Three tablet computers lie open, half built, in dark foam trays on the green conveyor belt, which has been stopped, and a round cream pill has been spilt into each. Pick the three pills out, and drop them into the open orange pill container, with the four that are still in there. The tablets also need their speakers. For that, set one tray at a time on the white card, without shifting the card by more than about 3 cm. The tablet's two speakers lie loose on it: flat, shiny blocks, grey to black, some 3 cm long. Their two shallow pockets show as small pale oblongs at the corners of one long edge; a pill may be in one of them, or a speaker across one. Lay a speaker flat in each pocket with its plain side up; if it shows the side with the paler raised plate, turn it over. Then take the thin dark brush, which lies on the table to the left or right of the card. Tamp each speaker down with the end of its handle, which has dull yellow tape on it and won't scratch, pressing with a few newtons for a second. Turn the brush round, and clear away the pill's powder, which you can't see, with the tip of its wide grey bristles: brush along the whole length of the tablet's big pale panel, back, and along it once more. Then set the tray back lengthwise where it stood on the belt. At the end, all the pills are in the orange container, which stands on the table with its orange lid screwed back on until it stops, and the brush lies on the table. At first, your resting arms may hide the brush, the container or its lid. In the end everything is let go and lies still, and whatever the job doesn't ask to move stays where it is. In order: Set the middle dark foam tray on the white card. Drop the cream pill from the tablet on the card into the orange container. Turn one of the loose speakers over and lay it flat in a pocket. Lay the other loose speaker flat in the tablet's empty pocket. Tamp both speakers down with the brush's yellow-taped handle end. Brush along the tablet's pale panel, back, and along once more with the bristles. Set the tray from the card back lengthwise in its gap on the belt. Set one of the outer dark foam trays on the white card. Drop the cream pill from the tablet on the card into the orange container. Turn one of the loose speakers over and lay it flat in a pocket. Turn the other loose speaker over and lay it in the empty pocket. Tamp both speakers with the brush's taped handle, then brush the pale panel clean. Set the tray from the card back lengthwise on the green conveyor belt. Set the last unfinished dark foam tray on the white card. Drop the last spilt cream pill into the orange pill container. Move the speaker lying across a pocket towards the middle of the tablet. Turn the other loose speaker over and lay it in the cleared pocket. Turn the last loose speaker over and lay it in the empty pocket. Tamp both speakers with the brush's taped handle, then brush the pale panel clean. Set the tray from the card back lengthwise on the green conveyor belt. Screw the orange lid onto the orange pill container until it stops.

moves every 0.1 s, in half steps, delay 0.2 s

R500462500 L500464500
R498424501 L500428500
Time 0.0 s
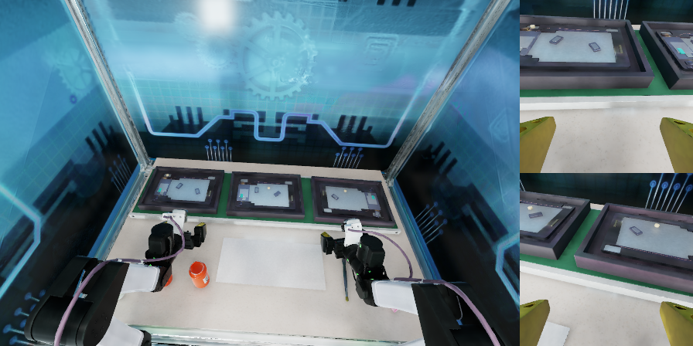C547 R576688358490541591599495513093 L444688364514542589599492488093

R486404508499492496460 L502404499498506504500
R475400520498486491460 L506396501498510507500
R456452519483476485460 L507440487487520515500
R437500513472466476475 L510484470473528521500
R423520514469458473483 L512506460467536526500
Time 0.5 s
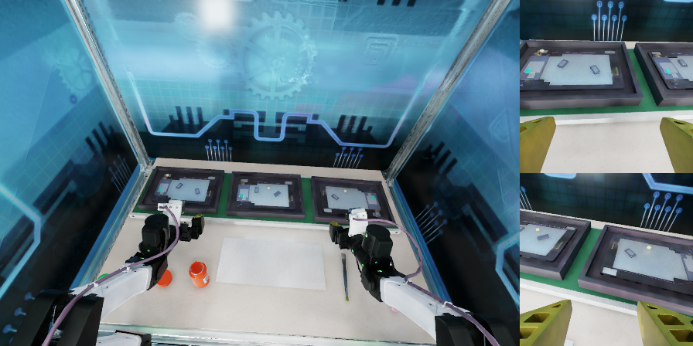C547 R576674361489539591599494514050 L444674365515540590599494487093

R418526518471454472500 L517502459470540526500
R416528519472450471500 L521492458474546525500
R415522518475448471500 L523488457476548521500
R413516519478446474500 L523486457477552520500
R414516516479446476500 L525484453479554516500
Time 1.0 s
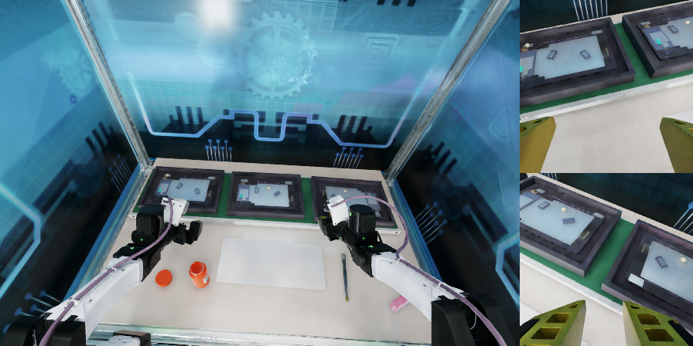C547 R563675366477556580591484538030 L445674359522558578595505469093

R414518516477444477500 L525484450481556512500
R414520513478442479500 L528484448482556509500
R413520512477442480500 L528484445482558503500
R412520507478440482500 L531484446483560501500
R411520506478440484500 L532488443484560495500
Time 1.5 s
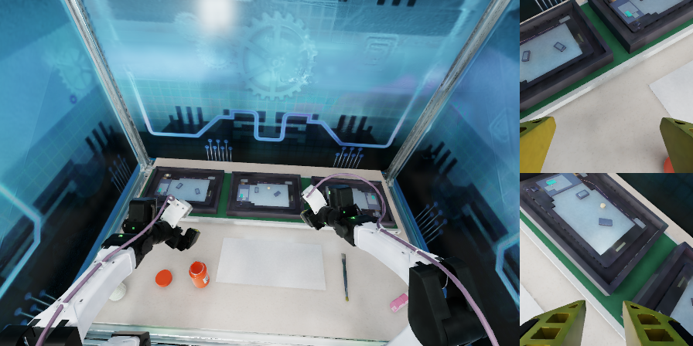C547 R548677374465568564573478564030 L447672353535570563582510444093

R411522503478438484500 L534492439484562492500
R414526500476438486500 L534490436486562485500
R412526497476438488500 L535484435490560480500
R414528493474438490500 L537480433493558475500
R419528487474440492500 L538478435498554471500
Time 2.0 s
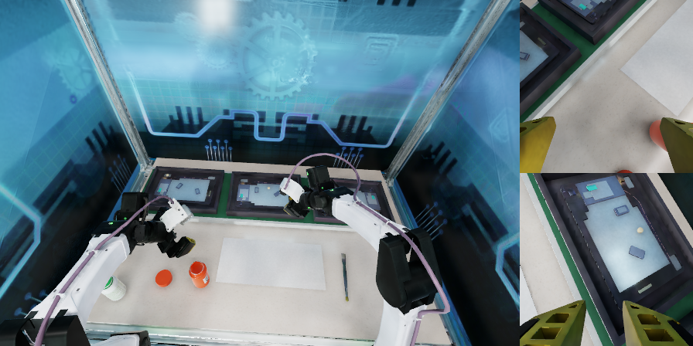C547 R532679382455577545547478586030 L449671346550574544561505421093

R440526475477452493500 L532476447499542473500
R454530467475458494500 L532474450501538469500
R463532465475464494500 L530472454503534468500
R462530474478466497500 L530470457503530468500
R470530468479472499500 L527472464501524472500
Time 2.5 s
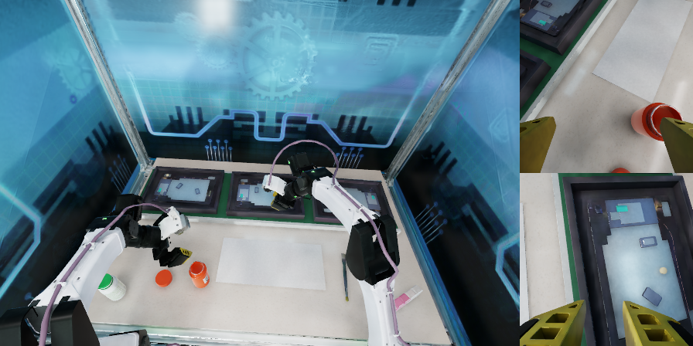C547 R520682387450582526521482596030 L451671339566569529539501408093

R478534462477478500500 L526472465501520472500
R484532459479484499500 L523474467499516473500
R484530467481486502500 L521474468499514473500
R484528469483486501500 L522476466498514471500
R482530473484488502500 L523478464495514471500
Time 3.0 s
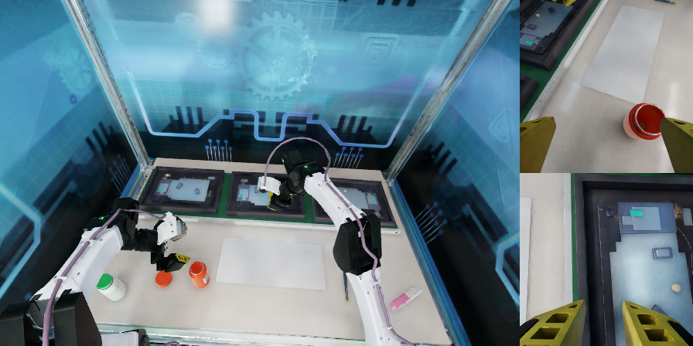C547 R517686387450585517512487598030 L453669335575562524528503404093

R482530473484488502500 L522480463495514471500
R482524471484488502500 L520482467493510475500
R484518472487490503500 L518484471492506476500
R484512472487490503500 L518484474490504480500
R486510473488490504500 L516486475487502480500
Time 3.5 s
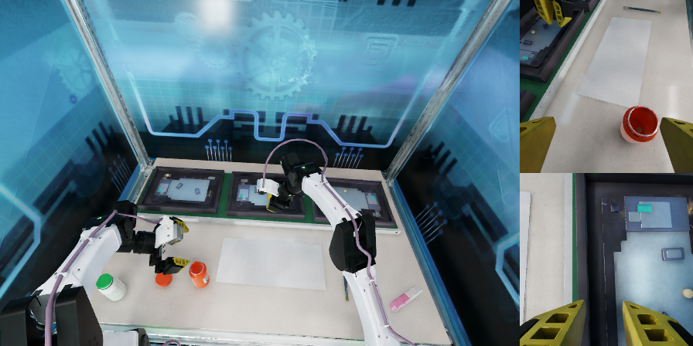C547 R516689387450586514510490599030 L454668333580556521521506402093

R486510473488490504500 L514488476485502481500
R488512474488490504500 L514488476485500481500
R490512477490492503500 L513490480488500484500
R492510483493496501500 L511490484490500487500
R497504490 L509494488492500493500
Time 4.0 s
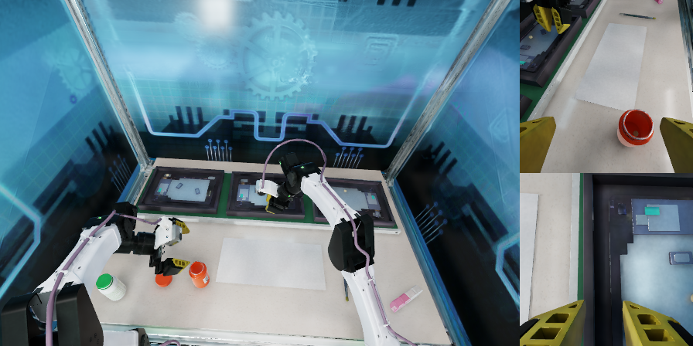C547 R515690385449586509507493600030 L455667332583552519520503402093

R499500496 L504498492495500496500
hold
hold
hold
hold
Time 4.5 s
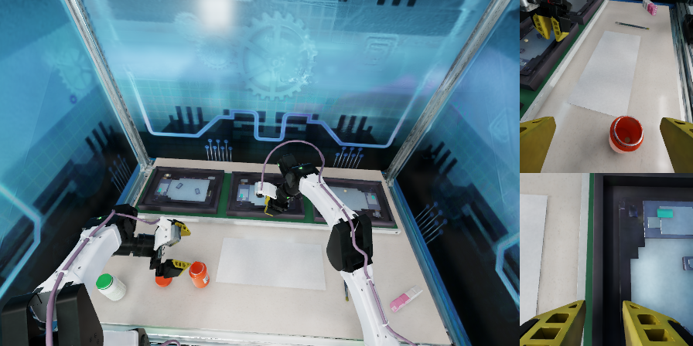C547 R514690383449586507505495600030 L456666330585550517520499402093

hold
R502512499497500500500
R502520496496500498500
R501528494493500498500
R501528494493500498500
R501532494493500498500
R501530494493502498500
R501530492493502498500
R499532493492502496500
R498532494493502498500
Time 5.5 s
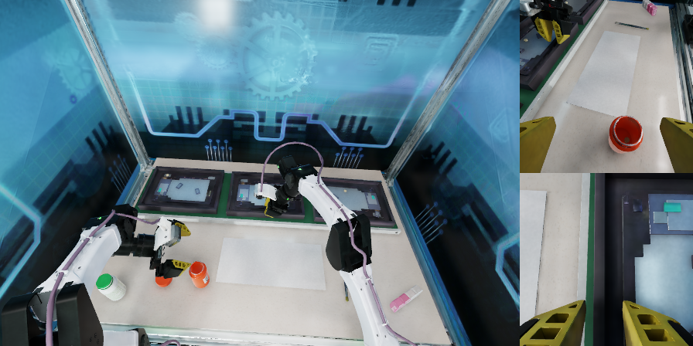C547 R514693382450586505505498600030 L456666330585550517520499402093

R498522497
R497514500
R497512500
R497512500
R497512500
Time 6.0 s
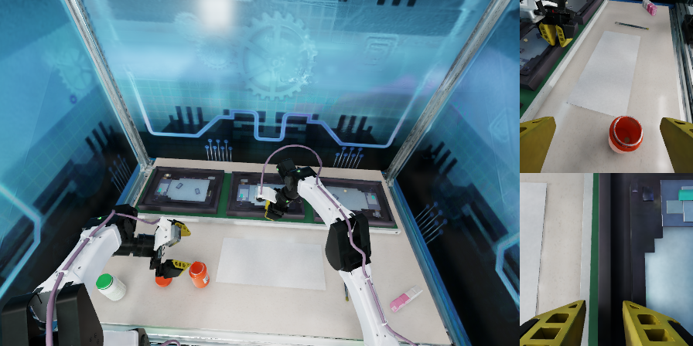C547 R515696381450587503505500600030 L456666330585550517520499402093

R497512500
R497512500
R497510500
R498508501
R498504501
R498502504
R499498506
R499496506
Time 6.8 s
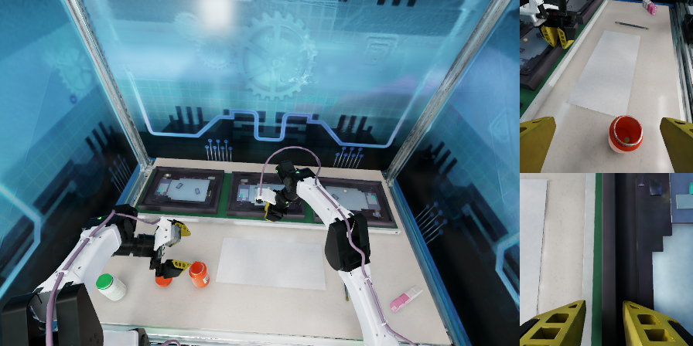C547 R515698381451587501505502600030 L456666330585550517520499402093

R498498504
R500498503
hold
hold
hold
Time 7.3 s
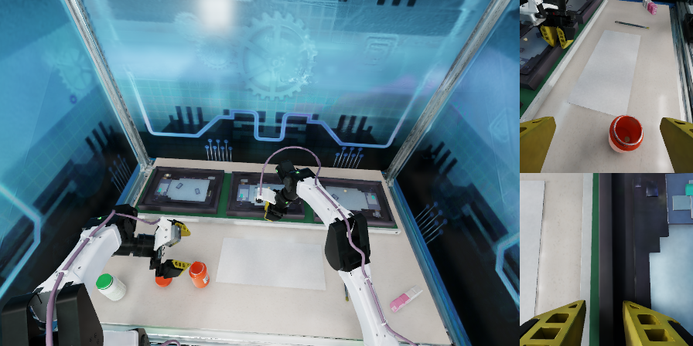C547 R514698381451587502506501600030 L456666330585550517520499402093

hold
R500498500499500498471
R500498500500500500471
R500498500500500500488
R502498499499500498491
R502498499497500500491
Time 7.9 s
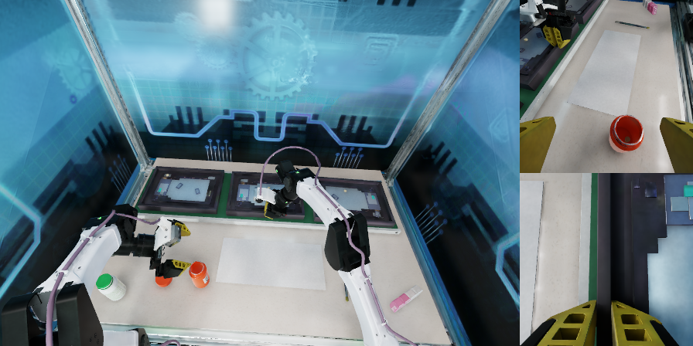C547 R514698381451587503506500600011 L456666330585550517520499402093

R502498499497500500491
R500484500504500499491
R502472499510500500491
R503456500512500499491
R503442498514500499491
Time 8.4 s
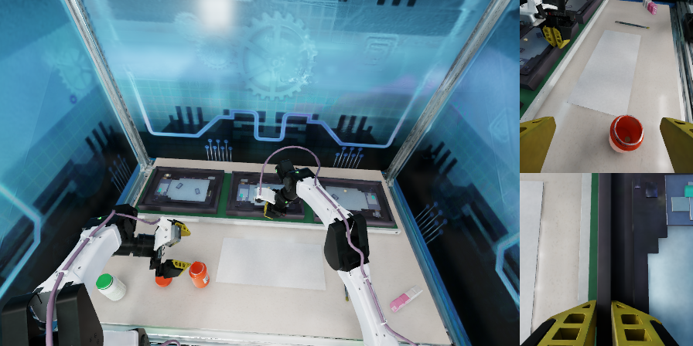C547 R514698382451587502506500600011 L456666330585550517520499402093

R503422500514500499491
R503404500514500499491
R503384500516500498491
R502366503517500499491
R500382510520498503491
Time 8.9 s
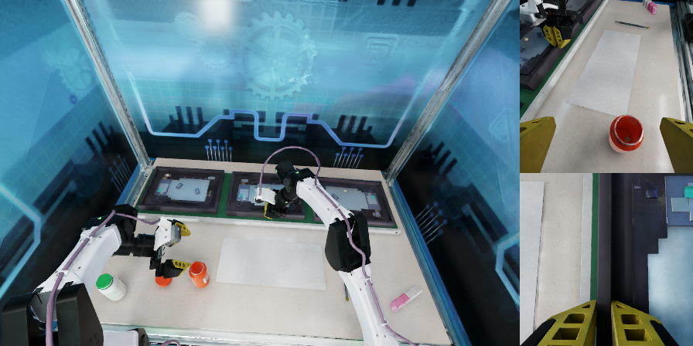C547 R514696381452588502506501600011 L456666330585550517520499402093

R497406515522496506491
R499442511518496504491
R499454508515496503491
R497454512516496505491
R497452515518496504491
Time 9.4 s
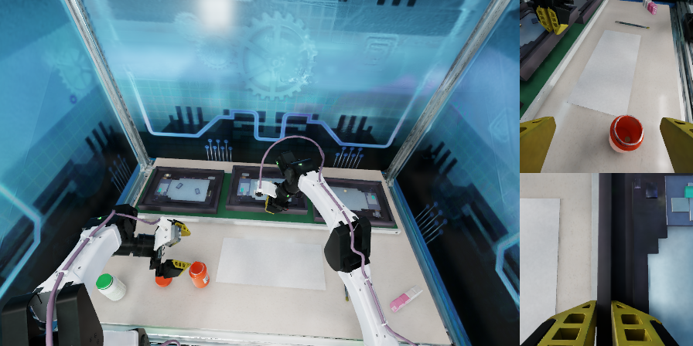C547 R515686380453588503507500600011 L456666330585550517520499402093

R497452515518496504491
R497452515518496504491
R495452514516496505491
R494452515516496505491
R495456514515498506491
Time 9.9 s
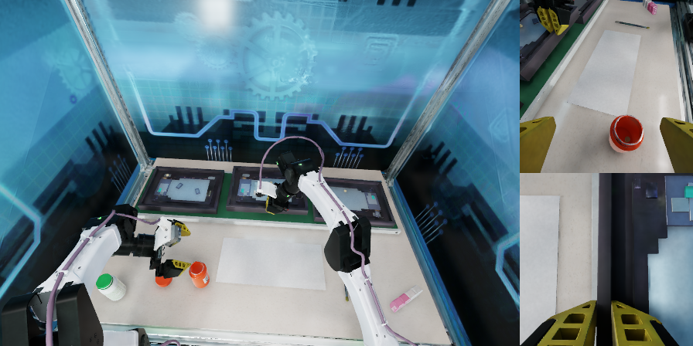C547 R515687380454589503507500600011 L456666330585550517520499402093

R494462512512498506491
R496476508508500504491
R496494508
R496508505
R497514502
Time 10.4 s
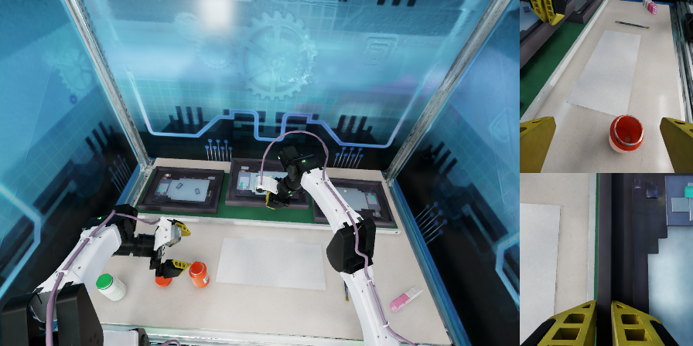C547 R515679381452587509506493600011 L456666330585550517520499402093

R497514502
R498514501
R498514501
R498514501
R500514500
R500514500
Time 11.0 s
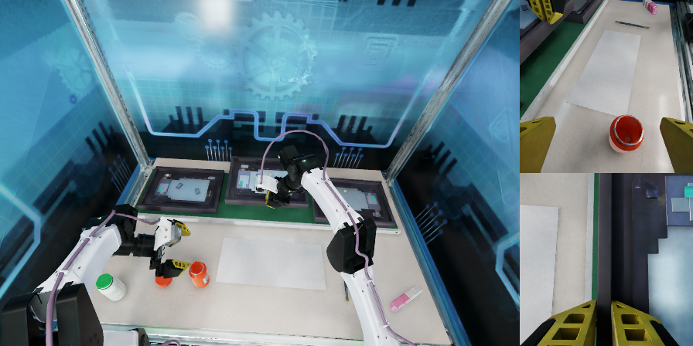C547 R514679382451587510506492600011 L456666330585550517520499402093

R500514500
R500514500
R500514500
R499512486
R499512473
R500510442
R502478418
R497440434512502506491
R493420445522502508491
R494426449523504510491
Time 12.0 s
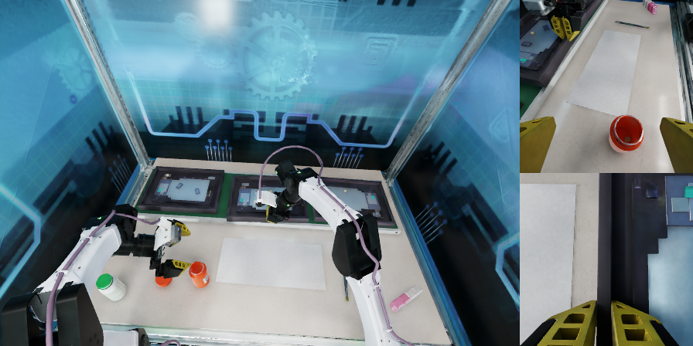C547 R516690370455589500505503600011 L456666330585550517520499402093

R502450440515506506491
R507470427507506502491
R506478422506506501491
R508478425506506501491
R507474424508508501491
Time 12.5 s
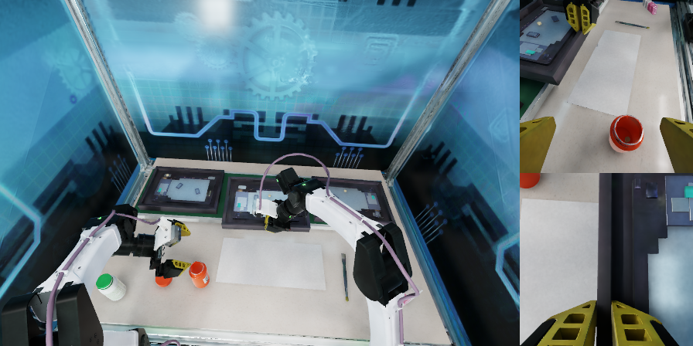C547 R514683357452587505504496600011 L456666330585550517520499402093

R505472425510508503491
R507474431510508503491
R508480428508508501491
R509488427508508501491
R512494430507508499491
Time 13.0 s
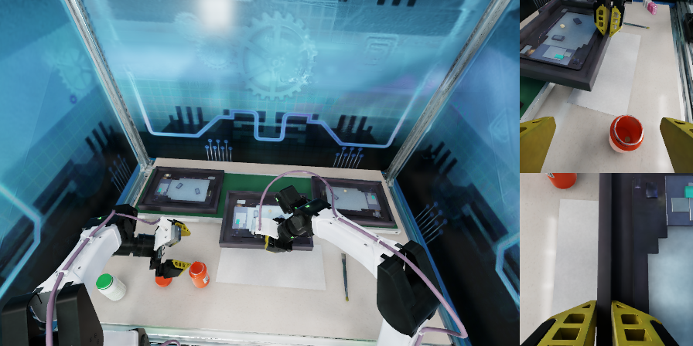C547 R513682340451587505504496600011 L456666330585550517520499402093

R512496427507508499491
R511498429507510499491
R512498440507510499491
R512500440507510499491
R512504443508510501491
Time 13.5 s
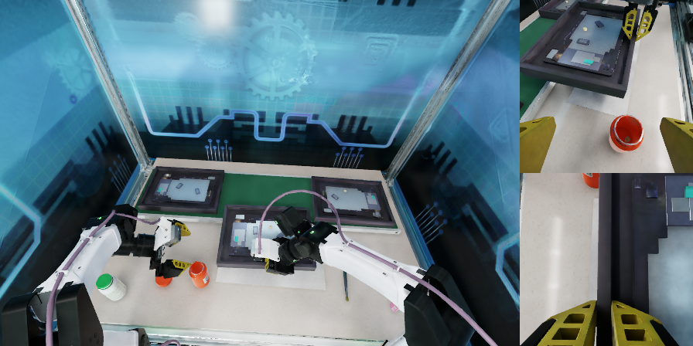C547 R513683324452587505504496600011 L456666330585550517520499402093

R513518455507510499491
R512528470506510501491
R512536496506510501491
R513540507507510499491
R510532510507508499491
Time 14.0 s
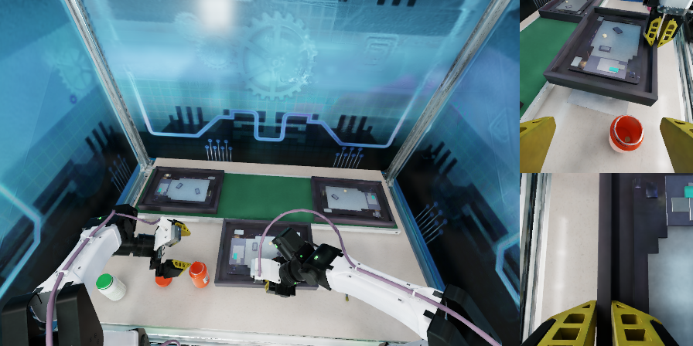C547 R513687312451587505504497600011 L456666330585550517520499402093

R508530514507508499491
R509532511506508498491
R512536509505508496491
R515540506502506493491
R516540505501506492491
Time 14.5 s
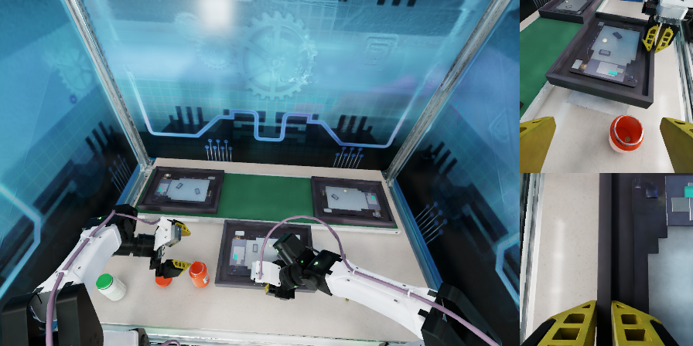C547 R513690312449586508506495600011 L456666330585550517520499402093

R515540506502506493491
R516540505502506493491
R516534505502506493491
R516528505502506493491
R516522505502506493491
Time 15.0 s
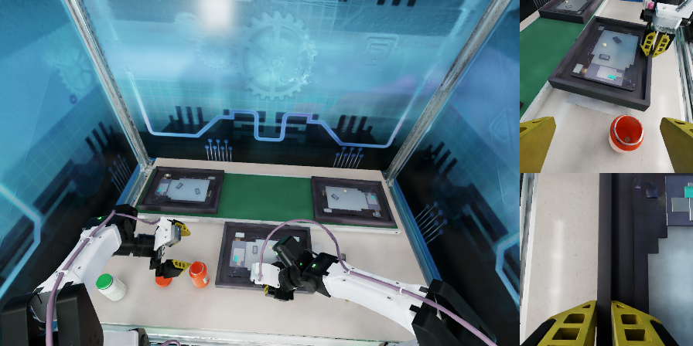C547 R513694312449586507506495600011 L456666330585550517520499402093

R516522505502506493491
R518524504501506492491
R518524504501506492491
R517520502499506493491
R513514500499504496491
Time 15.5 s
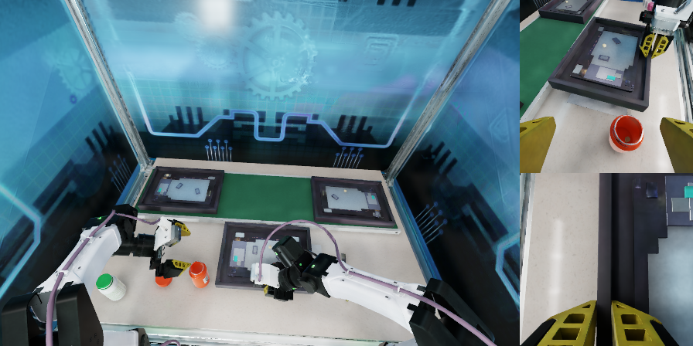C547 R513695313449586508506494600011 L456666330585550517520499402093

R507506502
hold
hold
hold
hold
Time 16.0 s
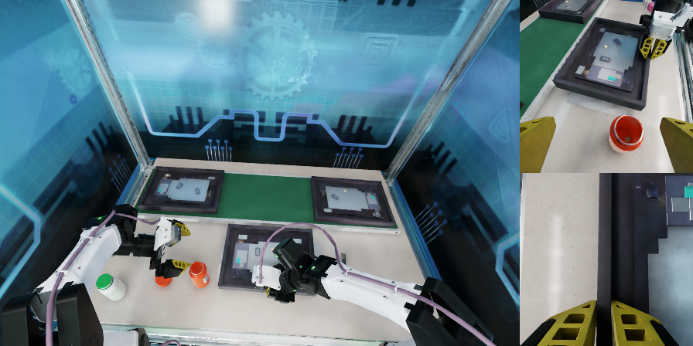C547 R515697313452587509508494600011 L456666330585550517520499402093

hold
R500508500
R500516500496500501491
R502522499493500501491
R502524499493500501491
R499522496491500502491
R496520495491498505491
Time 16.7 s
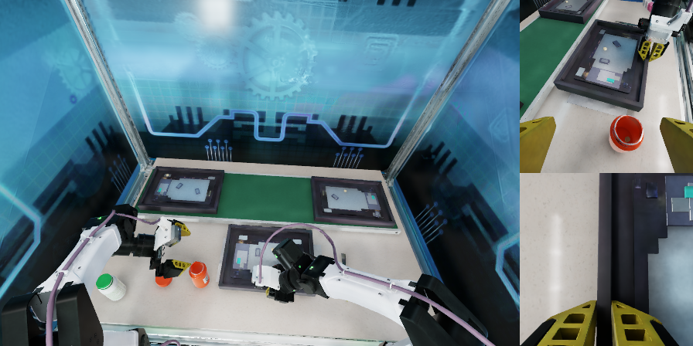C547 R515699313453588508508495600011 L456666330585550517520499402093

R494512495492498506491
R495504494494498505491
R497502492495498504491
R497500492
R497500492
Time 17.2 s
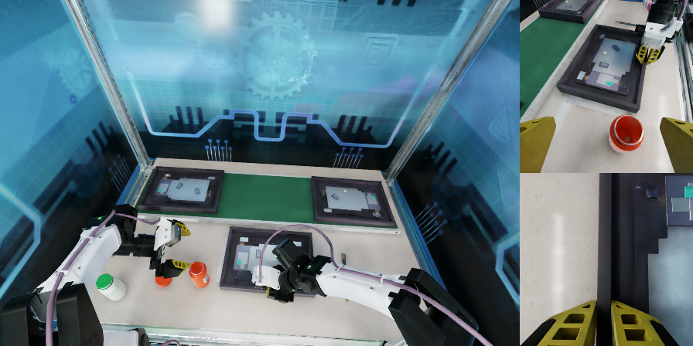C547 R515702314452588506509498600011 L456666330585550517520499402093

R498500491
R498500491497498502514
R499500493497498502514
R501500494497498500512
R510506487492498496500
R513508485492500493500
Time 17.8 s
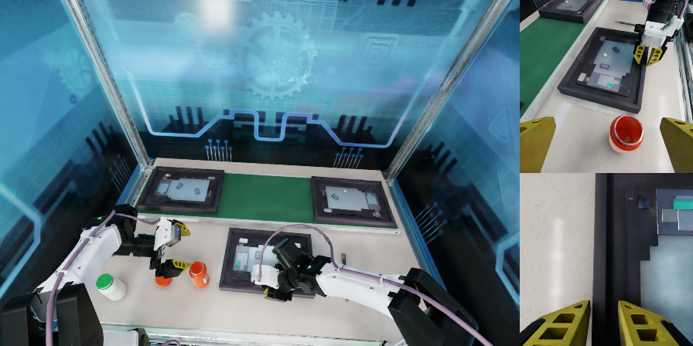C547 R513701314449586507508496600023 L456666330585550517520499402093

R515510486492500493500
R513510485492500493500
R512510486492500493500
R507486492500500500500
R500462500508500507500
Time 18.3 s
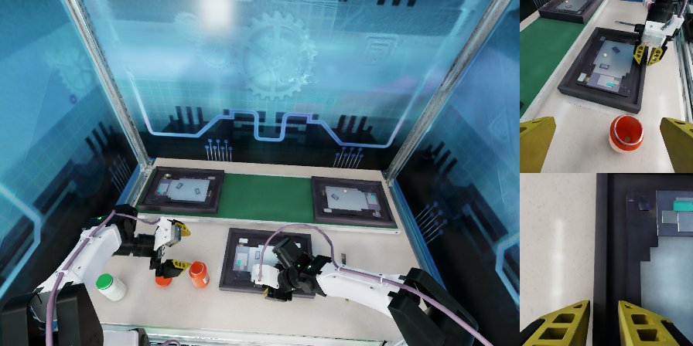C547 R513702314449586506508498600023 L456666330585550517520499402093

R495438506515500513500 L525508506490504510460
R491422512519500518500 L550518512480510520460
R523432513511502514500 L562522518478512527460
R554450511501506507500 L555520528480508530472
R576464510494508502500 L541514537486502531482
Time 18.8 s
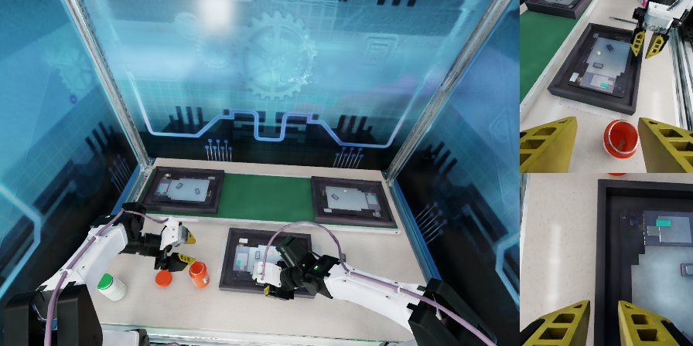C547 R513693315445583511509493599023 L462668329583555509515493401050

R581470500491506505500 L541514537487500533495
R582472492489504506500 L543516535487500533500
R583474489488504507500 L544516534489500531500
R580476486489504509500 L548516536491500535500
R579476484490504513500 L551516536494500535500
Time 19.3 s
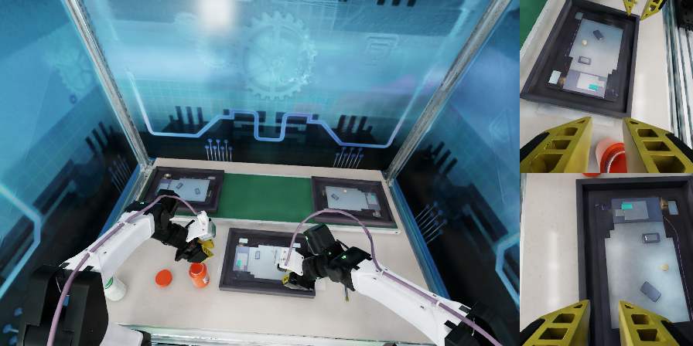C547 R528685320442580515518495598023 L473672331573569494509482402027

R576474484491504515500 L551516536497498535500
R576472484493506518500 L551518534497496535500
R573470484496506521500 L551520534498496537500
R570468486499506521500 L553518532501496537500
R567466486501506524500 L554520531502494539500
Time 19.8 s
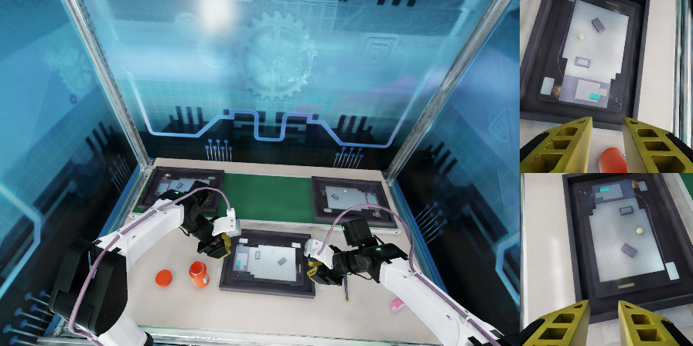C547 R546680322438576518529501596023 L485676335558581486508478403027

R564462488505508526500 L556522527503494540500
R559458492510508525500 L552522525503494540500
R559452498514510525500 L556524527509492541500
R558450500517512525500 L558524529512490541500
R550454502516510523500 L551522526514490537500
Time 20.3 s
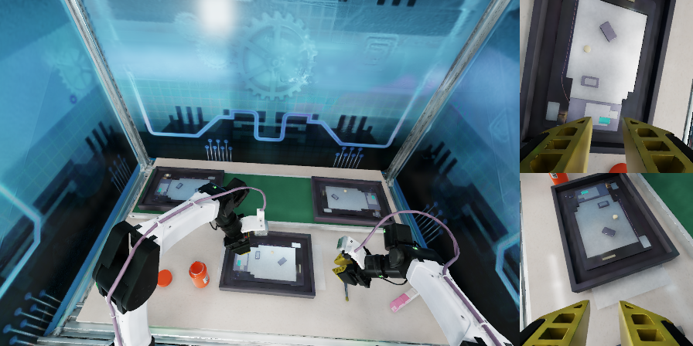C547 R564676322432568528542505591023 L499681340540591486510480402027

R550458502516512523500 L553524530518490537500
R547462502516512523500 L550526529520488535500
R545464503516514523500 L549522531521488534500
R521470501511506517500 L540526525519490531500
R500478500507500512500 L524526522516490528500
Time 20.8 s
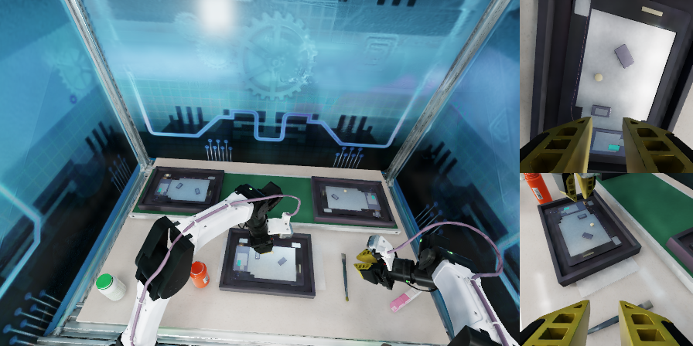C547 R578670324431557544554501584023 L513686343522597494515491402027

R490482500503496510500 L513526520514490525500
R492486499502496509500 L506522518512492519500
R492488499499498508500 L503518513509494515500
R494488499498498507500 L500516510507496512500
R494490499499500506500 L500516510506498511500
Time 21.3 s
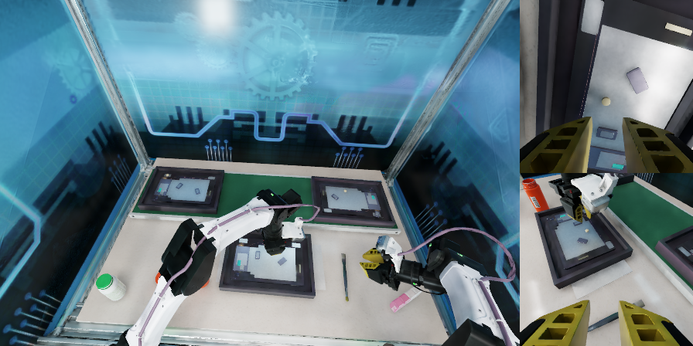C547 R580668324429552548556499583023 L519692345510599500518498402027

R496494498 L500518510504498512500
R496498498 L501520507503498510500
L501520507503498510500
L501514504505498509500
L501508504505500509500
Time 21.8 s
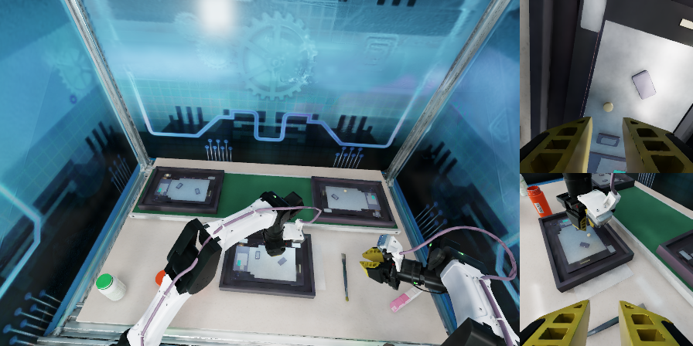C547 R580667324428550548555501583023 L519695346506600500519498402027

L502502506505500506500
L501500507505500506500
L501500507505500506500
L501500507505500506500
L499502506505500506500
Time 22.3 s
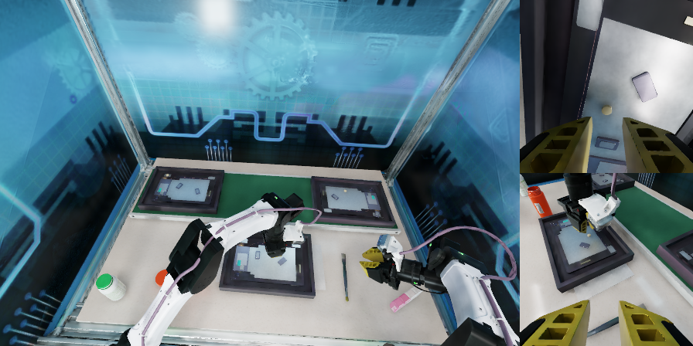C547 R580667324428550548555501583023 L519696346505600499519498402027

L497502502
hold
hold
hold
hold
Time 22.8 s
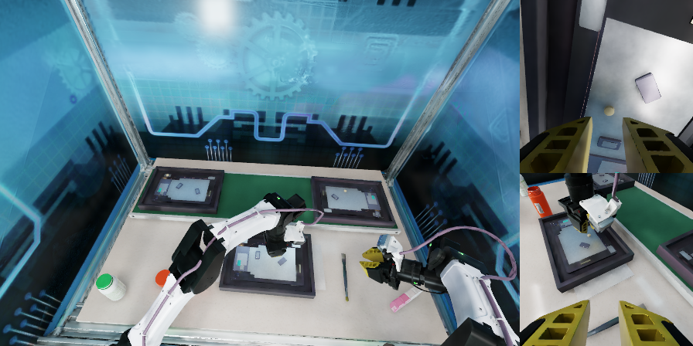C547 R580667324428550548555501583023 L519696346503600501519501402027

hold
L499510498
L499516498498500501500
L498522497497500502500
L498522497
L498524497498500504500
L499522498498502504500
L499522498
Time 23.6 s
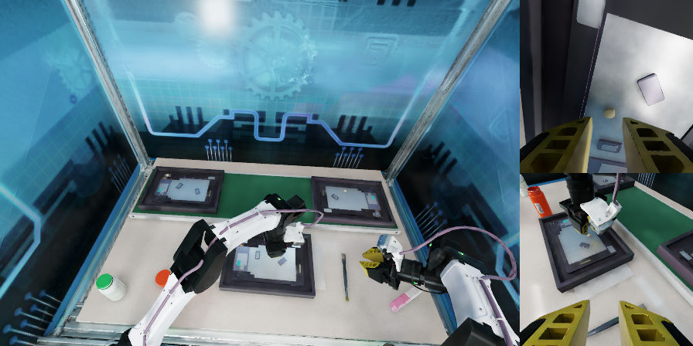C547 R580667324428550548555501583023 L519698346501600500519500402027

L499522498498502504500
L500512500
L502508499
hold
hold
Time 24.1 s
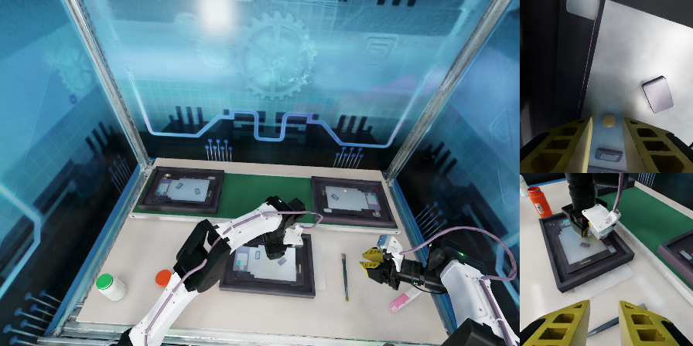C547 R580667324428550548555501583023 L518702346498600499519499402027

hold
L503498500
L503496500
L503496500
L501496502
L501496502
L501496502
L501496502500500497495
L501496502500500497495
L501496502502500499495
L501496502502500499495
L501496502502500499495
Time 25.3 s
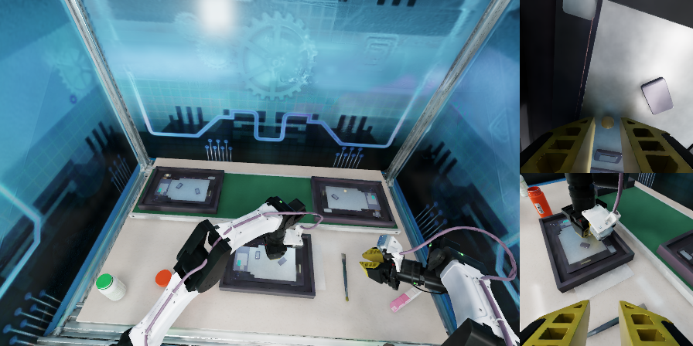C547 R580667324428550548555501583023 L518702346498600499519499402022

L501496502502500499495
L501496502502500499495
L501496502502500499495
L501496502500500497495
L501496502500500497495
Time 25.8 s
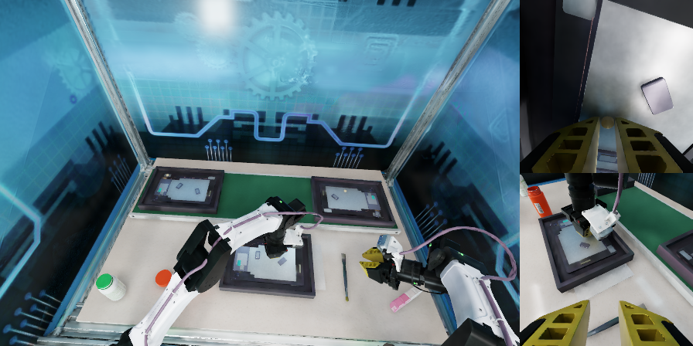C547 R580667324428550548555501583023 L518702346498600499519499402013

L501498502502500499495
L501498502502500499495
L500498500500500500495
L500498500500500500495
L494462499500502500508
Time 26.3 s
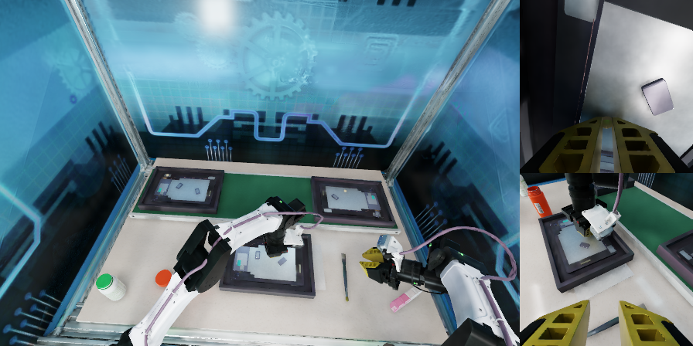C547 R580667324428550548555501583023 L519702346498600499519499402009

L490428497
L467404493502508499500
L443386488502514496500
L420396478503518498500
L403420476500520500500
L403450476498520504500
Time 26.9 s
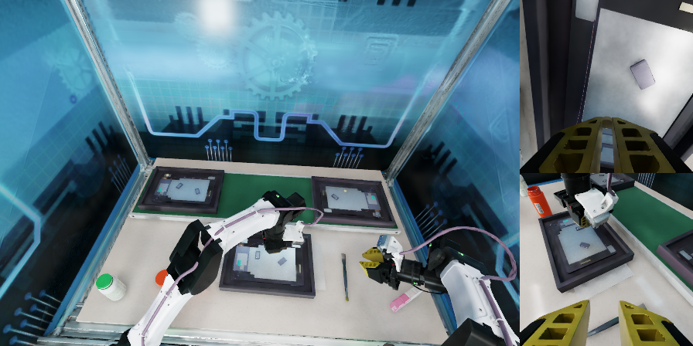C547 R580667324428550548555501583023 L516691345501600502514502401009

L409468477500522503500
L415470475501522502500
L420466478503522498500
L425460482506524495500
L424464480508524494500
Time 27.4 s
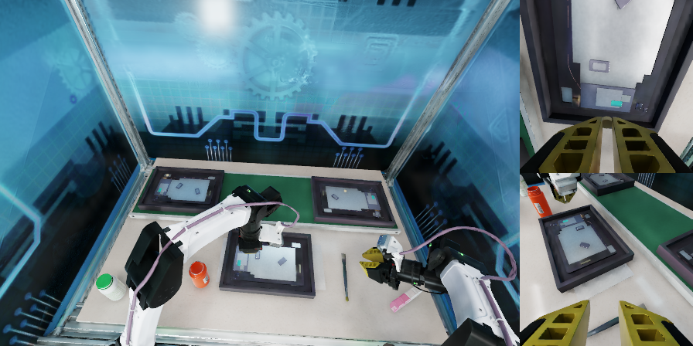C547 R580667324428550548555501583023 L498681339500600501503501400009

L424470477508524497500
L425474475508524497500
L426476473508524497500
L425480472506524498500
L424484467507524499500
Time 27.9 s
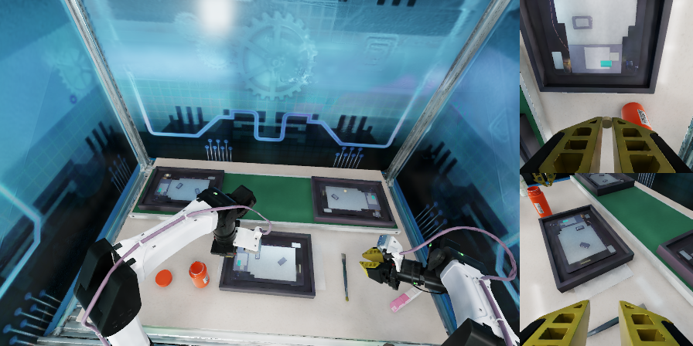C547 R580667324428550548555501583023 L482674333503600505491505401009

L426488466506526501500
L432492467506524501500
L453494478503518500500
L461504479497516502500
L465512481494514505500
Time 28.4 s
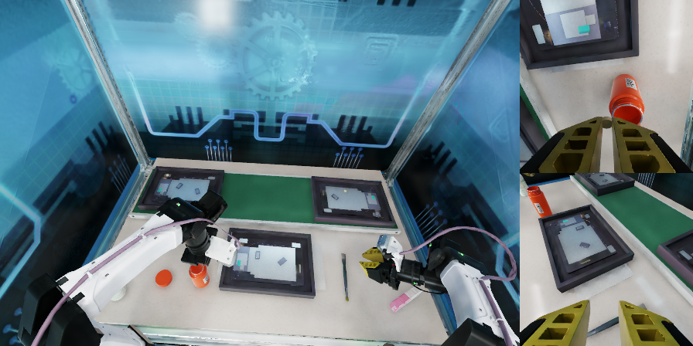C547 R580667324428550548555501583023 L467670326505599510478511403009

L464518477491512505500
L471514479492510503500
L482514486491508505500
L490516490488504504500
L493522491486502505500
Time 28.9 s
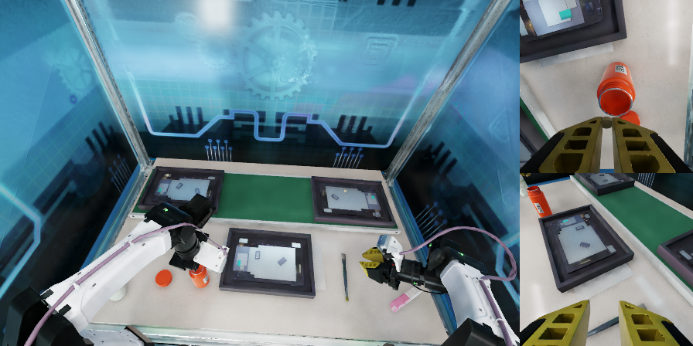C547 R580667324428550548555501583023 L462672324504600509471509405009

L493528491482500506500
L493532491481500507500
L493534491481500507500
L493526491484500505500
L493520491486498505500
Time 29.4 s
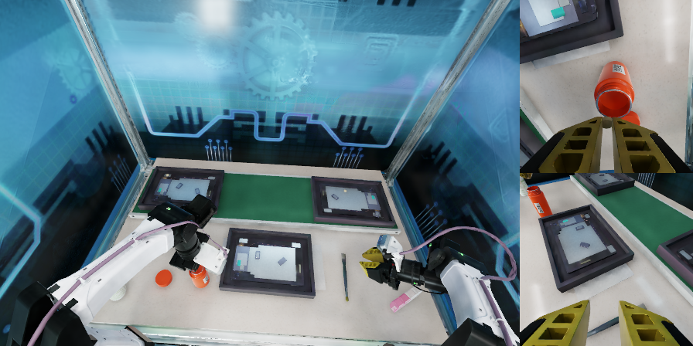C547 R580667324428550548555501583023 L461675324502600505469505405009

L493516491488498504500
L494516489488498504500
L494516489488498504500
L494514489488498504500
L494512489490498503500
L494506489493498501500
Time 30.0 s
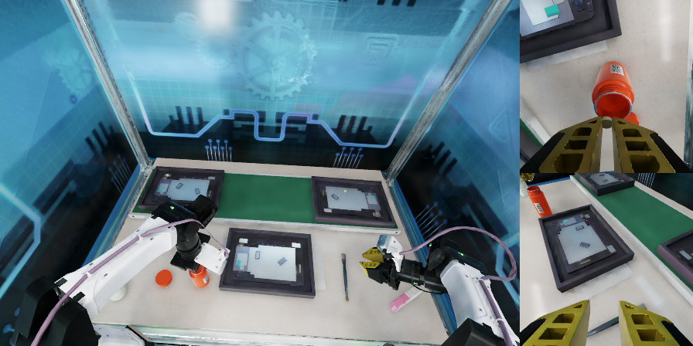C547 R580667324428550548555501583023 L461676324500600503469503405009

L495502491493500501500
L497502490
L501500492
L502500496
L503498498
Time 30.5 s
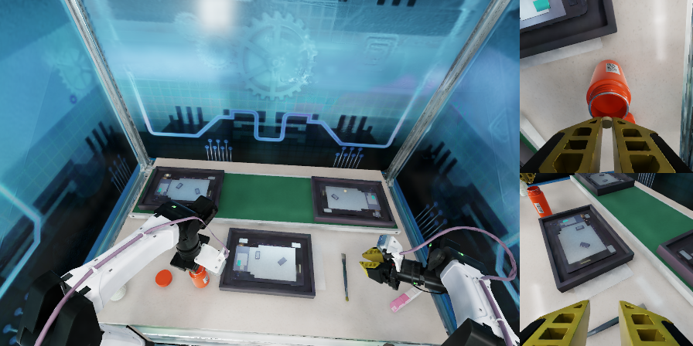C547 R580667324428550548555501583023 L460677323499600500470499405009

L504498499
hold
hold
hold
hold
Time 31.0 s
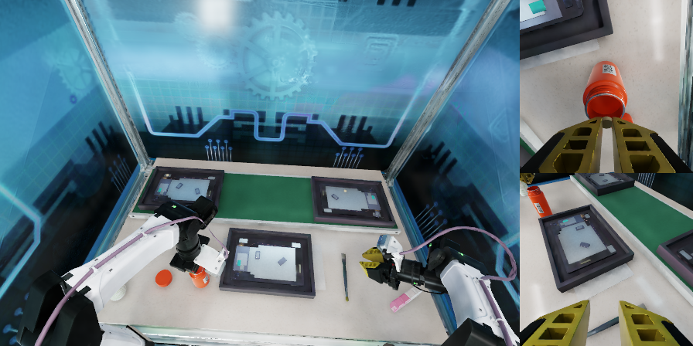C547 R580667324428550548555501583023 L460677323499600498469498405009

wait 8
L500498503503500500514
L501498502503500500513
L501498502503500500508
hold
hold
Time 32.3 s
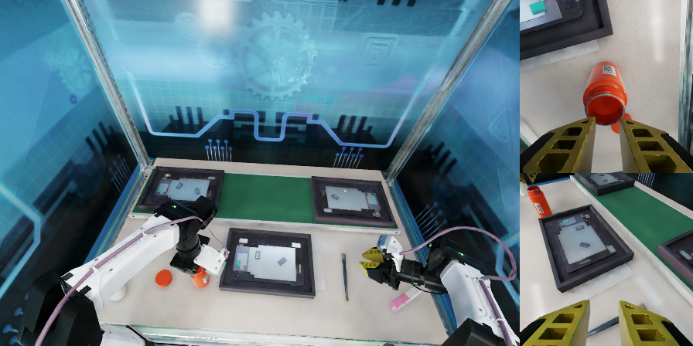C547 R580667324428550548555501583023 L460677323499600498469498405021

hold
R472510506489490493519
R444518513479480486519
R448516515479482486511
R452516522478486482500
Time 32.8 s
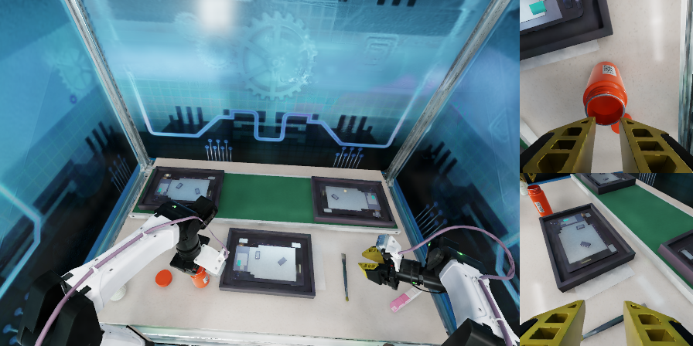C547 R577668324427552544553502585036 L460677323499600498469498405021

R454516533477488477500
R462512532481490479500
R456518534480490477500 L498480504508496491500
R453522537479490473500 L498460504515494483500
R454518535483490475500 L500458503514496482500
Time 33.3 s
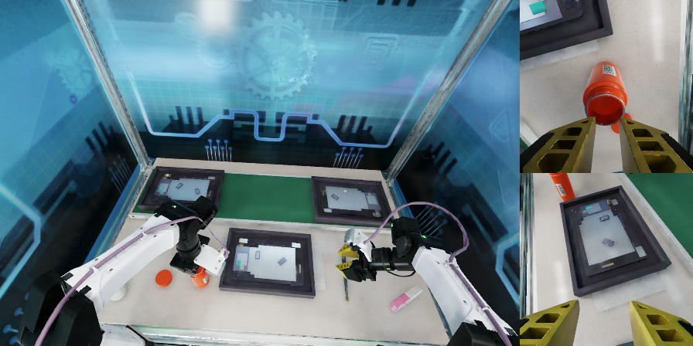C547 R564671324427565523539510592041 L460677323499600498469498405021

R448520538484490472500 L501466504506492475500
R447522539486492468500 L505480504492490471500
R452522539488492471500 L507488502487492470500
R444524538491492469500 L511488501486494465500
R442526540492492466500 L513492497483494462500
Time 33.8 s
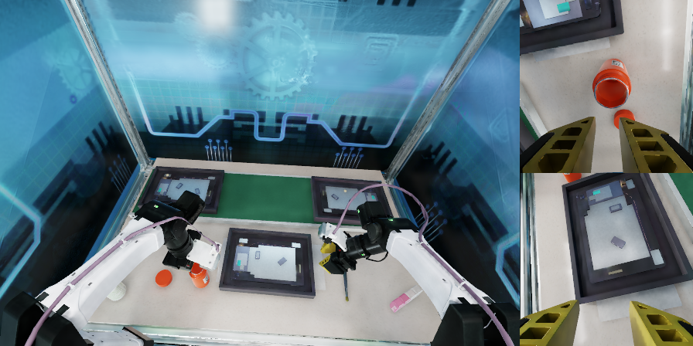C547 R551675328437577506529516594041 L458671324509599505477507403021

R445522540494494466500 L514494495482496463500
R437524539496492465500 L515494493482496463500
R440528536499494463500 L518496494482496461500
R440530534499494463500 L516496495482494461500
R439532529499494463500 L515496496484494459500
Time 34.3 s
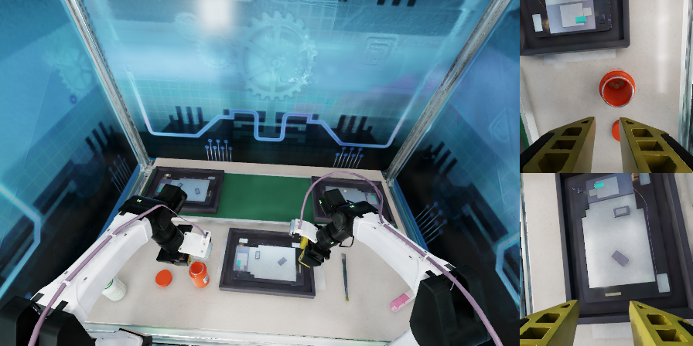C547 R538678333452587498521514597041 L457670326527596501486505401021

R439534529502496460500 L516496495485494458500
R439534529505494461500 L518498494485494458500
R437536526508494461500 L518500491486492455500
R438536528511496461500 L518502491486492455500
R442538530512496463500 L517504489486492455500
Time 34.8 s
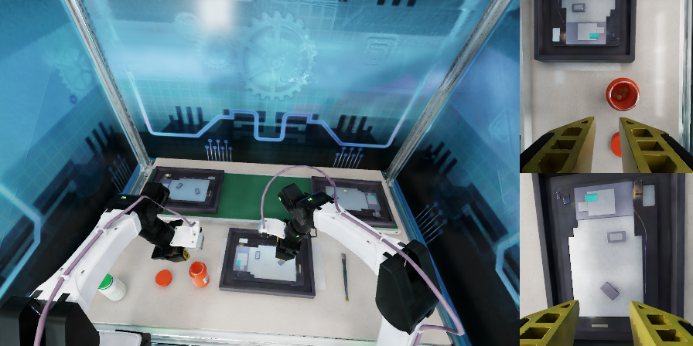C547 R521683338469595498514507599041 L456667328545589502495504400021

R450542526512496466500 L518502494490492455500
R464546523510498467500 L519502495493490455500
R476544518507500470500 L519502498495490458500
R488536514506502475500 L518500501497494464500
R499536508501502479500 L516496505502494466500
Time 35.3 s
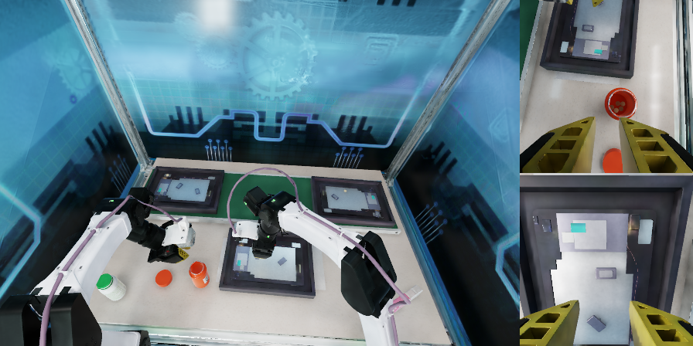C547 R508688342484599504508497600041 L455667328562579503505500400021

R506536505498502481500 L516496505503494468500
R506538505498502484500 L514500505503494468500
R505540504498502484500 L512498503504494469500
R504538502496502485500 L512496503504494472500
R501538502496500485500 L512496503505496474500
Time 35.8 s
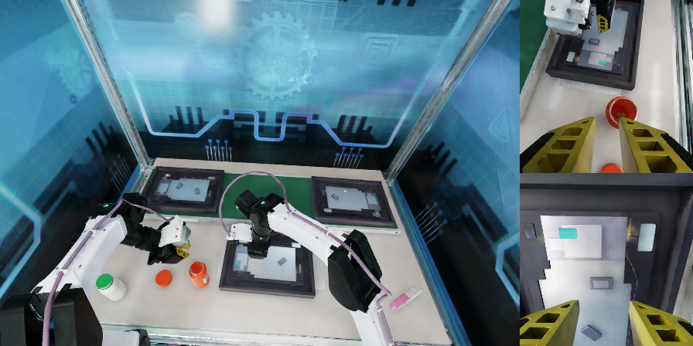C547 R506693343491600505508496600041 L455667329572569507511499401021

R501530502497500487500 L512492506507490464500
R503524500499500488500 L509490508510482454500
R503518500500502490500 L509490508509486460500
R504516502500502490500 L511484507511492471500
R504516502498502491500 L513480507510498480500
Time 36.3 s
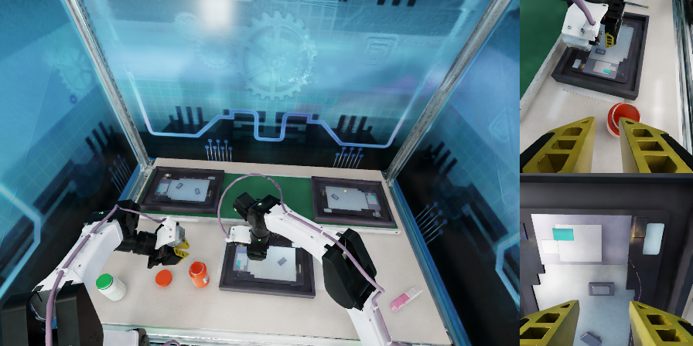C547 R506695343493600504508497600041 L455668329579560513518497402021

R504516502498500491500 L512484503508498484500
R504516499498500491500 L512488499505498486500
R504512499499500493500 L512490499505498486500
R503506498 L509492498501498489500
L504494499501500492500
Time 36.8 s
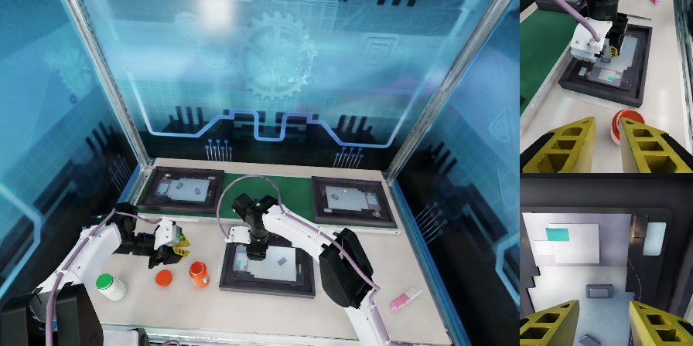C547 R506697344496600504508497600041 L455667330582554517520500402021

L503496500
hold
hold
L499504498
L499504498
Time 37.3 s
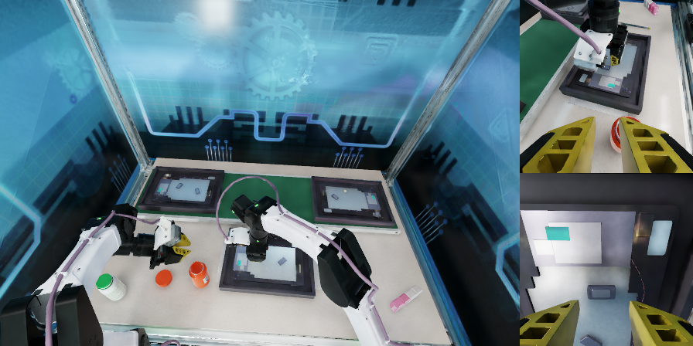C547 R506697343498600503508497600041 L456665330585550518521500402021

L499504498
L499504498
L499504498
L499504498
L499504498
L499504498
L499504498
L500504497
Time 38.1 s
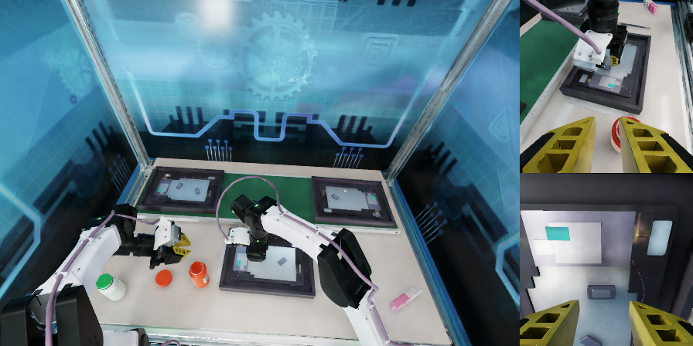C547 R506697343498600503508497600041 L456665330585550518520501402021

L500504497
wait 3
R501500494
R503502490
R503502490
R503502490
R498498494
R496496495
R496496495
R496496495
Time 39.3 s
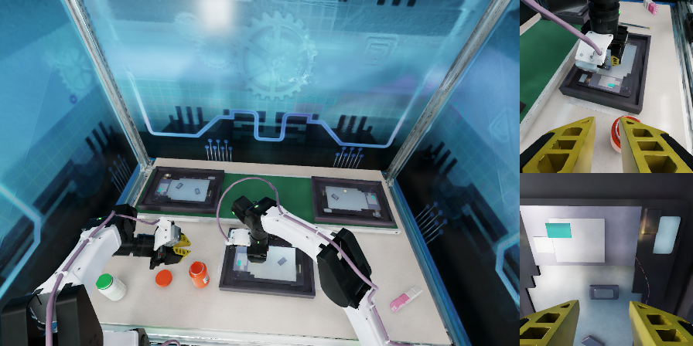C547 R507698343499600502508498600041 L456666330585550518520501402021

R496494498
R495488504
R495484506504500505500
R496484505504500505500
R498486504
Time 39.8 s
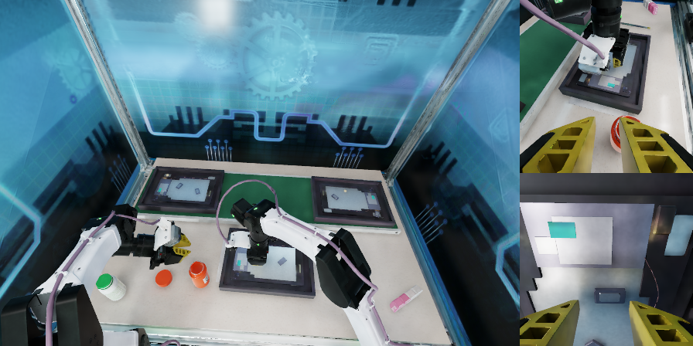C547 R507700341499600501508499600041 L456666330585550518520501402021

R500490503
hold
R503504500
R503506500
R503506500
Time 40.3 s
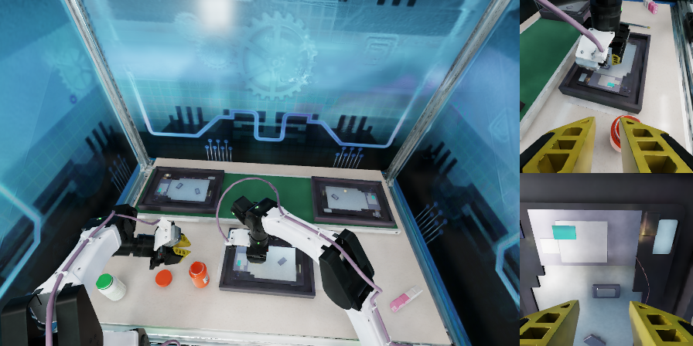C547 R506697342497600504508497600041 L456666330585550518520500402021

R503506500
R502506499
R502504499
R500504500
R500504500
R500504500
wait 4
R502512499498500497500
R502518496
R502524496496500495500
R505530496494500495500
R506534495492502493500
R506540495492500493500
R505538494492500493500
R504530495494500495500
R504524495496500495500
R502522496496500495500
R502522496496500495500
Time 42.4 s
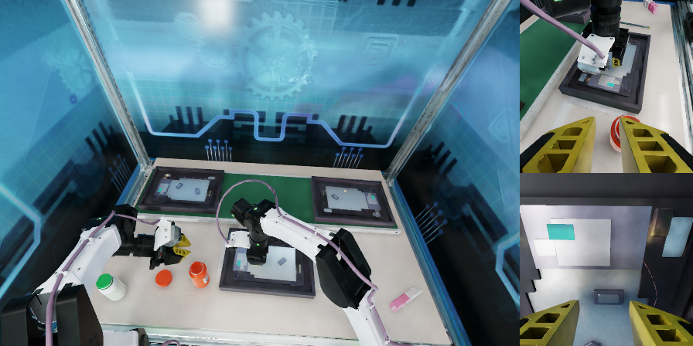C547 R507700341499600502508498600041 L456666330585550518520500402021

R503522498495500496500
R503518498
R502510499
hold
hold
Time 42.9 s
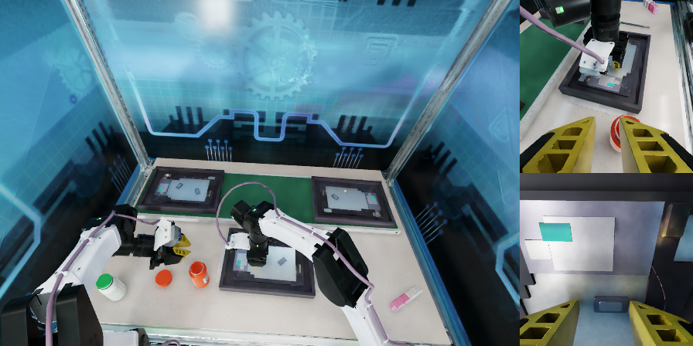C547 R507703341501600500508500600041 L456666330585550518520500402021

hold
R500498500500500500495
R500498500500500500495
R500498500500500500495
R500498500500500500495
R500498500500500500495
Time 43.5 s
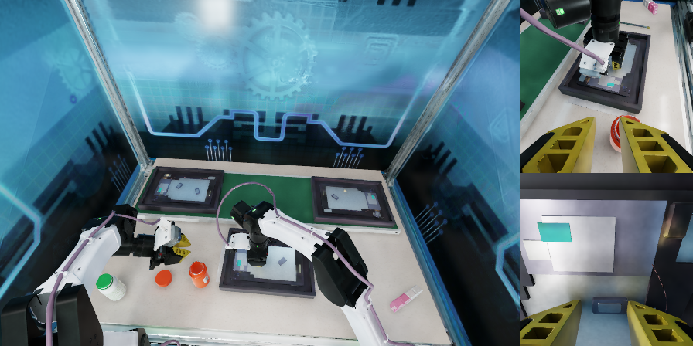C547 R507703341501600500508500600037 L456666330585550518520500402021

R500498500500500500495
R500498500500500500495
R500498500500500500495
R500498500500500500495
R500498500500500500495
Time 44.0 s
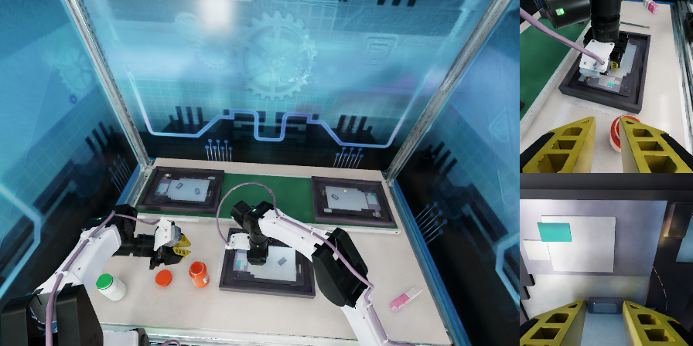C547 R507703341501600500508500600029 L456666330585550518520500402021

R500498500500500500495
R500498500500500500495
R497482502502500503508 L527496512504494495524
R495466504508500507500 L556494523507490489524
R494454505509500508500 L575488535515488486513
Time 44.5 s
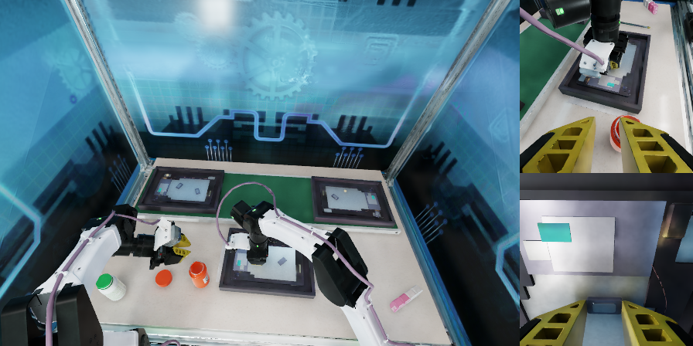C547 R507703341501600500508500600028 L456667330585550518521498402032

R493438508511504514500 L580470554524488479500
R492422509515508519500 L579458570528486471500
R490414510516510523500 L573454572527488466500
R491424505512520529500 L579444570529494460500
R494444502507530535500 L583434572530500454500
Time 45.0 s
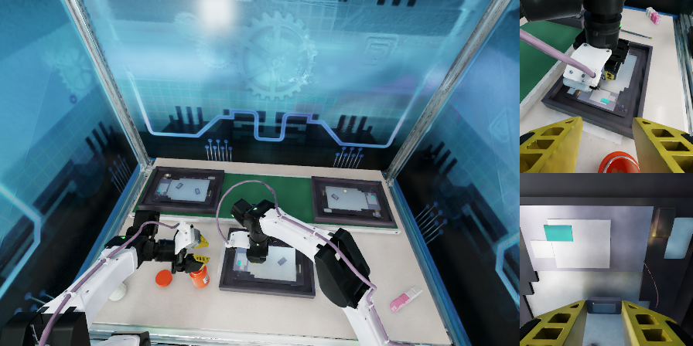C547 R507699342499600502508498600028 L470671331587545519525493403045

R497466502503528530500 L566436560529504460500
R495468509504534535500 L569436553527510456500
R487466513506526531500 L548434539528508468500
R486464508507518525500 L534440527527508476500
R483462511509512521500 L517442515528506484500
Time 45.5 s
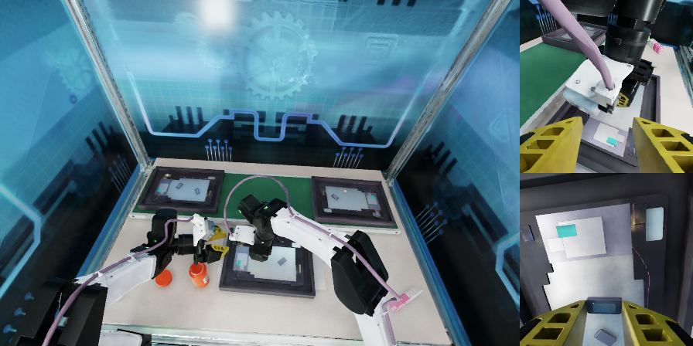C547 R508695341489599504522498597028 L483671339594527522525489404045

R486466508508508517500 L510450510526506488500
R491468507507506515500 L508460507524506492500
R492468506505504514500 L506468505521504494500
R494470505507502512500 L506472505519504495500
R495480506505502509500 L505476506515502496500
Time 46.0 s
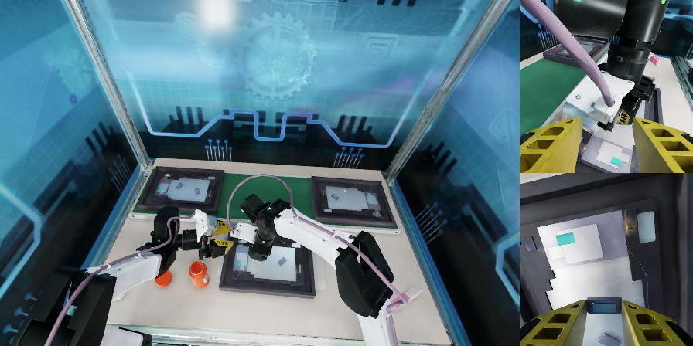C547 R507693341483598506528499596028 L486667341596520521523493403045

R498494504 L504482505512502496500
R498504501 L502488503509500498500
R502508499 L501492504
R502508499
R502508499
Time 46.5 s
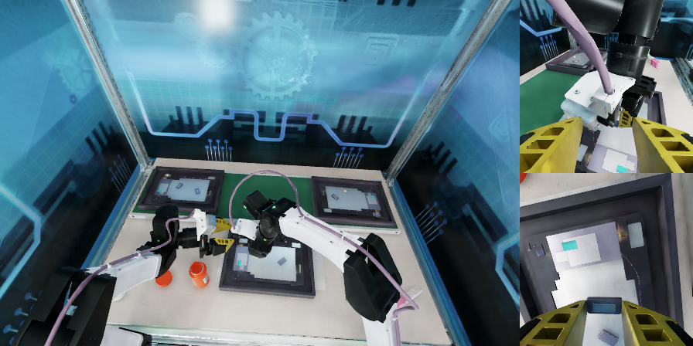C547 R506689342478597509529498596028 L486664341596516521522499402045

R502506499
R502506499
R502506499
R502506499
R502506499
R502506499
R502504499
R502504499
R502504499
R502504499
R502504499
R502504499
R502500499496510508500
R503496500495522519500
R501488502495534529500
R495468506499540538500
R482440516504540548500
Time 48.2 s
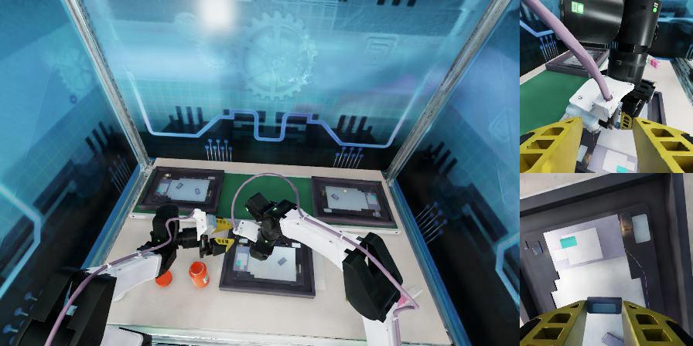C547 R508693341478597506534502594028 L486664342596516521522499402045

R475430520506540551500
R474434522505540552500
R476442518501540550500
R478442517498538552500
R476438518498536552500
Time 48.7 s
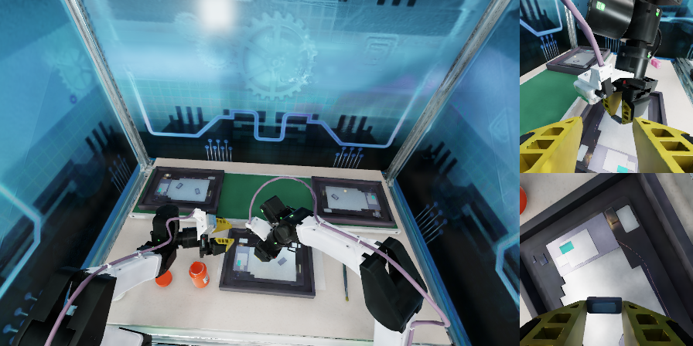C547 R510692340461592509555515582028 L486664342596516521522499402045

R476434518497536555500
R475432520497534555500
R475430520497532555500 L522498506500508490500
R476428521496530556500 L544494514498514478500
R479426522496528556500 L562494518499522473500
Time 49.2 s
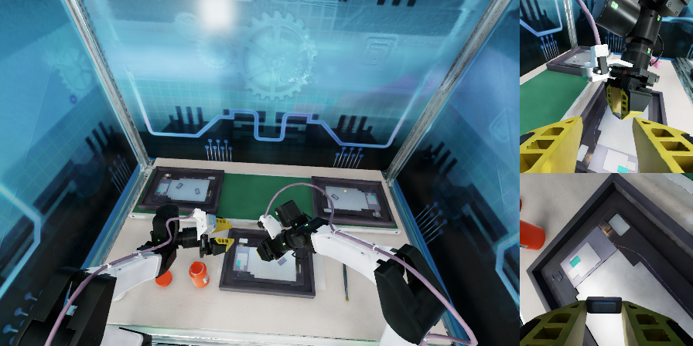C547 R510690340444581514567536565028 L486664342596516521522499402045

R480424520494526558500 L565484515501526472500
R480422520492524559500 L558466503509526475500
R479420519492522559500 L554462494511524481500
R481418517492518559500 L551472484510524487500
R482416516491516560500 L549488482505522494500
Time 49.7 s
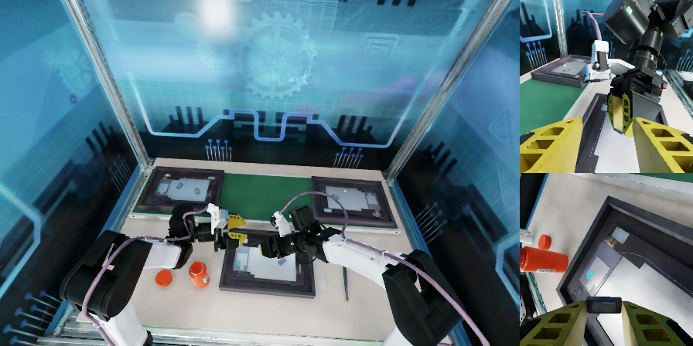C547 R510687341428567518566560545028 L497665347599506512512494401045

R484414515491512560500 L532500486502516496500
R484412515491510560500 L516504488499512498500
R485410514491506560500 L504508489497508500500
R489412511488504560500 L503510490497506500500
R490416510486498557500 L501510489496506498500
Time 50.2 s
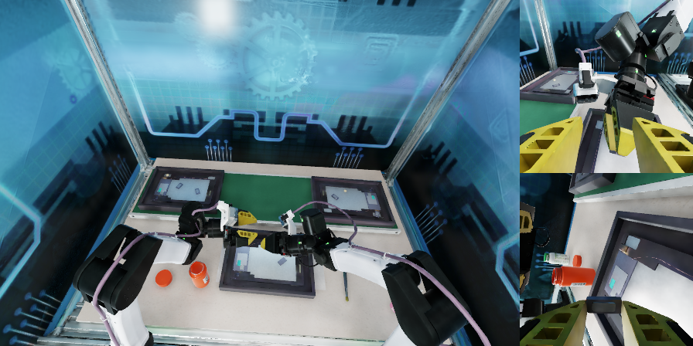C547 R510683341414547520551582525028 L504662346600502504504499400045

R493424508482494555500 L501510489496506498500
R494434505479490549500 L500510490497506500500
R496444498480488543500 L501506492
R498446497485486537500 L499504493
R499450496487486533500 L499504496
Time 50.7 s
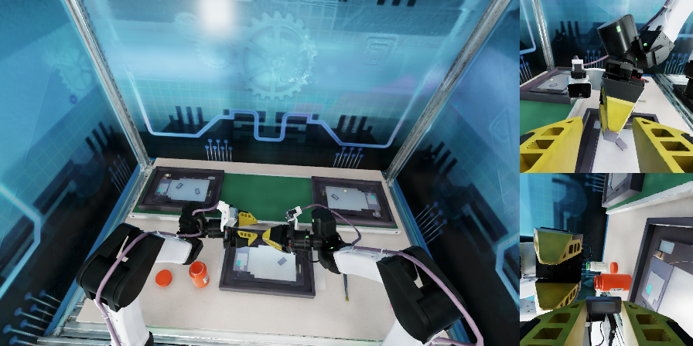C547 R510674343404523517525596509028 L504662345600501502502498400045

R500452497489484529500 L500504497
R502454496488484527500 L500504497
R499460496494486522500 L499506498
R498464497501490517500 L500506500
R497468500507494512500 L500506500
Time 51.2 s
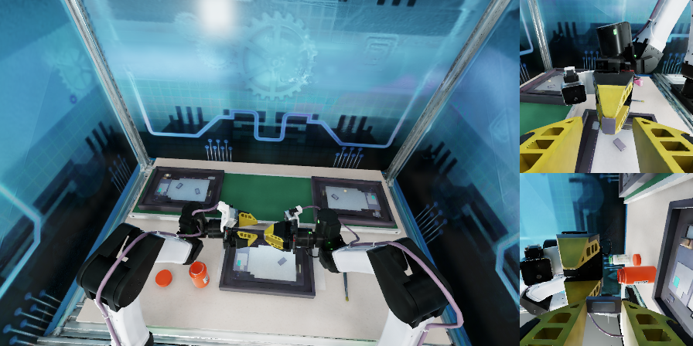C547 R511669343401509509508600495028 L505662345600501501501498400045

R498472501509496508500 L500504500
R500478503509498505500
R498482504511500504500
R499484506510500503500
R499488506507500502500
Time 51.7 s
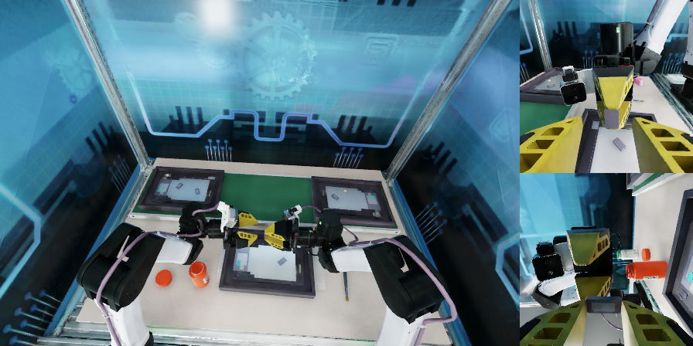C547 R511667342400504505503600493028 L505662345600501501501498400045

R499492506
R499492506
R498496504
hold
hold
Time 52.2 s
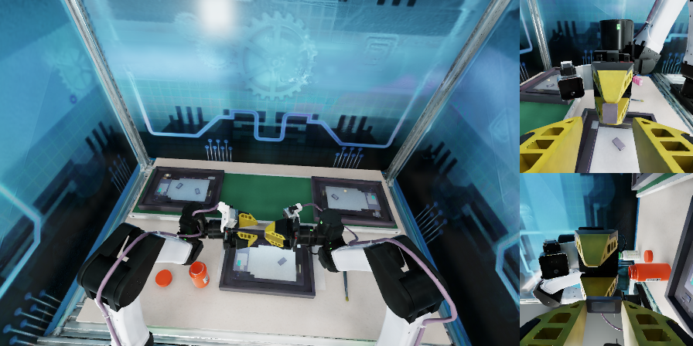C547 R511665343400502505502600497028 L505663345600501501501498400045

hold
L507502499500502500500
L517504499
L516504501
L516504505500504500500
L515500509
L519498511502504499500
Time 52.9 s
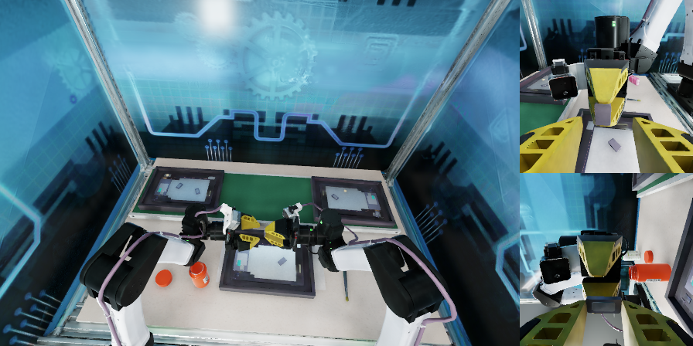C547 R510665343400502505502600497028 L507664343600502498498497400045

L521492511503504498500
L523488513505504496500
L521488514505504496500
L515488513506502498500
L510484513508500497500
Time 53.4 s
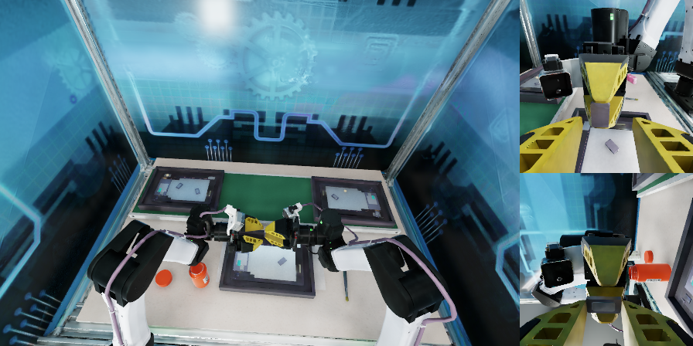C547 R510665343400502505502600497028 L509666343600502495495495400045

L507484512506500498500
L505484514506500498500
L505484514506500498500
L505484514506500498500
L505488509
L502496506
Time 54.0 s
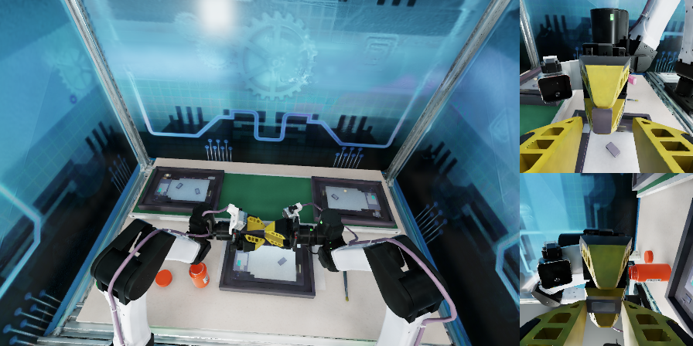C547 R510665343400502505502600497028 L511665343600502494495496400045

hold
hold
hold
hold
L497502500
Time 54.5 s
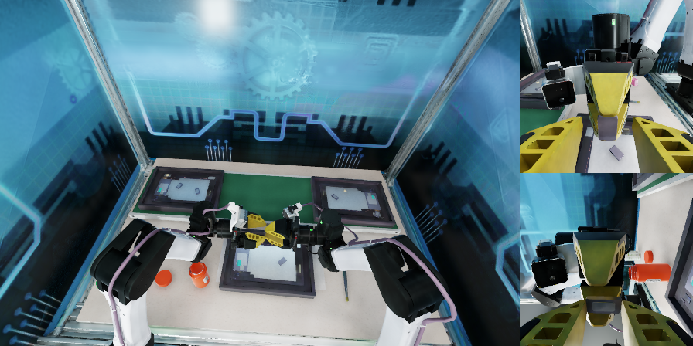C547 R510665343400502505502600497028 L511664344600502494495497400045

L496502501499498498500
L496502501
L496500501
L494498499
L494496499
L496496498
L498498497
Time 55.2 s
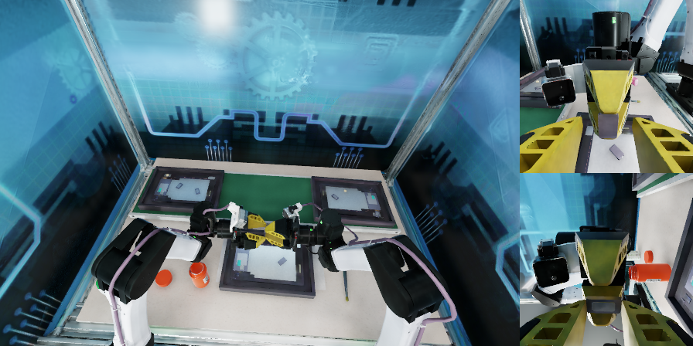C547 R510665343400502505502600497028 L511665344600502494495497400045

L498502497
L498504497
L498504497
L499504498
hold
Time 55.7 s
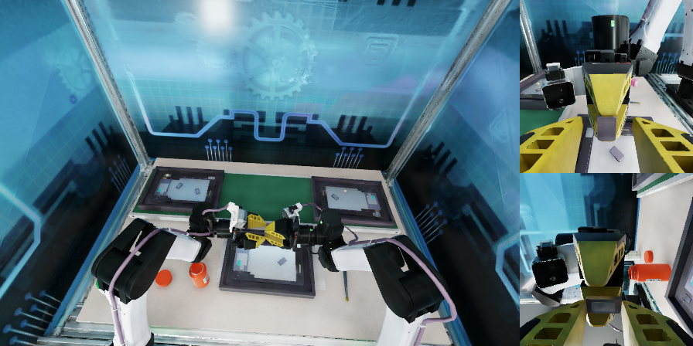C547 R510665343400502505502600497028 L511664344600501494495498400045

hold
hold
L499500498
L497500500
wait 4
L496498501
L494498502500498500500
L494498502
L496498501
L497496500
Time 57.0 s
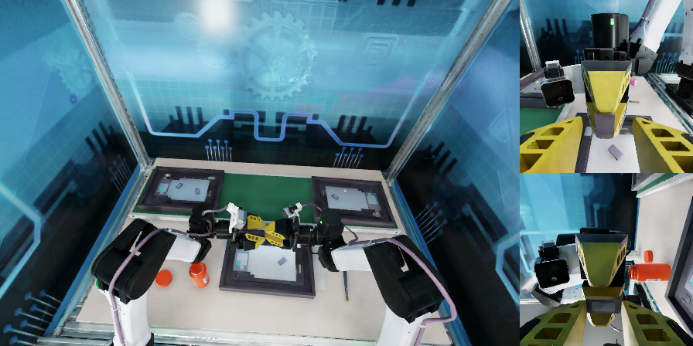C547 R510665343400502505502600496028 L511665344600501495495497400045

L497496500
L498496501
L498494501
L498494501
L498494501
L500494500
L500494500
L500494500
L500494500
L500494500
L500494500
L500494500
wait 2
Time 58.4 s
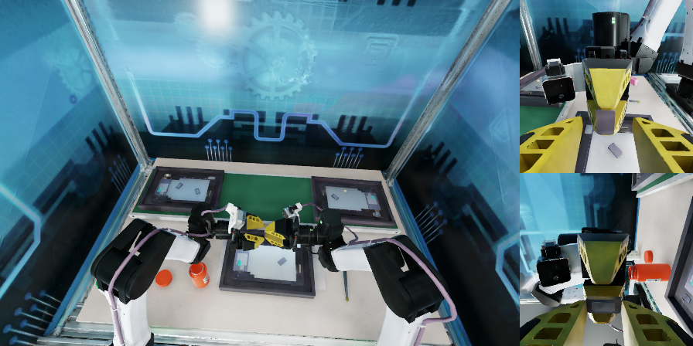C547 R510665343400502505502600496028 L510665344600501495495496400045

hold
hold
L500500500500500500495
L500500500501500502495
L500500500500500500495
L500500500498500501495
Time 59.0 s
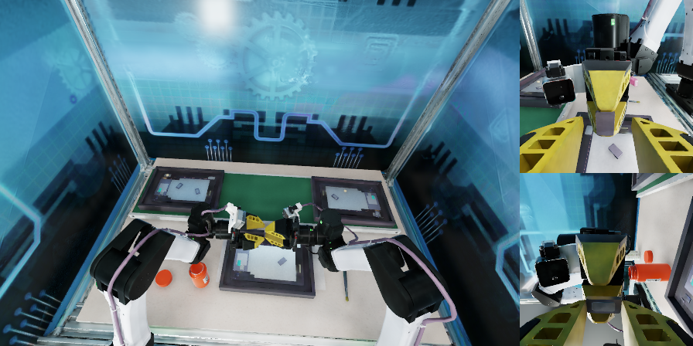C547 R510665343400502505502600496028 L510664344600501495495497400042

L501504502498500501495
L501504502498500501495
L501504502498500501495
L501504502498500501495
L500504500498500501495
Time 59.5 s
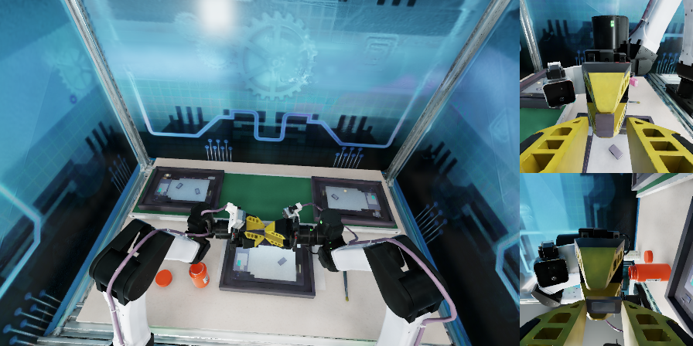C547 R510665343400502505502600496028 L510664344600501495495497400033

L500504500498500501495
L500502500500500500495
L501502502500500500495
L500500500500500500495
L500500500500500500495
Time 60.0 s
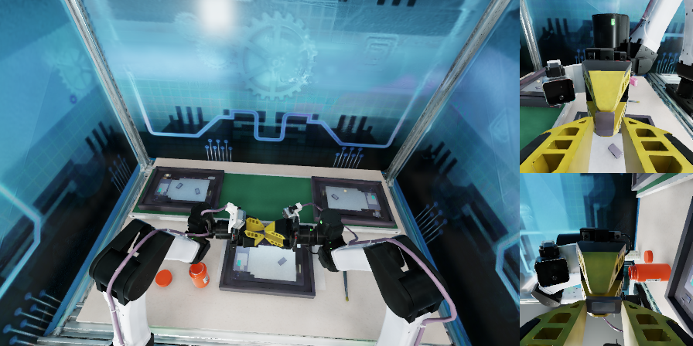C547 R510665343400502505502600496028 L510664344600501495495496400024

L500500500500500500495
L500500500500500500495
L500500500500500500495
L502500499500502500495
L502500499500502500495
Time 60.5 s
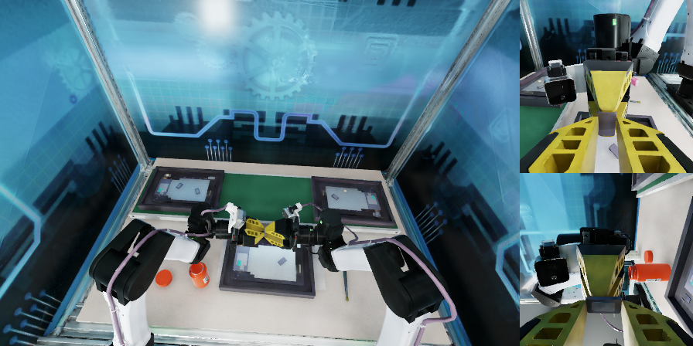C547 R510665343400502505502600496028 L510664344600501496496496400016

L502500499500502500495
L502500499500502500508
hold
hold
R500500500500500500518
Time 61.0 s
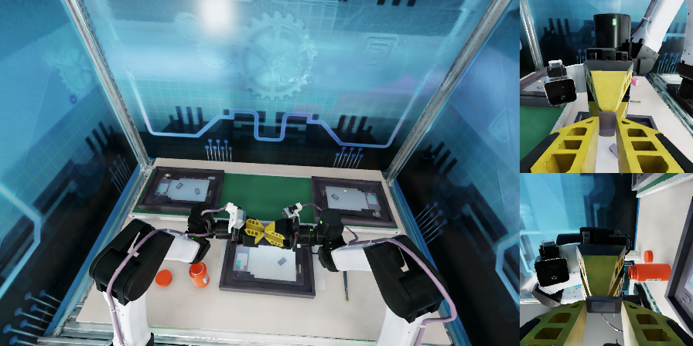C547 R510665343400502505502600496028 L510664344600501496496496400015

R500498500500500500518
R500498500500500500511
hold
hold
hold
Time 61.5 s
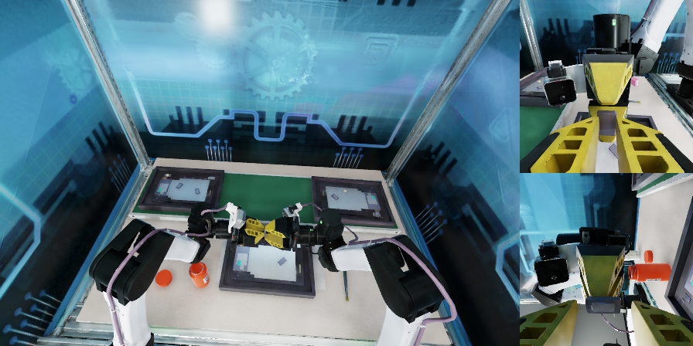C547 R510665343400502505502600496045 L510664344600501496496497400015

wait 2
R530498500510506497500 L484502499
R560498499519510495500 L470500500503500500500
R573498497522514493500 L463500501
R583494484527514492500 L467506503502490506500
R582492469530510490500 L476512501501484512500
R574494465528506491500 L483514498501480514500
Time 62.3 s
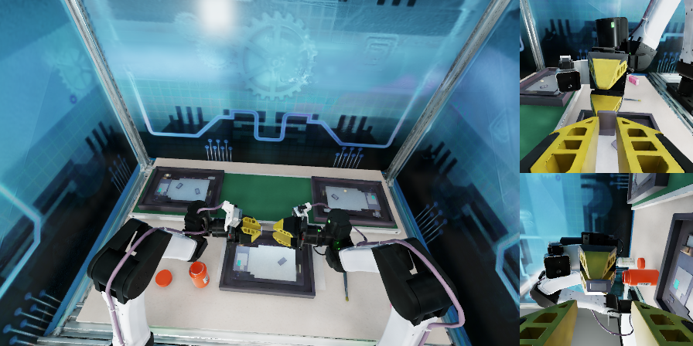C547 R520666345401505514506600504045 L506664346600502497497497400015

R573498461530508487500 L481528512503472523500
R571504455533508484500 L480548523500464533500
R565506453537508479500 L478560527500460543500
R555506457539510475500 L478568527501462550500
R547510459538508473500 L477568526502466554500
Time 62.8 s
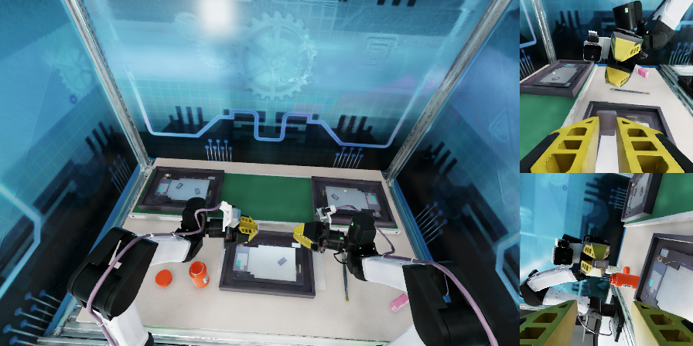C547 R534665343404509526515597520045 L504665347599511507507500400015

R547516459536510472500 L480564526504472558500
R550522464534512469500 L481554525508478559500
R552522465534512466500 L480548523509484561500
R552522465533508464500 L476546518508490562500
R552524465532506463500 L475546517508494562500
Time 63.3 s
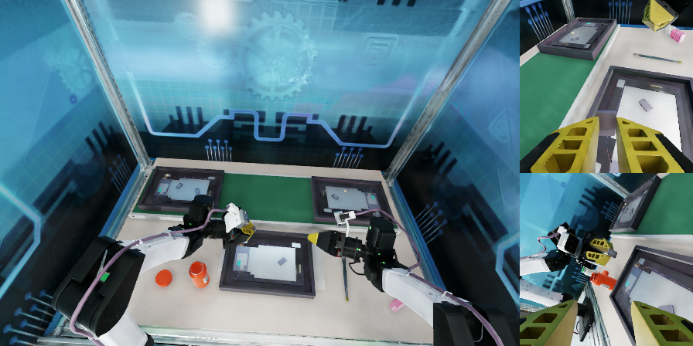C547 R544663338409517537533584543045 L501675352589540523522506403015

R550526464529504462500 L474548512506498564500
R550520464531500461500 L472554509505502565500
R552512465532498460500 L473562508500504566500
R551504468534494459500 L469570506497508568500
R550502466534490459500 L470570503496510566500
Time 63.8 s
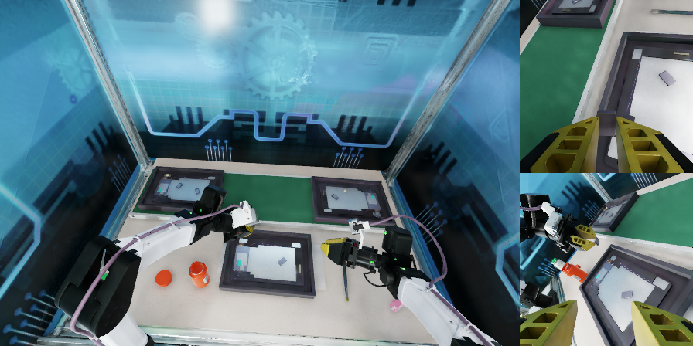C547 R555666334416529547553564555045 L500677356571565528520519404015

R549502462531486458500 L468566502496514566500
R549504459531482458500 L468564497494514560500
R547502456529480460500 L466562496493514556500
R543504457526476465500 L467564490490510546500
R534508459521476471500 L473560488490508536500
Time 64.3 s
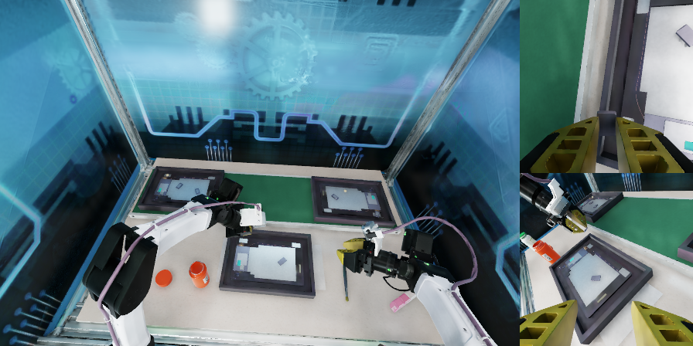C547 R569666331426542552566531569045 L498685360546586523504523403015

R525510460516478478500 L477554487490504526500
R509506465509482488500 L484540489492504519500
R505500471507484492500 L488532491494502515500
R506498475506486495500 L492530493494502512500
R510496477506490495500 L492532493494502512500
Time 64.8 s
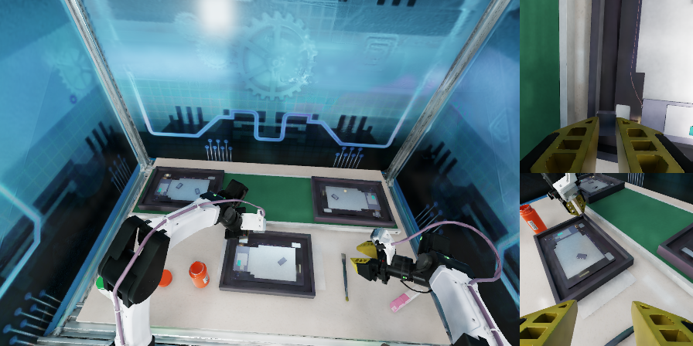C547 R576667328429548551562511578045 L495691359536592518499519402015

R508496478505490496500 L493534491494502512500
R506496478503490498500 L493534491494502512500
R507496479504490499500 L493534491495502509500
R503496480501492502500 L494532492495502509500
R497496482499496506500 L494530492495502509500
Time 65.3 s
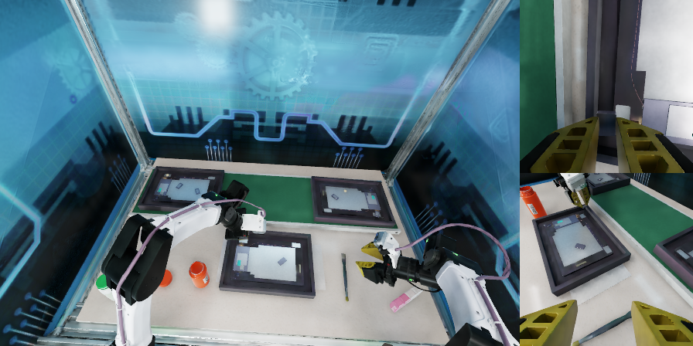C547 R579668326430551549557500582045 L495693359535592516498518402015

R492494483496498508500 L493528491495500509500
R492494486495500509500 L493524491496500508500
R490494487493500511500 L494522492496500508500
R491494489493502511500 L494522492496500508500
R493494491495502509500 L493522491496500508500
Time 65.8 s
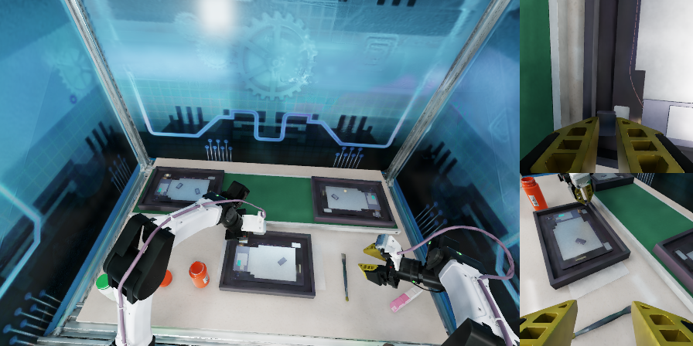C547 R580668325429552548555497584045 L495694359534593516498517402015

R494494495496502508500 L495516494498500507500
R495494496498500507500 L495510496
R494494499 L495506496
R497494502 L496506495
R500496503 L496504495
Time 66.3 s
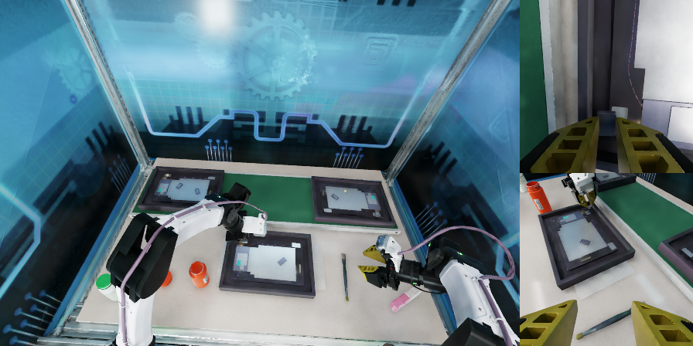C547 R580668323428552546555501584045 L495696358531594515497517401015

R500496503 L498504497
L498504497
L498502497
L498502497
L498504497
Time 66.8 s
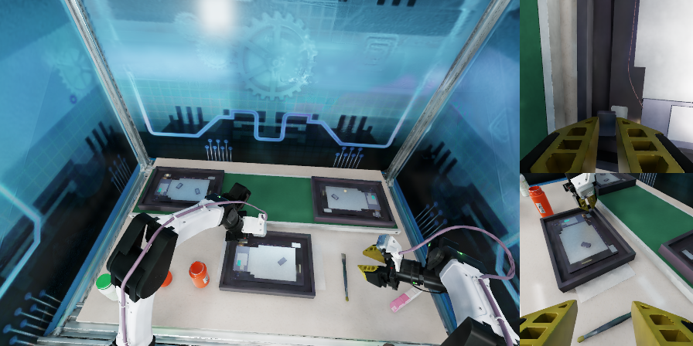C547 R579667324427550547555502584045 L495696358531594515497517401015

L498502497
L499502498
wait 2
L502504499500502500500
L500506497498504501500
L499510496
L501512494
L501512494497502502500
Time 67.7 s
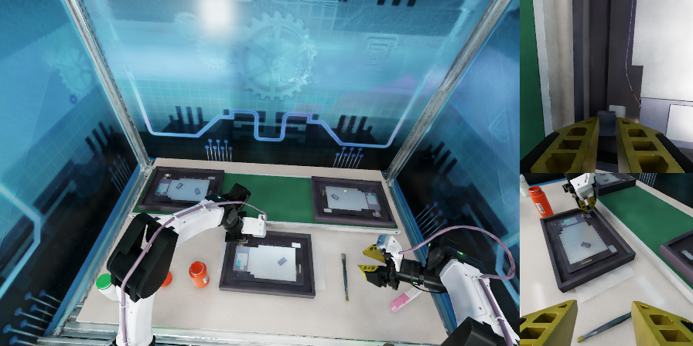C547 R579667324427550547555502584045 L494697358530594514496516401015

L502510496
L502510499
L502506499
L503506498498502501500
L504508499
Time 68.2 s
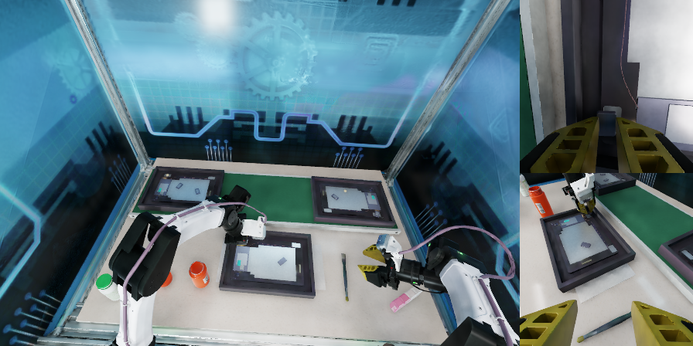C547 R579667324427550547555502584045 L494699357529595512496514401015

L503508500
L504506499
L504508499497502500500
L504510499
L503512498
L500500500500500500500
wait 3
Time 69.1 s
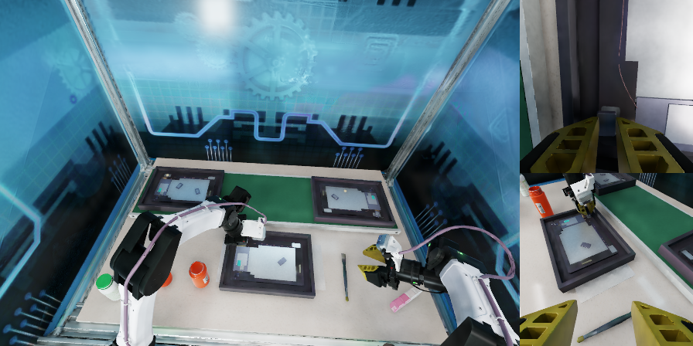C547 R579667324427550547555502584045 L494700357529595512495514401015

L494500499
L488498501
L488498501
L492498499
L493498498
L491498492
L492498486
L492498486
L492498486
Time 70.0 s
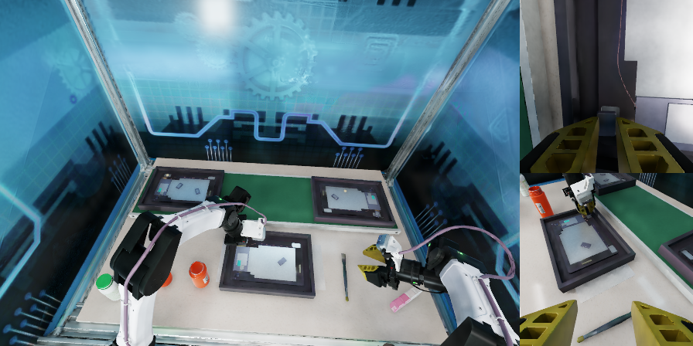C547 R579667324427550547555502584045 L494700357529595512494514401015

L490498487
L490498487
L490498487
L490498487
L490498487
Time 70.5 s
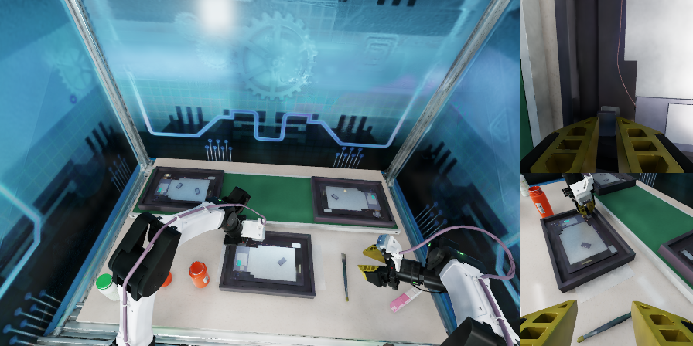C547 R579667324427550547555502584045 L494700357529595513494515401015

L491498489
L493498491
L495496494
L495496494
L495496494
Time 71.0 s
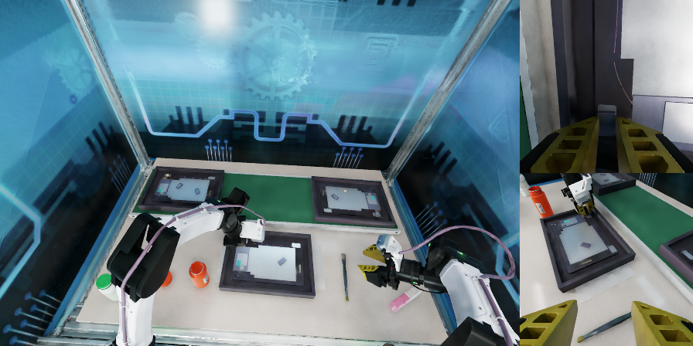C547 R579667324427550547555502584045 L493700356529595513494515401015

L495498494
L496498495
L498498497
hold
hold
hold
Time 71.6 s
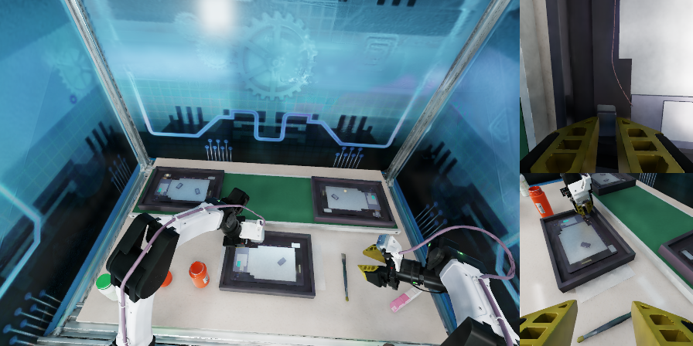C547 R579667324427550547555502584045 L493700355529595512494514401015

hold
hold
L501498502500500500514
L500498503500500500509
L502496506
L507494512505500496500
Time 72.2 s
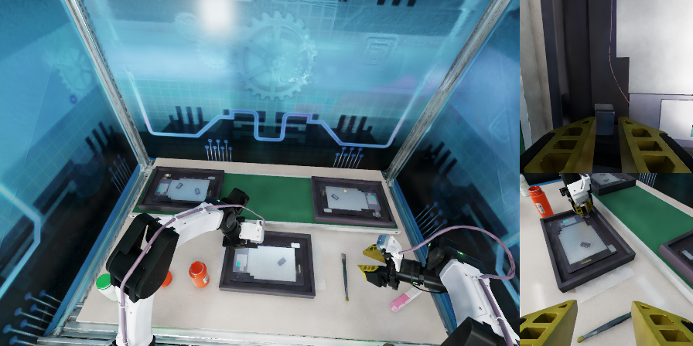C547 R579667324427550547555502584045 L492700354527596509493512401027

L507494512505500496500
L507494512505500496500
L508482514508500494500
L509468515512500493500
L511456517514500492500
L513446520517500489500
L513456520515500491500
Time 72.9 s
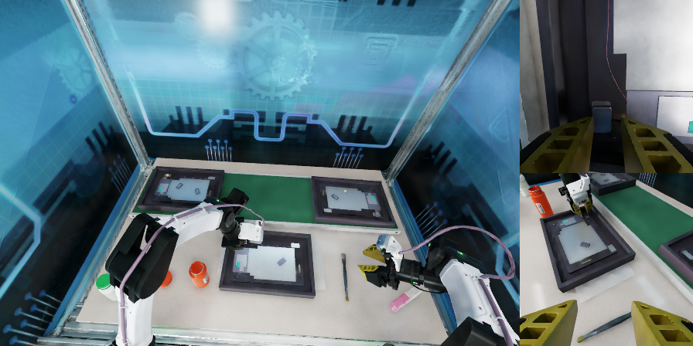C547 R579667324427550547555502584045 L492699354527596510494512401025

L513470517514500492500
L512480516511500494500
L512484516509500495500
L511484517509500495500
L512484516511500494500
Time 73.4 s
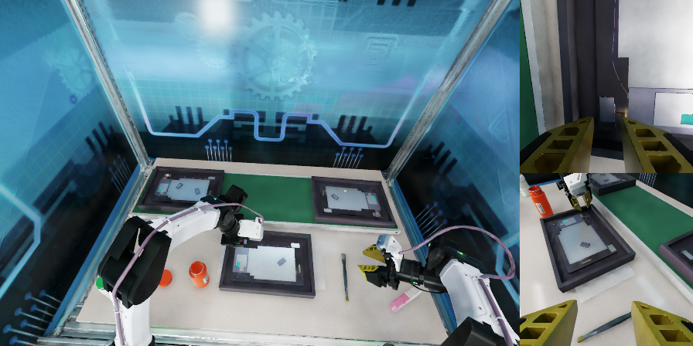C547 R579667324427550547555502584045 L492695354529595513494515401025

L511484517511500494500
L511486514508500494500
L510490513506502495500
L509496511505502496500
L506498508
L505498506
L504500505
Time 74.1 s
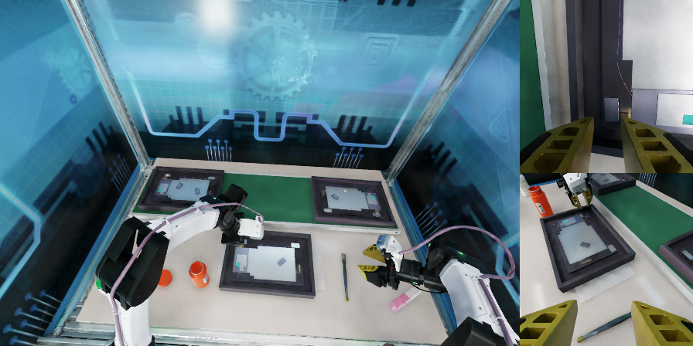C547 R579667324427550547555502584045 L492693355531594515495518402025

hold
hold
hold
R482508503498488491495 L486478488497500492500
R463516508494476482495 L470456478492500483500
R467514510495478484495 L470458478492500486500
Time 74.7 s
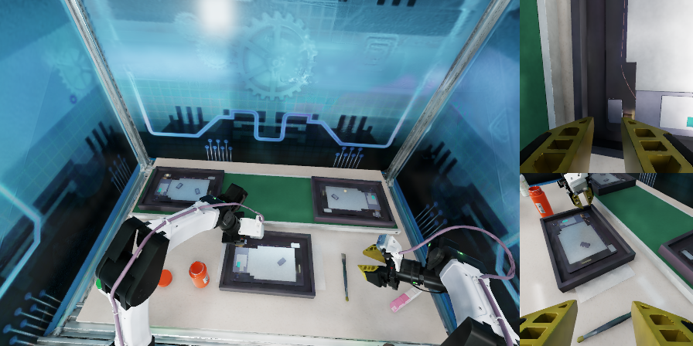C547 R579667324427551546555502584044 L493693356532593516495519402025

R470518513494480479495 L455460459484500482500
R472524516493482478495 L448476436473504481500
R475522517491482479495 L448490429468504482500
R470524520493480478495 L443484426469502476500
R470526520492480473500 L446478420470502470500
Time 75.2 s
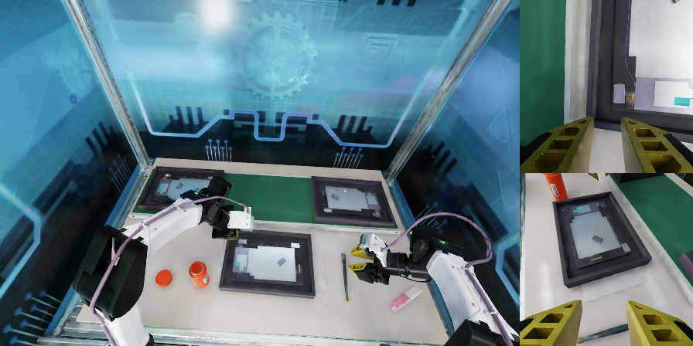C547 R571669324427560532538498592036 L486683355543589516500518402025

R473524518494482476500 L457482425473504475500
R470524520496482475500 L457476425477502470500
R467528523496480472500 L457474422477502464500
R473524521497484477500 L467484427477502470500
R470524523500482474500 L462476431482498466500
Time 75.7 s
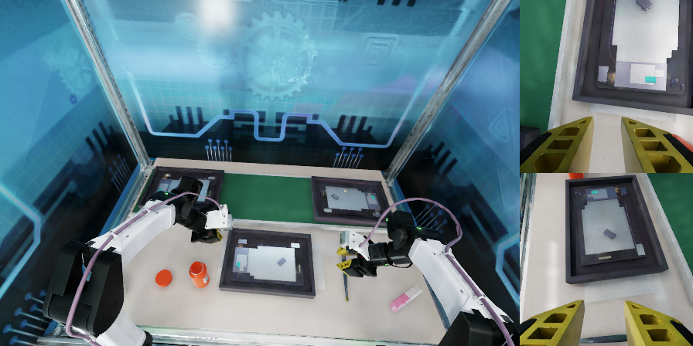C547 R564672326432571517521497598033 L475678348556582511505510401025

R468528524501480472500 L464472427482498461500
R456530529503474465500 L456468417483494455500
R449532529505470464500 L452462421488490451500
R452534529506472462500 L460462419492490451500
R456534531509474463500 L466462420494490449500
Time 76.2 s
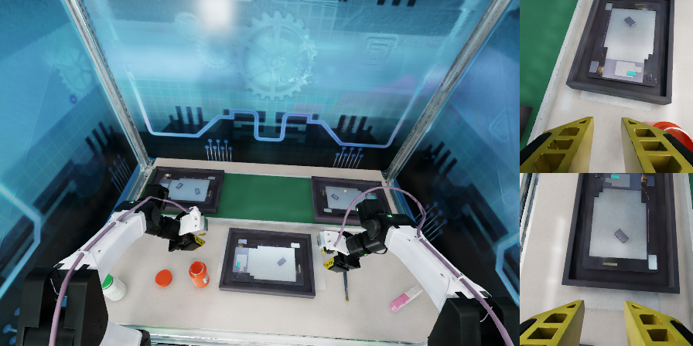C547 R554676328443582504499495600033 L462672341571569514514506401025

R454536533512474463500 L487472437492496461500
R454536533515472463500 L506480452490502470500
R453534534519472463500 L519490463488506479500
R453534537520472464500 L520496464485506484500
R451534538524470466500 L518500468485504487500
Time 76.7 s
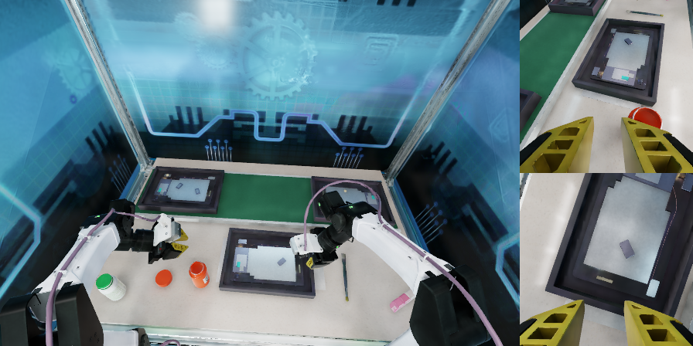C547 R542681331461592496474493596033 L454666334581554522522507403025

R451536541527468466500 L517502469483502488500
R451536538527468466500 L513504475484502489500
R453534537528468468500 L508502481487500493500
R468526534523478477500 L506500488492500496500
R479532532518484481500 L502502493
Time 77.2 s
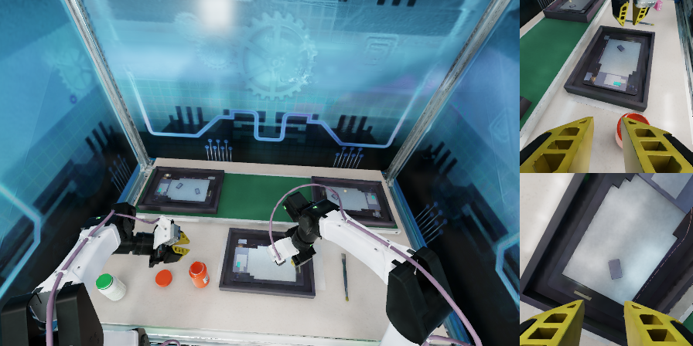C547 R529687334482598501449490586033 L455666331584551519521502402025

R485534529515488483500
R485536527512488483500
R486536518507490487500
R491532517505494491500
R495530516504496492500
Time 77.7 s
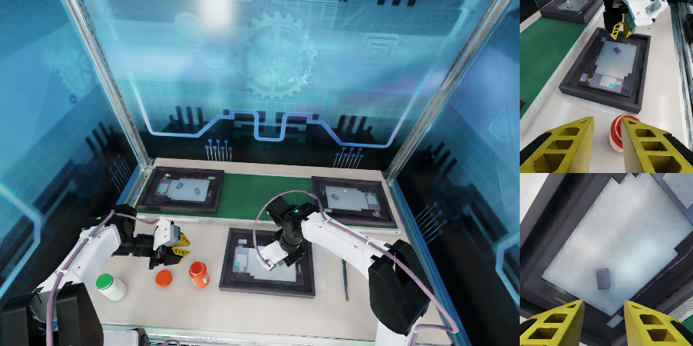C547 R526691336491600504441491580032 L456666330585550518521499402025

R497528515504498492500
R495530514502498493500
R494530512502498493500
R494526512504498495500
R494520512505498496500
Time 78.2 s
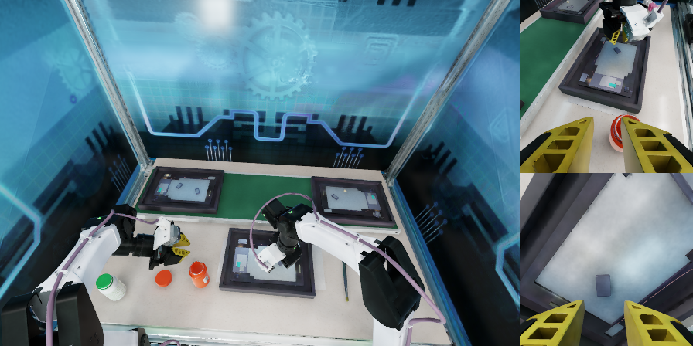C547 R526695336495600503439495579032 L456666330585550518521499402025

R494514512505498496500
R494514512505498496500
R494514512505498496500
R496514511505498496500
R496512508
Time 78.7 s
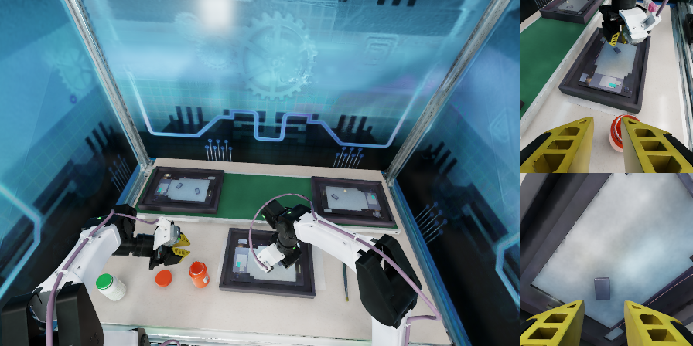C547 R526696337496600503439495579032 L456666330585550518521499402025

R498506507
R498502504
hold
hold
hold
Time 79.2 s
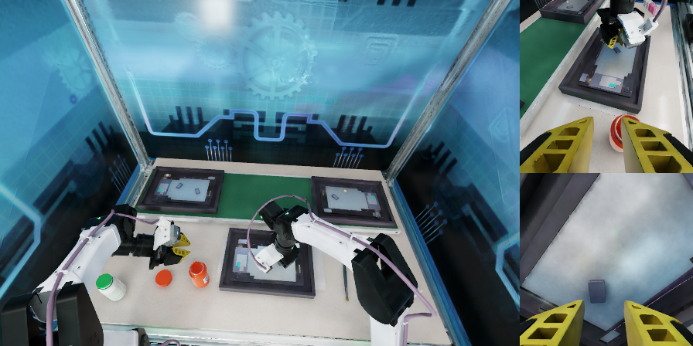C547 R526697338497600505438494579032 L456666330585550518521499402025

hold
R502510496496498498500
R504516495495496496500
R504520492495496496500
R504514495
R502512493498498497500
R504516492496496495500
R507520489495496496500
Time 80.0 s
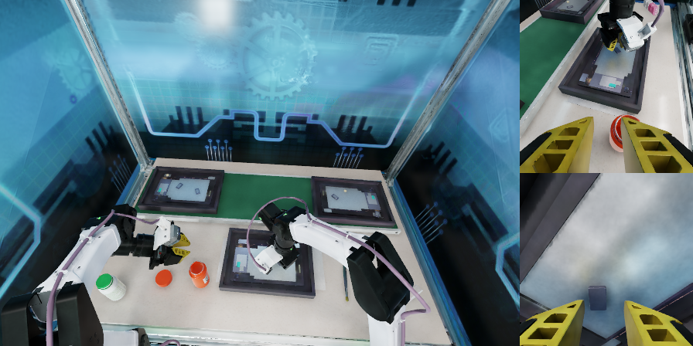C547 R526700338498600503437497578032 L456666330585550518521499402025

R507522489495496496500
R507514492
R508512491
R509510488
R510510490
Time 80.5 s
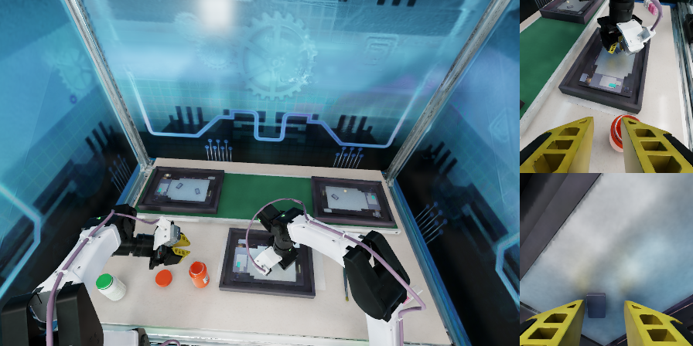C547 R525702338499600502436498576032 L456666330585550518521499402025

R510510490
R509510488
R508508491
R505504494
R503502498
hold
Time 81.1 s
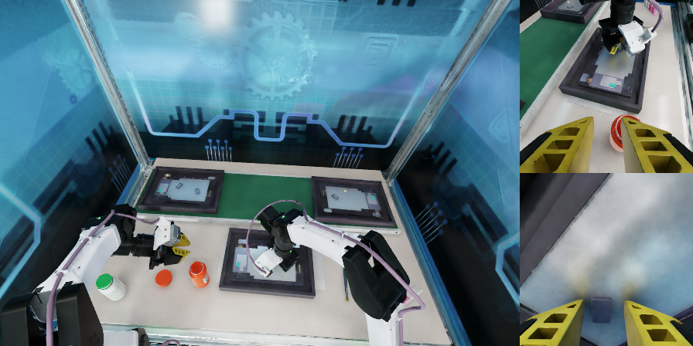C547 R526703337500600501435499576032 L456666330585550518521499402025

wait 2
R502500499499500498495
R500500497499500498495
R500500497499500498495
R502500499499500498495
R502498499499500498495
R502498499499500498495
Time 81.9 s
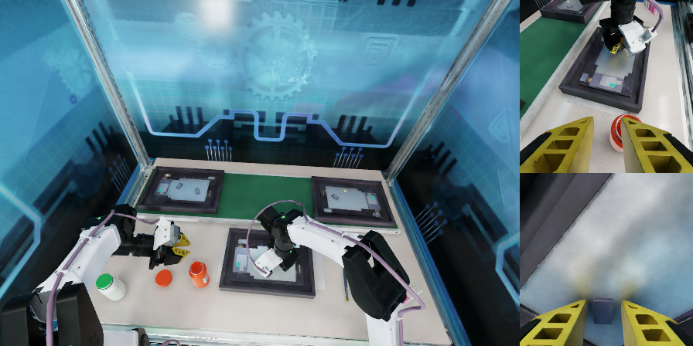C547 R526703336500600501435500576027 L456666330585550518521499402025

R502498499499500498495
R502498499499500498495
R502498499499500498495
R502498499499500498495
R502498499499500498495
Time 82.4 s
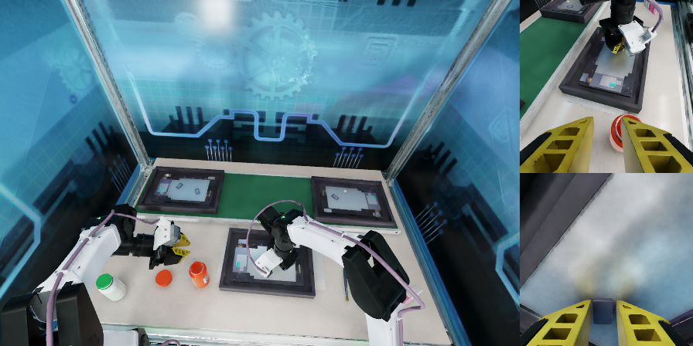C547 R526703336500600501435500576019 L456666330585550518521499402025

R502498499499500498495
R502498499500500500495
R502498499500500500495
R500476503505500504508
R495452506512500509500
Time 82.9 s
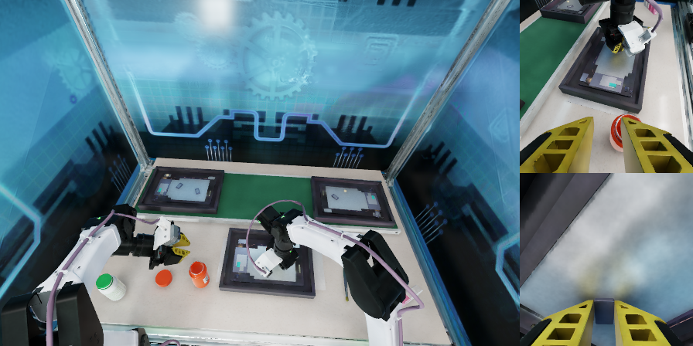C547 R526703337501600501435500576015 L456666330585550518521499402025

R495430514517504515500
R493408521523508520500
R502416532524522527500
R511436537519536528500
R520464543512548531500
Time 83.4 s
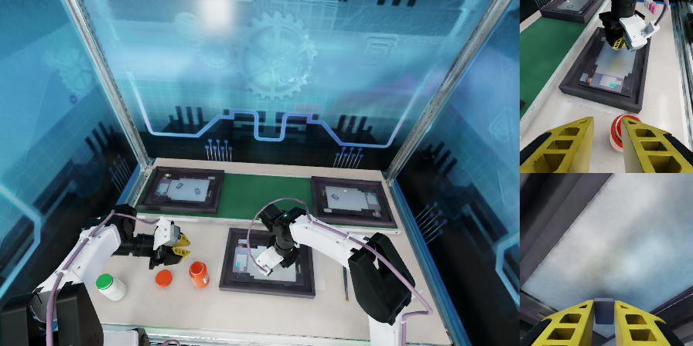C547 R526698337498600505435495576015 L456666330585550518521499402025

R518478547510554533500
R509478551512554539500
R502468554516554541500
R501462560519554544500
R500460563520556543500
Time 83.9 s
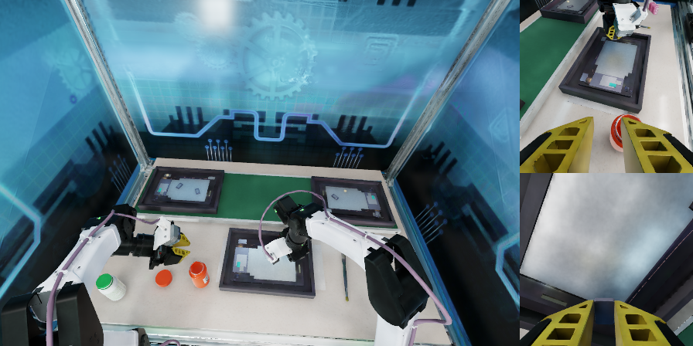C547 R533696342491599507458490590016 L456666330585550518521499402025

R503462563519556544500
R503462563519556544500
R500464558519550541500
R497466558519544538500
R488474547517532532500
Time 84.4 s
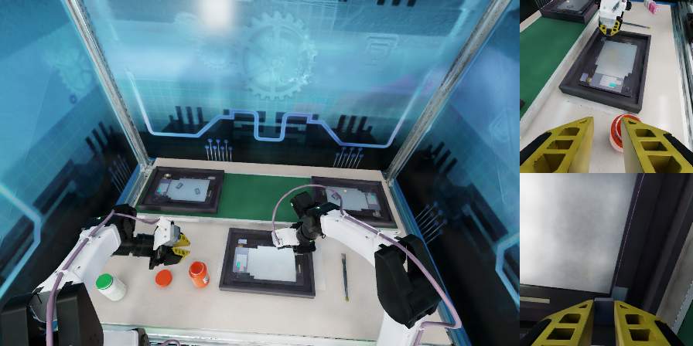C547 R539697348481597512490486598016 L456666330585550518521499402025

R485478539515522526500
R482482532513516520500
R484486528512512519500
R484494525509510515500
R486500524508508514500
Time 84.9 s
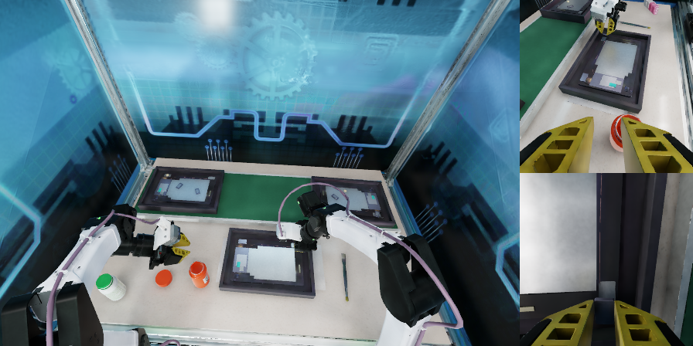C547 R541698351477596516506485599016 L456666330585550518521499402025

R489506521507506512500
R489508521507506512500
R487502523507506512500
R487498523510506513500
R487494523510506513500
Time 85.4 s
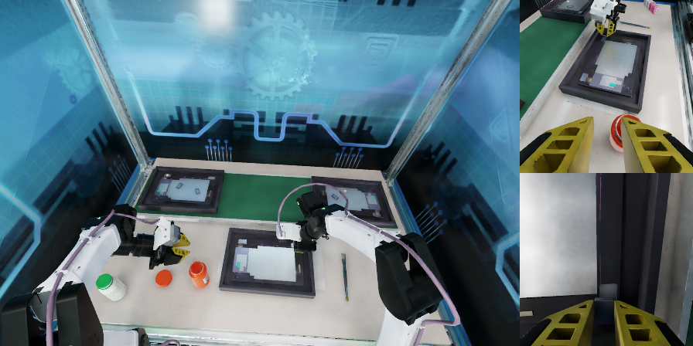C547 R541699351477596515507487599016 L456666330585550518521499402025

R487492523511506514500
R488494524510506513500
R487494523510506513500
R488492524510506513500
R489492519510504510500
R492492516508502507500
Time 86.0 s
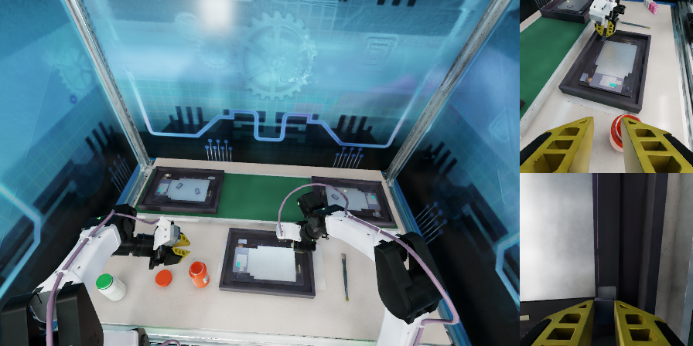C547 R540700351475596515508486599016 L456666330585550518521499402025

R494492512505502504500
R496490508
R499492506
R500492503
R500492503
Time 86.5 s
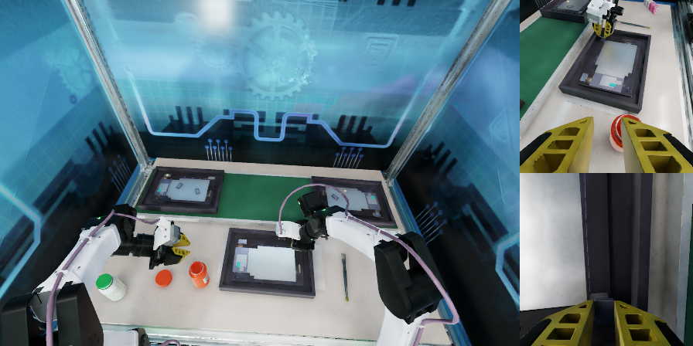C547 R539700353472594518511484598015 L456666330585550518521499402025

R500492503
R500494503
R500492503
R500494503
R500494503
R500494503
R500494503
R500494503
R501494502
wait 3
R500504497
R500508497497504500500
R502510496
R502512496
R502516496496502498500
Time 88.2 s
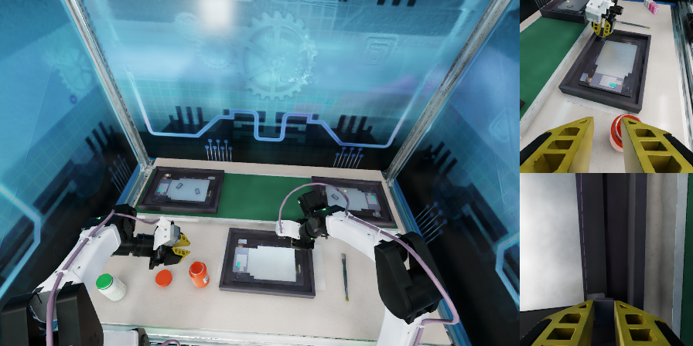C547 R539699354471594519511484598015 L456666330585550518521499402025

R502518496
R502520493
R502522493495500496500
R502524493495500496500
R502526493493500498500
R504528492492500496500
R504530492492500496500
R504532492492500496500
R503536490491500495500
R503534490491500495500
R504534492492500496500
R504534492491500495500
R504534492491500495500
R504534492491500495500
R504530489492500496500
R500500500500500500500
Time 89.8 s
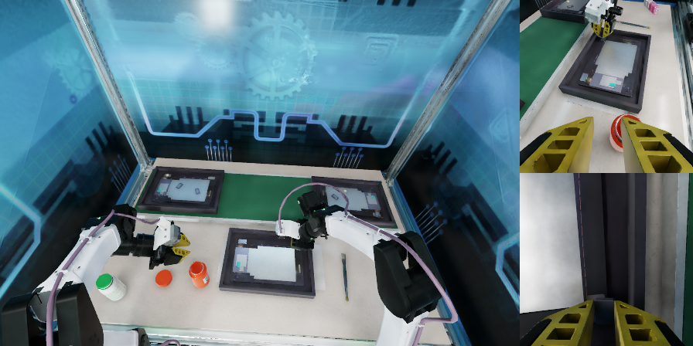C547 R539701354472594518512485598015 L456666330585550518521499402025

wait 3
R506500498
R512500496
R512500496
R518500494
R522498493
R521498491
R518500491
R517500489
R515500483
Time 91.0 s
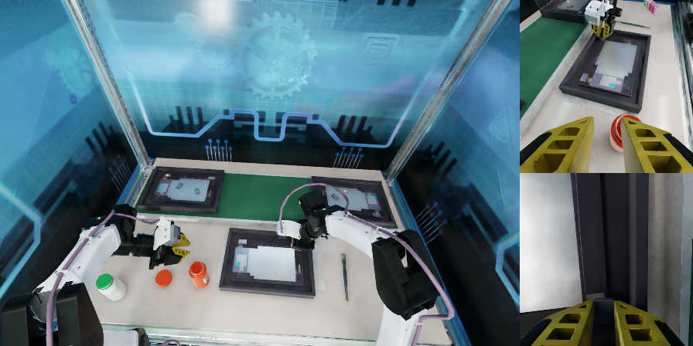C547 R540701354472594517513486598015 L456666330585550518521499402025

R514500476
R516498478
R514498479
R512496483
R512496483
R512496483
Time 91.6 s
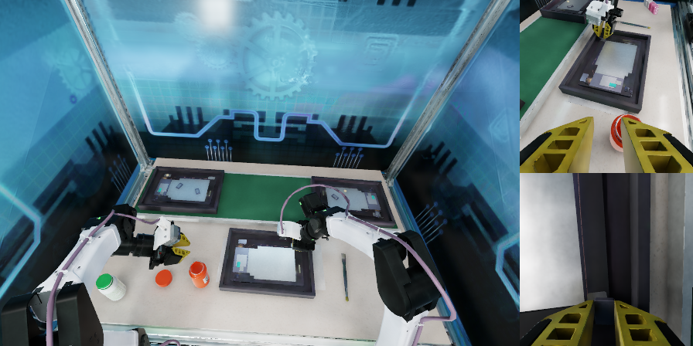C547 R540702354471594518513485598015 L456666330585550518521499402025

R512496483
R511496489
R509496493
R508498494
R508498497
R506500498
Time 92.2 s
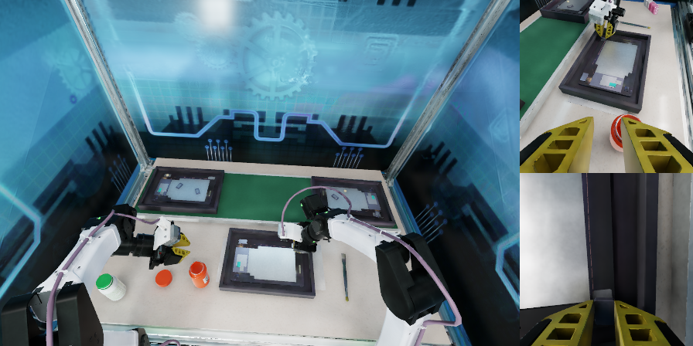C547 R541701352471594518512485598015 L456666330585550518521499402025

R506500498
R506500498
R504500499
R504500499
hold
hold
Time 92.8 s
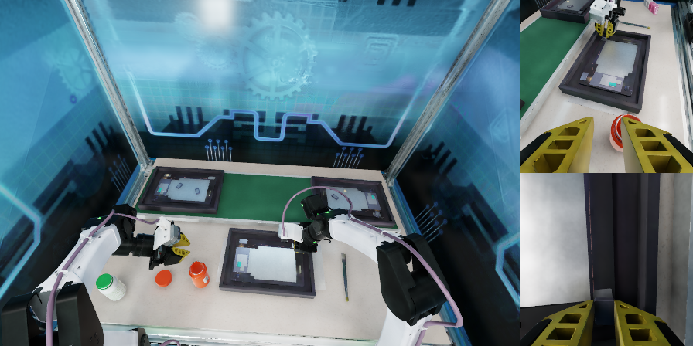C547 R541701352471594518512485598015 L456666330585550518521499402025

R502500499499500498514
R500500500499500498509
R495498504
R485494509504498505500
R481494512505498506500
R481494512505498506500
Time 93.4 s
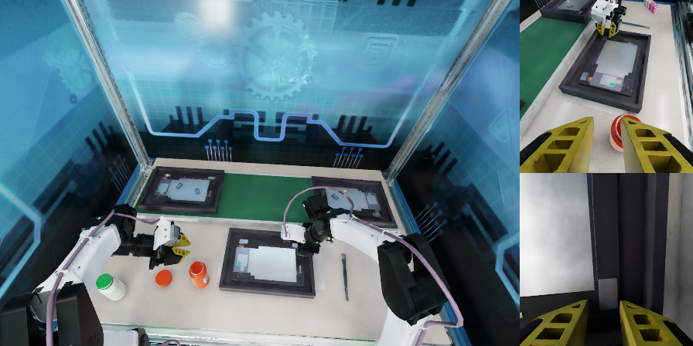C547 R544702350475595516513487598025 L456666330585550518521499402025

R480480513508498507500
R479468516513498507500
R479454519517498509500
R479444522519498511500
R479456519515498509500
R481474515511498507500
R481484512508498507500
R481486512508498507500
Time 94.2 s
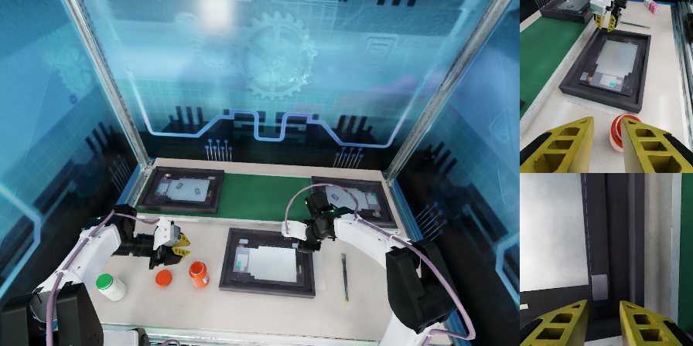C547 R543696352473594521513482597025 L456666330585550518521499402025

R481486512508498507500
R481486512506498505500
R483486511506498505500
R486486511506498505500
R487488510506498505500
R487488510506498505500
R487490510504498505500
R489494509
R493496508
R496500505
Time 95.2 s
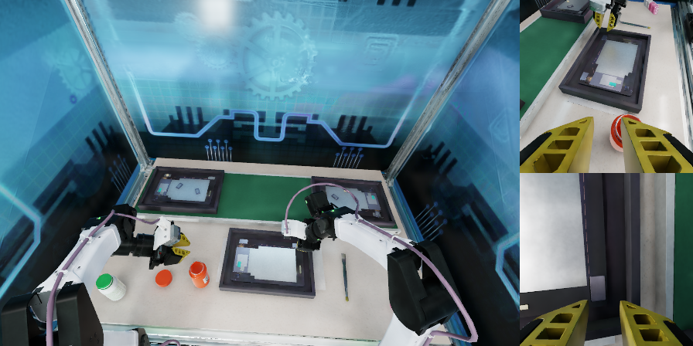C547 R543695352471593522513481597025 L456666330585550518521499402025

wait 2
R500504500
R500506500
R502506499
R502506499
R502506499
R502506499
R502506499
R502506499
R502506499
R509494495501512502505
R518484491501522504505
R532486483498538504500
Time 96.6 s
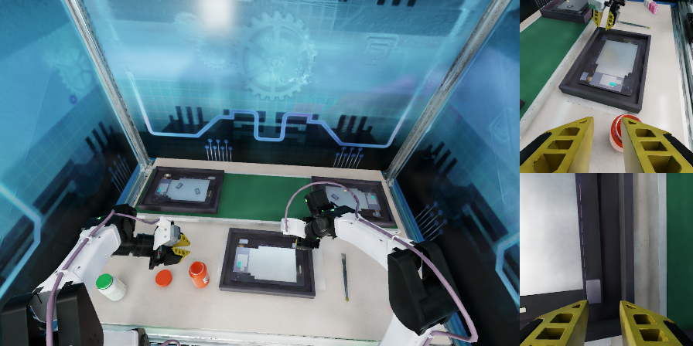C547 R542694353470592524513479597026 L456666330585550518521499402025

R546488472494550505500
R552492470492558503500
R560496474491562502500
R566500474491566502500
R566500474491566502500
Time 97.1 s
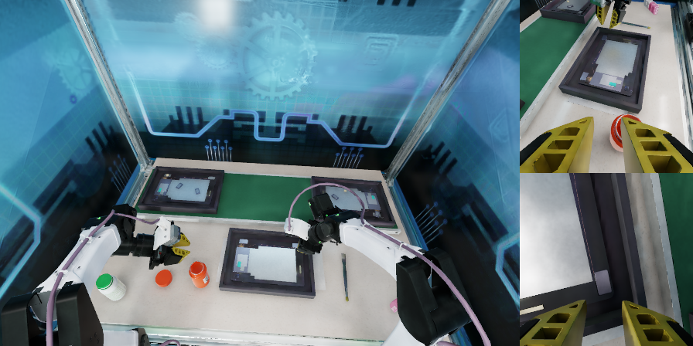C547 R544693350471592526531484594029 L456666330585550518521499402025

R568500473492568503500
R566498474492568503500
R566500474494568502500
R565502473494568502500
R566502471494566502500
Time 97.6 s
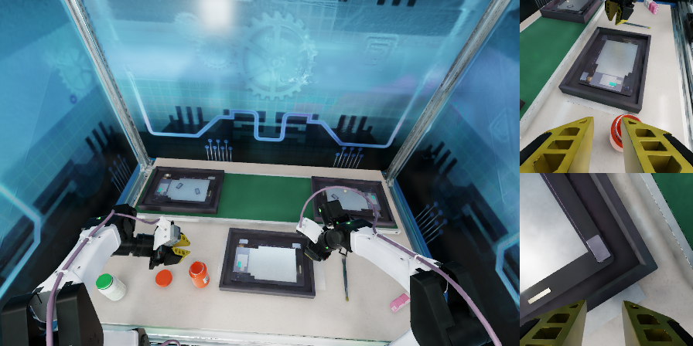C547 R553694345478593528562491578029 L456666330585550518521499402025

R566502471494568502500
R566502471496568501500
R567504469496568501500
R567506466496568501500
R568506467497568502500
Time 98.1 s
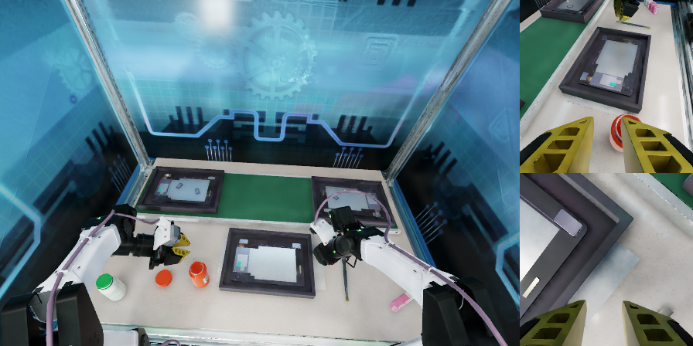C547 R561694340485594530585497552029 L456666330585550518521499402025

R567504466497568502500
R566504467497566502500
R566504467497566502500
R566508464496566501500
R562514460494562499500
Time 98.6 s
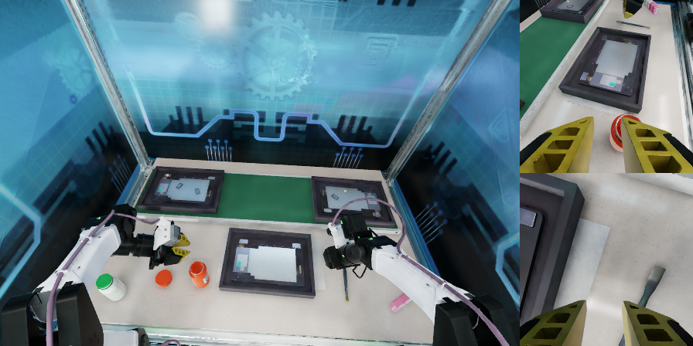C547 R570694336491594532598503519029 L456666330585550518521499402025

R555516460493556498500
R547516463493546498500
R540518469492534496500
R535520470491526495500
R531522471489520493500
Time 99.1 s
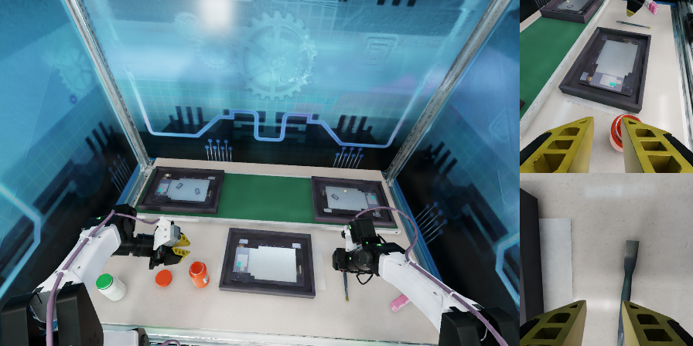C547 R576696332496595532599507491029 L456666330585550518521499402025

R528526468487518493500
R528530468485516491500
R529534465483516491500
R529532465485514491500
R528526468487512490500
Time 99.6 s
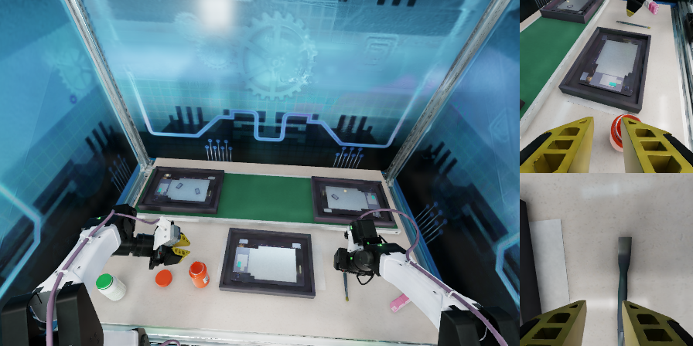C547 R577697332497595530598508484029 L456666330585550518521499402025

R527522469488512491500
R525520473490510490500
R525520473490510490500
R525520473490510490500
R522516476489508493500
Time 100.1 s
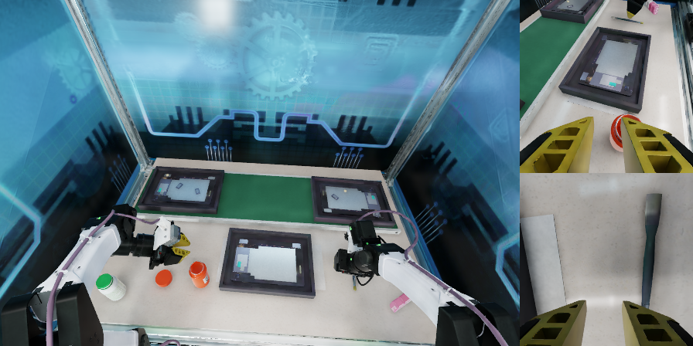C547 R578698331498596528598507483029 L456666330585550518521499402025

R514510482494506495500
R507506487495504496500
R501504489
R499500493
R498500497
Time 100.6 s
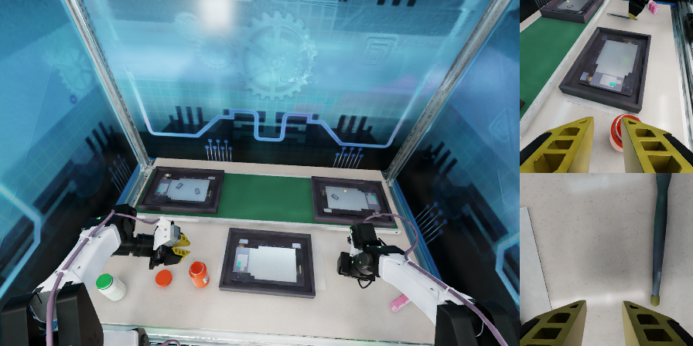C547 R581701329503597525598503478029 L456666330585550518521499402025

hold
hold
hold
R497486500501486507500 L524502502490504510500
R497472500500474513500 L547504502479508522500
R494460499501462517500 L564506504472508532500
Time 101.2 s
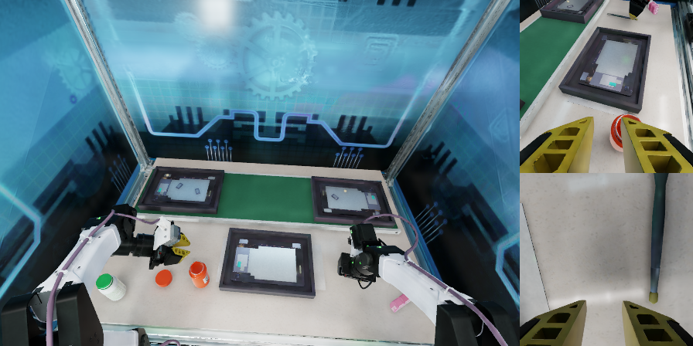C547 R581701328504597524597502478029 L456666330585550517521499402025

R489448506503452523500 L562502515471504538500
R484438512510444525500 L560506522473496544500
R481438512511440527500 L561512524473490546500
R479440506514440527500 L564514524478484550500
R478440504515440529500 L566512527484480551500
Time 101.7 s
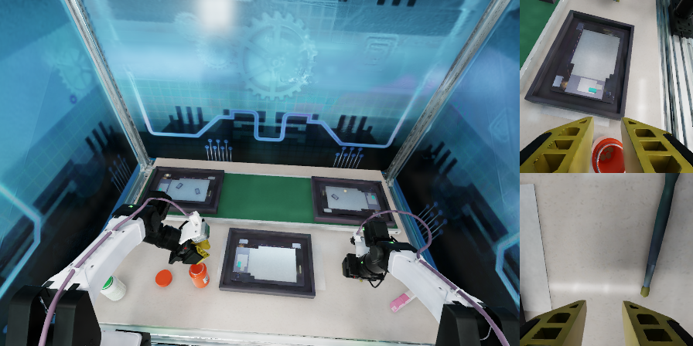C547 R583697326492598519599510494029 L472666328575566497510485402024

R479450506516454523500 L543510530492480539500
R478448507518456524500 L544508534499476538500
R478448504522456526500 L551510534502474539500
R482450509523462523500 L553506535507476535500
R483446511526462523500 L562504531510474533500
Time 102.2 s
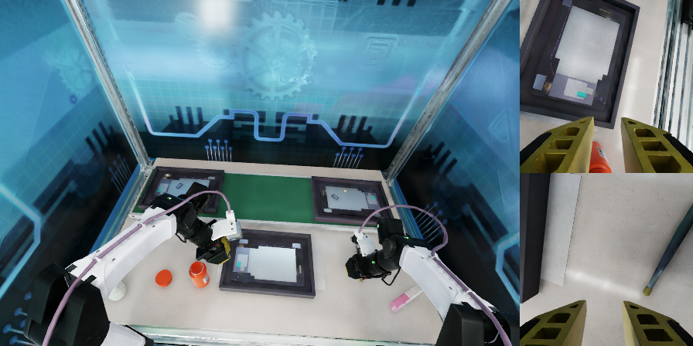C547 R582692324475595517596521519029 L485668327556582490517477404024

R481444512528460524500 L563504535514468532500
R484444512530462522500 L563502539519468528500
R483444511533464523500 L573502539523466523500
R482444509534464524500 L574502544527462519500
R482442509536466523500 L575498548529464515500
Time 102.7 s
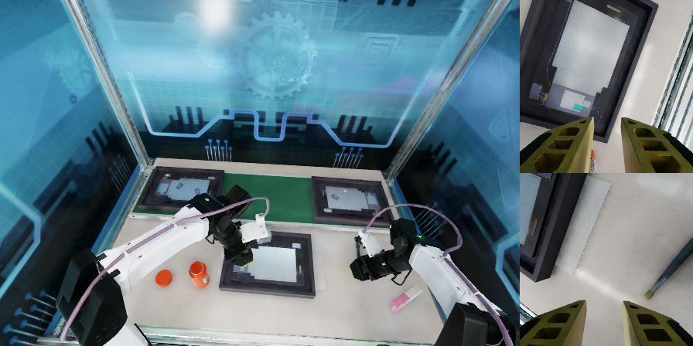C547 R582688324463591519588529537029 L499670327539592495529483406024

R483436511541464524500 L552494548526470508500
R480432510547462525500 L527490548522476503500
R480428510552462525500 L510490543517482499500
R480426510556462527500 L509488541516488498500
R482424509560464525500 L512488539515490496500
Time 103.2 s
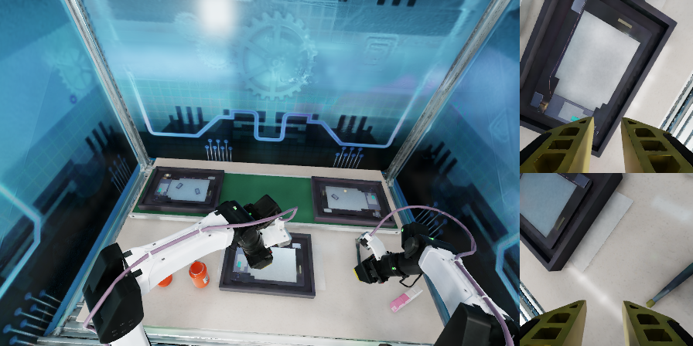C547 R582684323450583523578532554029 L509672327529596506541493409024

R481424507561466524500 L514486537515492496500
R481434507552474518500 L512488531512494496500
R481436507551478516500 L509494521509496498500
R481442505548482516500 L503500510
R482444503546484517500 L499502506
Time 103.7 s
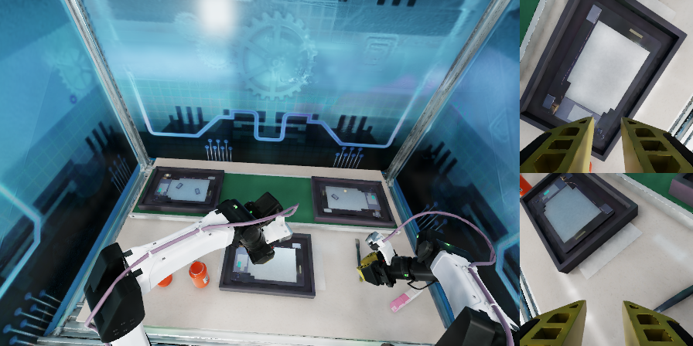C547 R582677323438571533565523572029 L510670331530595513544498410024

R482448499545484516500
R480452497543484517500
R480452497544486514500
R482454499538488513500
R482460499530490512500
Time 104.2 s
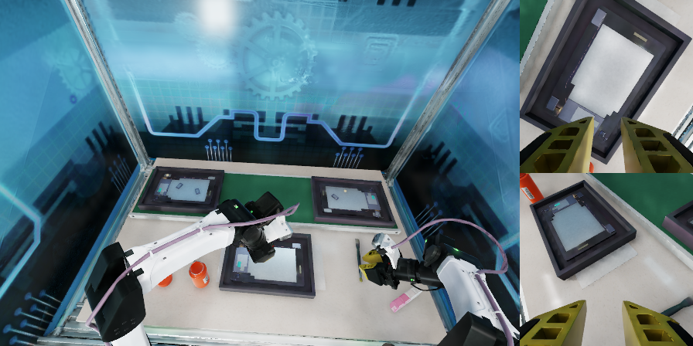C547 R582673324433561542559510580029 L510670332529594514545499411024

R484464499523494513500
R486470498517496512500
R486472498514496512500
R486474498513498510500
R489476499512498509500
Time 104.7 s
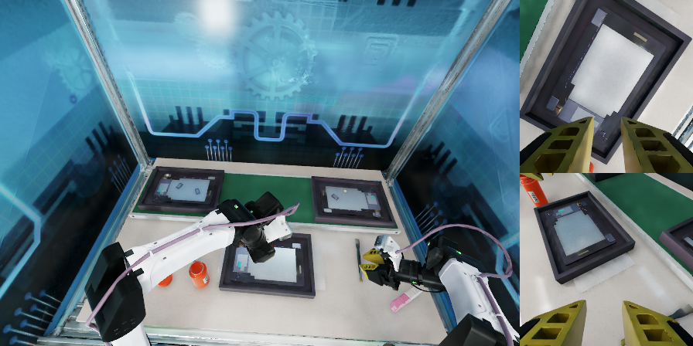C547 R581670324430556545556503583029 L510670332529594514545499411024

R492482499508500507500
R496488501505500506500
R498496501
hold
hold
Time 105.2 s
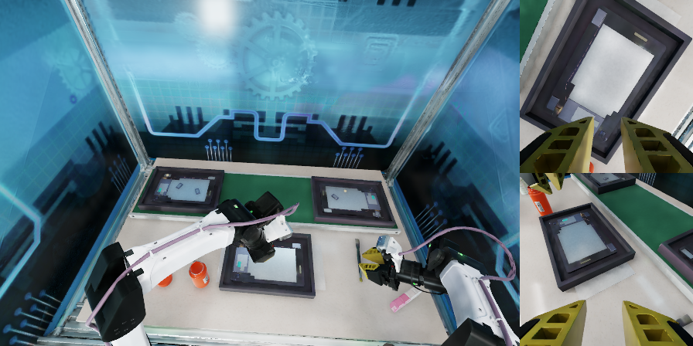C547 R579667323428551547555501583029 L510670332529594514545499411024

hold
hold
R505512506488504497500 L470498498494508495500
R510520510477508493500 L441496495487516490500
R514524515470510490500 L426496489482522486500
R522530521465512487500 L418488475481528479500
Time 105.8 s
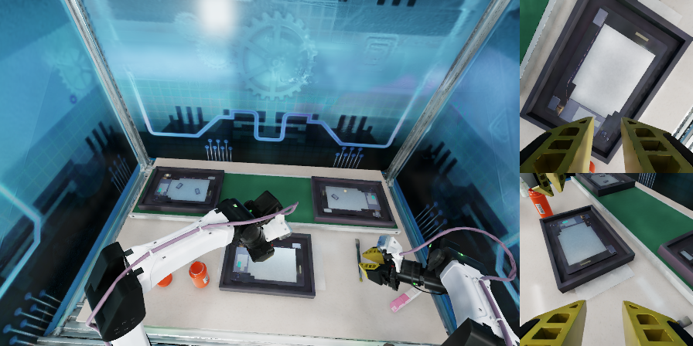C547 R579667323428550547556502583029 L508671333530595514545499411024

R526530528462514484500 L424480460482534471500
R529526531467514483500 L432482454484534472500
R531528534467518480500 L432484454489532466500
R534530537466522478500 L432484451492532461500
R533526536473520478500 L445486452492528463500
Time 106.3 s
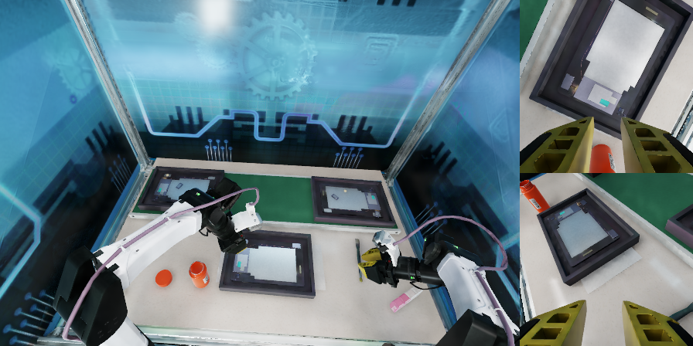C547 R581671324431561539561518577029 L491670337540591505538488408024

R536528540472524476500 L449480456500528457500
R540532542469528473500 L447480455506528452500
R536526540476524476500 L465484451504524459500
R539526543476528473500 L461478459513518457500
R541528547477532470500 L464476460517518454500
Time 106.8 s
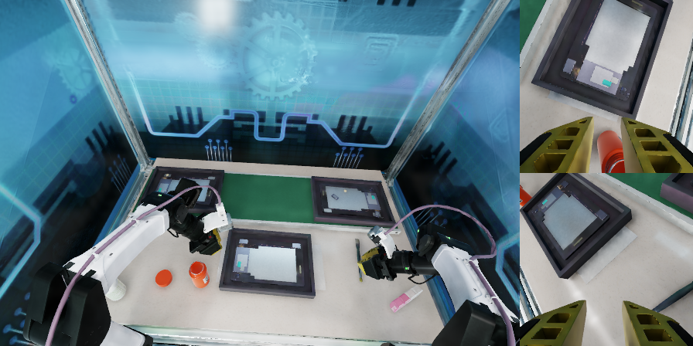C547 R583677327441574531571530564029 L472670336559581502528482406024

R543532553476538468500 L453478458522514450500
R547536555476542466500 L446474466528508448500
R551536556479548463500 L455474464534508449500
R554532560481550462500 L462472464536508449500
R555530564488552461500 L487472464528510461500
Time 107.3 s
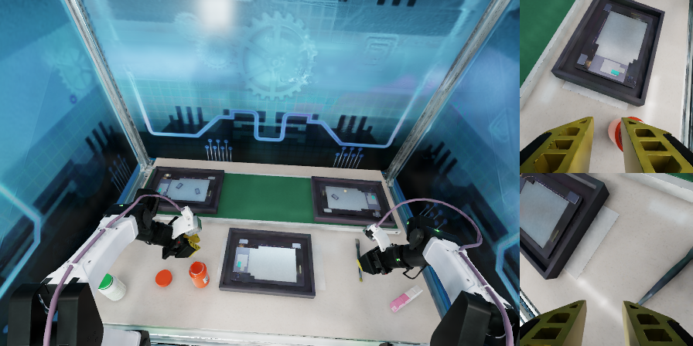C547 R586682329453585524582533547029 L460670335572568512525490404024

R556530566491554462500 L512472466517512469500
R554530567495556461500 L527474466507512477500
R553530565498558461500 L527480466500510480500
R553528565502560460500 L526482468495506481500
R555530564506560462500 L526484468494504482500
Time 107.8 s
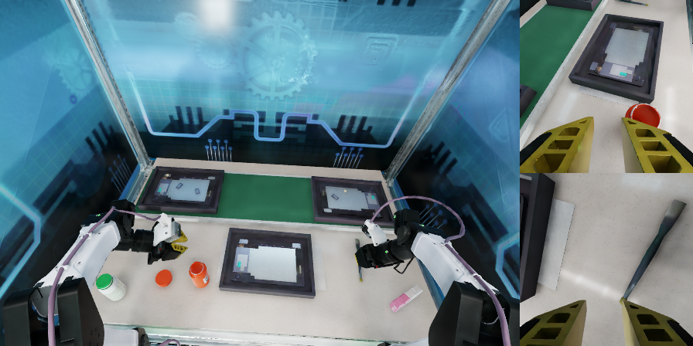C547 R590689333473594520595524519029 L453668334580556521523503403024

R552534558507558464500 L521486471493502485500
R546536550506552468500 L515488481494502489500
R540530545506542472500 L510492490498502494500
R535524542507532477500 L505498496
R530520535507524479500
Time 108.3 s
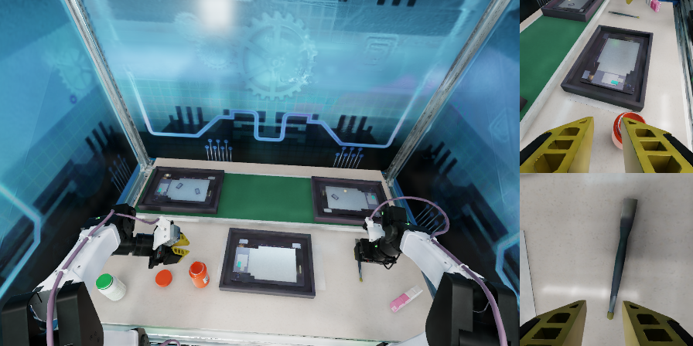C547 R595695337492597521599510492029 L455666331584551518521500402024

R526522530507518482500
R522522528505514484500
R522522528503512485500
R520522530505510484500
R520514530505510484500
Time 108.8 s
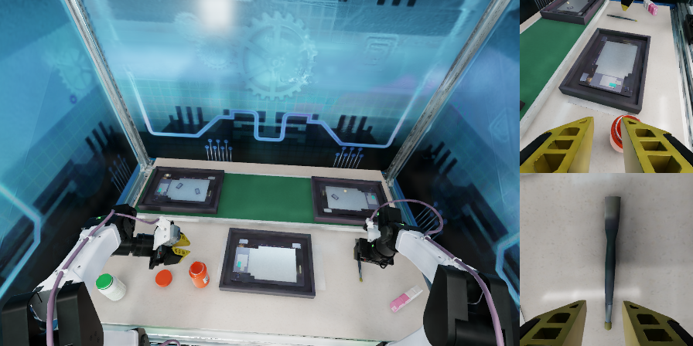C547 R596699338497598519598506482029 L456666330585550518521499402024

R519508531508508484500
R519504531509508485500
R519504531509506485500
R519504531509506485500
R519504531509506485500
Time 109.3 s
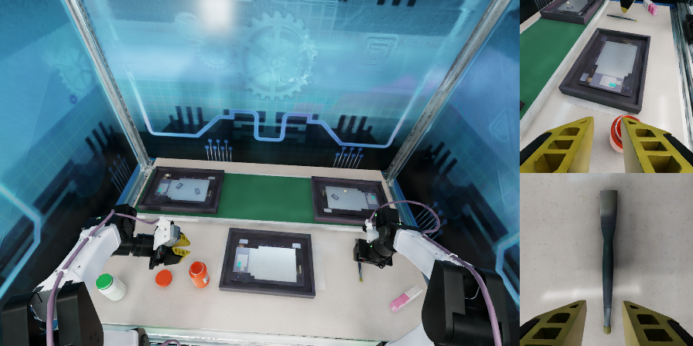C547 R596700338498599517598505481029 L456666330585550518521499402024

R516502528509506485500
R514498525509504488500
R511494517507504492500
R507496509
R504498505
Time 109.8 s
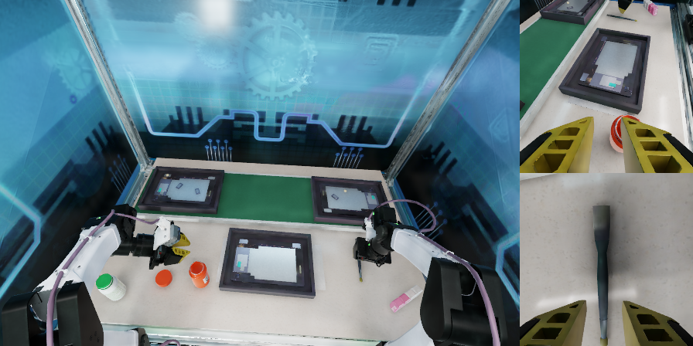C547 R598701341504598520598500479029 L456666330585550518521499402024

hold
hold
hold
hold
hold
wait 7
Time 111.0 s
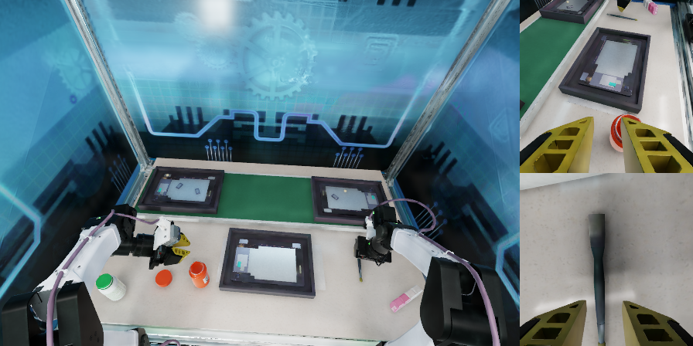C547 R599701342506598521597499477029 L456666330585550517521499402024

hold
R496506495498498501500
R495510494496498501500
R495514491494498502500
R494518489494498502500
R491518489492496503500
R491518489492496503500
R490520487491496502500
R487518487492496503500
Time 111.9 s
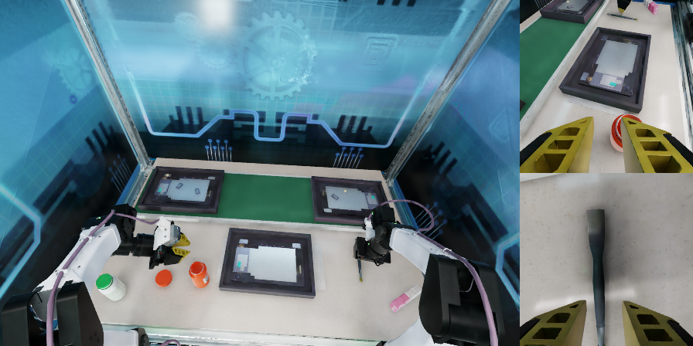C547 R599703341505598518597499477029 L456666330585550518521500402024

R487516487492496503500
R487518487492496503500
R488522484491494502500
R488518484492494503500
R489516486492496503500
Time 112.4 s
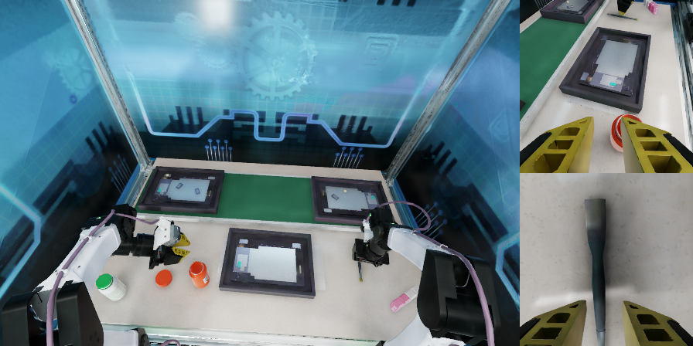C547 R598706340505599515598499478029 L456666330585550518521500402024

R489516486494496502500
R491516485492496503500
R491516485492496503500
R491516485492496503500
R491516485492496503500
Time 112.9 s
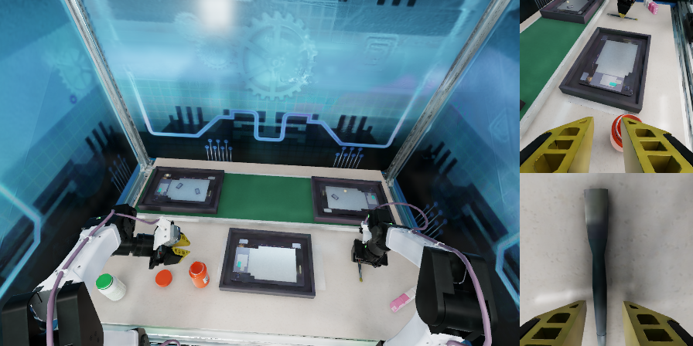C547 R598707340504599513598499478029 L456666330585550518521500402024

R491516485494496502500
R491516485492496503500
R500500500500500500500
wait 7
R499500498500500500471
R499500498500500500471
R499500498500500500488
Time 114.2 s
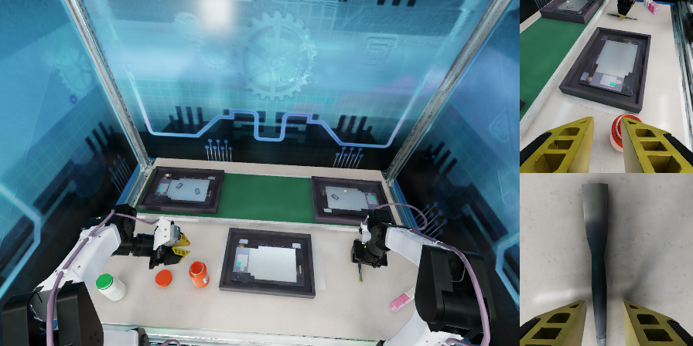C547 R598708339504599512598499478021 L456666330585550518521500402024

R500500500500500500493
R499500498500500500493
R499500498500500500493
R502468509512500499493
R503434520522500496493
R488410527534496489493
R473394531541494484493
R446412524538490478493
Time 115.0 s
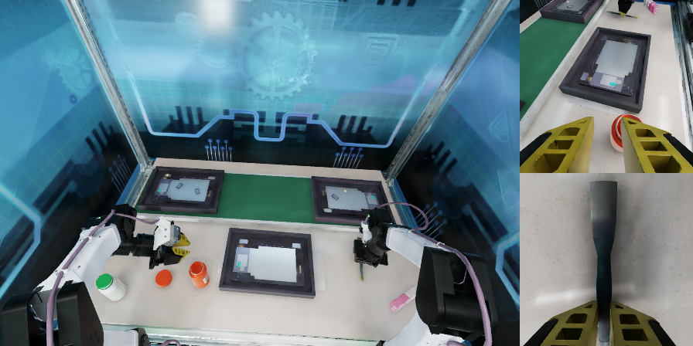C547 R598705341505599516598499479008 L456666330585550518521500402024

R434440513532492476493
R445466504524498476493
R451466508527500476493
R451458515533504474493
R455456517536504477493
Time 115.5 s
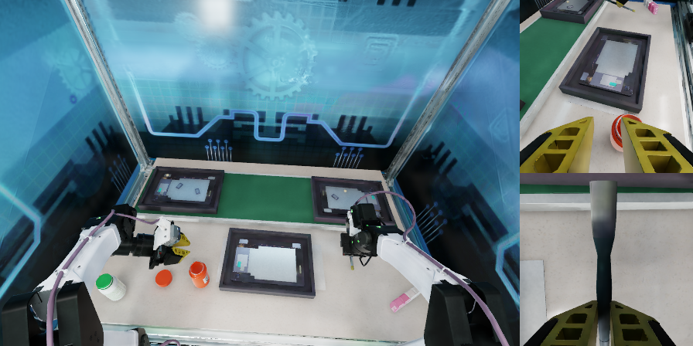C547 R584692344512593535599491490008 L456666330585550518521500402024

R449454519540504479493
R450454521543506480493
R455456520539506482493
R447452523543506484493
R447452523547508486493
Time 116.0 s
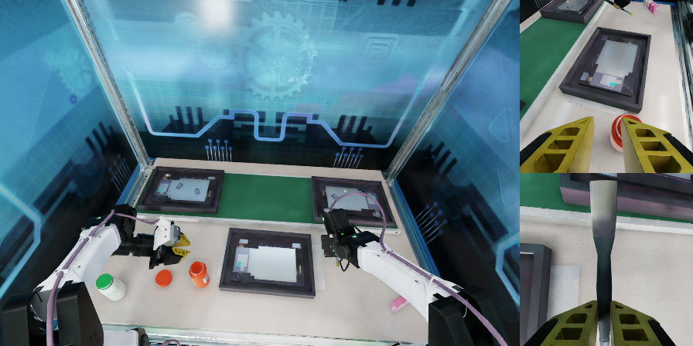C547 R570688346521584550598479495008 L456666330585550518521500402024

R450458521544508489493
R446462522545508490493
R446468522544510491493
R446474522542508493493
R439472522545508496493
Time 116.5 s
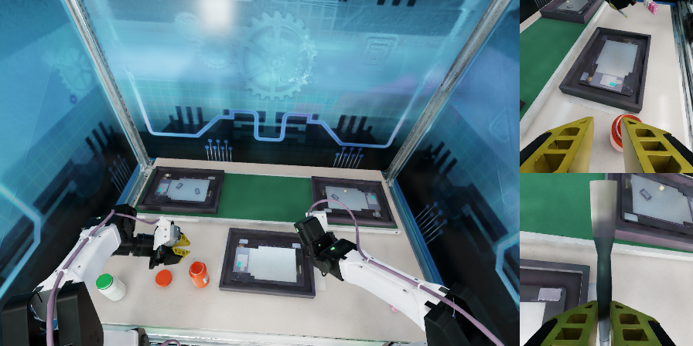C547 R555681349524570568596473494008 L456666330585550518521500402024

R437464526548510501493
R437464526547510502493
R432460527548510506493
R426452532551512511493
R425446530551512514493
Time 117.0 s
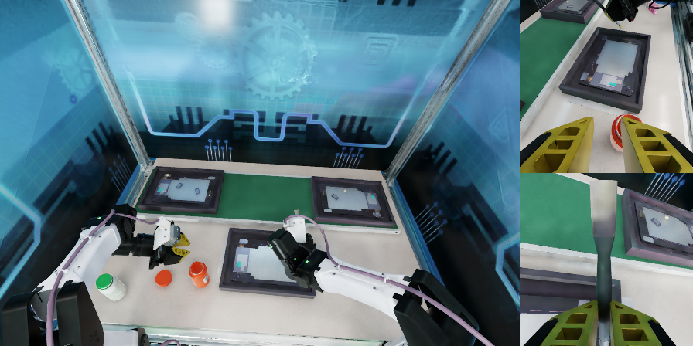C547 R541682350525555580595469492008 L456666330585550518521500402024

R421448528552512518493
R422450527552512521493
R424454526547510522493
R420458524546510523493
R419456522545510526493
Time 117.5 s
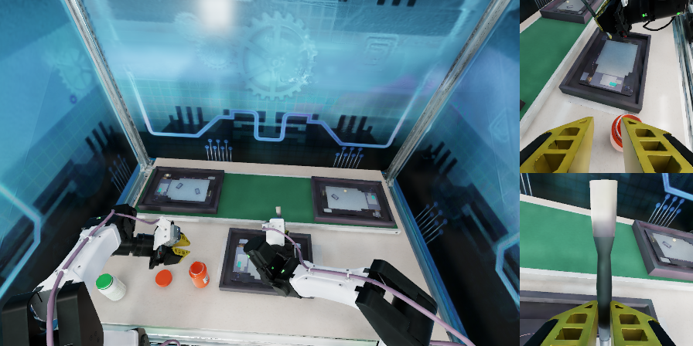C547 R522679354523534591596477485008 L456666330585550518521500402024

R420460521542510525493
R422466517540510525493
R428468515537510525493
R436472512532510526493
R459474509525508519493
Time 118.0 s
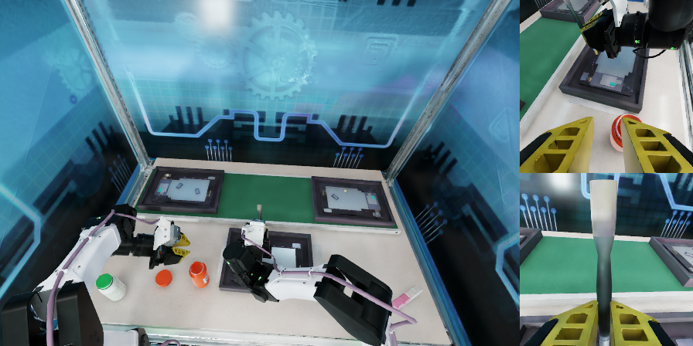C547 R507678357520519596598490481008 L456666330585550518521500402024

R471480508519508515493
R476488506517508512493
R475496504514508512493
R477502500512506509493
R487502500508504504493
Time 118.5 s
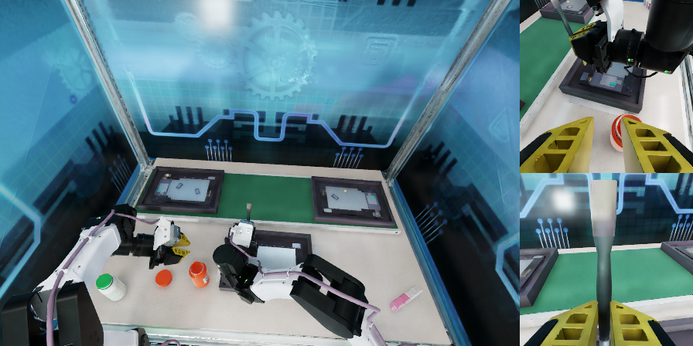C547 R497677359520510597598502479008 L456666330585550518521500402024

R496502501507504502493
R500506500504504502493
R500510500503504500493
R500512500
R500508500
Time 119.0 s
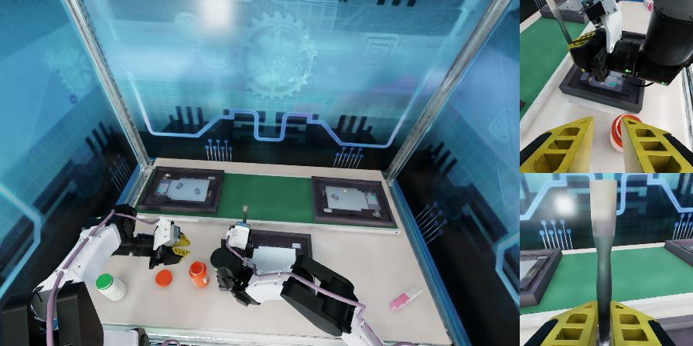C547 R495680359521508598598503479008 L456666330585550518521500402024

hold
hold
R500496500
hold
hold
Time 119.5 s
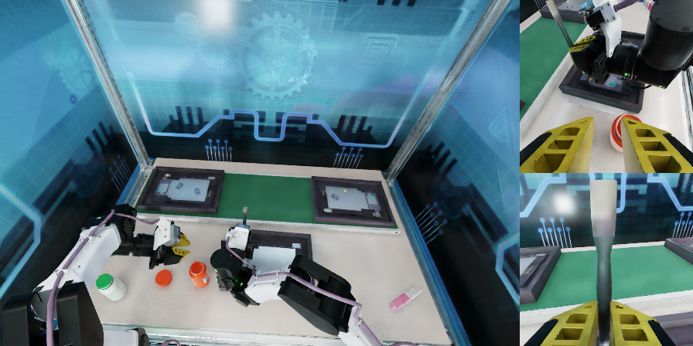C547 R495681359521507597598503479008 L456666330585550518521500402024

hold
hold
hold
hold
hold
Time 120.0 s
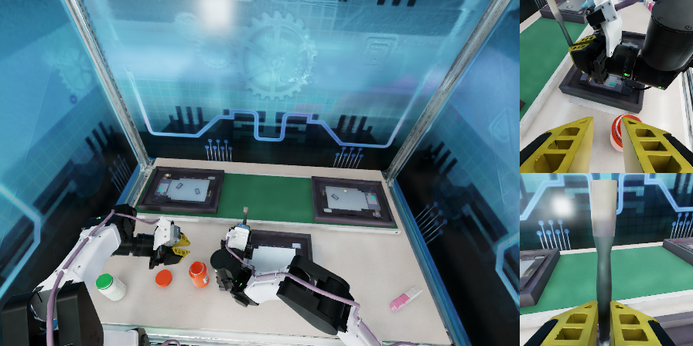C547 R495681359522506597597504477008 L456666330585550518521500402024

R500510500499502496493
R500516500498502494493
R500516500498502494493
R502516499498502494493
R503514500
R503510500
R502510499498500497493
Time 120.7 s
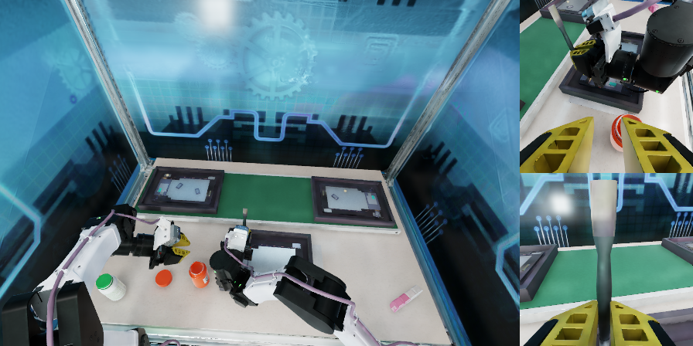C547 R495683359523507597597501476008 L456666330585550518521500402024

R502508499
R502512499498500497493
R502516499
R502514499
R502512499
R503512500
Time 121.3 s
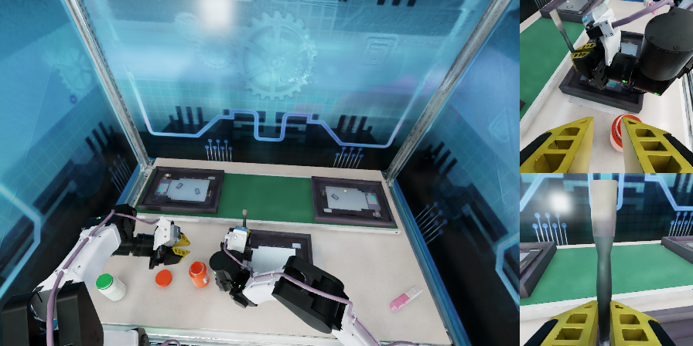C547 R495685359524507597597500476008 L456666330585550518521500402024

R503512500
R502512499
R502512499
R502512499
R502512499
R502510499
R502510499
R503510500
R502510499
R502510499
R503508500
R502508499
R502508499
R503508500
R503508500
R502508499
R503506500
R503506500
R502506499
R502484499500500500493
R500462500504500505493
R500442500505500509493
R500422500508500514493
R498424501507500512493
R498426501507500512493
R529420498509502515493
R558412496512506519493
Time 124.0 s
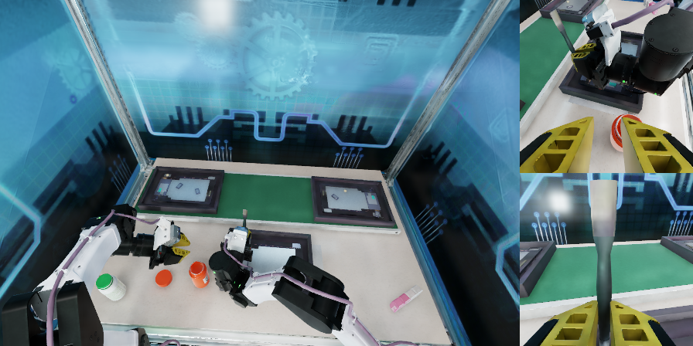C547 R495685359524507597597499476008 L456666330585550518521500402024

R566410497513508520493
R574410501516510523493
R583410506518512527493
R594410503518514527493
R568408506519510528493
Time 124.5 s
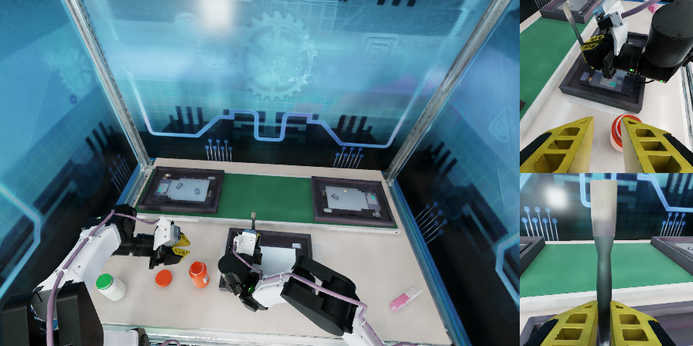C547 R504685356526509596597495475008 L456666330585550518521500402024

R565410505519510528493
R569412505522510528493
R588416503521512527493
R566416507521510527493
R565414505521508527493
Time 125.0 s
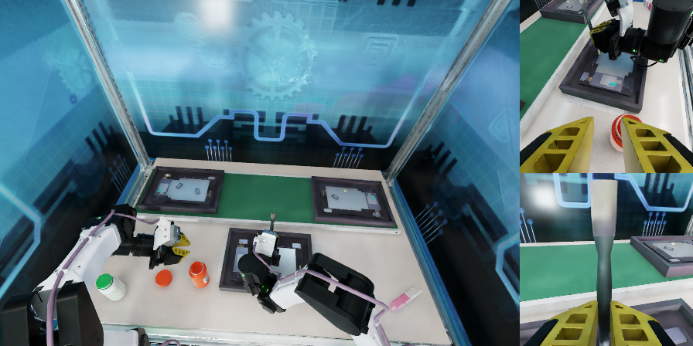C547 R520684355531509595595496469008 L456666330585550518521500402024

R564416504522508526493
R574420501521508524493
R565422505521508524493
R550428506522506521493
R536434507520504520493
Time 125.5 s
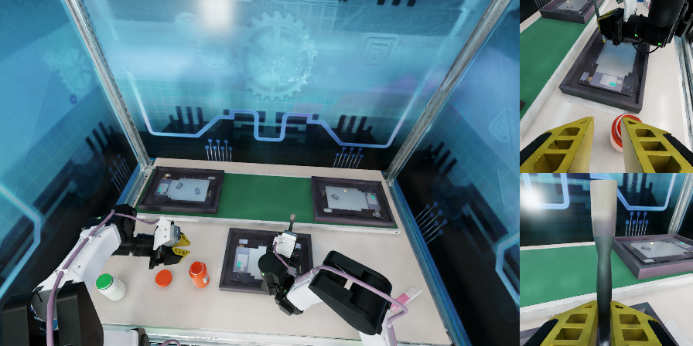C547 R535683354537509592593497463008 L456666330585550518521500402024

R532440506519504518493
R526440505519504518493
R518444507518502517493
R509446508517502515493
R505450509515500513493
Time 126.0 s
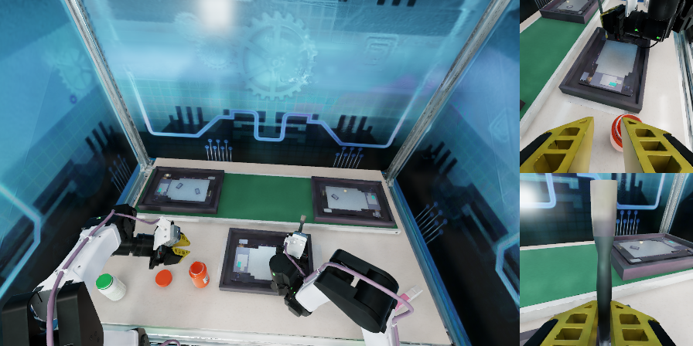C547 R542684354540509591592497460008 L456666330585550518521500402024

R505456509514502512493
R505462509513502510493
R506464508511502511493
R505464509511502511493
R505462509511502511493
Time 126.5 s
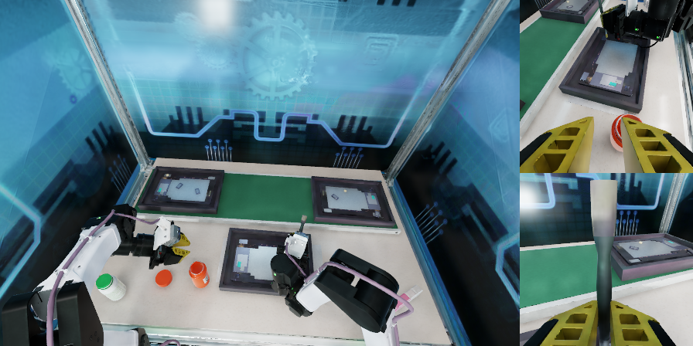C547 R542684354540508591592498461008 L456666330585550518521500402024

R503462508513502510493
R505462506513502510493
R503462508511502511493
R503464508511502511493
R502468506510500510493
R500470503509500508493
R498474501508500507493
R498480501505500504493
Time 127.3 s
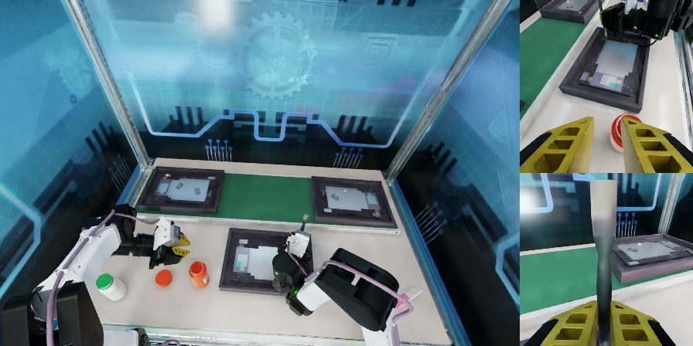C547 R543683354540507591591501460008 L456666330585550518521500402024

R500490500
hold
hold
hold
hold
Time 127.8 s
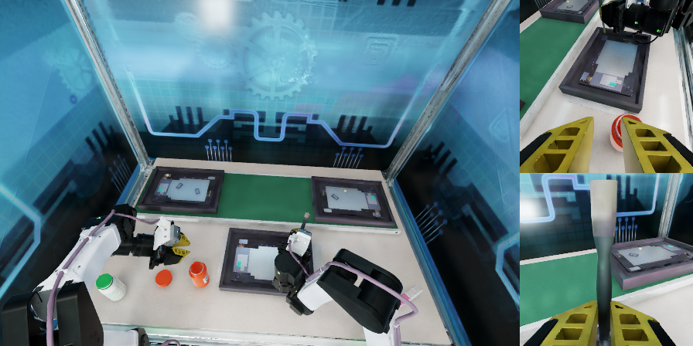C547 R543680355540505591591504460008 L456666330585550518521500402024

R500510503496500498493
R499518506
R499518506
R498524507494500495493
R498528507492498493493
R496530508492498493493
R498534507492498493493
R496538505491500492493
R495542504490500490493
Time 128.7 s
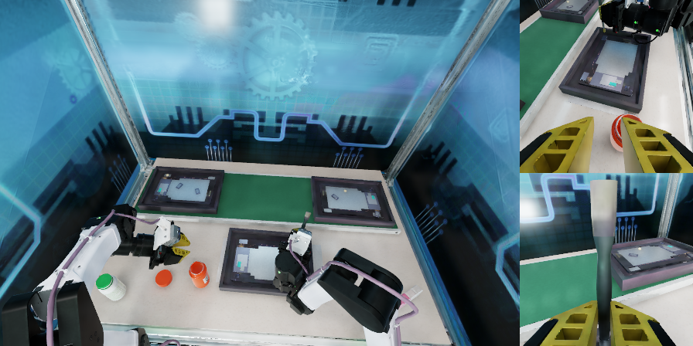C547 R543680355540505591591504459008 L456666330585550518521500402024

R495544504490500490493
R496540505491500492493
R495536504491500492493
R495532504492500493493
R495530504492500493493
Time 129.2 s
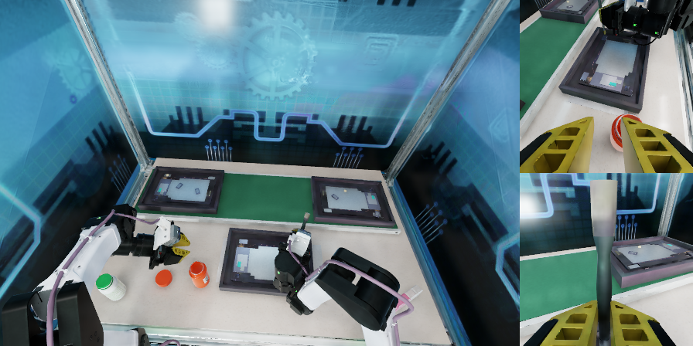C547 R543682355540506591591502460008 L456666330585550518521500402024

R496530505492500493493
R496530505492500493493
R497528502494500495493
R498520501495500496493
R498510501
R498504501
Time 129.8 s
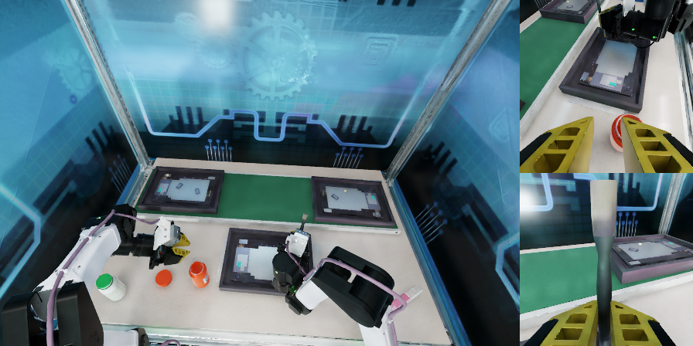C547 R543685356541507591591498460008 L456666330585550518521500402024

hold
hold
hold
hold
hold
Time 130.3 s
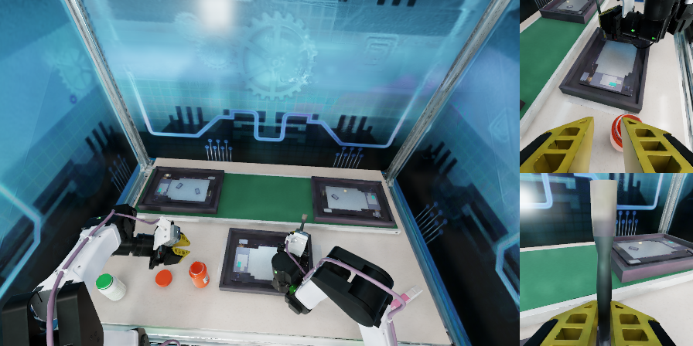C547 R543685356541508591591498459008 L456666330585550518521500402024

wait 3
R500506500
R500510500498498497493
R500510500
R500508500
R500508500
R500508500
R500508500
R502508499
R500508500
R500508500
R502508499
R500508500
R500508500
R500508500
R499508498
R499508498
R499508498
R500508497
R500508497
R502508499
R500508497
R500508497
R500508497
R500508497
R500508497
R499484498502498503493
R499462498509498508493
R497438500513498513493
R496416501517498519493
R498418501518500517493
R502432499515502516493
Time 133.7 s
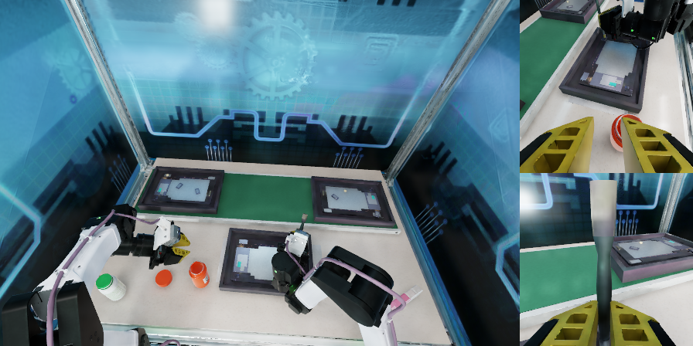C547 R543684356540507591592499460008 L456666330585550518521500402024

R532446493504502522493
R559446488497502532493
R583452484489506541493
R592474482480510546493
R584510478470510543493
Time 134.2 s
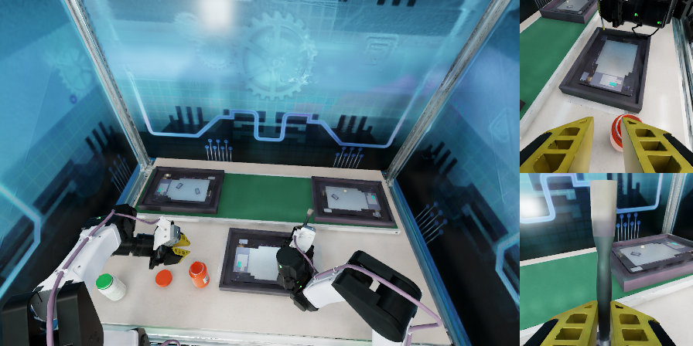C547 R546676356538510592591510461008 L456666330585550518521500402024

R580534473463512541493
R572536472463514541493
R566524474467518543493
R555506480473522546493
R552496482478524547493
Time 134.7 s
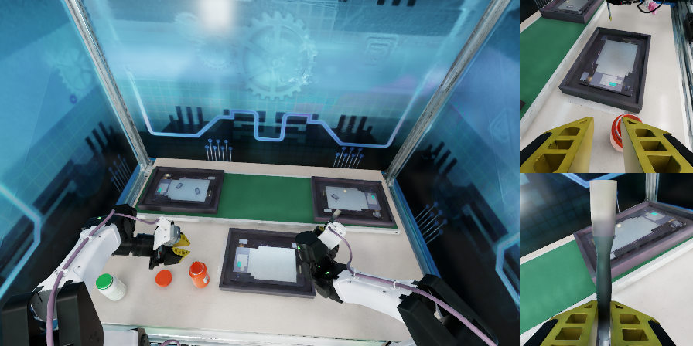C547 R563679354539538584583524450008 L456666330585550518521500402024

R549492482480528546493
R548494481480530543493
R545490483482530542493
R543488484483532541493
R542488485485534539493
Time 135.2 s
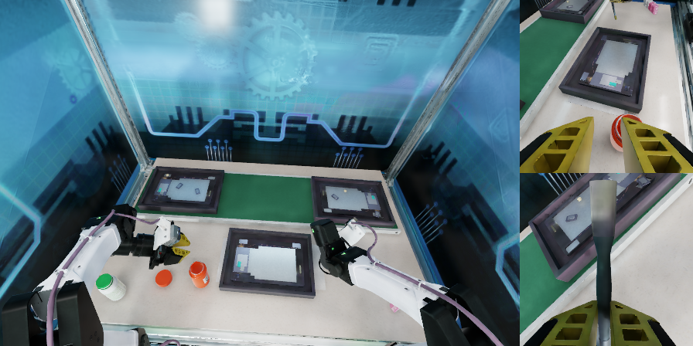C547 R574685351538566565563533429008 L456666330585550518521500402024

R539490485485534537493
R537496486484536535493
R537502486483536533493
R537506486483538533493
R537504486484538532493
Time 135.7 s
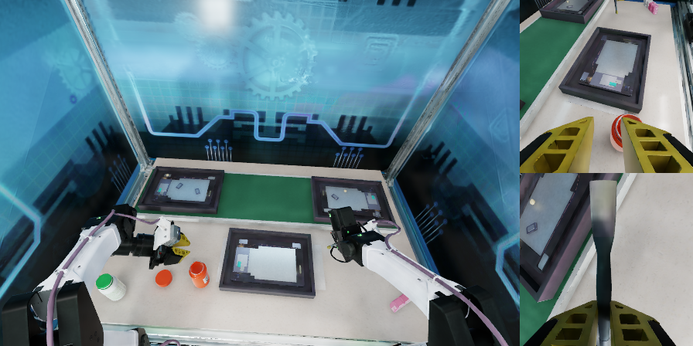C547 R582686350533581549539535415008 L456666330585550518521500402024

R536502487483538531493
R534502489483538531493
R531504488484538528493
R532504486484540528493
R528510484481538525493
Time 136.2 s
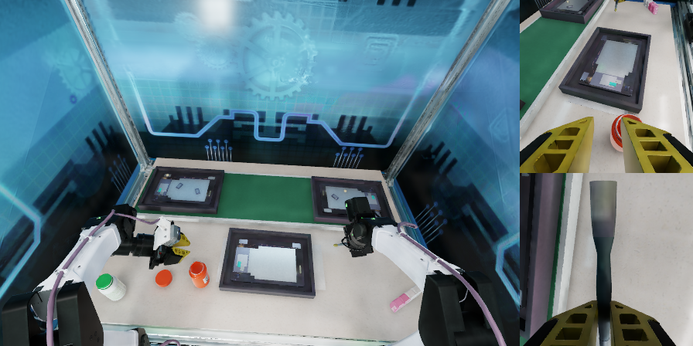C547 R590691348523593528506528404008 L456666330585550518521500402024

R526514485480534523493
R515528481478524514509
R508536478479514509500
R503524480484506502500
R503518485487502500500
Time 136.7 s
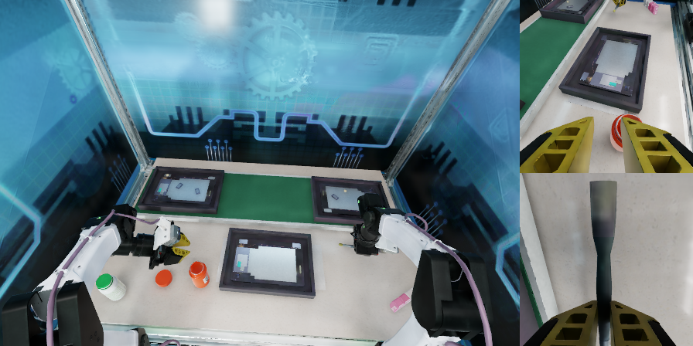C547 R594697346514598512484515402008 L456666330585550518521500402024

R507512487489502499500
R509514488490502497500
R508504491492502496500
R509498493495502496500
R509498493495500496500
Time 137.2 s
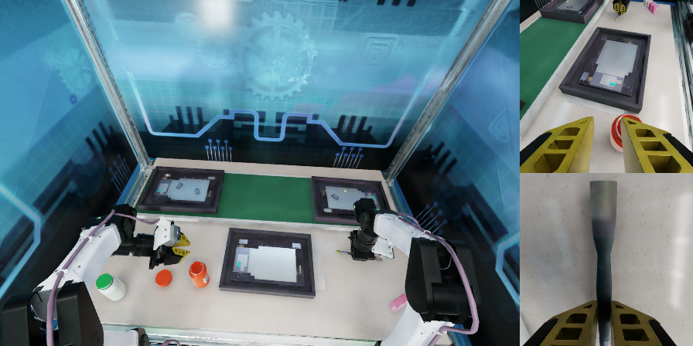C547 R593705344511599502482504402009 L456666330585550518521500402024

R509500493494500495500
R508502491494500495500
R508502491494500495500
R509500493494500495500
R509496495496500495500
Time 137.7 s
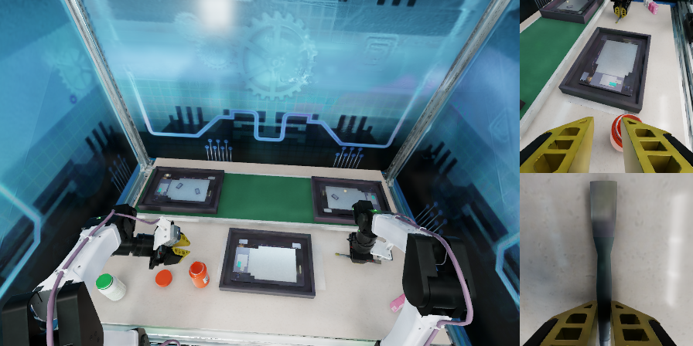C547 R593707343511599499482501402009 L456666330585550518521500402024

R509490495
R509490495
R509490495
R509490495
R509490495
R509490495
R509490495
R509490495
R509490498
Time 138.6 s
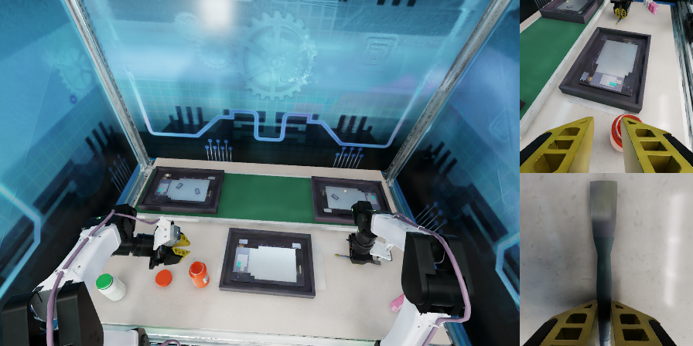C547 R593708342511599497482499402009 L456666330585550518521500402024

R507492502
R504492505
R501492504
R501494504
R498494504
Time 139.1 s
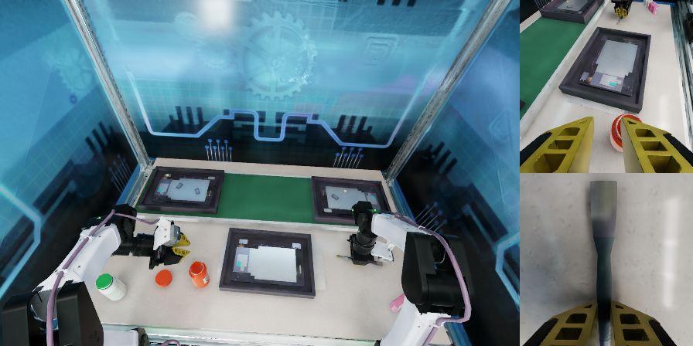C547 R594708341512599496482498402009 L456666330585550518521500402024

R498494504
R500494503
R500494503
R500496503
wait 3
R498500501500500500520
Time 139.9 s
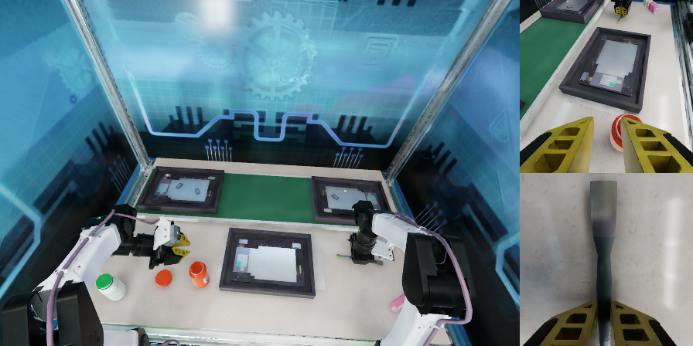C547 R594707342513599497482499402009 L456666330585550518521500402024

R498500501500500500520
R498500501500500500513
hold
hold
hold
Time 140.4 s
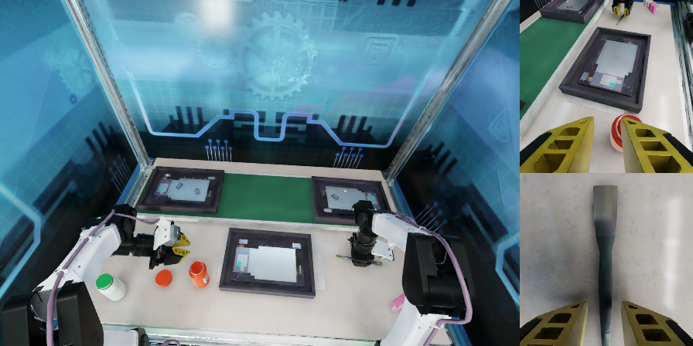C547 R594707342513599497482499402028 L456666330585550518521500402024

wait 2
R499480506507500499500
R500460513514500499500
R502442519522500498500
R500434520523500497500
R500458513509458495500
R499482506494418492500
R500500500483382488500
R500504500481364485500
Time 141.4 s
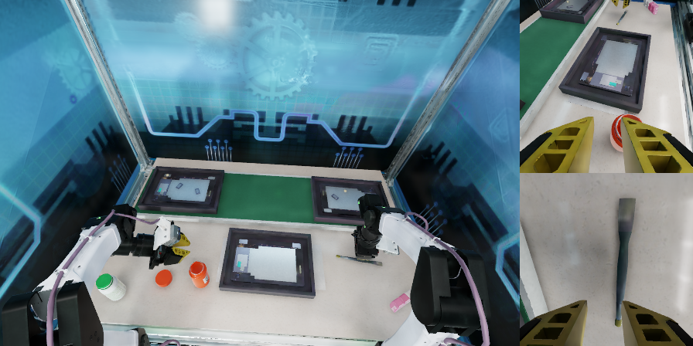C547 R595697345514599509489511401028 L456666330585550518521500402024

R500504500481354485500
R500504503479350483500
R500504503479348483500
R500504503479346483500
R501504504479346483500
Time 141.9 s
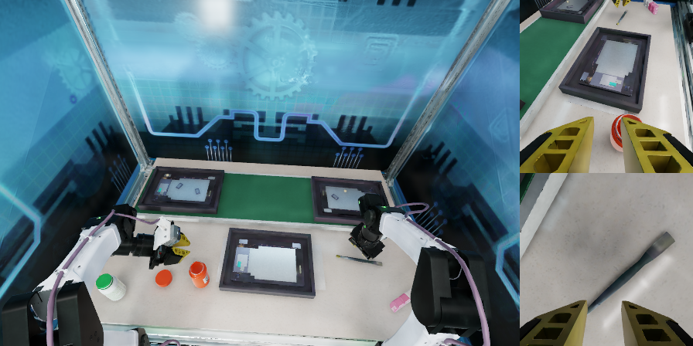C547 R595696344514599509562499422028 L456666330585550518521500402024

R501504504479346483500
R501504504479346483500
R499504506481346485500
R499504506481346485500
R498504507481346485500
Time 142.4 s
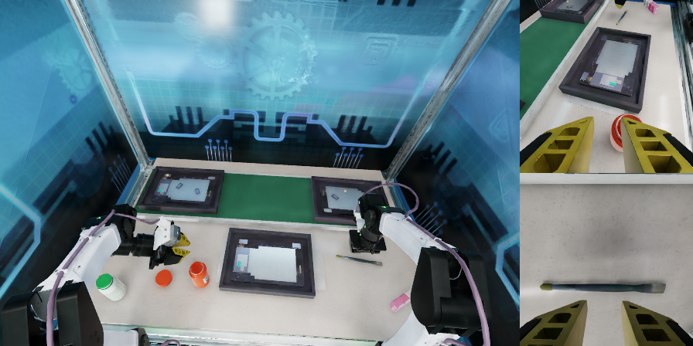C547 R595696344514599509599486500028 L456666330585550518521500402024

R498504507481346485500
R498504507481346485500
R506502505489376496500
R514500502496406508500
R518496501503430518500
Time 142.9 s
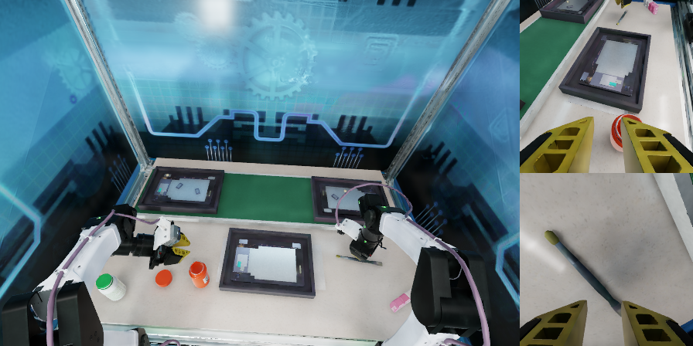C547 R596696344514599510561484577028 L456666330585550518521500402024

R518494501510442525500
R508498501512448529500
R500506500512452529500
R490518500508464524500
R482524499505474519500
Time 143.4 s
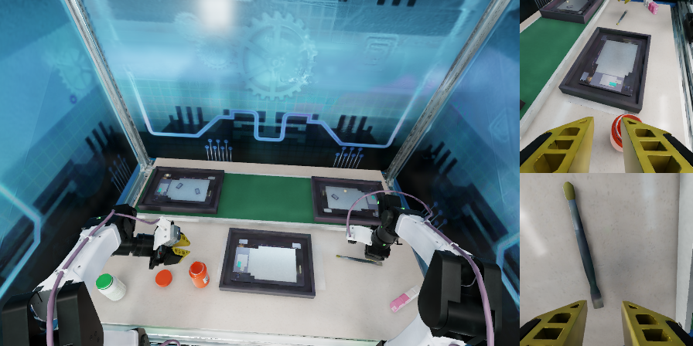C547 R603694343504599513530487594028 L456666330585550518521500402024

R477530500502482516500
R480534500498488514500
R482538499497492512500
R484540499495494514500
R484540499495494514500
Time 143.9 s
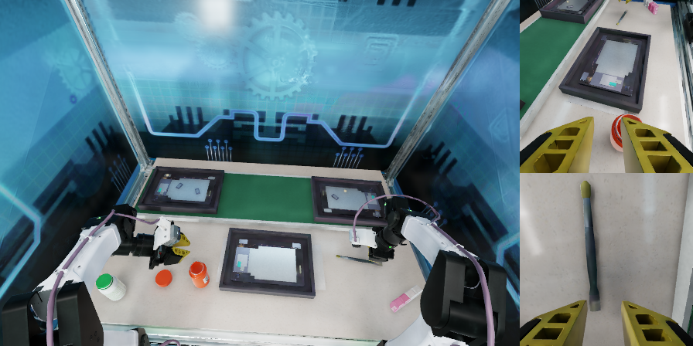C547 R603695343497599514520487597028 L456666330585550518521500402024

R484538499497494512500
R486532501499496511500
R487530500499496511500
R487530500499496511500
R486530501499496511500
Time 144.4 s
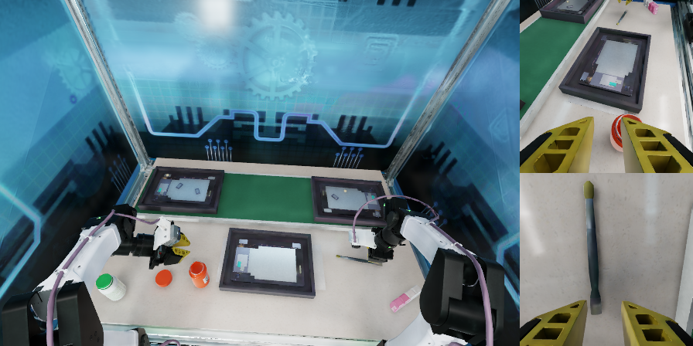C547 R603696342497599512519489597028 L456666330585550518521500402024

R488528501499496508500
R493520501501498507500
R498508504
R501500504
hold
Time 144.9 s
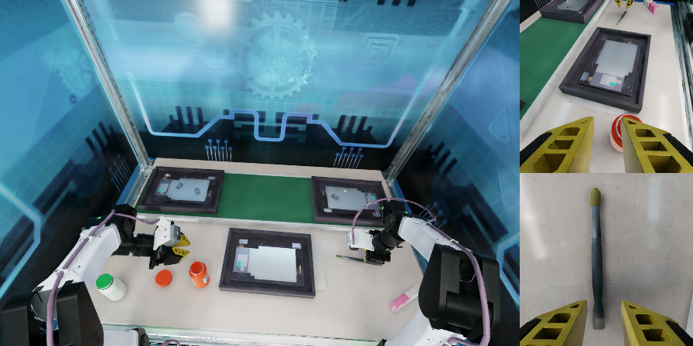C547 R601700342492599511518491598028 L456666330585550518521500402024

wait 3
R500506497497500500500
R500512497494500499500
R500516497
R500516497494500499500
R500514497494500499500
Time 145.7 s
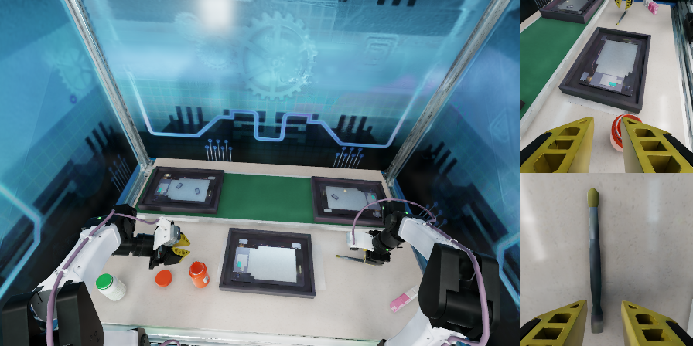C547 R601701342491599511518491598028 L456666330585550518521500402024

R502514496
R503514498494500499500
R503514498494500499500
R503516498494502499500
R503514498494502499500
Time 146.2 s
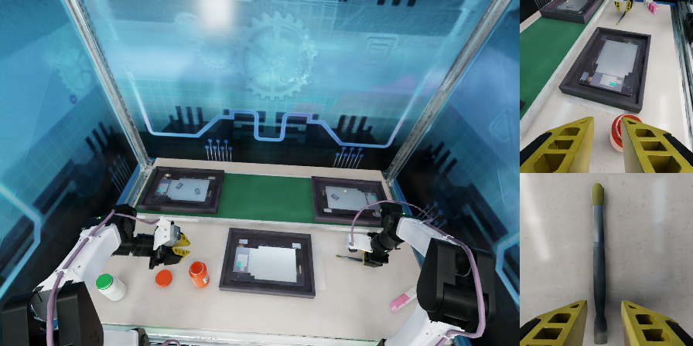C547 R601704341490599507518495598028 L456666330585550518521500402024

R504514499496502501500
R504510499
R504508499497502500500
R503504500
R502506499497500500500
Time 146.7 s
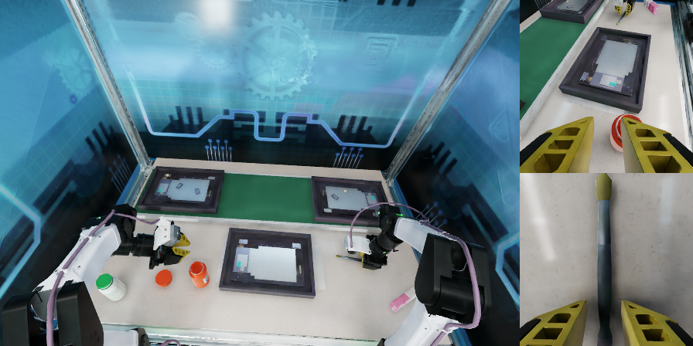C547 R601708340489599504519499598028 L456666330585550518521500402024

R502508499
R500508497494500499500
R500500500500500500500
hold
R500498500
R500496500
R500494500
R500492500
R499492498
R499492498
R500490500
R500490497
R500490500
R499490498500500500472
R500492497500500500472
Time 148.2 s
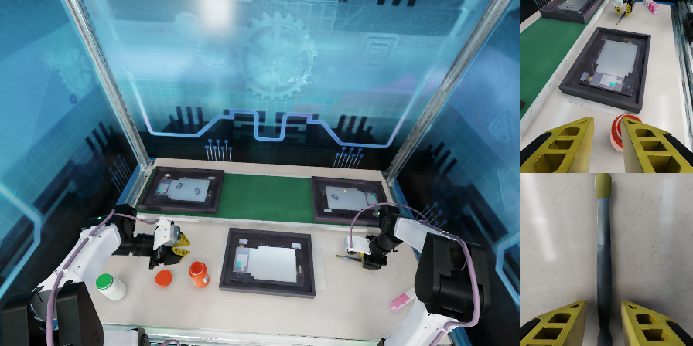C547 R601708340488599503519499598028 L456666330585550518521500402024

R500492500500500500489
R499492498500500500494
R500492500500500500494
R500492500500500500494
R500462510512500496494
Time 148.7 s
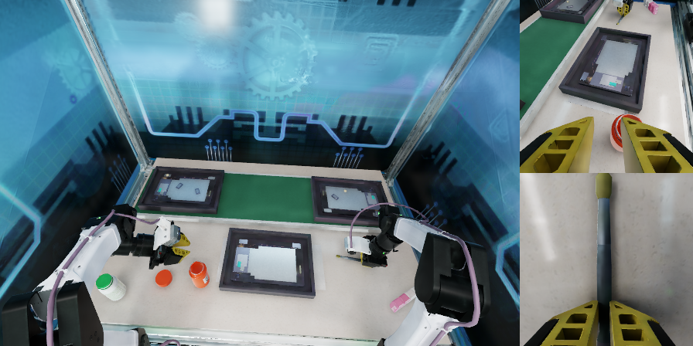C547 R601708340488599503519499598008 L456666330585550518521500402024

R500432520524502492494
R490416523533506484493
R475422517534512479493
R458452502532520476493
R449476499532528473494
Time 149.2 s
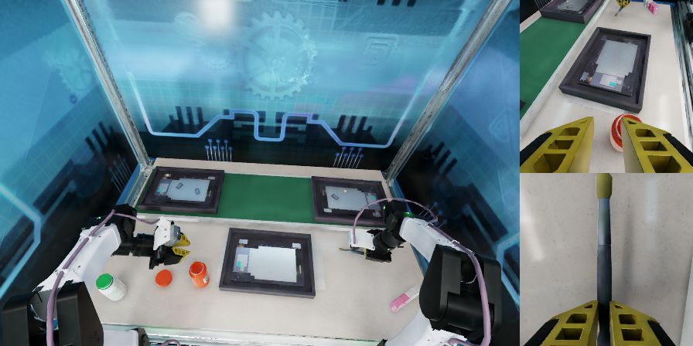C547 R600695343493598518519484597008 L456666330585550518521500402024

R454482505538534473493
R461476518546540475494
R465470527553544480493
R466470528557544486494
R466468531559546492494
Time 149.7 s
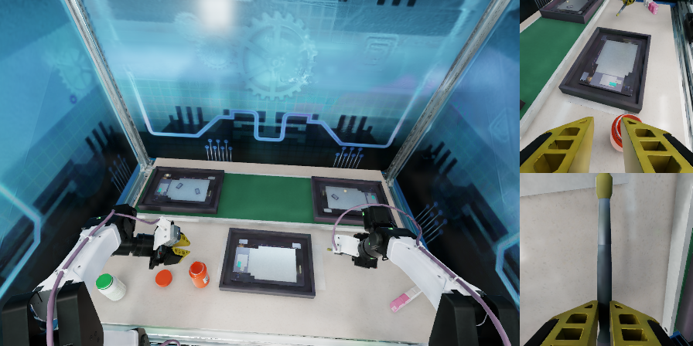C547 R587691338506595530523469592008 L456666330585550518521500402024

R468468530563546497493
R466464534565544503493
R467462533566544507493
R466458534568542513494
R466456534569542517493
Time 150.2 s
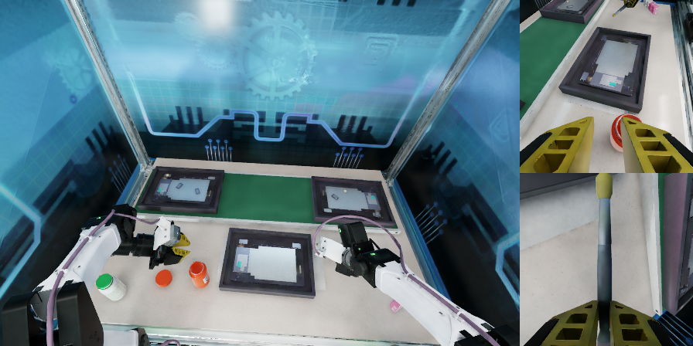C547 R577688337516584551534446577008 L456666330585550518521500402024

R464456533570540525493
R463454531570540529494
R464452528568538533494
R464450528569538537493
R464446528569536543494
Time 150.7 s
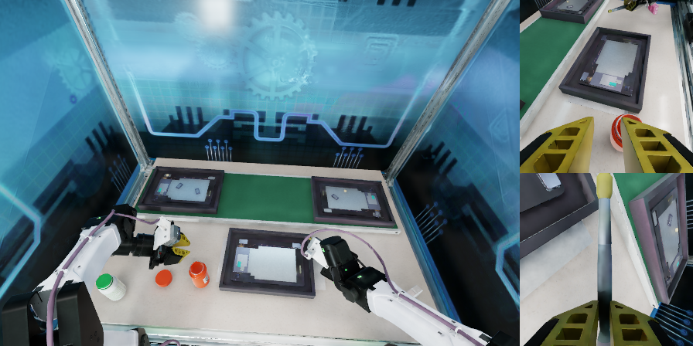C547 R568686337519569569548432555008 L456666330585550518521500402024

R464446525568534546494
R463448521565534548493
R462452519564532549494
R463456518559530553494
R467460513557530554494
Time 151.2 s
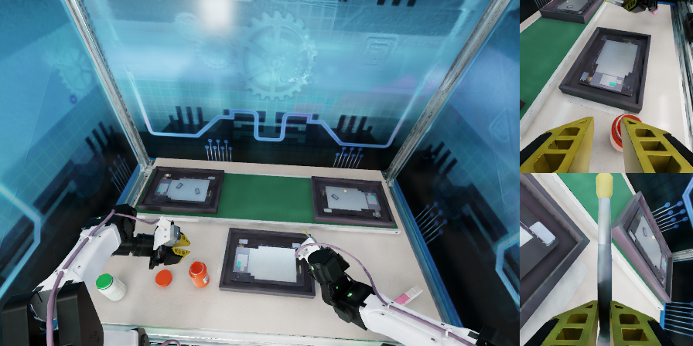C547 R559682338517552584565430530008 L456666330585550518521500402024

R467458510555528558493
R466458508555526561493
R468460507552526564494
R471460505550526565494
R471458502550524568494
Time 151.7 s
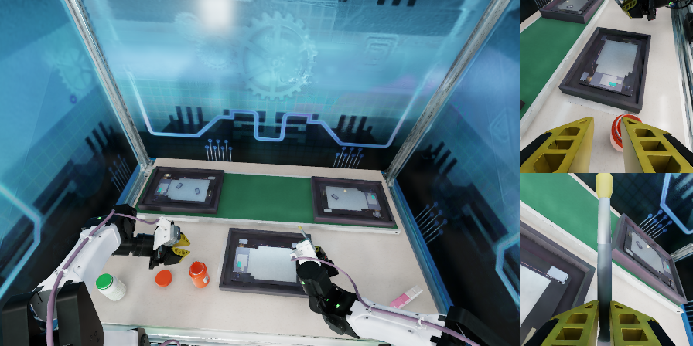C547 R551681339514536592581443510008 L456666330585550518521500402024

R473460501548522569494
R476462498545520571494
R476462496543520573494
R479464493539518571494
R484468492536518566493
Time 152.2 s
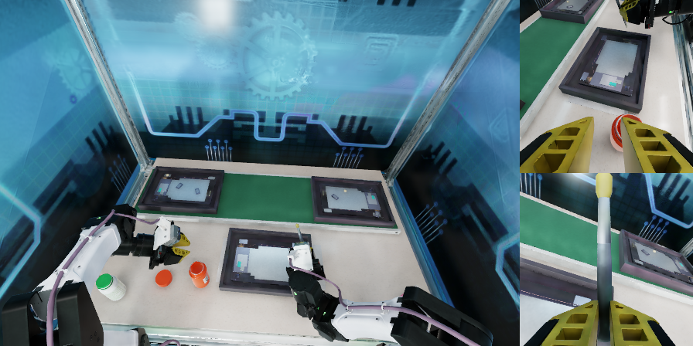C547 R542679339511522597594467497008 L456666330585550518521500402024

R491470495530516558493
R498476494524516547494
R500482497521514537494
R502490496516512531494
R500494497515510526494
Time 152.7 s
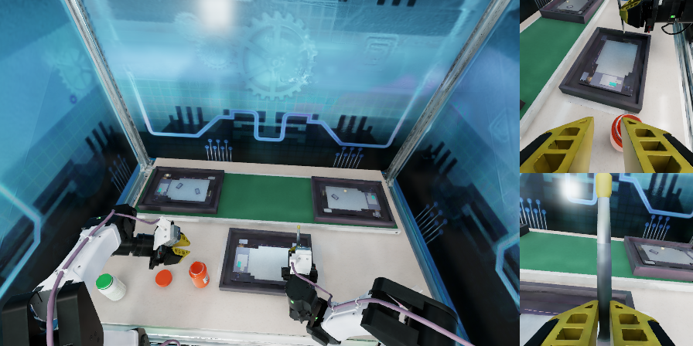C547 R538678339511513599599489491008 L456666330585550518521500402024

R499490496514510525494
R501488494513510523494
R502484496513510523494
R503482498513510523494
R503482498513510520494
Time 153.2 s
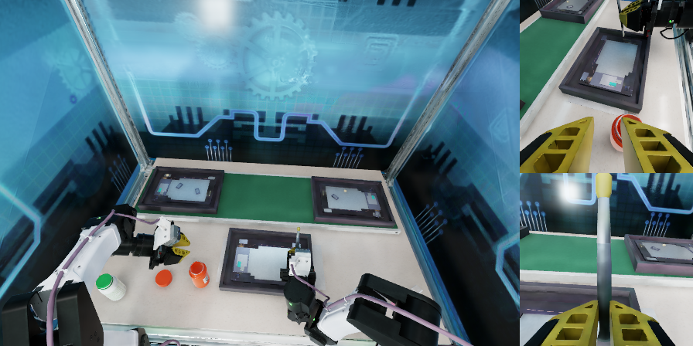C547 R537680339511513599599492490008 L456666330585550518521500402024

R505484496512510519494
R505484496512508519494
R503484498511508517494
R503484498509506515494
R502486499507504512494
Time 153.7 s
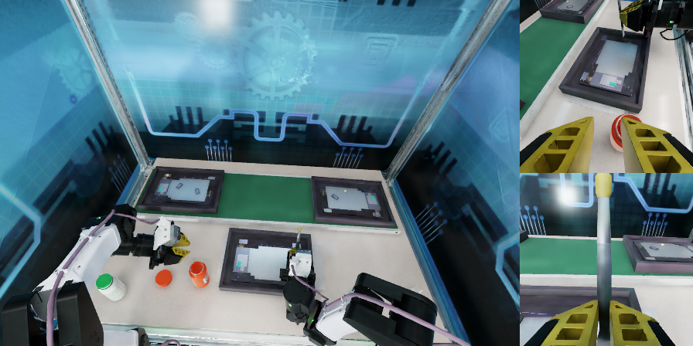C547 R537680338513511599599496487008 L456666330585550518521500402024

R500488500505500509494
R498494501
hold
hold
hold
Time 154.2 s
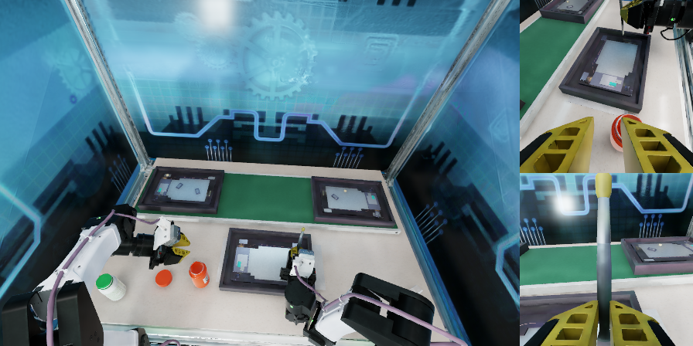C547 R538678338515508599599503485008 L456666330585550518521500402024

hold
R497518502495498494494
R495530504494498489494
R495536504493498488494
R494536505493498488494
R492526506495498491494
R492522506495496494494
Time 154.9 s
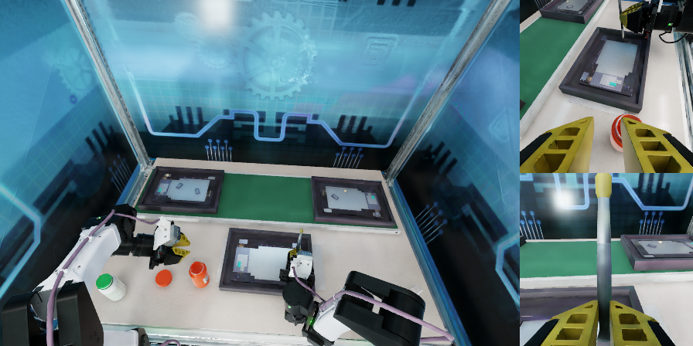C547 R538682338515510598599499485008 L456666330585550518521500402024

R492518503496496495494
R494516502495496494494
R492520503497498492494
R494524505495498491494
R494526505495498491494
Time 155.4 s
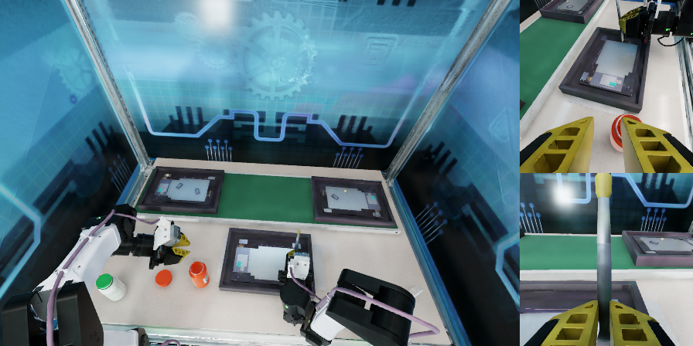C547 R537685339515511598599496486008 L456666330585550518521500402024

R497516502497498492494
R497508502
R497506502
R497506502
R497506502
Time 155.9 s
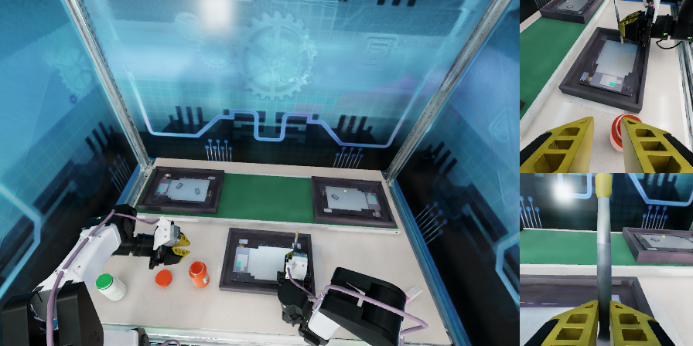C547 R536687339515512598599494486008 L456666330585550518521500402024

R497506502
R498506501
R500506500
R500506500
R500506500
R499504498
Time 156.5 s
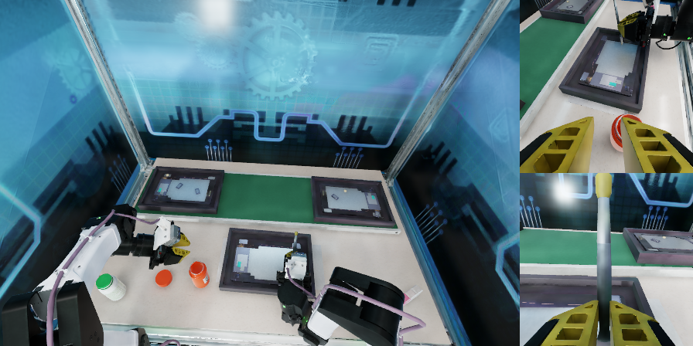C547 R536687339515512598599493486008 L456666330585550518521500402024

R500504500
R500504500
R500504500
R500504500
R500504500
R500504500
R500504500
R500504500
R500504500
R500504500
R500504500
R500504500
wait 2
R494504499
R489502499498498501494
R474502500500496503494
R463500501501494504494
R448500502503492508494
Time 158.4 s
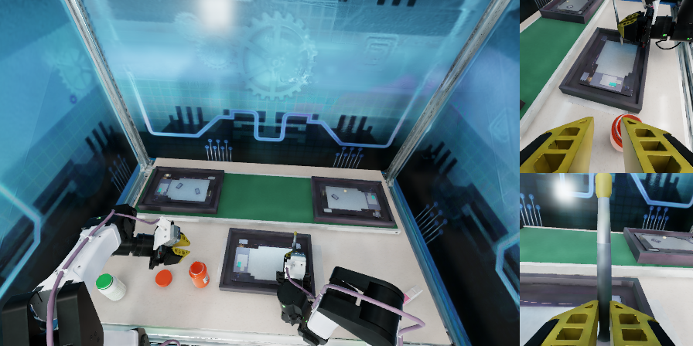C547 R536688339515512598599491486008 L456666330585550518520500402024

R436500499503488510494
R428500498503486513494
R416500496503480518494
R415500495503478518494
R418500492503480518494
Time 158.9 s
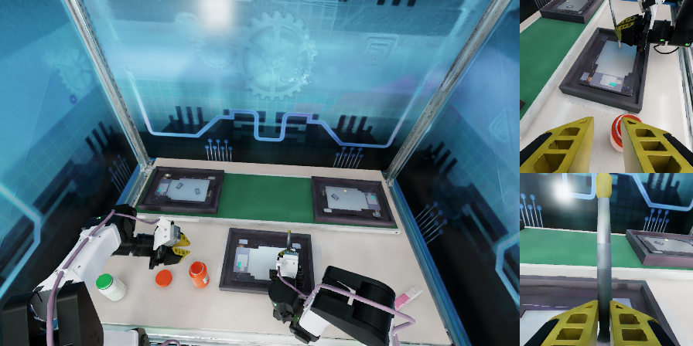C547 R530688341516511598598490485008 L456666330585550518520500402024

R414500493505478519494
R405500492503476520494
R408500493503476520494
R406500489504474522494
R413502489503476520494
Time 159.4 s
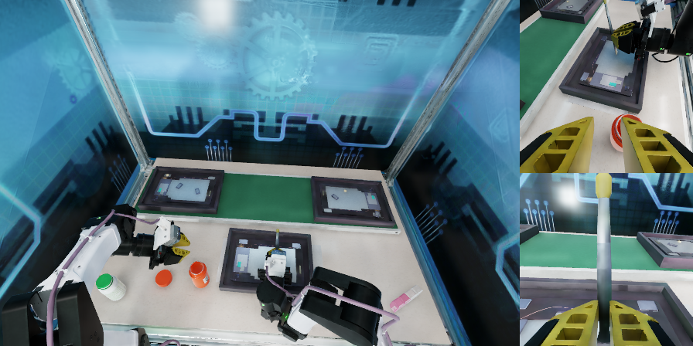C547 R521688341513509599599493487008 L456666330585550518520500402024

R417502488503480520494
R410502488504478522494
R410502488503478520494
R417502488503480520494
R422502487502480519494
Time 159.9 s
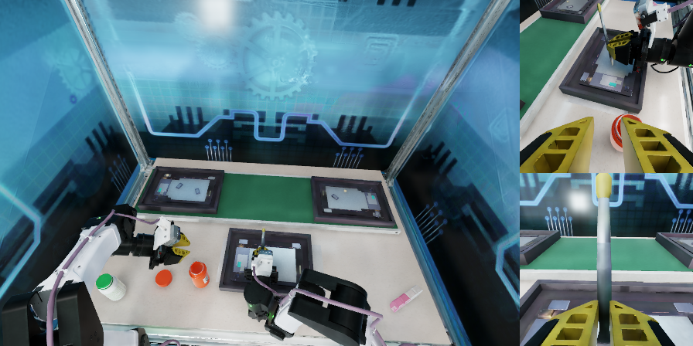C547 R509688342507507600600500493008 L456666330585550518520500402024

R436502486502482516494
R448502485501484514494
R462504487501488512494
R468502484501490512494
R476504486500490510494
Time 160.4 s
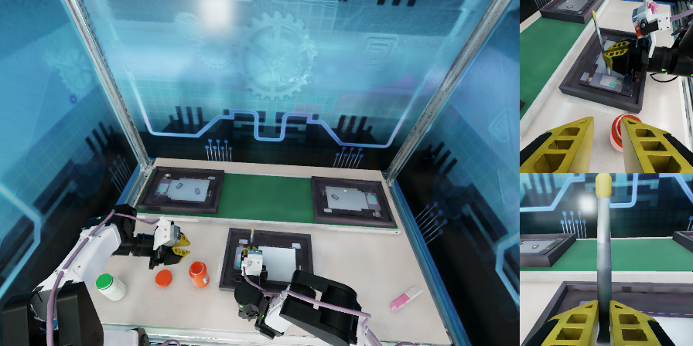C547 R501688343502506600600504498008 L456666330585550518520500402024

R483504485501490507494
R491504485499490506494
R495504484499490506494
R502506483498492504494
R508506484498492504494
R508506484497492502494
R512506483497494500494
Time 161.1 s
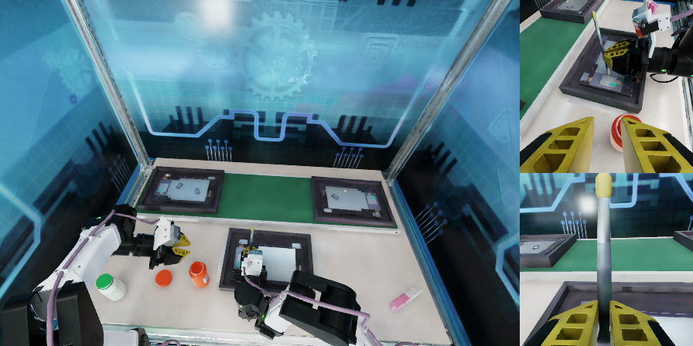C547 R501688343501506600600505498008 L456666330585550518520500402024

R518506484
R518506484
R518506484
R517506487
R517506487
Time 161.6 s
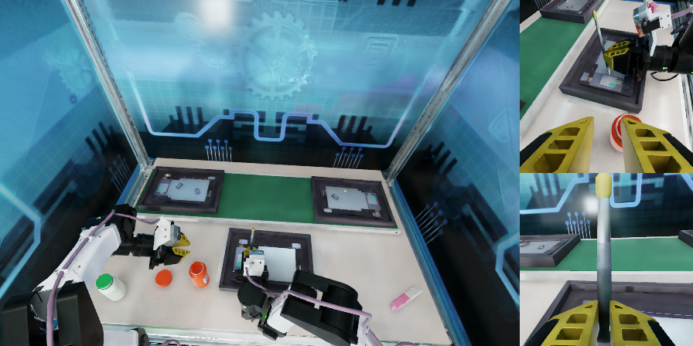C547 R501688342498506600600507502008 L456666330585550518520500402024

R517506487
R517506487
R517506487
R517506487
R517506487
R522506486498504497494
R527506486496504495494
R542508485495506494494
R557508486495508491494
R570510486494512489494
R579510487495514486494
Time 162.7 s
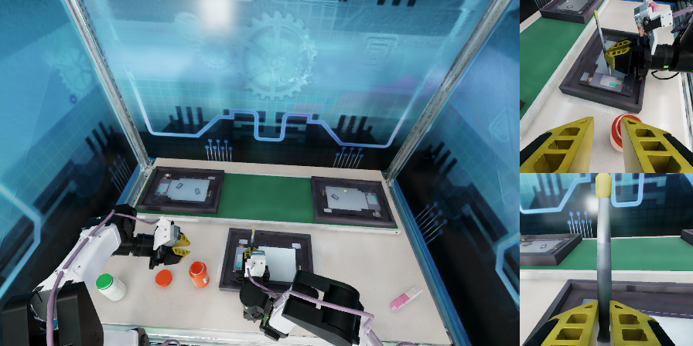C547 R502688341495506600600507505008 L456666330585550518520500402024

R587510491495518484493
R592510495494520482493
R598510495494522479494
R603510496494524479494
R606510496494526476494
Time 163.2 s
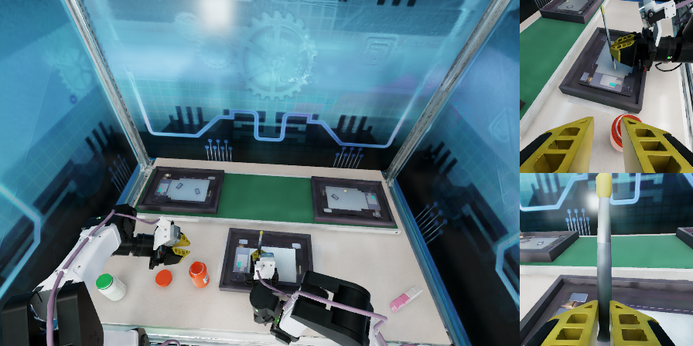C547 R508688340494508599600507506008 L456666330585550518520500402024

R609508497494528476494
R609508497494530476494
R612508497494532476494
R610508496496532475494
R615508495496532475494
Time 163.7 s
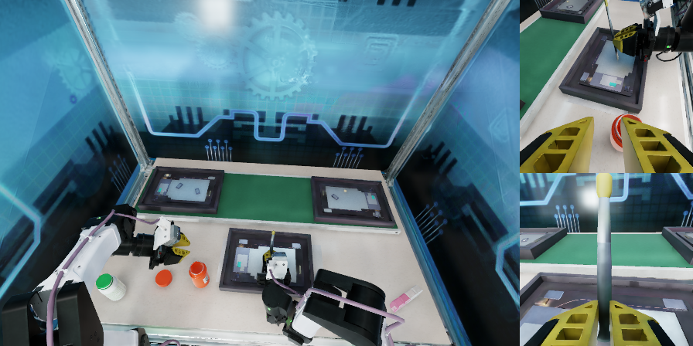C547 R518688340497511599600504503008 L456666330585550518520500402024

R616508494496532475494
R618506495494534476494
R615504495496534478494
R612504492494534476494
R598506490496532478494
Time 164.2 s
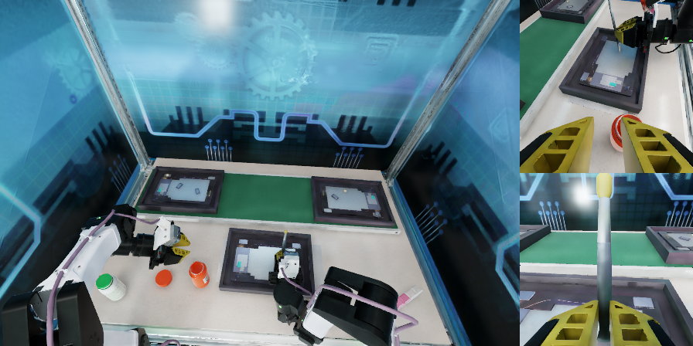C547 R528688340503513599600501497008 L456666330585550518520500402024

R588506490496530478494
R573504489497526480494
R568504490497524480494
R558504490498522481494
R550504489499520483494
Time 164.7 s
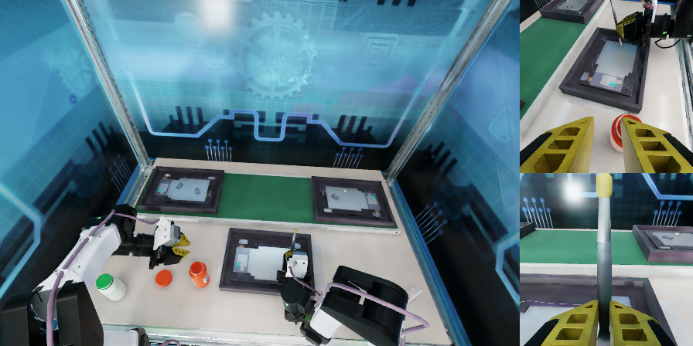C547 R535688340508514599600498493008 L456666330585550518520500402024

R543502490501520484494
R535502490501518484494
R530502490501516484494
R525502490500516487494
R524502492500516487494
R519502493500516487494
R515500493501514489494
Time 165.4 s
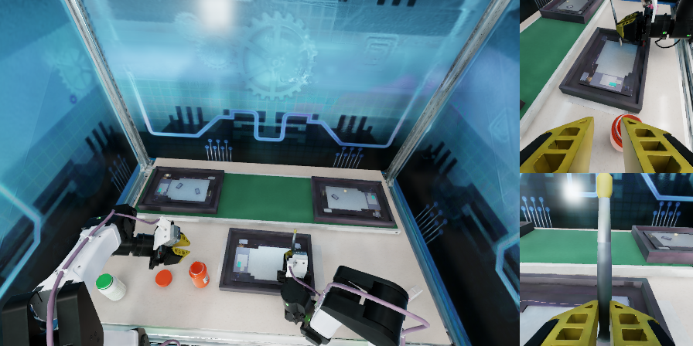C547 R535688340508514599600497492008 L456666330585550518520500402024

R515500493501512489494
R517500492501512492494
R517502492501510492494
R518502494501510492494
R518500494502510493494
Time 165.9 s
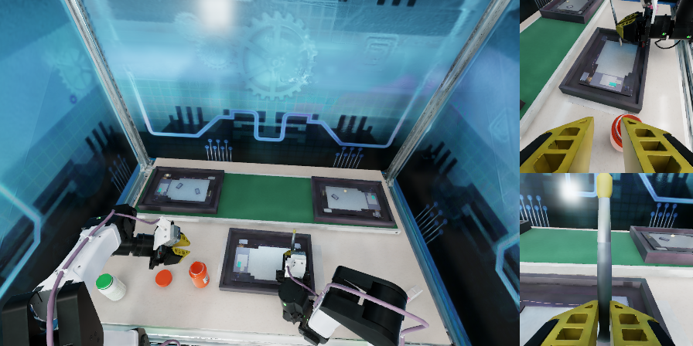C547 R535688340510514599599495490008 L456666330585550518520500402024

R518500494501510494494
R518500494501510494493
R518500494501508494493
R516502495501508494493
R512502496500506497493
R510502497
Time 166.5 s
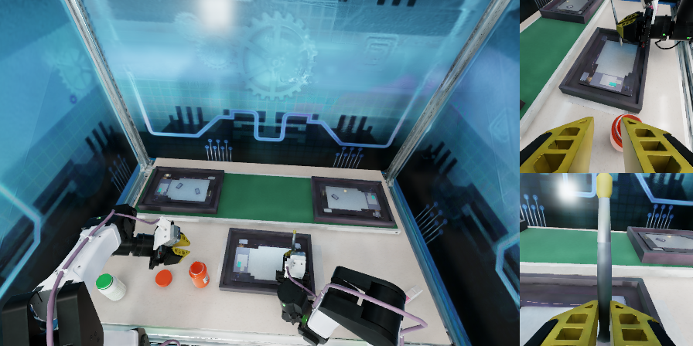C547 R535688340513513598599493488008 L456666330585550518520500402024

R508502497
R506502498
R504502499
R504502499
hold
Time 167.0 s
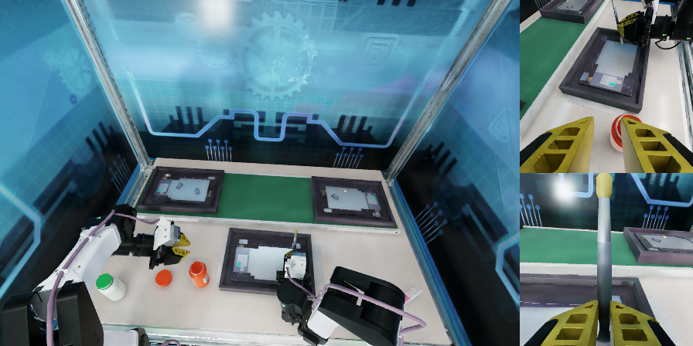C547 R536688339515513598599492486008 L456666330585550518520500402024

R503500498
R502498499
R502496499
R502492499501498502493
R502490499
R500488500
R497488500
R497490500
R496490501
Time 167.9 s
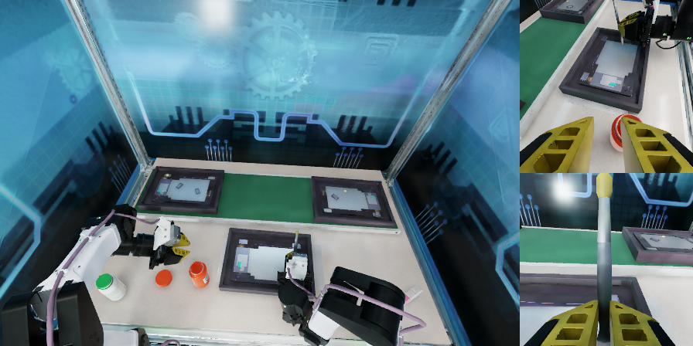C547 R537688339515512598599493486008 L456666330585550518520500402024

R496492501
R494496502
R494500502500498500494
R494502502
R494504502
R490502503
R484502502
R470502503500494503494
R455500504501492504494
R438500505502490506494
R422500507503486508494
R409498507504480512493
R395498508503474518493
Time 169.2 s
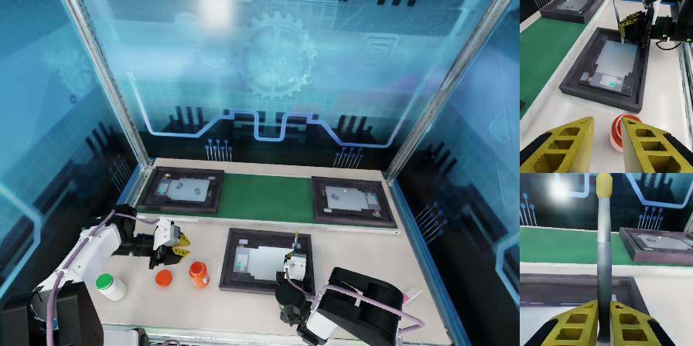C547 R537688339519511597598490482008 L456666330585550518520500402024

R385498508504468522494
R379498507504466525494
R379498507504466528494
R372498508503464530494
R369498507503462530494
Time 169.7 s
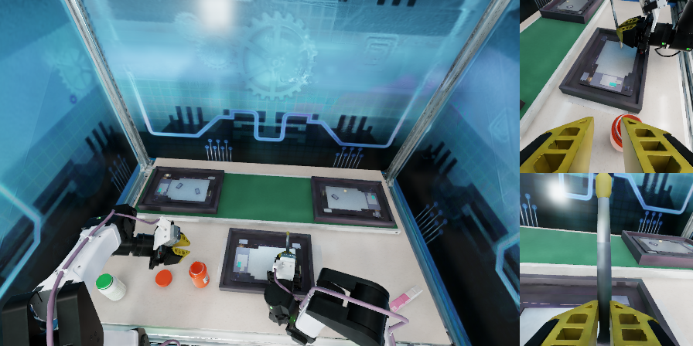C547 R530688339521509597597487480008 L456666330585550518520500402024

R375500505505464529494
R380500505504466528494
R377500504505464529494
R367500504504460532494
R366500503504460532494
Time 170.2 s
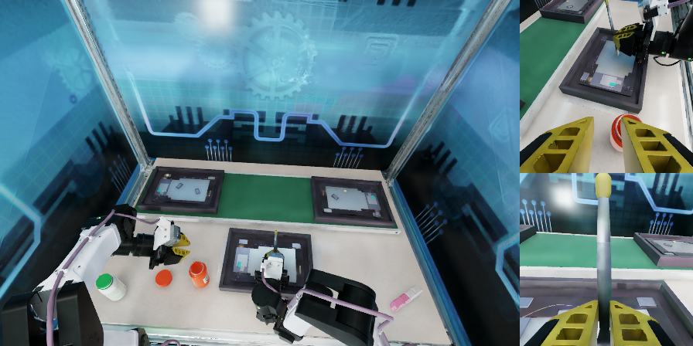C547 R519688340517507598598492483008 L456666330585550518520500402024

R366500500504458532494
R368500499503458530494
R384500496502460529494
R395500495502464526494
R414500496502468522494
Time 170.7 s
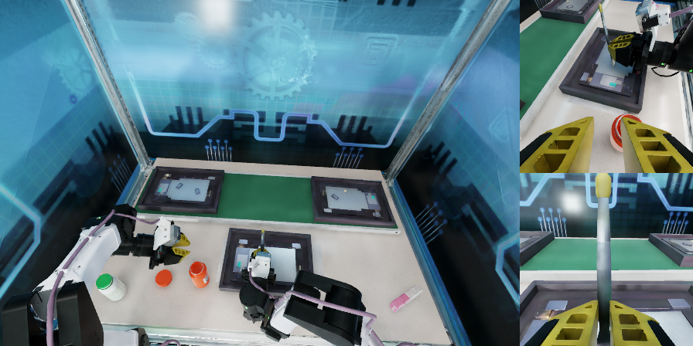C547 R509688341512506599599498488008 L456666330585550518520500402024

R426500496500472520494
R438502495501472517494
R446502496501474517494
R454502495499474516494
R461502495498476514494
R465504494500476513494
R471504495499476511494
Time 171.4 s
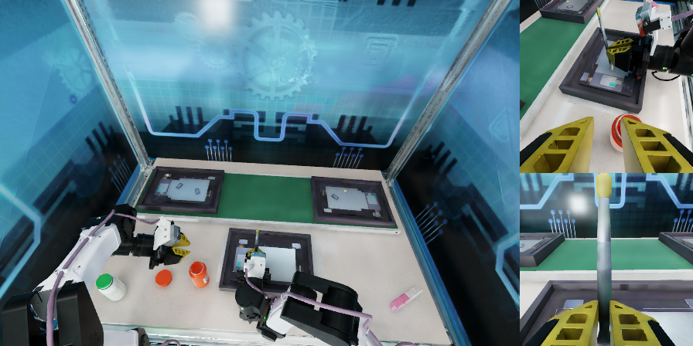C547 R505688341509506599600501491008 L456666330585550518520500402024

R471504495499478511494
R476504496497480510494
R481504495498482507494
R481504495498484507494
R481504495496486505494
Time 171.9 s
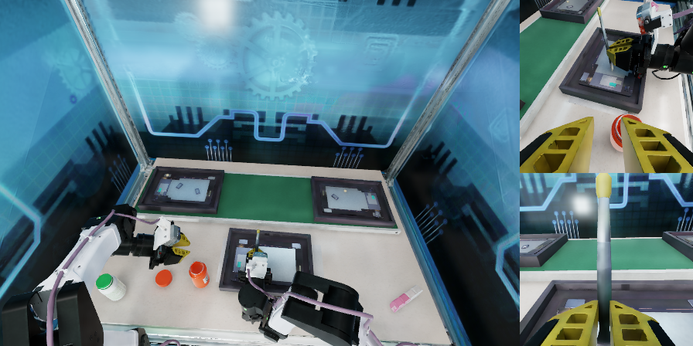C547 R505688341506506600600503494008 L456666330585550518520500402024

R480504497498488504494
R480504497498488504494
R479504496498488504494
R480504497498488504494
R480504497498488504494
R480504497498488504494
R480504497498488504494
R475504497498488504494
R470504498499488506494
R458502497499486508494
R445502497500484510494
R432500500501484512494
R419500500502482516494
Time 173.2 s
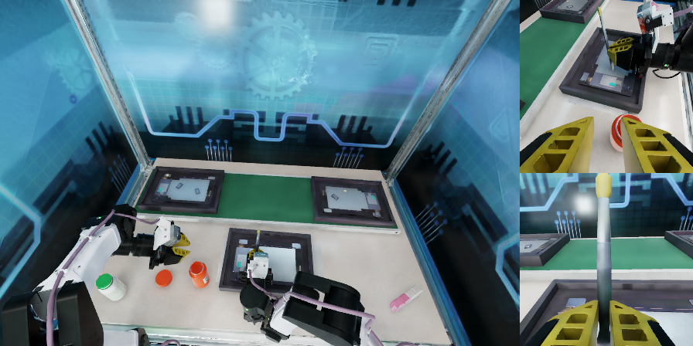C547 R506688341504506600600504495008 L456666330585550518520500402024

R420500498502480516494
R425500497501478517494
R434502496501476517494
R436502496502476516494
R446502496501478514494
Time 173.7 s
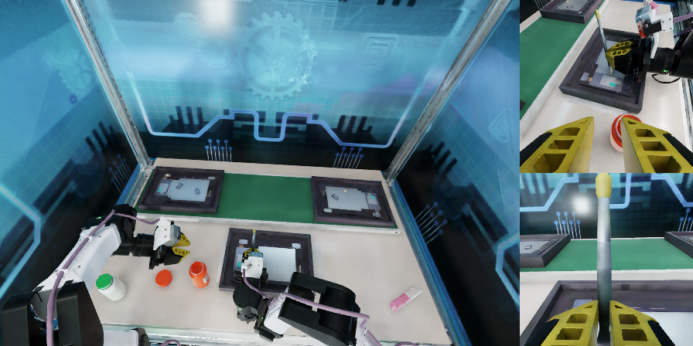C547 R502688341507505600600503493008 L456666330585550518520500402024

R455502494500478513494
R465502494499478511494
R474504495499480511494
R481504495499480508494
R485504494498482507494
R491504495496484505494
R496504495497488502494
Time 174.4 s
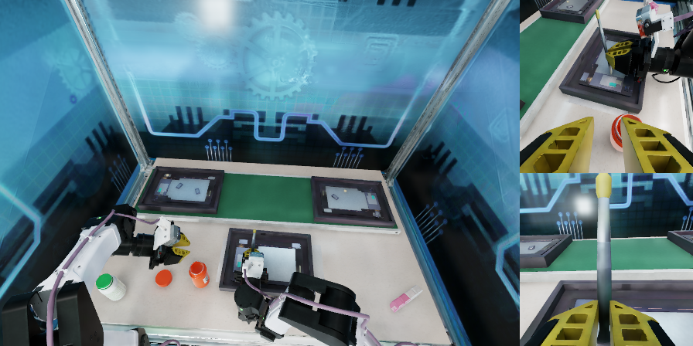C547 R502688341504505600600505496008 L456666330585550518520500402024

R500504497497490502494
R502504499498492501494
R497504500498492501494
R493504498498494501494
R492504499497494500494
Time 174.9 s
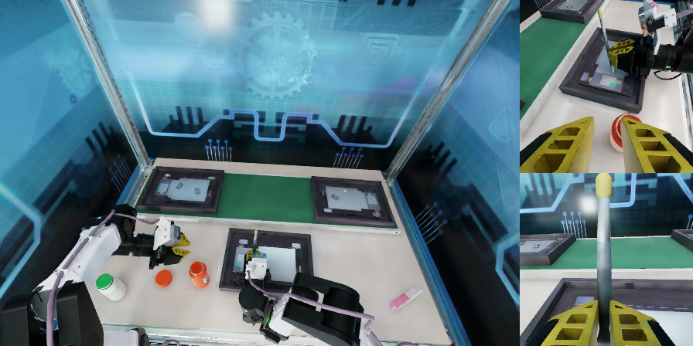C547 R503688340500506600600506499008 L456666330585550518520500402024

R492504499497494500494
R493504501497494500494
R492504499497494500494
R492504499497494500494
R492504499
R493504501
R497480500501496504494
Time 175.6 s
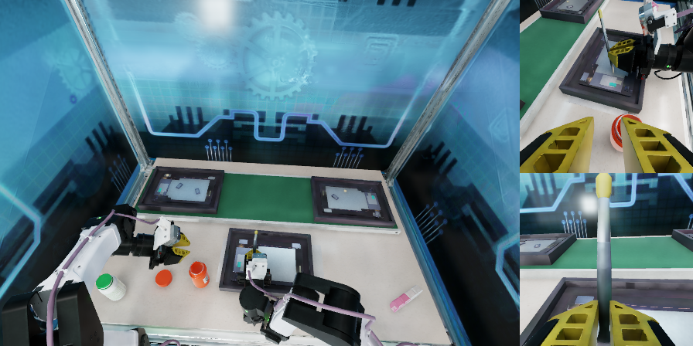C547 R503688340500506600600506500008 L456666330585550518520500402024

R502454496503496510494
R506430495506496518494
R506408498510498525494
R494412502512498531494
R488426504512498529494
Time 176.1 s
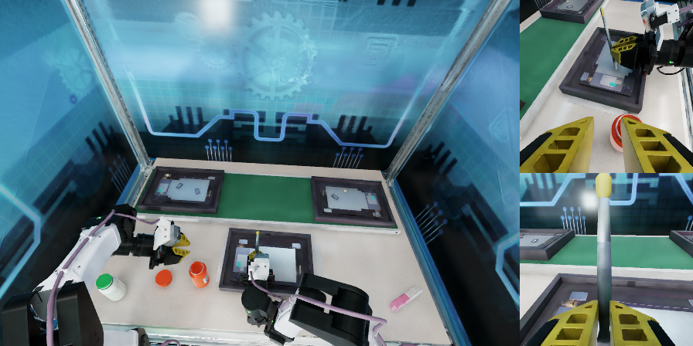C547 R506685339499508600600502501008 L456666330585550518520500402024

R502442506507498512494
R518446507503498500494
R533444510500498487494
R538444516498498478494
R539456515496498468494
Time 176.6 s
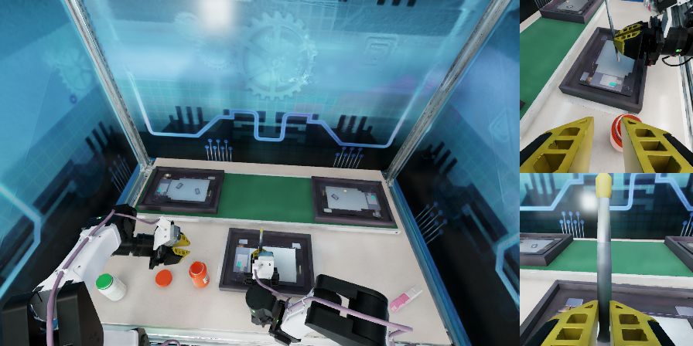C547 R509681338500509600600500500008 L456666330585550518520500402024

R538466513493496462494
R538470513492494461494
R541472514489494460494
R541472514488494461494
R541472514486492463494
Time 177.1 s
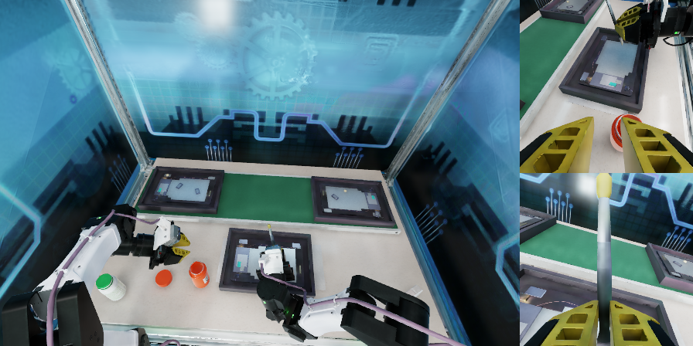C547 R522679339504518598595469502008 L456666330585550518520500402024

R541476514483492462494
R544480514481490462494
R544482514479490463494
R545484513477488464494
R545484513476488466494
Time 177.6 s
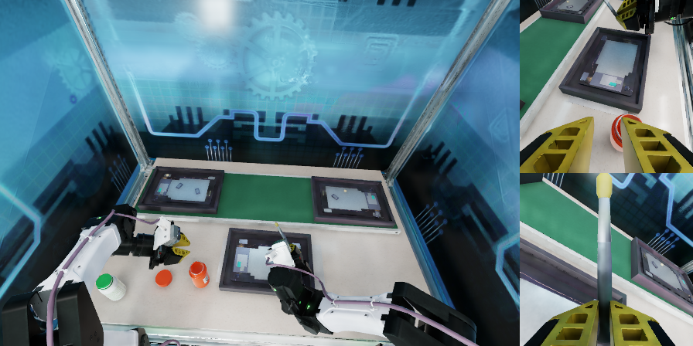C547 R533679340509529595583446509008 L456666330585550518520500402024

R545484513476486466494
R544484514473484468494
R542480515472484471494
R540476519472482474494
R537468525473480478494
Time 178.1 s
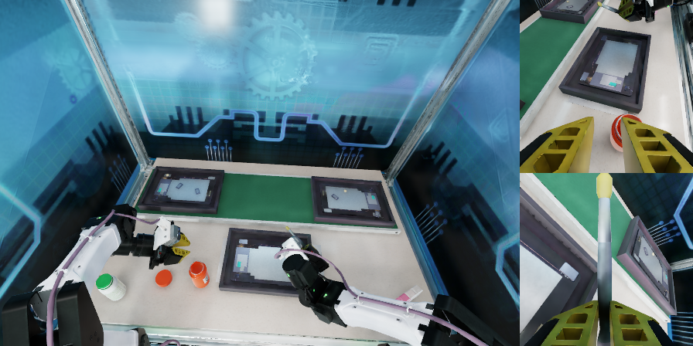C547 R548683340516547587564428527008 L456666330585550518520500402024

R535464529472478484494
R536464530471476485494
R539466531470474488494
R540468532470472490494
R543470533471470495494
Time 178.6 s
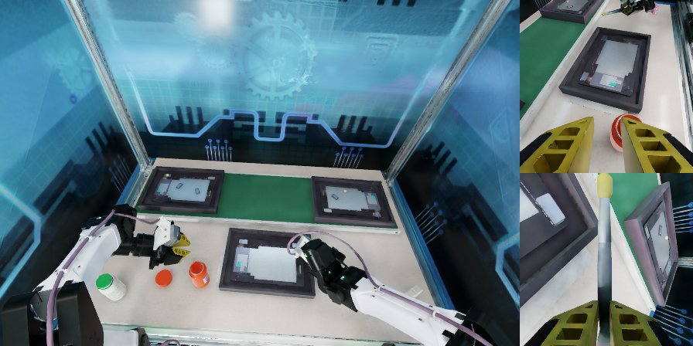C547 R563686339523567571546428552008 L456666330585550518520500402024

R543468535470468498494
R545472539470466503494
R548476539468464504494
R551488539467462510494
R552494538468460514494
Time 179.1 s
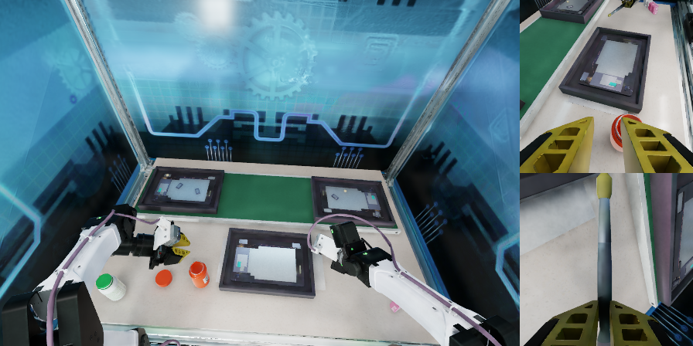C547 R579688339523584550536445575008 L456666330585550518520500402024

R529488538482466516494
R532488541486466518494
R539490543487466523494
R538488546492470522494
R545498546490472523494
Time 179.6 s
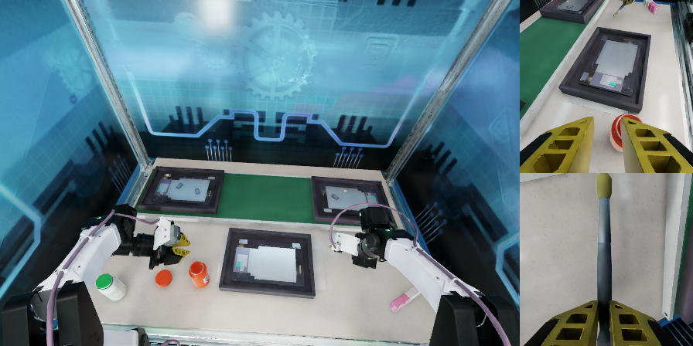C547 R592692339512595529528469591008 L456666330585550518520500402024

R541506539488470527494
R526502540494474522494
R514514532496482518509
R496520524498484514500
R492516529500488513500
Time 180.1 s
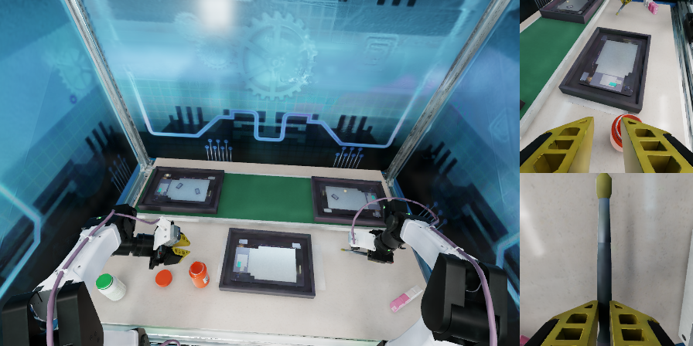C547 R603697340498599512523488597008 L456666330585550518520500402024

R493518533502492509500
R495512536505494509500
R497512538506496508500
R498504540508496507500
R498500540509496505500
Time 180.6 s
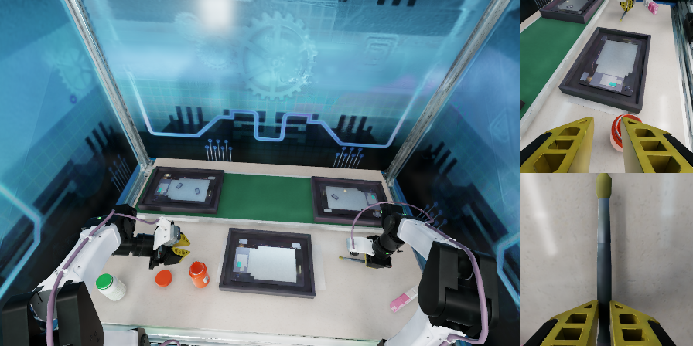C547 R602703337493600502519499598008 L456666330585550518520500402024

R498498540509496505500
R498502540509496505500
R498506537508496507500
R498506537508496507500
R498506537508496507500
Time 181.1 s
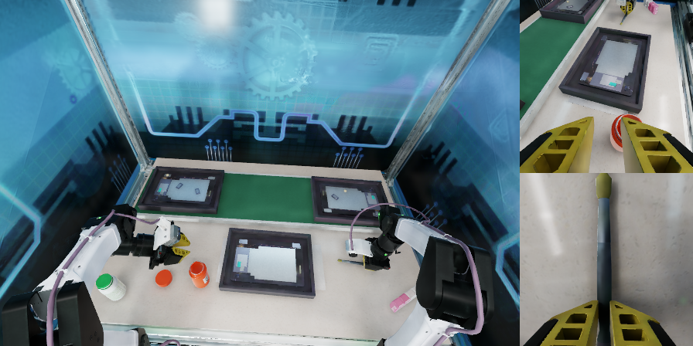C547 R602706336492600498519503598008 L456666330585550518520500402024

R497504535508498507500
R497500535509498505500
R497498535511498507500
R497498535511498507500
R497498535511498507500
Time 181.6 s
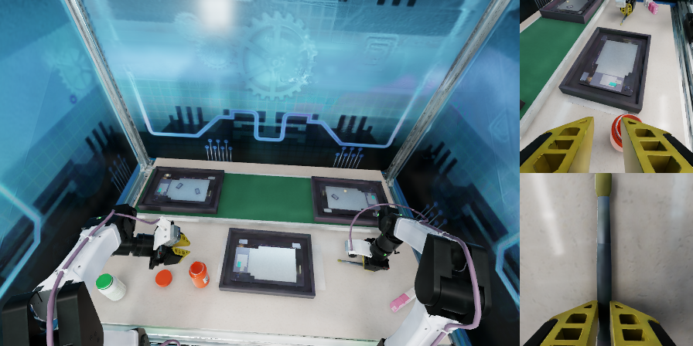C547 R602708336491600497519505598008 L456666330585550518520500402024

R497496535511498507500
R498496534511498504500
R502492529511498501500
R503494520508498501500
R503498518507500499500
R505498514
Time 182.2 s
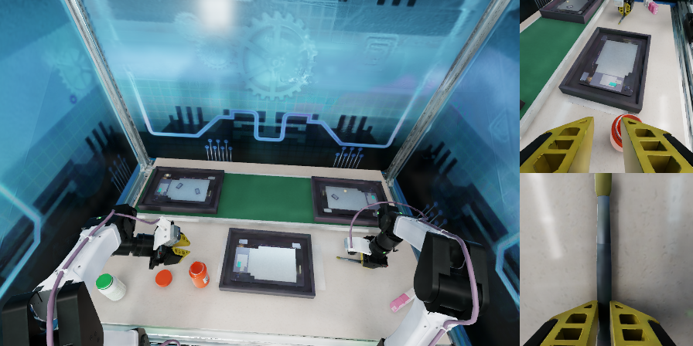C547 R601708339488599499518504598008 L456666330585550518520500402024

R505500509
R504500505
hold
hold
hold
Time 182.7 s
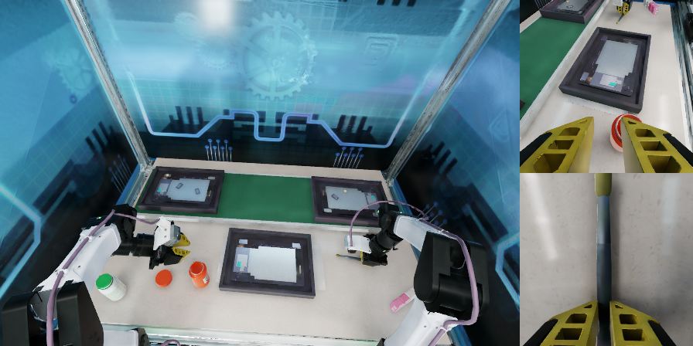C547 R601707341488599501517501598008 L456666330585550518520500402024

hold
R502500499499500498520
R502500499499500498520
R502500499499500498513
hold
hold
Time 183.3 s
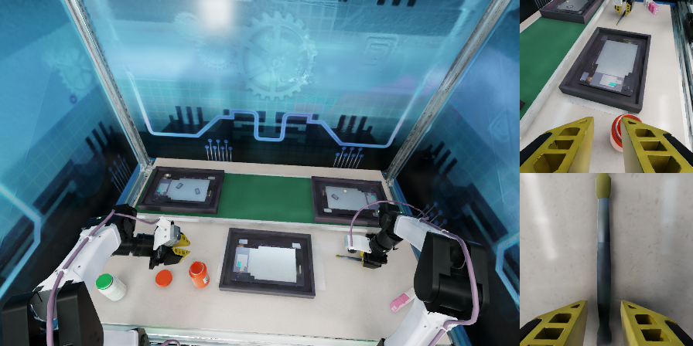C547 R601707341488599502518500598027 L456666330585550518520500402024

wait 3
R502474506508500497500
R503446513518500494500
R481428512525500496500
R461414508530500497500
R435426492527500502500
R412454474521498507500
R403472469514500512500
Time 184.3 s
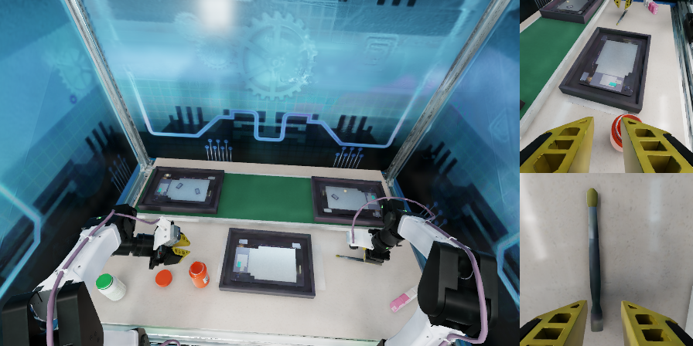C547 R600699343491599512517490598027 L456666330585550518520500402024

R401478470515502516500
R403474476516502518500
R402472477517502519500
R428476485515504516500
R427478483513504517500
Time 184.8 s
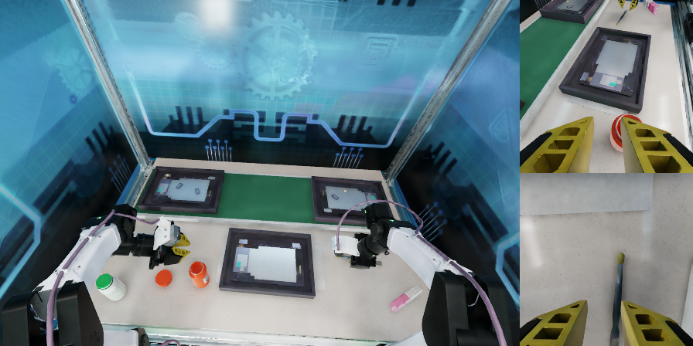C547 R583694337487598517514485598027 L456666330585550518520500402024

R421480483512504519500
R405480475513500523500
R424482483510502520500
R425482482512502521500
R420482481510502523500
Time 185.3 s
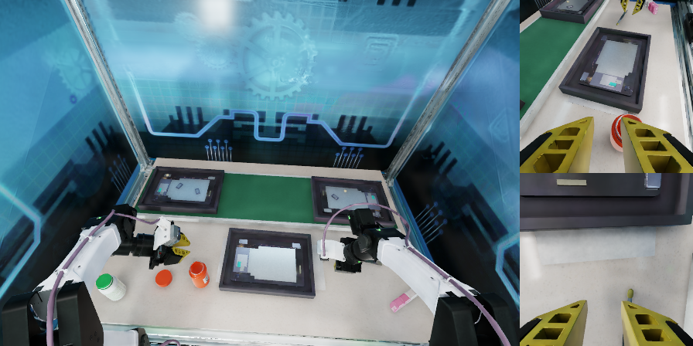C547 R569692333480596520513482597027 L456666330585550518520500402024

R402482472510500525500
R425480482510500523500
R427482483508502524500
R420484481507502525500
R404484473506500528500
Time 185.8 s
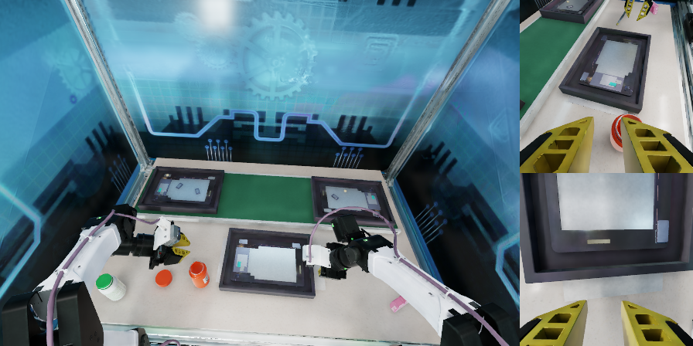C547 R555690328472594522513481597027 L456666330585550518520500402024

R421482480507500525500
R424480483505502526500
R418480482506500528500
R402482475503496530500
R423484479502498526500
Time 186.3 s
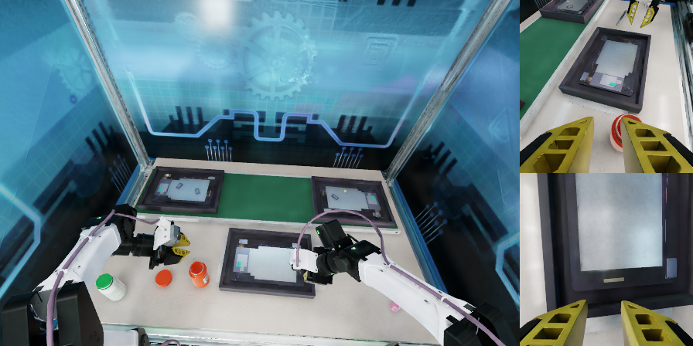C547 R543690325465591521513482598027 L456666330585550518520500402024

R424484480501500527500
R418490480499498528500
R405494472498494530500
R423498476497496525500
R434504480494498522500
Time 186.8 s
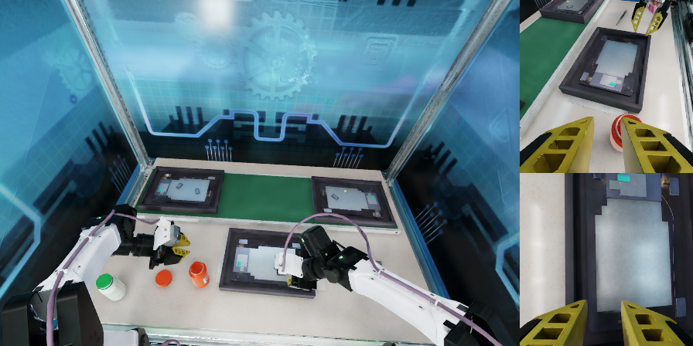C547 R527689320454587519510484598027 L456666330585550518520500402024

R441504482495498519500
R443508481493498518500
R445504482493496518500
R457498487498498517500
R465498491497498515500
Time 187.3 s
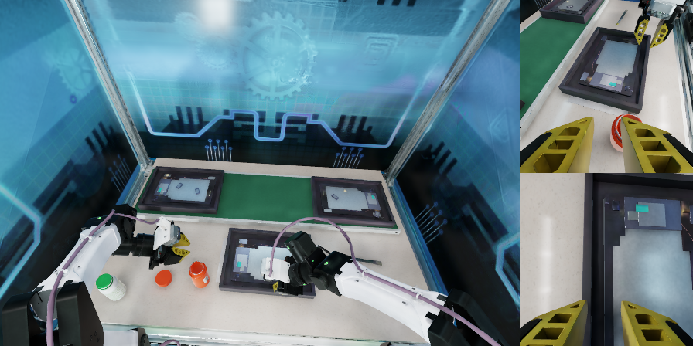C547 R519691317450585515509488599027 L456666330585550518520500402024

R470500493497498512500
R473508491496498511500
R471506489497498510500
R471504489497498510500
R474504490497496510500
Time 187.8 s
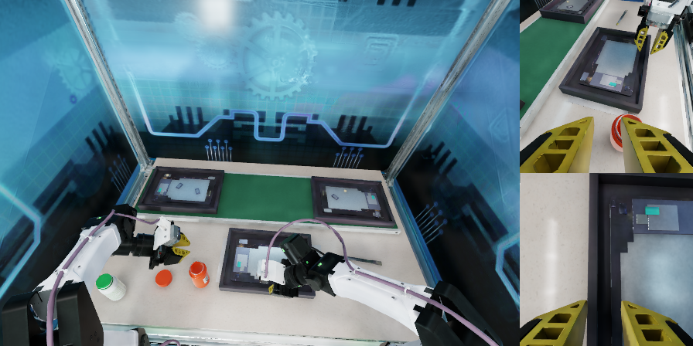C547 R517694316449585512510492599027 L456666330585550518520500402024

R477502493497498510500
R478494494500498513500
R478490497501498512500
R478488497503498513500
R479488496501498512500
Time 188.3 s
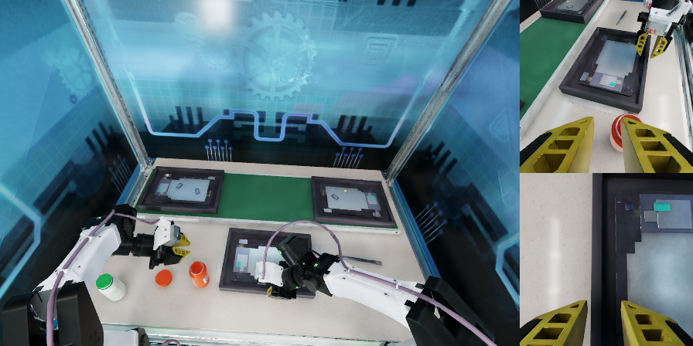C547 R516697315450586510510494599027 L456666330585550518520500402024

R479488496501498512500
R482492493500498510500
R489494496501498507500
R496498495
R502500496
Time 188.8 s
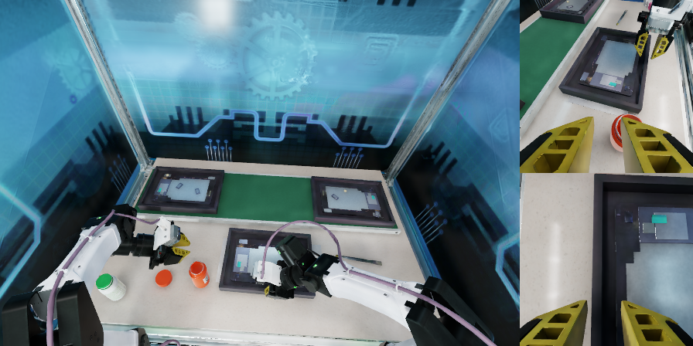C547 R513695315447584510509494599027 L456666330585550518520500402024

hold
hold
R500496500
R500496500
R501496502
R501496502
R500496500
R500496500
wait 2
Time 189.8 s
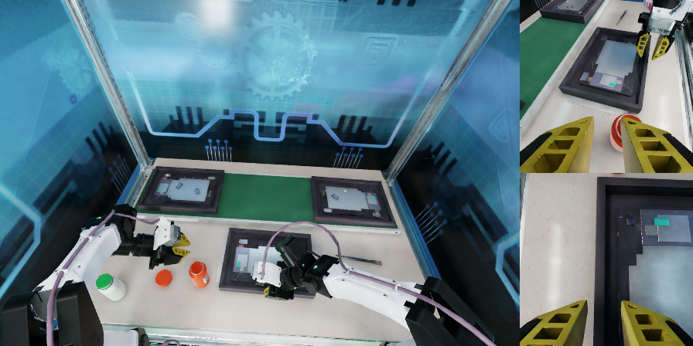C547 R513696314446583509509495599027 L456666330585550518520500402024

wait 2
R503512498498500497500
R505524494495498494500
R507534492493498491500
R507542489490498490500
R509546488489498489500
R508542491490498490500
R508538491493498491500
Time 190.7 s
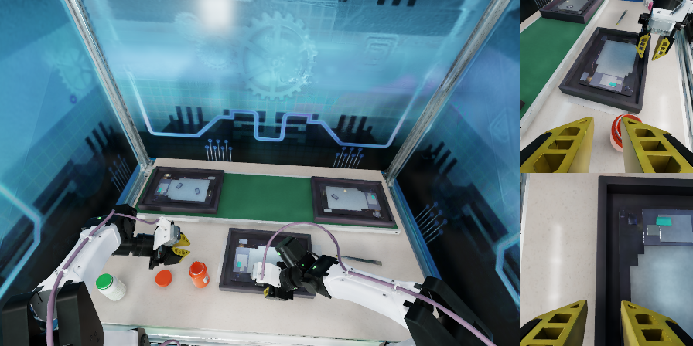C547 R513697314446584508508495600027 L456666330585550518520500402024

R507538489493498491500
R509542488490498490500
R508544491490498490500
R509538493493498491500
R506530495494498492500
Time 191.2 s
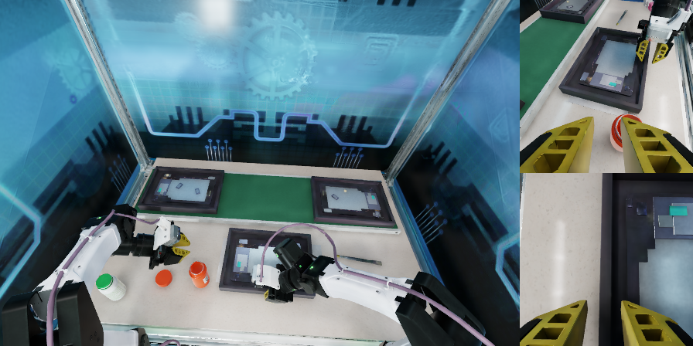C547 R513700313448586506508498600027 L456666330585550518520500402024

R506524495495498494500
R505524496495500494500
R505524496495500494500
R505524496495500494500
R505520496
R502510499
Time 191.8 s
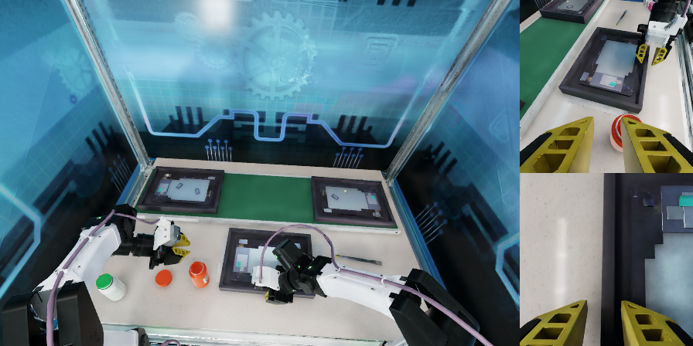C547 R514702312450587504508500600027 L456666330585550518520500402024

R503506500
R503506500
R503506500
R503504500
R503504500
R503504500
R502502503
R502502506
R502502506500500500473
R502502506500500500473
R501500502498498501488
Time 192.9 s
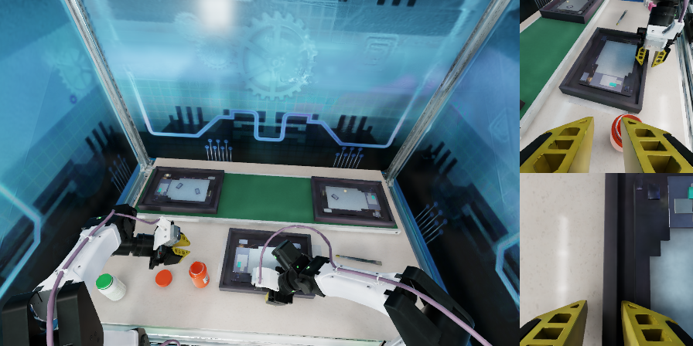C547 R514704312451587503508501600020 L456666330585550518520500402024

R502500499497498500491
R502500499497498500491
R502500499497498500491
R502484499503498500491
R502470499509498498491
R502450499512498499491
R502432499514498499491
R502410499513498500491
R498392507514498502491
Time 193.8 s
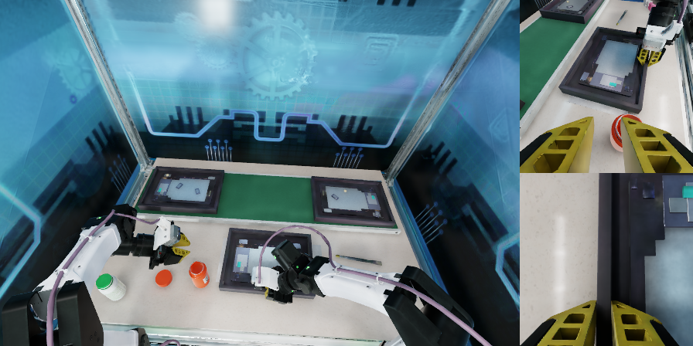C547 R514704312452588505509499600011 L456666330585550518520500402024

R491376517516498505491
R484366525520498510491
R481384527521500514491
R482406526521500514491
R487428523520500513491
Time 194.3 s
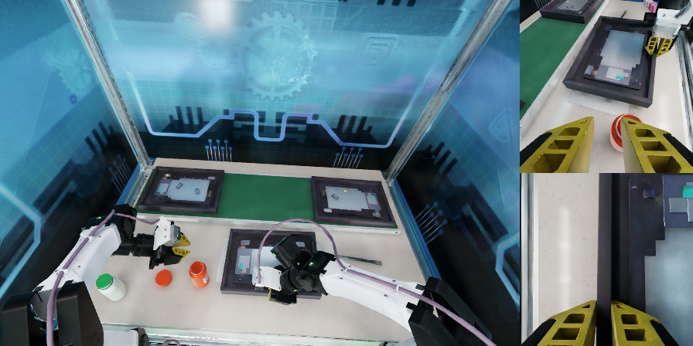C547 R516693310457590503508500600011 L456666330585550518520500402024

R486434524517500512491
R481432527519500515491
R479430529521498517491
R478434530521498517491
R483448523518498514491
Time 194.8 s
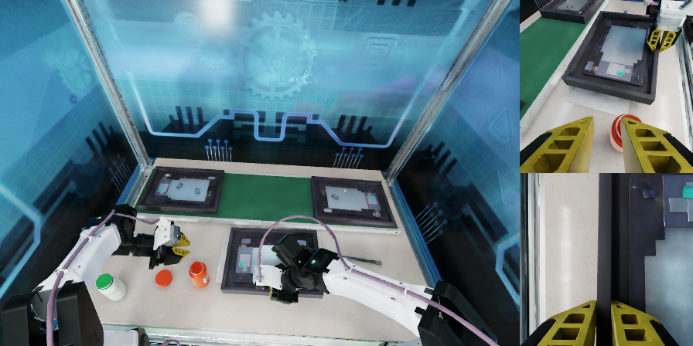C547 R517691309458591503508501600011 L456666330585550518520500402024

R489472516511498507491
R498494507
R498504504
R498504504
R497504502
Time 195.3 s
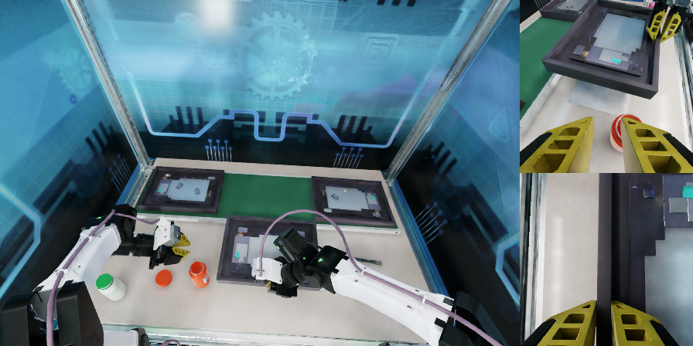C547 R514683312452587509508493599011 L456666330585550518520500402024

R497504502
R497504502
R498504504
R497504502
R497504502
R497504502
R497502502
R497502502
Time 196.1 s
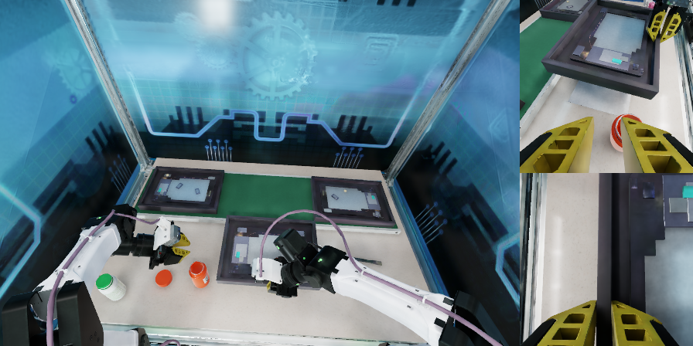C547 R514684312452587509507493600011 L456666330585550518520500402024

hold
R497498502
hold
hold
hold
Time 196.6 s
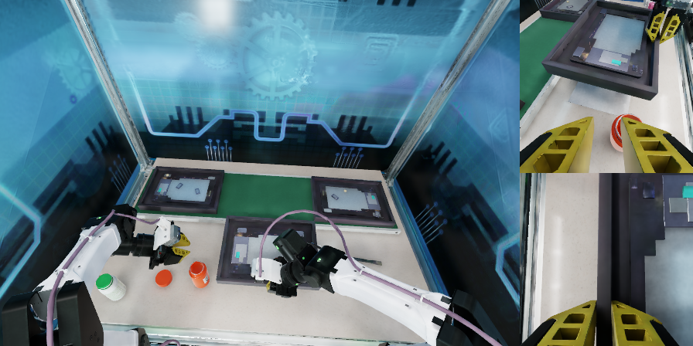C547 R514684313452587509507493600011 L456666330585550518520500402024

hold
R501498514
R501498527
R499496551
R504494570
R506496564
R508494559494494499491
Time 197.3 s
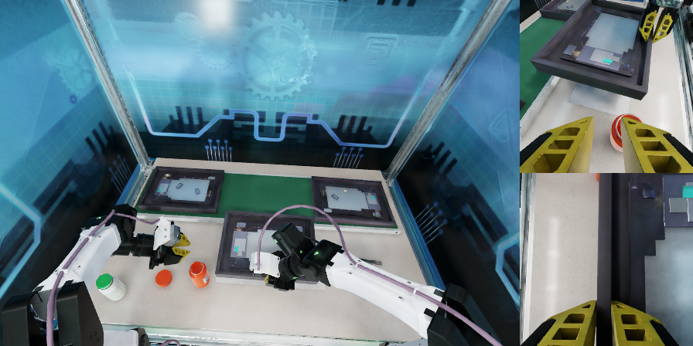C547 R513683319452587512508491599011 L456666330585550518520500402024

R508496552492492499491
R508498547489492499491
R509500548489492499491
R511502550488492497491
R509504544486492498491
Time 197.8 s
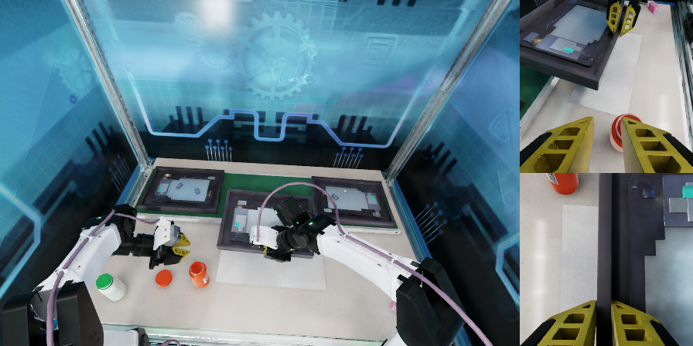C547 R512681338451586516509487599011 L456666330585550518520500402024

R510506545486492498491
R511508547485492497491
R509510541483492498491
R509510544484492499491
R510512543482492499491
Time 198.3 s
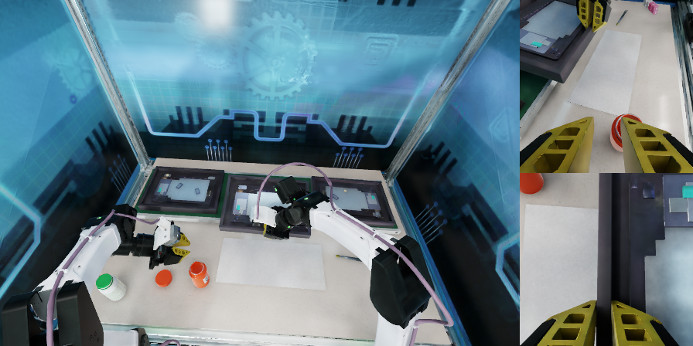C547 R512680355452586516509486599011 L456666330585550518520500402024

R509510538482492499491
R509512541483492501491
R512512539482494499491
R511512527480494500491
R510518523480494500491
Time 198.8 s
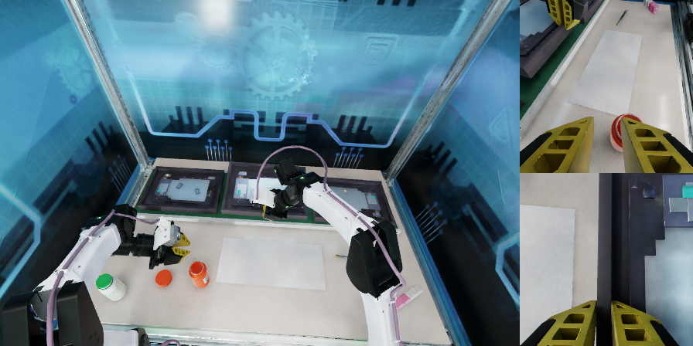C547 R512680372452586517507485599011 L456666330585550518520500402024

R511522514477494500491
R509522498477492500491
R509536483476494501491
R512544466474494500491
R507540464476494501491
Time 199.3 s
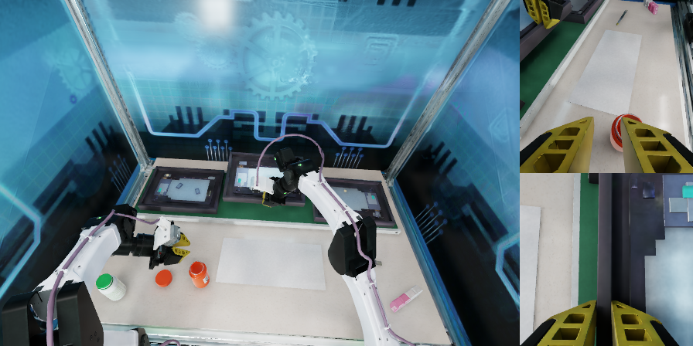C547 R512681385452586518507483598011 L456666330585550518520500402024

R506540468480496503491
R504540469480496503491
R504540469480496503491
R503536475484496505491
R503538475484496505491
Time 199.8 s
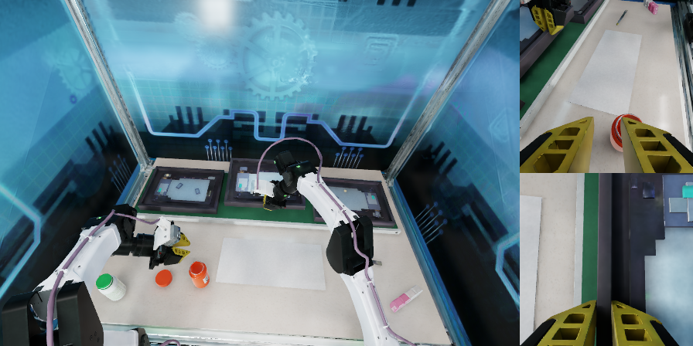C547 R513686384454588514506487599011 L456666330585550518520500402024

R503544475484498505491
R503538475484498505491
R501530479485498507491
R501518482488498507491
R501516482488498507491
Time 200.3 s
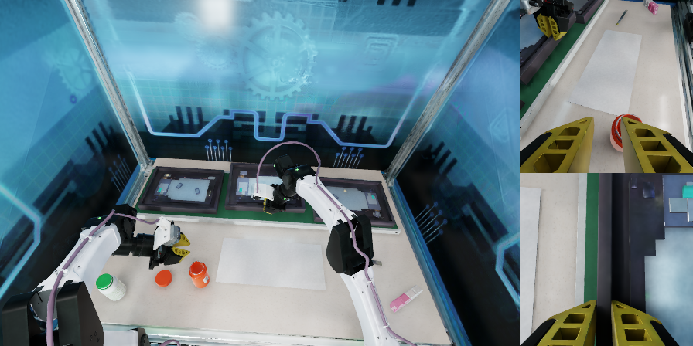C547 R513690383454588512505490599011 L456666330585550518520500402024

R501516479486498505491
R503518478486498505491
R502518476486498505491
R503516478486498505491
R502506483491498505491
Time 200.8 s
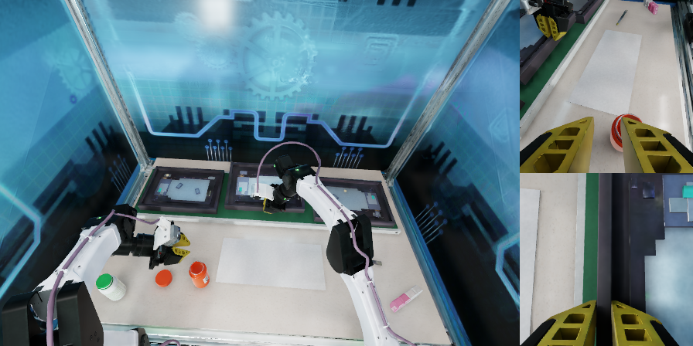C547 R513691383453588511505490599011 L456666330585550518520500402024

R498496491
R499496493
R499498493
R502500493
R502500493
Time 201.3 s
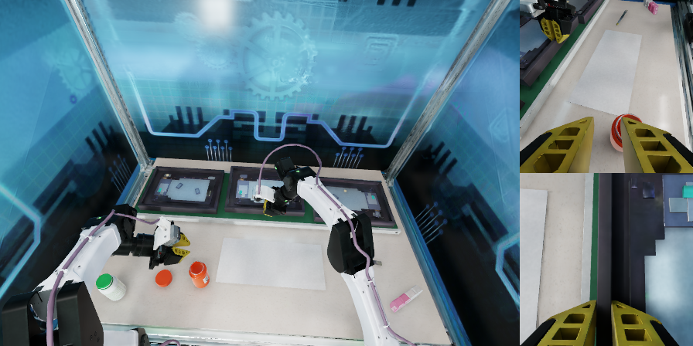C547 R513693381451587507505494600011 L456666330585550518520500402024

R502498496
R500494497
R502494499
R502494499
R502494499
R502494499
R500494500
R500494500
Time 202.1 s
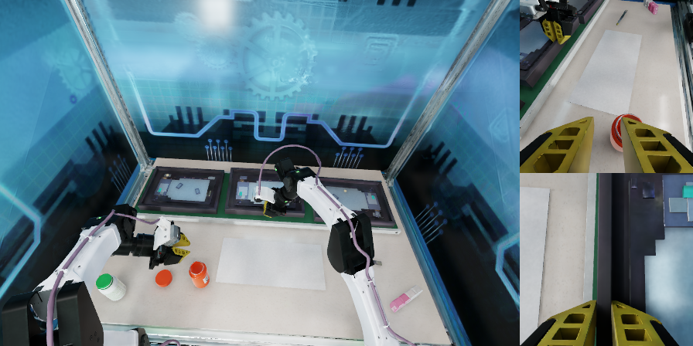C547 R513693381451587506504496600011 L456666330585550518520500402024

R498492501
R500492503
R500494503
R500492503
R500492503
R500492503
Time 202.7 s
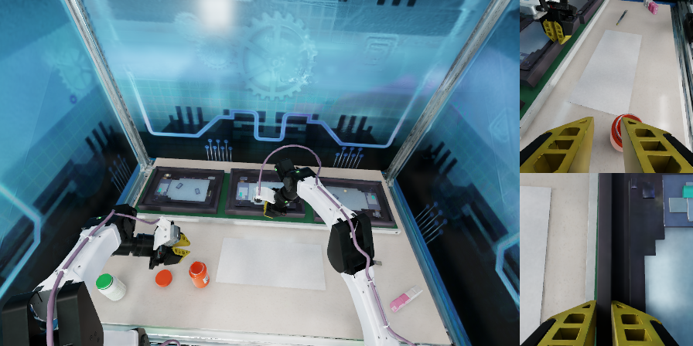C547 R514694380451587505504496600011 L456666330585550518520500402024

R500500503500500500491
R500508503497500500491
R500516503
R498526504494500499491
R500540503490500500491
R500548503489500499491
R502552499487500500491
R502554493486500498491
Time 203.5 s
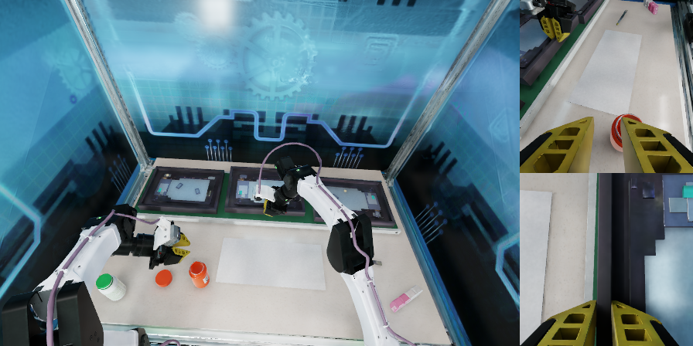C547 R513691381451587506504495600011 L456666330585550518520500402024

R504550492487500500491
R502542496490500500491
R500540497490500500491
R500540497490500500491
R502538496492500499514
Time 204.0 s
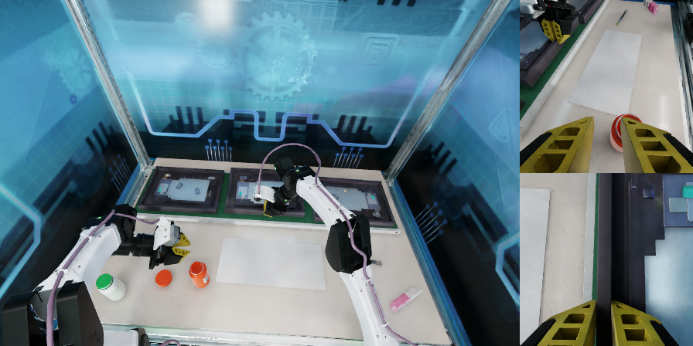C547 R513693381451587505504497600011 L456666330585550518520500402024

R504526495494500499514
R502510496497500500512
R504510495
R505512491495504496500
R505512491494504495500
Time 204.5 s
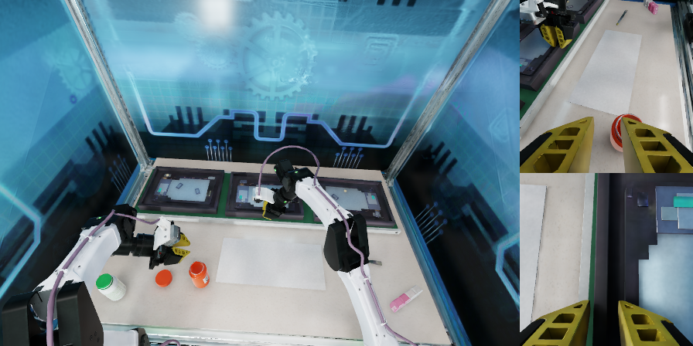C547 R513696382450586503503498600023 L456666330585550518520500402024

R505512491494504495500
R505512491495504496500
R505488494499502498500
R503464498503502500500
R503440500510502503500 L488506527498504514505
R504418502514504505500 L475514552498506527505
R504414502514504505500 L474516555498506530500
R525416486512506509500 L472522552498508534500
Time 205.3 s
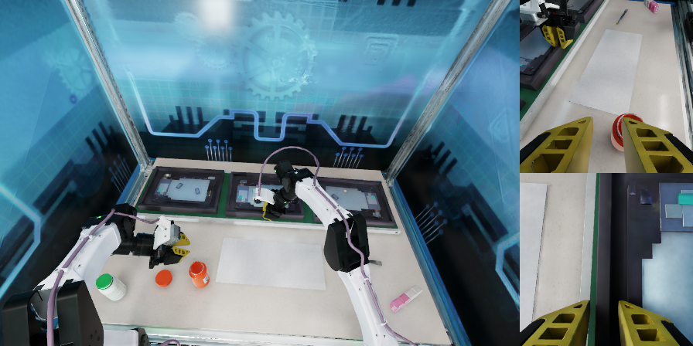C547 R513697381450587503503499600023 L455666332584552517520500402027

R546432467507510509500 L471526548495508536500
R560444454501512512500 L467526556497508538500
R560440464506514518500 L464528555496508541500
R554438468510514520500 L464530551496508541500
R552442462509514521500 L462530552495508542500
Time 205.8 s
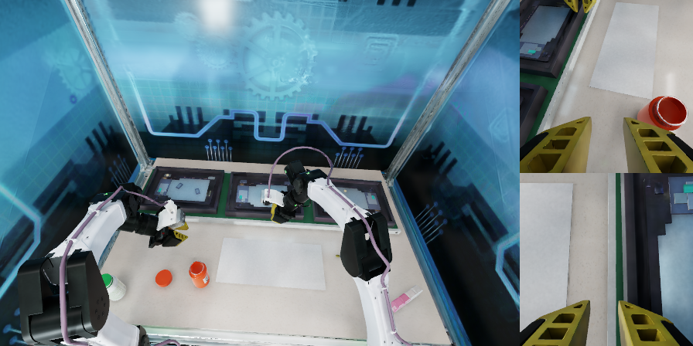C547 R521689373449586503507501600023 L451668345574566514516504401028

R528448478509510518500 L471524535494506532500
R528450478509510518500 L470524536494506532500
R535452470509510518500 L468526537496506534500
R550456454505512519500 L464526551497508538500
R536454472508510517500 L471524535496506531500
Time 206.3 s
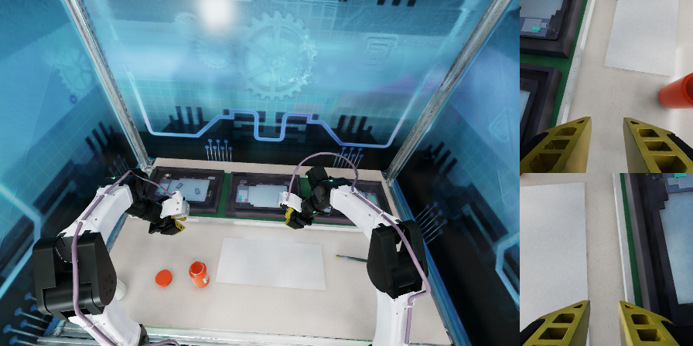C547 R532685365443582508515502599023 L446671355561579512511506401029

R535450473511510517500 L470524536494506532500
R536456465510510520500 L467526538496506534500
R549458449506512521500 L463526554498508540500
R537460469508510517500 L470526536497506532500
R536456472511508517500 L467524536496506534500
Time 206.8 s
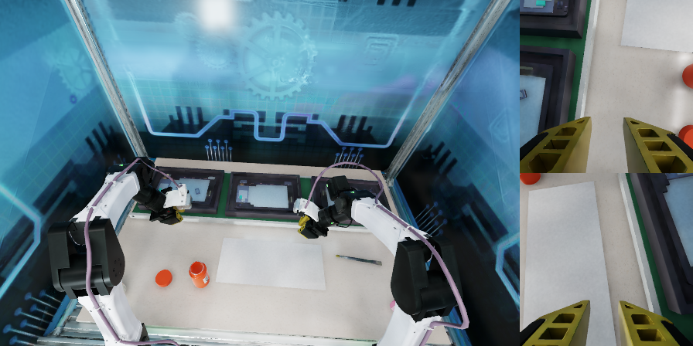C547 R544681354437577512525505597023 L441674366545588511507509401029

R536462462512508519500 L462524539497506535500
R550464446510510520500 L457526556498506540500
R537464463512506516500 L468526537497506532500
R534460466517506515500 L467528536496506534500
R535464457515506516500 L464526538497506538500
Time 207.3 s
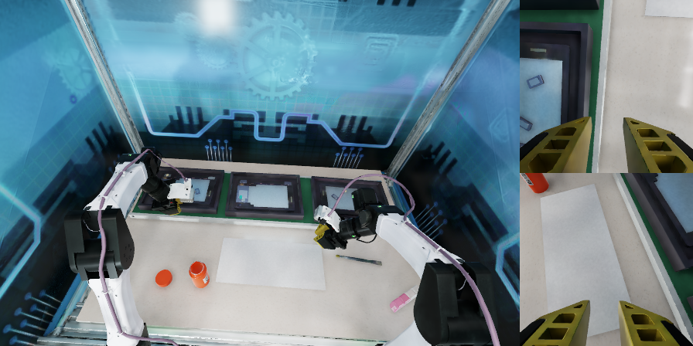C547 R555677346433571521536506593023 L437677375530595511503511401029

R552468442513510517500 L457526556499506541500
R536468462514506515500 L465524537498504534500
R533468457514504515500 L466530528496504531500
R534472446511504517500 L466530524493502530500
R543474434509508518500 L467532536496504531500
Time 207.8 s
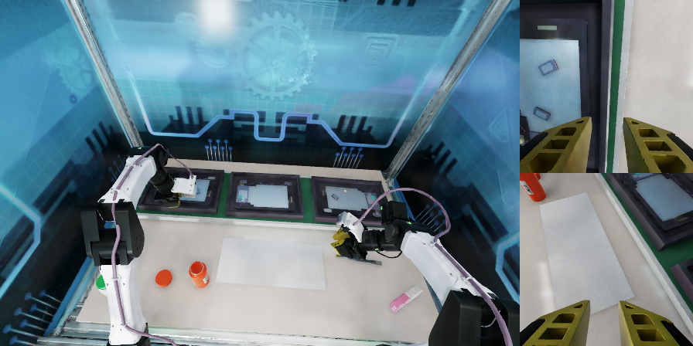C547 R565673340431565532544502590023 L433680383517598512499512401029

R532474443507506515500 L472532526495504526500
R517476447507502515500 L479532512492504522500
R511478451505500514500 L481528505491502517500
R513482452505502514500 L482526503491502515500
R510482457504500512500 L486528501493502513500
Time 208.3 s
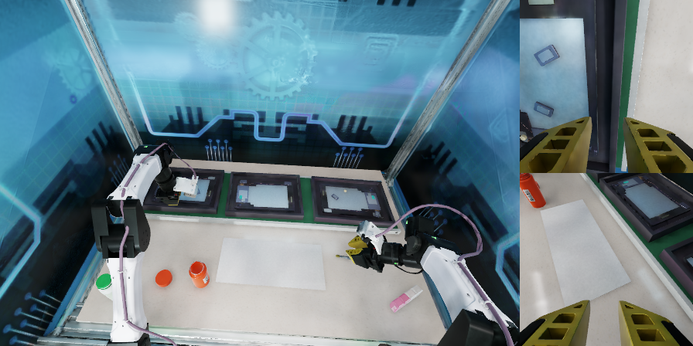C547 R574670333430559541551500586023 L430684388507599511497511401029

R502482460504498512500 L487526500493502513500
R496484465503498510500 L488524501494502512500
R494484466503498510500 L488524501494502512500
R494484469501498512500 L488526501493502511500
R497484470501500512500 L488524504493502511500
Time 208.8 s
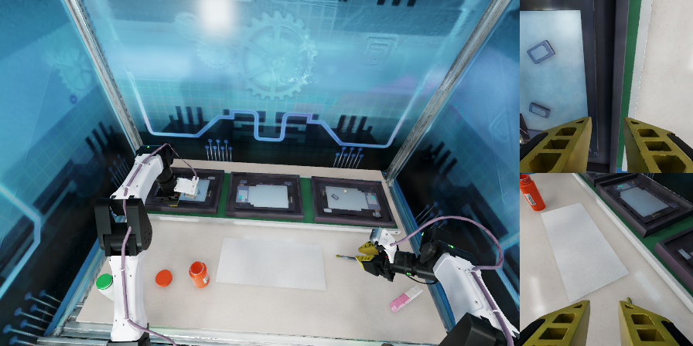C547 R579669329430555546554499584023 L429686388505599509497509400029

R495486471500500510500 L488524504494504512500
R490488475500498510500 L488520501496502511500
R486488478499496508500 L489516499496502511500
R483488481499496508500 L490516500496502511500
R484488482499496508500 L490516500496502511500
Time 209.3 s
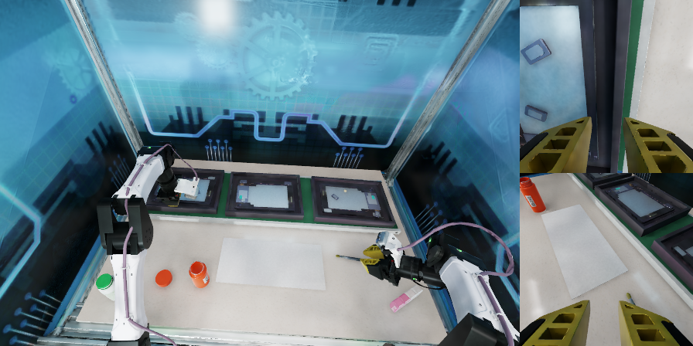C547 R582668326430553548556499583023 L429687389504600508497508400029

R485488484499498508500 L490516500495502509500
R485490484499498508500 L492514499496502508500
R487490487498498507500 L494510499496502505500
R490494490 L496502498
R495496494
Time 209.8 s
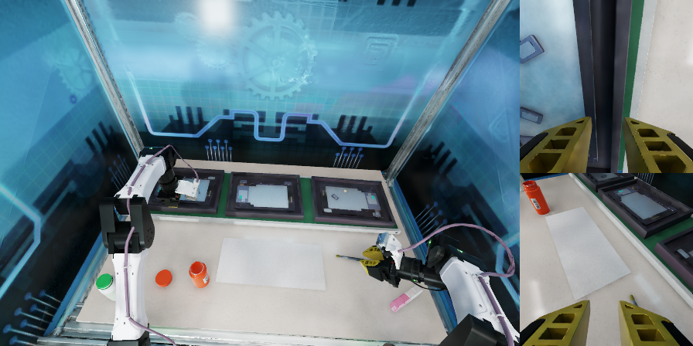C547 R580667325429552547555500584023 L428689389501600506496506400029

hold
hold
hold
hold
hold
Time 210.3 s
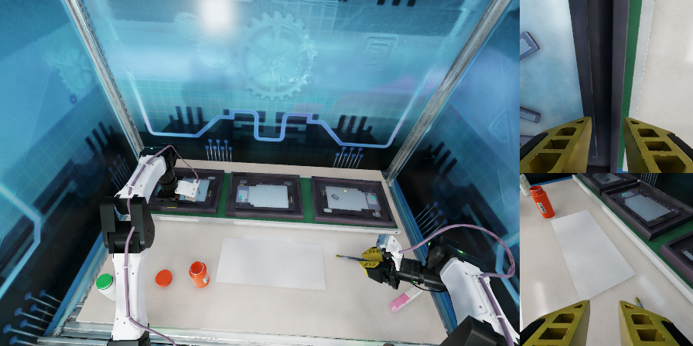C547 R579667324427551546554502584023 L428689388500600506495506400029

L502512499497500500500
L502520496494500499500
L502526493492500499500
L502520493
L502514493
L504512495497500500500
L502516493494500499500
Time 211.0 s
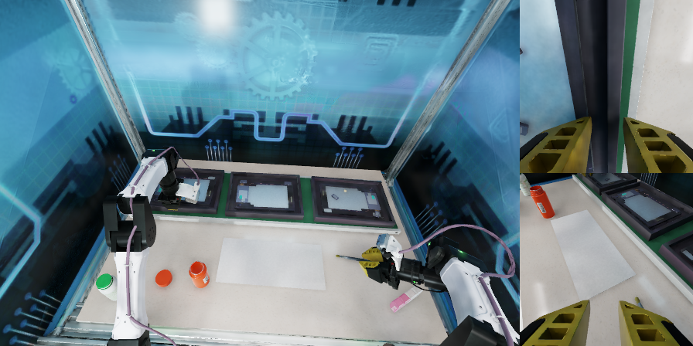C547 R579667324427551546554502584023 L428693388500600502495502400029

L503522490494500499500
L503526490492500499500
L501518492
L501516492
L501508494
L501502494
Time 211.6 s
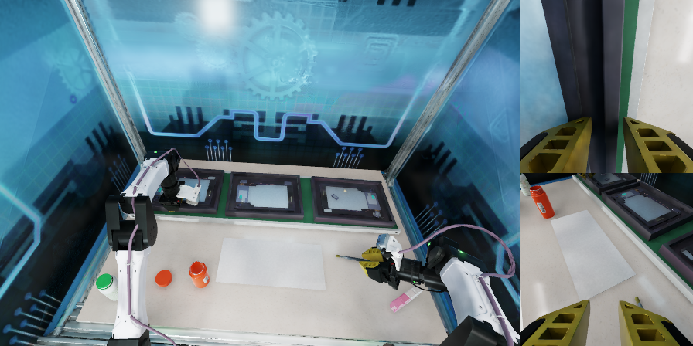C547 R579667324427551546554502584023 L428696387500600499495499400029

L502500496
L501502494
L502500496
L502502496
L502500496
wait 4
L502500499500500500471
L502500499502500499471
L500500500502500499489
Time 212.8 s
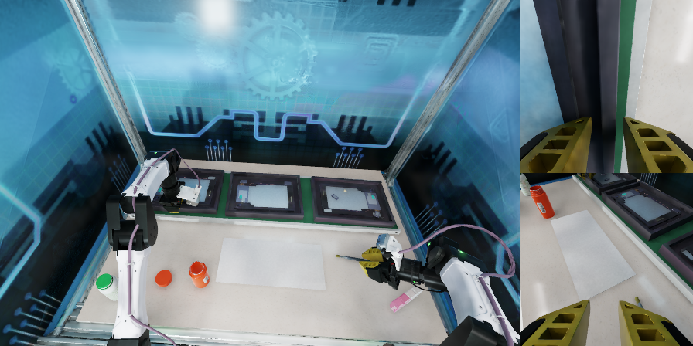C547 R579667324427551546554502584023 L428696387500600498495498400020

L501502502502500499490
L500502500502500499490
L500502500502500499490
L500488500507500499490
L500476500512500499490
L501460502513500497490
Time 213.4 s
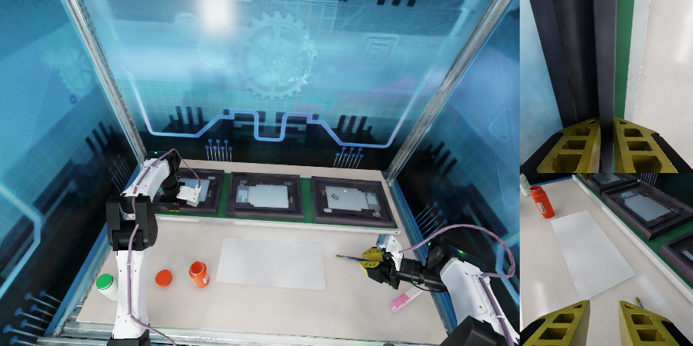C547 R579667324427551546554502584023 L428697386500600498495498400011

L501444502513502497490
L501426502512500499490
L501408502513500497490
L501388507516500498490
L501370507519498498490
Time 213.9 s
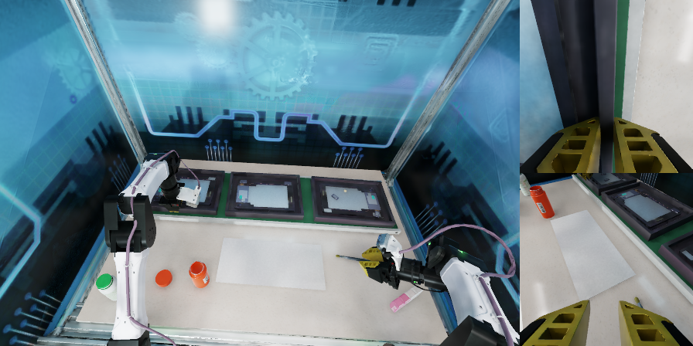C547 R579667324427551546554502584023 L428696385500600499494499400011

L501378517522498498490
L501396524526498498490
L500412526526498498490
L500422526526498498490
L499422528526498498490
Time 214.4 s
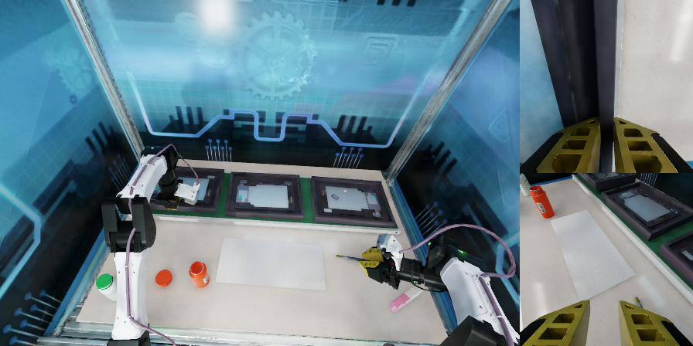C547 R579667324427551546554502584023 L428690383500600495494495400011

L500422530526498498490
L500424530526498498490
L501434524523500497490
L499456516516500498490
L500484510507500499490
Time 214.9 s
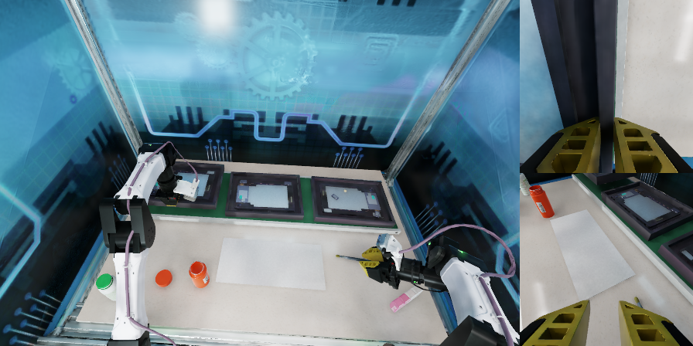C547 R579667324427551546554502584023 L429684385500600501494501400011

L501508507
L501518504
L498518504
L498518504
L498518501
L511516494
L522514486
L544510471
L567506459
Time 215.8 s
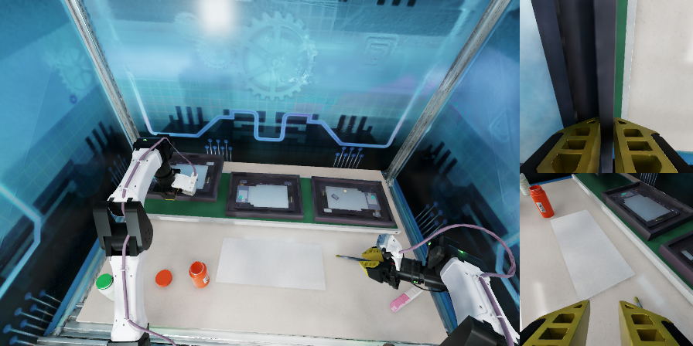C547 R579667324427551546554502584023 L429677386501600508494508400011

L567488463
L571462468511498501490
L569452475517496502490
L562458472516494501490
L567468469511494501490
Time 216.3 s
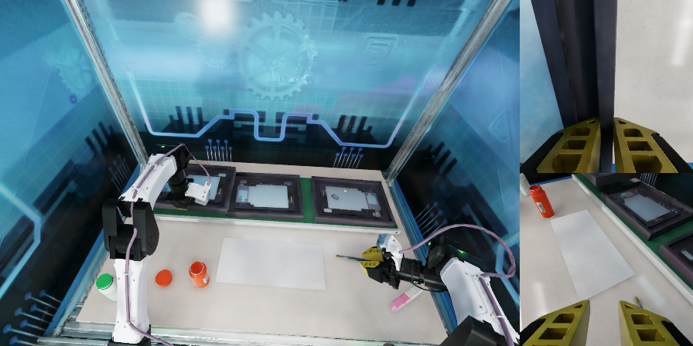C547 R579667324427551546554502584023 L441681378501600500492500400011

L571478468508494501490
L565482470507494502490
L567484469508494504490
L568482467508494504490
L561480471510492503490
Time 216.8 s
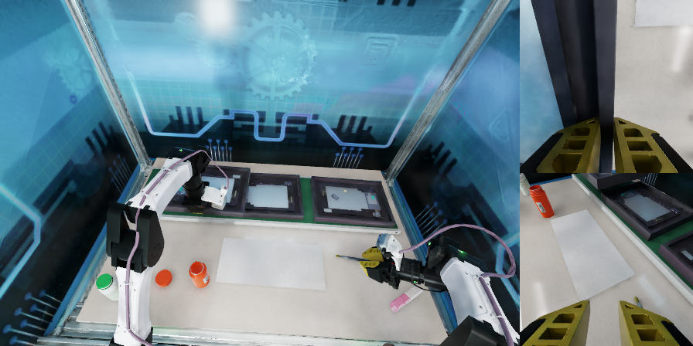C547 R579667324427551546554502584023 L457678372502600502491502400011

L562480470511492504490
L563482467511492504490
L557482469509492505490
L557484466509494505490
L557484463509492505490
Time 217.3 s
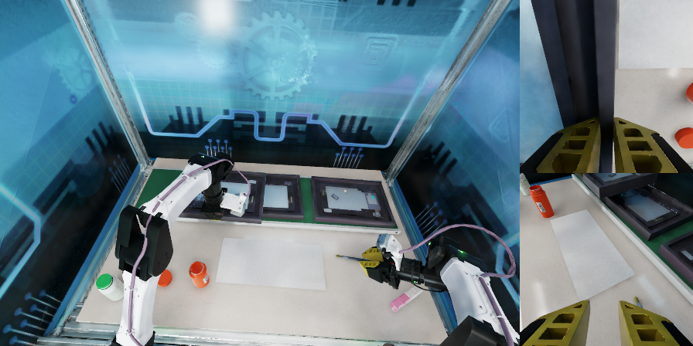C547 R579667324427551546554502584023 L473678365502600502491502400011

L550484466509492505490
L552484460509492505490
L551484455509492505490
L544484459509492505490
L542484453511492507490
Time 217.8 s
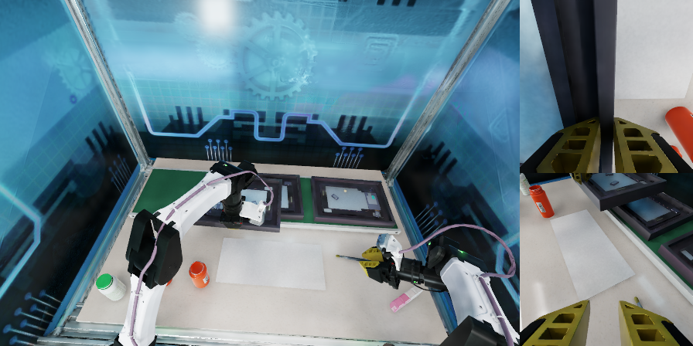C547 R579667324427551546554502584023 L488678357503600501491502400011

L540486447511492507490
L531486448511492507490
L530488444512492506490
L529492442514492505490
L522492447514492505490
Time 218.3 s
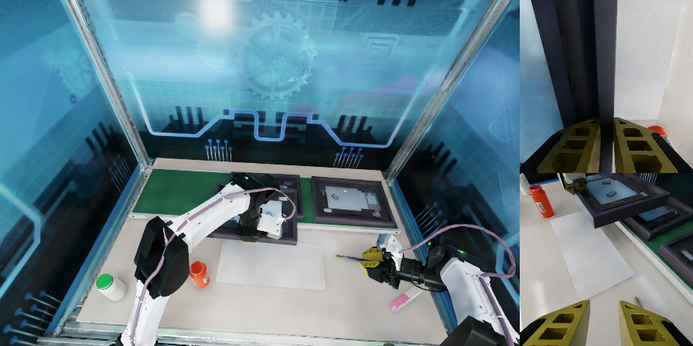C547 R579667324427551546554502584023 L501678346502600500490500400011

L521494446514492505490
L523498444515492503490
L515498453515492503490
L512496447515492503490
L511494446515492503490
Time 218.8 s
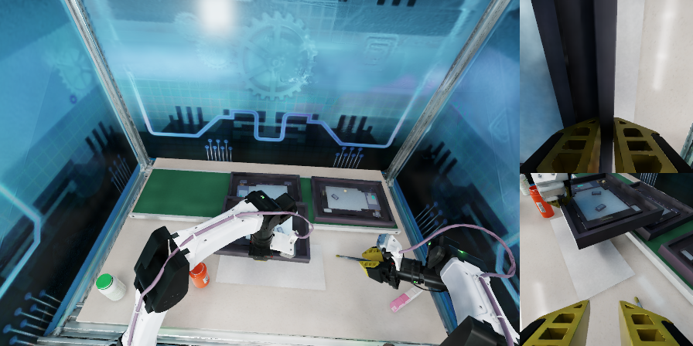C547 R579667324427551546554502584023 L509680332501600500490500400011

L502492460515492503490
L503492455515494503490
L502492453515494503490
L498504458516492505490
L494514466514494505490
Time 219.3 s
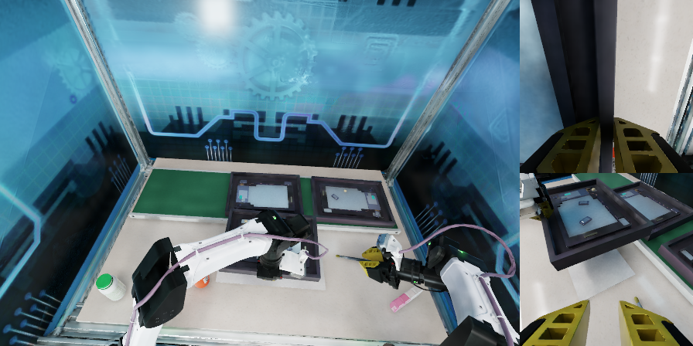C547 R579667324427551546554502584023 L514681318501600500491500400011

L487532490514494505490
L482542509514492505490
L485544517515494503490
L487542520514494502490
L489534521514496502490
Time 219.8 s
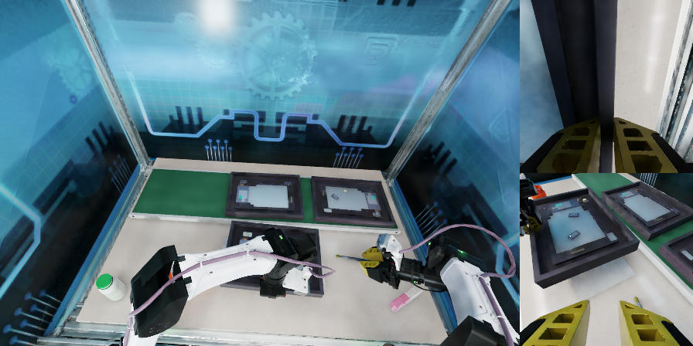C547 R579667324427551546554502584023 L516686310500600499491499400011

L486532521514496505490
L483532518514496505490
L482534516512496506490
L479534516512496509490
L479530516512498509490
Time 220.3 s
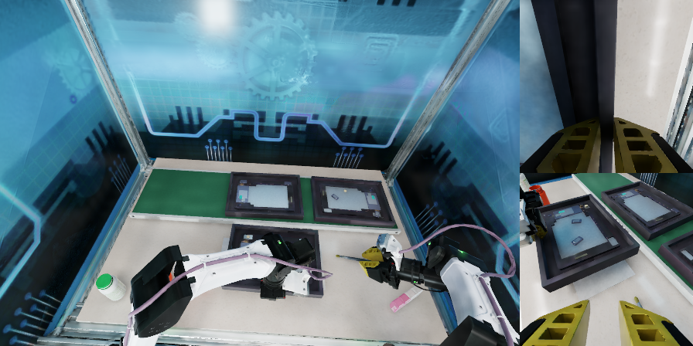C547 R579667324427551546554502584023 L516692311503600500492500400011

L482532516512498509490
L478536514510498510490
L477534513510498510490
L475530514509498511490
L475526514509498511490
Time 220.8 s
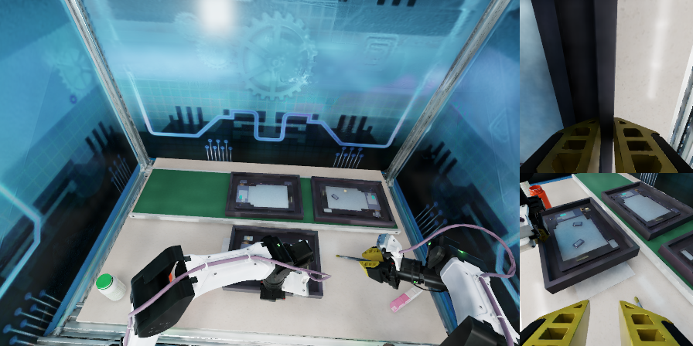C547 R579667324427551546554502584023 L517693311504600501492501400011

L477524513509498511490
L477524513509498511490
L477524513509498511490
L477520513509498511490
L483514513507498509490
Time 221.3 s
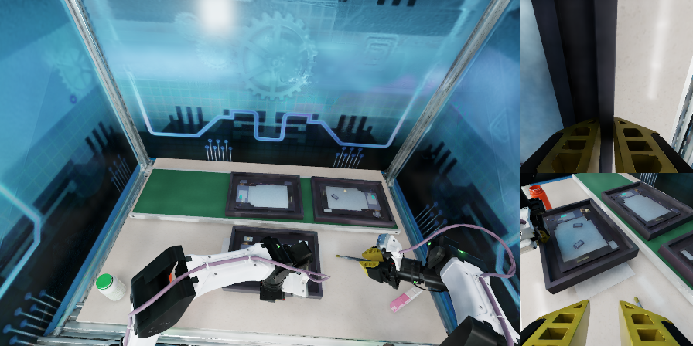C547 R579667324427551546554502584023 L516695311504600501492502400011

L489510511506498508490
L493508508
L496504505
hold
hold
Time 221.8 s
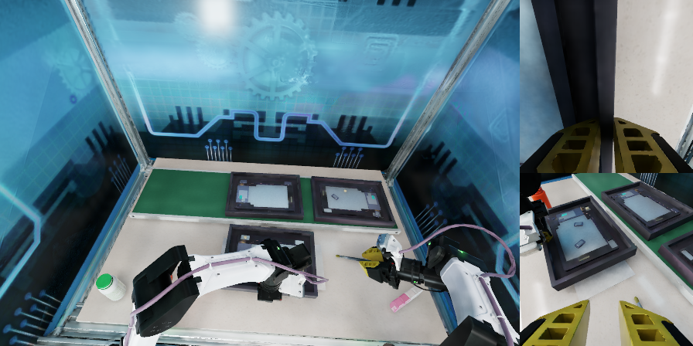C547 R579667324427551546554502584023 L514697312499600505492505400011

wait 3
L502506499497500500490
L502512499496500498490
L502520499493500498490
L503524498492500499490
L502528493489502499490
L503530488488502497490
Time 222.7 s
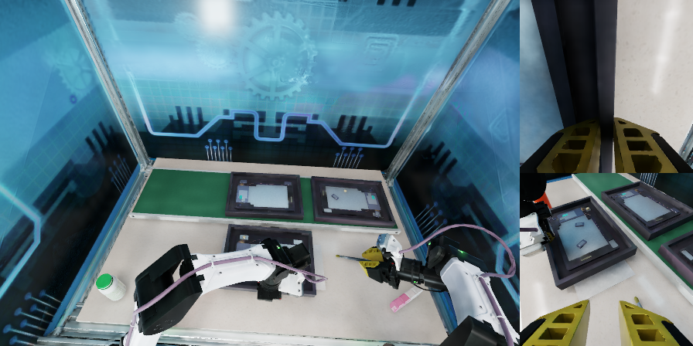C547 R579667324427551546554502584023 L514698314498600505493505400011

L505520486489504496490
L505512486491504495490
L505510486492504496490
L505508486492504496490
L502508486490504497490
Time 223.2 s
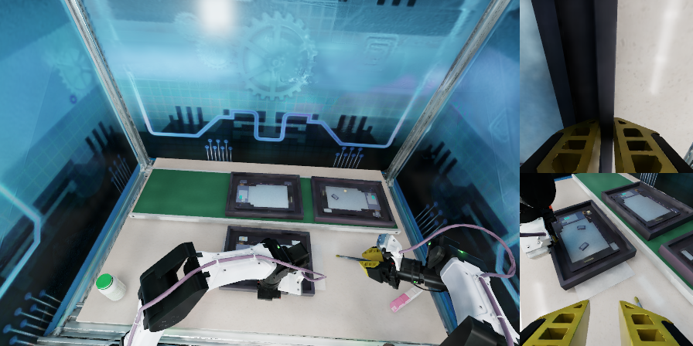C547 R579667324427551546554502584023 L514701314498600503495503400011

L502508486490504497490
L502508486492504499514
L500506487494504499513
L500506490496504501511
L496506488494502502500
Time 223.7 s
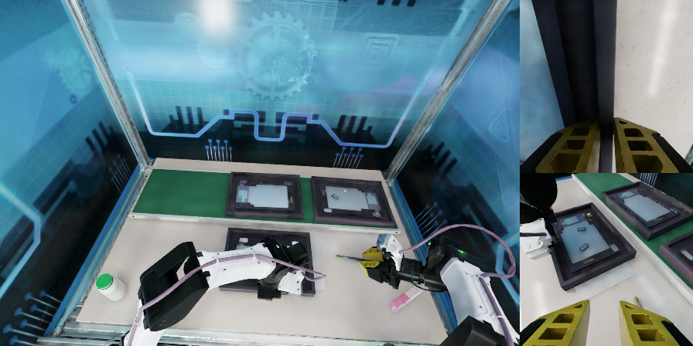C547 R579667324427551546554502584023 L514702314500600502494502400017

L493506488495502504500
L493506488495500504500
L494506489
L494504492
L498482497499500496500
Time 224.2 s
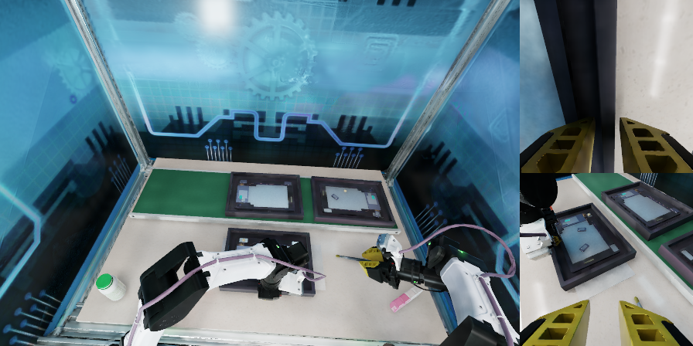C547 R579667324427551546554502584023 L515702314501600502493502400022

L503458500503500490500
L506434505508498484500
L513410507513498477500
L504412525511484479500
L492430539508468484500
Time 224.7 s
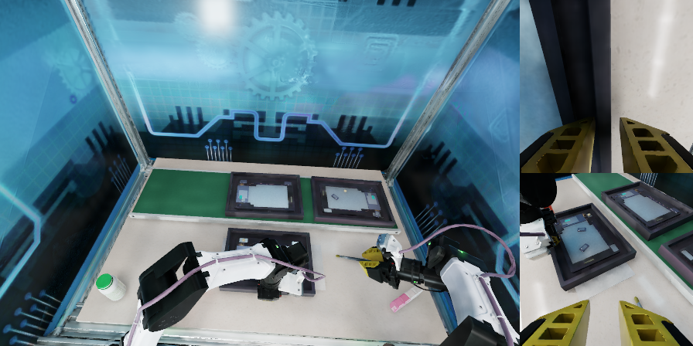C547 R579667324427551546554502584023 L515701314502600502493502400022

L480456553503454490500
L472466562501446492500
L476466564501444492500
L482464565501444492500
L486464564501444492500
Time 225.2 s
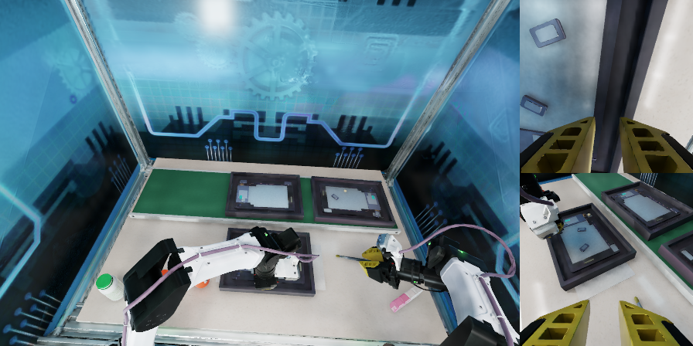C547 R579667324427551546554502584023 L511695321507600505513504401022

L486466564501442492500
L482476562499442493500
L479484562498442494500
L479484562498442494500
L481482563498442494500
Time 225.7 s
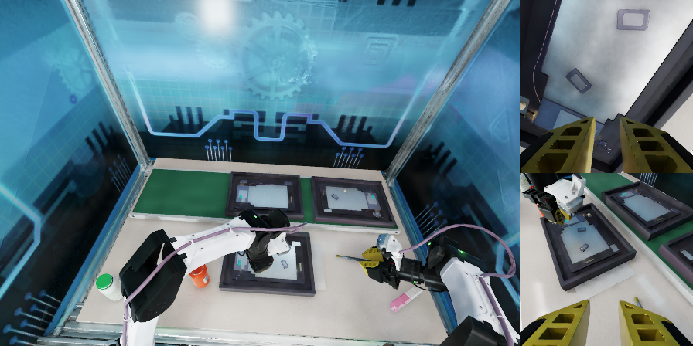C547 R579667324427551546554502584023 L506692333508599507544502410022

L482480565498442494500
L482480565499442496500
L479482564499442496500
L476482561499442496500
L476484561499442496500
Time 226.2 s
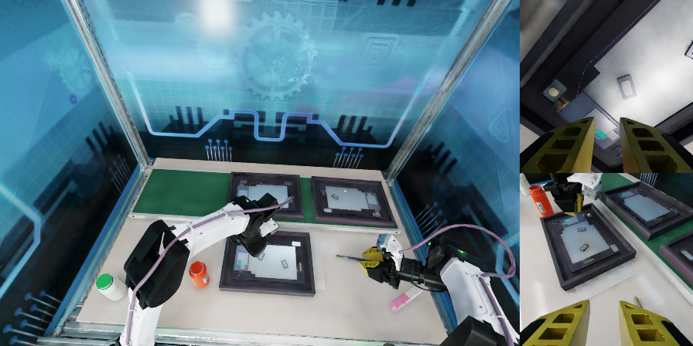C547 R579667324427551546554502584023 L501691345508599507574499433022

L477484558499444496500
L486484544500458497500
L487494533499466498500
L491500527498472501500
L491502525498476501500
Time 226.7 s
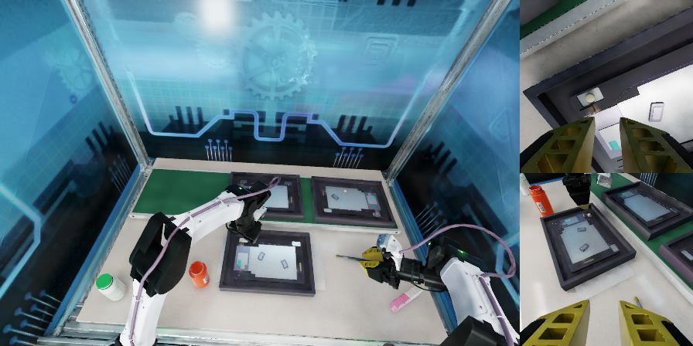C547 R579667324427551546554502584023 L496692353507599507589497455022

L493504521497482502500
L495502516498486501500
L498502514500490503500
L499502511500492503500
L497502512500492503500
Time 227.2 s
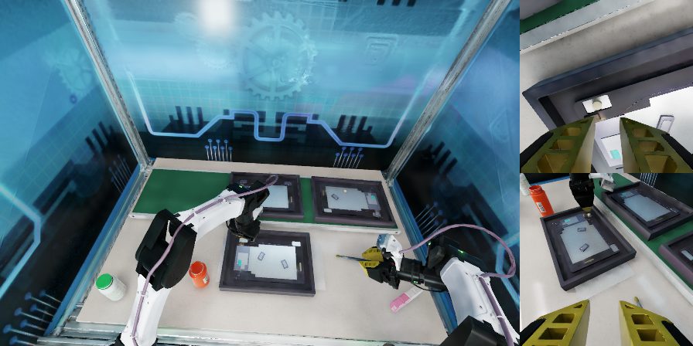C547 R579667324427551546554502584023 L495695355505600504593497463022

L497502512500492503500
L498498514501492502500
L498492514503494500500
L499488516503494500500
L499486516504494499500
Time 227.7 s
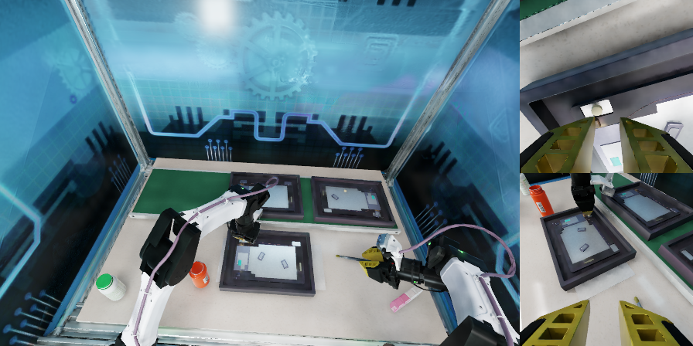C547 R579667324427551546554502584023 L495698355503600502593498464022

L499486516504494499500
L498486514503494500500
L500486513
L499492508
hold
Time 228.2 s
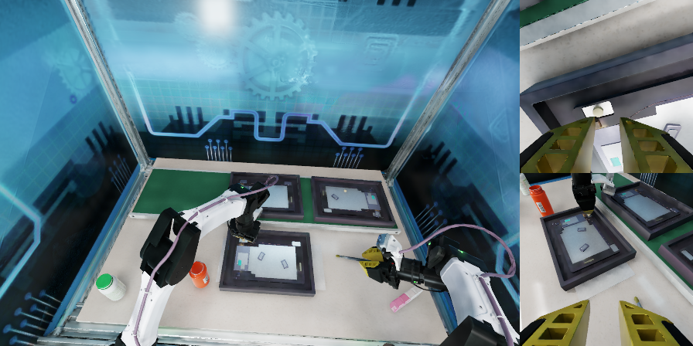C547 R579667324427551546554502584023 L495697356504600502594497466022

L495504496
L496504498
hold
hold
L494508499
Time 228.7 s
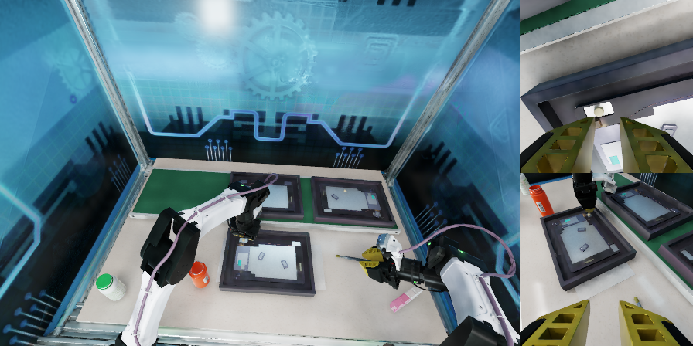C547 R579667324427551546554502584023 L495697356504600502594497467022

L493514501497500502500
L492520499
L489524499494500502500
L490522497
L490522497494500502500
L492520496
L495518496
L498510497
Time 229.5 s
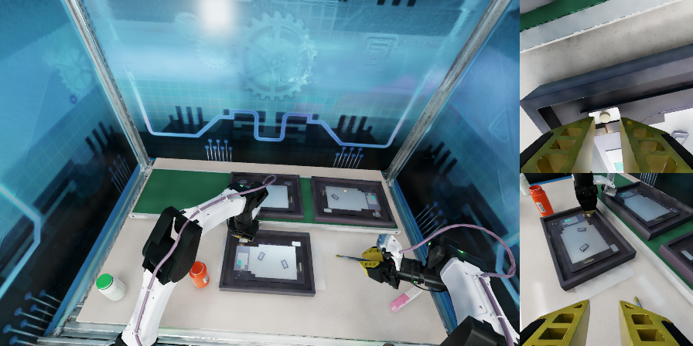C547 R579667324427551546554502584023 L493700357502600500595498469022

L498506497
L498504497
L498504497
L498504497
L498504497
L500504497
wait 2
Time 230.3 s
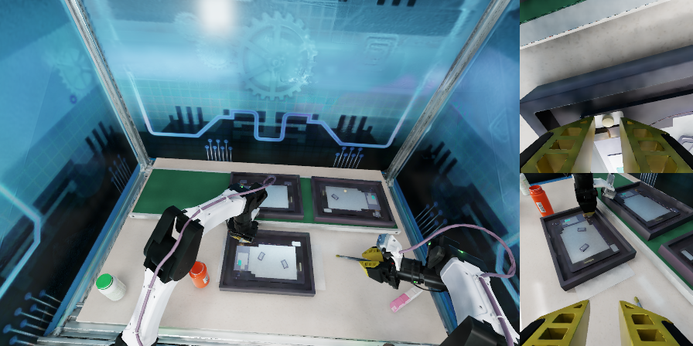C547 R579667324427551546554502584023 L492701356501600499595499469022

hold
L503500500
L503498500
L503498500
L504498502
L503498500
L503496500
L503498500502500499495
L503498500502500499495
L503496500502500499495
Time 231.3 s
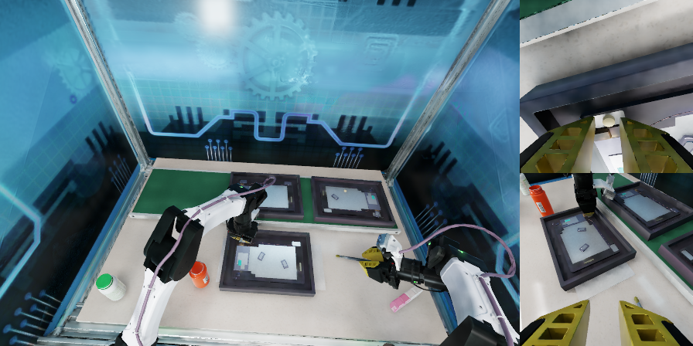C547 R579667324427551546554501584023 L492701356501600498595499468022

L504496502502500499495
L504496502502500499495
L503496500502500499495
L501496502502500499495
L500496503501500502495
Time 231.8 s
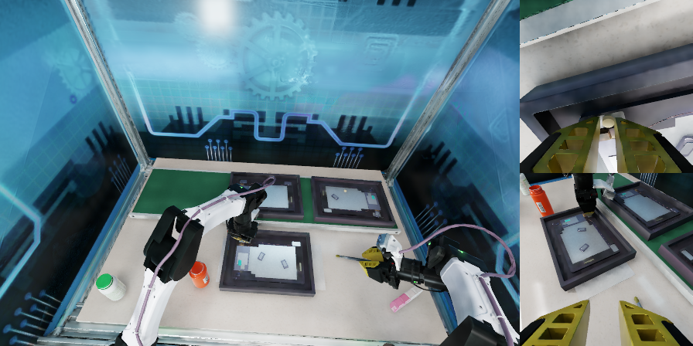C547 R579667324427551546554501584023 L492702356501600498595498468013

L497496502501500502495
L497496502501500502495
L497496502501500502495
L498496501501500502508
L496458498
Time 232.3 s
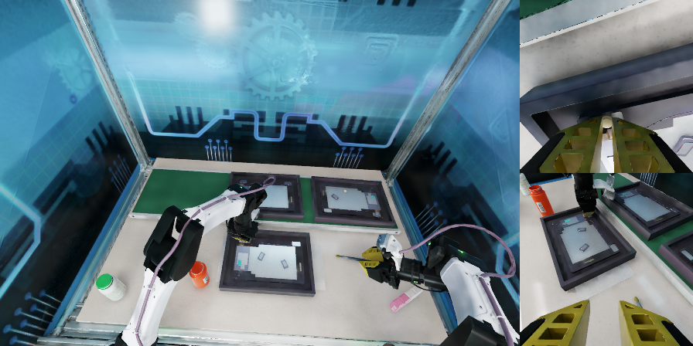C547 R579667324427551546554501584023 L493702356502600498595498468009

L492422496501502502500
L471400472504512499500
L449388451508522497500
L432400431508528497500
L428426429507530499500
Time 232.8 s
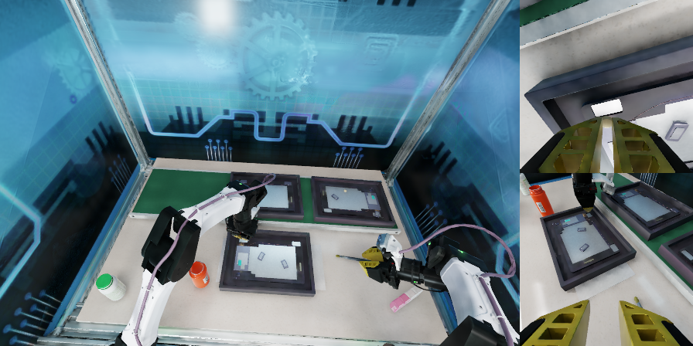C547 R579667324427551546554501584023 L492695355502600499594497466009

L427452435504530502500
L447476455502524503500
L451474459504524502500
L449468456508526501500
L438460446510530500500
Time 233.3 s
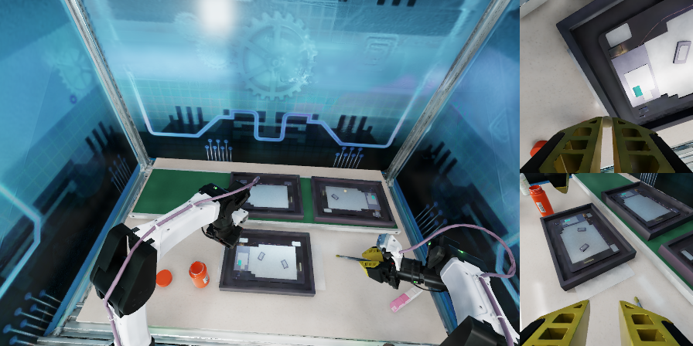C547 R579667324427551546554501584023 L480683342504600502587497451009

L453462465512524499500
L453462465510524500500
L447470458507526502500
L437472445506526505500
L446472453505522504500
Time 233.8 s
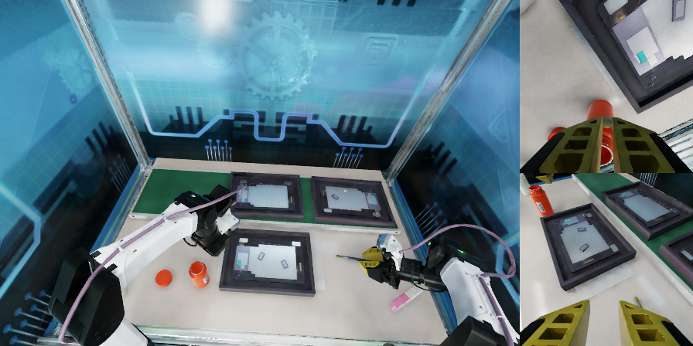C547 R579667324427551546554501584023 L472676334507600507579499439009

L453480458502522506500
L458494462496520508500
L457502460493518511500
L463500465493514508500
L473504475493510508500
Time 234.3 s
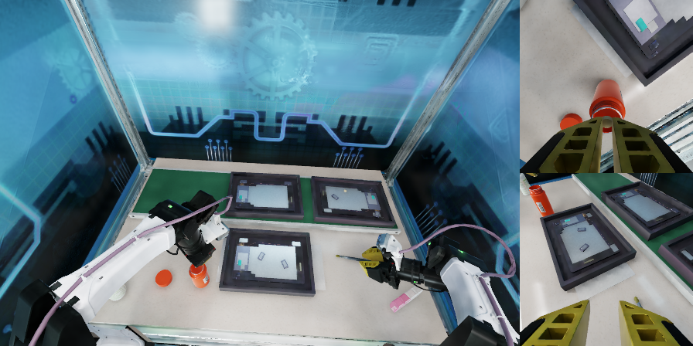C547 R579667324427551546554501584023 L463673326507599509570501428009

L482512483491506507500
L486518488489504509500
L486522488486502511500
L487528490483500511500
L487530490483500511500
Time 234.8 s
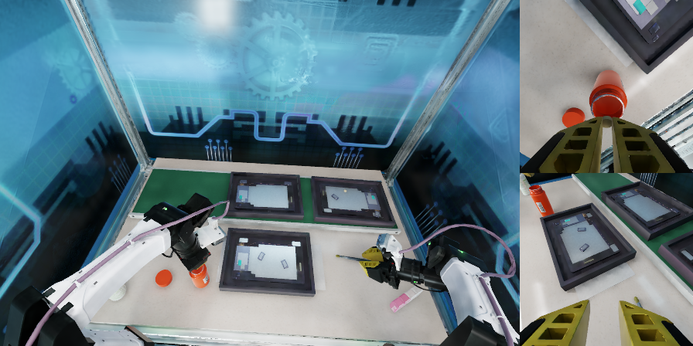C547 R579667324427551546554501584023 L461673324506600507567501426009

L487524490485500509500
L487516490489500509500
L487512490491500507500
L487508490492500506500
L489508489492500506500
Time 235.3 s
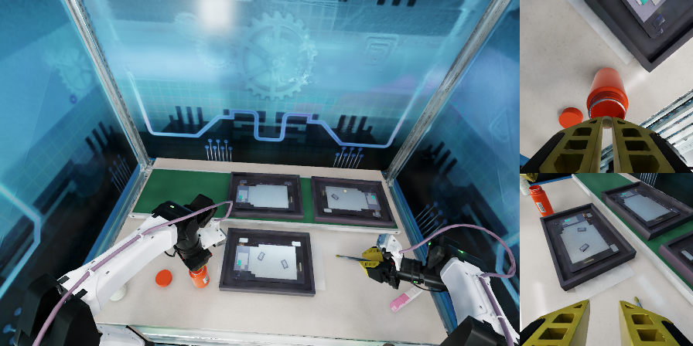C547 R579667324427551546554501584023 L461676324503600502567499425009

L489508489492500506500
L490508490492500506500
L491506492495500504500
L494504495
L498502497
hold
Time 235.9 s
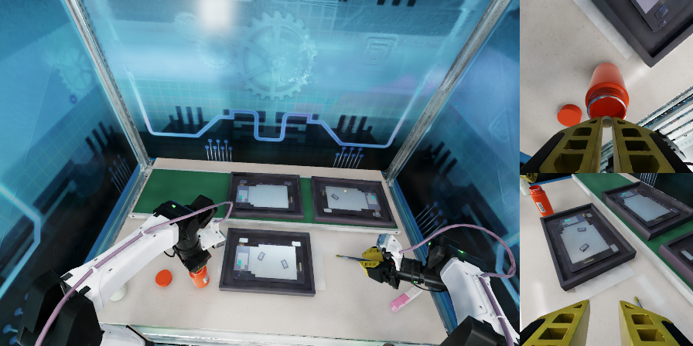C547 R579667324427551546554501584023 L460677323501600499567499425009

hold
hold
L500498500500500500514
L501498502500500500513
L501498502500500500508
hold
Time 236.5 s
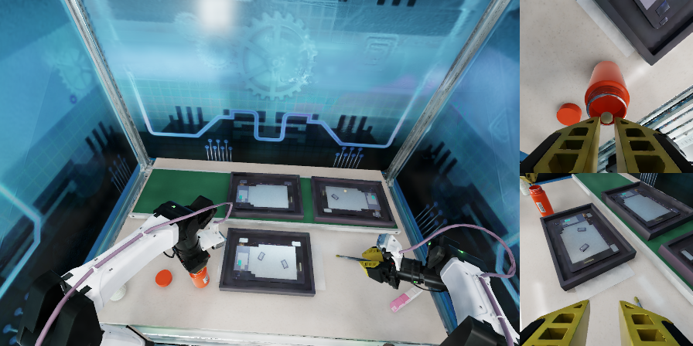C547 R579667324427551546554501584023 L460678323501600499567498425017

hold
hold
hold
hold
hold
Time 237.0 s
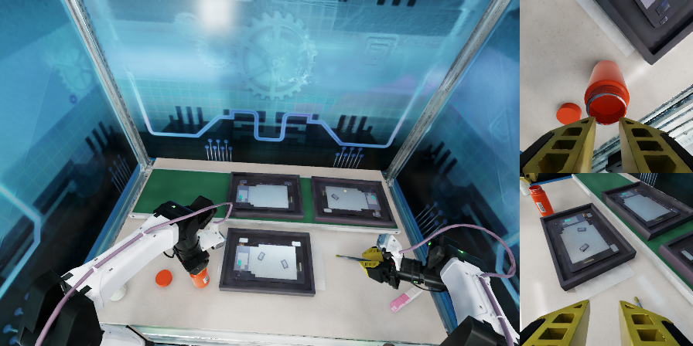C547 R579667324427551546554501584023 L460678323501600498567498425021

hold
L508478507511504494520
L515458509520510490520
L533460520523524490511
L550464532523534490500
L569480540517546492500
L577496547514550495500
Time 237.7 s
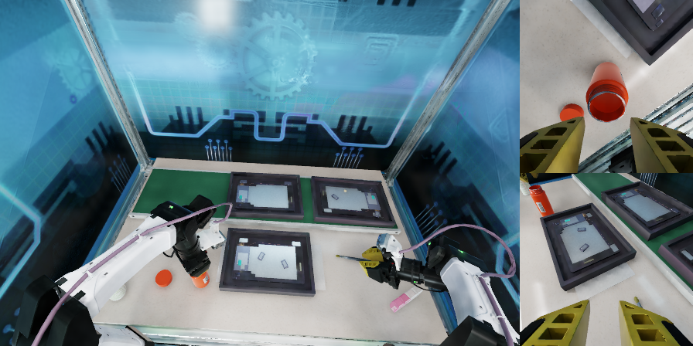C547 R579667324427551546554501584023 L461675323502600502563500422041

L580510552512554496500
L584512554514554495500
L588510556515556493500
L591510556515556493500
L592512553514556495500
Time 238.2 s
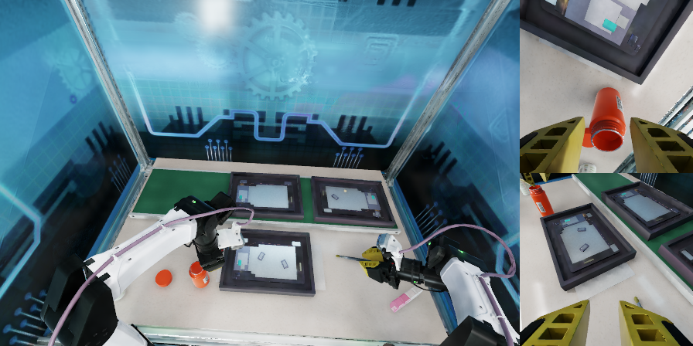C547 R579667324427551546554501584023 L473677329503600503536501407041

L592514550514556495500
L592516547512556493500
L593518545512556493500
L594522543512558493500
L595524541512558493500
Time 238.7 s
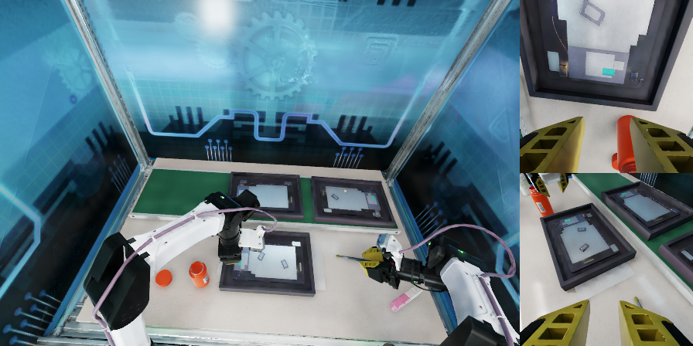C547 R579667324427551546554501584023 L487681336503600504503504400041

L595526538511556494500
L590524534511552494500
L569516527509540493500
L556520520508532494500
L546522517505526496500
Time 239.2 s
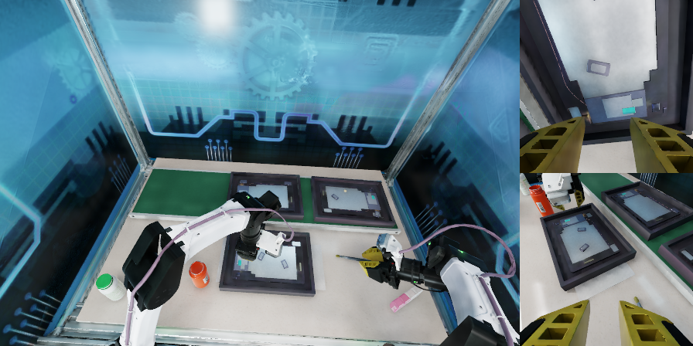C547 R579667324427551546554501584023 L502687341504600504471505404041

L547526519505524496500
L539520515504518495500
L530518510502512496500
L527514509504508495500
L526516508502506496500
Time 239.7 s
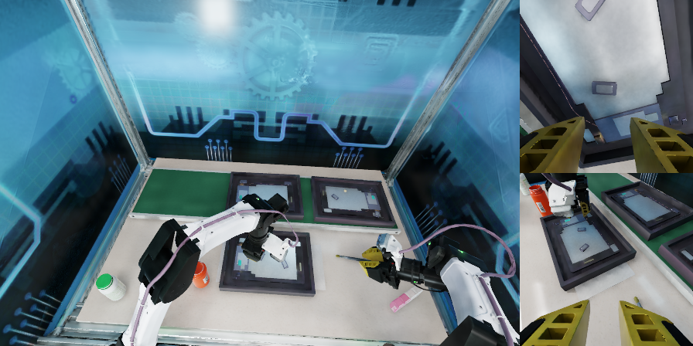C547 R579667324427551546554501584023 L506692342502600503458503410041

L525520506500506497500
L523522507
L522522506500504497500
L522516506
L522512506502504496500
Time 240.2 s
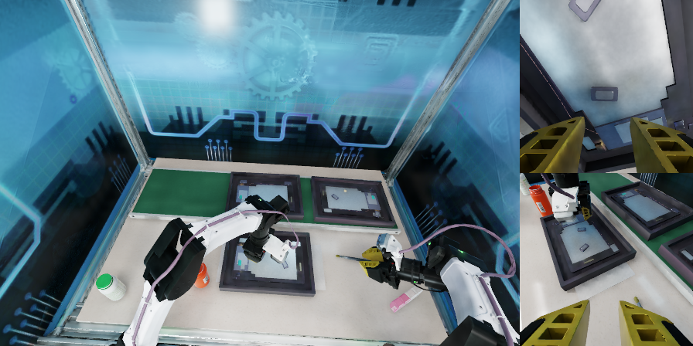C547 R579667324427551546554501584023 L507695342501600501456501410041

L523508507504504495500
L523504507505504494500
L523502507505502494500
L523502507505502494500
L521502507504502495500
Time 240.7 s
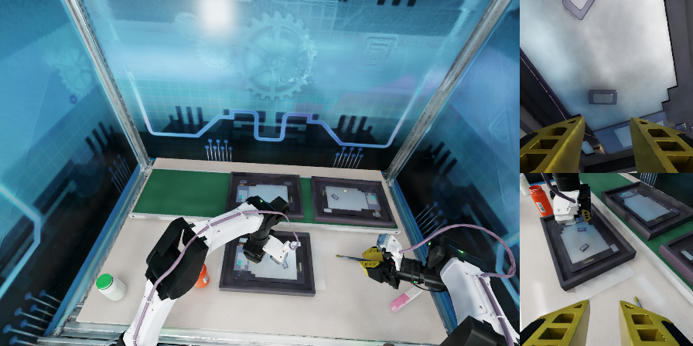C547 R579667324427551546554501584023 L507696342500600500456500410041

L514502505
L508502504
hold
hold
hold
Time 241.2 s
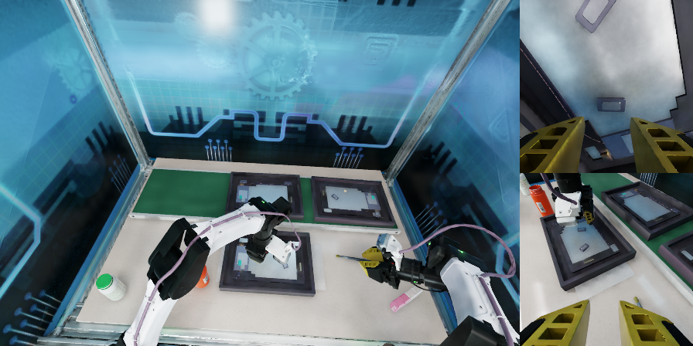C547 R579667324427551546554501584023 L509696343502600503455503411041

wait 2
L500508497
L499516496497500502500
L499522493495500504500
L498520491495500504500
L499516493
L501512494497500502500
L499518493
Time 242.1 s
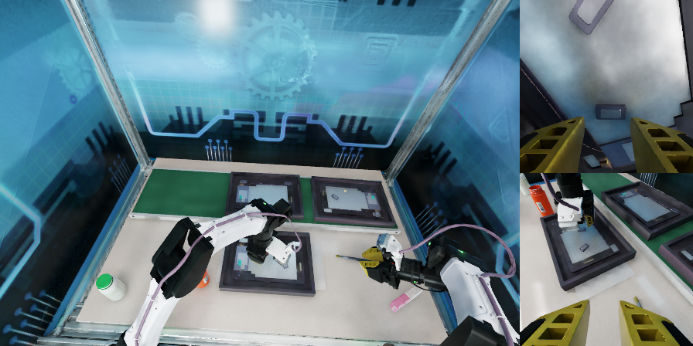C547 R579667324427551546554501584023 L510699343501600501454501411041

L498520491495500504500
L498514494
L498508494
L498504494
L499502496
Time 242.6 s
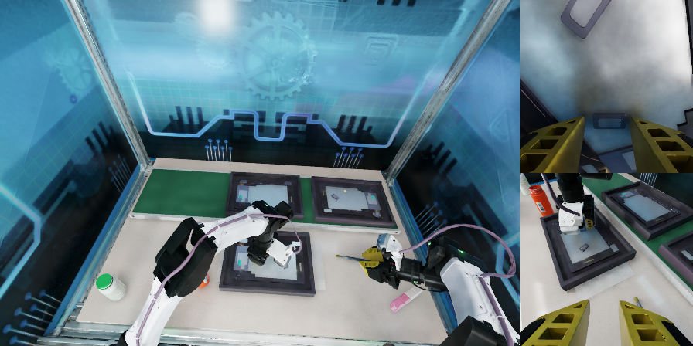C547 R579667324427551546554501584023 L510702343499600500454500411041

L498502497
L499500496
L499502496
L499502496
L498502497
L498502497
L498500497
hold
L498500497
L498502497
L498500497
hold
L498502497
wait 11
L500498500
hold
hold
hold
hold
hold
L500498500498500501495
L500498500500500500495
L500498500500500500495
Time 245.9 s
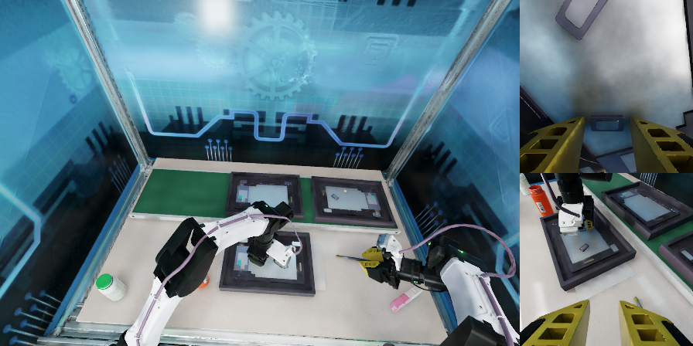C547 R579667324427551546554501584023 L510702342499600499454499411040

L500498500501500502495
L500498500500500500495
L500498500500500500495
L500498500500500500495
L501498502500500500495
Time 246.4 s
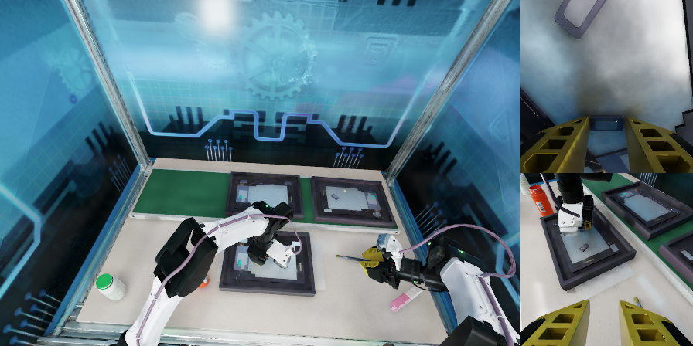C547 R579667324427551546554501584023 L509702342499600499454499411031

L501498502500500500495
L501498502500500500495
L501498502500500500495
R471500512504500502523 L504482505505500496508
R443498521508500504523 L508466507508500494500
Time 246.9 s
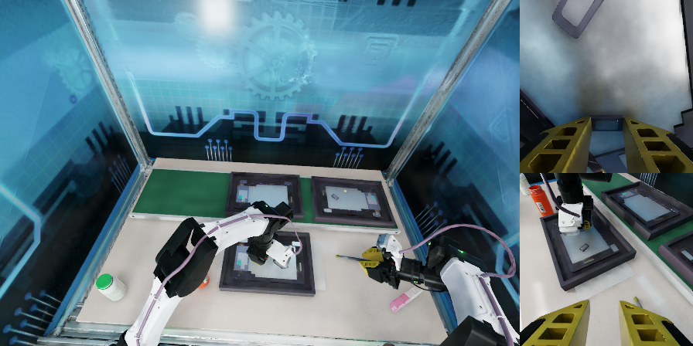C547 R579667324427551546554501584023 L509702342499600499454498411028

R422496530512500506513 L510452510510500490500
R417490539516500511500 L511436511513500485500
R424486551518504517500 L514422515517500477500
R424484556517502519500 L515410513518500471500
R424478559521500524500 L513420513517502464500
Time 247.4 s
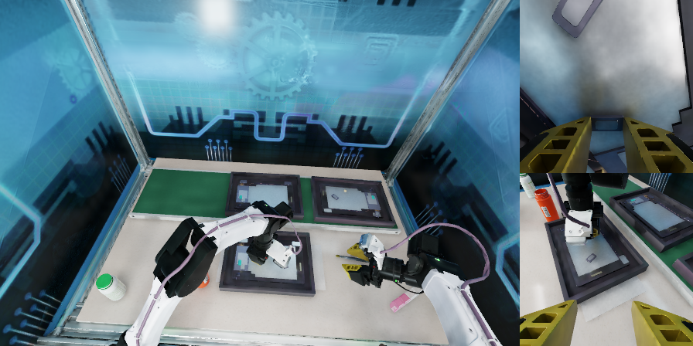C547 R567668325425549544551501586045 L509701342499600499454499411028

R421470561524496527500 L513442510515504458500
R424468559524496527500 L513460513514504456500
R421468558523490530500 L516462521518506451500
R419468555523486533500 L522454526521508446500
R431468545522486528500 L526450528521510448500
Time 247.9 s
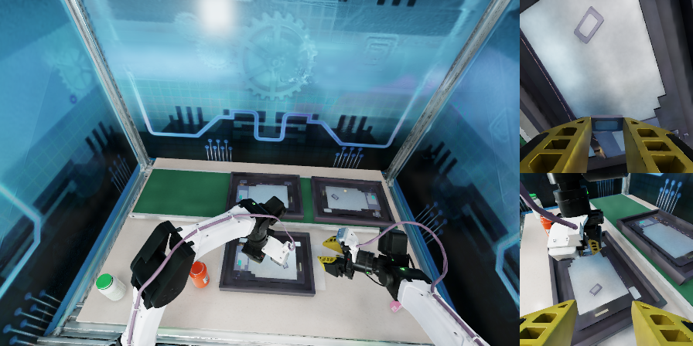C547 R550669332417536543547503588045 L509692340514599502455509411028

R429462542522482531500 L530442530526512445500
R422458540524476534500 L532440528528514441500
R438464530519480528500 L526448523525512450500
R436456529521478527500 L528440526530514447500
R435442530526476528500 L531436527533516442500
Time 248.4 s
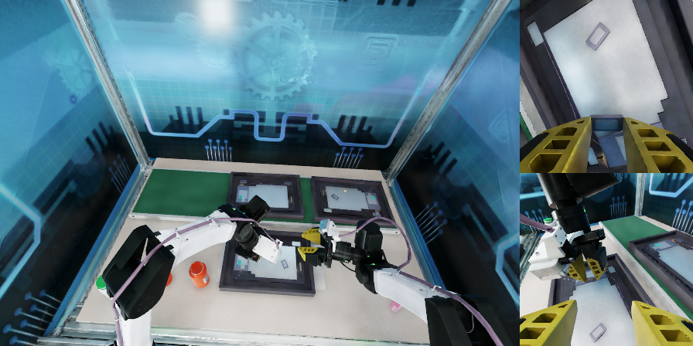C547 R535672339407520531534512593045 L508690340538592505457523413028

R424448529525472526500 L526434523535518437500
R424456523523474523500 L525426526540520434500
R431456515523478517500 L530420530544522433500
R436458512523480513500 L531416527547524433500
R456466509519488508500 L530412525551526435500
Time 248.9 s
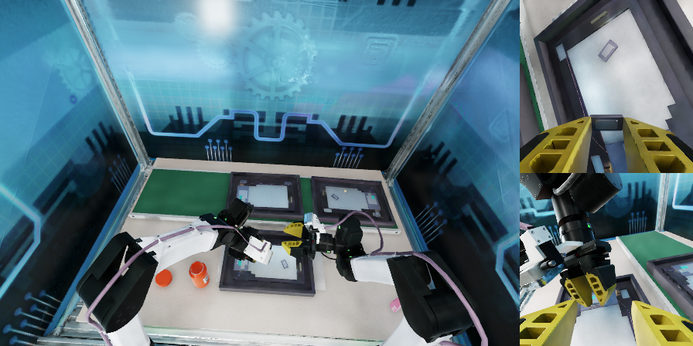C547 R522668343402507517518512598045 L508688340562578509461541417028

R475476507515494506500 L527410525554526436500
R489484506512498506500 L524408522558528438500
R491488507511500504500 L520406520561528438500
R492488509511500504500 L518404517563528441500
R492488509511500504500 L515404513564528443500
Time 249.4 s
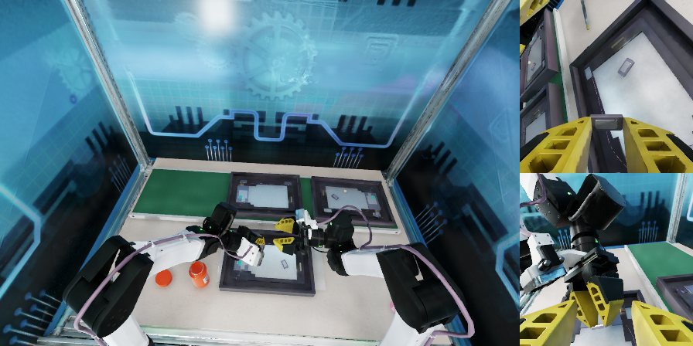C547 R517666343401504511512508599045 L509684341581558512466561428028

R492488506510500503500 L513408510565530447500
R494490505508500504500 L509418508565530450500
R497492502507502502500 L504430505564530455500
R500496503 L500438500564528458500
L499444496554522468500
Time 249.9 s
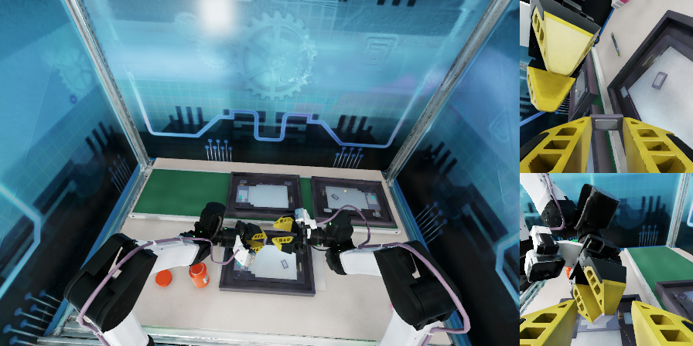C547 R516665343401502511511505599045 L511675343594531510478584451028

L498446494552520470500
L495448494552520472500
L494458495549516475500
L491458495550516476500
L492452496553518474500
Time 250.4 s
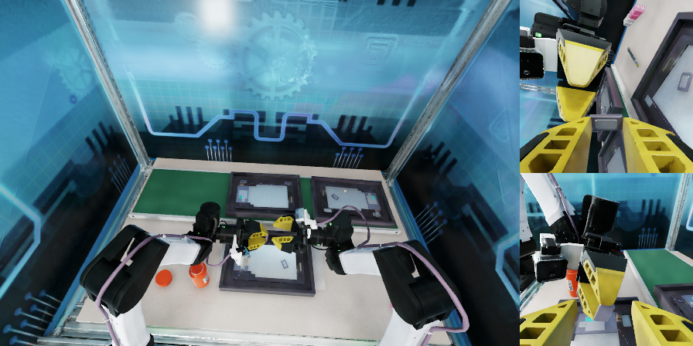C547 R516664343401501511511503599045 L512670344599513502487596473028

L492454496550516476500
L492458499543510480500
L493458501536506485500
L494460502530502487500
L494468505524500489500
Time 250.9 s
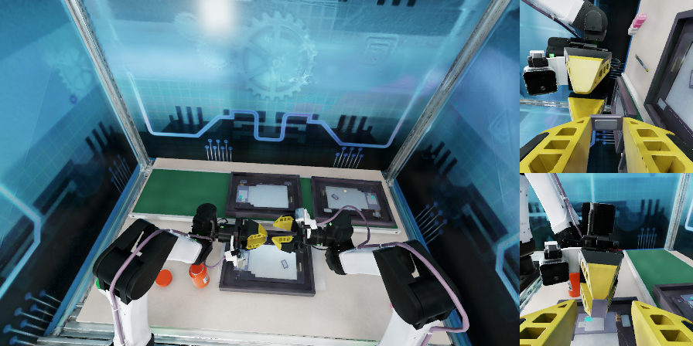C547 R516664344401501511511503599045 L512668342600506495493599487028

L493470508523498490500
L493474508521498491500
L495478506518498494500
L498482504514498495500
L500486503509500495500
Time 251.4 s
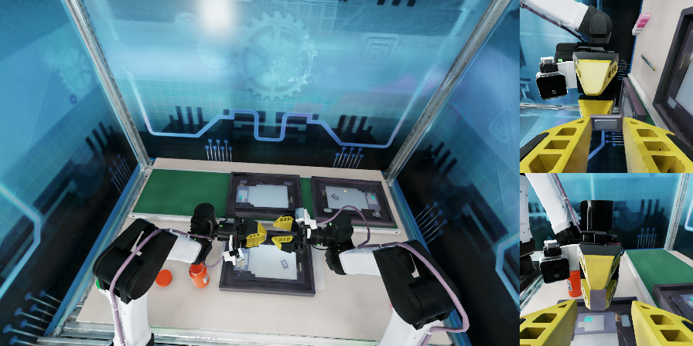C547 R516664344401501511511503599045 L511666343600503494496600494028

L500490500508500497500
L500494500
hold
hold
hold
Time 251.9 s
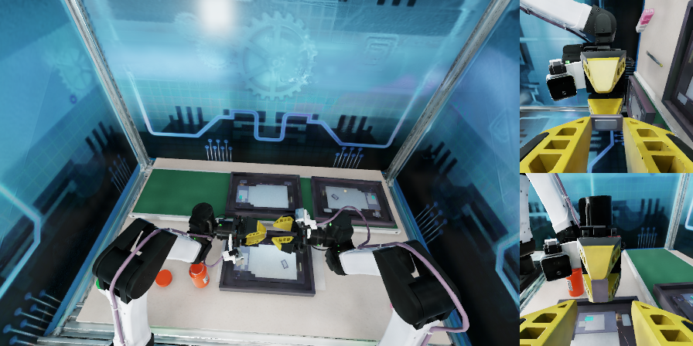C547 R516664344401501511511503599045 L511663343600501494499600500028

R493498501500498500500
R486496498500496500500
R487496500
R487496503500496500500
R486494505501496502500
R486492508
R483492508503496500500
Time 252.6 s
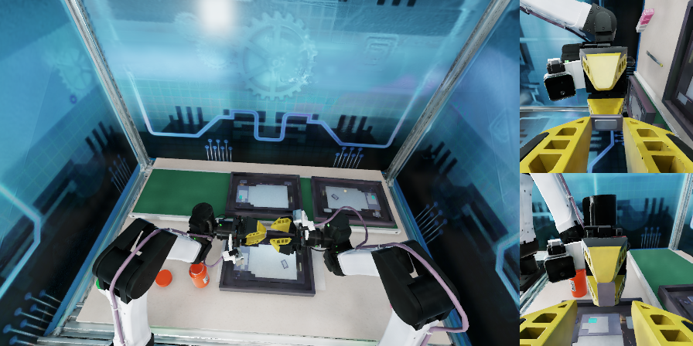C547 R515665342400501509509504599045 L511663343600501494499600500028

R481490512504496502500
R484492512
R489496511
R493500513
R495500514
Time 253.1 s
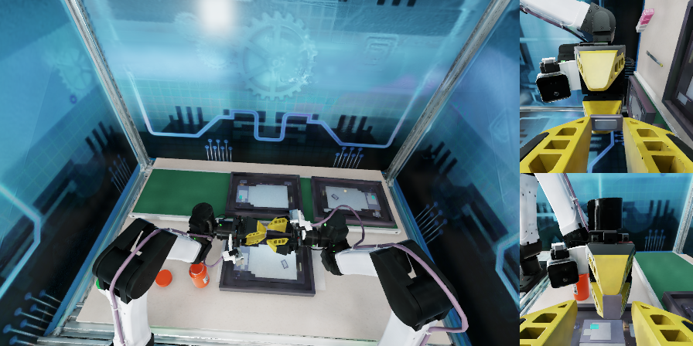C547 R512663341400501506506502600045 L511663343600501494499600500028

R497500515
R497500515
R497500512
R499498508
R501498504
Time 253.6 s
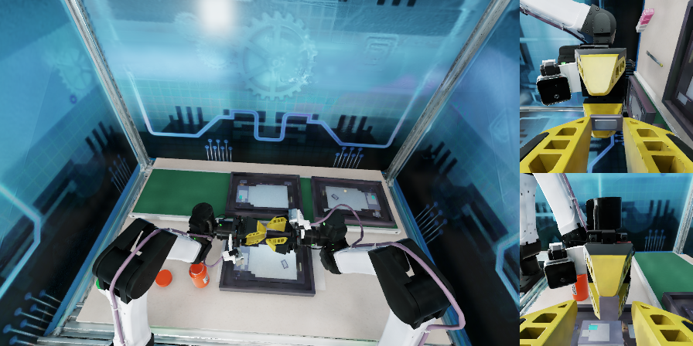C547 R511664342400501506506502600045 L511663343600501494499600500028

hold
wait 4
R498498501
R497498500503498500500
hold
hold
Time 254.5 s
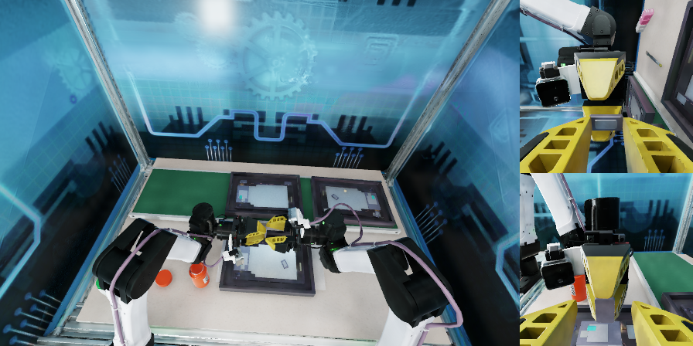C547 R511663343400501506506502600045 L511664343600501494499600500028

hold
hold
R498500497
R496500498
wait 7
R500500500500500500495
R500500500500500500495
R500500500500500500495
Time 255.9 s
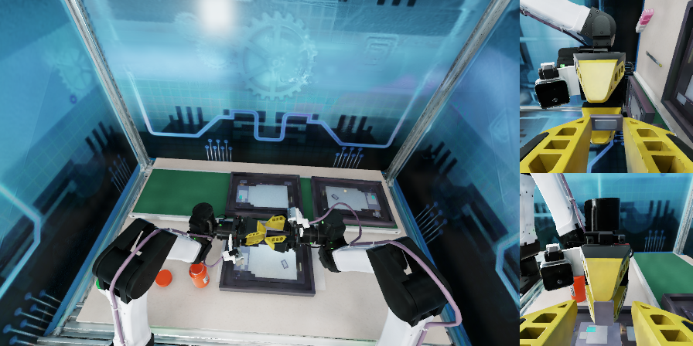C547 R511663343400500506506502600045 L511664343600501494499600500028

R500500500500500500495
R500500500500500500495
R500500500500500500495
R500500500500500500495
R500500500500500500495
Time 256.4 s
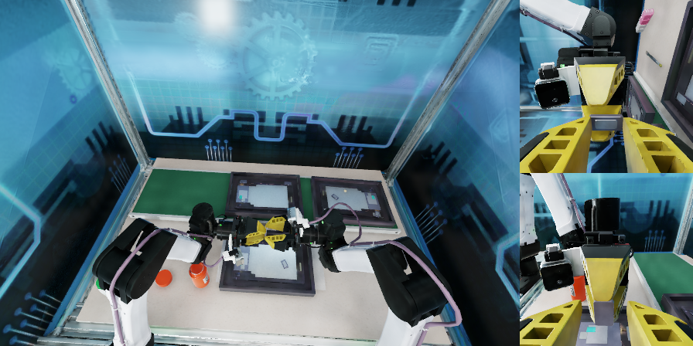C547 R511663343400500506506502600037 L511664343600501494499600500028

R500500500500500500495
R500500500500500500495
R500500500500500500495
R500500500500500500495
R500500500500500500495
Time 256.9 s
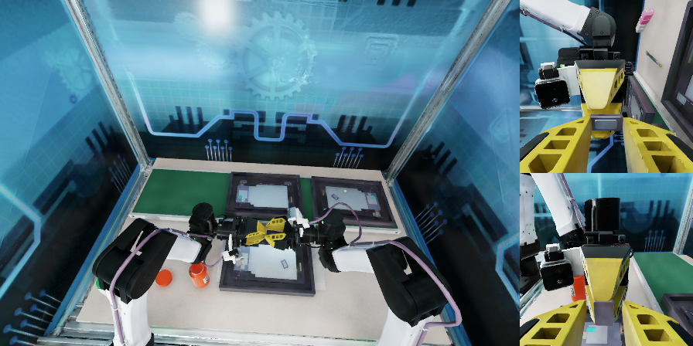C547 R511663343400500506506502600028 L511664343600501494499600500028

R500500500500500500495
R500500500500500500495
R500500500500500500495
R500500500500500500495
R500500500500500500495
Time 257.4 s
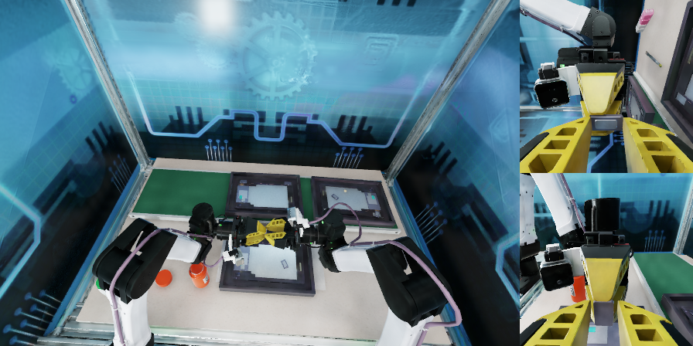C547 R511663343400500506506502600021 L511664343600501494499600499028

R500500500500500500495
R500500500500500500495
R500500500500500500495
R500500500500500500495
R500500500500500500508
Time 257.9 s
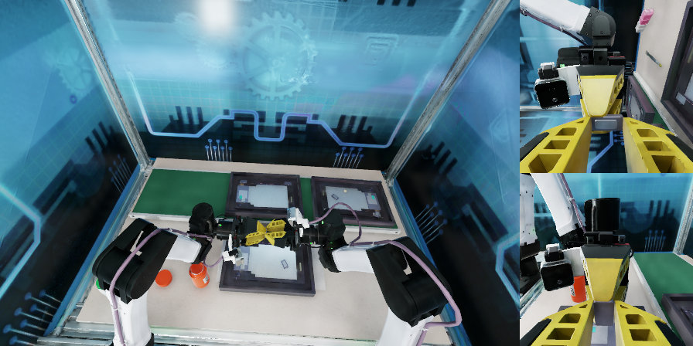C547 R511663343400500506506502600016 L511664343600501495499600500028

hold
L500500500498500501517
L500500500498500501517
L500498500498500501511
hold
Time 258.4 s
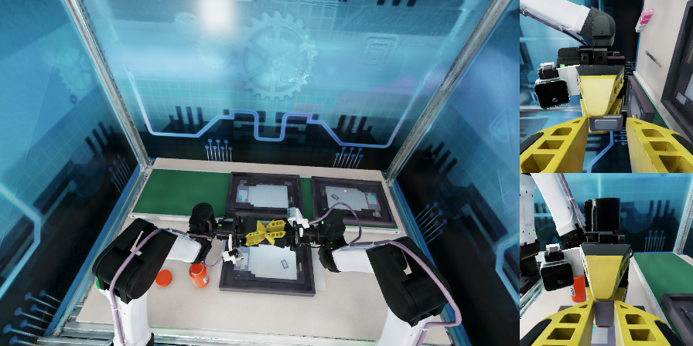C547 R511663343400500506506502600015 L511664343600501495499600500039

hold
L500494500
L500494500
L501496502
R517502502501508494500 L470498503493494501500
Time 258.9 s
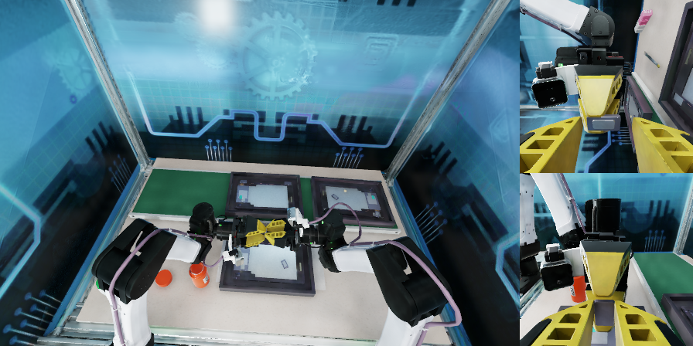C547 R511663343400500506506502600015 L511664343600502495498600498045

R531504504500514490500 L441498505484490502500
R540506502499518488500 L428500505480488503500
R548516506498524484500 L424502513474490505500
R554534514497528480500 L426510519469492506500
R548544513494526479500 L437514516468496507500
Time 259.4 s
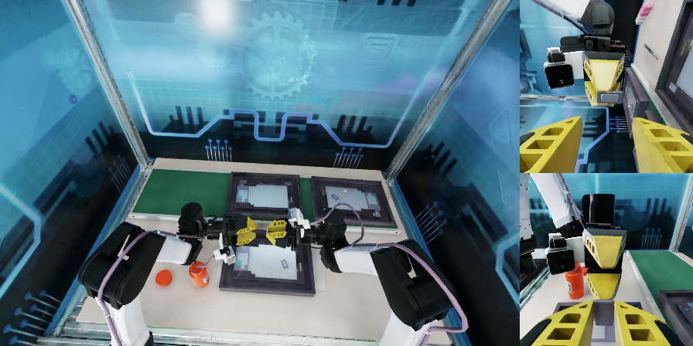C547 R512664343401503510510500600015 L502663345600503502497600494045

R545550513492528471500 L440522521461494508500
R544548511493530465500 L446524524455492507500
R546546510495530458500 L448522525452488507500
R547548512496528452500 L453516524451486508500
R548554513494526446500 L458510515451486508500
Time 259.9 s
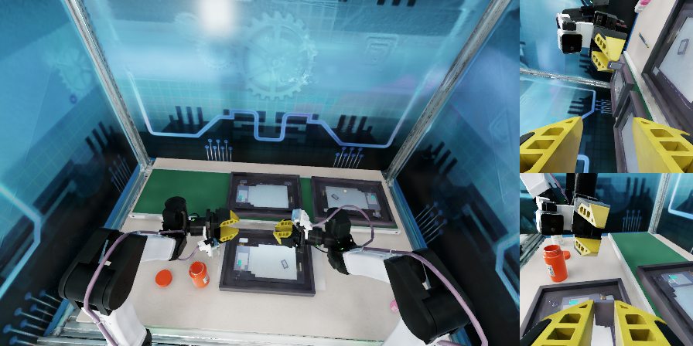C547 R519670348406519527527496596015 L488666351599509513495596471045

R548548516496522445500 L460508513451484508500
R547540512497518444500 L456512509449480509500
R545538506494512444500 L453518508449478509500
R545536503494508444500 L454518503449478509500
R543536500493504442500 L453516498448478508500
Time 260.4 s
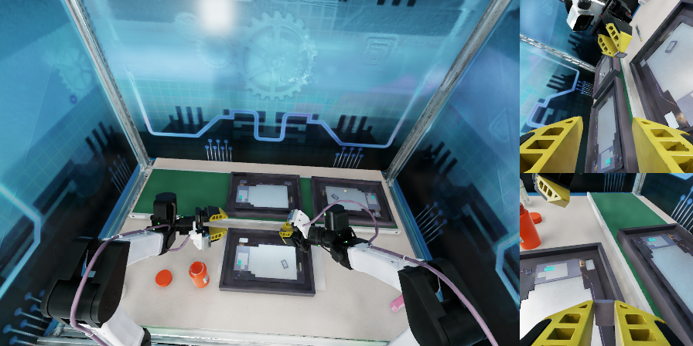C547 R525678353419544538537488592015 L480667353597518519495585447045

R539536495492498443500 L455512491446480509500
R538542491489496443500 L453508485446480509500
R539550488485492441500 L456506479446480506500
R541560484482490441500 L456506469446482506500
R542560483479488440500 L459506461444482506500
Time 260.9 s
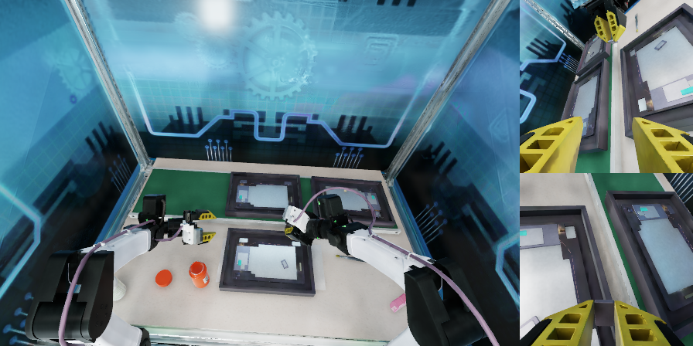C547 R531681357438566541534475591015 L471669352592530526500565424045

R542554483479486443500 L461500457444482503500
R540550479478486449500 L465496448444484503500
R538550473477488454500 L466492443443484501500
R533552467477490464500 L472488441444486500500
R527548466478492474500 L478486442449488499500
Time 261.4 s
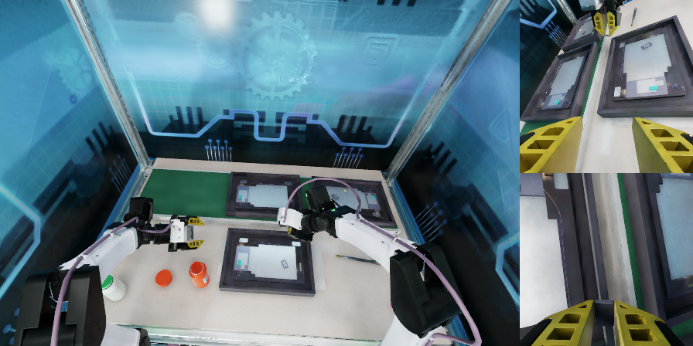C547 R535689360461586533518472594015 L462670344587542526510536407045

R523540467480496480500 L484486447456490499500
R518532471482496486500 L489486456463492498500
R512524473485498491500 L490486465470494498500
R510520474485498494500 L492484473476496496500
R508520474485498494500 L493484478479496496500
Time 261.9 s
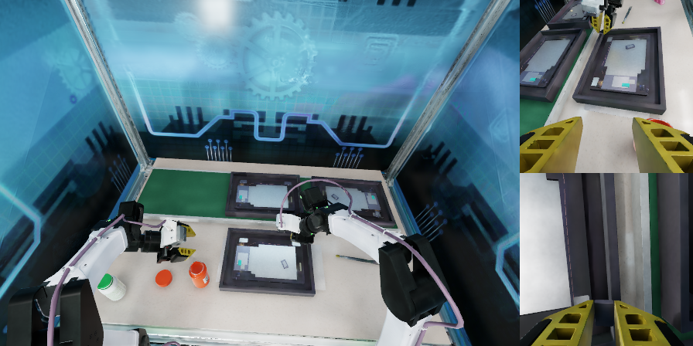C547 R538695359469591527513476596015 L458669336585549522516515402045

R508520474485498494500 L494484479482496496500
R508520474486498495500 L495482481482496496500
R508518474486498495500 L495482481485496497500
R509516475486498495500 L496482488488498497500
R509516475486498495500 L498486491492498496500
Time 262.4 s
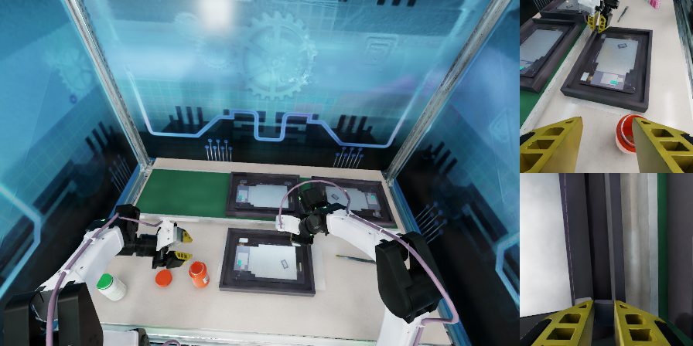C547 R538697358470592525513478597015 L457668331584551518519504402045

R509512475488498497500 L500486497495500496500
R509510475489498496500 L500488500
R509508475489498496500 L500488500
R507506479490500497500 L500488500
R505504484492500499500 L500490503
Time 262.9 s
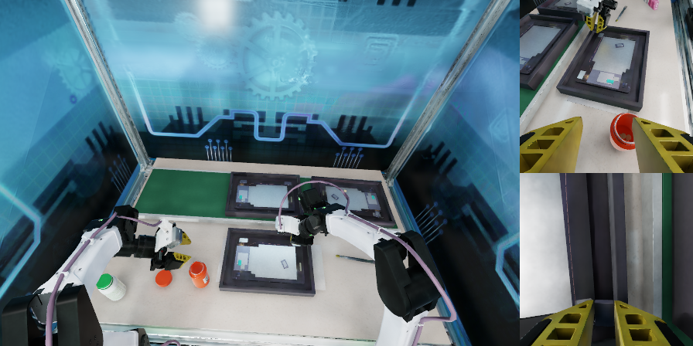C547 R538698358471593523512479597015 L456667330584552517520501402045

R503502490 L501494502
R501502494
hold
hold
hold
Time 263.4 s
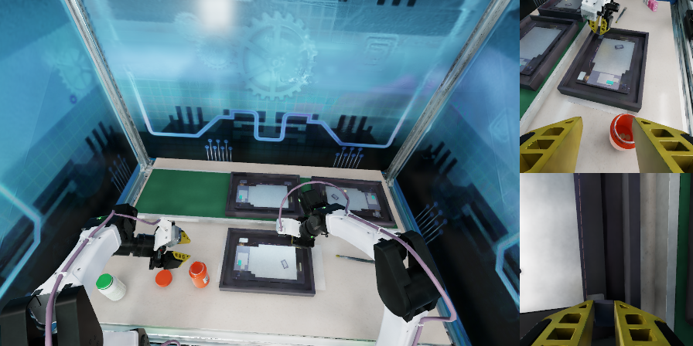C547 R539699355472594520512483598015 L456666330584552517520500402045

hold
hold
hold
hold
hold
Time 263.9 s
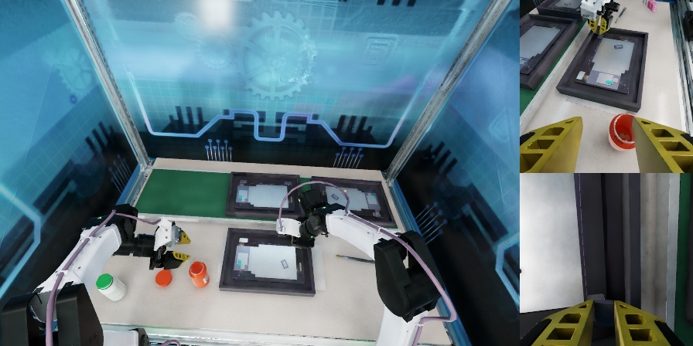C547 R539699355472594520512483598015 L456666330584551517520499402045

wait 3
R500504497499500498500
R501508494496500498500
R501510494
R502512496495500496500
R502512496
R502512496
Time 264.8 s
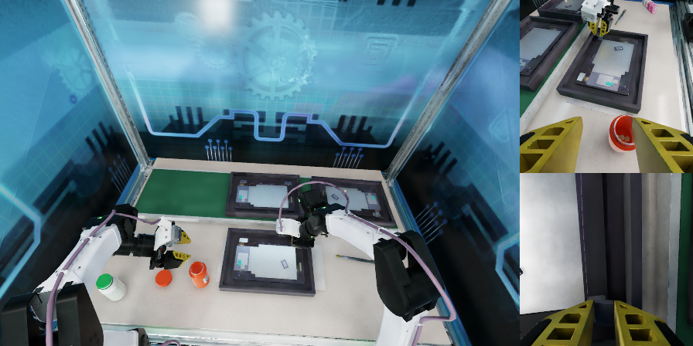C547 R539700355472594519512484598015 L456666330585550517520499402045

R502508499496500498500
R502510499
R502510499
R502508499
R500508497496500498500
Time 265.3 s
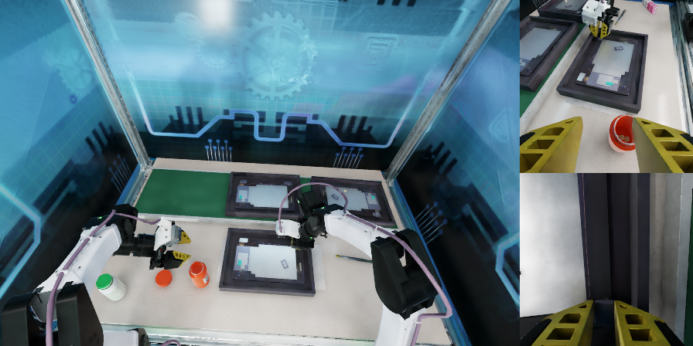C547 R539701355472595517511485598015 L456666330585550517520499402045

R500510497
R500512497
R502514496
R500512497
R500512497
R500512497
R502512496
R500512497
R500500500500500500500
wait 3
R504500499
R512500499
R516498498
R516498495
R516498495
R516498495
R514500489
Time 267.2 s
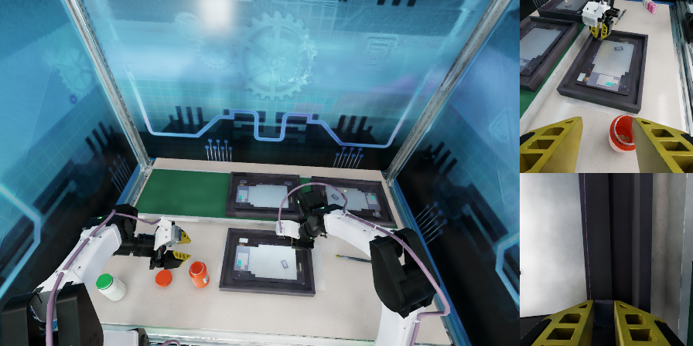C547 R539702355472595516511486598015 L456666330585550517520499402045

R515500483
R515500483
R515500483
R515500483
R515500483
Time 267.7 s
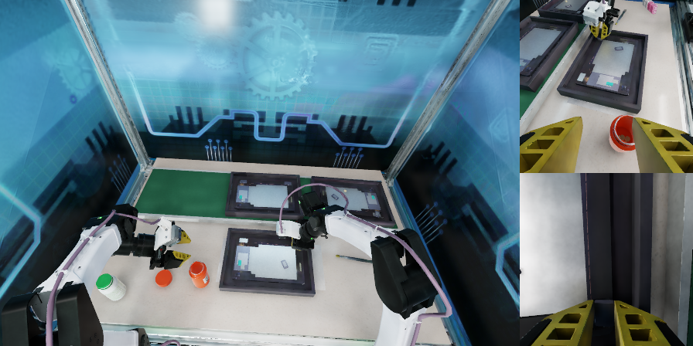C547 R539702355471594517510485598015 L456666330585550517520499402045

R515500483
R515500486
R513498490
R509498493
R509498493
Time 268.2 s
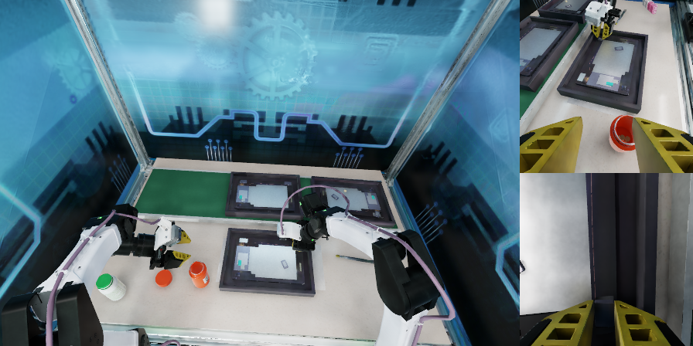C547 R540702354471594517510485598015 L456666330585550517520499402045

R508498494
R506498495
R505498494
R504498495
hold
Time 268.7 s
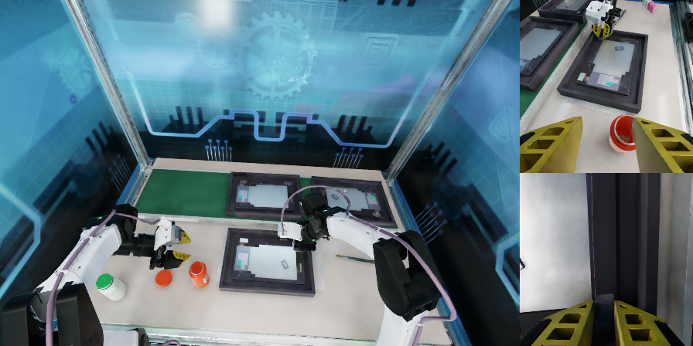C547 R541702353472594517510485598015 L456666330585550517520499402045

hold
hold
hold
R500498503500500500514
R500498503500500500509
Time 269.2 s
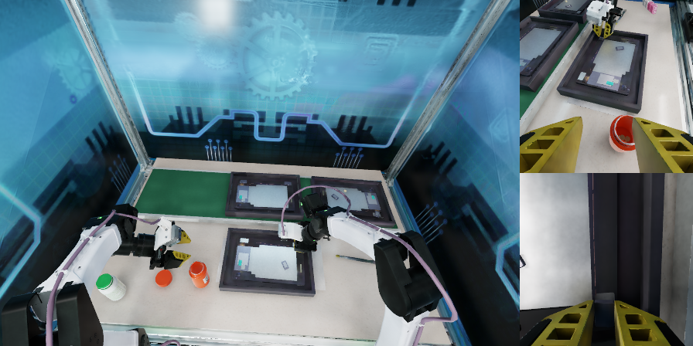C547 R541702352472595516511486598015 L456666330585550517520499402045

R498498504
R495498506
R493498508
R493498508
R493484511505500504500
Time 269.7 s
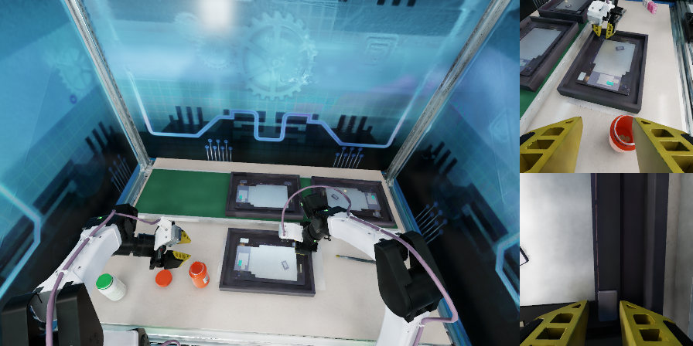C547 R542702352474595515511487599025 L456666330585550517520499402045

R493472513509500505500
R491458515513500507500
R490446520519500508500
R488450524519500508500
R488466524516500508500
R490482520512500506500
R490486520509498505500
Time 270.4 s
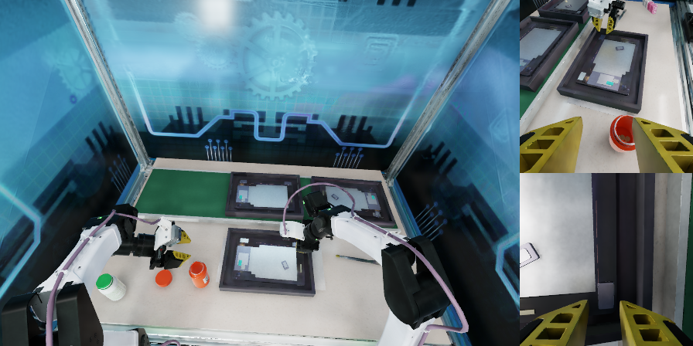C547 R542697352473595518511485598025 L456666330585550517520499402045

R490486520509500505500
R490486520511500504500
R490486520511500504500
R491486517509500505500
R491486517509500505500
R491486517508500504500
R493488513508498504500
R493492511
R495494506
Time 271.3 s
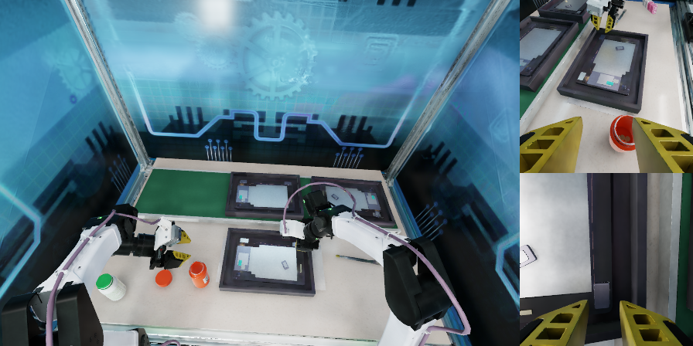C547 R542696353472594520511482598025 L456666330585550517520499402045

R495496504
hold
hold
hold
R491482492502494499518
R482466483505488494518
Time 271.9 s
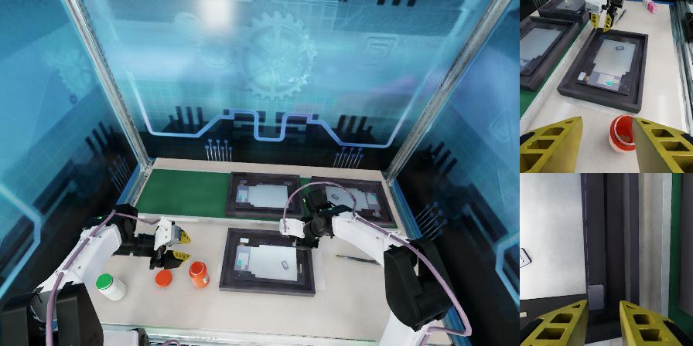C547 R541695354471593522511480597025 L456666330585550517520499402045

R473466465502476486510
R467476447497466477500
R469496433492462466500
R480510425487462460500
R487514424487462457500
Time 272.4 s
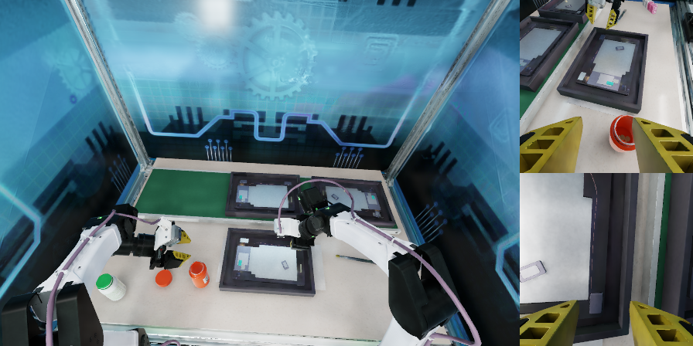C547 R535689352470592524500475597042 L456666330585550517520499402045

R493514429487462457500
R506518445489472463500
R515532453486478465500
R521544458483484465500
R519546463483486468500
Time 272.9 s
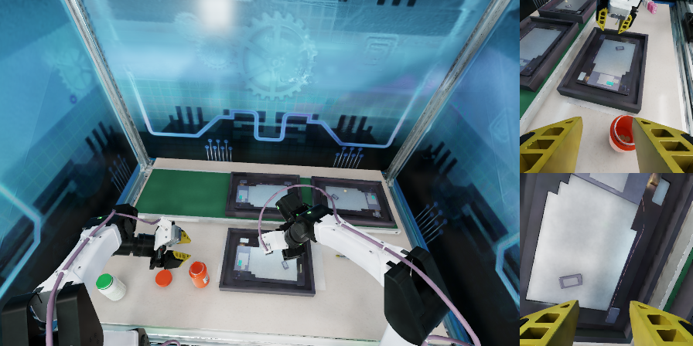C547 R527687342479596517475478594042 L456666330585550517520499402045

R518552468482490471500
R524554472482492473500
R526552478483494475500
R524552479483496478500
R524550479483496478500
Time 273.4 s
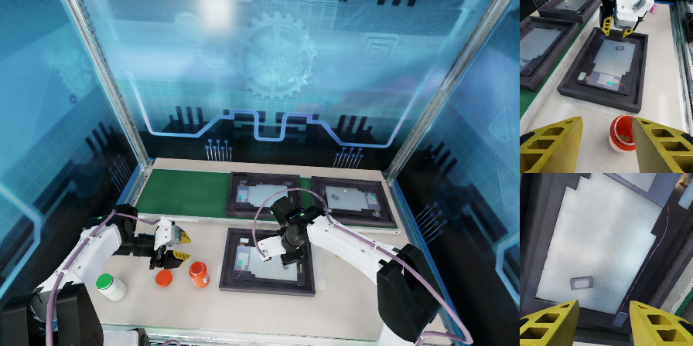C547 R527690339486598513469483594042 L456666330585550517520499402045

R524550479483496478500
R524546479484496479500
R524538479487496480500
R523534480487496480500
R523532480488496481500
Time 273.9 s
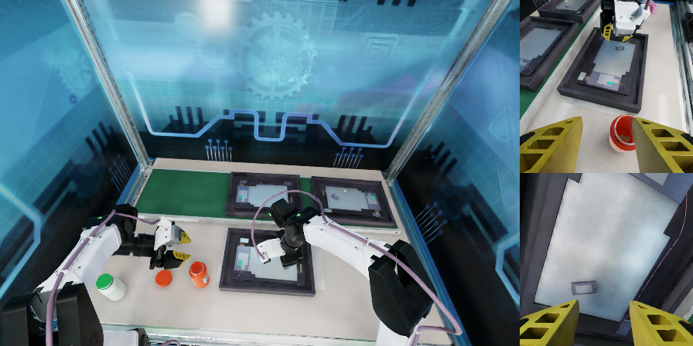C547 R527693338488599510468487594042 L456666330585550517520499402045

R523532480488496481500
R523534480488496481500
R520528480488496484500
R513518485491498489500
R508506491495498494500
R503500498
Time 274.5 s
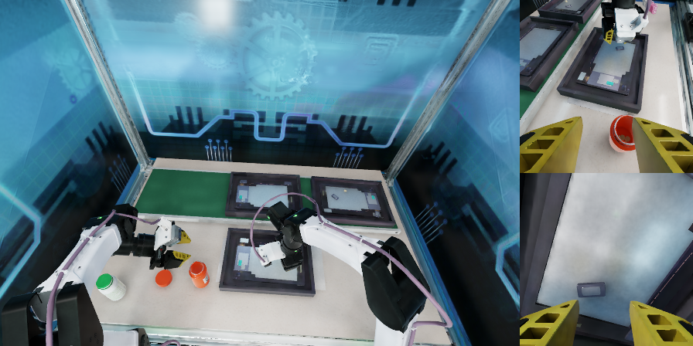C547 R530698336495600505466494594042 L456666330585550517520499402045

hold
hold
hold
hold
hold
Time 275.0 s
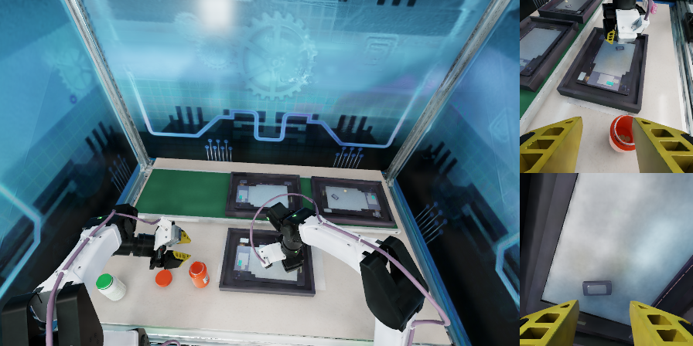C547 R530698336497600504466495594042 L456666330585550517520499402045

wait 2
R499508496499500498500
R501514494498500497500
R499520493495498496500
R501516494
R502514496
R502512496498498497500
R502516493496498495500
R502518493496498495500
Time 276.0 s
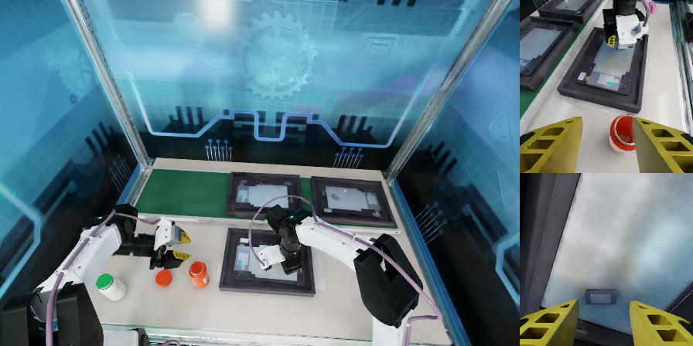C547 R530700335498600501465498594042 L456666330585550517520499402045

R501512494
R503506498
hold
hold
hold
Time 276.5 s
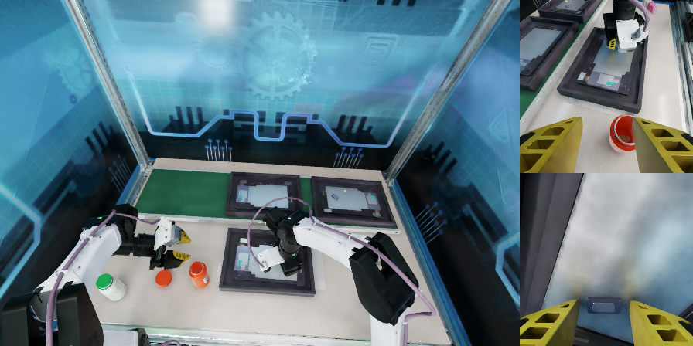C547 R530702334500600500464500593042 L456666330585550517520499402045

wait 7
R500504497
R500504500
hold
R497502502
R497502502
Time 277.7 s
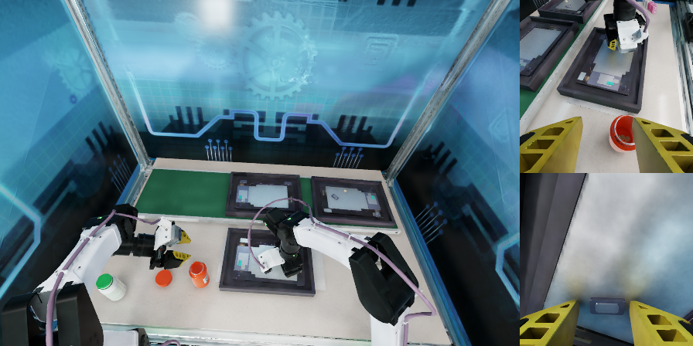C547 R531703334501600499464501593042 L456666330585550517520499402045

R497502502
R497502502501500502495
R497502502501500502495
R498502501500500500495
R500500500498500501495
R499500498498500501495
R500500497497500500495
R500500497497500500495
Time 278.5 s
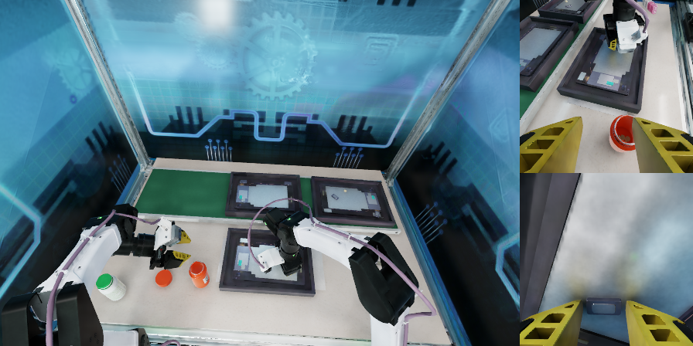C547 R530703334501600500464500593035 L456666330585550517520499402045

R500500497497500500495
R500500497497500500495
R500500497497500500495
R500500497497500500495
R500500497497500500495
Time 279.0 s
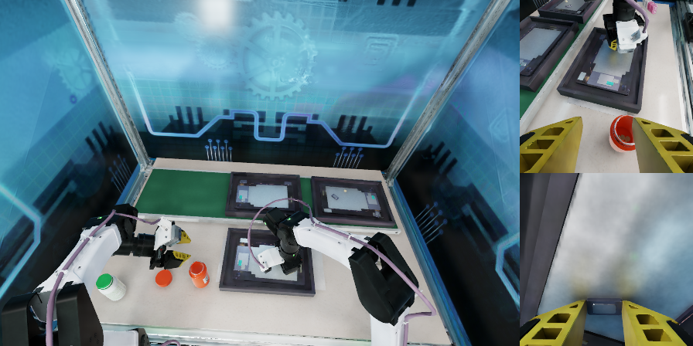C547 R530703334500600501464500593028 L456666330585550517520499402045

R498478501504500505508
R493454508510500510500
R492438509515502513500 L529498511504494495500
R489422511519504518500 L557494522507490489500
R488412514522506521500 L576492527511486484500
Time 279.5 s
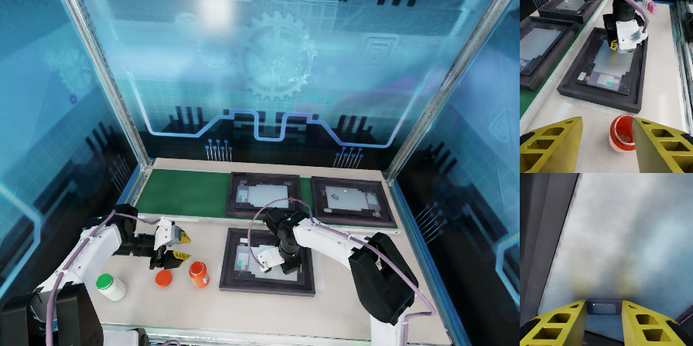C547 R530703334500600501464499593028 L456666330585550517520499402045

R489424511517516525500 L585480535514488476500
R491444507511524524500 L584474549516486468500
R491460505507528525500 L578470551516490465500
R492464509508536529500 L582464550515496461500
R488460517510542535500 L585454551519502455500
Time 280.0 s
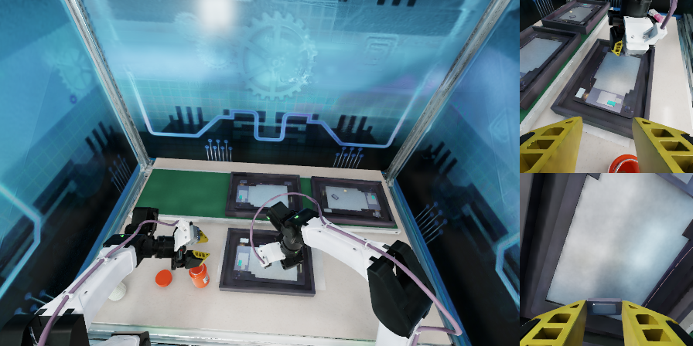C547 R528694335492599506467491594028 L470669333587544522525499403045

R484456522513538533500 L567460541516504462500
R480452526513540536500 L567462534512508460500
R478454527512544539500 L571454533514514456500
R480454526510550543500 L581458526514522456500
R476450528510552545500 L580460519514526459500
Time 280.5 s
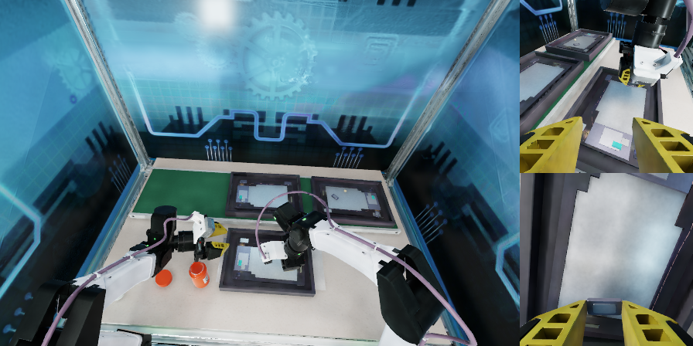C547 R528693334482598506486491599028 L484667341594525522524494403045

R473446531509552548500 L571448511519524465500
R472446532508550549500 L569438507522524470500
R473444534506550551500 L565436503526522478500
R473444534506550551500 L562450498523520484500
R470440533505548552500 L542464495517514489500
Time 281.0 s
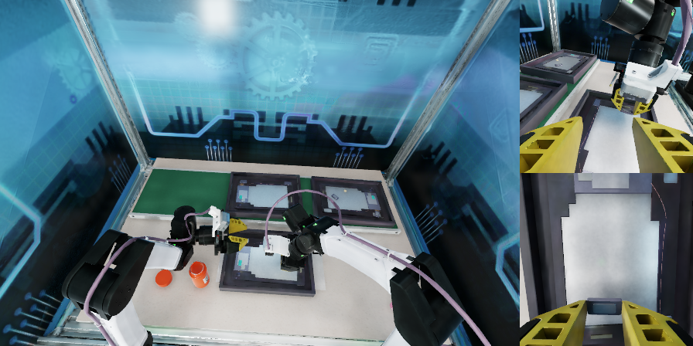C547 R527692334468594510514494599028 L498668344599507508509489401045

R470438533505548552500 L523476497512506493500
R470436536504546555500 L510484500511502494500
R471434535503544556500 L507484499509500495500
R471432535501542557500 L507484499509500495500
R470430536500542558500 L507486499509500495500
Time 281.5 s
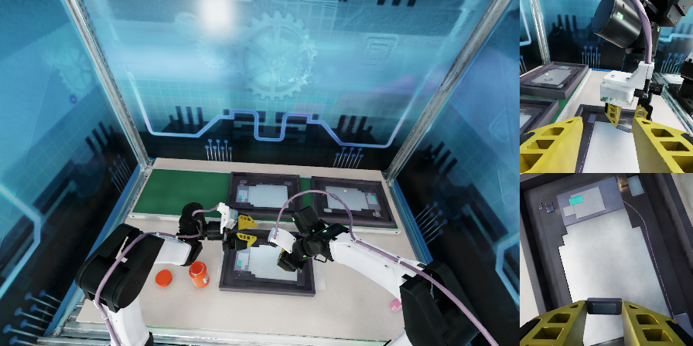C547 R525691334453587515540506592028 L504664344600503501501493400045

R470428536498540557500 L506486501509500495500
R470426536498538557500 L504490502508500497500
R473422536497536558500 L502494503
R474422535497534558500 L502498503
R474420535495532559500
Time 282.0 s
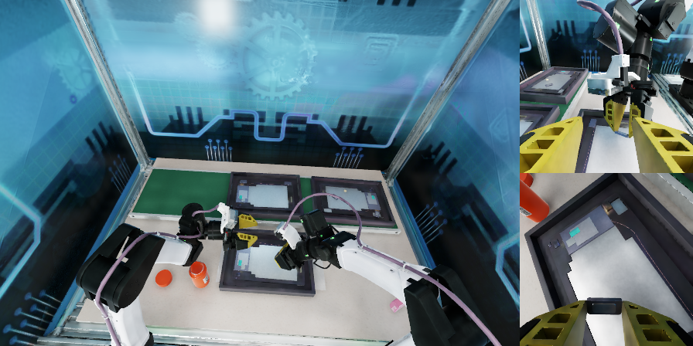C547 R522689335436575519557529577028 L505662344600501500500498400045

R473418534495530559500
R473414534494526560500
R474412532494524560500
R476412531491522560500
R476416528488520560500
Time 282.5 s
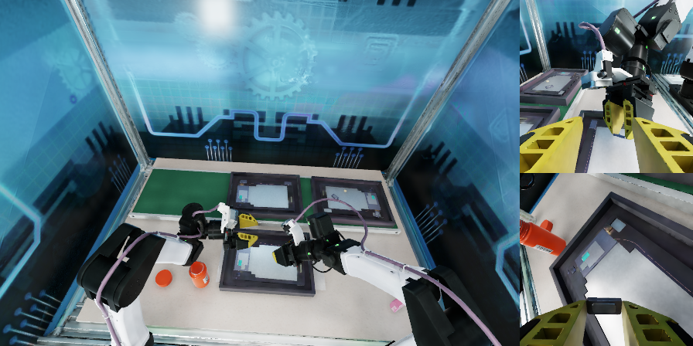C547 R520686337424562522560552561028 L505662344600501500500498400045

R478420527487516558500
R480424526484514558500
R480430523482510555500
R482432522479508554500
R483428521478504553500
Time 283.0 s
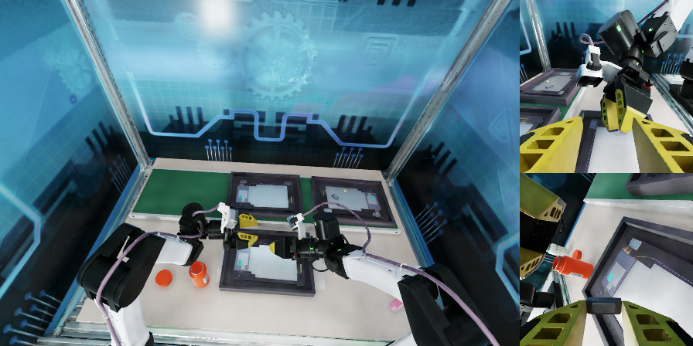C547 R516680339412541523547578540028 L505662344600501500500498400045

R485428519478502553500
R487428515477498548500
R487428513475494547500
R487428510477492543500
R490426510481490540500
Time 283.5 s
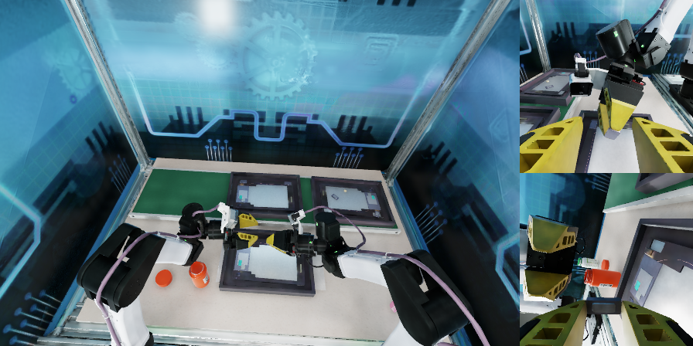C547 R513676341405525518529594520028 L505662344600501500500498400045

R491426512488492534500
R494422515492490532500
R493420518492490532500
R493424518493490530500
R498434514500494523500
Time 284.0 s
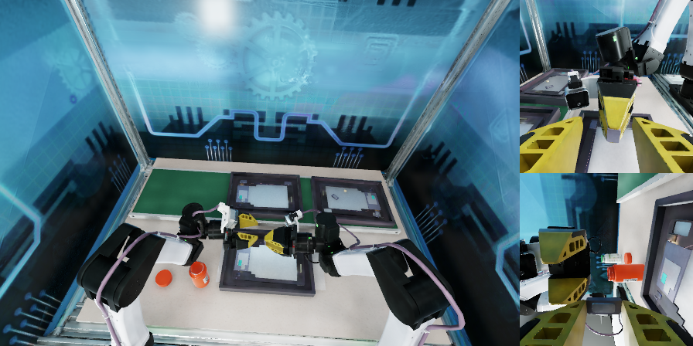C547 R511673341401512509512599498028 L505662344600501500500498400045

R502440509509496518500
R503442510515498513500
R504446512519500511500
R504452512519502511500
R504456512517502509500
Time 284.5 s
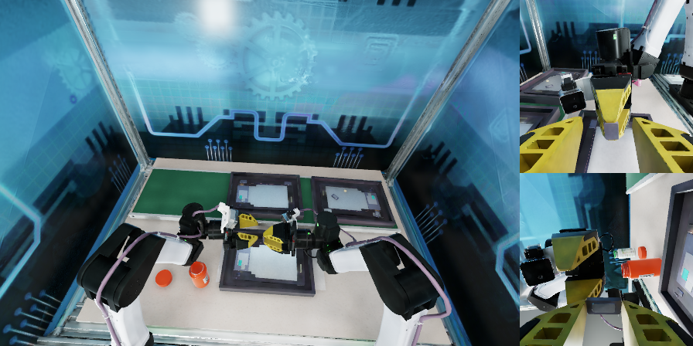C547 R510670341400506504505599489028 L505662344600501500500498400045

R503458510517502509500
R503466508516502508500
R502474503514502505500
R500484500510500503500
R500490500
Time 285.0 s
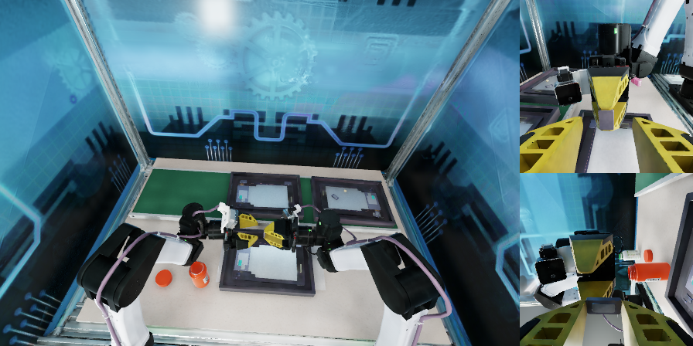C547 R510666343400502505502600494028 L505662344600501500500497400045

R500490500
R500492500
R500494500
R500494500
R500494500
R502496499
hold
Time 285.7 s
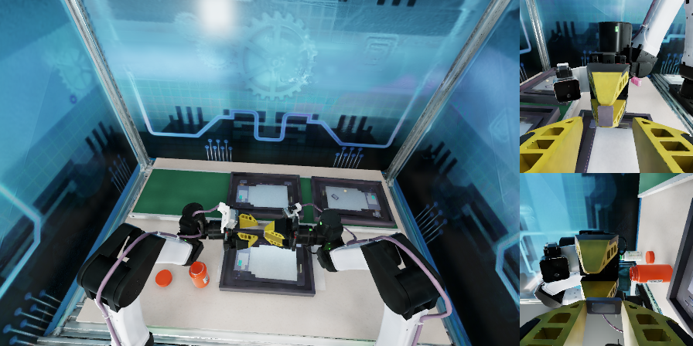C547 R510665343400501505501600496028 L505662344600501500500497400045

hold
hold
hold
hold
hold
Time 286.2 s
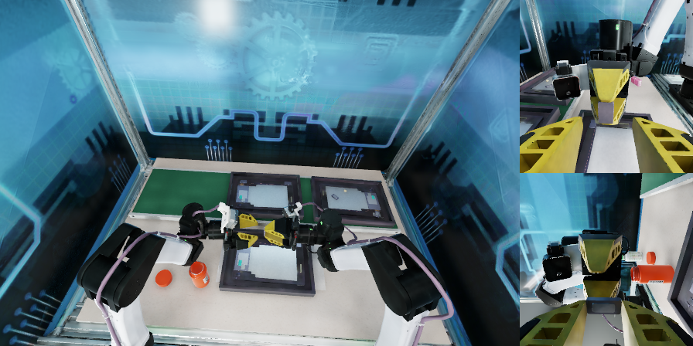C547 R510664343400501505500600498028 L505662344600501500500497400045

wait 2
L506500501
L514502502500504500500
L521502501
L521502501500506500500
L516502501
L514502502500504500500
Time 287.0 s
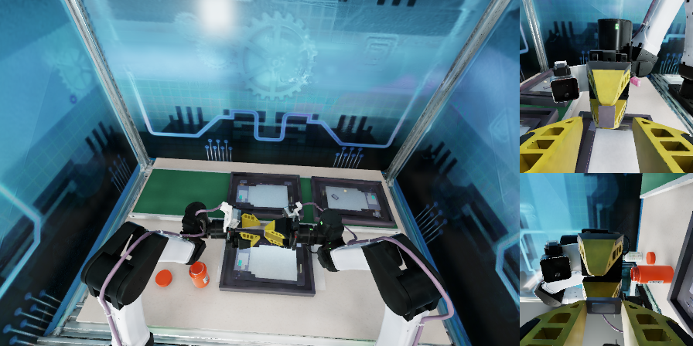C547 R510664343400501505500600498028 L507663344600501498498498400045

L516504501
L517504499500504500500
L512502499
L506500501
L500500500
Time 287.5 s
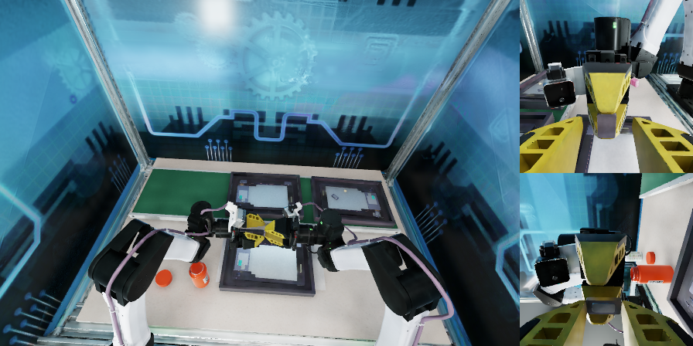C547 R510664343400501505501600498028 L510663344600501495495498400045

hold
L498500501
L494500502
L494500502
L496500501
L496500501
L497500500
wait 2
L494500499
L494500499500498500500
L494500499
L494500499
L494500499
L494500499
L494500499
L496500498
L495500496
L496500495
L498498497
L499496498
L499494498
L499494498
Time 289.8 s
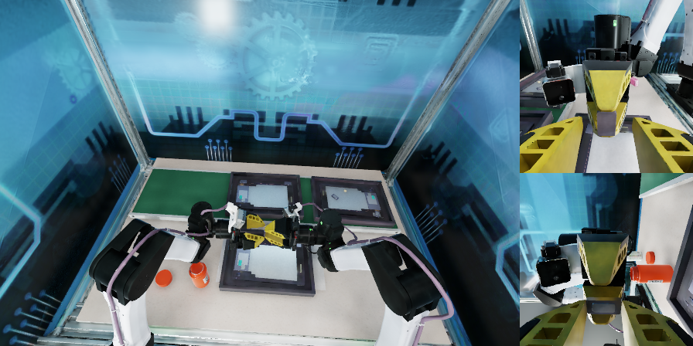C547 R510665343400501505501600497028 L510664344600501495496497400045

L499494498
L500494500
L500494500
L500494500
L500494500
L500494500
L500494500
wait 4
L500500500500500500495
L500500500500500500495
L500500500500500500495
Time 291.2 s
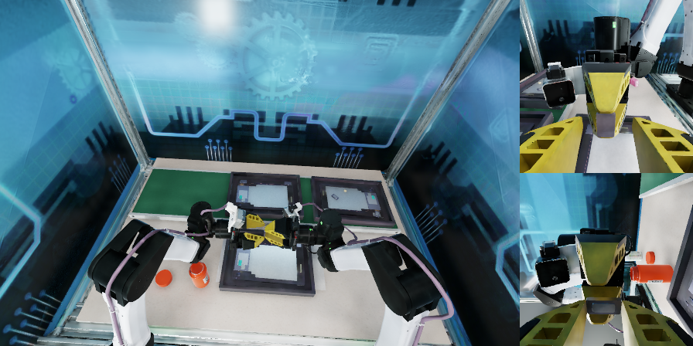C547 R510665343400501505501600497028 L510663344600501496496497400044

L500500500500500500495
L500500500500500500495
L500500500500500500495
L500500500500500500495
L500500500500500500495
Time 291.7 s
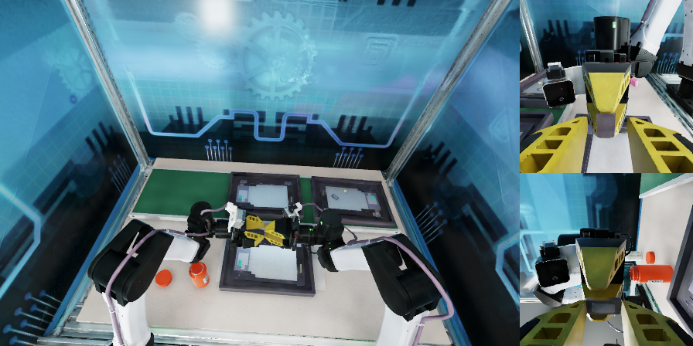C547 R510665343400501505501600497028 L510663344600501496496497400035

L500500500500500500495
L500500500500500500495
L500500500500500500495
L500500500500500500495
L500500500500500500495
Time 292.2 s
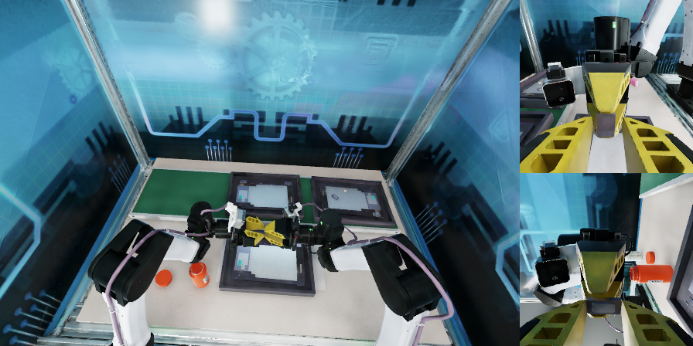C547 R510665343400501505501600497028 L510663344600501496496497400026

L500500500500500500495
L500500500500500500495
L500500500500500500495
L500500500500500500495
L500500500500500500495
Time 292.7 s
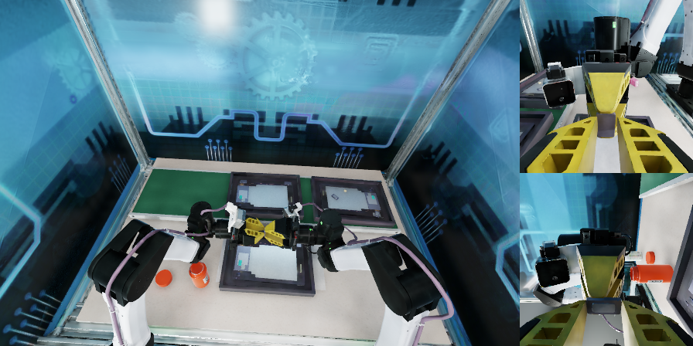C547 R510665343400501505501600497028 L510663344600501496496497400017

L500500500500500500495
L500500500500500500495
L500500500500500500508
hold
R498500501500502500518
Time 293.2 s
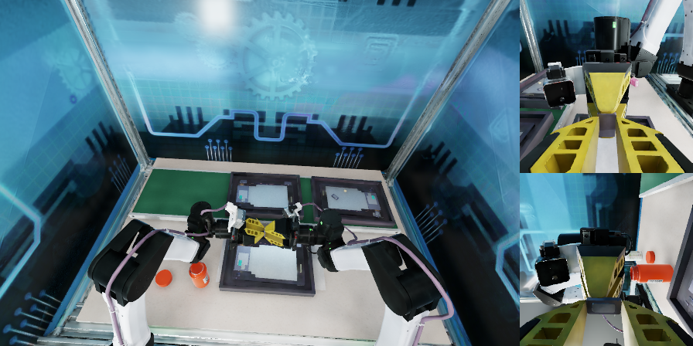C547 R510665343400501505501600497028 L510663344600501496496497400015

R498500501500502500518
R498500501500502500511
hold
hold
hold
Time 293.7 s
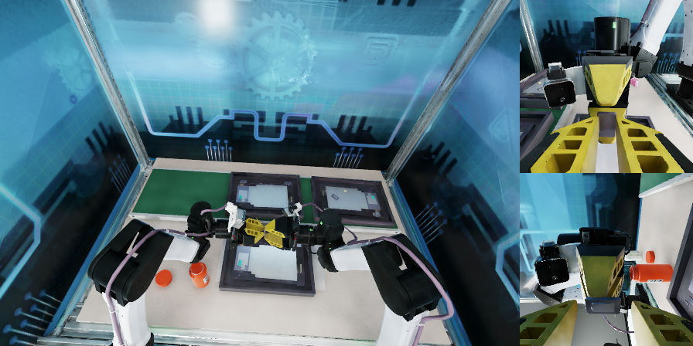C547 R510665343400501505501600497045 L510663344600501496496497400015

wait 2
R529498498508506497500 L487502503499492506500
R559498498518512494500 L471504505499486508500
R570496499522512493500 L466508506497482512500
R579494497528514491500 L473530514496480518500
R579500487530510490500 L482554522493478523500
R571508478526508488500 L487566523490478526500
R569508475529508485500 L486570524490476533500
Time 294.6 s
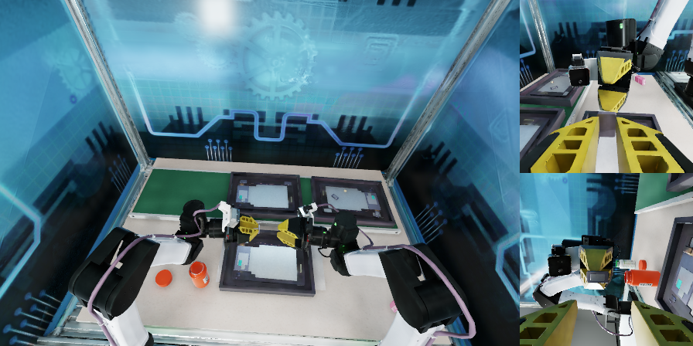C547 R522664344401503516504600506045 L505661345600504504504502400015

R567508469534508482500 L486566521492474539500
R561508468538508478500 L486562521495476546500
R555510470539508475500 L489562521496478551500
R546514472538508471500 L490560523499482554500
R545520473535510470500 L493556518500486556500
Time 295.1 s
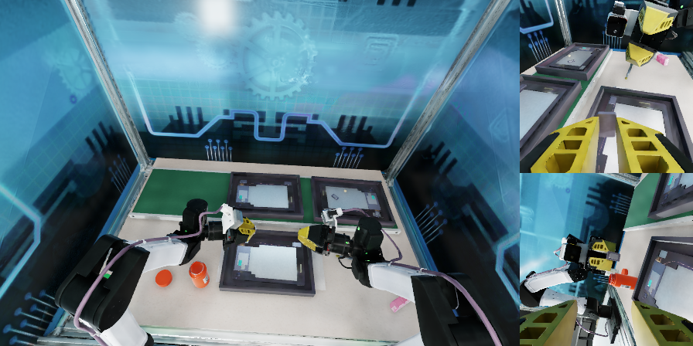C547 R536663340405509529517595525045 L502670349595523519519502402015

R547522476534510466500 L494552512500492558500
R550524476533510464500 L491550512500496558500
R551524478532508463500 L489546509500500558500
R552524475531506461500 L488548504498502560500
R550524474529502460500 L488554501496506561500
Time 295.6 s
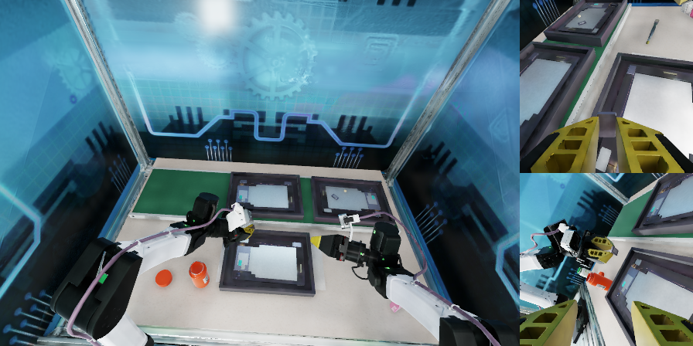C547 R546663336410518541537581545045 L501676354582550529526512404015

R550520474529498460500 L487560500494508560500
R552512475531494458500 L484570499490512563500
R551502478533492457500 L482574496488514563500
R550498474533488457500 L482570493488516563500
R550498469533484457500 L483566491488518560500
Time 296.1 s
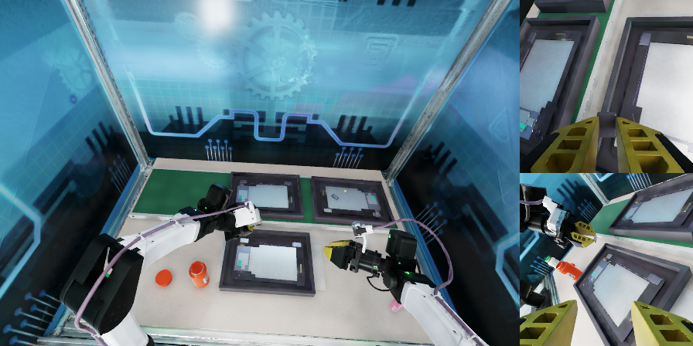C547 R557667333419531549557560556045 L499679358563572530519523405015

R551498468531480458500 L485566487486518554500
R550498466529476460500 L485566484484516551500
R544498466526472465500 L484568479482512539500
R536502467521472471500 L487564477482510532500
R526502468516474478500 L489558476483508523500
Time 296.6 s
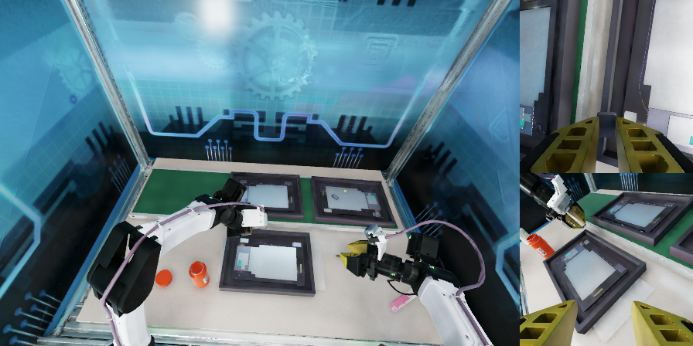C547 R570666330427543554567528569045 L498686360542587526505526404015

R512498473510480487500 L495544481485508517500
R508494478507482492500 L501538482487506513500
R508492484506484495500 L503536485486506511500
R512490486506486498500 L505538484486506511500
R512490486506488498500 L505540484485506509500
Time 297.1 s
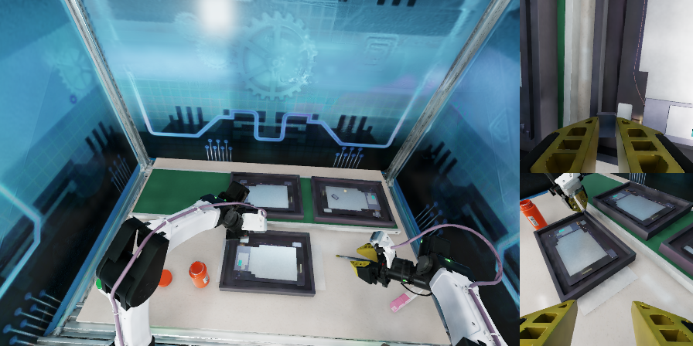C547 R576668326429550550562509578045 L496690359535591522502523403015

R510488487504488499500 L503540480485506509500
R510488487504488499500 L503538480485506509500
R507488489502490503500 L504536482486506508500
R501488492499492506500 L504534482486506508500
R495488494496494508500 L504530482488504507500
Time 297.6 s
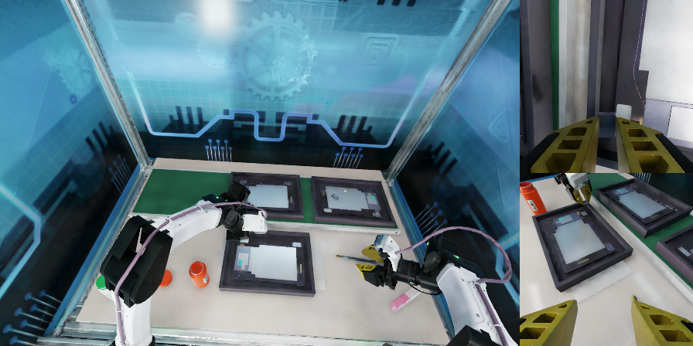C547 R580668325430552549557500582045 L496693359534592520501521402015

R494486495496496511500 L505530484488504507500
R495486496496498511500 L505528484488504507500
R495486496494500512500 L505528484488504507500
R493486498496500511500 L504524482489504506500
R493488498496500511500 L502514486492504506500
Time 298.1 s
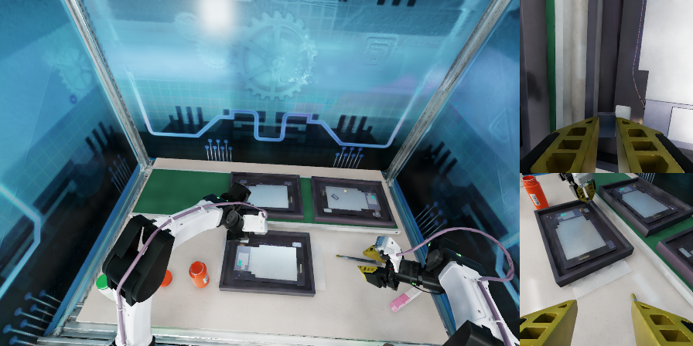C547 R580669324430553547555498584045 L496694359533593519501520402015

R493490498499500508500 L501504492
R494492499501500507500
R497496500
hold
hold
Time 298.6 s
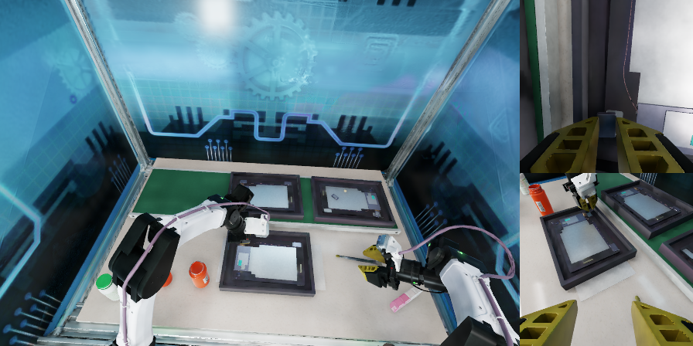C547 R579667323427551546555502584045 L497696357531594514499516401015

hold
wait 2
L497506502
L494512502498502501500
L494512502
L494512502
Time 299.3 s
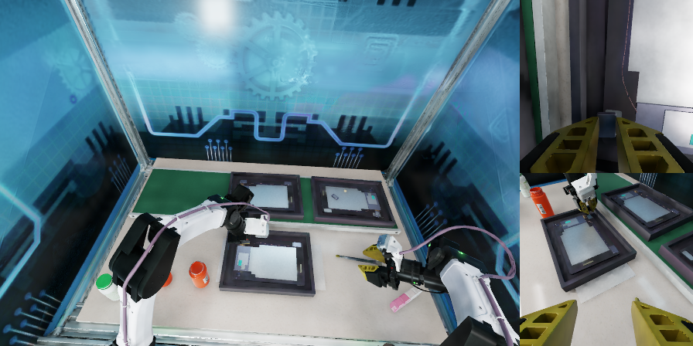C547 R579667324427550547555502584045 L497697357530594514498515401015

L496508501
L497506502497500500500
L496510501
L496510501
L497508500
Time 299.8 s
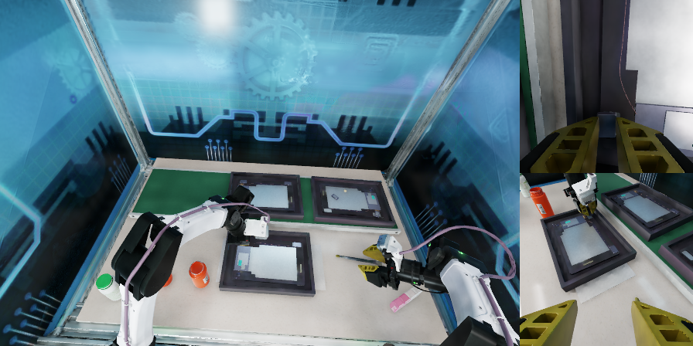C547 R579667324427550547555502584045 L496699357529595513496514401015

L497506500
L497508500497498500500
L494510499
L494512499
L494514499
L496514498496498501500
L496514498
L495514496
L500500500500500500500
hold
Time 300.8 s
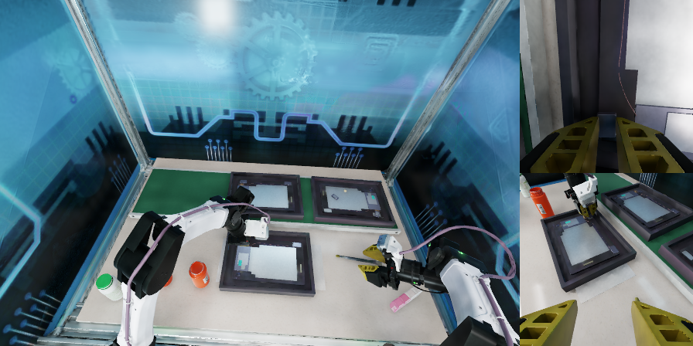C547 R579667324427550547555502584045 L496700357529595512496513401015

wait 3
L492500503
L487500503
L482498503
L480498500
L480498500
L481498502
L483498501
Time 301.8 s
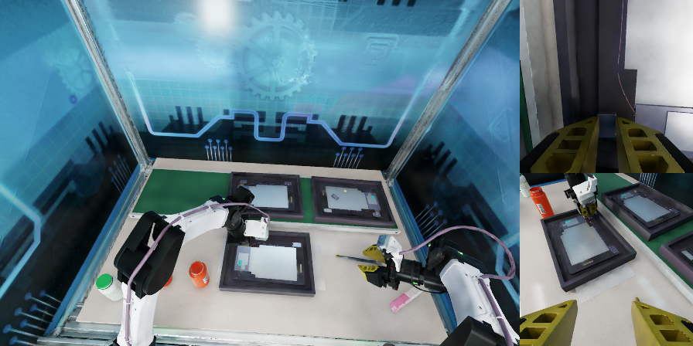C547 R579667324427550547555502584045 L496700357529595511495513401015

L482498493
L481498489
L481500489
L481498489
L481498489
L481498489
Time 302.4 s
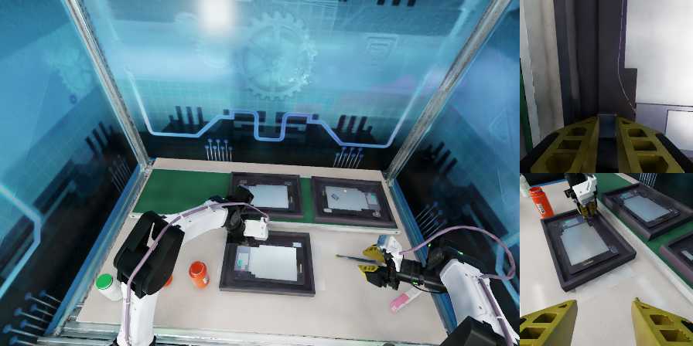C547 R579667324427550547555502584045 L496700357529595511494514401015

L481498489
L481498489
L481498489
L485498491
L491498495
L492498493
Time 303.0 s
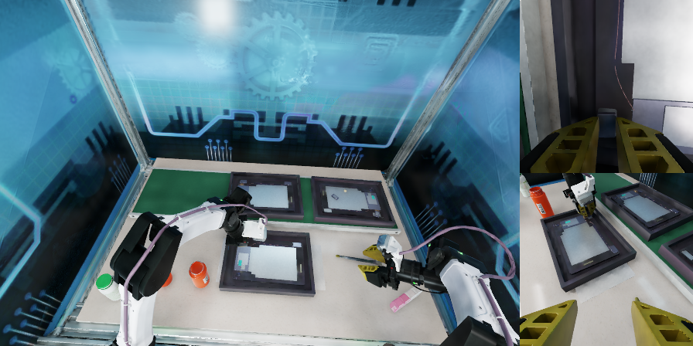C547 R579667324427550547555502584045 L495700356530595512495514401015

L494498495
L494498495
L495498496
L496498495
L497498500498500501514
L498498501498500501509
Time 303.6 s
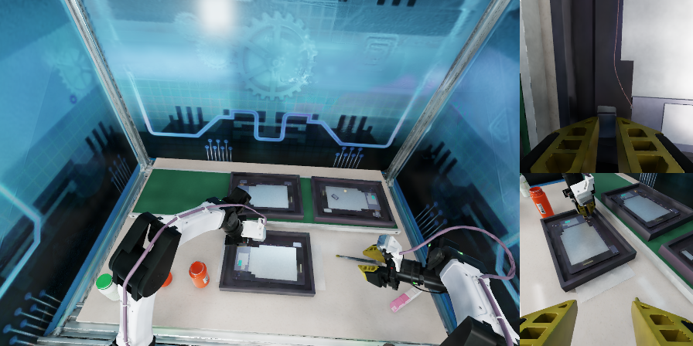C547 R579667324427550547555502584045 L494700356530595512495514401015

L501496504
L511494511
L517492515506502495500
L517492515506502495500
L518478517509502493500
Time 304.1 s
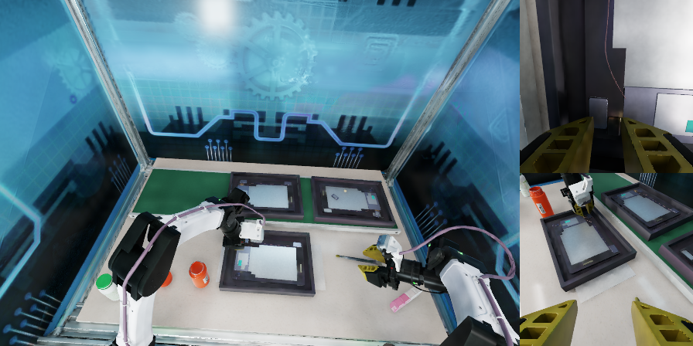C547 R579667324427550547555502584045 L492701354527596509496510401025

L520466520511502491500
L520454523515502491500
L521442524519502488500
L521444524517502489500
L520458520513502490500
L518472517509502493500
L518478517509502493500
L518478517509502493500
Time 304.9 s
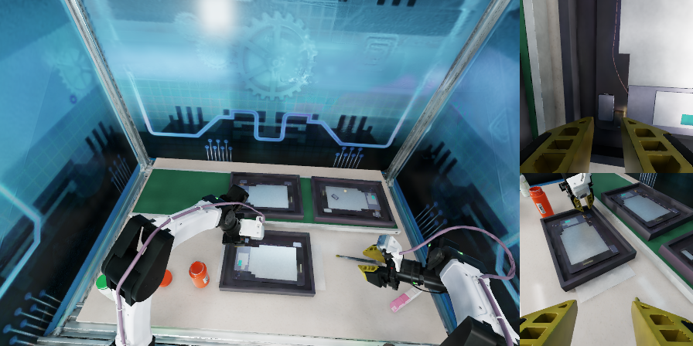C547 R579667324427550547555502584045 L492696355529595513496514401025

L518478517509502493500
L518478517509502493500
L517480515508500494500
L514482515508500494500
L511488511506500495500
L507494509
L505498506
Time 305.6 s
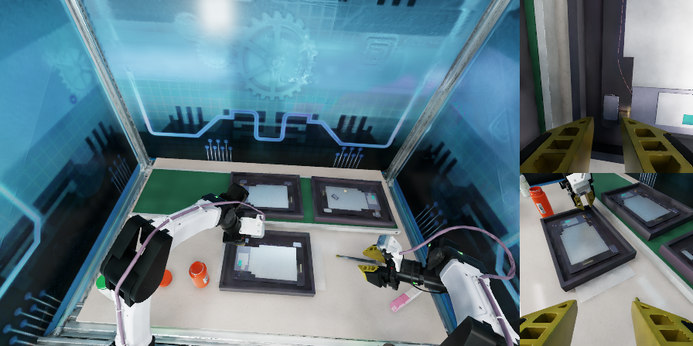C547 R579667324427550547555502584045 L493694357530594515496517402025

L504500505
hold
hold
hold
hold
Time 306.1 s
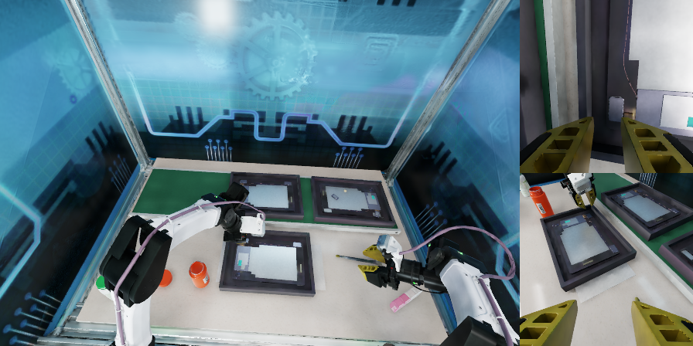C547 R579667324427550547555502584045 L494693357531594517496519402025

hold
R511514511495494486495 L485480487494500492500
R523530523491488472495 L468458474491500485500
R521526524494488472495 L471458472491502485500
R526522530496486465495 L451464452482502483500
R527522532498484461495 L442486428471504482500
R527520535497484464495 L440504420463506485500
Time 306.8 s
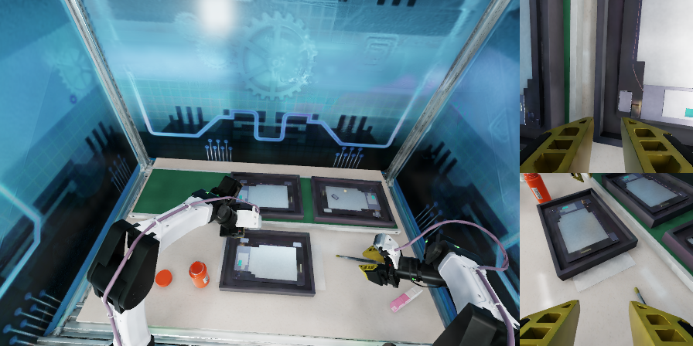C547 R582672325430559541552503585039 L492684359539590521500523403025

R531526537498484461495 L437498415463504478500
R534530537497482457495 L440490412465504471500
R531524534498484461500 L451492417469504473500
R535528539498484458500 L452486415474504470500
R539532541497484454500 L454484414475504464500
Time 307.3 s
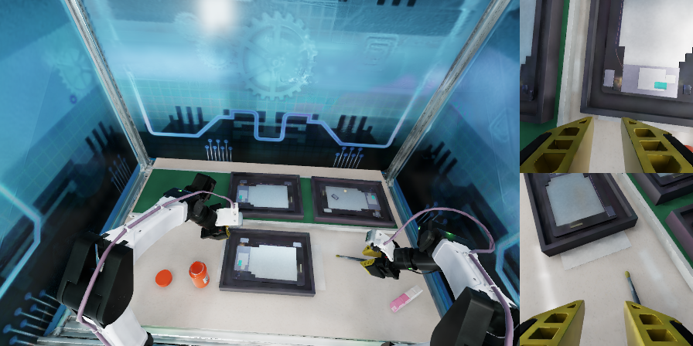C547 R586678329440574531544499590032 L479679353550586513505512401025

R532524538501486462500 L463492420474504470500
R537528542501484456500 L460486422479500466500
R543530545501484452500 L462482418479498460500
R535520542502486460500 L473492422480500467500
R538524546503486458500 L469484428485498464500
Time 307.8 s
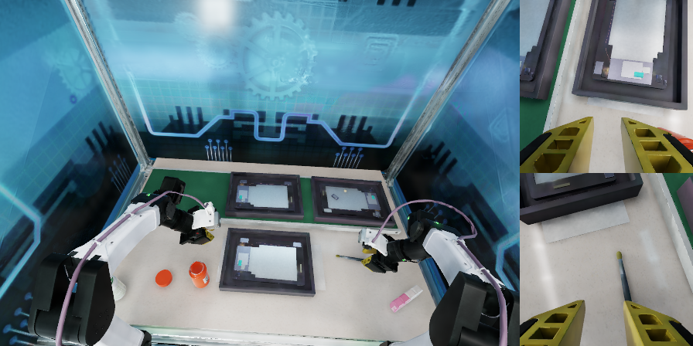C547 R591686334457588521534494594031 L468673344566575512510507401025

R541526547505486454500 L472482428487498460500
R535520546505488461500 L481490429485498464500
R533520543505488464500 L480486435487496464500
R535516542504492466500 L488486436489498466500
R532516541506492468500 L488488436489498466500
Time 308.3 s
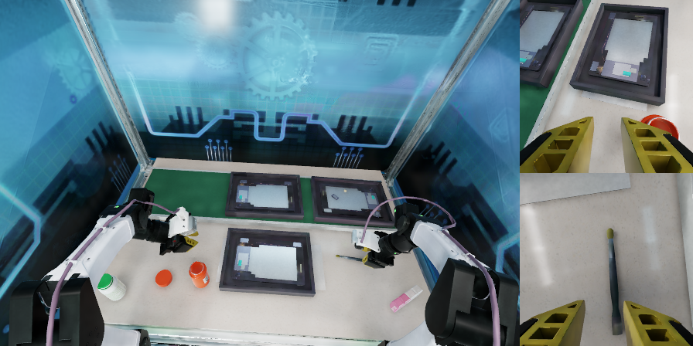C547 R596692338473595516525491596031 L459668339575564518518506402025

R525512539505492474500 L490490442487496470500
R521510534504492479500 L505496451486500475500
R516510531502494483500 L514500456484504479500
R514508527502494486500 L516504462484504482500
R510508525503494488500 L515506463482502483500
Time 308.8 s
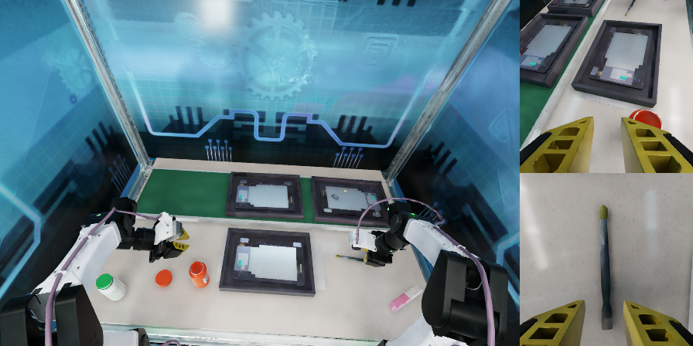C547 R599698340485598512520491597031 L455665335581555522521508403025

R510506525501496489500 L512508466482500486500
R508508524501496489500 L512508466482500486500
R506506524503496490500 L511506471483500488500
R506500524504496492500 L508502481488500491500
R506494524505496494500 L504500489492500496500
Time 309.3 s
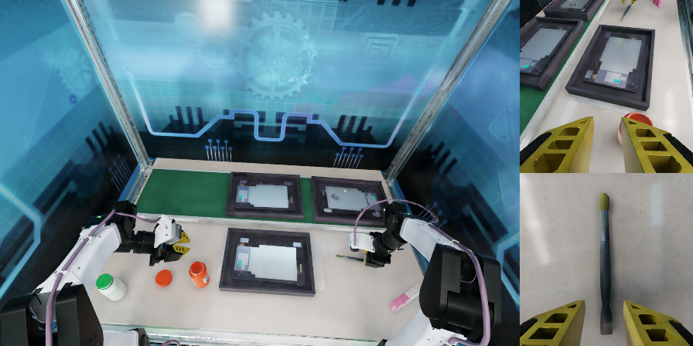C547 R600701340487599509519493598031 L456666332583552519520503402025

R504494522505496494500 L502502493
R504492522505496494500
R504492522505498494500
R503492520505498494500
R503496513
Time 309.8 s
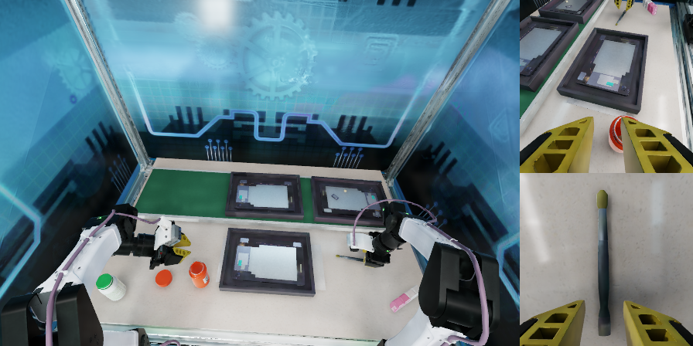C547 R601701341489599510518493598031 L456666330585550517520499402025

R502500506
hold
hold
hold
hold
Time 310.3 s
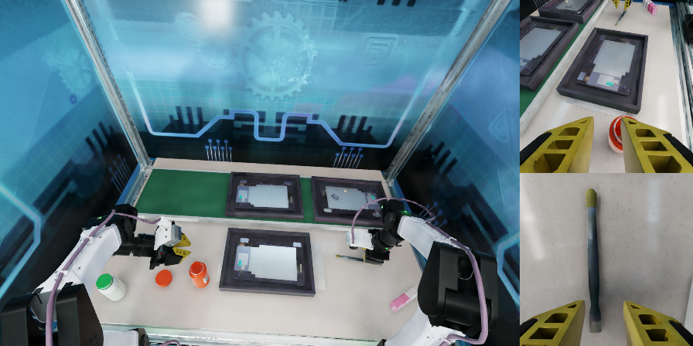C547 R601700343491599511517491598031 L456666330585550517520499402025

R499504498498500501500
R499510496497500502500
R499514496494500502500
R499516493494500502500
R499516493494500502500
R501514492494502502500
R501516492494502502500
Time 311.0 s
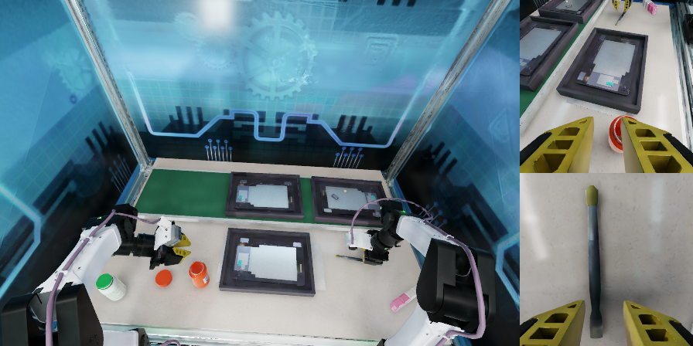C547 R601703343490599509517493598031 L456666330585550517520499402025

R501518492492502503500
R501516492494502502500
R501518492494502502500
R503516490494502502500
R503514490494502502500
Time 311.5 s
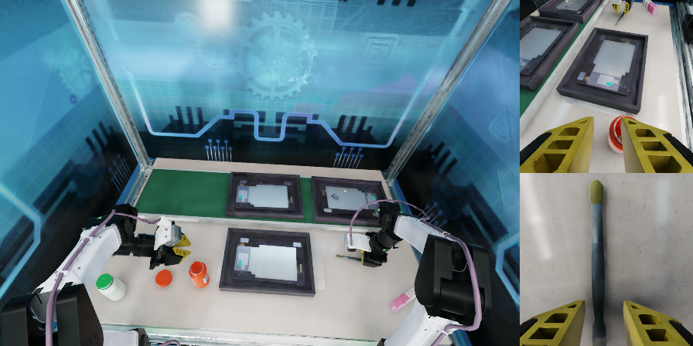C547 R601706342489599505517497598031 L456666330585550517520499402025

R501514489494502502500
R501510492
R500510490495502504500
R501512489495502504500
R501512489494502502500
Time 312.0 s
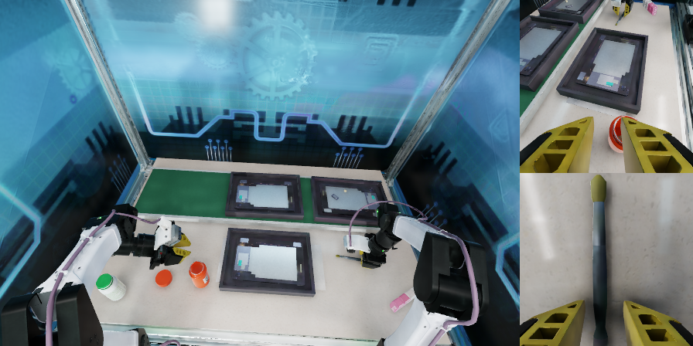C547 R601708342489599503517499599031 L456666330585550517520498402025

R499512488494500502500
R499512488494500502500
R499514486492502503500
R500514487492502503500
R499514486492502503500
R500500500500500500500
hold
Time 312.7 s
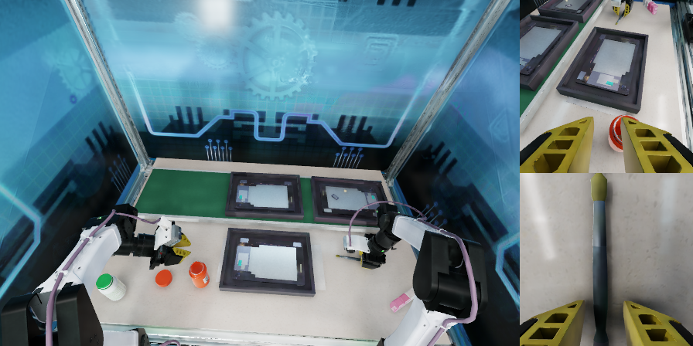C547 R601708342489599502517500599031 L456666330585551517520499402025

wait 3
R502500499
hold
hold
R502500499500500500469
R500500500500500500469
R500500500500500500488
R500500497498500501493
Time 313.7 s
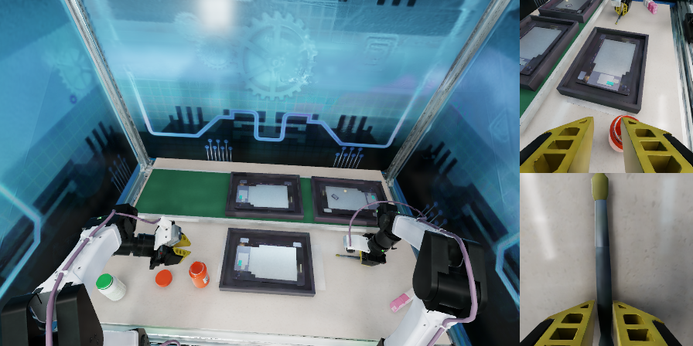C547 R601708342489599503517499599010 L456666330585551517520499402025

R500500497498500501493
R498500497498500501493
R495470506508498497493 L475492517500492500500
R494442515517498492493 L450486534500482500500
R497436515518498491493 L448484535500482500500
R476420521519492485493 L443478541500482500500
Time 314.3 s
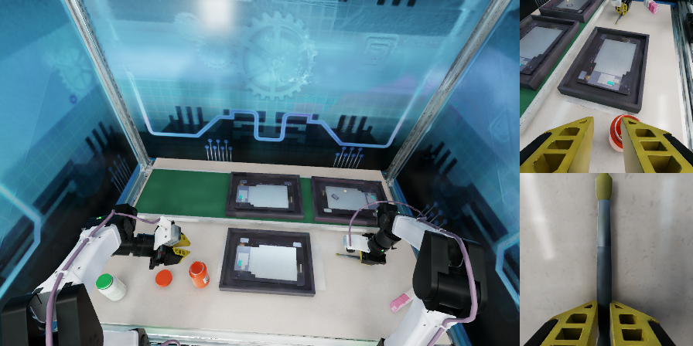C547 R601708342489599503517499599008 L455666331584551519523499403025

R456420519514488482493 L442474540499482498500
R454432513508488481493 L447476536499484498500
R446436506503488480493 L447478533498482497500
R444438500499490476493 L450478534496484498500
R440440498496488472493 L447476536496482498500
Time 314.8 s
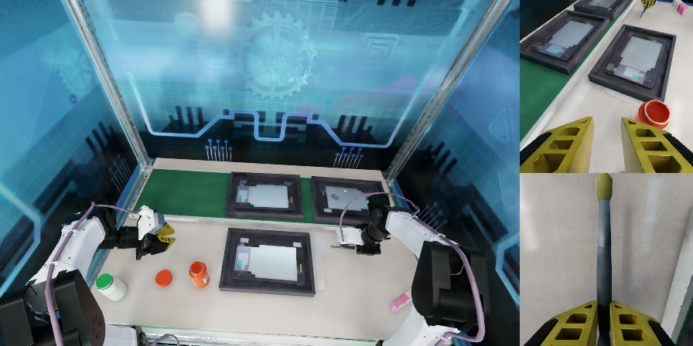C547 R594698348497599512506488599008 L443663339580551532537501407025

R432440497498488471493 L462480527495488496500
R437444493498488468493 L481488512495492496500
R445450492497490470493 L495494504494496495500
R444454493498490468493 L497494502494498495500
R445462494497490467493 L497494502495498496500
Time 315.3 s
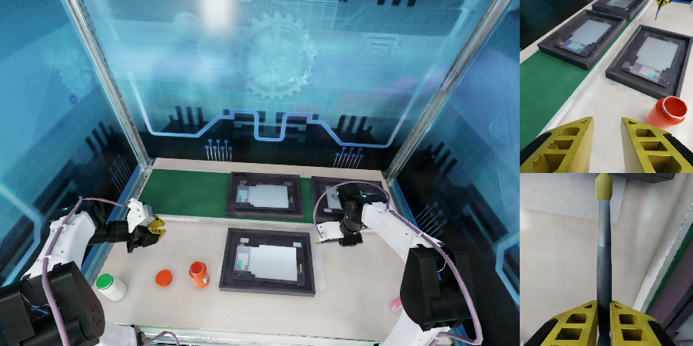C547 R578689351510598514488487598008 L436661343577551539544502410025

R448474492494492466493 L497494502495498496500
R447478490496490465493 L497494502
R448474492499488463493 L498496501
R454474493502490466493 L500496500
R450472498504488466493 L500498500
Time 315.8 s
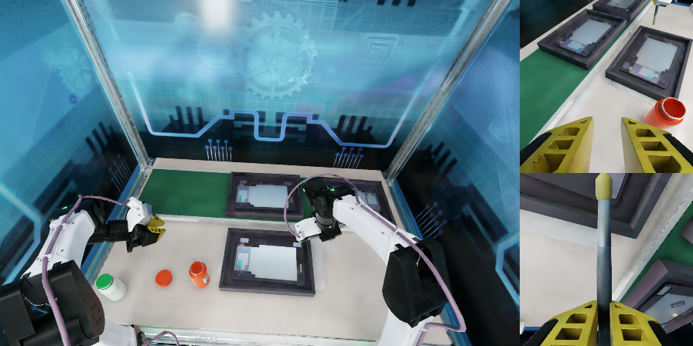C547 R562682354524595519473488595008 L436660344577551539545500411025

R450474498505488464493
R456476499506488465493
R452476499507486464493
R452474499509486463493
R458476502512488466493
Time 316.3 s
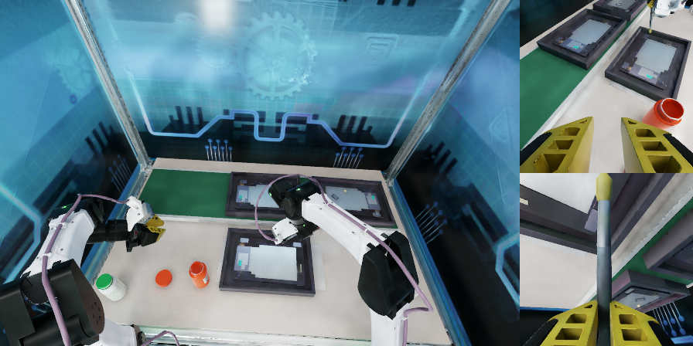C547 R546678356535589528458489590008 L436660344577551538545499411025

R454478503513486465493
R454476503515484463493
R459476506514486466493
R454478505517484467493
R449478506519482465493
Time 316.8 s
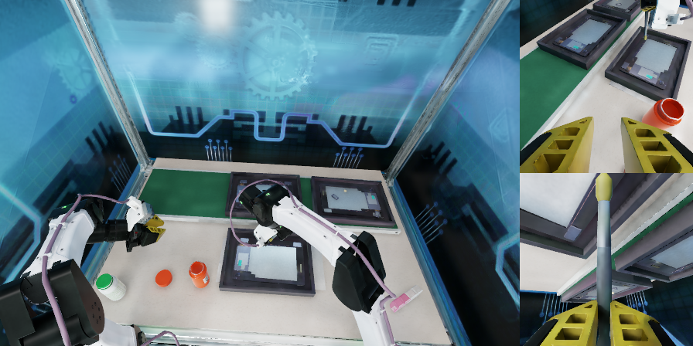C547 R531675359543580541444489582008 L436660344577551538545499411025

R456480509518484468493
R451482508520480467493
R447482510523478464493
R456482511520480467493
R450486511522478466493
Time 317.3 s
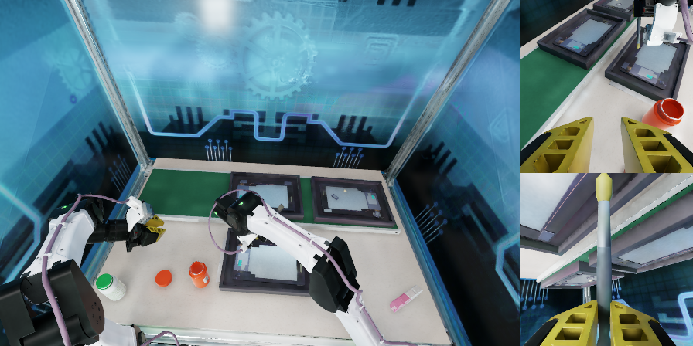C547 R517673361546570555433487573008 L436660344577551538545499411025

R453488511520480467493
R456488511521480468493
R476490508515486473493
R482496506513488475493
R480498513514490479493
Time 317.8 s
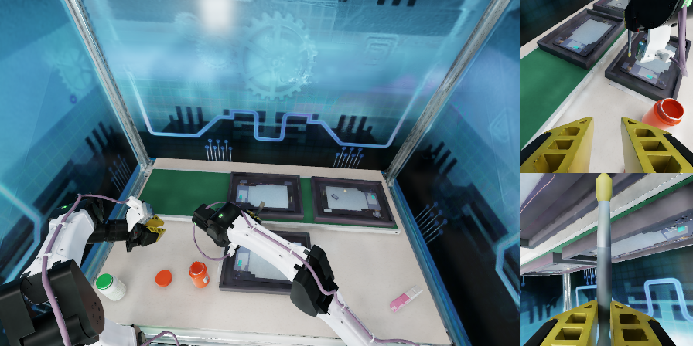C547 R504673362545557568422487562008 L436660344577551538545499411025

R475504514514490482493
R475506510513492485493
R482506506510494487493
R488504507509496488493
R495506506507496489493
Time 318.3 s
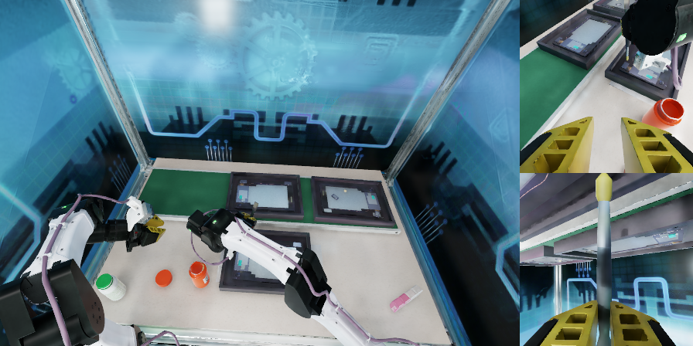C547 R501675363546551573418492557008 L436660344577551538545499411025

R496510505506498488493
R498514504506498488493
R500512503506498488493
R501508502506498488493
R501504502507498489493
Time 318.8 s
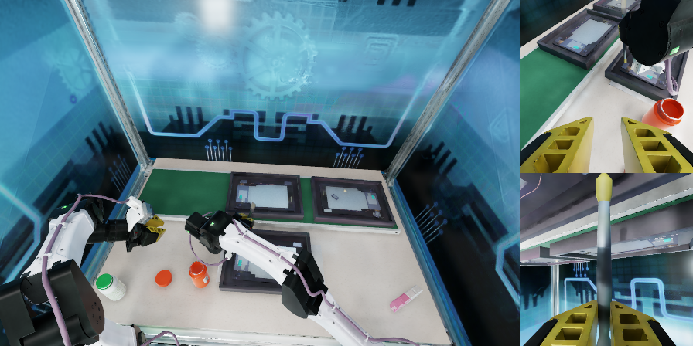C547 R499677364546550573417494556008 L436660344577551538545499411025

R501504502504498489493
R503504500504498489493
R501500502505498491493
R501502502505500491493
R500502500504500495493
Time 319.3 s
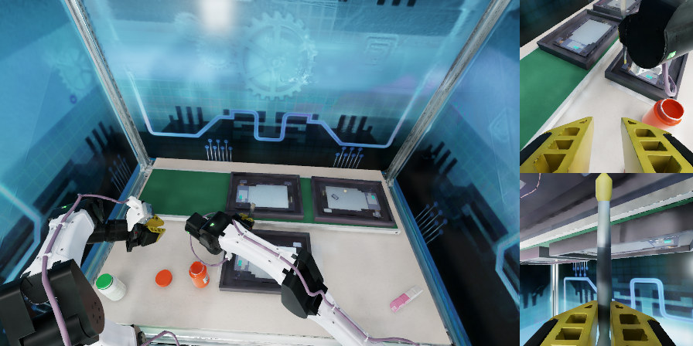C547 R499677364546549574417494556008 L436660344577551538545499411025

hold
hold
R502494499
R502496499
R502496499
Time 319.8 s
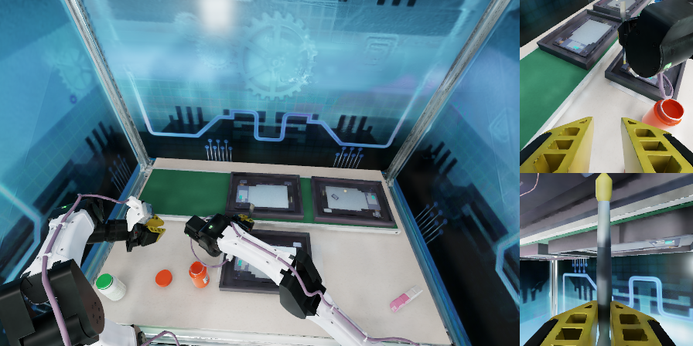C547 R499678364547546575417496555008 L436660344577551538545499411025

R500504497499500498493
R500512497499500496493
R500512497
R500518497498500494493
R500522497497500492493
R502518496498500494493
R502516496498500494493
R505520496496500495493
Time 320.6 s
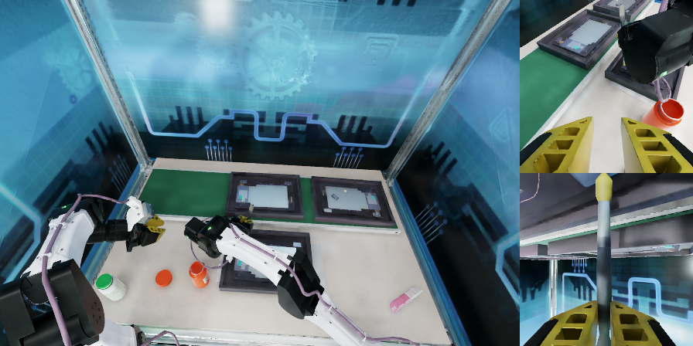C547 R499680364548545575416498555008 L436660344577551538545499411024

R505524496495500494493
R505528496495500494493
R505528496495500494493
R505528496495500494493
R505528496495500494493
R505528496495500494493
R505528496495500494493
R506526498494500495493
R506526498495502496493
R506524498493502498493
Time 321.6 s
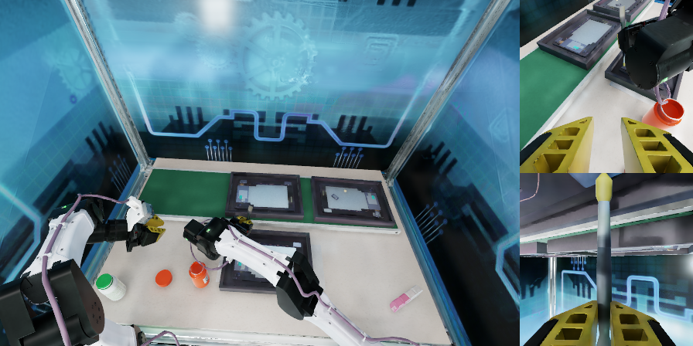C547 R498680364548543576416499554008 L436660344577551538545499411024

R505524496492500499493
R505524496492500499493
R505524496492502499493
R507524499488502501493
R508524501487504503493
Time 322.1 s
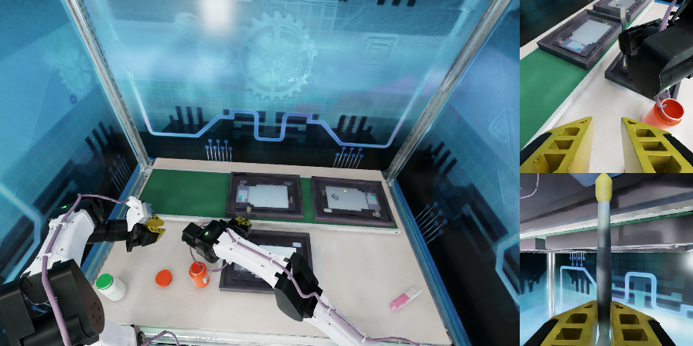C547 R497680363549539578415500553008 L436660344577551538545499411024

R510524500487504503493
R509524498487504503493
R509524498488502504493
R509524498488502504493
R509524498488502504493
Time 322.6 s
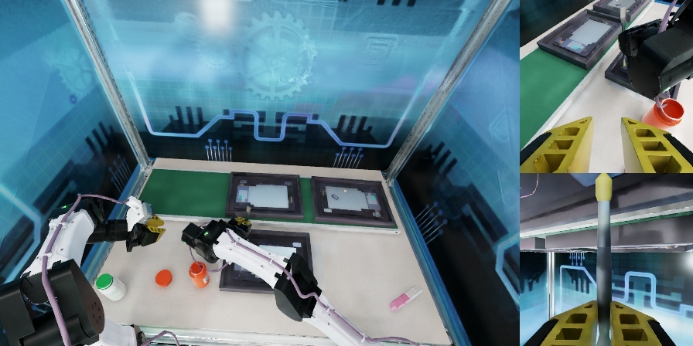C547 R497680363549539578415500553008 L436660344577551538545499411024

R510524500486504505493
R510524500485504504493
R510524500485504504493
R510524500485504504493
R510502500489504509493
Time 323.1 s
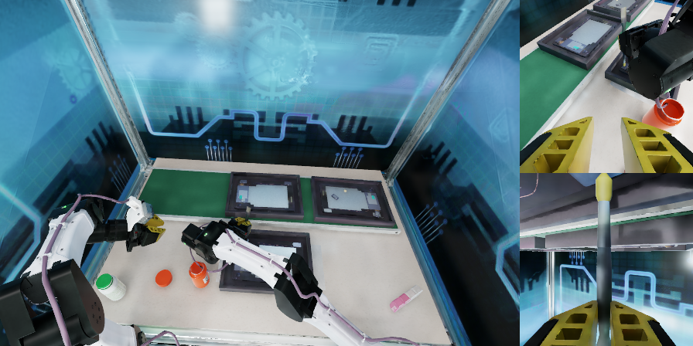C547 R497680363549538579415500553008 L436660344577551538545499411024

R508482501491502515493
R507460499493502518493
R507440499496502521493
R507440499496502521493
R507442499497502520493
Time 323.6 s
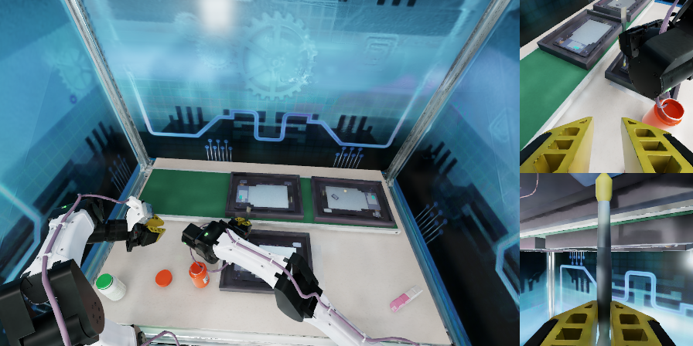C547 R497680363549539578415499553008 L436660344577551538545499411024

R514440499495510529493
R524436499495516539493
R536442500491526547493
R545454503492532549493
R550456506493536553493
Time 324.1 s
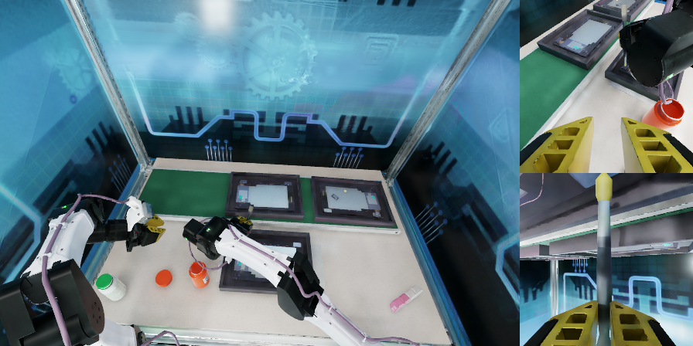C547 R499679363548547574417495556008 L436660344577551538545499411024

R552480502489538549493
R549482498489538549493
R543468497492540552493
R538464493495542552493
R539464492495544552493
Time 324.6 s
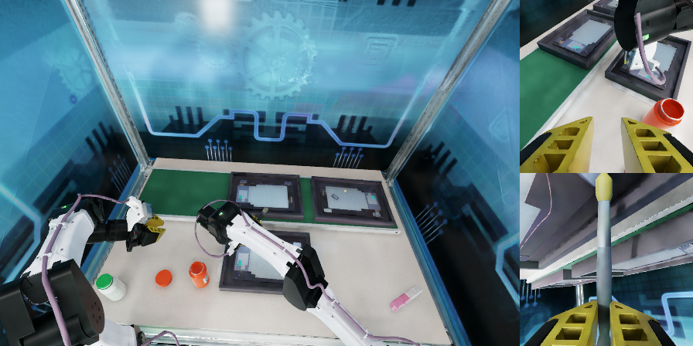C547 R508682364550564559434484573008 L436660344577551538545499411024

R540464489494546550493
R539464488495548549493
R539464488495548546493
R537464486494550545493
R537462486496550544493
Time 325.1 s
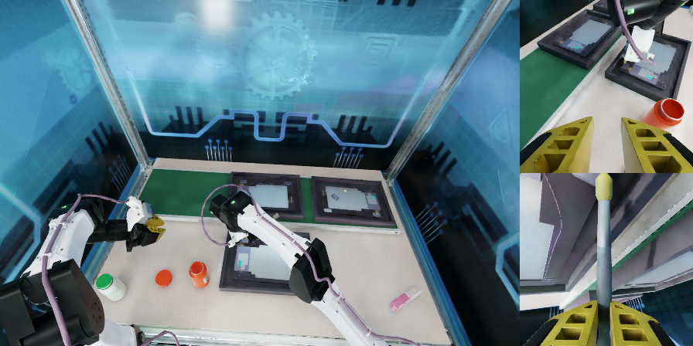C547 R514686363546579541458478588008 L436660344577551538545499411024

R536460487495550542493
R536458487496550541493
R529456488496552541493
R522450486498552540493
R516448485498552540493
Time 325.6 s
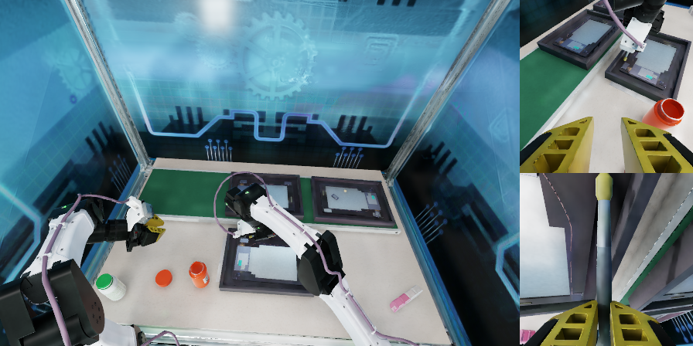C547 R520691359539590521489482598008 L436660344577551538545499411024

R517446482498554537493
R514440482498554540493
R507434482499554541493
R502432483501554540493
R497432487502554542493
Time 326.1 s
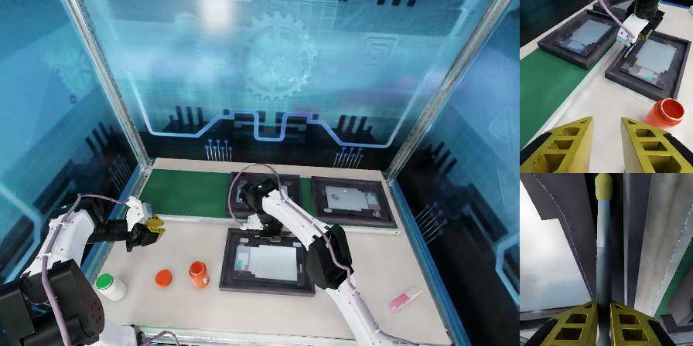C547 R526695356531595501521492598008 L436660344577551538545499411024

R494434489501554540493
R489432493501554540493
R486432498502556539493
R486432495499556538493
R485430494501556537493
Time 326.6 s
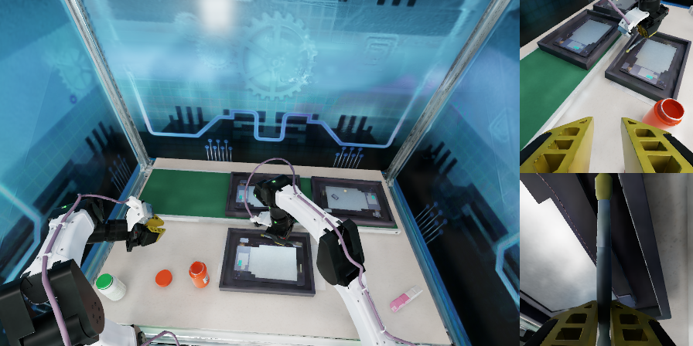C547 R530695351518597485550505587008 L436660344577551538545499411024

R486428498501556537493
R486426501503556536493
R482426503501556537493
R482426506501556534493
R483426511501556534493
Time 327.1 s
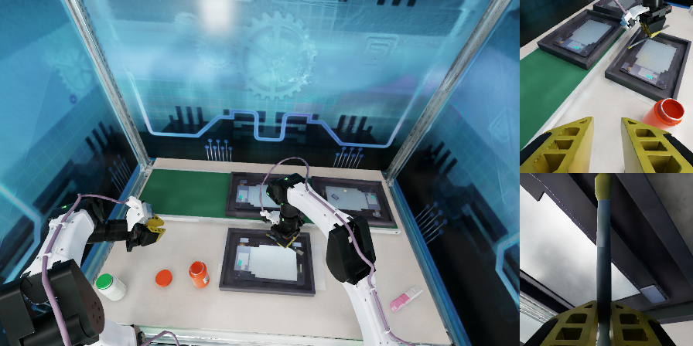C547 R532694346501596470573519566008 L436660344577551538545499411024

R484426512500556533493
R485424514499558531493
R485422517497558532493
R483420518499556531493
R483420518498556530493
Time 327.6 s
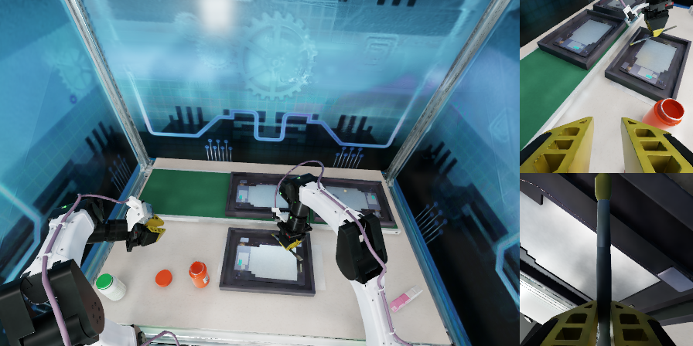C547 R532693343482590461587533537008 L436660344577551538545499411024

R485420519498556530493
R485418519496556531493
R486418518496554531493
R485416519494554532493
R482414519492552532493
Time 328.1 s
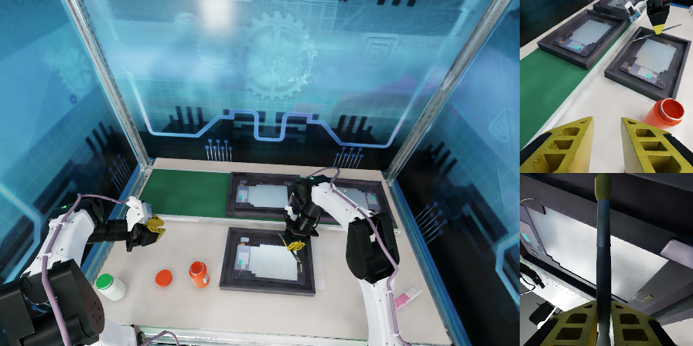C547 R533691341463583458590542504008 L436660344577551538545499411024

R483412521490550533493
R483412521490550533493
R485410519488550534493
R486408521490548533493
R487406523490548533493
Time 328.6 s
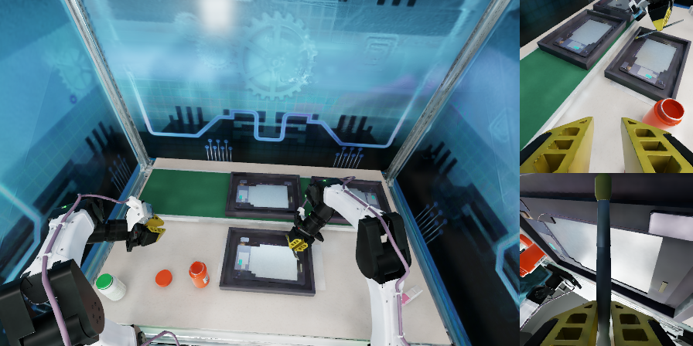C547 R534688341444572459583547470008 L436660344577551538545499411024

R488406524488548534493
R491408525487548533493
R495408526487548535493
R498408527487546535493
R500408530485544537493
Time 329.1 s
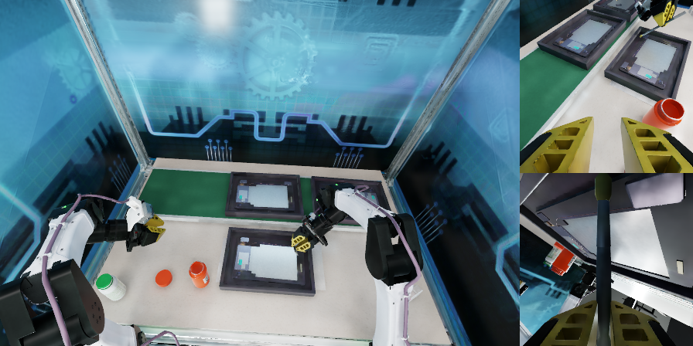C547 R535685341427559464566546440008 L436660344577551538545499411024

R502408532485544537493
R505410529485544537493
R508410527483542536493
R511412527481540535493
R510414530483540533493
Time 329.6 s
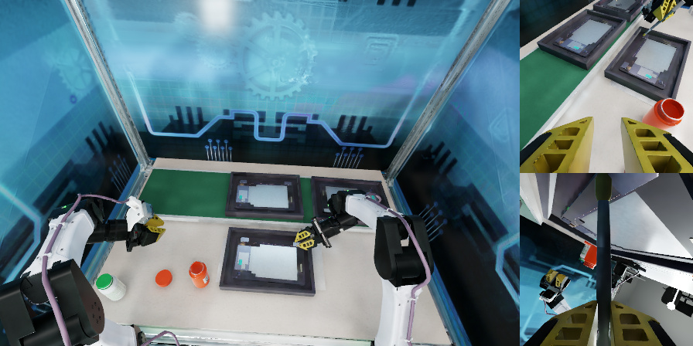C547 R537681343413542475542539418008 L436660344577551538545499411024

R508424529488536530493
R505434526490530526493
R502436526499520521493
R501444524503514518493
R500450520507510515493
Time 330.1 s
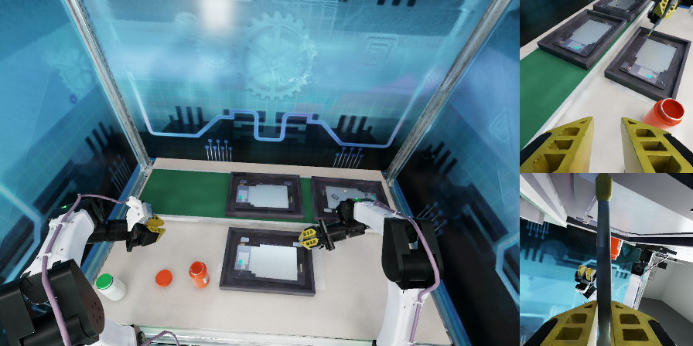C547 R539679344405529487521525405008 L436660344577551538545499411024

R500456520508510514493
R500462520505508514493
R500468520505508514493
R500468520507506512493
R500468520507506512493
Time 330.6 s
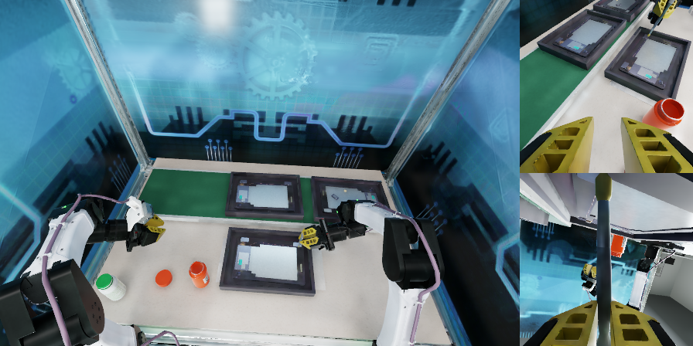C547 R539679345404527488518522404008 L436660344577551538545499411024

R499466518509506511493
R499466518507506509493
R501466517507506509493
R499468516509506508493
R501470514509504508493
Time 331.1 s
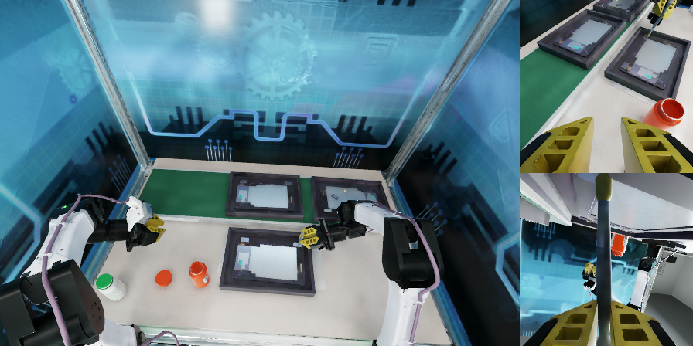C547 R539679345404525489516521404008 L436660344577551538545499411024

R501474512509504505493
R501476507508502504493
R501480504508500501493
R500482503507500499493
R501484502
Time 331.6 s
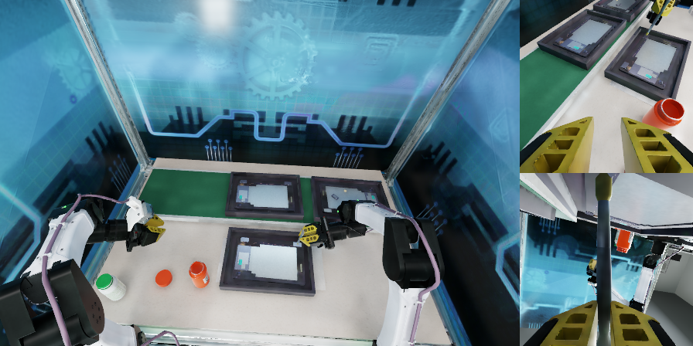C547 R539677347403521491513522403008 L436660344577551538545499411024

R501490502
hold
hold
R502504499
R500506497
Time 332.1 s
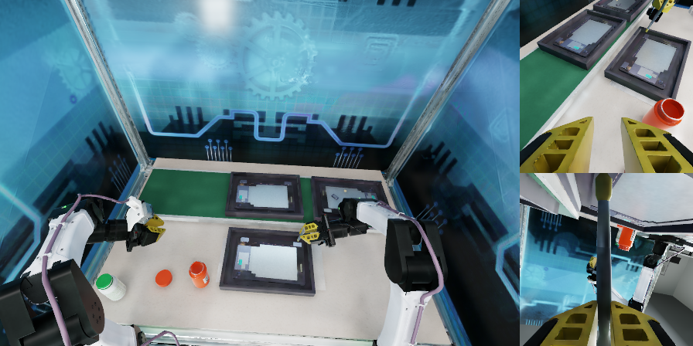C547 R539675347403522492513526404008 L436660344577551538545499411024

R499504498
R499504498
R499504498
R499504498
R499504498
R499504498
R499504498
R499504498
R503512500493500501493
R507516502491498502493
R507518502491498502493
R506524501487500503493
R506530495481500502493
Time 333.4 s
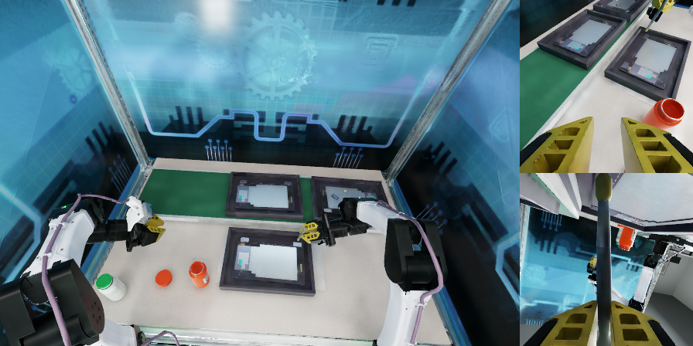C547 R539674349403522492513526404008 L436660344577551538545499411024

R505530494481500502493
R505530494483500501493
R504526495486500501493
R504526495487500503493
R504524495487500503493
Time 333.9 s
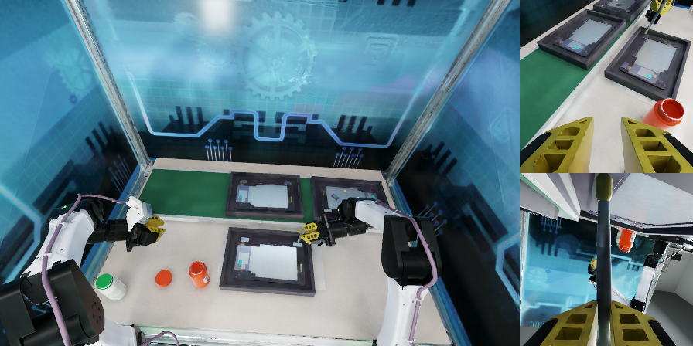C547 R540677349403521491513522403008 L436660344577551538545499411024

R504522495487500503493
R504516495488500501493
R505514496491500502493
R505514496491500502493
R505514496491500502493
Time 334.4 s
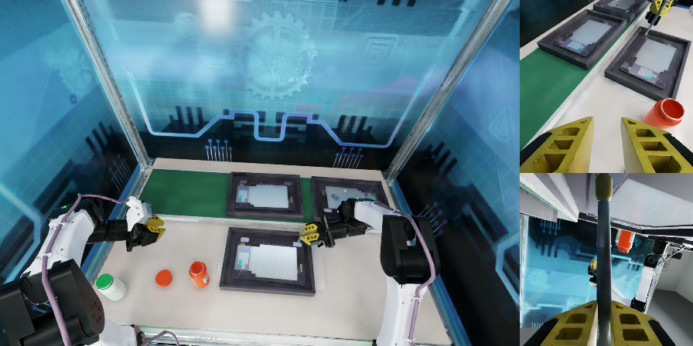C547 R540678348403521491513521403008 L436660344577551538545499411024

R502512496491500502493
R501510494493500501493
R499510493493498498493
R499510493493498498493
R498510494493498498493
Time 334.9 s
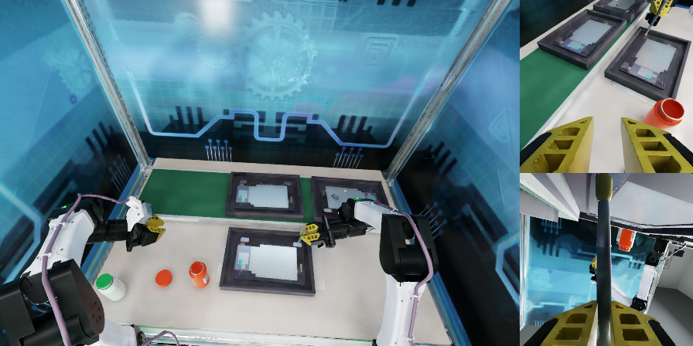C547 R541679349402519491512520403008 L436660344577551538545499411024

R498510494493498498493
R498508494495498496493
R499508493495498496493
R499508493
R501508494
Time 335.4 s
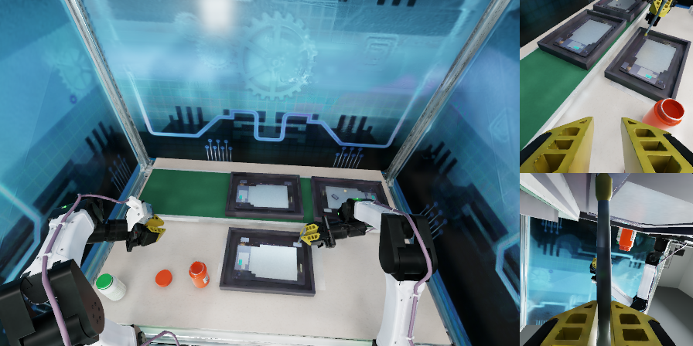C547 R541679349402518491512519403008 L436660344577551538545499411024

R501508494
R501508494
R501508494
R501508494
R501508494
R501506494
R501484494503500498493
R501462494512500499493
R501442494519500498493
R501422494526500498493
R499424496526500498493
R498428504525502503493
R495442504532494498493
R495452504541486491493
R495452504552478485493
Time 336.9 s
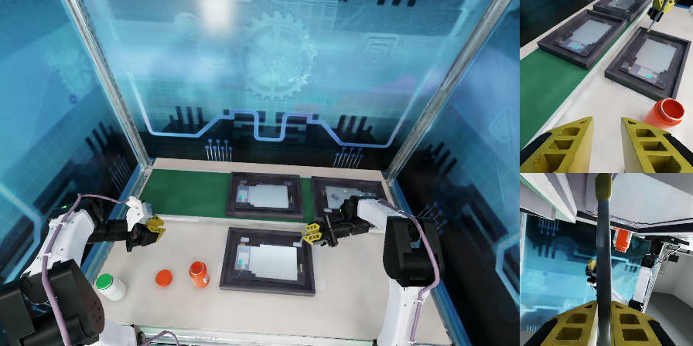C547 R541676347404525490516521403008 L436660344577551538545499411024

R492450509559472482493
R491454505561470481493
R491456505563470480493
R492458503563470480493
R492452506565470480493
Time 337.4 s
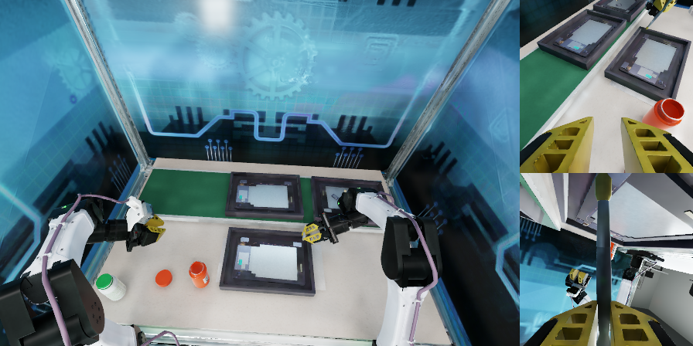C547 R541677346411541480533531411008 L436660344577551538545499411024

R493446511571470481493
R493444513572470482493
R491446517575470483493
R490450523576470484493
R488454530579470484493
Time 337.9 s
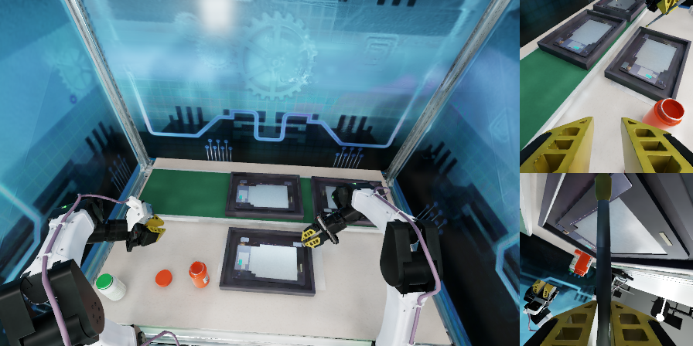C547 R542678342425560474556538426008 L436660344577551538545499411024

R489456531579470484493
R489460531579472484493
R489462531579472484493
R488462534582474485493
R485460539583474486493
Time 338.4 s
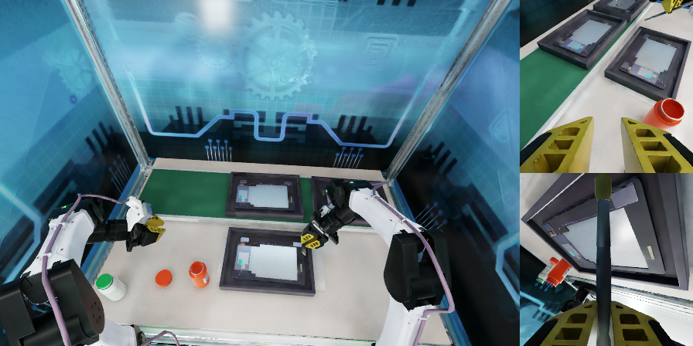C547 R542678340441578479574542448008 L436660344577551538545499411024

R483456543583474486493
R482454549584474488493
R481454550586476487493
R482452552587478488493
R479448554588478490493
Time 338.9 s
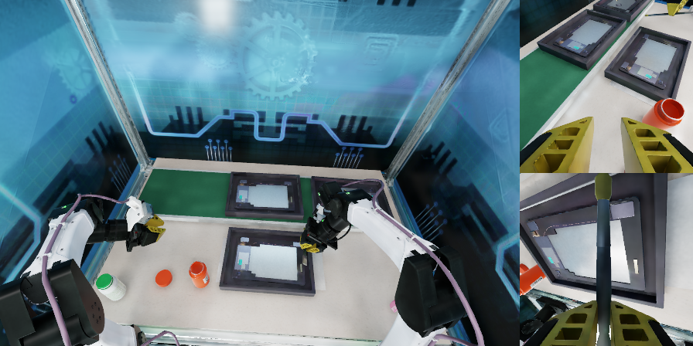C547 R542680337458591494588538472008 L436660344577551538545499411024

R478442560589480492493
R475440562591482493493
R473436564591482493493
R472432565592484495493
R469426567593486496493
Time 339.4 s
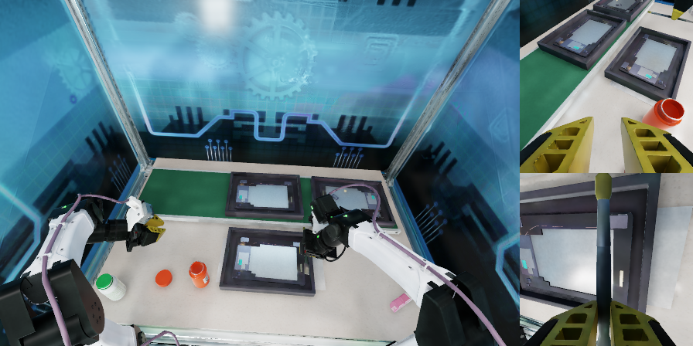C547 R543683334474595516596528493008 L436660344577551538545499411024

R469422567594488498493
R467418568596492499493
R467412568597494501493
R464408568598496505493
R463402567597500508493
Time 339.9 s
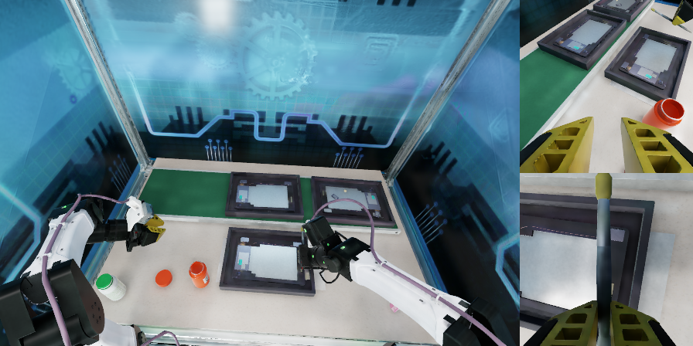C547 R544686333486589543599512508008 L436660344577551538545499411024

R462396565599502510493
R461390563599506514493
R462386559599510517493
R462382555598514523493
R462378552596518527493
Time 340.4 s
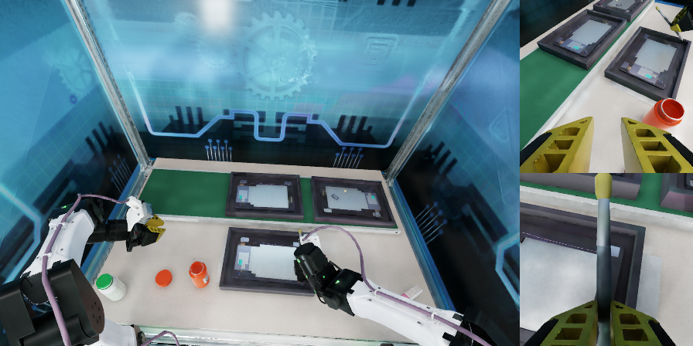C547 R543690334495571570599495513008 L436660344577551538545499411024

R464384545592524530493
R468388537588528533493
R473388531585530538493
R477388526583532542493
R482396522570526542493
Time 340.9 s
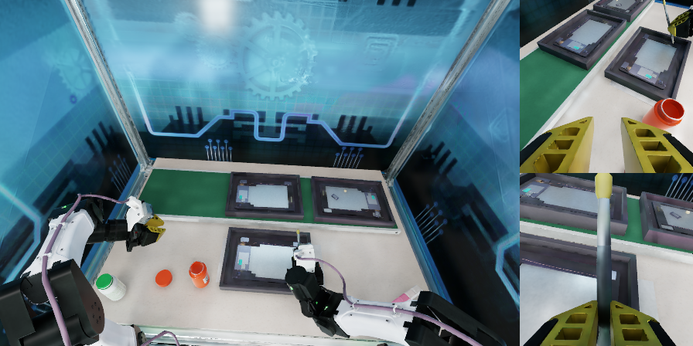C547 R541689337504542591599485503008 L436660344577551538545499411024

R485406517556518540493
R487414513544512537493
R487424510536508533493
R485434507530506530493
R485438507526502528493
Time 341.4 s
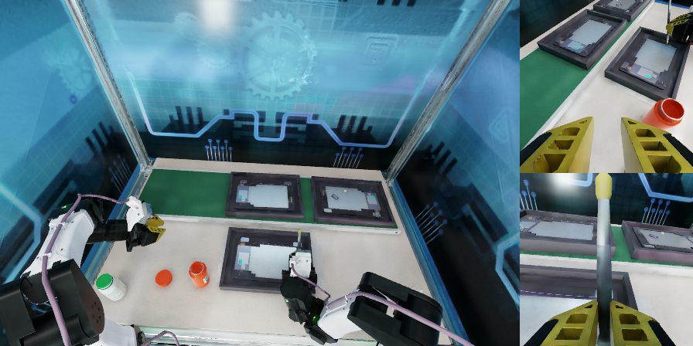C547 R540686339514520597599488488008 L436660344577551538545499411024

R483436508525500529493
R483434508525498529493
R482436506524498527493
R482438506521498527493
R482440506521498527493
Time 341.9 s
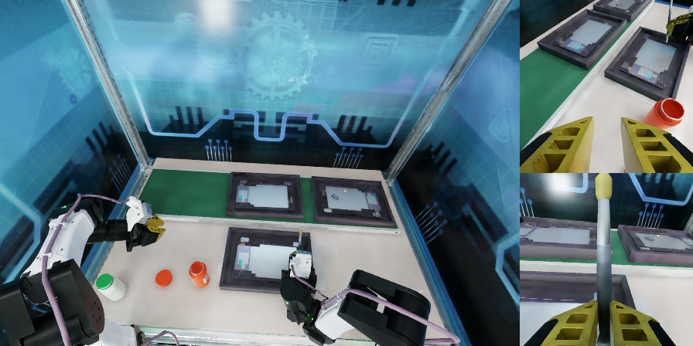C547 R540686339517516597598489485008 L436660344577551538545499411024

R484442505520498525493
R485444507520498525493
R488450507516498523493
R492458506513498520493
R494472505509498515493
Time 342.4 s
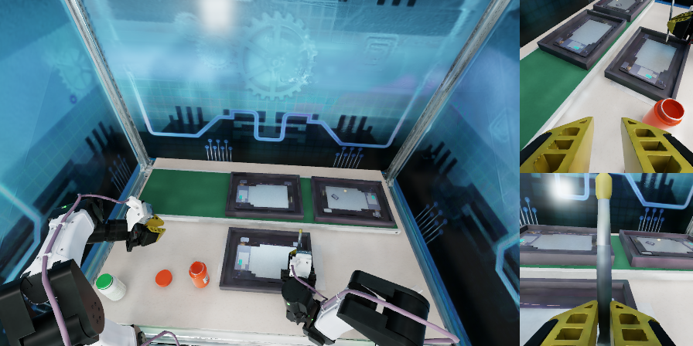C547 R539683339516513598599493485008 L436660344577551538545499411024

R495486504506498511493
R495496504
R497502502
R497504502
R497506502
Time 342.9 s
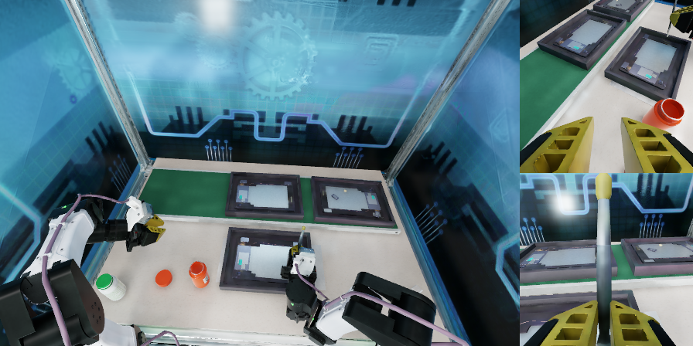C547 R538678339515508599599502485008 L436660344577551538545499411024

R498506501
R497506500
R497504500
R498504501
R498504501
R500504500
R499504498
R500504500
R500504500
R498518501497502492493
R495530504494502489493
R497534502494502489493
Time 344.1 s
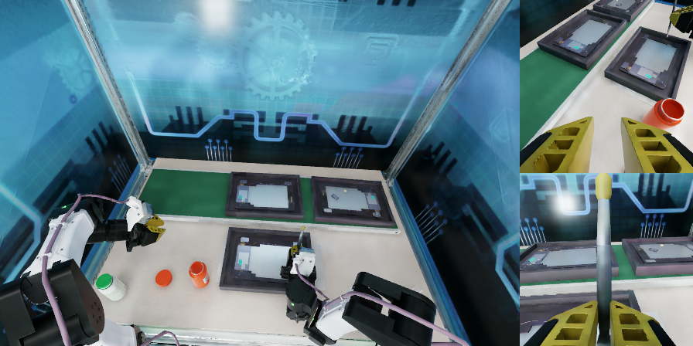C547 R538678339514508599599503486008 L436660344577551538545499411024

R498530501495502491493
R498524501497500492493
R498520501495500494493
R498516501
R498516501498502494493
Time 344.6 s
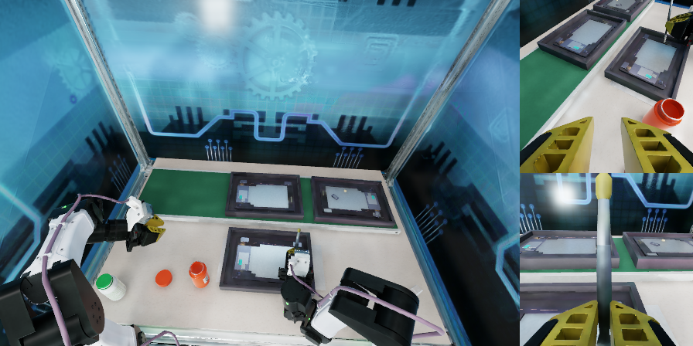C547 R537684340514512598599496486008 L436660344577551538545499411024

R498522501497502492493
R500524503497502492493
R503514500
R503506500
hold
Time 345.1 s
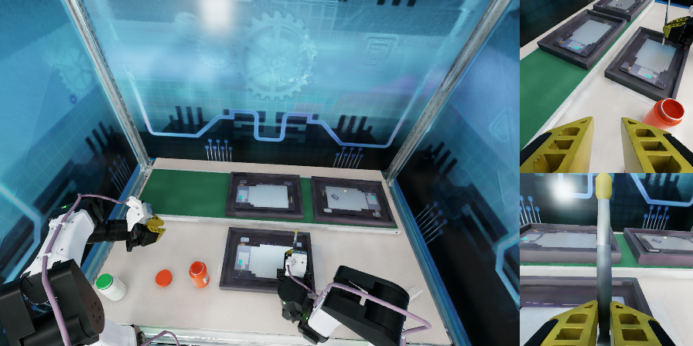C547 R536687340515513598599493486008 L436660344577551538545499411024

hold
hold
hold
hold
hold
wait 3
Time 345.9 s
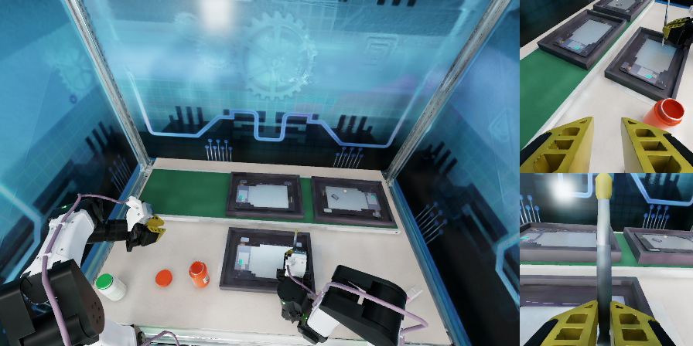C547 R536687341515513598599493486008 L436660344577551538545499411024

R502506499498500497493
R500512500
R500512500
R502512499
R499512498496498495493
R499510498496498495493
R499510498496498495493
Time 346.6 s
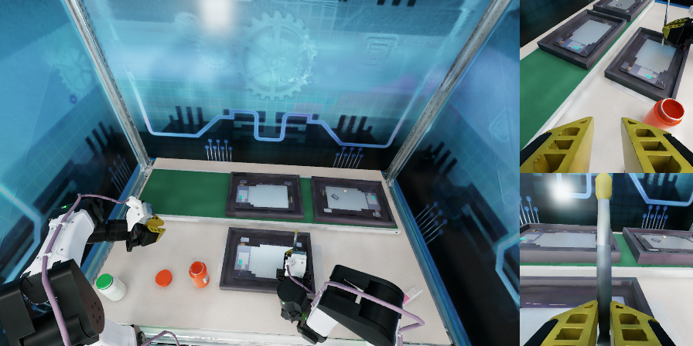C547 R536688341516512598599494485008 L436660344577551538545499411024

R500510497496498495493
R499510498496498495493
R502510499496498495493
R502510499496498495493
R496508498496498495493
R489508499
R476506498499496498493
R463504501500492500493
R447502500501488504493
R433500501501484507493
R418500502501478512493
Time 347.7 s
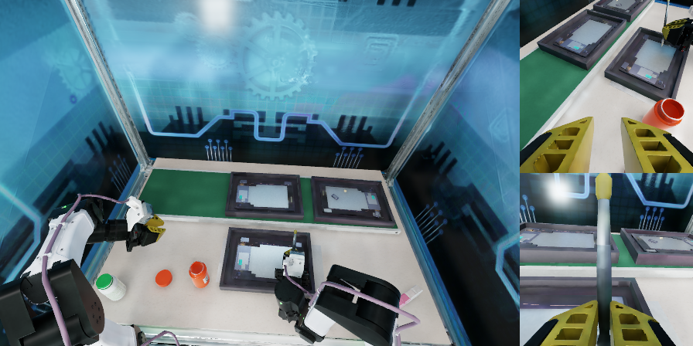C547 R536688341519511598598491482008 L436660344577551538545499411024

R412500500501476514493
R415500498502476516493
R415500498502476519493
R412500497502476519493
R409500497502474519493
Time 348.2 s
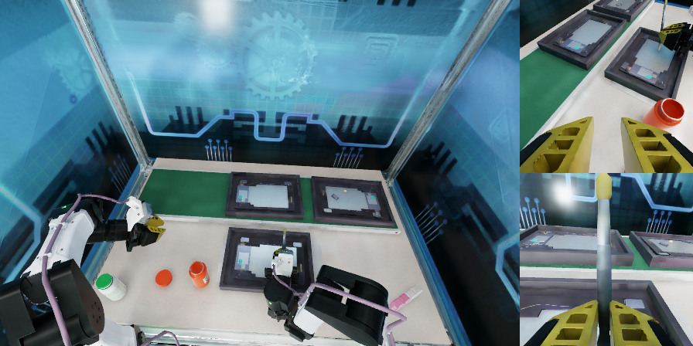C547 R527688342516509598598491484008 L436660344577551538545499411024

R408500495502474519493
R412500494502476519493
R414502496502476519493
R414502496502478519493
R415502495502478519493
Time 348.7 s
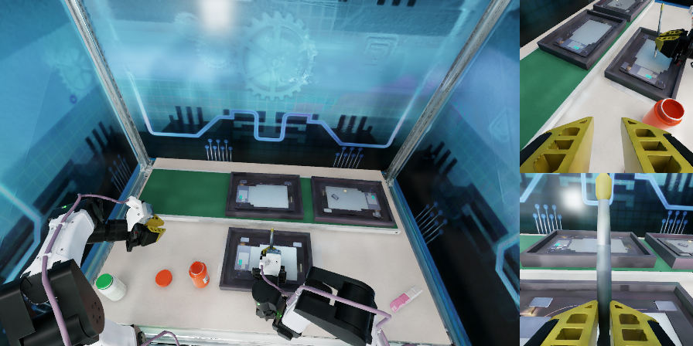C547 R516687342511508599599497489008 L436660344577551538545499411024

R412502494502478519493
R417502494502478516493
R421502493502478516493
R433502491501480514493
R440502491501480514493
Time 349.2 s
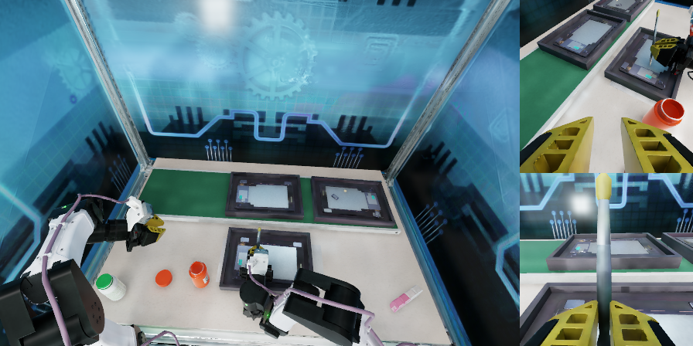C547 R506687343507505600600502493008 L436660344577551538545499411024

R450502491500480513493
R457502490499482511493
R469504489499484508493
R476504488498484507493
R484504489496486505493
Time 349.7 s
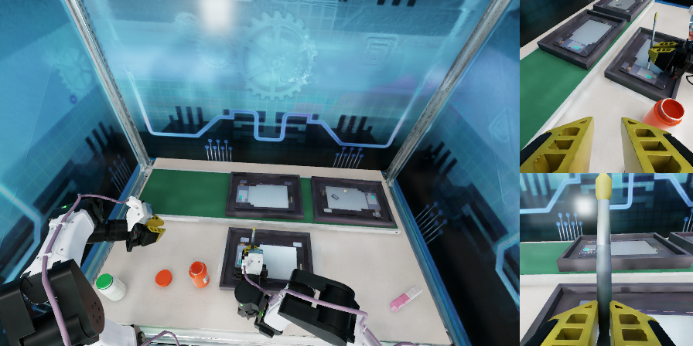C547 R502687344505505600600505495008 L436660344577551538545499411024

R490506487496486505493
R496506488495486504493
R503506488497488502493
R500506487496488501493
R507506487494492499493
R513508487495492496493
R513506487495494496493
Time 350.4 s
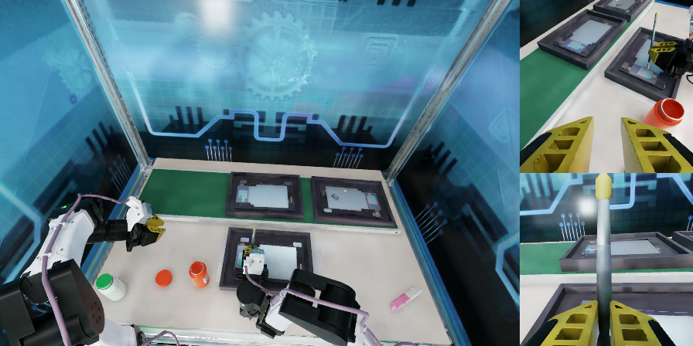C547 R502687344502505600600507498008 L436660344577551538545499411024

R511506489495496496493
R511506491
R511506491
R511506491496498495493
R511506491496498495493
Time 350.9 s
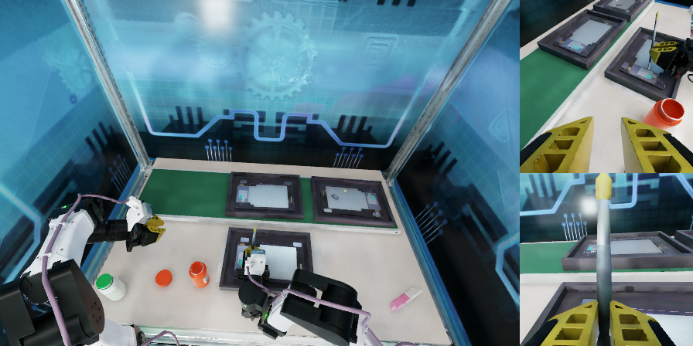C547 R502687343500505600600507500008 L436660344577551538545499411024

R509506493
R506506495
R505506496
R505506496
R509506495496502495493
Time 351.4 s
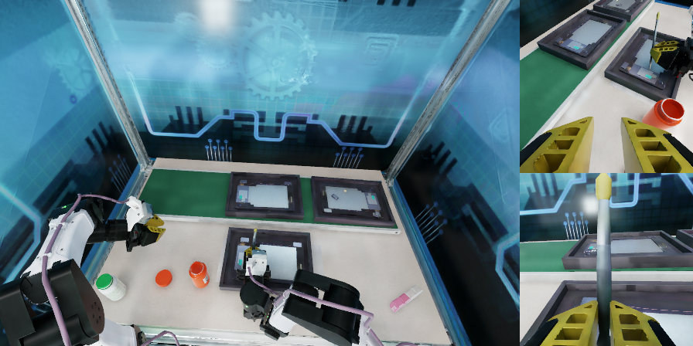C547 R503687343498506600600508501008 L436660344577551538545499411024

R515506496498502494493
R529508495495504491493
R543508497494506489493
R556508497495508486493
R562510498495510486493
R567510501496512485493
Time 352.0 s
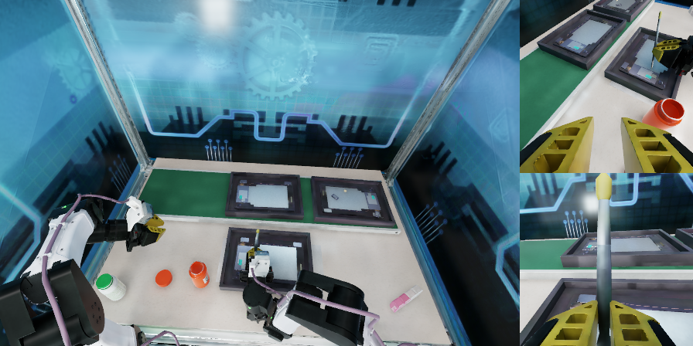C547 R505687341497507600600507502008 L436660344577551538545499411024

R575510505495516484493
R580508506495518481493
R586508507494520479493
R589508507496522478493
R589508507496522478493
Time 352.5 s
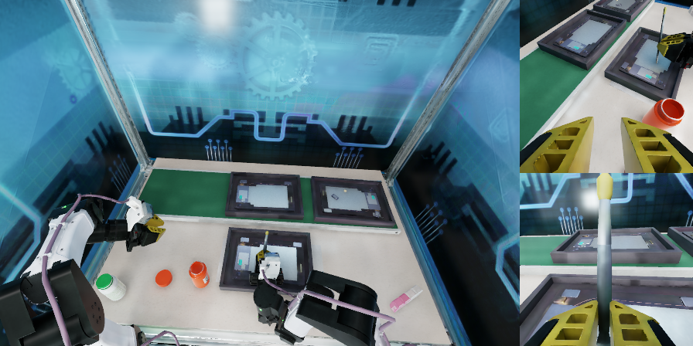C547 R513688340497510599600506503008 L436660344577551538545499411024

R589508507497524480493
R592508507496526478493
R595506508496526478493
R597506508496528478493
R596506507496528478493
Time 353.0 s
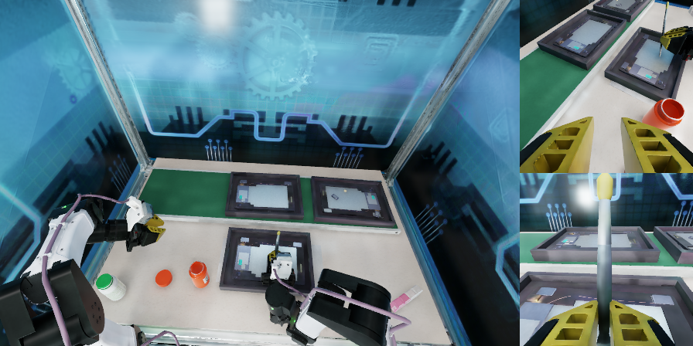C547 R522688339501512599600502499008 L436660344577551538545499411024

R595506505496528478493
R594506503496528478493
R594504503496528478493
R581504503497526480493
R571504503498524481493
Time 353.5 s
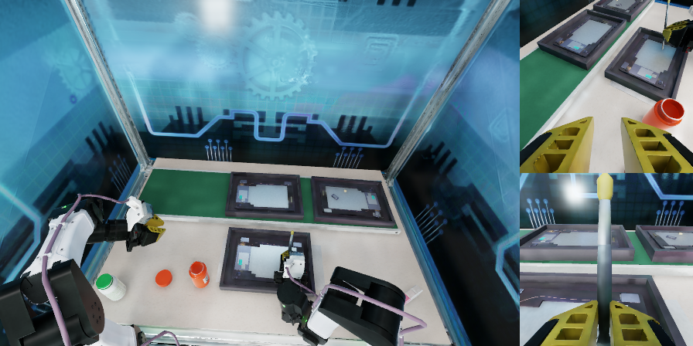C547 R533688340507514599600499493008 L436660344577551538545499411024

R555504503498520481493
R550504502498520484493
R538502503499518486493
R531502504499516486493
R525502503500514487493
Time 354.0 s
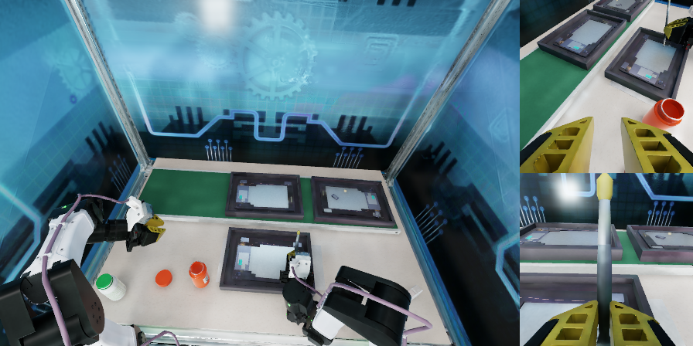C547 R537688340511514598599497490008 L436660344577551538545499411024

R518500504500514487493
R512500503500512487493
R506500505501512489493
R506500505501510489493
R502500506500510490493
R496500505501508492493
R496498505501508492493
R498498507501506494493
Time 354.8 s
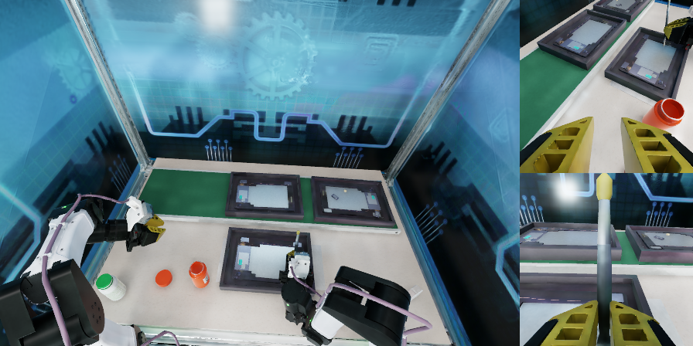C547 R537688340512514598599495488008 L436660344577551538545499411024

R499498508501506494493
R498498507502504496493
R498498507502504496493
R498498507502504496493
R499500506502504496493
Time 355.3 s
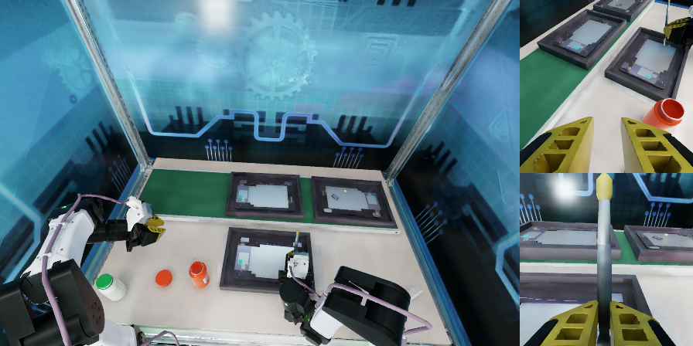C547 R537688340513514598599494487008 L436660344577551538545499411024

R499500506
R498500504
R498500504
R498500504
R498498504
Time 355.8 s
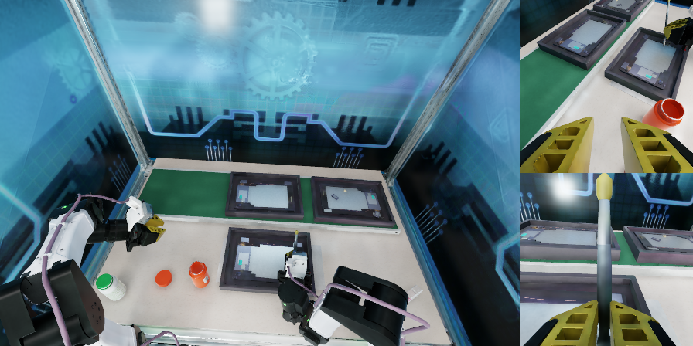C547 R537688340515513598599492486008 L436660344577551538545499411024

R500494503
R500492503502502503493
R500490503
R500488503
R500488503
R500490503
R500492503
R498494504
R498498504501502502493
R498500504
R498502504
R494500505
R486500505501500502493
R472500506502496503493
R459500506504492505493
R445498507503490508493
R433498509504486512493
R418498508503480518493
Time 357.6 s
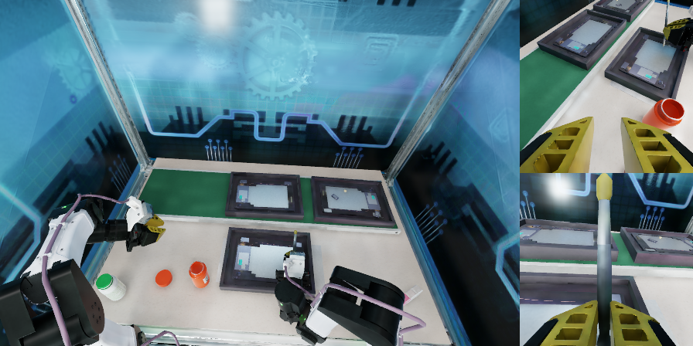C547 R536688340519512598598489483008 L436660344577551538545499411024

R406498507504476522493
R396498507504472525493
R395498505505470526493
R394498504505468526493
R393498502504468528493
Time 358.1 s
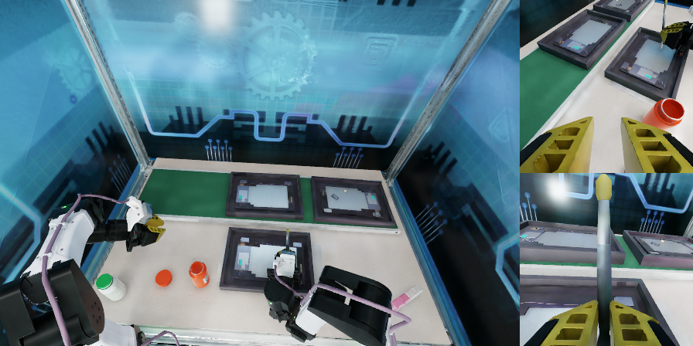C547 R530688341520510597597488481008 L436660344577551538545499411024

R383498502505464529493
R374498501504462532493
R386498500505464529493
R388498498505464529493
R389498497505466529493
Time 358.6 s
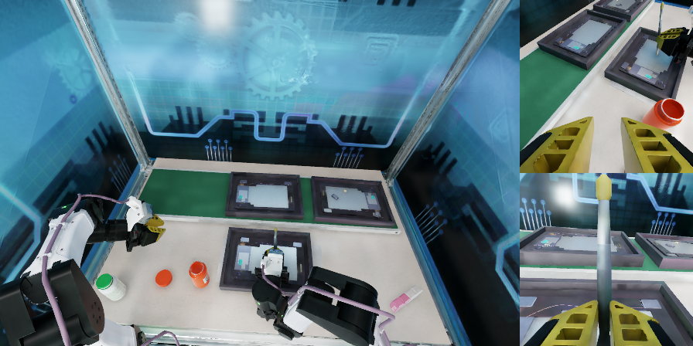C547 R519688342516508598599492485008 L436660344577551538545499411024

R386498497506466531493
R385500495505466529493
R390500494505466529493
R404500493504468528493
R417500491504470525493
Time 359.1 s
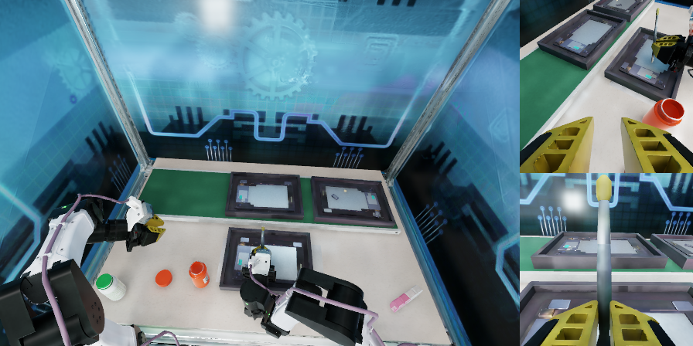C547 R508688343511506599599498489008 L436660344577551538545499411024

R433500491502472522493
R443500491502474519493
R451500489501476517493
R459502489499476516493
R467502490501478514493
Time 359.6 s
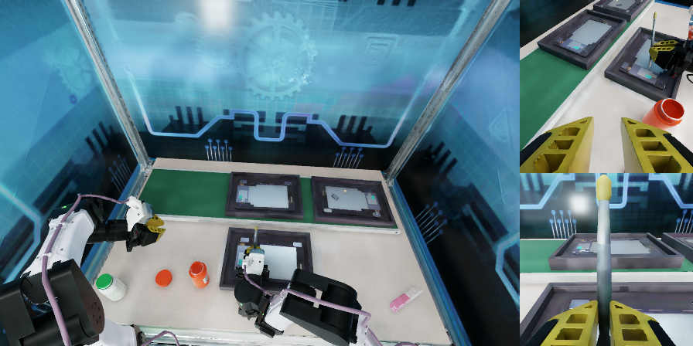C547 R504688344508506599600501491008 L436660344577551538545499411024

R471502489500478513493
R479504489500478513493
R484504489499480511493
R484504489497480510493
R489504489498484507493
R494504489498486507493
R494504489498486507493
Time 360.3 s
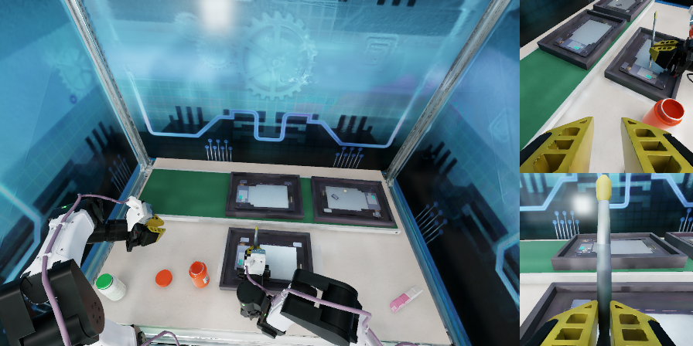C547 R504688343506506600600503494008 L436660344577551538545499411024

R494504489496488505493
R494504489498490504493
R494504492498490504493
R494504492498490504493
R494504492498490504493
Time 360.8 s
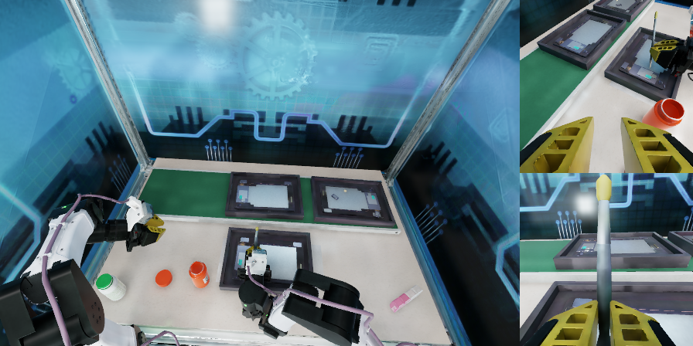C547 R504688343503506600600504497008 L436660344577551538545499411024

R494504492498492504493
R494504492498492504493
R494504492498492504493
R499478493500492510493
R505452494504492515493
R509428493506494521493
R510404497511496527493
R504408502512498531493
R500426503510498530493
R511446501506496511493
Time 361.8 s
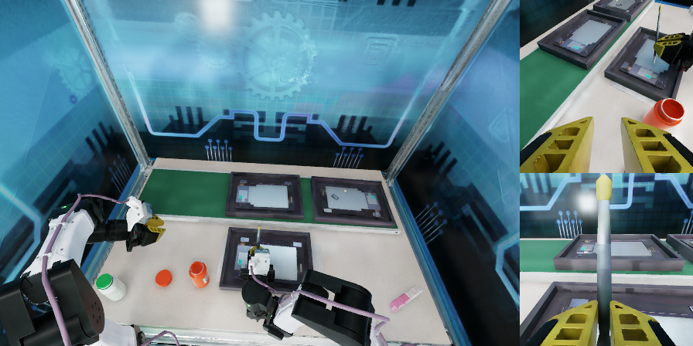C547 R506683342502507600600504498008 L436660344577551538545499411024

R527450502500496497493
R541448504499496486493
R547446509497498477493
R551458511496498468493
R552470508491496462493
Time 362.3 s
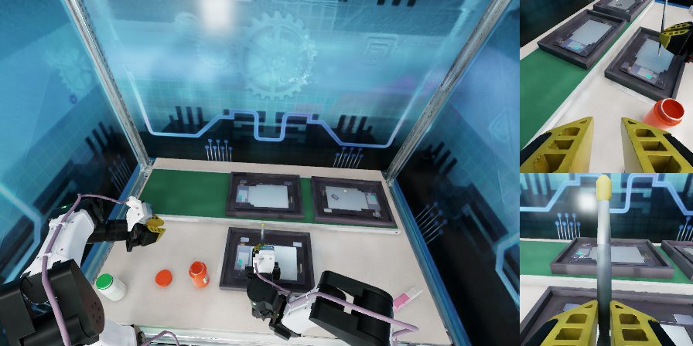C547 R511679341502509600600497499008 L436660344577551538545499411024

R550474506488494459493
R552474508487494460493
R553476507485492461493
R555482506484492459493
R555486506481492459493
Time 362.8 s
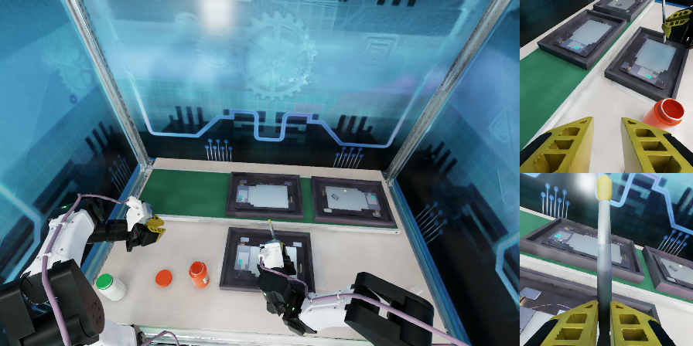C547 R522678342505518598595467501008 L436660344577551538545499411024

R554486504479490460493
R555488506478490462493
R558490503476490463493
R558492503473488465493
R558494503470488465493
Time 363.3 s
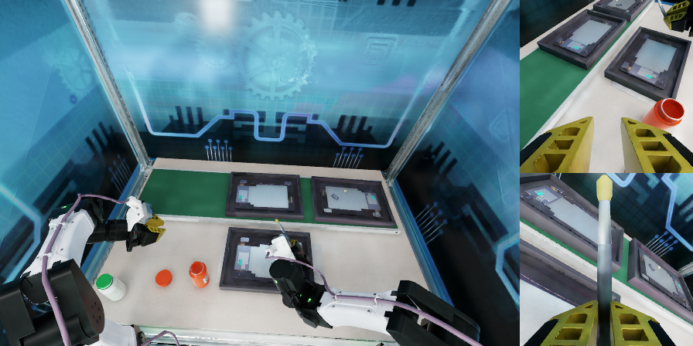C547 R534678343510531594580441511008 L436660344577551538545499411024

R556492504470486468493
R553488507471484469493
R550482512470482475493
R547474515471482479493
R546472517471480482493
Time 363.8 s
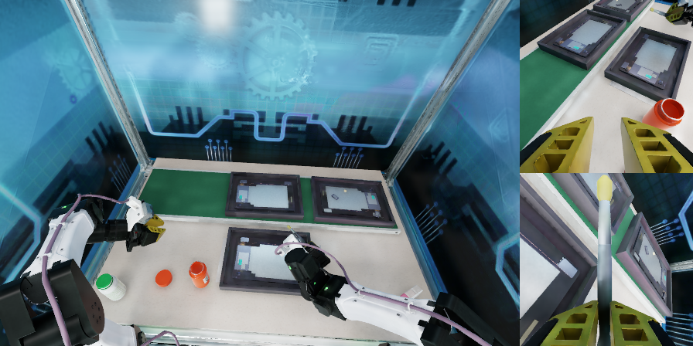C547 R549683342517551584560426532008 L436660344577551538545499411024

R548474516469478483493
R549476515467476487493
R551478516467474490493
R551478516465472494493
R552480518465468497493
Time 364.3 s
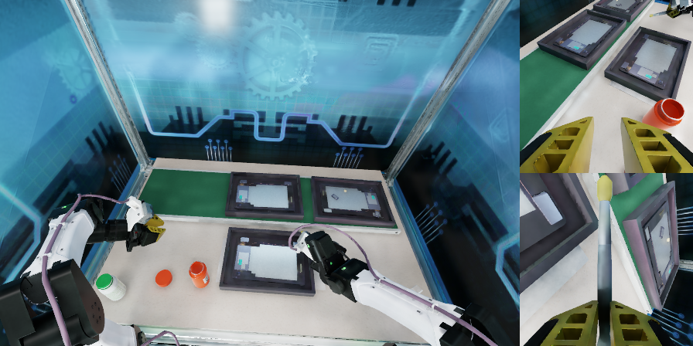C547 R564686342523570568544430557008 L436660344577551538545499411024

R553484520466466501493
R555492518464466505493
R556504517465464510493
R559506518464462515493
R533498517478468514493
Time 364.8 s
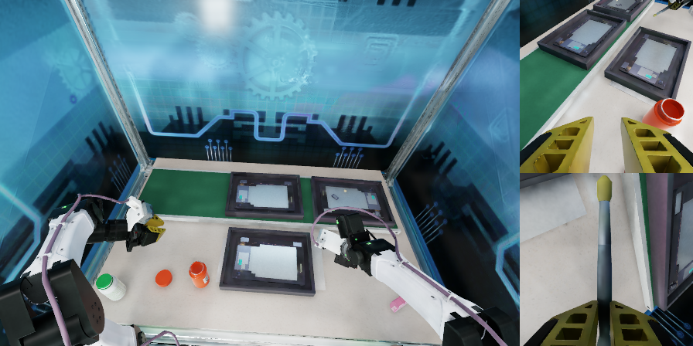C547 R581687343520586547534449579008 L436660344577551538545499411024

R532496521482468519493
R539498521482466522493
R535496526486472521493
R546506523487476523493
R539514518482474526493
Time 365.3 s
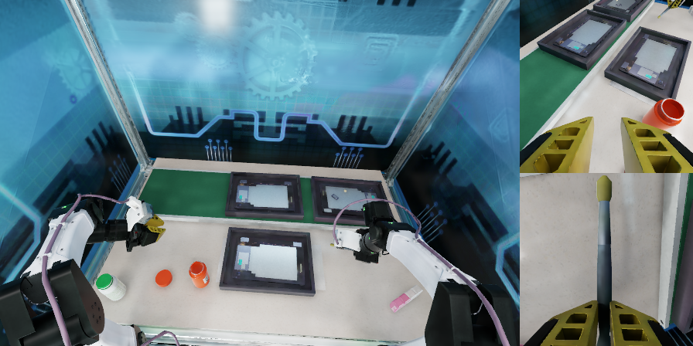C547 R594691342509596526526472593008 L436660344577551538545499411024

R522510518490478523493
R511520511492484519509
R490524503492488516500
R487522510495490514500
R490522513497494512500
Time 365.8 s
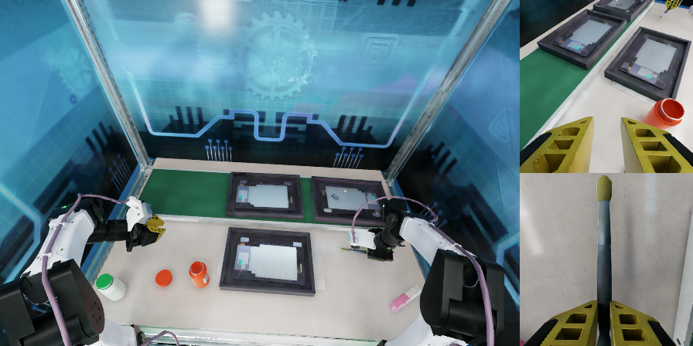C547 R603697342497599512520489597008 L436660344577551538545499411024

R491516515500496510500
R492512516500498510500
R493506518503500508500
R495504519503500508500
R495502519506500508500
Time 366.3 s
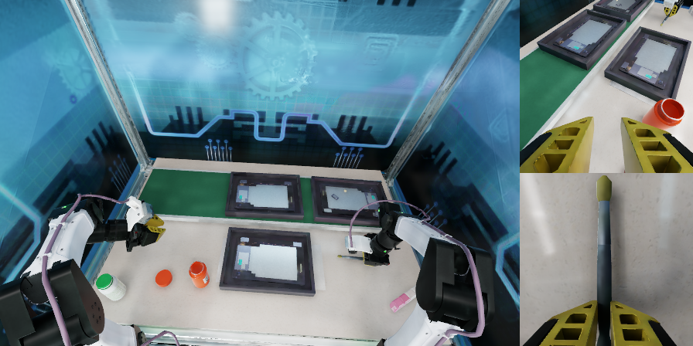C547 R601704339493600503517499599009 L436660344577551538545499411024

R493506518503500508500
R493506518503500508500
R493508518503500508500
R494508515502500509500
R494506515503500508500
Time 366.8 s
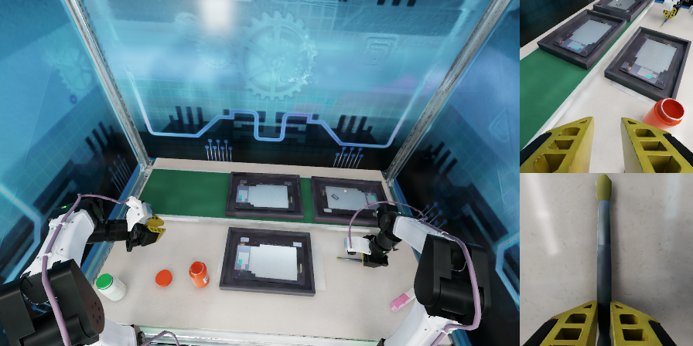C547 R601707339492600500517501599009 L436660344577551538545499411024

R494502515503500508500
R492500516506500508500
R492498516506500508500
R492498516506500508500
R492498516506500508500
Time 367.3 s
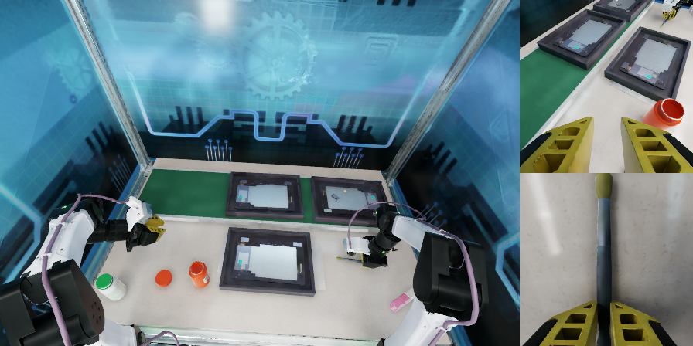C547 R601708339492600498517503599009 L436660344577551538545499411024

R495496516506500505500
R499494516507500502500
R500494513
R503496510
R505498509
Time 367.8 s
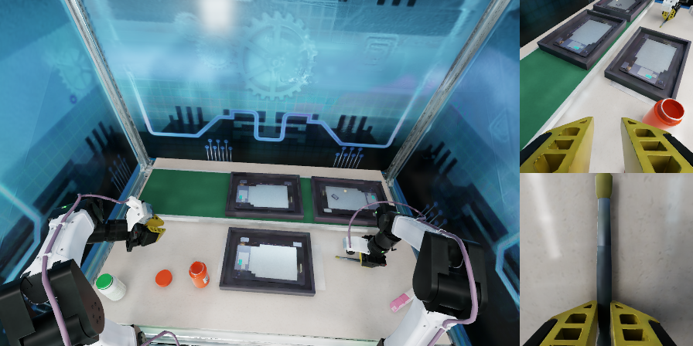C547 R600708340489599499517503599009 L436660344577551538545499411024

R503498508
R505498506
R504498505
R504498505
R502498503
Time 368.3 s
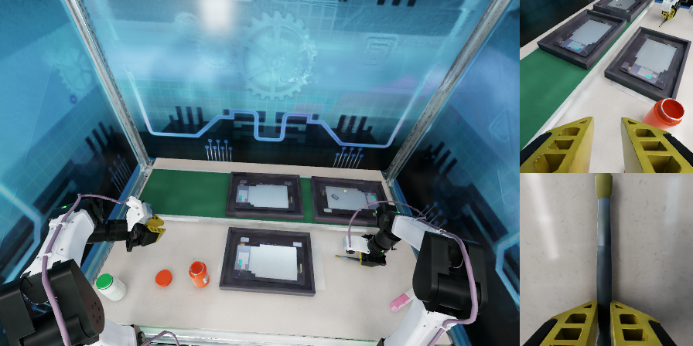C547 R600708340488599500517502599009 L436660344577551538545499411024

hold
hold
hold
hold
R502498499500500500520
R502498499500500500520
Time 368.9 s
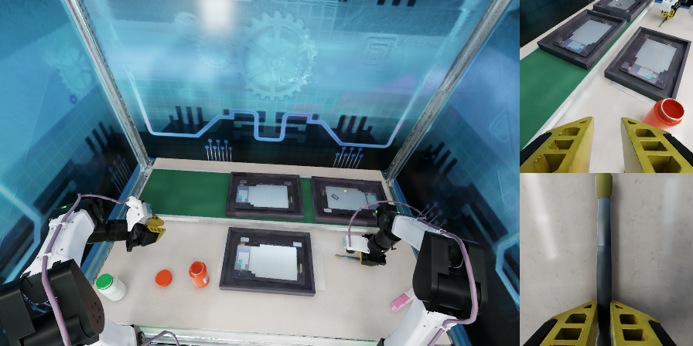C547 R600708341489599501517501599009 L436660344577551538545499411024

R502498499500500500513
hold
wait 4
R501474507509500498500 L527510489491510507505
R504450515518500497500 L554518478481520515505
R504446515518500497500 L554520478481518515500
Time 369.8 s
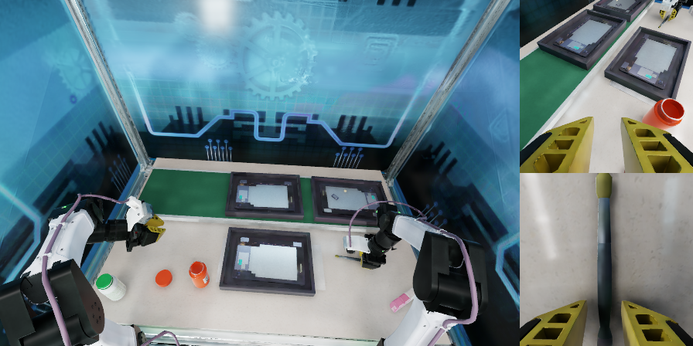C547 R600708341489599501517501599028 L436660344577551538545499411025

R497440510518502501500 L559524472476520521500
R490444500515504509500 L558526468474518525500
R486456495510504513500 L548522471476514524500
R477456483506508524500 L557520469478516527500
R467458470503510533500 L557522469479514532500
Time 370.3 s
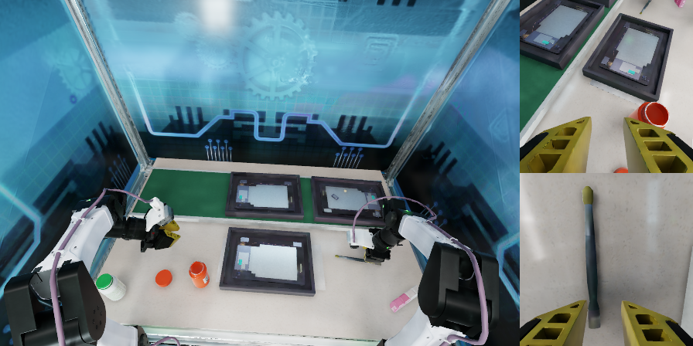C547 R601698344490599513518489598028 L448664340577560520531492405029

R466462468500510533500 L549518472483512531500
R459460463501510537500 L553518474487512533500
R453462458499510541500 L553520480491510535500
R454466457498510540500 L549518485494510535500
R452468454496512541500 L557518489498512534500
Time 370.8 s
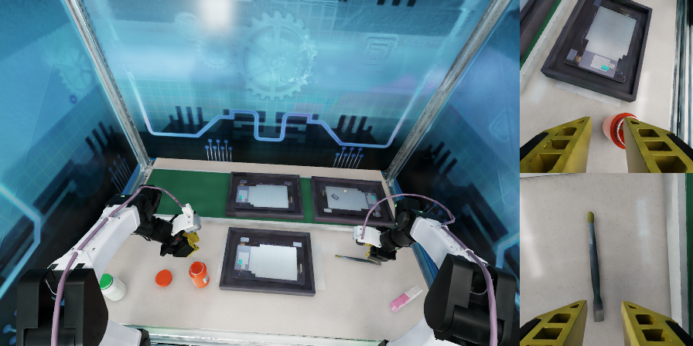C547 R599691342477595520524486596028 L462669333569572500519481404029

R448470452496512544500 L558518496503508536500
R448472452496512544500 L558520500507508535500
R449470454496514544500 L564524501508508537500
R449468456497514545500 L565530505510506535500
R449466456497514545500 L569532507513506536500
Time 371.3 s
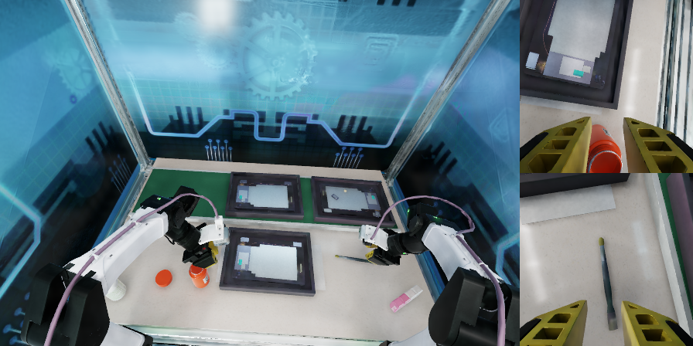C547 R595684338461588525531487594028 L476673326554583487509478403029

R449466456497516545500 L572532508517504535500
R450464458499516544500 L575530508523504533500
R450464458500516546500 L577528508526504530500
R456472466497512538500 L555520518523500523500
R457474467497512538500 L557518522525498519500
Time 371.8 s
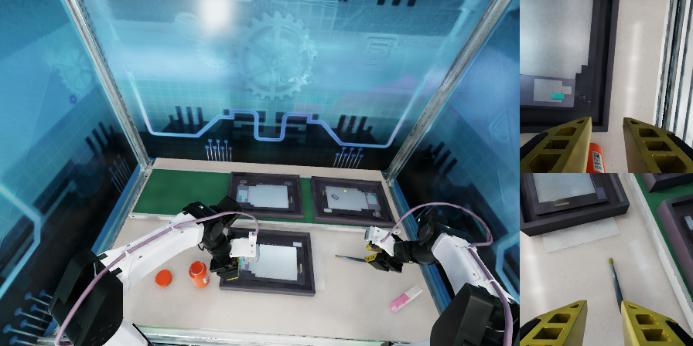C547 R590677332446577534541489591028 L493680319532593484501482402029

R456472469498512540500 L563520519529498518500
R453468463499514544500 L578524513532502518500
R460472468497512538500 L569518510528502514500
R458470469498512540500 L559520518527500512500
R460470471498512540500 L551520524527498512500
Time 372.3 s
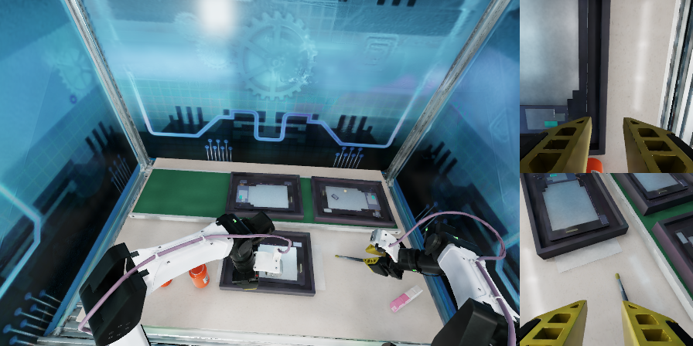C547 R586673329438568540547491588028 L504684315521597489496490401029

R460470468498512540500 L551522524526498510500
R462470471498512537500 L548522516523500510500
R466478476494508532500 L537512519521500507500
R470488480494506528500 L528512524518498504500
R476494486490504523500 L522514526515498503500
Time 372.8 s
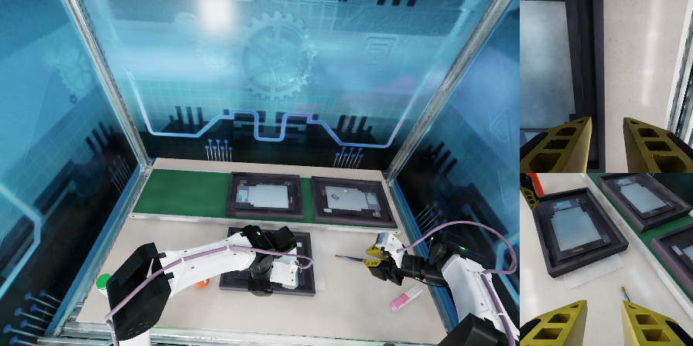C547 R583668326432557547552492585028 L511688313513599496494496400029

R479496486490504520500 L520518523514498505500
R482496486491504517500 L520520520514498505500
R482498486491504517500 L522518518514498505500
R485498487491504515500 L525516519515500503500
R488498491493502511500 L523514520514500502500
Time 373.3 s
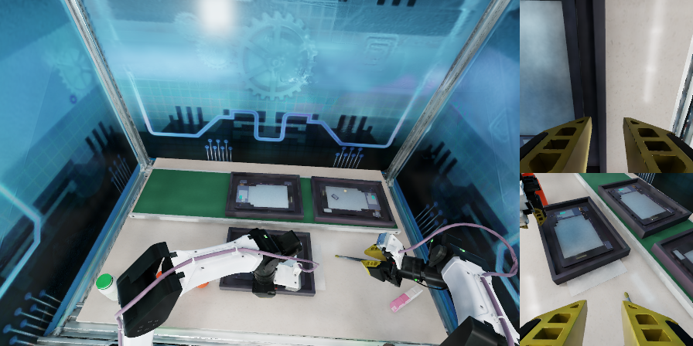C547 R581667325430554547553496584028 L513691313509600497494497400029

R495496496496502505500 L522510521514500502500
L520504523513498500500
L518502524514498499500
L516502521512498499500
L516502521512500499500
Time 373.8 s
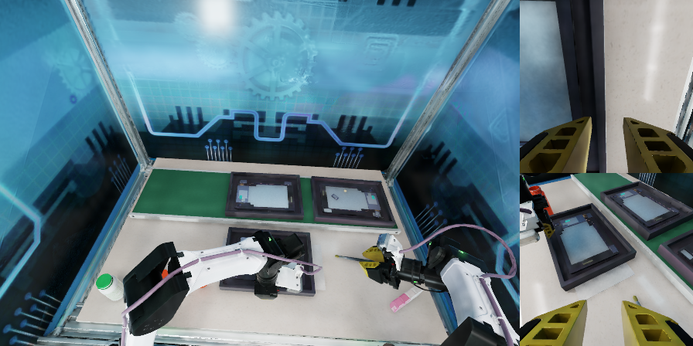C547 R580666324428551546555502584028 L514693313507600497494498400029

L515502516512500499500
L511500511507500499500
L506500508
L501500504
hold
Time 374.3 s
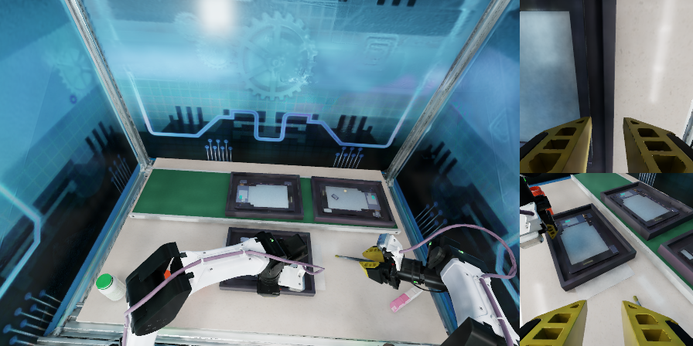C547 R580666324428551546555502583028 L516693315508600502494503400029

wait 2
L494512499498500504500
L493524498495500506500
L493524498496500505500
L492526496496500508500
L492522496498500507500
L490524497496500508500
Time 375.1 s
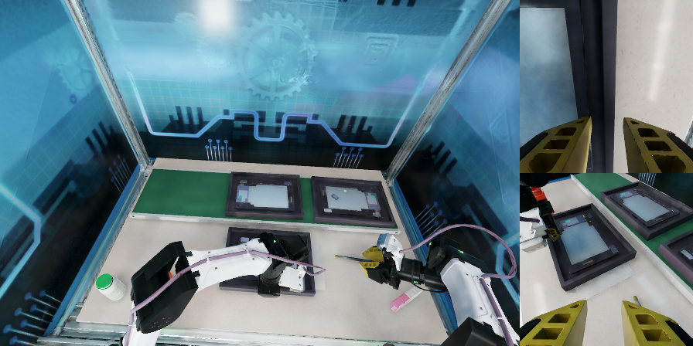C547 R580666324428551546555502583028 L516696315505600501494502400029

L490518497496500505500
L492516496
L492516496496500505500
L489522496495500506500
L486526495495500509500
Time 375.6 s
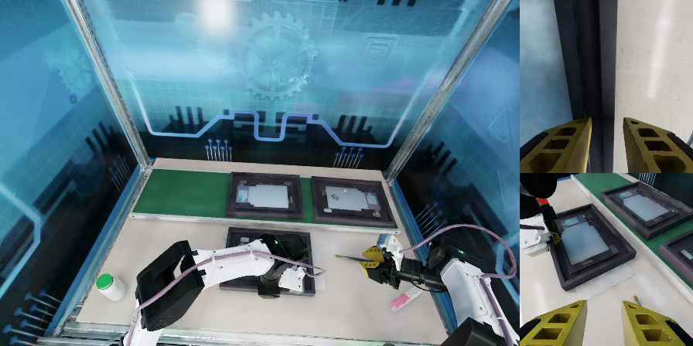C547 R580666324428551546555502583028 L515699315503600500494500400029

L489520496498500507500
L492510496
L493504498
L492504496
L492504496
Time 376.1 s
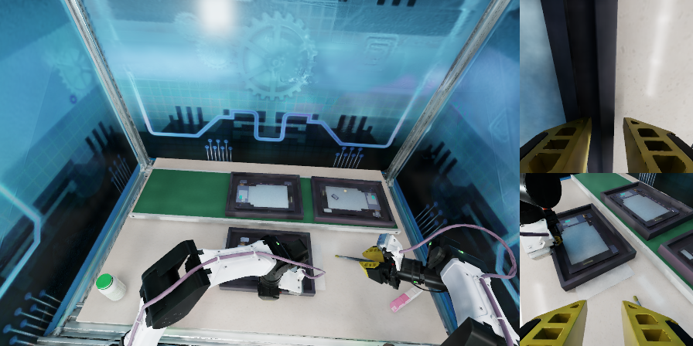C547 R580666324428551546555502583028 L515702315500600499494499400029

L492504496
L492504496
L492504496
L492504496
L492504496
L493504498
L496502498
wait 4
L498498501500500500495
L500498503498500501495
L500498503498500501473
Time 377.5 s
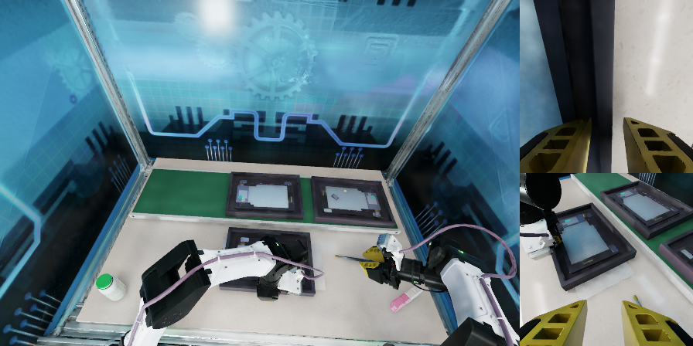C547 R580666324428551546555502583028 L514703314499600499494498400028

L500498500500500500475
L502498499498502501491
L502498499498502501490
L500498500498502501490
L500484500504500499490
L500472500509500498490
L500454500512500499490
L498438501514500499490
L500418503514500499490
L500398503513500497490
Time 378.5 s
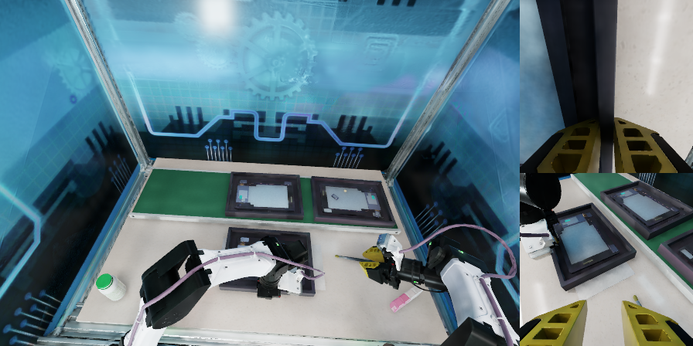C547 R580666324428551546555502583028 L514702315499600499494499400010

L502382506514500495490
L507372512515500491490
L511368514519500488490
L509370515519500488490
L505394514517500489490
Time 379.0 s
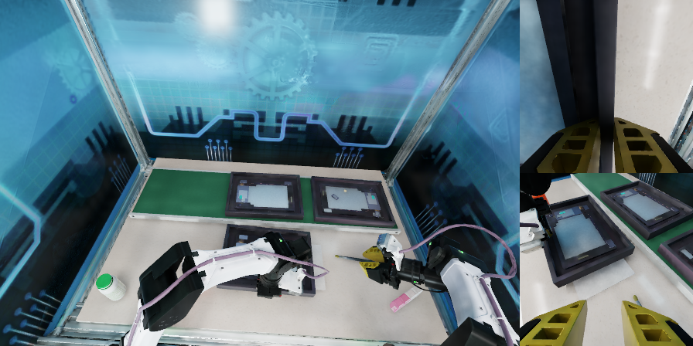C547 R580666324428551546555502583028 L513694313495600498494498400011

L501418512515500491490
L500436510515500491490
L503440510515500491490
L508442514517500489490
L509442515517500487490
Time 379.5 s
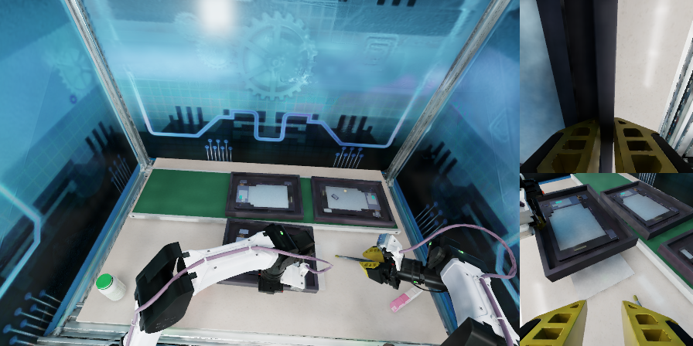C547 R580666324428551546555502583028 L513686313494600499493498400011

L511444514517498487490
L510456513513498487490
L507474509509498493490
L504496505
L501510502
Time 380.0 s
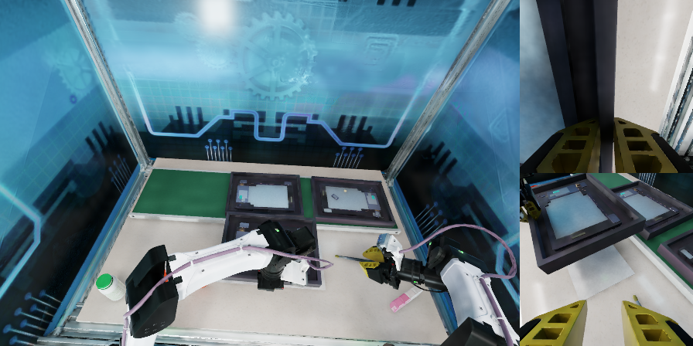C547 R580666324428551546555502583028 L514679315500600506494506400011

L502512499
L502512499
L502510499
L499510511
L496510524
L485510552
L479508574
L480508576
L478506580
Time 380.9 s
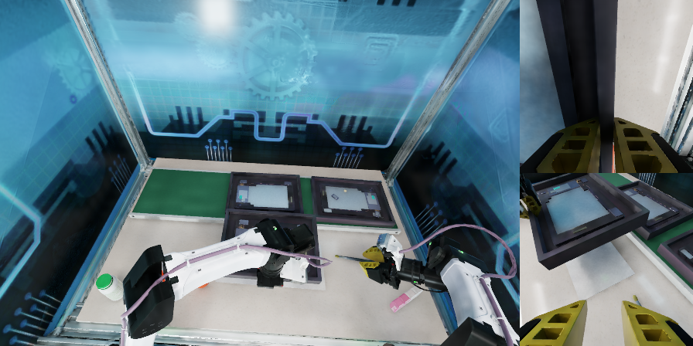C547 R580666324428551546555502583028 L513677317500600508494508400011

L477508576495508504490
L477508568495508504490
L469508572495508504490
L459506572492508503490
L462506565492508503490
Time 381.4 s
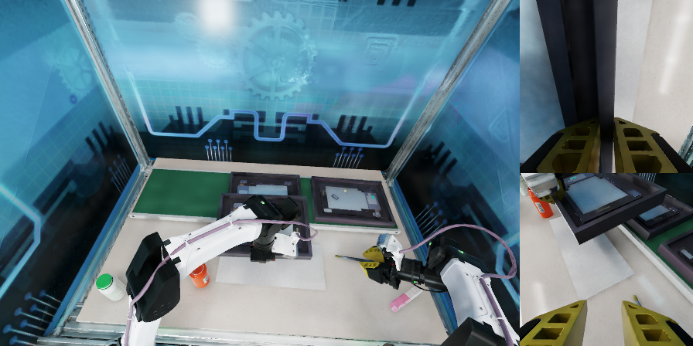C547 R580666324428551546555502583028 L508676333501600509497509400011

L457508566494508502490
L452510562491508502490
L458510553491508502490
L453512557493508501490
L448514553492508499490
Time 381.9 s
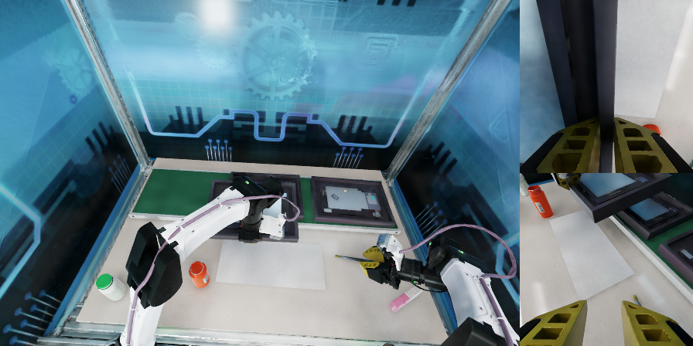C547 R580666324428551546555502583028 L499674346500600510497510401011

L451516548492508499490
L445516550493508498490
L441516548492508496490
L449516542494508495490
L443516541494508495490
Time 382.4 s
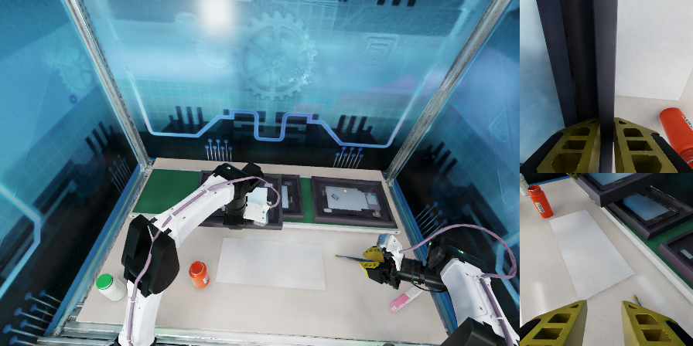C547 R580666324428551546555502583028 L486674357498600509497509400011

L442516542494508495490
L448516538492508493490
L441516538494508492490
L438516538494508492490
L446516534494508492490
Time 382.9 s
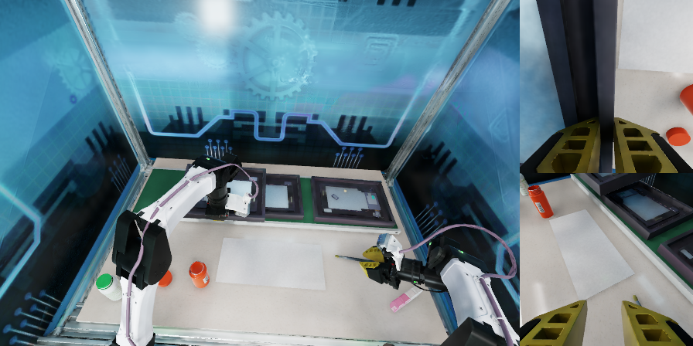C547 R580666324428551546555502583028 L471674365496600509497509400011

L441518535495508491490
L441518538495508491490
L447518536495510491490
L444520538494508489490
L441522538496508488490
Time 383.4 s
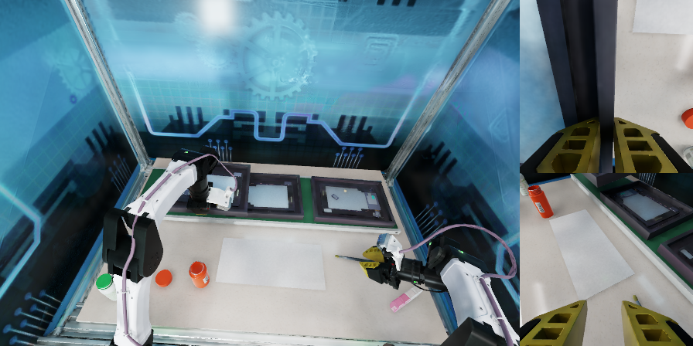C547 R580666324428551546555502583028 L455674371495600508497508400011

L450522536496508488490
L448524538496508488490
L447524543497508487490
L463524537496510485490
L455526537496508485490
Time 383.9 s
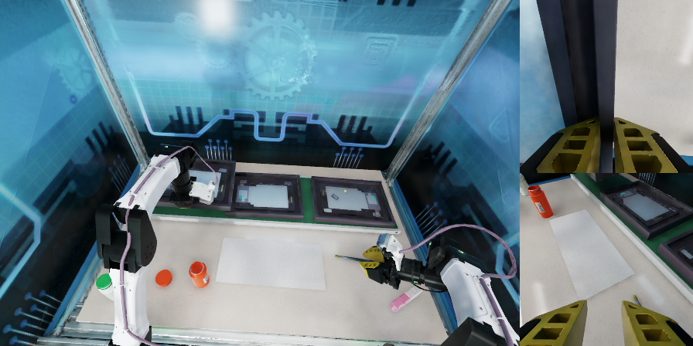C547 R580666324428551546555502583028 L442675377494599508497508400011

L454526538496508485490
L472524532496508485490
L478532527496508485490
L484540522495508484490
L495552516495508484490
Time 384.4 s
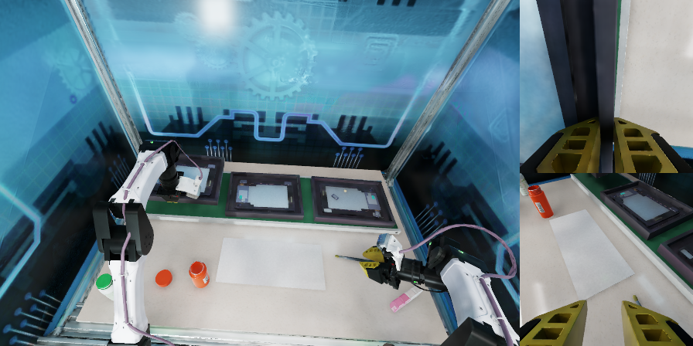C547 R580666324428551546555502583028 L430677383493599508497508400011

L504558515495506484490
L509554511495504484490
L513556510498504484490
L514560512498504484490
L514560512498504484490
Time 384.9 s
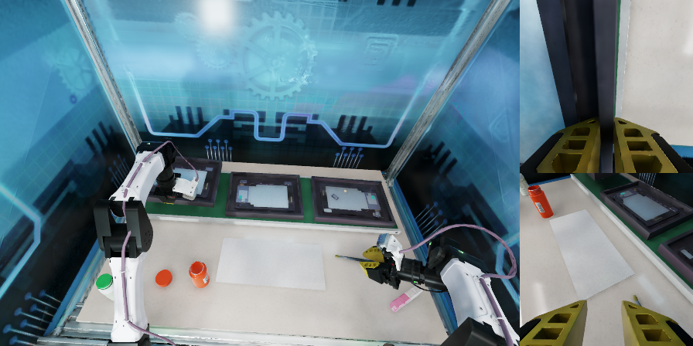C547 R580666324428551546555502583028 L427681384493600505495505400011

L515552513499502483490
L514550515501502484490
L514552512499502483490
L514552512498502484490
L514546512499502483490
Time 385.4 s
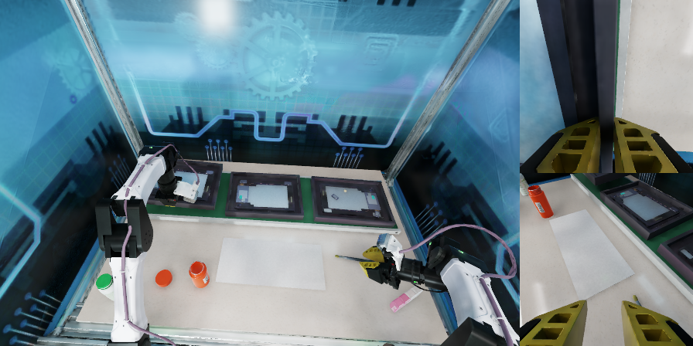C547 R580666324428551546555502583028 L427685384493600504495504400011

L514542512499502483490
L515540509499502483490
L515536509498502484490
L515536509498502484490
L515534509498502484490
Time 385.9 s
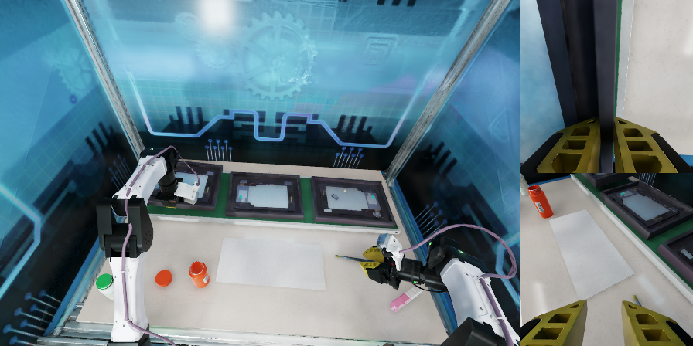C547 R580666324428551546555502583028 L427687384493600505495504400011

L513530507499502486490
L511520504500502487490
L510508503501502492490
L507500502501502494490
L506498501
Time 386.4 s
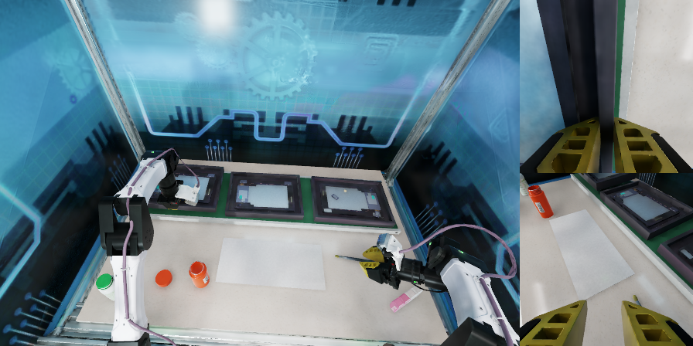C547 R580666324428551546555502583028 L428691385498600503495503400011

hold
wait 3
L500506500
L500514500496500501490
L500522500494500502490
L500526500493500501490
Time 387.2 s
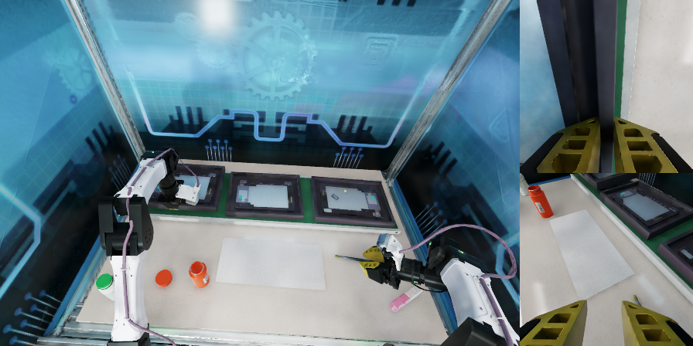C547 R580666324428551546555502583028 L429692385501600504494504400011

L501520502494500502490
L501512504496500501490
L499506506
L500504503
L500504500
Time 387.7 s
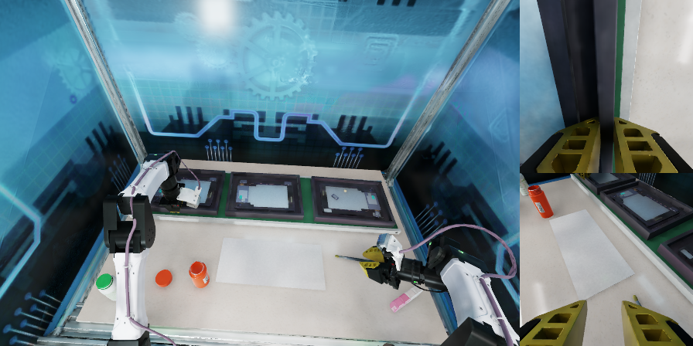C547 R580666324428551546555502583028 L429697385501600500494500400011

L500504500
hold
L500504500
L500504500498500501514
L500504500498502501513
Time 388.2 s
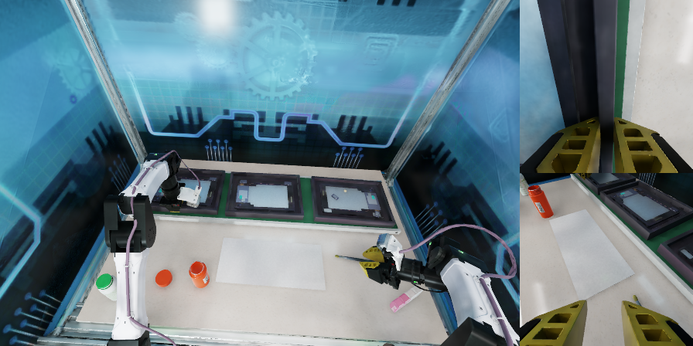C547 R580666324428551546555502583028 L429697386501600500495500400011

L500504500498500501511
L500508490494500502500
L500510487493500501500
L500510487493500501500
L499508488494500502500
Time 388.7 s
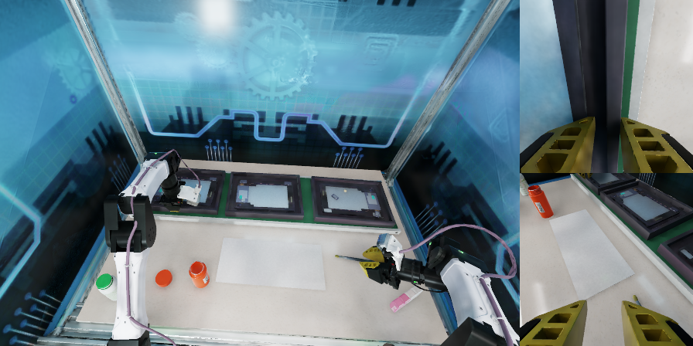C547 R580666324428551546555502583028 L429696387501600502494502400022

L499504488
R507508522496492488500 L498478491501500502500
R515516546490486475500 L496456495507500502500
R527522570487482464500 L498432497513500500500
R535524582487482457500 L500408497518498501500
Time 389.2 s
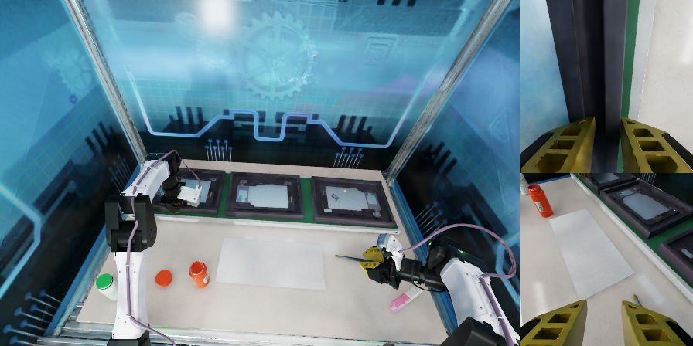C547 R580667325428553545554502584028 L429697387501600501494501400022

R538526579487484454500 L514402472517496487500
R540528575486484453500 L527402444512494473500
R532524554489490463500 L527424446509494473500
R532524551489490463500 L531440446509494465500
R532526551488490461500 L538452438507492460500
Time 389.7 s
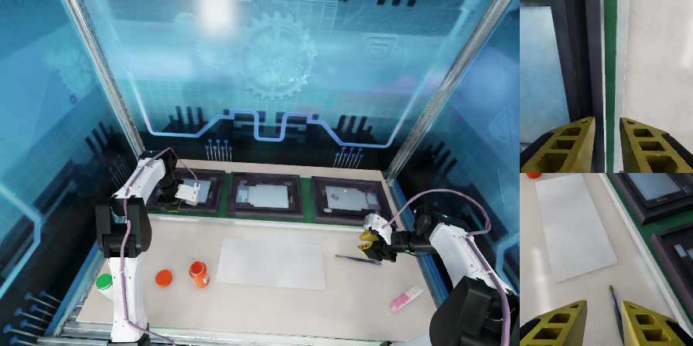C547 R584671339437571531541496591028 L431688382505600504495504400022

R527520548489490466500 L534460443505492464500
R528524546486490465500 L538446448509490460500
R531526547483490462500 L542440447511490456500
R526522540486492468500 L538448451511490461500
R526526540486490465500 L541446448511490459500
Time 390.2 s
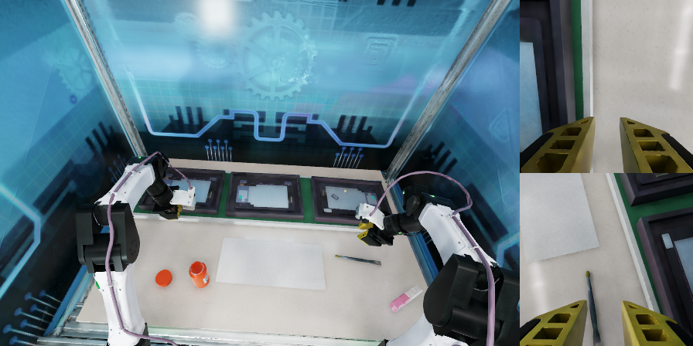C547 R588674350451584525533492594028 L435684370524597502499502400022

R529526541485488461500 L547446443510488454500
R527522538489490466500 L542454450508490461500
R528526539489488463500 L542448447508488458500
R532528541487488460500 L546446442510488454500
R529522538490488465500 L540454447509488460500
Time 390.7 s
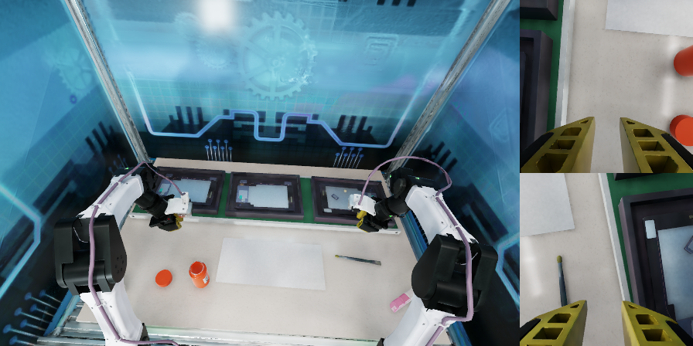C547 R592677362468593519525489596028 L441679358546589503504501400022

R530526542491486462500 L541448445510488457500
R533530540488486459500 L546446445512486453500
R531524537490488465500 L539454449508488458500
R528532529489488466500 L540452447508488458500
R525534516487490470500 L540452454509488460500
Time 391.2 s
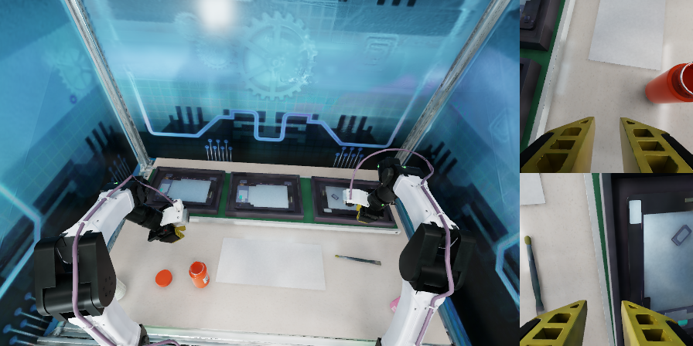C547 R596680372484597517517486597028 L447676346562578506510500400022

R525532519488490471500 L540456447508488461500
R519526511488492479500 L530460464508490468500
R514526502488494484500 L526460472511492471500
R513524497487494487500 L523466474509492473500
R510524497489494489500 L522470470508492474500
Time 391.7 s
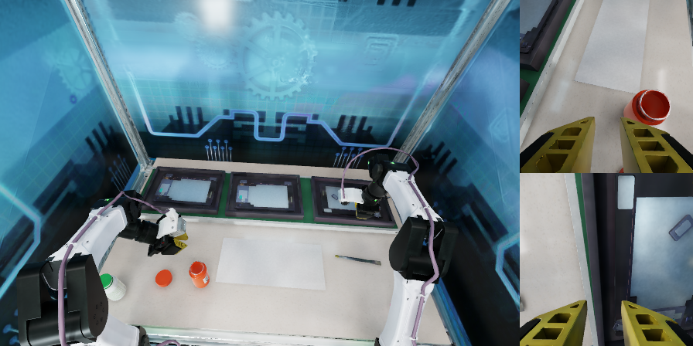C547 R599684377496599514512487598028 L451671337574566510515499401022

R508526497488494491500 L520468474507492477500
R506524495488494491500 L518468478508492478500
R508524497490494490500 L518470481507492479500
R508522497490494490500 L517474479505494481500
R506522498490494490500 L517474479505494481500
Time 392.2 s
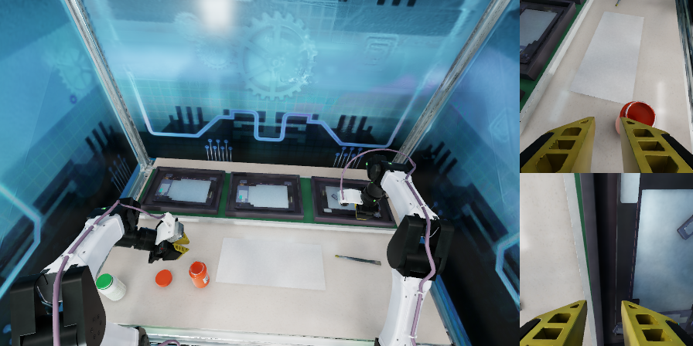C547 R600687377498599511511489599028 L454669333580558513517498402022

R506522498491494492500 L515476481507494482500
R505520496491494492500 L513476485506494485500
R506516495491496492500 L510478490506494488500
R506514495491496492500 L508480494507496489500
R505514496492496493500 L508482494505496491500
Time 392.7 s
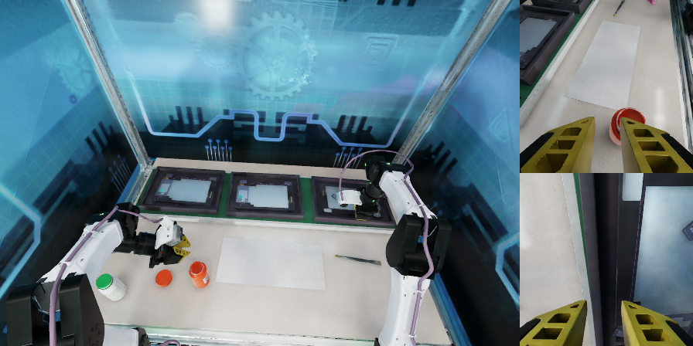C547 R600688378499599510511490599028 L455668331583554514518497402022

R505514496492496493500 L508482494505496491500
R504512495492496493500 L507482492505496491500
R504508495495496496500 L506484495504496492500
R502502496 L503490498504498495500
L503496500
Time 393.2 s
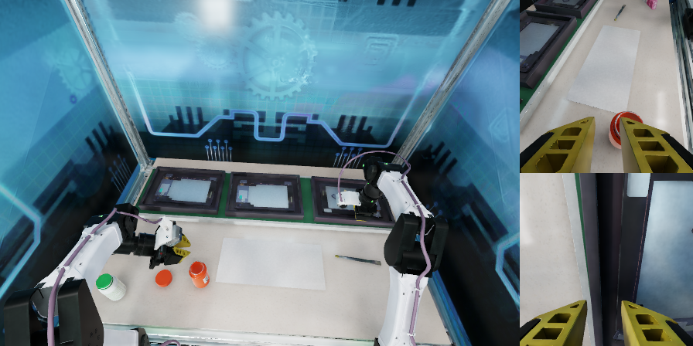C547 R600690377501600508509492599028 L456667330584552516519499402022

hold
hold
hold
hold
R500510497497500500500
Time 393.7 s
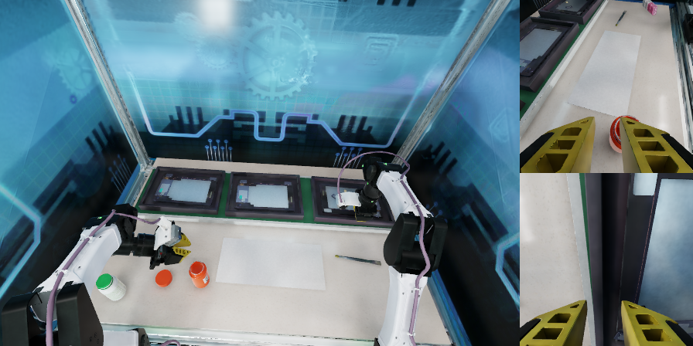C547 R600690377502600507508493599028 L456666330585550517520499402022

R501520494494500502500
R501528492491498502500
R499528493491498502500
R499526493493498501500
R501522494494500502500
R502522493494500502500
R501526492493500501500
R501530492491498502500
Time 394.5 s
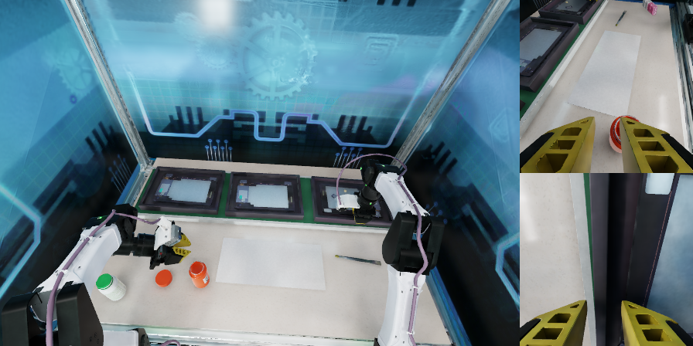C547 R600694376501600503507497600028 L456666330585550517520499402022

R501526492493498501500
R502520493
R502512493
R502510493
R502510493
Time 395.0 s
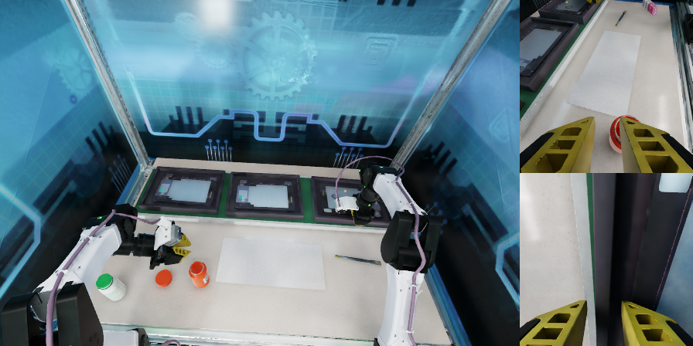C547 R600697376501600501506499600028 L456666330585550517520499402022

R501510494
R501510494
R501510494
R501510494
R501508494
R500506497
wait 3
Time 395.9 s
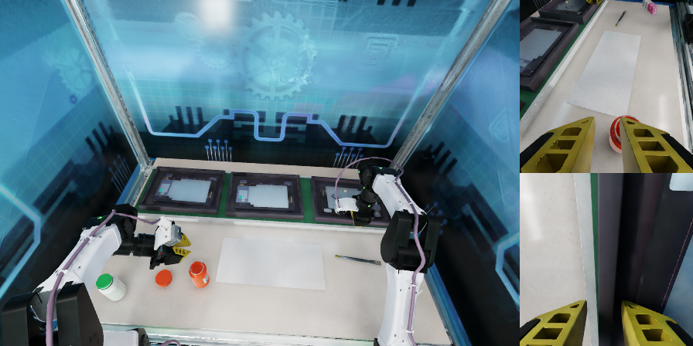C547 R600698375501600499506501600028 L456666330585550517520499402022

hold
R500500500501500502472
R500500500500500500472
R498500501501500502489
R499500498500500500490
R499498498500500500490
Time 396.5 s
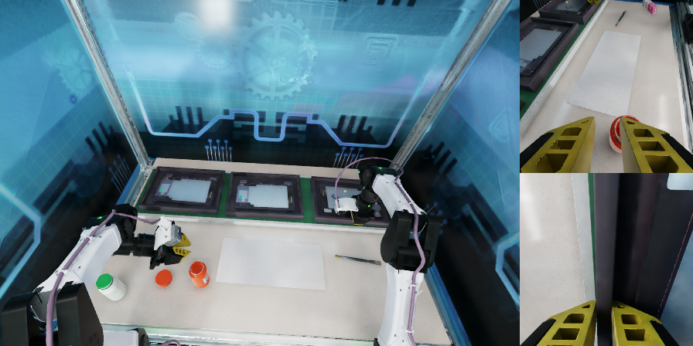C547 R600698375501600499506500600011 L456666330585550517520499402022

R499500498500500500490
R499486498506500501490
R499474498510500500490
R499458498513500500490
R498442501513498500491
R498422504513498500491
R498402504514498502491
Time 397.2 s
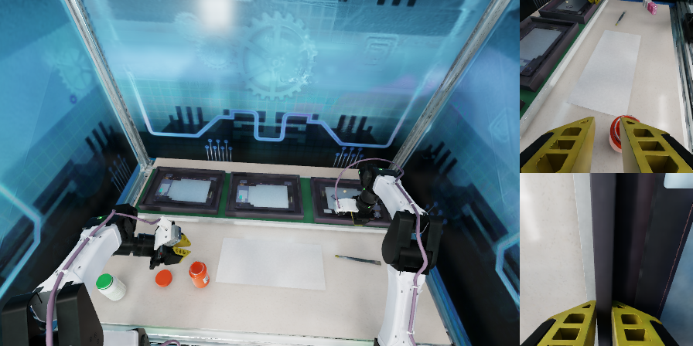C547 R600698375501600501506499600011 L456666330585550517520499402022

R498384504516498501491
R496366508518500501491
R497376520523500500491
R499390528527502499491
R499410528527502499491
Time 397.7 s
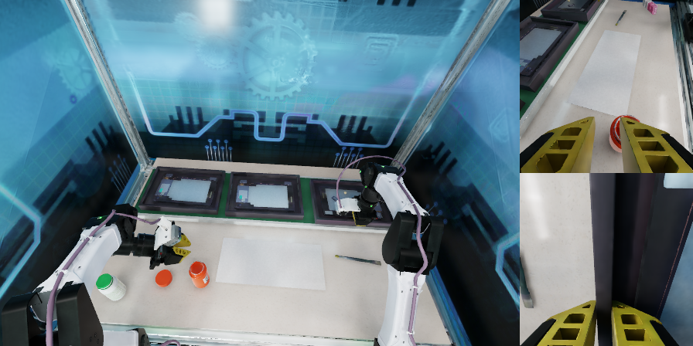C547 R600693372501600496505504600011 L456666330585550517520499402022

R500418526526502500491
R500418530527502499491
R500418533529502498491
R499422531527502499491
R498432524524502499491
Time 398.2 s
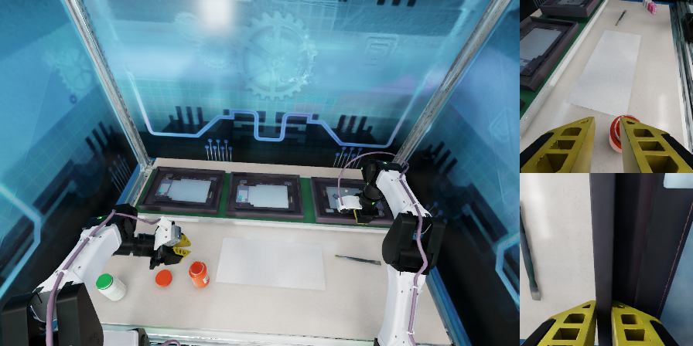C547 R600690372501600496505504600011 L456666330585550517520499402022

R499452518518502501491
R499478511510502503491
R499502508
R498514504
R500516503
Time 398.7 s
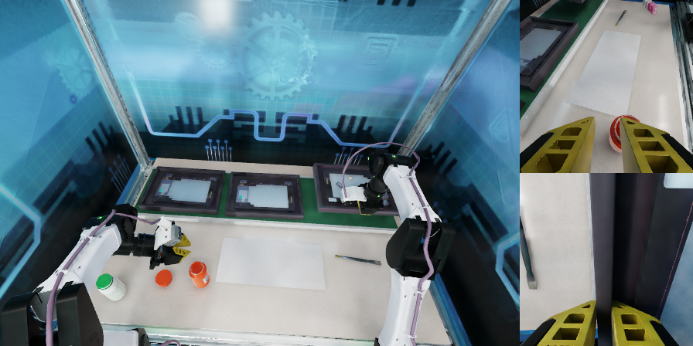C547 R600679375501600508505492600011 L456666330585550517520499402022

R501516502
R501516502
R501516502
R501516502
R501516502
R501514502
R501514502
R501514502
R501510502
R501506502
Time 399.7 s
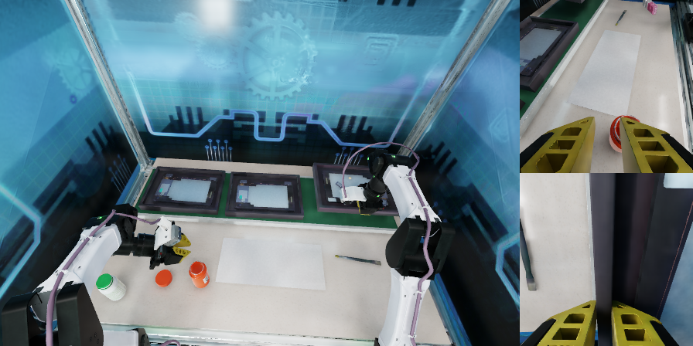C547 R599680375500600507505493600011 L456666330585550517520499402022

hold
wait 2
R491496495
R482492486
R458484469
R439468454
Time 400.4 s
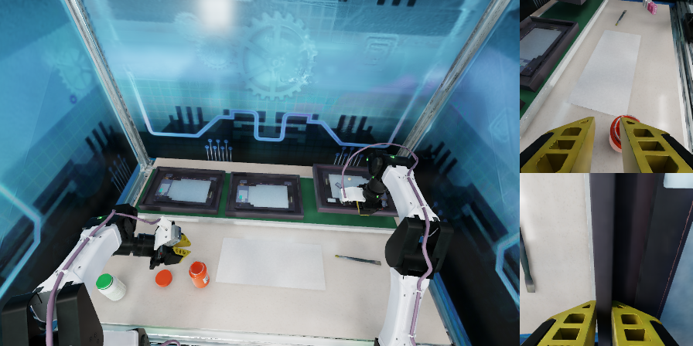C547 R599681375500600507506493600011 L456666330585550517520499402022

R437448458508498497491
R429424461515496496491
R431418463518498497491
R442428461515502496491
R439442451510502497491
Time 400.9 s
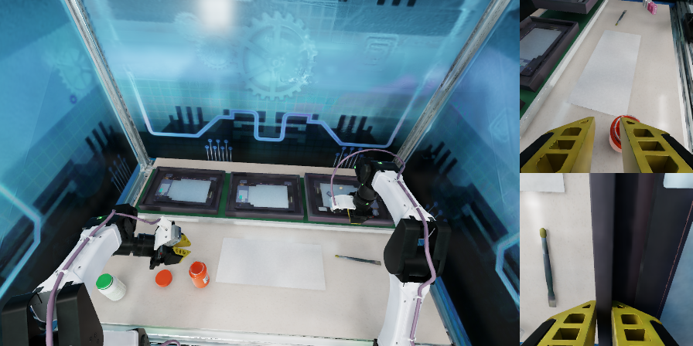C547 R588682367499600502505498600011 L456666330585550517520499402022

R436452446508502497491
R441456447508502497491
R437456448509502495491
R437458448512504496491
R445460452512504496491
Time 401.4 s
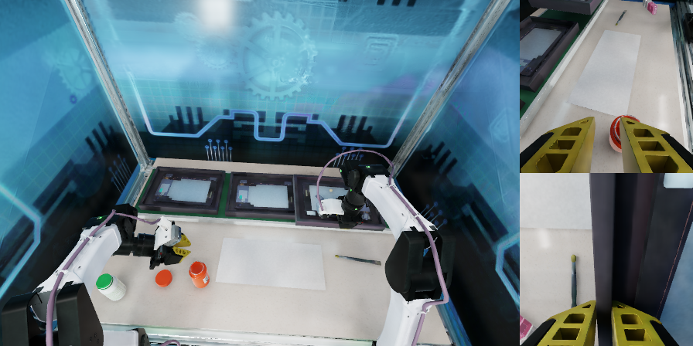C547 R576678359499600502505498600011 L456666330585550517520499402022

R444464450511504494491
R441466450511504494491
R448470452511504494491
R445470449511504494491
R445470449511504494491
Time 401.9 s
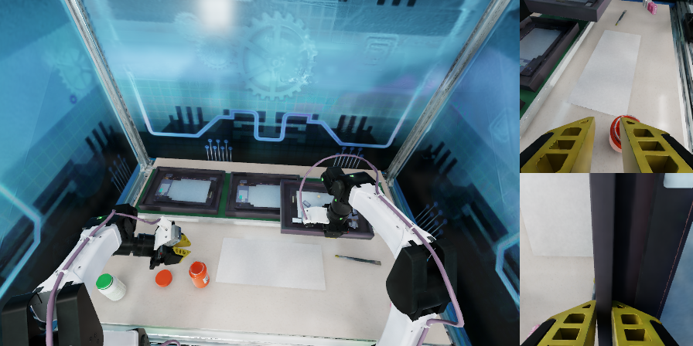C547 R562677349499600503505497600011 L456666330585550517520499402022

R452472454511504494491
R449474451511504494491
R450476448511504494491
R456478450511506494491
R454478450511504494491
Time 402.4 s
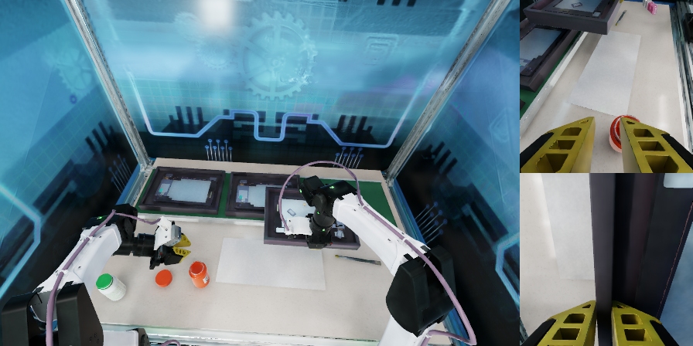C547 R547676339499600502505498600011 L456666330585550517520499402022

R452482451514506495491
R459482456514506495491
R456484453514506495491
R455484454514506495491
R462484461514506495491
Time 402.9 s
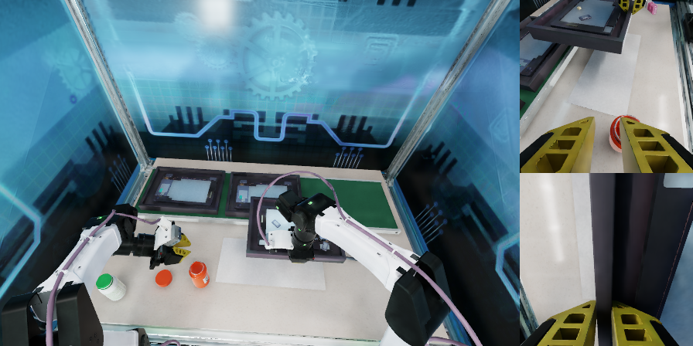C547 R533678329499600502505498600011 L456666330585550517520499402022

R458484459514504495491
R457486457512506493491
R469486466512506493491
R464488467511504491491
R462490471511506491491
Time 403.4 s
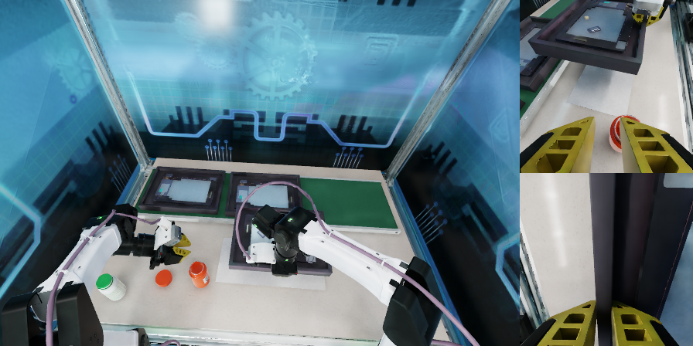C547 R522678320498600503506497600011 L456666330585550517520499402022

R466500478511506491491
R471512482511504491491
R492526496509504493491
R503538508509504493491
R513552510508502491491
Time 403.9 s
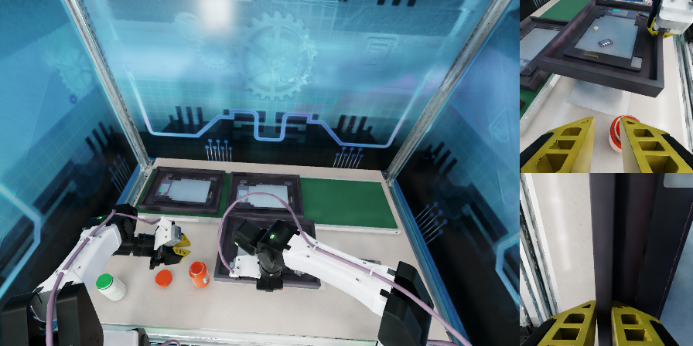C547 R513679312498600503507497600011 L456666330585550517520499402022

R518558507507500489491
R515558506507498489491
R512552509508498491491
R510540510508498491491
R510534510508498491491
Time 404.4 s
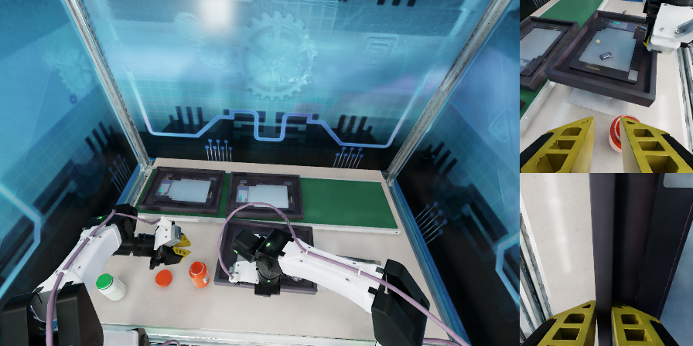C547 R513689312498600503508497600011 L456666330585550517520499402022

R513528507508498491491
R515528506508498491491
R519528505507498489491
R519524505507498489491
R519524505506498488491
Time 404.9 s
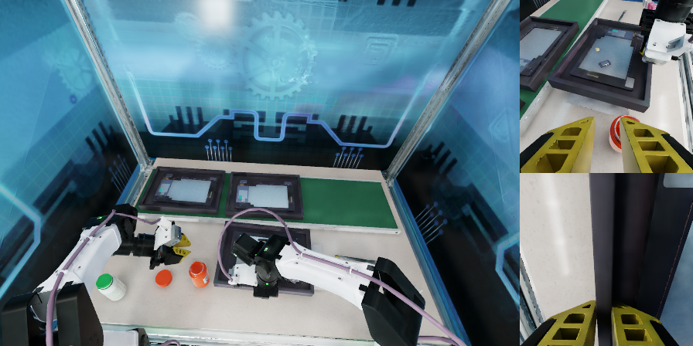C547 R512694312497600504508497600011 L456666330585550517520499402022

R518524504506498488491
R518520504506498488491
R520514503506498488491
R521510501506498488491
R521508501507498489491
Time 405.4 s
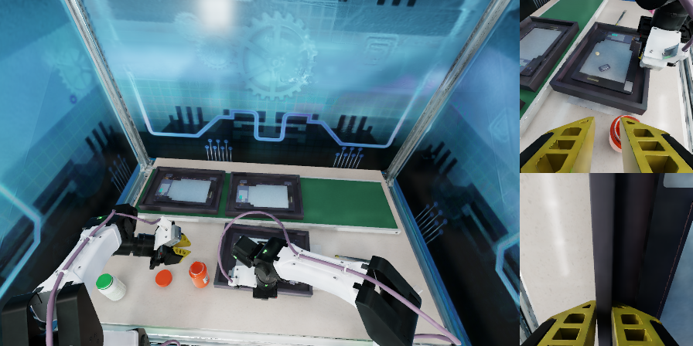C547 R512697312497600504508497600011 L456666330585550517520499402022

R521508501506498488491
R522506503506498488491
R521502504505498491491
R518502504505498491491
R516502501502498493491
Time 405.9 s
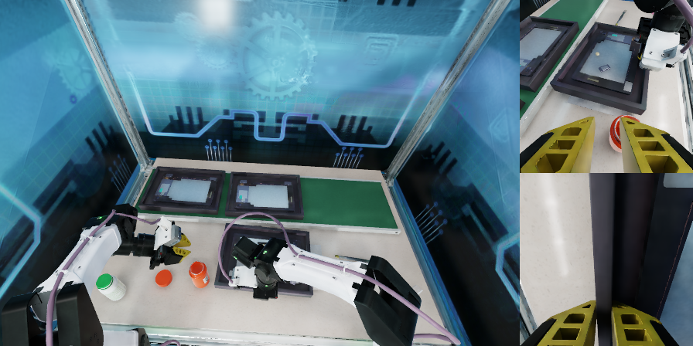C547 R512698313498600505508495600011 L456666330585550517520499402022

R508498501
R504498499
R502498499
hold
hold
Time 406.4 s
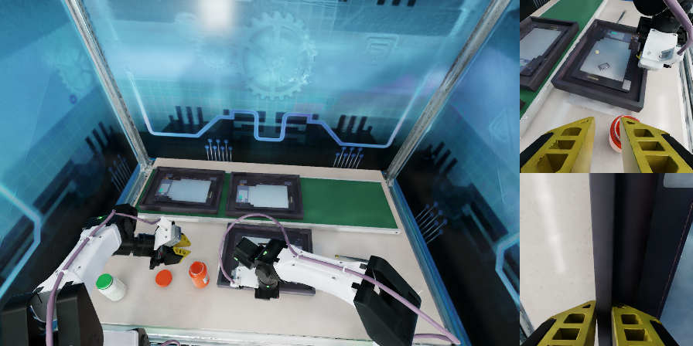C547 R514698313501600507508493599011 L456666330585550517520499402022

hold
hold
hold
hold
hold
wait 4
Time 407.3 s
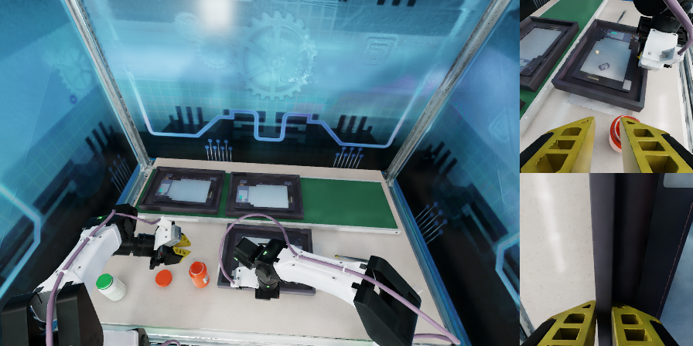C547 R514698313501600506508494600011 L456666330585550517520499402022

R500504500
R499512498496500501491
R499520498493500501491
R499528498491500502491
R498536497490500500491
R496540498488502501491
R497532500491502502491
R496524501492502503491
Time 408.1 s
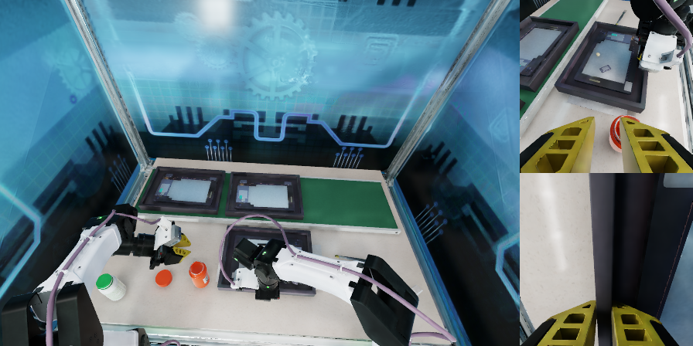C547 R515700312503600503506497600011 L456666330585550517520499402022

R494516502496502505491
R494516502
R494516502
R492514503
R492512503498502504514
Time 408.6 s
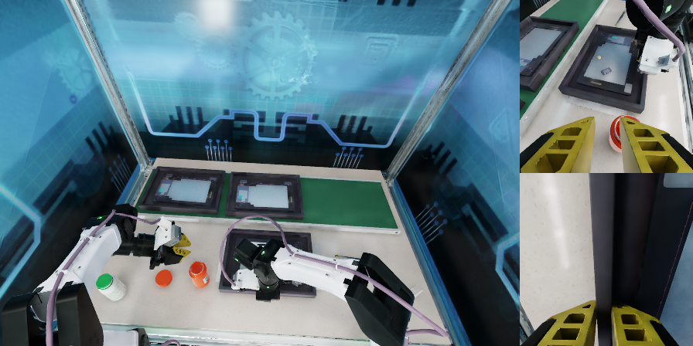C547 R515702312503600501507499600011 L456666330585550517520499402022

R492510503500500503514
R496506501498500501512
R502506496
R507506492
R508506494
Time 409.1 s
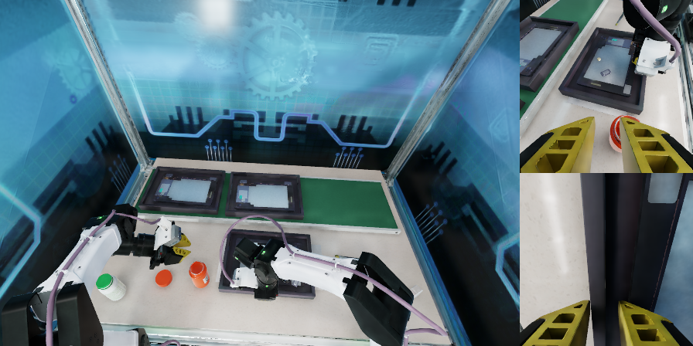C547 R513703314499600503507497600023 L456666330585550517520499402022

R506506495
R506504495
R500480497502500503500
R494454502509500511500
R492430506512500519500
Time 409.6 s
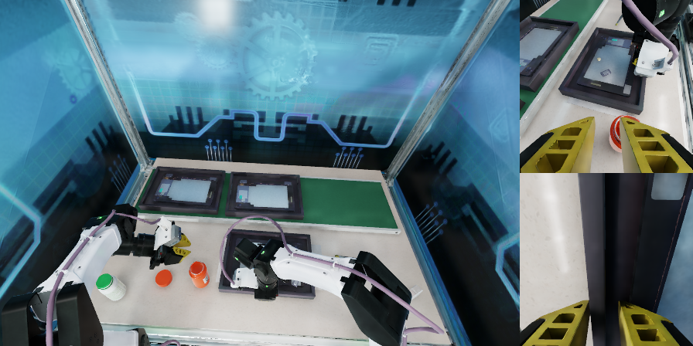C547 R513704313500600502507498600023 L456666330585550517520499402022

R489406509516500523500
R520408510506506528500
R552422508494510528500
R570444502484510525500
R575454493477508526500 L518508507496506508500
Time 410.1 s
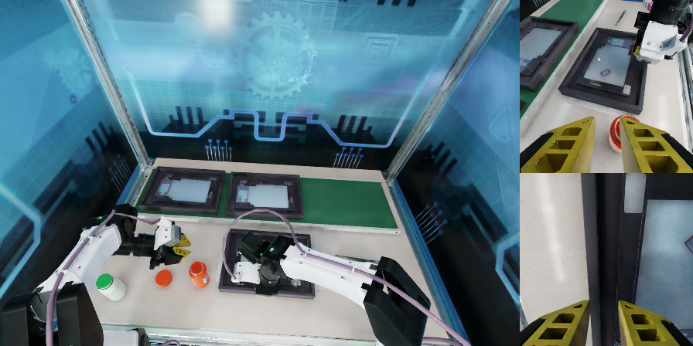C547 R514694316491599507510494599023 L456666330585550517520499402022

R571456483476506528500 L537516512493514518500
R564456478479504532500 L545518519493516523500
R564452478483504536500 L546520533492516529500
R564450478485504539500 L543524543494514532500
R554454478488504537500 L539524543496512531500
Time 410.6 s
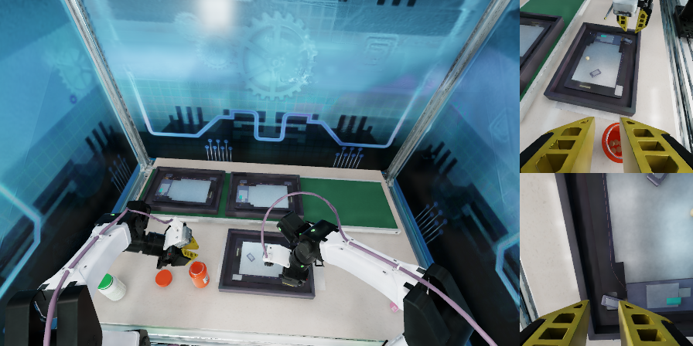C547 R531688320478597499522506597023 L463668329582556507511496401022

R553454480493504540500 L543528543498512534500
R551454478499504544500 L548530546499514538500
R541458478499502538500 L541526544502512532500
R544454481505504542500 L547528547504512535500
R543452484509506544500 L551532546505512539500
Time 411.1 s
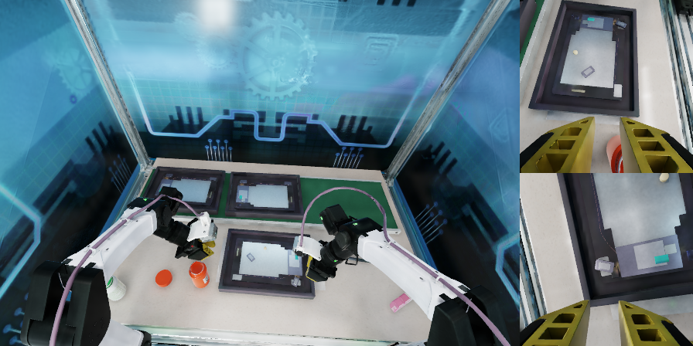C547 R547683322459591499530515594023 L474672332570571493498492400022

R533458480507504538500 L541526544506510534500
R535454483514506537500 L551530539507512535500
R533452484519506541500 L549534541508510539500
R525458480515506536500 L539528538507508532500
R527456486520508535500 L547532532510510535500
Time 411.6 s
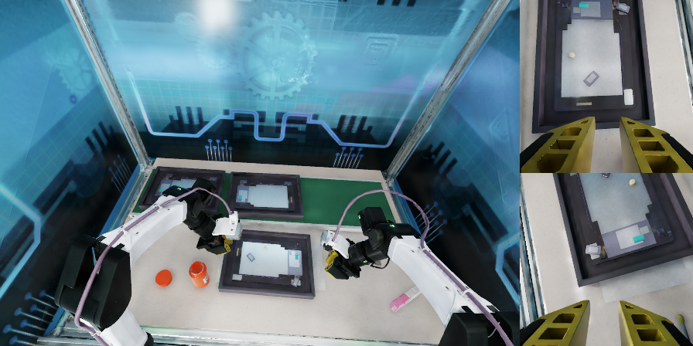C547 R560678323442581509537516591023 L486676339553584487487493401022

R526454488525508536500 L547536532511510540500
R520458487522506531500 L541530534511508534500
R524456489526510530500 L550534532514510535500
R522452493530510530500 L548538533517510538500
R515456491526510528500 L541532537516506533500
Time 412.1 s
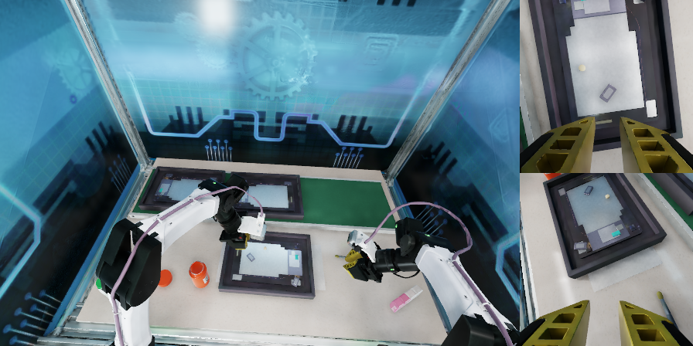C547 R571675324435572524545512588023 L497680343537592488478496402022

R521454494531512527500 L550538535520508535500
R518454494531512527500 L543538533520508535500
R518456494530512525500 L540534535522506531500
R499460493523506520500 L532540528518506529500
R481466492515498516500 L518542524514504527500
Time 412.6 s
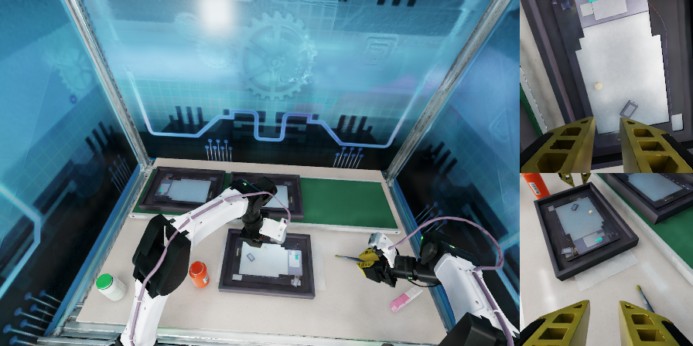C547 R582671325432559544556503583023 L511685348520598497469503405022

R475470491511496514500 L515540526513502523500
R477474490507498512500 L509536521510500520500
R479474489505498514500 L504534515507500515500
R479476489504498512500 L500532513504498515500
R483480491503500510500 L499532511503498513500
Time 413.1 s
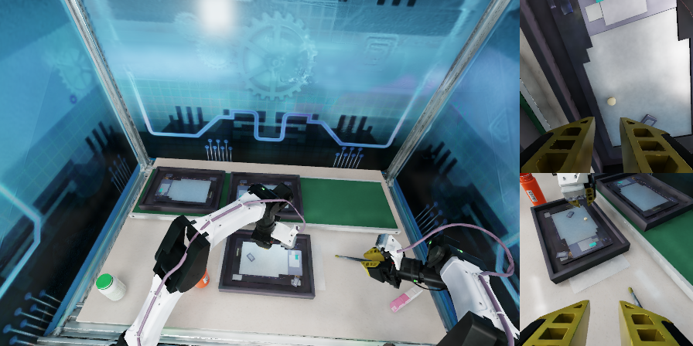C547 R582670325431555546555500583023 L514690350510599501465505406022

R488486494503500508500 L500534510501498512500
R492492496 L501534507501500512500
L501534507501500512500
L503530508501500512500
L502524509502500509500
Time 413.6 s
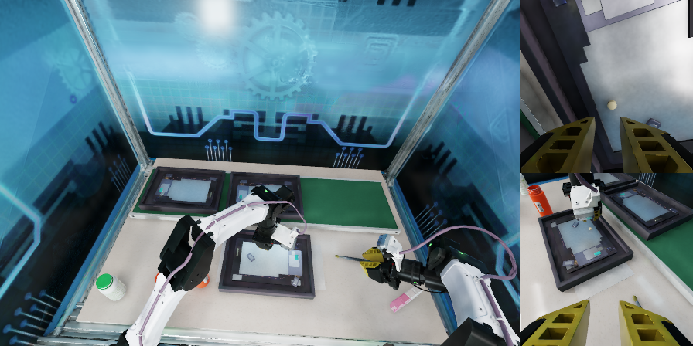C547 R579666324428550547555501583023 L514694350506600500465503406022

L501520507503500508500
L499516508503500508500
L499516508503498508500
L501516507503500508500
L499516506502500506500
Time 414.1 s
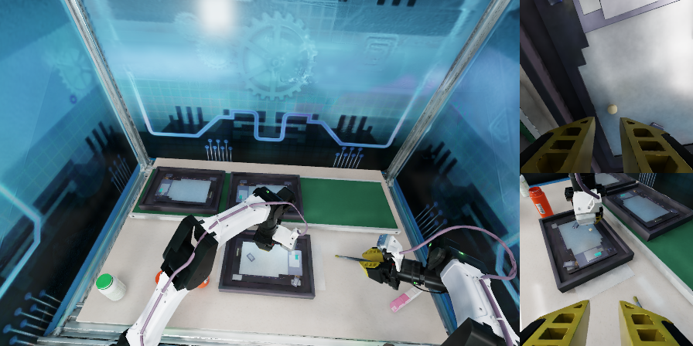C547 R579666324427550547555501583023 L514695350505600500465502406022

L500510503
L500504503
hold
hold
hold
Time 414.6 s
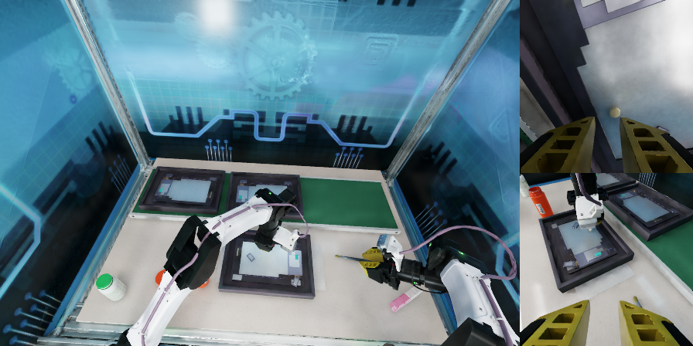C547 R579666324427550547555501583023 L514697351502600501465502406022

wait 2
L498498494501496502500
L495496491502494503500
L495496491
L495496491
L492496493
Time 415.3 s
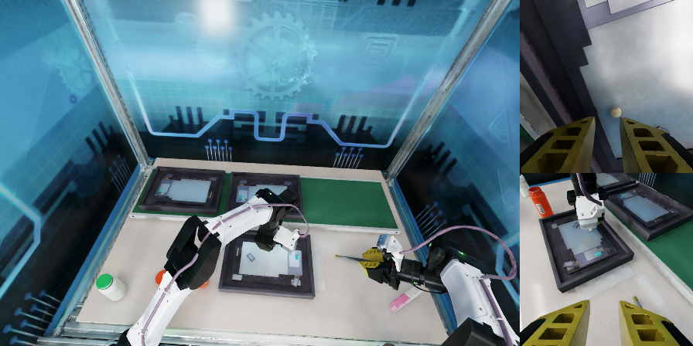C547 R579666324427550547555501583023 L515697351502600502466503406022

L491498495
L491496495
L491496495
L495494496
L497490500
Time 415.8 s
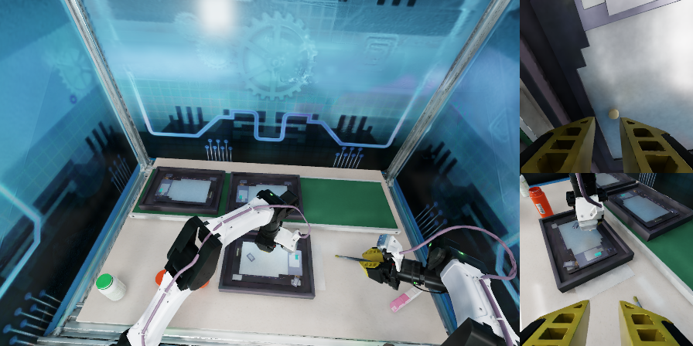C547 R579666324427550547555501583023 L514698350500600502467502406022

L501486502
L501486502
L502484503
L504486505
L504490505
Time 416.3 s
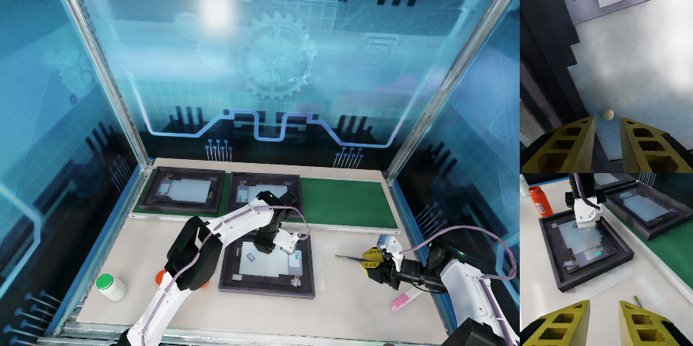C547 R579667324428551547555501583023 L513698349499600501467501406022

L502496503
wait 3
L501508502
L500514500498500501500
L500520500
L500522500497500502500
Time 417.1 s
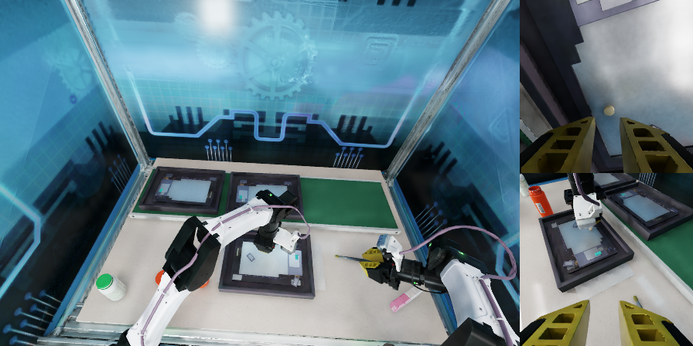C547 R579667324428551547555501583023 L514697349500600502467502406022

L500528500
L499532498495500504500
L499534498494500505500
L499534498494500505500
L499534498495500504500
L499534498495500504500
L499534498495500504500
L499534498494500505500
L499534498494500505500
L497532500494500505500
L499528498
L500514500
L504500502
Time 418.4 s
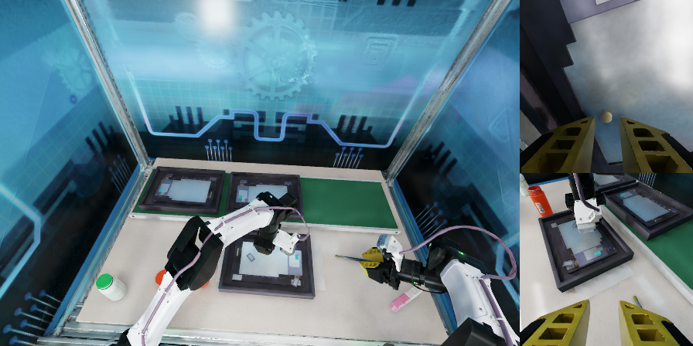C547 R580667324428551547555501583023 L513700349498600500467499406022

L505496504
L504496502
L504496502
L503496500
L503498500
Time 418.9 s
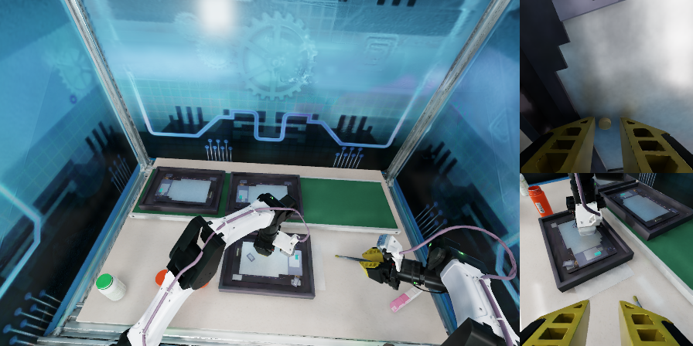C547 R580667324428551547555501583023 L513702349498600499467499406022

hold
hold
hold
hold
L502502499
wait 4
L502502499500500500495
L502502499500500500495
L500502500500500500495
L500502500500500500495
L500502500500500500495
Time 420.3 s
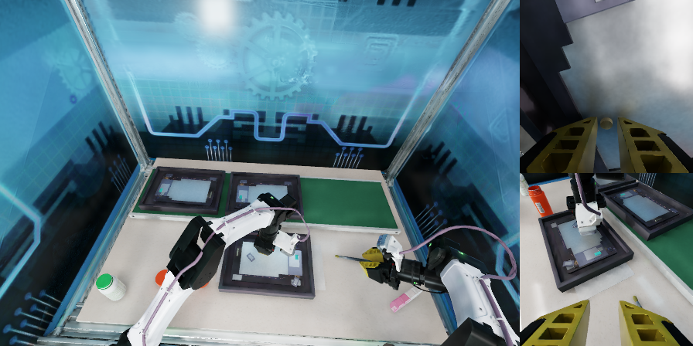C547 R580667324428551547555501583023 L513701349498600500467499406017

L499502498500500500495
L499502498500500500495
L499502498500500500495
L498502497500500500495
L496502498498500501495
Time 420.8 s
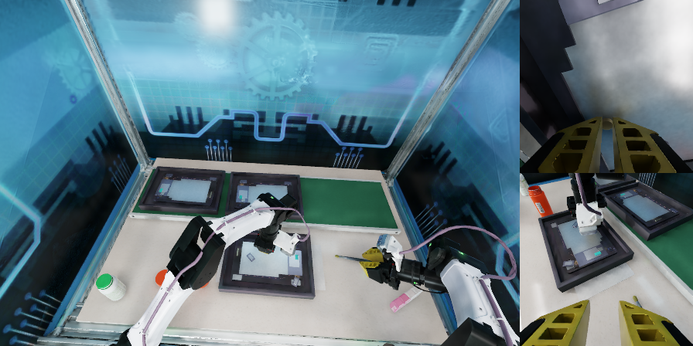C547 R580667324428551547555501583023 L514702349499600500467500406009

L495502496498500501495
L491464495498502501508
L487428493
L458402485500506500500
L433380476503510498500
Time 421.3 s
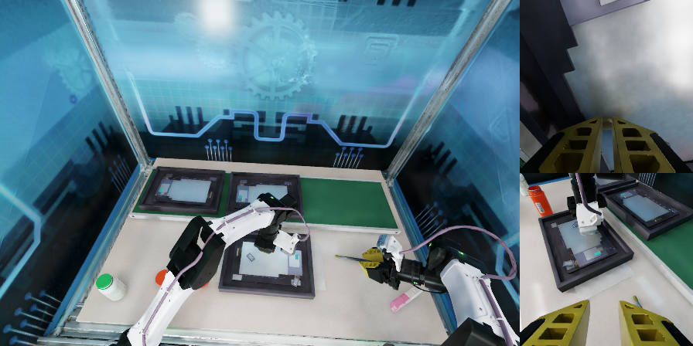C547 R580667324428551547555501584023 L514701349498600500467500406009

L412384467505512496500
L404392468506512495500
L408412470506512495500
L436440476505512496500
L440450475505512496500
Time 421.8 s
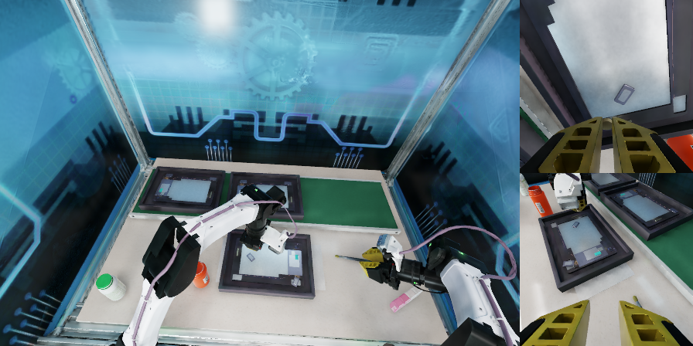C547 R580667324428551547555501583023 L502687345499600501463501407009

L438450472508514494500
L423444466509514493500
L444442480511510491500
L448442482513512490500
L443454476511514491500
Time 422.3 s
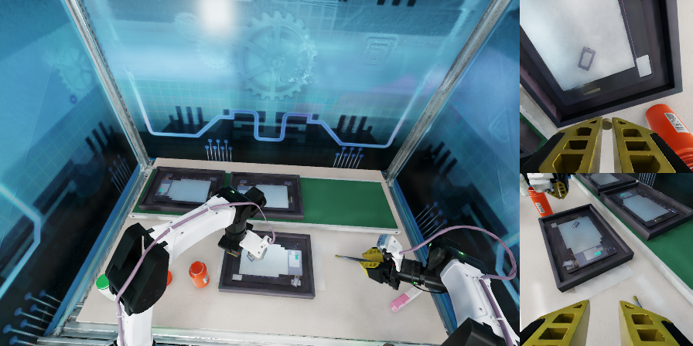C547 R580667324428551547555501583023 L488682338499600500458500409009

L425458462511514494500
L442458474511512494500
L448458475512512493500
L443464468511514494500
L427470458509514495500
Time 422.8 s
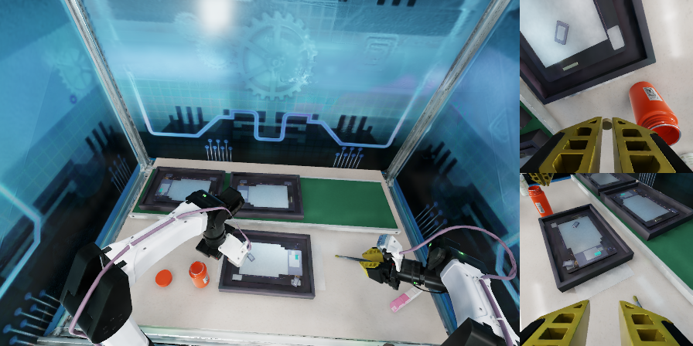C547 R580667324428551547555501583023 L476676333502600504454504411009

L443468468511512494500
L452476471508512497500
L460490471503512500500
L458498469498510501500
L464494473500508500500
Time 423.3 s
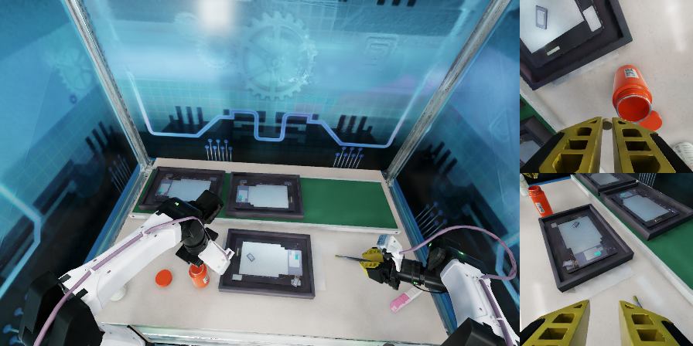C547 R580667324428551547555501583023 L466673327504600507449508414009

L475496481498506501500
L485500484495506504500
L490504487494504505500
L490510487491504505500
L489516486488502507500
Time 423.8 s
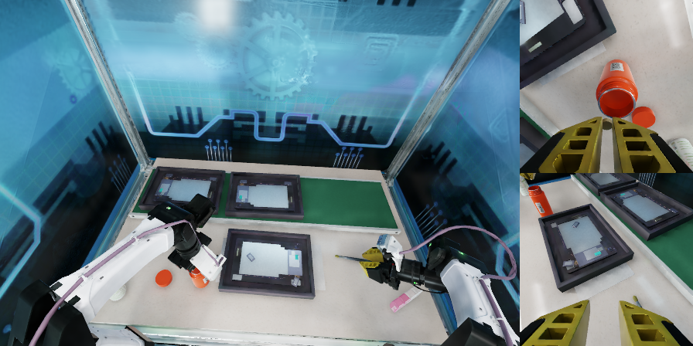C547 R580667324428551547555501583023 L462675325503600506447506416009

L489518486488502507500
L489514486489502506500
L489506486491502505500
L490500487495502504500
L490498487
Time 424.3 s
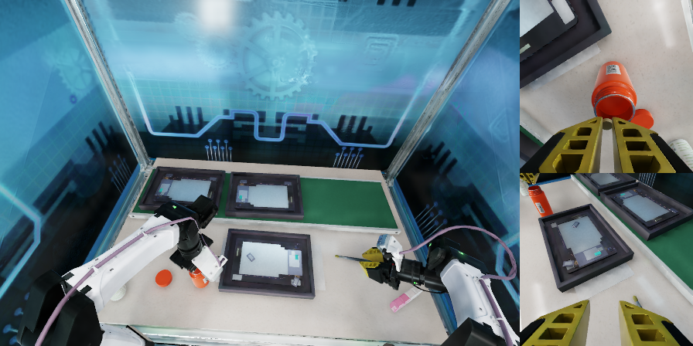C547 R580667324428551547555501583023 L461678325501600501446501416009

L491496489
L490498487
L491496489
L491496489
L491496492
L494496495
L496496498
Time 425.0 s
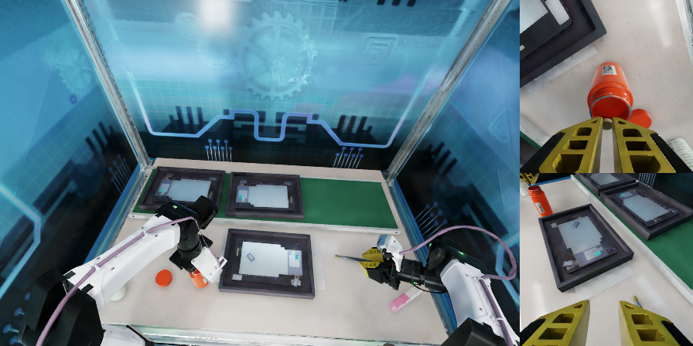C547 R580667324428551547555501583023 L461678324500600499445499416009

L497496500
hold
hold
hold
hold
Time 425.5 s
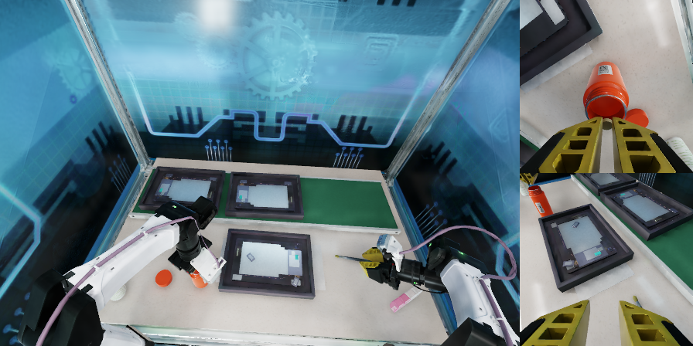C547 R580667324428551547555501583023 L460678323499600498445498416009

hold
hold
hold
L500500500500500500514
L501500502500500500513
L500500500500500500508
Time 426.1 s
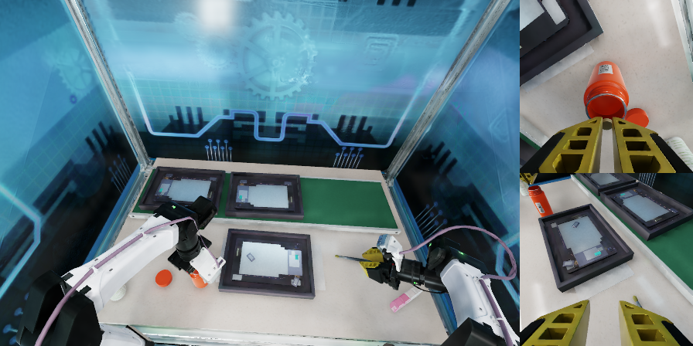C547 R580667324428551547555501583023 L460678323499600499445498416011

hold
hold
hold
hold
hold
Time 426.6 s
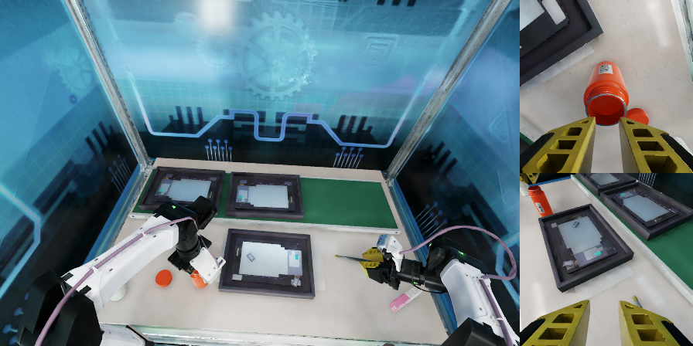C547 R580667324428551547555501583023 L460678323499600499445498416021

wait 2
L507478502511496494509
L515458503520490490509
L539456508520478487505
L559468515513464487500
L583488522505454491500
L596494532503446490500
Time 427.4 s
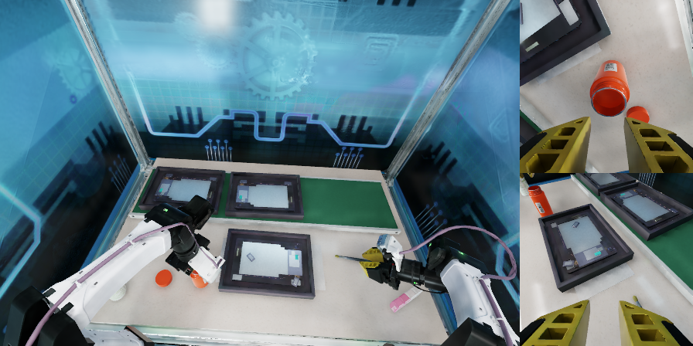C547 R580667324428551547555501583023 L462673322503600506450506414030

L603504532500440490500
L605506535501436489500
L610506534503434488500
L615506535503434488500
L588504533506450488500
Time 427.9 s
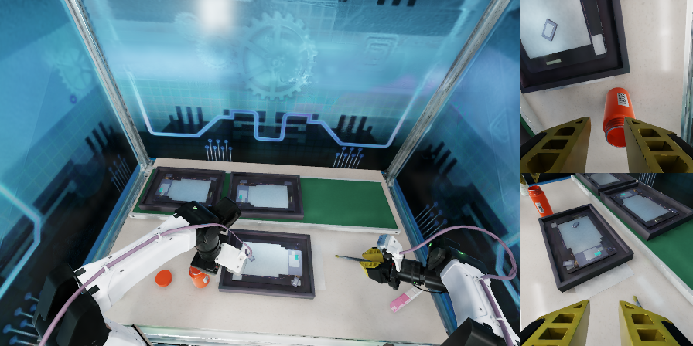C547 R580667324428551547555501583023 L477674323504600503475504403030

L592506530506450488500
L596508527504448489500
L589506527504458489500
L593514522504456489500
L596516519503452490500
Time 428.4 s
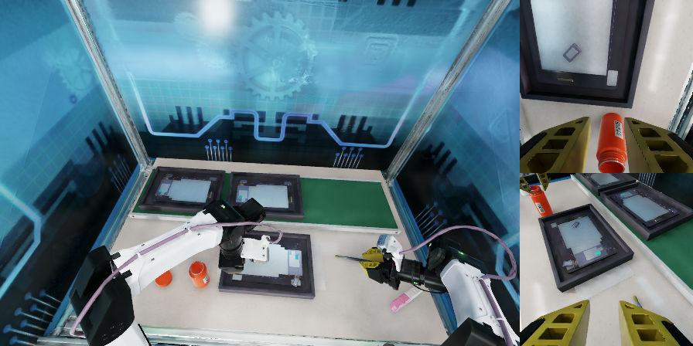C547 R580667324428551547555501583023 L492676325505600503506503400030

L589510520504460489500
L598516515504458489500
L598518513503452490500
L589516514503460490500
L595522508503458490500
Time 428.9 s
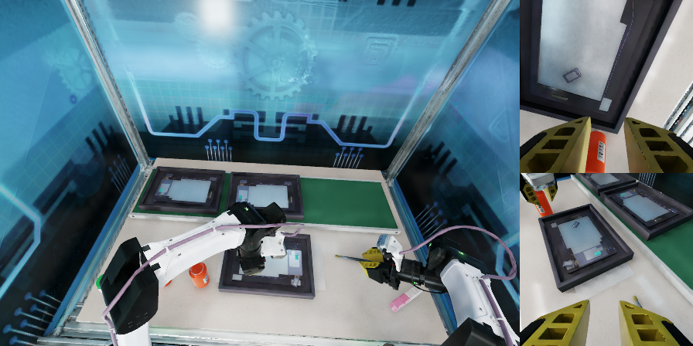C547 R580667324428551547555501583023 L503678325505600503527502404030

L595526505501452492500
L589520507503460490500
L594526501501458492500
L594528498498452491500
L586524500499460493500
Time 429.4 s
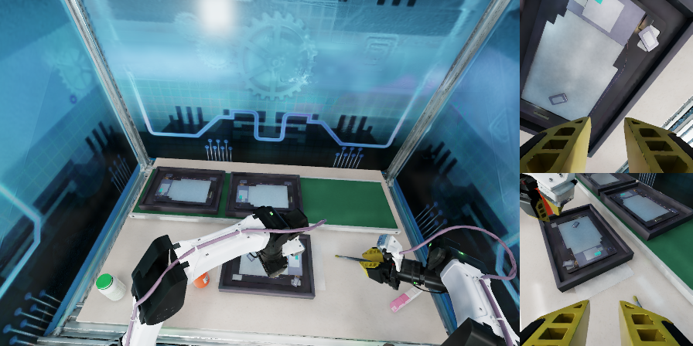C547 R580667324428551547555501583023 L516681324507600503548500412030

L585532492498458494500
L579534487496456495500
L574532491496462495500
L564538488496466498500
L551542488496470501500
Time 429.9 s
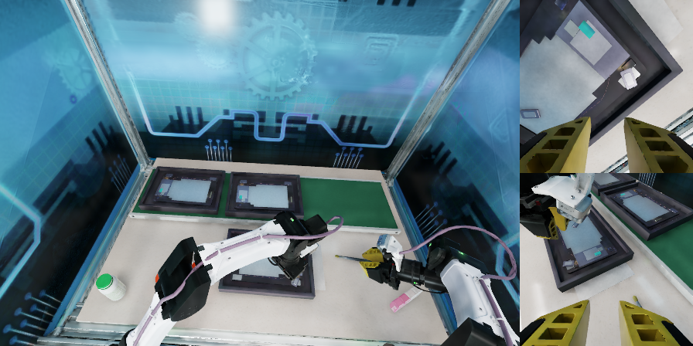C547 R580667324428551547555501583023 L529684323509599504566497425030

L547542489497474502500
L538536491497482502500
L529536492497486502500
L524534494498490504500
L522536496498494504500
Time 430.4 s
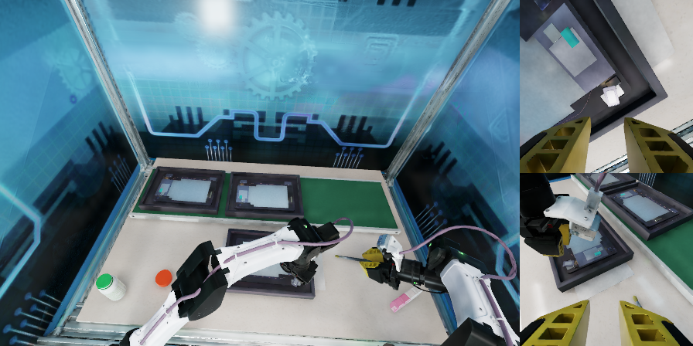C547 R580667324428551547555501583023 L535689322507600503576496435030

L522538496498496504500
L521540494
L521538494498496504500
L521534494
L521532494
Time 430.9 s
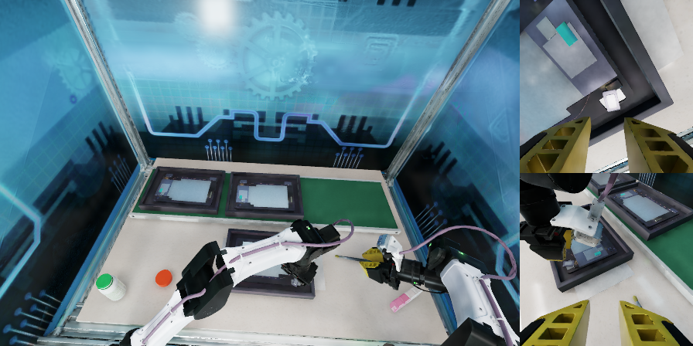C547 R580667324428551547555501583023 L536692321505600501578497438030

L521526494
L521524494
L521524494
L521524494
L518520497
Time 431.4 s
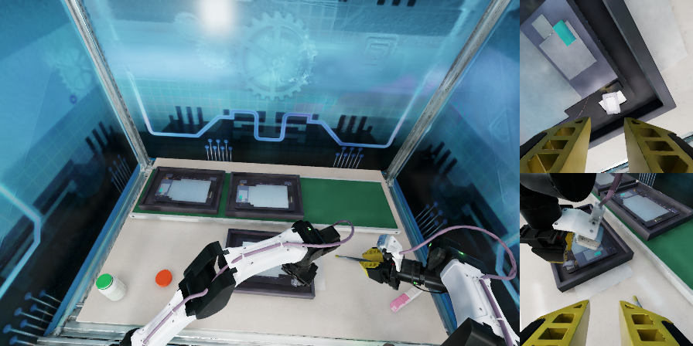C547 R580667324428551547555501583023 L536693321504600501579498438030

L513510500
L511500504
L508496507
L506496505
L504500505
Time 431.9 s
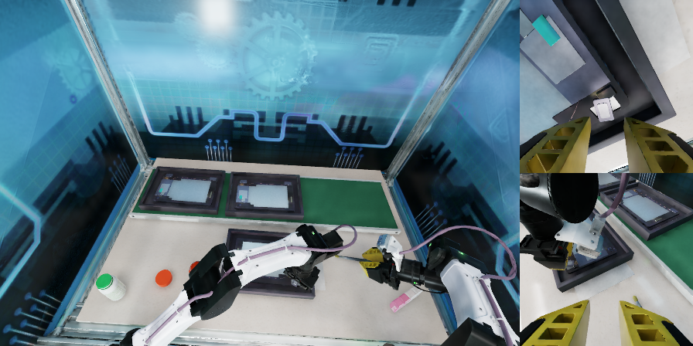C547 R580667324428551547555501583023 L537697320502600500579498439030

L504498505
L502500503
hold
hold
hold
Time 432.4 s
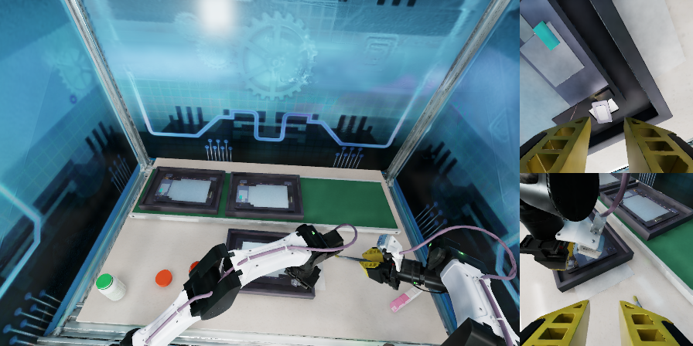C547 R580667324428551547555501583023 L538696320504600501579498439030

hold
hold
L496500501500490500500
L494500499499480498500
L493500501498470497500
L489498499498464497500
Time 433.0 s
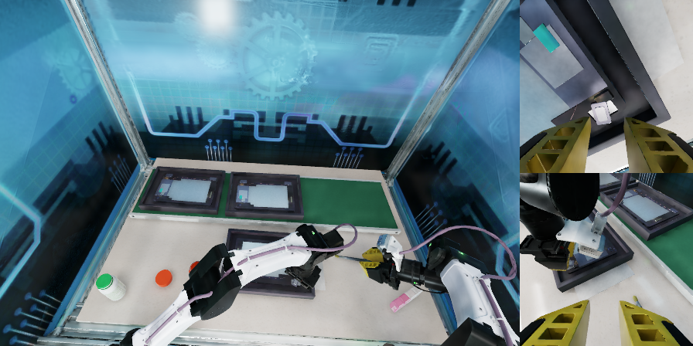C547 R580667324428551547555501583023 L539696321504600501580497440030

L492492499499472496500
L497482500501482494500
L501474502501490494500
L501472502501494494500
L500472500501496494500
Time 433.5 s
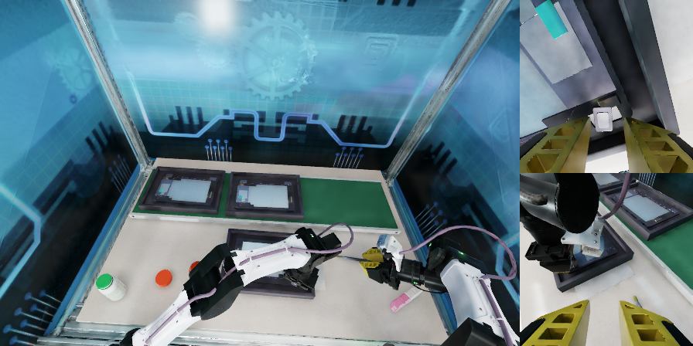C547 R580667324428551547555501583023 L537700320503600500588498452030

L500472500501498494500
L500472500
L500474500
L499484498
L496496498
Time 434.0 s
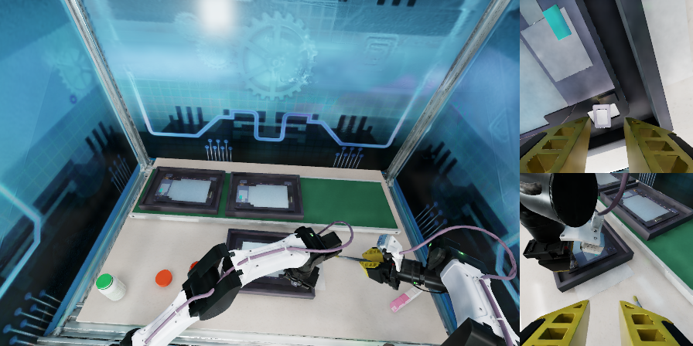C547 R580667324428551547555501583023 L538698320505600501588496453030

L495504496
L495506496
L496506498
L496506498
L494506499
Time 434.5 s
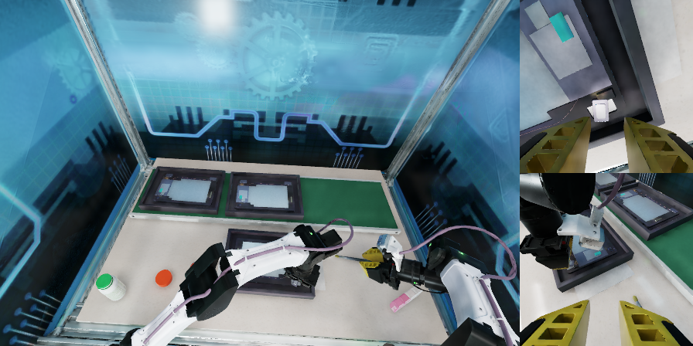C547 R580667324428551547555501583023 L538696320506600501589495454030

L494506499
L496506498
L496506498
L495506496
L498506497
L498504497
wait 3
L499510498500500503500
L499518498
L498524497499500506500
L496528498498500507500
L496532498498500507500
L496538498499500508500
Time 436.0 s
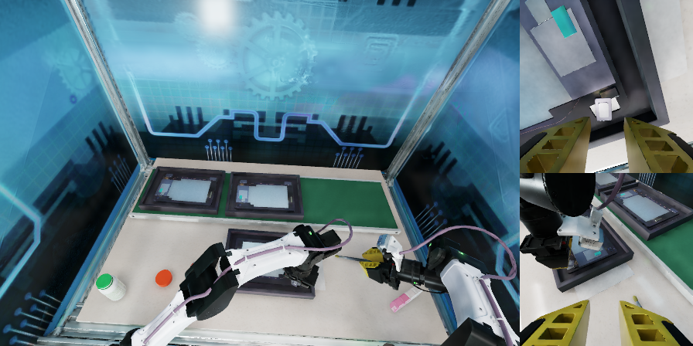C547 R580667324428551547555501583023 L537696320505600501589496454030

L496540498497500510500
L496540498497500510500
L496536498498500507500
L499526498
L500522500
L500522500
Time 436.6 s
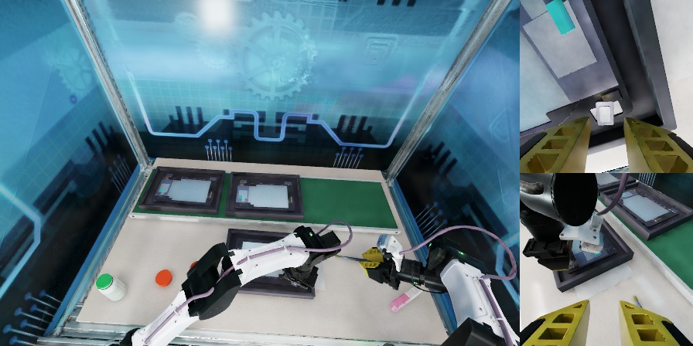C547 R580667324428551547555501583023 L537698320503600500589497454030

L500522500
L500522500
L500520500
L501512502
L502502503
L502500503
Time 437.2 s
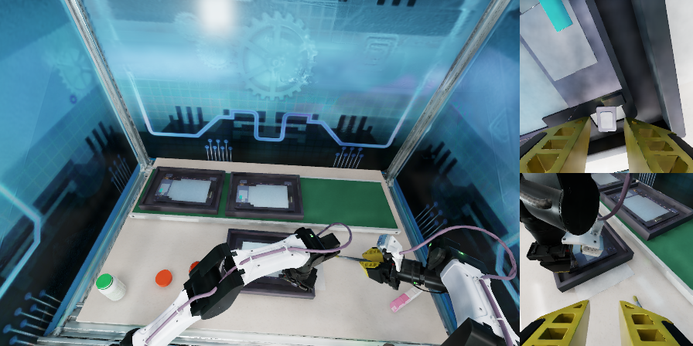C547 R580667324428551547555501583023 L536701319501600499589498454030

L502500503
L502500503
L504498502
L504498502
L504498502
L502498503
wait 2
L503498500500500500495
L503498500500500500495
L500498500500500500495
L501498502500500500495
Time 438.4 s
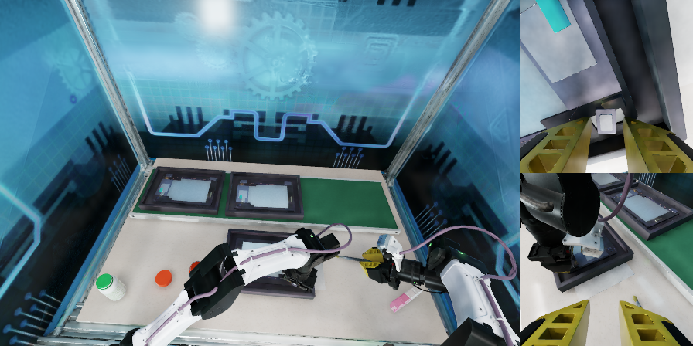C547 R580667324428551547555501583023 L536701320501600499589498454027

L500498500500500500495
L500498500500500500495
L502498499500500500495
L500498500500500500495
L500498500500500500495
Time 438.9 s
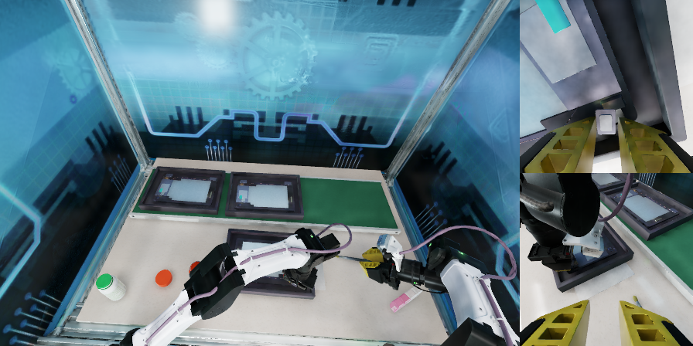C547 R580667324428551547555501583023 L536701320502600499589498454019

L500498500500500500495
L500498500500500500495
L500498500500500500495
L504474502504500495508
L508450504507500489500
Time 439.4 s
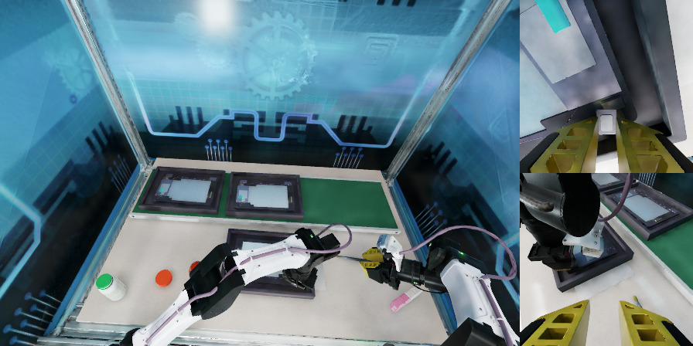C547 R580667324428551547555501583023 L536701320502600499589498454015

L504430512507492487500
L497408520509484483500
L483406533508470484500
L466412544506456485500
L446440552503446490500
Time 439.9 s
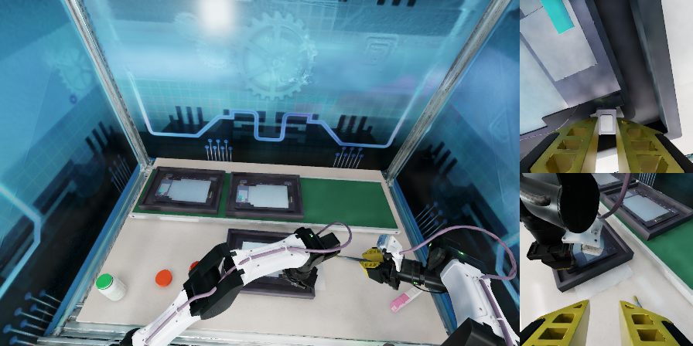C547 R580667324428551547555501583023 L537699320504600500590497457015

L434470549499442496500
L439496542499444498500
L454502538500450497500
L470494530504460492500
L483494523505472494500
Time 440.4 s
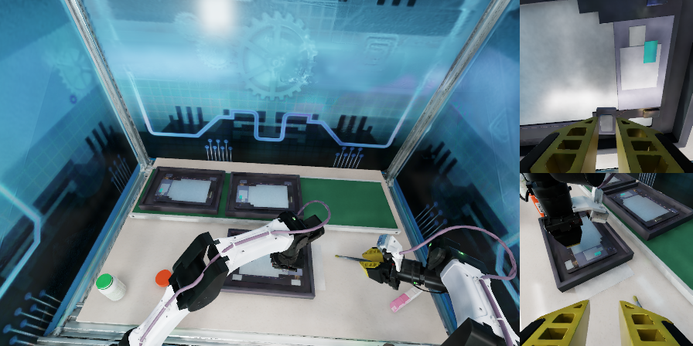C547 R580667324428551547555501583023 L527696329504600500599497487015

L488494517505480494500
L493492513505486494500
L492496509503490498500
L492496506502492499500
L494498505
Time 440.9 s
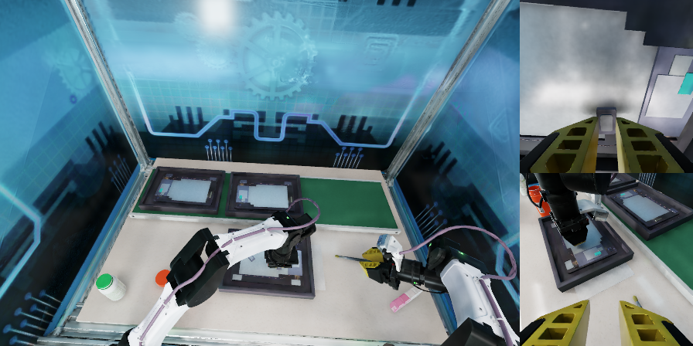C547 R580667324428551547555501583023 L523700332503600500600497501015

L492500503
L492506503501496502500
L488510501
L488512501498498504500
L488510501
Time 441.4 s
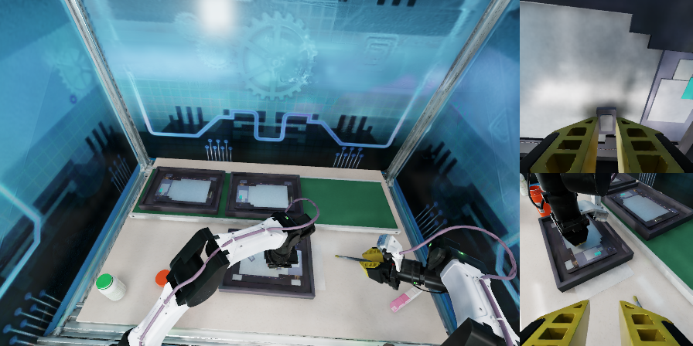C547 R580667324428551547555501583023 L523701332503600500600497503015

L488510501
L488510501
L488508501
L488508501
L490508500
L492508499
L493506498
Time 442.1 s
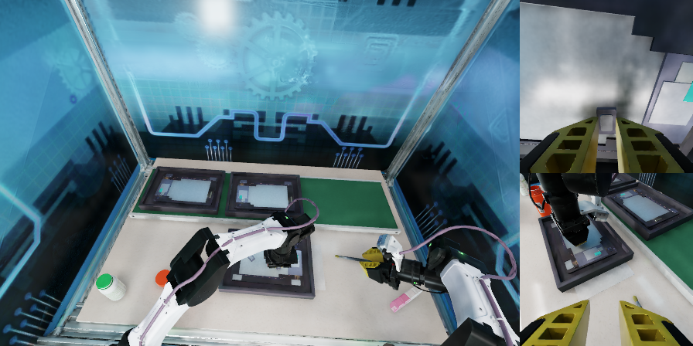C547 R580667324428551547555501583023 L523701333503600500600497504015

L495506496
L495504496
L496502498
hold
hold
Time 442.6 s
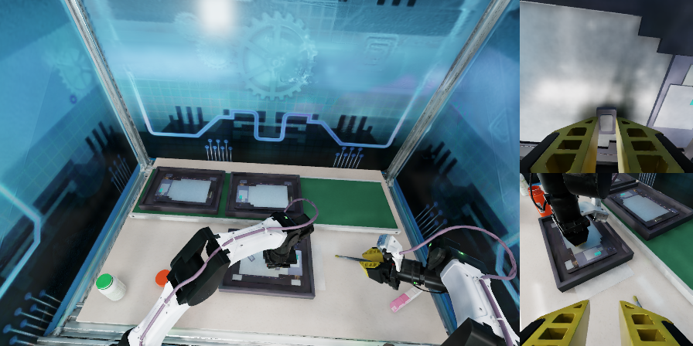C547 R580667324428551547555501583023 L522702332502600500600498504015

hold
L497500500501500502514
L497500500501500502510
L497500500501500502505
hold
hold
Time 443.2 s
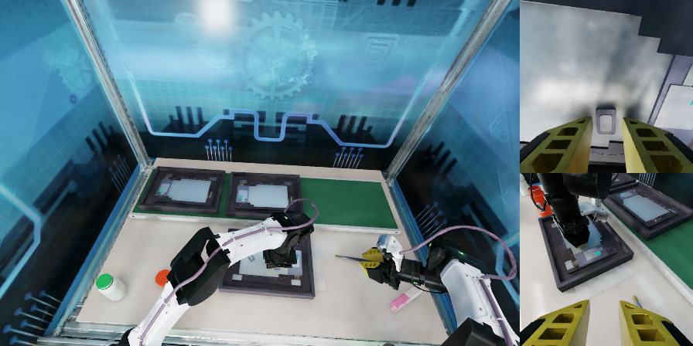C547 R580667324428551547555501583023 L522702332502600500600498504026

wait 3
L501480502503500498500
L505462504507500492500
L505438506510502487516
L506416511514506482516
L498414517514520482510
L493416523515532481500
L480434526515544486500
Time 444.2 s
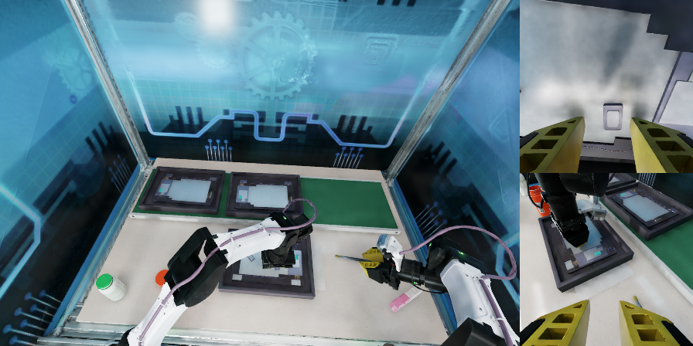C547 R580667324428551547555501583023 L521700332502600501600498503041

L474450528514552489500
L478456530514558489500
L483454531515560486500
L487450535516560485500
L487448535518562484500
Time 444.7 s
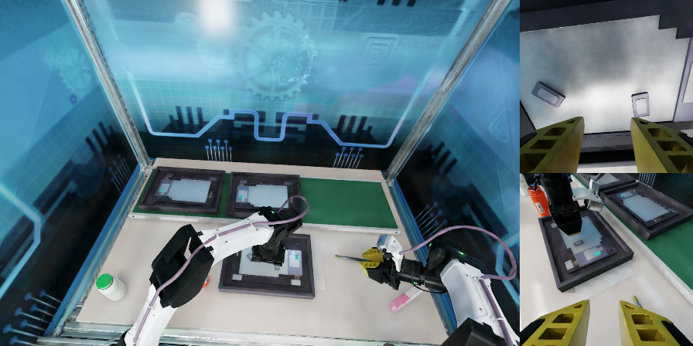C547 R580667324428551547555501583023 L512697334501600501598499480042

L487448535518562484500
L487450535516562485500
L487452535516562485500
L488456534516562485500
L490466530513554487500
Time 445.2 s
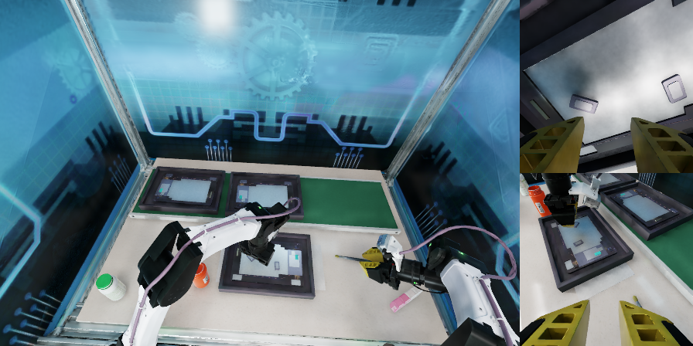C547 R580667324428551547555501583023 L504696337501600502586500449042

L499472528513546487500
L511472524512534486500
L515478519510522487500
L520478520510514487500
L519484518507510487500
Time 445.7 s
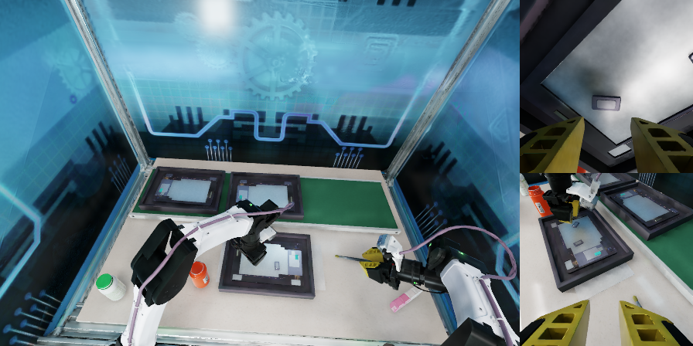C547 R580667324428551547555501583023 L499697339500600501570500429042

L519488518506508488500
L518494517504506489500
L517498515503506490500
L518500514503504490500
L518500514503504490500
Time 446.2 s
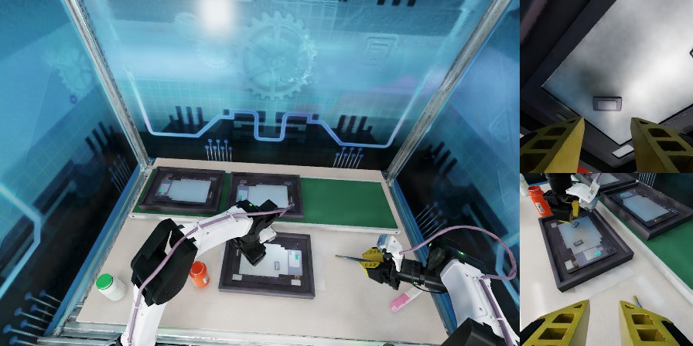C547 R580667324428551547555501583023 L499697339500600501568501426042

L518498514503504490500
L518496514503504490500
L518496514503504490500
L518496514504504489500
L518496514504502492500
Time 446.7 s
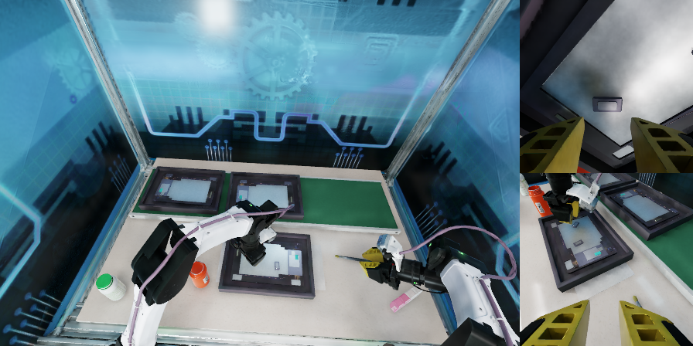C547 R580667324428551547555501583023 L499698339500600501567501426042

L516494511504502492500
L512494506501500494500
L511494504
L510494503
L510494503
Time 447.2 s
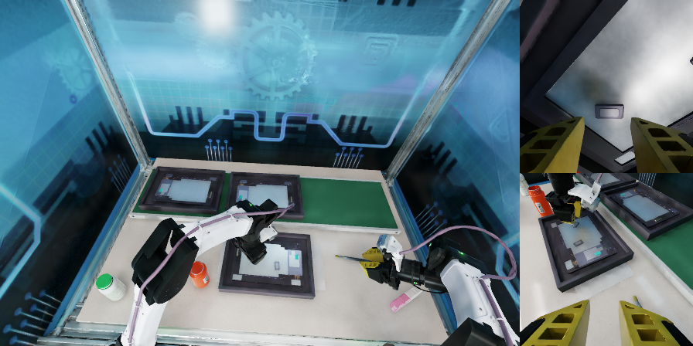C547 R580667324428551547555501583023 L500698341502600503566501425042

L507494502
L504496499
hold
hold
hold
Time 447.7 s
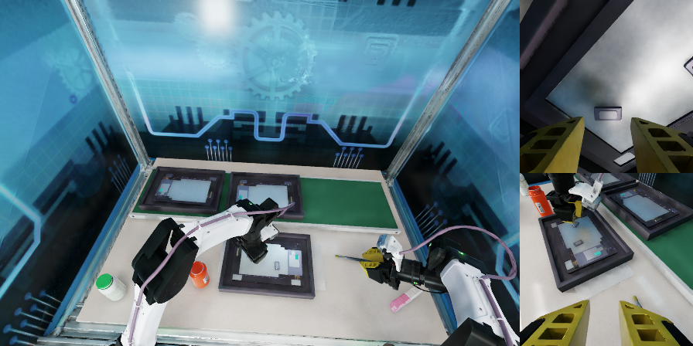C547 R580667324428551547555501583023 L501697342503600503566500425042

L498508497
L496514495497500502500
L495518496
L494524495495500506500
L494524495495500506500
L492524493495500506500
L495514496
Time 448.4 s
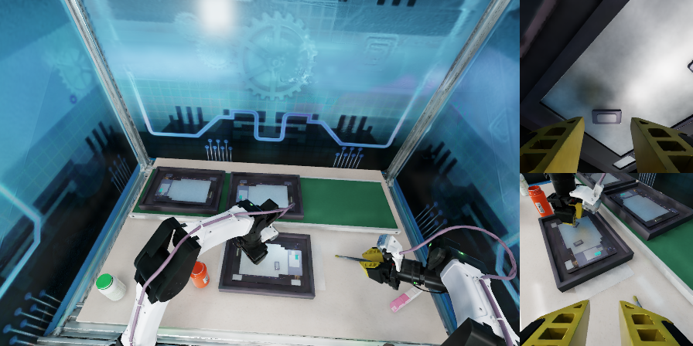C547 R580667324428551547555501583023 L501699341502600501566499425042

L496506498
L496502498
L496502498
L496502498
L496502498
L496502498
L496502498
L496502498
L496502498
L496502498
L496502498
hold
L496502498
L496502498
L496502498
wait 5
L499502498
hold
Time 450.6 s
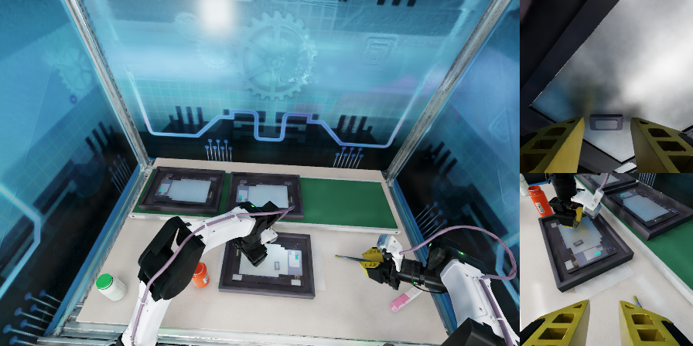C547 R580667324428551547555501583023 L500702340500600499566499425042

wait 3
L501500502499500498495
L500500500499500498495
L500500500500500500495
L501500502500500500495
L500500503500500500495
L500500500500500500495
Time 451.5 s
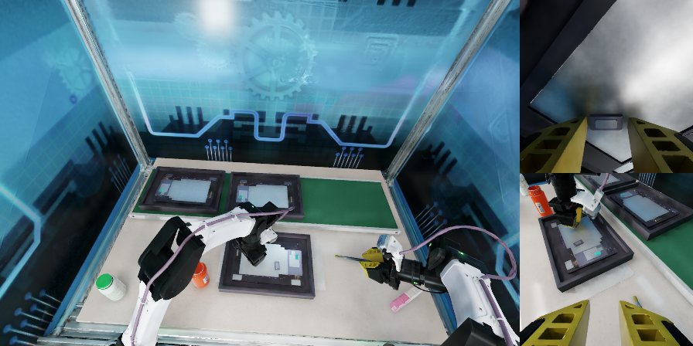C547 R580667324428551547555501583023 L500702340500600499566499425036

L501500502500500500495
L501500502500500500495
L501500502500500500495
L500500500500500500495
L501500502500500500495
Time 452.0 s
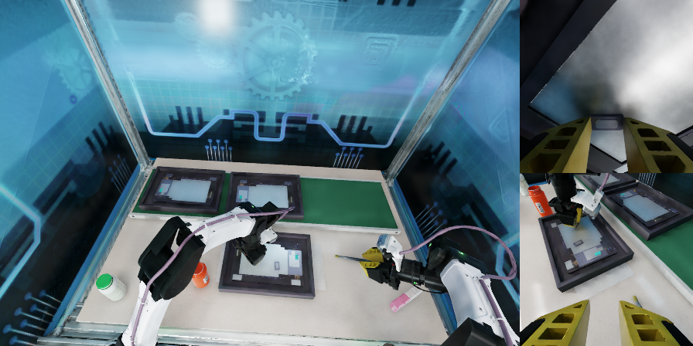C547 R580667324428551547555501583023 L500702340500600499566499425028

L500500500500500500508
R473498511504500502523 L502484503503500498500
R443498521508500504523 L505470506508500494500
R422496530512500506513 L507456509510500490500
R419490540514500512500 L510440510513502485500
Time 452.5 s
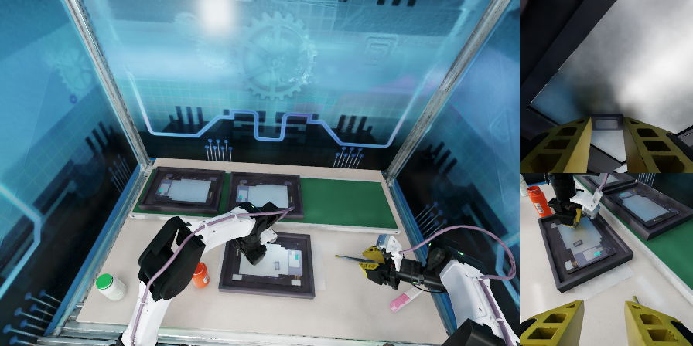C547 R578667324427551547555501584039 L500702340500600499566499425028

R428486553517504515500 L513424513517504479500
R428484558517504519500 L514412515522506476500
R425480560520500523500 L517422512521512471500
R425472563522498526500 L519440508519518465500
R429468562522496526500 L519454505516520465500
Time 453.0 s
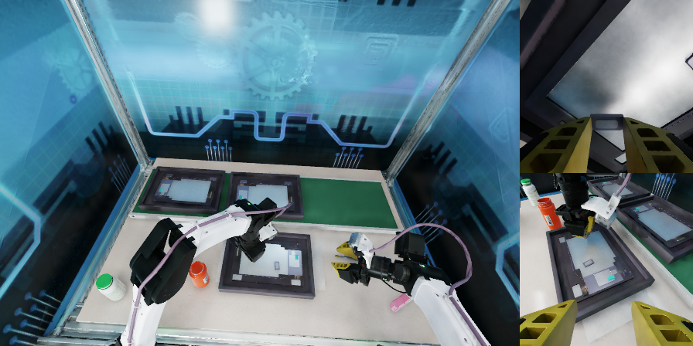C547 R559669327422544544550502587045 L500696342505600504565499424028

R425470560520492530500 L525456506515524461500
R423470557520488533500 L533450510519528455500
R434470549520488530500 L536448510520528457500
R431464545522484531500 L537444509523530454500
R426458545523478533500 L541442511526532452500
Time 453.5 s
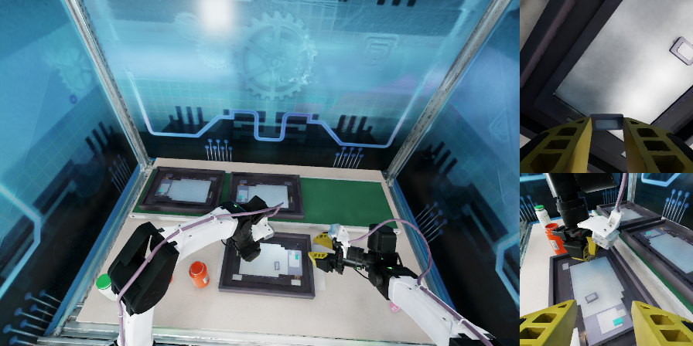C547 R544669335413530539543506590045 L498693341518598507557495418028

R440462534521482527500 L537444509524528459500
R440456531521480527500 L540440512527530456500
R437442536525478529500 L543438513530534454500
R428448535525474526500 L539438508535538450500
R428456528523474523500 L539432511538540448500
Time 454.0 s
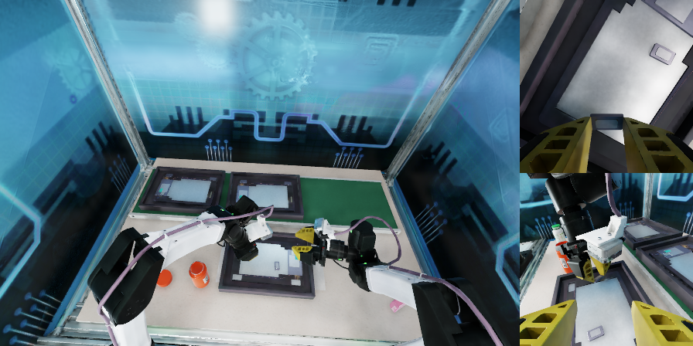C547 R532669339405515528530512595045 L500691341535593510544493411028

R433456519523478517500 L543428513542540447500
R437462513523482513500 L545424516545542447500
R457470510519490508500 L545422513548542451500
R477478510515496506500 L544420511551542451500
R493484511511500504500 L541418511553542451500
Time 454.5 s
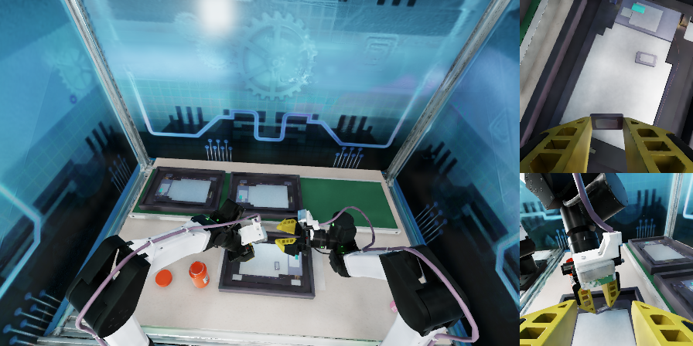C547 R518666343401504513513509599045 L500690342554583514526499403028

R495486514511502504500 L540418509553542451500
R495486514511502504500 L539416511555542453500
R495486514511502504500 L539414508557540453500
R497488512508502504500 L538412506559540455500
R498492507507502502500 L536410505561540455500
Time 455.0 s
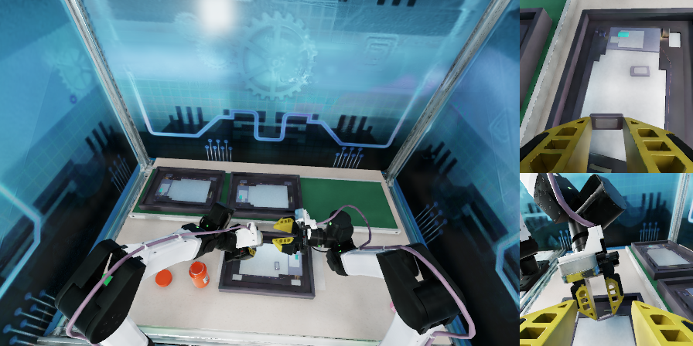C547 R517665343401503511511507599045 L503687343571569517509515402028

R498494504 L534408504563540457500
R500498503 L530410502564540458500
L528414501565538460500
L526420498565538463500
L525426496563538464500
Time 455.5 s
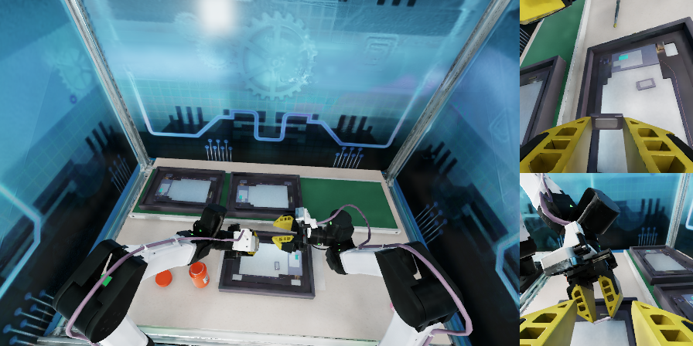C547 R516663344401501511511504599045 L505681344585549519495542410028

L524432494563536467500
L519440493561536468500
L519444488561534471500
L517442489564534471500
L516442488565534473500
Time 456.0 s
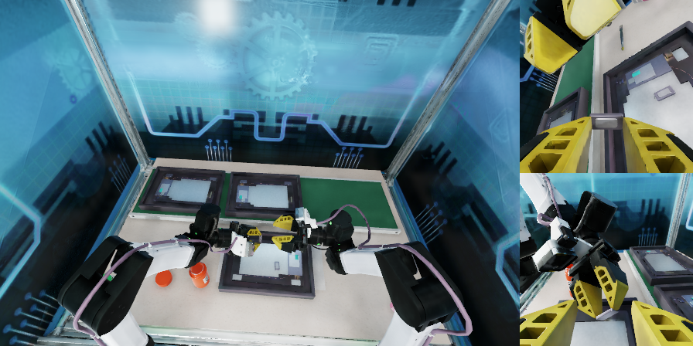C547 R516663344401501511511504599045 L507676345593533517490565425028

L515444486565532473500
L511446484563532474500
L509446483564530475500
L508448481566530477500
L508448481566530477500
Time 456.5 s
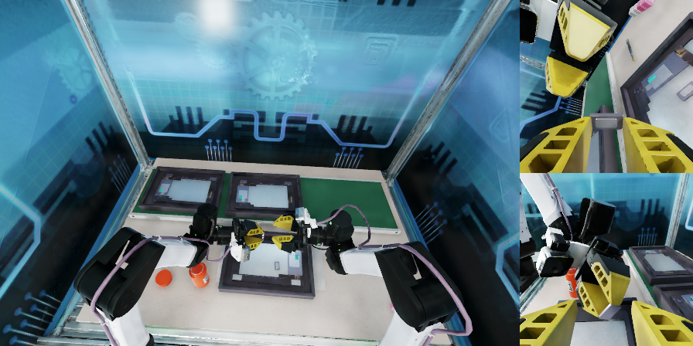C547 R516663344401501511511504599045 L509672346598519511489586450028

L509448483566530477500
L509446485567528479500
L509442488568528477500
L507444489557522482500
L504452489542516485500
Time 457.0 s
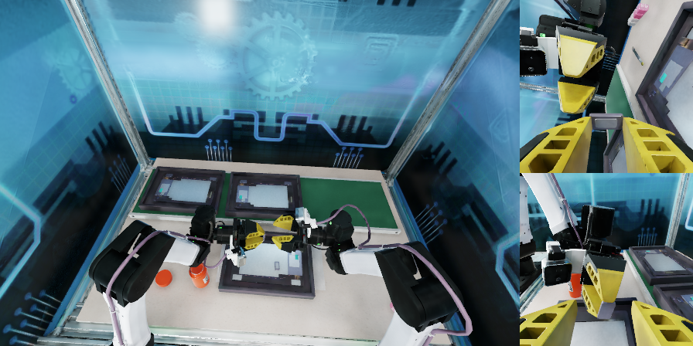C547 R516663344401501511511504599045 L510670345600508501493598481028

L501460489529512488500
L503464490521510491500
L502468493517508492500
L502472493515508493500
L502474496514506495500
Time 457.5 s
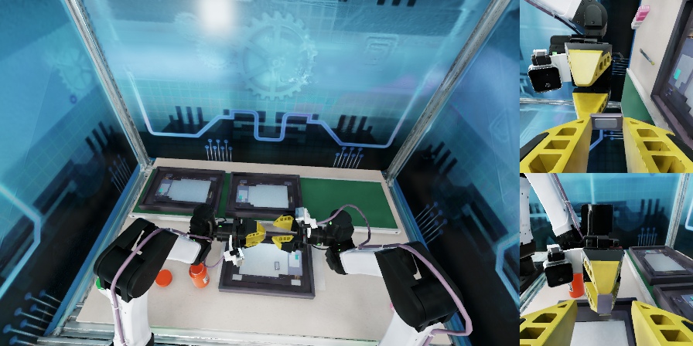C547 R516663344401501511511504599045 L511667344600504498496600493028

L502480496509504495500
L500488497506502498500
L502492499
L500494500
L500496500
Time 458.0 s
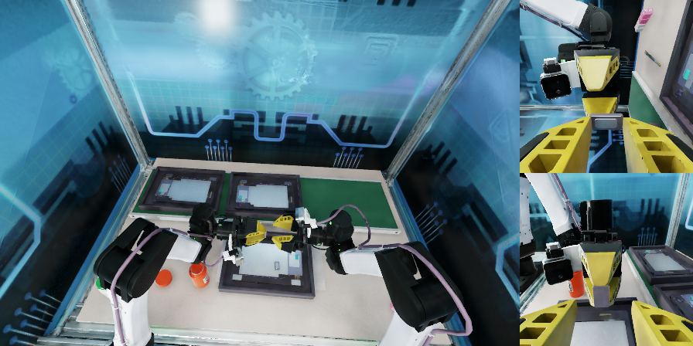C547 R516663344401501511511504599045 L511664343600502495498600499028

hold
hold
hold
hold
hold
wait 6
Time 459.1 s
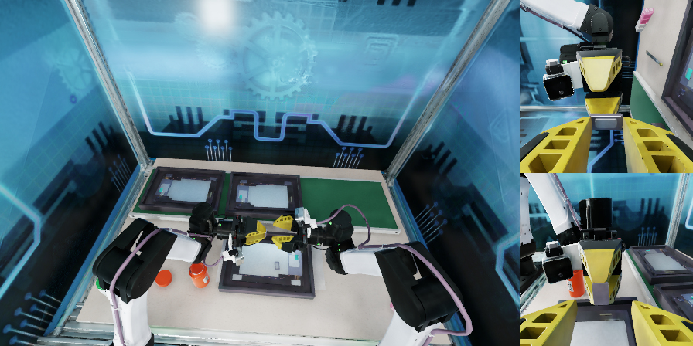C547 R516663344401502511511504599045 L511664343600501495499600500028

hold
R493500501
R486498498501496502500
R487498500
R487496500
R487492500504496502500
R487492500
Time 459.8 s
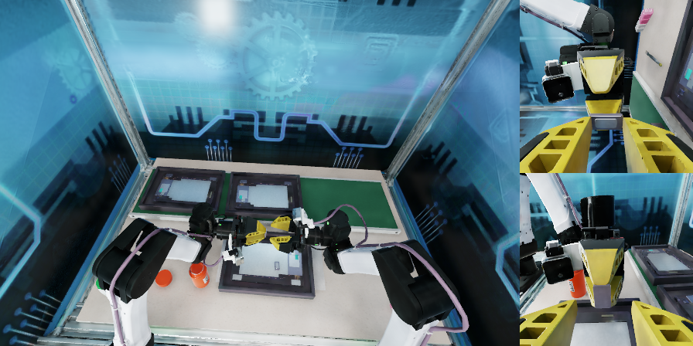C547 R515664343400502510510505599045 L511664343600502495498600499028

R486492501504496502500
R486494498
R487492500504496502500
R492492499
R497494502
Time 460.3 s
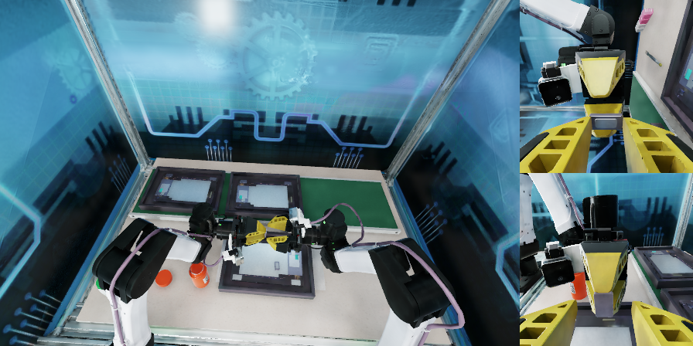C547 R512664343400502507507504600045 L511664343600502495498600499028

R500494500
R500494500
R500494500
R500494500
R500494500
R500494500
R500494500
R500494500
R501496502
hold
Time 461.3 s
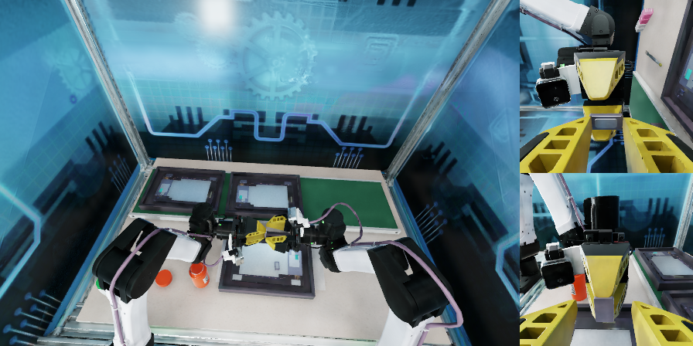C547 R511664343400501507507504600045 L511664343600502495498600499028

hold
hold
hold
hold
R500502500500500500495
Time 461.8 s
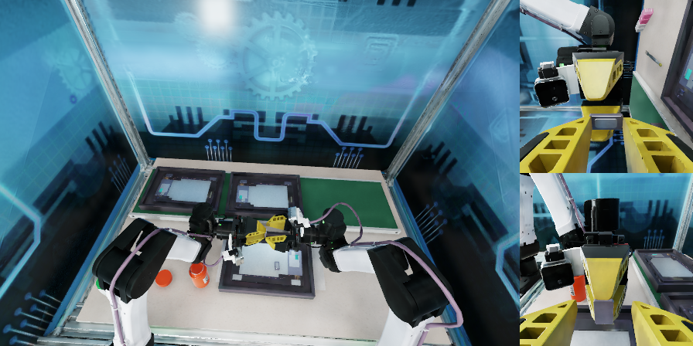C547 R511663343400501507507503600045 L511664343600502495498600499028

R500500500500500500495
R500502500500500500495
R500502500499500498495
R500502500499500498495
R500502500499500498495
R500502500499500498495
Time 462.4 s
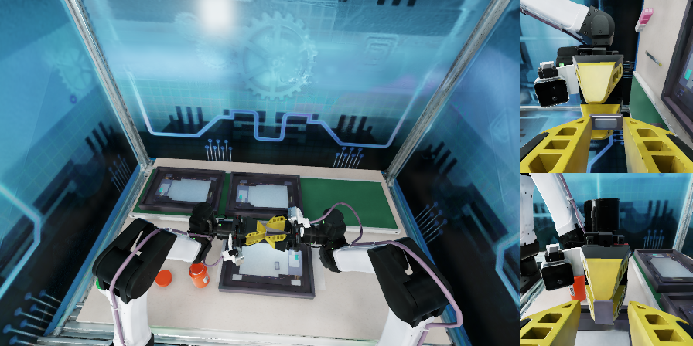C547 R511663343400501507507502600038 L511664343600502495498600499028

R500502500499500498495
R500502500499500498495
R500502500499500498495
R500502500500500500495
R500500500500500500495
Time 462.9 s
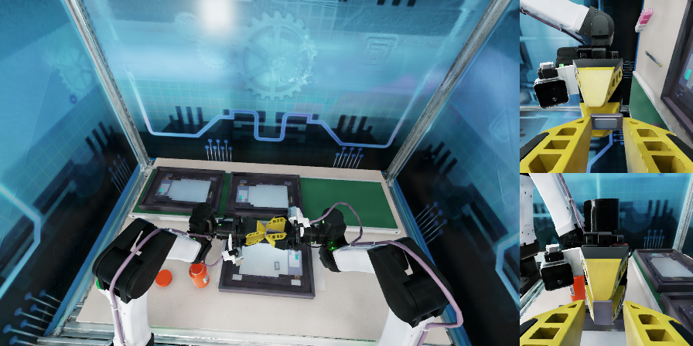C547 R511663343400501507507503600030 L511664343600502495498600499028

R500498500501500502495
R500498500501500502495
R500498500501500502495
R500498500500500500495
R500498500500500500495
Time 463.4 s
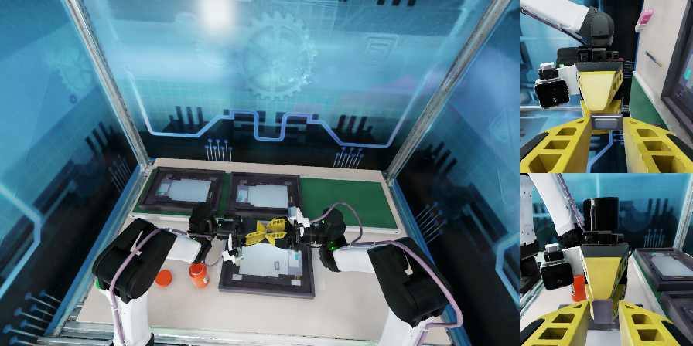C547 R511664343400501507507504600022 L511664343600502495498600499028

R500498500501500502495
R500498500501500502495
R500498500500500500495
R500498500503500500495
R500498500503500500495
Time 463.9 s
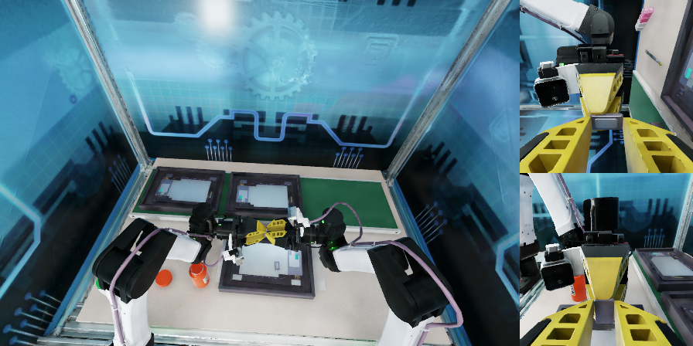C547 R511664343400501507507504600016 L511664343600502495498600499028

R500498500501500502508
hold
hold
L500500500500502500517
L500500500500502500517
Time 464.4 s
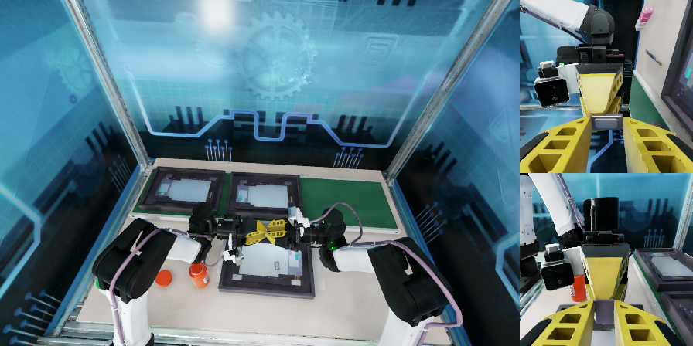C547 R511664343400501507507503600015 L511664343600502496498600499028

L500500500500502500511
R500504500
R502506499
R502506499
R500506500
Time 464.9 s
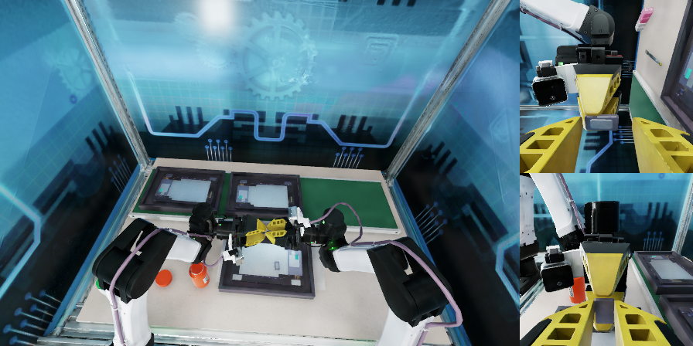C547 R511663343400500507507501600015 L511664343600502495498600499045

R500506500
R516508498494506492500 L471500505491494502500
R531510494493512488500 L442500507482490503500
R538510491492514486500 L428500505478488504500
R544516479494518479500 L422500510474488505500
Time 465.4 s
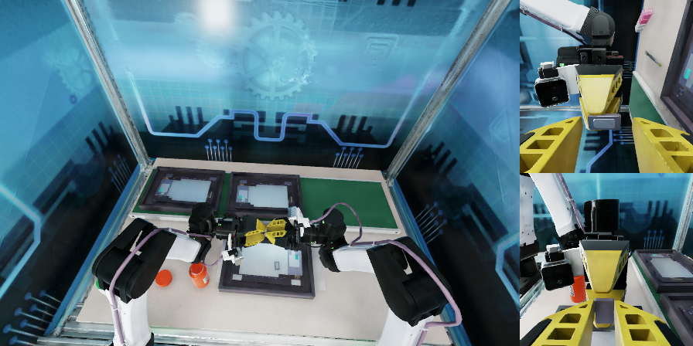C547 R511664343400501507507504600015 L509664344600502496498600498045

R544530471495520474500 L424504516469490506500
R537540466495516474500 L435512517468492507500
R534548466493516465500 L439518522461488508500
R534554466490518457500 L446522524456488509500
R536554462491516449500 L448520525452484509500
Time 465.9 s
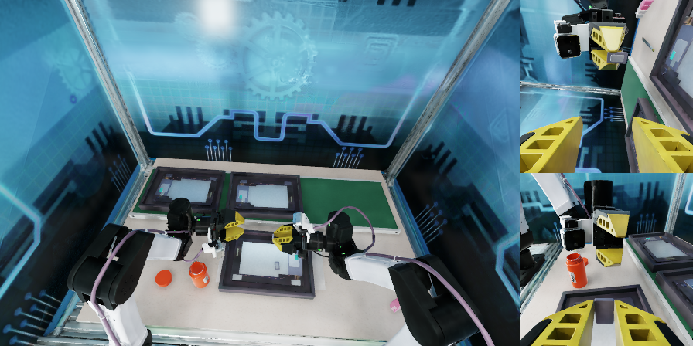C547 R517668339402514517518507598015 L493664349600505507496599483045

R536558455490512445500 L452516522449482509500
R537564453488506439500 L457510516452480509500
R532560453490500437500 L457510513450480511500
R529548455492494438500 L455514510450476511500
R530540454494490439500 L452516509449474512500
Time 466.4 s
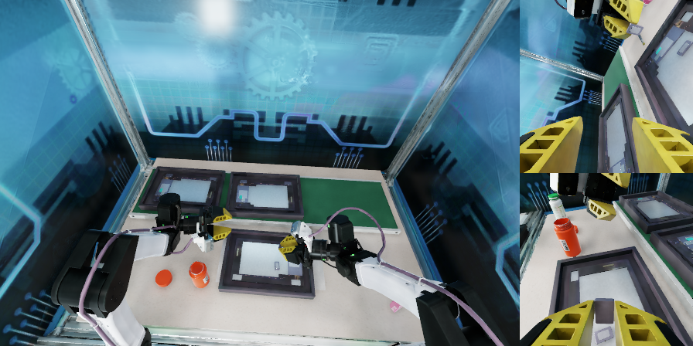C547 R523676335412541524529507595015 L484667353598512514495590458045

R532536453495486441500 L452518499447474513500
R535532453495482441500 L452516497446476512500
R536530452493476442500 L453514488447476510500
R536530452492474443500 L453516481447478510500
R535536450487472444500 L455514471446478512500
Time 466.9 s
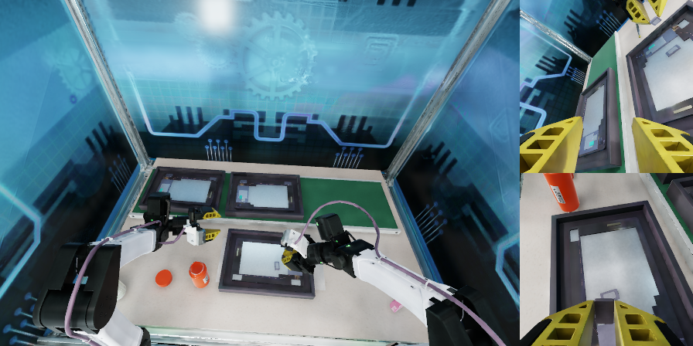C547 R526683331430569518526501596015 L474668353595523522498574432045

R537542446484470444500 L456508469446480512500
R535542447482470448500 L458504459446480509500
R535538450482472453500 L459504451445480507500
R533540454479478463500 L462502441442482507500
R528538458480482470500 L465498438442484507500
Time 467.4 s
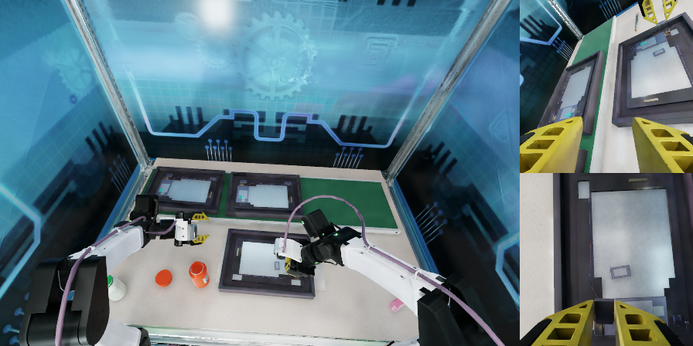C547 R530689327453588507513499599015 L466669349590535526506550414045

R525538460478486479500 L470492438445486504500
R519530465481488485500 L475492436450488504500
R514522469483490488500 L481492439457490503500
R510510474487490493500 L487490447464492503500
R509500475489490493500 L490490455468494502500
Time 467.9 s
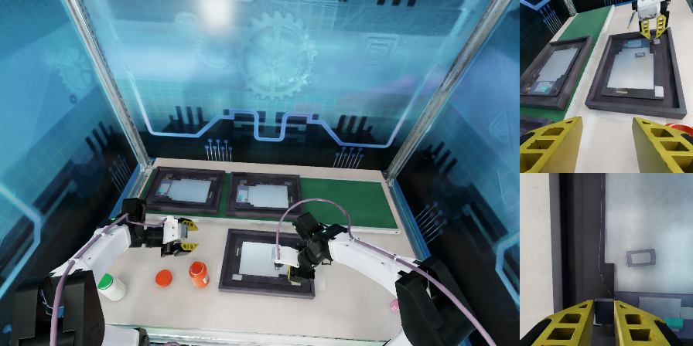C547 R533698323466594496508507599015 L459668339586545523516520403045

R507496477491492495500 L492488463474496502500
R509494475492492496500 L493490468478496502500
R508496474492492496500 L494488472481498502500
R508496474491492495500 L494488472483498501500
R507496477492492496500 L494488472483498501500
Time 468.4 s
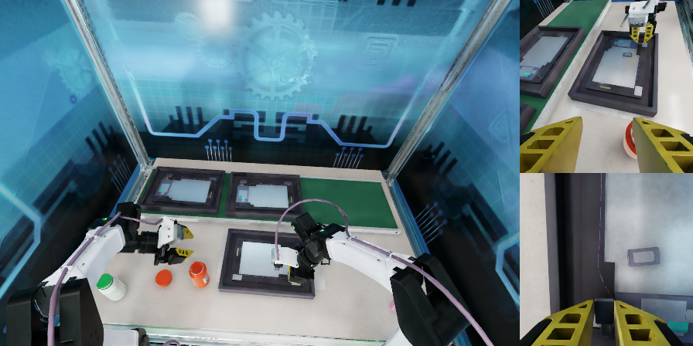C547 R533698324467594495508508599015 L457668334585548520519507402045

R507496482493494498500 L494490476486498501500
R506496488 L497490482491498502500
R502496493 L499490488
R500496497 L498492491
R498496501 L498494491
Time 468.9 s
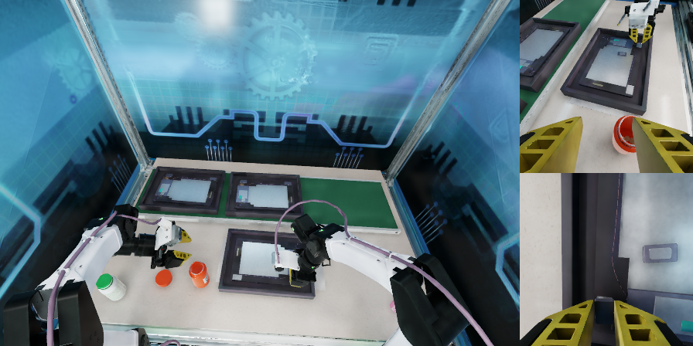C547 R534698320469595490504511599015 L456667331585550518520501402045

R497496502 L498494491
R497496502 L499494493
R497498502 L499494496
hold
hold
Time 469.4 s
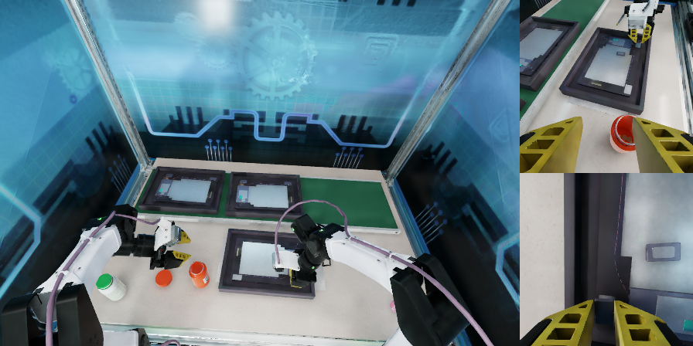C547 R534698320470595490504512599015 L456666330585550518521500402045

hold
hold
hold
R502502499
R504508499499500498500
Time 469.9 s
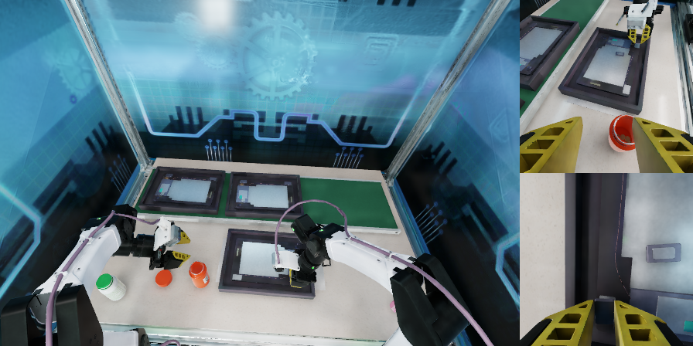C547 R534698320469595490504512599015 L456666330585550517521499402045

R508512497
R509516495498500497500
R508518494
R509520493495498496500
R509522493495498496500
R510526490494498495500
R510528490494500495500
R510530490491500495500
R510530490491500495500
R510530490491500495500
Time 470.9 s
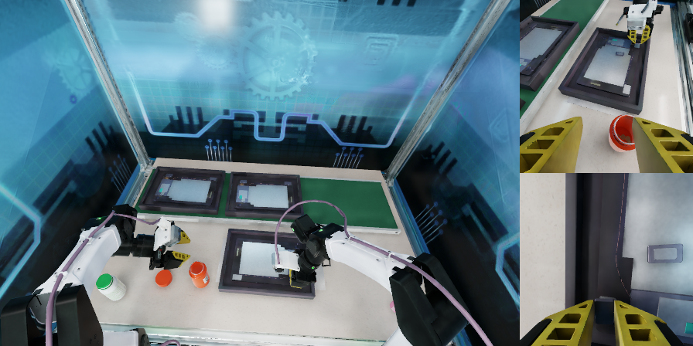C547 R534698320469595489503513599015 L456666330585550518521499402045

R510526490494500495500
R510526490494500495500
R510526490494500495500
R510528490491500495500
R510528490494500495500
R510524490494500495500
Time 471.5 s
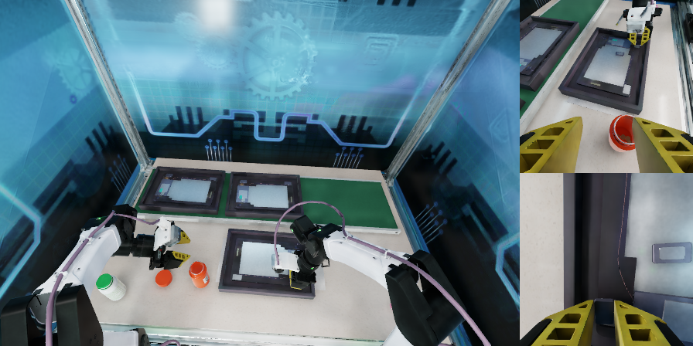C547 R534700319470595487503515599015 L456666330585550518521499402045

R509520493495500496500
R508520491495500496500
R508520491495500496500
R509518493
R500500500500500500500
hold
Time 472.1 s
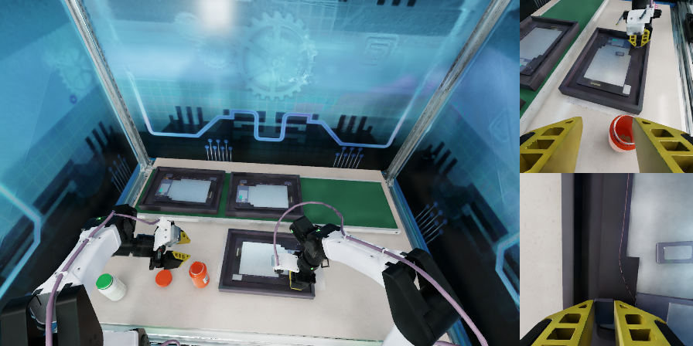C547 R535701319471595486503516599015 L456666330585550518521499402045

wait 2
R504500499
R510500500
R514498499
R519498498
R523498500
R527498499
R524498499
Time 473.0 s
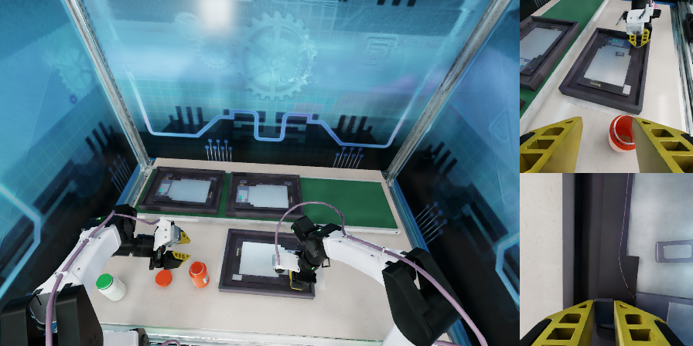C547 R535701319469594485503517599015 L456666330585550518521499402045

R523498497502500493500
R521498504502500493500
R522498508502500493500
R522498508502500493500
R519498508504500492500
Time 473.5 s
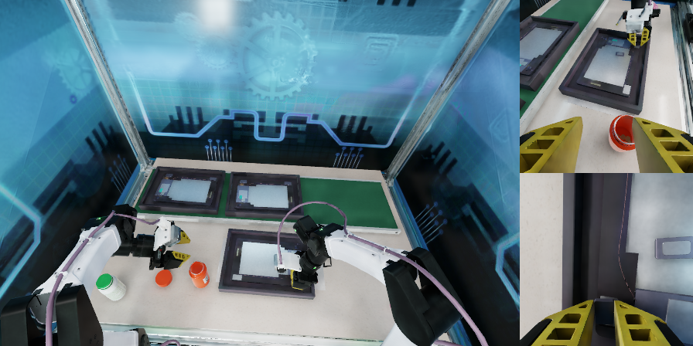C547 R536701319468593484502517598015 L456666330585550518521499402045

R518498507503500490500
R518498507503502490500
R518498507503502490500
R518498507503502490500
R516498505503502490500
R514498505502502493500
R514498505501500494500
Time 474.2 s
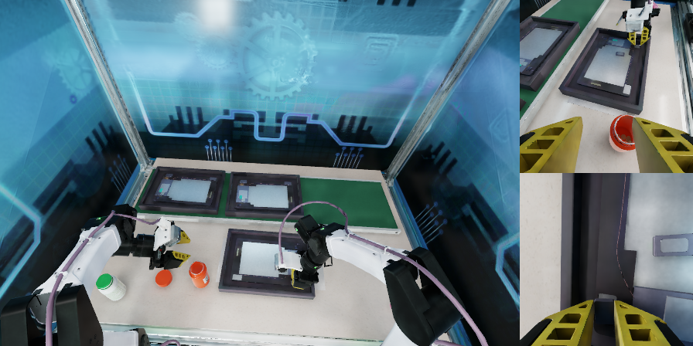C547 R536701320468593484502517599015 L456666330585550518521499402045

R510498503
R507496502
R507498502
R506498501
R503498500
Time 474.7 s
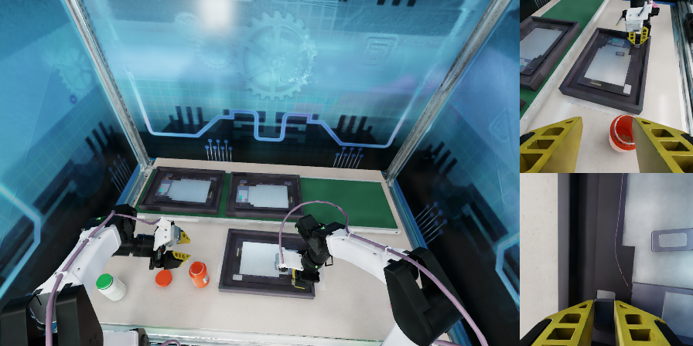C547 R537701320469594485502517599015 L456666330585550518521500402045

hold
hold
hold
hold
R499498498500502500514
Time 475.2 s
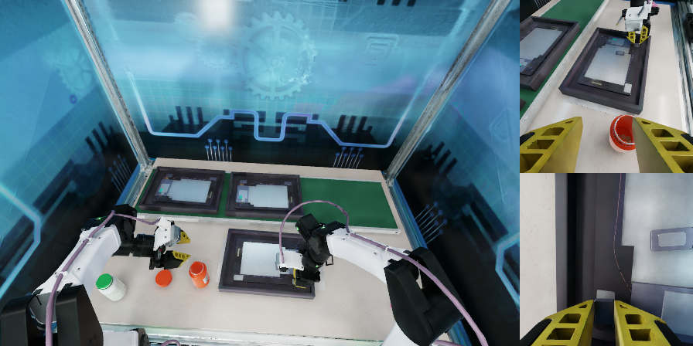C547 R538701320470594485503516599015 L456666330585550518521500402045

R500498497500500500509
R496498498
R488496497501500507500
R486496498501500507500
R486496498501500507500
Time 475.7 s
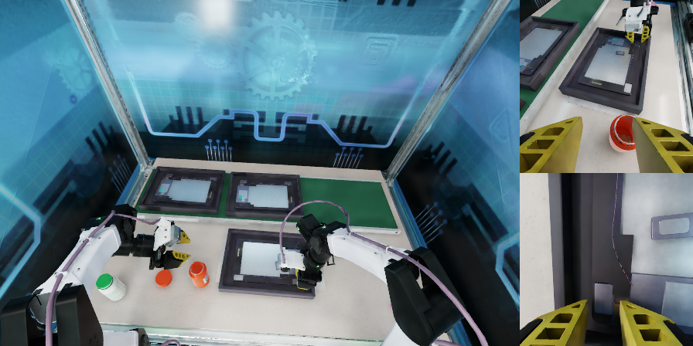C547 R540701321474595485504516599025 L456666330585550518521500402045

R484482502505500509500
R484470505511500511500
R485458509515500513500
R484448512518500514500
R487462510514500512500
R489480506508500507500
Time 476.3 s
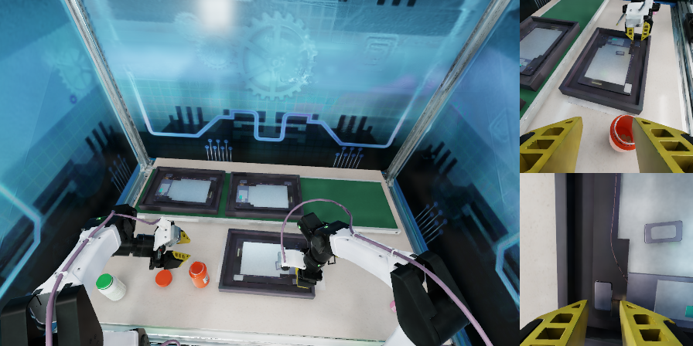C547 R539698321471595489503512599025 L456666330585550518521500402045

R491490502504500505500
R491492502
R491494502
R491492502504500505500
R491494502
R494494502
R494496502
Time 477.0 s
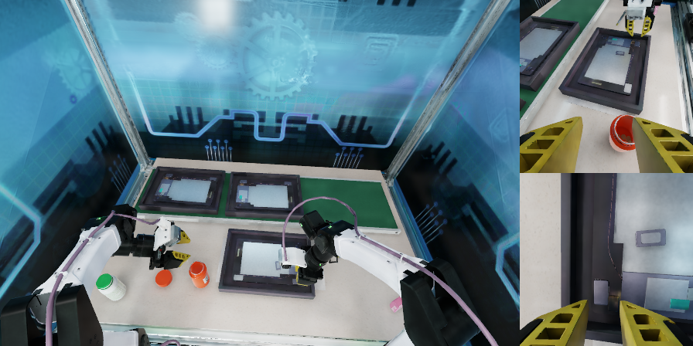C547 R539695322469595493503509600025 L456666330585550518521500402045

R496500501
hold
hold
hold
hold
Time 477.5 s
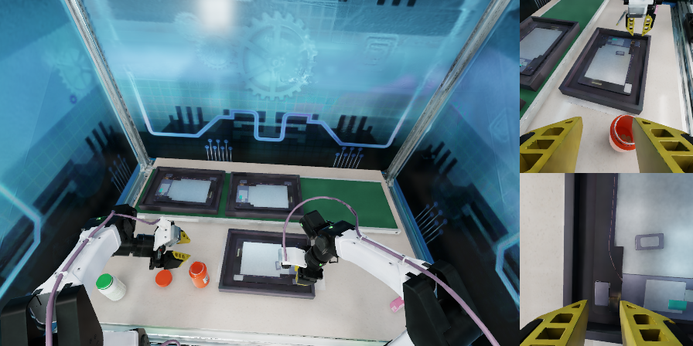C547 R538694322468594493503508600025 L456666330585550518521500402045

hold
hold
R481486517508498494517
R463472537516494485517
R443472557523492474511
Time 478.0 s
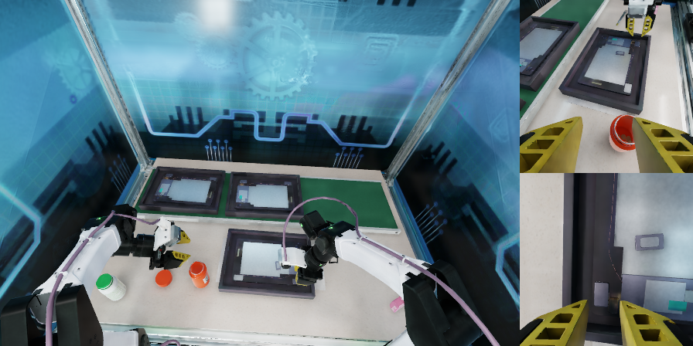C547 R538694322468594493502508600031 L456666330585550518521500402045

R443482570524494466500
R464508555515498461500
R486530541507502457500
R498532534505502458500
R499530531506502462500
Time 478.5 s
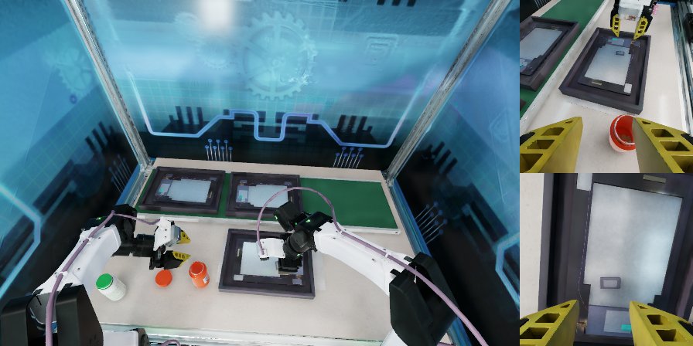C547 R523688331475597506494492600042 L456666330585550518521500402045

R509526521504502469500
R517530512498504474500
R525532509494504476500
R522536506493504481500
R521536504493504481500
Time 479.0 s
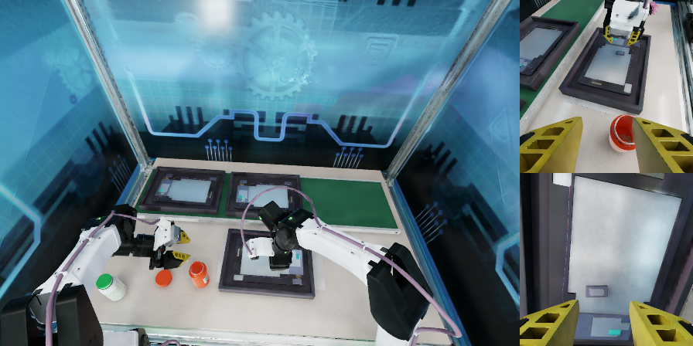C547 R520691335486599510492489599042 L456666330585550518521500402045

R522534503493504481500
R522536503493502481500
R521536504491502482500
R520528503492502483500
R518522504495502484500
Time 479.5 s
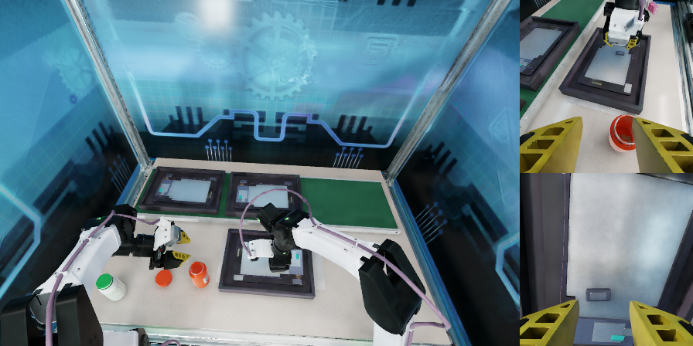C547 R521695335490599507492492599042 L456666330585550518521500402045

R516516505496502485500
R518516507497502487500
R518516507497502487500
R516516505497502487500
R516514505496502488500
R514510502497502490500
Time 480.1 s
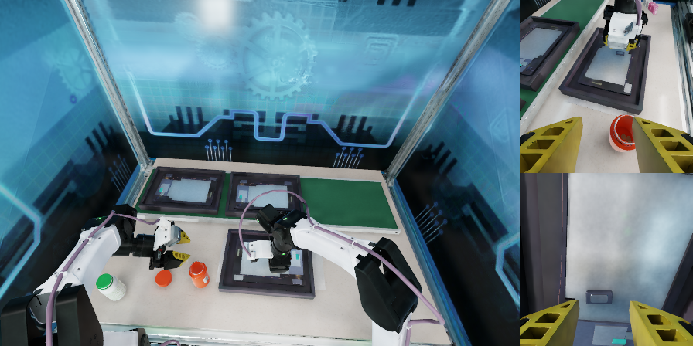C547 R521697335492600506492494599042 L456666330585550518521500402045

R508504501
R504500499
hold
hold
hold
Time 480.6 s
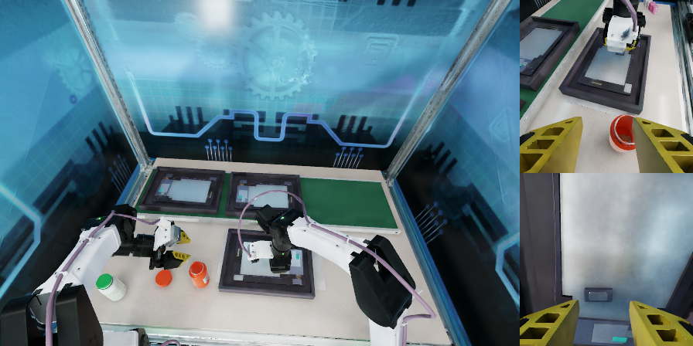C547 R523698335497600505493495600042 L456666330585550518521500402045

hold
R502508499497502500500
R503514498
R505518496496504498500
R505520494493504498500
R507522492493504498500
R507522492493504498500
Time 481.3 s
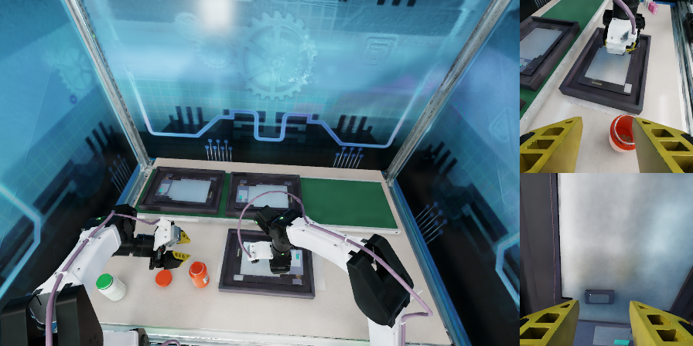C547 R523699335498600503493497600042 L456666330585550518521500402045

R507518492494504499500
R505512494
R506510495
R506508495
R506508495
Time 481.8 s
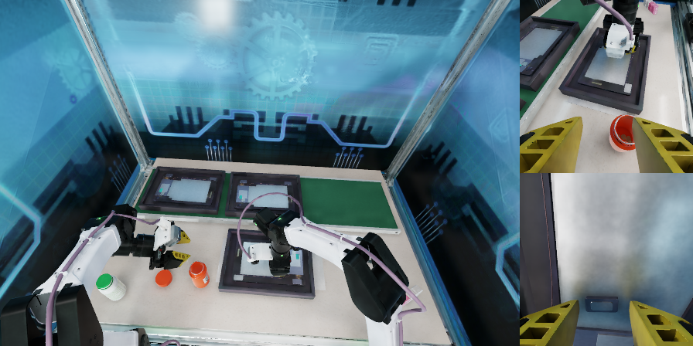C547 R524702334500600501495499600042 L456666330585550518521500402045

R506508495
R506508495
R505508494
R502508493
R501506494
R498504497
hold
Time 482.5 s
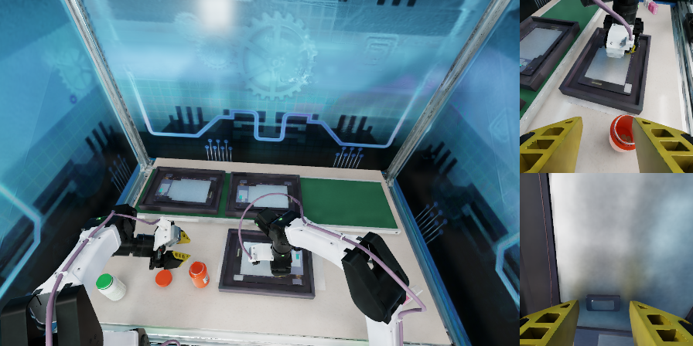C547 R525702334501600500496500600042 L456666330585550518521500402045

hold
R497500502
R495500504
R498500504
R498500504
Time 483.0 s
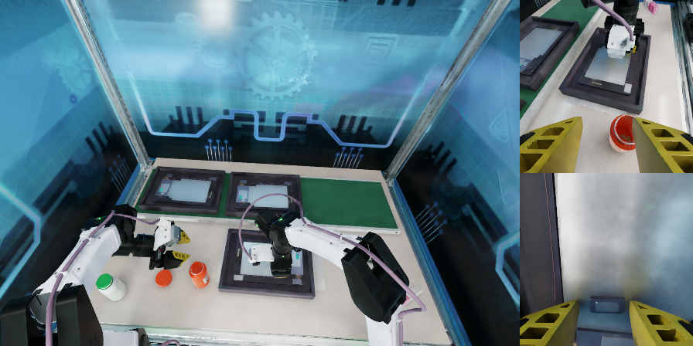C547 R525703333500600499496501600042 L456666330585550518521500402045

R498500504
hold
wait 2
R500500500502500499495
R500500500502500499495
R500500500500500497495
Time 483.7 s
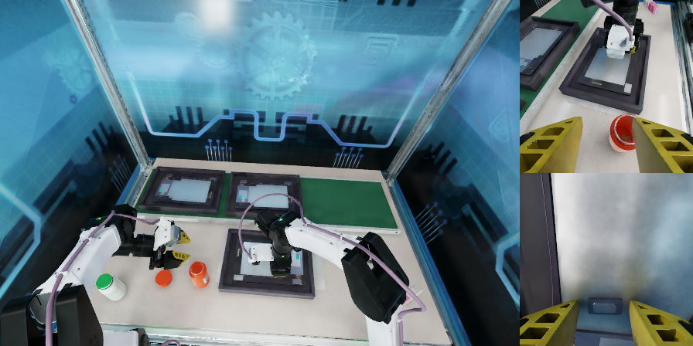C547 R524703333500600500496500600041 L456666330585550518521500402045

R500500500499500498495
R500500500499498498495
R500498500502498499495
R500498500500498500495
R500498500499498498495
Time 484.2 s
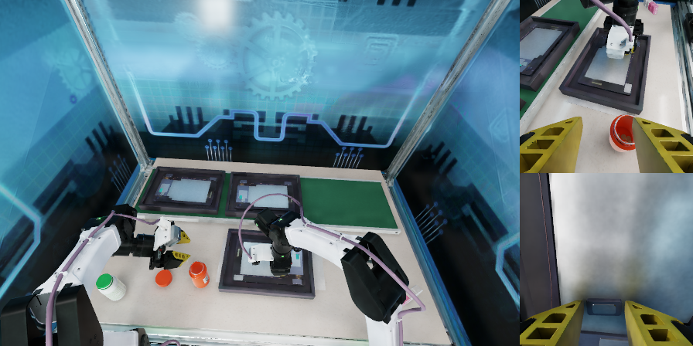C547 R524703333500600500496500600033 L456666330585550518521500402045

R502498499499498498495
R502498499499498498495
R502498499499500498495
R500498497499500498495
R497474502505500504508
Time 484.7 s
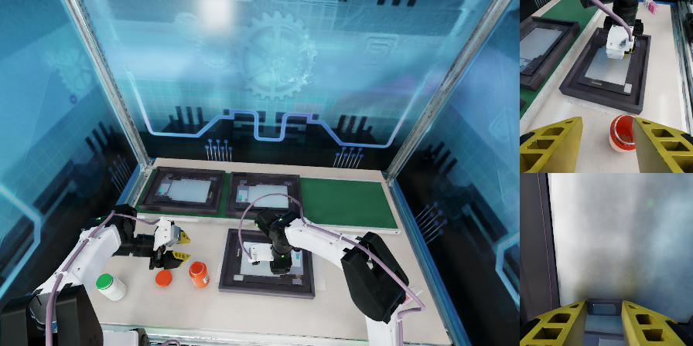C547 R524703334500600500496500600028 L456666330585550518521500402045

R493450508512500509500
R491436512515502513500 L529498511504496495500
R490420513519506518500 L557496522507492489500
R488410514522508521500 L578494528511488484500
R489424511518516527500 L587486534512488476500
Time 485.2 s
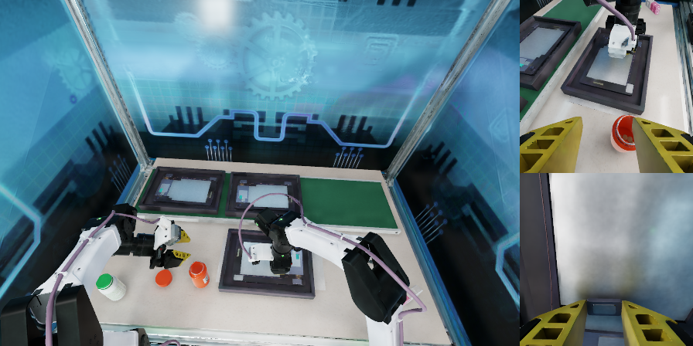C547 R524702334499600501496499600028 L457666331584550519522500402045

R491442507510526530500 L585478548513488467500
R492462506506528531500 L578474551514490466500
R489468509506534534500 L581468549515496461500
R481464512508538539500 L584462549514502456500
R478460514511532537500 L568468539513504462500
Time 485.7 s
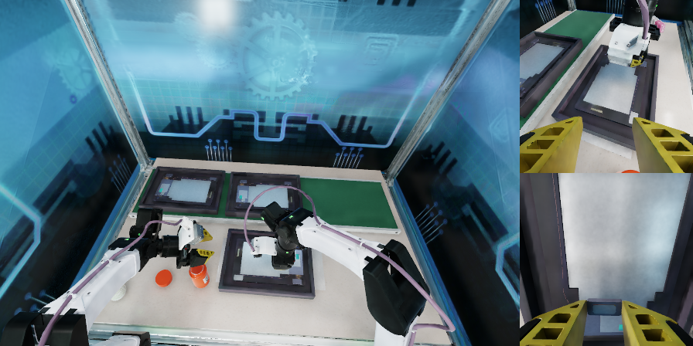C547 R524694334490599506506495600028 L473668334589540523526499403045

R475454520511536540500 L568468536511510461500
R473454521510538545500 L571460533513514457500
R475454520508542549500 L579464527513522457500
R474452522506544551500 L580462519511524459500
R470446526506544554500 L573454509517524467500
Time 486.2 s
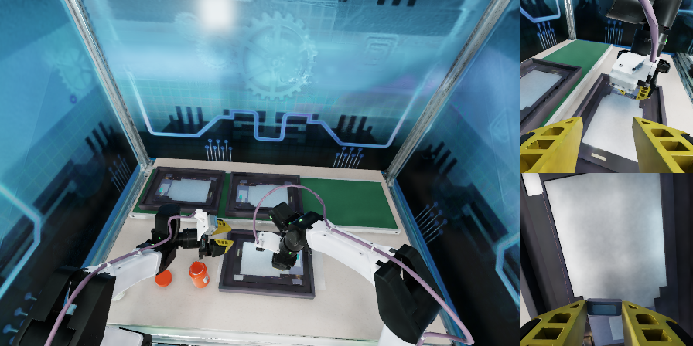C547 R524693334478597508527498596028 L487668342596520519521493402045

R467444526506544556500 L569444507521524471500
R468444524504544558500 L564442504524522479500
R467442526502542559500 L560456499521520484500
R465438527502540559500 L542470495515512491500
R466436528501538560500 L525482496511506494500
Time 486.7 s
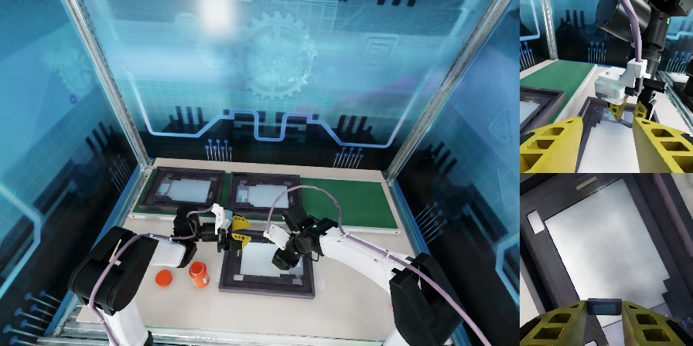C547 R523691334460591512551511585028 L501666345600505505505492400045

R467434526501536560500 L509488498509502495500
R468432527500536563500 L506488501509500495500
R468428527500532563500 L506488501509500495500
R468426527499532564500 L506488501509500495500
R468422530499528564500 L506490501506500495500
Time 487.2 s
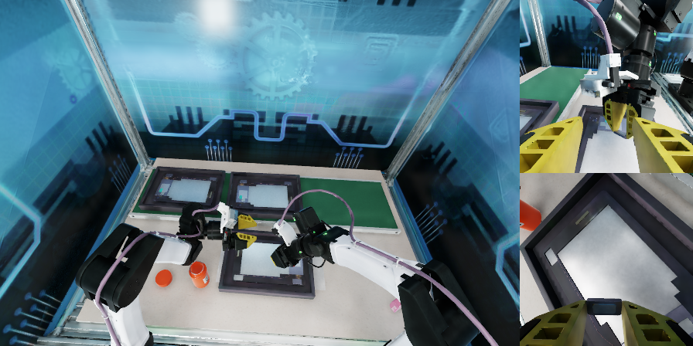C547 R521689336443580517566532568028 L504664344600503500501494400045

R468420527497526565500 L506494501
R470416526496524564500 L504496502
R471414525496522564500
R473412524495518565500
R474410522495514565500
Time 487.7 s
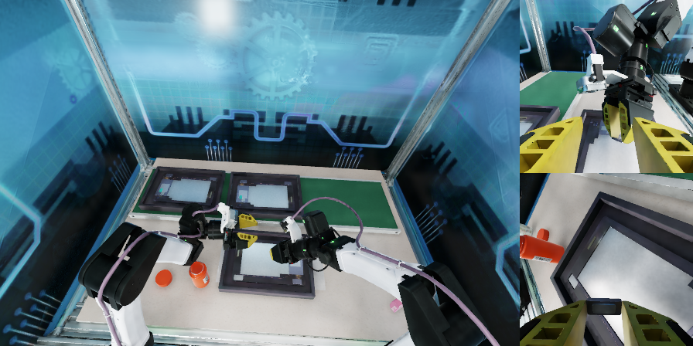C547 R518687337427565521566558548028 L505663344600501500500498400045

R476410521492512565500
R476414518489508564500
R478422514486504561500
R479430512484500561500
R482432509481496557500
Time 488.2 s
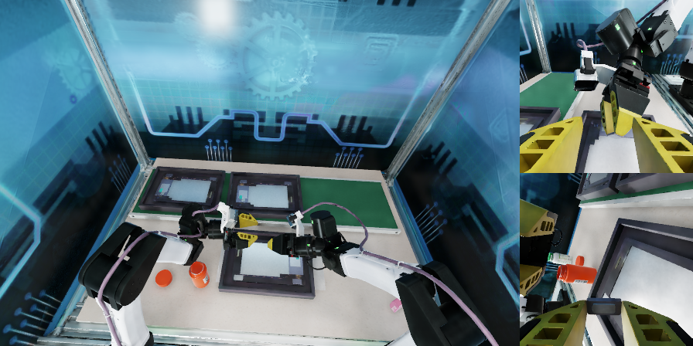C547 R515680340413544523549582530028 L505662344600500500500498400045

R483428508481492557500
R486424505482488552500
R488426501485486547500
R490430497492486539500
R492430499495484536500
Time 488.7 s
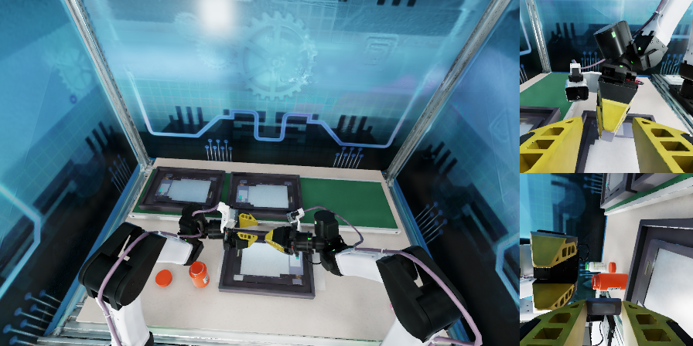C547 R512675343404521517522597505028 L505662344600500500500498400045

R493430501496484534500
R494428505496484534500
R495430504504486528500
R500436500512490521500
R503444498517494515500
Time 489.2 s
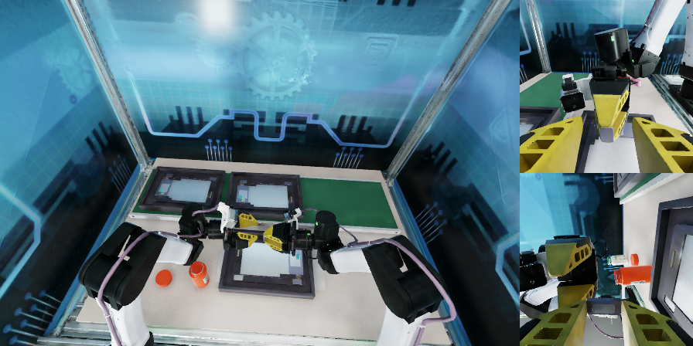C547 R510672343401509509508599491028 L505662344600500500500498400045

R504452499520496513500
R504458499520498510500
R503460500520498510500
R503464500519498508500
R503470500516498505500
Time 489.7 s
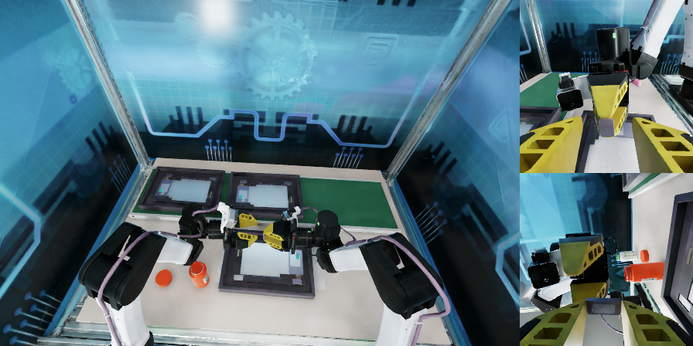C547 R510669343400504506504599489028 L505662344600500500500498400045

R501476502514500505500
R500482500510500503500
R500486500508500501500
R499490498
R500492500
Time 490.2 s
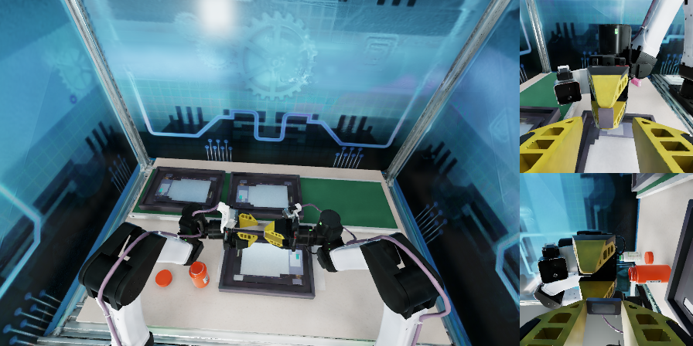C547 R510666344400501506501600495028 L505662344600500500500498400045

R500492500
R500494500
R500496500
hold
hold
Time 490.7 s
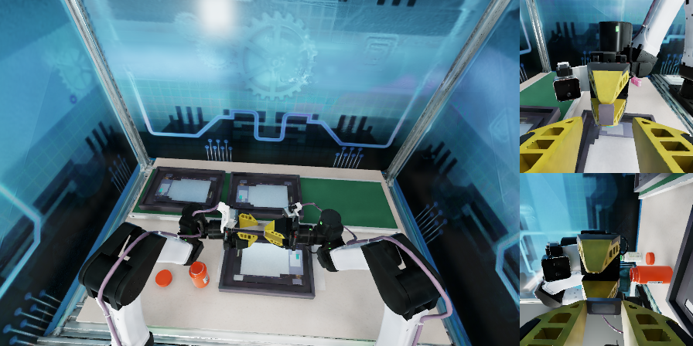C547 R510664344400501506500600498028 L505662344600500500500497400045

R500504500
R500504500
hold
hold
hold
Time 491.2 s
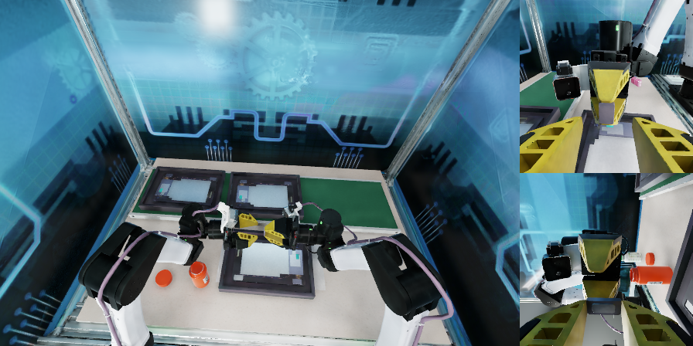C547 R510665343400501506501600498028 L505662344600500500500497400045

hold
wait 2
L507502499
L514506499500504500500
L513504500
L514502502
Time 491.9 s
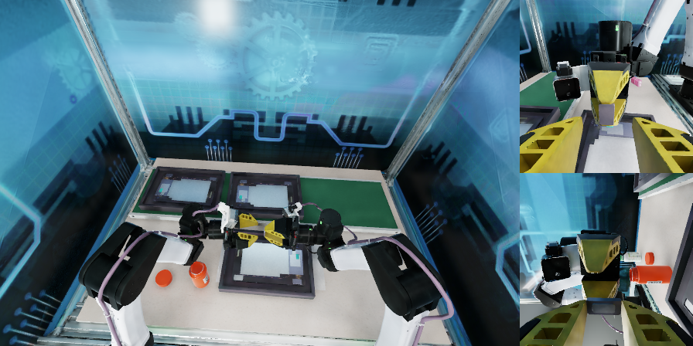C547 R510665343400501506501600497028 L506663344600501499499497400045

L512498503503504500500
L514498502
L515500503
L516502501503504500500
L514502502
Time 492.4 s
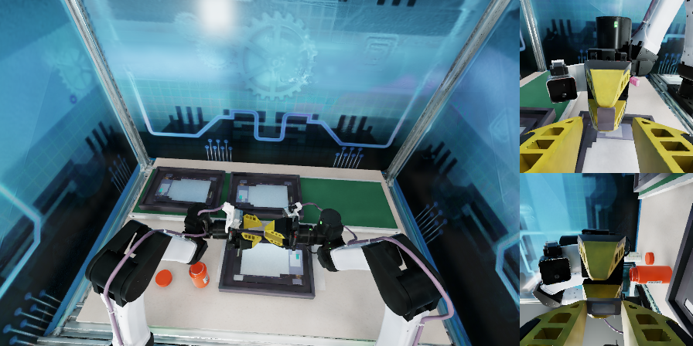C547 R510665343400501506501600497028 L508664344600501497497496400045

L510500503
L504498502
L502498503
L502498503
L502498503
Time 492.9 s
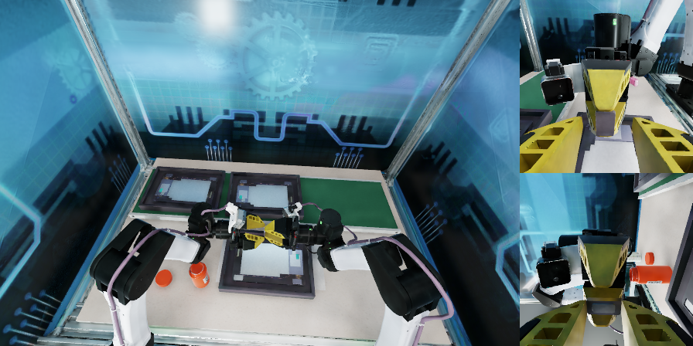C547 R510665343400501506501600497028 L510664344600501496496496400045

L501498502
hold
hold
hold
L500500500500502500495
L500500500500502500495
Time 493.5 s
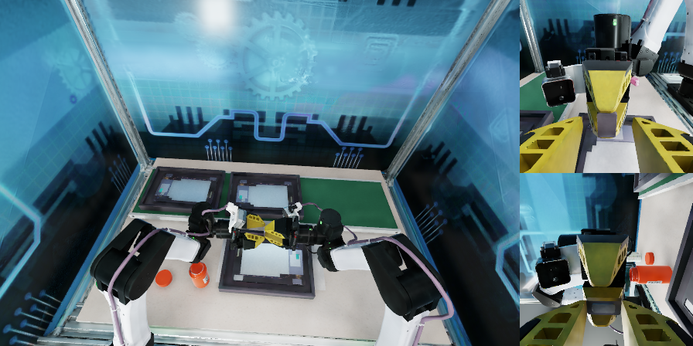C547 R510665343400501506501600497028 L510664344600501496496497400045

L500500500500502500495
L499500498497502500495
L499500498497502500495
L499500498499500498495
L499498498500500500495
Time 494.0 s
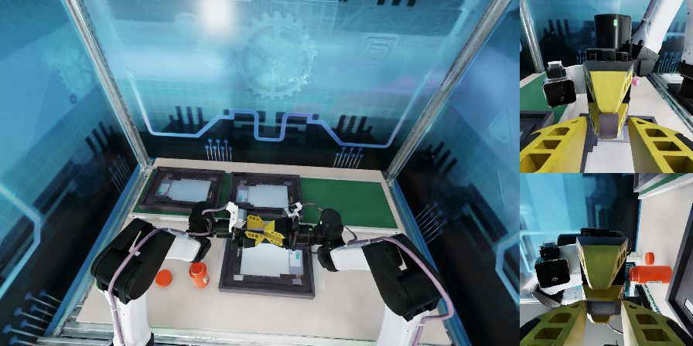C547 R510665343400501506501600497028 L511664345600501496496498400037

L499498498500500500495
L499496498500500500495
L499496498500500500495
L499496498500500500495
L499496498500500500495
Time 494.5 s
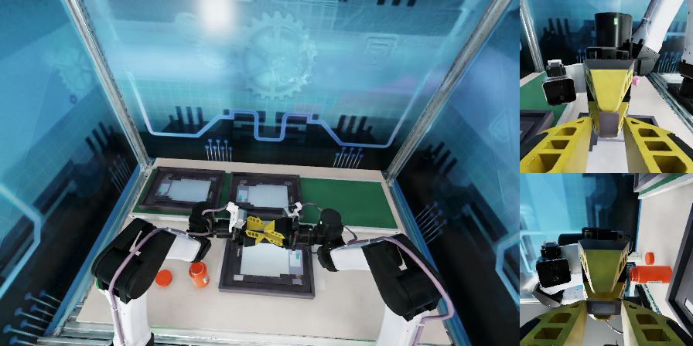C547 R510665343400501506501600497028 L511665345600501496496497400028

L499496498500500500495
L499498498500500500495
L499498498500500500495
L497498500500500500495
L499498498500500500495
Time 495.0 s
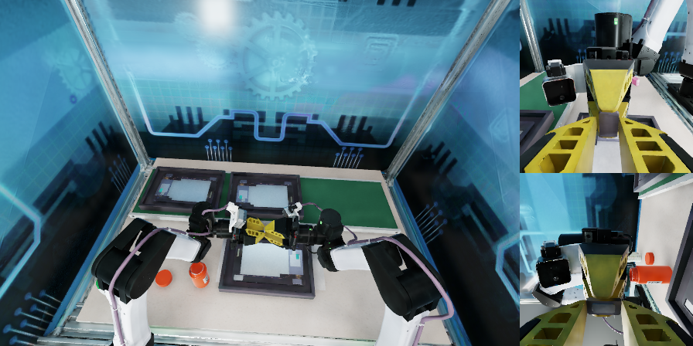C547 R510665344400501506501600497028 L511665345600501496496497400019

L497498500500500500495
L499498498500500500495
L499498498500500500495
L499498498500500500508
hold
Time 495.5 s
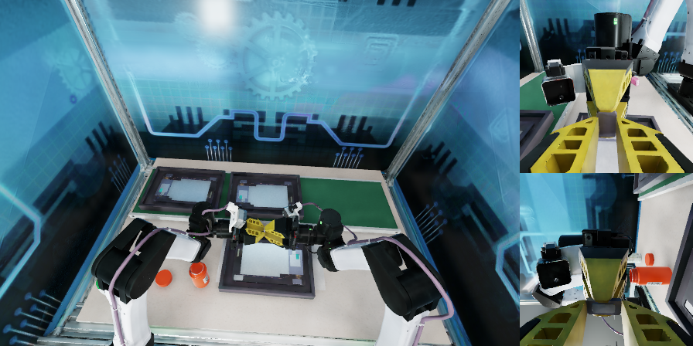C547 R510665344400501507501600497028 L511665345600501495496497400015

hold
R500500497500500500518
R500500497500500500518
R499500498500500500511
hold
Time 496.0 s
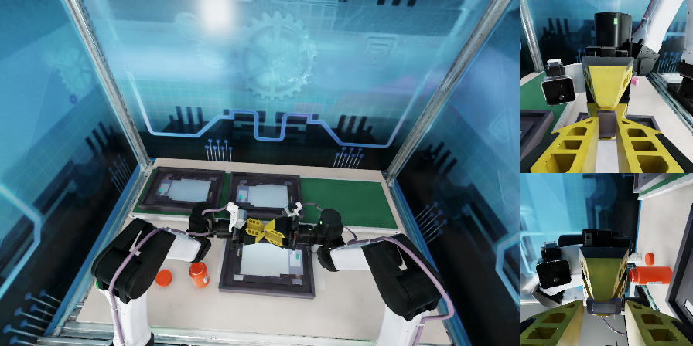C547 R510665344400501506501600497039 L511665345600501495496497400015

hold
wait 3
R530504500508506497500 L484500499
R560504496516512495500 L470498500503500498500
R572504495519514493500 L466498498
R579510492523514490500 L470500493504496505500
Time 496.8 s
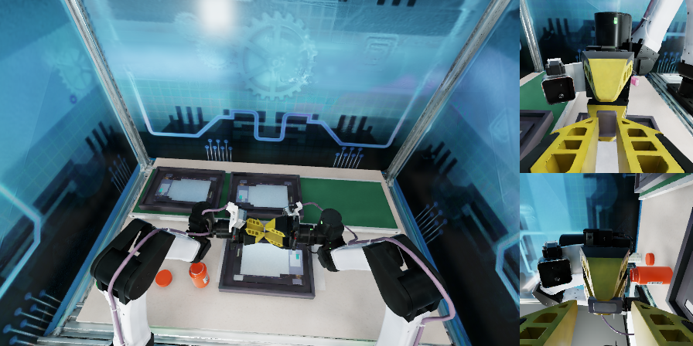C547 R512664344400501507501600499045 L510665344600502496496497400015

R579516484523512487500 L478502482501492512500
R574524481520510487500 L484504477501492514500
R573524477522512483500 L486528478497486525500
R571526471527514479500 L485556481491480537500
R564528468532516476500 L483572478488478547500
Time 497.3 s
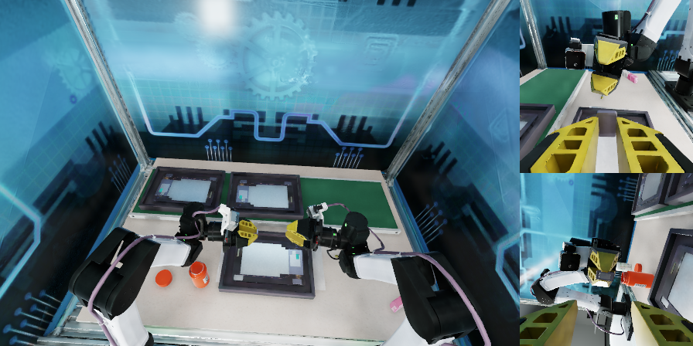C547 R528662343402504519507599516045 L505662341600505499499497400015

R558530470532516473500 L483576475489480554500
R549536475530514470500 L484582472490486559500
R550540479528516468500 L480584475489490561500
R553542480527516464500 L480576477493496563500
R554544478526516462500 L481558482499500561500
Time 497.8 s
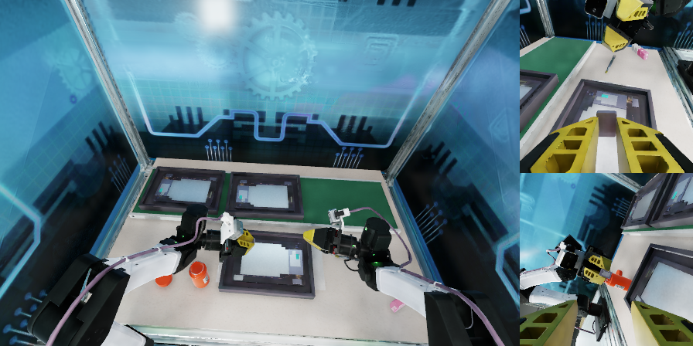C547 R539660338405510531522590538045 L502670336595530509512494401015

R553544477525514460500 L483548481502506559500
R554546476524512459500 L480544477502510559500
R555548473521508458500 L480542477501516557500
R555544473520506457500 L480540477501518557500
R555538473521500456500 L478542479498522557500
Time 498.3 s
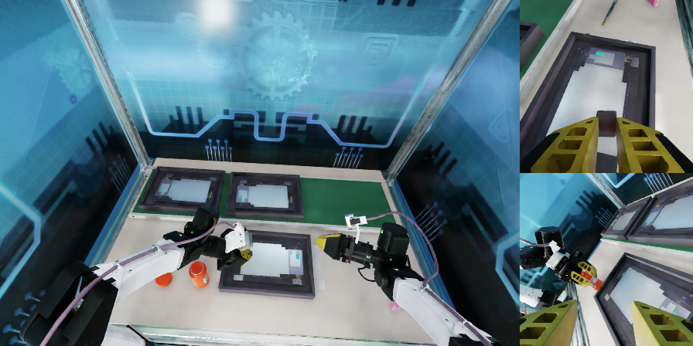C547 R550661335413520544544571555045 L499679332579561508513496401015

R556526474524496456500 L476552476497524558500
R558520473526492455500 L475556474492526559500
R554522468524488456500 L474554472493528556500
R552520462524484456500 L477550477492526552500
R549520459523480457500 L477550477490524546500
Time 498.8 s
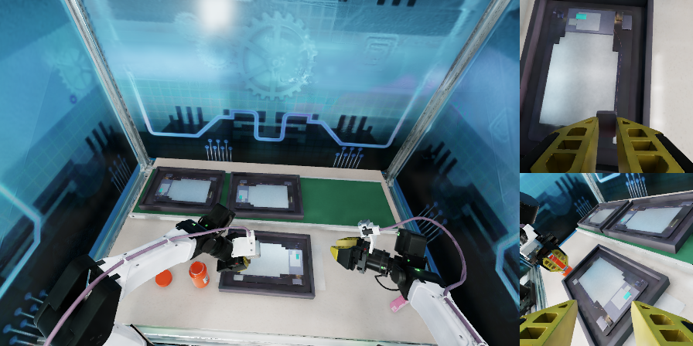C547 R562664333421533552562546564045 L497684328557582500501499400015

R547520459518478461500 L480550480488518537500
R538522461513476467500 L482546483488514530500
R529522462507478477500 L486540488489510521500
R514520466502482486500 L492528493491508515500
R510516470498484491500 L496524495491508512500
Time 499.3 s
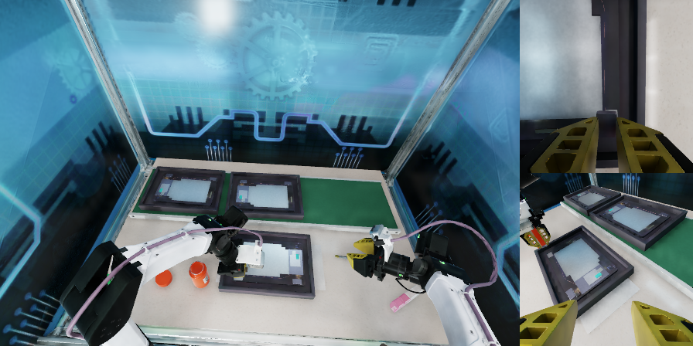C547 R573665329428544554565515574045 L495691325538592492492495400015

R509512475498486494500 L499524496490506510500
R513508477496488495500 L499524496490506510500
R511508479496488495500 L499526496490506510500
R510508477496488498500 L499524496492506509500
R510508477496488498500 L501524494492506509500
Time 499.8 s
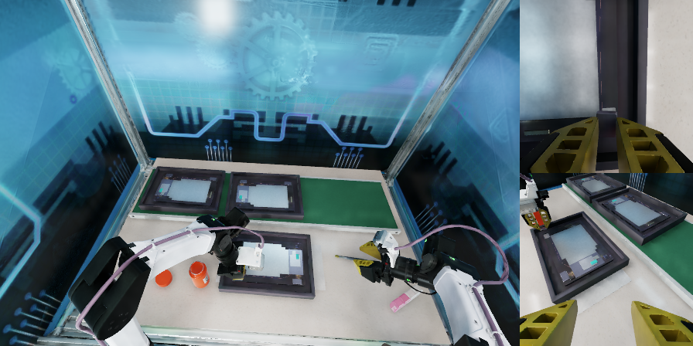C547 R578666327430548552560501580045 L494694324534593489491492401015

R507508479493490501500 L501522494492506509500
R500506480491492505500 L501520494493506508500
R495506484488494507500 L502516496493506508500
R493506485487498510500 L502514496494506505500
R495504486486498511500 L502514496494506505500
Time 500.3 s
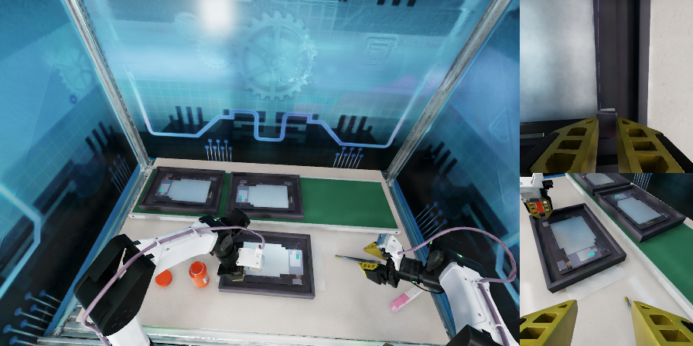C547 R580666326430550551556494583045 L493695324533594488491490401015

R495504486486500511500 L502514496494506505500
R493502488487500510500 L501512494494504505500
R493500488491500507500 L499506496495502504500
R494498492494500505500 L499500496
R496498495
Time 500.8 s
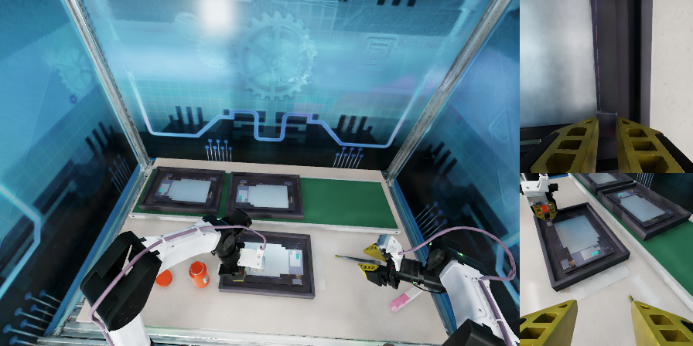C547 R580667324429551548555498583045 L494697324531594485490488401015

hold
hold
hold
hold
L497504500
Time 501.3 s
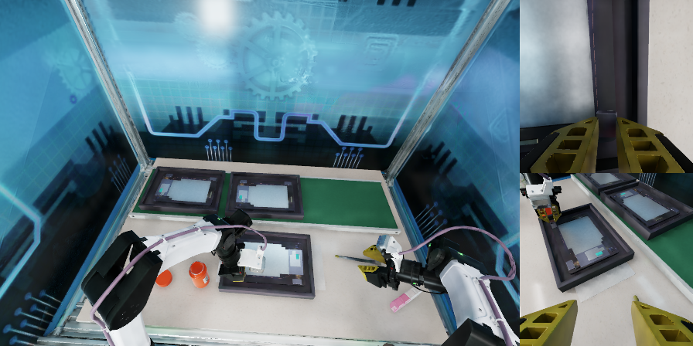C547 R579667323428551547555501583045 L494697324530594484489487401015

L494510499497500502500
L490514497
L489516496495498504500
L490512497
L490514497
L489514496495498504500
L489516496495498504500
L489516496495498504500
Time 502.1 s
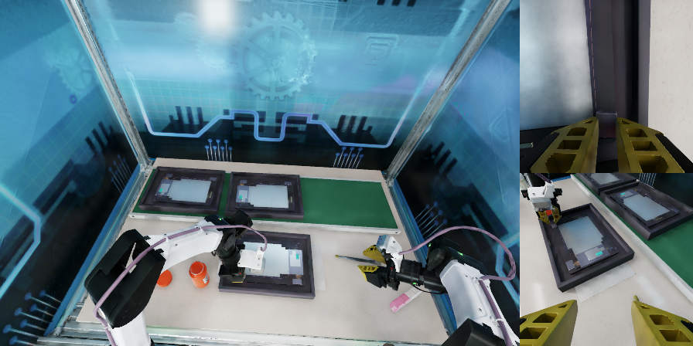C547 R579667323428551547555501583045 L493699323529594483489486402015

L491514495495498504500
L491514495
L491514495
L489514496495498504500
L489514496495498504500
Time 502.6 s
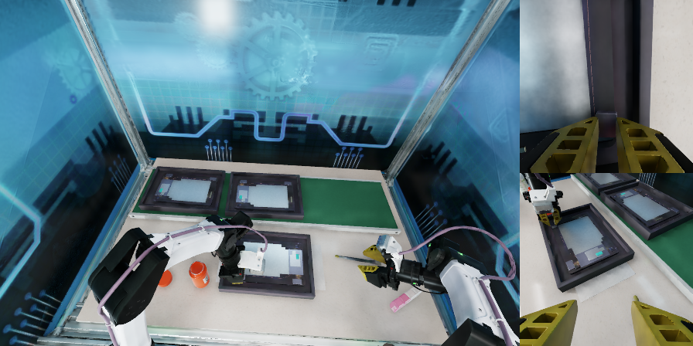C547 R579667323428551547555501583045 L493700323527594482489484402015

L489516496495498504500
L491514495
L491512495
L491512495
L489512496
L489512496
L489512496
L491512495
L492512493
L500500500500500500500
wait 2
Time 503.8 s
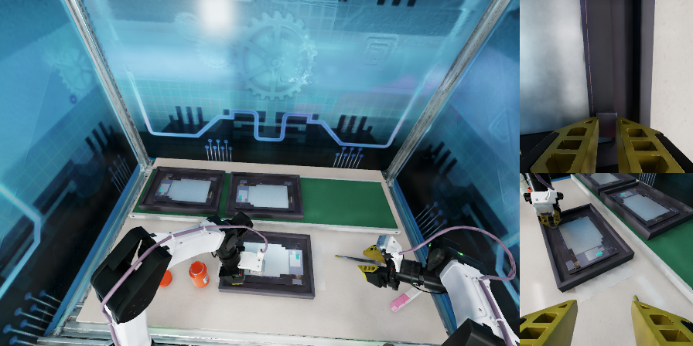C547 R579667323428551547555501583045 L493701323527594481490483402015

hold
L493500501
L487498503
L487498503
L481498502
L477498503
L475498504
L477498503
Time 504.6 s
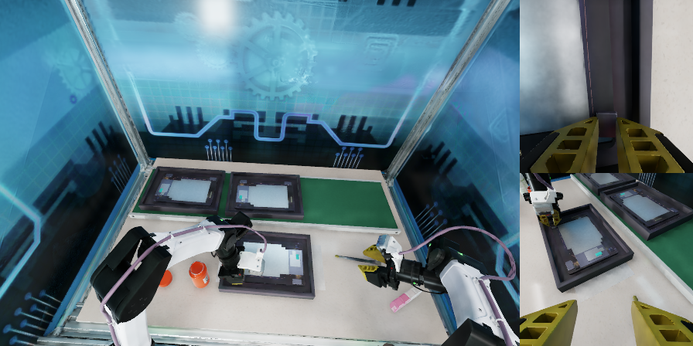C547 R579667324428551547555501583045 L493701323528594480488482402015

L477498503
L479498509502498506500
L478498514502498506500
L478498514502496506500
L481498515503496508500
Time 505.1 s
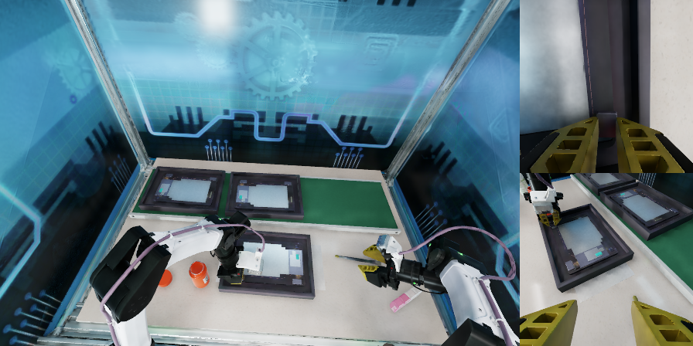C547 R579667324428551547555501583045 L492701323529593479488482402015

L483498513505498506500
L483498513505498506500
L484500512505498506500
L484500512503496508500
L486498511504496505500
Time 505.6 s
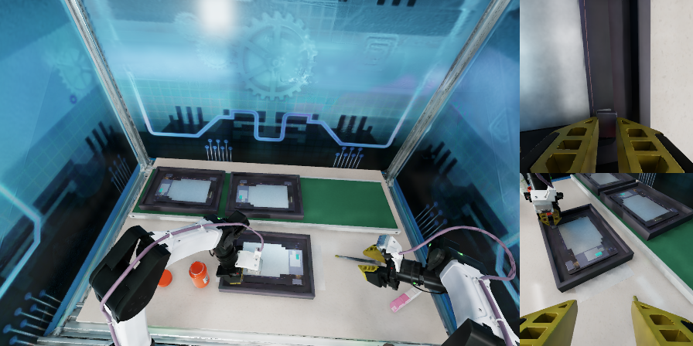C547 R579667324428551547555501583045 L492701323529593478487481403015

L486498511504496505500
L489498511504498505500
L490498510504498505500
L492498509504498505500
L492498509504498505500
L492496509504498505500
L492496509504498505500
L493496508504498505500
L495496506
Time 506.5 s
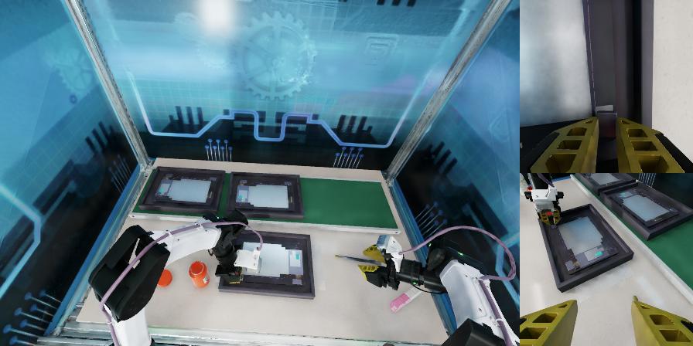C547 R579667324428551547555501583045 L491701324529593479488481402015

L496496508
L496496508
L496496508
L498496507
L499496506
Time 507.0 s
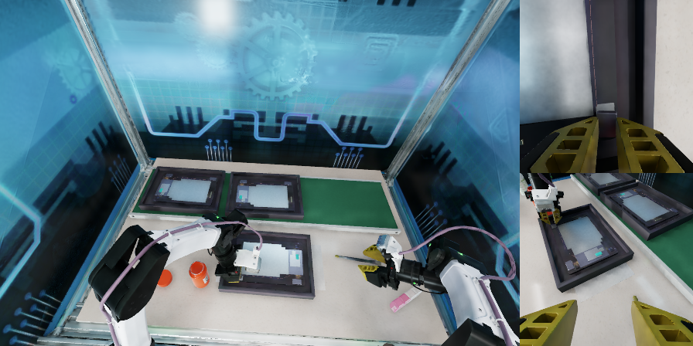C547 R579667324428551547555501583045 L490701324528594479489482402015

L501496504
L502496503
L504498502
L504498499
L504498499
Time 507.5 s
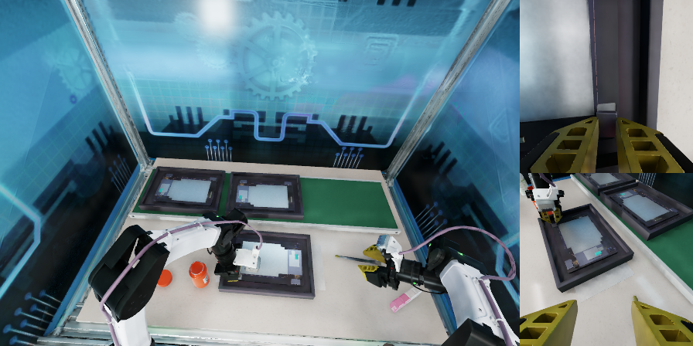C547 R579667324428551547555501583045 L489701325526594480490482402015

L504498499
L506498501
L504498499
L504498499
L504498499
L504498499
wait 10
L502498499500502500514
L502498499500502500509
hold
L502498506
L502498503
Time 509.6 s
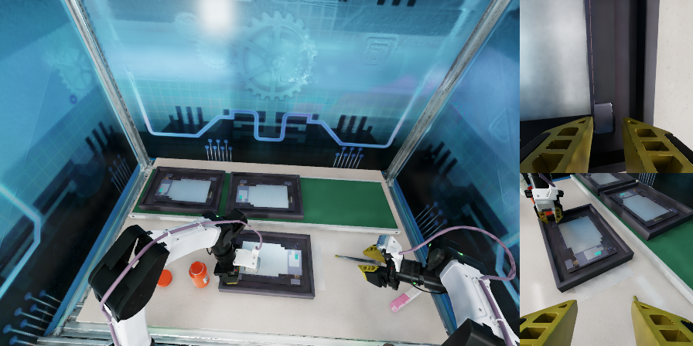C547 R579667324428551547555501583045 L489701324526594479490481402025

L502498503
L505484506506500495500
L507472509509500493500
L509460511514500489500
L511448511517500487500
L511460507511500489500
L507476502507500492500
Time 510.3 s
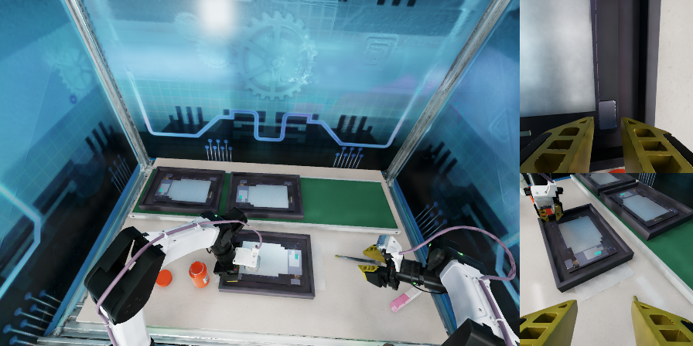C547 R579667324428551547555501583045 L489698326527595483490486402024

L504492499
L503494498
L505494496
L506494498
L505494496
L505494496
L504496495
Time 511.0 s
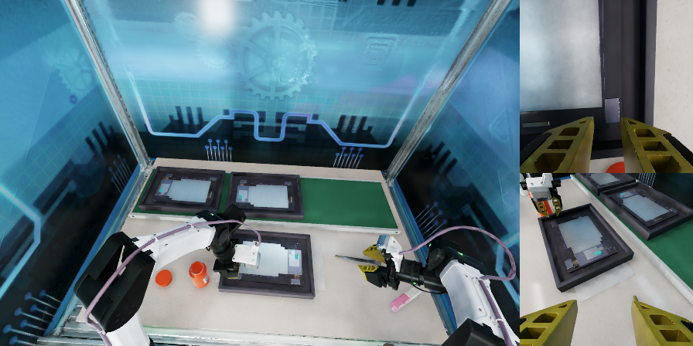C547 R579667324428551547555501583045 L490695327530595488489490401024

L504498495
L502502493
L501504494
L501504494
L501504494
L501502494
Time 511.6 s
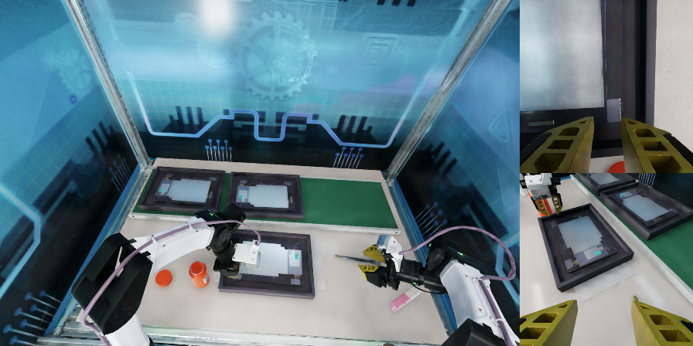C547 R579667324428551547555501583045 L490694327531594489489492401024

L500502497
hold
hold
R507514509495494491495 L486476501498498491500
R516526518491490479495 L472448504498496481500
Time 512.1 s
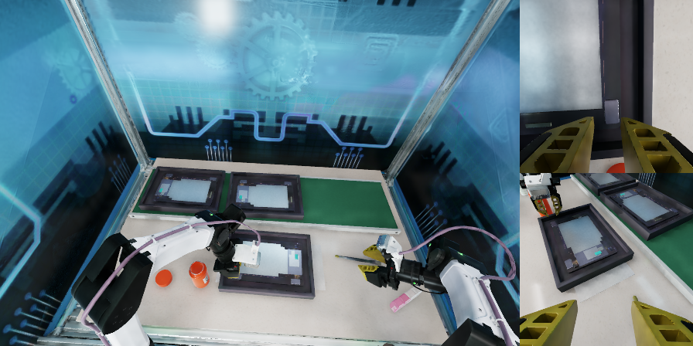C547 R579667324428551547555501583045 L490694327531594488489491401024

R523532523491488472495 L466436506498494478500
R528542526489484466495 L453430501495492474500
R530550530488482459495 L444436490488494471500
R529548528489482460495 L445450484485496474500
R533552530490480455495 L441452480486494468500
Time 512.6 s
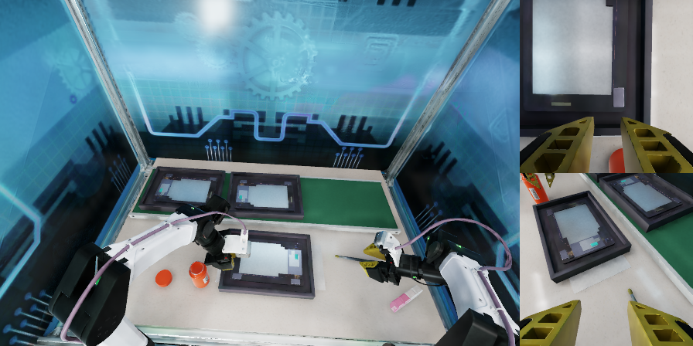C547 R582670327431559542552500585037 L485684330544589492495494400024

R540556532489480450495 L440450475488494461500
R535548529493482458500 L455460474490496467500
R539554531493482455500 L456456479496494465500
R543556533492480451500 L457456480501492462500
R547564542492478443500 L447456480504486456500
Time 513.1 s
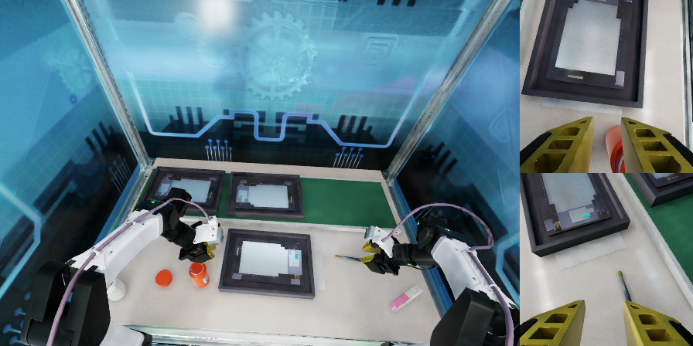C547 R586677331442575532544496590031 L472676332562579496504491400024

R553566545492476438500 L440454488510482454500
R555566546493478435500 L449458486515482453500
R558564546495478435500 L455462487517484454500
R551548536498484448500 L475470487513490465500
R548546533497486454500 L495476486507498477500
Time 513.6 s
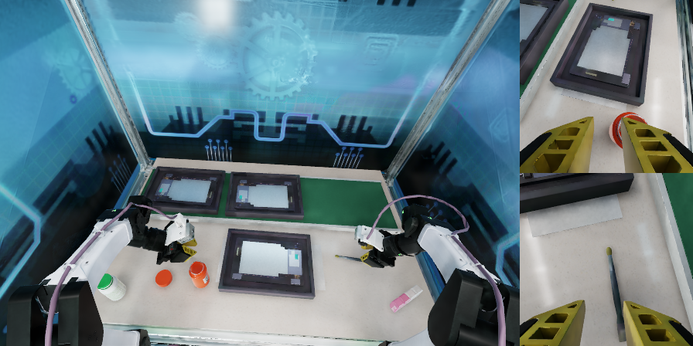C547 R592686337462590522532491594031 L458670332578561512518496402024

R544542531498486458500 L509482488502504486500
R537544532497486460500 L512486486500504490500
R531536527497486467500 L509490485497504492500
R526532520496490475500 L507492487495502494500
R523530517495490481500 L506494488495502496500
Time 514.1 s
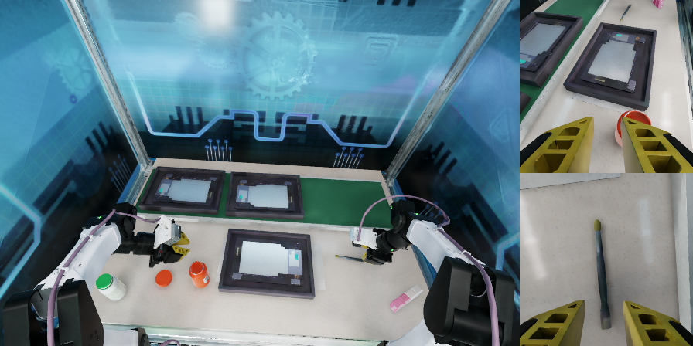C547 R597693341480596518524487596031 L455667332583552519521501402024

R521530514494490482500 L504496492
R518530514495490484500 L501498494
R515530513495490484500
R514530512493490485500
R513528510495490486500
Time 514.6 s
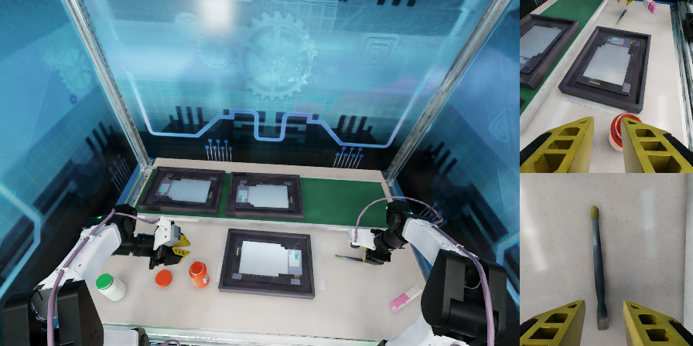C547 R599697342485598515522489597031 L456667330585551517521498402024

R513522510496492485500
R511516511497492487500
R511514511499492488500
R510514510499492488500
R510514510497492490500
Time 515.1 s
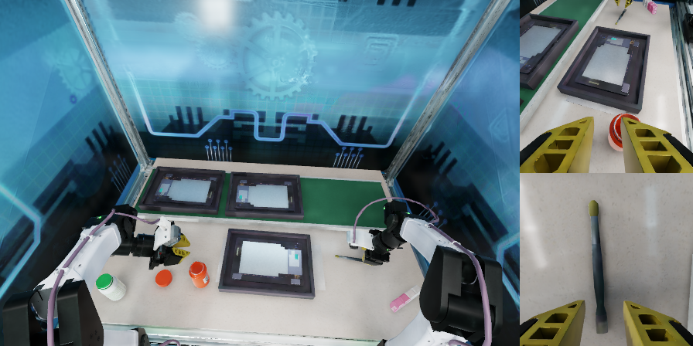C547 R599699342486598513521490597031 L456667330585551517520498402024

R509512508498492491500
R506506505499496493500
R504502502
hold
hold
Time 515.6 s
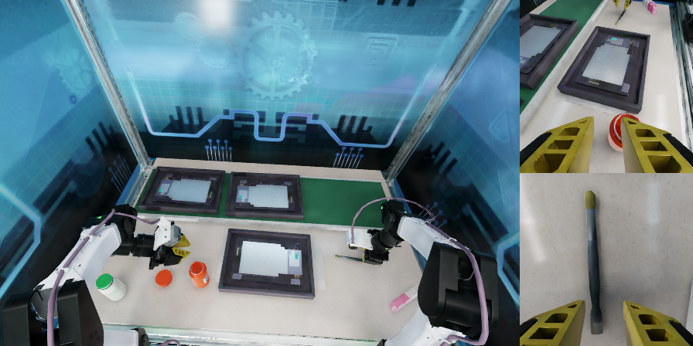C547 R600701343490599512518490598031 L456667330585551517520498402024

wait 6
R499506496497500502500
R499512496
R498514494494500502500
R498520491492500503500
R498524491491500505500
R498522491491498505500
R498522491491498505500
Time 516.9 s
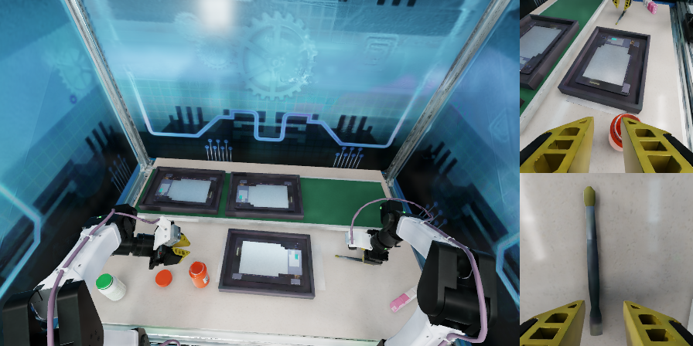C547 R600702343491599510517491598031 L456666330585551517520498402024

R499520493492498503500
R499518493492500503500
R499518493492500503500
R501520492492500503500
R501516494492500503500
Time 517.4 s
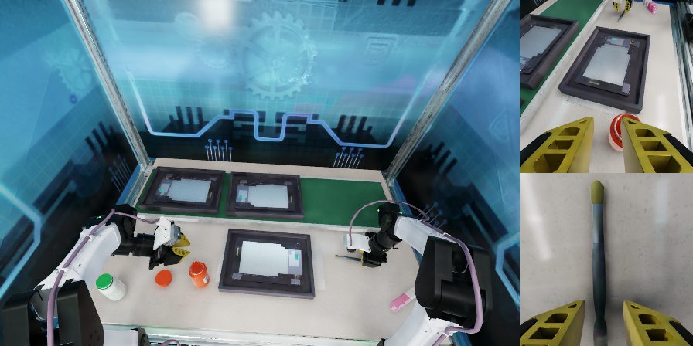C547 R600705342489599506517496598031 L456666330585551517520498402024

R501514494494500502500
R502512496
R502510496495500504500
R501512494
R501514494494500502500
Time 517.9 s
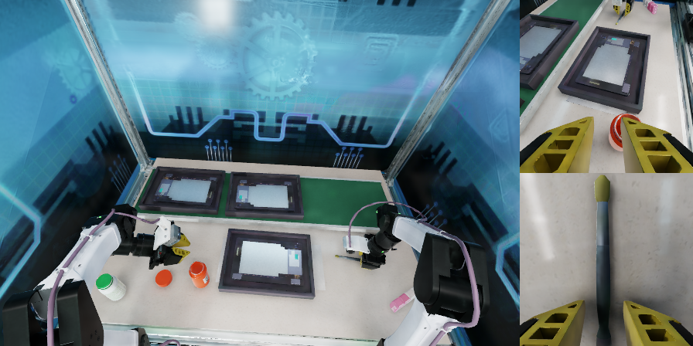C547 R600708341489599503517499599031 L456666330585551517520498402024

R499512496494500502500
R501512494494500502500
R501516494492500503500
R501516492492500503500
R501516492494500502500
R500500500500500500500
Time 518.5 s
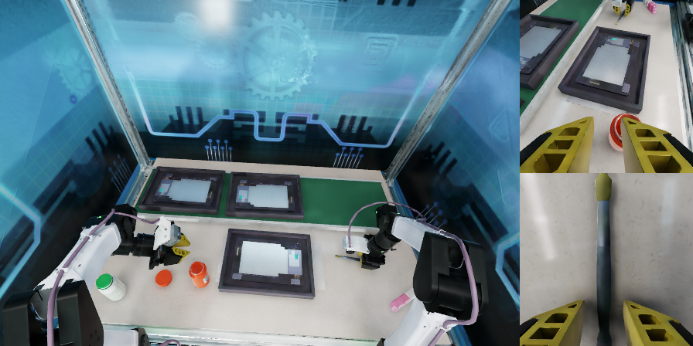C547 R600708341488599502517500599031 L456666330585551517520498402024

hold
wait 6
R500500500500500500470
R500500500500500500470
R500500500500500500487
R499500498500500500494
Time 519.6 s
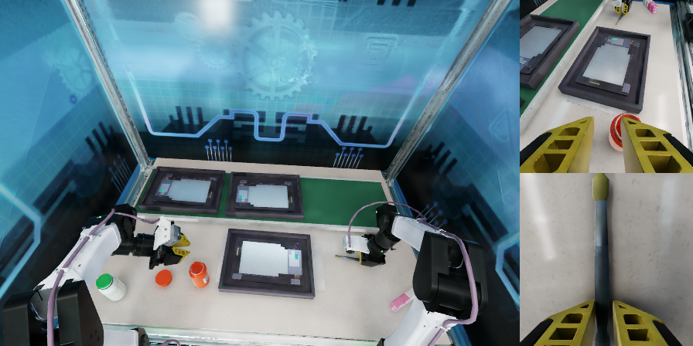C547 R600708341488599502517500599011 L456666330585551517520498402024

R499500498500500500494
R499500498500500500493
R498466507509498495493
R497434515519496493493
R477408516523488484493
R457394510523482477493
R430402494512474470493
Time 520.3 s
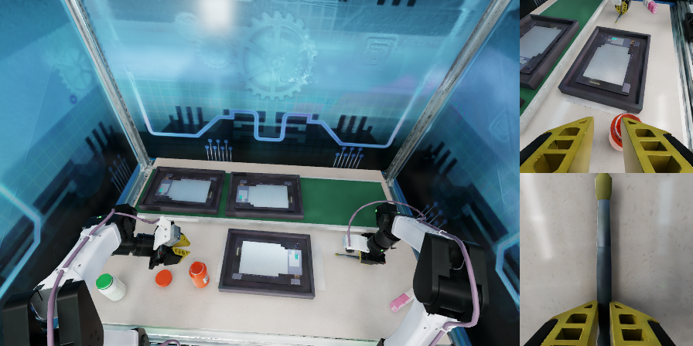C547 R599705343490599506515495599008 L456666330585551517520498402024

R418418475499472466493
R424432467495476464493
R437434468497480464493
R461440472500488470493
R460440475504488469493
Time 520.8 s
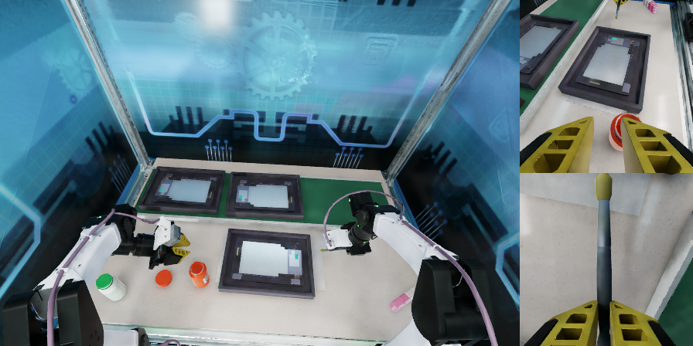C547 R581690344504599514488486598008 L456666330585551517520498402024

R456440479506488468493
R458446479505488471493
R456444479508488471493
R458446479511488469493
R468450482510490470493
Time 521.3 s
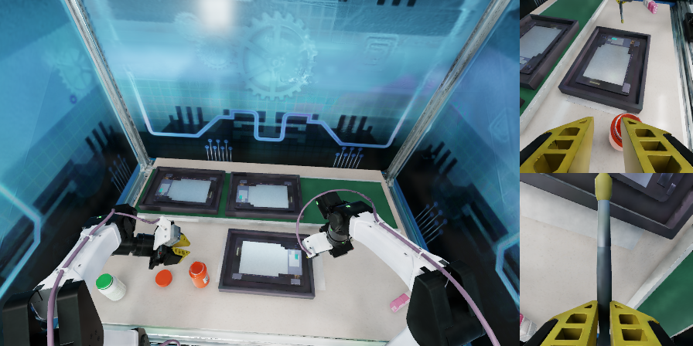C547 R567683342518597518469488594008 L456666330585551517520498402024

R458452482512486470493
R458456485513486467493
R468466484511490471493
R459470486511486469493
R459472486514486466493
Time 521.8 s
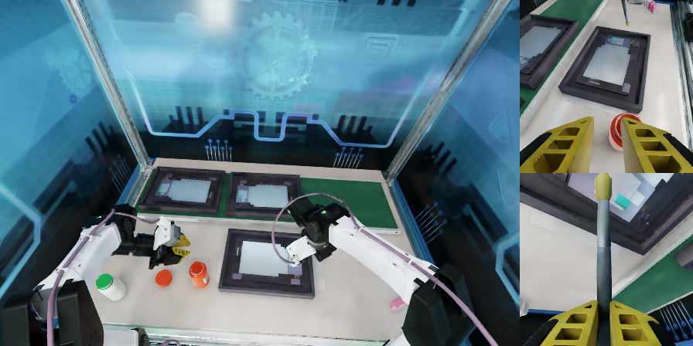C547 R553676339527592529452486587008 L456666330585551517520498402024

R467472490514488469493
R457472490517486469493
R455470491520484470493
R466472496519488473493
R458474492521484471493
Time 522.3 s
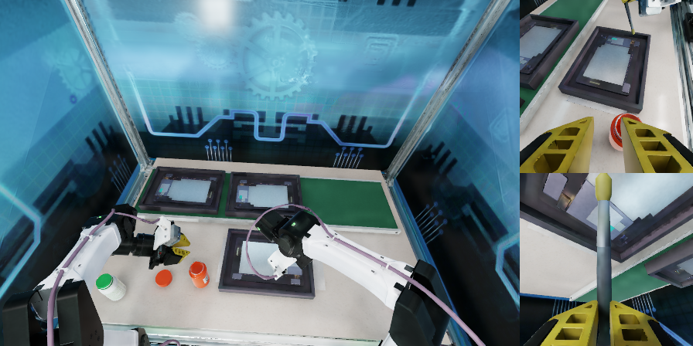C547 R539672337535584542437487576008 L456666330585551517520498402024

R455472494525484470493
R464474500522486473493
R455476497525484473493
R452474499529482472493
R460474501527484476493
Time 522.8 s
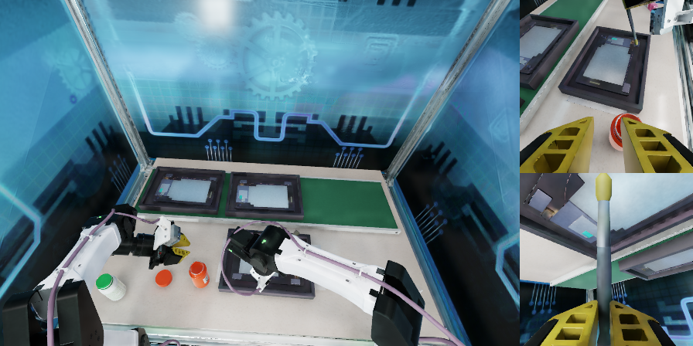C547 R526670334536575555425488565008 L456666330585551517520498402024

R450478498530482477493
R444476500533480477493
R452478507531482481493
R442482504531480481493
R434484506535476483493
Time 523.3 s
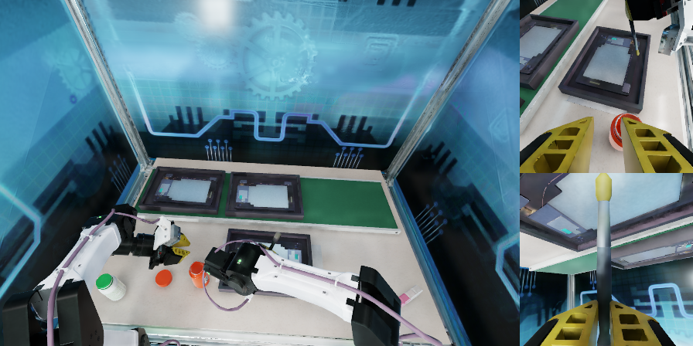C547 R514669331534563570415489552008 L456666330585551517520498402024

R439484509535478486493
R431490505536476487493
R435490507534478489493
R439494509533480487493
R448504508529482485493
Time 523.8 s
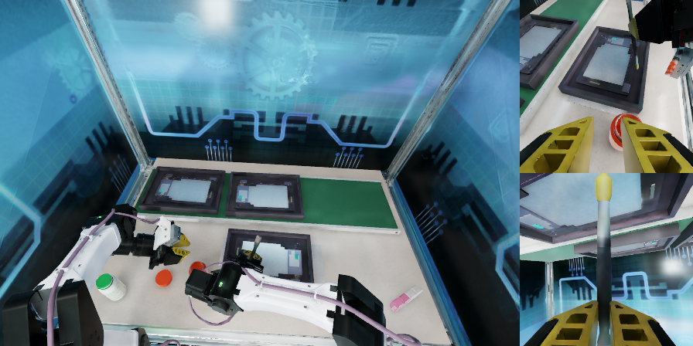C547 R502669330526551582408488537008 L456666330585551517520498402024

R459508506525486486493
R471510508522490486493
R479510506520492487493
R489512506516496488493
R496514505513498487493
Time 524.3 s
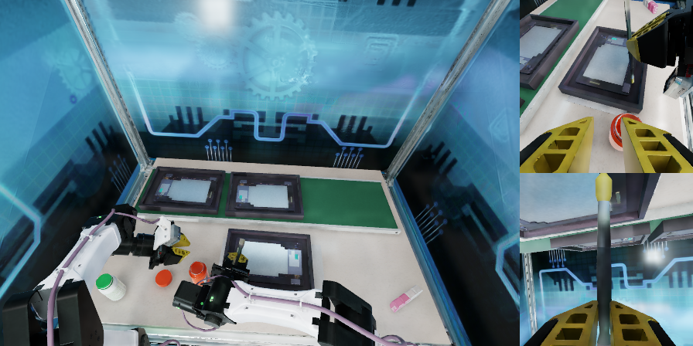C547 R491671329518540590404489524008 L456666330585551517520498402024

R499516506511500489493
R501518504510500487493
R501518504510500487493
R502516503510500487493
R505510504510500490493
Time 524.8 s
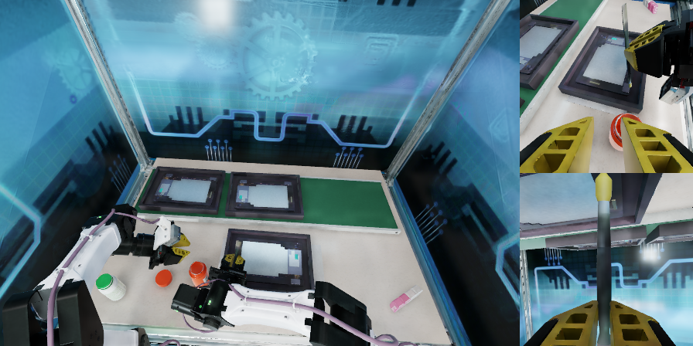C547 R490674330518539591403492523008 L456666330585551517520498402024

R505504504510500490493
R507502502510502490493
R505498504509502493493
R505498504509502493493
R504496502509502495493
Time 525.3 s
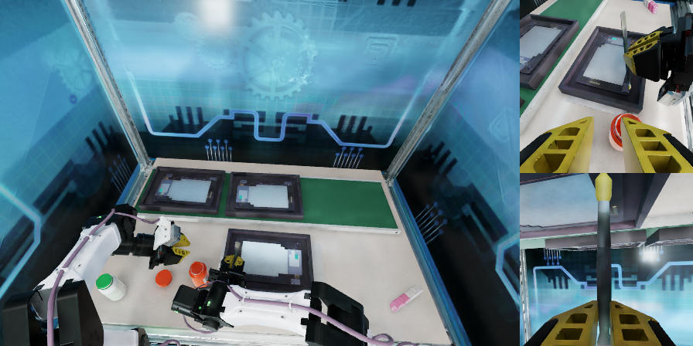C547 R490676330518538591403494522008 L456666330585551517520498402024

R504496502508500497493
hold
hold
hold
hold
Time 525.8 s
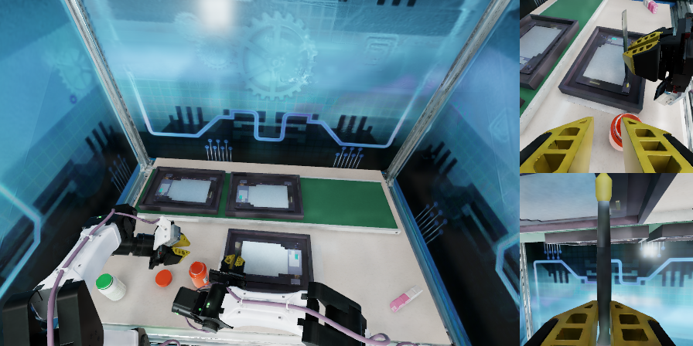C547 R491675330520533592403495523008 L456666330585551517520498402024

hold
hold
hold
hold
hold
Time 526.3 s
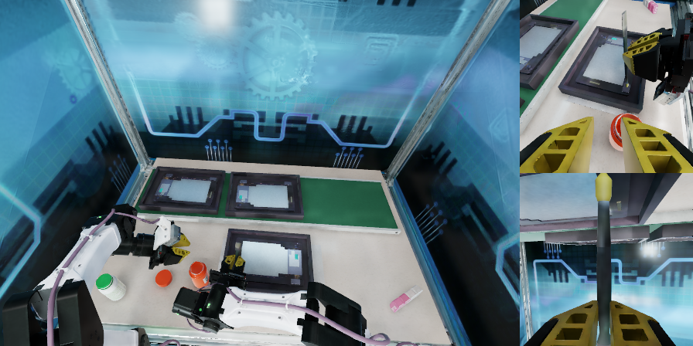C547 R491676330520533592403496522008 L456666330585551517520498402024

hold
R503506500497500500493
R506512501495500496493
R504512502
R504514502
R505520504495500496493
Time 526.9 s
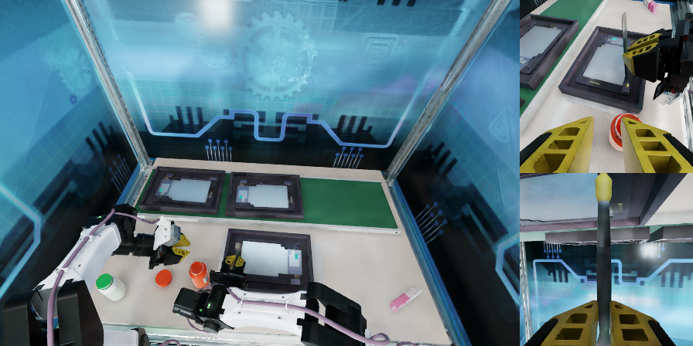C547 R491676330520533592403497522008 L456666330585551517520498402024

R505520504495502496493
R504520505495502496493
R502522503495502496493
R501526502495502494493
R501528502495500494493
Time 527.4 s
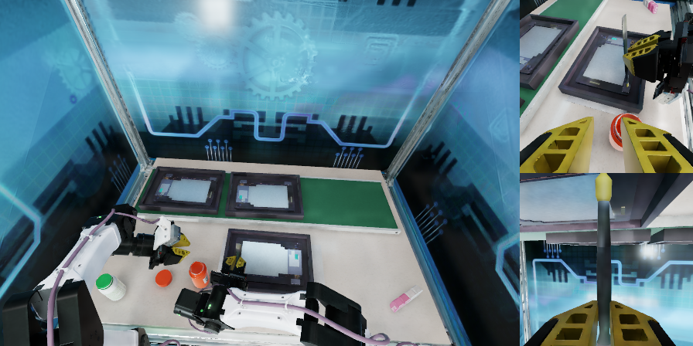C547 R491677330520533592402498522008 L456666330585551517520498402024

R502524503495502496493
R502516503
R502518503
R502518503
R502516503
R501516502
R500516500
R500514500
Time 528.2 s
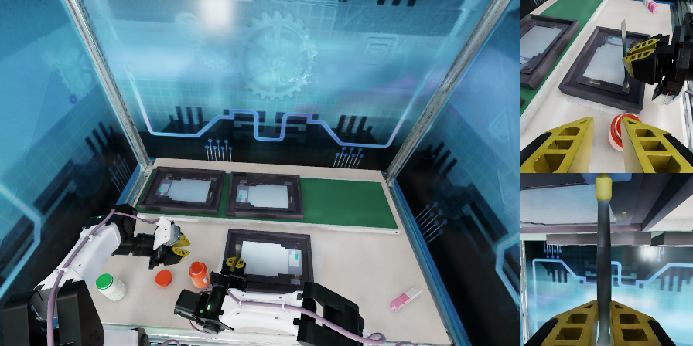C547 R491679330521533592402500522008 L456666330585551517520498402024

R502514499
R502514499
R502514499
R502514499
R502512499
R502512499
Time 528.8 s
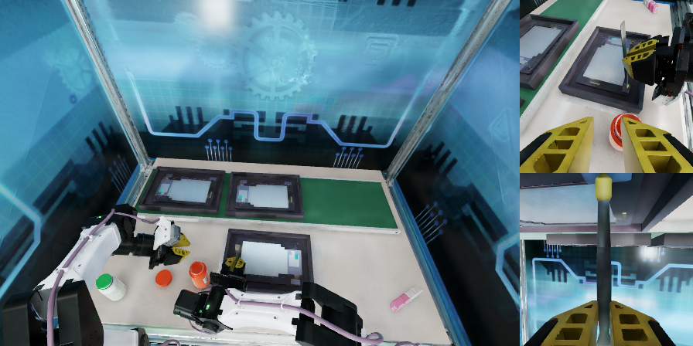C547 R491679330521533592402501522008 L456666330585551517520498402024

R502514499
R502512499
R502512499
R502512499
R502512499
R502512499
R502512499
R502512499
R502490499496500505493
R502470499499500511493
R502448499501500517493
R502428499502500522493
R502430499502500522493
R503430500503500520493
R534426499506502521493
R563422497509506521493
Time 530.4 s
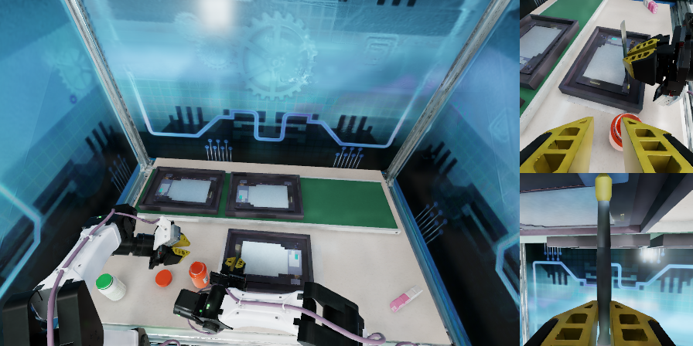C547 R491679330520535591402499522008 L456666330585551517520498402024

R573420497510508523493
R577424501511510524493
R583438499513512523493
R594448498512512519493
R566450500513510520493
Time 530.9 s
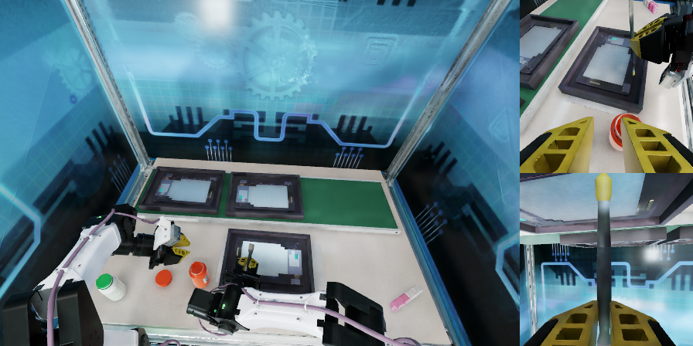C547 R504675328522537590403496525008 L456666330585551517520498402024

R567448501513510520493
R571450501513510523493
R592452497513512520493
R567450501513508520493
R561454501514508522493
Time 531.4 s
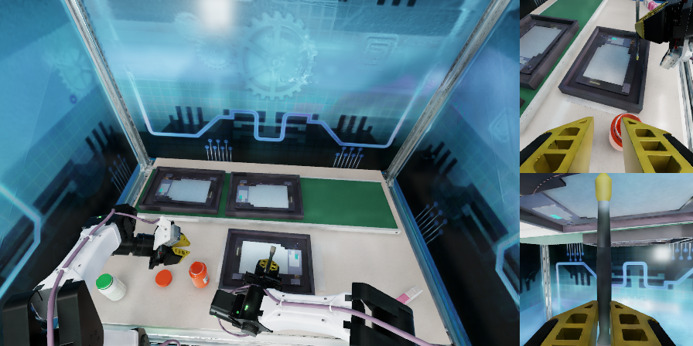C547 R517675326527537589405495531008 L456666330585551517520498402024

R564458498513508520493
R574462498513510517493
R564460501515510519493
R550468502512508516493
R540476502511506511493
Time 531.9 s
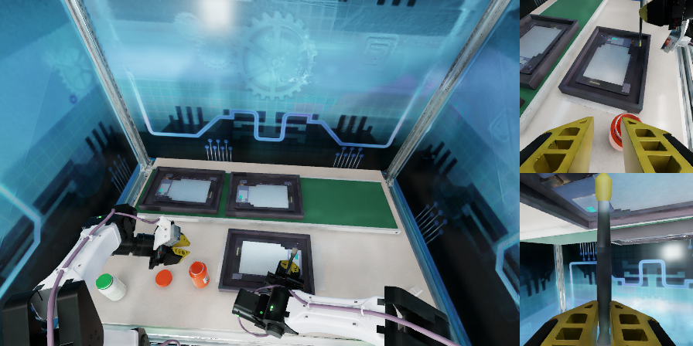C547 R531673325530537588407492535008 L456666330585551517520498402024

R534478502510504510493
R528478504511504511493
R518476504510502510493
R509478505509502508493
R504482505509500505493
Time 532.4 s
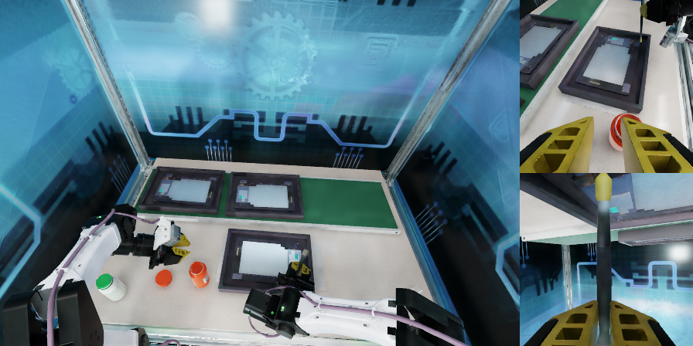C547 R538675325534537587408494538008 L456666330585551517520498402024

R504488505508500504493
R504494505507500499493
R504494505507500499493
R504490505507500499493
R504484505508500504493
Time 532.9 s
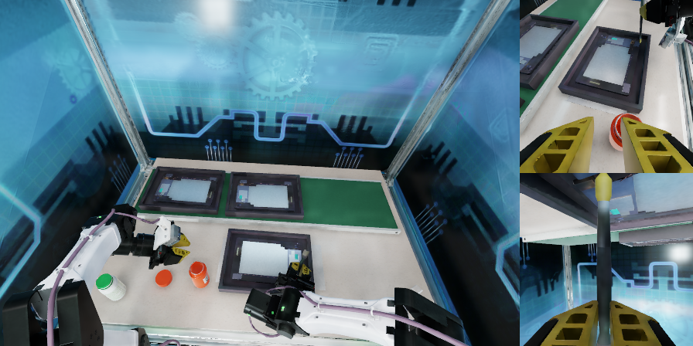C547 R538676325534537587408494539008 L456666330585551517520498402024

R504482505508500504493
R504482505508500504493
R504480505508500504493
R505480504508500504493
R505480504508500504493
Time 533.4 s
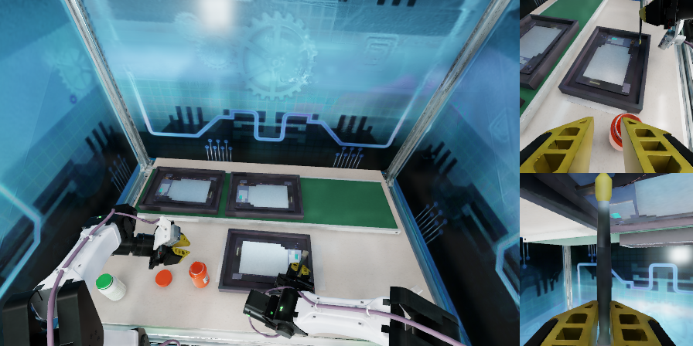C547 R538677325534537586408495539008 L456666330585551517520498402024

R504478505507500502493
R501482504506500501493
R500488503
R498494501
hold
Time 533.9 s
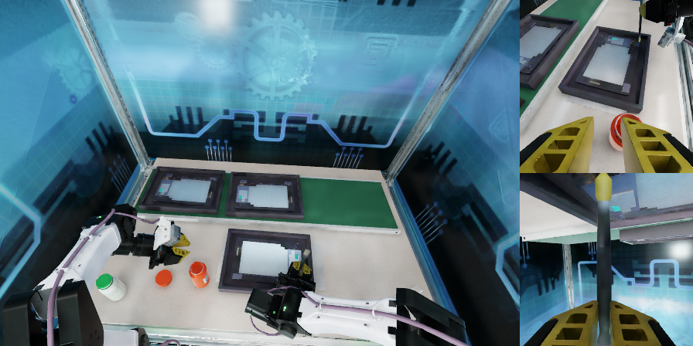C547 R539675325534535587408493539008 L456666330585551517520498402024

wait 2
R500506503499500498493
R502512506498500494493
R502512506
R502518506497500492493
R504524505495500491493
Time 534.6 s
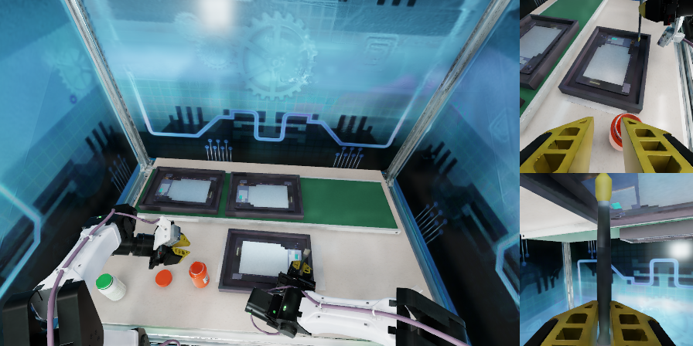C547 R539675326534534587408494539008 L456666330585551517520498402024

R502524503495500491493
R504528502494500489493
R503532500494500489493
R504536499495500486493
R503536498495500486493
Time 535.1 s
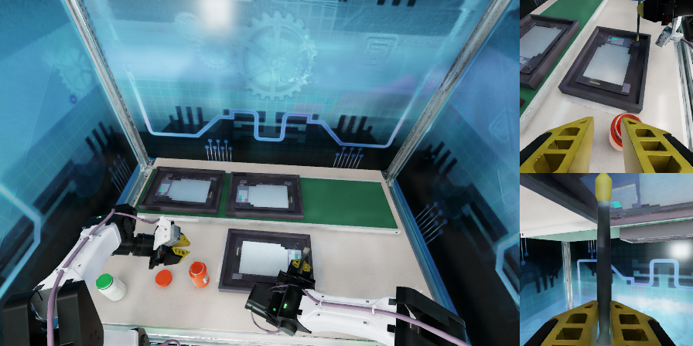C547 R539675327535534587408495539008 L456666330585551517520498402024

R505532496494500489493
R505526496495500491493
R505524496497500492493
R506524498497500492493
R506524498497500492493
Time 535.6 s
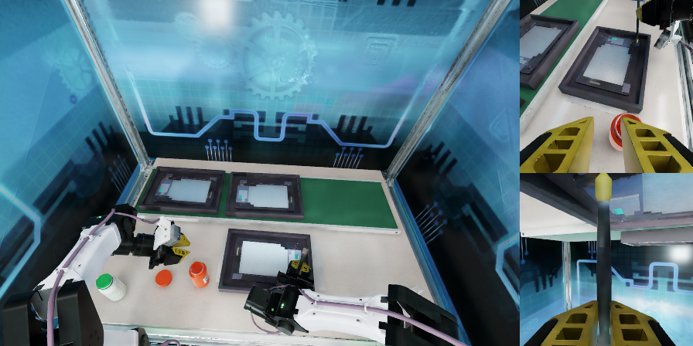C547 R539677327536534587408498539008 L456666330585551517520498402024

R505524496497500492493
R503520498495500494493
R502510499
R502508499
R502508499
R502508499
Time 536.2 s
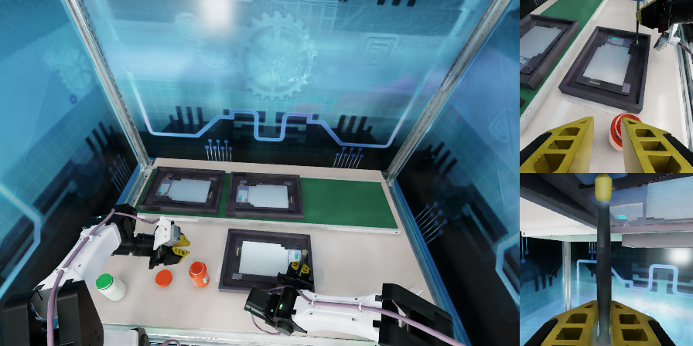C547 R539679327536534587408500539008 L456666330585551517520499402024

R502508499
R502506499
R502506499
R502506499
R502506499
R502506499
R502506499
R502506499
R502506499
R502506499
R502506499
R503484498502500509493
R503462498506500518493
R503442498510500525493
R503422498513500536493
R498428501513500530493
R498448501510500520493
R498462504512504526493
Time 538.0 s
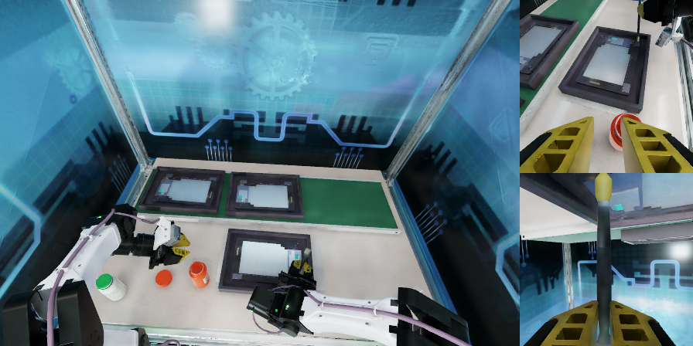C547 R540675326534535588408492539008 L456666330585551517520499402024

R496462505517506538493
R493464508522510551493
R490466510526512563493
R486468511528514569493
R485470514529516574493
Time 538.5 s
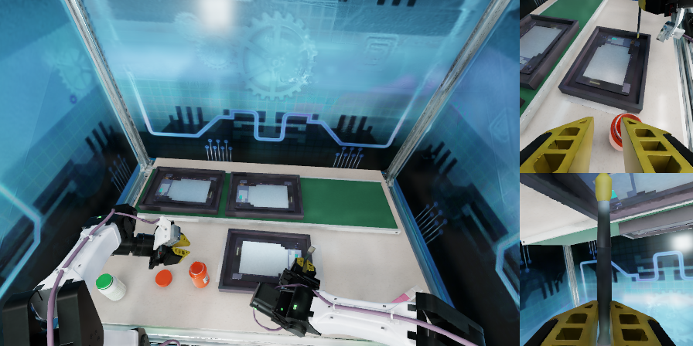C547 R541672327532535588410481540008 L456666330585551517520499402024

R483468513529516576493
R481468515530516578493
R481468515530516578493
R481468515530516578493
R481466515531516580493
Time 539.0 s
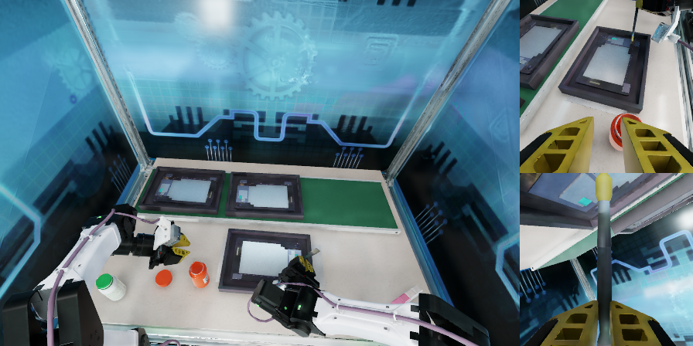C547 R540674328529535589423453544008 L456666330585551517520499402024

R479464516531516580493
R479462516532516581493
R478462517531516582493
R479462516531516582493
R478460517532516584493
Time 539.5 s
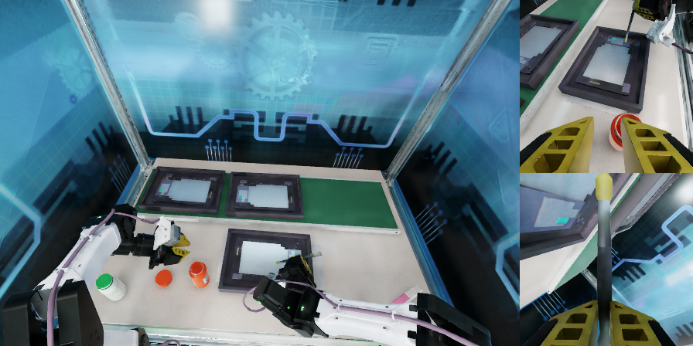C547 R539675330526534590445428543008 L456666330585551517520499402024

R477460516532516584493
R477460516532516584493
R477460516532516584493
R478462517529516584493
R478464517529514584493
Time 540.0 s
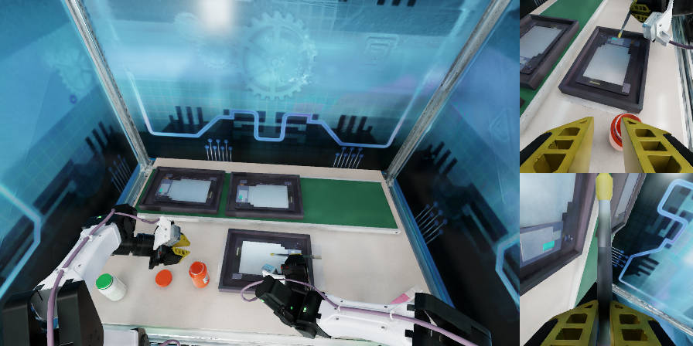C547 R538676332523531592479409536008 L456666330585551517520499402024

R478466517529514584493
R478468517530514581493
R476466518530514581493
R475468520528514582493
R475470517528512582493
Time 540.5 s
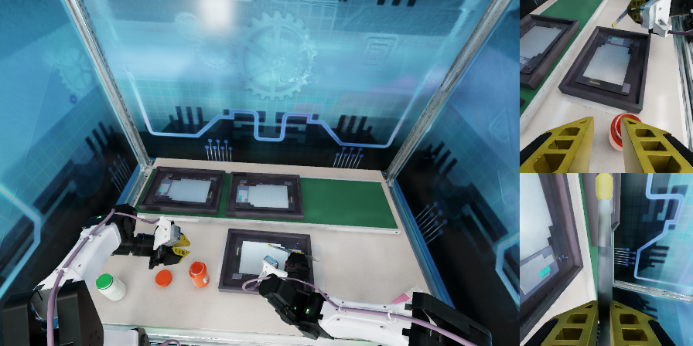C547 R537676333520529594509404528008 L456666330585551517520499402024

R475470517528512582493
R477470516528512582493
R476468518529512584493
R476468518529512584493
R476468518529510584493
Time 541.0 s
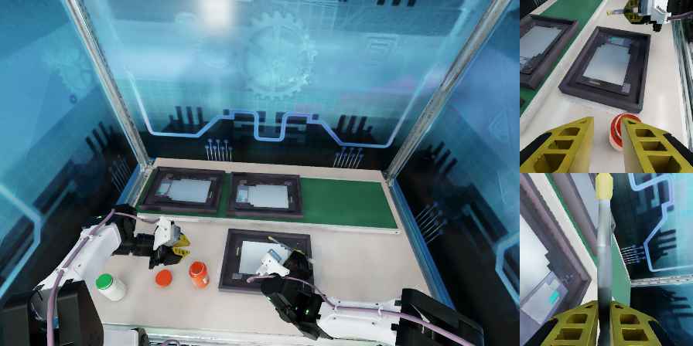C547 R535677335518526595541410517008 L456666330585551517520499402024

R476466518529510584493
R476464518529508584493
R475462517529508584493
R477462516530508585493
R477462516530508585493
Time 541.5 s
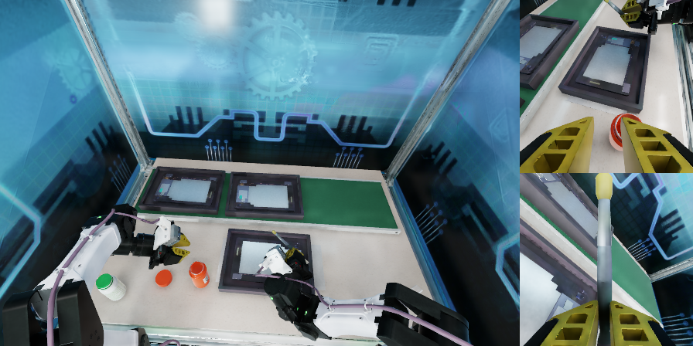C547 R534679337516522596569427505008 L456666330585551517520499402024

R478462517529508584493
R478460517528508585493
R478460517529506586493
R479460516530506585493
R479464516529504584493
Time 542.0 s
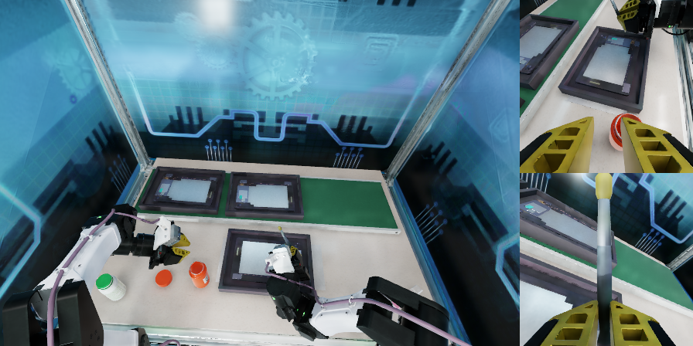C547 R532680339515517597590457493008 L456666330585551517520499402024

R481464515528504582493
R481466512524502567493
R483470508520502553493
R485476507516500541493
R486478505513500536493
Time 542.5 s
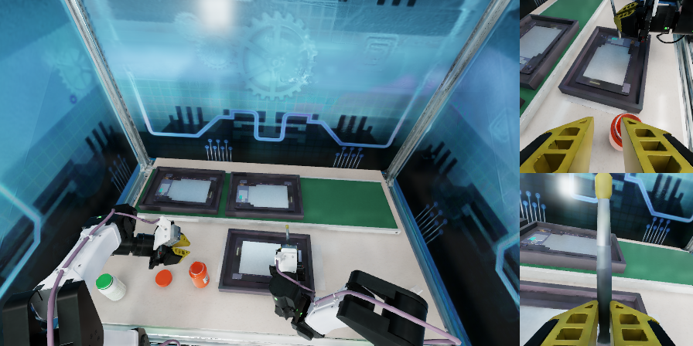C547 R531681341515513598598483488008 L456666330585551517520499402024

R486478505512500531493
R486474505512500529493
R486472505511498527493
R486468505512498526493
R486466505512498526493
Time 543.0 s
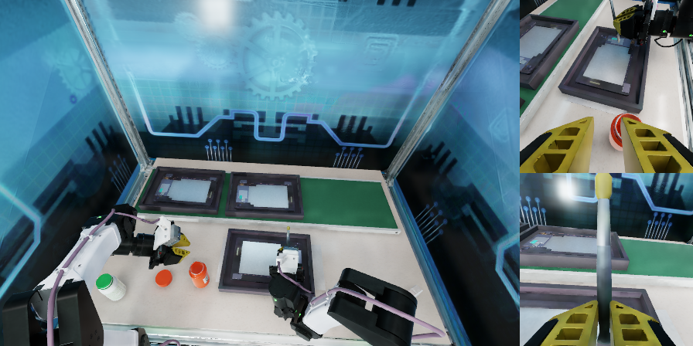C547 R531683341515512598599489487008 L456666330585551517520499402024

R488468504511498524493
R488468504510498523493
R490472503509500521493
R491476505507500515493
R492478503506500511493
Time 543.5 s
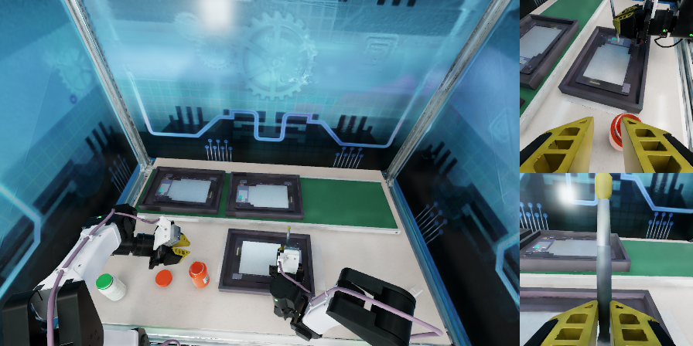C547 R530682342514511598599494487008 L456666330585551517520499402024

R492480503503500508493
R494482502504500505493
R494484502
R496492501
R497496500
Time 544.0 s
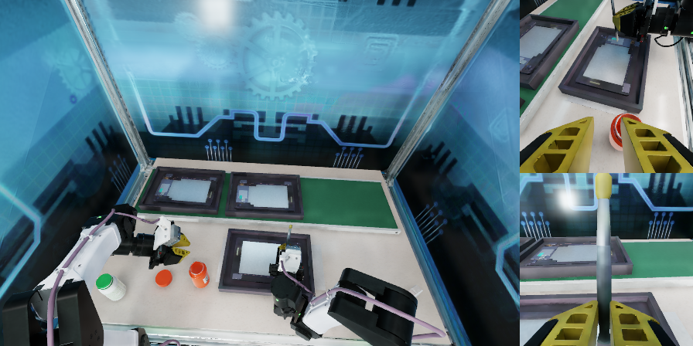C547 R530680342513510599599500487008 L456666330585551517520499402024

hold
hold
hold
hold
R498516501498500494493
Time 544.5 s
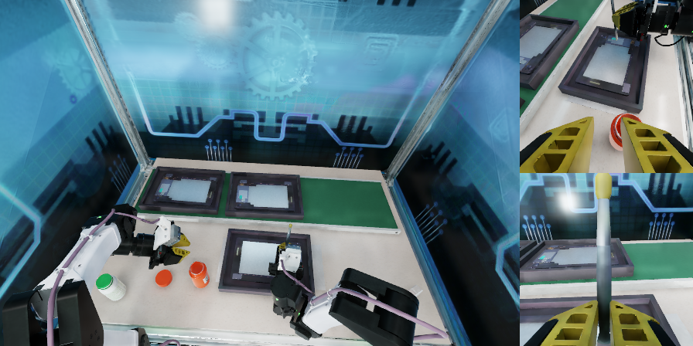C547 R529679342513509599599501487008 L456666330585551517520499402024

R497528502495500491493
R497532502494500489493
R497542502493500488493
R498548501492500486493
R498548501492500486493
R498544501492500486493
R500542500493500488493
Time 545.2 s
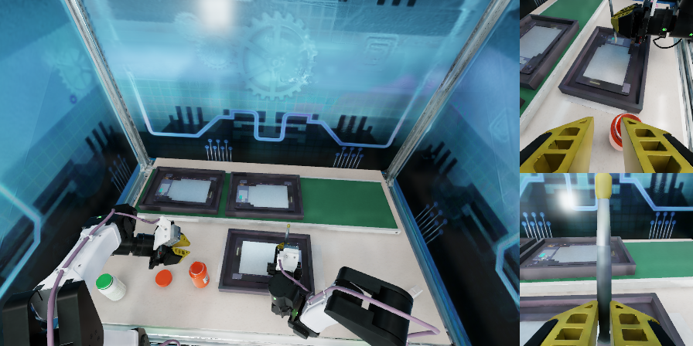C547 R528681343513510599599499487008 L456666330585551517520499402024

R499544498493498488493
R500546497492498486493
R502538499493500488493
R502532499494500489493
R502528499495500491493
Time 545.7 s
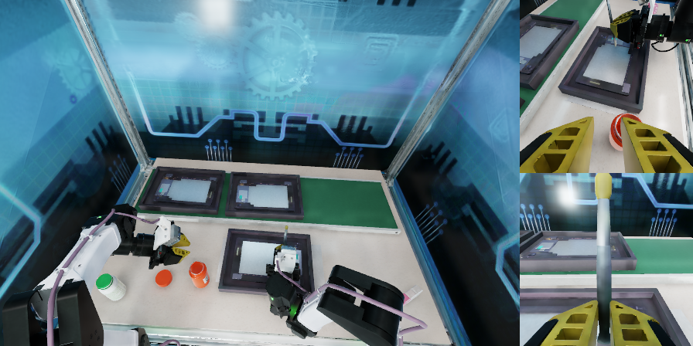C547 R528684343514511598599497487008 L456666330585551517520499402024

R502530499494500489493
R503530498494500489493
R503530498494500489493
R503526498495500491493
R503516498498500494493
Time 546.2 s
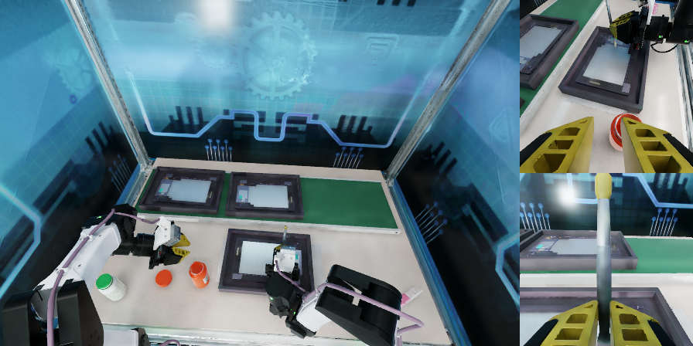C547 R528685343514512598599496487008 L456666330585551517520499402024

R502506499
R502506499
R504506499
R504506499
R503506498
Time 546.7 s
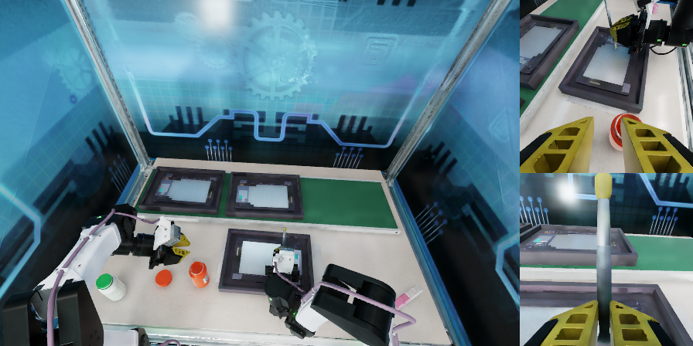C547 R528687343514512598599493487008 L456666330585551517520499402024

R502506499
R502506499
R504506499
R503504498
R502504499
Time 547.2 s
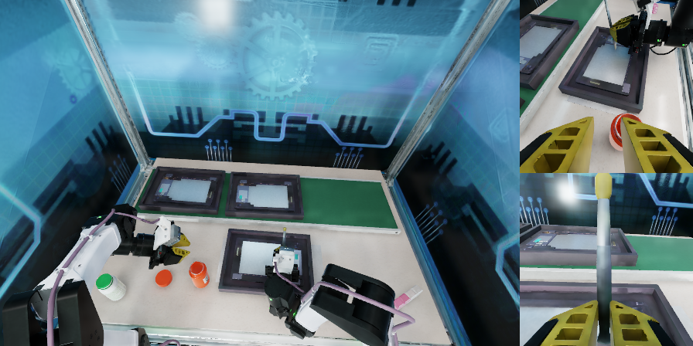C547 R528687343514512598599493487008 L456666330585551517520499402024

R502504499
R502504499
R502504499
R502504499
R502504499
R502504499
R502504499
R497504500
R492504499499498498493
R477502500500496500493
R464502503500494503493
R448502502501492504493
R434500503502488506493
R420498504503482510493
R408498505504478515494
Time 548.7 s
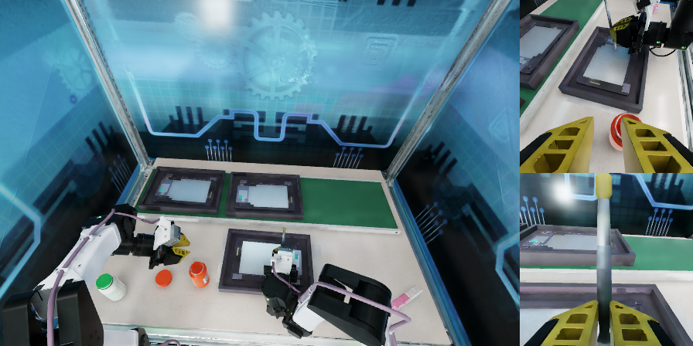C547 R527687343518511598598492483008 L456666330585551517520499402024

R400498504502474519494
R393498502502470522494
R390498502503468523494
R392500500503468523494
R396498499504470522494
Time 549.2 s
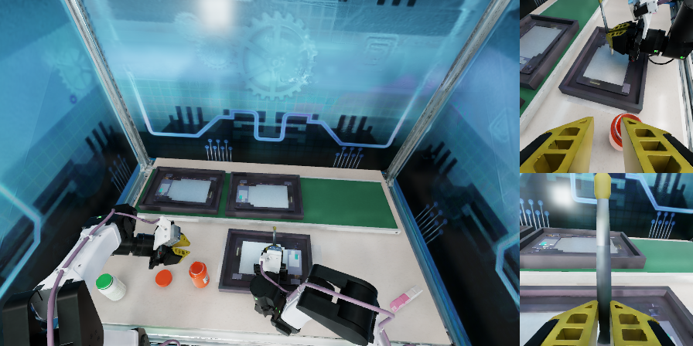C547 R519687344518508598598492482008 L456666330585551517520499402024

R390498499503468523494
R386498497504466525494
R384498496502464526494
R388500496504468525494
R388500496504468525494
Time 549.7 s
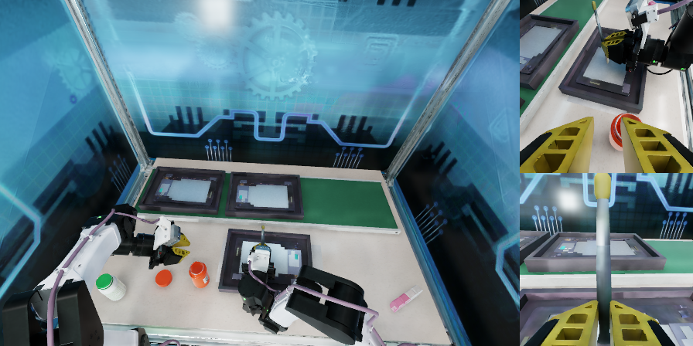C547 R509687345515507599599497485008 L456666330585551517520499402024

R395500495504470522494
R398500493504470522494
R408500493503470520494
R417500491502470519494
R429500489501470517494
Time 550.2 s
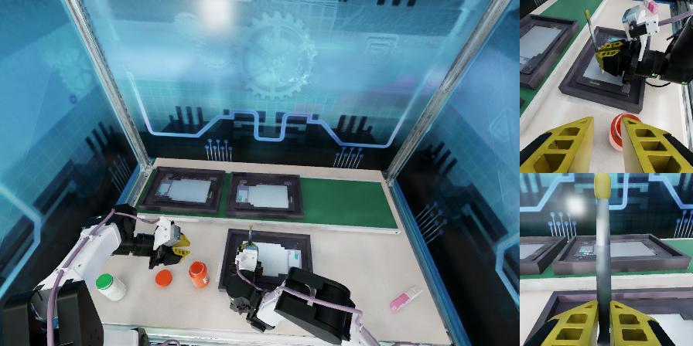C547 R499687346512505599599503488008 L456666330585551517520499402024

R436500489501472514494
R447500488500476513494
R456502489499476511494
R463502488500478510494
R470504488499478508494
R475504487498478507494
R480504487498480507494
R480504487496480505494
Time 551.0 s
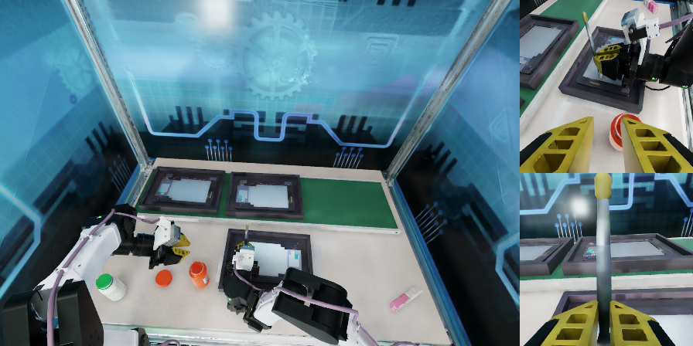C547 R497687347509504600599505491008 L456666330585551517520499402024

R485504487497482502494
R490504487496484501494
R490504487496486501494
R490504487496488501494
R490504487497490500493
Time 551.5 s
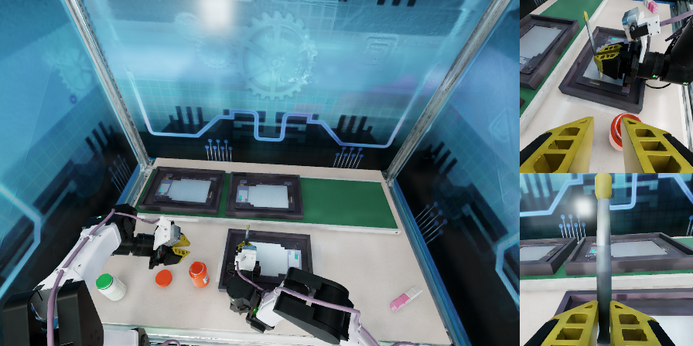C547 R497687346505504600600507494008 L456666330585551517520499402024

R489504489497490500493
R489504489497490500493
R489504489497490500493
R489504489497490500493
R489504489497490500493
R489504489497490500493
R496504488496490498493
R500504487496490498493
R515506486495492494493
R529506488494496492493
R544508489494500489493
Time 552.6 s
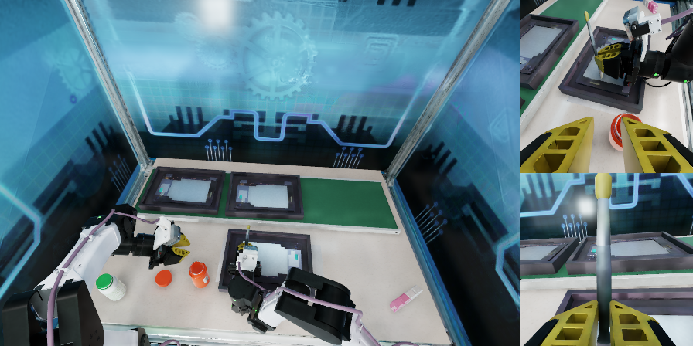C547 R497687346503505600600508497008 L456666330585551517520499402024

R554508491493502488493
R559508492493506485493
R568508496492508483493
R573508499493512481494
R580508502493514481494
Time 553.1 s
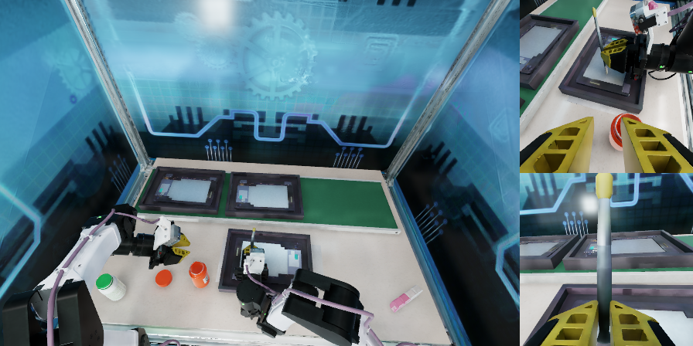C547 R502687343499507600600508500008 L456666330585551517520499402024

R582508502493516478494
R588508503493518478494
R591508503492520476494
R594508503492520476494
R594508503492522476494
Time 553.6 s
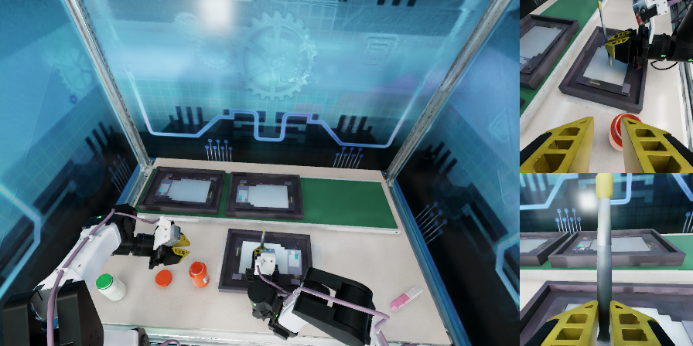C547 R510687343500509600600505499008 L456666330585551517520499402024

R594508503493522475494
R592508502493522478494
R594506501493522478494
R597506501493524478494
R594506501493524478494
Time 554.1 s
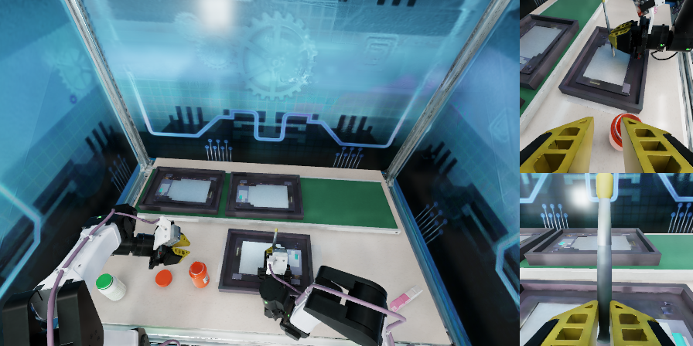C547 R521687343505511599600501495008 L456666330585551517520499402024

R580506499494522479494
R570506499494520479494
R557506499495518481494
R550506499495516481494
R540504499497514482494
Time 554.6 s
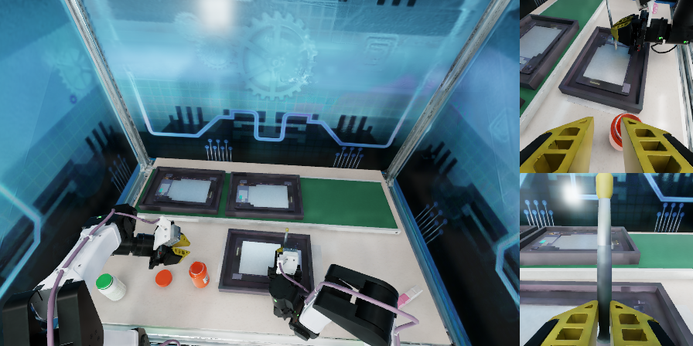C547 R529688343510513599600498490008 L456666330585551517520499402024

R533504500496512485494
R526504500496512485494
R520502500497510487494
R514502502497510487494
R508502501497508487494
R508500501499508488494
R501500502499506488494
R497500502500506490494
R497500502500504490494
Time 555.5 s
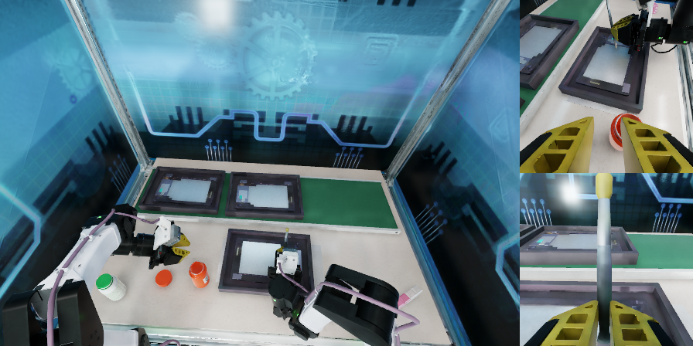C547 R529687343511513599599497489008 L456666330585551517520499402024

R498502501499504493493
R498502501498502494493
R500502503499502496493
hold
hold
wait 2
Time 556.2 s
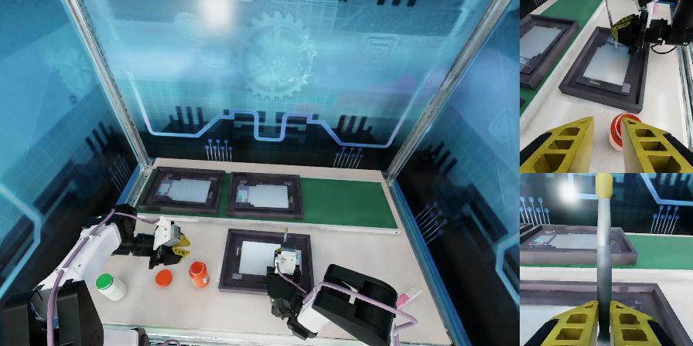C547 R528687343513512598599495488008 L456666330585551517520499402024

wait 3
R500498500
R500494500
R500492500
R503490500501500502493
R502490499
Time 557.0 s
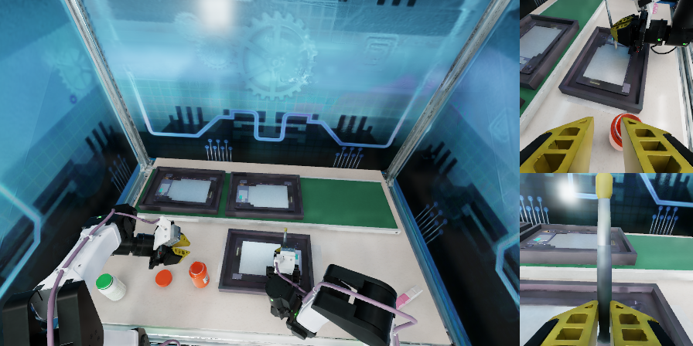C547 R528688343514512598599493487008 L456666330585551517520499402024

R502490499
R500492500
R500492500
R500496500
R500498500500500500493
R500500500
R500502500
R494502502
R488502501
R474500502501496502493
R460500503501492504493
R447500503503490508493
R435498505503486510493
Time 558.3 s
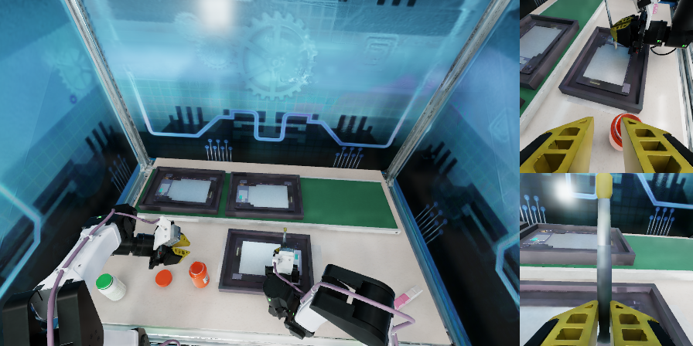C547 R528688343516512598598492485008 L456666330585551517520499402024

R424498503504482515493
R412498504502476519494
R404498503503472523494
R397498501504468525494
R396498499504468525494
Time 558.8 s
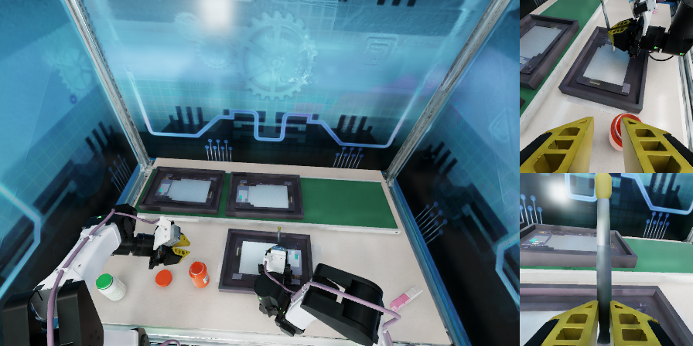C547 R523687344521509597597488480008 L456666330585551517520499402024

R392498498504466528494
R384498496503464530494
R382498495503462530494
R387498494505464529494
R392498495504466528494
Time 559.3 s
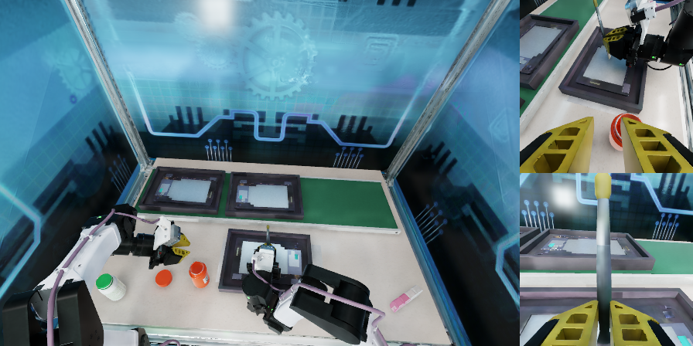C547 R514687345518508598598492483008 L456666330585551517520499402024

R394498494505468529494
R390498492505466529494
R394498491504466528494
R397498491505468526494
R409500490504468525494
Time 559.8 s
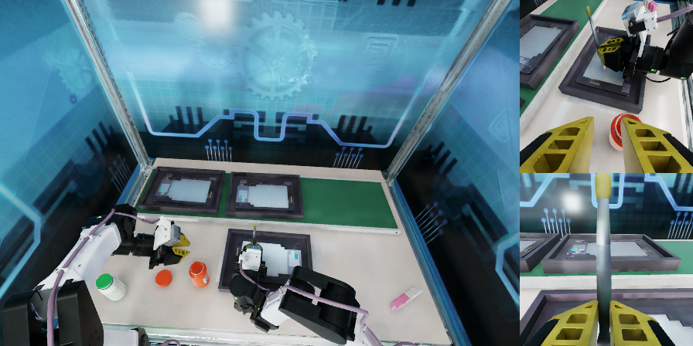C547 R503687346513506599599499487008 L456666330585551517520499402024

R423498489503472523494
R436500489502472522494
R442500487502472519494
R452500487501474517494
R461500485501476514494
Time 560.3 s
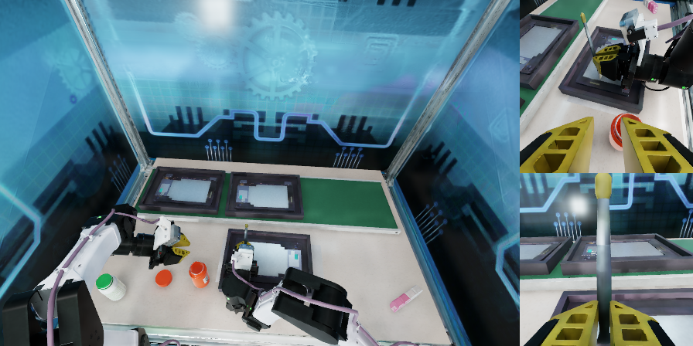C547 R496687347510505599599503490008 L456666330585551517520499402024

R468502484500476513494
R473502485500476513494
R481502485499478511494
R485504484497478510494
R483502485498480507494
R489502486498482507493
R496502485496484505493
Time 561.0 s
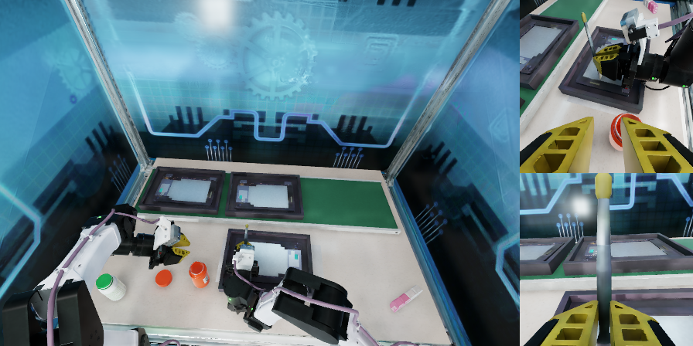C547 R496687347508505600600505492008 L456666330585551517520499402024

R496504485498484504493
R495504486498486504493
R495502486497490502493
R495504486497490502493
R495502486497490502493
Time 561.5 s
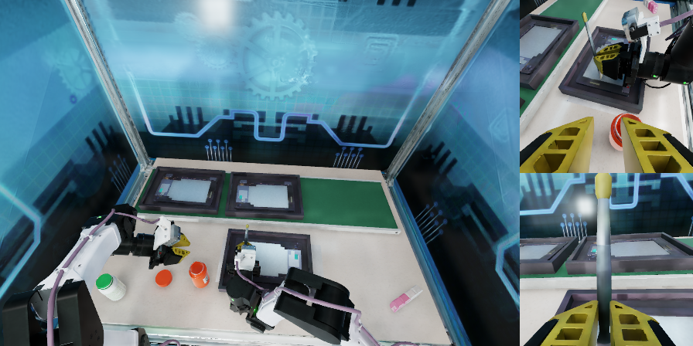C547 R496687347504505600600506495008 L456666330585551517520499402024

R495502486497490502493
R495502486497490502493
R495502486497490502493
R493502488497490502493
R499478488501490507493
R504454492503492513493
R508430494505494516493
R509408498508496524493
R503412500510496525493
R500422500509496528493
R512434499505496514493
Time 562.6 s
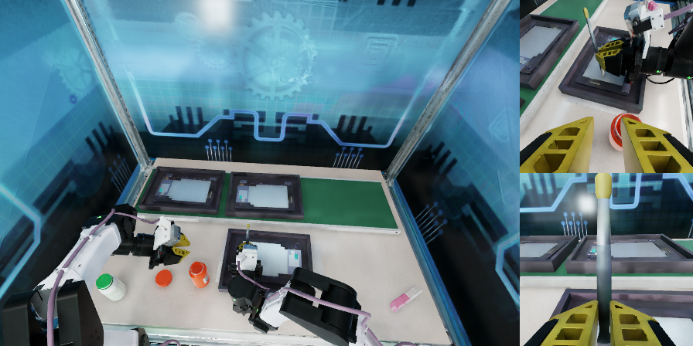C547 R498685346503506600600504497008 L456666330585551517520499402024

R529438498502496499493
R543438500499496488493
R551438504497496480493
R553448507494494472493
R554460504492494466493
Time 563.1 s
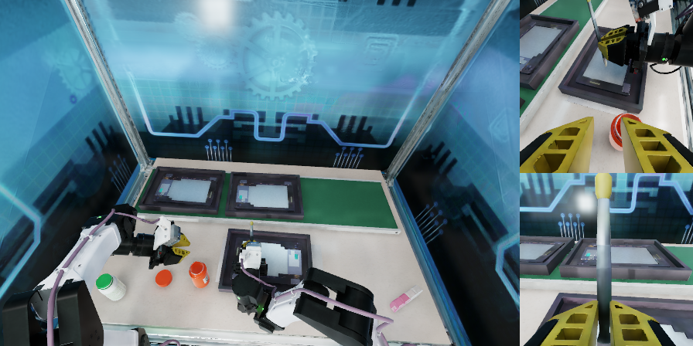C547 R502680345504508600600497496008 L456666330585551517520499402024

R552466502490492465493
R552468502487492464493
R552470502485492464493
R555470503485492464493
R557474502483490465493
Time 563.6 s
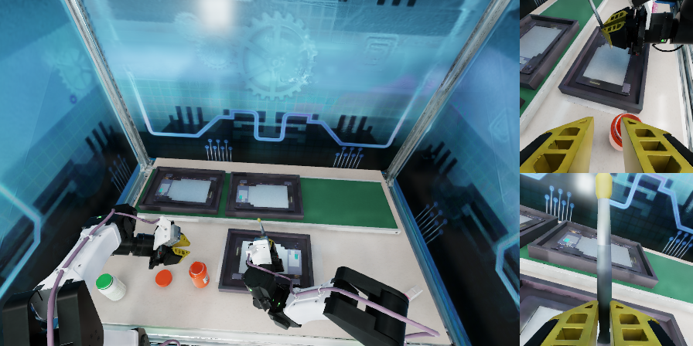C547 R514679346506517598595468499008 L456666330585551517520499402024

R558480500480490465493
R558482500479488466493
R557482499477488467493
R559486498476488468493
R559488498474488470493
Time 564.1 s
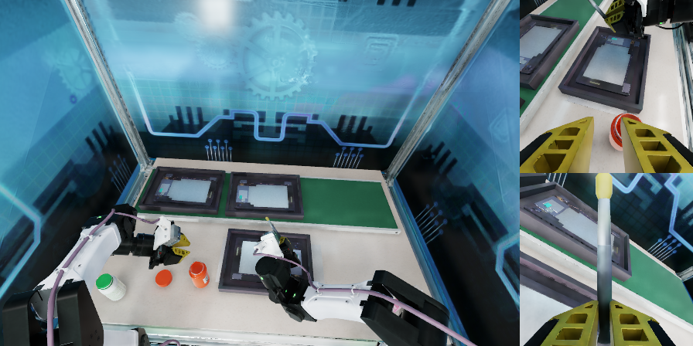C547 R526679346510529595582443509008 L456666330585551517520499402024

R560490496471486469493
R563490497470484470493
R563490497469484473493
R560488496469482476493
R557488499468480479493
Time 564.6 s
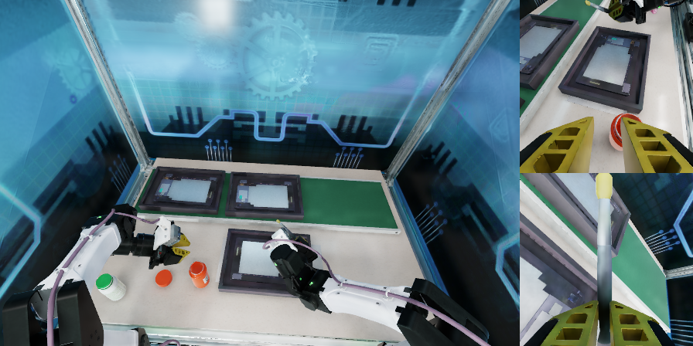C547 R540681346516546587563427526008 L456666330585551517520499402024

R556486500468480482493
R554482504467478487493
R552476508469476489493
R550474509468474494493
R550476509468472497493
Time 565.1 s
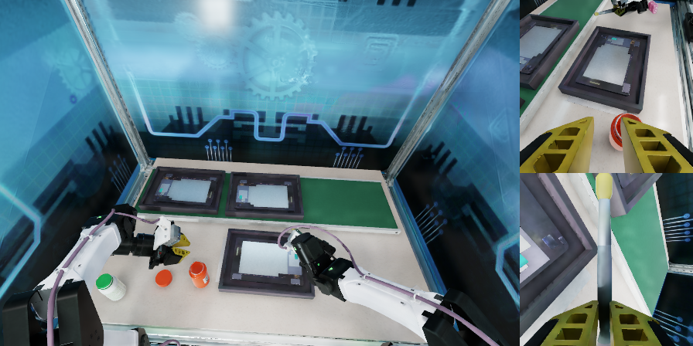C547 R557686344523565572545427551008 L456666330585551517520499402024

R553478510467472500493
R555480508467470503493
R556482510468468507493
R557488509467466510493
R530490510479470512493
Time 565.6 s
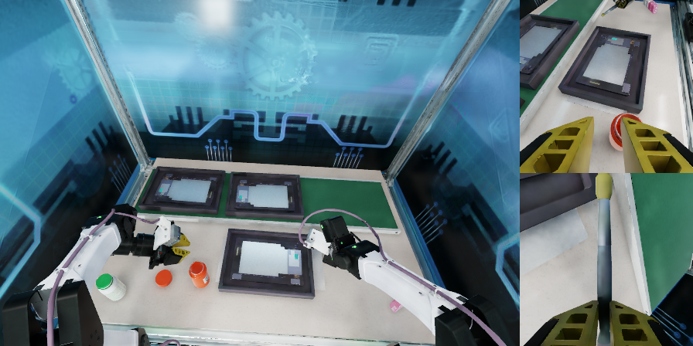C547 R574687344523582552535443574008 L456666330585551517520499402024

R527498509479468516493
R535502509477468520493
R531494517485474519493
R541494517486476521493
R539496515484472525493
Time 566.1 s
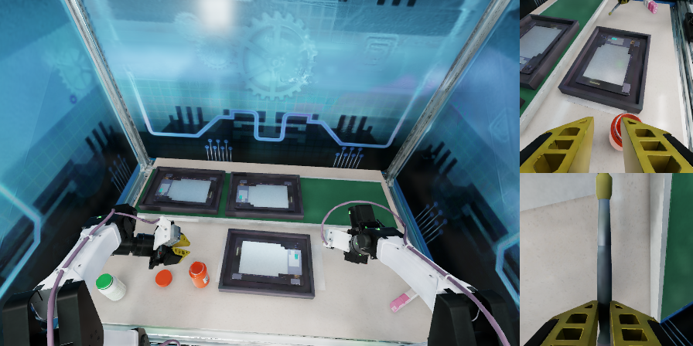C547 R588690343514593534527463589008 L456666330585551517520499402024

R532496516488474524493
R537508512487476525494
R528518506484476528494
R511530504484480525509
R500534500486488521500
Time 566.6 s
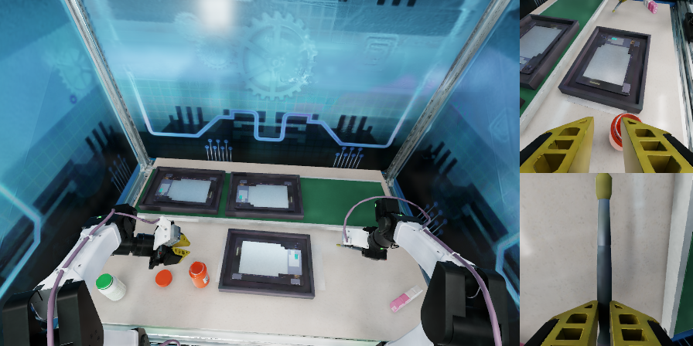C547 R599694344502598519521481596008 L456666330585551517520499402024

R482520499494490515500
R481512505498494514500
R483508511500496513500
R485510509500498513500
R485508509500498510500
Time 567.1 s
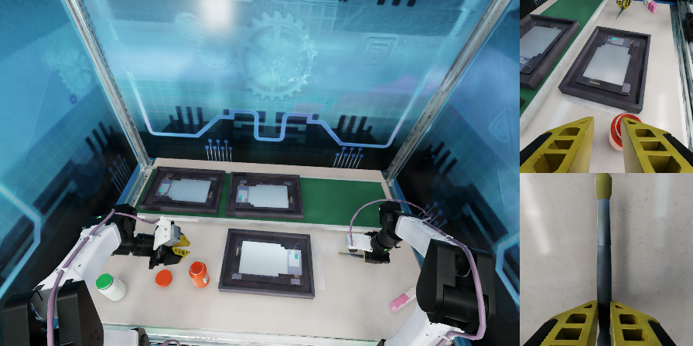C547 R602703341494600505517496598008 L456666330585551517520499402024

R485504509503500510500
R486500511503500510500
R486504508503500510500
R485506509500500510500
R485502509503500510500
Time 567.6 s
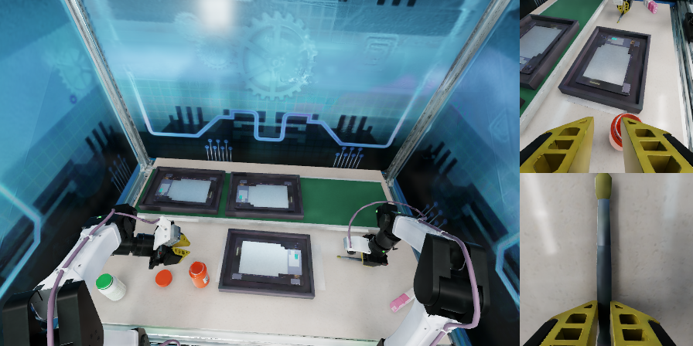C547 R601707340493600500516501599008 L456666330585551517520499402024

R486500511503500510500
R486496511505500509500
R486496511505500509500
R485494509505500509500
R486494511505500509500
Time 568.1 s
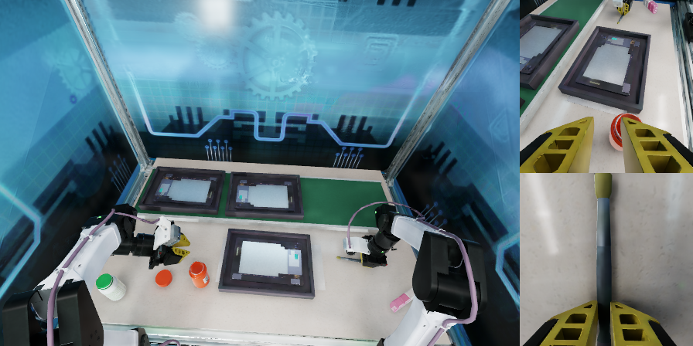C547 R601708340492600499516502599008 L456666330585551517520499402024

R487496510505500509500
R492494509505500506500
R495496506
R496496505
R499496506
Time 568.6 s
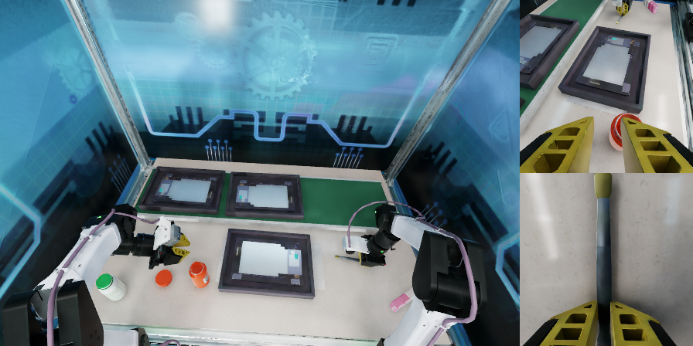C547 R599708340488599500516502599009 L456666330585551517520499402024

R501496504
R501496504
R501496504
R499496506
R501496504
R501496504
R501496504
R501496504
R501496504
R501496504
R500496503
R501496504
R501496504
R500496503
R501498504
R501498504
R502498503
R502498503
hold
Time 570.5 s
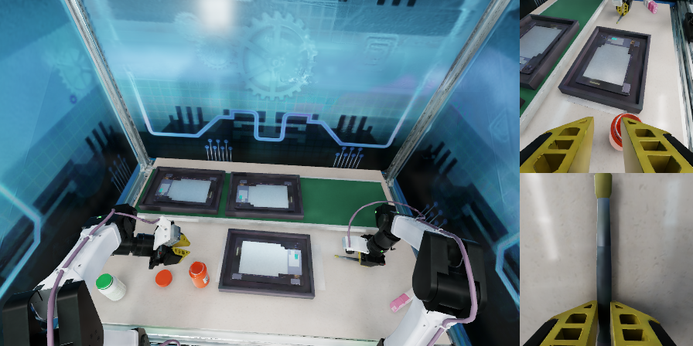C547 R599708340487599500516502599009 L456666330585551517520499402024

hold
hold
hold
hold
R502500496498500497520
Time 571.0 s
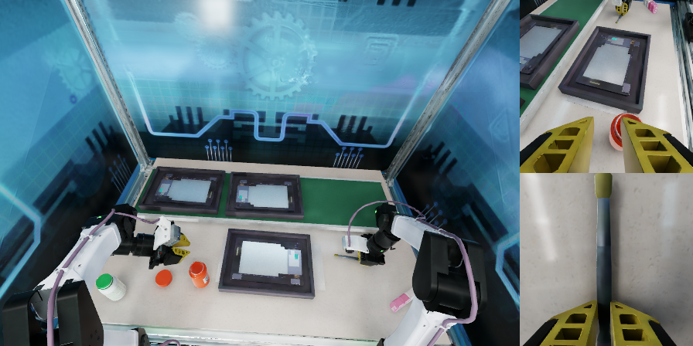C547 R599708341487599501516501599009 L456666330585551517520499402024

R502500496498500497520
R503500498498502497513
R505500496
R505500496
R503500498
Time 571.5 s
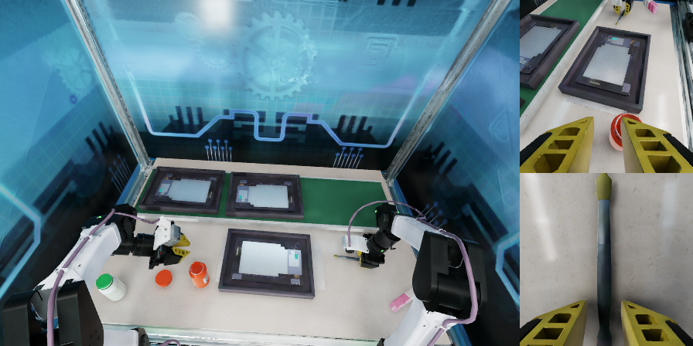C547 R599708341487599501516501599028 L456666330585551517520499402024

hold
hold
R499474506509502498500
R501446514518500497500
R479434509522500496500
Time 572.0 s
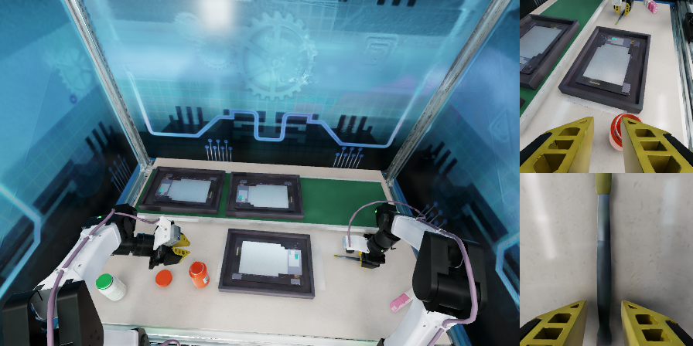C547 R600708341489599502516500599028 L456666330585551517520499402024

R458440497518500497500
R430470478
R414500460494500502500
R411516450488502504500
R414514450490504503500
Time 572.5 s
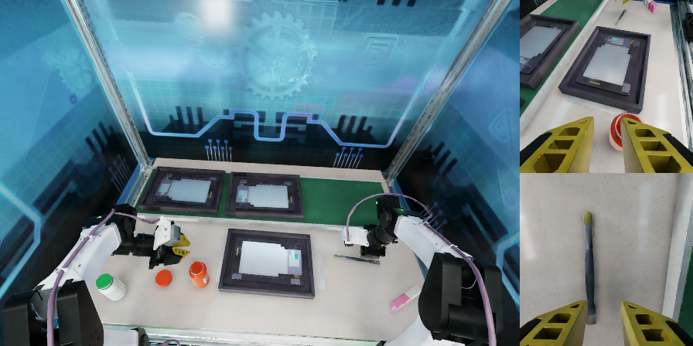C547 R592694344492598517513484598028 L456666330585551517520499402024

R415508452491506502500
R416506454491506502500
R443510463491508502500
R445514459488508501500
R442514454487508500500
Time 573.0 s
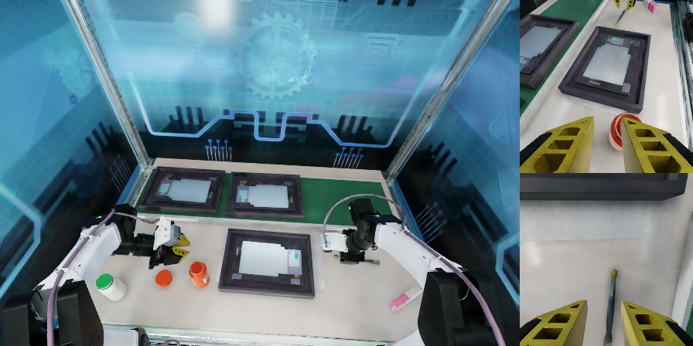C547 R575692339490598516510485598028 L456666330585551517520499402024

R427512448489506499500
R443514453490504500500
R447514455490506500500
R446514456489508499500
R431512453489506499500
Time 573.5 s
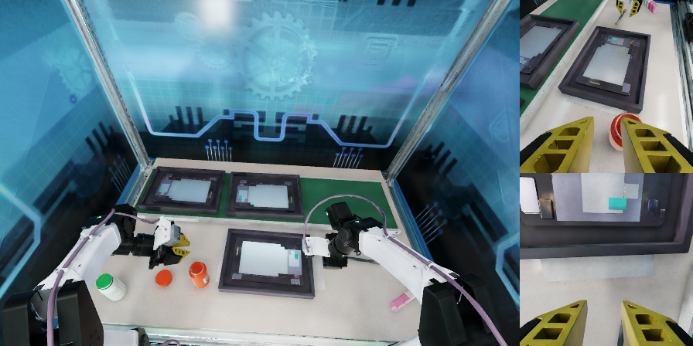C547 R561691335489598515509486599028 L456666330585551517520499402024

R445512459492504499500
R449508464492508499500
R444504467493508498500
R429502464494506499500
R444502473494506499500
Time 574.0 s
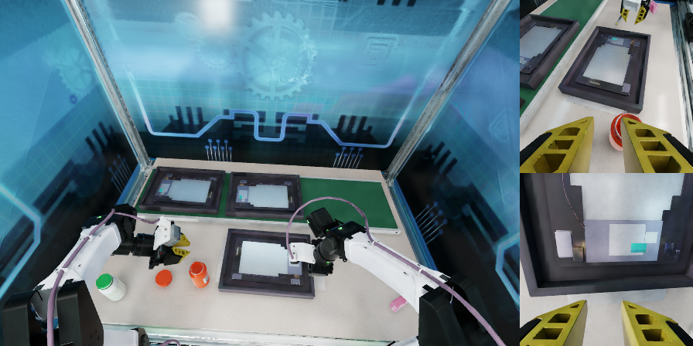C547 R549691329488598513509488599028 L456666330585551517520499402024

R446504479494508499500
R442506477493508498500
R425508472493506498500
R442516474492504496500
R448518475491506495500
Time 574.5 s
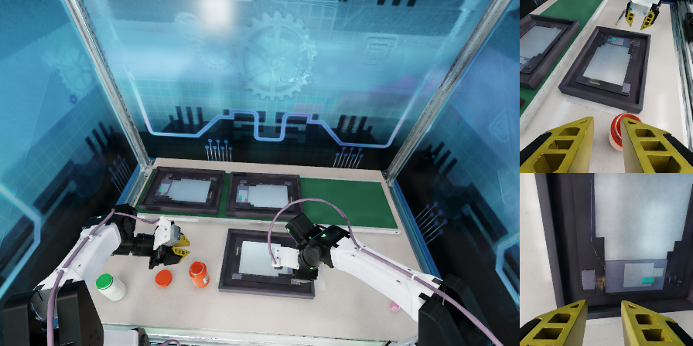C547 R535688324486598514508487599028 L456666330585551517520499402024

R445518474492508493500
R433516476494506495500
R444518477494504495500
R458524482492506493500
R467530483491506492500
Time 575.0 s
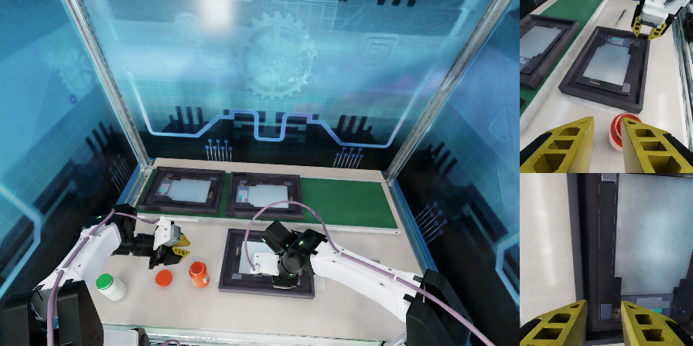C547 R521687319484598513507488599028 L456666330585551517520499402024

R465532481491504492500
R467532480491502492500
R479530486493504491500
R488534491493504491500
R494538492491504489500
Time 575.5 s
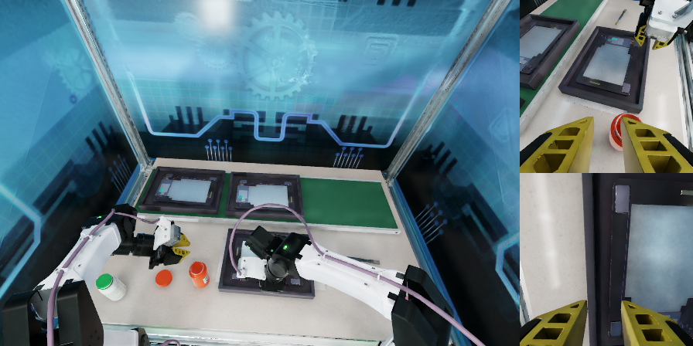C547 R513687316485598511507490599028 L456666330585551517520499402024

R495542491490502487500
R495544491490502487500
R497544490490502487500
R497542490493502488500
R498536491494500489500
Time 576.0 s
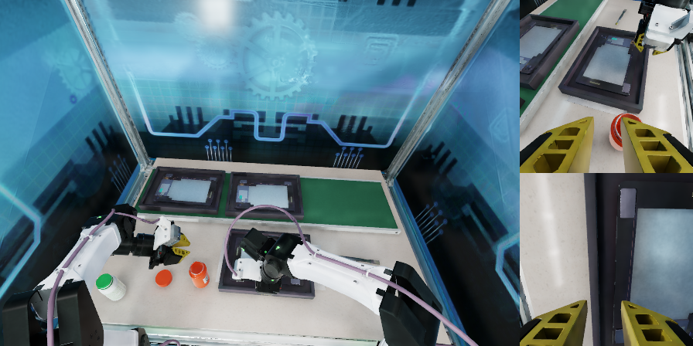C547 R512690315487599509508492599028 L456666330585551517520499402024

R499530493495500491500
R501526494494500492500
R502526496494502492500
R502526496494502492500
R502528496495502491500
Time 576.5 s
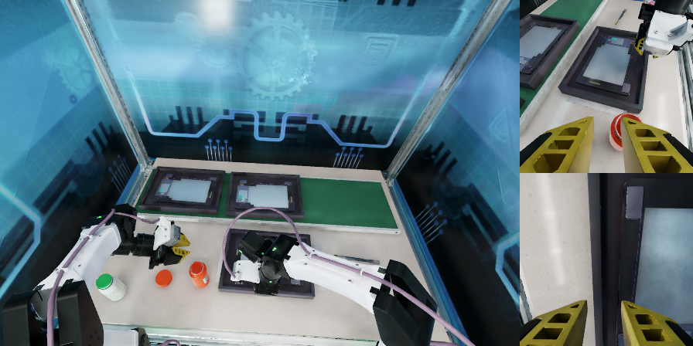C547 R511692315489599508508493599028 L456666330585551517520499402024

R504526495497500492500
R502514496
R500504497
hold
hold
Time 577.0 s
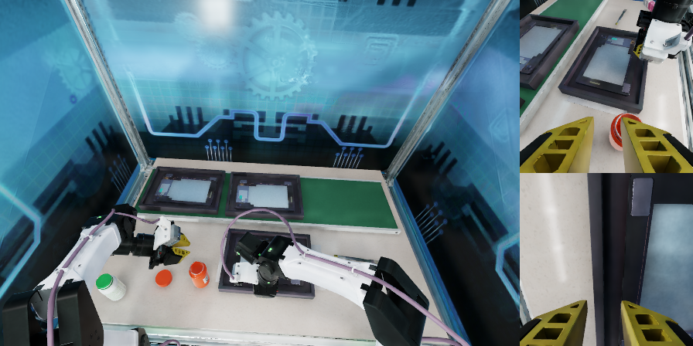C547 R511695314492599506508495600028 L456666330585551517520499402024

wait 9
R506514498498500497500
R509524495495500494500
R512534493493500491500
R514534492493500491500
R512530493494500492500
R511518494496500495500
R509516495496500495500
R510518497496500495500
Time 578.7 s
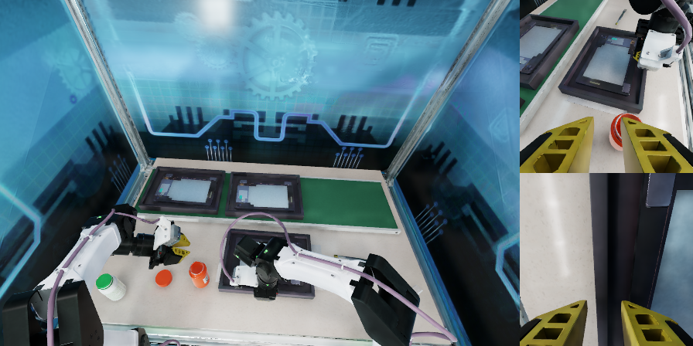C547 R512699313497600503508498600028 L456666330585551517520499402024

R510522497495500494500
R512524496495498494500
R510518497496498495500
R509510498
R507506499
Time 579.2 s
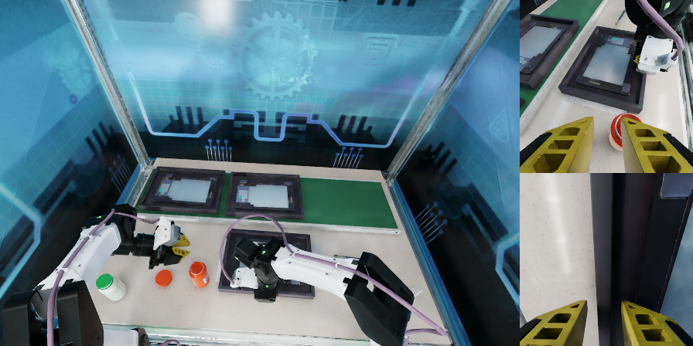C547 R513702312499600500508500600028 L456666330585551517520499402024

R507506499
R507506499
R507506499
R506504501
hold
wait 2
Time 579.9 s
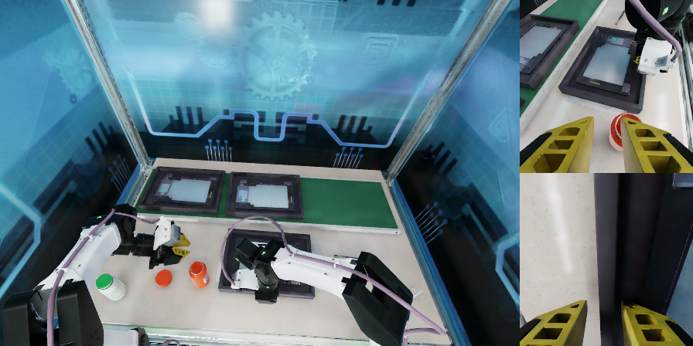C547 R514703312501600500508500600028 L456666330585551517520499402024

R500502500500498500473
R500502500500500500473
R499502498498500501488
R499502498498500501491
R499502498498500501491
R499502498498500501491
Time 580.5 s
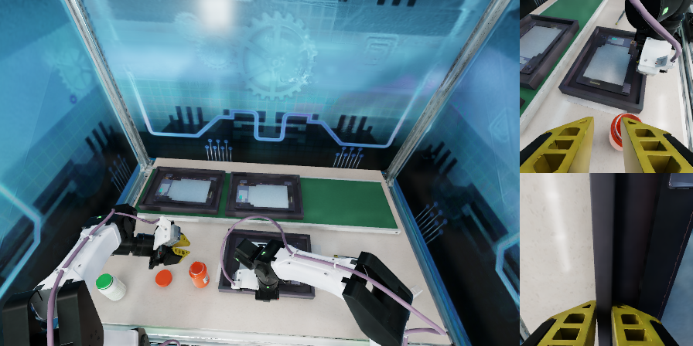C547 R514703312501600501507499600011 L456666330585551517520499402024

R499486498503500500491
R499470498510500500491
R499450498513500500491
R501430502514502499491
R500406500513502500491
R500384503514502502491
R497366510515502503491
R493358518519502508491
R492354519520504510491
R497356515521504507491
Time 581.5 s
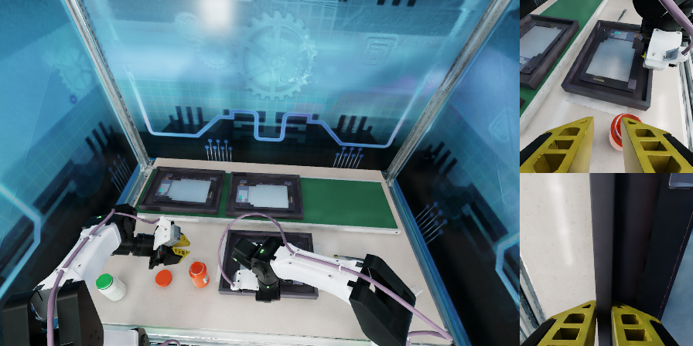C547 R515696310505600499506501600011 L456666330585551517520499402024

R501382512519504505491
R504408512519504505491
R509428511518504507491
R505434514518504507491
R501434517519504508491
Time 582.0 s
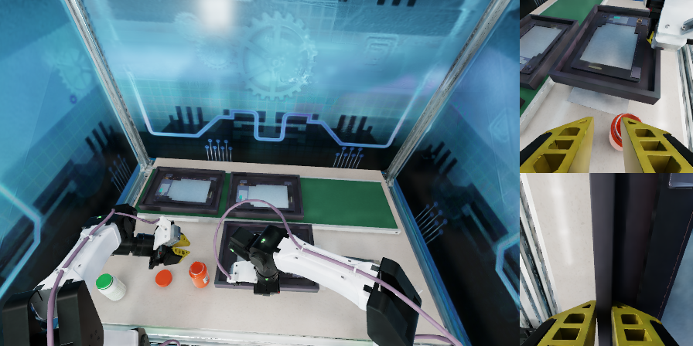C547 R514685310505600499505500600011 L456666330585551517520499402024

R499434518520506510491
R496438518520504510491
R495452514515504509491
R496474508509504505491
R498496504
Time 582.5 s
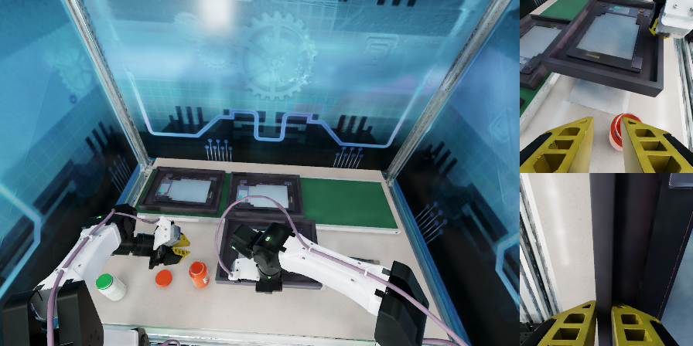C547 R514678312502600505506495600011 L456666330585551517520499402024

R500510500
R499510498
R497510500
R497510500
R498510501
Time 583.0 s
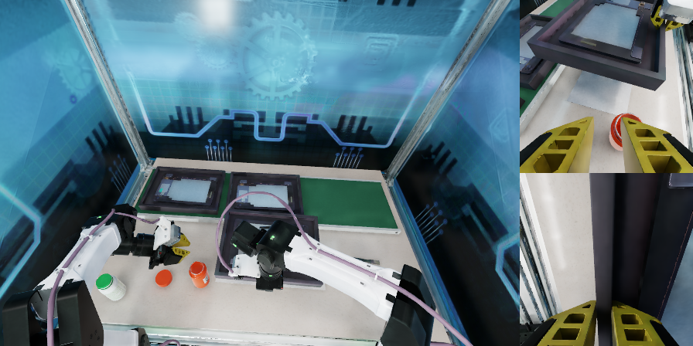C547 R514675313501600508508492599011 L456666330585551517520499402024

R498508501
R498508501
R500508500
R500508500
R502508499
R502508499
R500508500
R500506500
R498506501
R498504501
R498504501
R498502501
R498502501
hold
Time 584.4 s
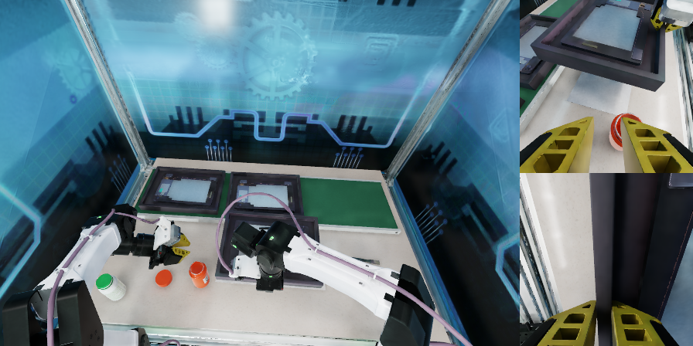C547 R514676312502600508508492599011 L456666330585551517520499402024

R507502509
R517502515
R539500531
R559496548
R554488544
R557478544504494505491
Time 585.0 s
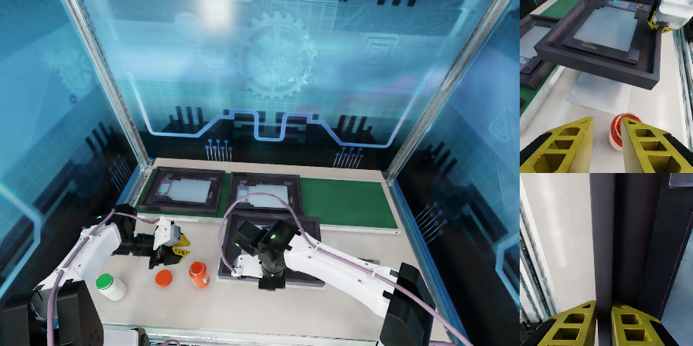C547 R518678314503600507509493599011 L456666330585551517520499402024

R556470543505490506491
R553466540506490508491
R561460546507492509491
R562456548507492509491
R556456543507490509491
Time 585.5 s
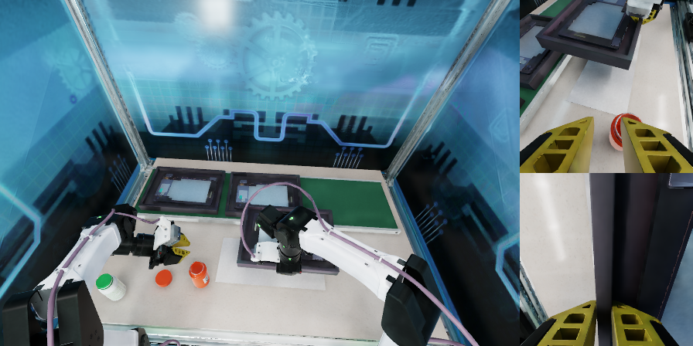C547 R530680324506600504510495599011 L456666330585551517520499402024

R559458543507490509491
R560456545507490509491
R552456541507490509491
R554454547507492509491
R552452551509490511491
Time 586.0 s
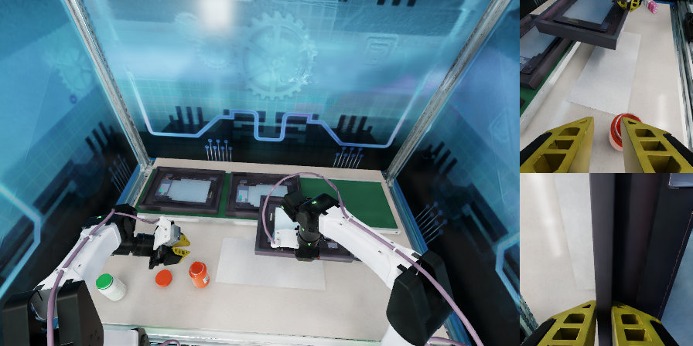C547 R544679333506600504510496599011 L456666330585551517520499402024

R546454550509490511491
R552462551507490509491
R554470550503490508491
R548476546502490506491
R552480548501492507491
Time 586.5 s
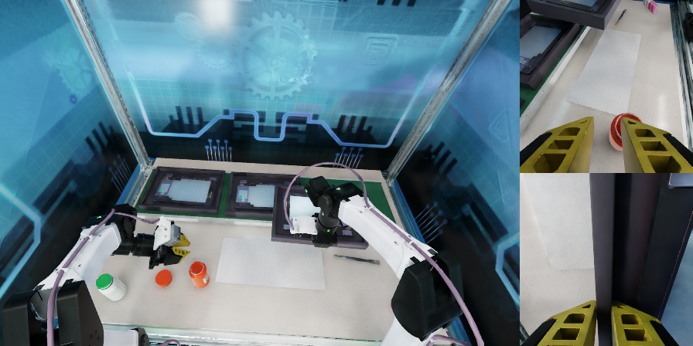C547 R556676343504600507510492599011 L456666330585551517520499402024

R555482548501490507491
R547480545501490507491
R551480549501492507491
R552482548501490507491
R546482543502490509491
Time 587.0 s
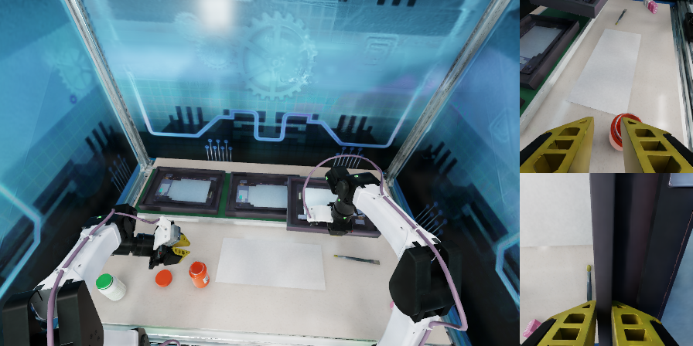C547 R570676353504600507510492599011 L456666330585551517520499402024

R551488544502492509491
R551490546502492509491
R541490544502492509491
R545494546502492509491
R547496547503492510491
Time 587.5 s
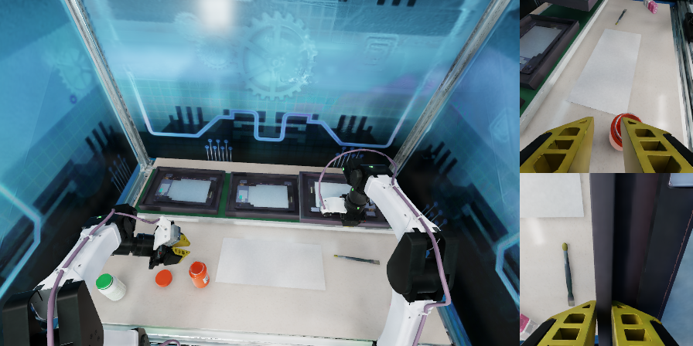C547 R583678362505600506509493599011 L456666330585551517520499402024

R536492540503492510491
R542498541503492510491
R543500540503492510491
R527494532503492510491
R522500526503494510491
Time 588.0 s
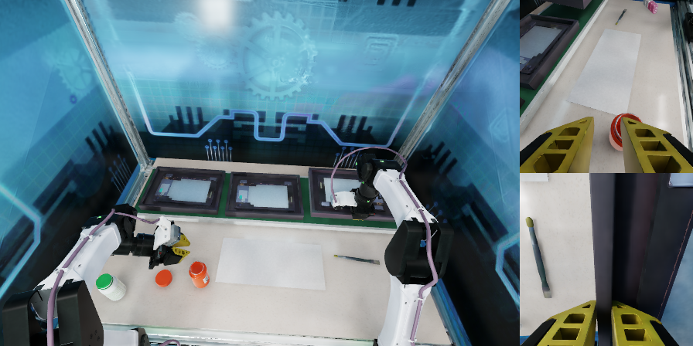C547 R594681371505600506508493599011 L456666330585551517520499402024

R517504522503494510491
R506498518503494510491
R499508516503496510491
R495510509503496510491
R490510510506496511491
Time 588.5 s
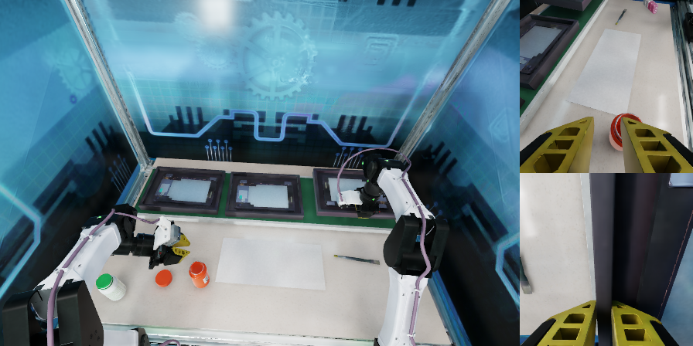C547 R601686375505600504507495600011 L456666330585551517520499402024

R492516509503496510491
R490518510503496510491
R491514512506498511491
R491516512507498509491
R491514512506498511491
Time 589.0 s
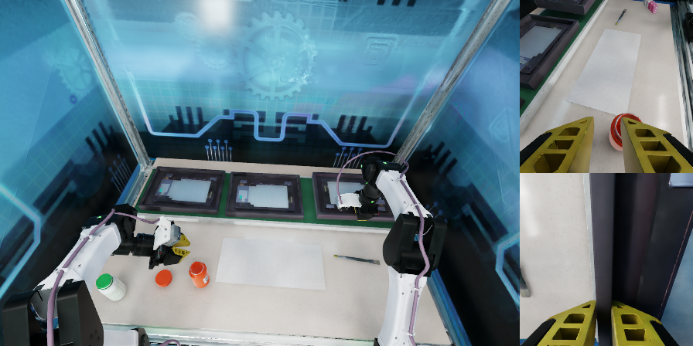C547 R601690375505600503506497600011 L456666330585551517520499402024

R493508513507498509491
R492504516509498511491
R491504515507498509491
R491500512506498511491
R491498512506498511491
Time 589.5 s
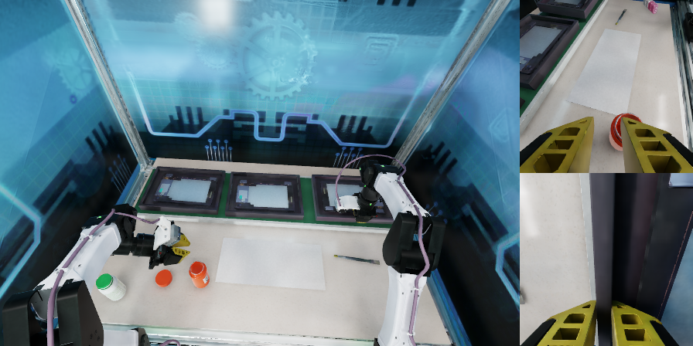C547 R600693375505600502506497600011 L456666330585551517520499402024

R491498512506498511491
R491498512506498511491
R491498512506498511491
R493498511506498508491
R493496508505498506491
R495496506
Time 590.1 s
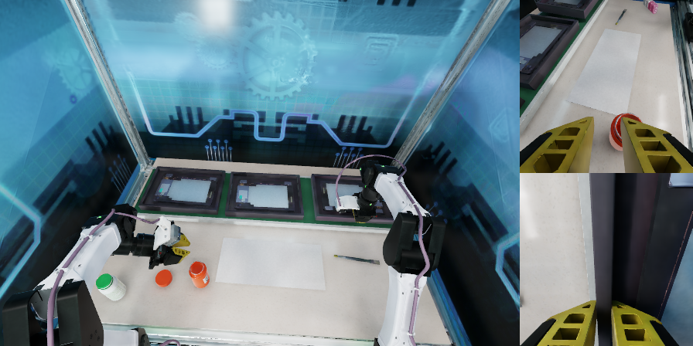C547 R600693375502600504506496600011 L456666330585551517520499402024

R497496502
hold
hold
hold
hold
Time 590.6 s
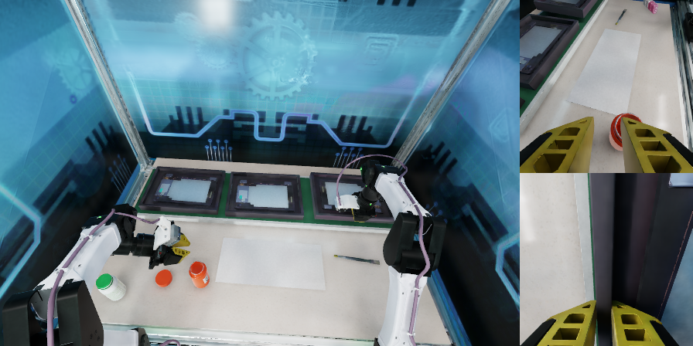C547 R599693376500600505505495600011 L456666330585551517520499402024

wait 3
R500504500499500498491
R500512500497500500491
R500520500494500499491
R500528500492500499491
R500534500490500500491
R501530502492500499491
R501514502
R501508502
R501508502
R501508502
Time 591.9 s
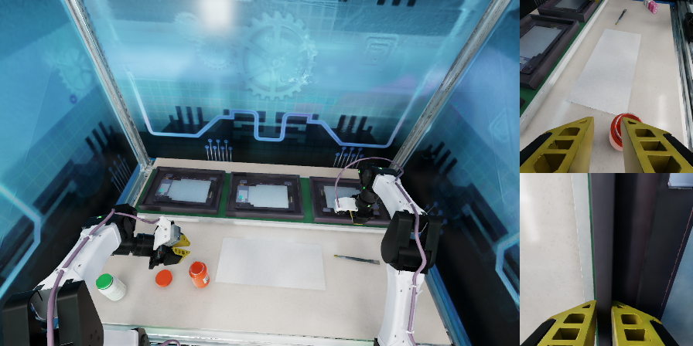C547 R599698376500600501505499600011 L456666330585551517520499402024

R501508502
R500508497
R500506497497500500514
R500506497497500500514
R499506496497500500512
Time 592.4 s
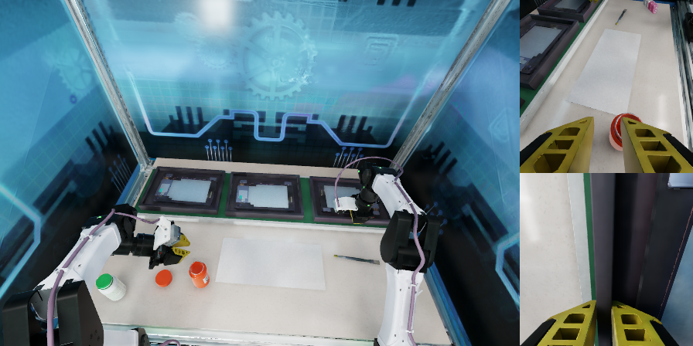C547 R599698376500600501505499600011 L456666330585551517520499402024

R499512488493500501500
R499512486493500501500
R497512487493500501500
R499508488494500499500
R499506488
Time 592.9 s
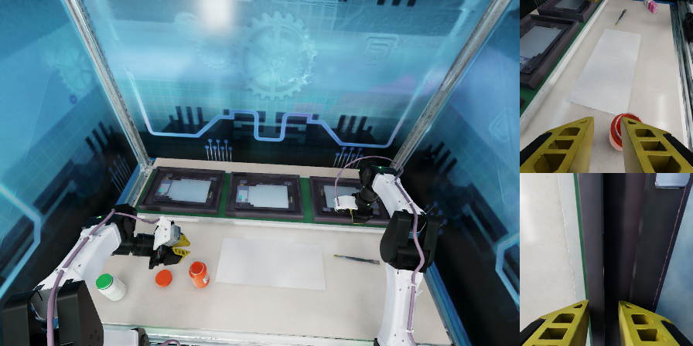C547 R600698378500600503505497600023 L456666330585551517520499402024

R499480493502500499500
R499456496507500499500
R499432496513502500500 L487512500493496513540
R498406497520502500500 L474526500485494527540
R488398469519508515500 L462538499479490539529
R477398444518514529500 L453542501478488547509
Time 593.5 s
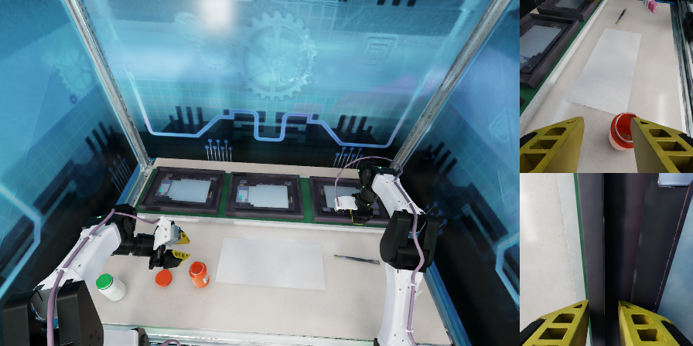C547 R600697378500600503505497600023 L455667330584552517521498402052

R479420453515514529500 L463530501483490536505
R476434453515516536500 L460530501484486538500
R466444446513520543500 L457532500485484542500
R466452453511516537500 L466524501490488536500
R466440456516520541500 L461526505492484539500
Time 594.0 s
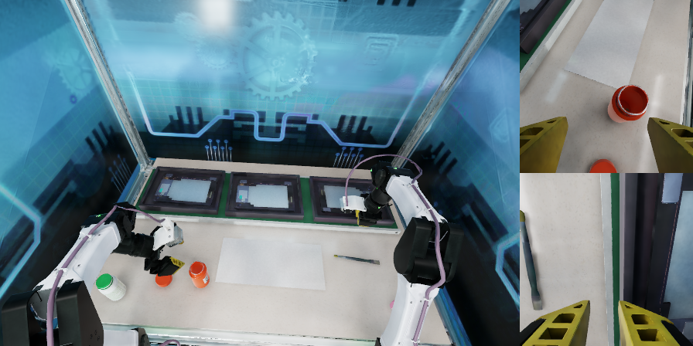C547 R598688368488599506511495599023 L449674329570570514528491404071

R461434452520522545500 L456528509493482543500
R465442458517518538500 L462524509498484537500
R464436457519520541500 L457528510498480540500
R459436453521522544500 L453534508499476544500
R463448458517518538500 L462530507500480536500
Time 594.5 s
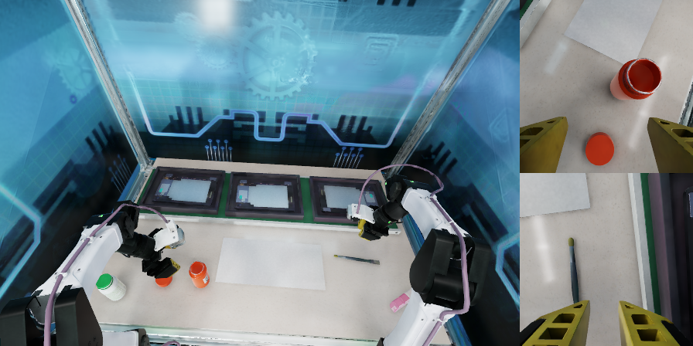C547 R594684355469594509522498598023 L444678329554583513537490408071

R464440457519520541500 L458532507502478539500
R461438457523522546500 L450534511503472543500
R454438434523526553500 L443540511507468548500
R455432431524528554500 L440540514508464549500
R461436462525520542500 L449526516509472538500
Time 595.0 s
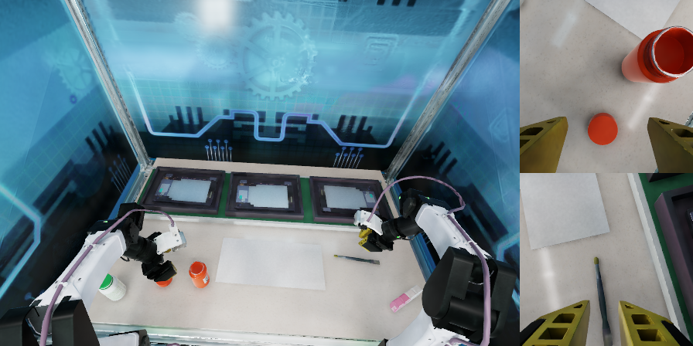C547 R589680341448584519535501594023 L439685327533593515550496414071

R463440468525518539500 L453522521511472537500
R464448470524516537500 L454518523514474535500
R467452460521518537500 L456520519513476533500
R474452477519514528500 L463512518512480526500
R477452483520512525500 L469510519510484523500
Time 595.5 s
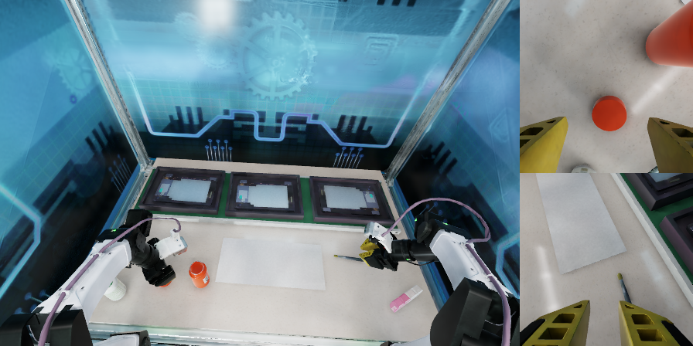C547 R584675331436570532546502589023 L433691326513598517561505421071

R478458484517510525500 L475510517509488518500
R478462479516510523500 L478512514505490516500
R478462482517510522500 L480514513504492515500
R478462482516508521500 L481514512503494513500
R479462483515508519500 L483518511501494512500
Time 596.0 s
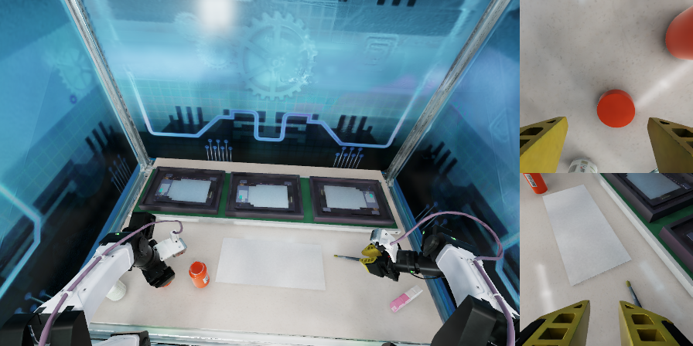C547 R583672328432562538551502586023 L431692327507598518565509425071

R481462485515508519500 L483520508500494513500
R481464482515506519500 L483520508500494513500
R482468486512506516500 L485516509501496512500
R484470489510502513500 L485512509503496510500
R483472491509502511500 L486508511505496509500
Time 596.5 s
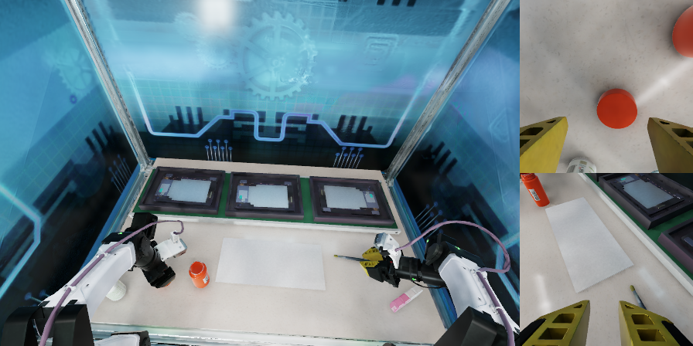C547 R582671325430556544554503584023 L430694326504599516566509426071

R484472492509502511500 L486508511505496509500
R484474492509502511500 L486508511505496509500
R484474492507502509500 L485508509505496509500
R487476493506500508500 L489506509503498508500
R491484495503500508500 L492504506502498506500
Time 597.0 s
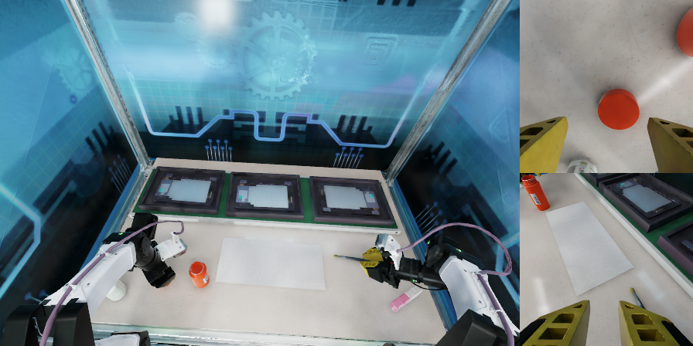C547 R581669325429554546555501584023 L429695327503599517567511426071

R494494495499500506500 L495502504
R498498497 L498500501
hold
hold
hold
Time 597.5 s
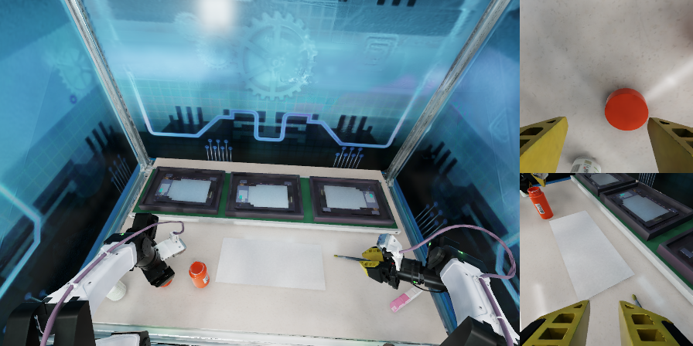C547 R580667324427550547555502583023 L428695328500598518567514427071

hold
L502514493492500499500
L503528488484500499500
L503524488486500498500
L503524488486500498500
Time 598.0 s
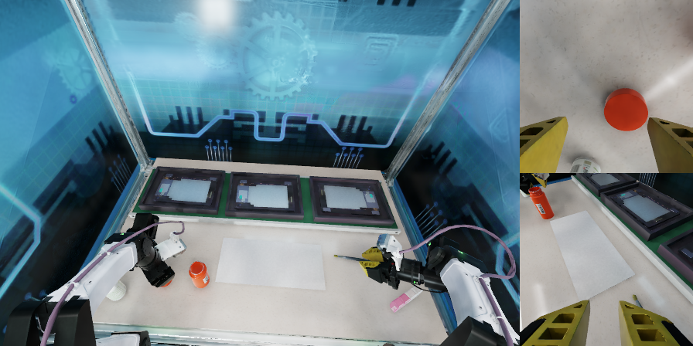C547 R579667324427550547555502584023 L428697327500599516567512427071

L501520489487500500500
L503524488484500499500
L503516490490500500500
L502510496494500499500
L500508497494500499500
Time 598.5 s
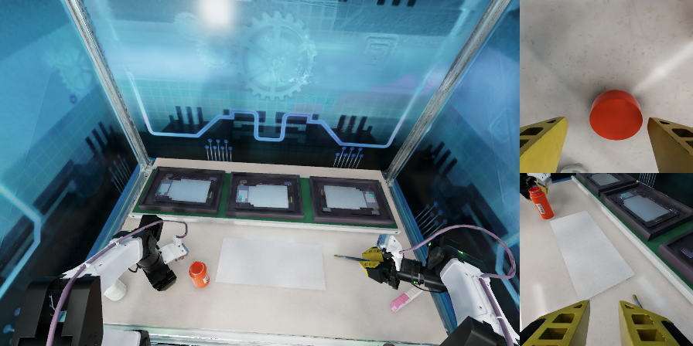C547 R579667324427550547555502584023 L429702325500600506567504426071

L501514494492500499500
L501516492489500499500
L502514493490500500500
L502508496494500499500
hold
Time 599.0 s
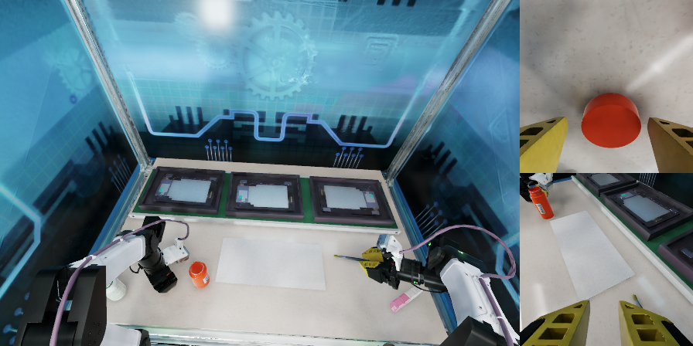C547 R579667324427550547555502584023 L429705324500600500567500426071

hold
hold
hold
hold
L500498500497500500460
L500498500497500500460
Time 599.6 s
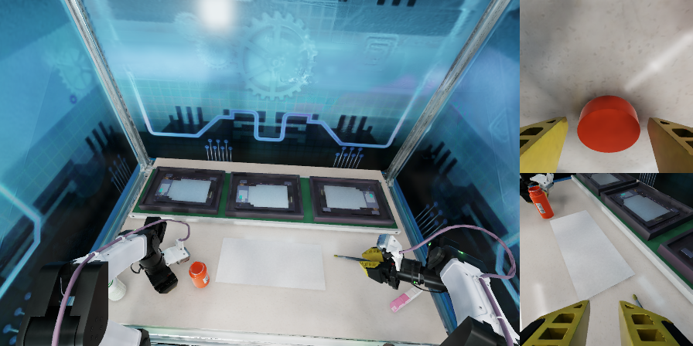C547 R579667324427551546555502584023 L429706324500600499567499426071

L500498500497500500460
L500496503500500500460
L500496503500500500460
L500496503500500500460
R470508500500496497540 L499478508510500500490
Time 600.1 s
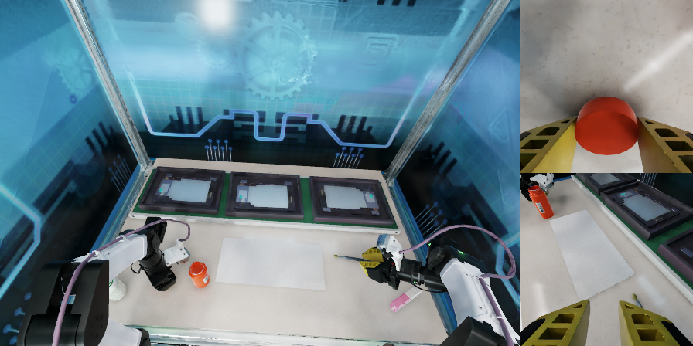C547 R580667324427551546555502584023 L429706323500600499567499426050

R440514498499490493540 L500464513517500499490
R418520498500486490540 L500448520526500500490
R438512508501492492520 L500452520526500500490
R444514516501496492512 L501450517523500500490
R439518519501498492500 L501448514523500500490
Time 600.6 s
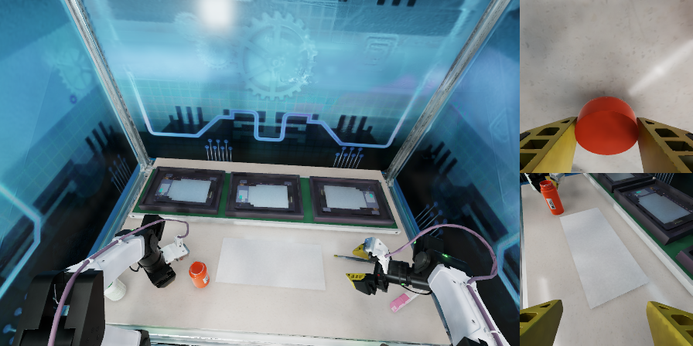C547 R568669321425554539546501589080 L429701327500600509567506426050

R424520516504494489500 L503438518527502499490
R442512520507500492500 L503446518526502500490
R445508527508502494500 L513440513517504499490
R439508529509502495500 L521436507509506498490
R421510526512498496500 L527422502506508498490
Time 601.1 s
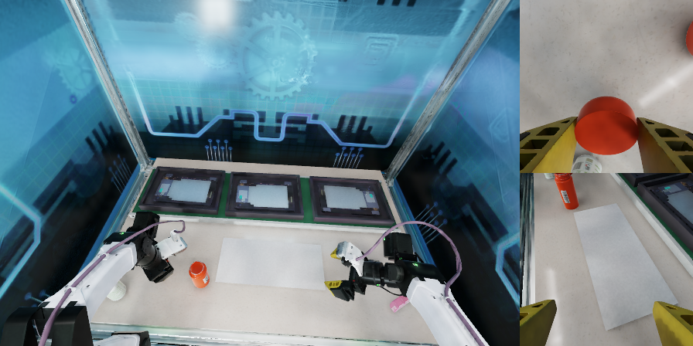C547 R556673319425558532540502592081 L429693328500598520567515427050

R438504528513502497500 L522436498506506498490
R439500532516506501500 L529438488500506497490
R431498535520506503500 L535438480493508498490
R415500530519502505500 L544426481493512498490
R432496533518504507500 L533442484493508498490
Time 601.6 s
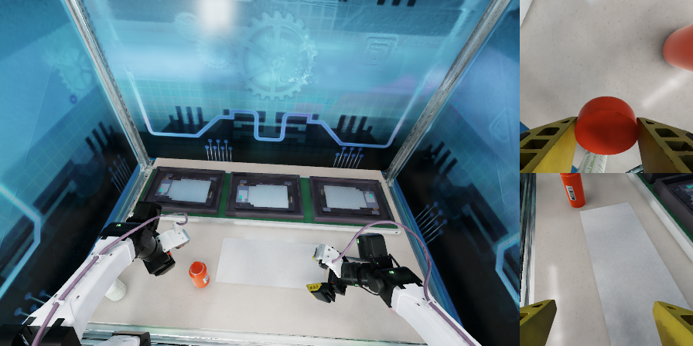C547 R543678318426561527535500594081 L434681330501598522563516424050

R431496538517506509500 L538454478489508499490
R423496537520506513500 L546460472484510499490
R405500531519500515500 L558454473484514499490
R423492532518502514500 L544462479487510500490
R423486537519504518500 L544484476486510501490
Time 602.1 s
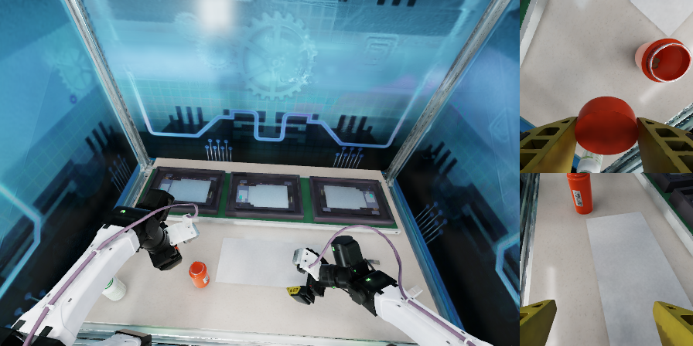C547 R529682318424560525530497595081 L443669328504598518555513418050

R416484535521504524500 L552500472482512503490
R398488528521500527500 L566506471482516503490
R417484526518502524500 L550504479487512503490
R416476529518502529500 L531514488488506504490
R409470530518502534500 L518526491486502505490
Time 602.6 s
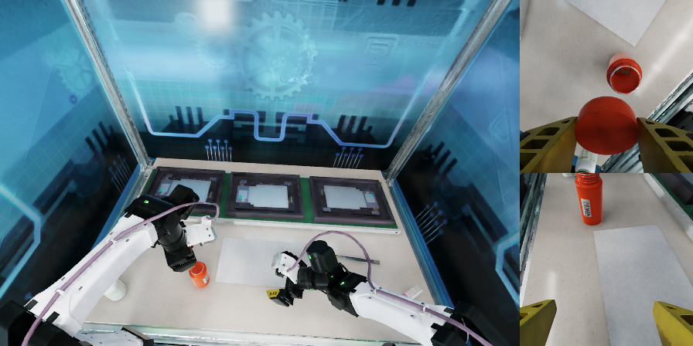C547 R513688317420556522525497597081 L456666324503600507544505410050

R394476526517498538500 L518538494484502505490
R410468524516500533500 L516530495488502504490
R405454531516500541500 L510518497494502502490
R394444536518498547500 L508508497
R380452532515496549500 L505504496
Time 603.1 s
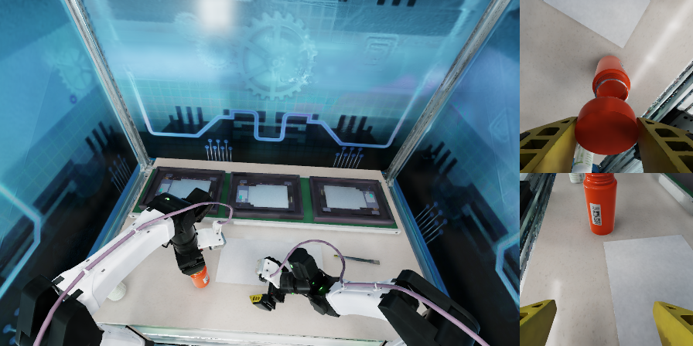C547 R502694317416551519522500598081 L459671324500600499542499409050

R382460520511494550500 L503504498
R391456516512492551500 L503504498
R404450516512494549500 L503504498
R420452514513494546500 L503504498
R433452509512494541500 L502504499
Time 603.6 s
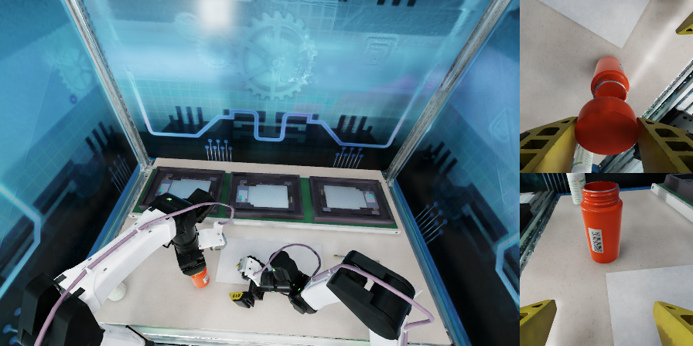C547 R486698319409538516519504598081 L459671324499600498542499409050

R442458504511496537500 L502504499
R453462501510496533500
R457462500510496530500
R464466503511498527500
R466470501510498525500
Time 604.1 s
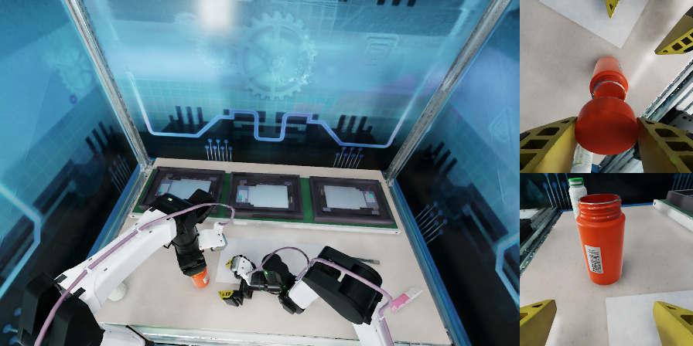C547 R478699321405527515517505598081 L459672323499600498542499409050

R467474500510498525500
R467476500510498525500
R472472499510498523500
R476466498509498521500
R478460497509498521500
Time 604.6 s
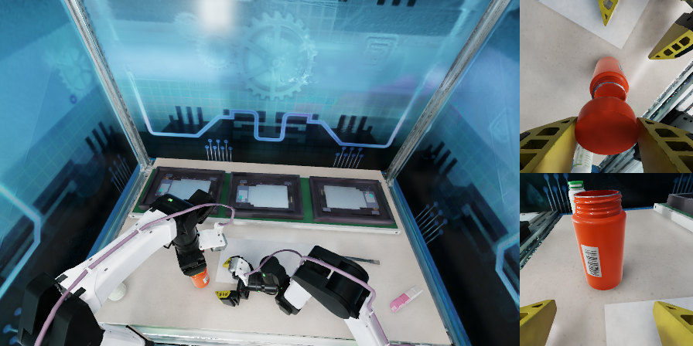C547 R475702322404523515516505599081 L459672323499600498542499409050

R478462497509498521500
R478462497510498520500
R478466497509498518500
R483468498508498517500
R490472500508500514500
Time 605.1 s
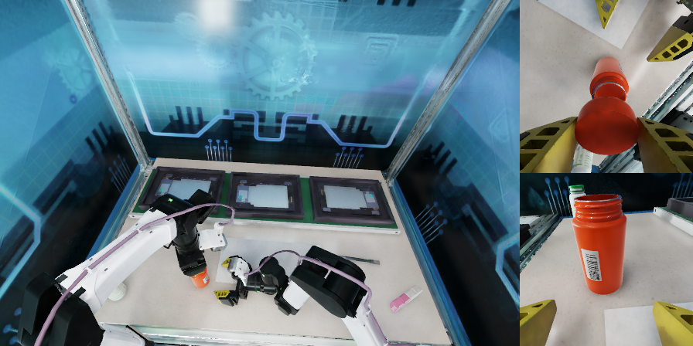C547 R474701321403521515516504599081 L459672323499600498542499409050

R495476504506502511500
R497482502506502508500
R498488504504500505500
R500494503
hold
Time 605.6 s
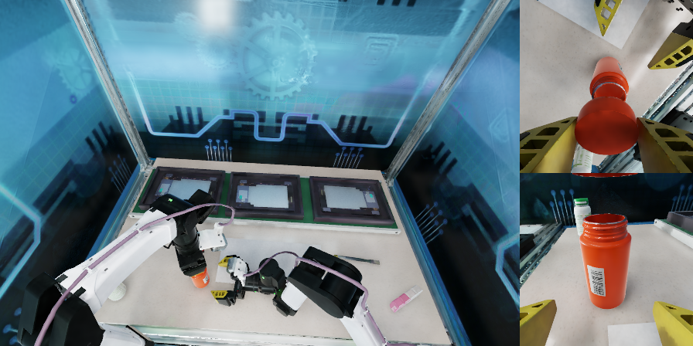C547 R472697321402514514515503599081 L459672323499600498542499409050

R501504502
R501504502
R501504502
R501504502
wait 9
R488504501500500503500
R474506502
R464504505501502507500
R458500502500502510500
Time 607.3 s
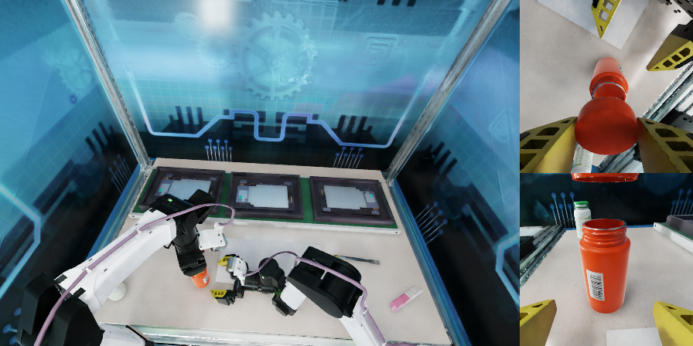C547 R471697322402513514515502599081 L459672323500600498542499409050

R461498502500502510500
R468492504501504512500
R473486508503504513500
R482482506503506510500
R484484505503504510500
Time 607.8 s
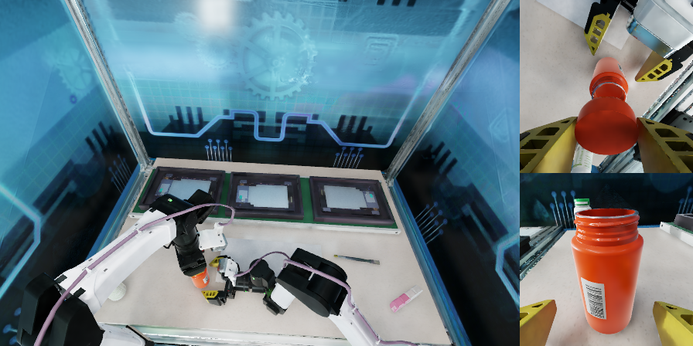C547 R464700322401510512513503599081 L459672323500600498542499409050

R484484505503504510500
R481484505501504512500
R480486503501504512500
R484486502502504509500
R488484501502504509500
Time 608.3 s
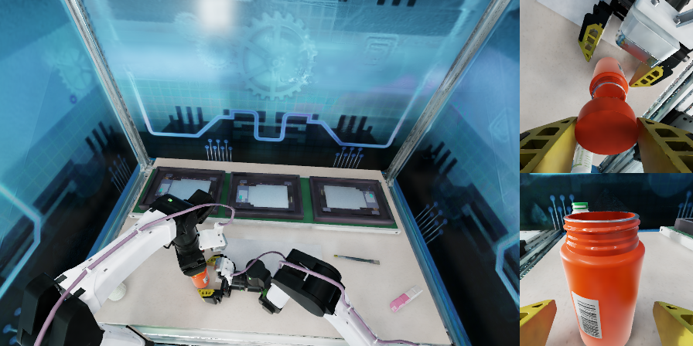C547 R461700323401508513513503599081 L459672323500600498542499409050

R494486502501504507500
R497486502501504507500
R497486502502504506500
R497486502502504506500
R497488502502504506500
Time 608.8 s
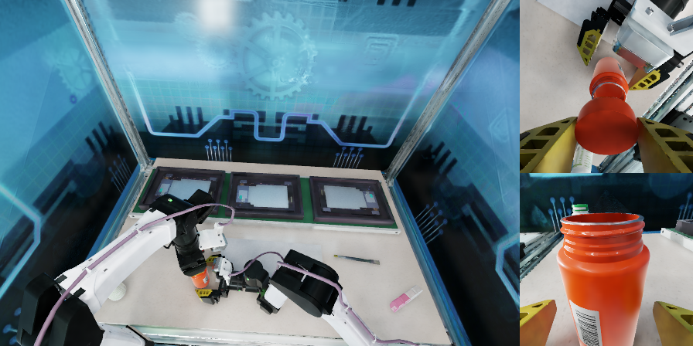C547 R459700323401506513513503599081 L459672323500600498542499409050

R498490501
R498494501
hold
hold
hold
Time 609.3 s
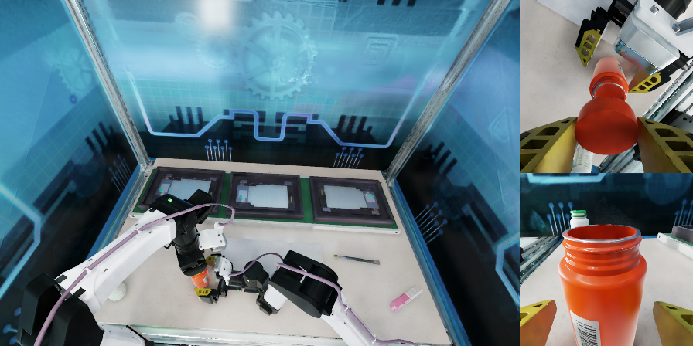C547 R459698323401503515515502599081 L459672323500600498542499409050

hold
R502502499500500500460
R502502499500500500460
R502502499500500500460
R500502500499500498460
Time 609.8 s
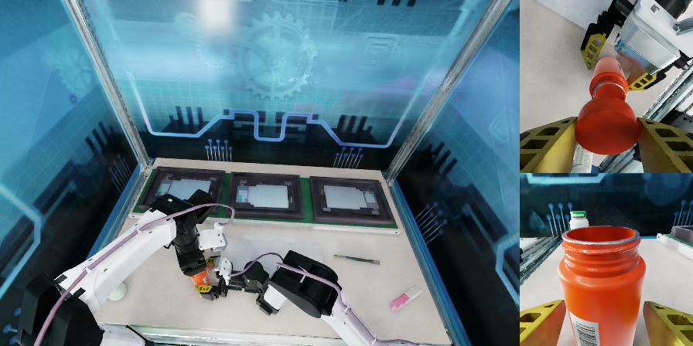C547 R459698323401503515515502599052 L459672323500600498542499409050

R500502500499500498460
R500502500499500498460
hold
hold
hold
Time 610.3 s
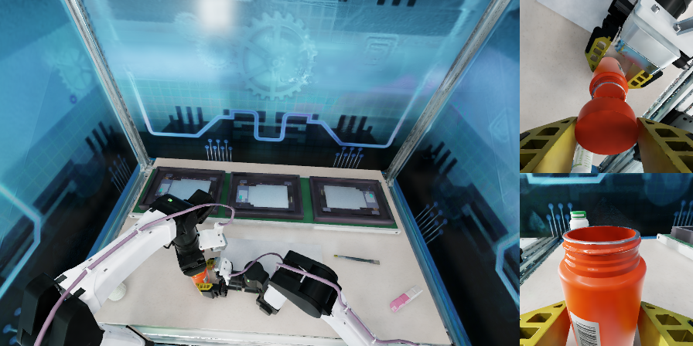C547 R459698323401503515515502599052 L459672323500600498542499409050

hold
L500508500
L503516500
L503514500
L506516505
L506516508
L506518508
L507516509
L509516511
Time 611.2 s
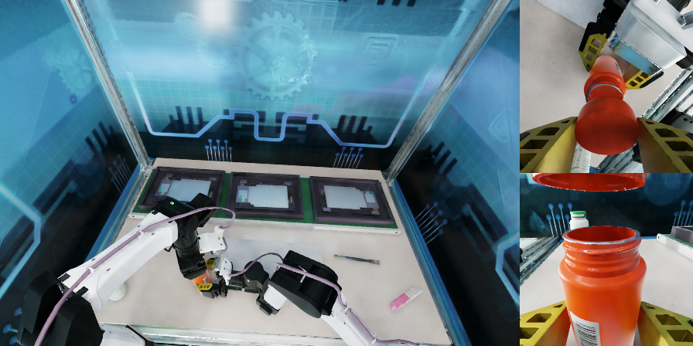C547 R459698323401503515515502599052 L459675322499600497542497409050

L510518510
L507514509
L506508508
L505506509
L505504509
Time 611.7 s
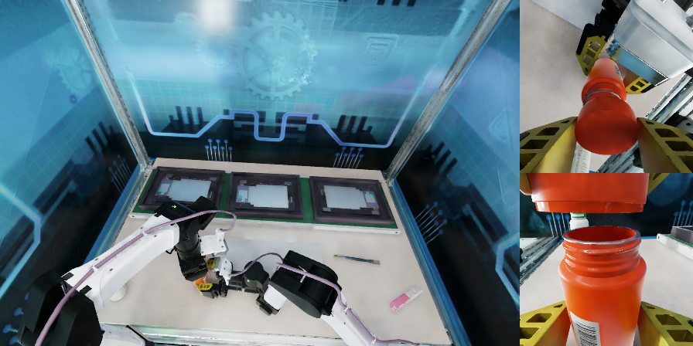C547 R459698323401503515515502599052 L460677322499600497542498409050

L503504508
L503504508
L502504506
L502504503
L501504502
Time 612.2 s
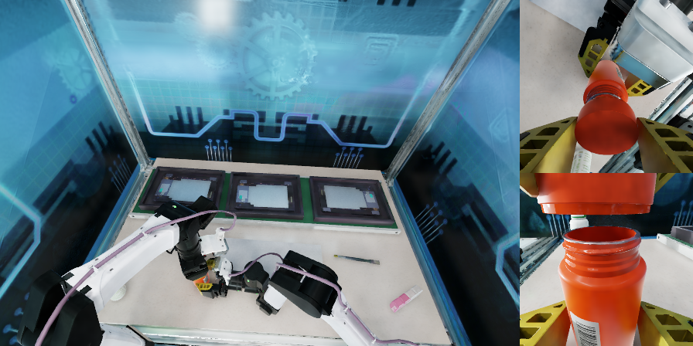C547 R459698323401503515515502599052 L460678323500600498542499409050

hold
hold
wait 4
L500506500
L500510500
L500512500
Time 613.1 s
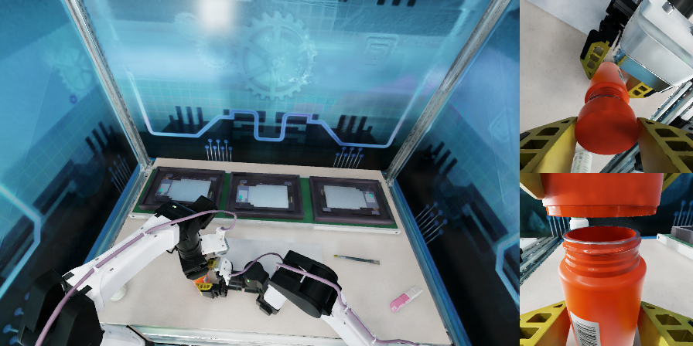C547 R459698323401503515515502599052 L460678323500600499542499409050

L500512500
L501510502
L500510503
L501510502
L500512500
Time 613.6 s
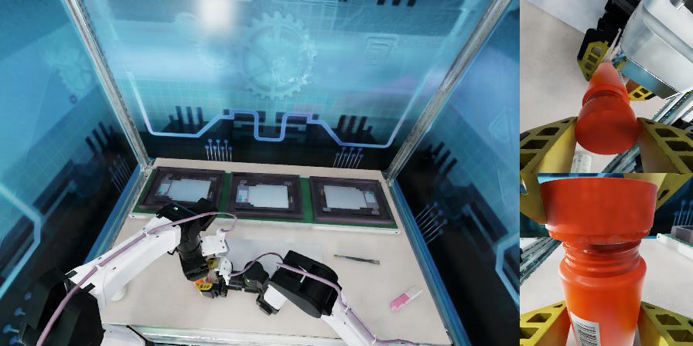C547 R459698323401503515515502599052 L460680323500600499542499409050

L500512500
L500512500
L500512500
L501510502
L500510500
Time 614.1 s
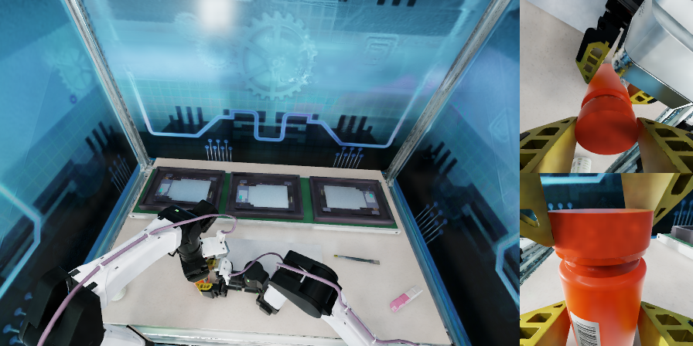C547 R459698323401503515515502599052 L460682323500600499542499409050

L502512499
L502512499
L502514499
L500500500
L500500500
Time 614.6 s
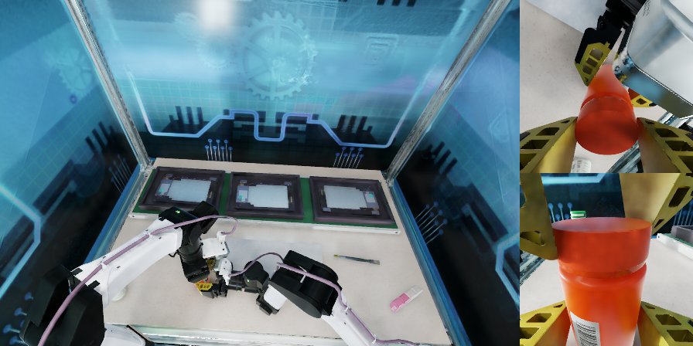C547 R459698323401503515515502599052 L460683323500600499542499409050

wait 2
L501500502500524500490
L501502502500550500490
L501506502500572500490
L501508502502584499490
L501510502502590499490
L501512502500592500490
L500512500500594500490
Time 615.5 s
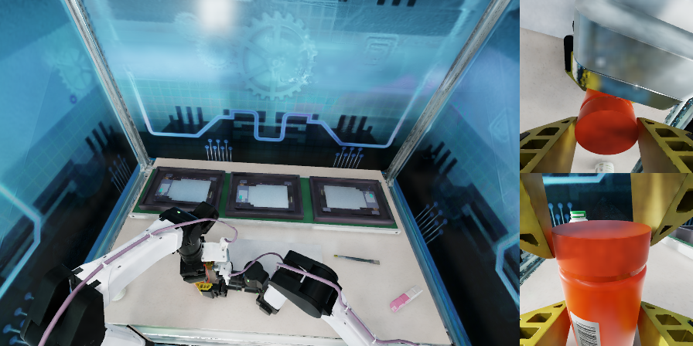C547 R459698323401503515515502599052 L460684323499600499514499401050

L500512500500572500490
L499514498500548500490
L499514498498528501490
L499514498498518501490
L500500500500500500490
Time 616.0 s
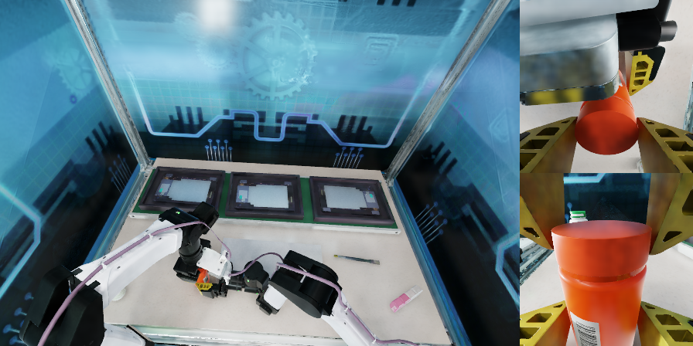C547 R459698323401503515515502599052 L460684323499600499475499403050

L500500500500500500490
hold
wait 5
L501500502502500499520
L501500502502500499520
L501500502502500499518
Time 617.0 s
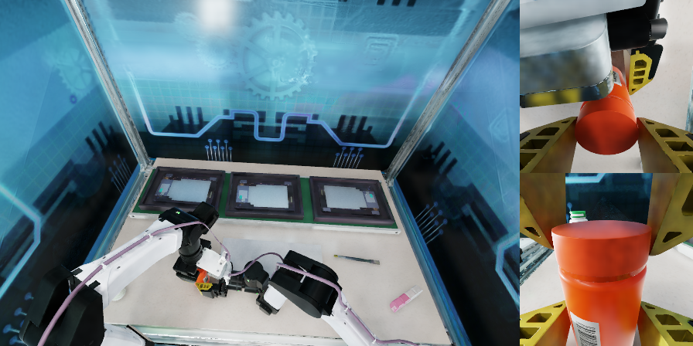C547 R459698323401503515515502599052 L460684323499600499472499404051

hold
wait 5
L500476500509500495500
L501452502520500490500
L501430502521500488500
L501418502518500491500
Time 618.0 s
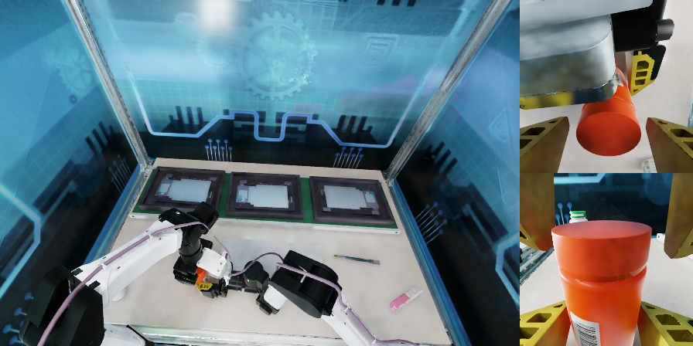C547 R459698323401503515515502599052 L461683324500600501472501404069

R502500499500500500532 L499418498497500502500
R502500499500500500532 L498414497479500512500
R502500499500500500528 L495436491477500513500
R500486500505500506500 L490472480479500512500
R517484499504500502500 L484492469483500508500
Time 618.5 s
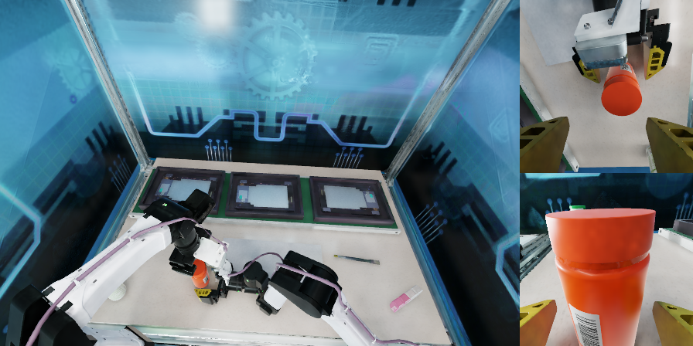C547 R459700323401506514515504599081 L462669327504600508472509404069

R536482497504500499500 L488492479489500506500
R552478495502500496500 L493492488492500503500
R555472496502500493500 L495492491494500502500
R555460503502500493500 L496492495
R549450508504500495500 L499492498
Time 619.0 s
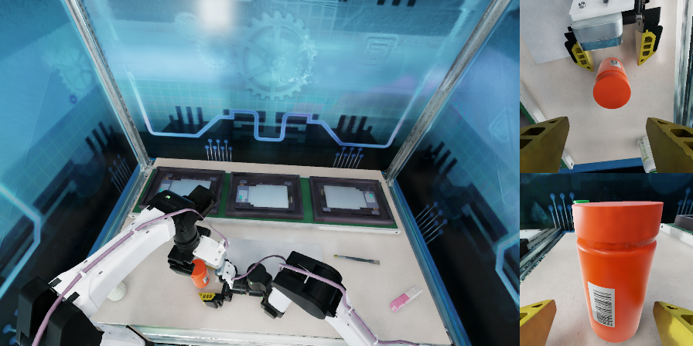C547 R465701320402511514515504599082 L461667324500600500472500404069

R538444506506498498500 L498496501
R526440505510496500500
R521444504510496500500
R518450504510496500500
R516452505510496503500
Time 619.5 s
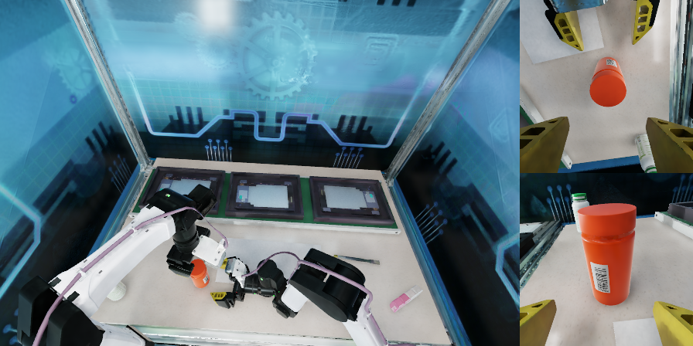C547 R473698320403519515517506598082 L461666323500600499472499404069

R516454505510496503500
R515454506510496503500
R515452506511496504500
R512452506512496506500
R506458505511496507500
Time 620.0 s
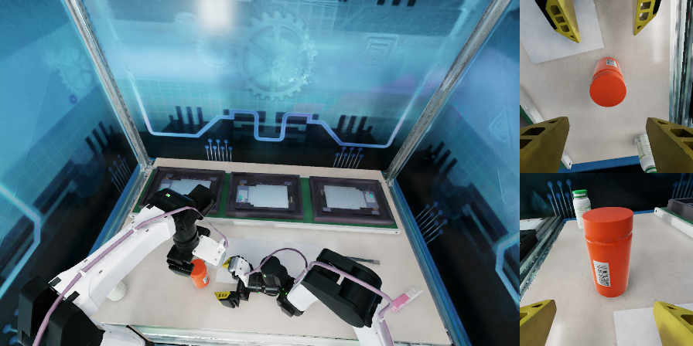C547 R476695319404524515517506598082 L461666323500600499472499404069

R502460506512496509500
R501462507510496510500
R501458507511496511500
R501458507511496511500
R499458508511496511500
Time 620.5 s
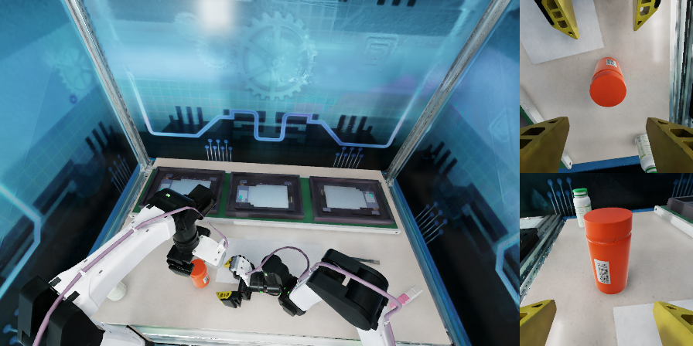C547 R477695319404526515517507598082 L461666323500600499472499404069

R499460508510496510500
R496468505509498508500
R497478502508498507500
R496488501505498504500
R497492502
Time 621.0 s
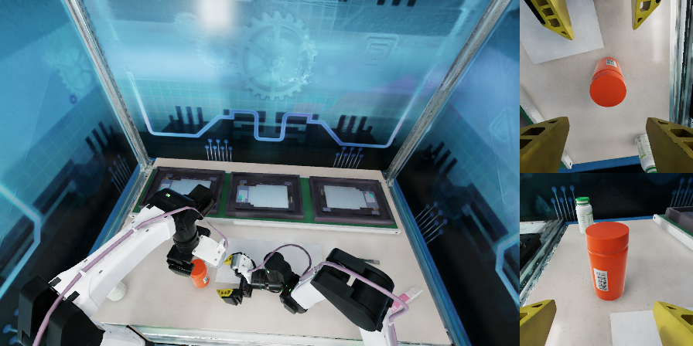C547 R478691320404522514515504599082 L461666323500600499472499404069

R497492502
R498494504
R498494504
R498494504
R498496504
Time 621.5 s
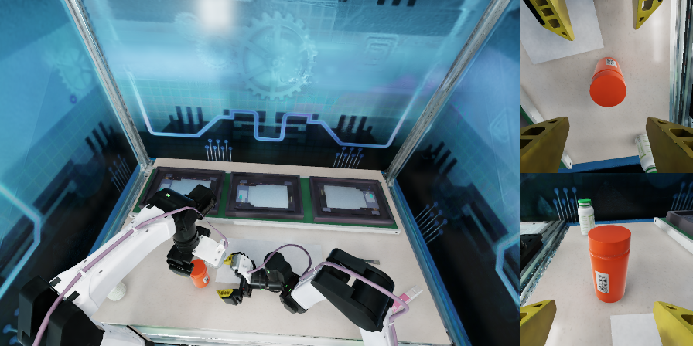C547 R477690319403522513514503599082 L461666323500600499472499404069

R498496504
R497496502
R498498501
R497498502
hold
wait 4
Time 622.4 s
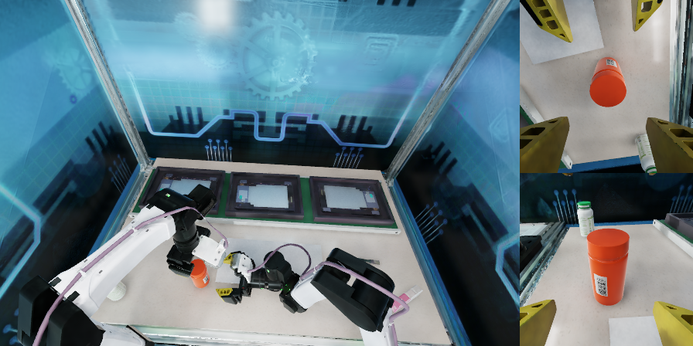C547 R477690320403521514514502599082 L461666323500600499472499404069

R484518502501502507500 L501504502500486500500
R468534507501502512500 L500508500500470500500
R455550510501502514500 L500510500500458500500
R454566505494502512500 L500514500500450500500
R453552498493502511500 L499518498500446500500
R455534497494502512500 L498522497498444501500
R457524500494504512500 L495524494497442502500
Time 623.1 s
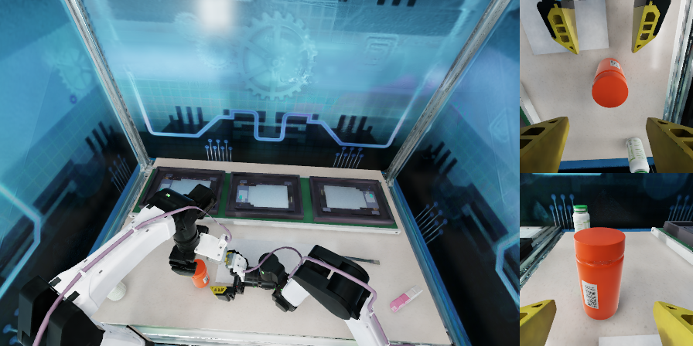C547 R471694323402512514514499599082 L461666324500600500488500401069

R462530499492504509500 L494524492497444502500
R475538497490504503500 L492522493497456502500
R479542496489504499500 L492522493497462502500
R482544496489504499500 L492522493497466502500
R480544497489504499500 L494522492497468502500
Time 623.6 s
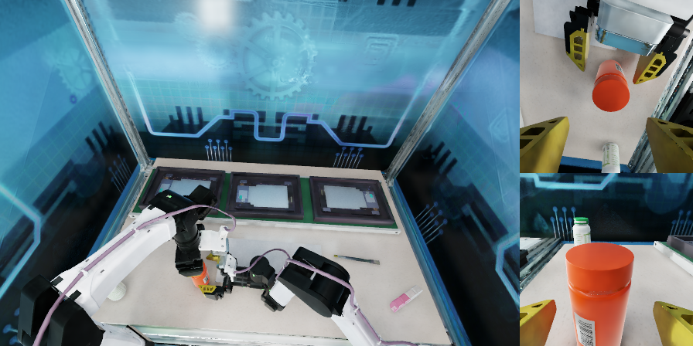C547 R463693324401503513513497599082 L461668324501600501516500401069

R481548495488502497500 L494520492497470502500
R488550491486502495500 L494518492497476502500
R494548492488502494500 L494520492497468502500
R498548491487504493500 L492524493497460502500
R501548492487504493500 L492526493497450502500
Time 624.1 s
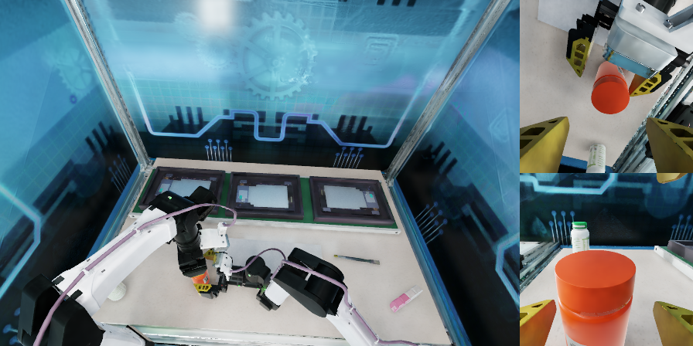C547 R459692325401499513513497599082 L461669324501600501531500405069

R500548490487504493500 L492526493497446502500
R500548490487502493500 L494522495498458501500
R501544492489502493500 L494518495498472501500
R502528496494502495500 L494516495498482501500
R501510502 L492514493497488502500
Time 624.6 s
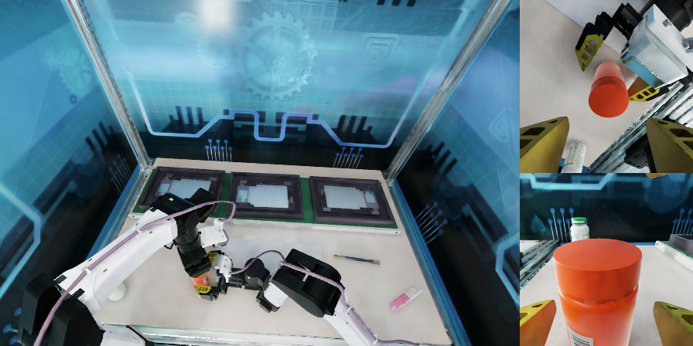C547 R459696324401502514514500599082 L461671324501600500552500415069

L492514493497492502500
L492514493497494502500
L494512495
L495508496
hold
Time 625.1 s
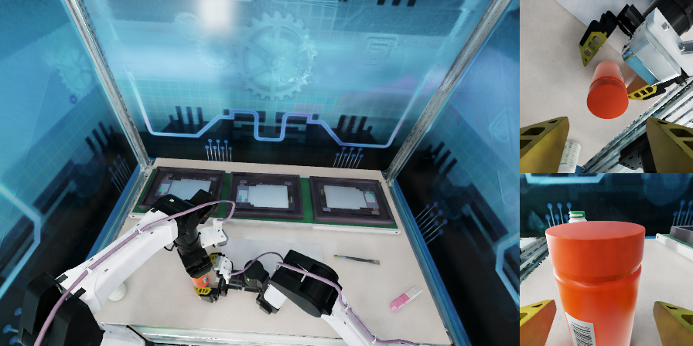C547 R459698324401503515515502599082 L461672324500600499556499417069

hold
hold
hold
R500502497500498500460
R500502497500498500460
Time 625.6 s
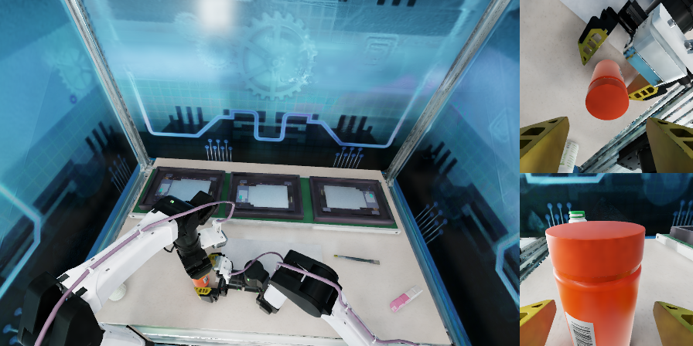C547 R459698324401503515515502599082 L460673323500600499557499418069

R502502499500500500460
R500502500500500500460
R500502500500500500460
R502502499500500500460
hold
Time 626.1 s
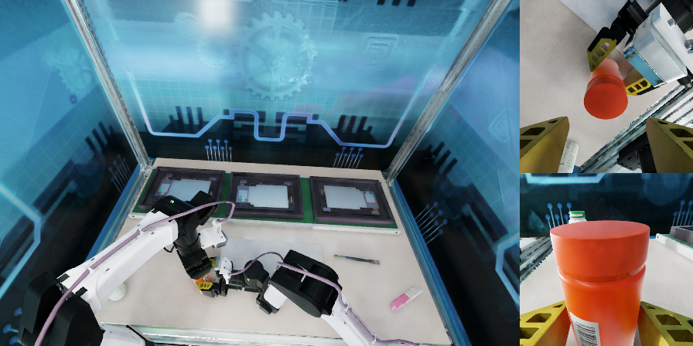C547 R459698324401503515515502599052 L460673323500600499557499418069

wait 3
L498510501
L498524501
L500532503
L501530507
L503524510
L503516510
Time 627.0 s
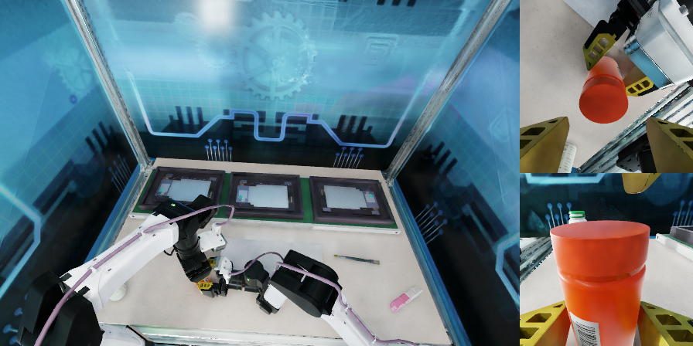C547 R459698324401503515515502599052 L459677322499600498557498418069

L505516509
L503516508
L502520506
L502520506
L501518507
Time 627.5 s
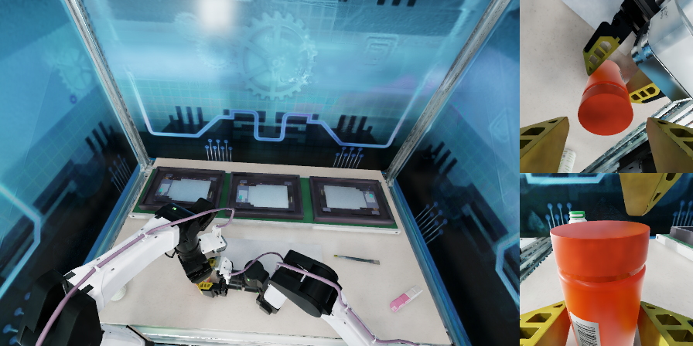C547 R459698324401503515515502599052 L460680323500600499558499418069

L501512507
L502508506
L502506506500500500460
L501504504500500500460
L501504504500502500460
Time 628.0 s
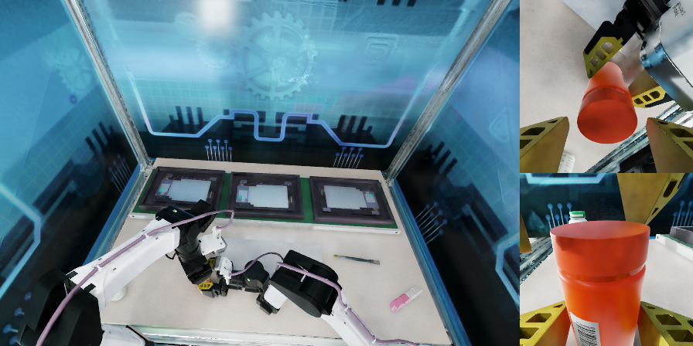C547 R459698324401503515515502599052 L459682323501600499558499418060

L501504504498502501460
L500504503498502501460
L500504503498500501460
L502504503
L502504503
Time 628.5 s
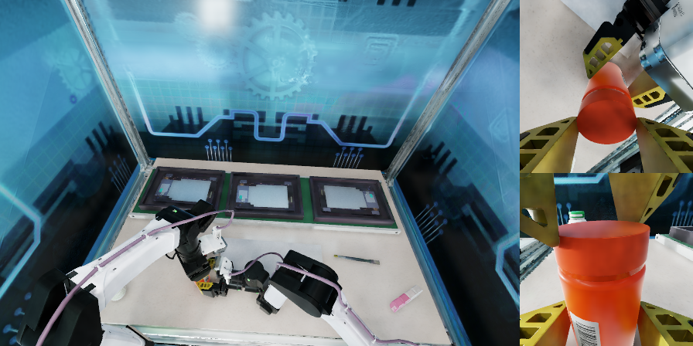C547 R459698324401503515515502599052 L460682323501600499557499418050

L501504502
L501504502
L501504502
L501504502
L501504502
L501504502
L501504502500524500490
L501504502500546500490
L501504502498566501490
L501504502498576501490
L501506502498582501490
L501508502498584501490
L500506500498586501490
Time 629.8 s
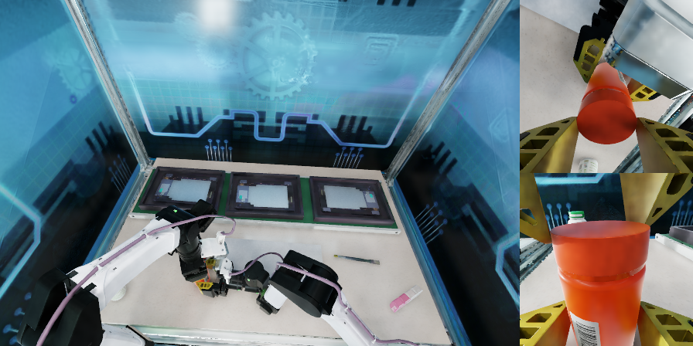C547 R459698324401503515516502599052 L460682324501600499527499404050

L502510499498588501490
L502510499498588501490
L502510499498590501490
L500508497498590501490
L500500500500500500490
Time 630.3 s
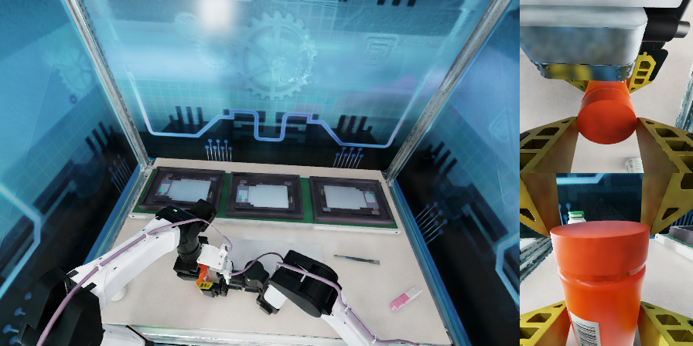C547 R459698324401503516516502599052 L460682324500600500484500401050

L500500500500500500490
L500500500500494500490
hold
hold
L501500502500496500520
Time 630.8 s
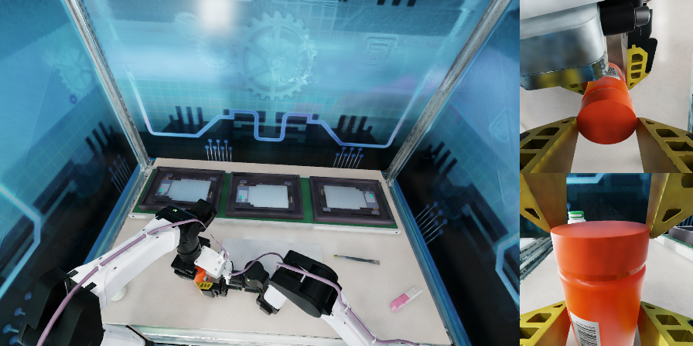C547 R459698324401503516516502599052 L460682324500600500469500405050

L501500502500496500520
L501500502500496500518
hold
L499498496
L499498496
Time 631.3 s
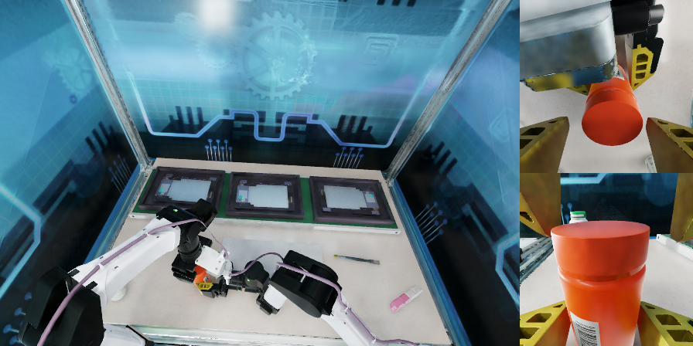C547 R459698323401503515515502599052 L460682325500600500470500405069

R501500504 L499498496
R501500504 L498498497
L498498497
L499476498509502495500
L499452498520502490500
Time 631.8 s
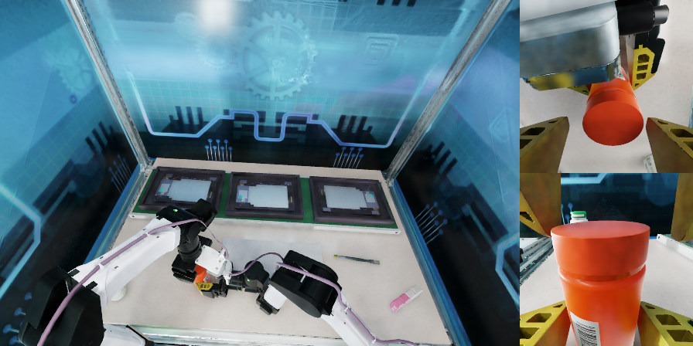C547 R459698323401503514515502599052 L460682325500600500471500404069

L499430498521502488500
L498416497518502491500
R498500501499500498532 L498414494497502502500
R498500501499500498532 L498416494480502510500
R498500501500500500527 L494444489479502512500
R498492501 L488478479480502510500
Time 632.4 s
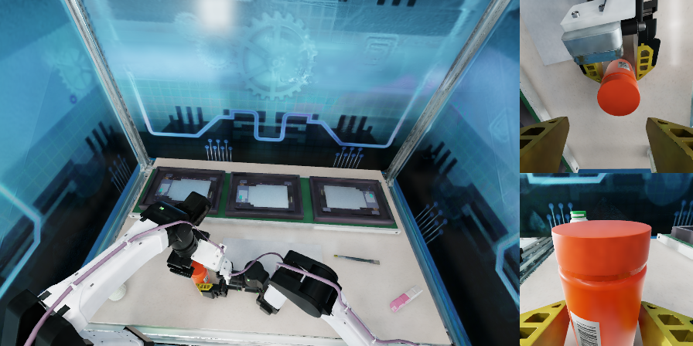C547 R459699323401504514515502599068 L461669326505599509471510405069

R516486501503500500500 L483496468483502508500
R533484497502500496500 L488496479489502506500
R548480493502500493500 L493494488494502502500
R556472494501500492500 L495494491
R554460501500500490500 L498494494
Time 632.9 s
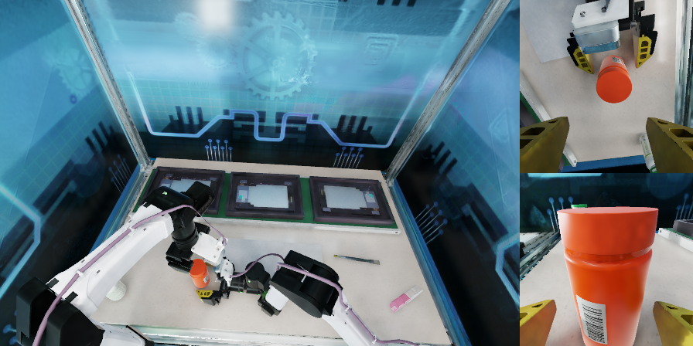C547 R462700322401507514514503599082 L461665325501600501471501404069

R548450503501500492500 L500496497
R537446502505498494500
R527446499508496497500
R522454498508496497500
R520458497508496497500
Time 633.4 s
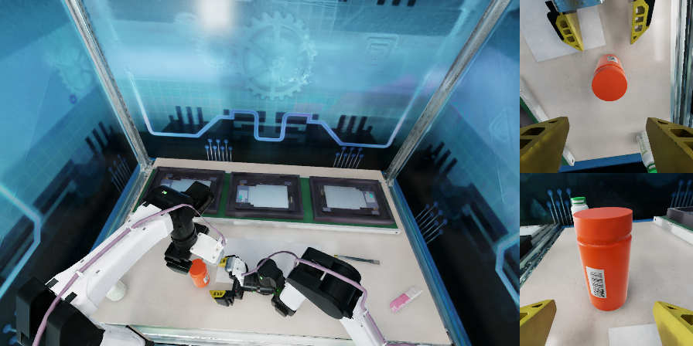C547 R472698321402516515516506599082 L460665324500600500471500404069

R517460499508496497500
R516458501507496499500
R516458501507498499500
R517460499507498499500
R513460500507498499500
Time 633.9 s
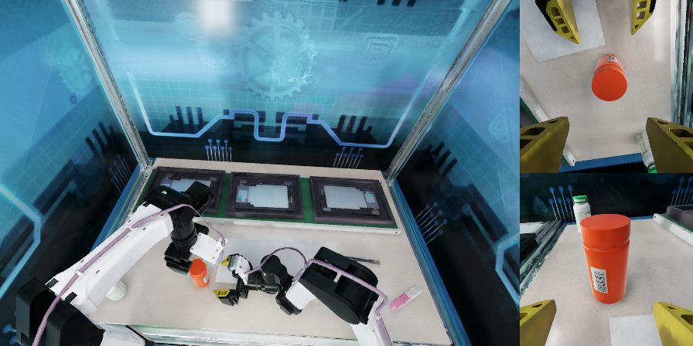C547 R475695320403521514516505599082 L460665324500600500470500404069

R510462503508496501500
R505466504508496504500
R504470502508496504500
R501470502509498505500
R501468502509498505500
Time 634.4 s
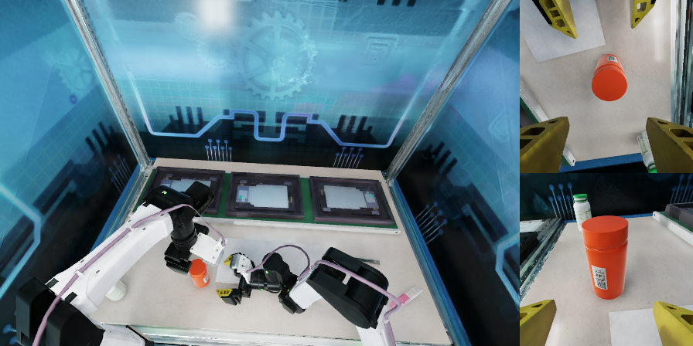C547 R477694320404523514516506599082 L460665324500600500470500404069

R501468502509498505500
R501470502508498507500
R500478503506498505500
R501490502
R500496500
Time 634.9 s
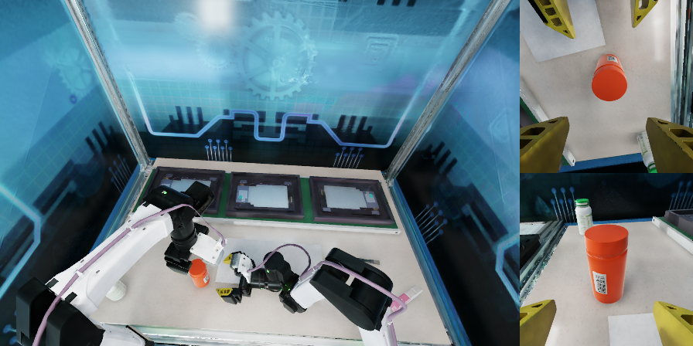C547 R477691320403522514515503599082 L460665324500600500470500404069

hold
R500496500
R500496500
R498496501
R498494501
R498494501
R498494501
R498494501
R498494501
R498494501
R498496501
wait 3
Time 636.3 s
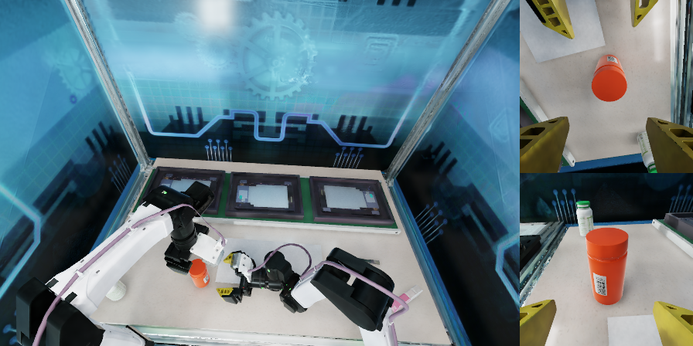C547 R477690320403521514515502599082 L460665324500600500470500404069

hold
hold
hold
hold
hold
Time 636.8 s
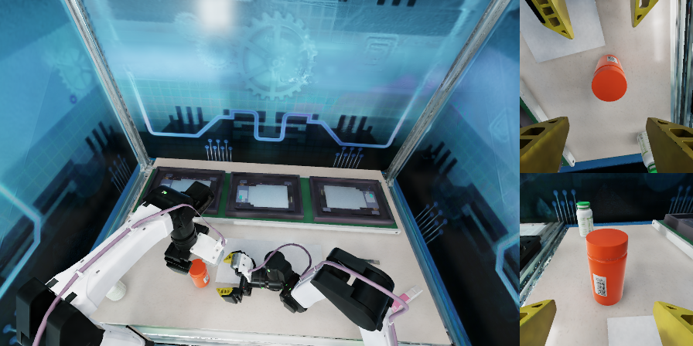C547 R477690320403521514515502599082 L460665324500600500470500404069

hold
hold
hold
hold
hold
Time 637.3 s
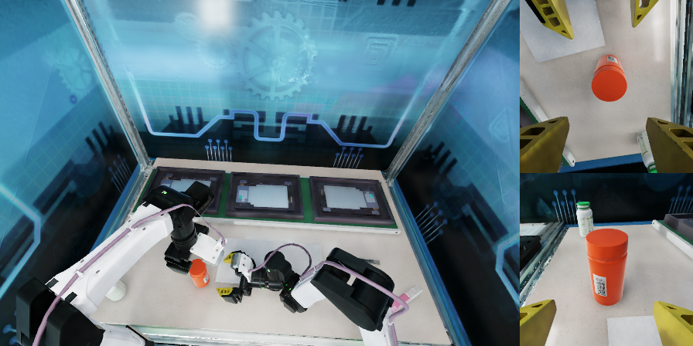C547 R477690320403521514515502599082 L460665324500600500470500404069

hold
hold
hold
hold
hold
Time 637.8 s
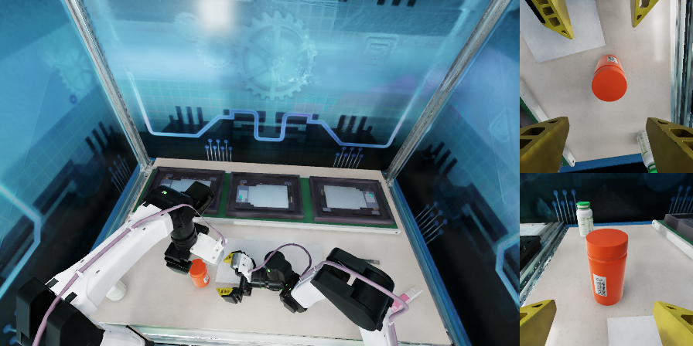C547 R477690320403521514515502599082 L460665324500600500470500404069

done
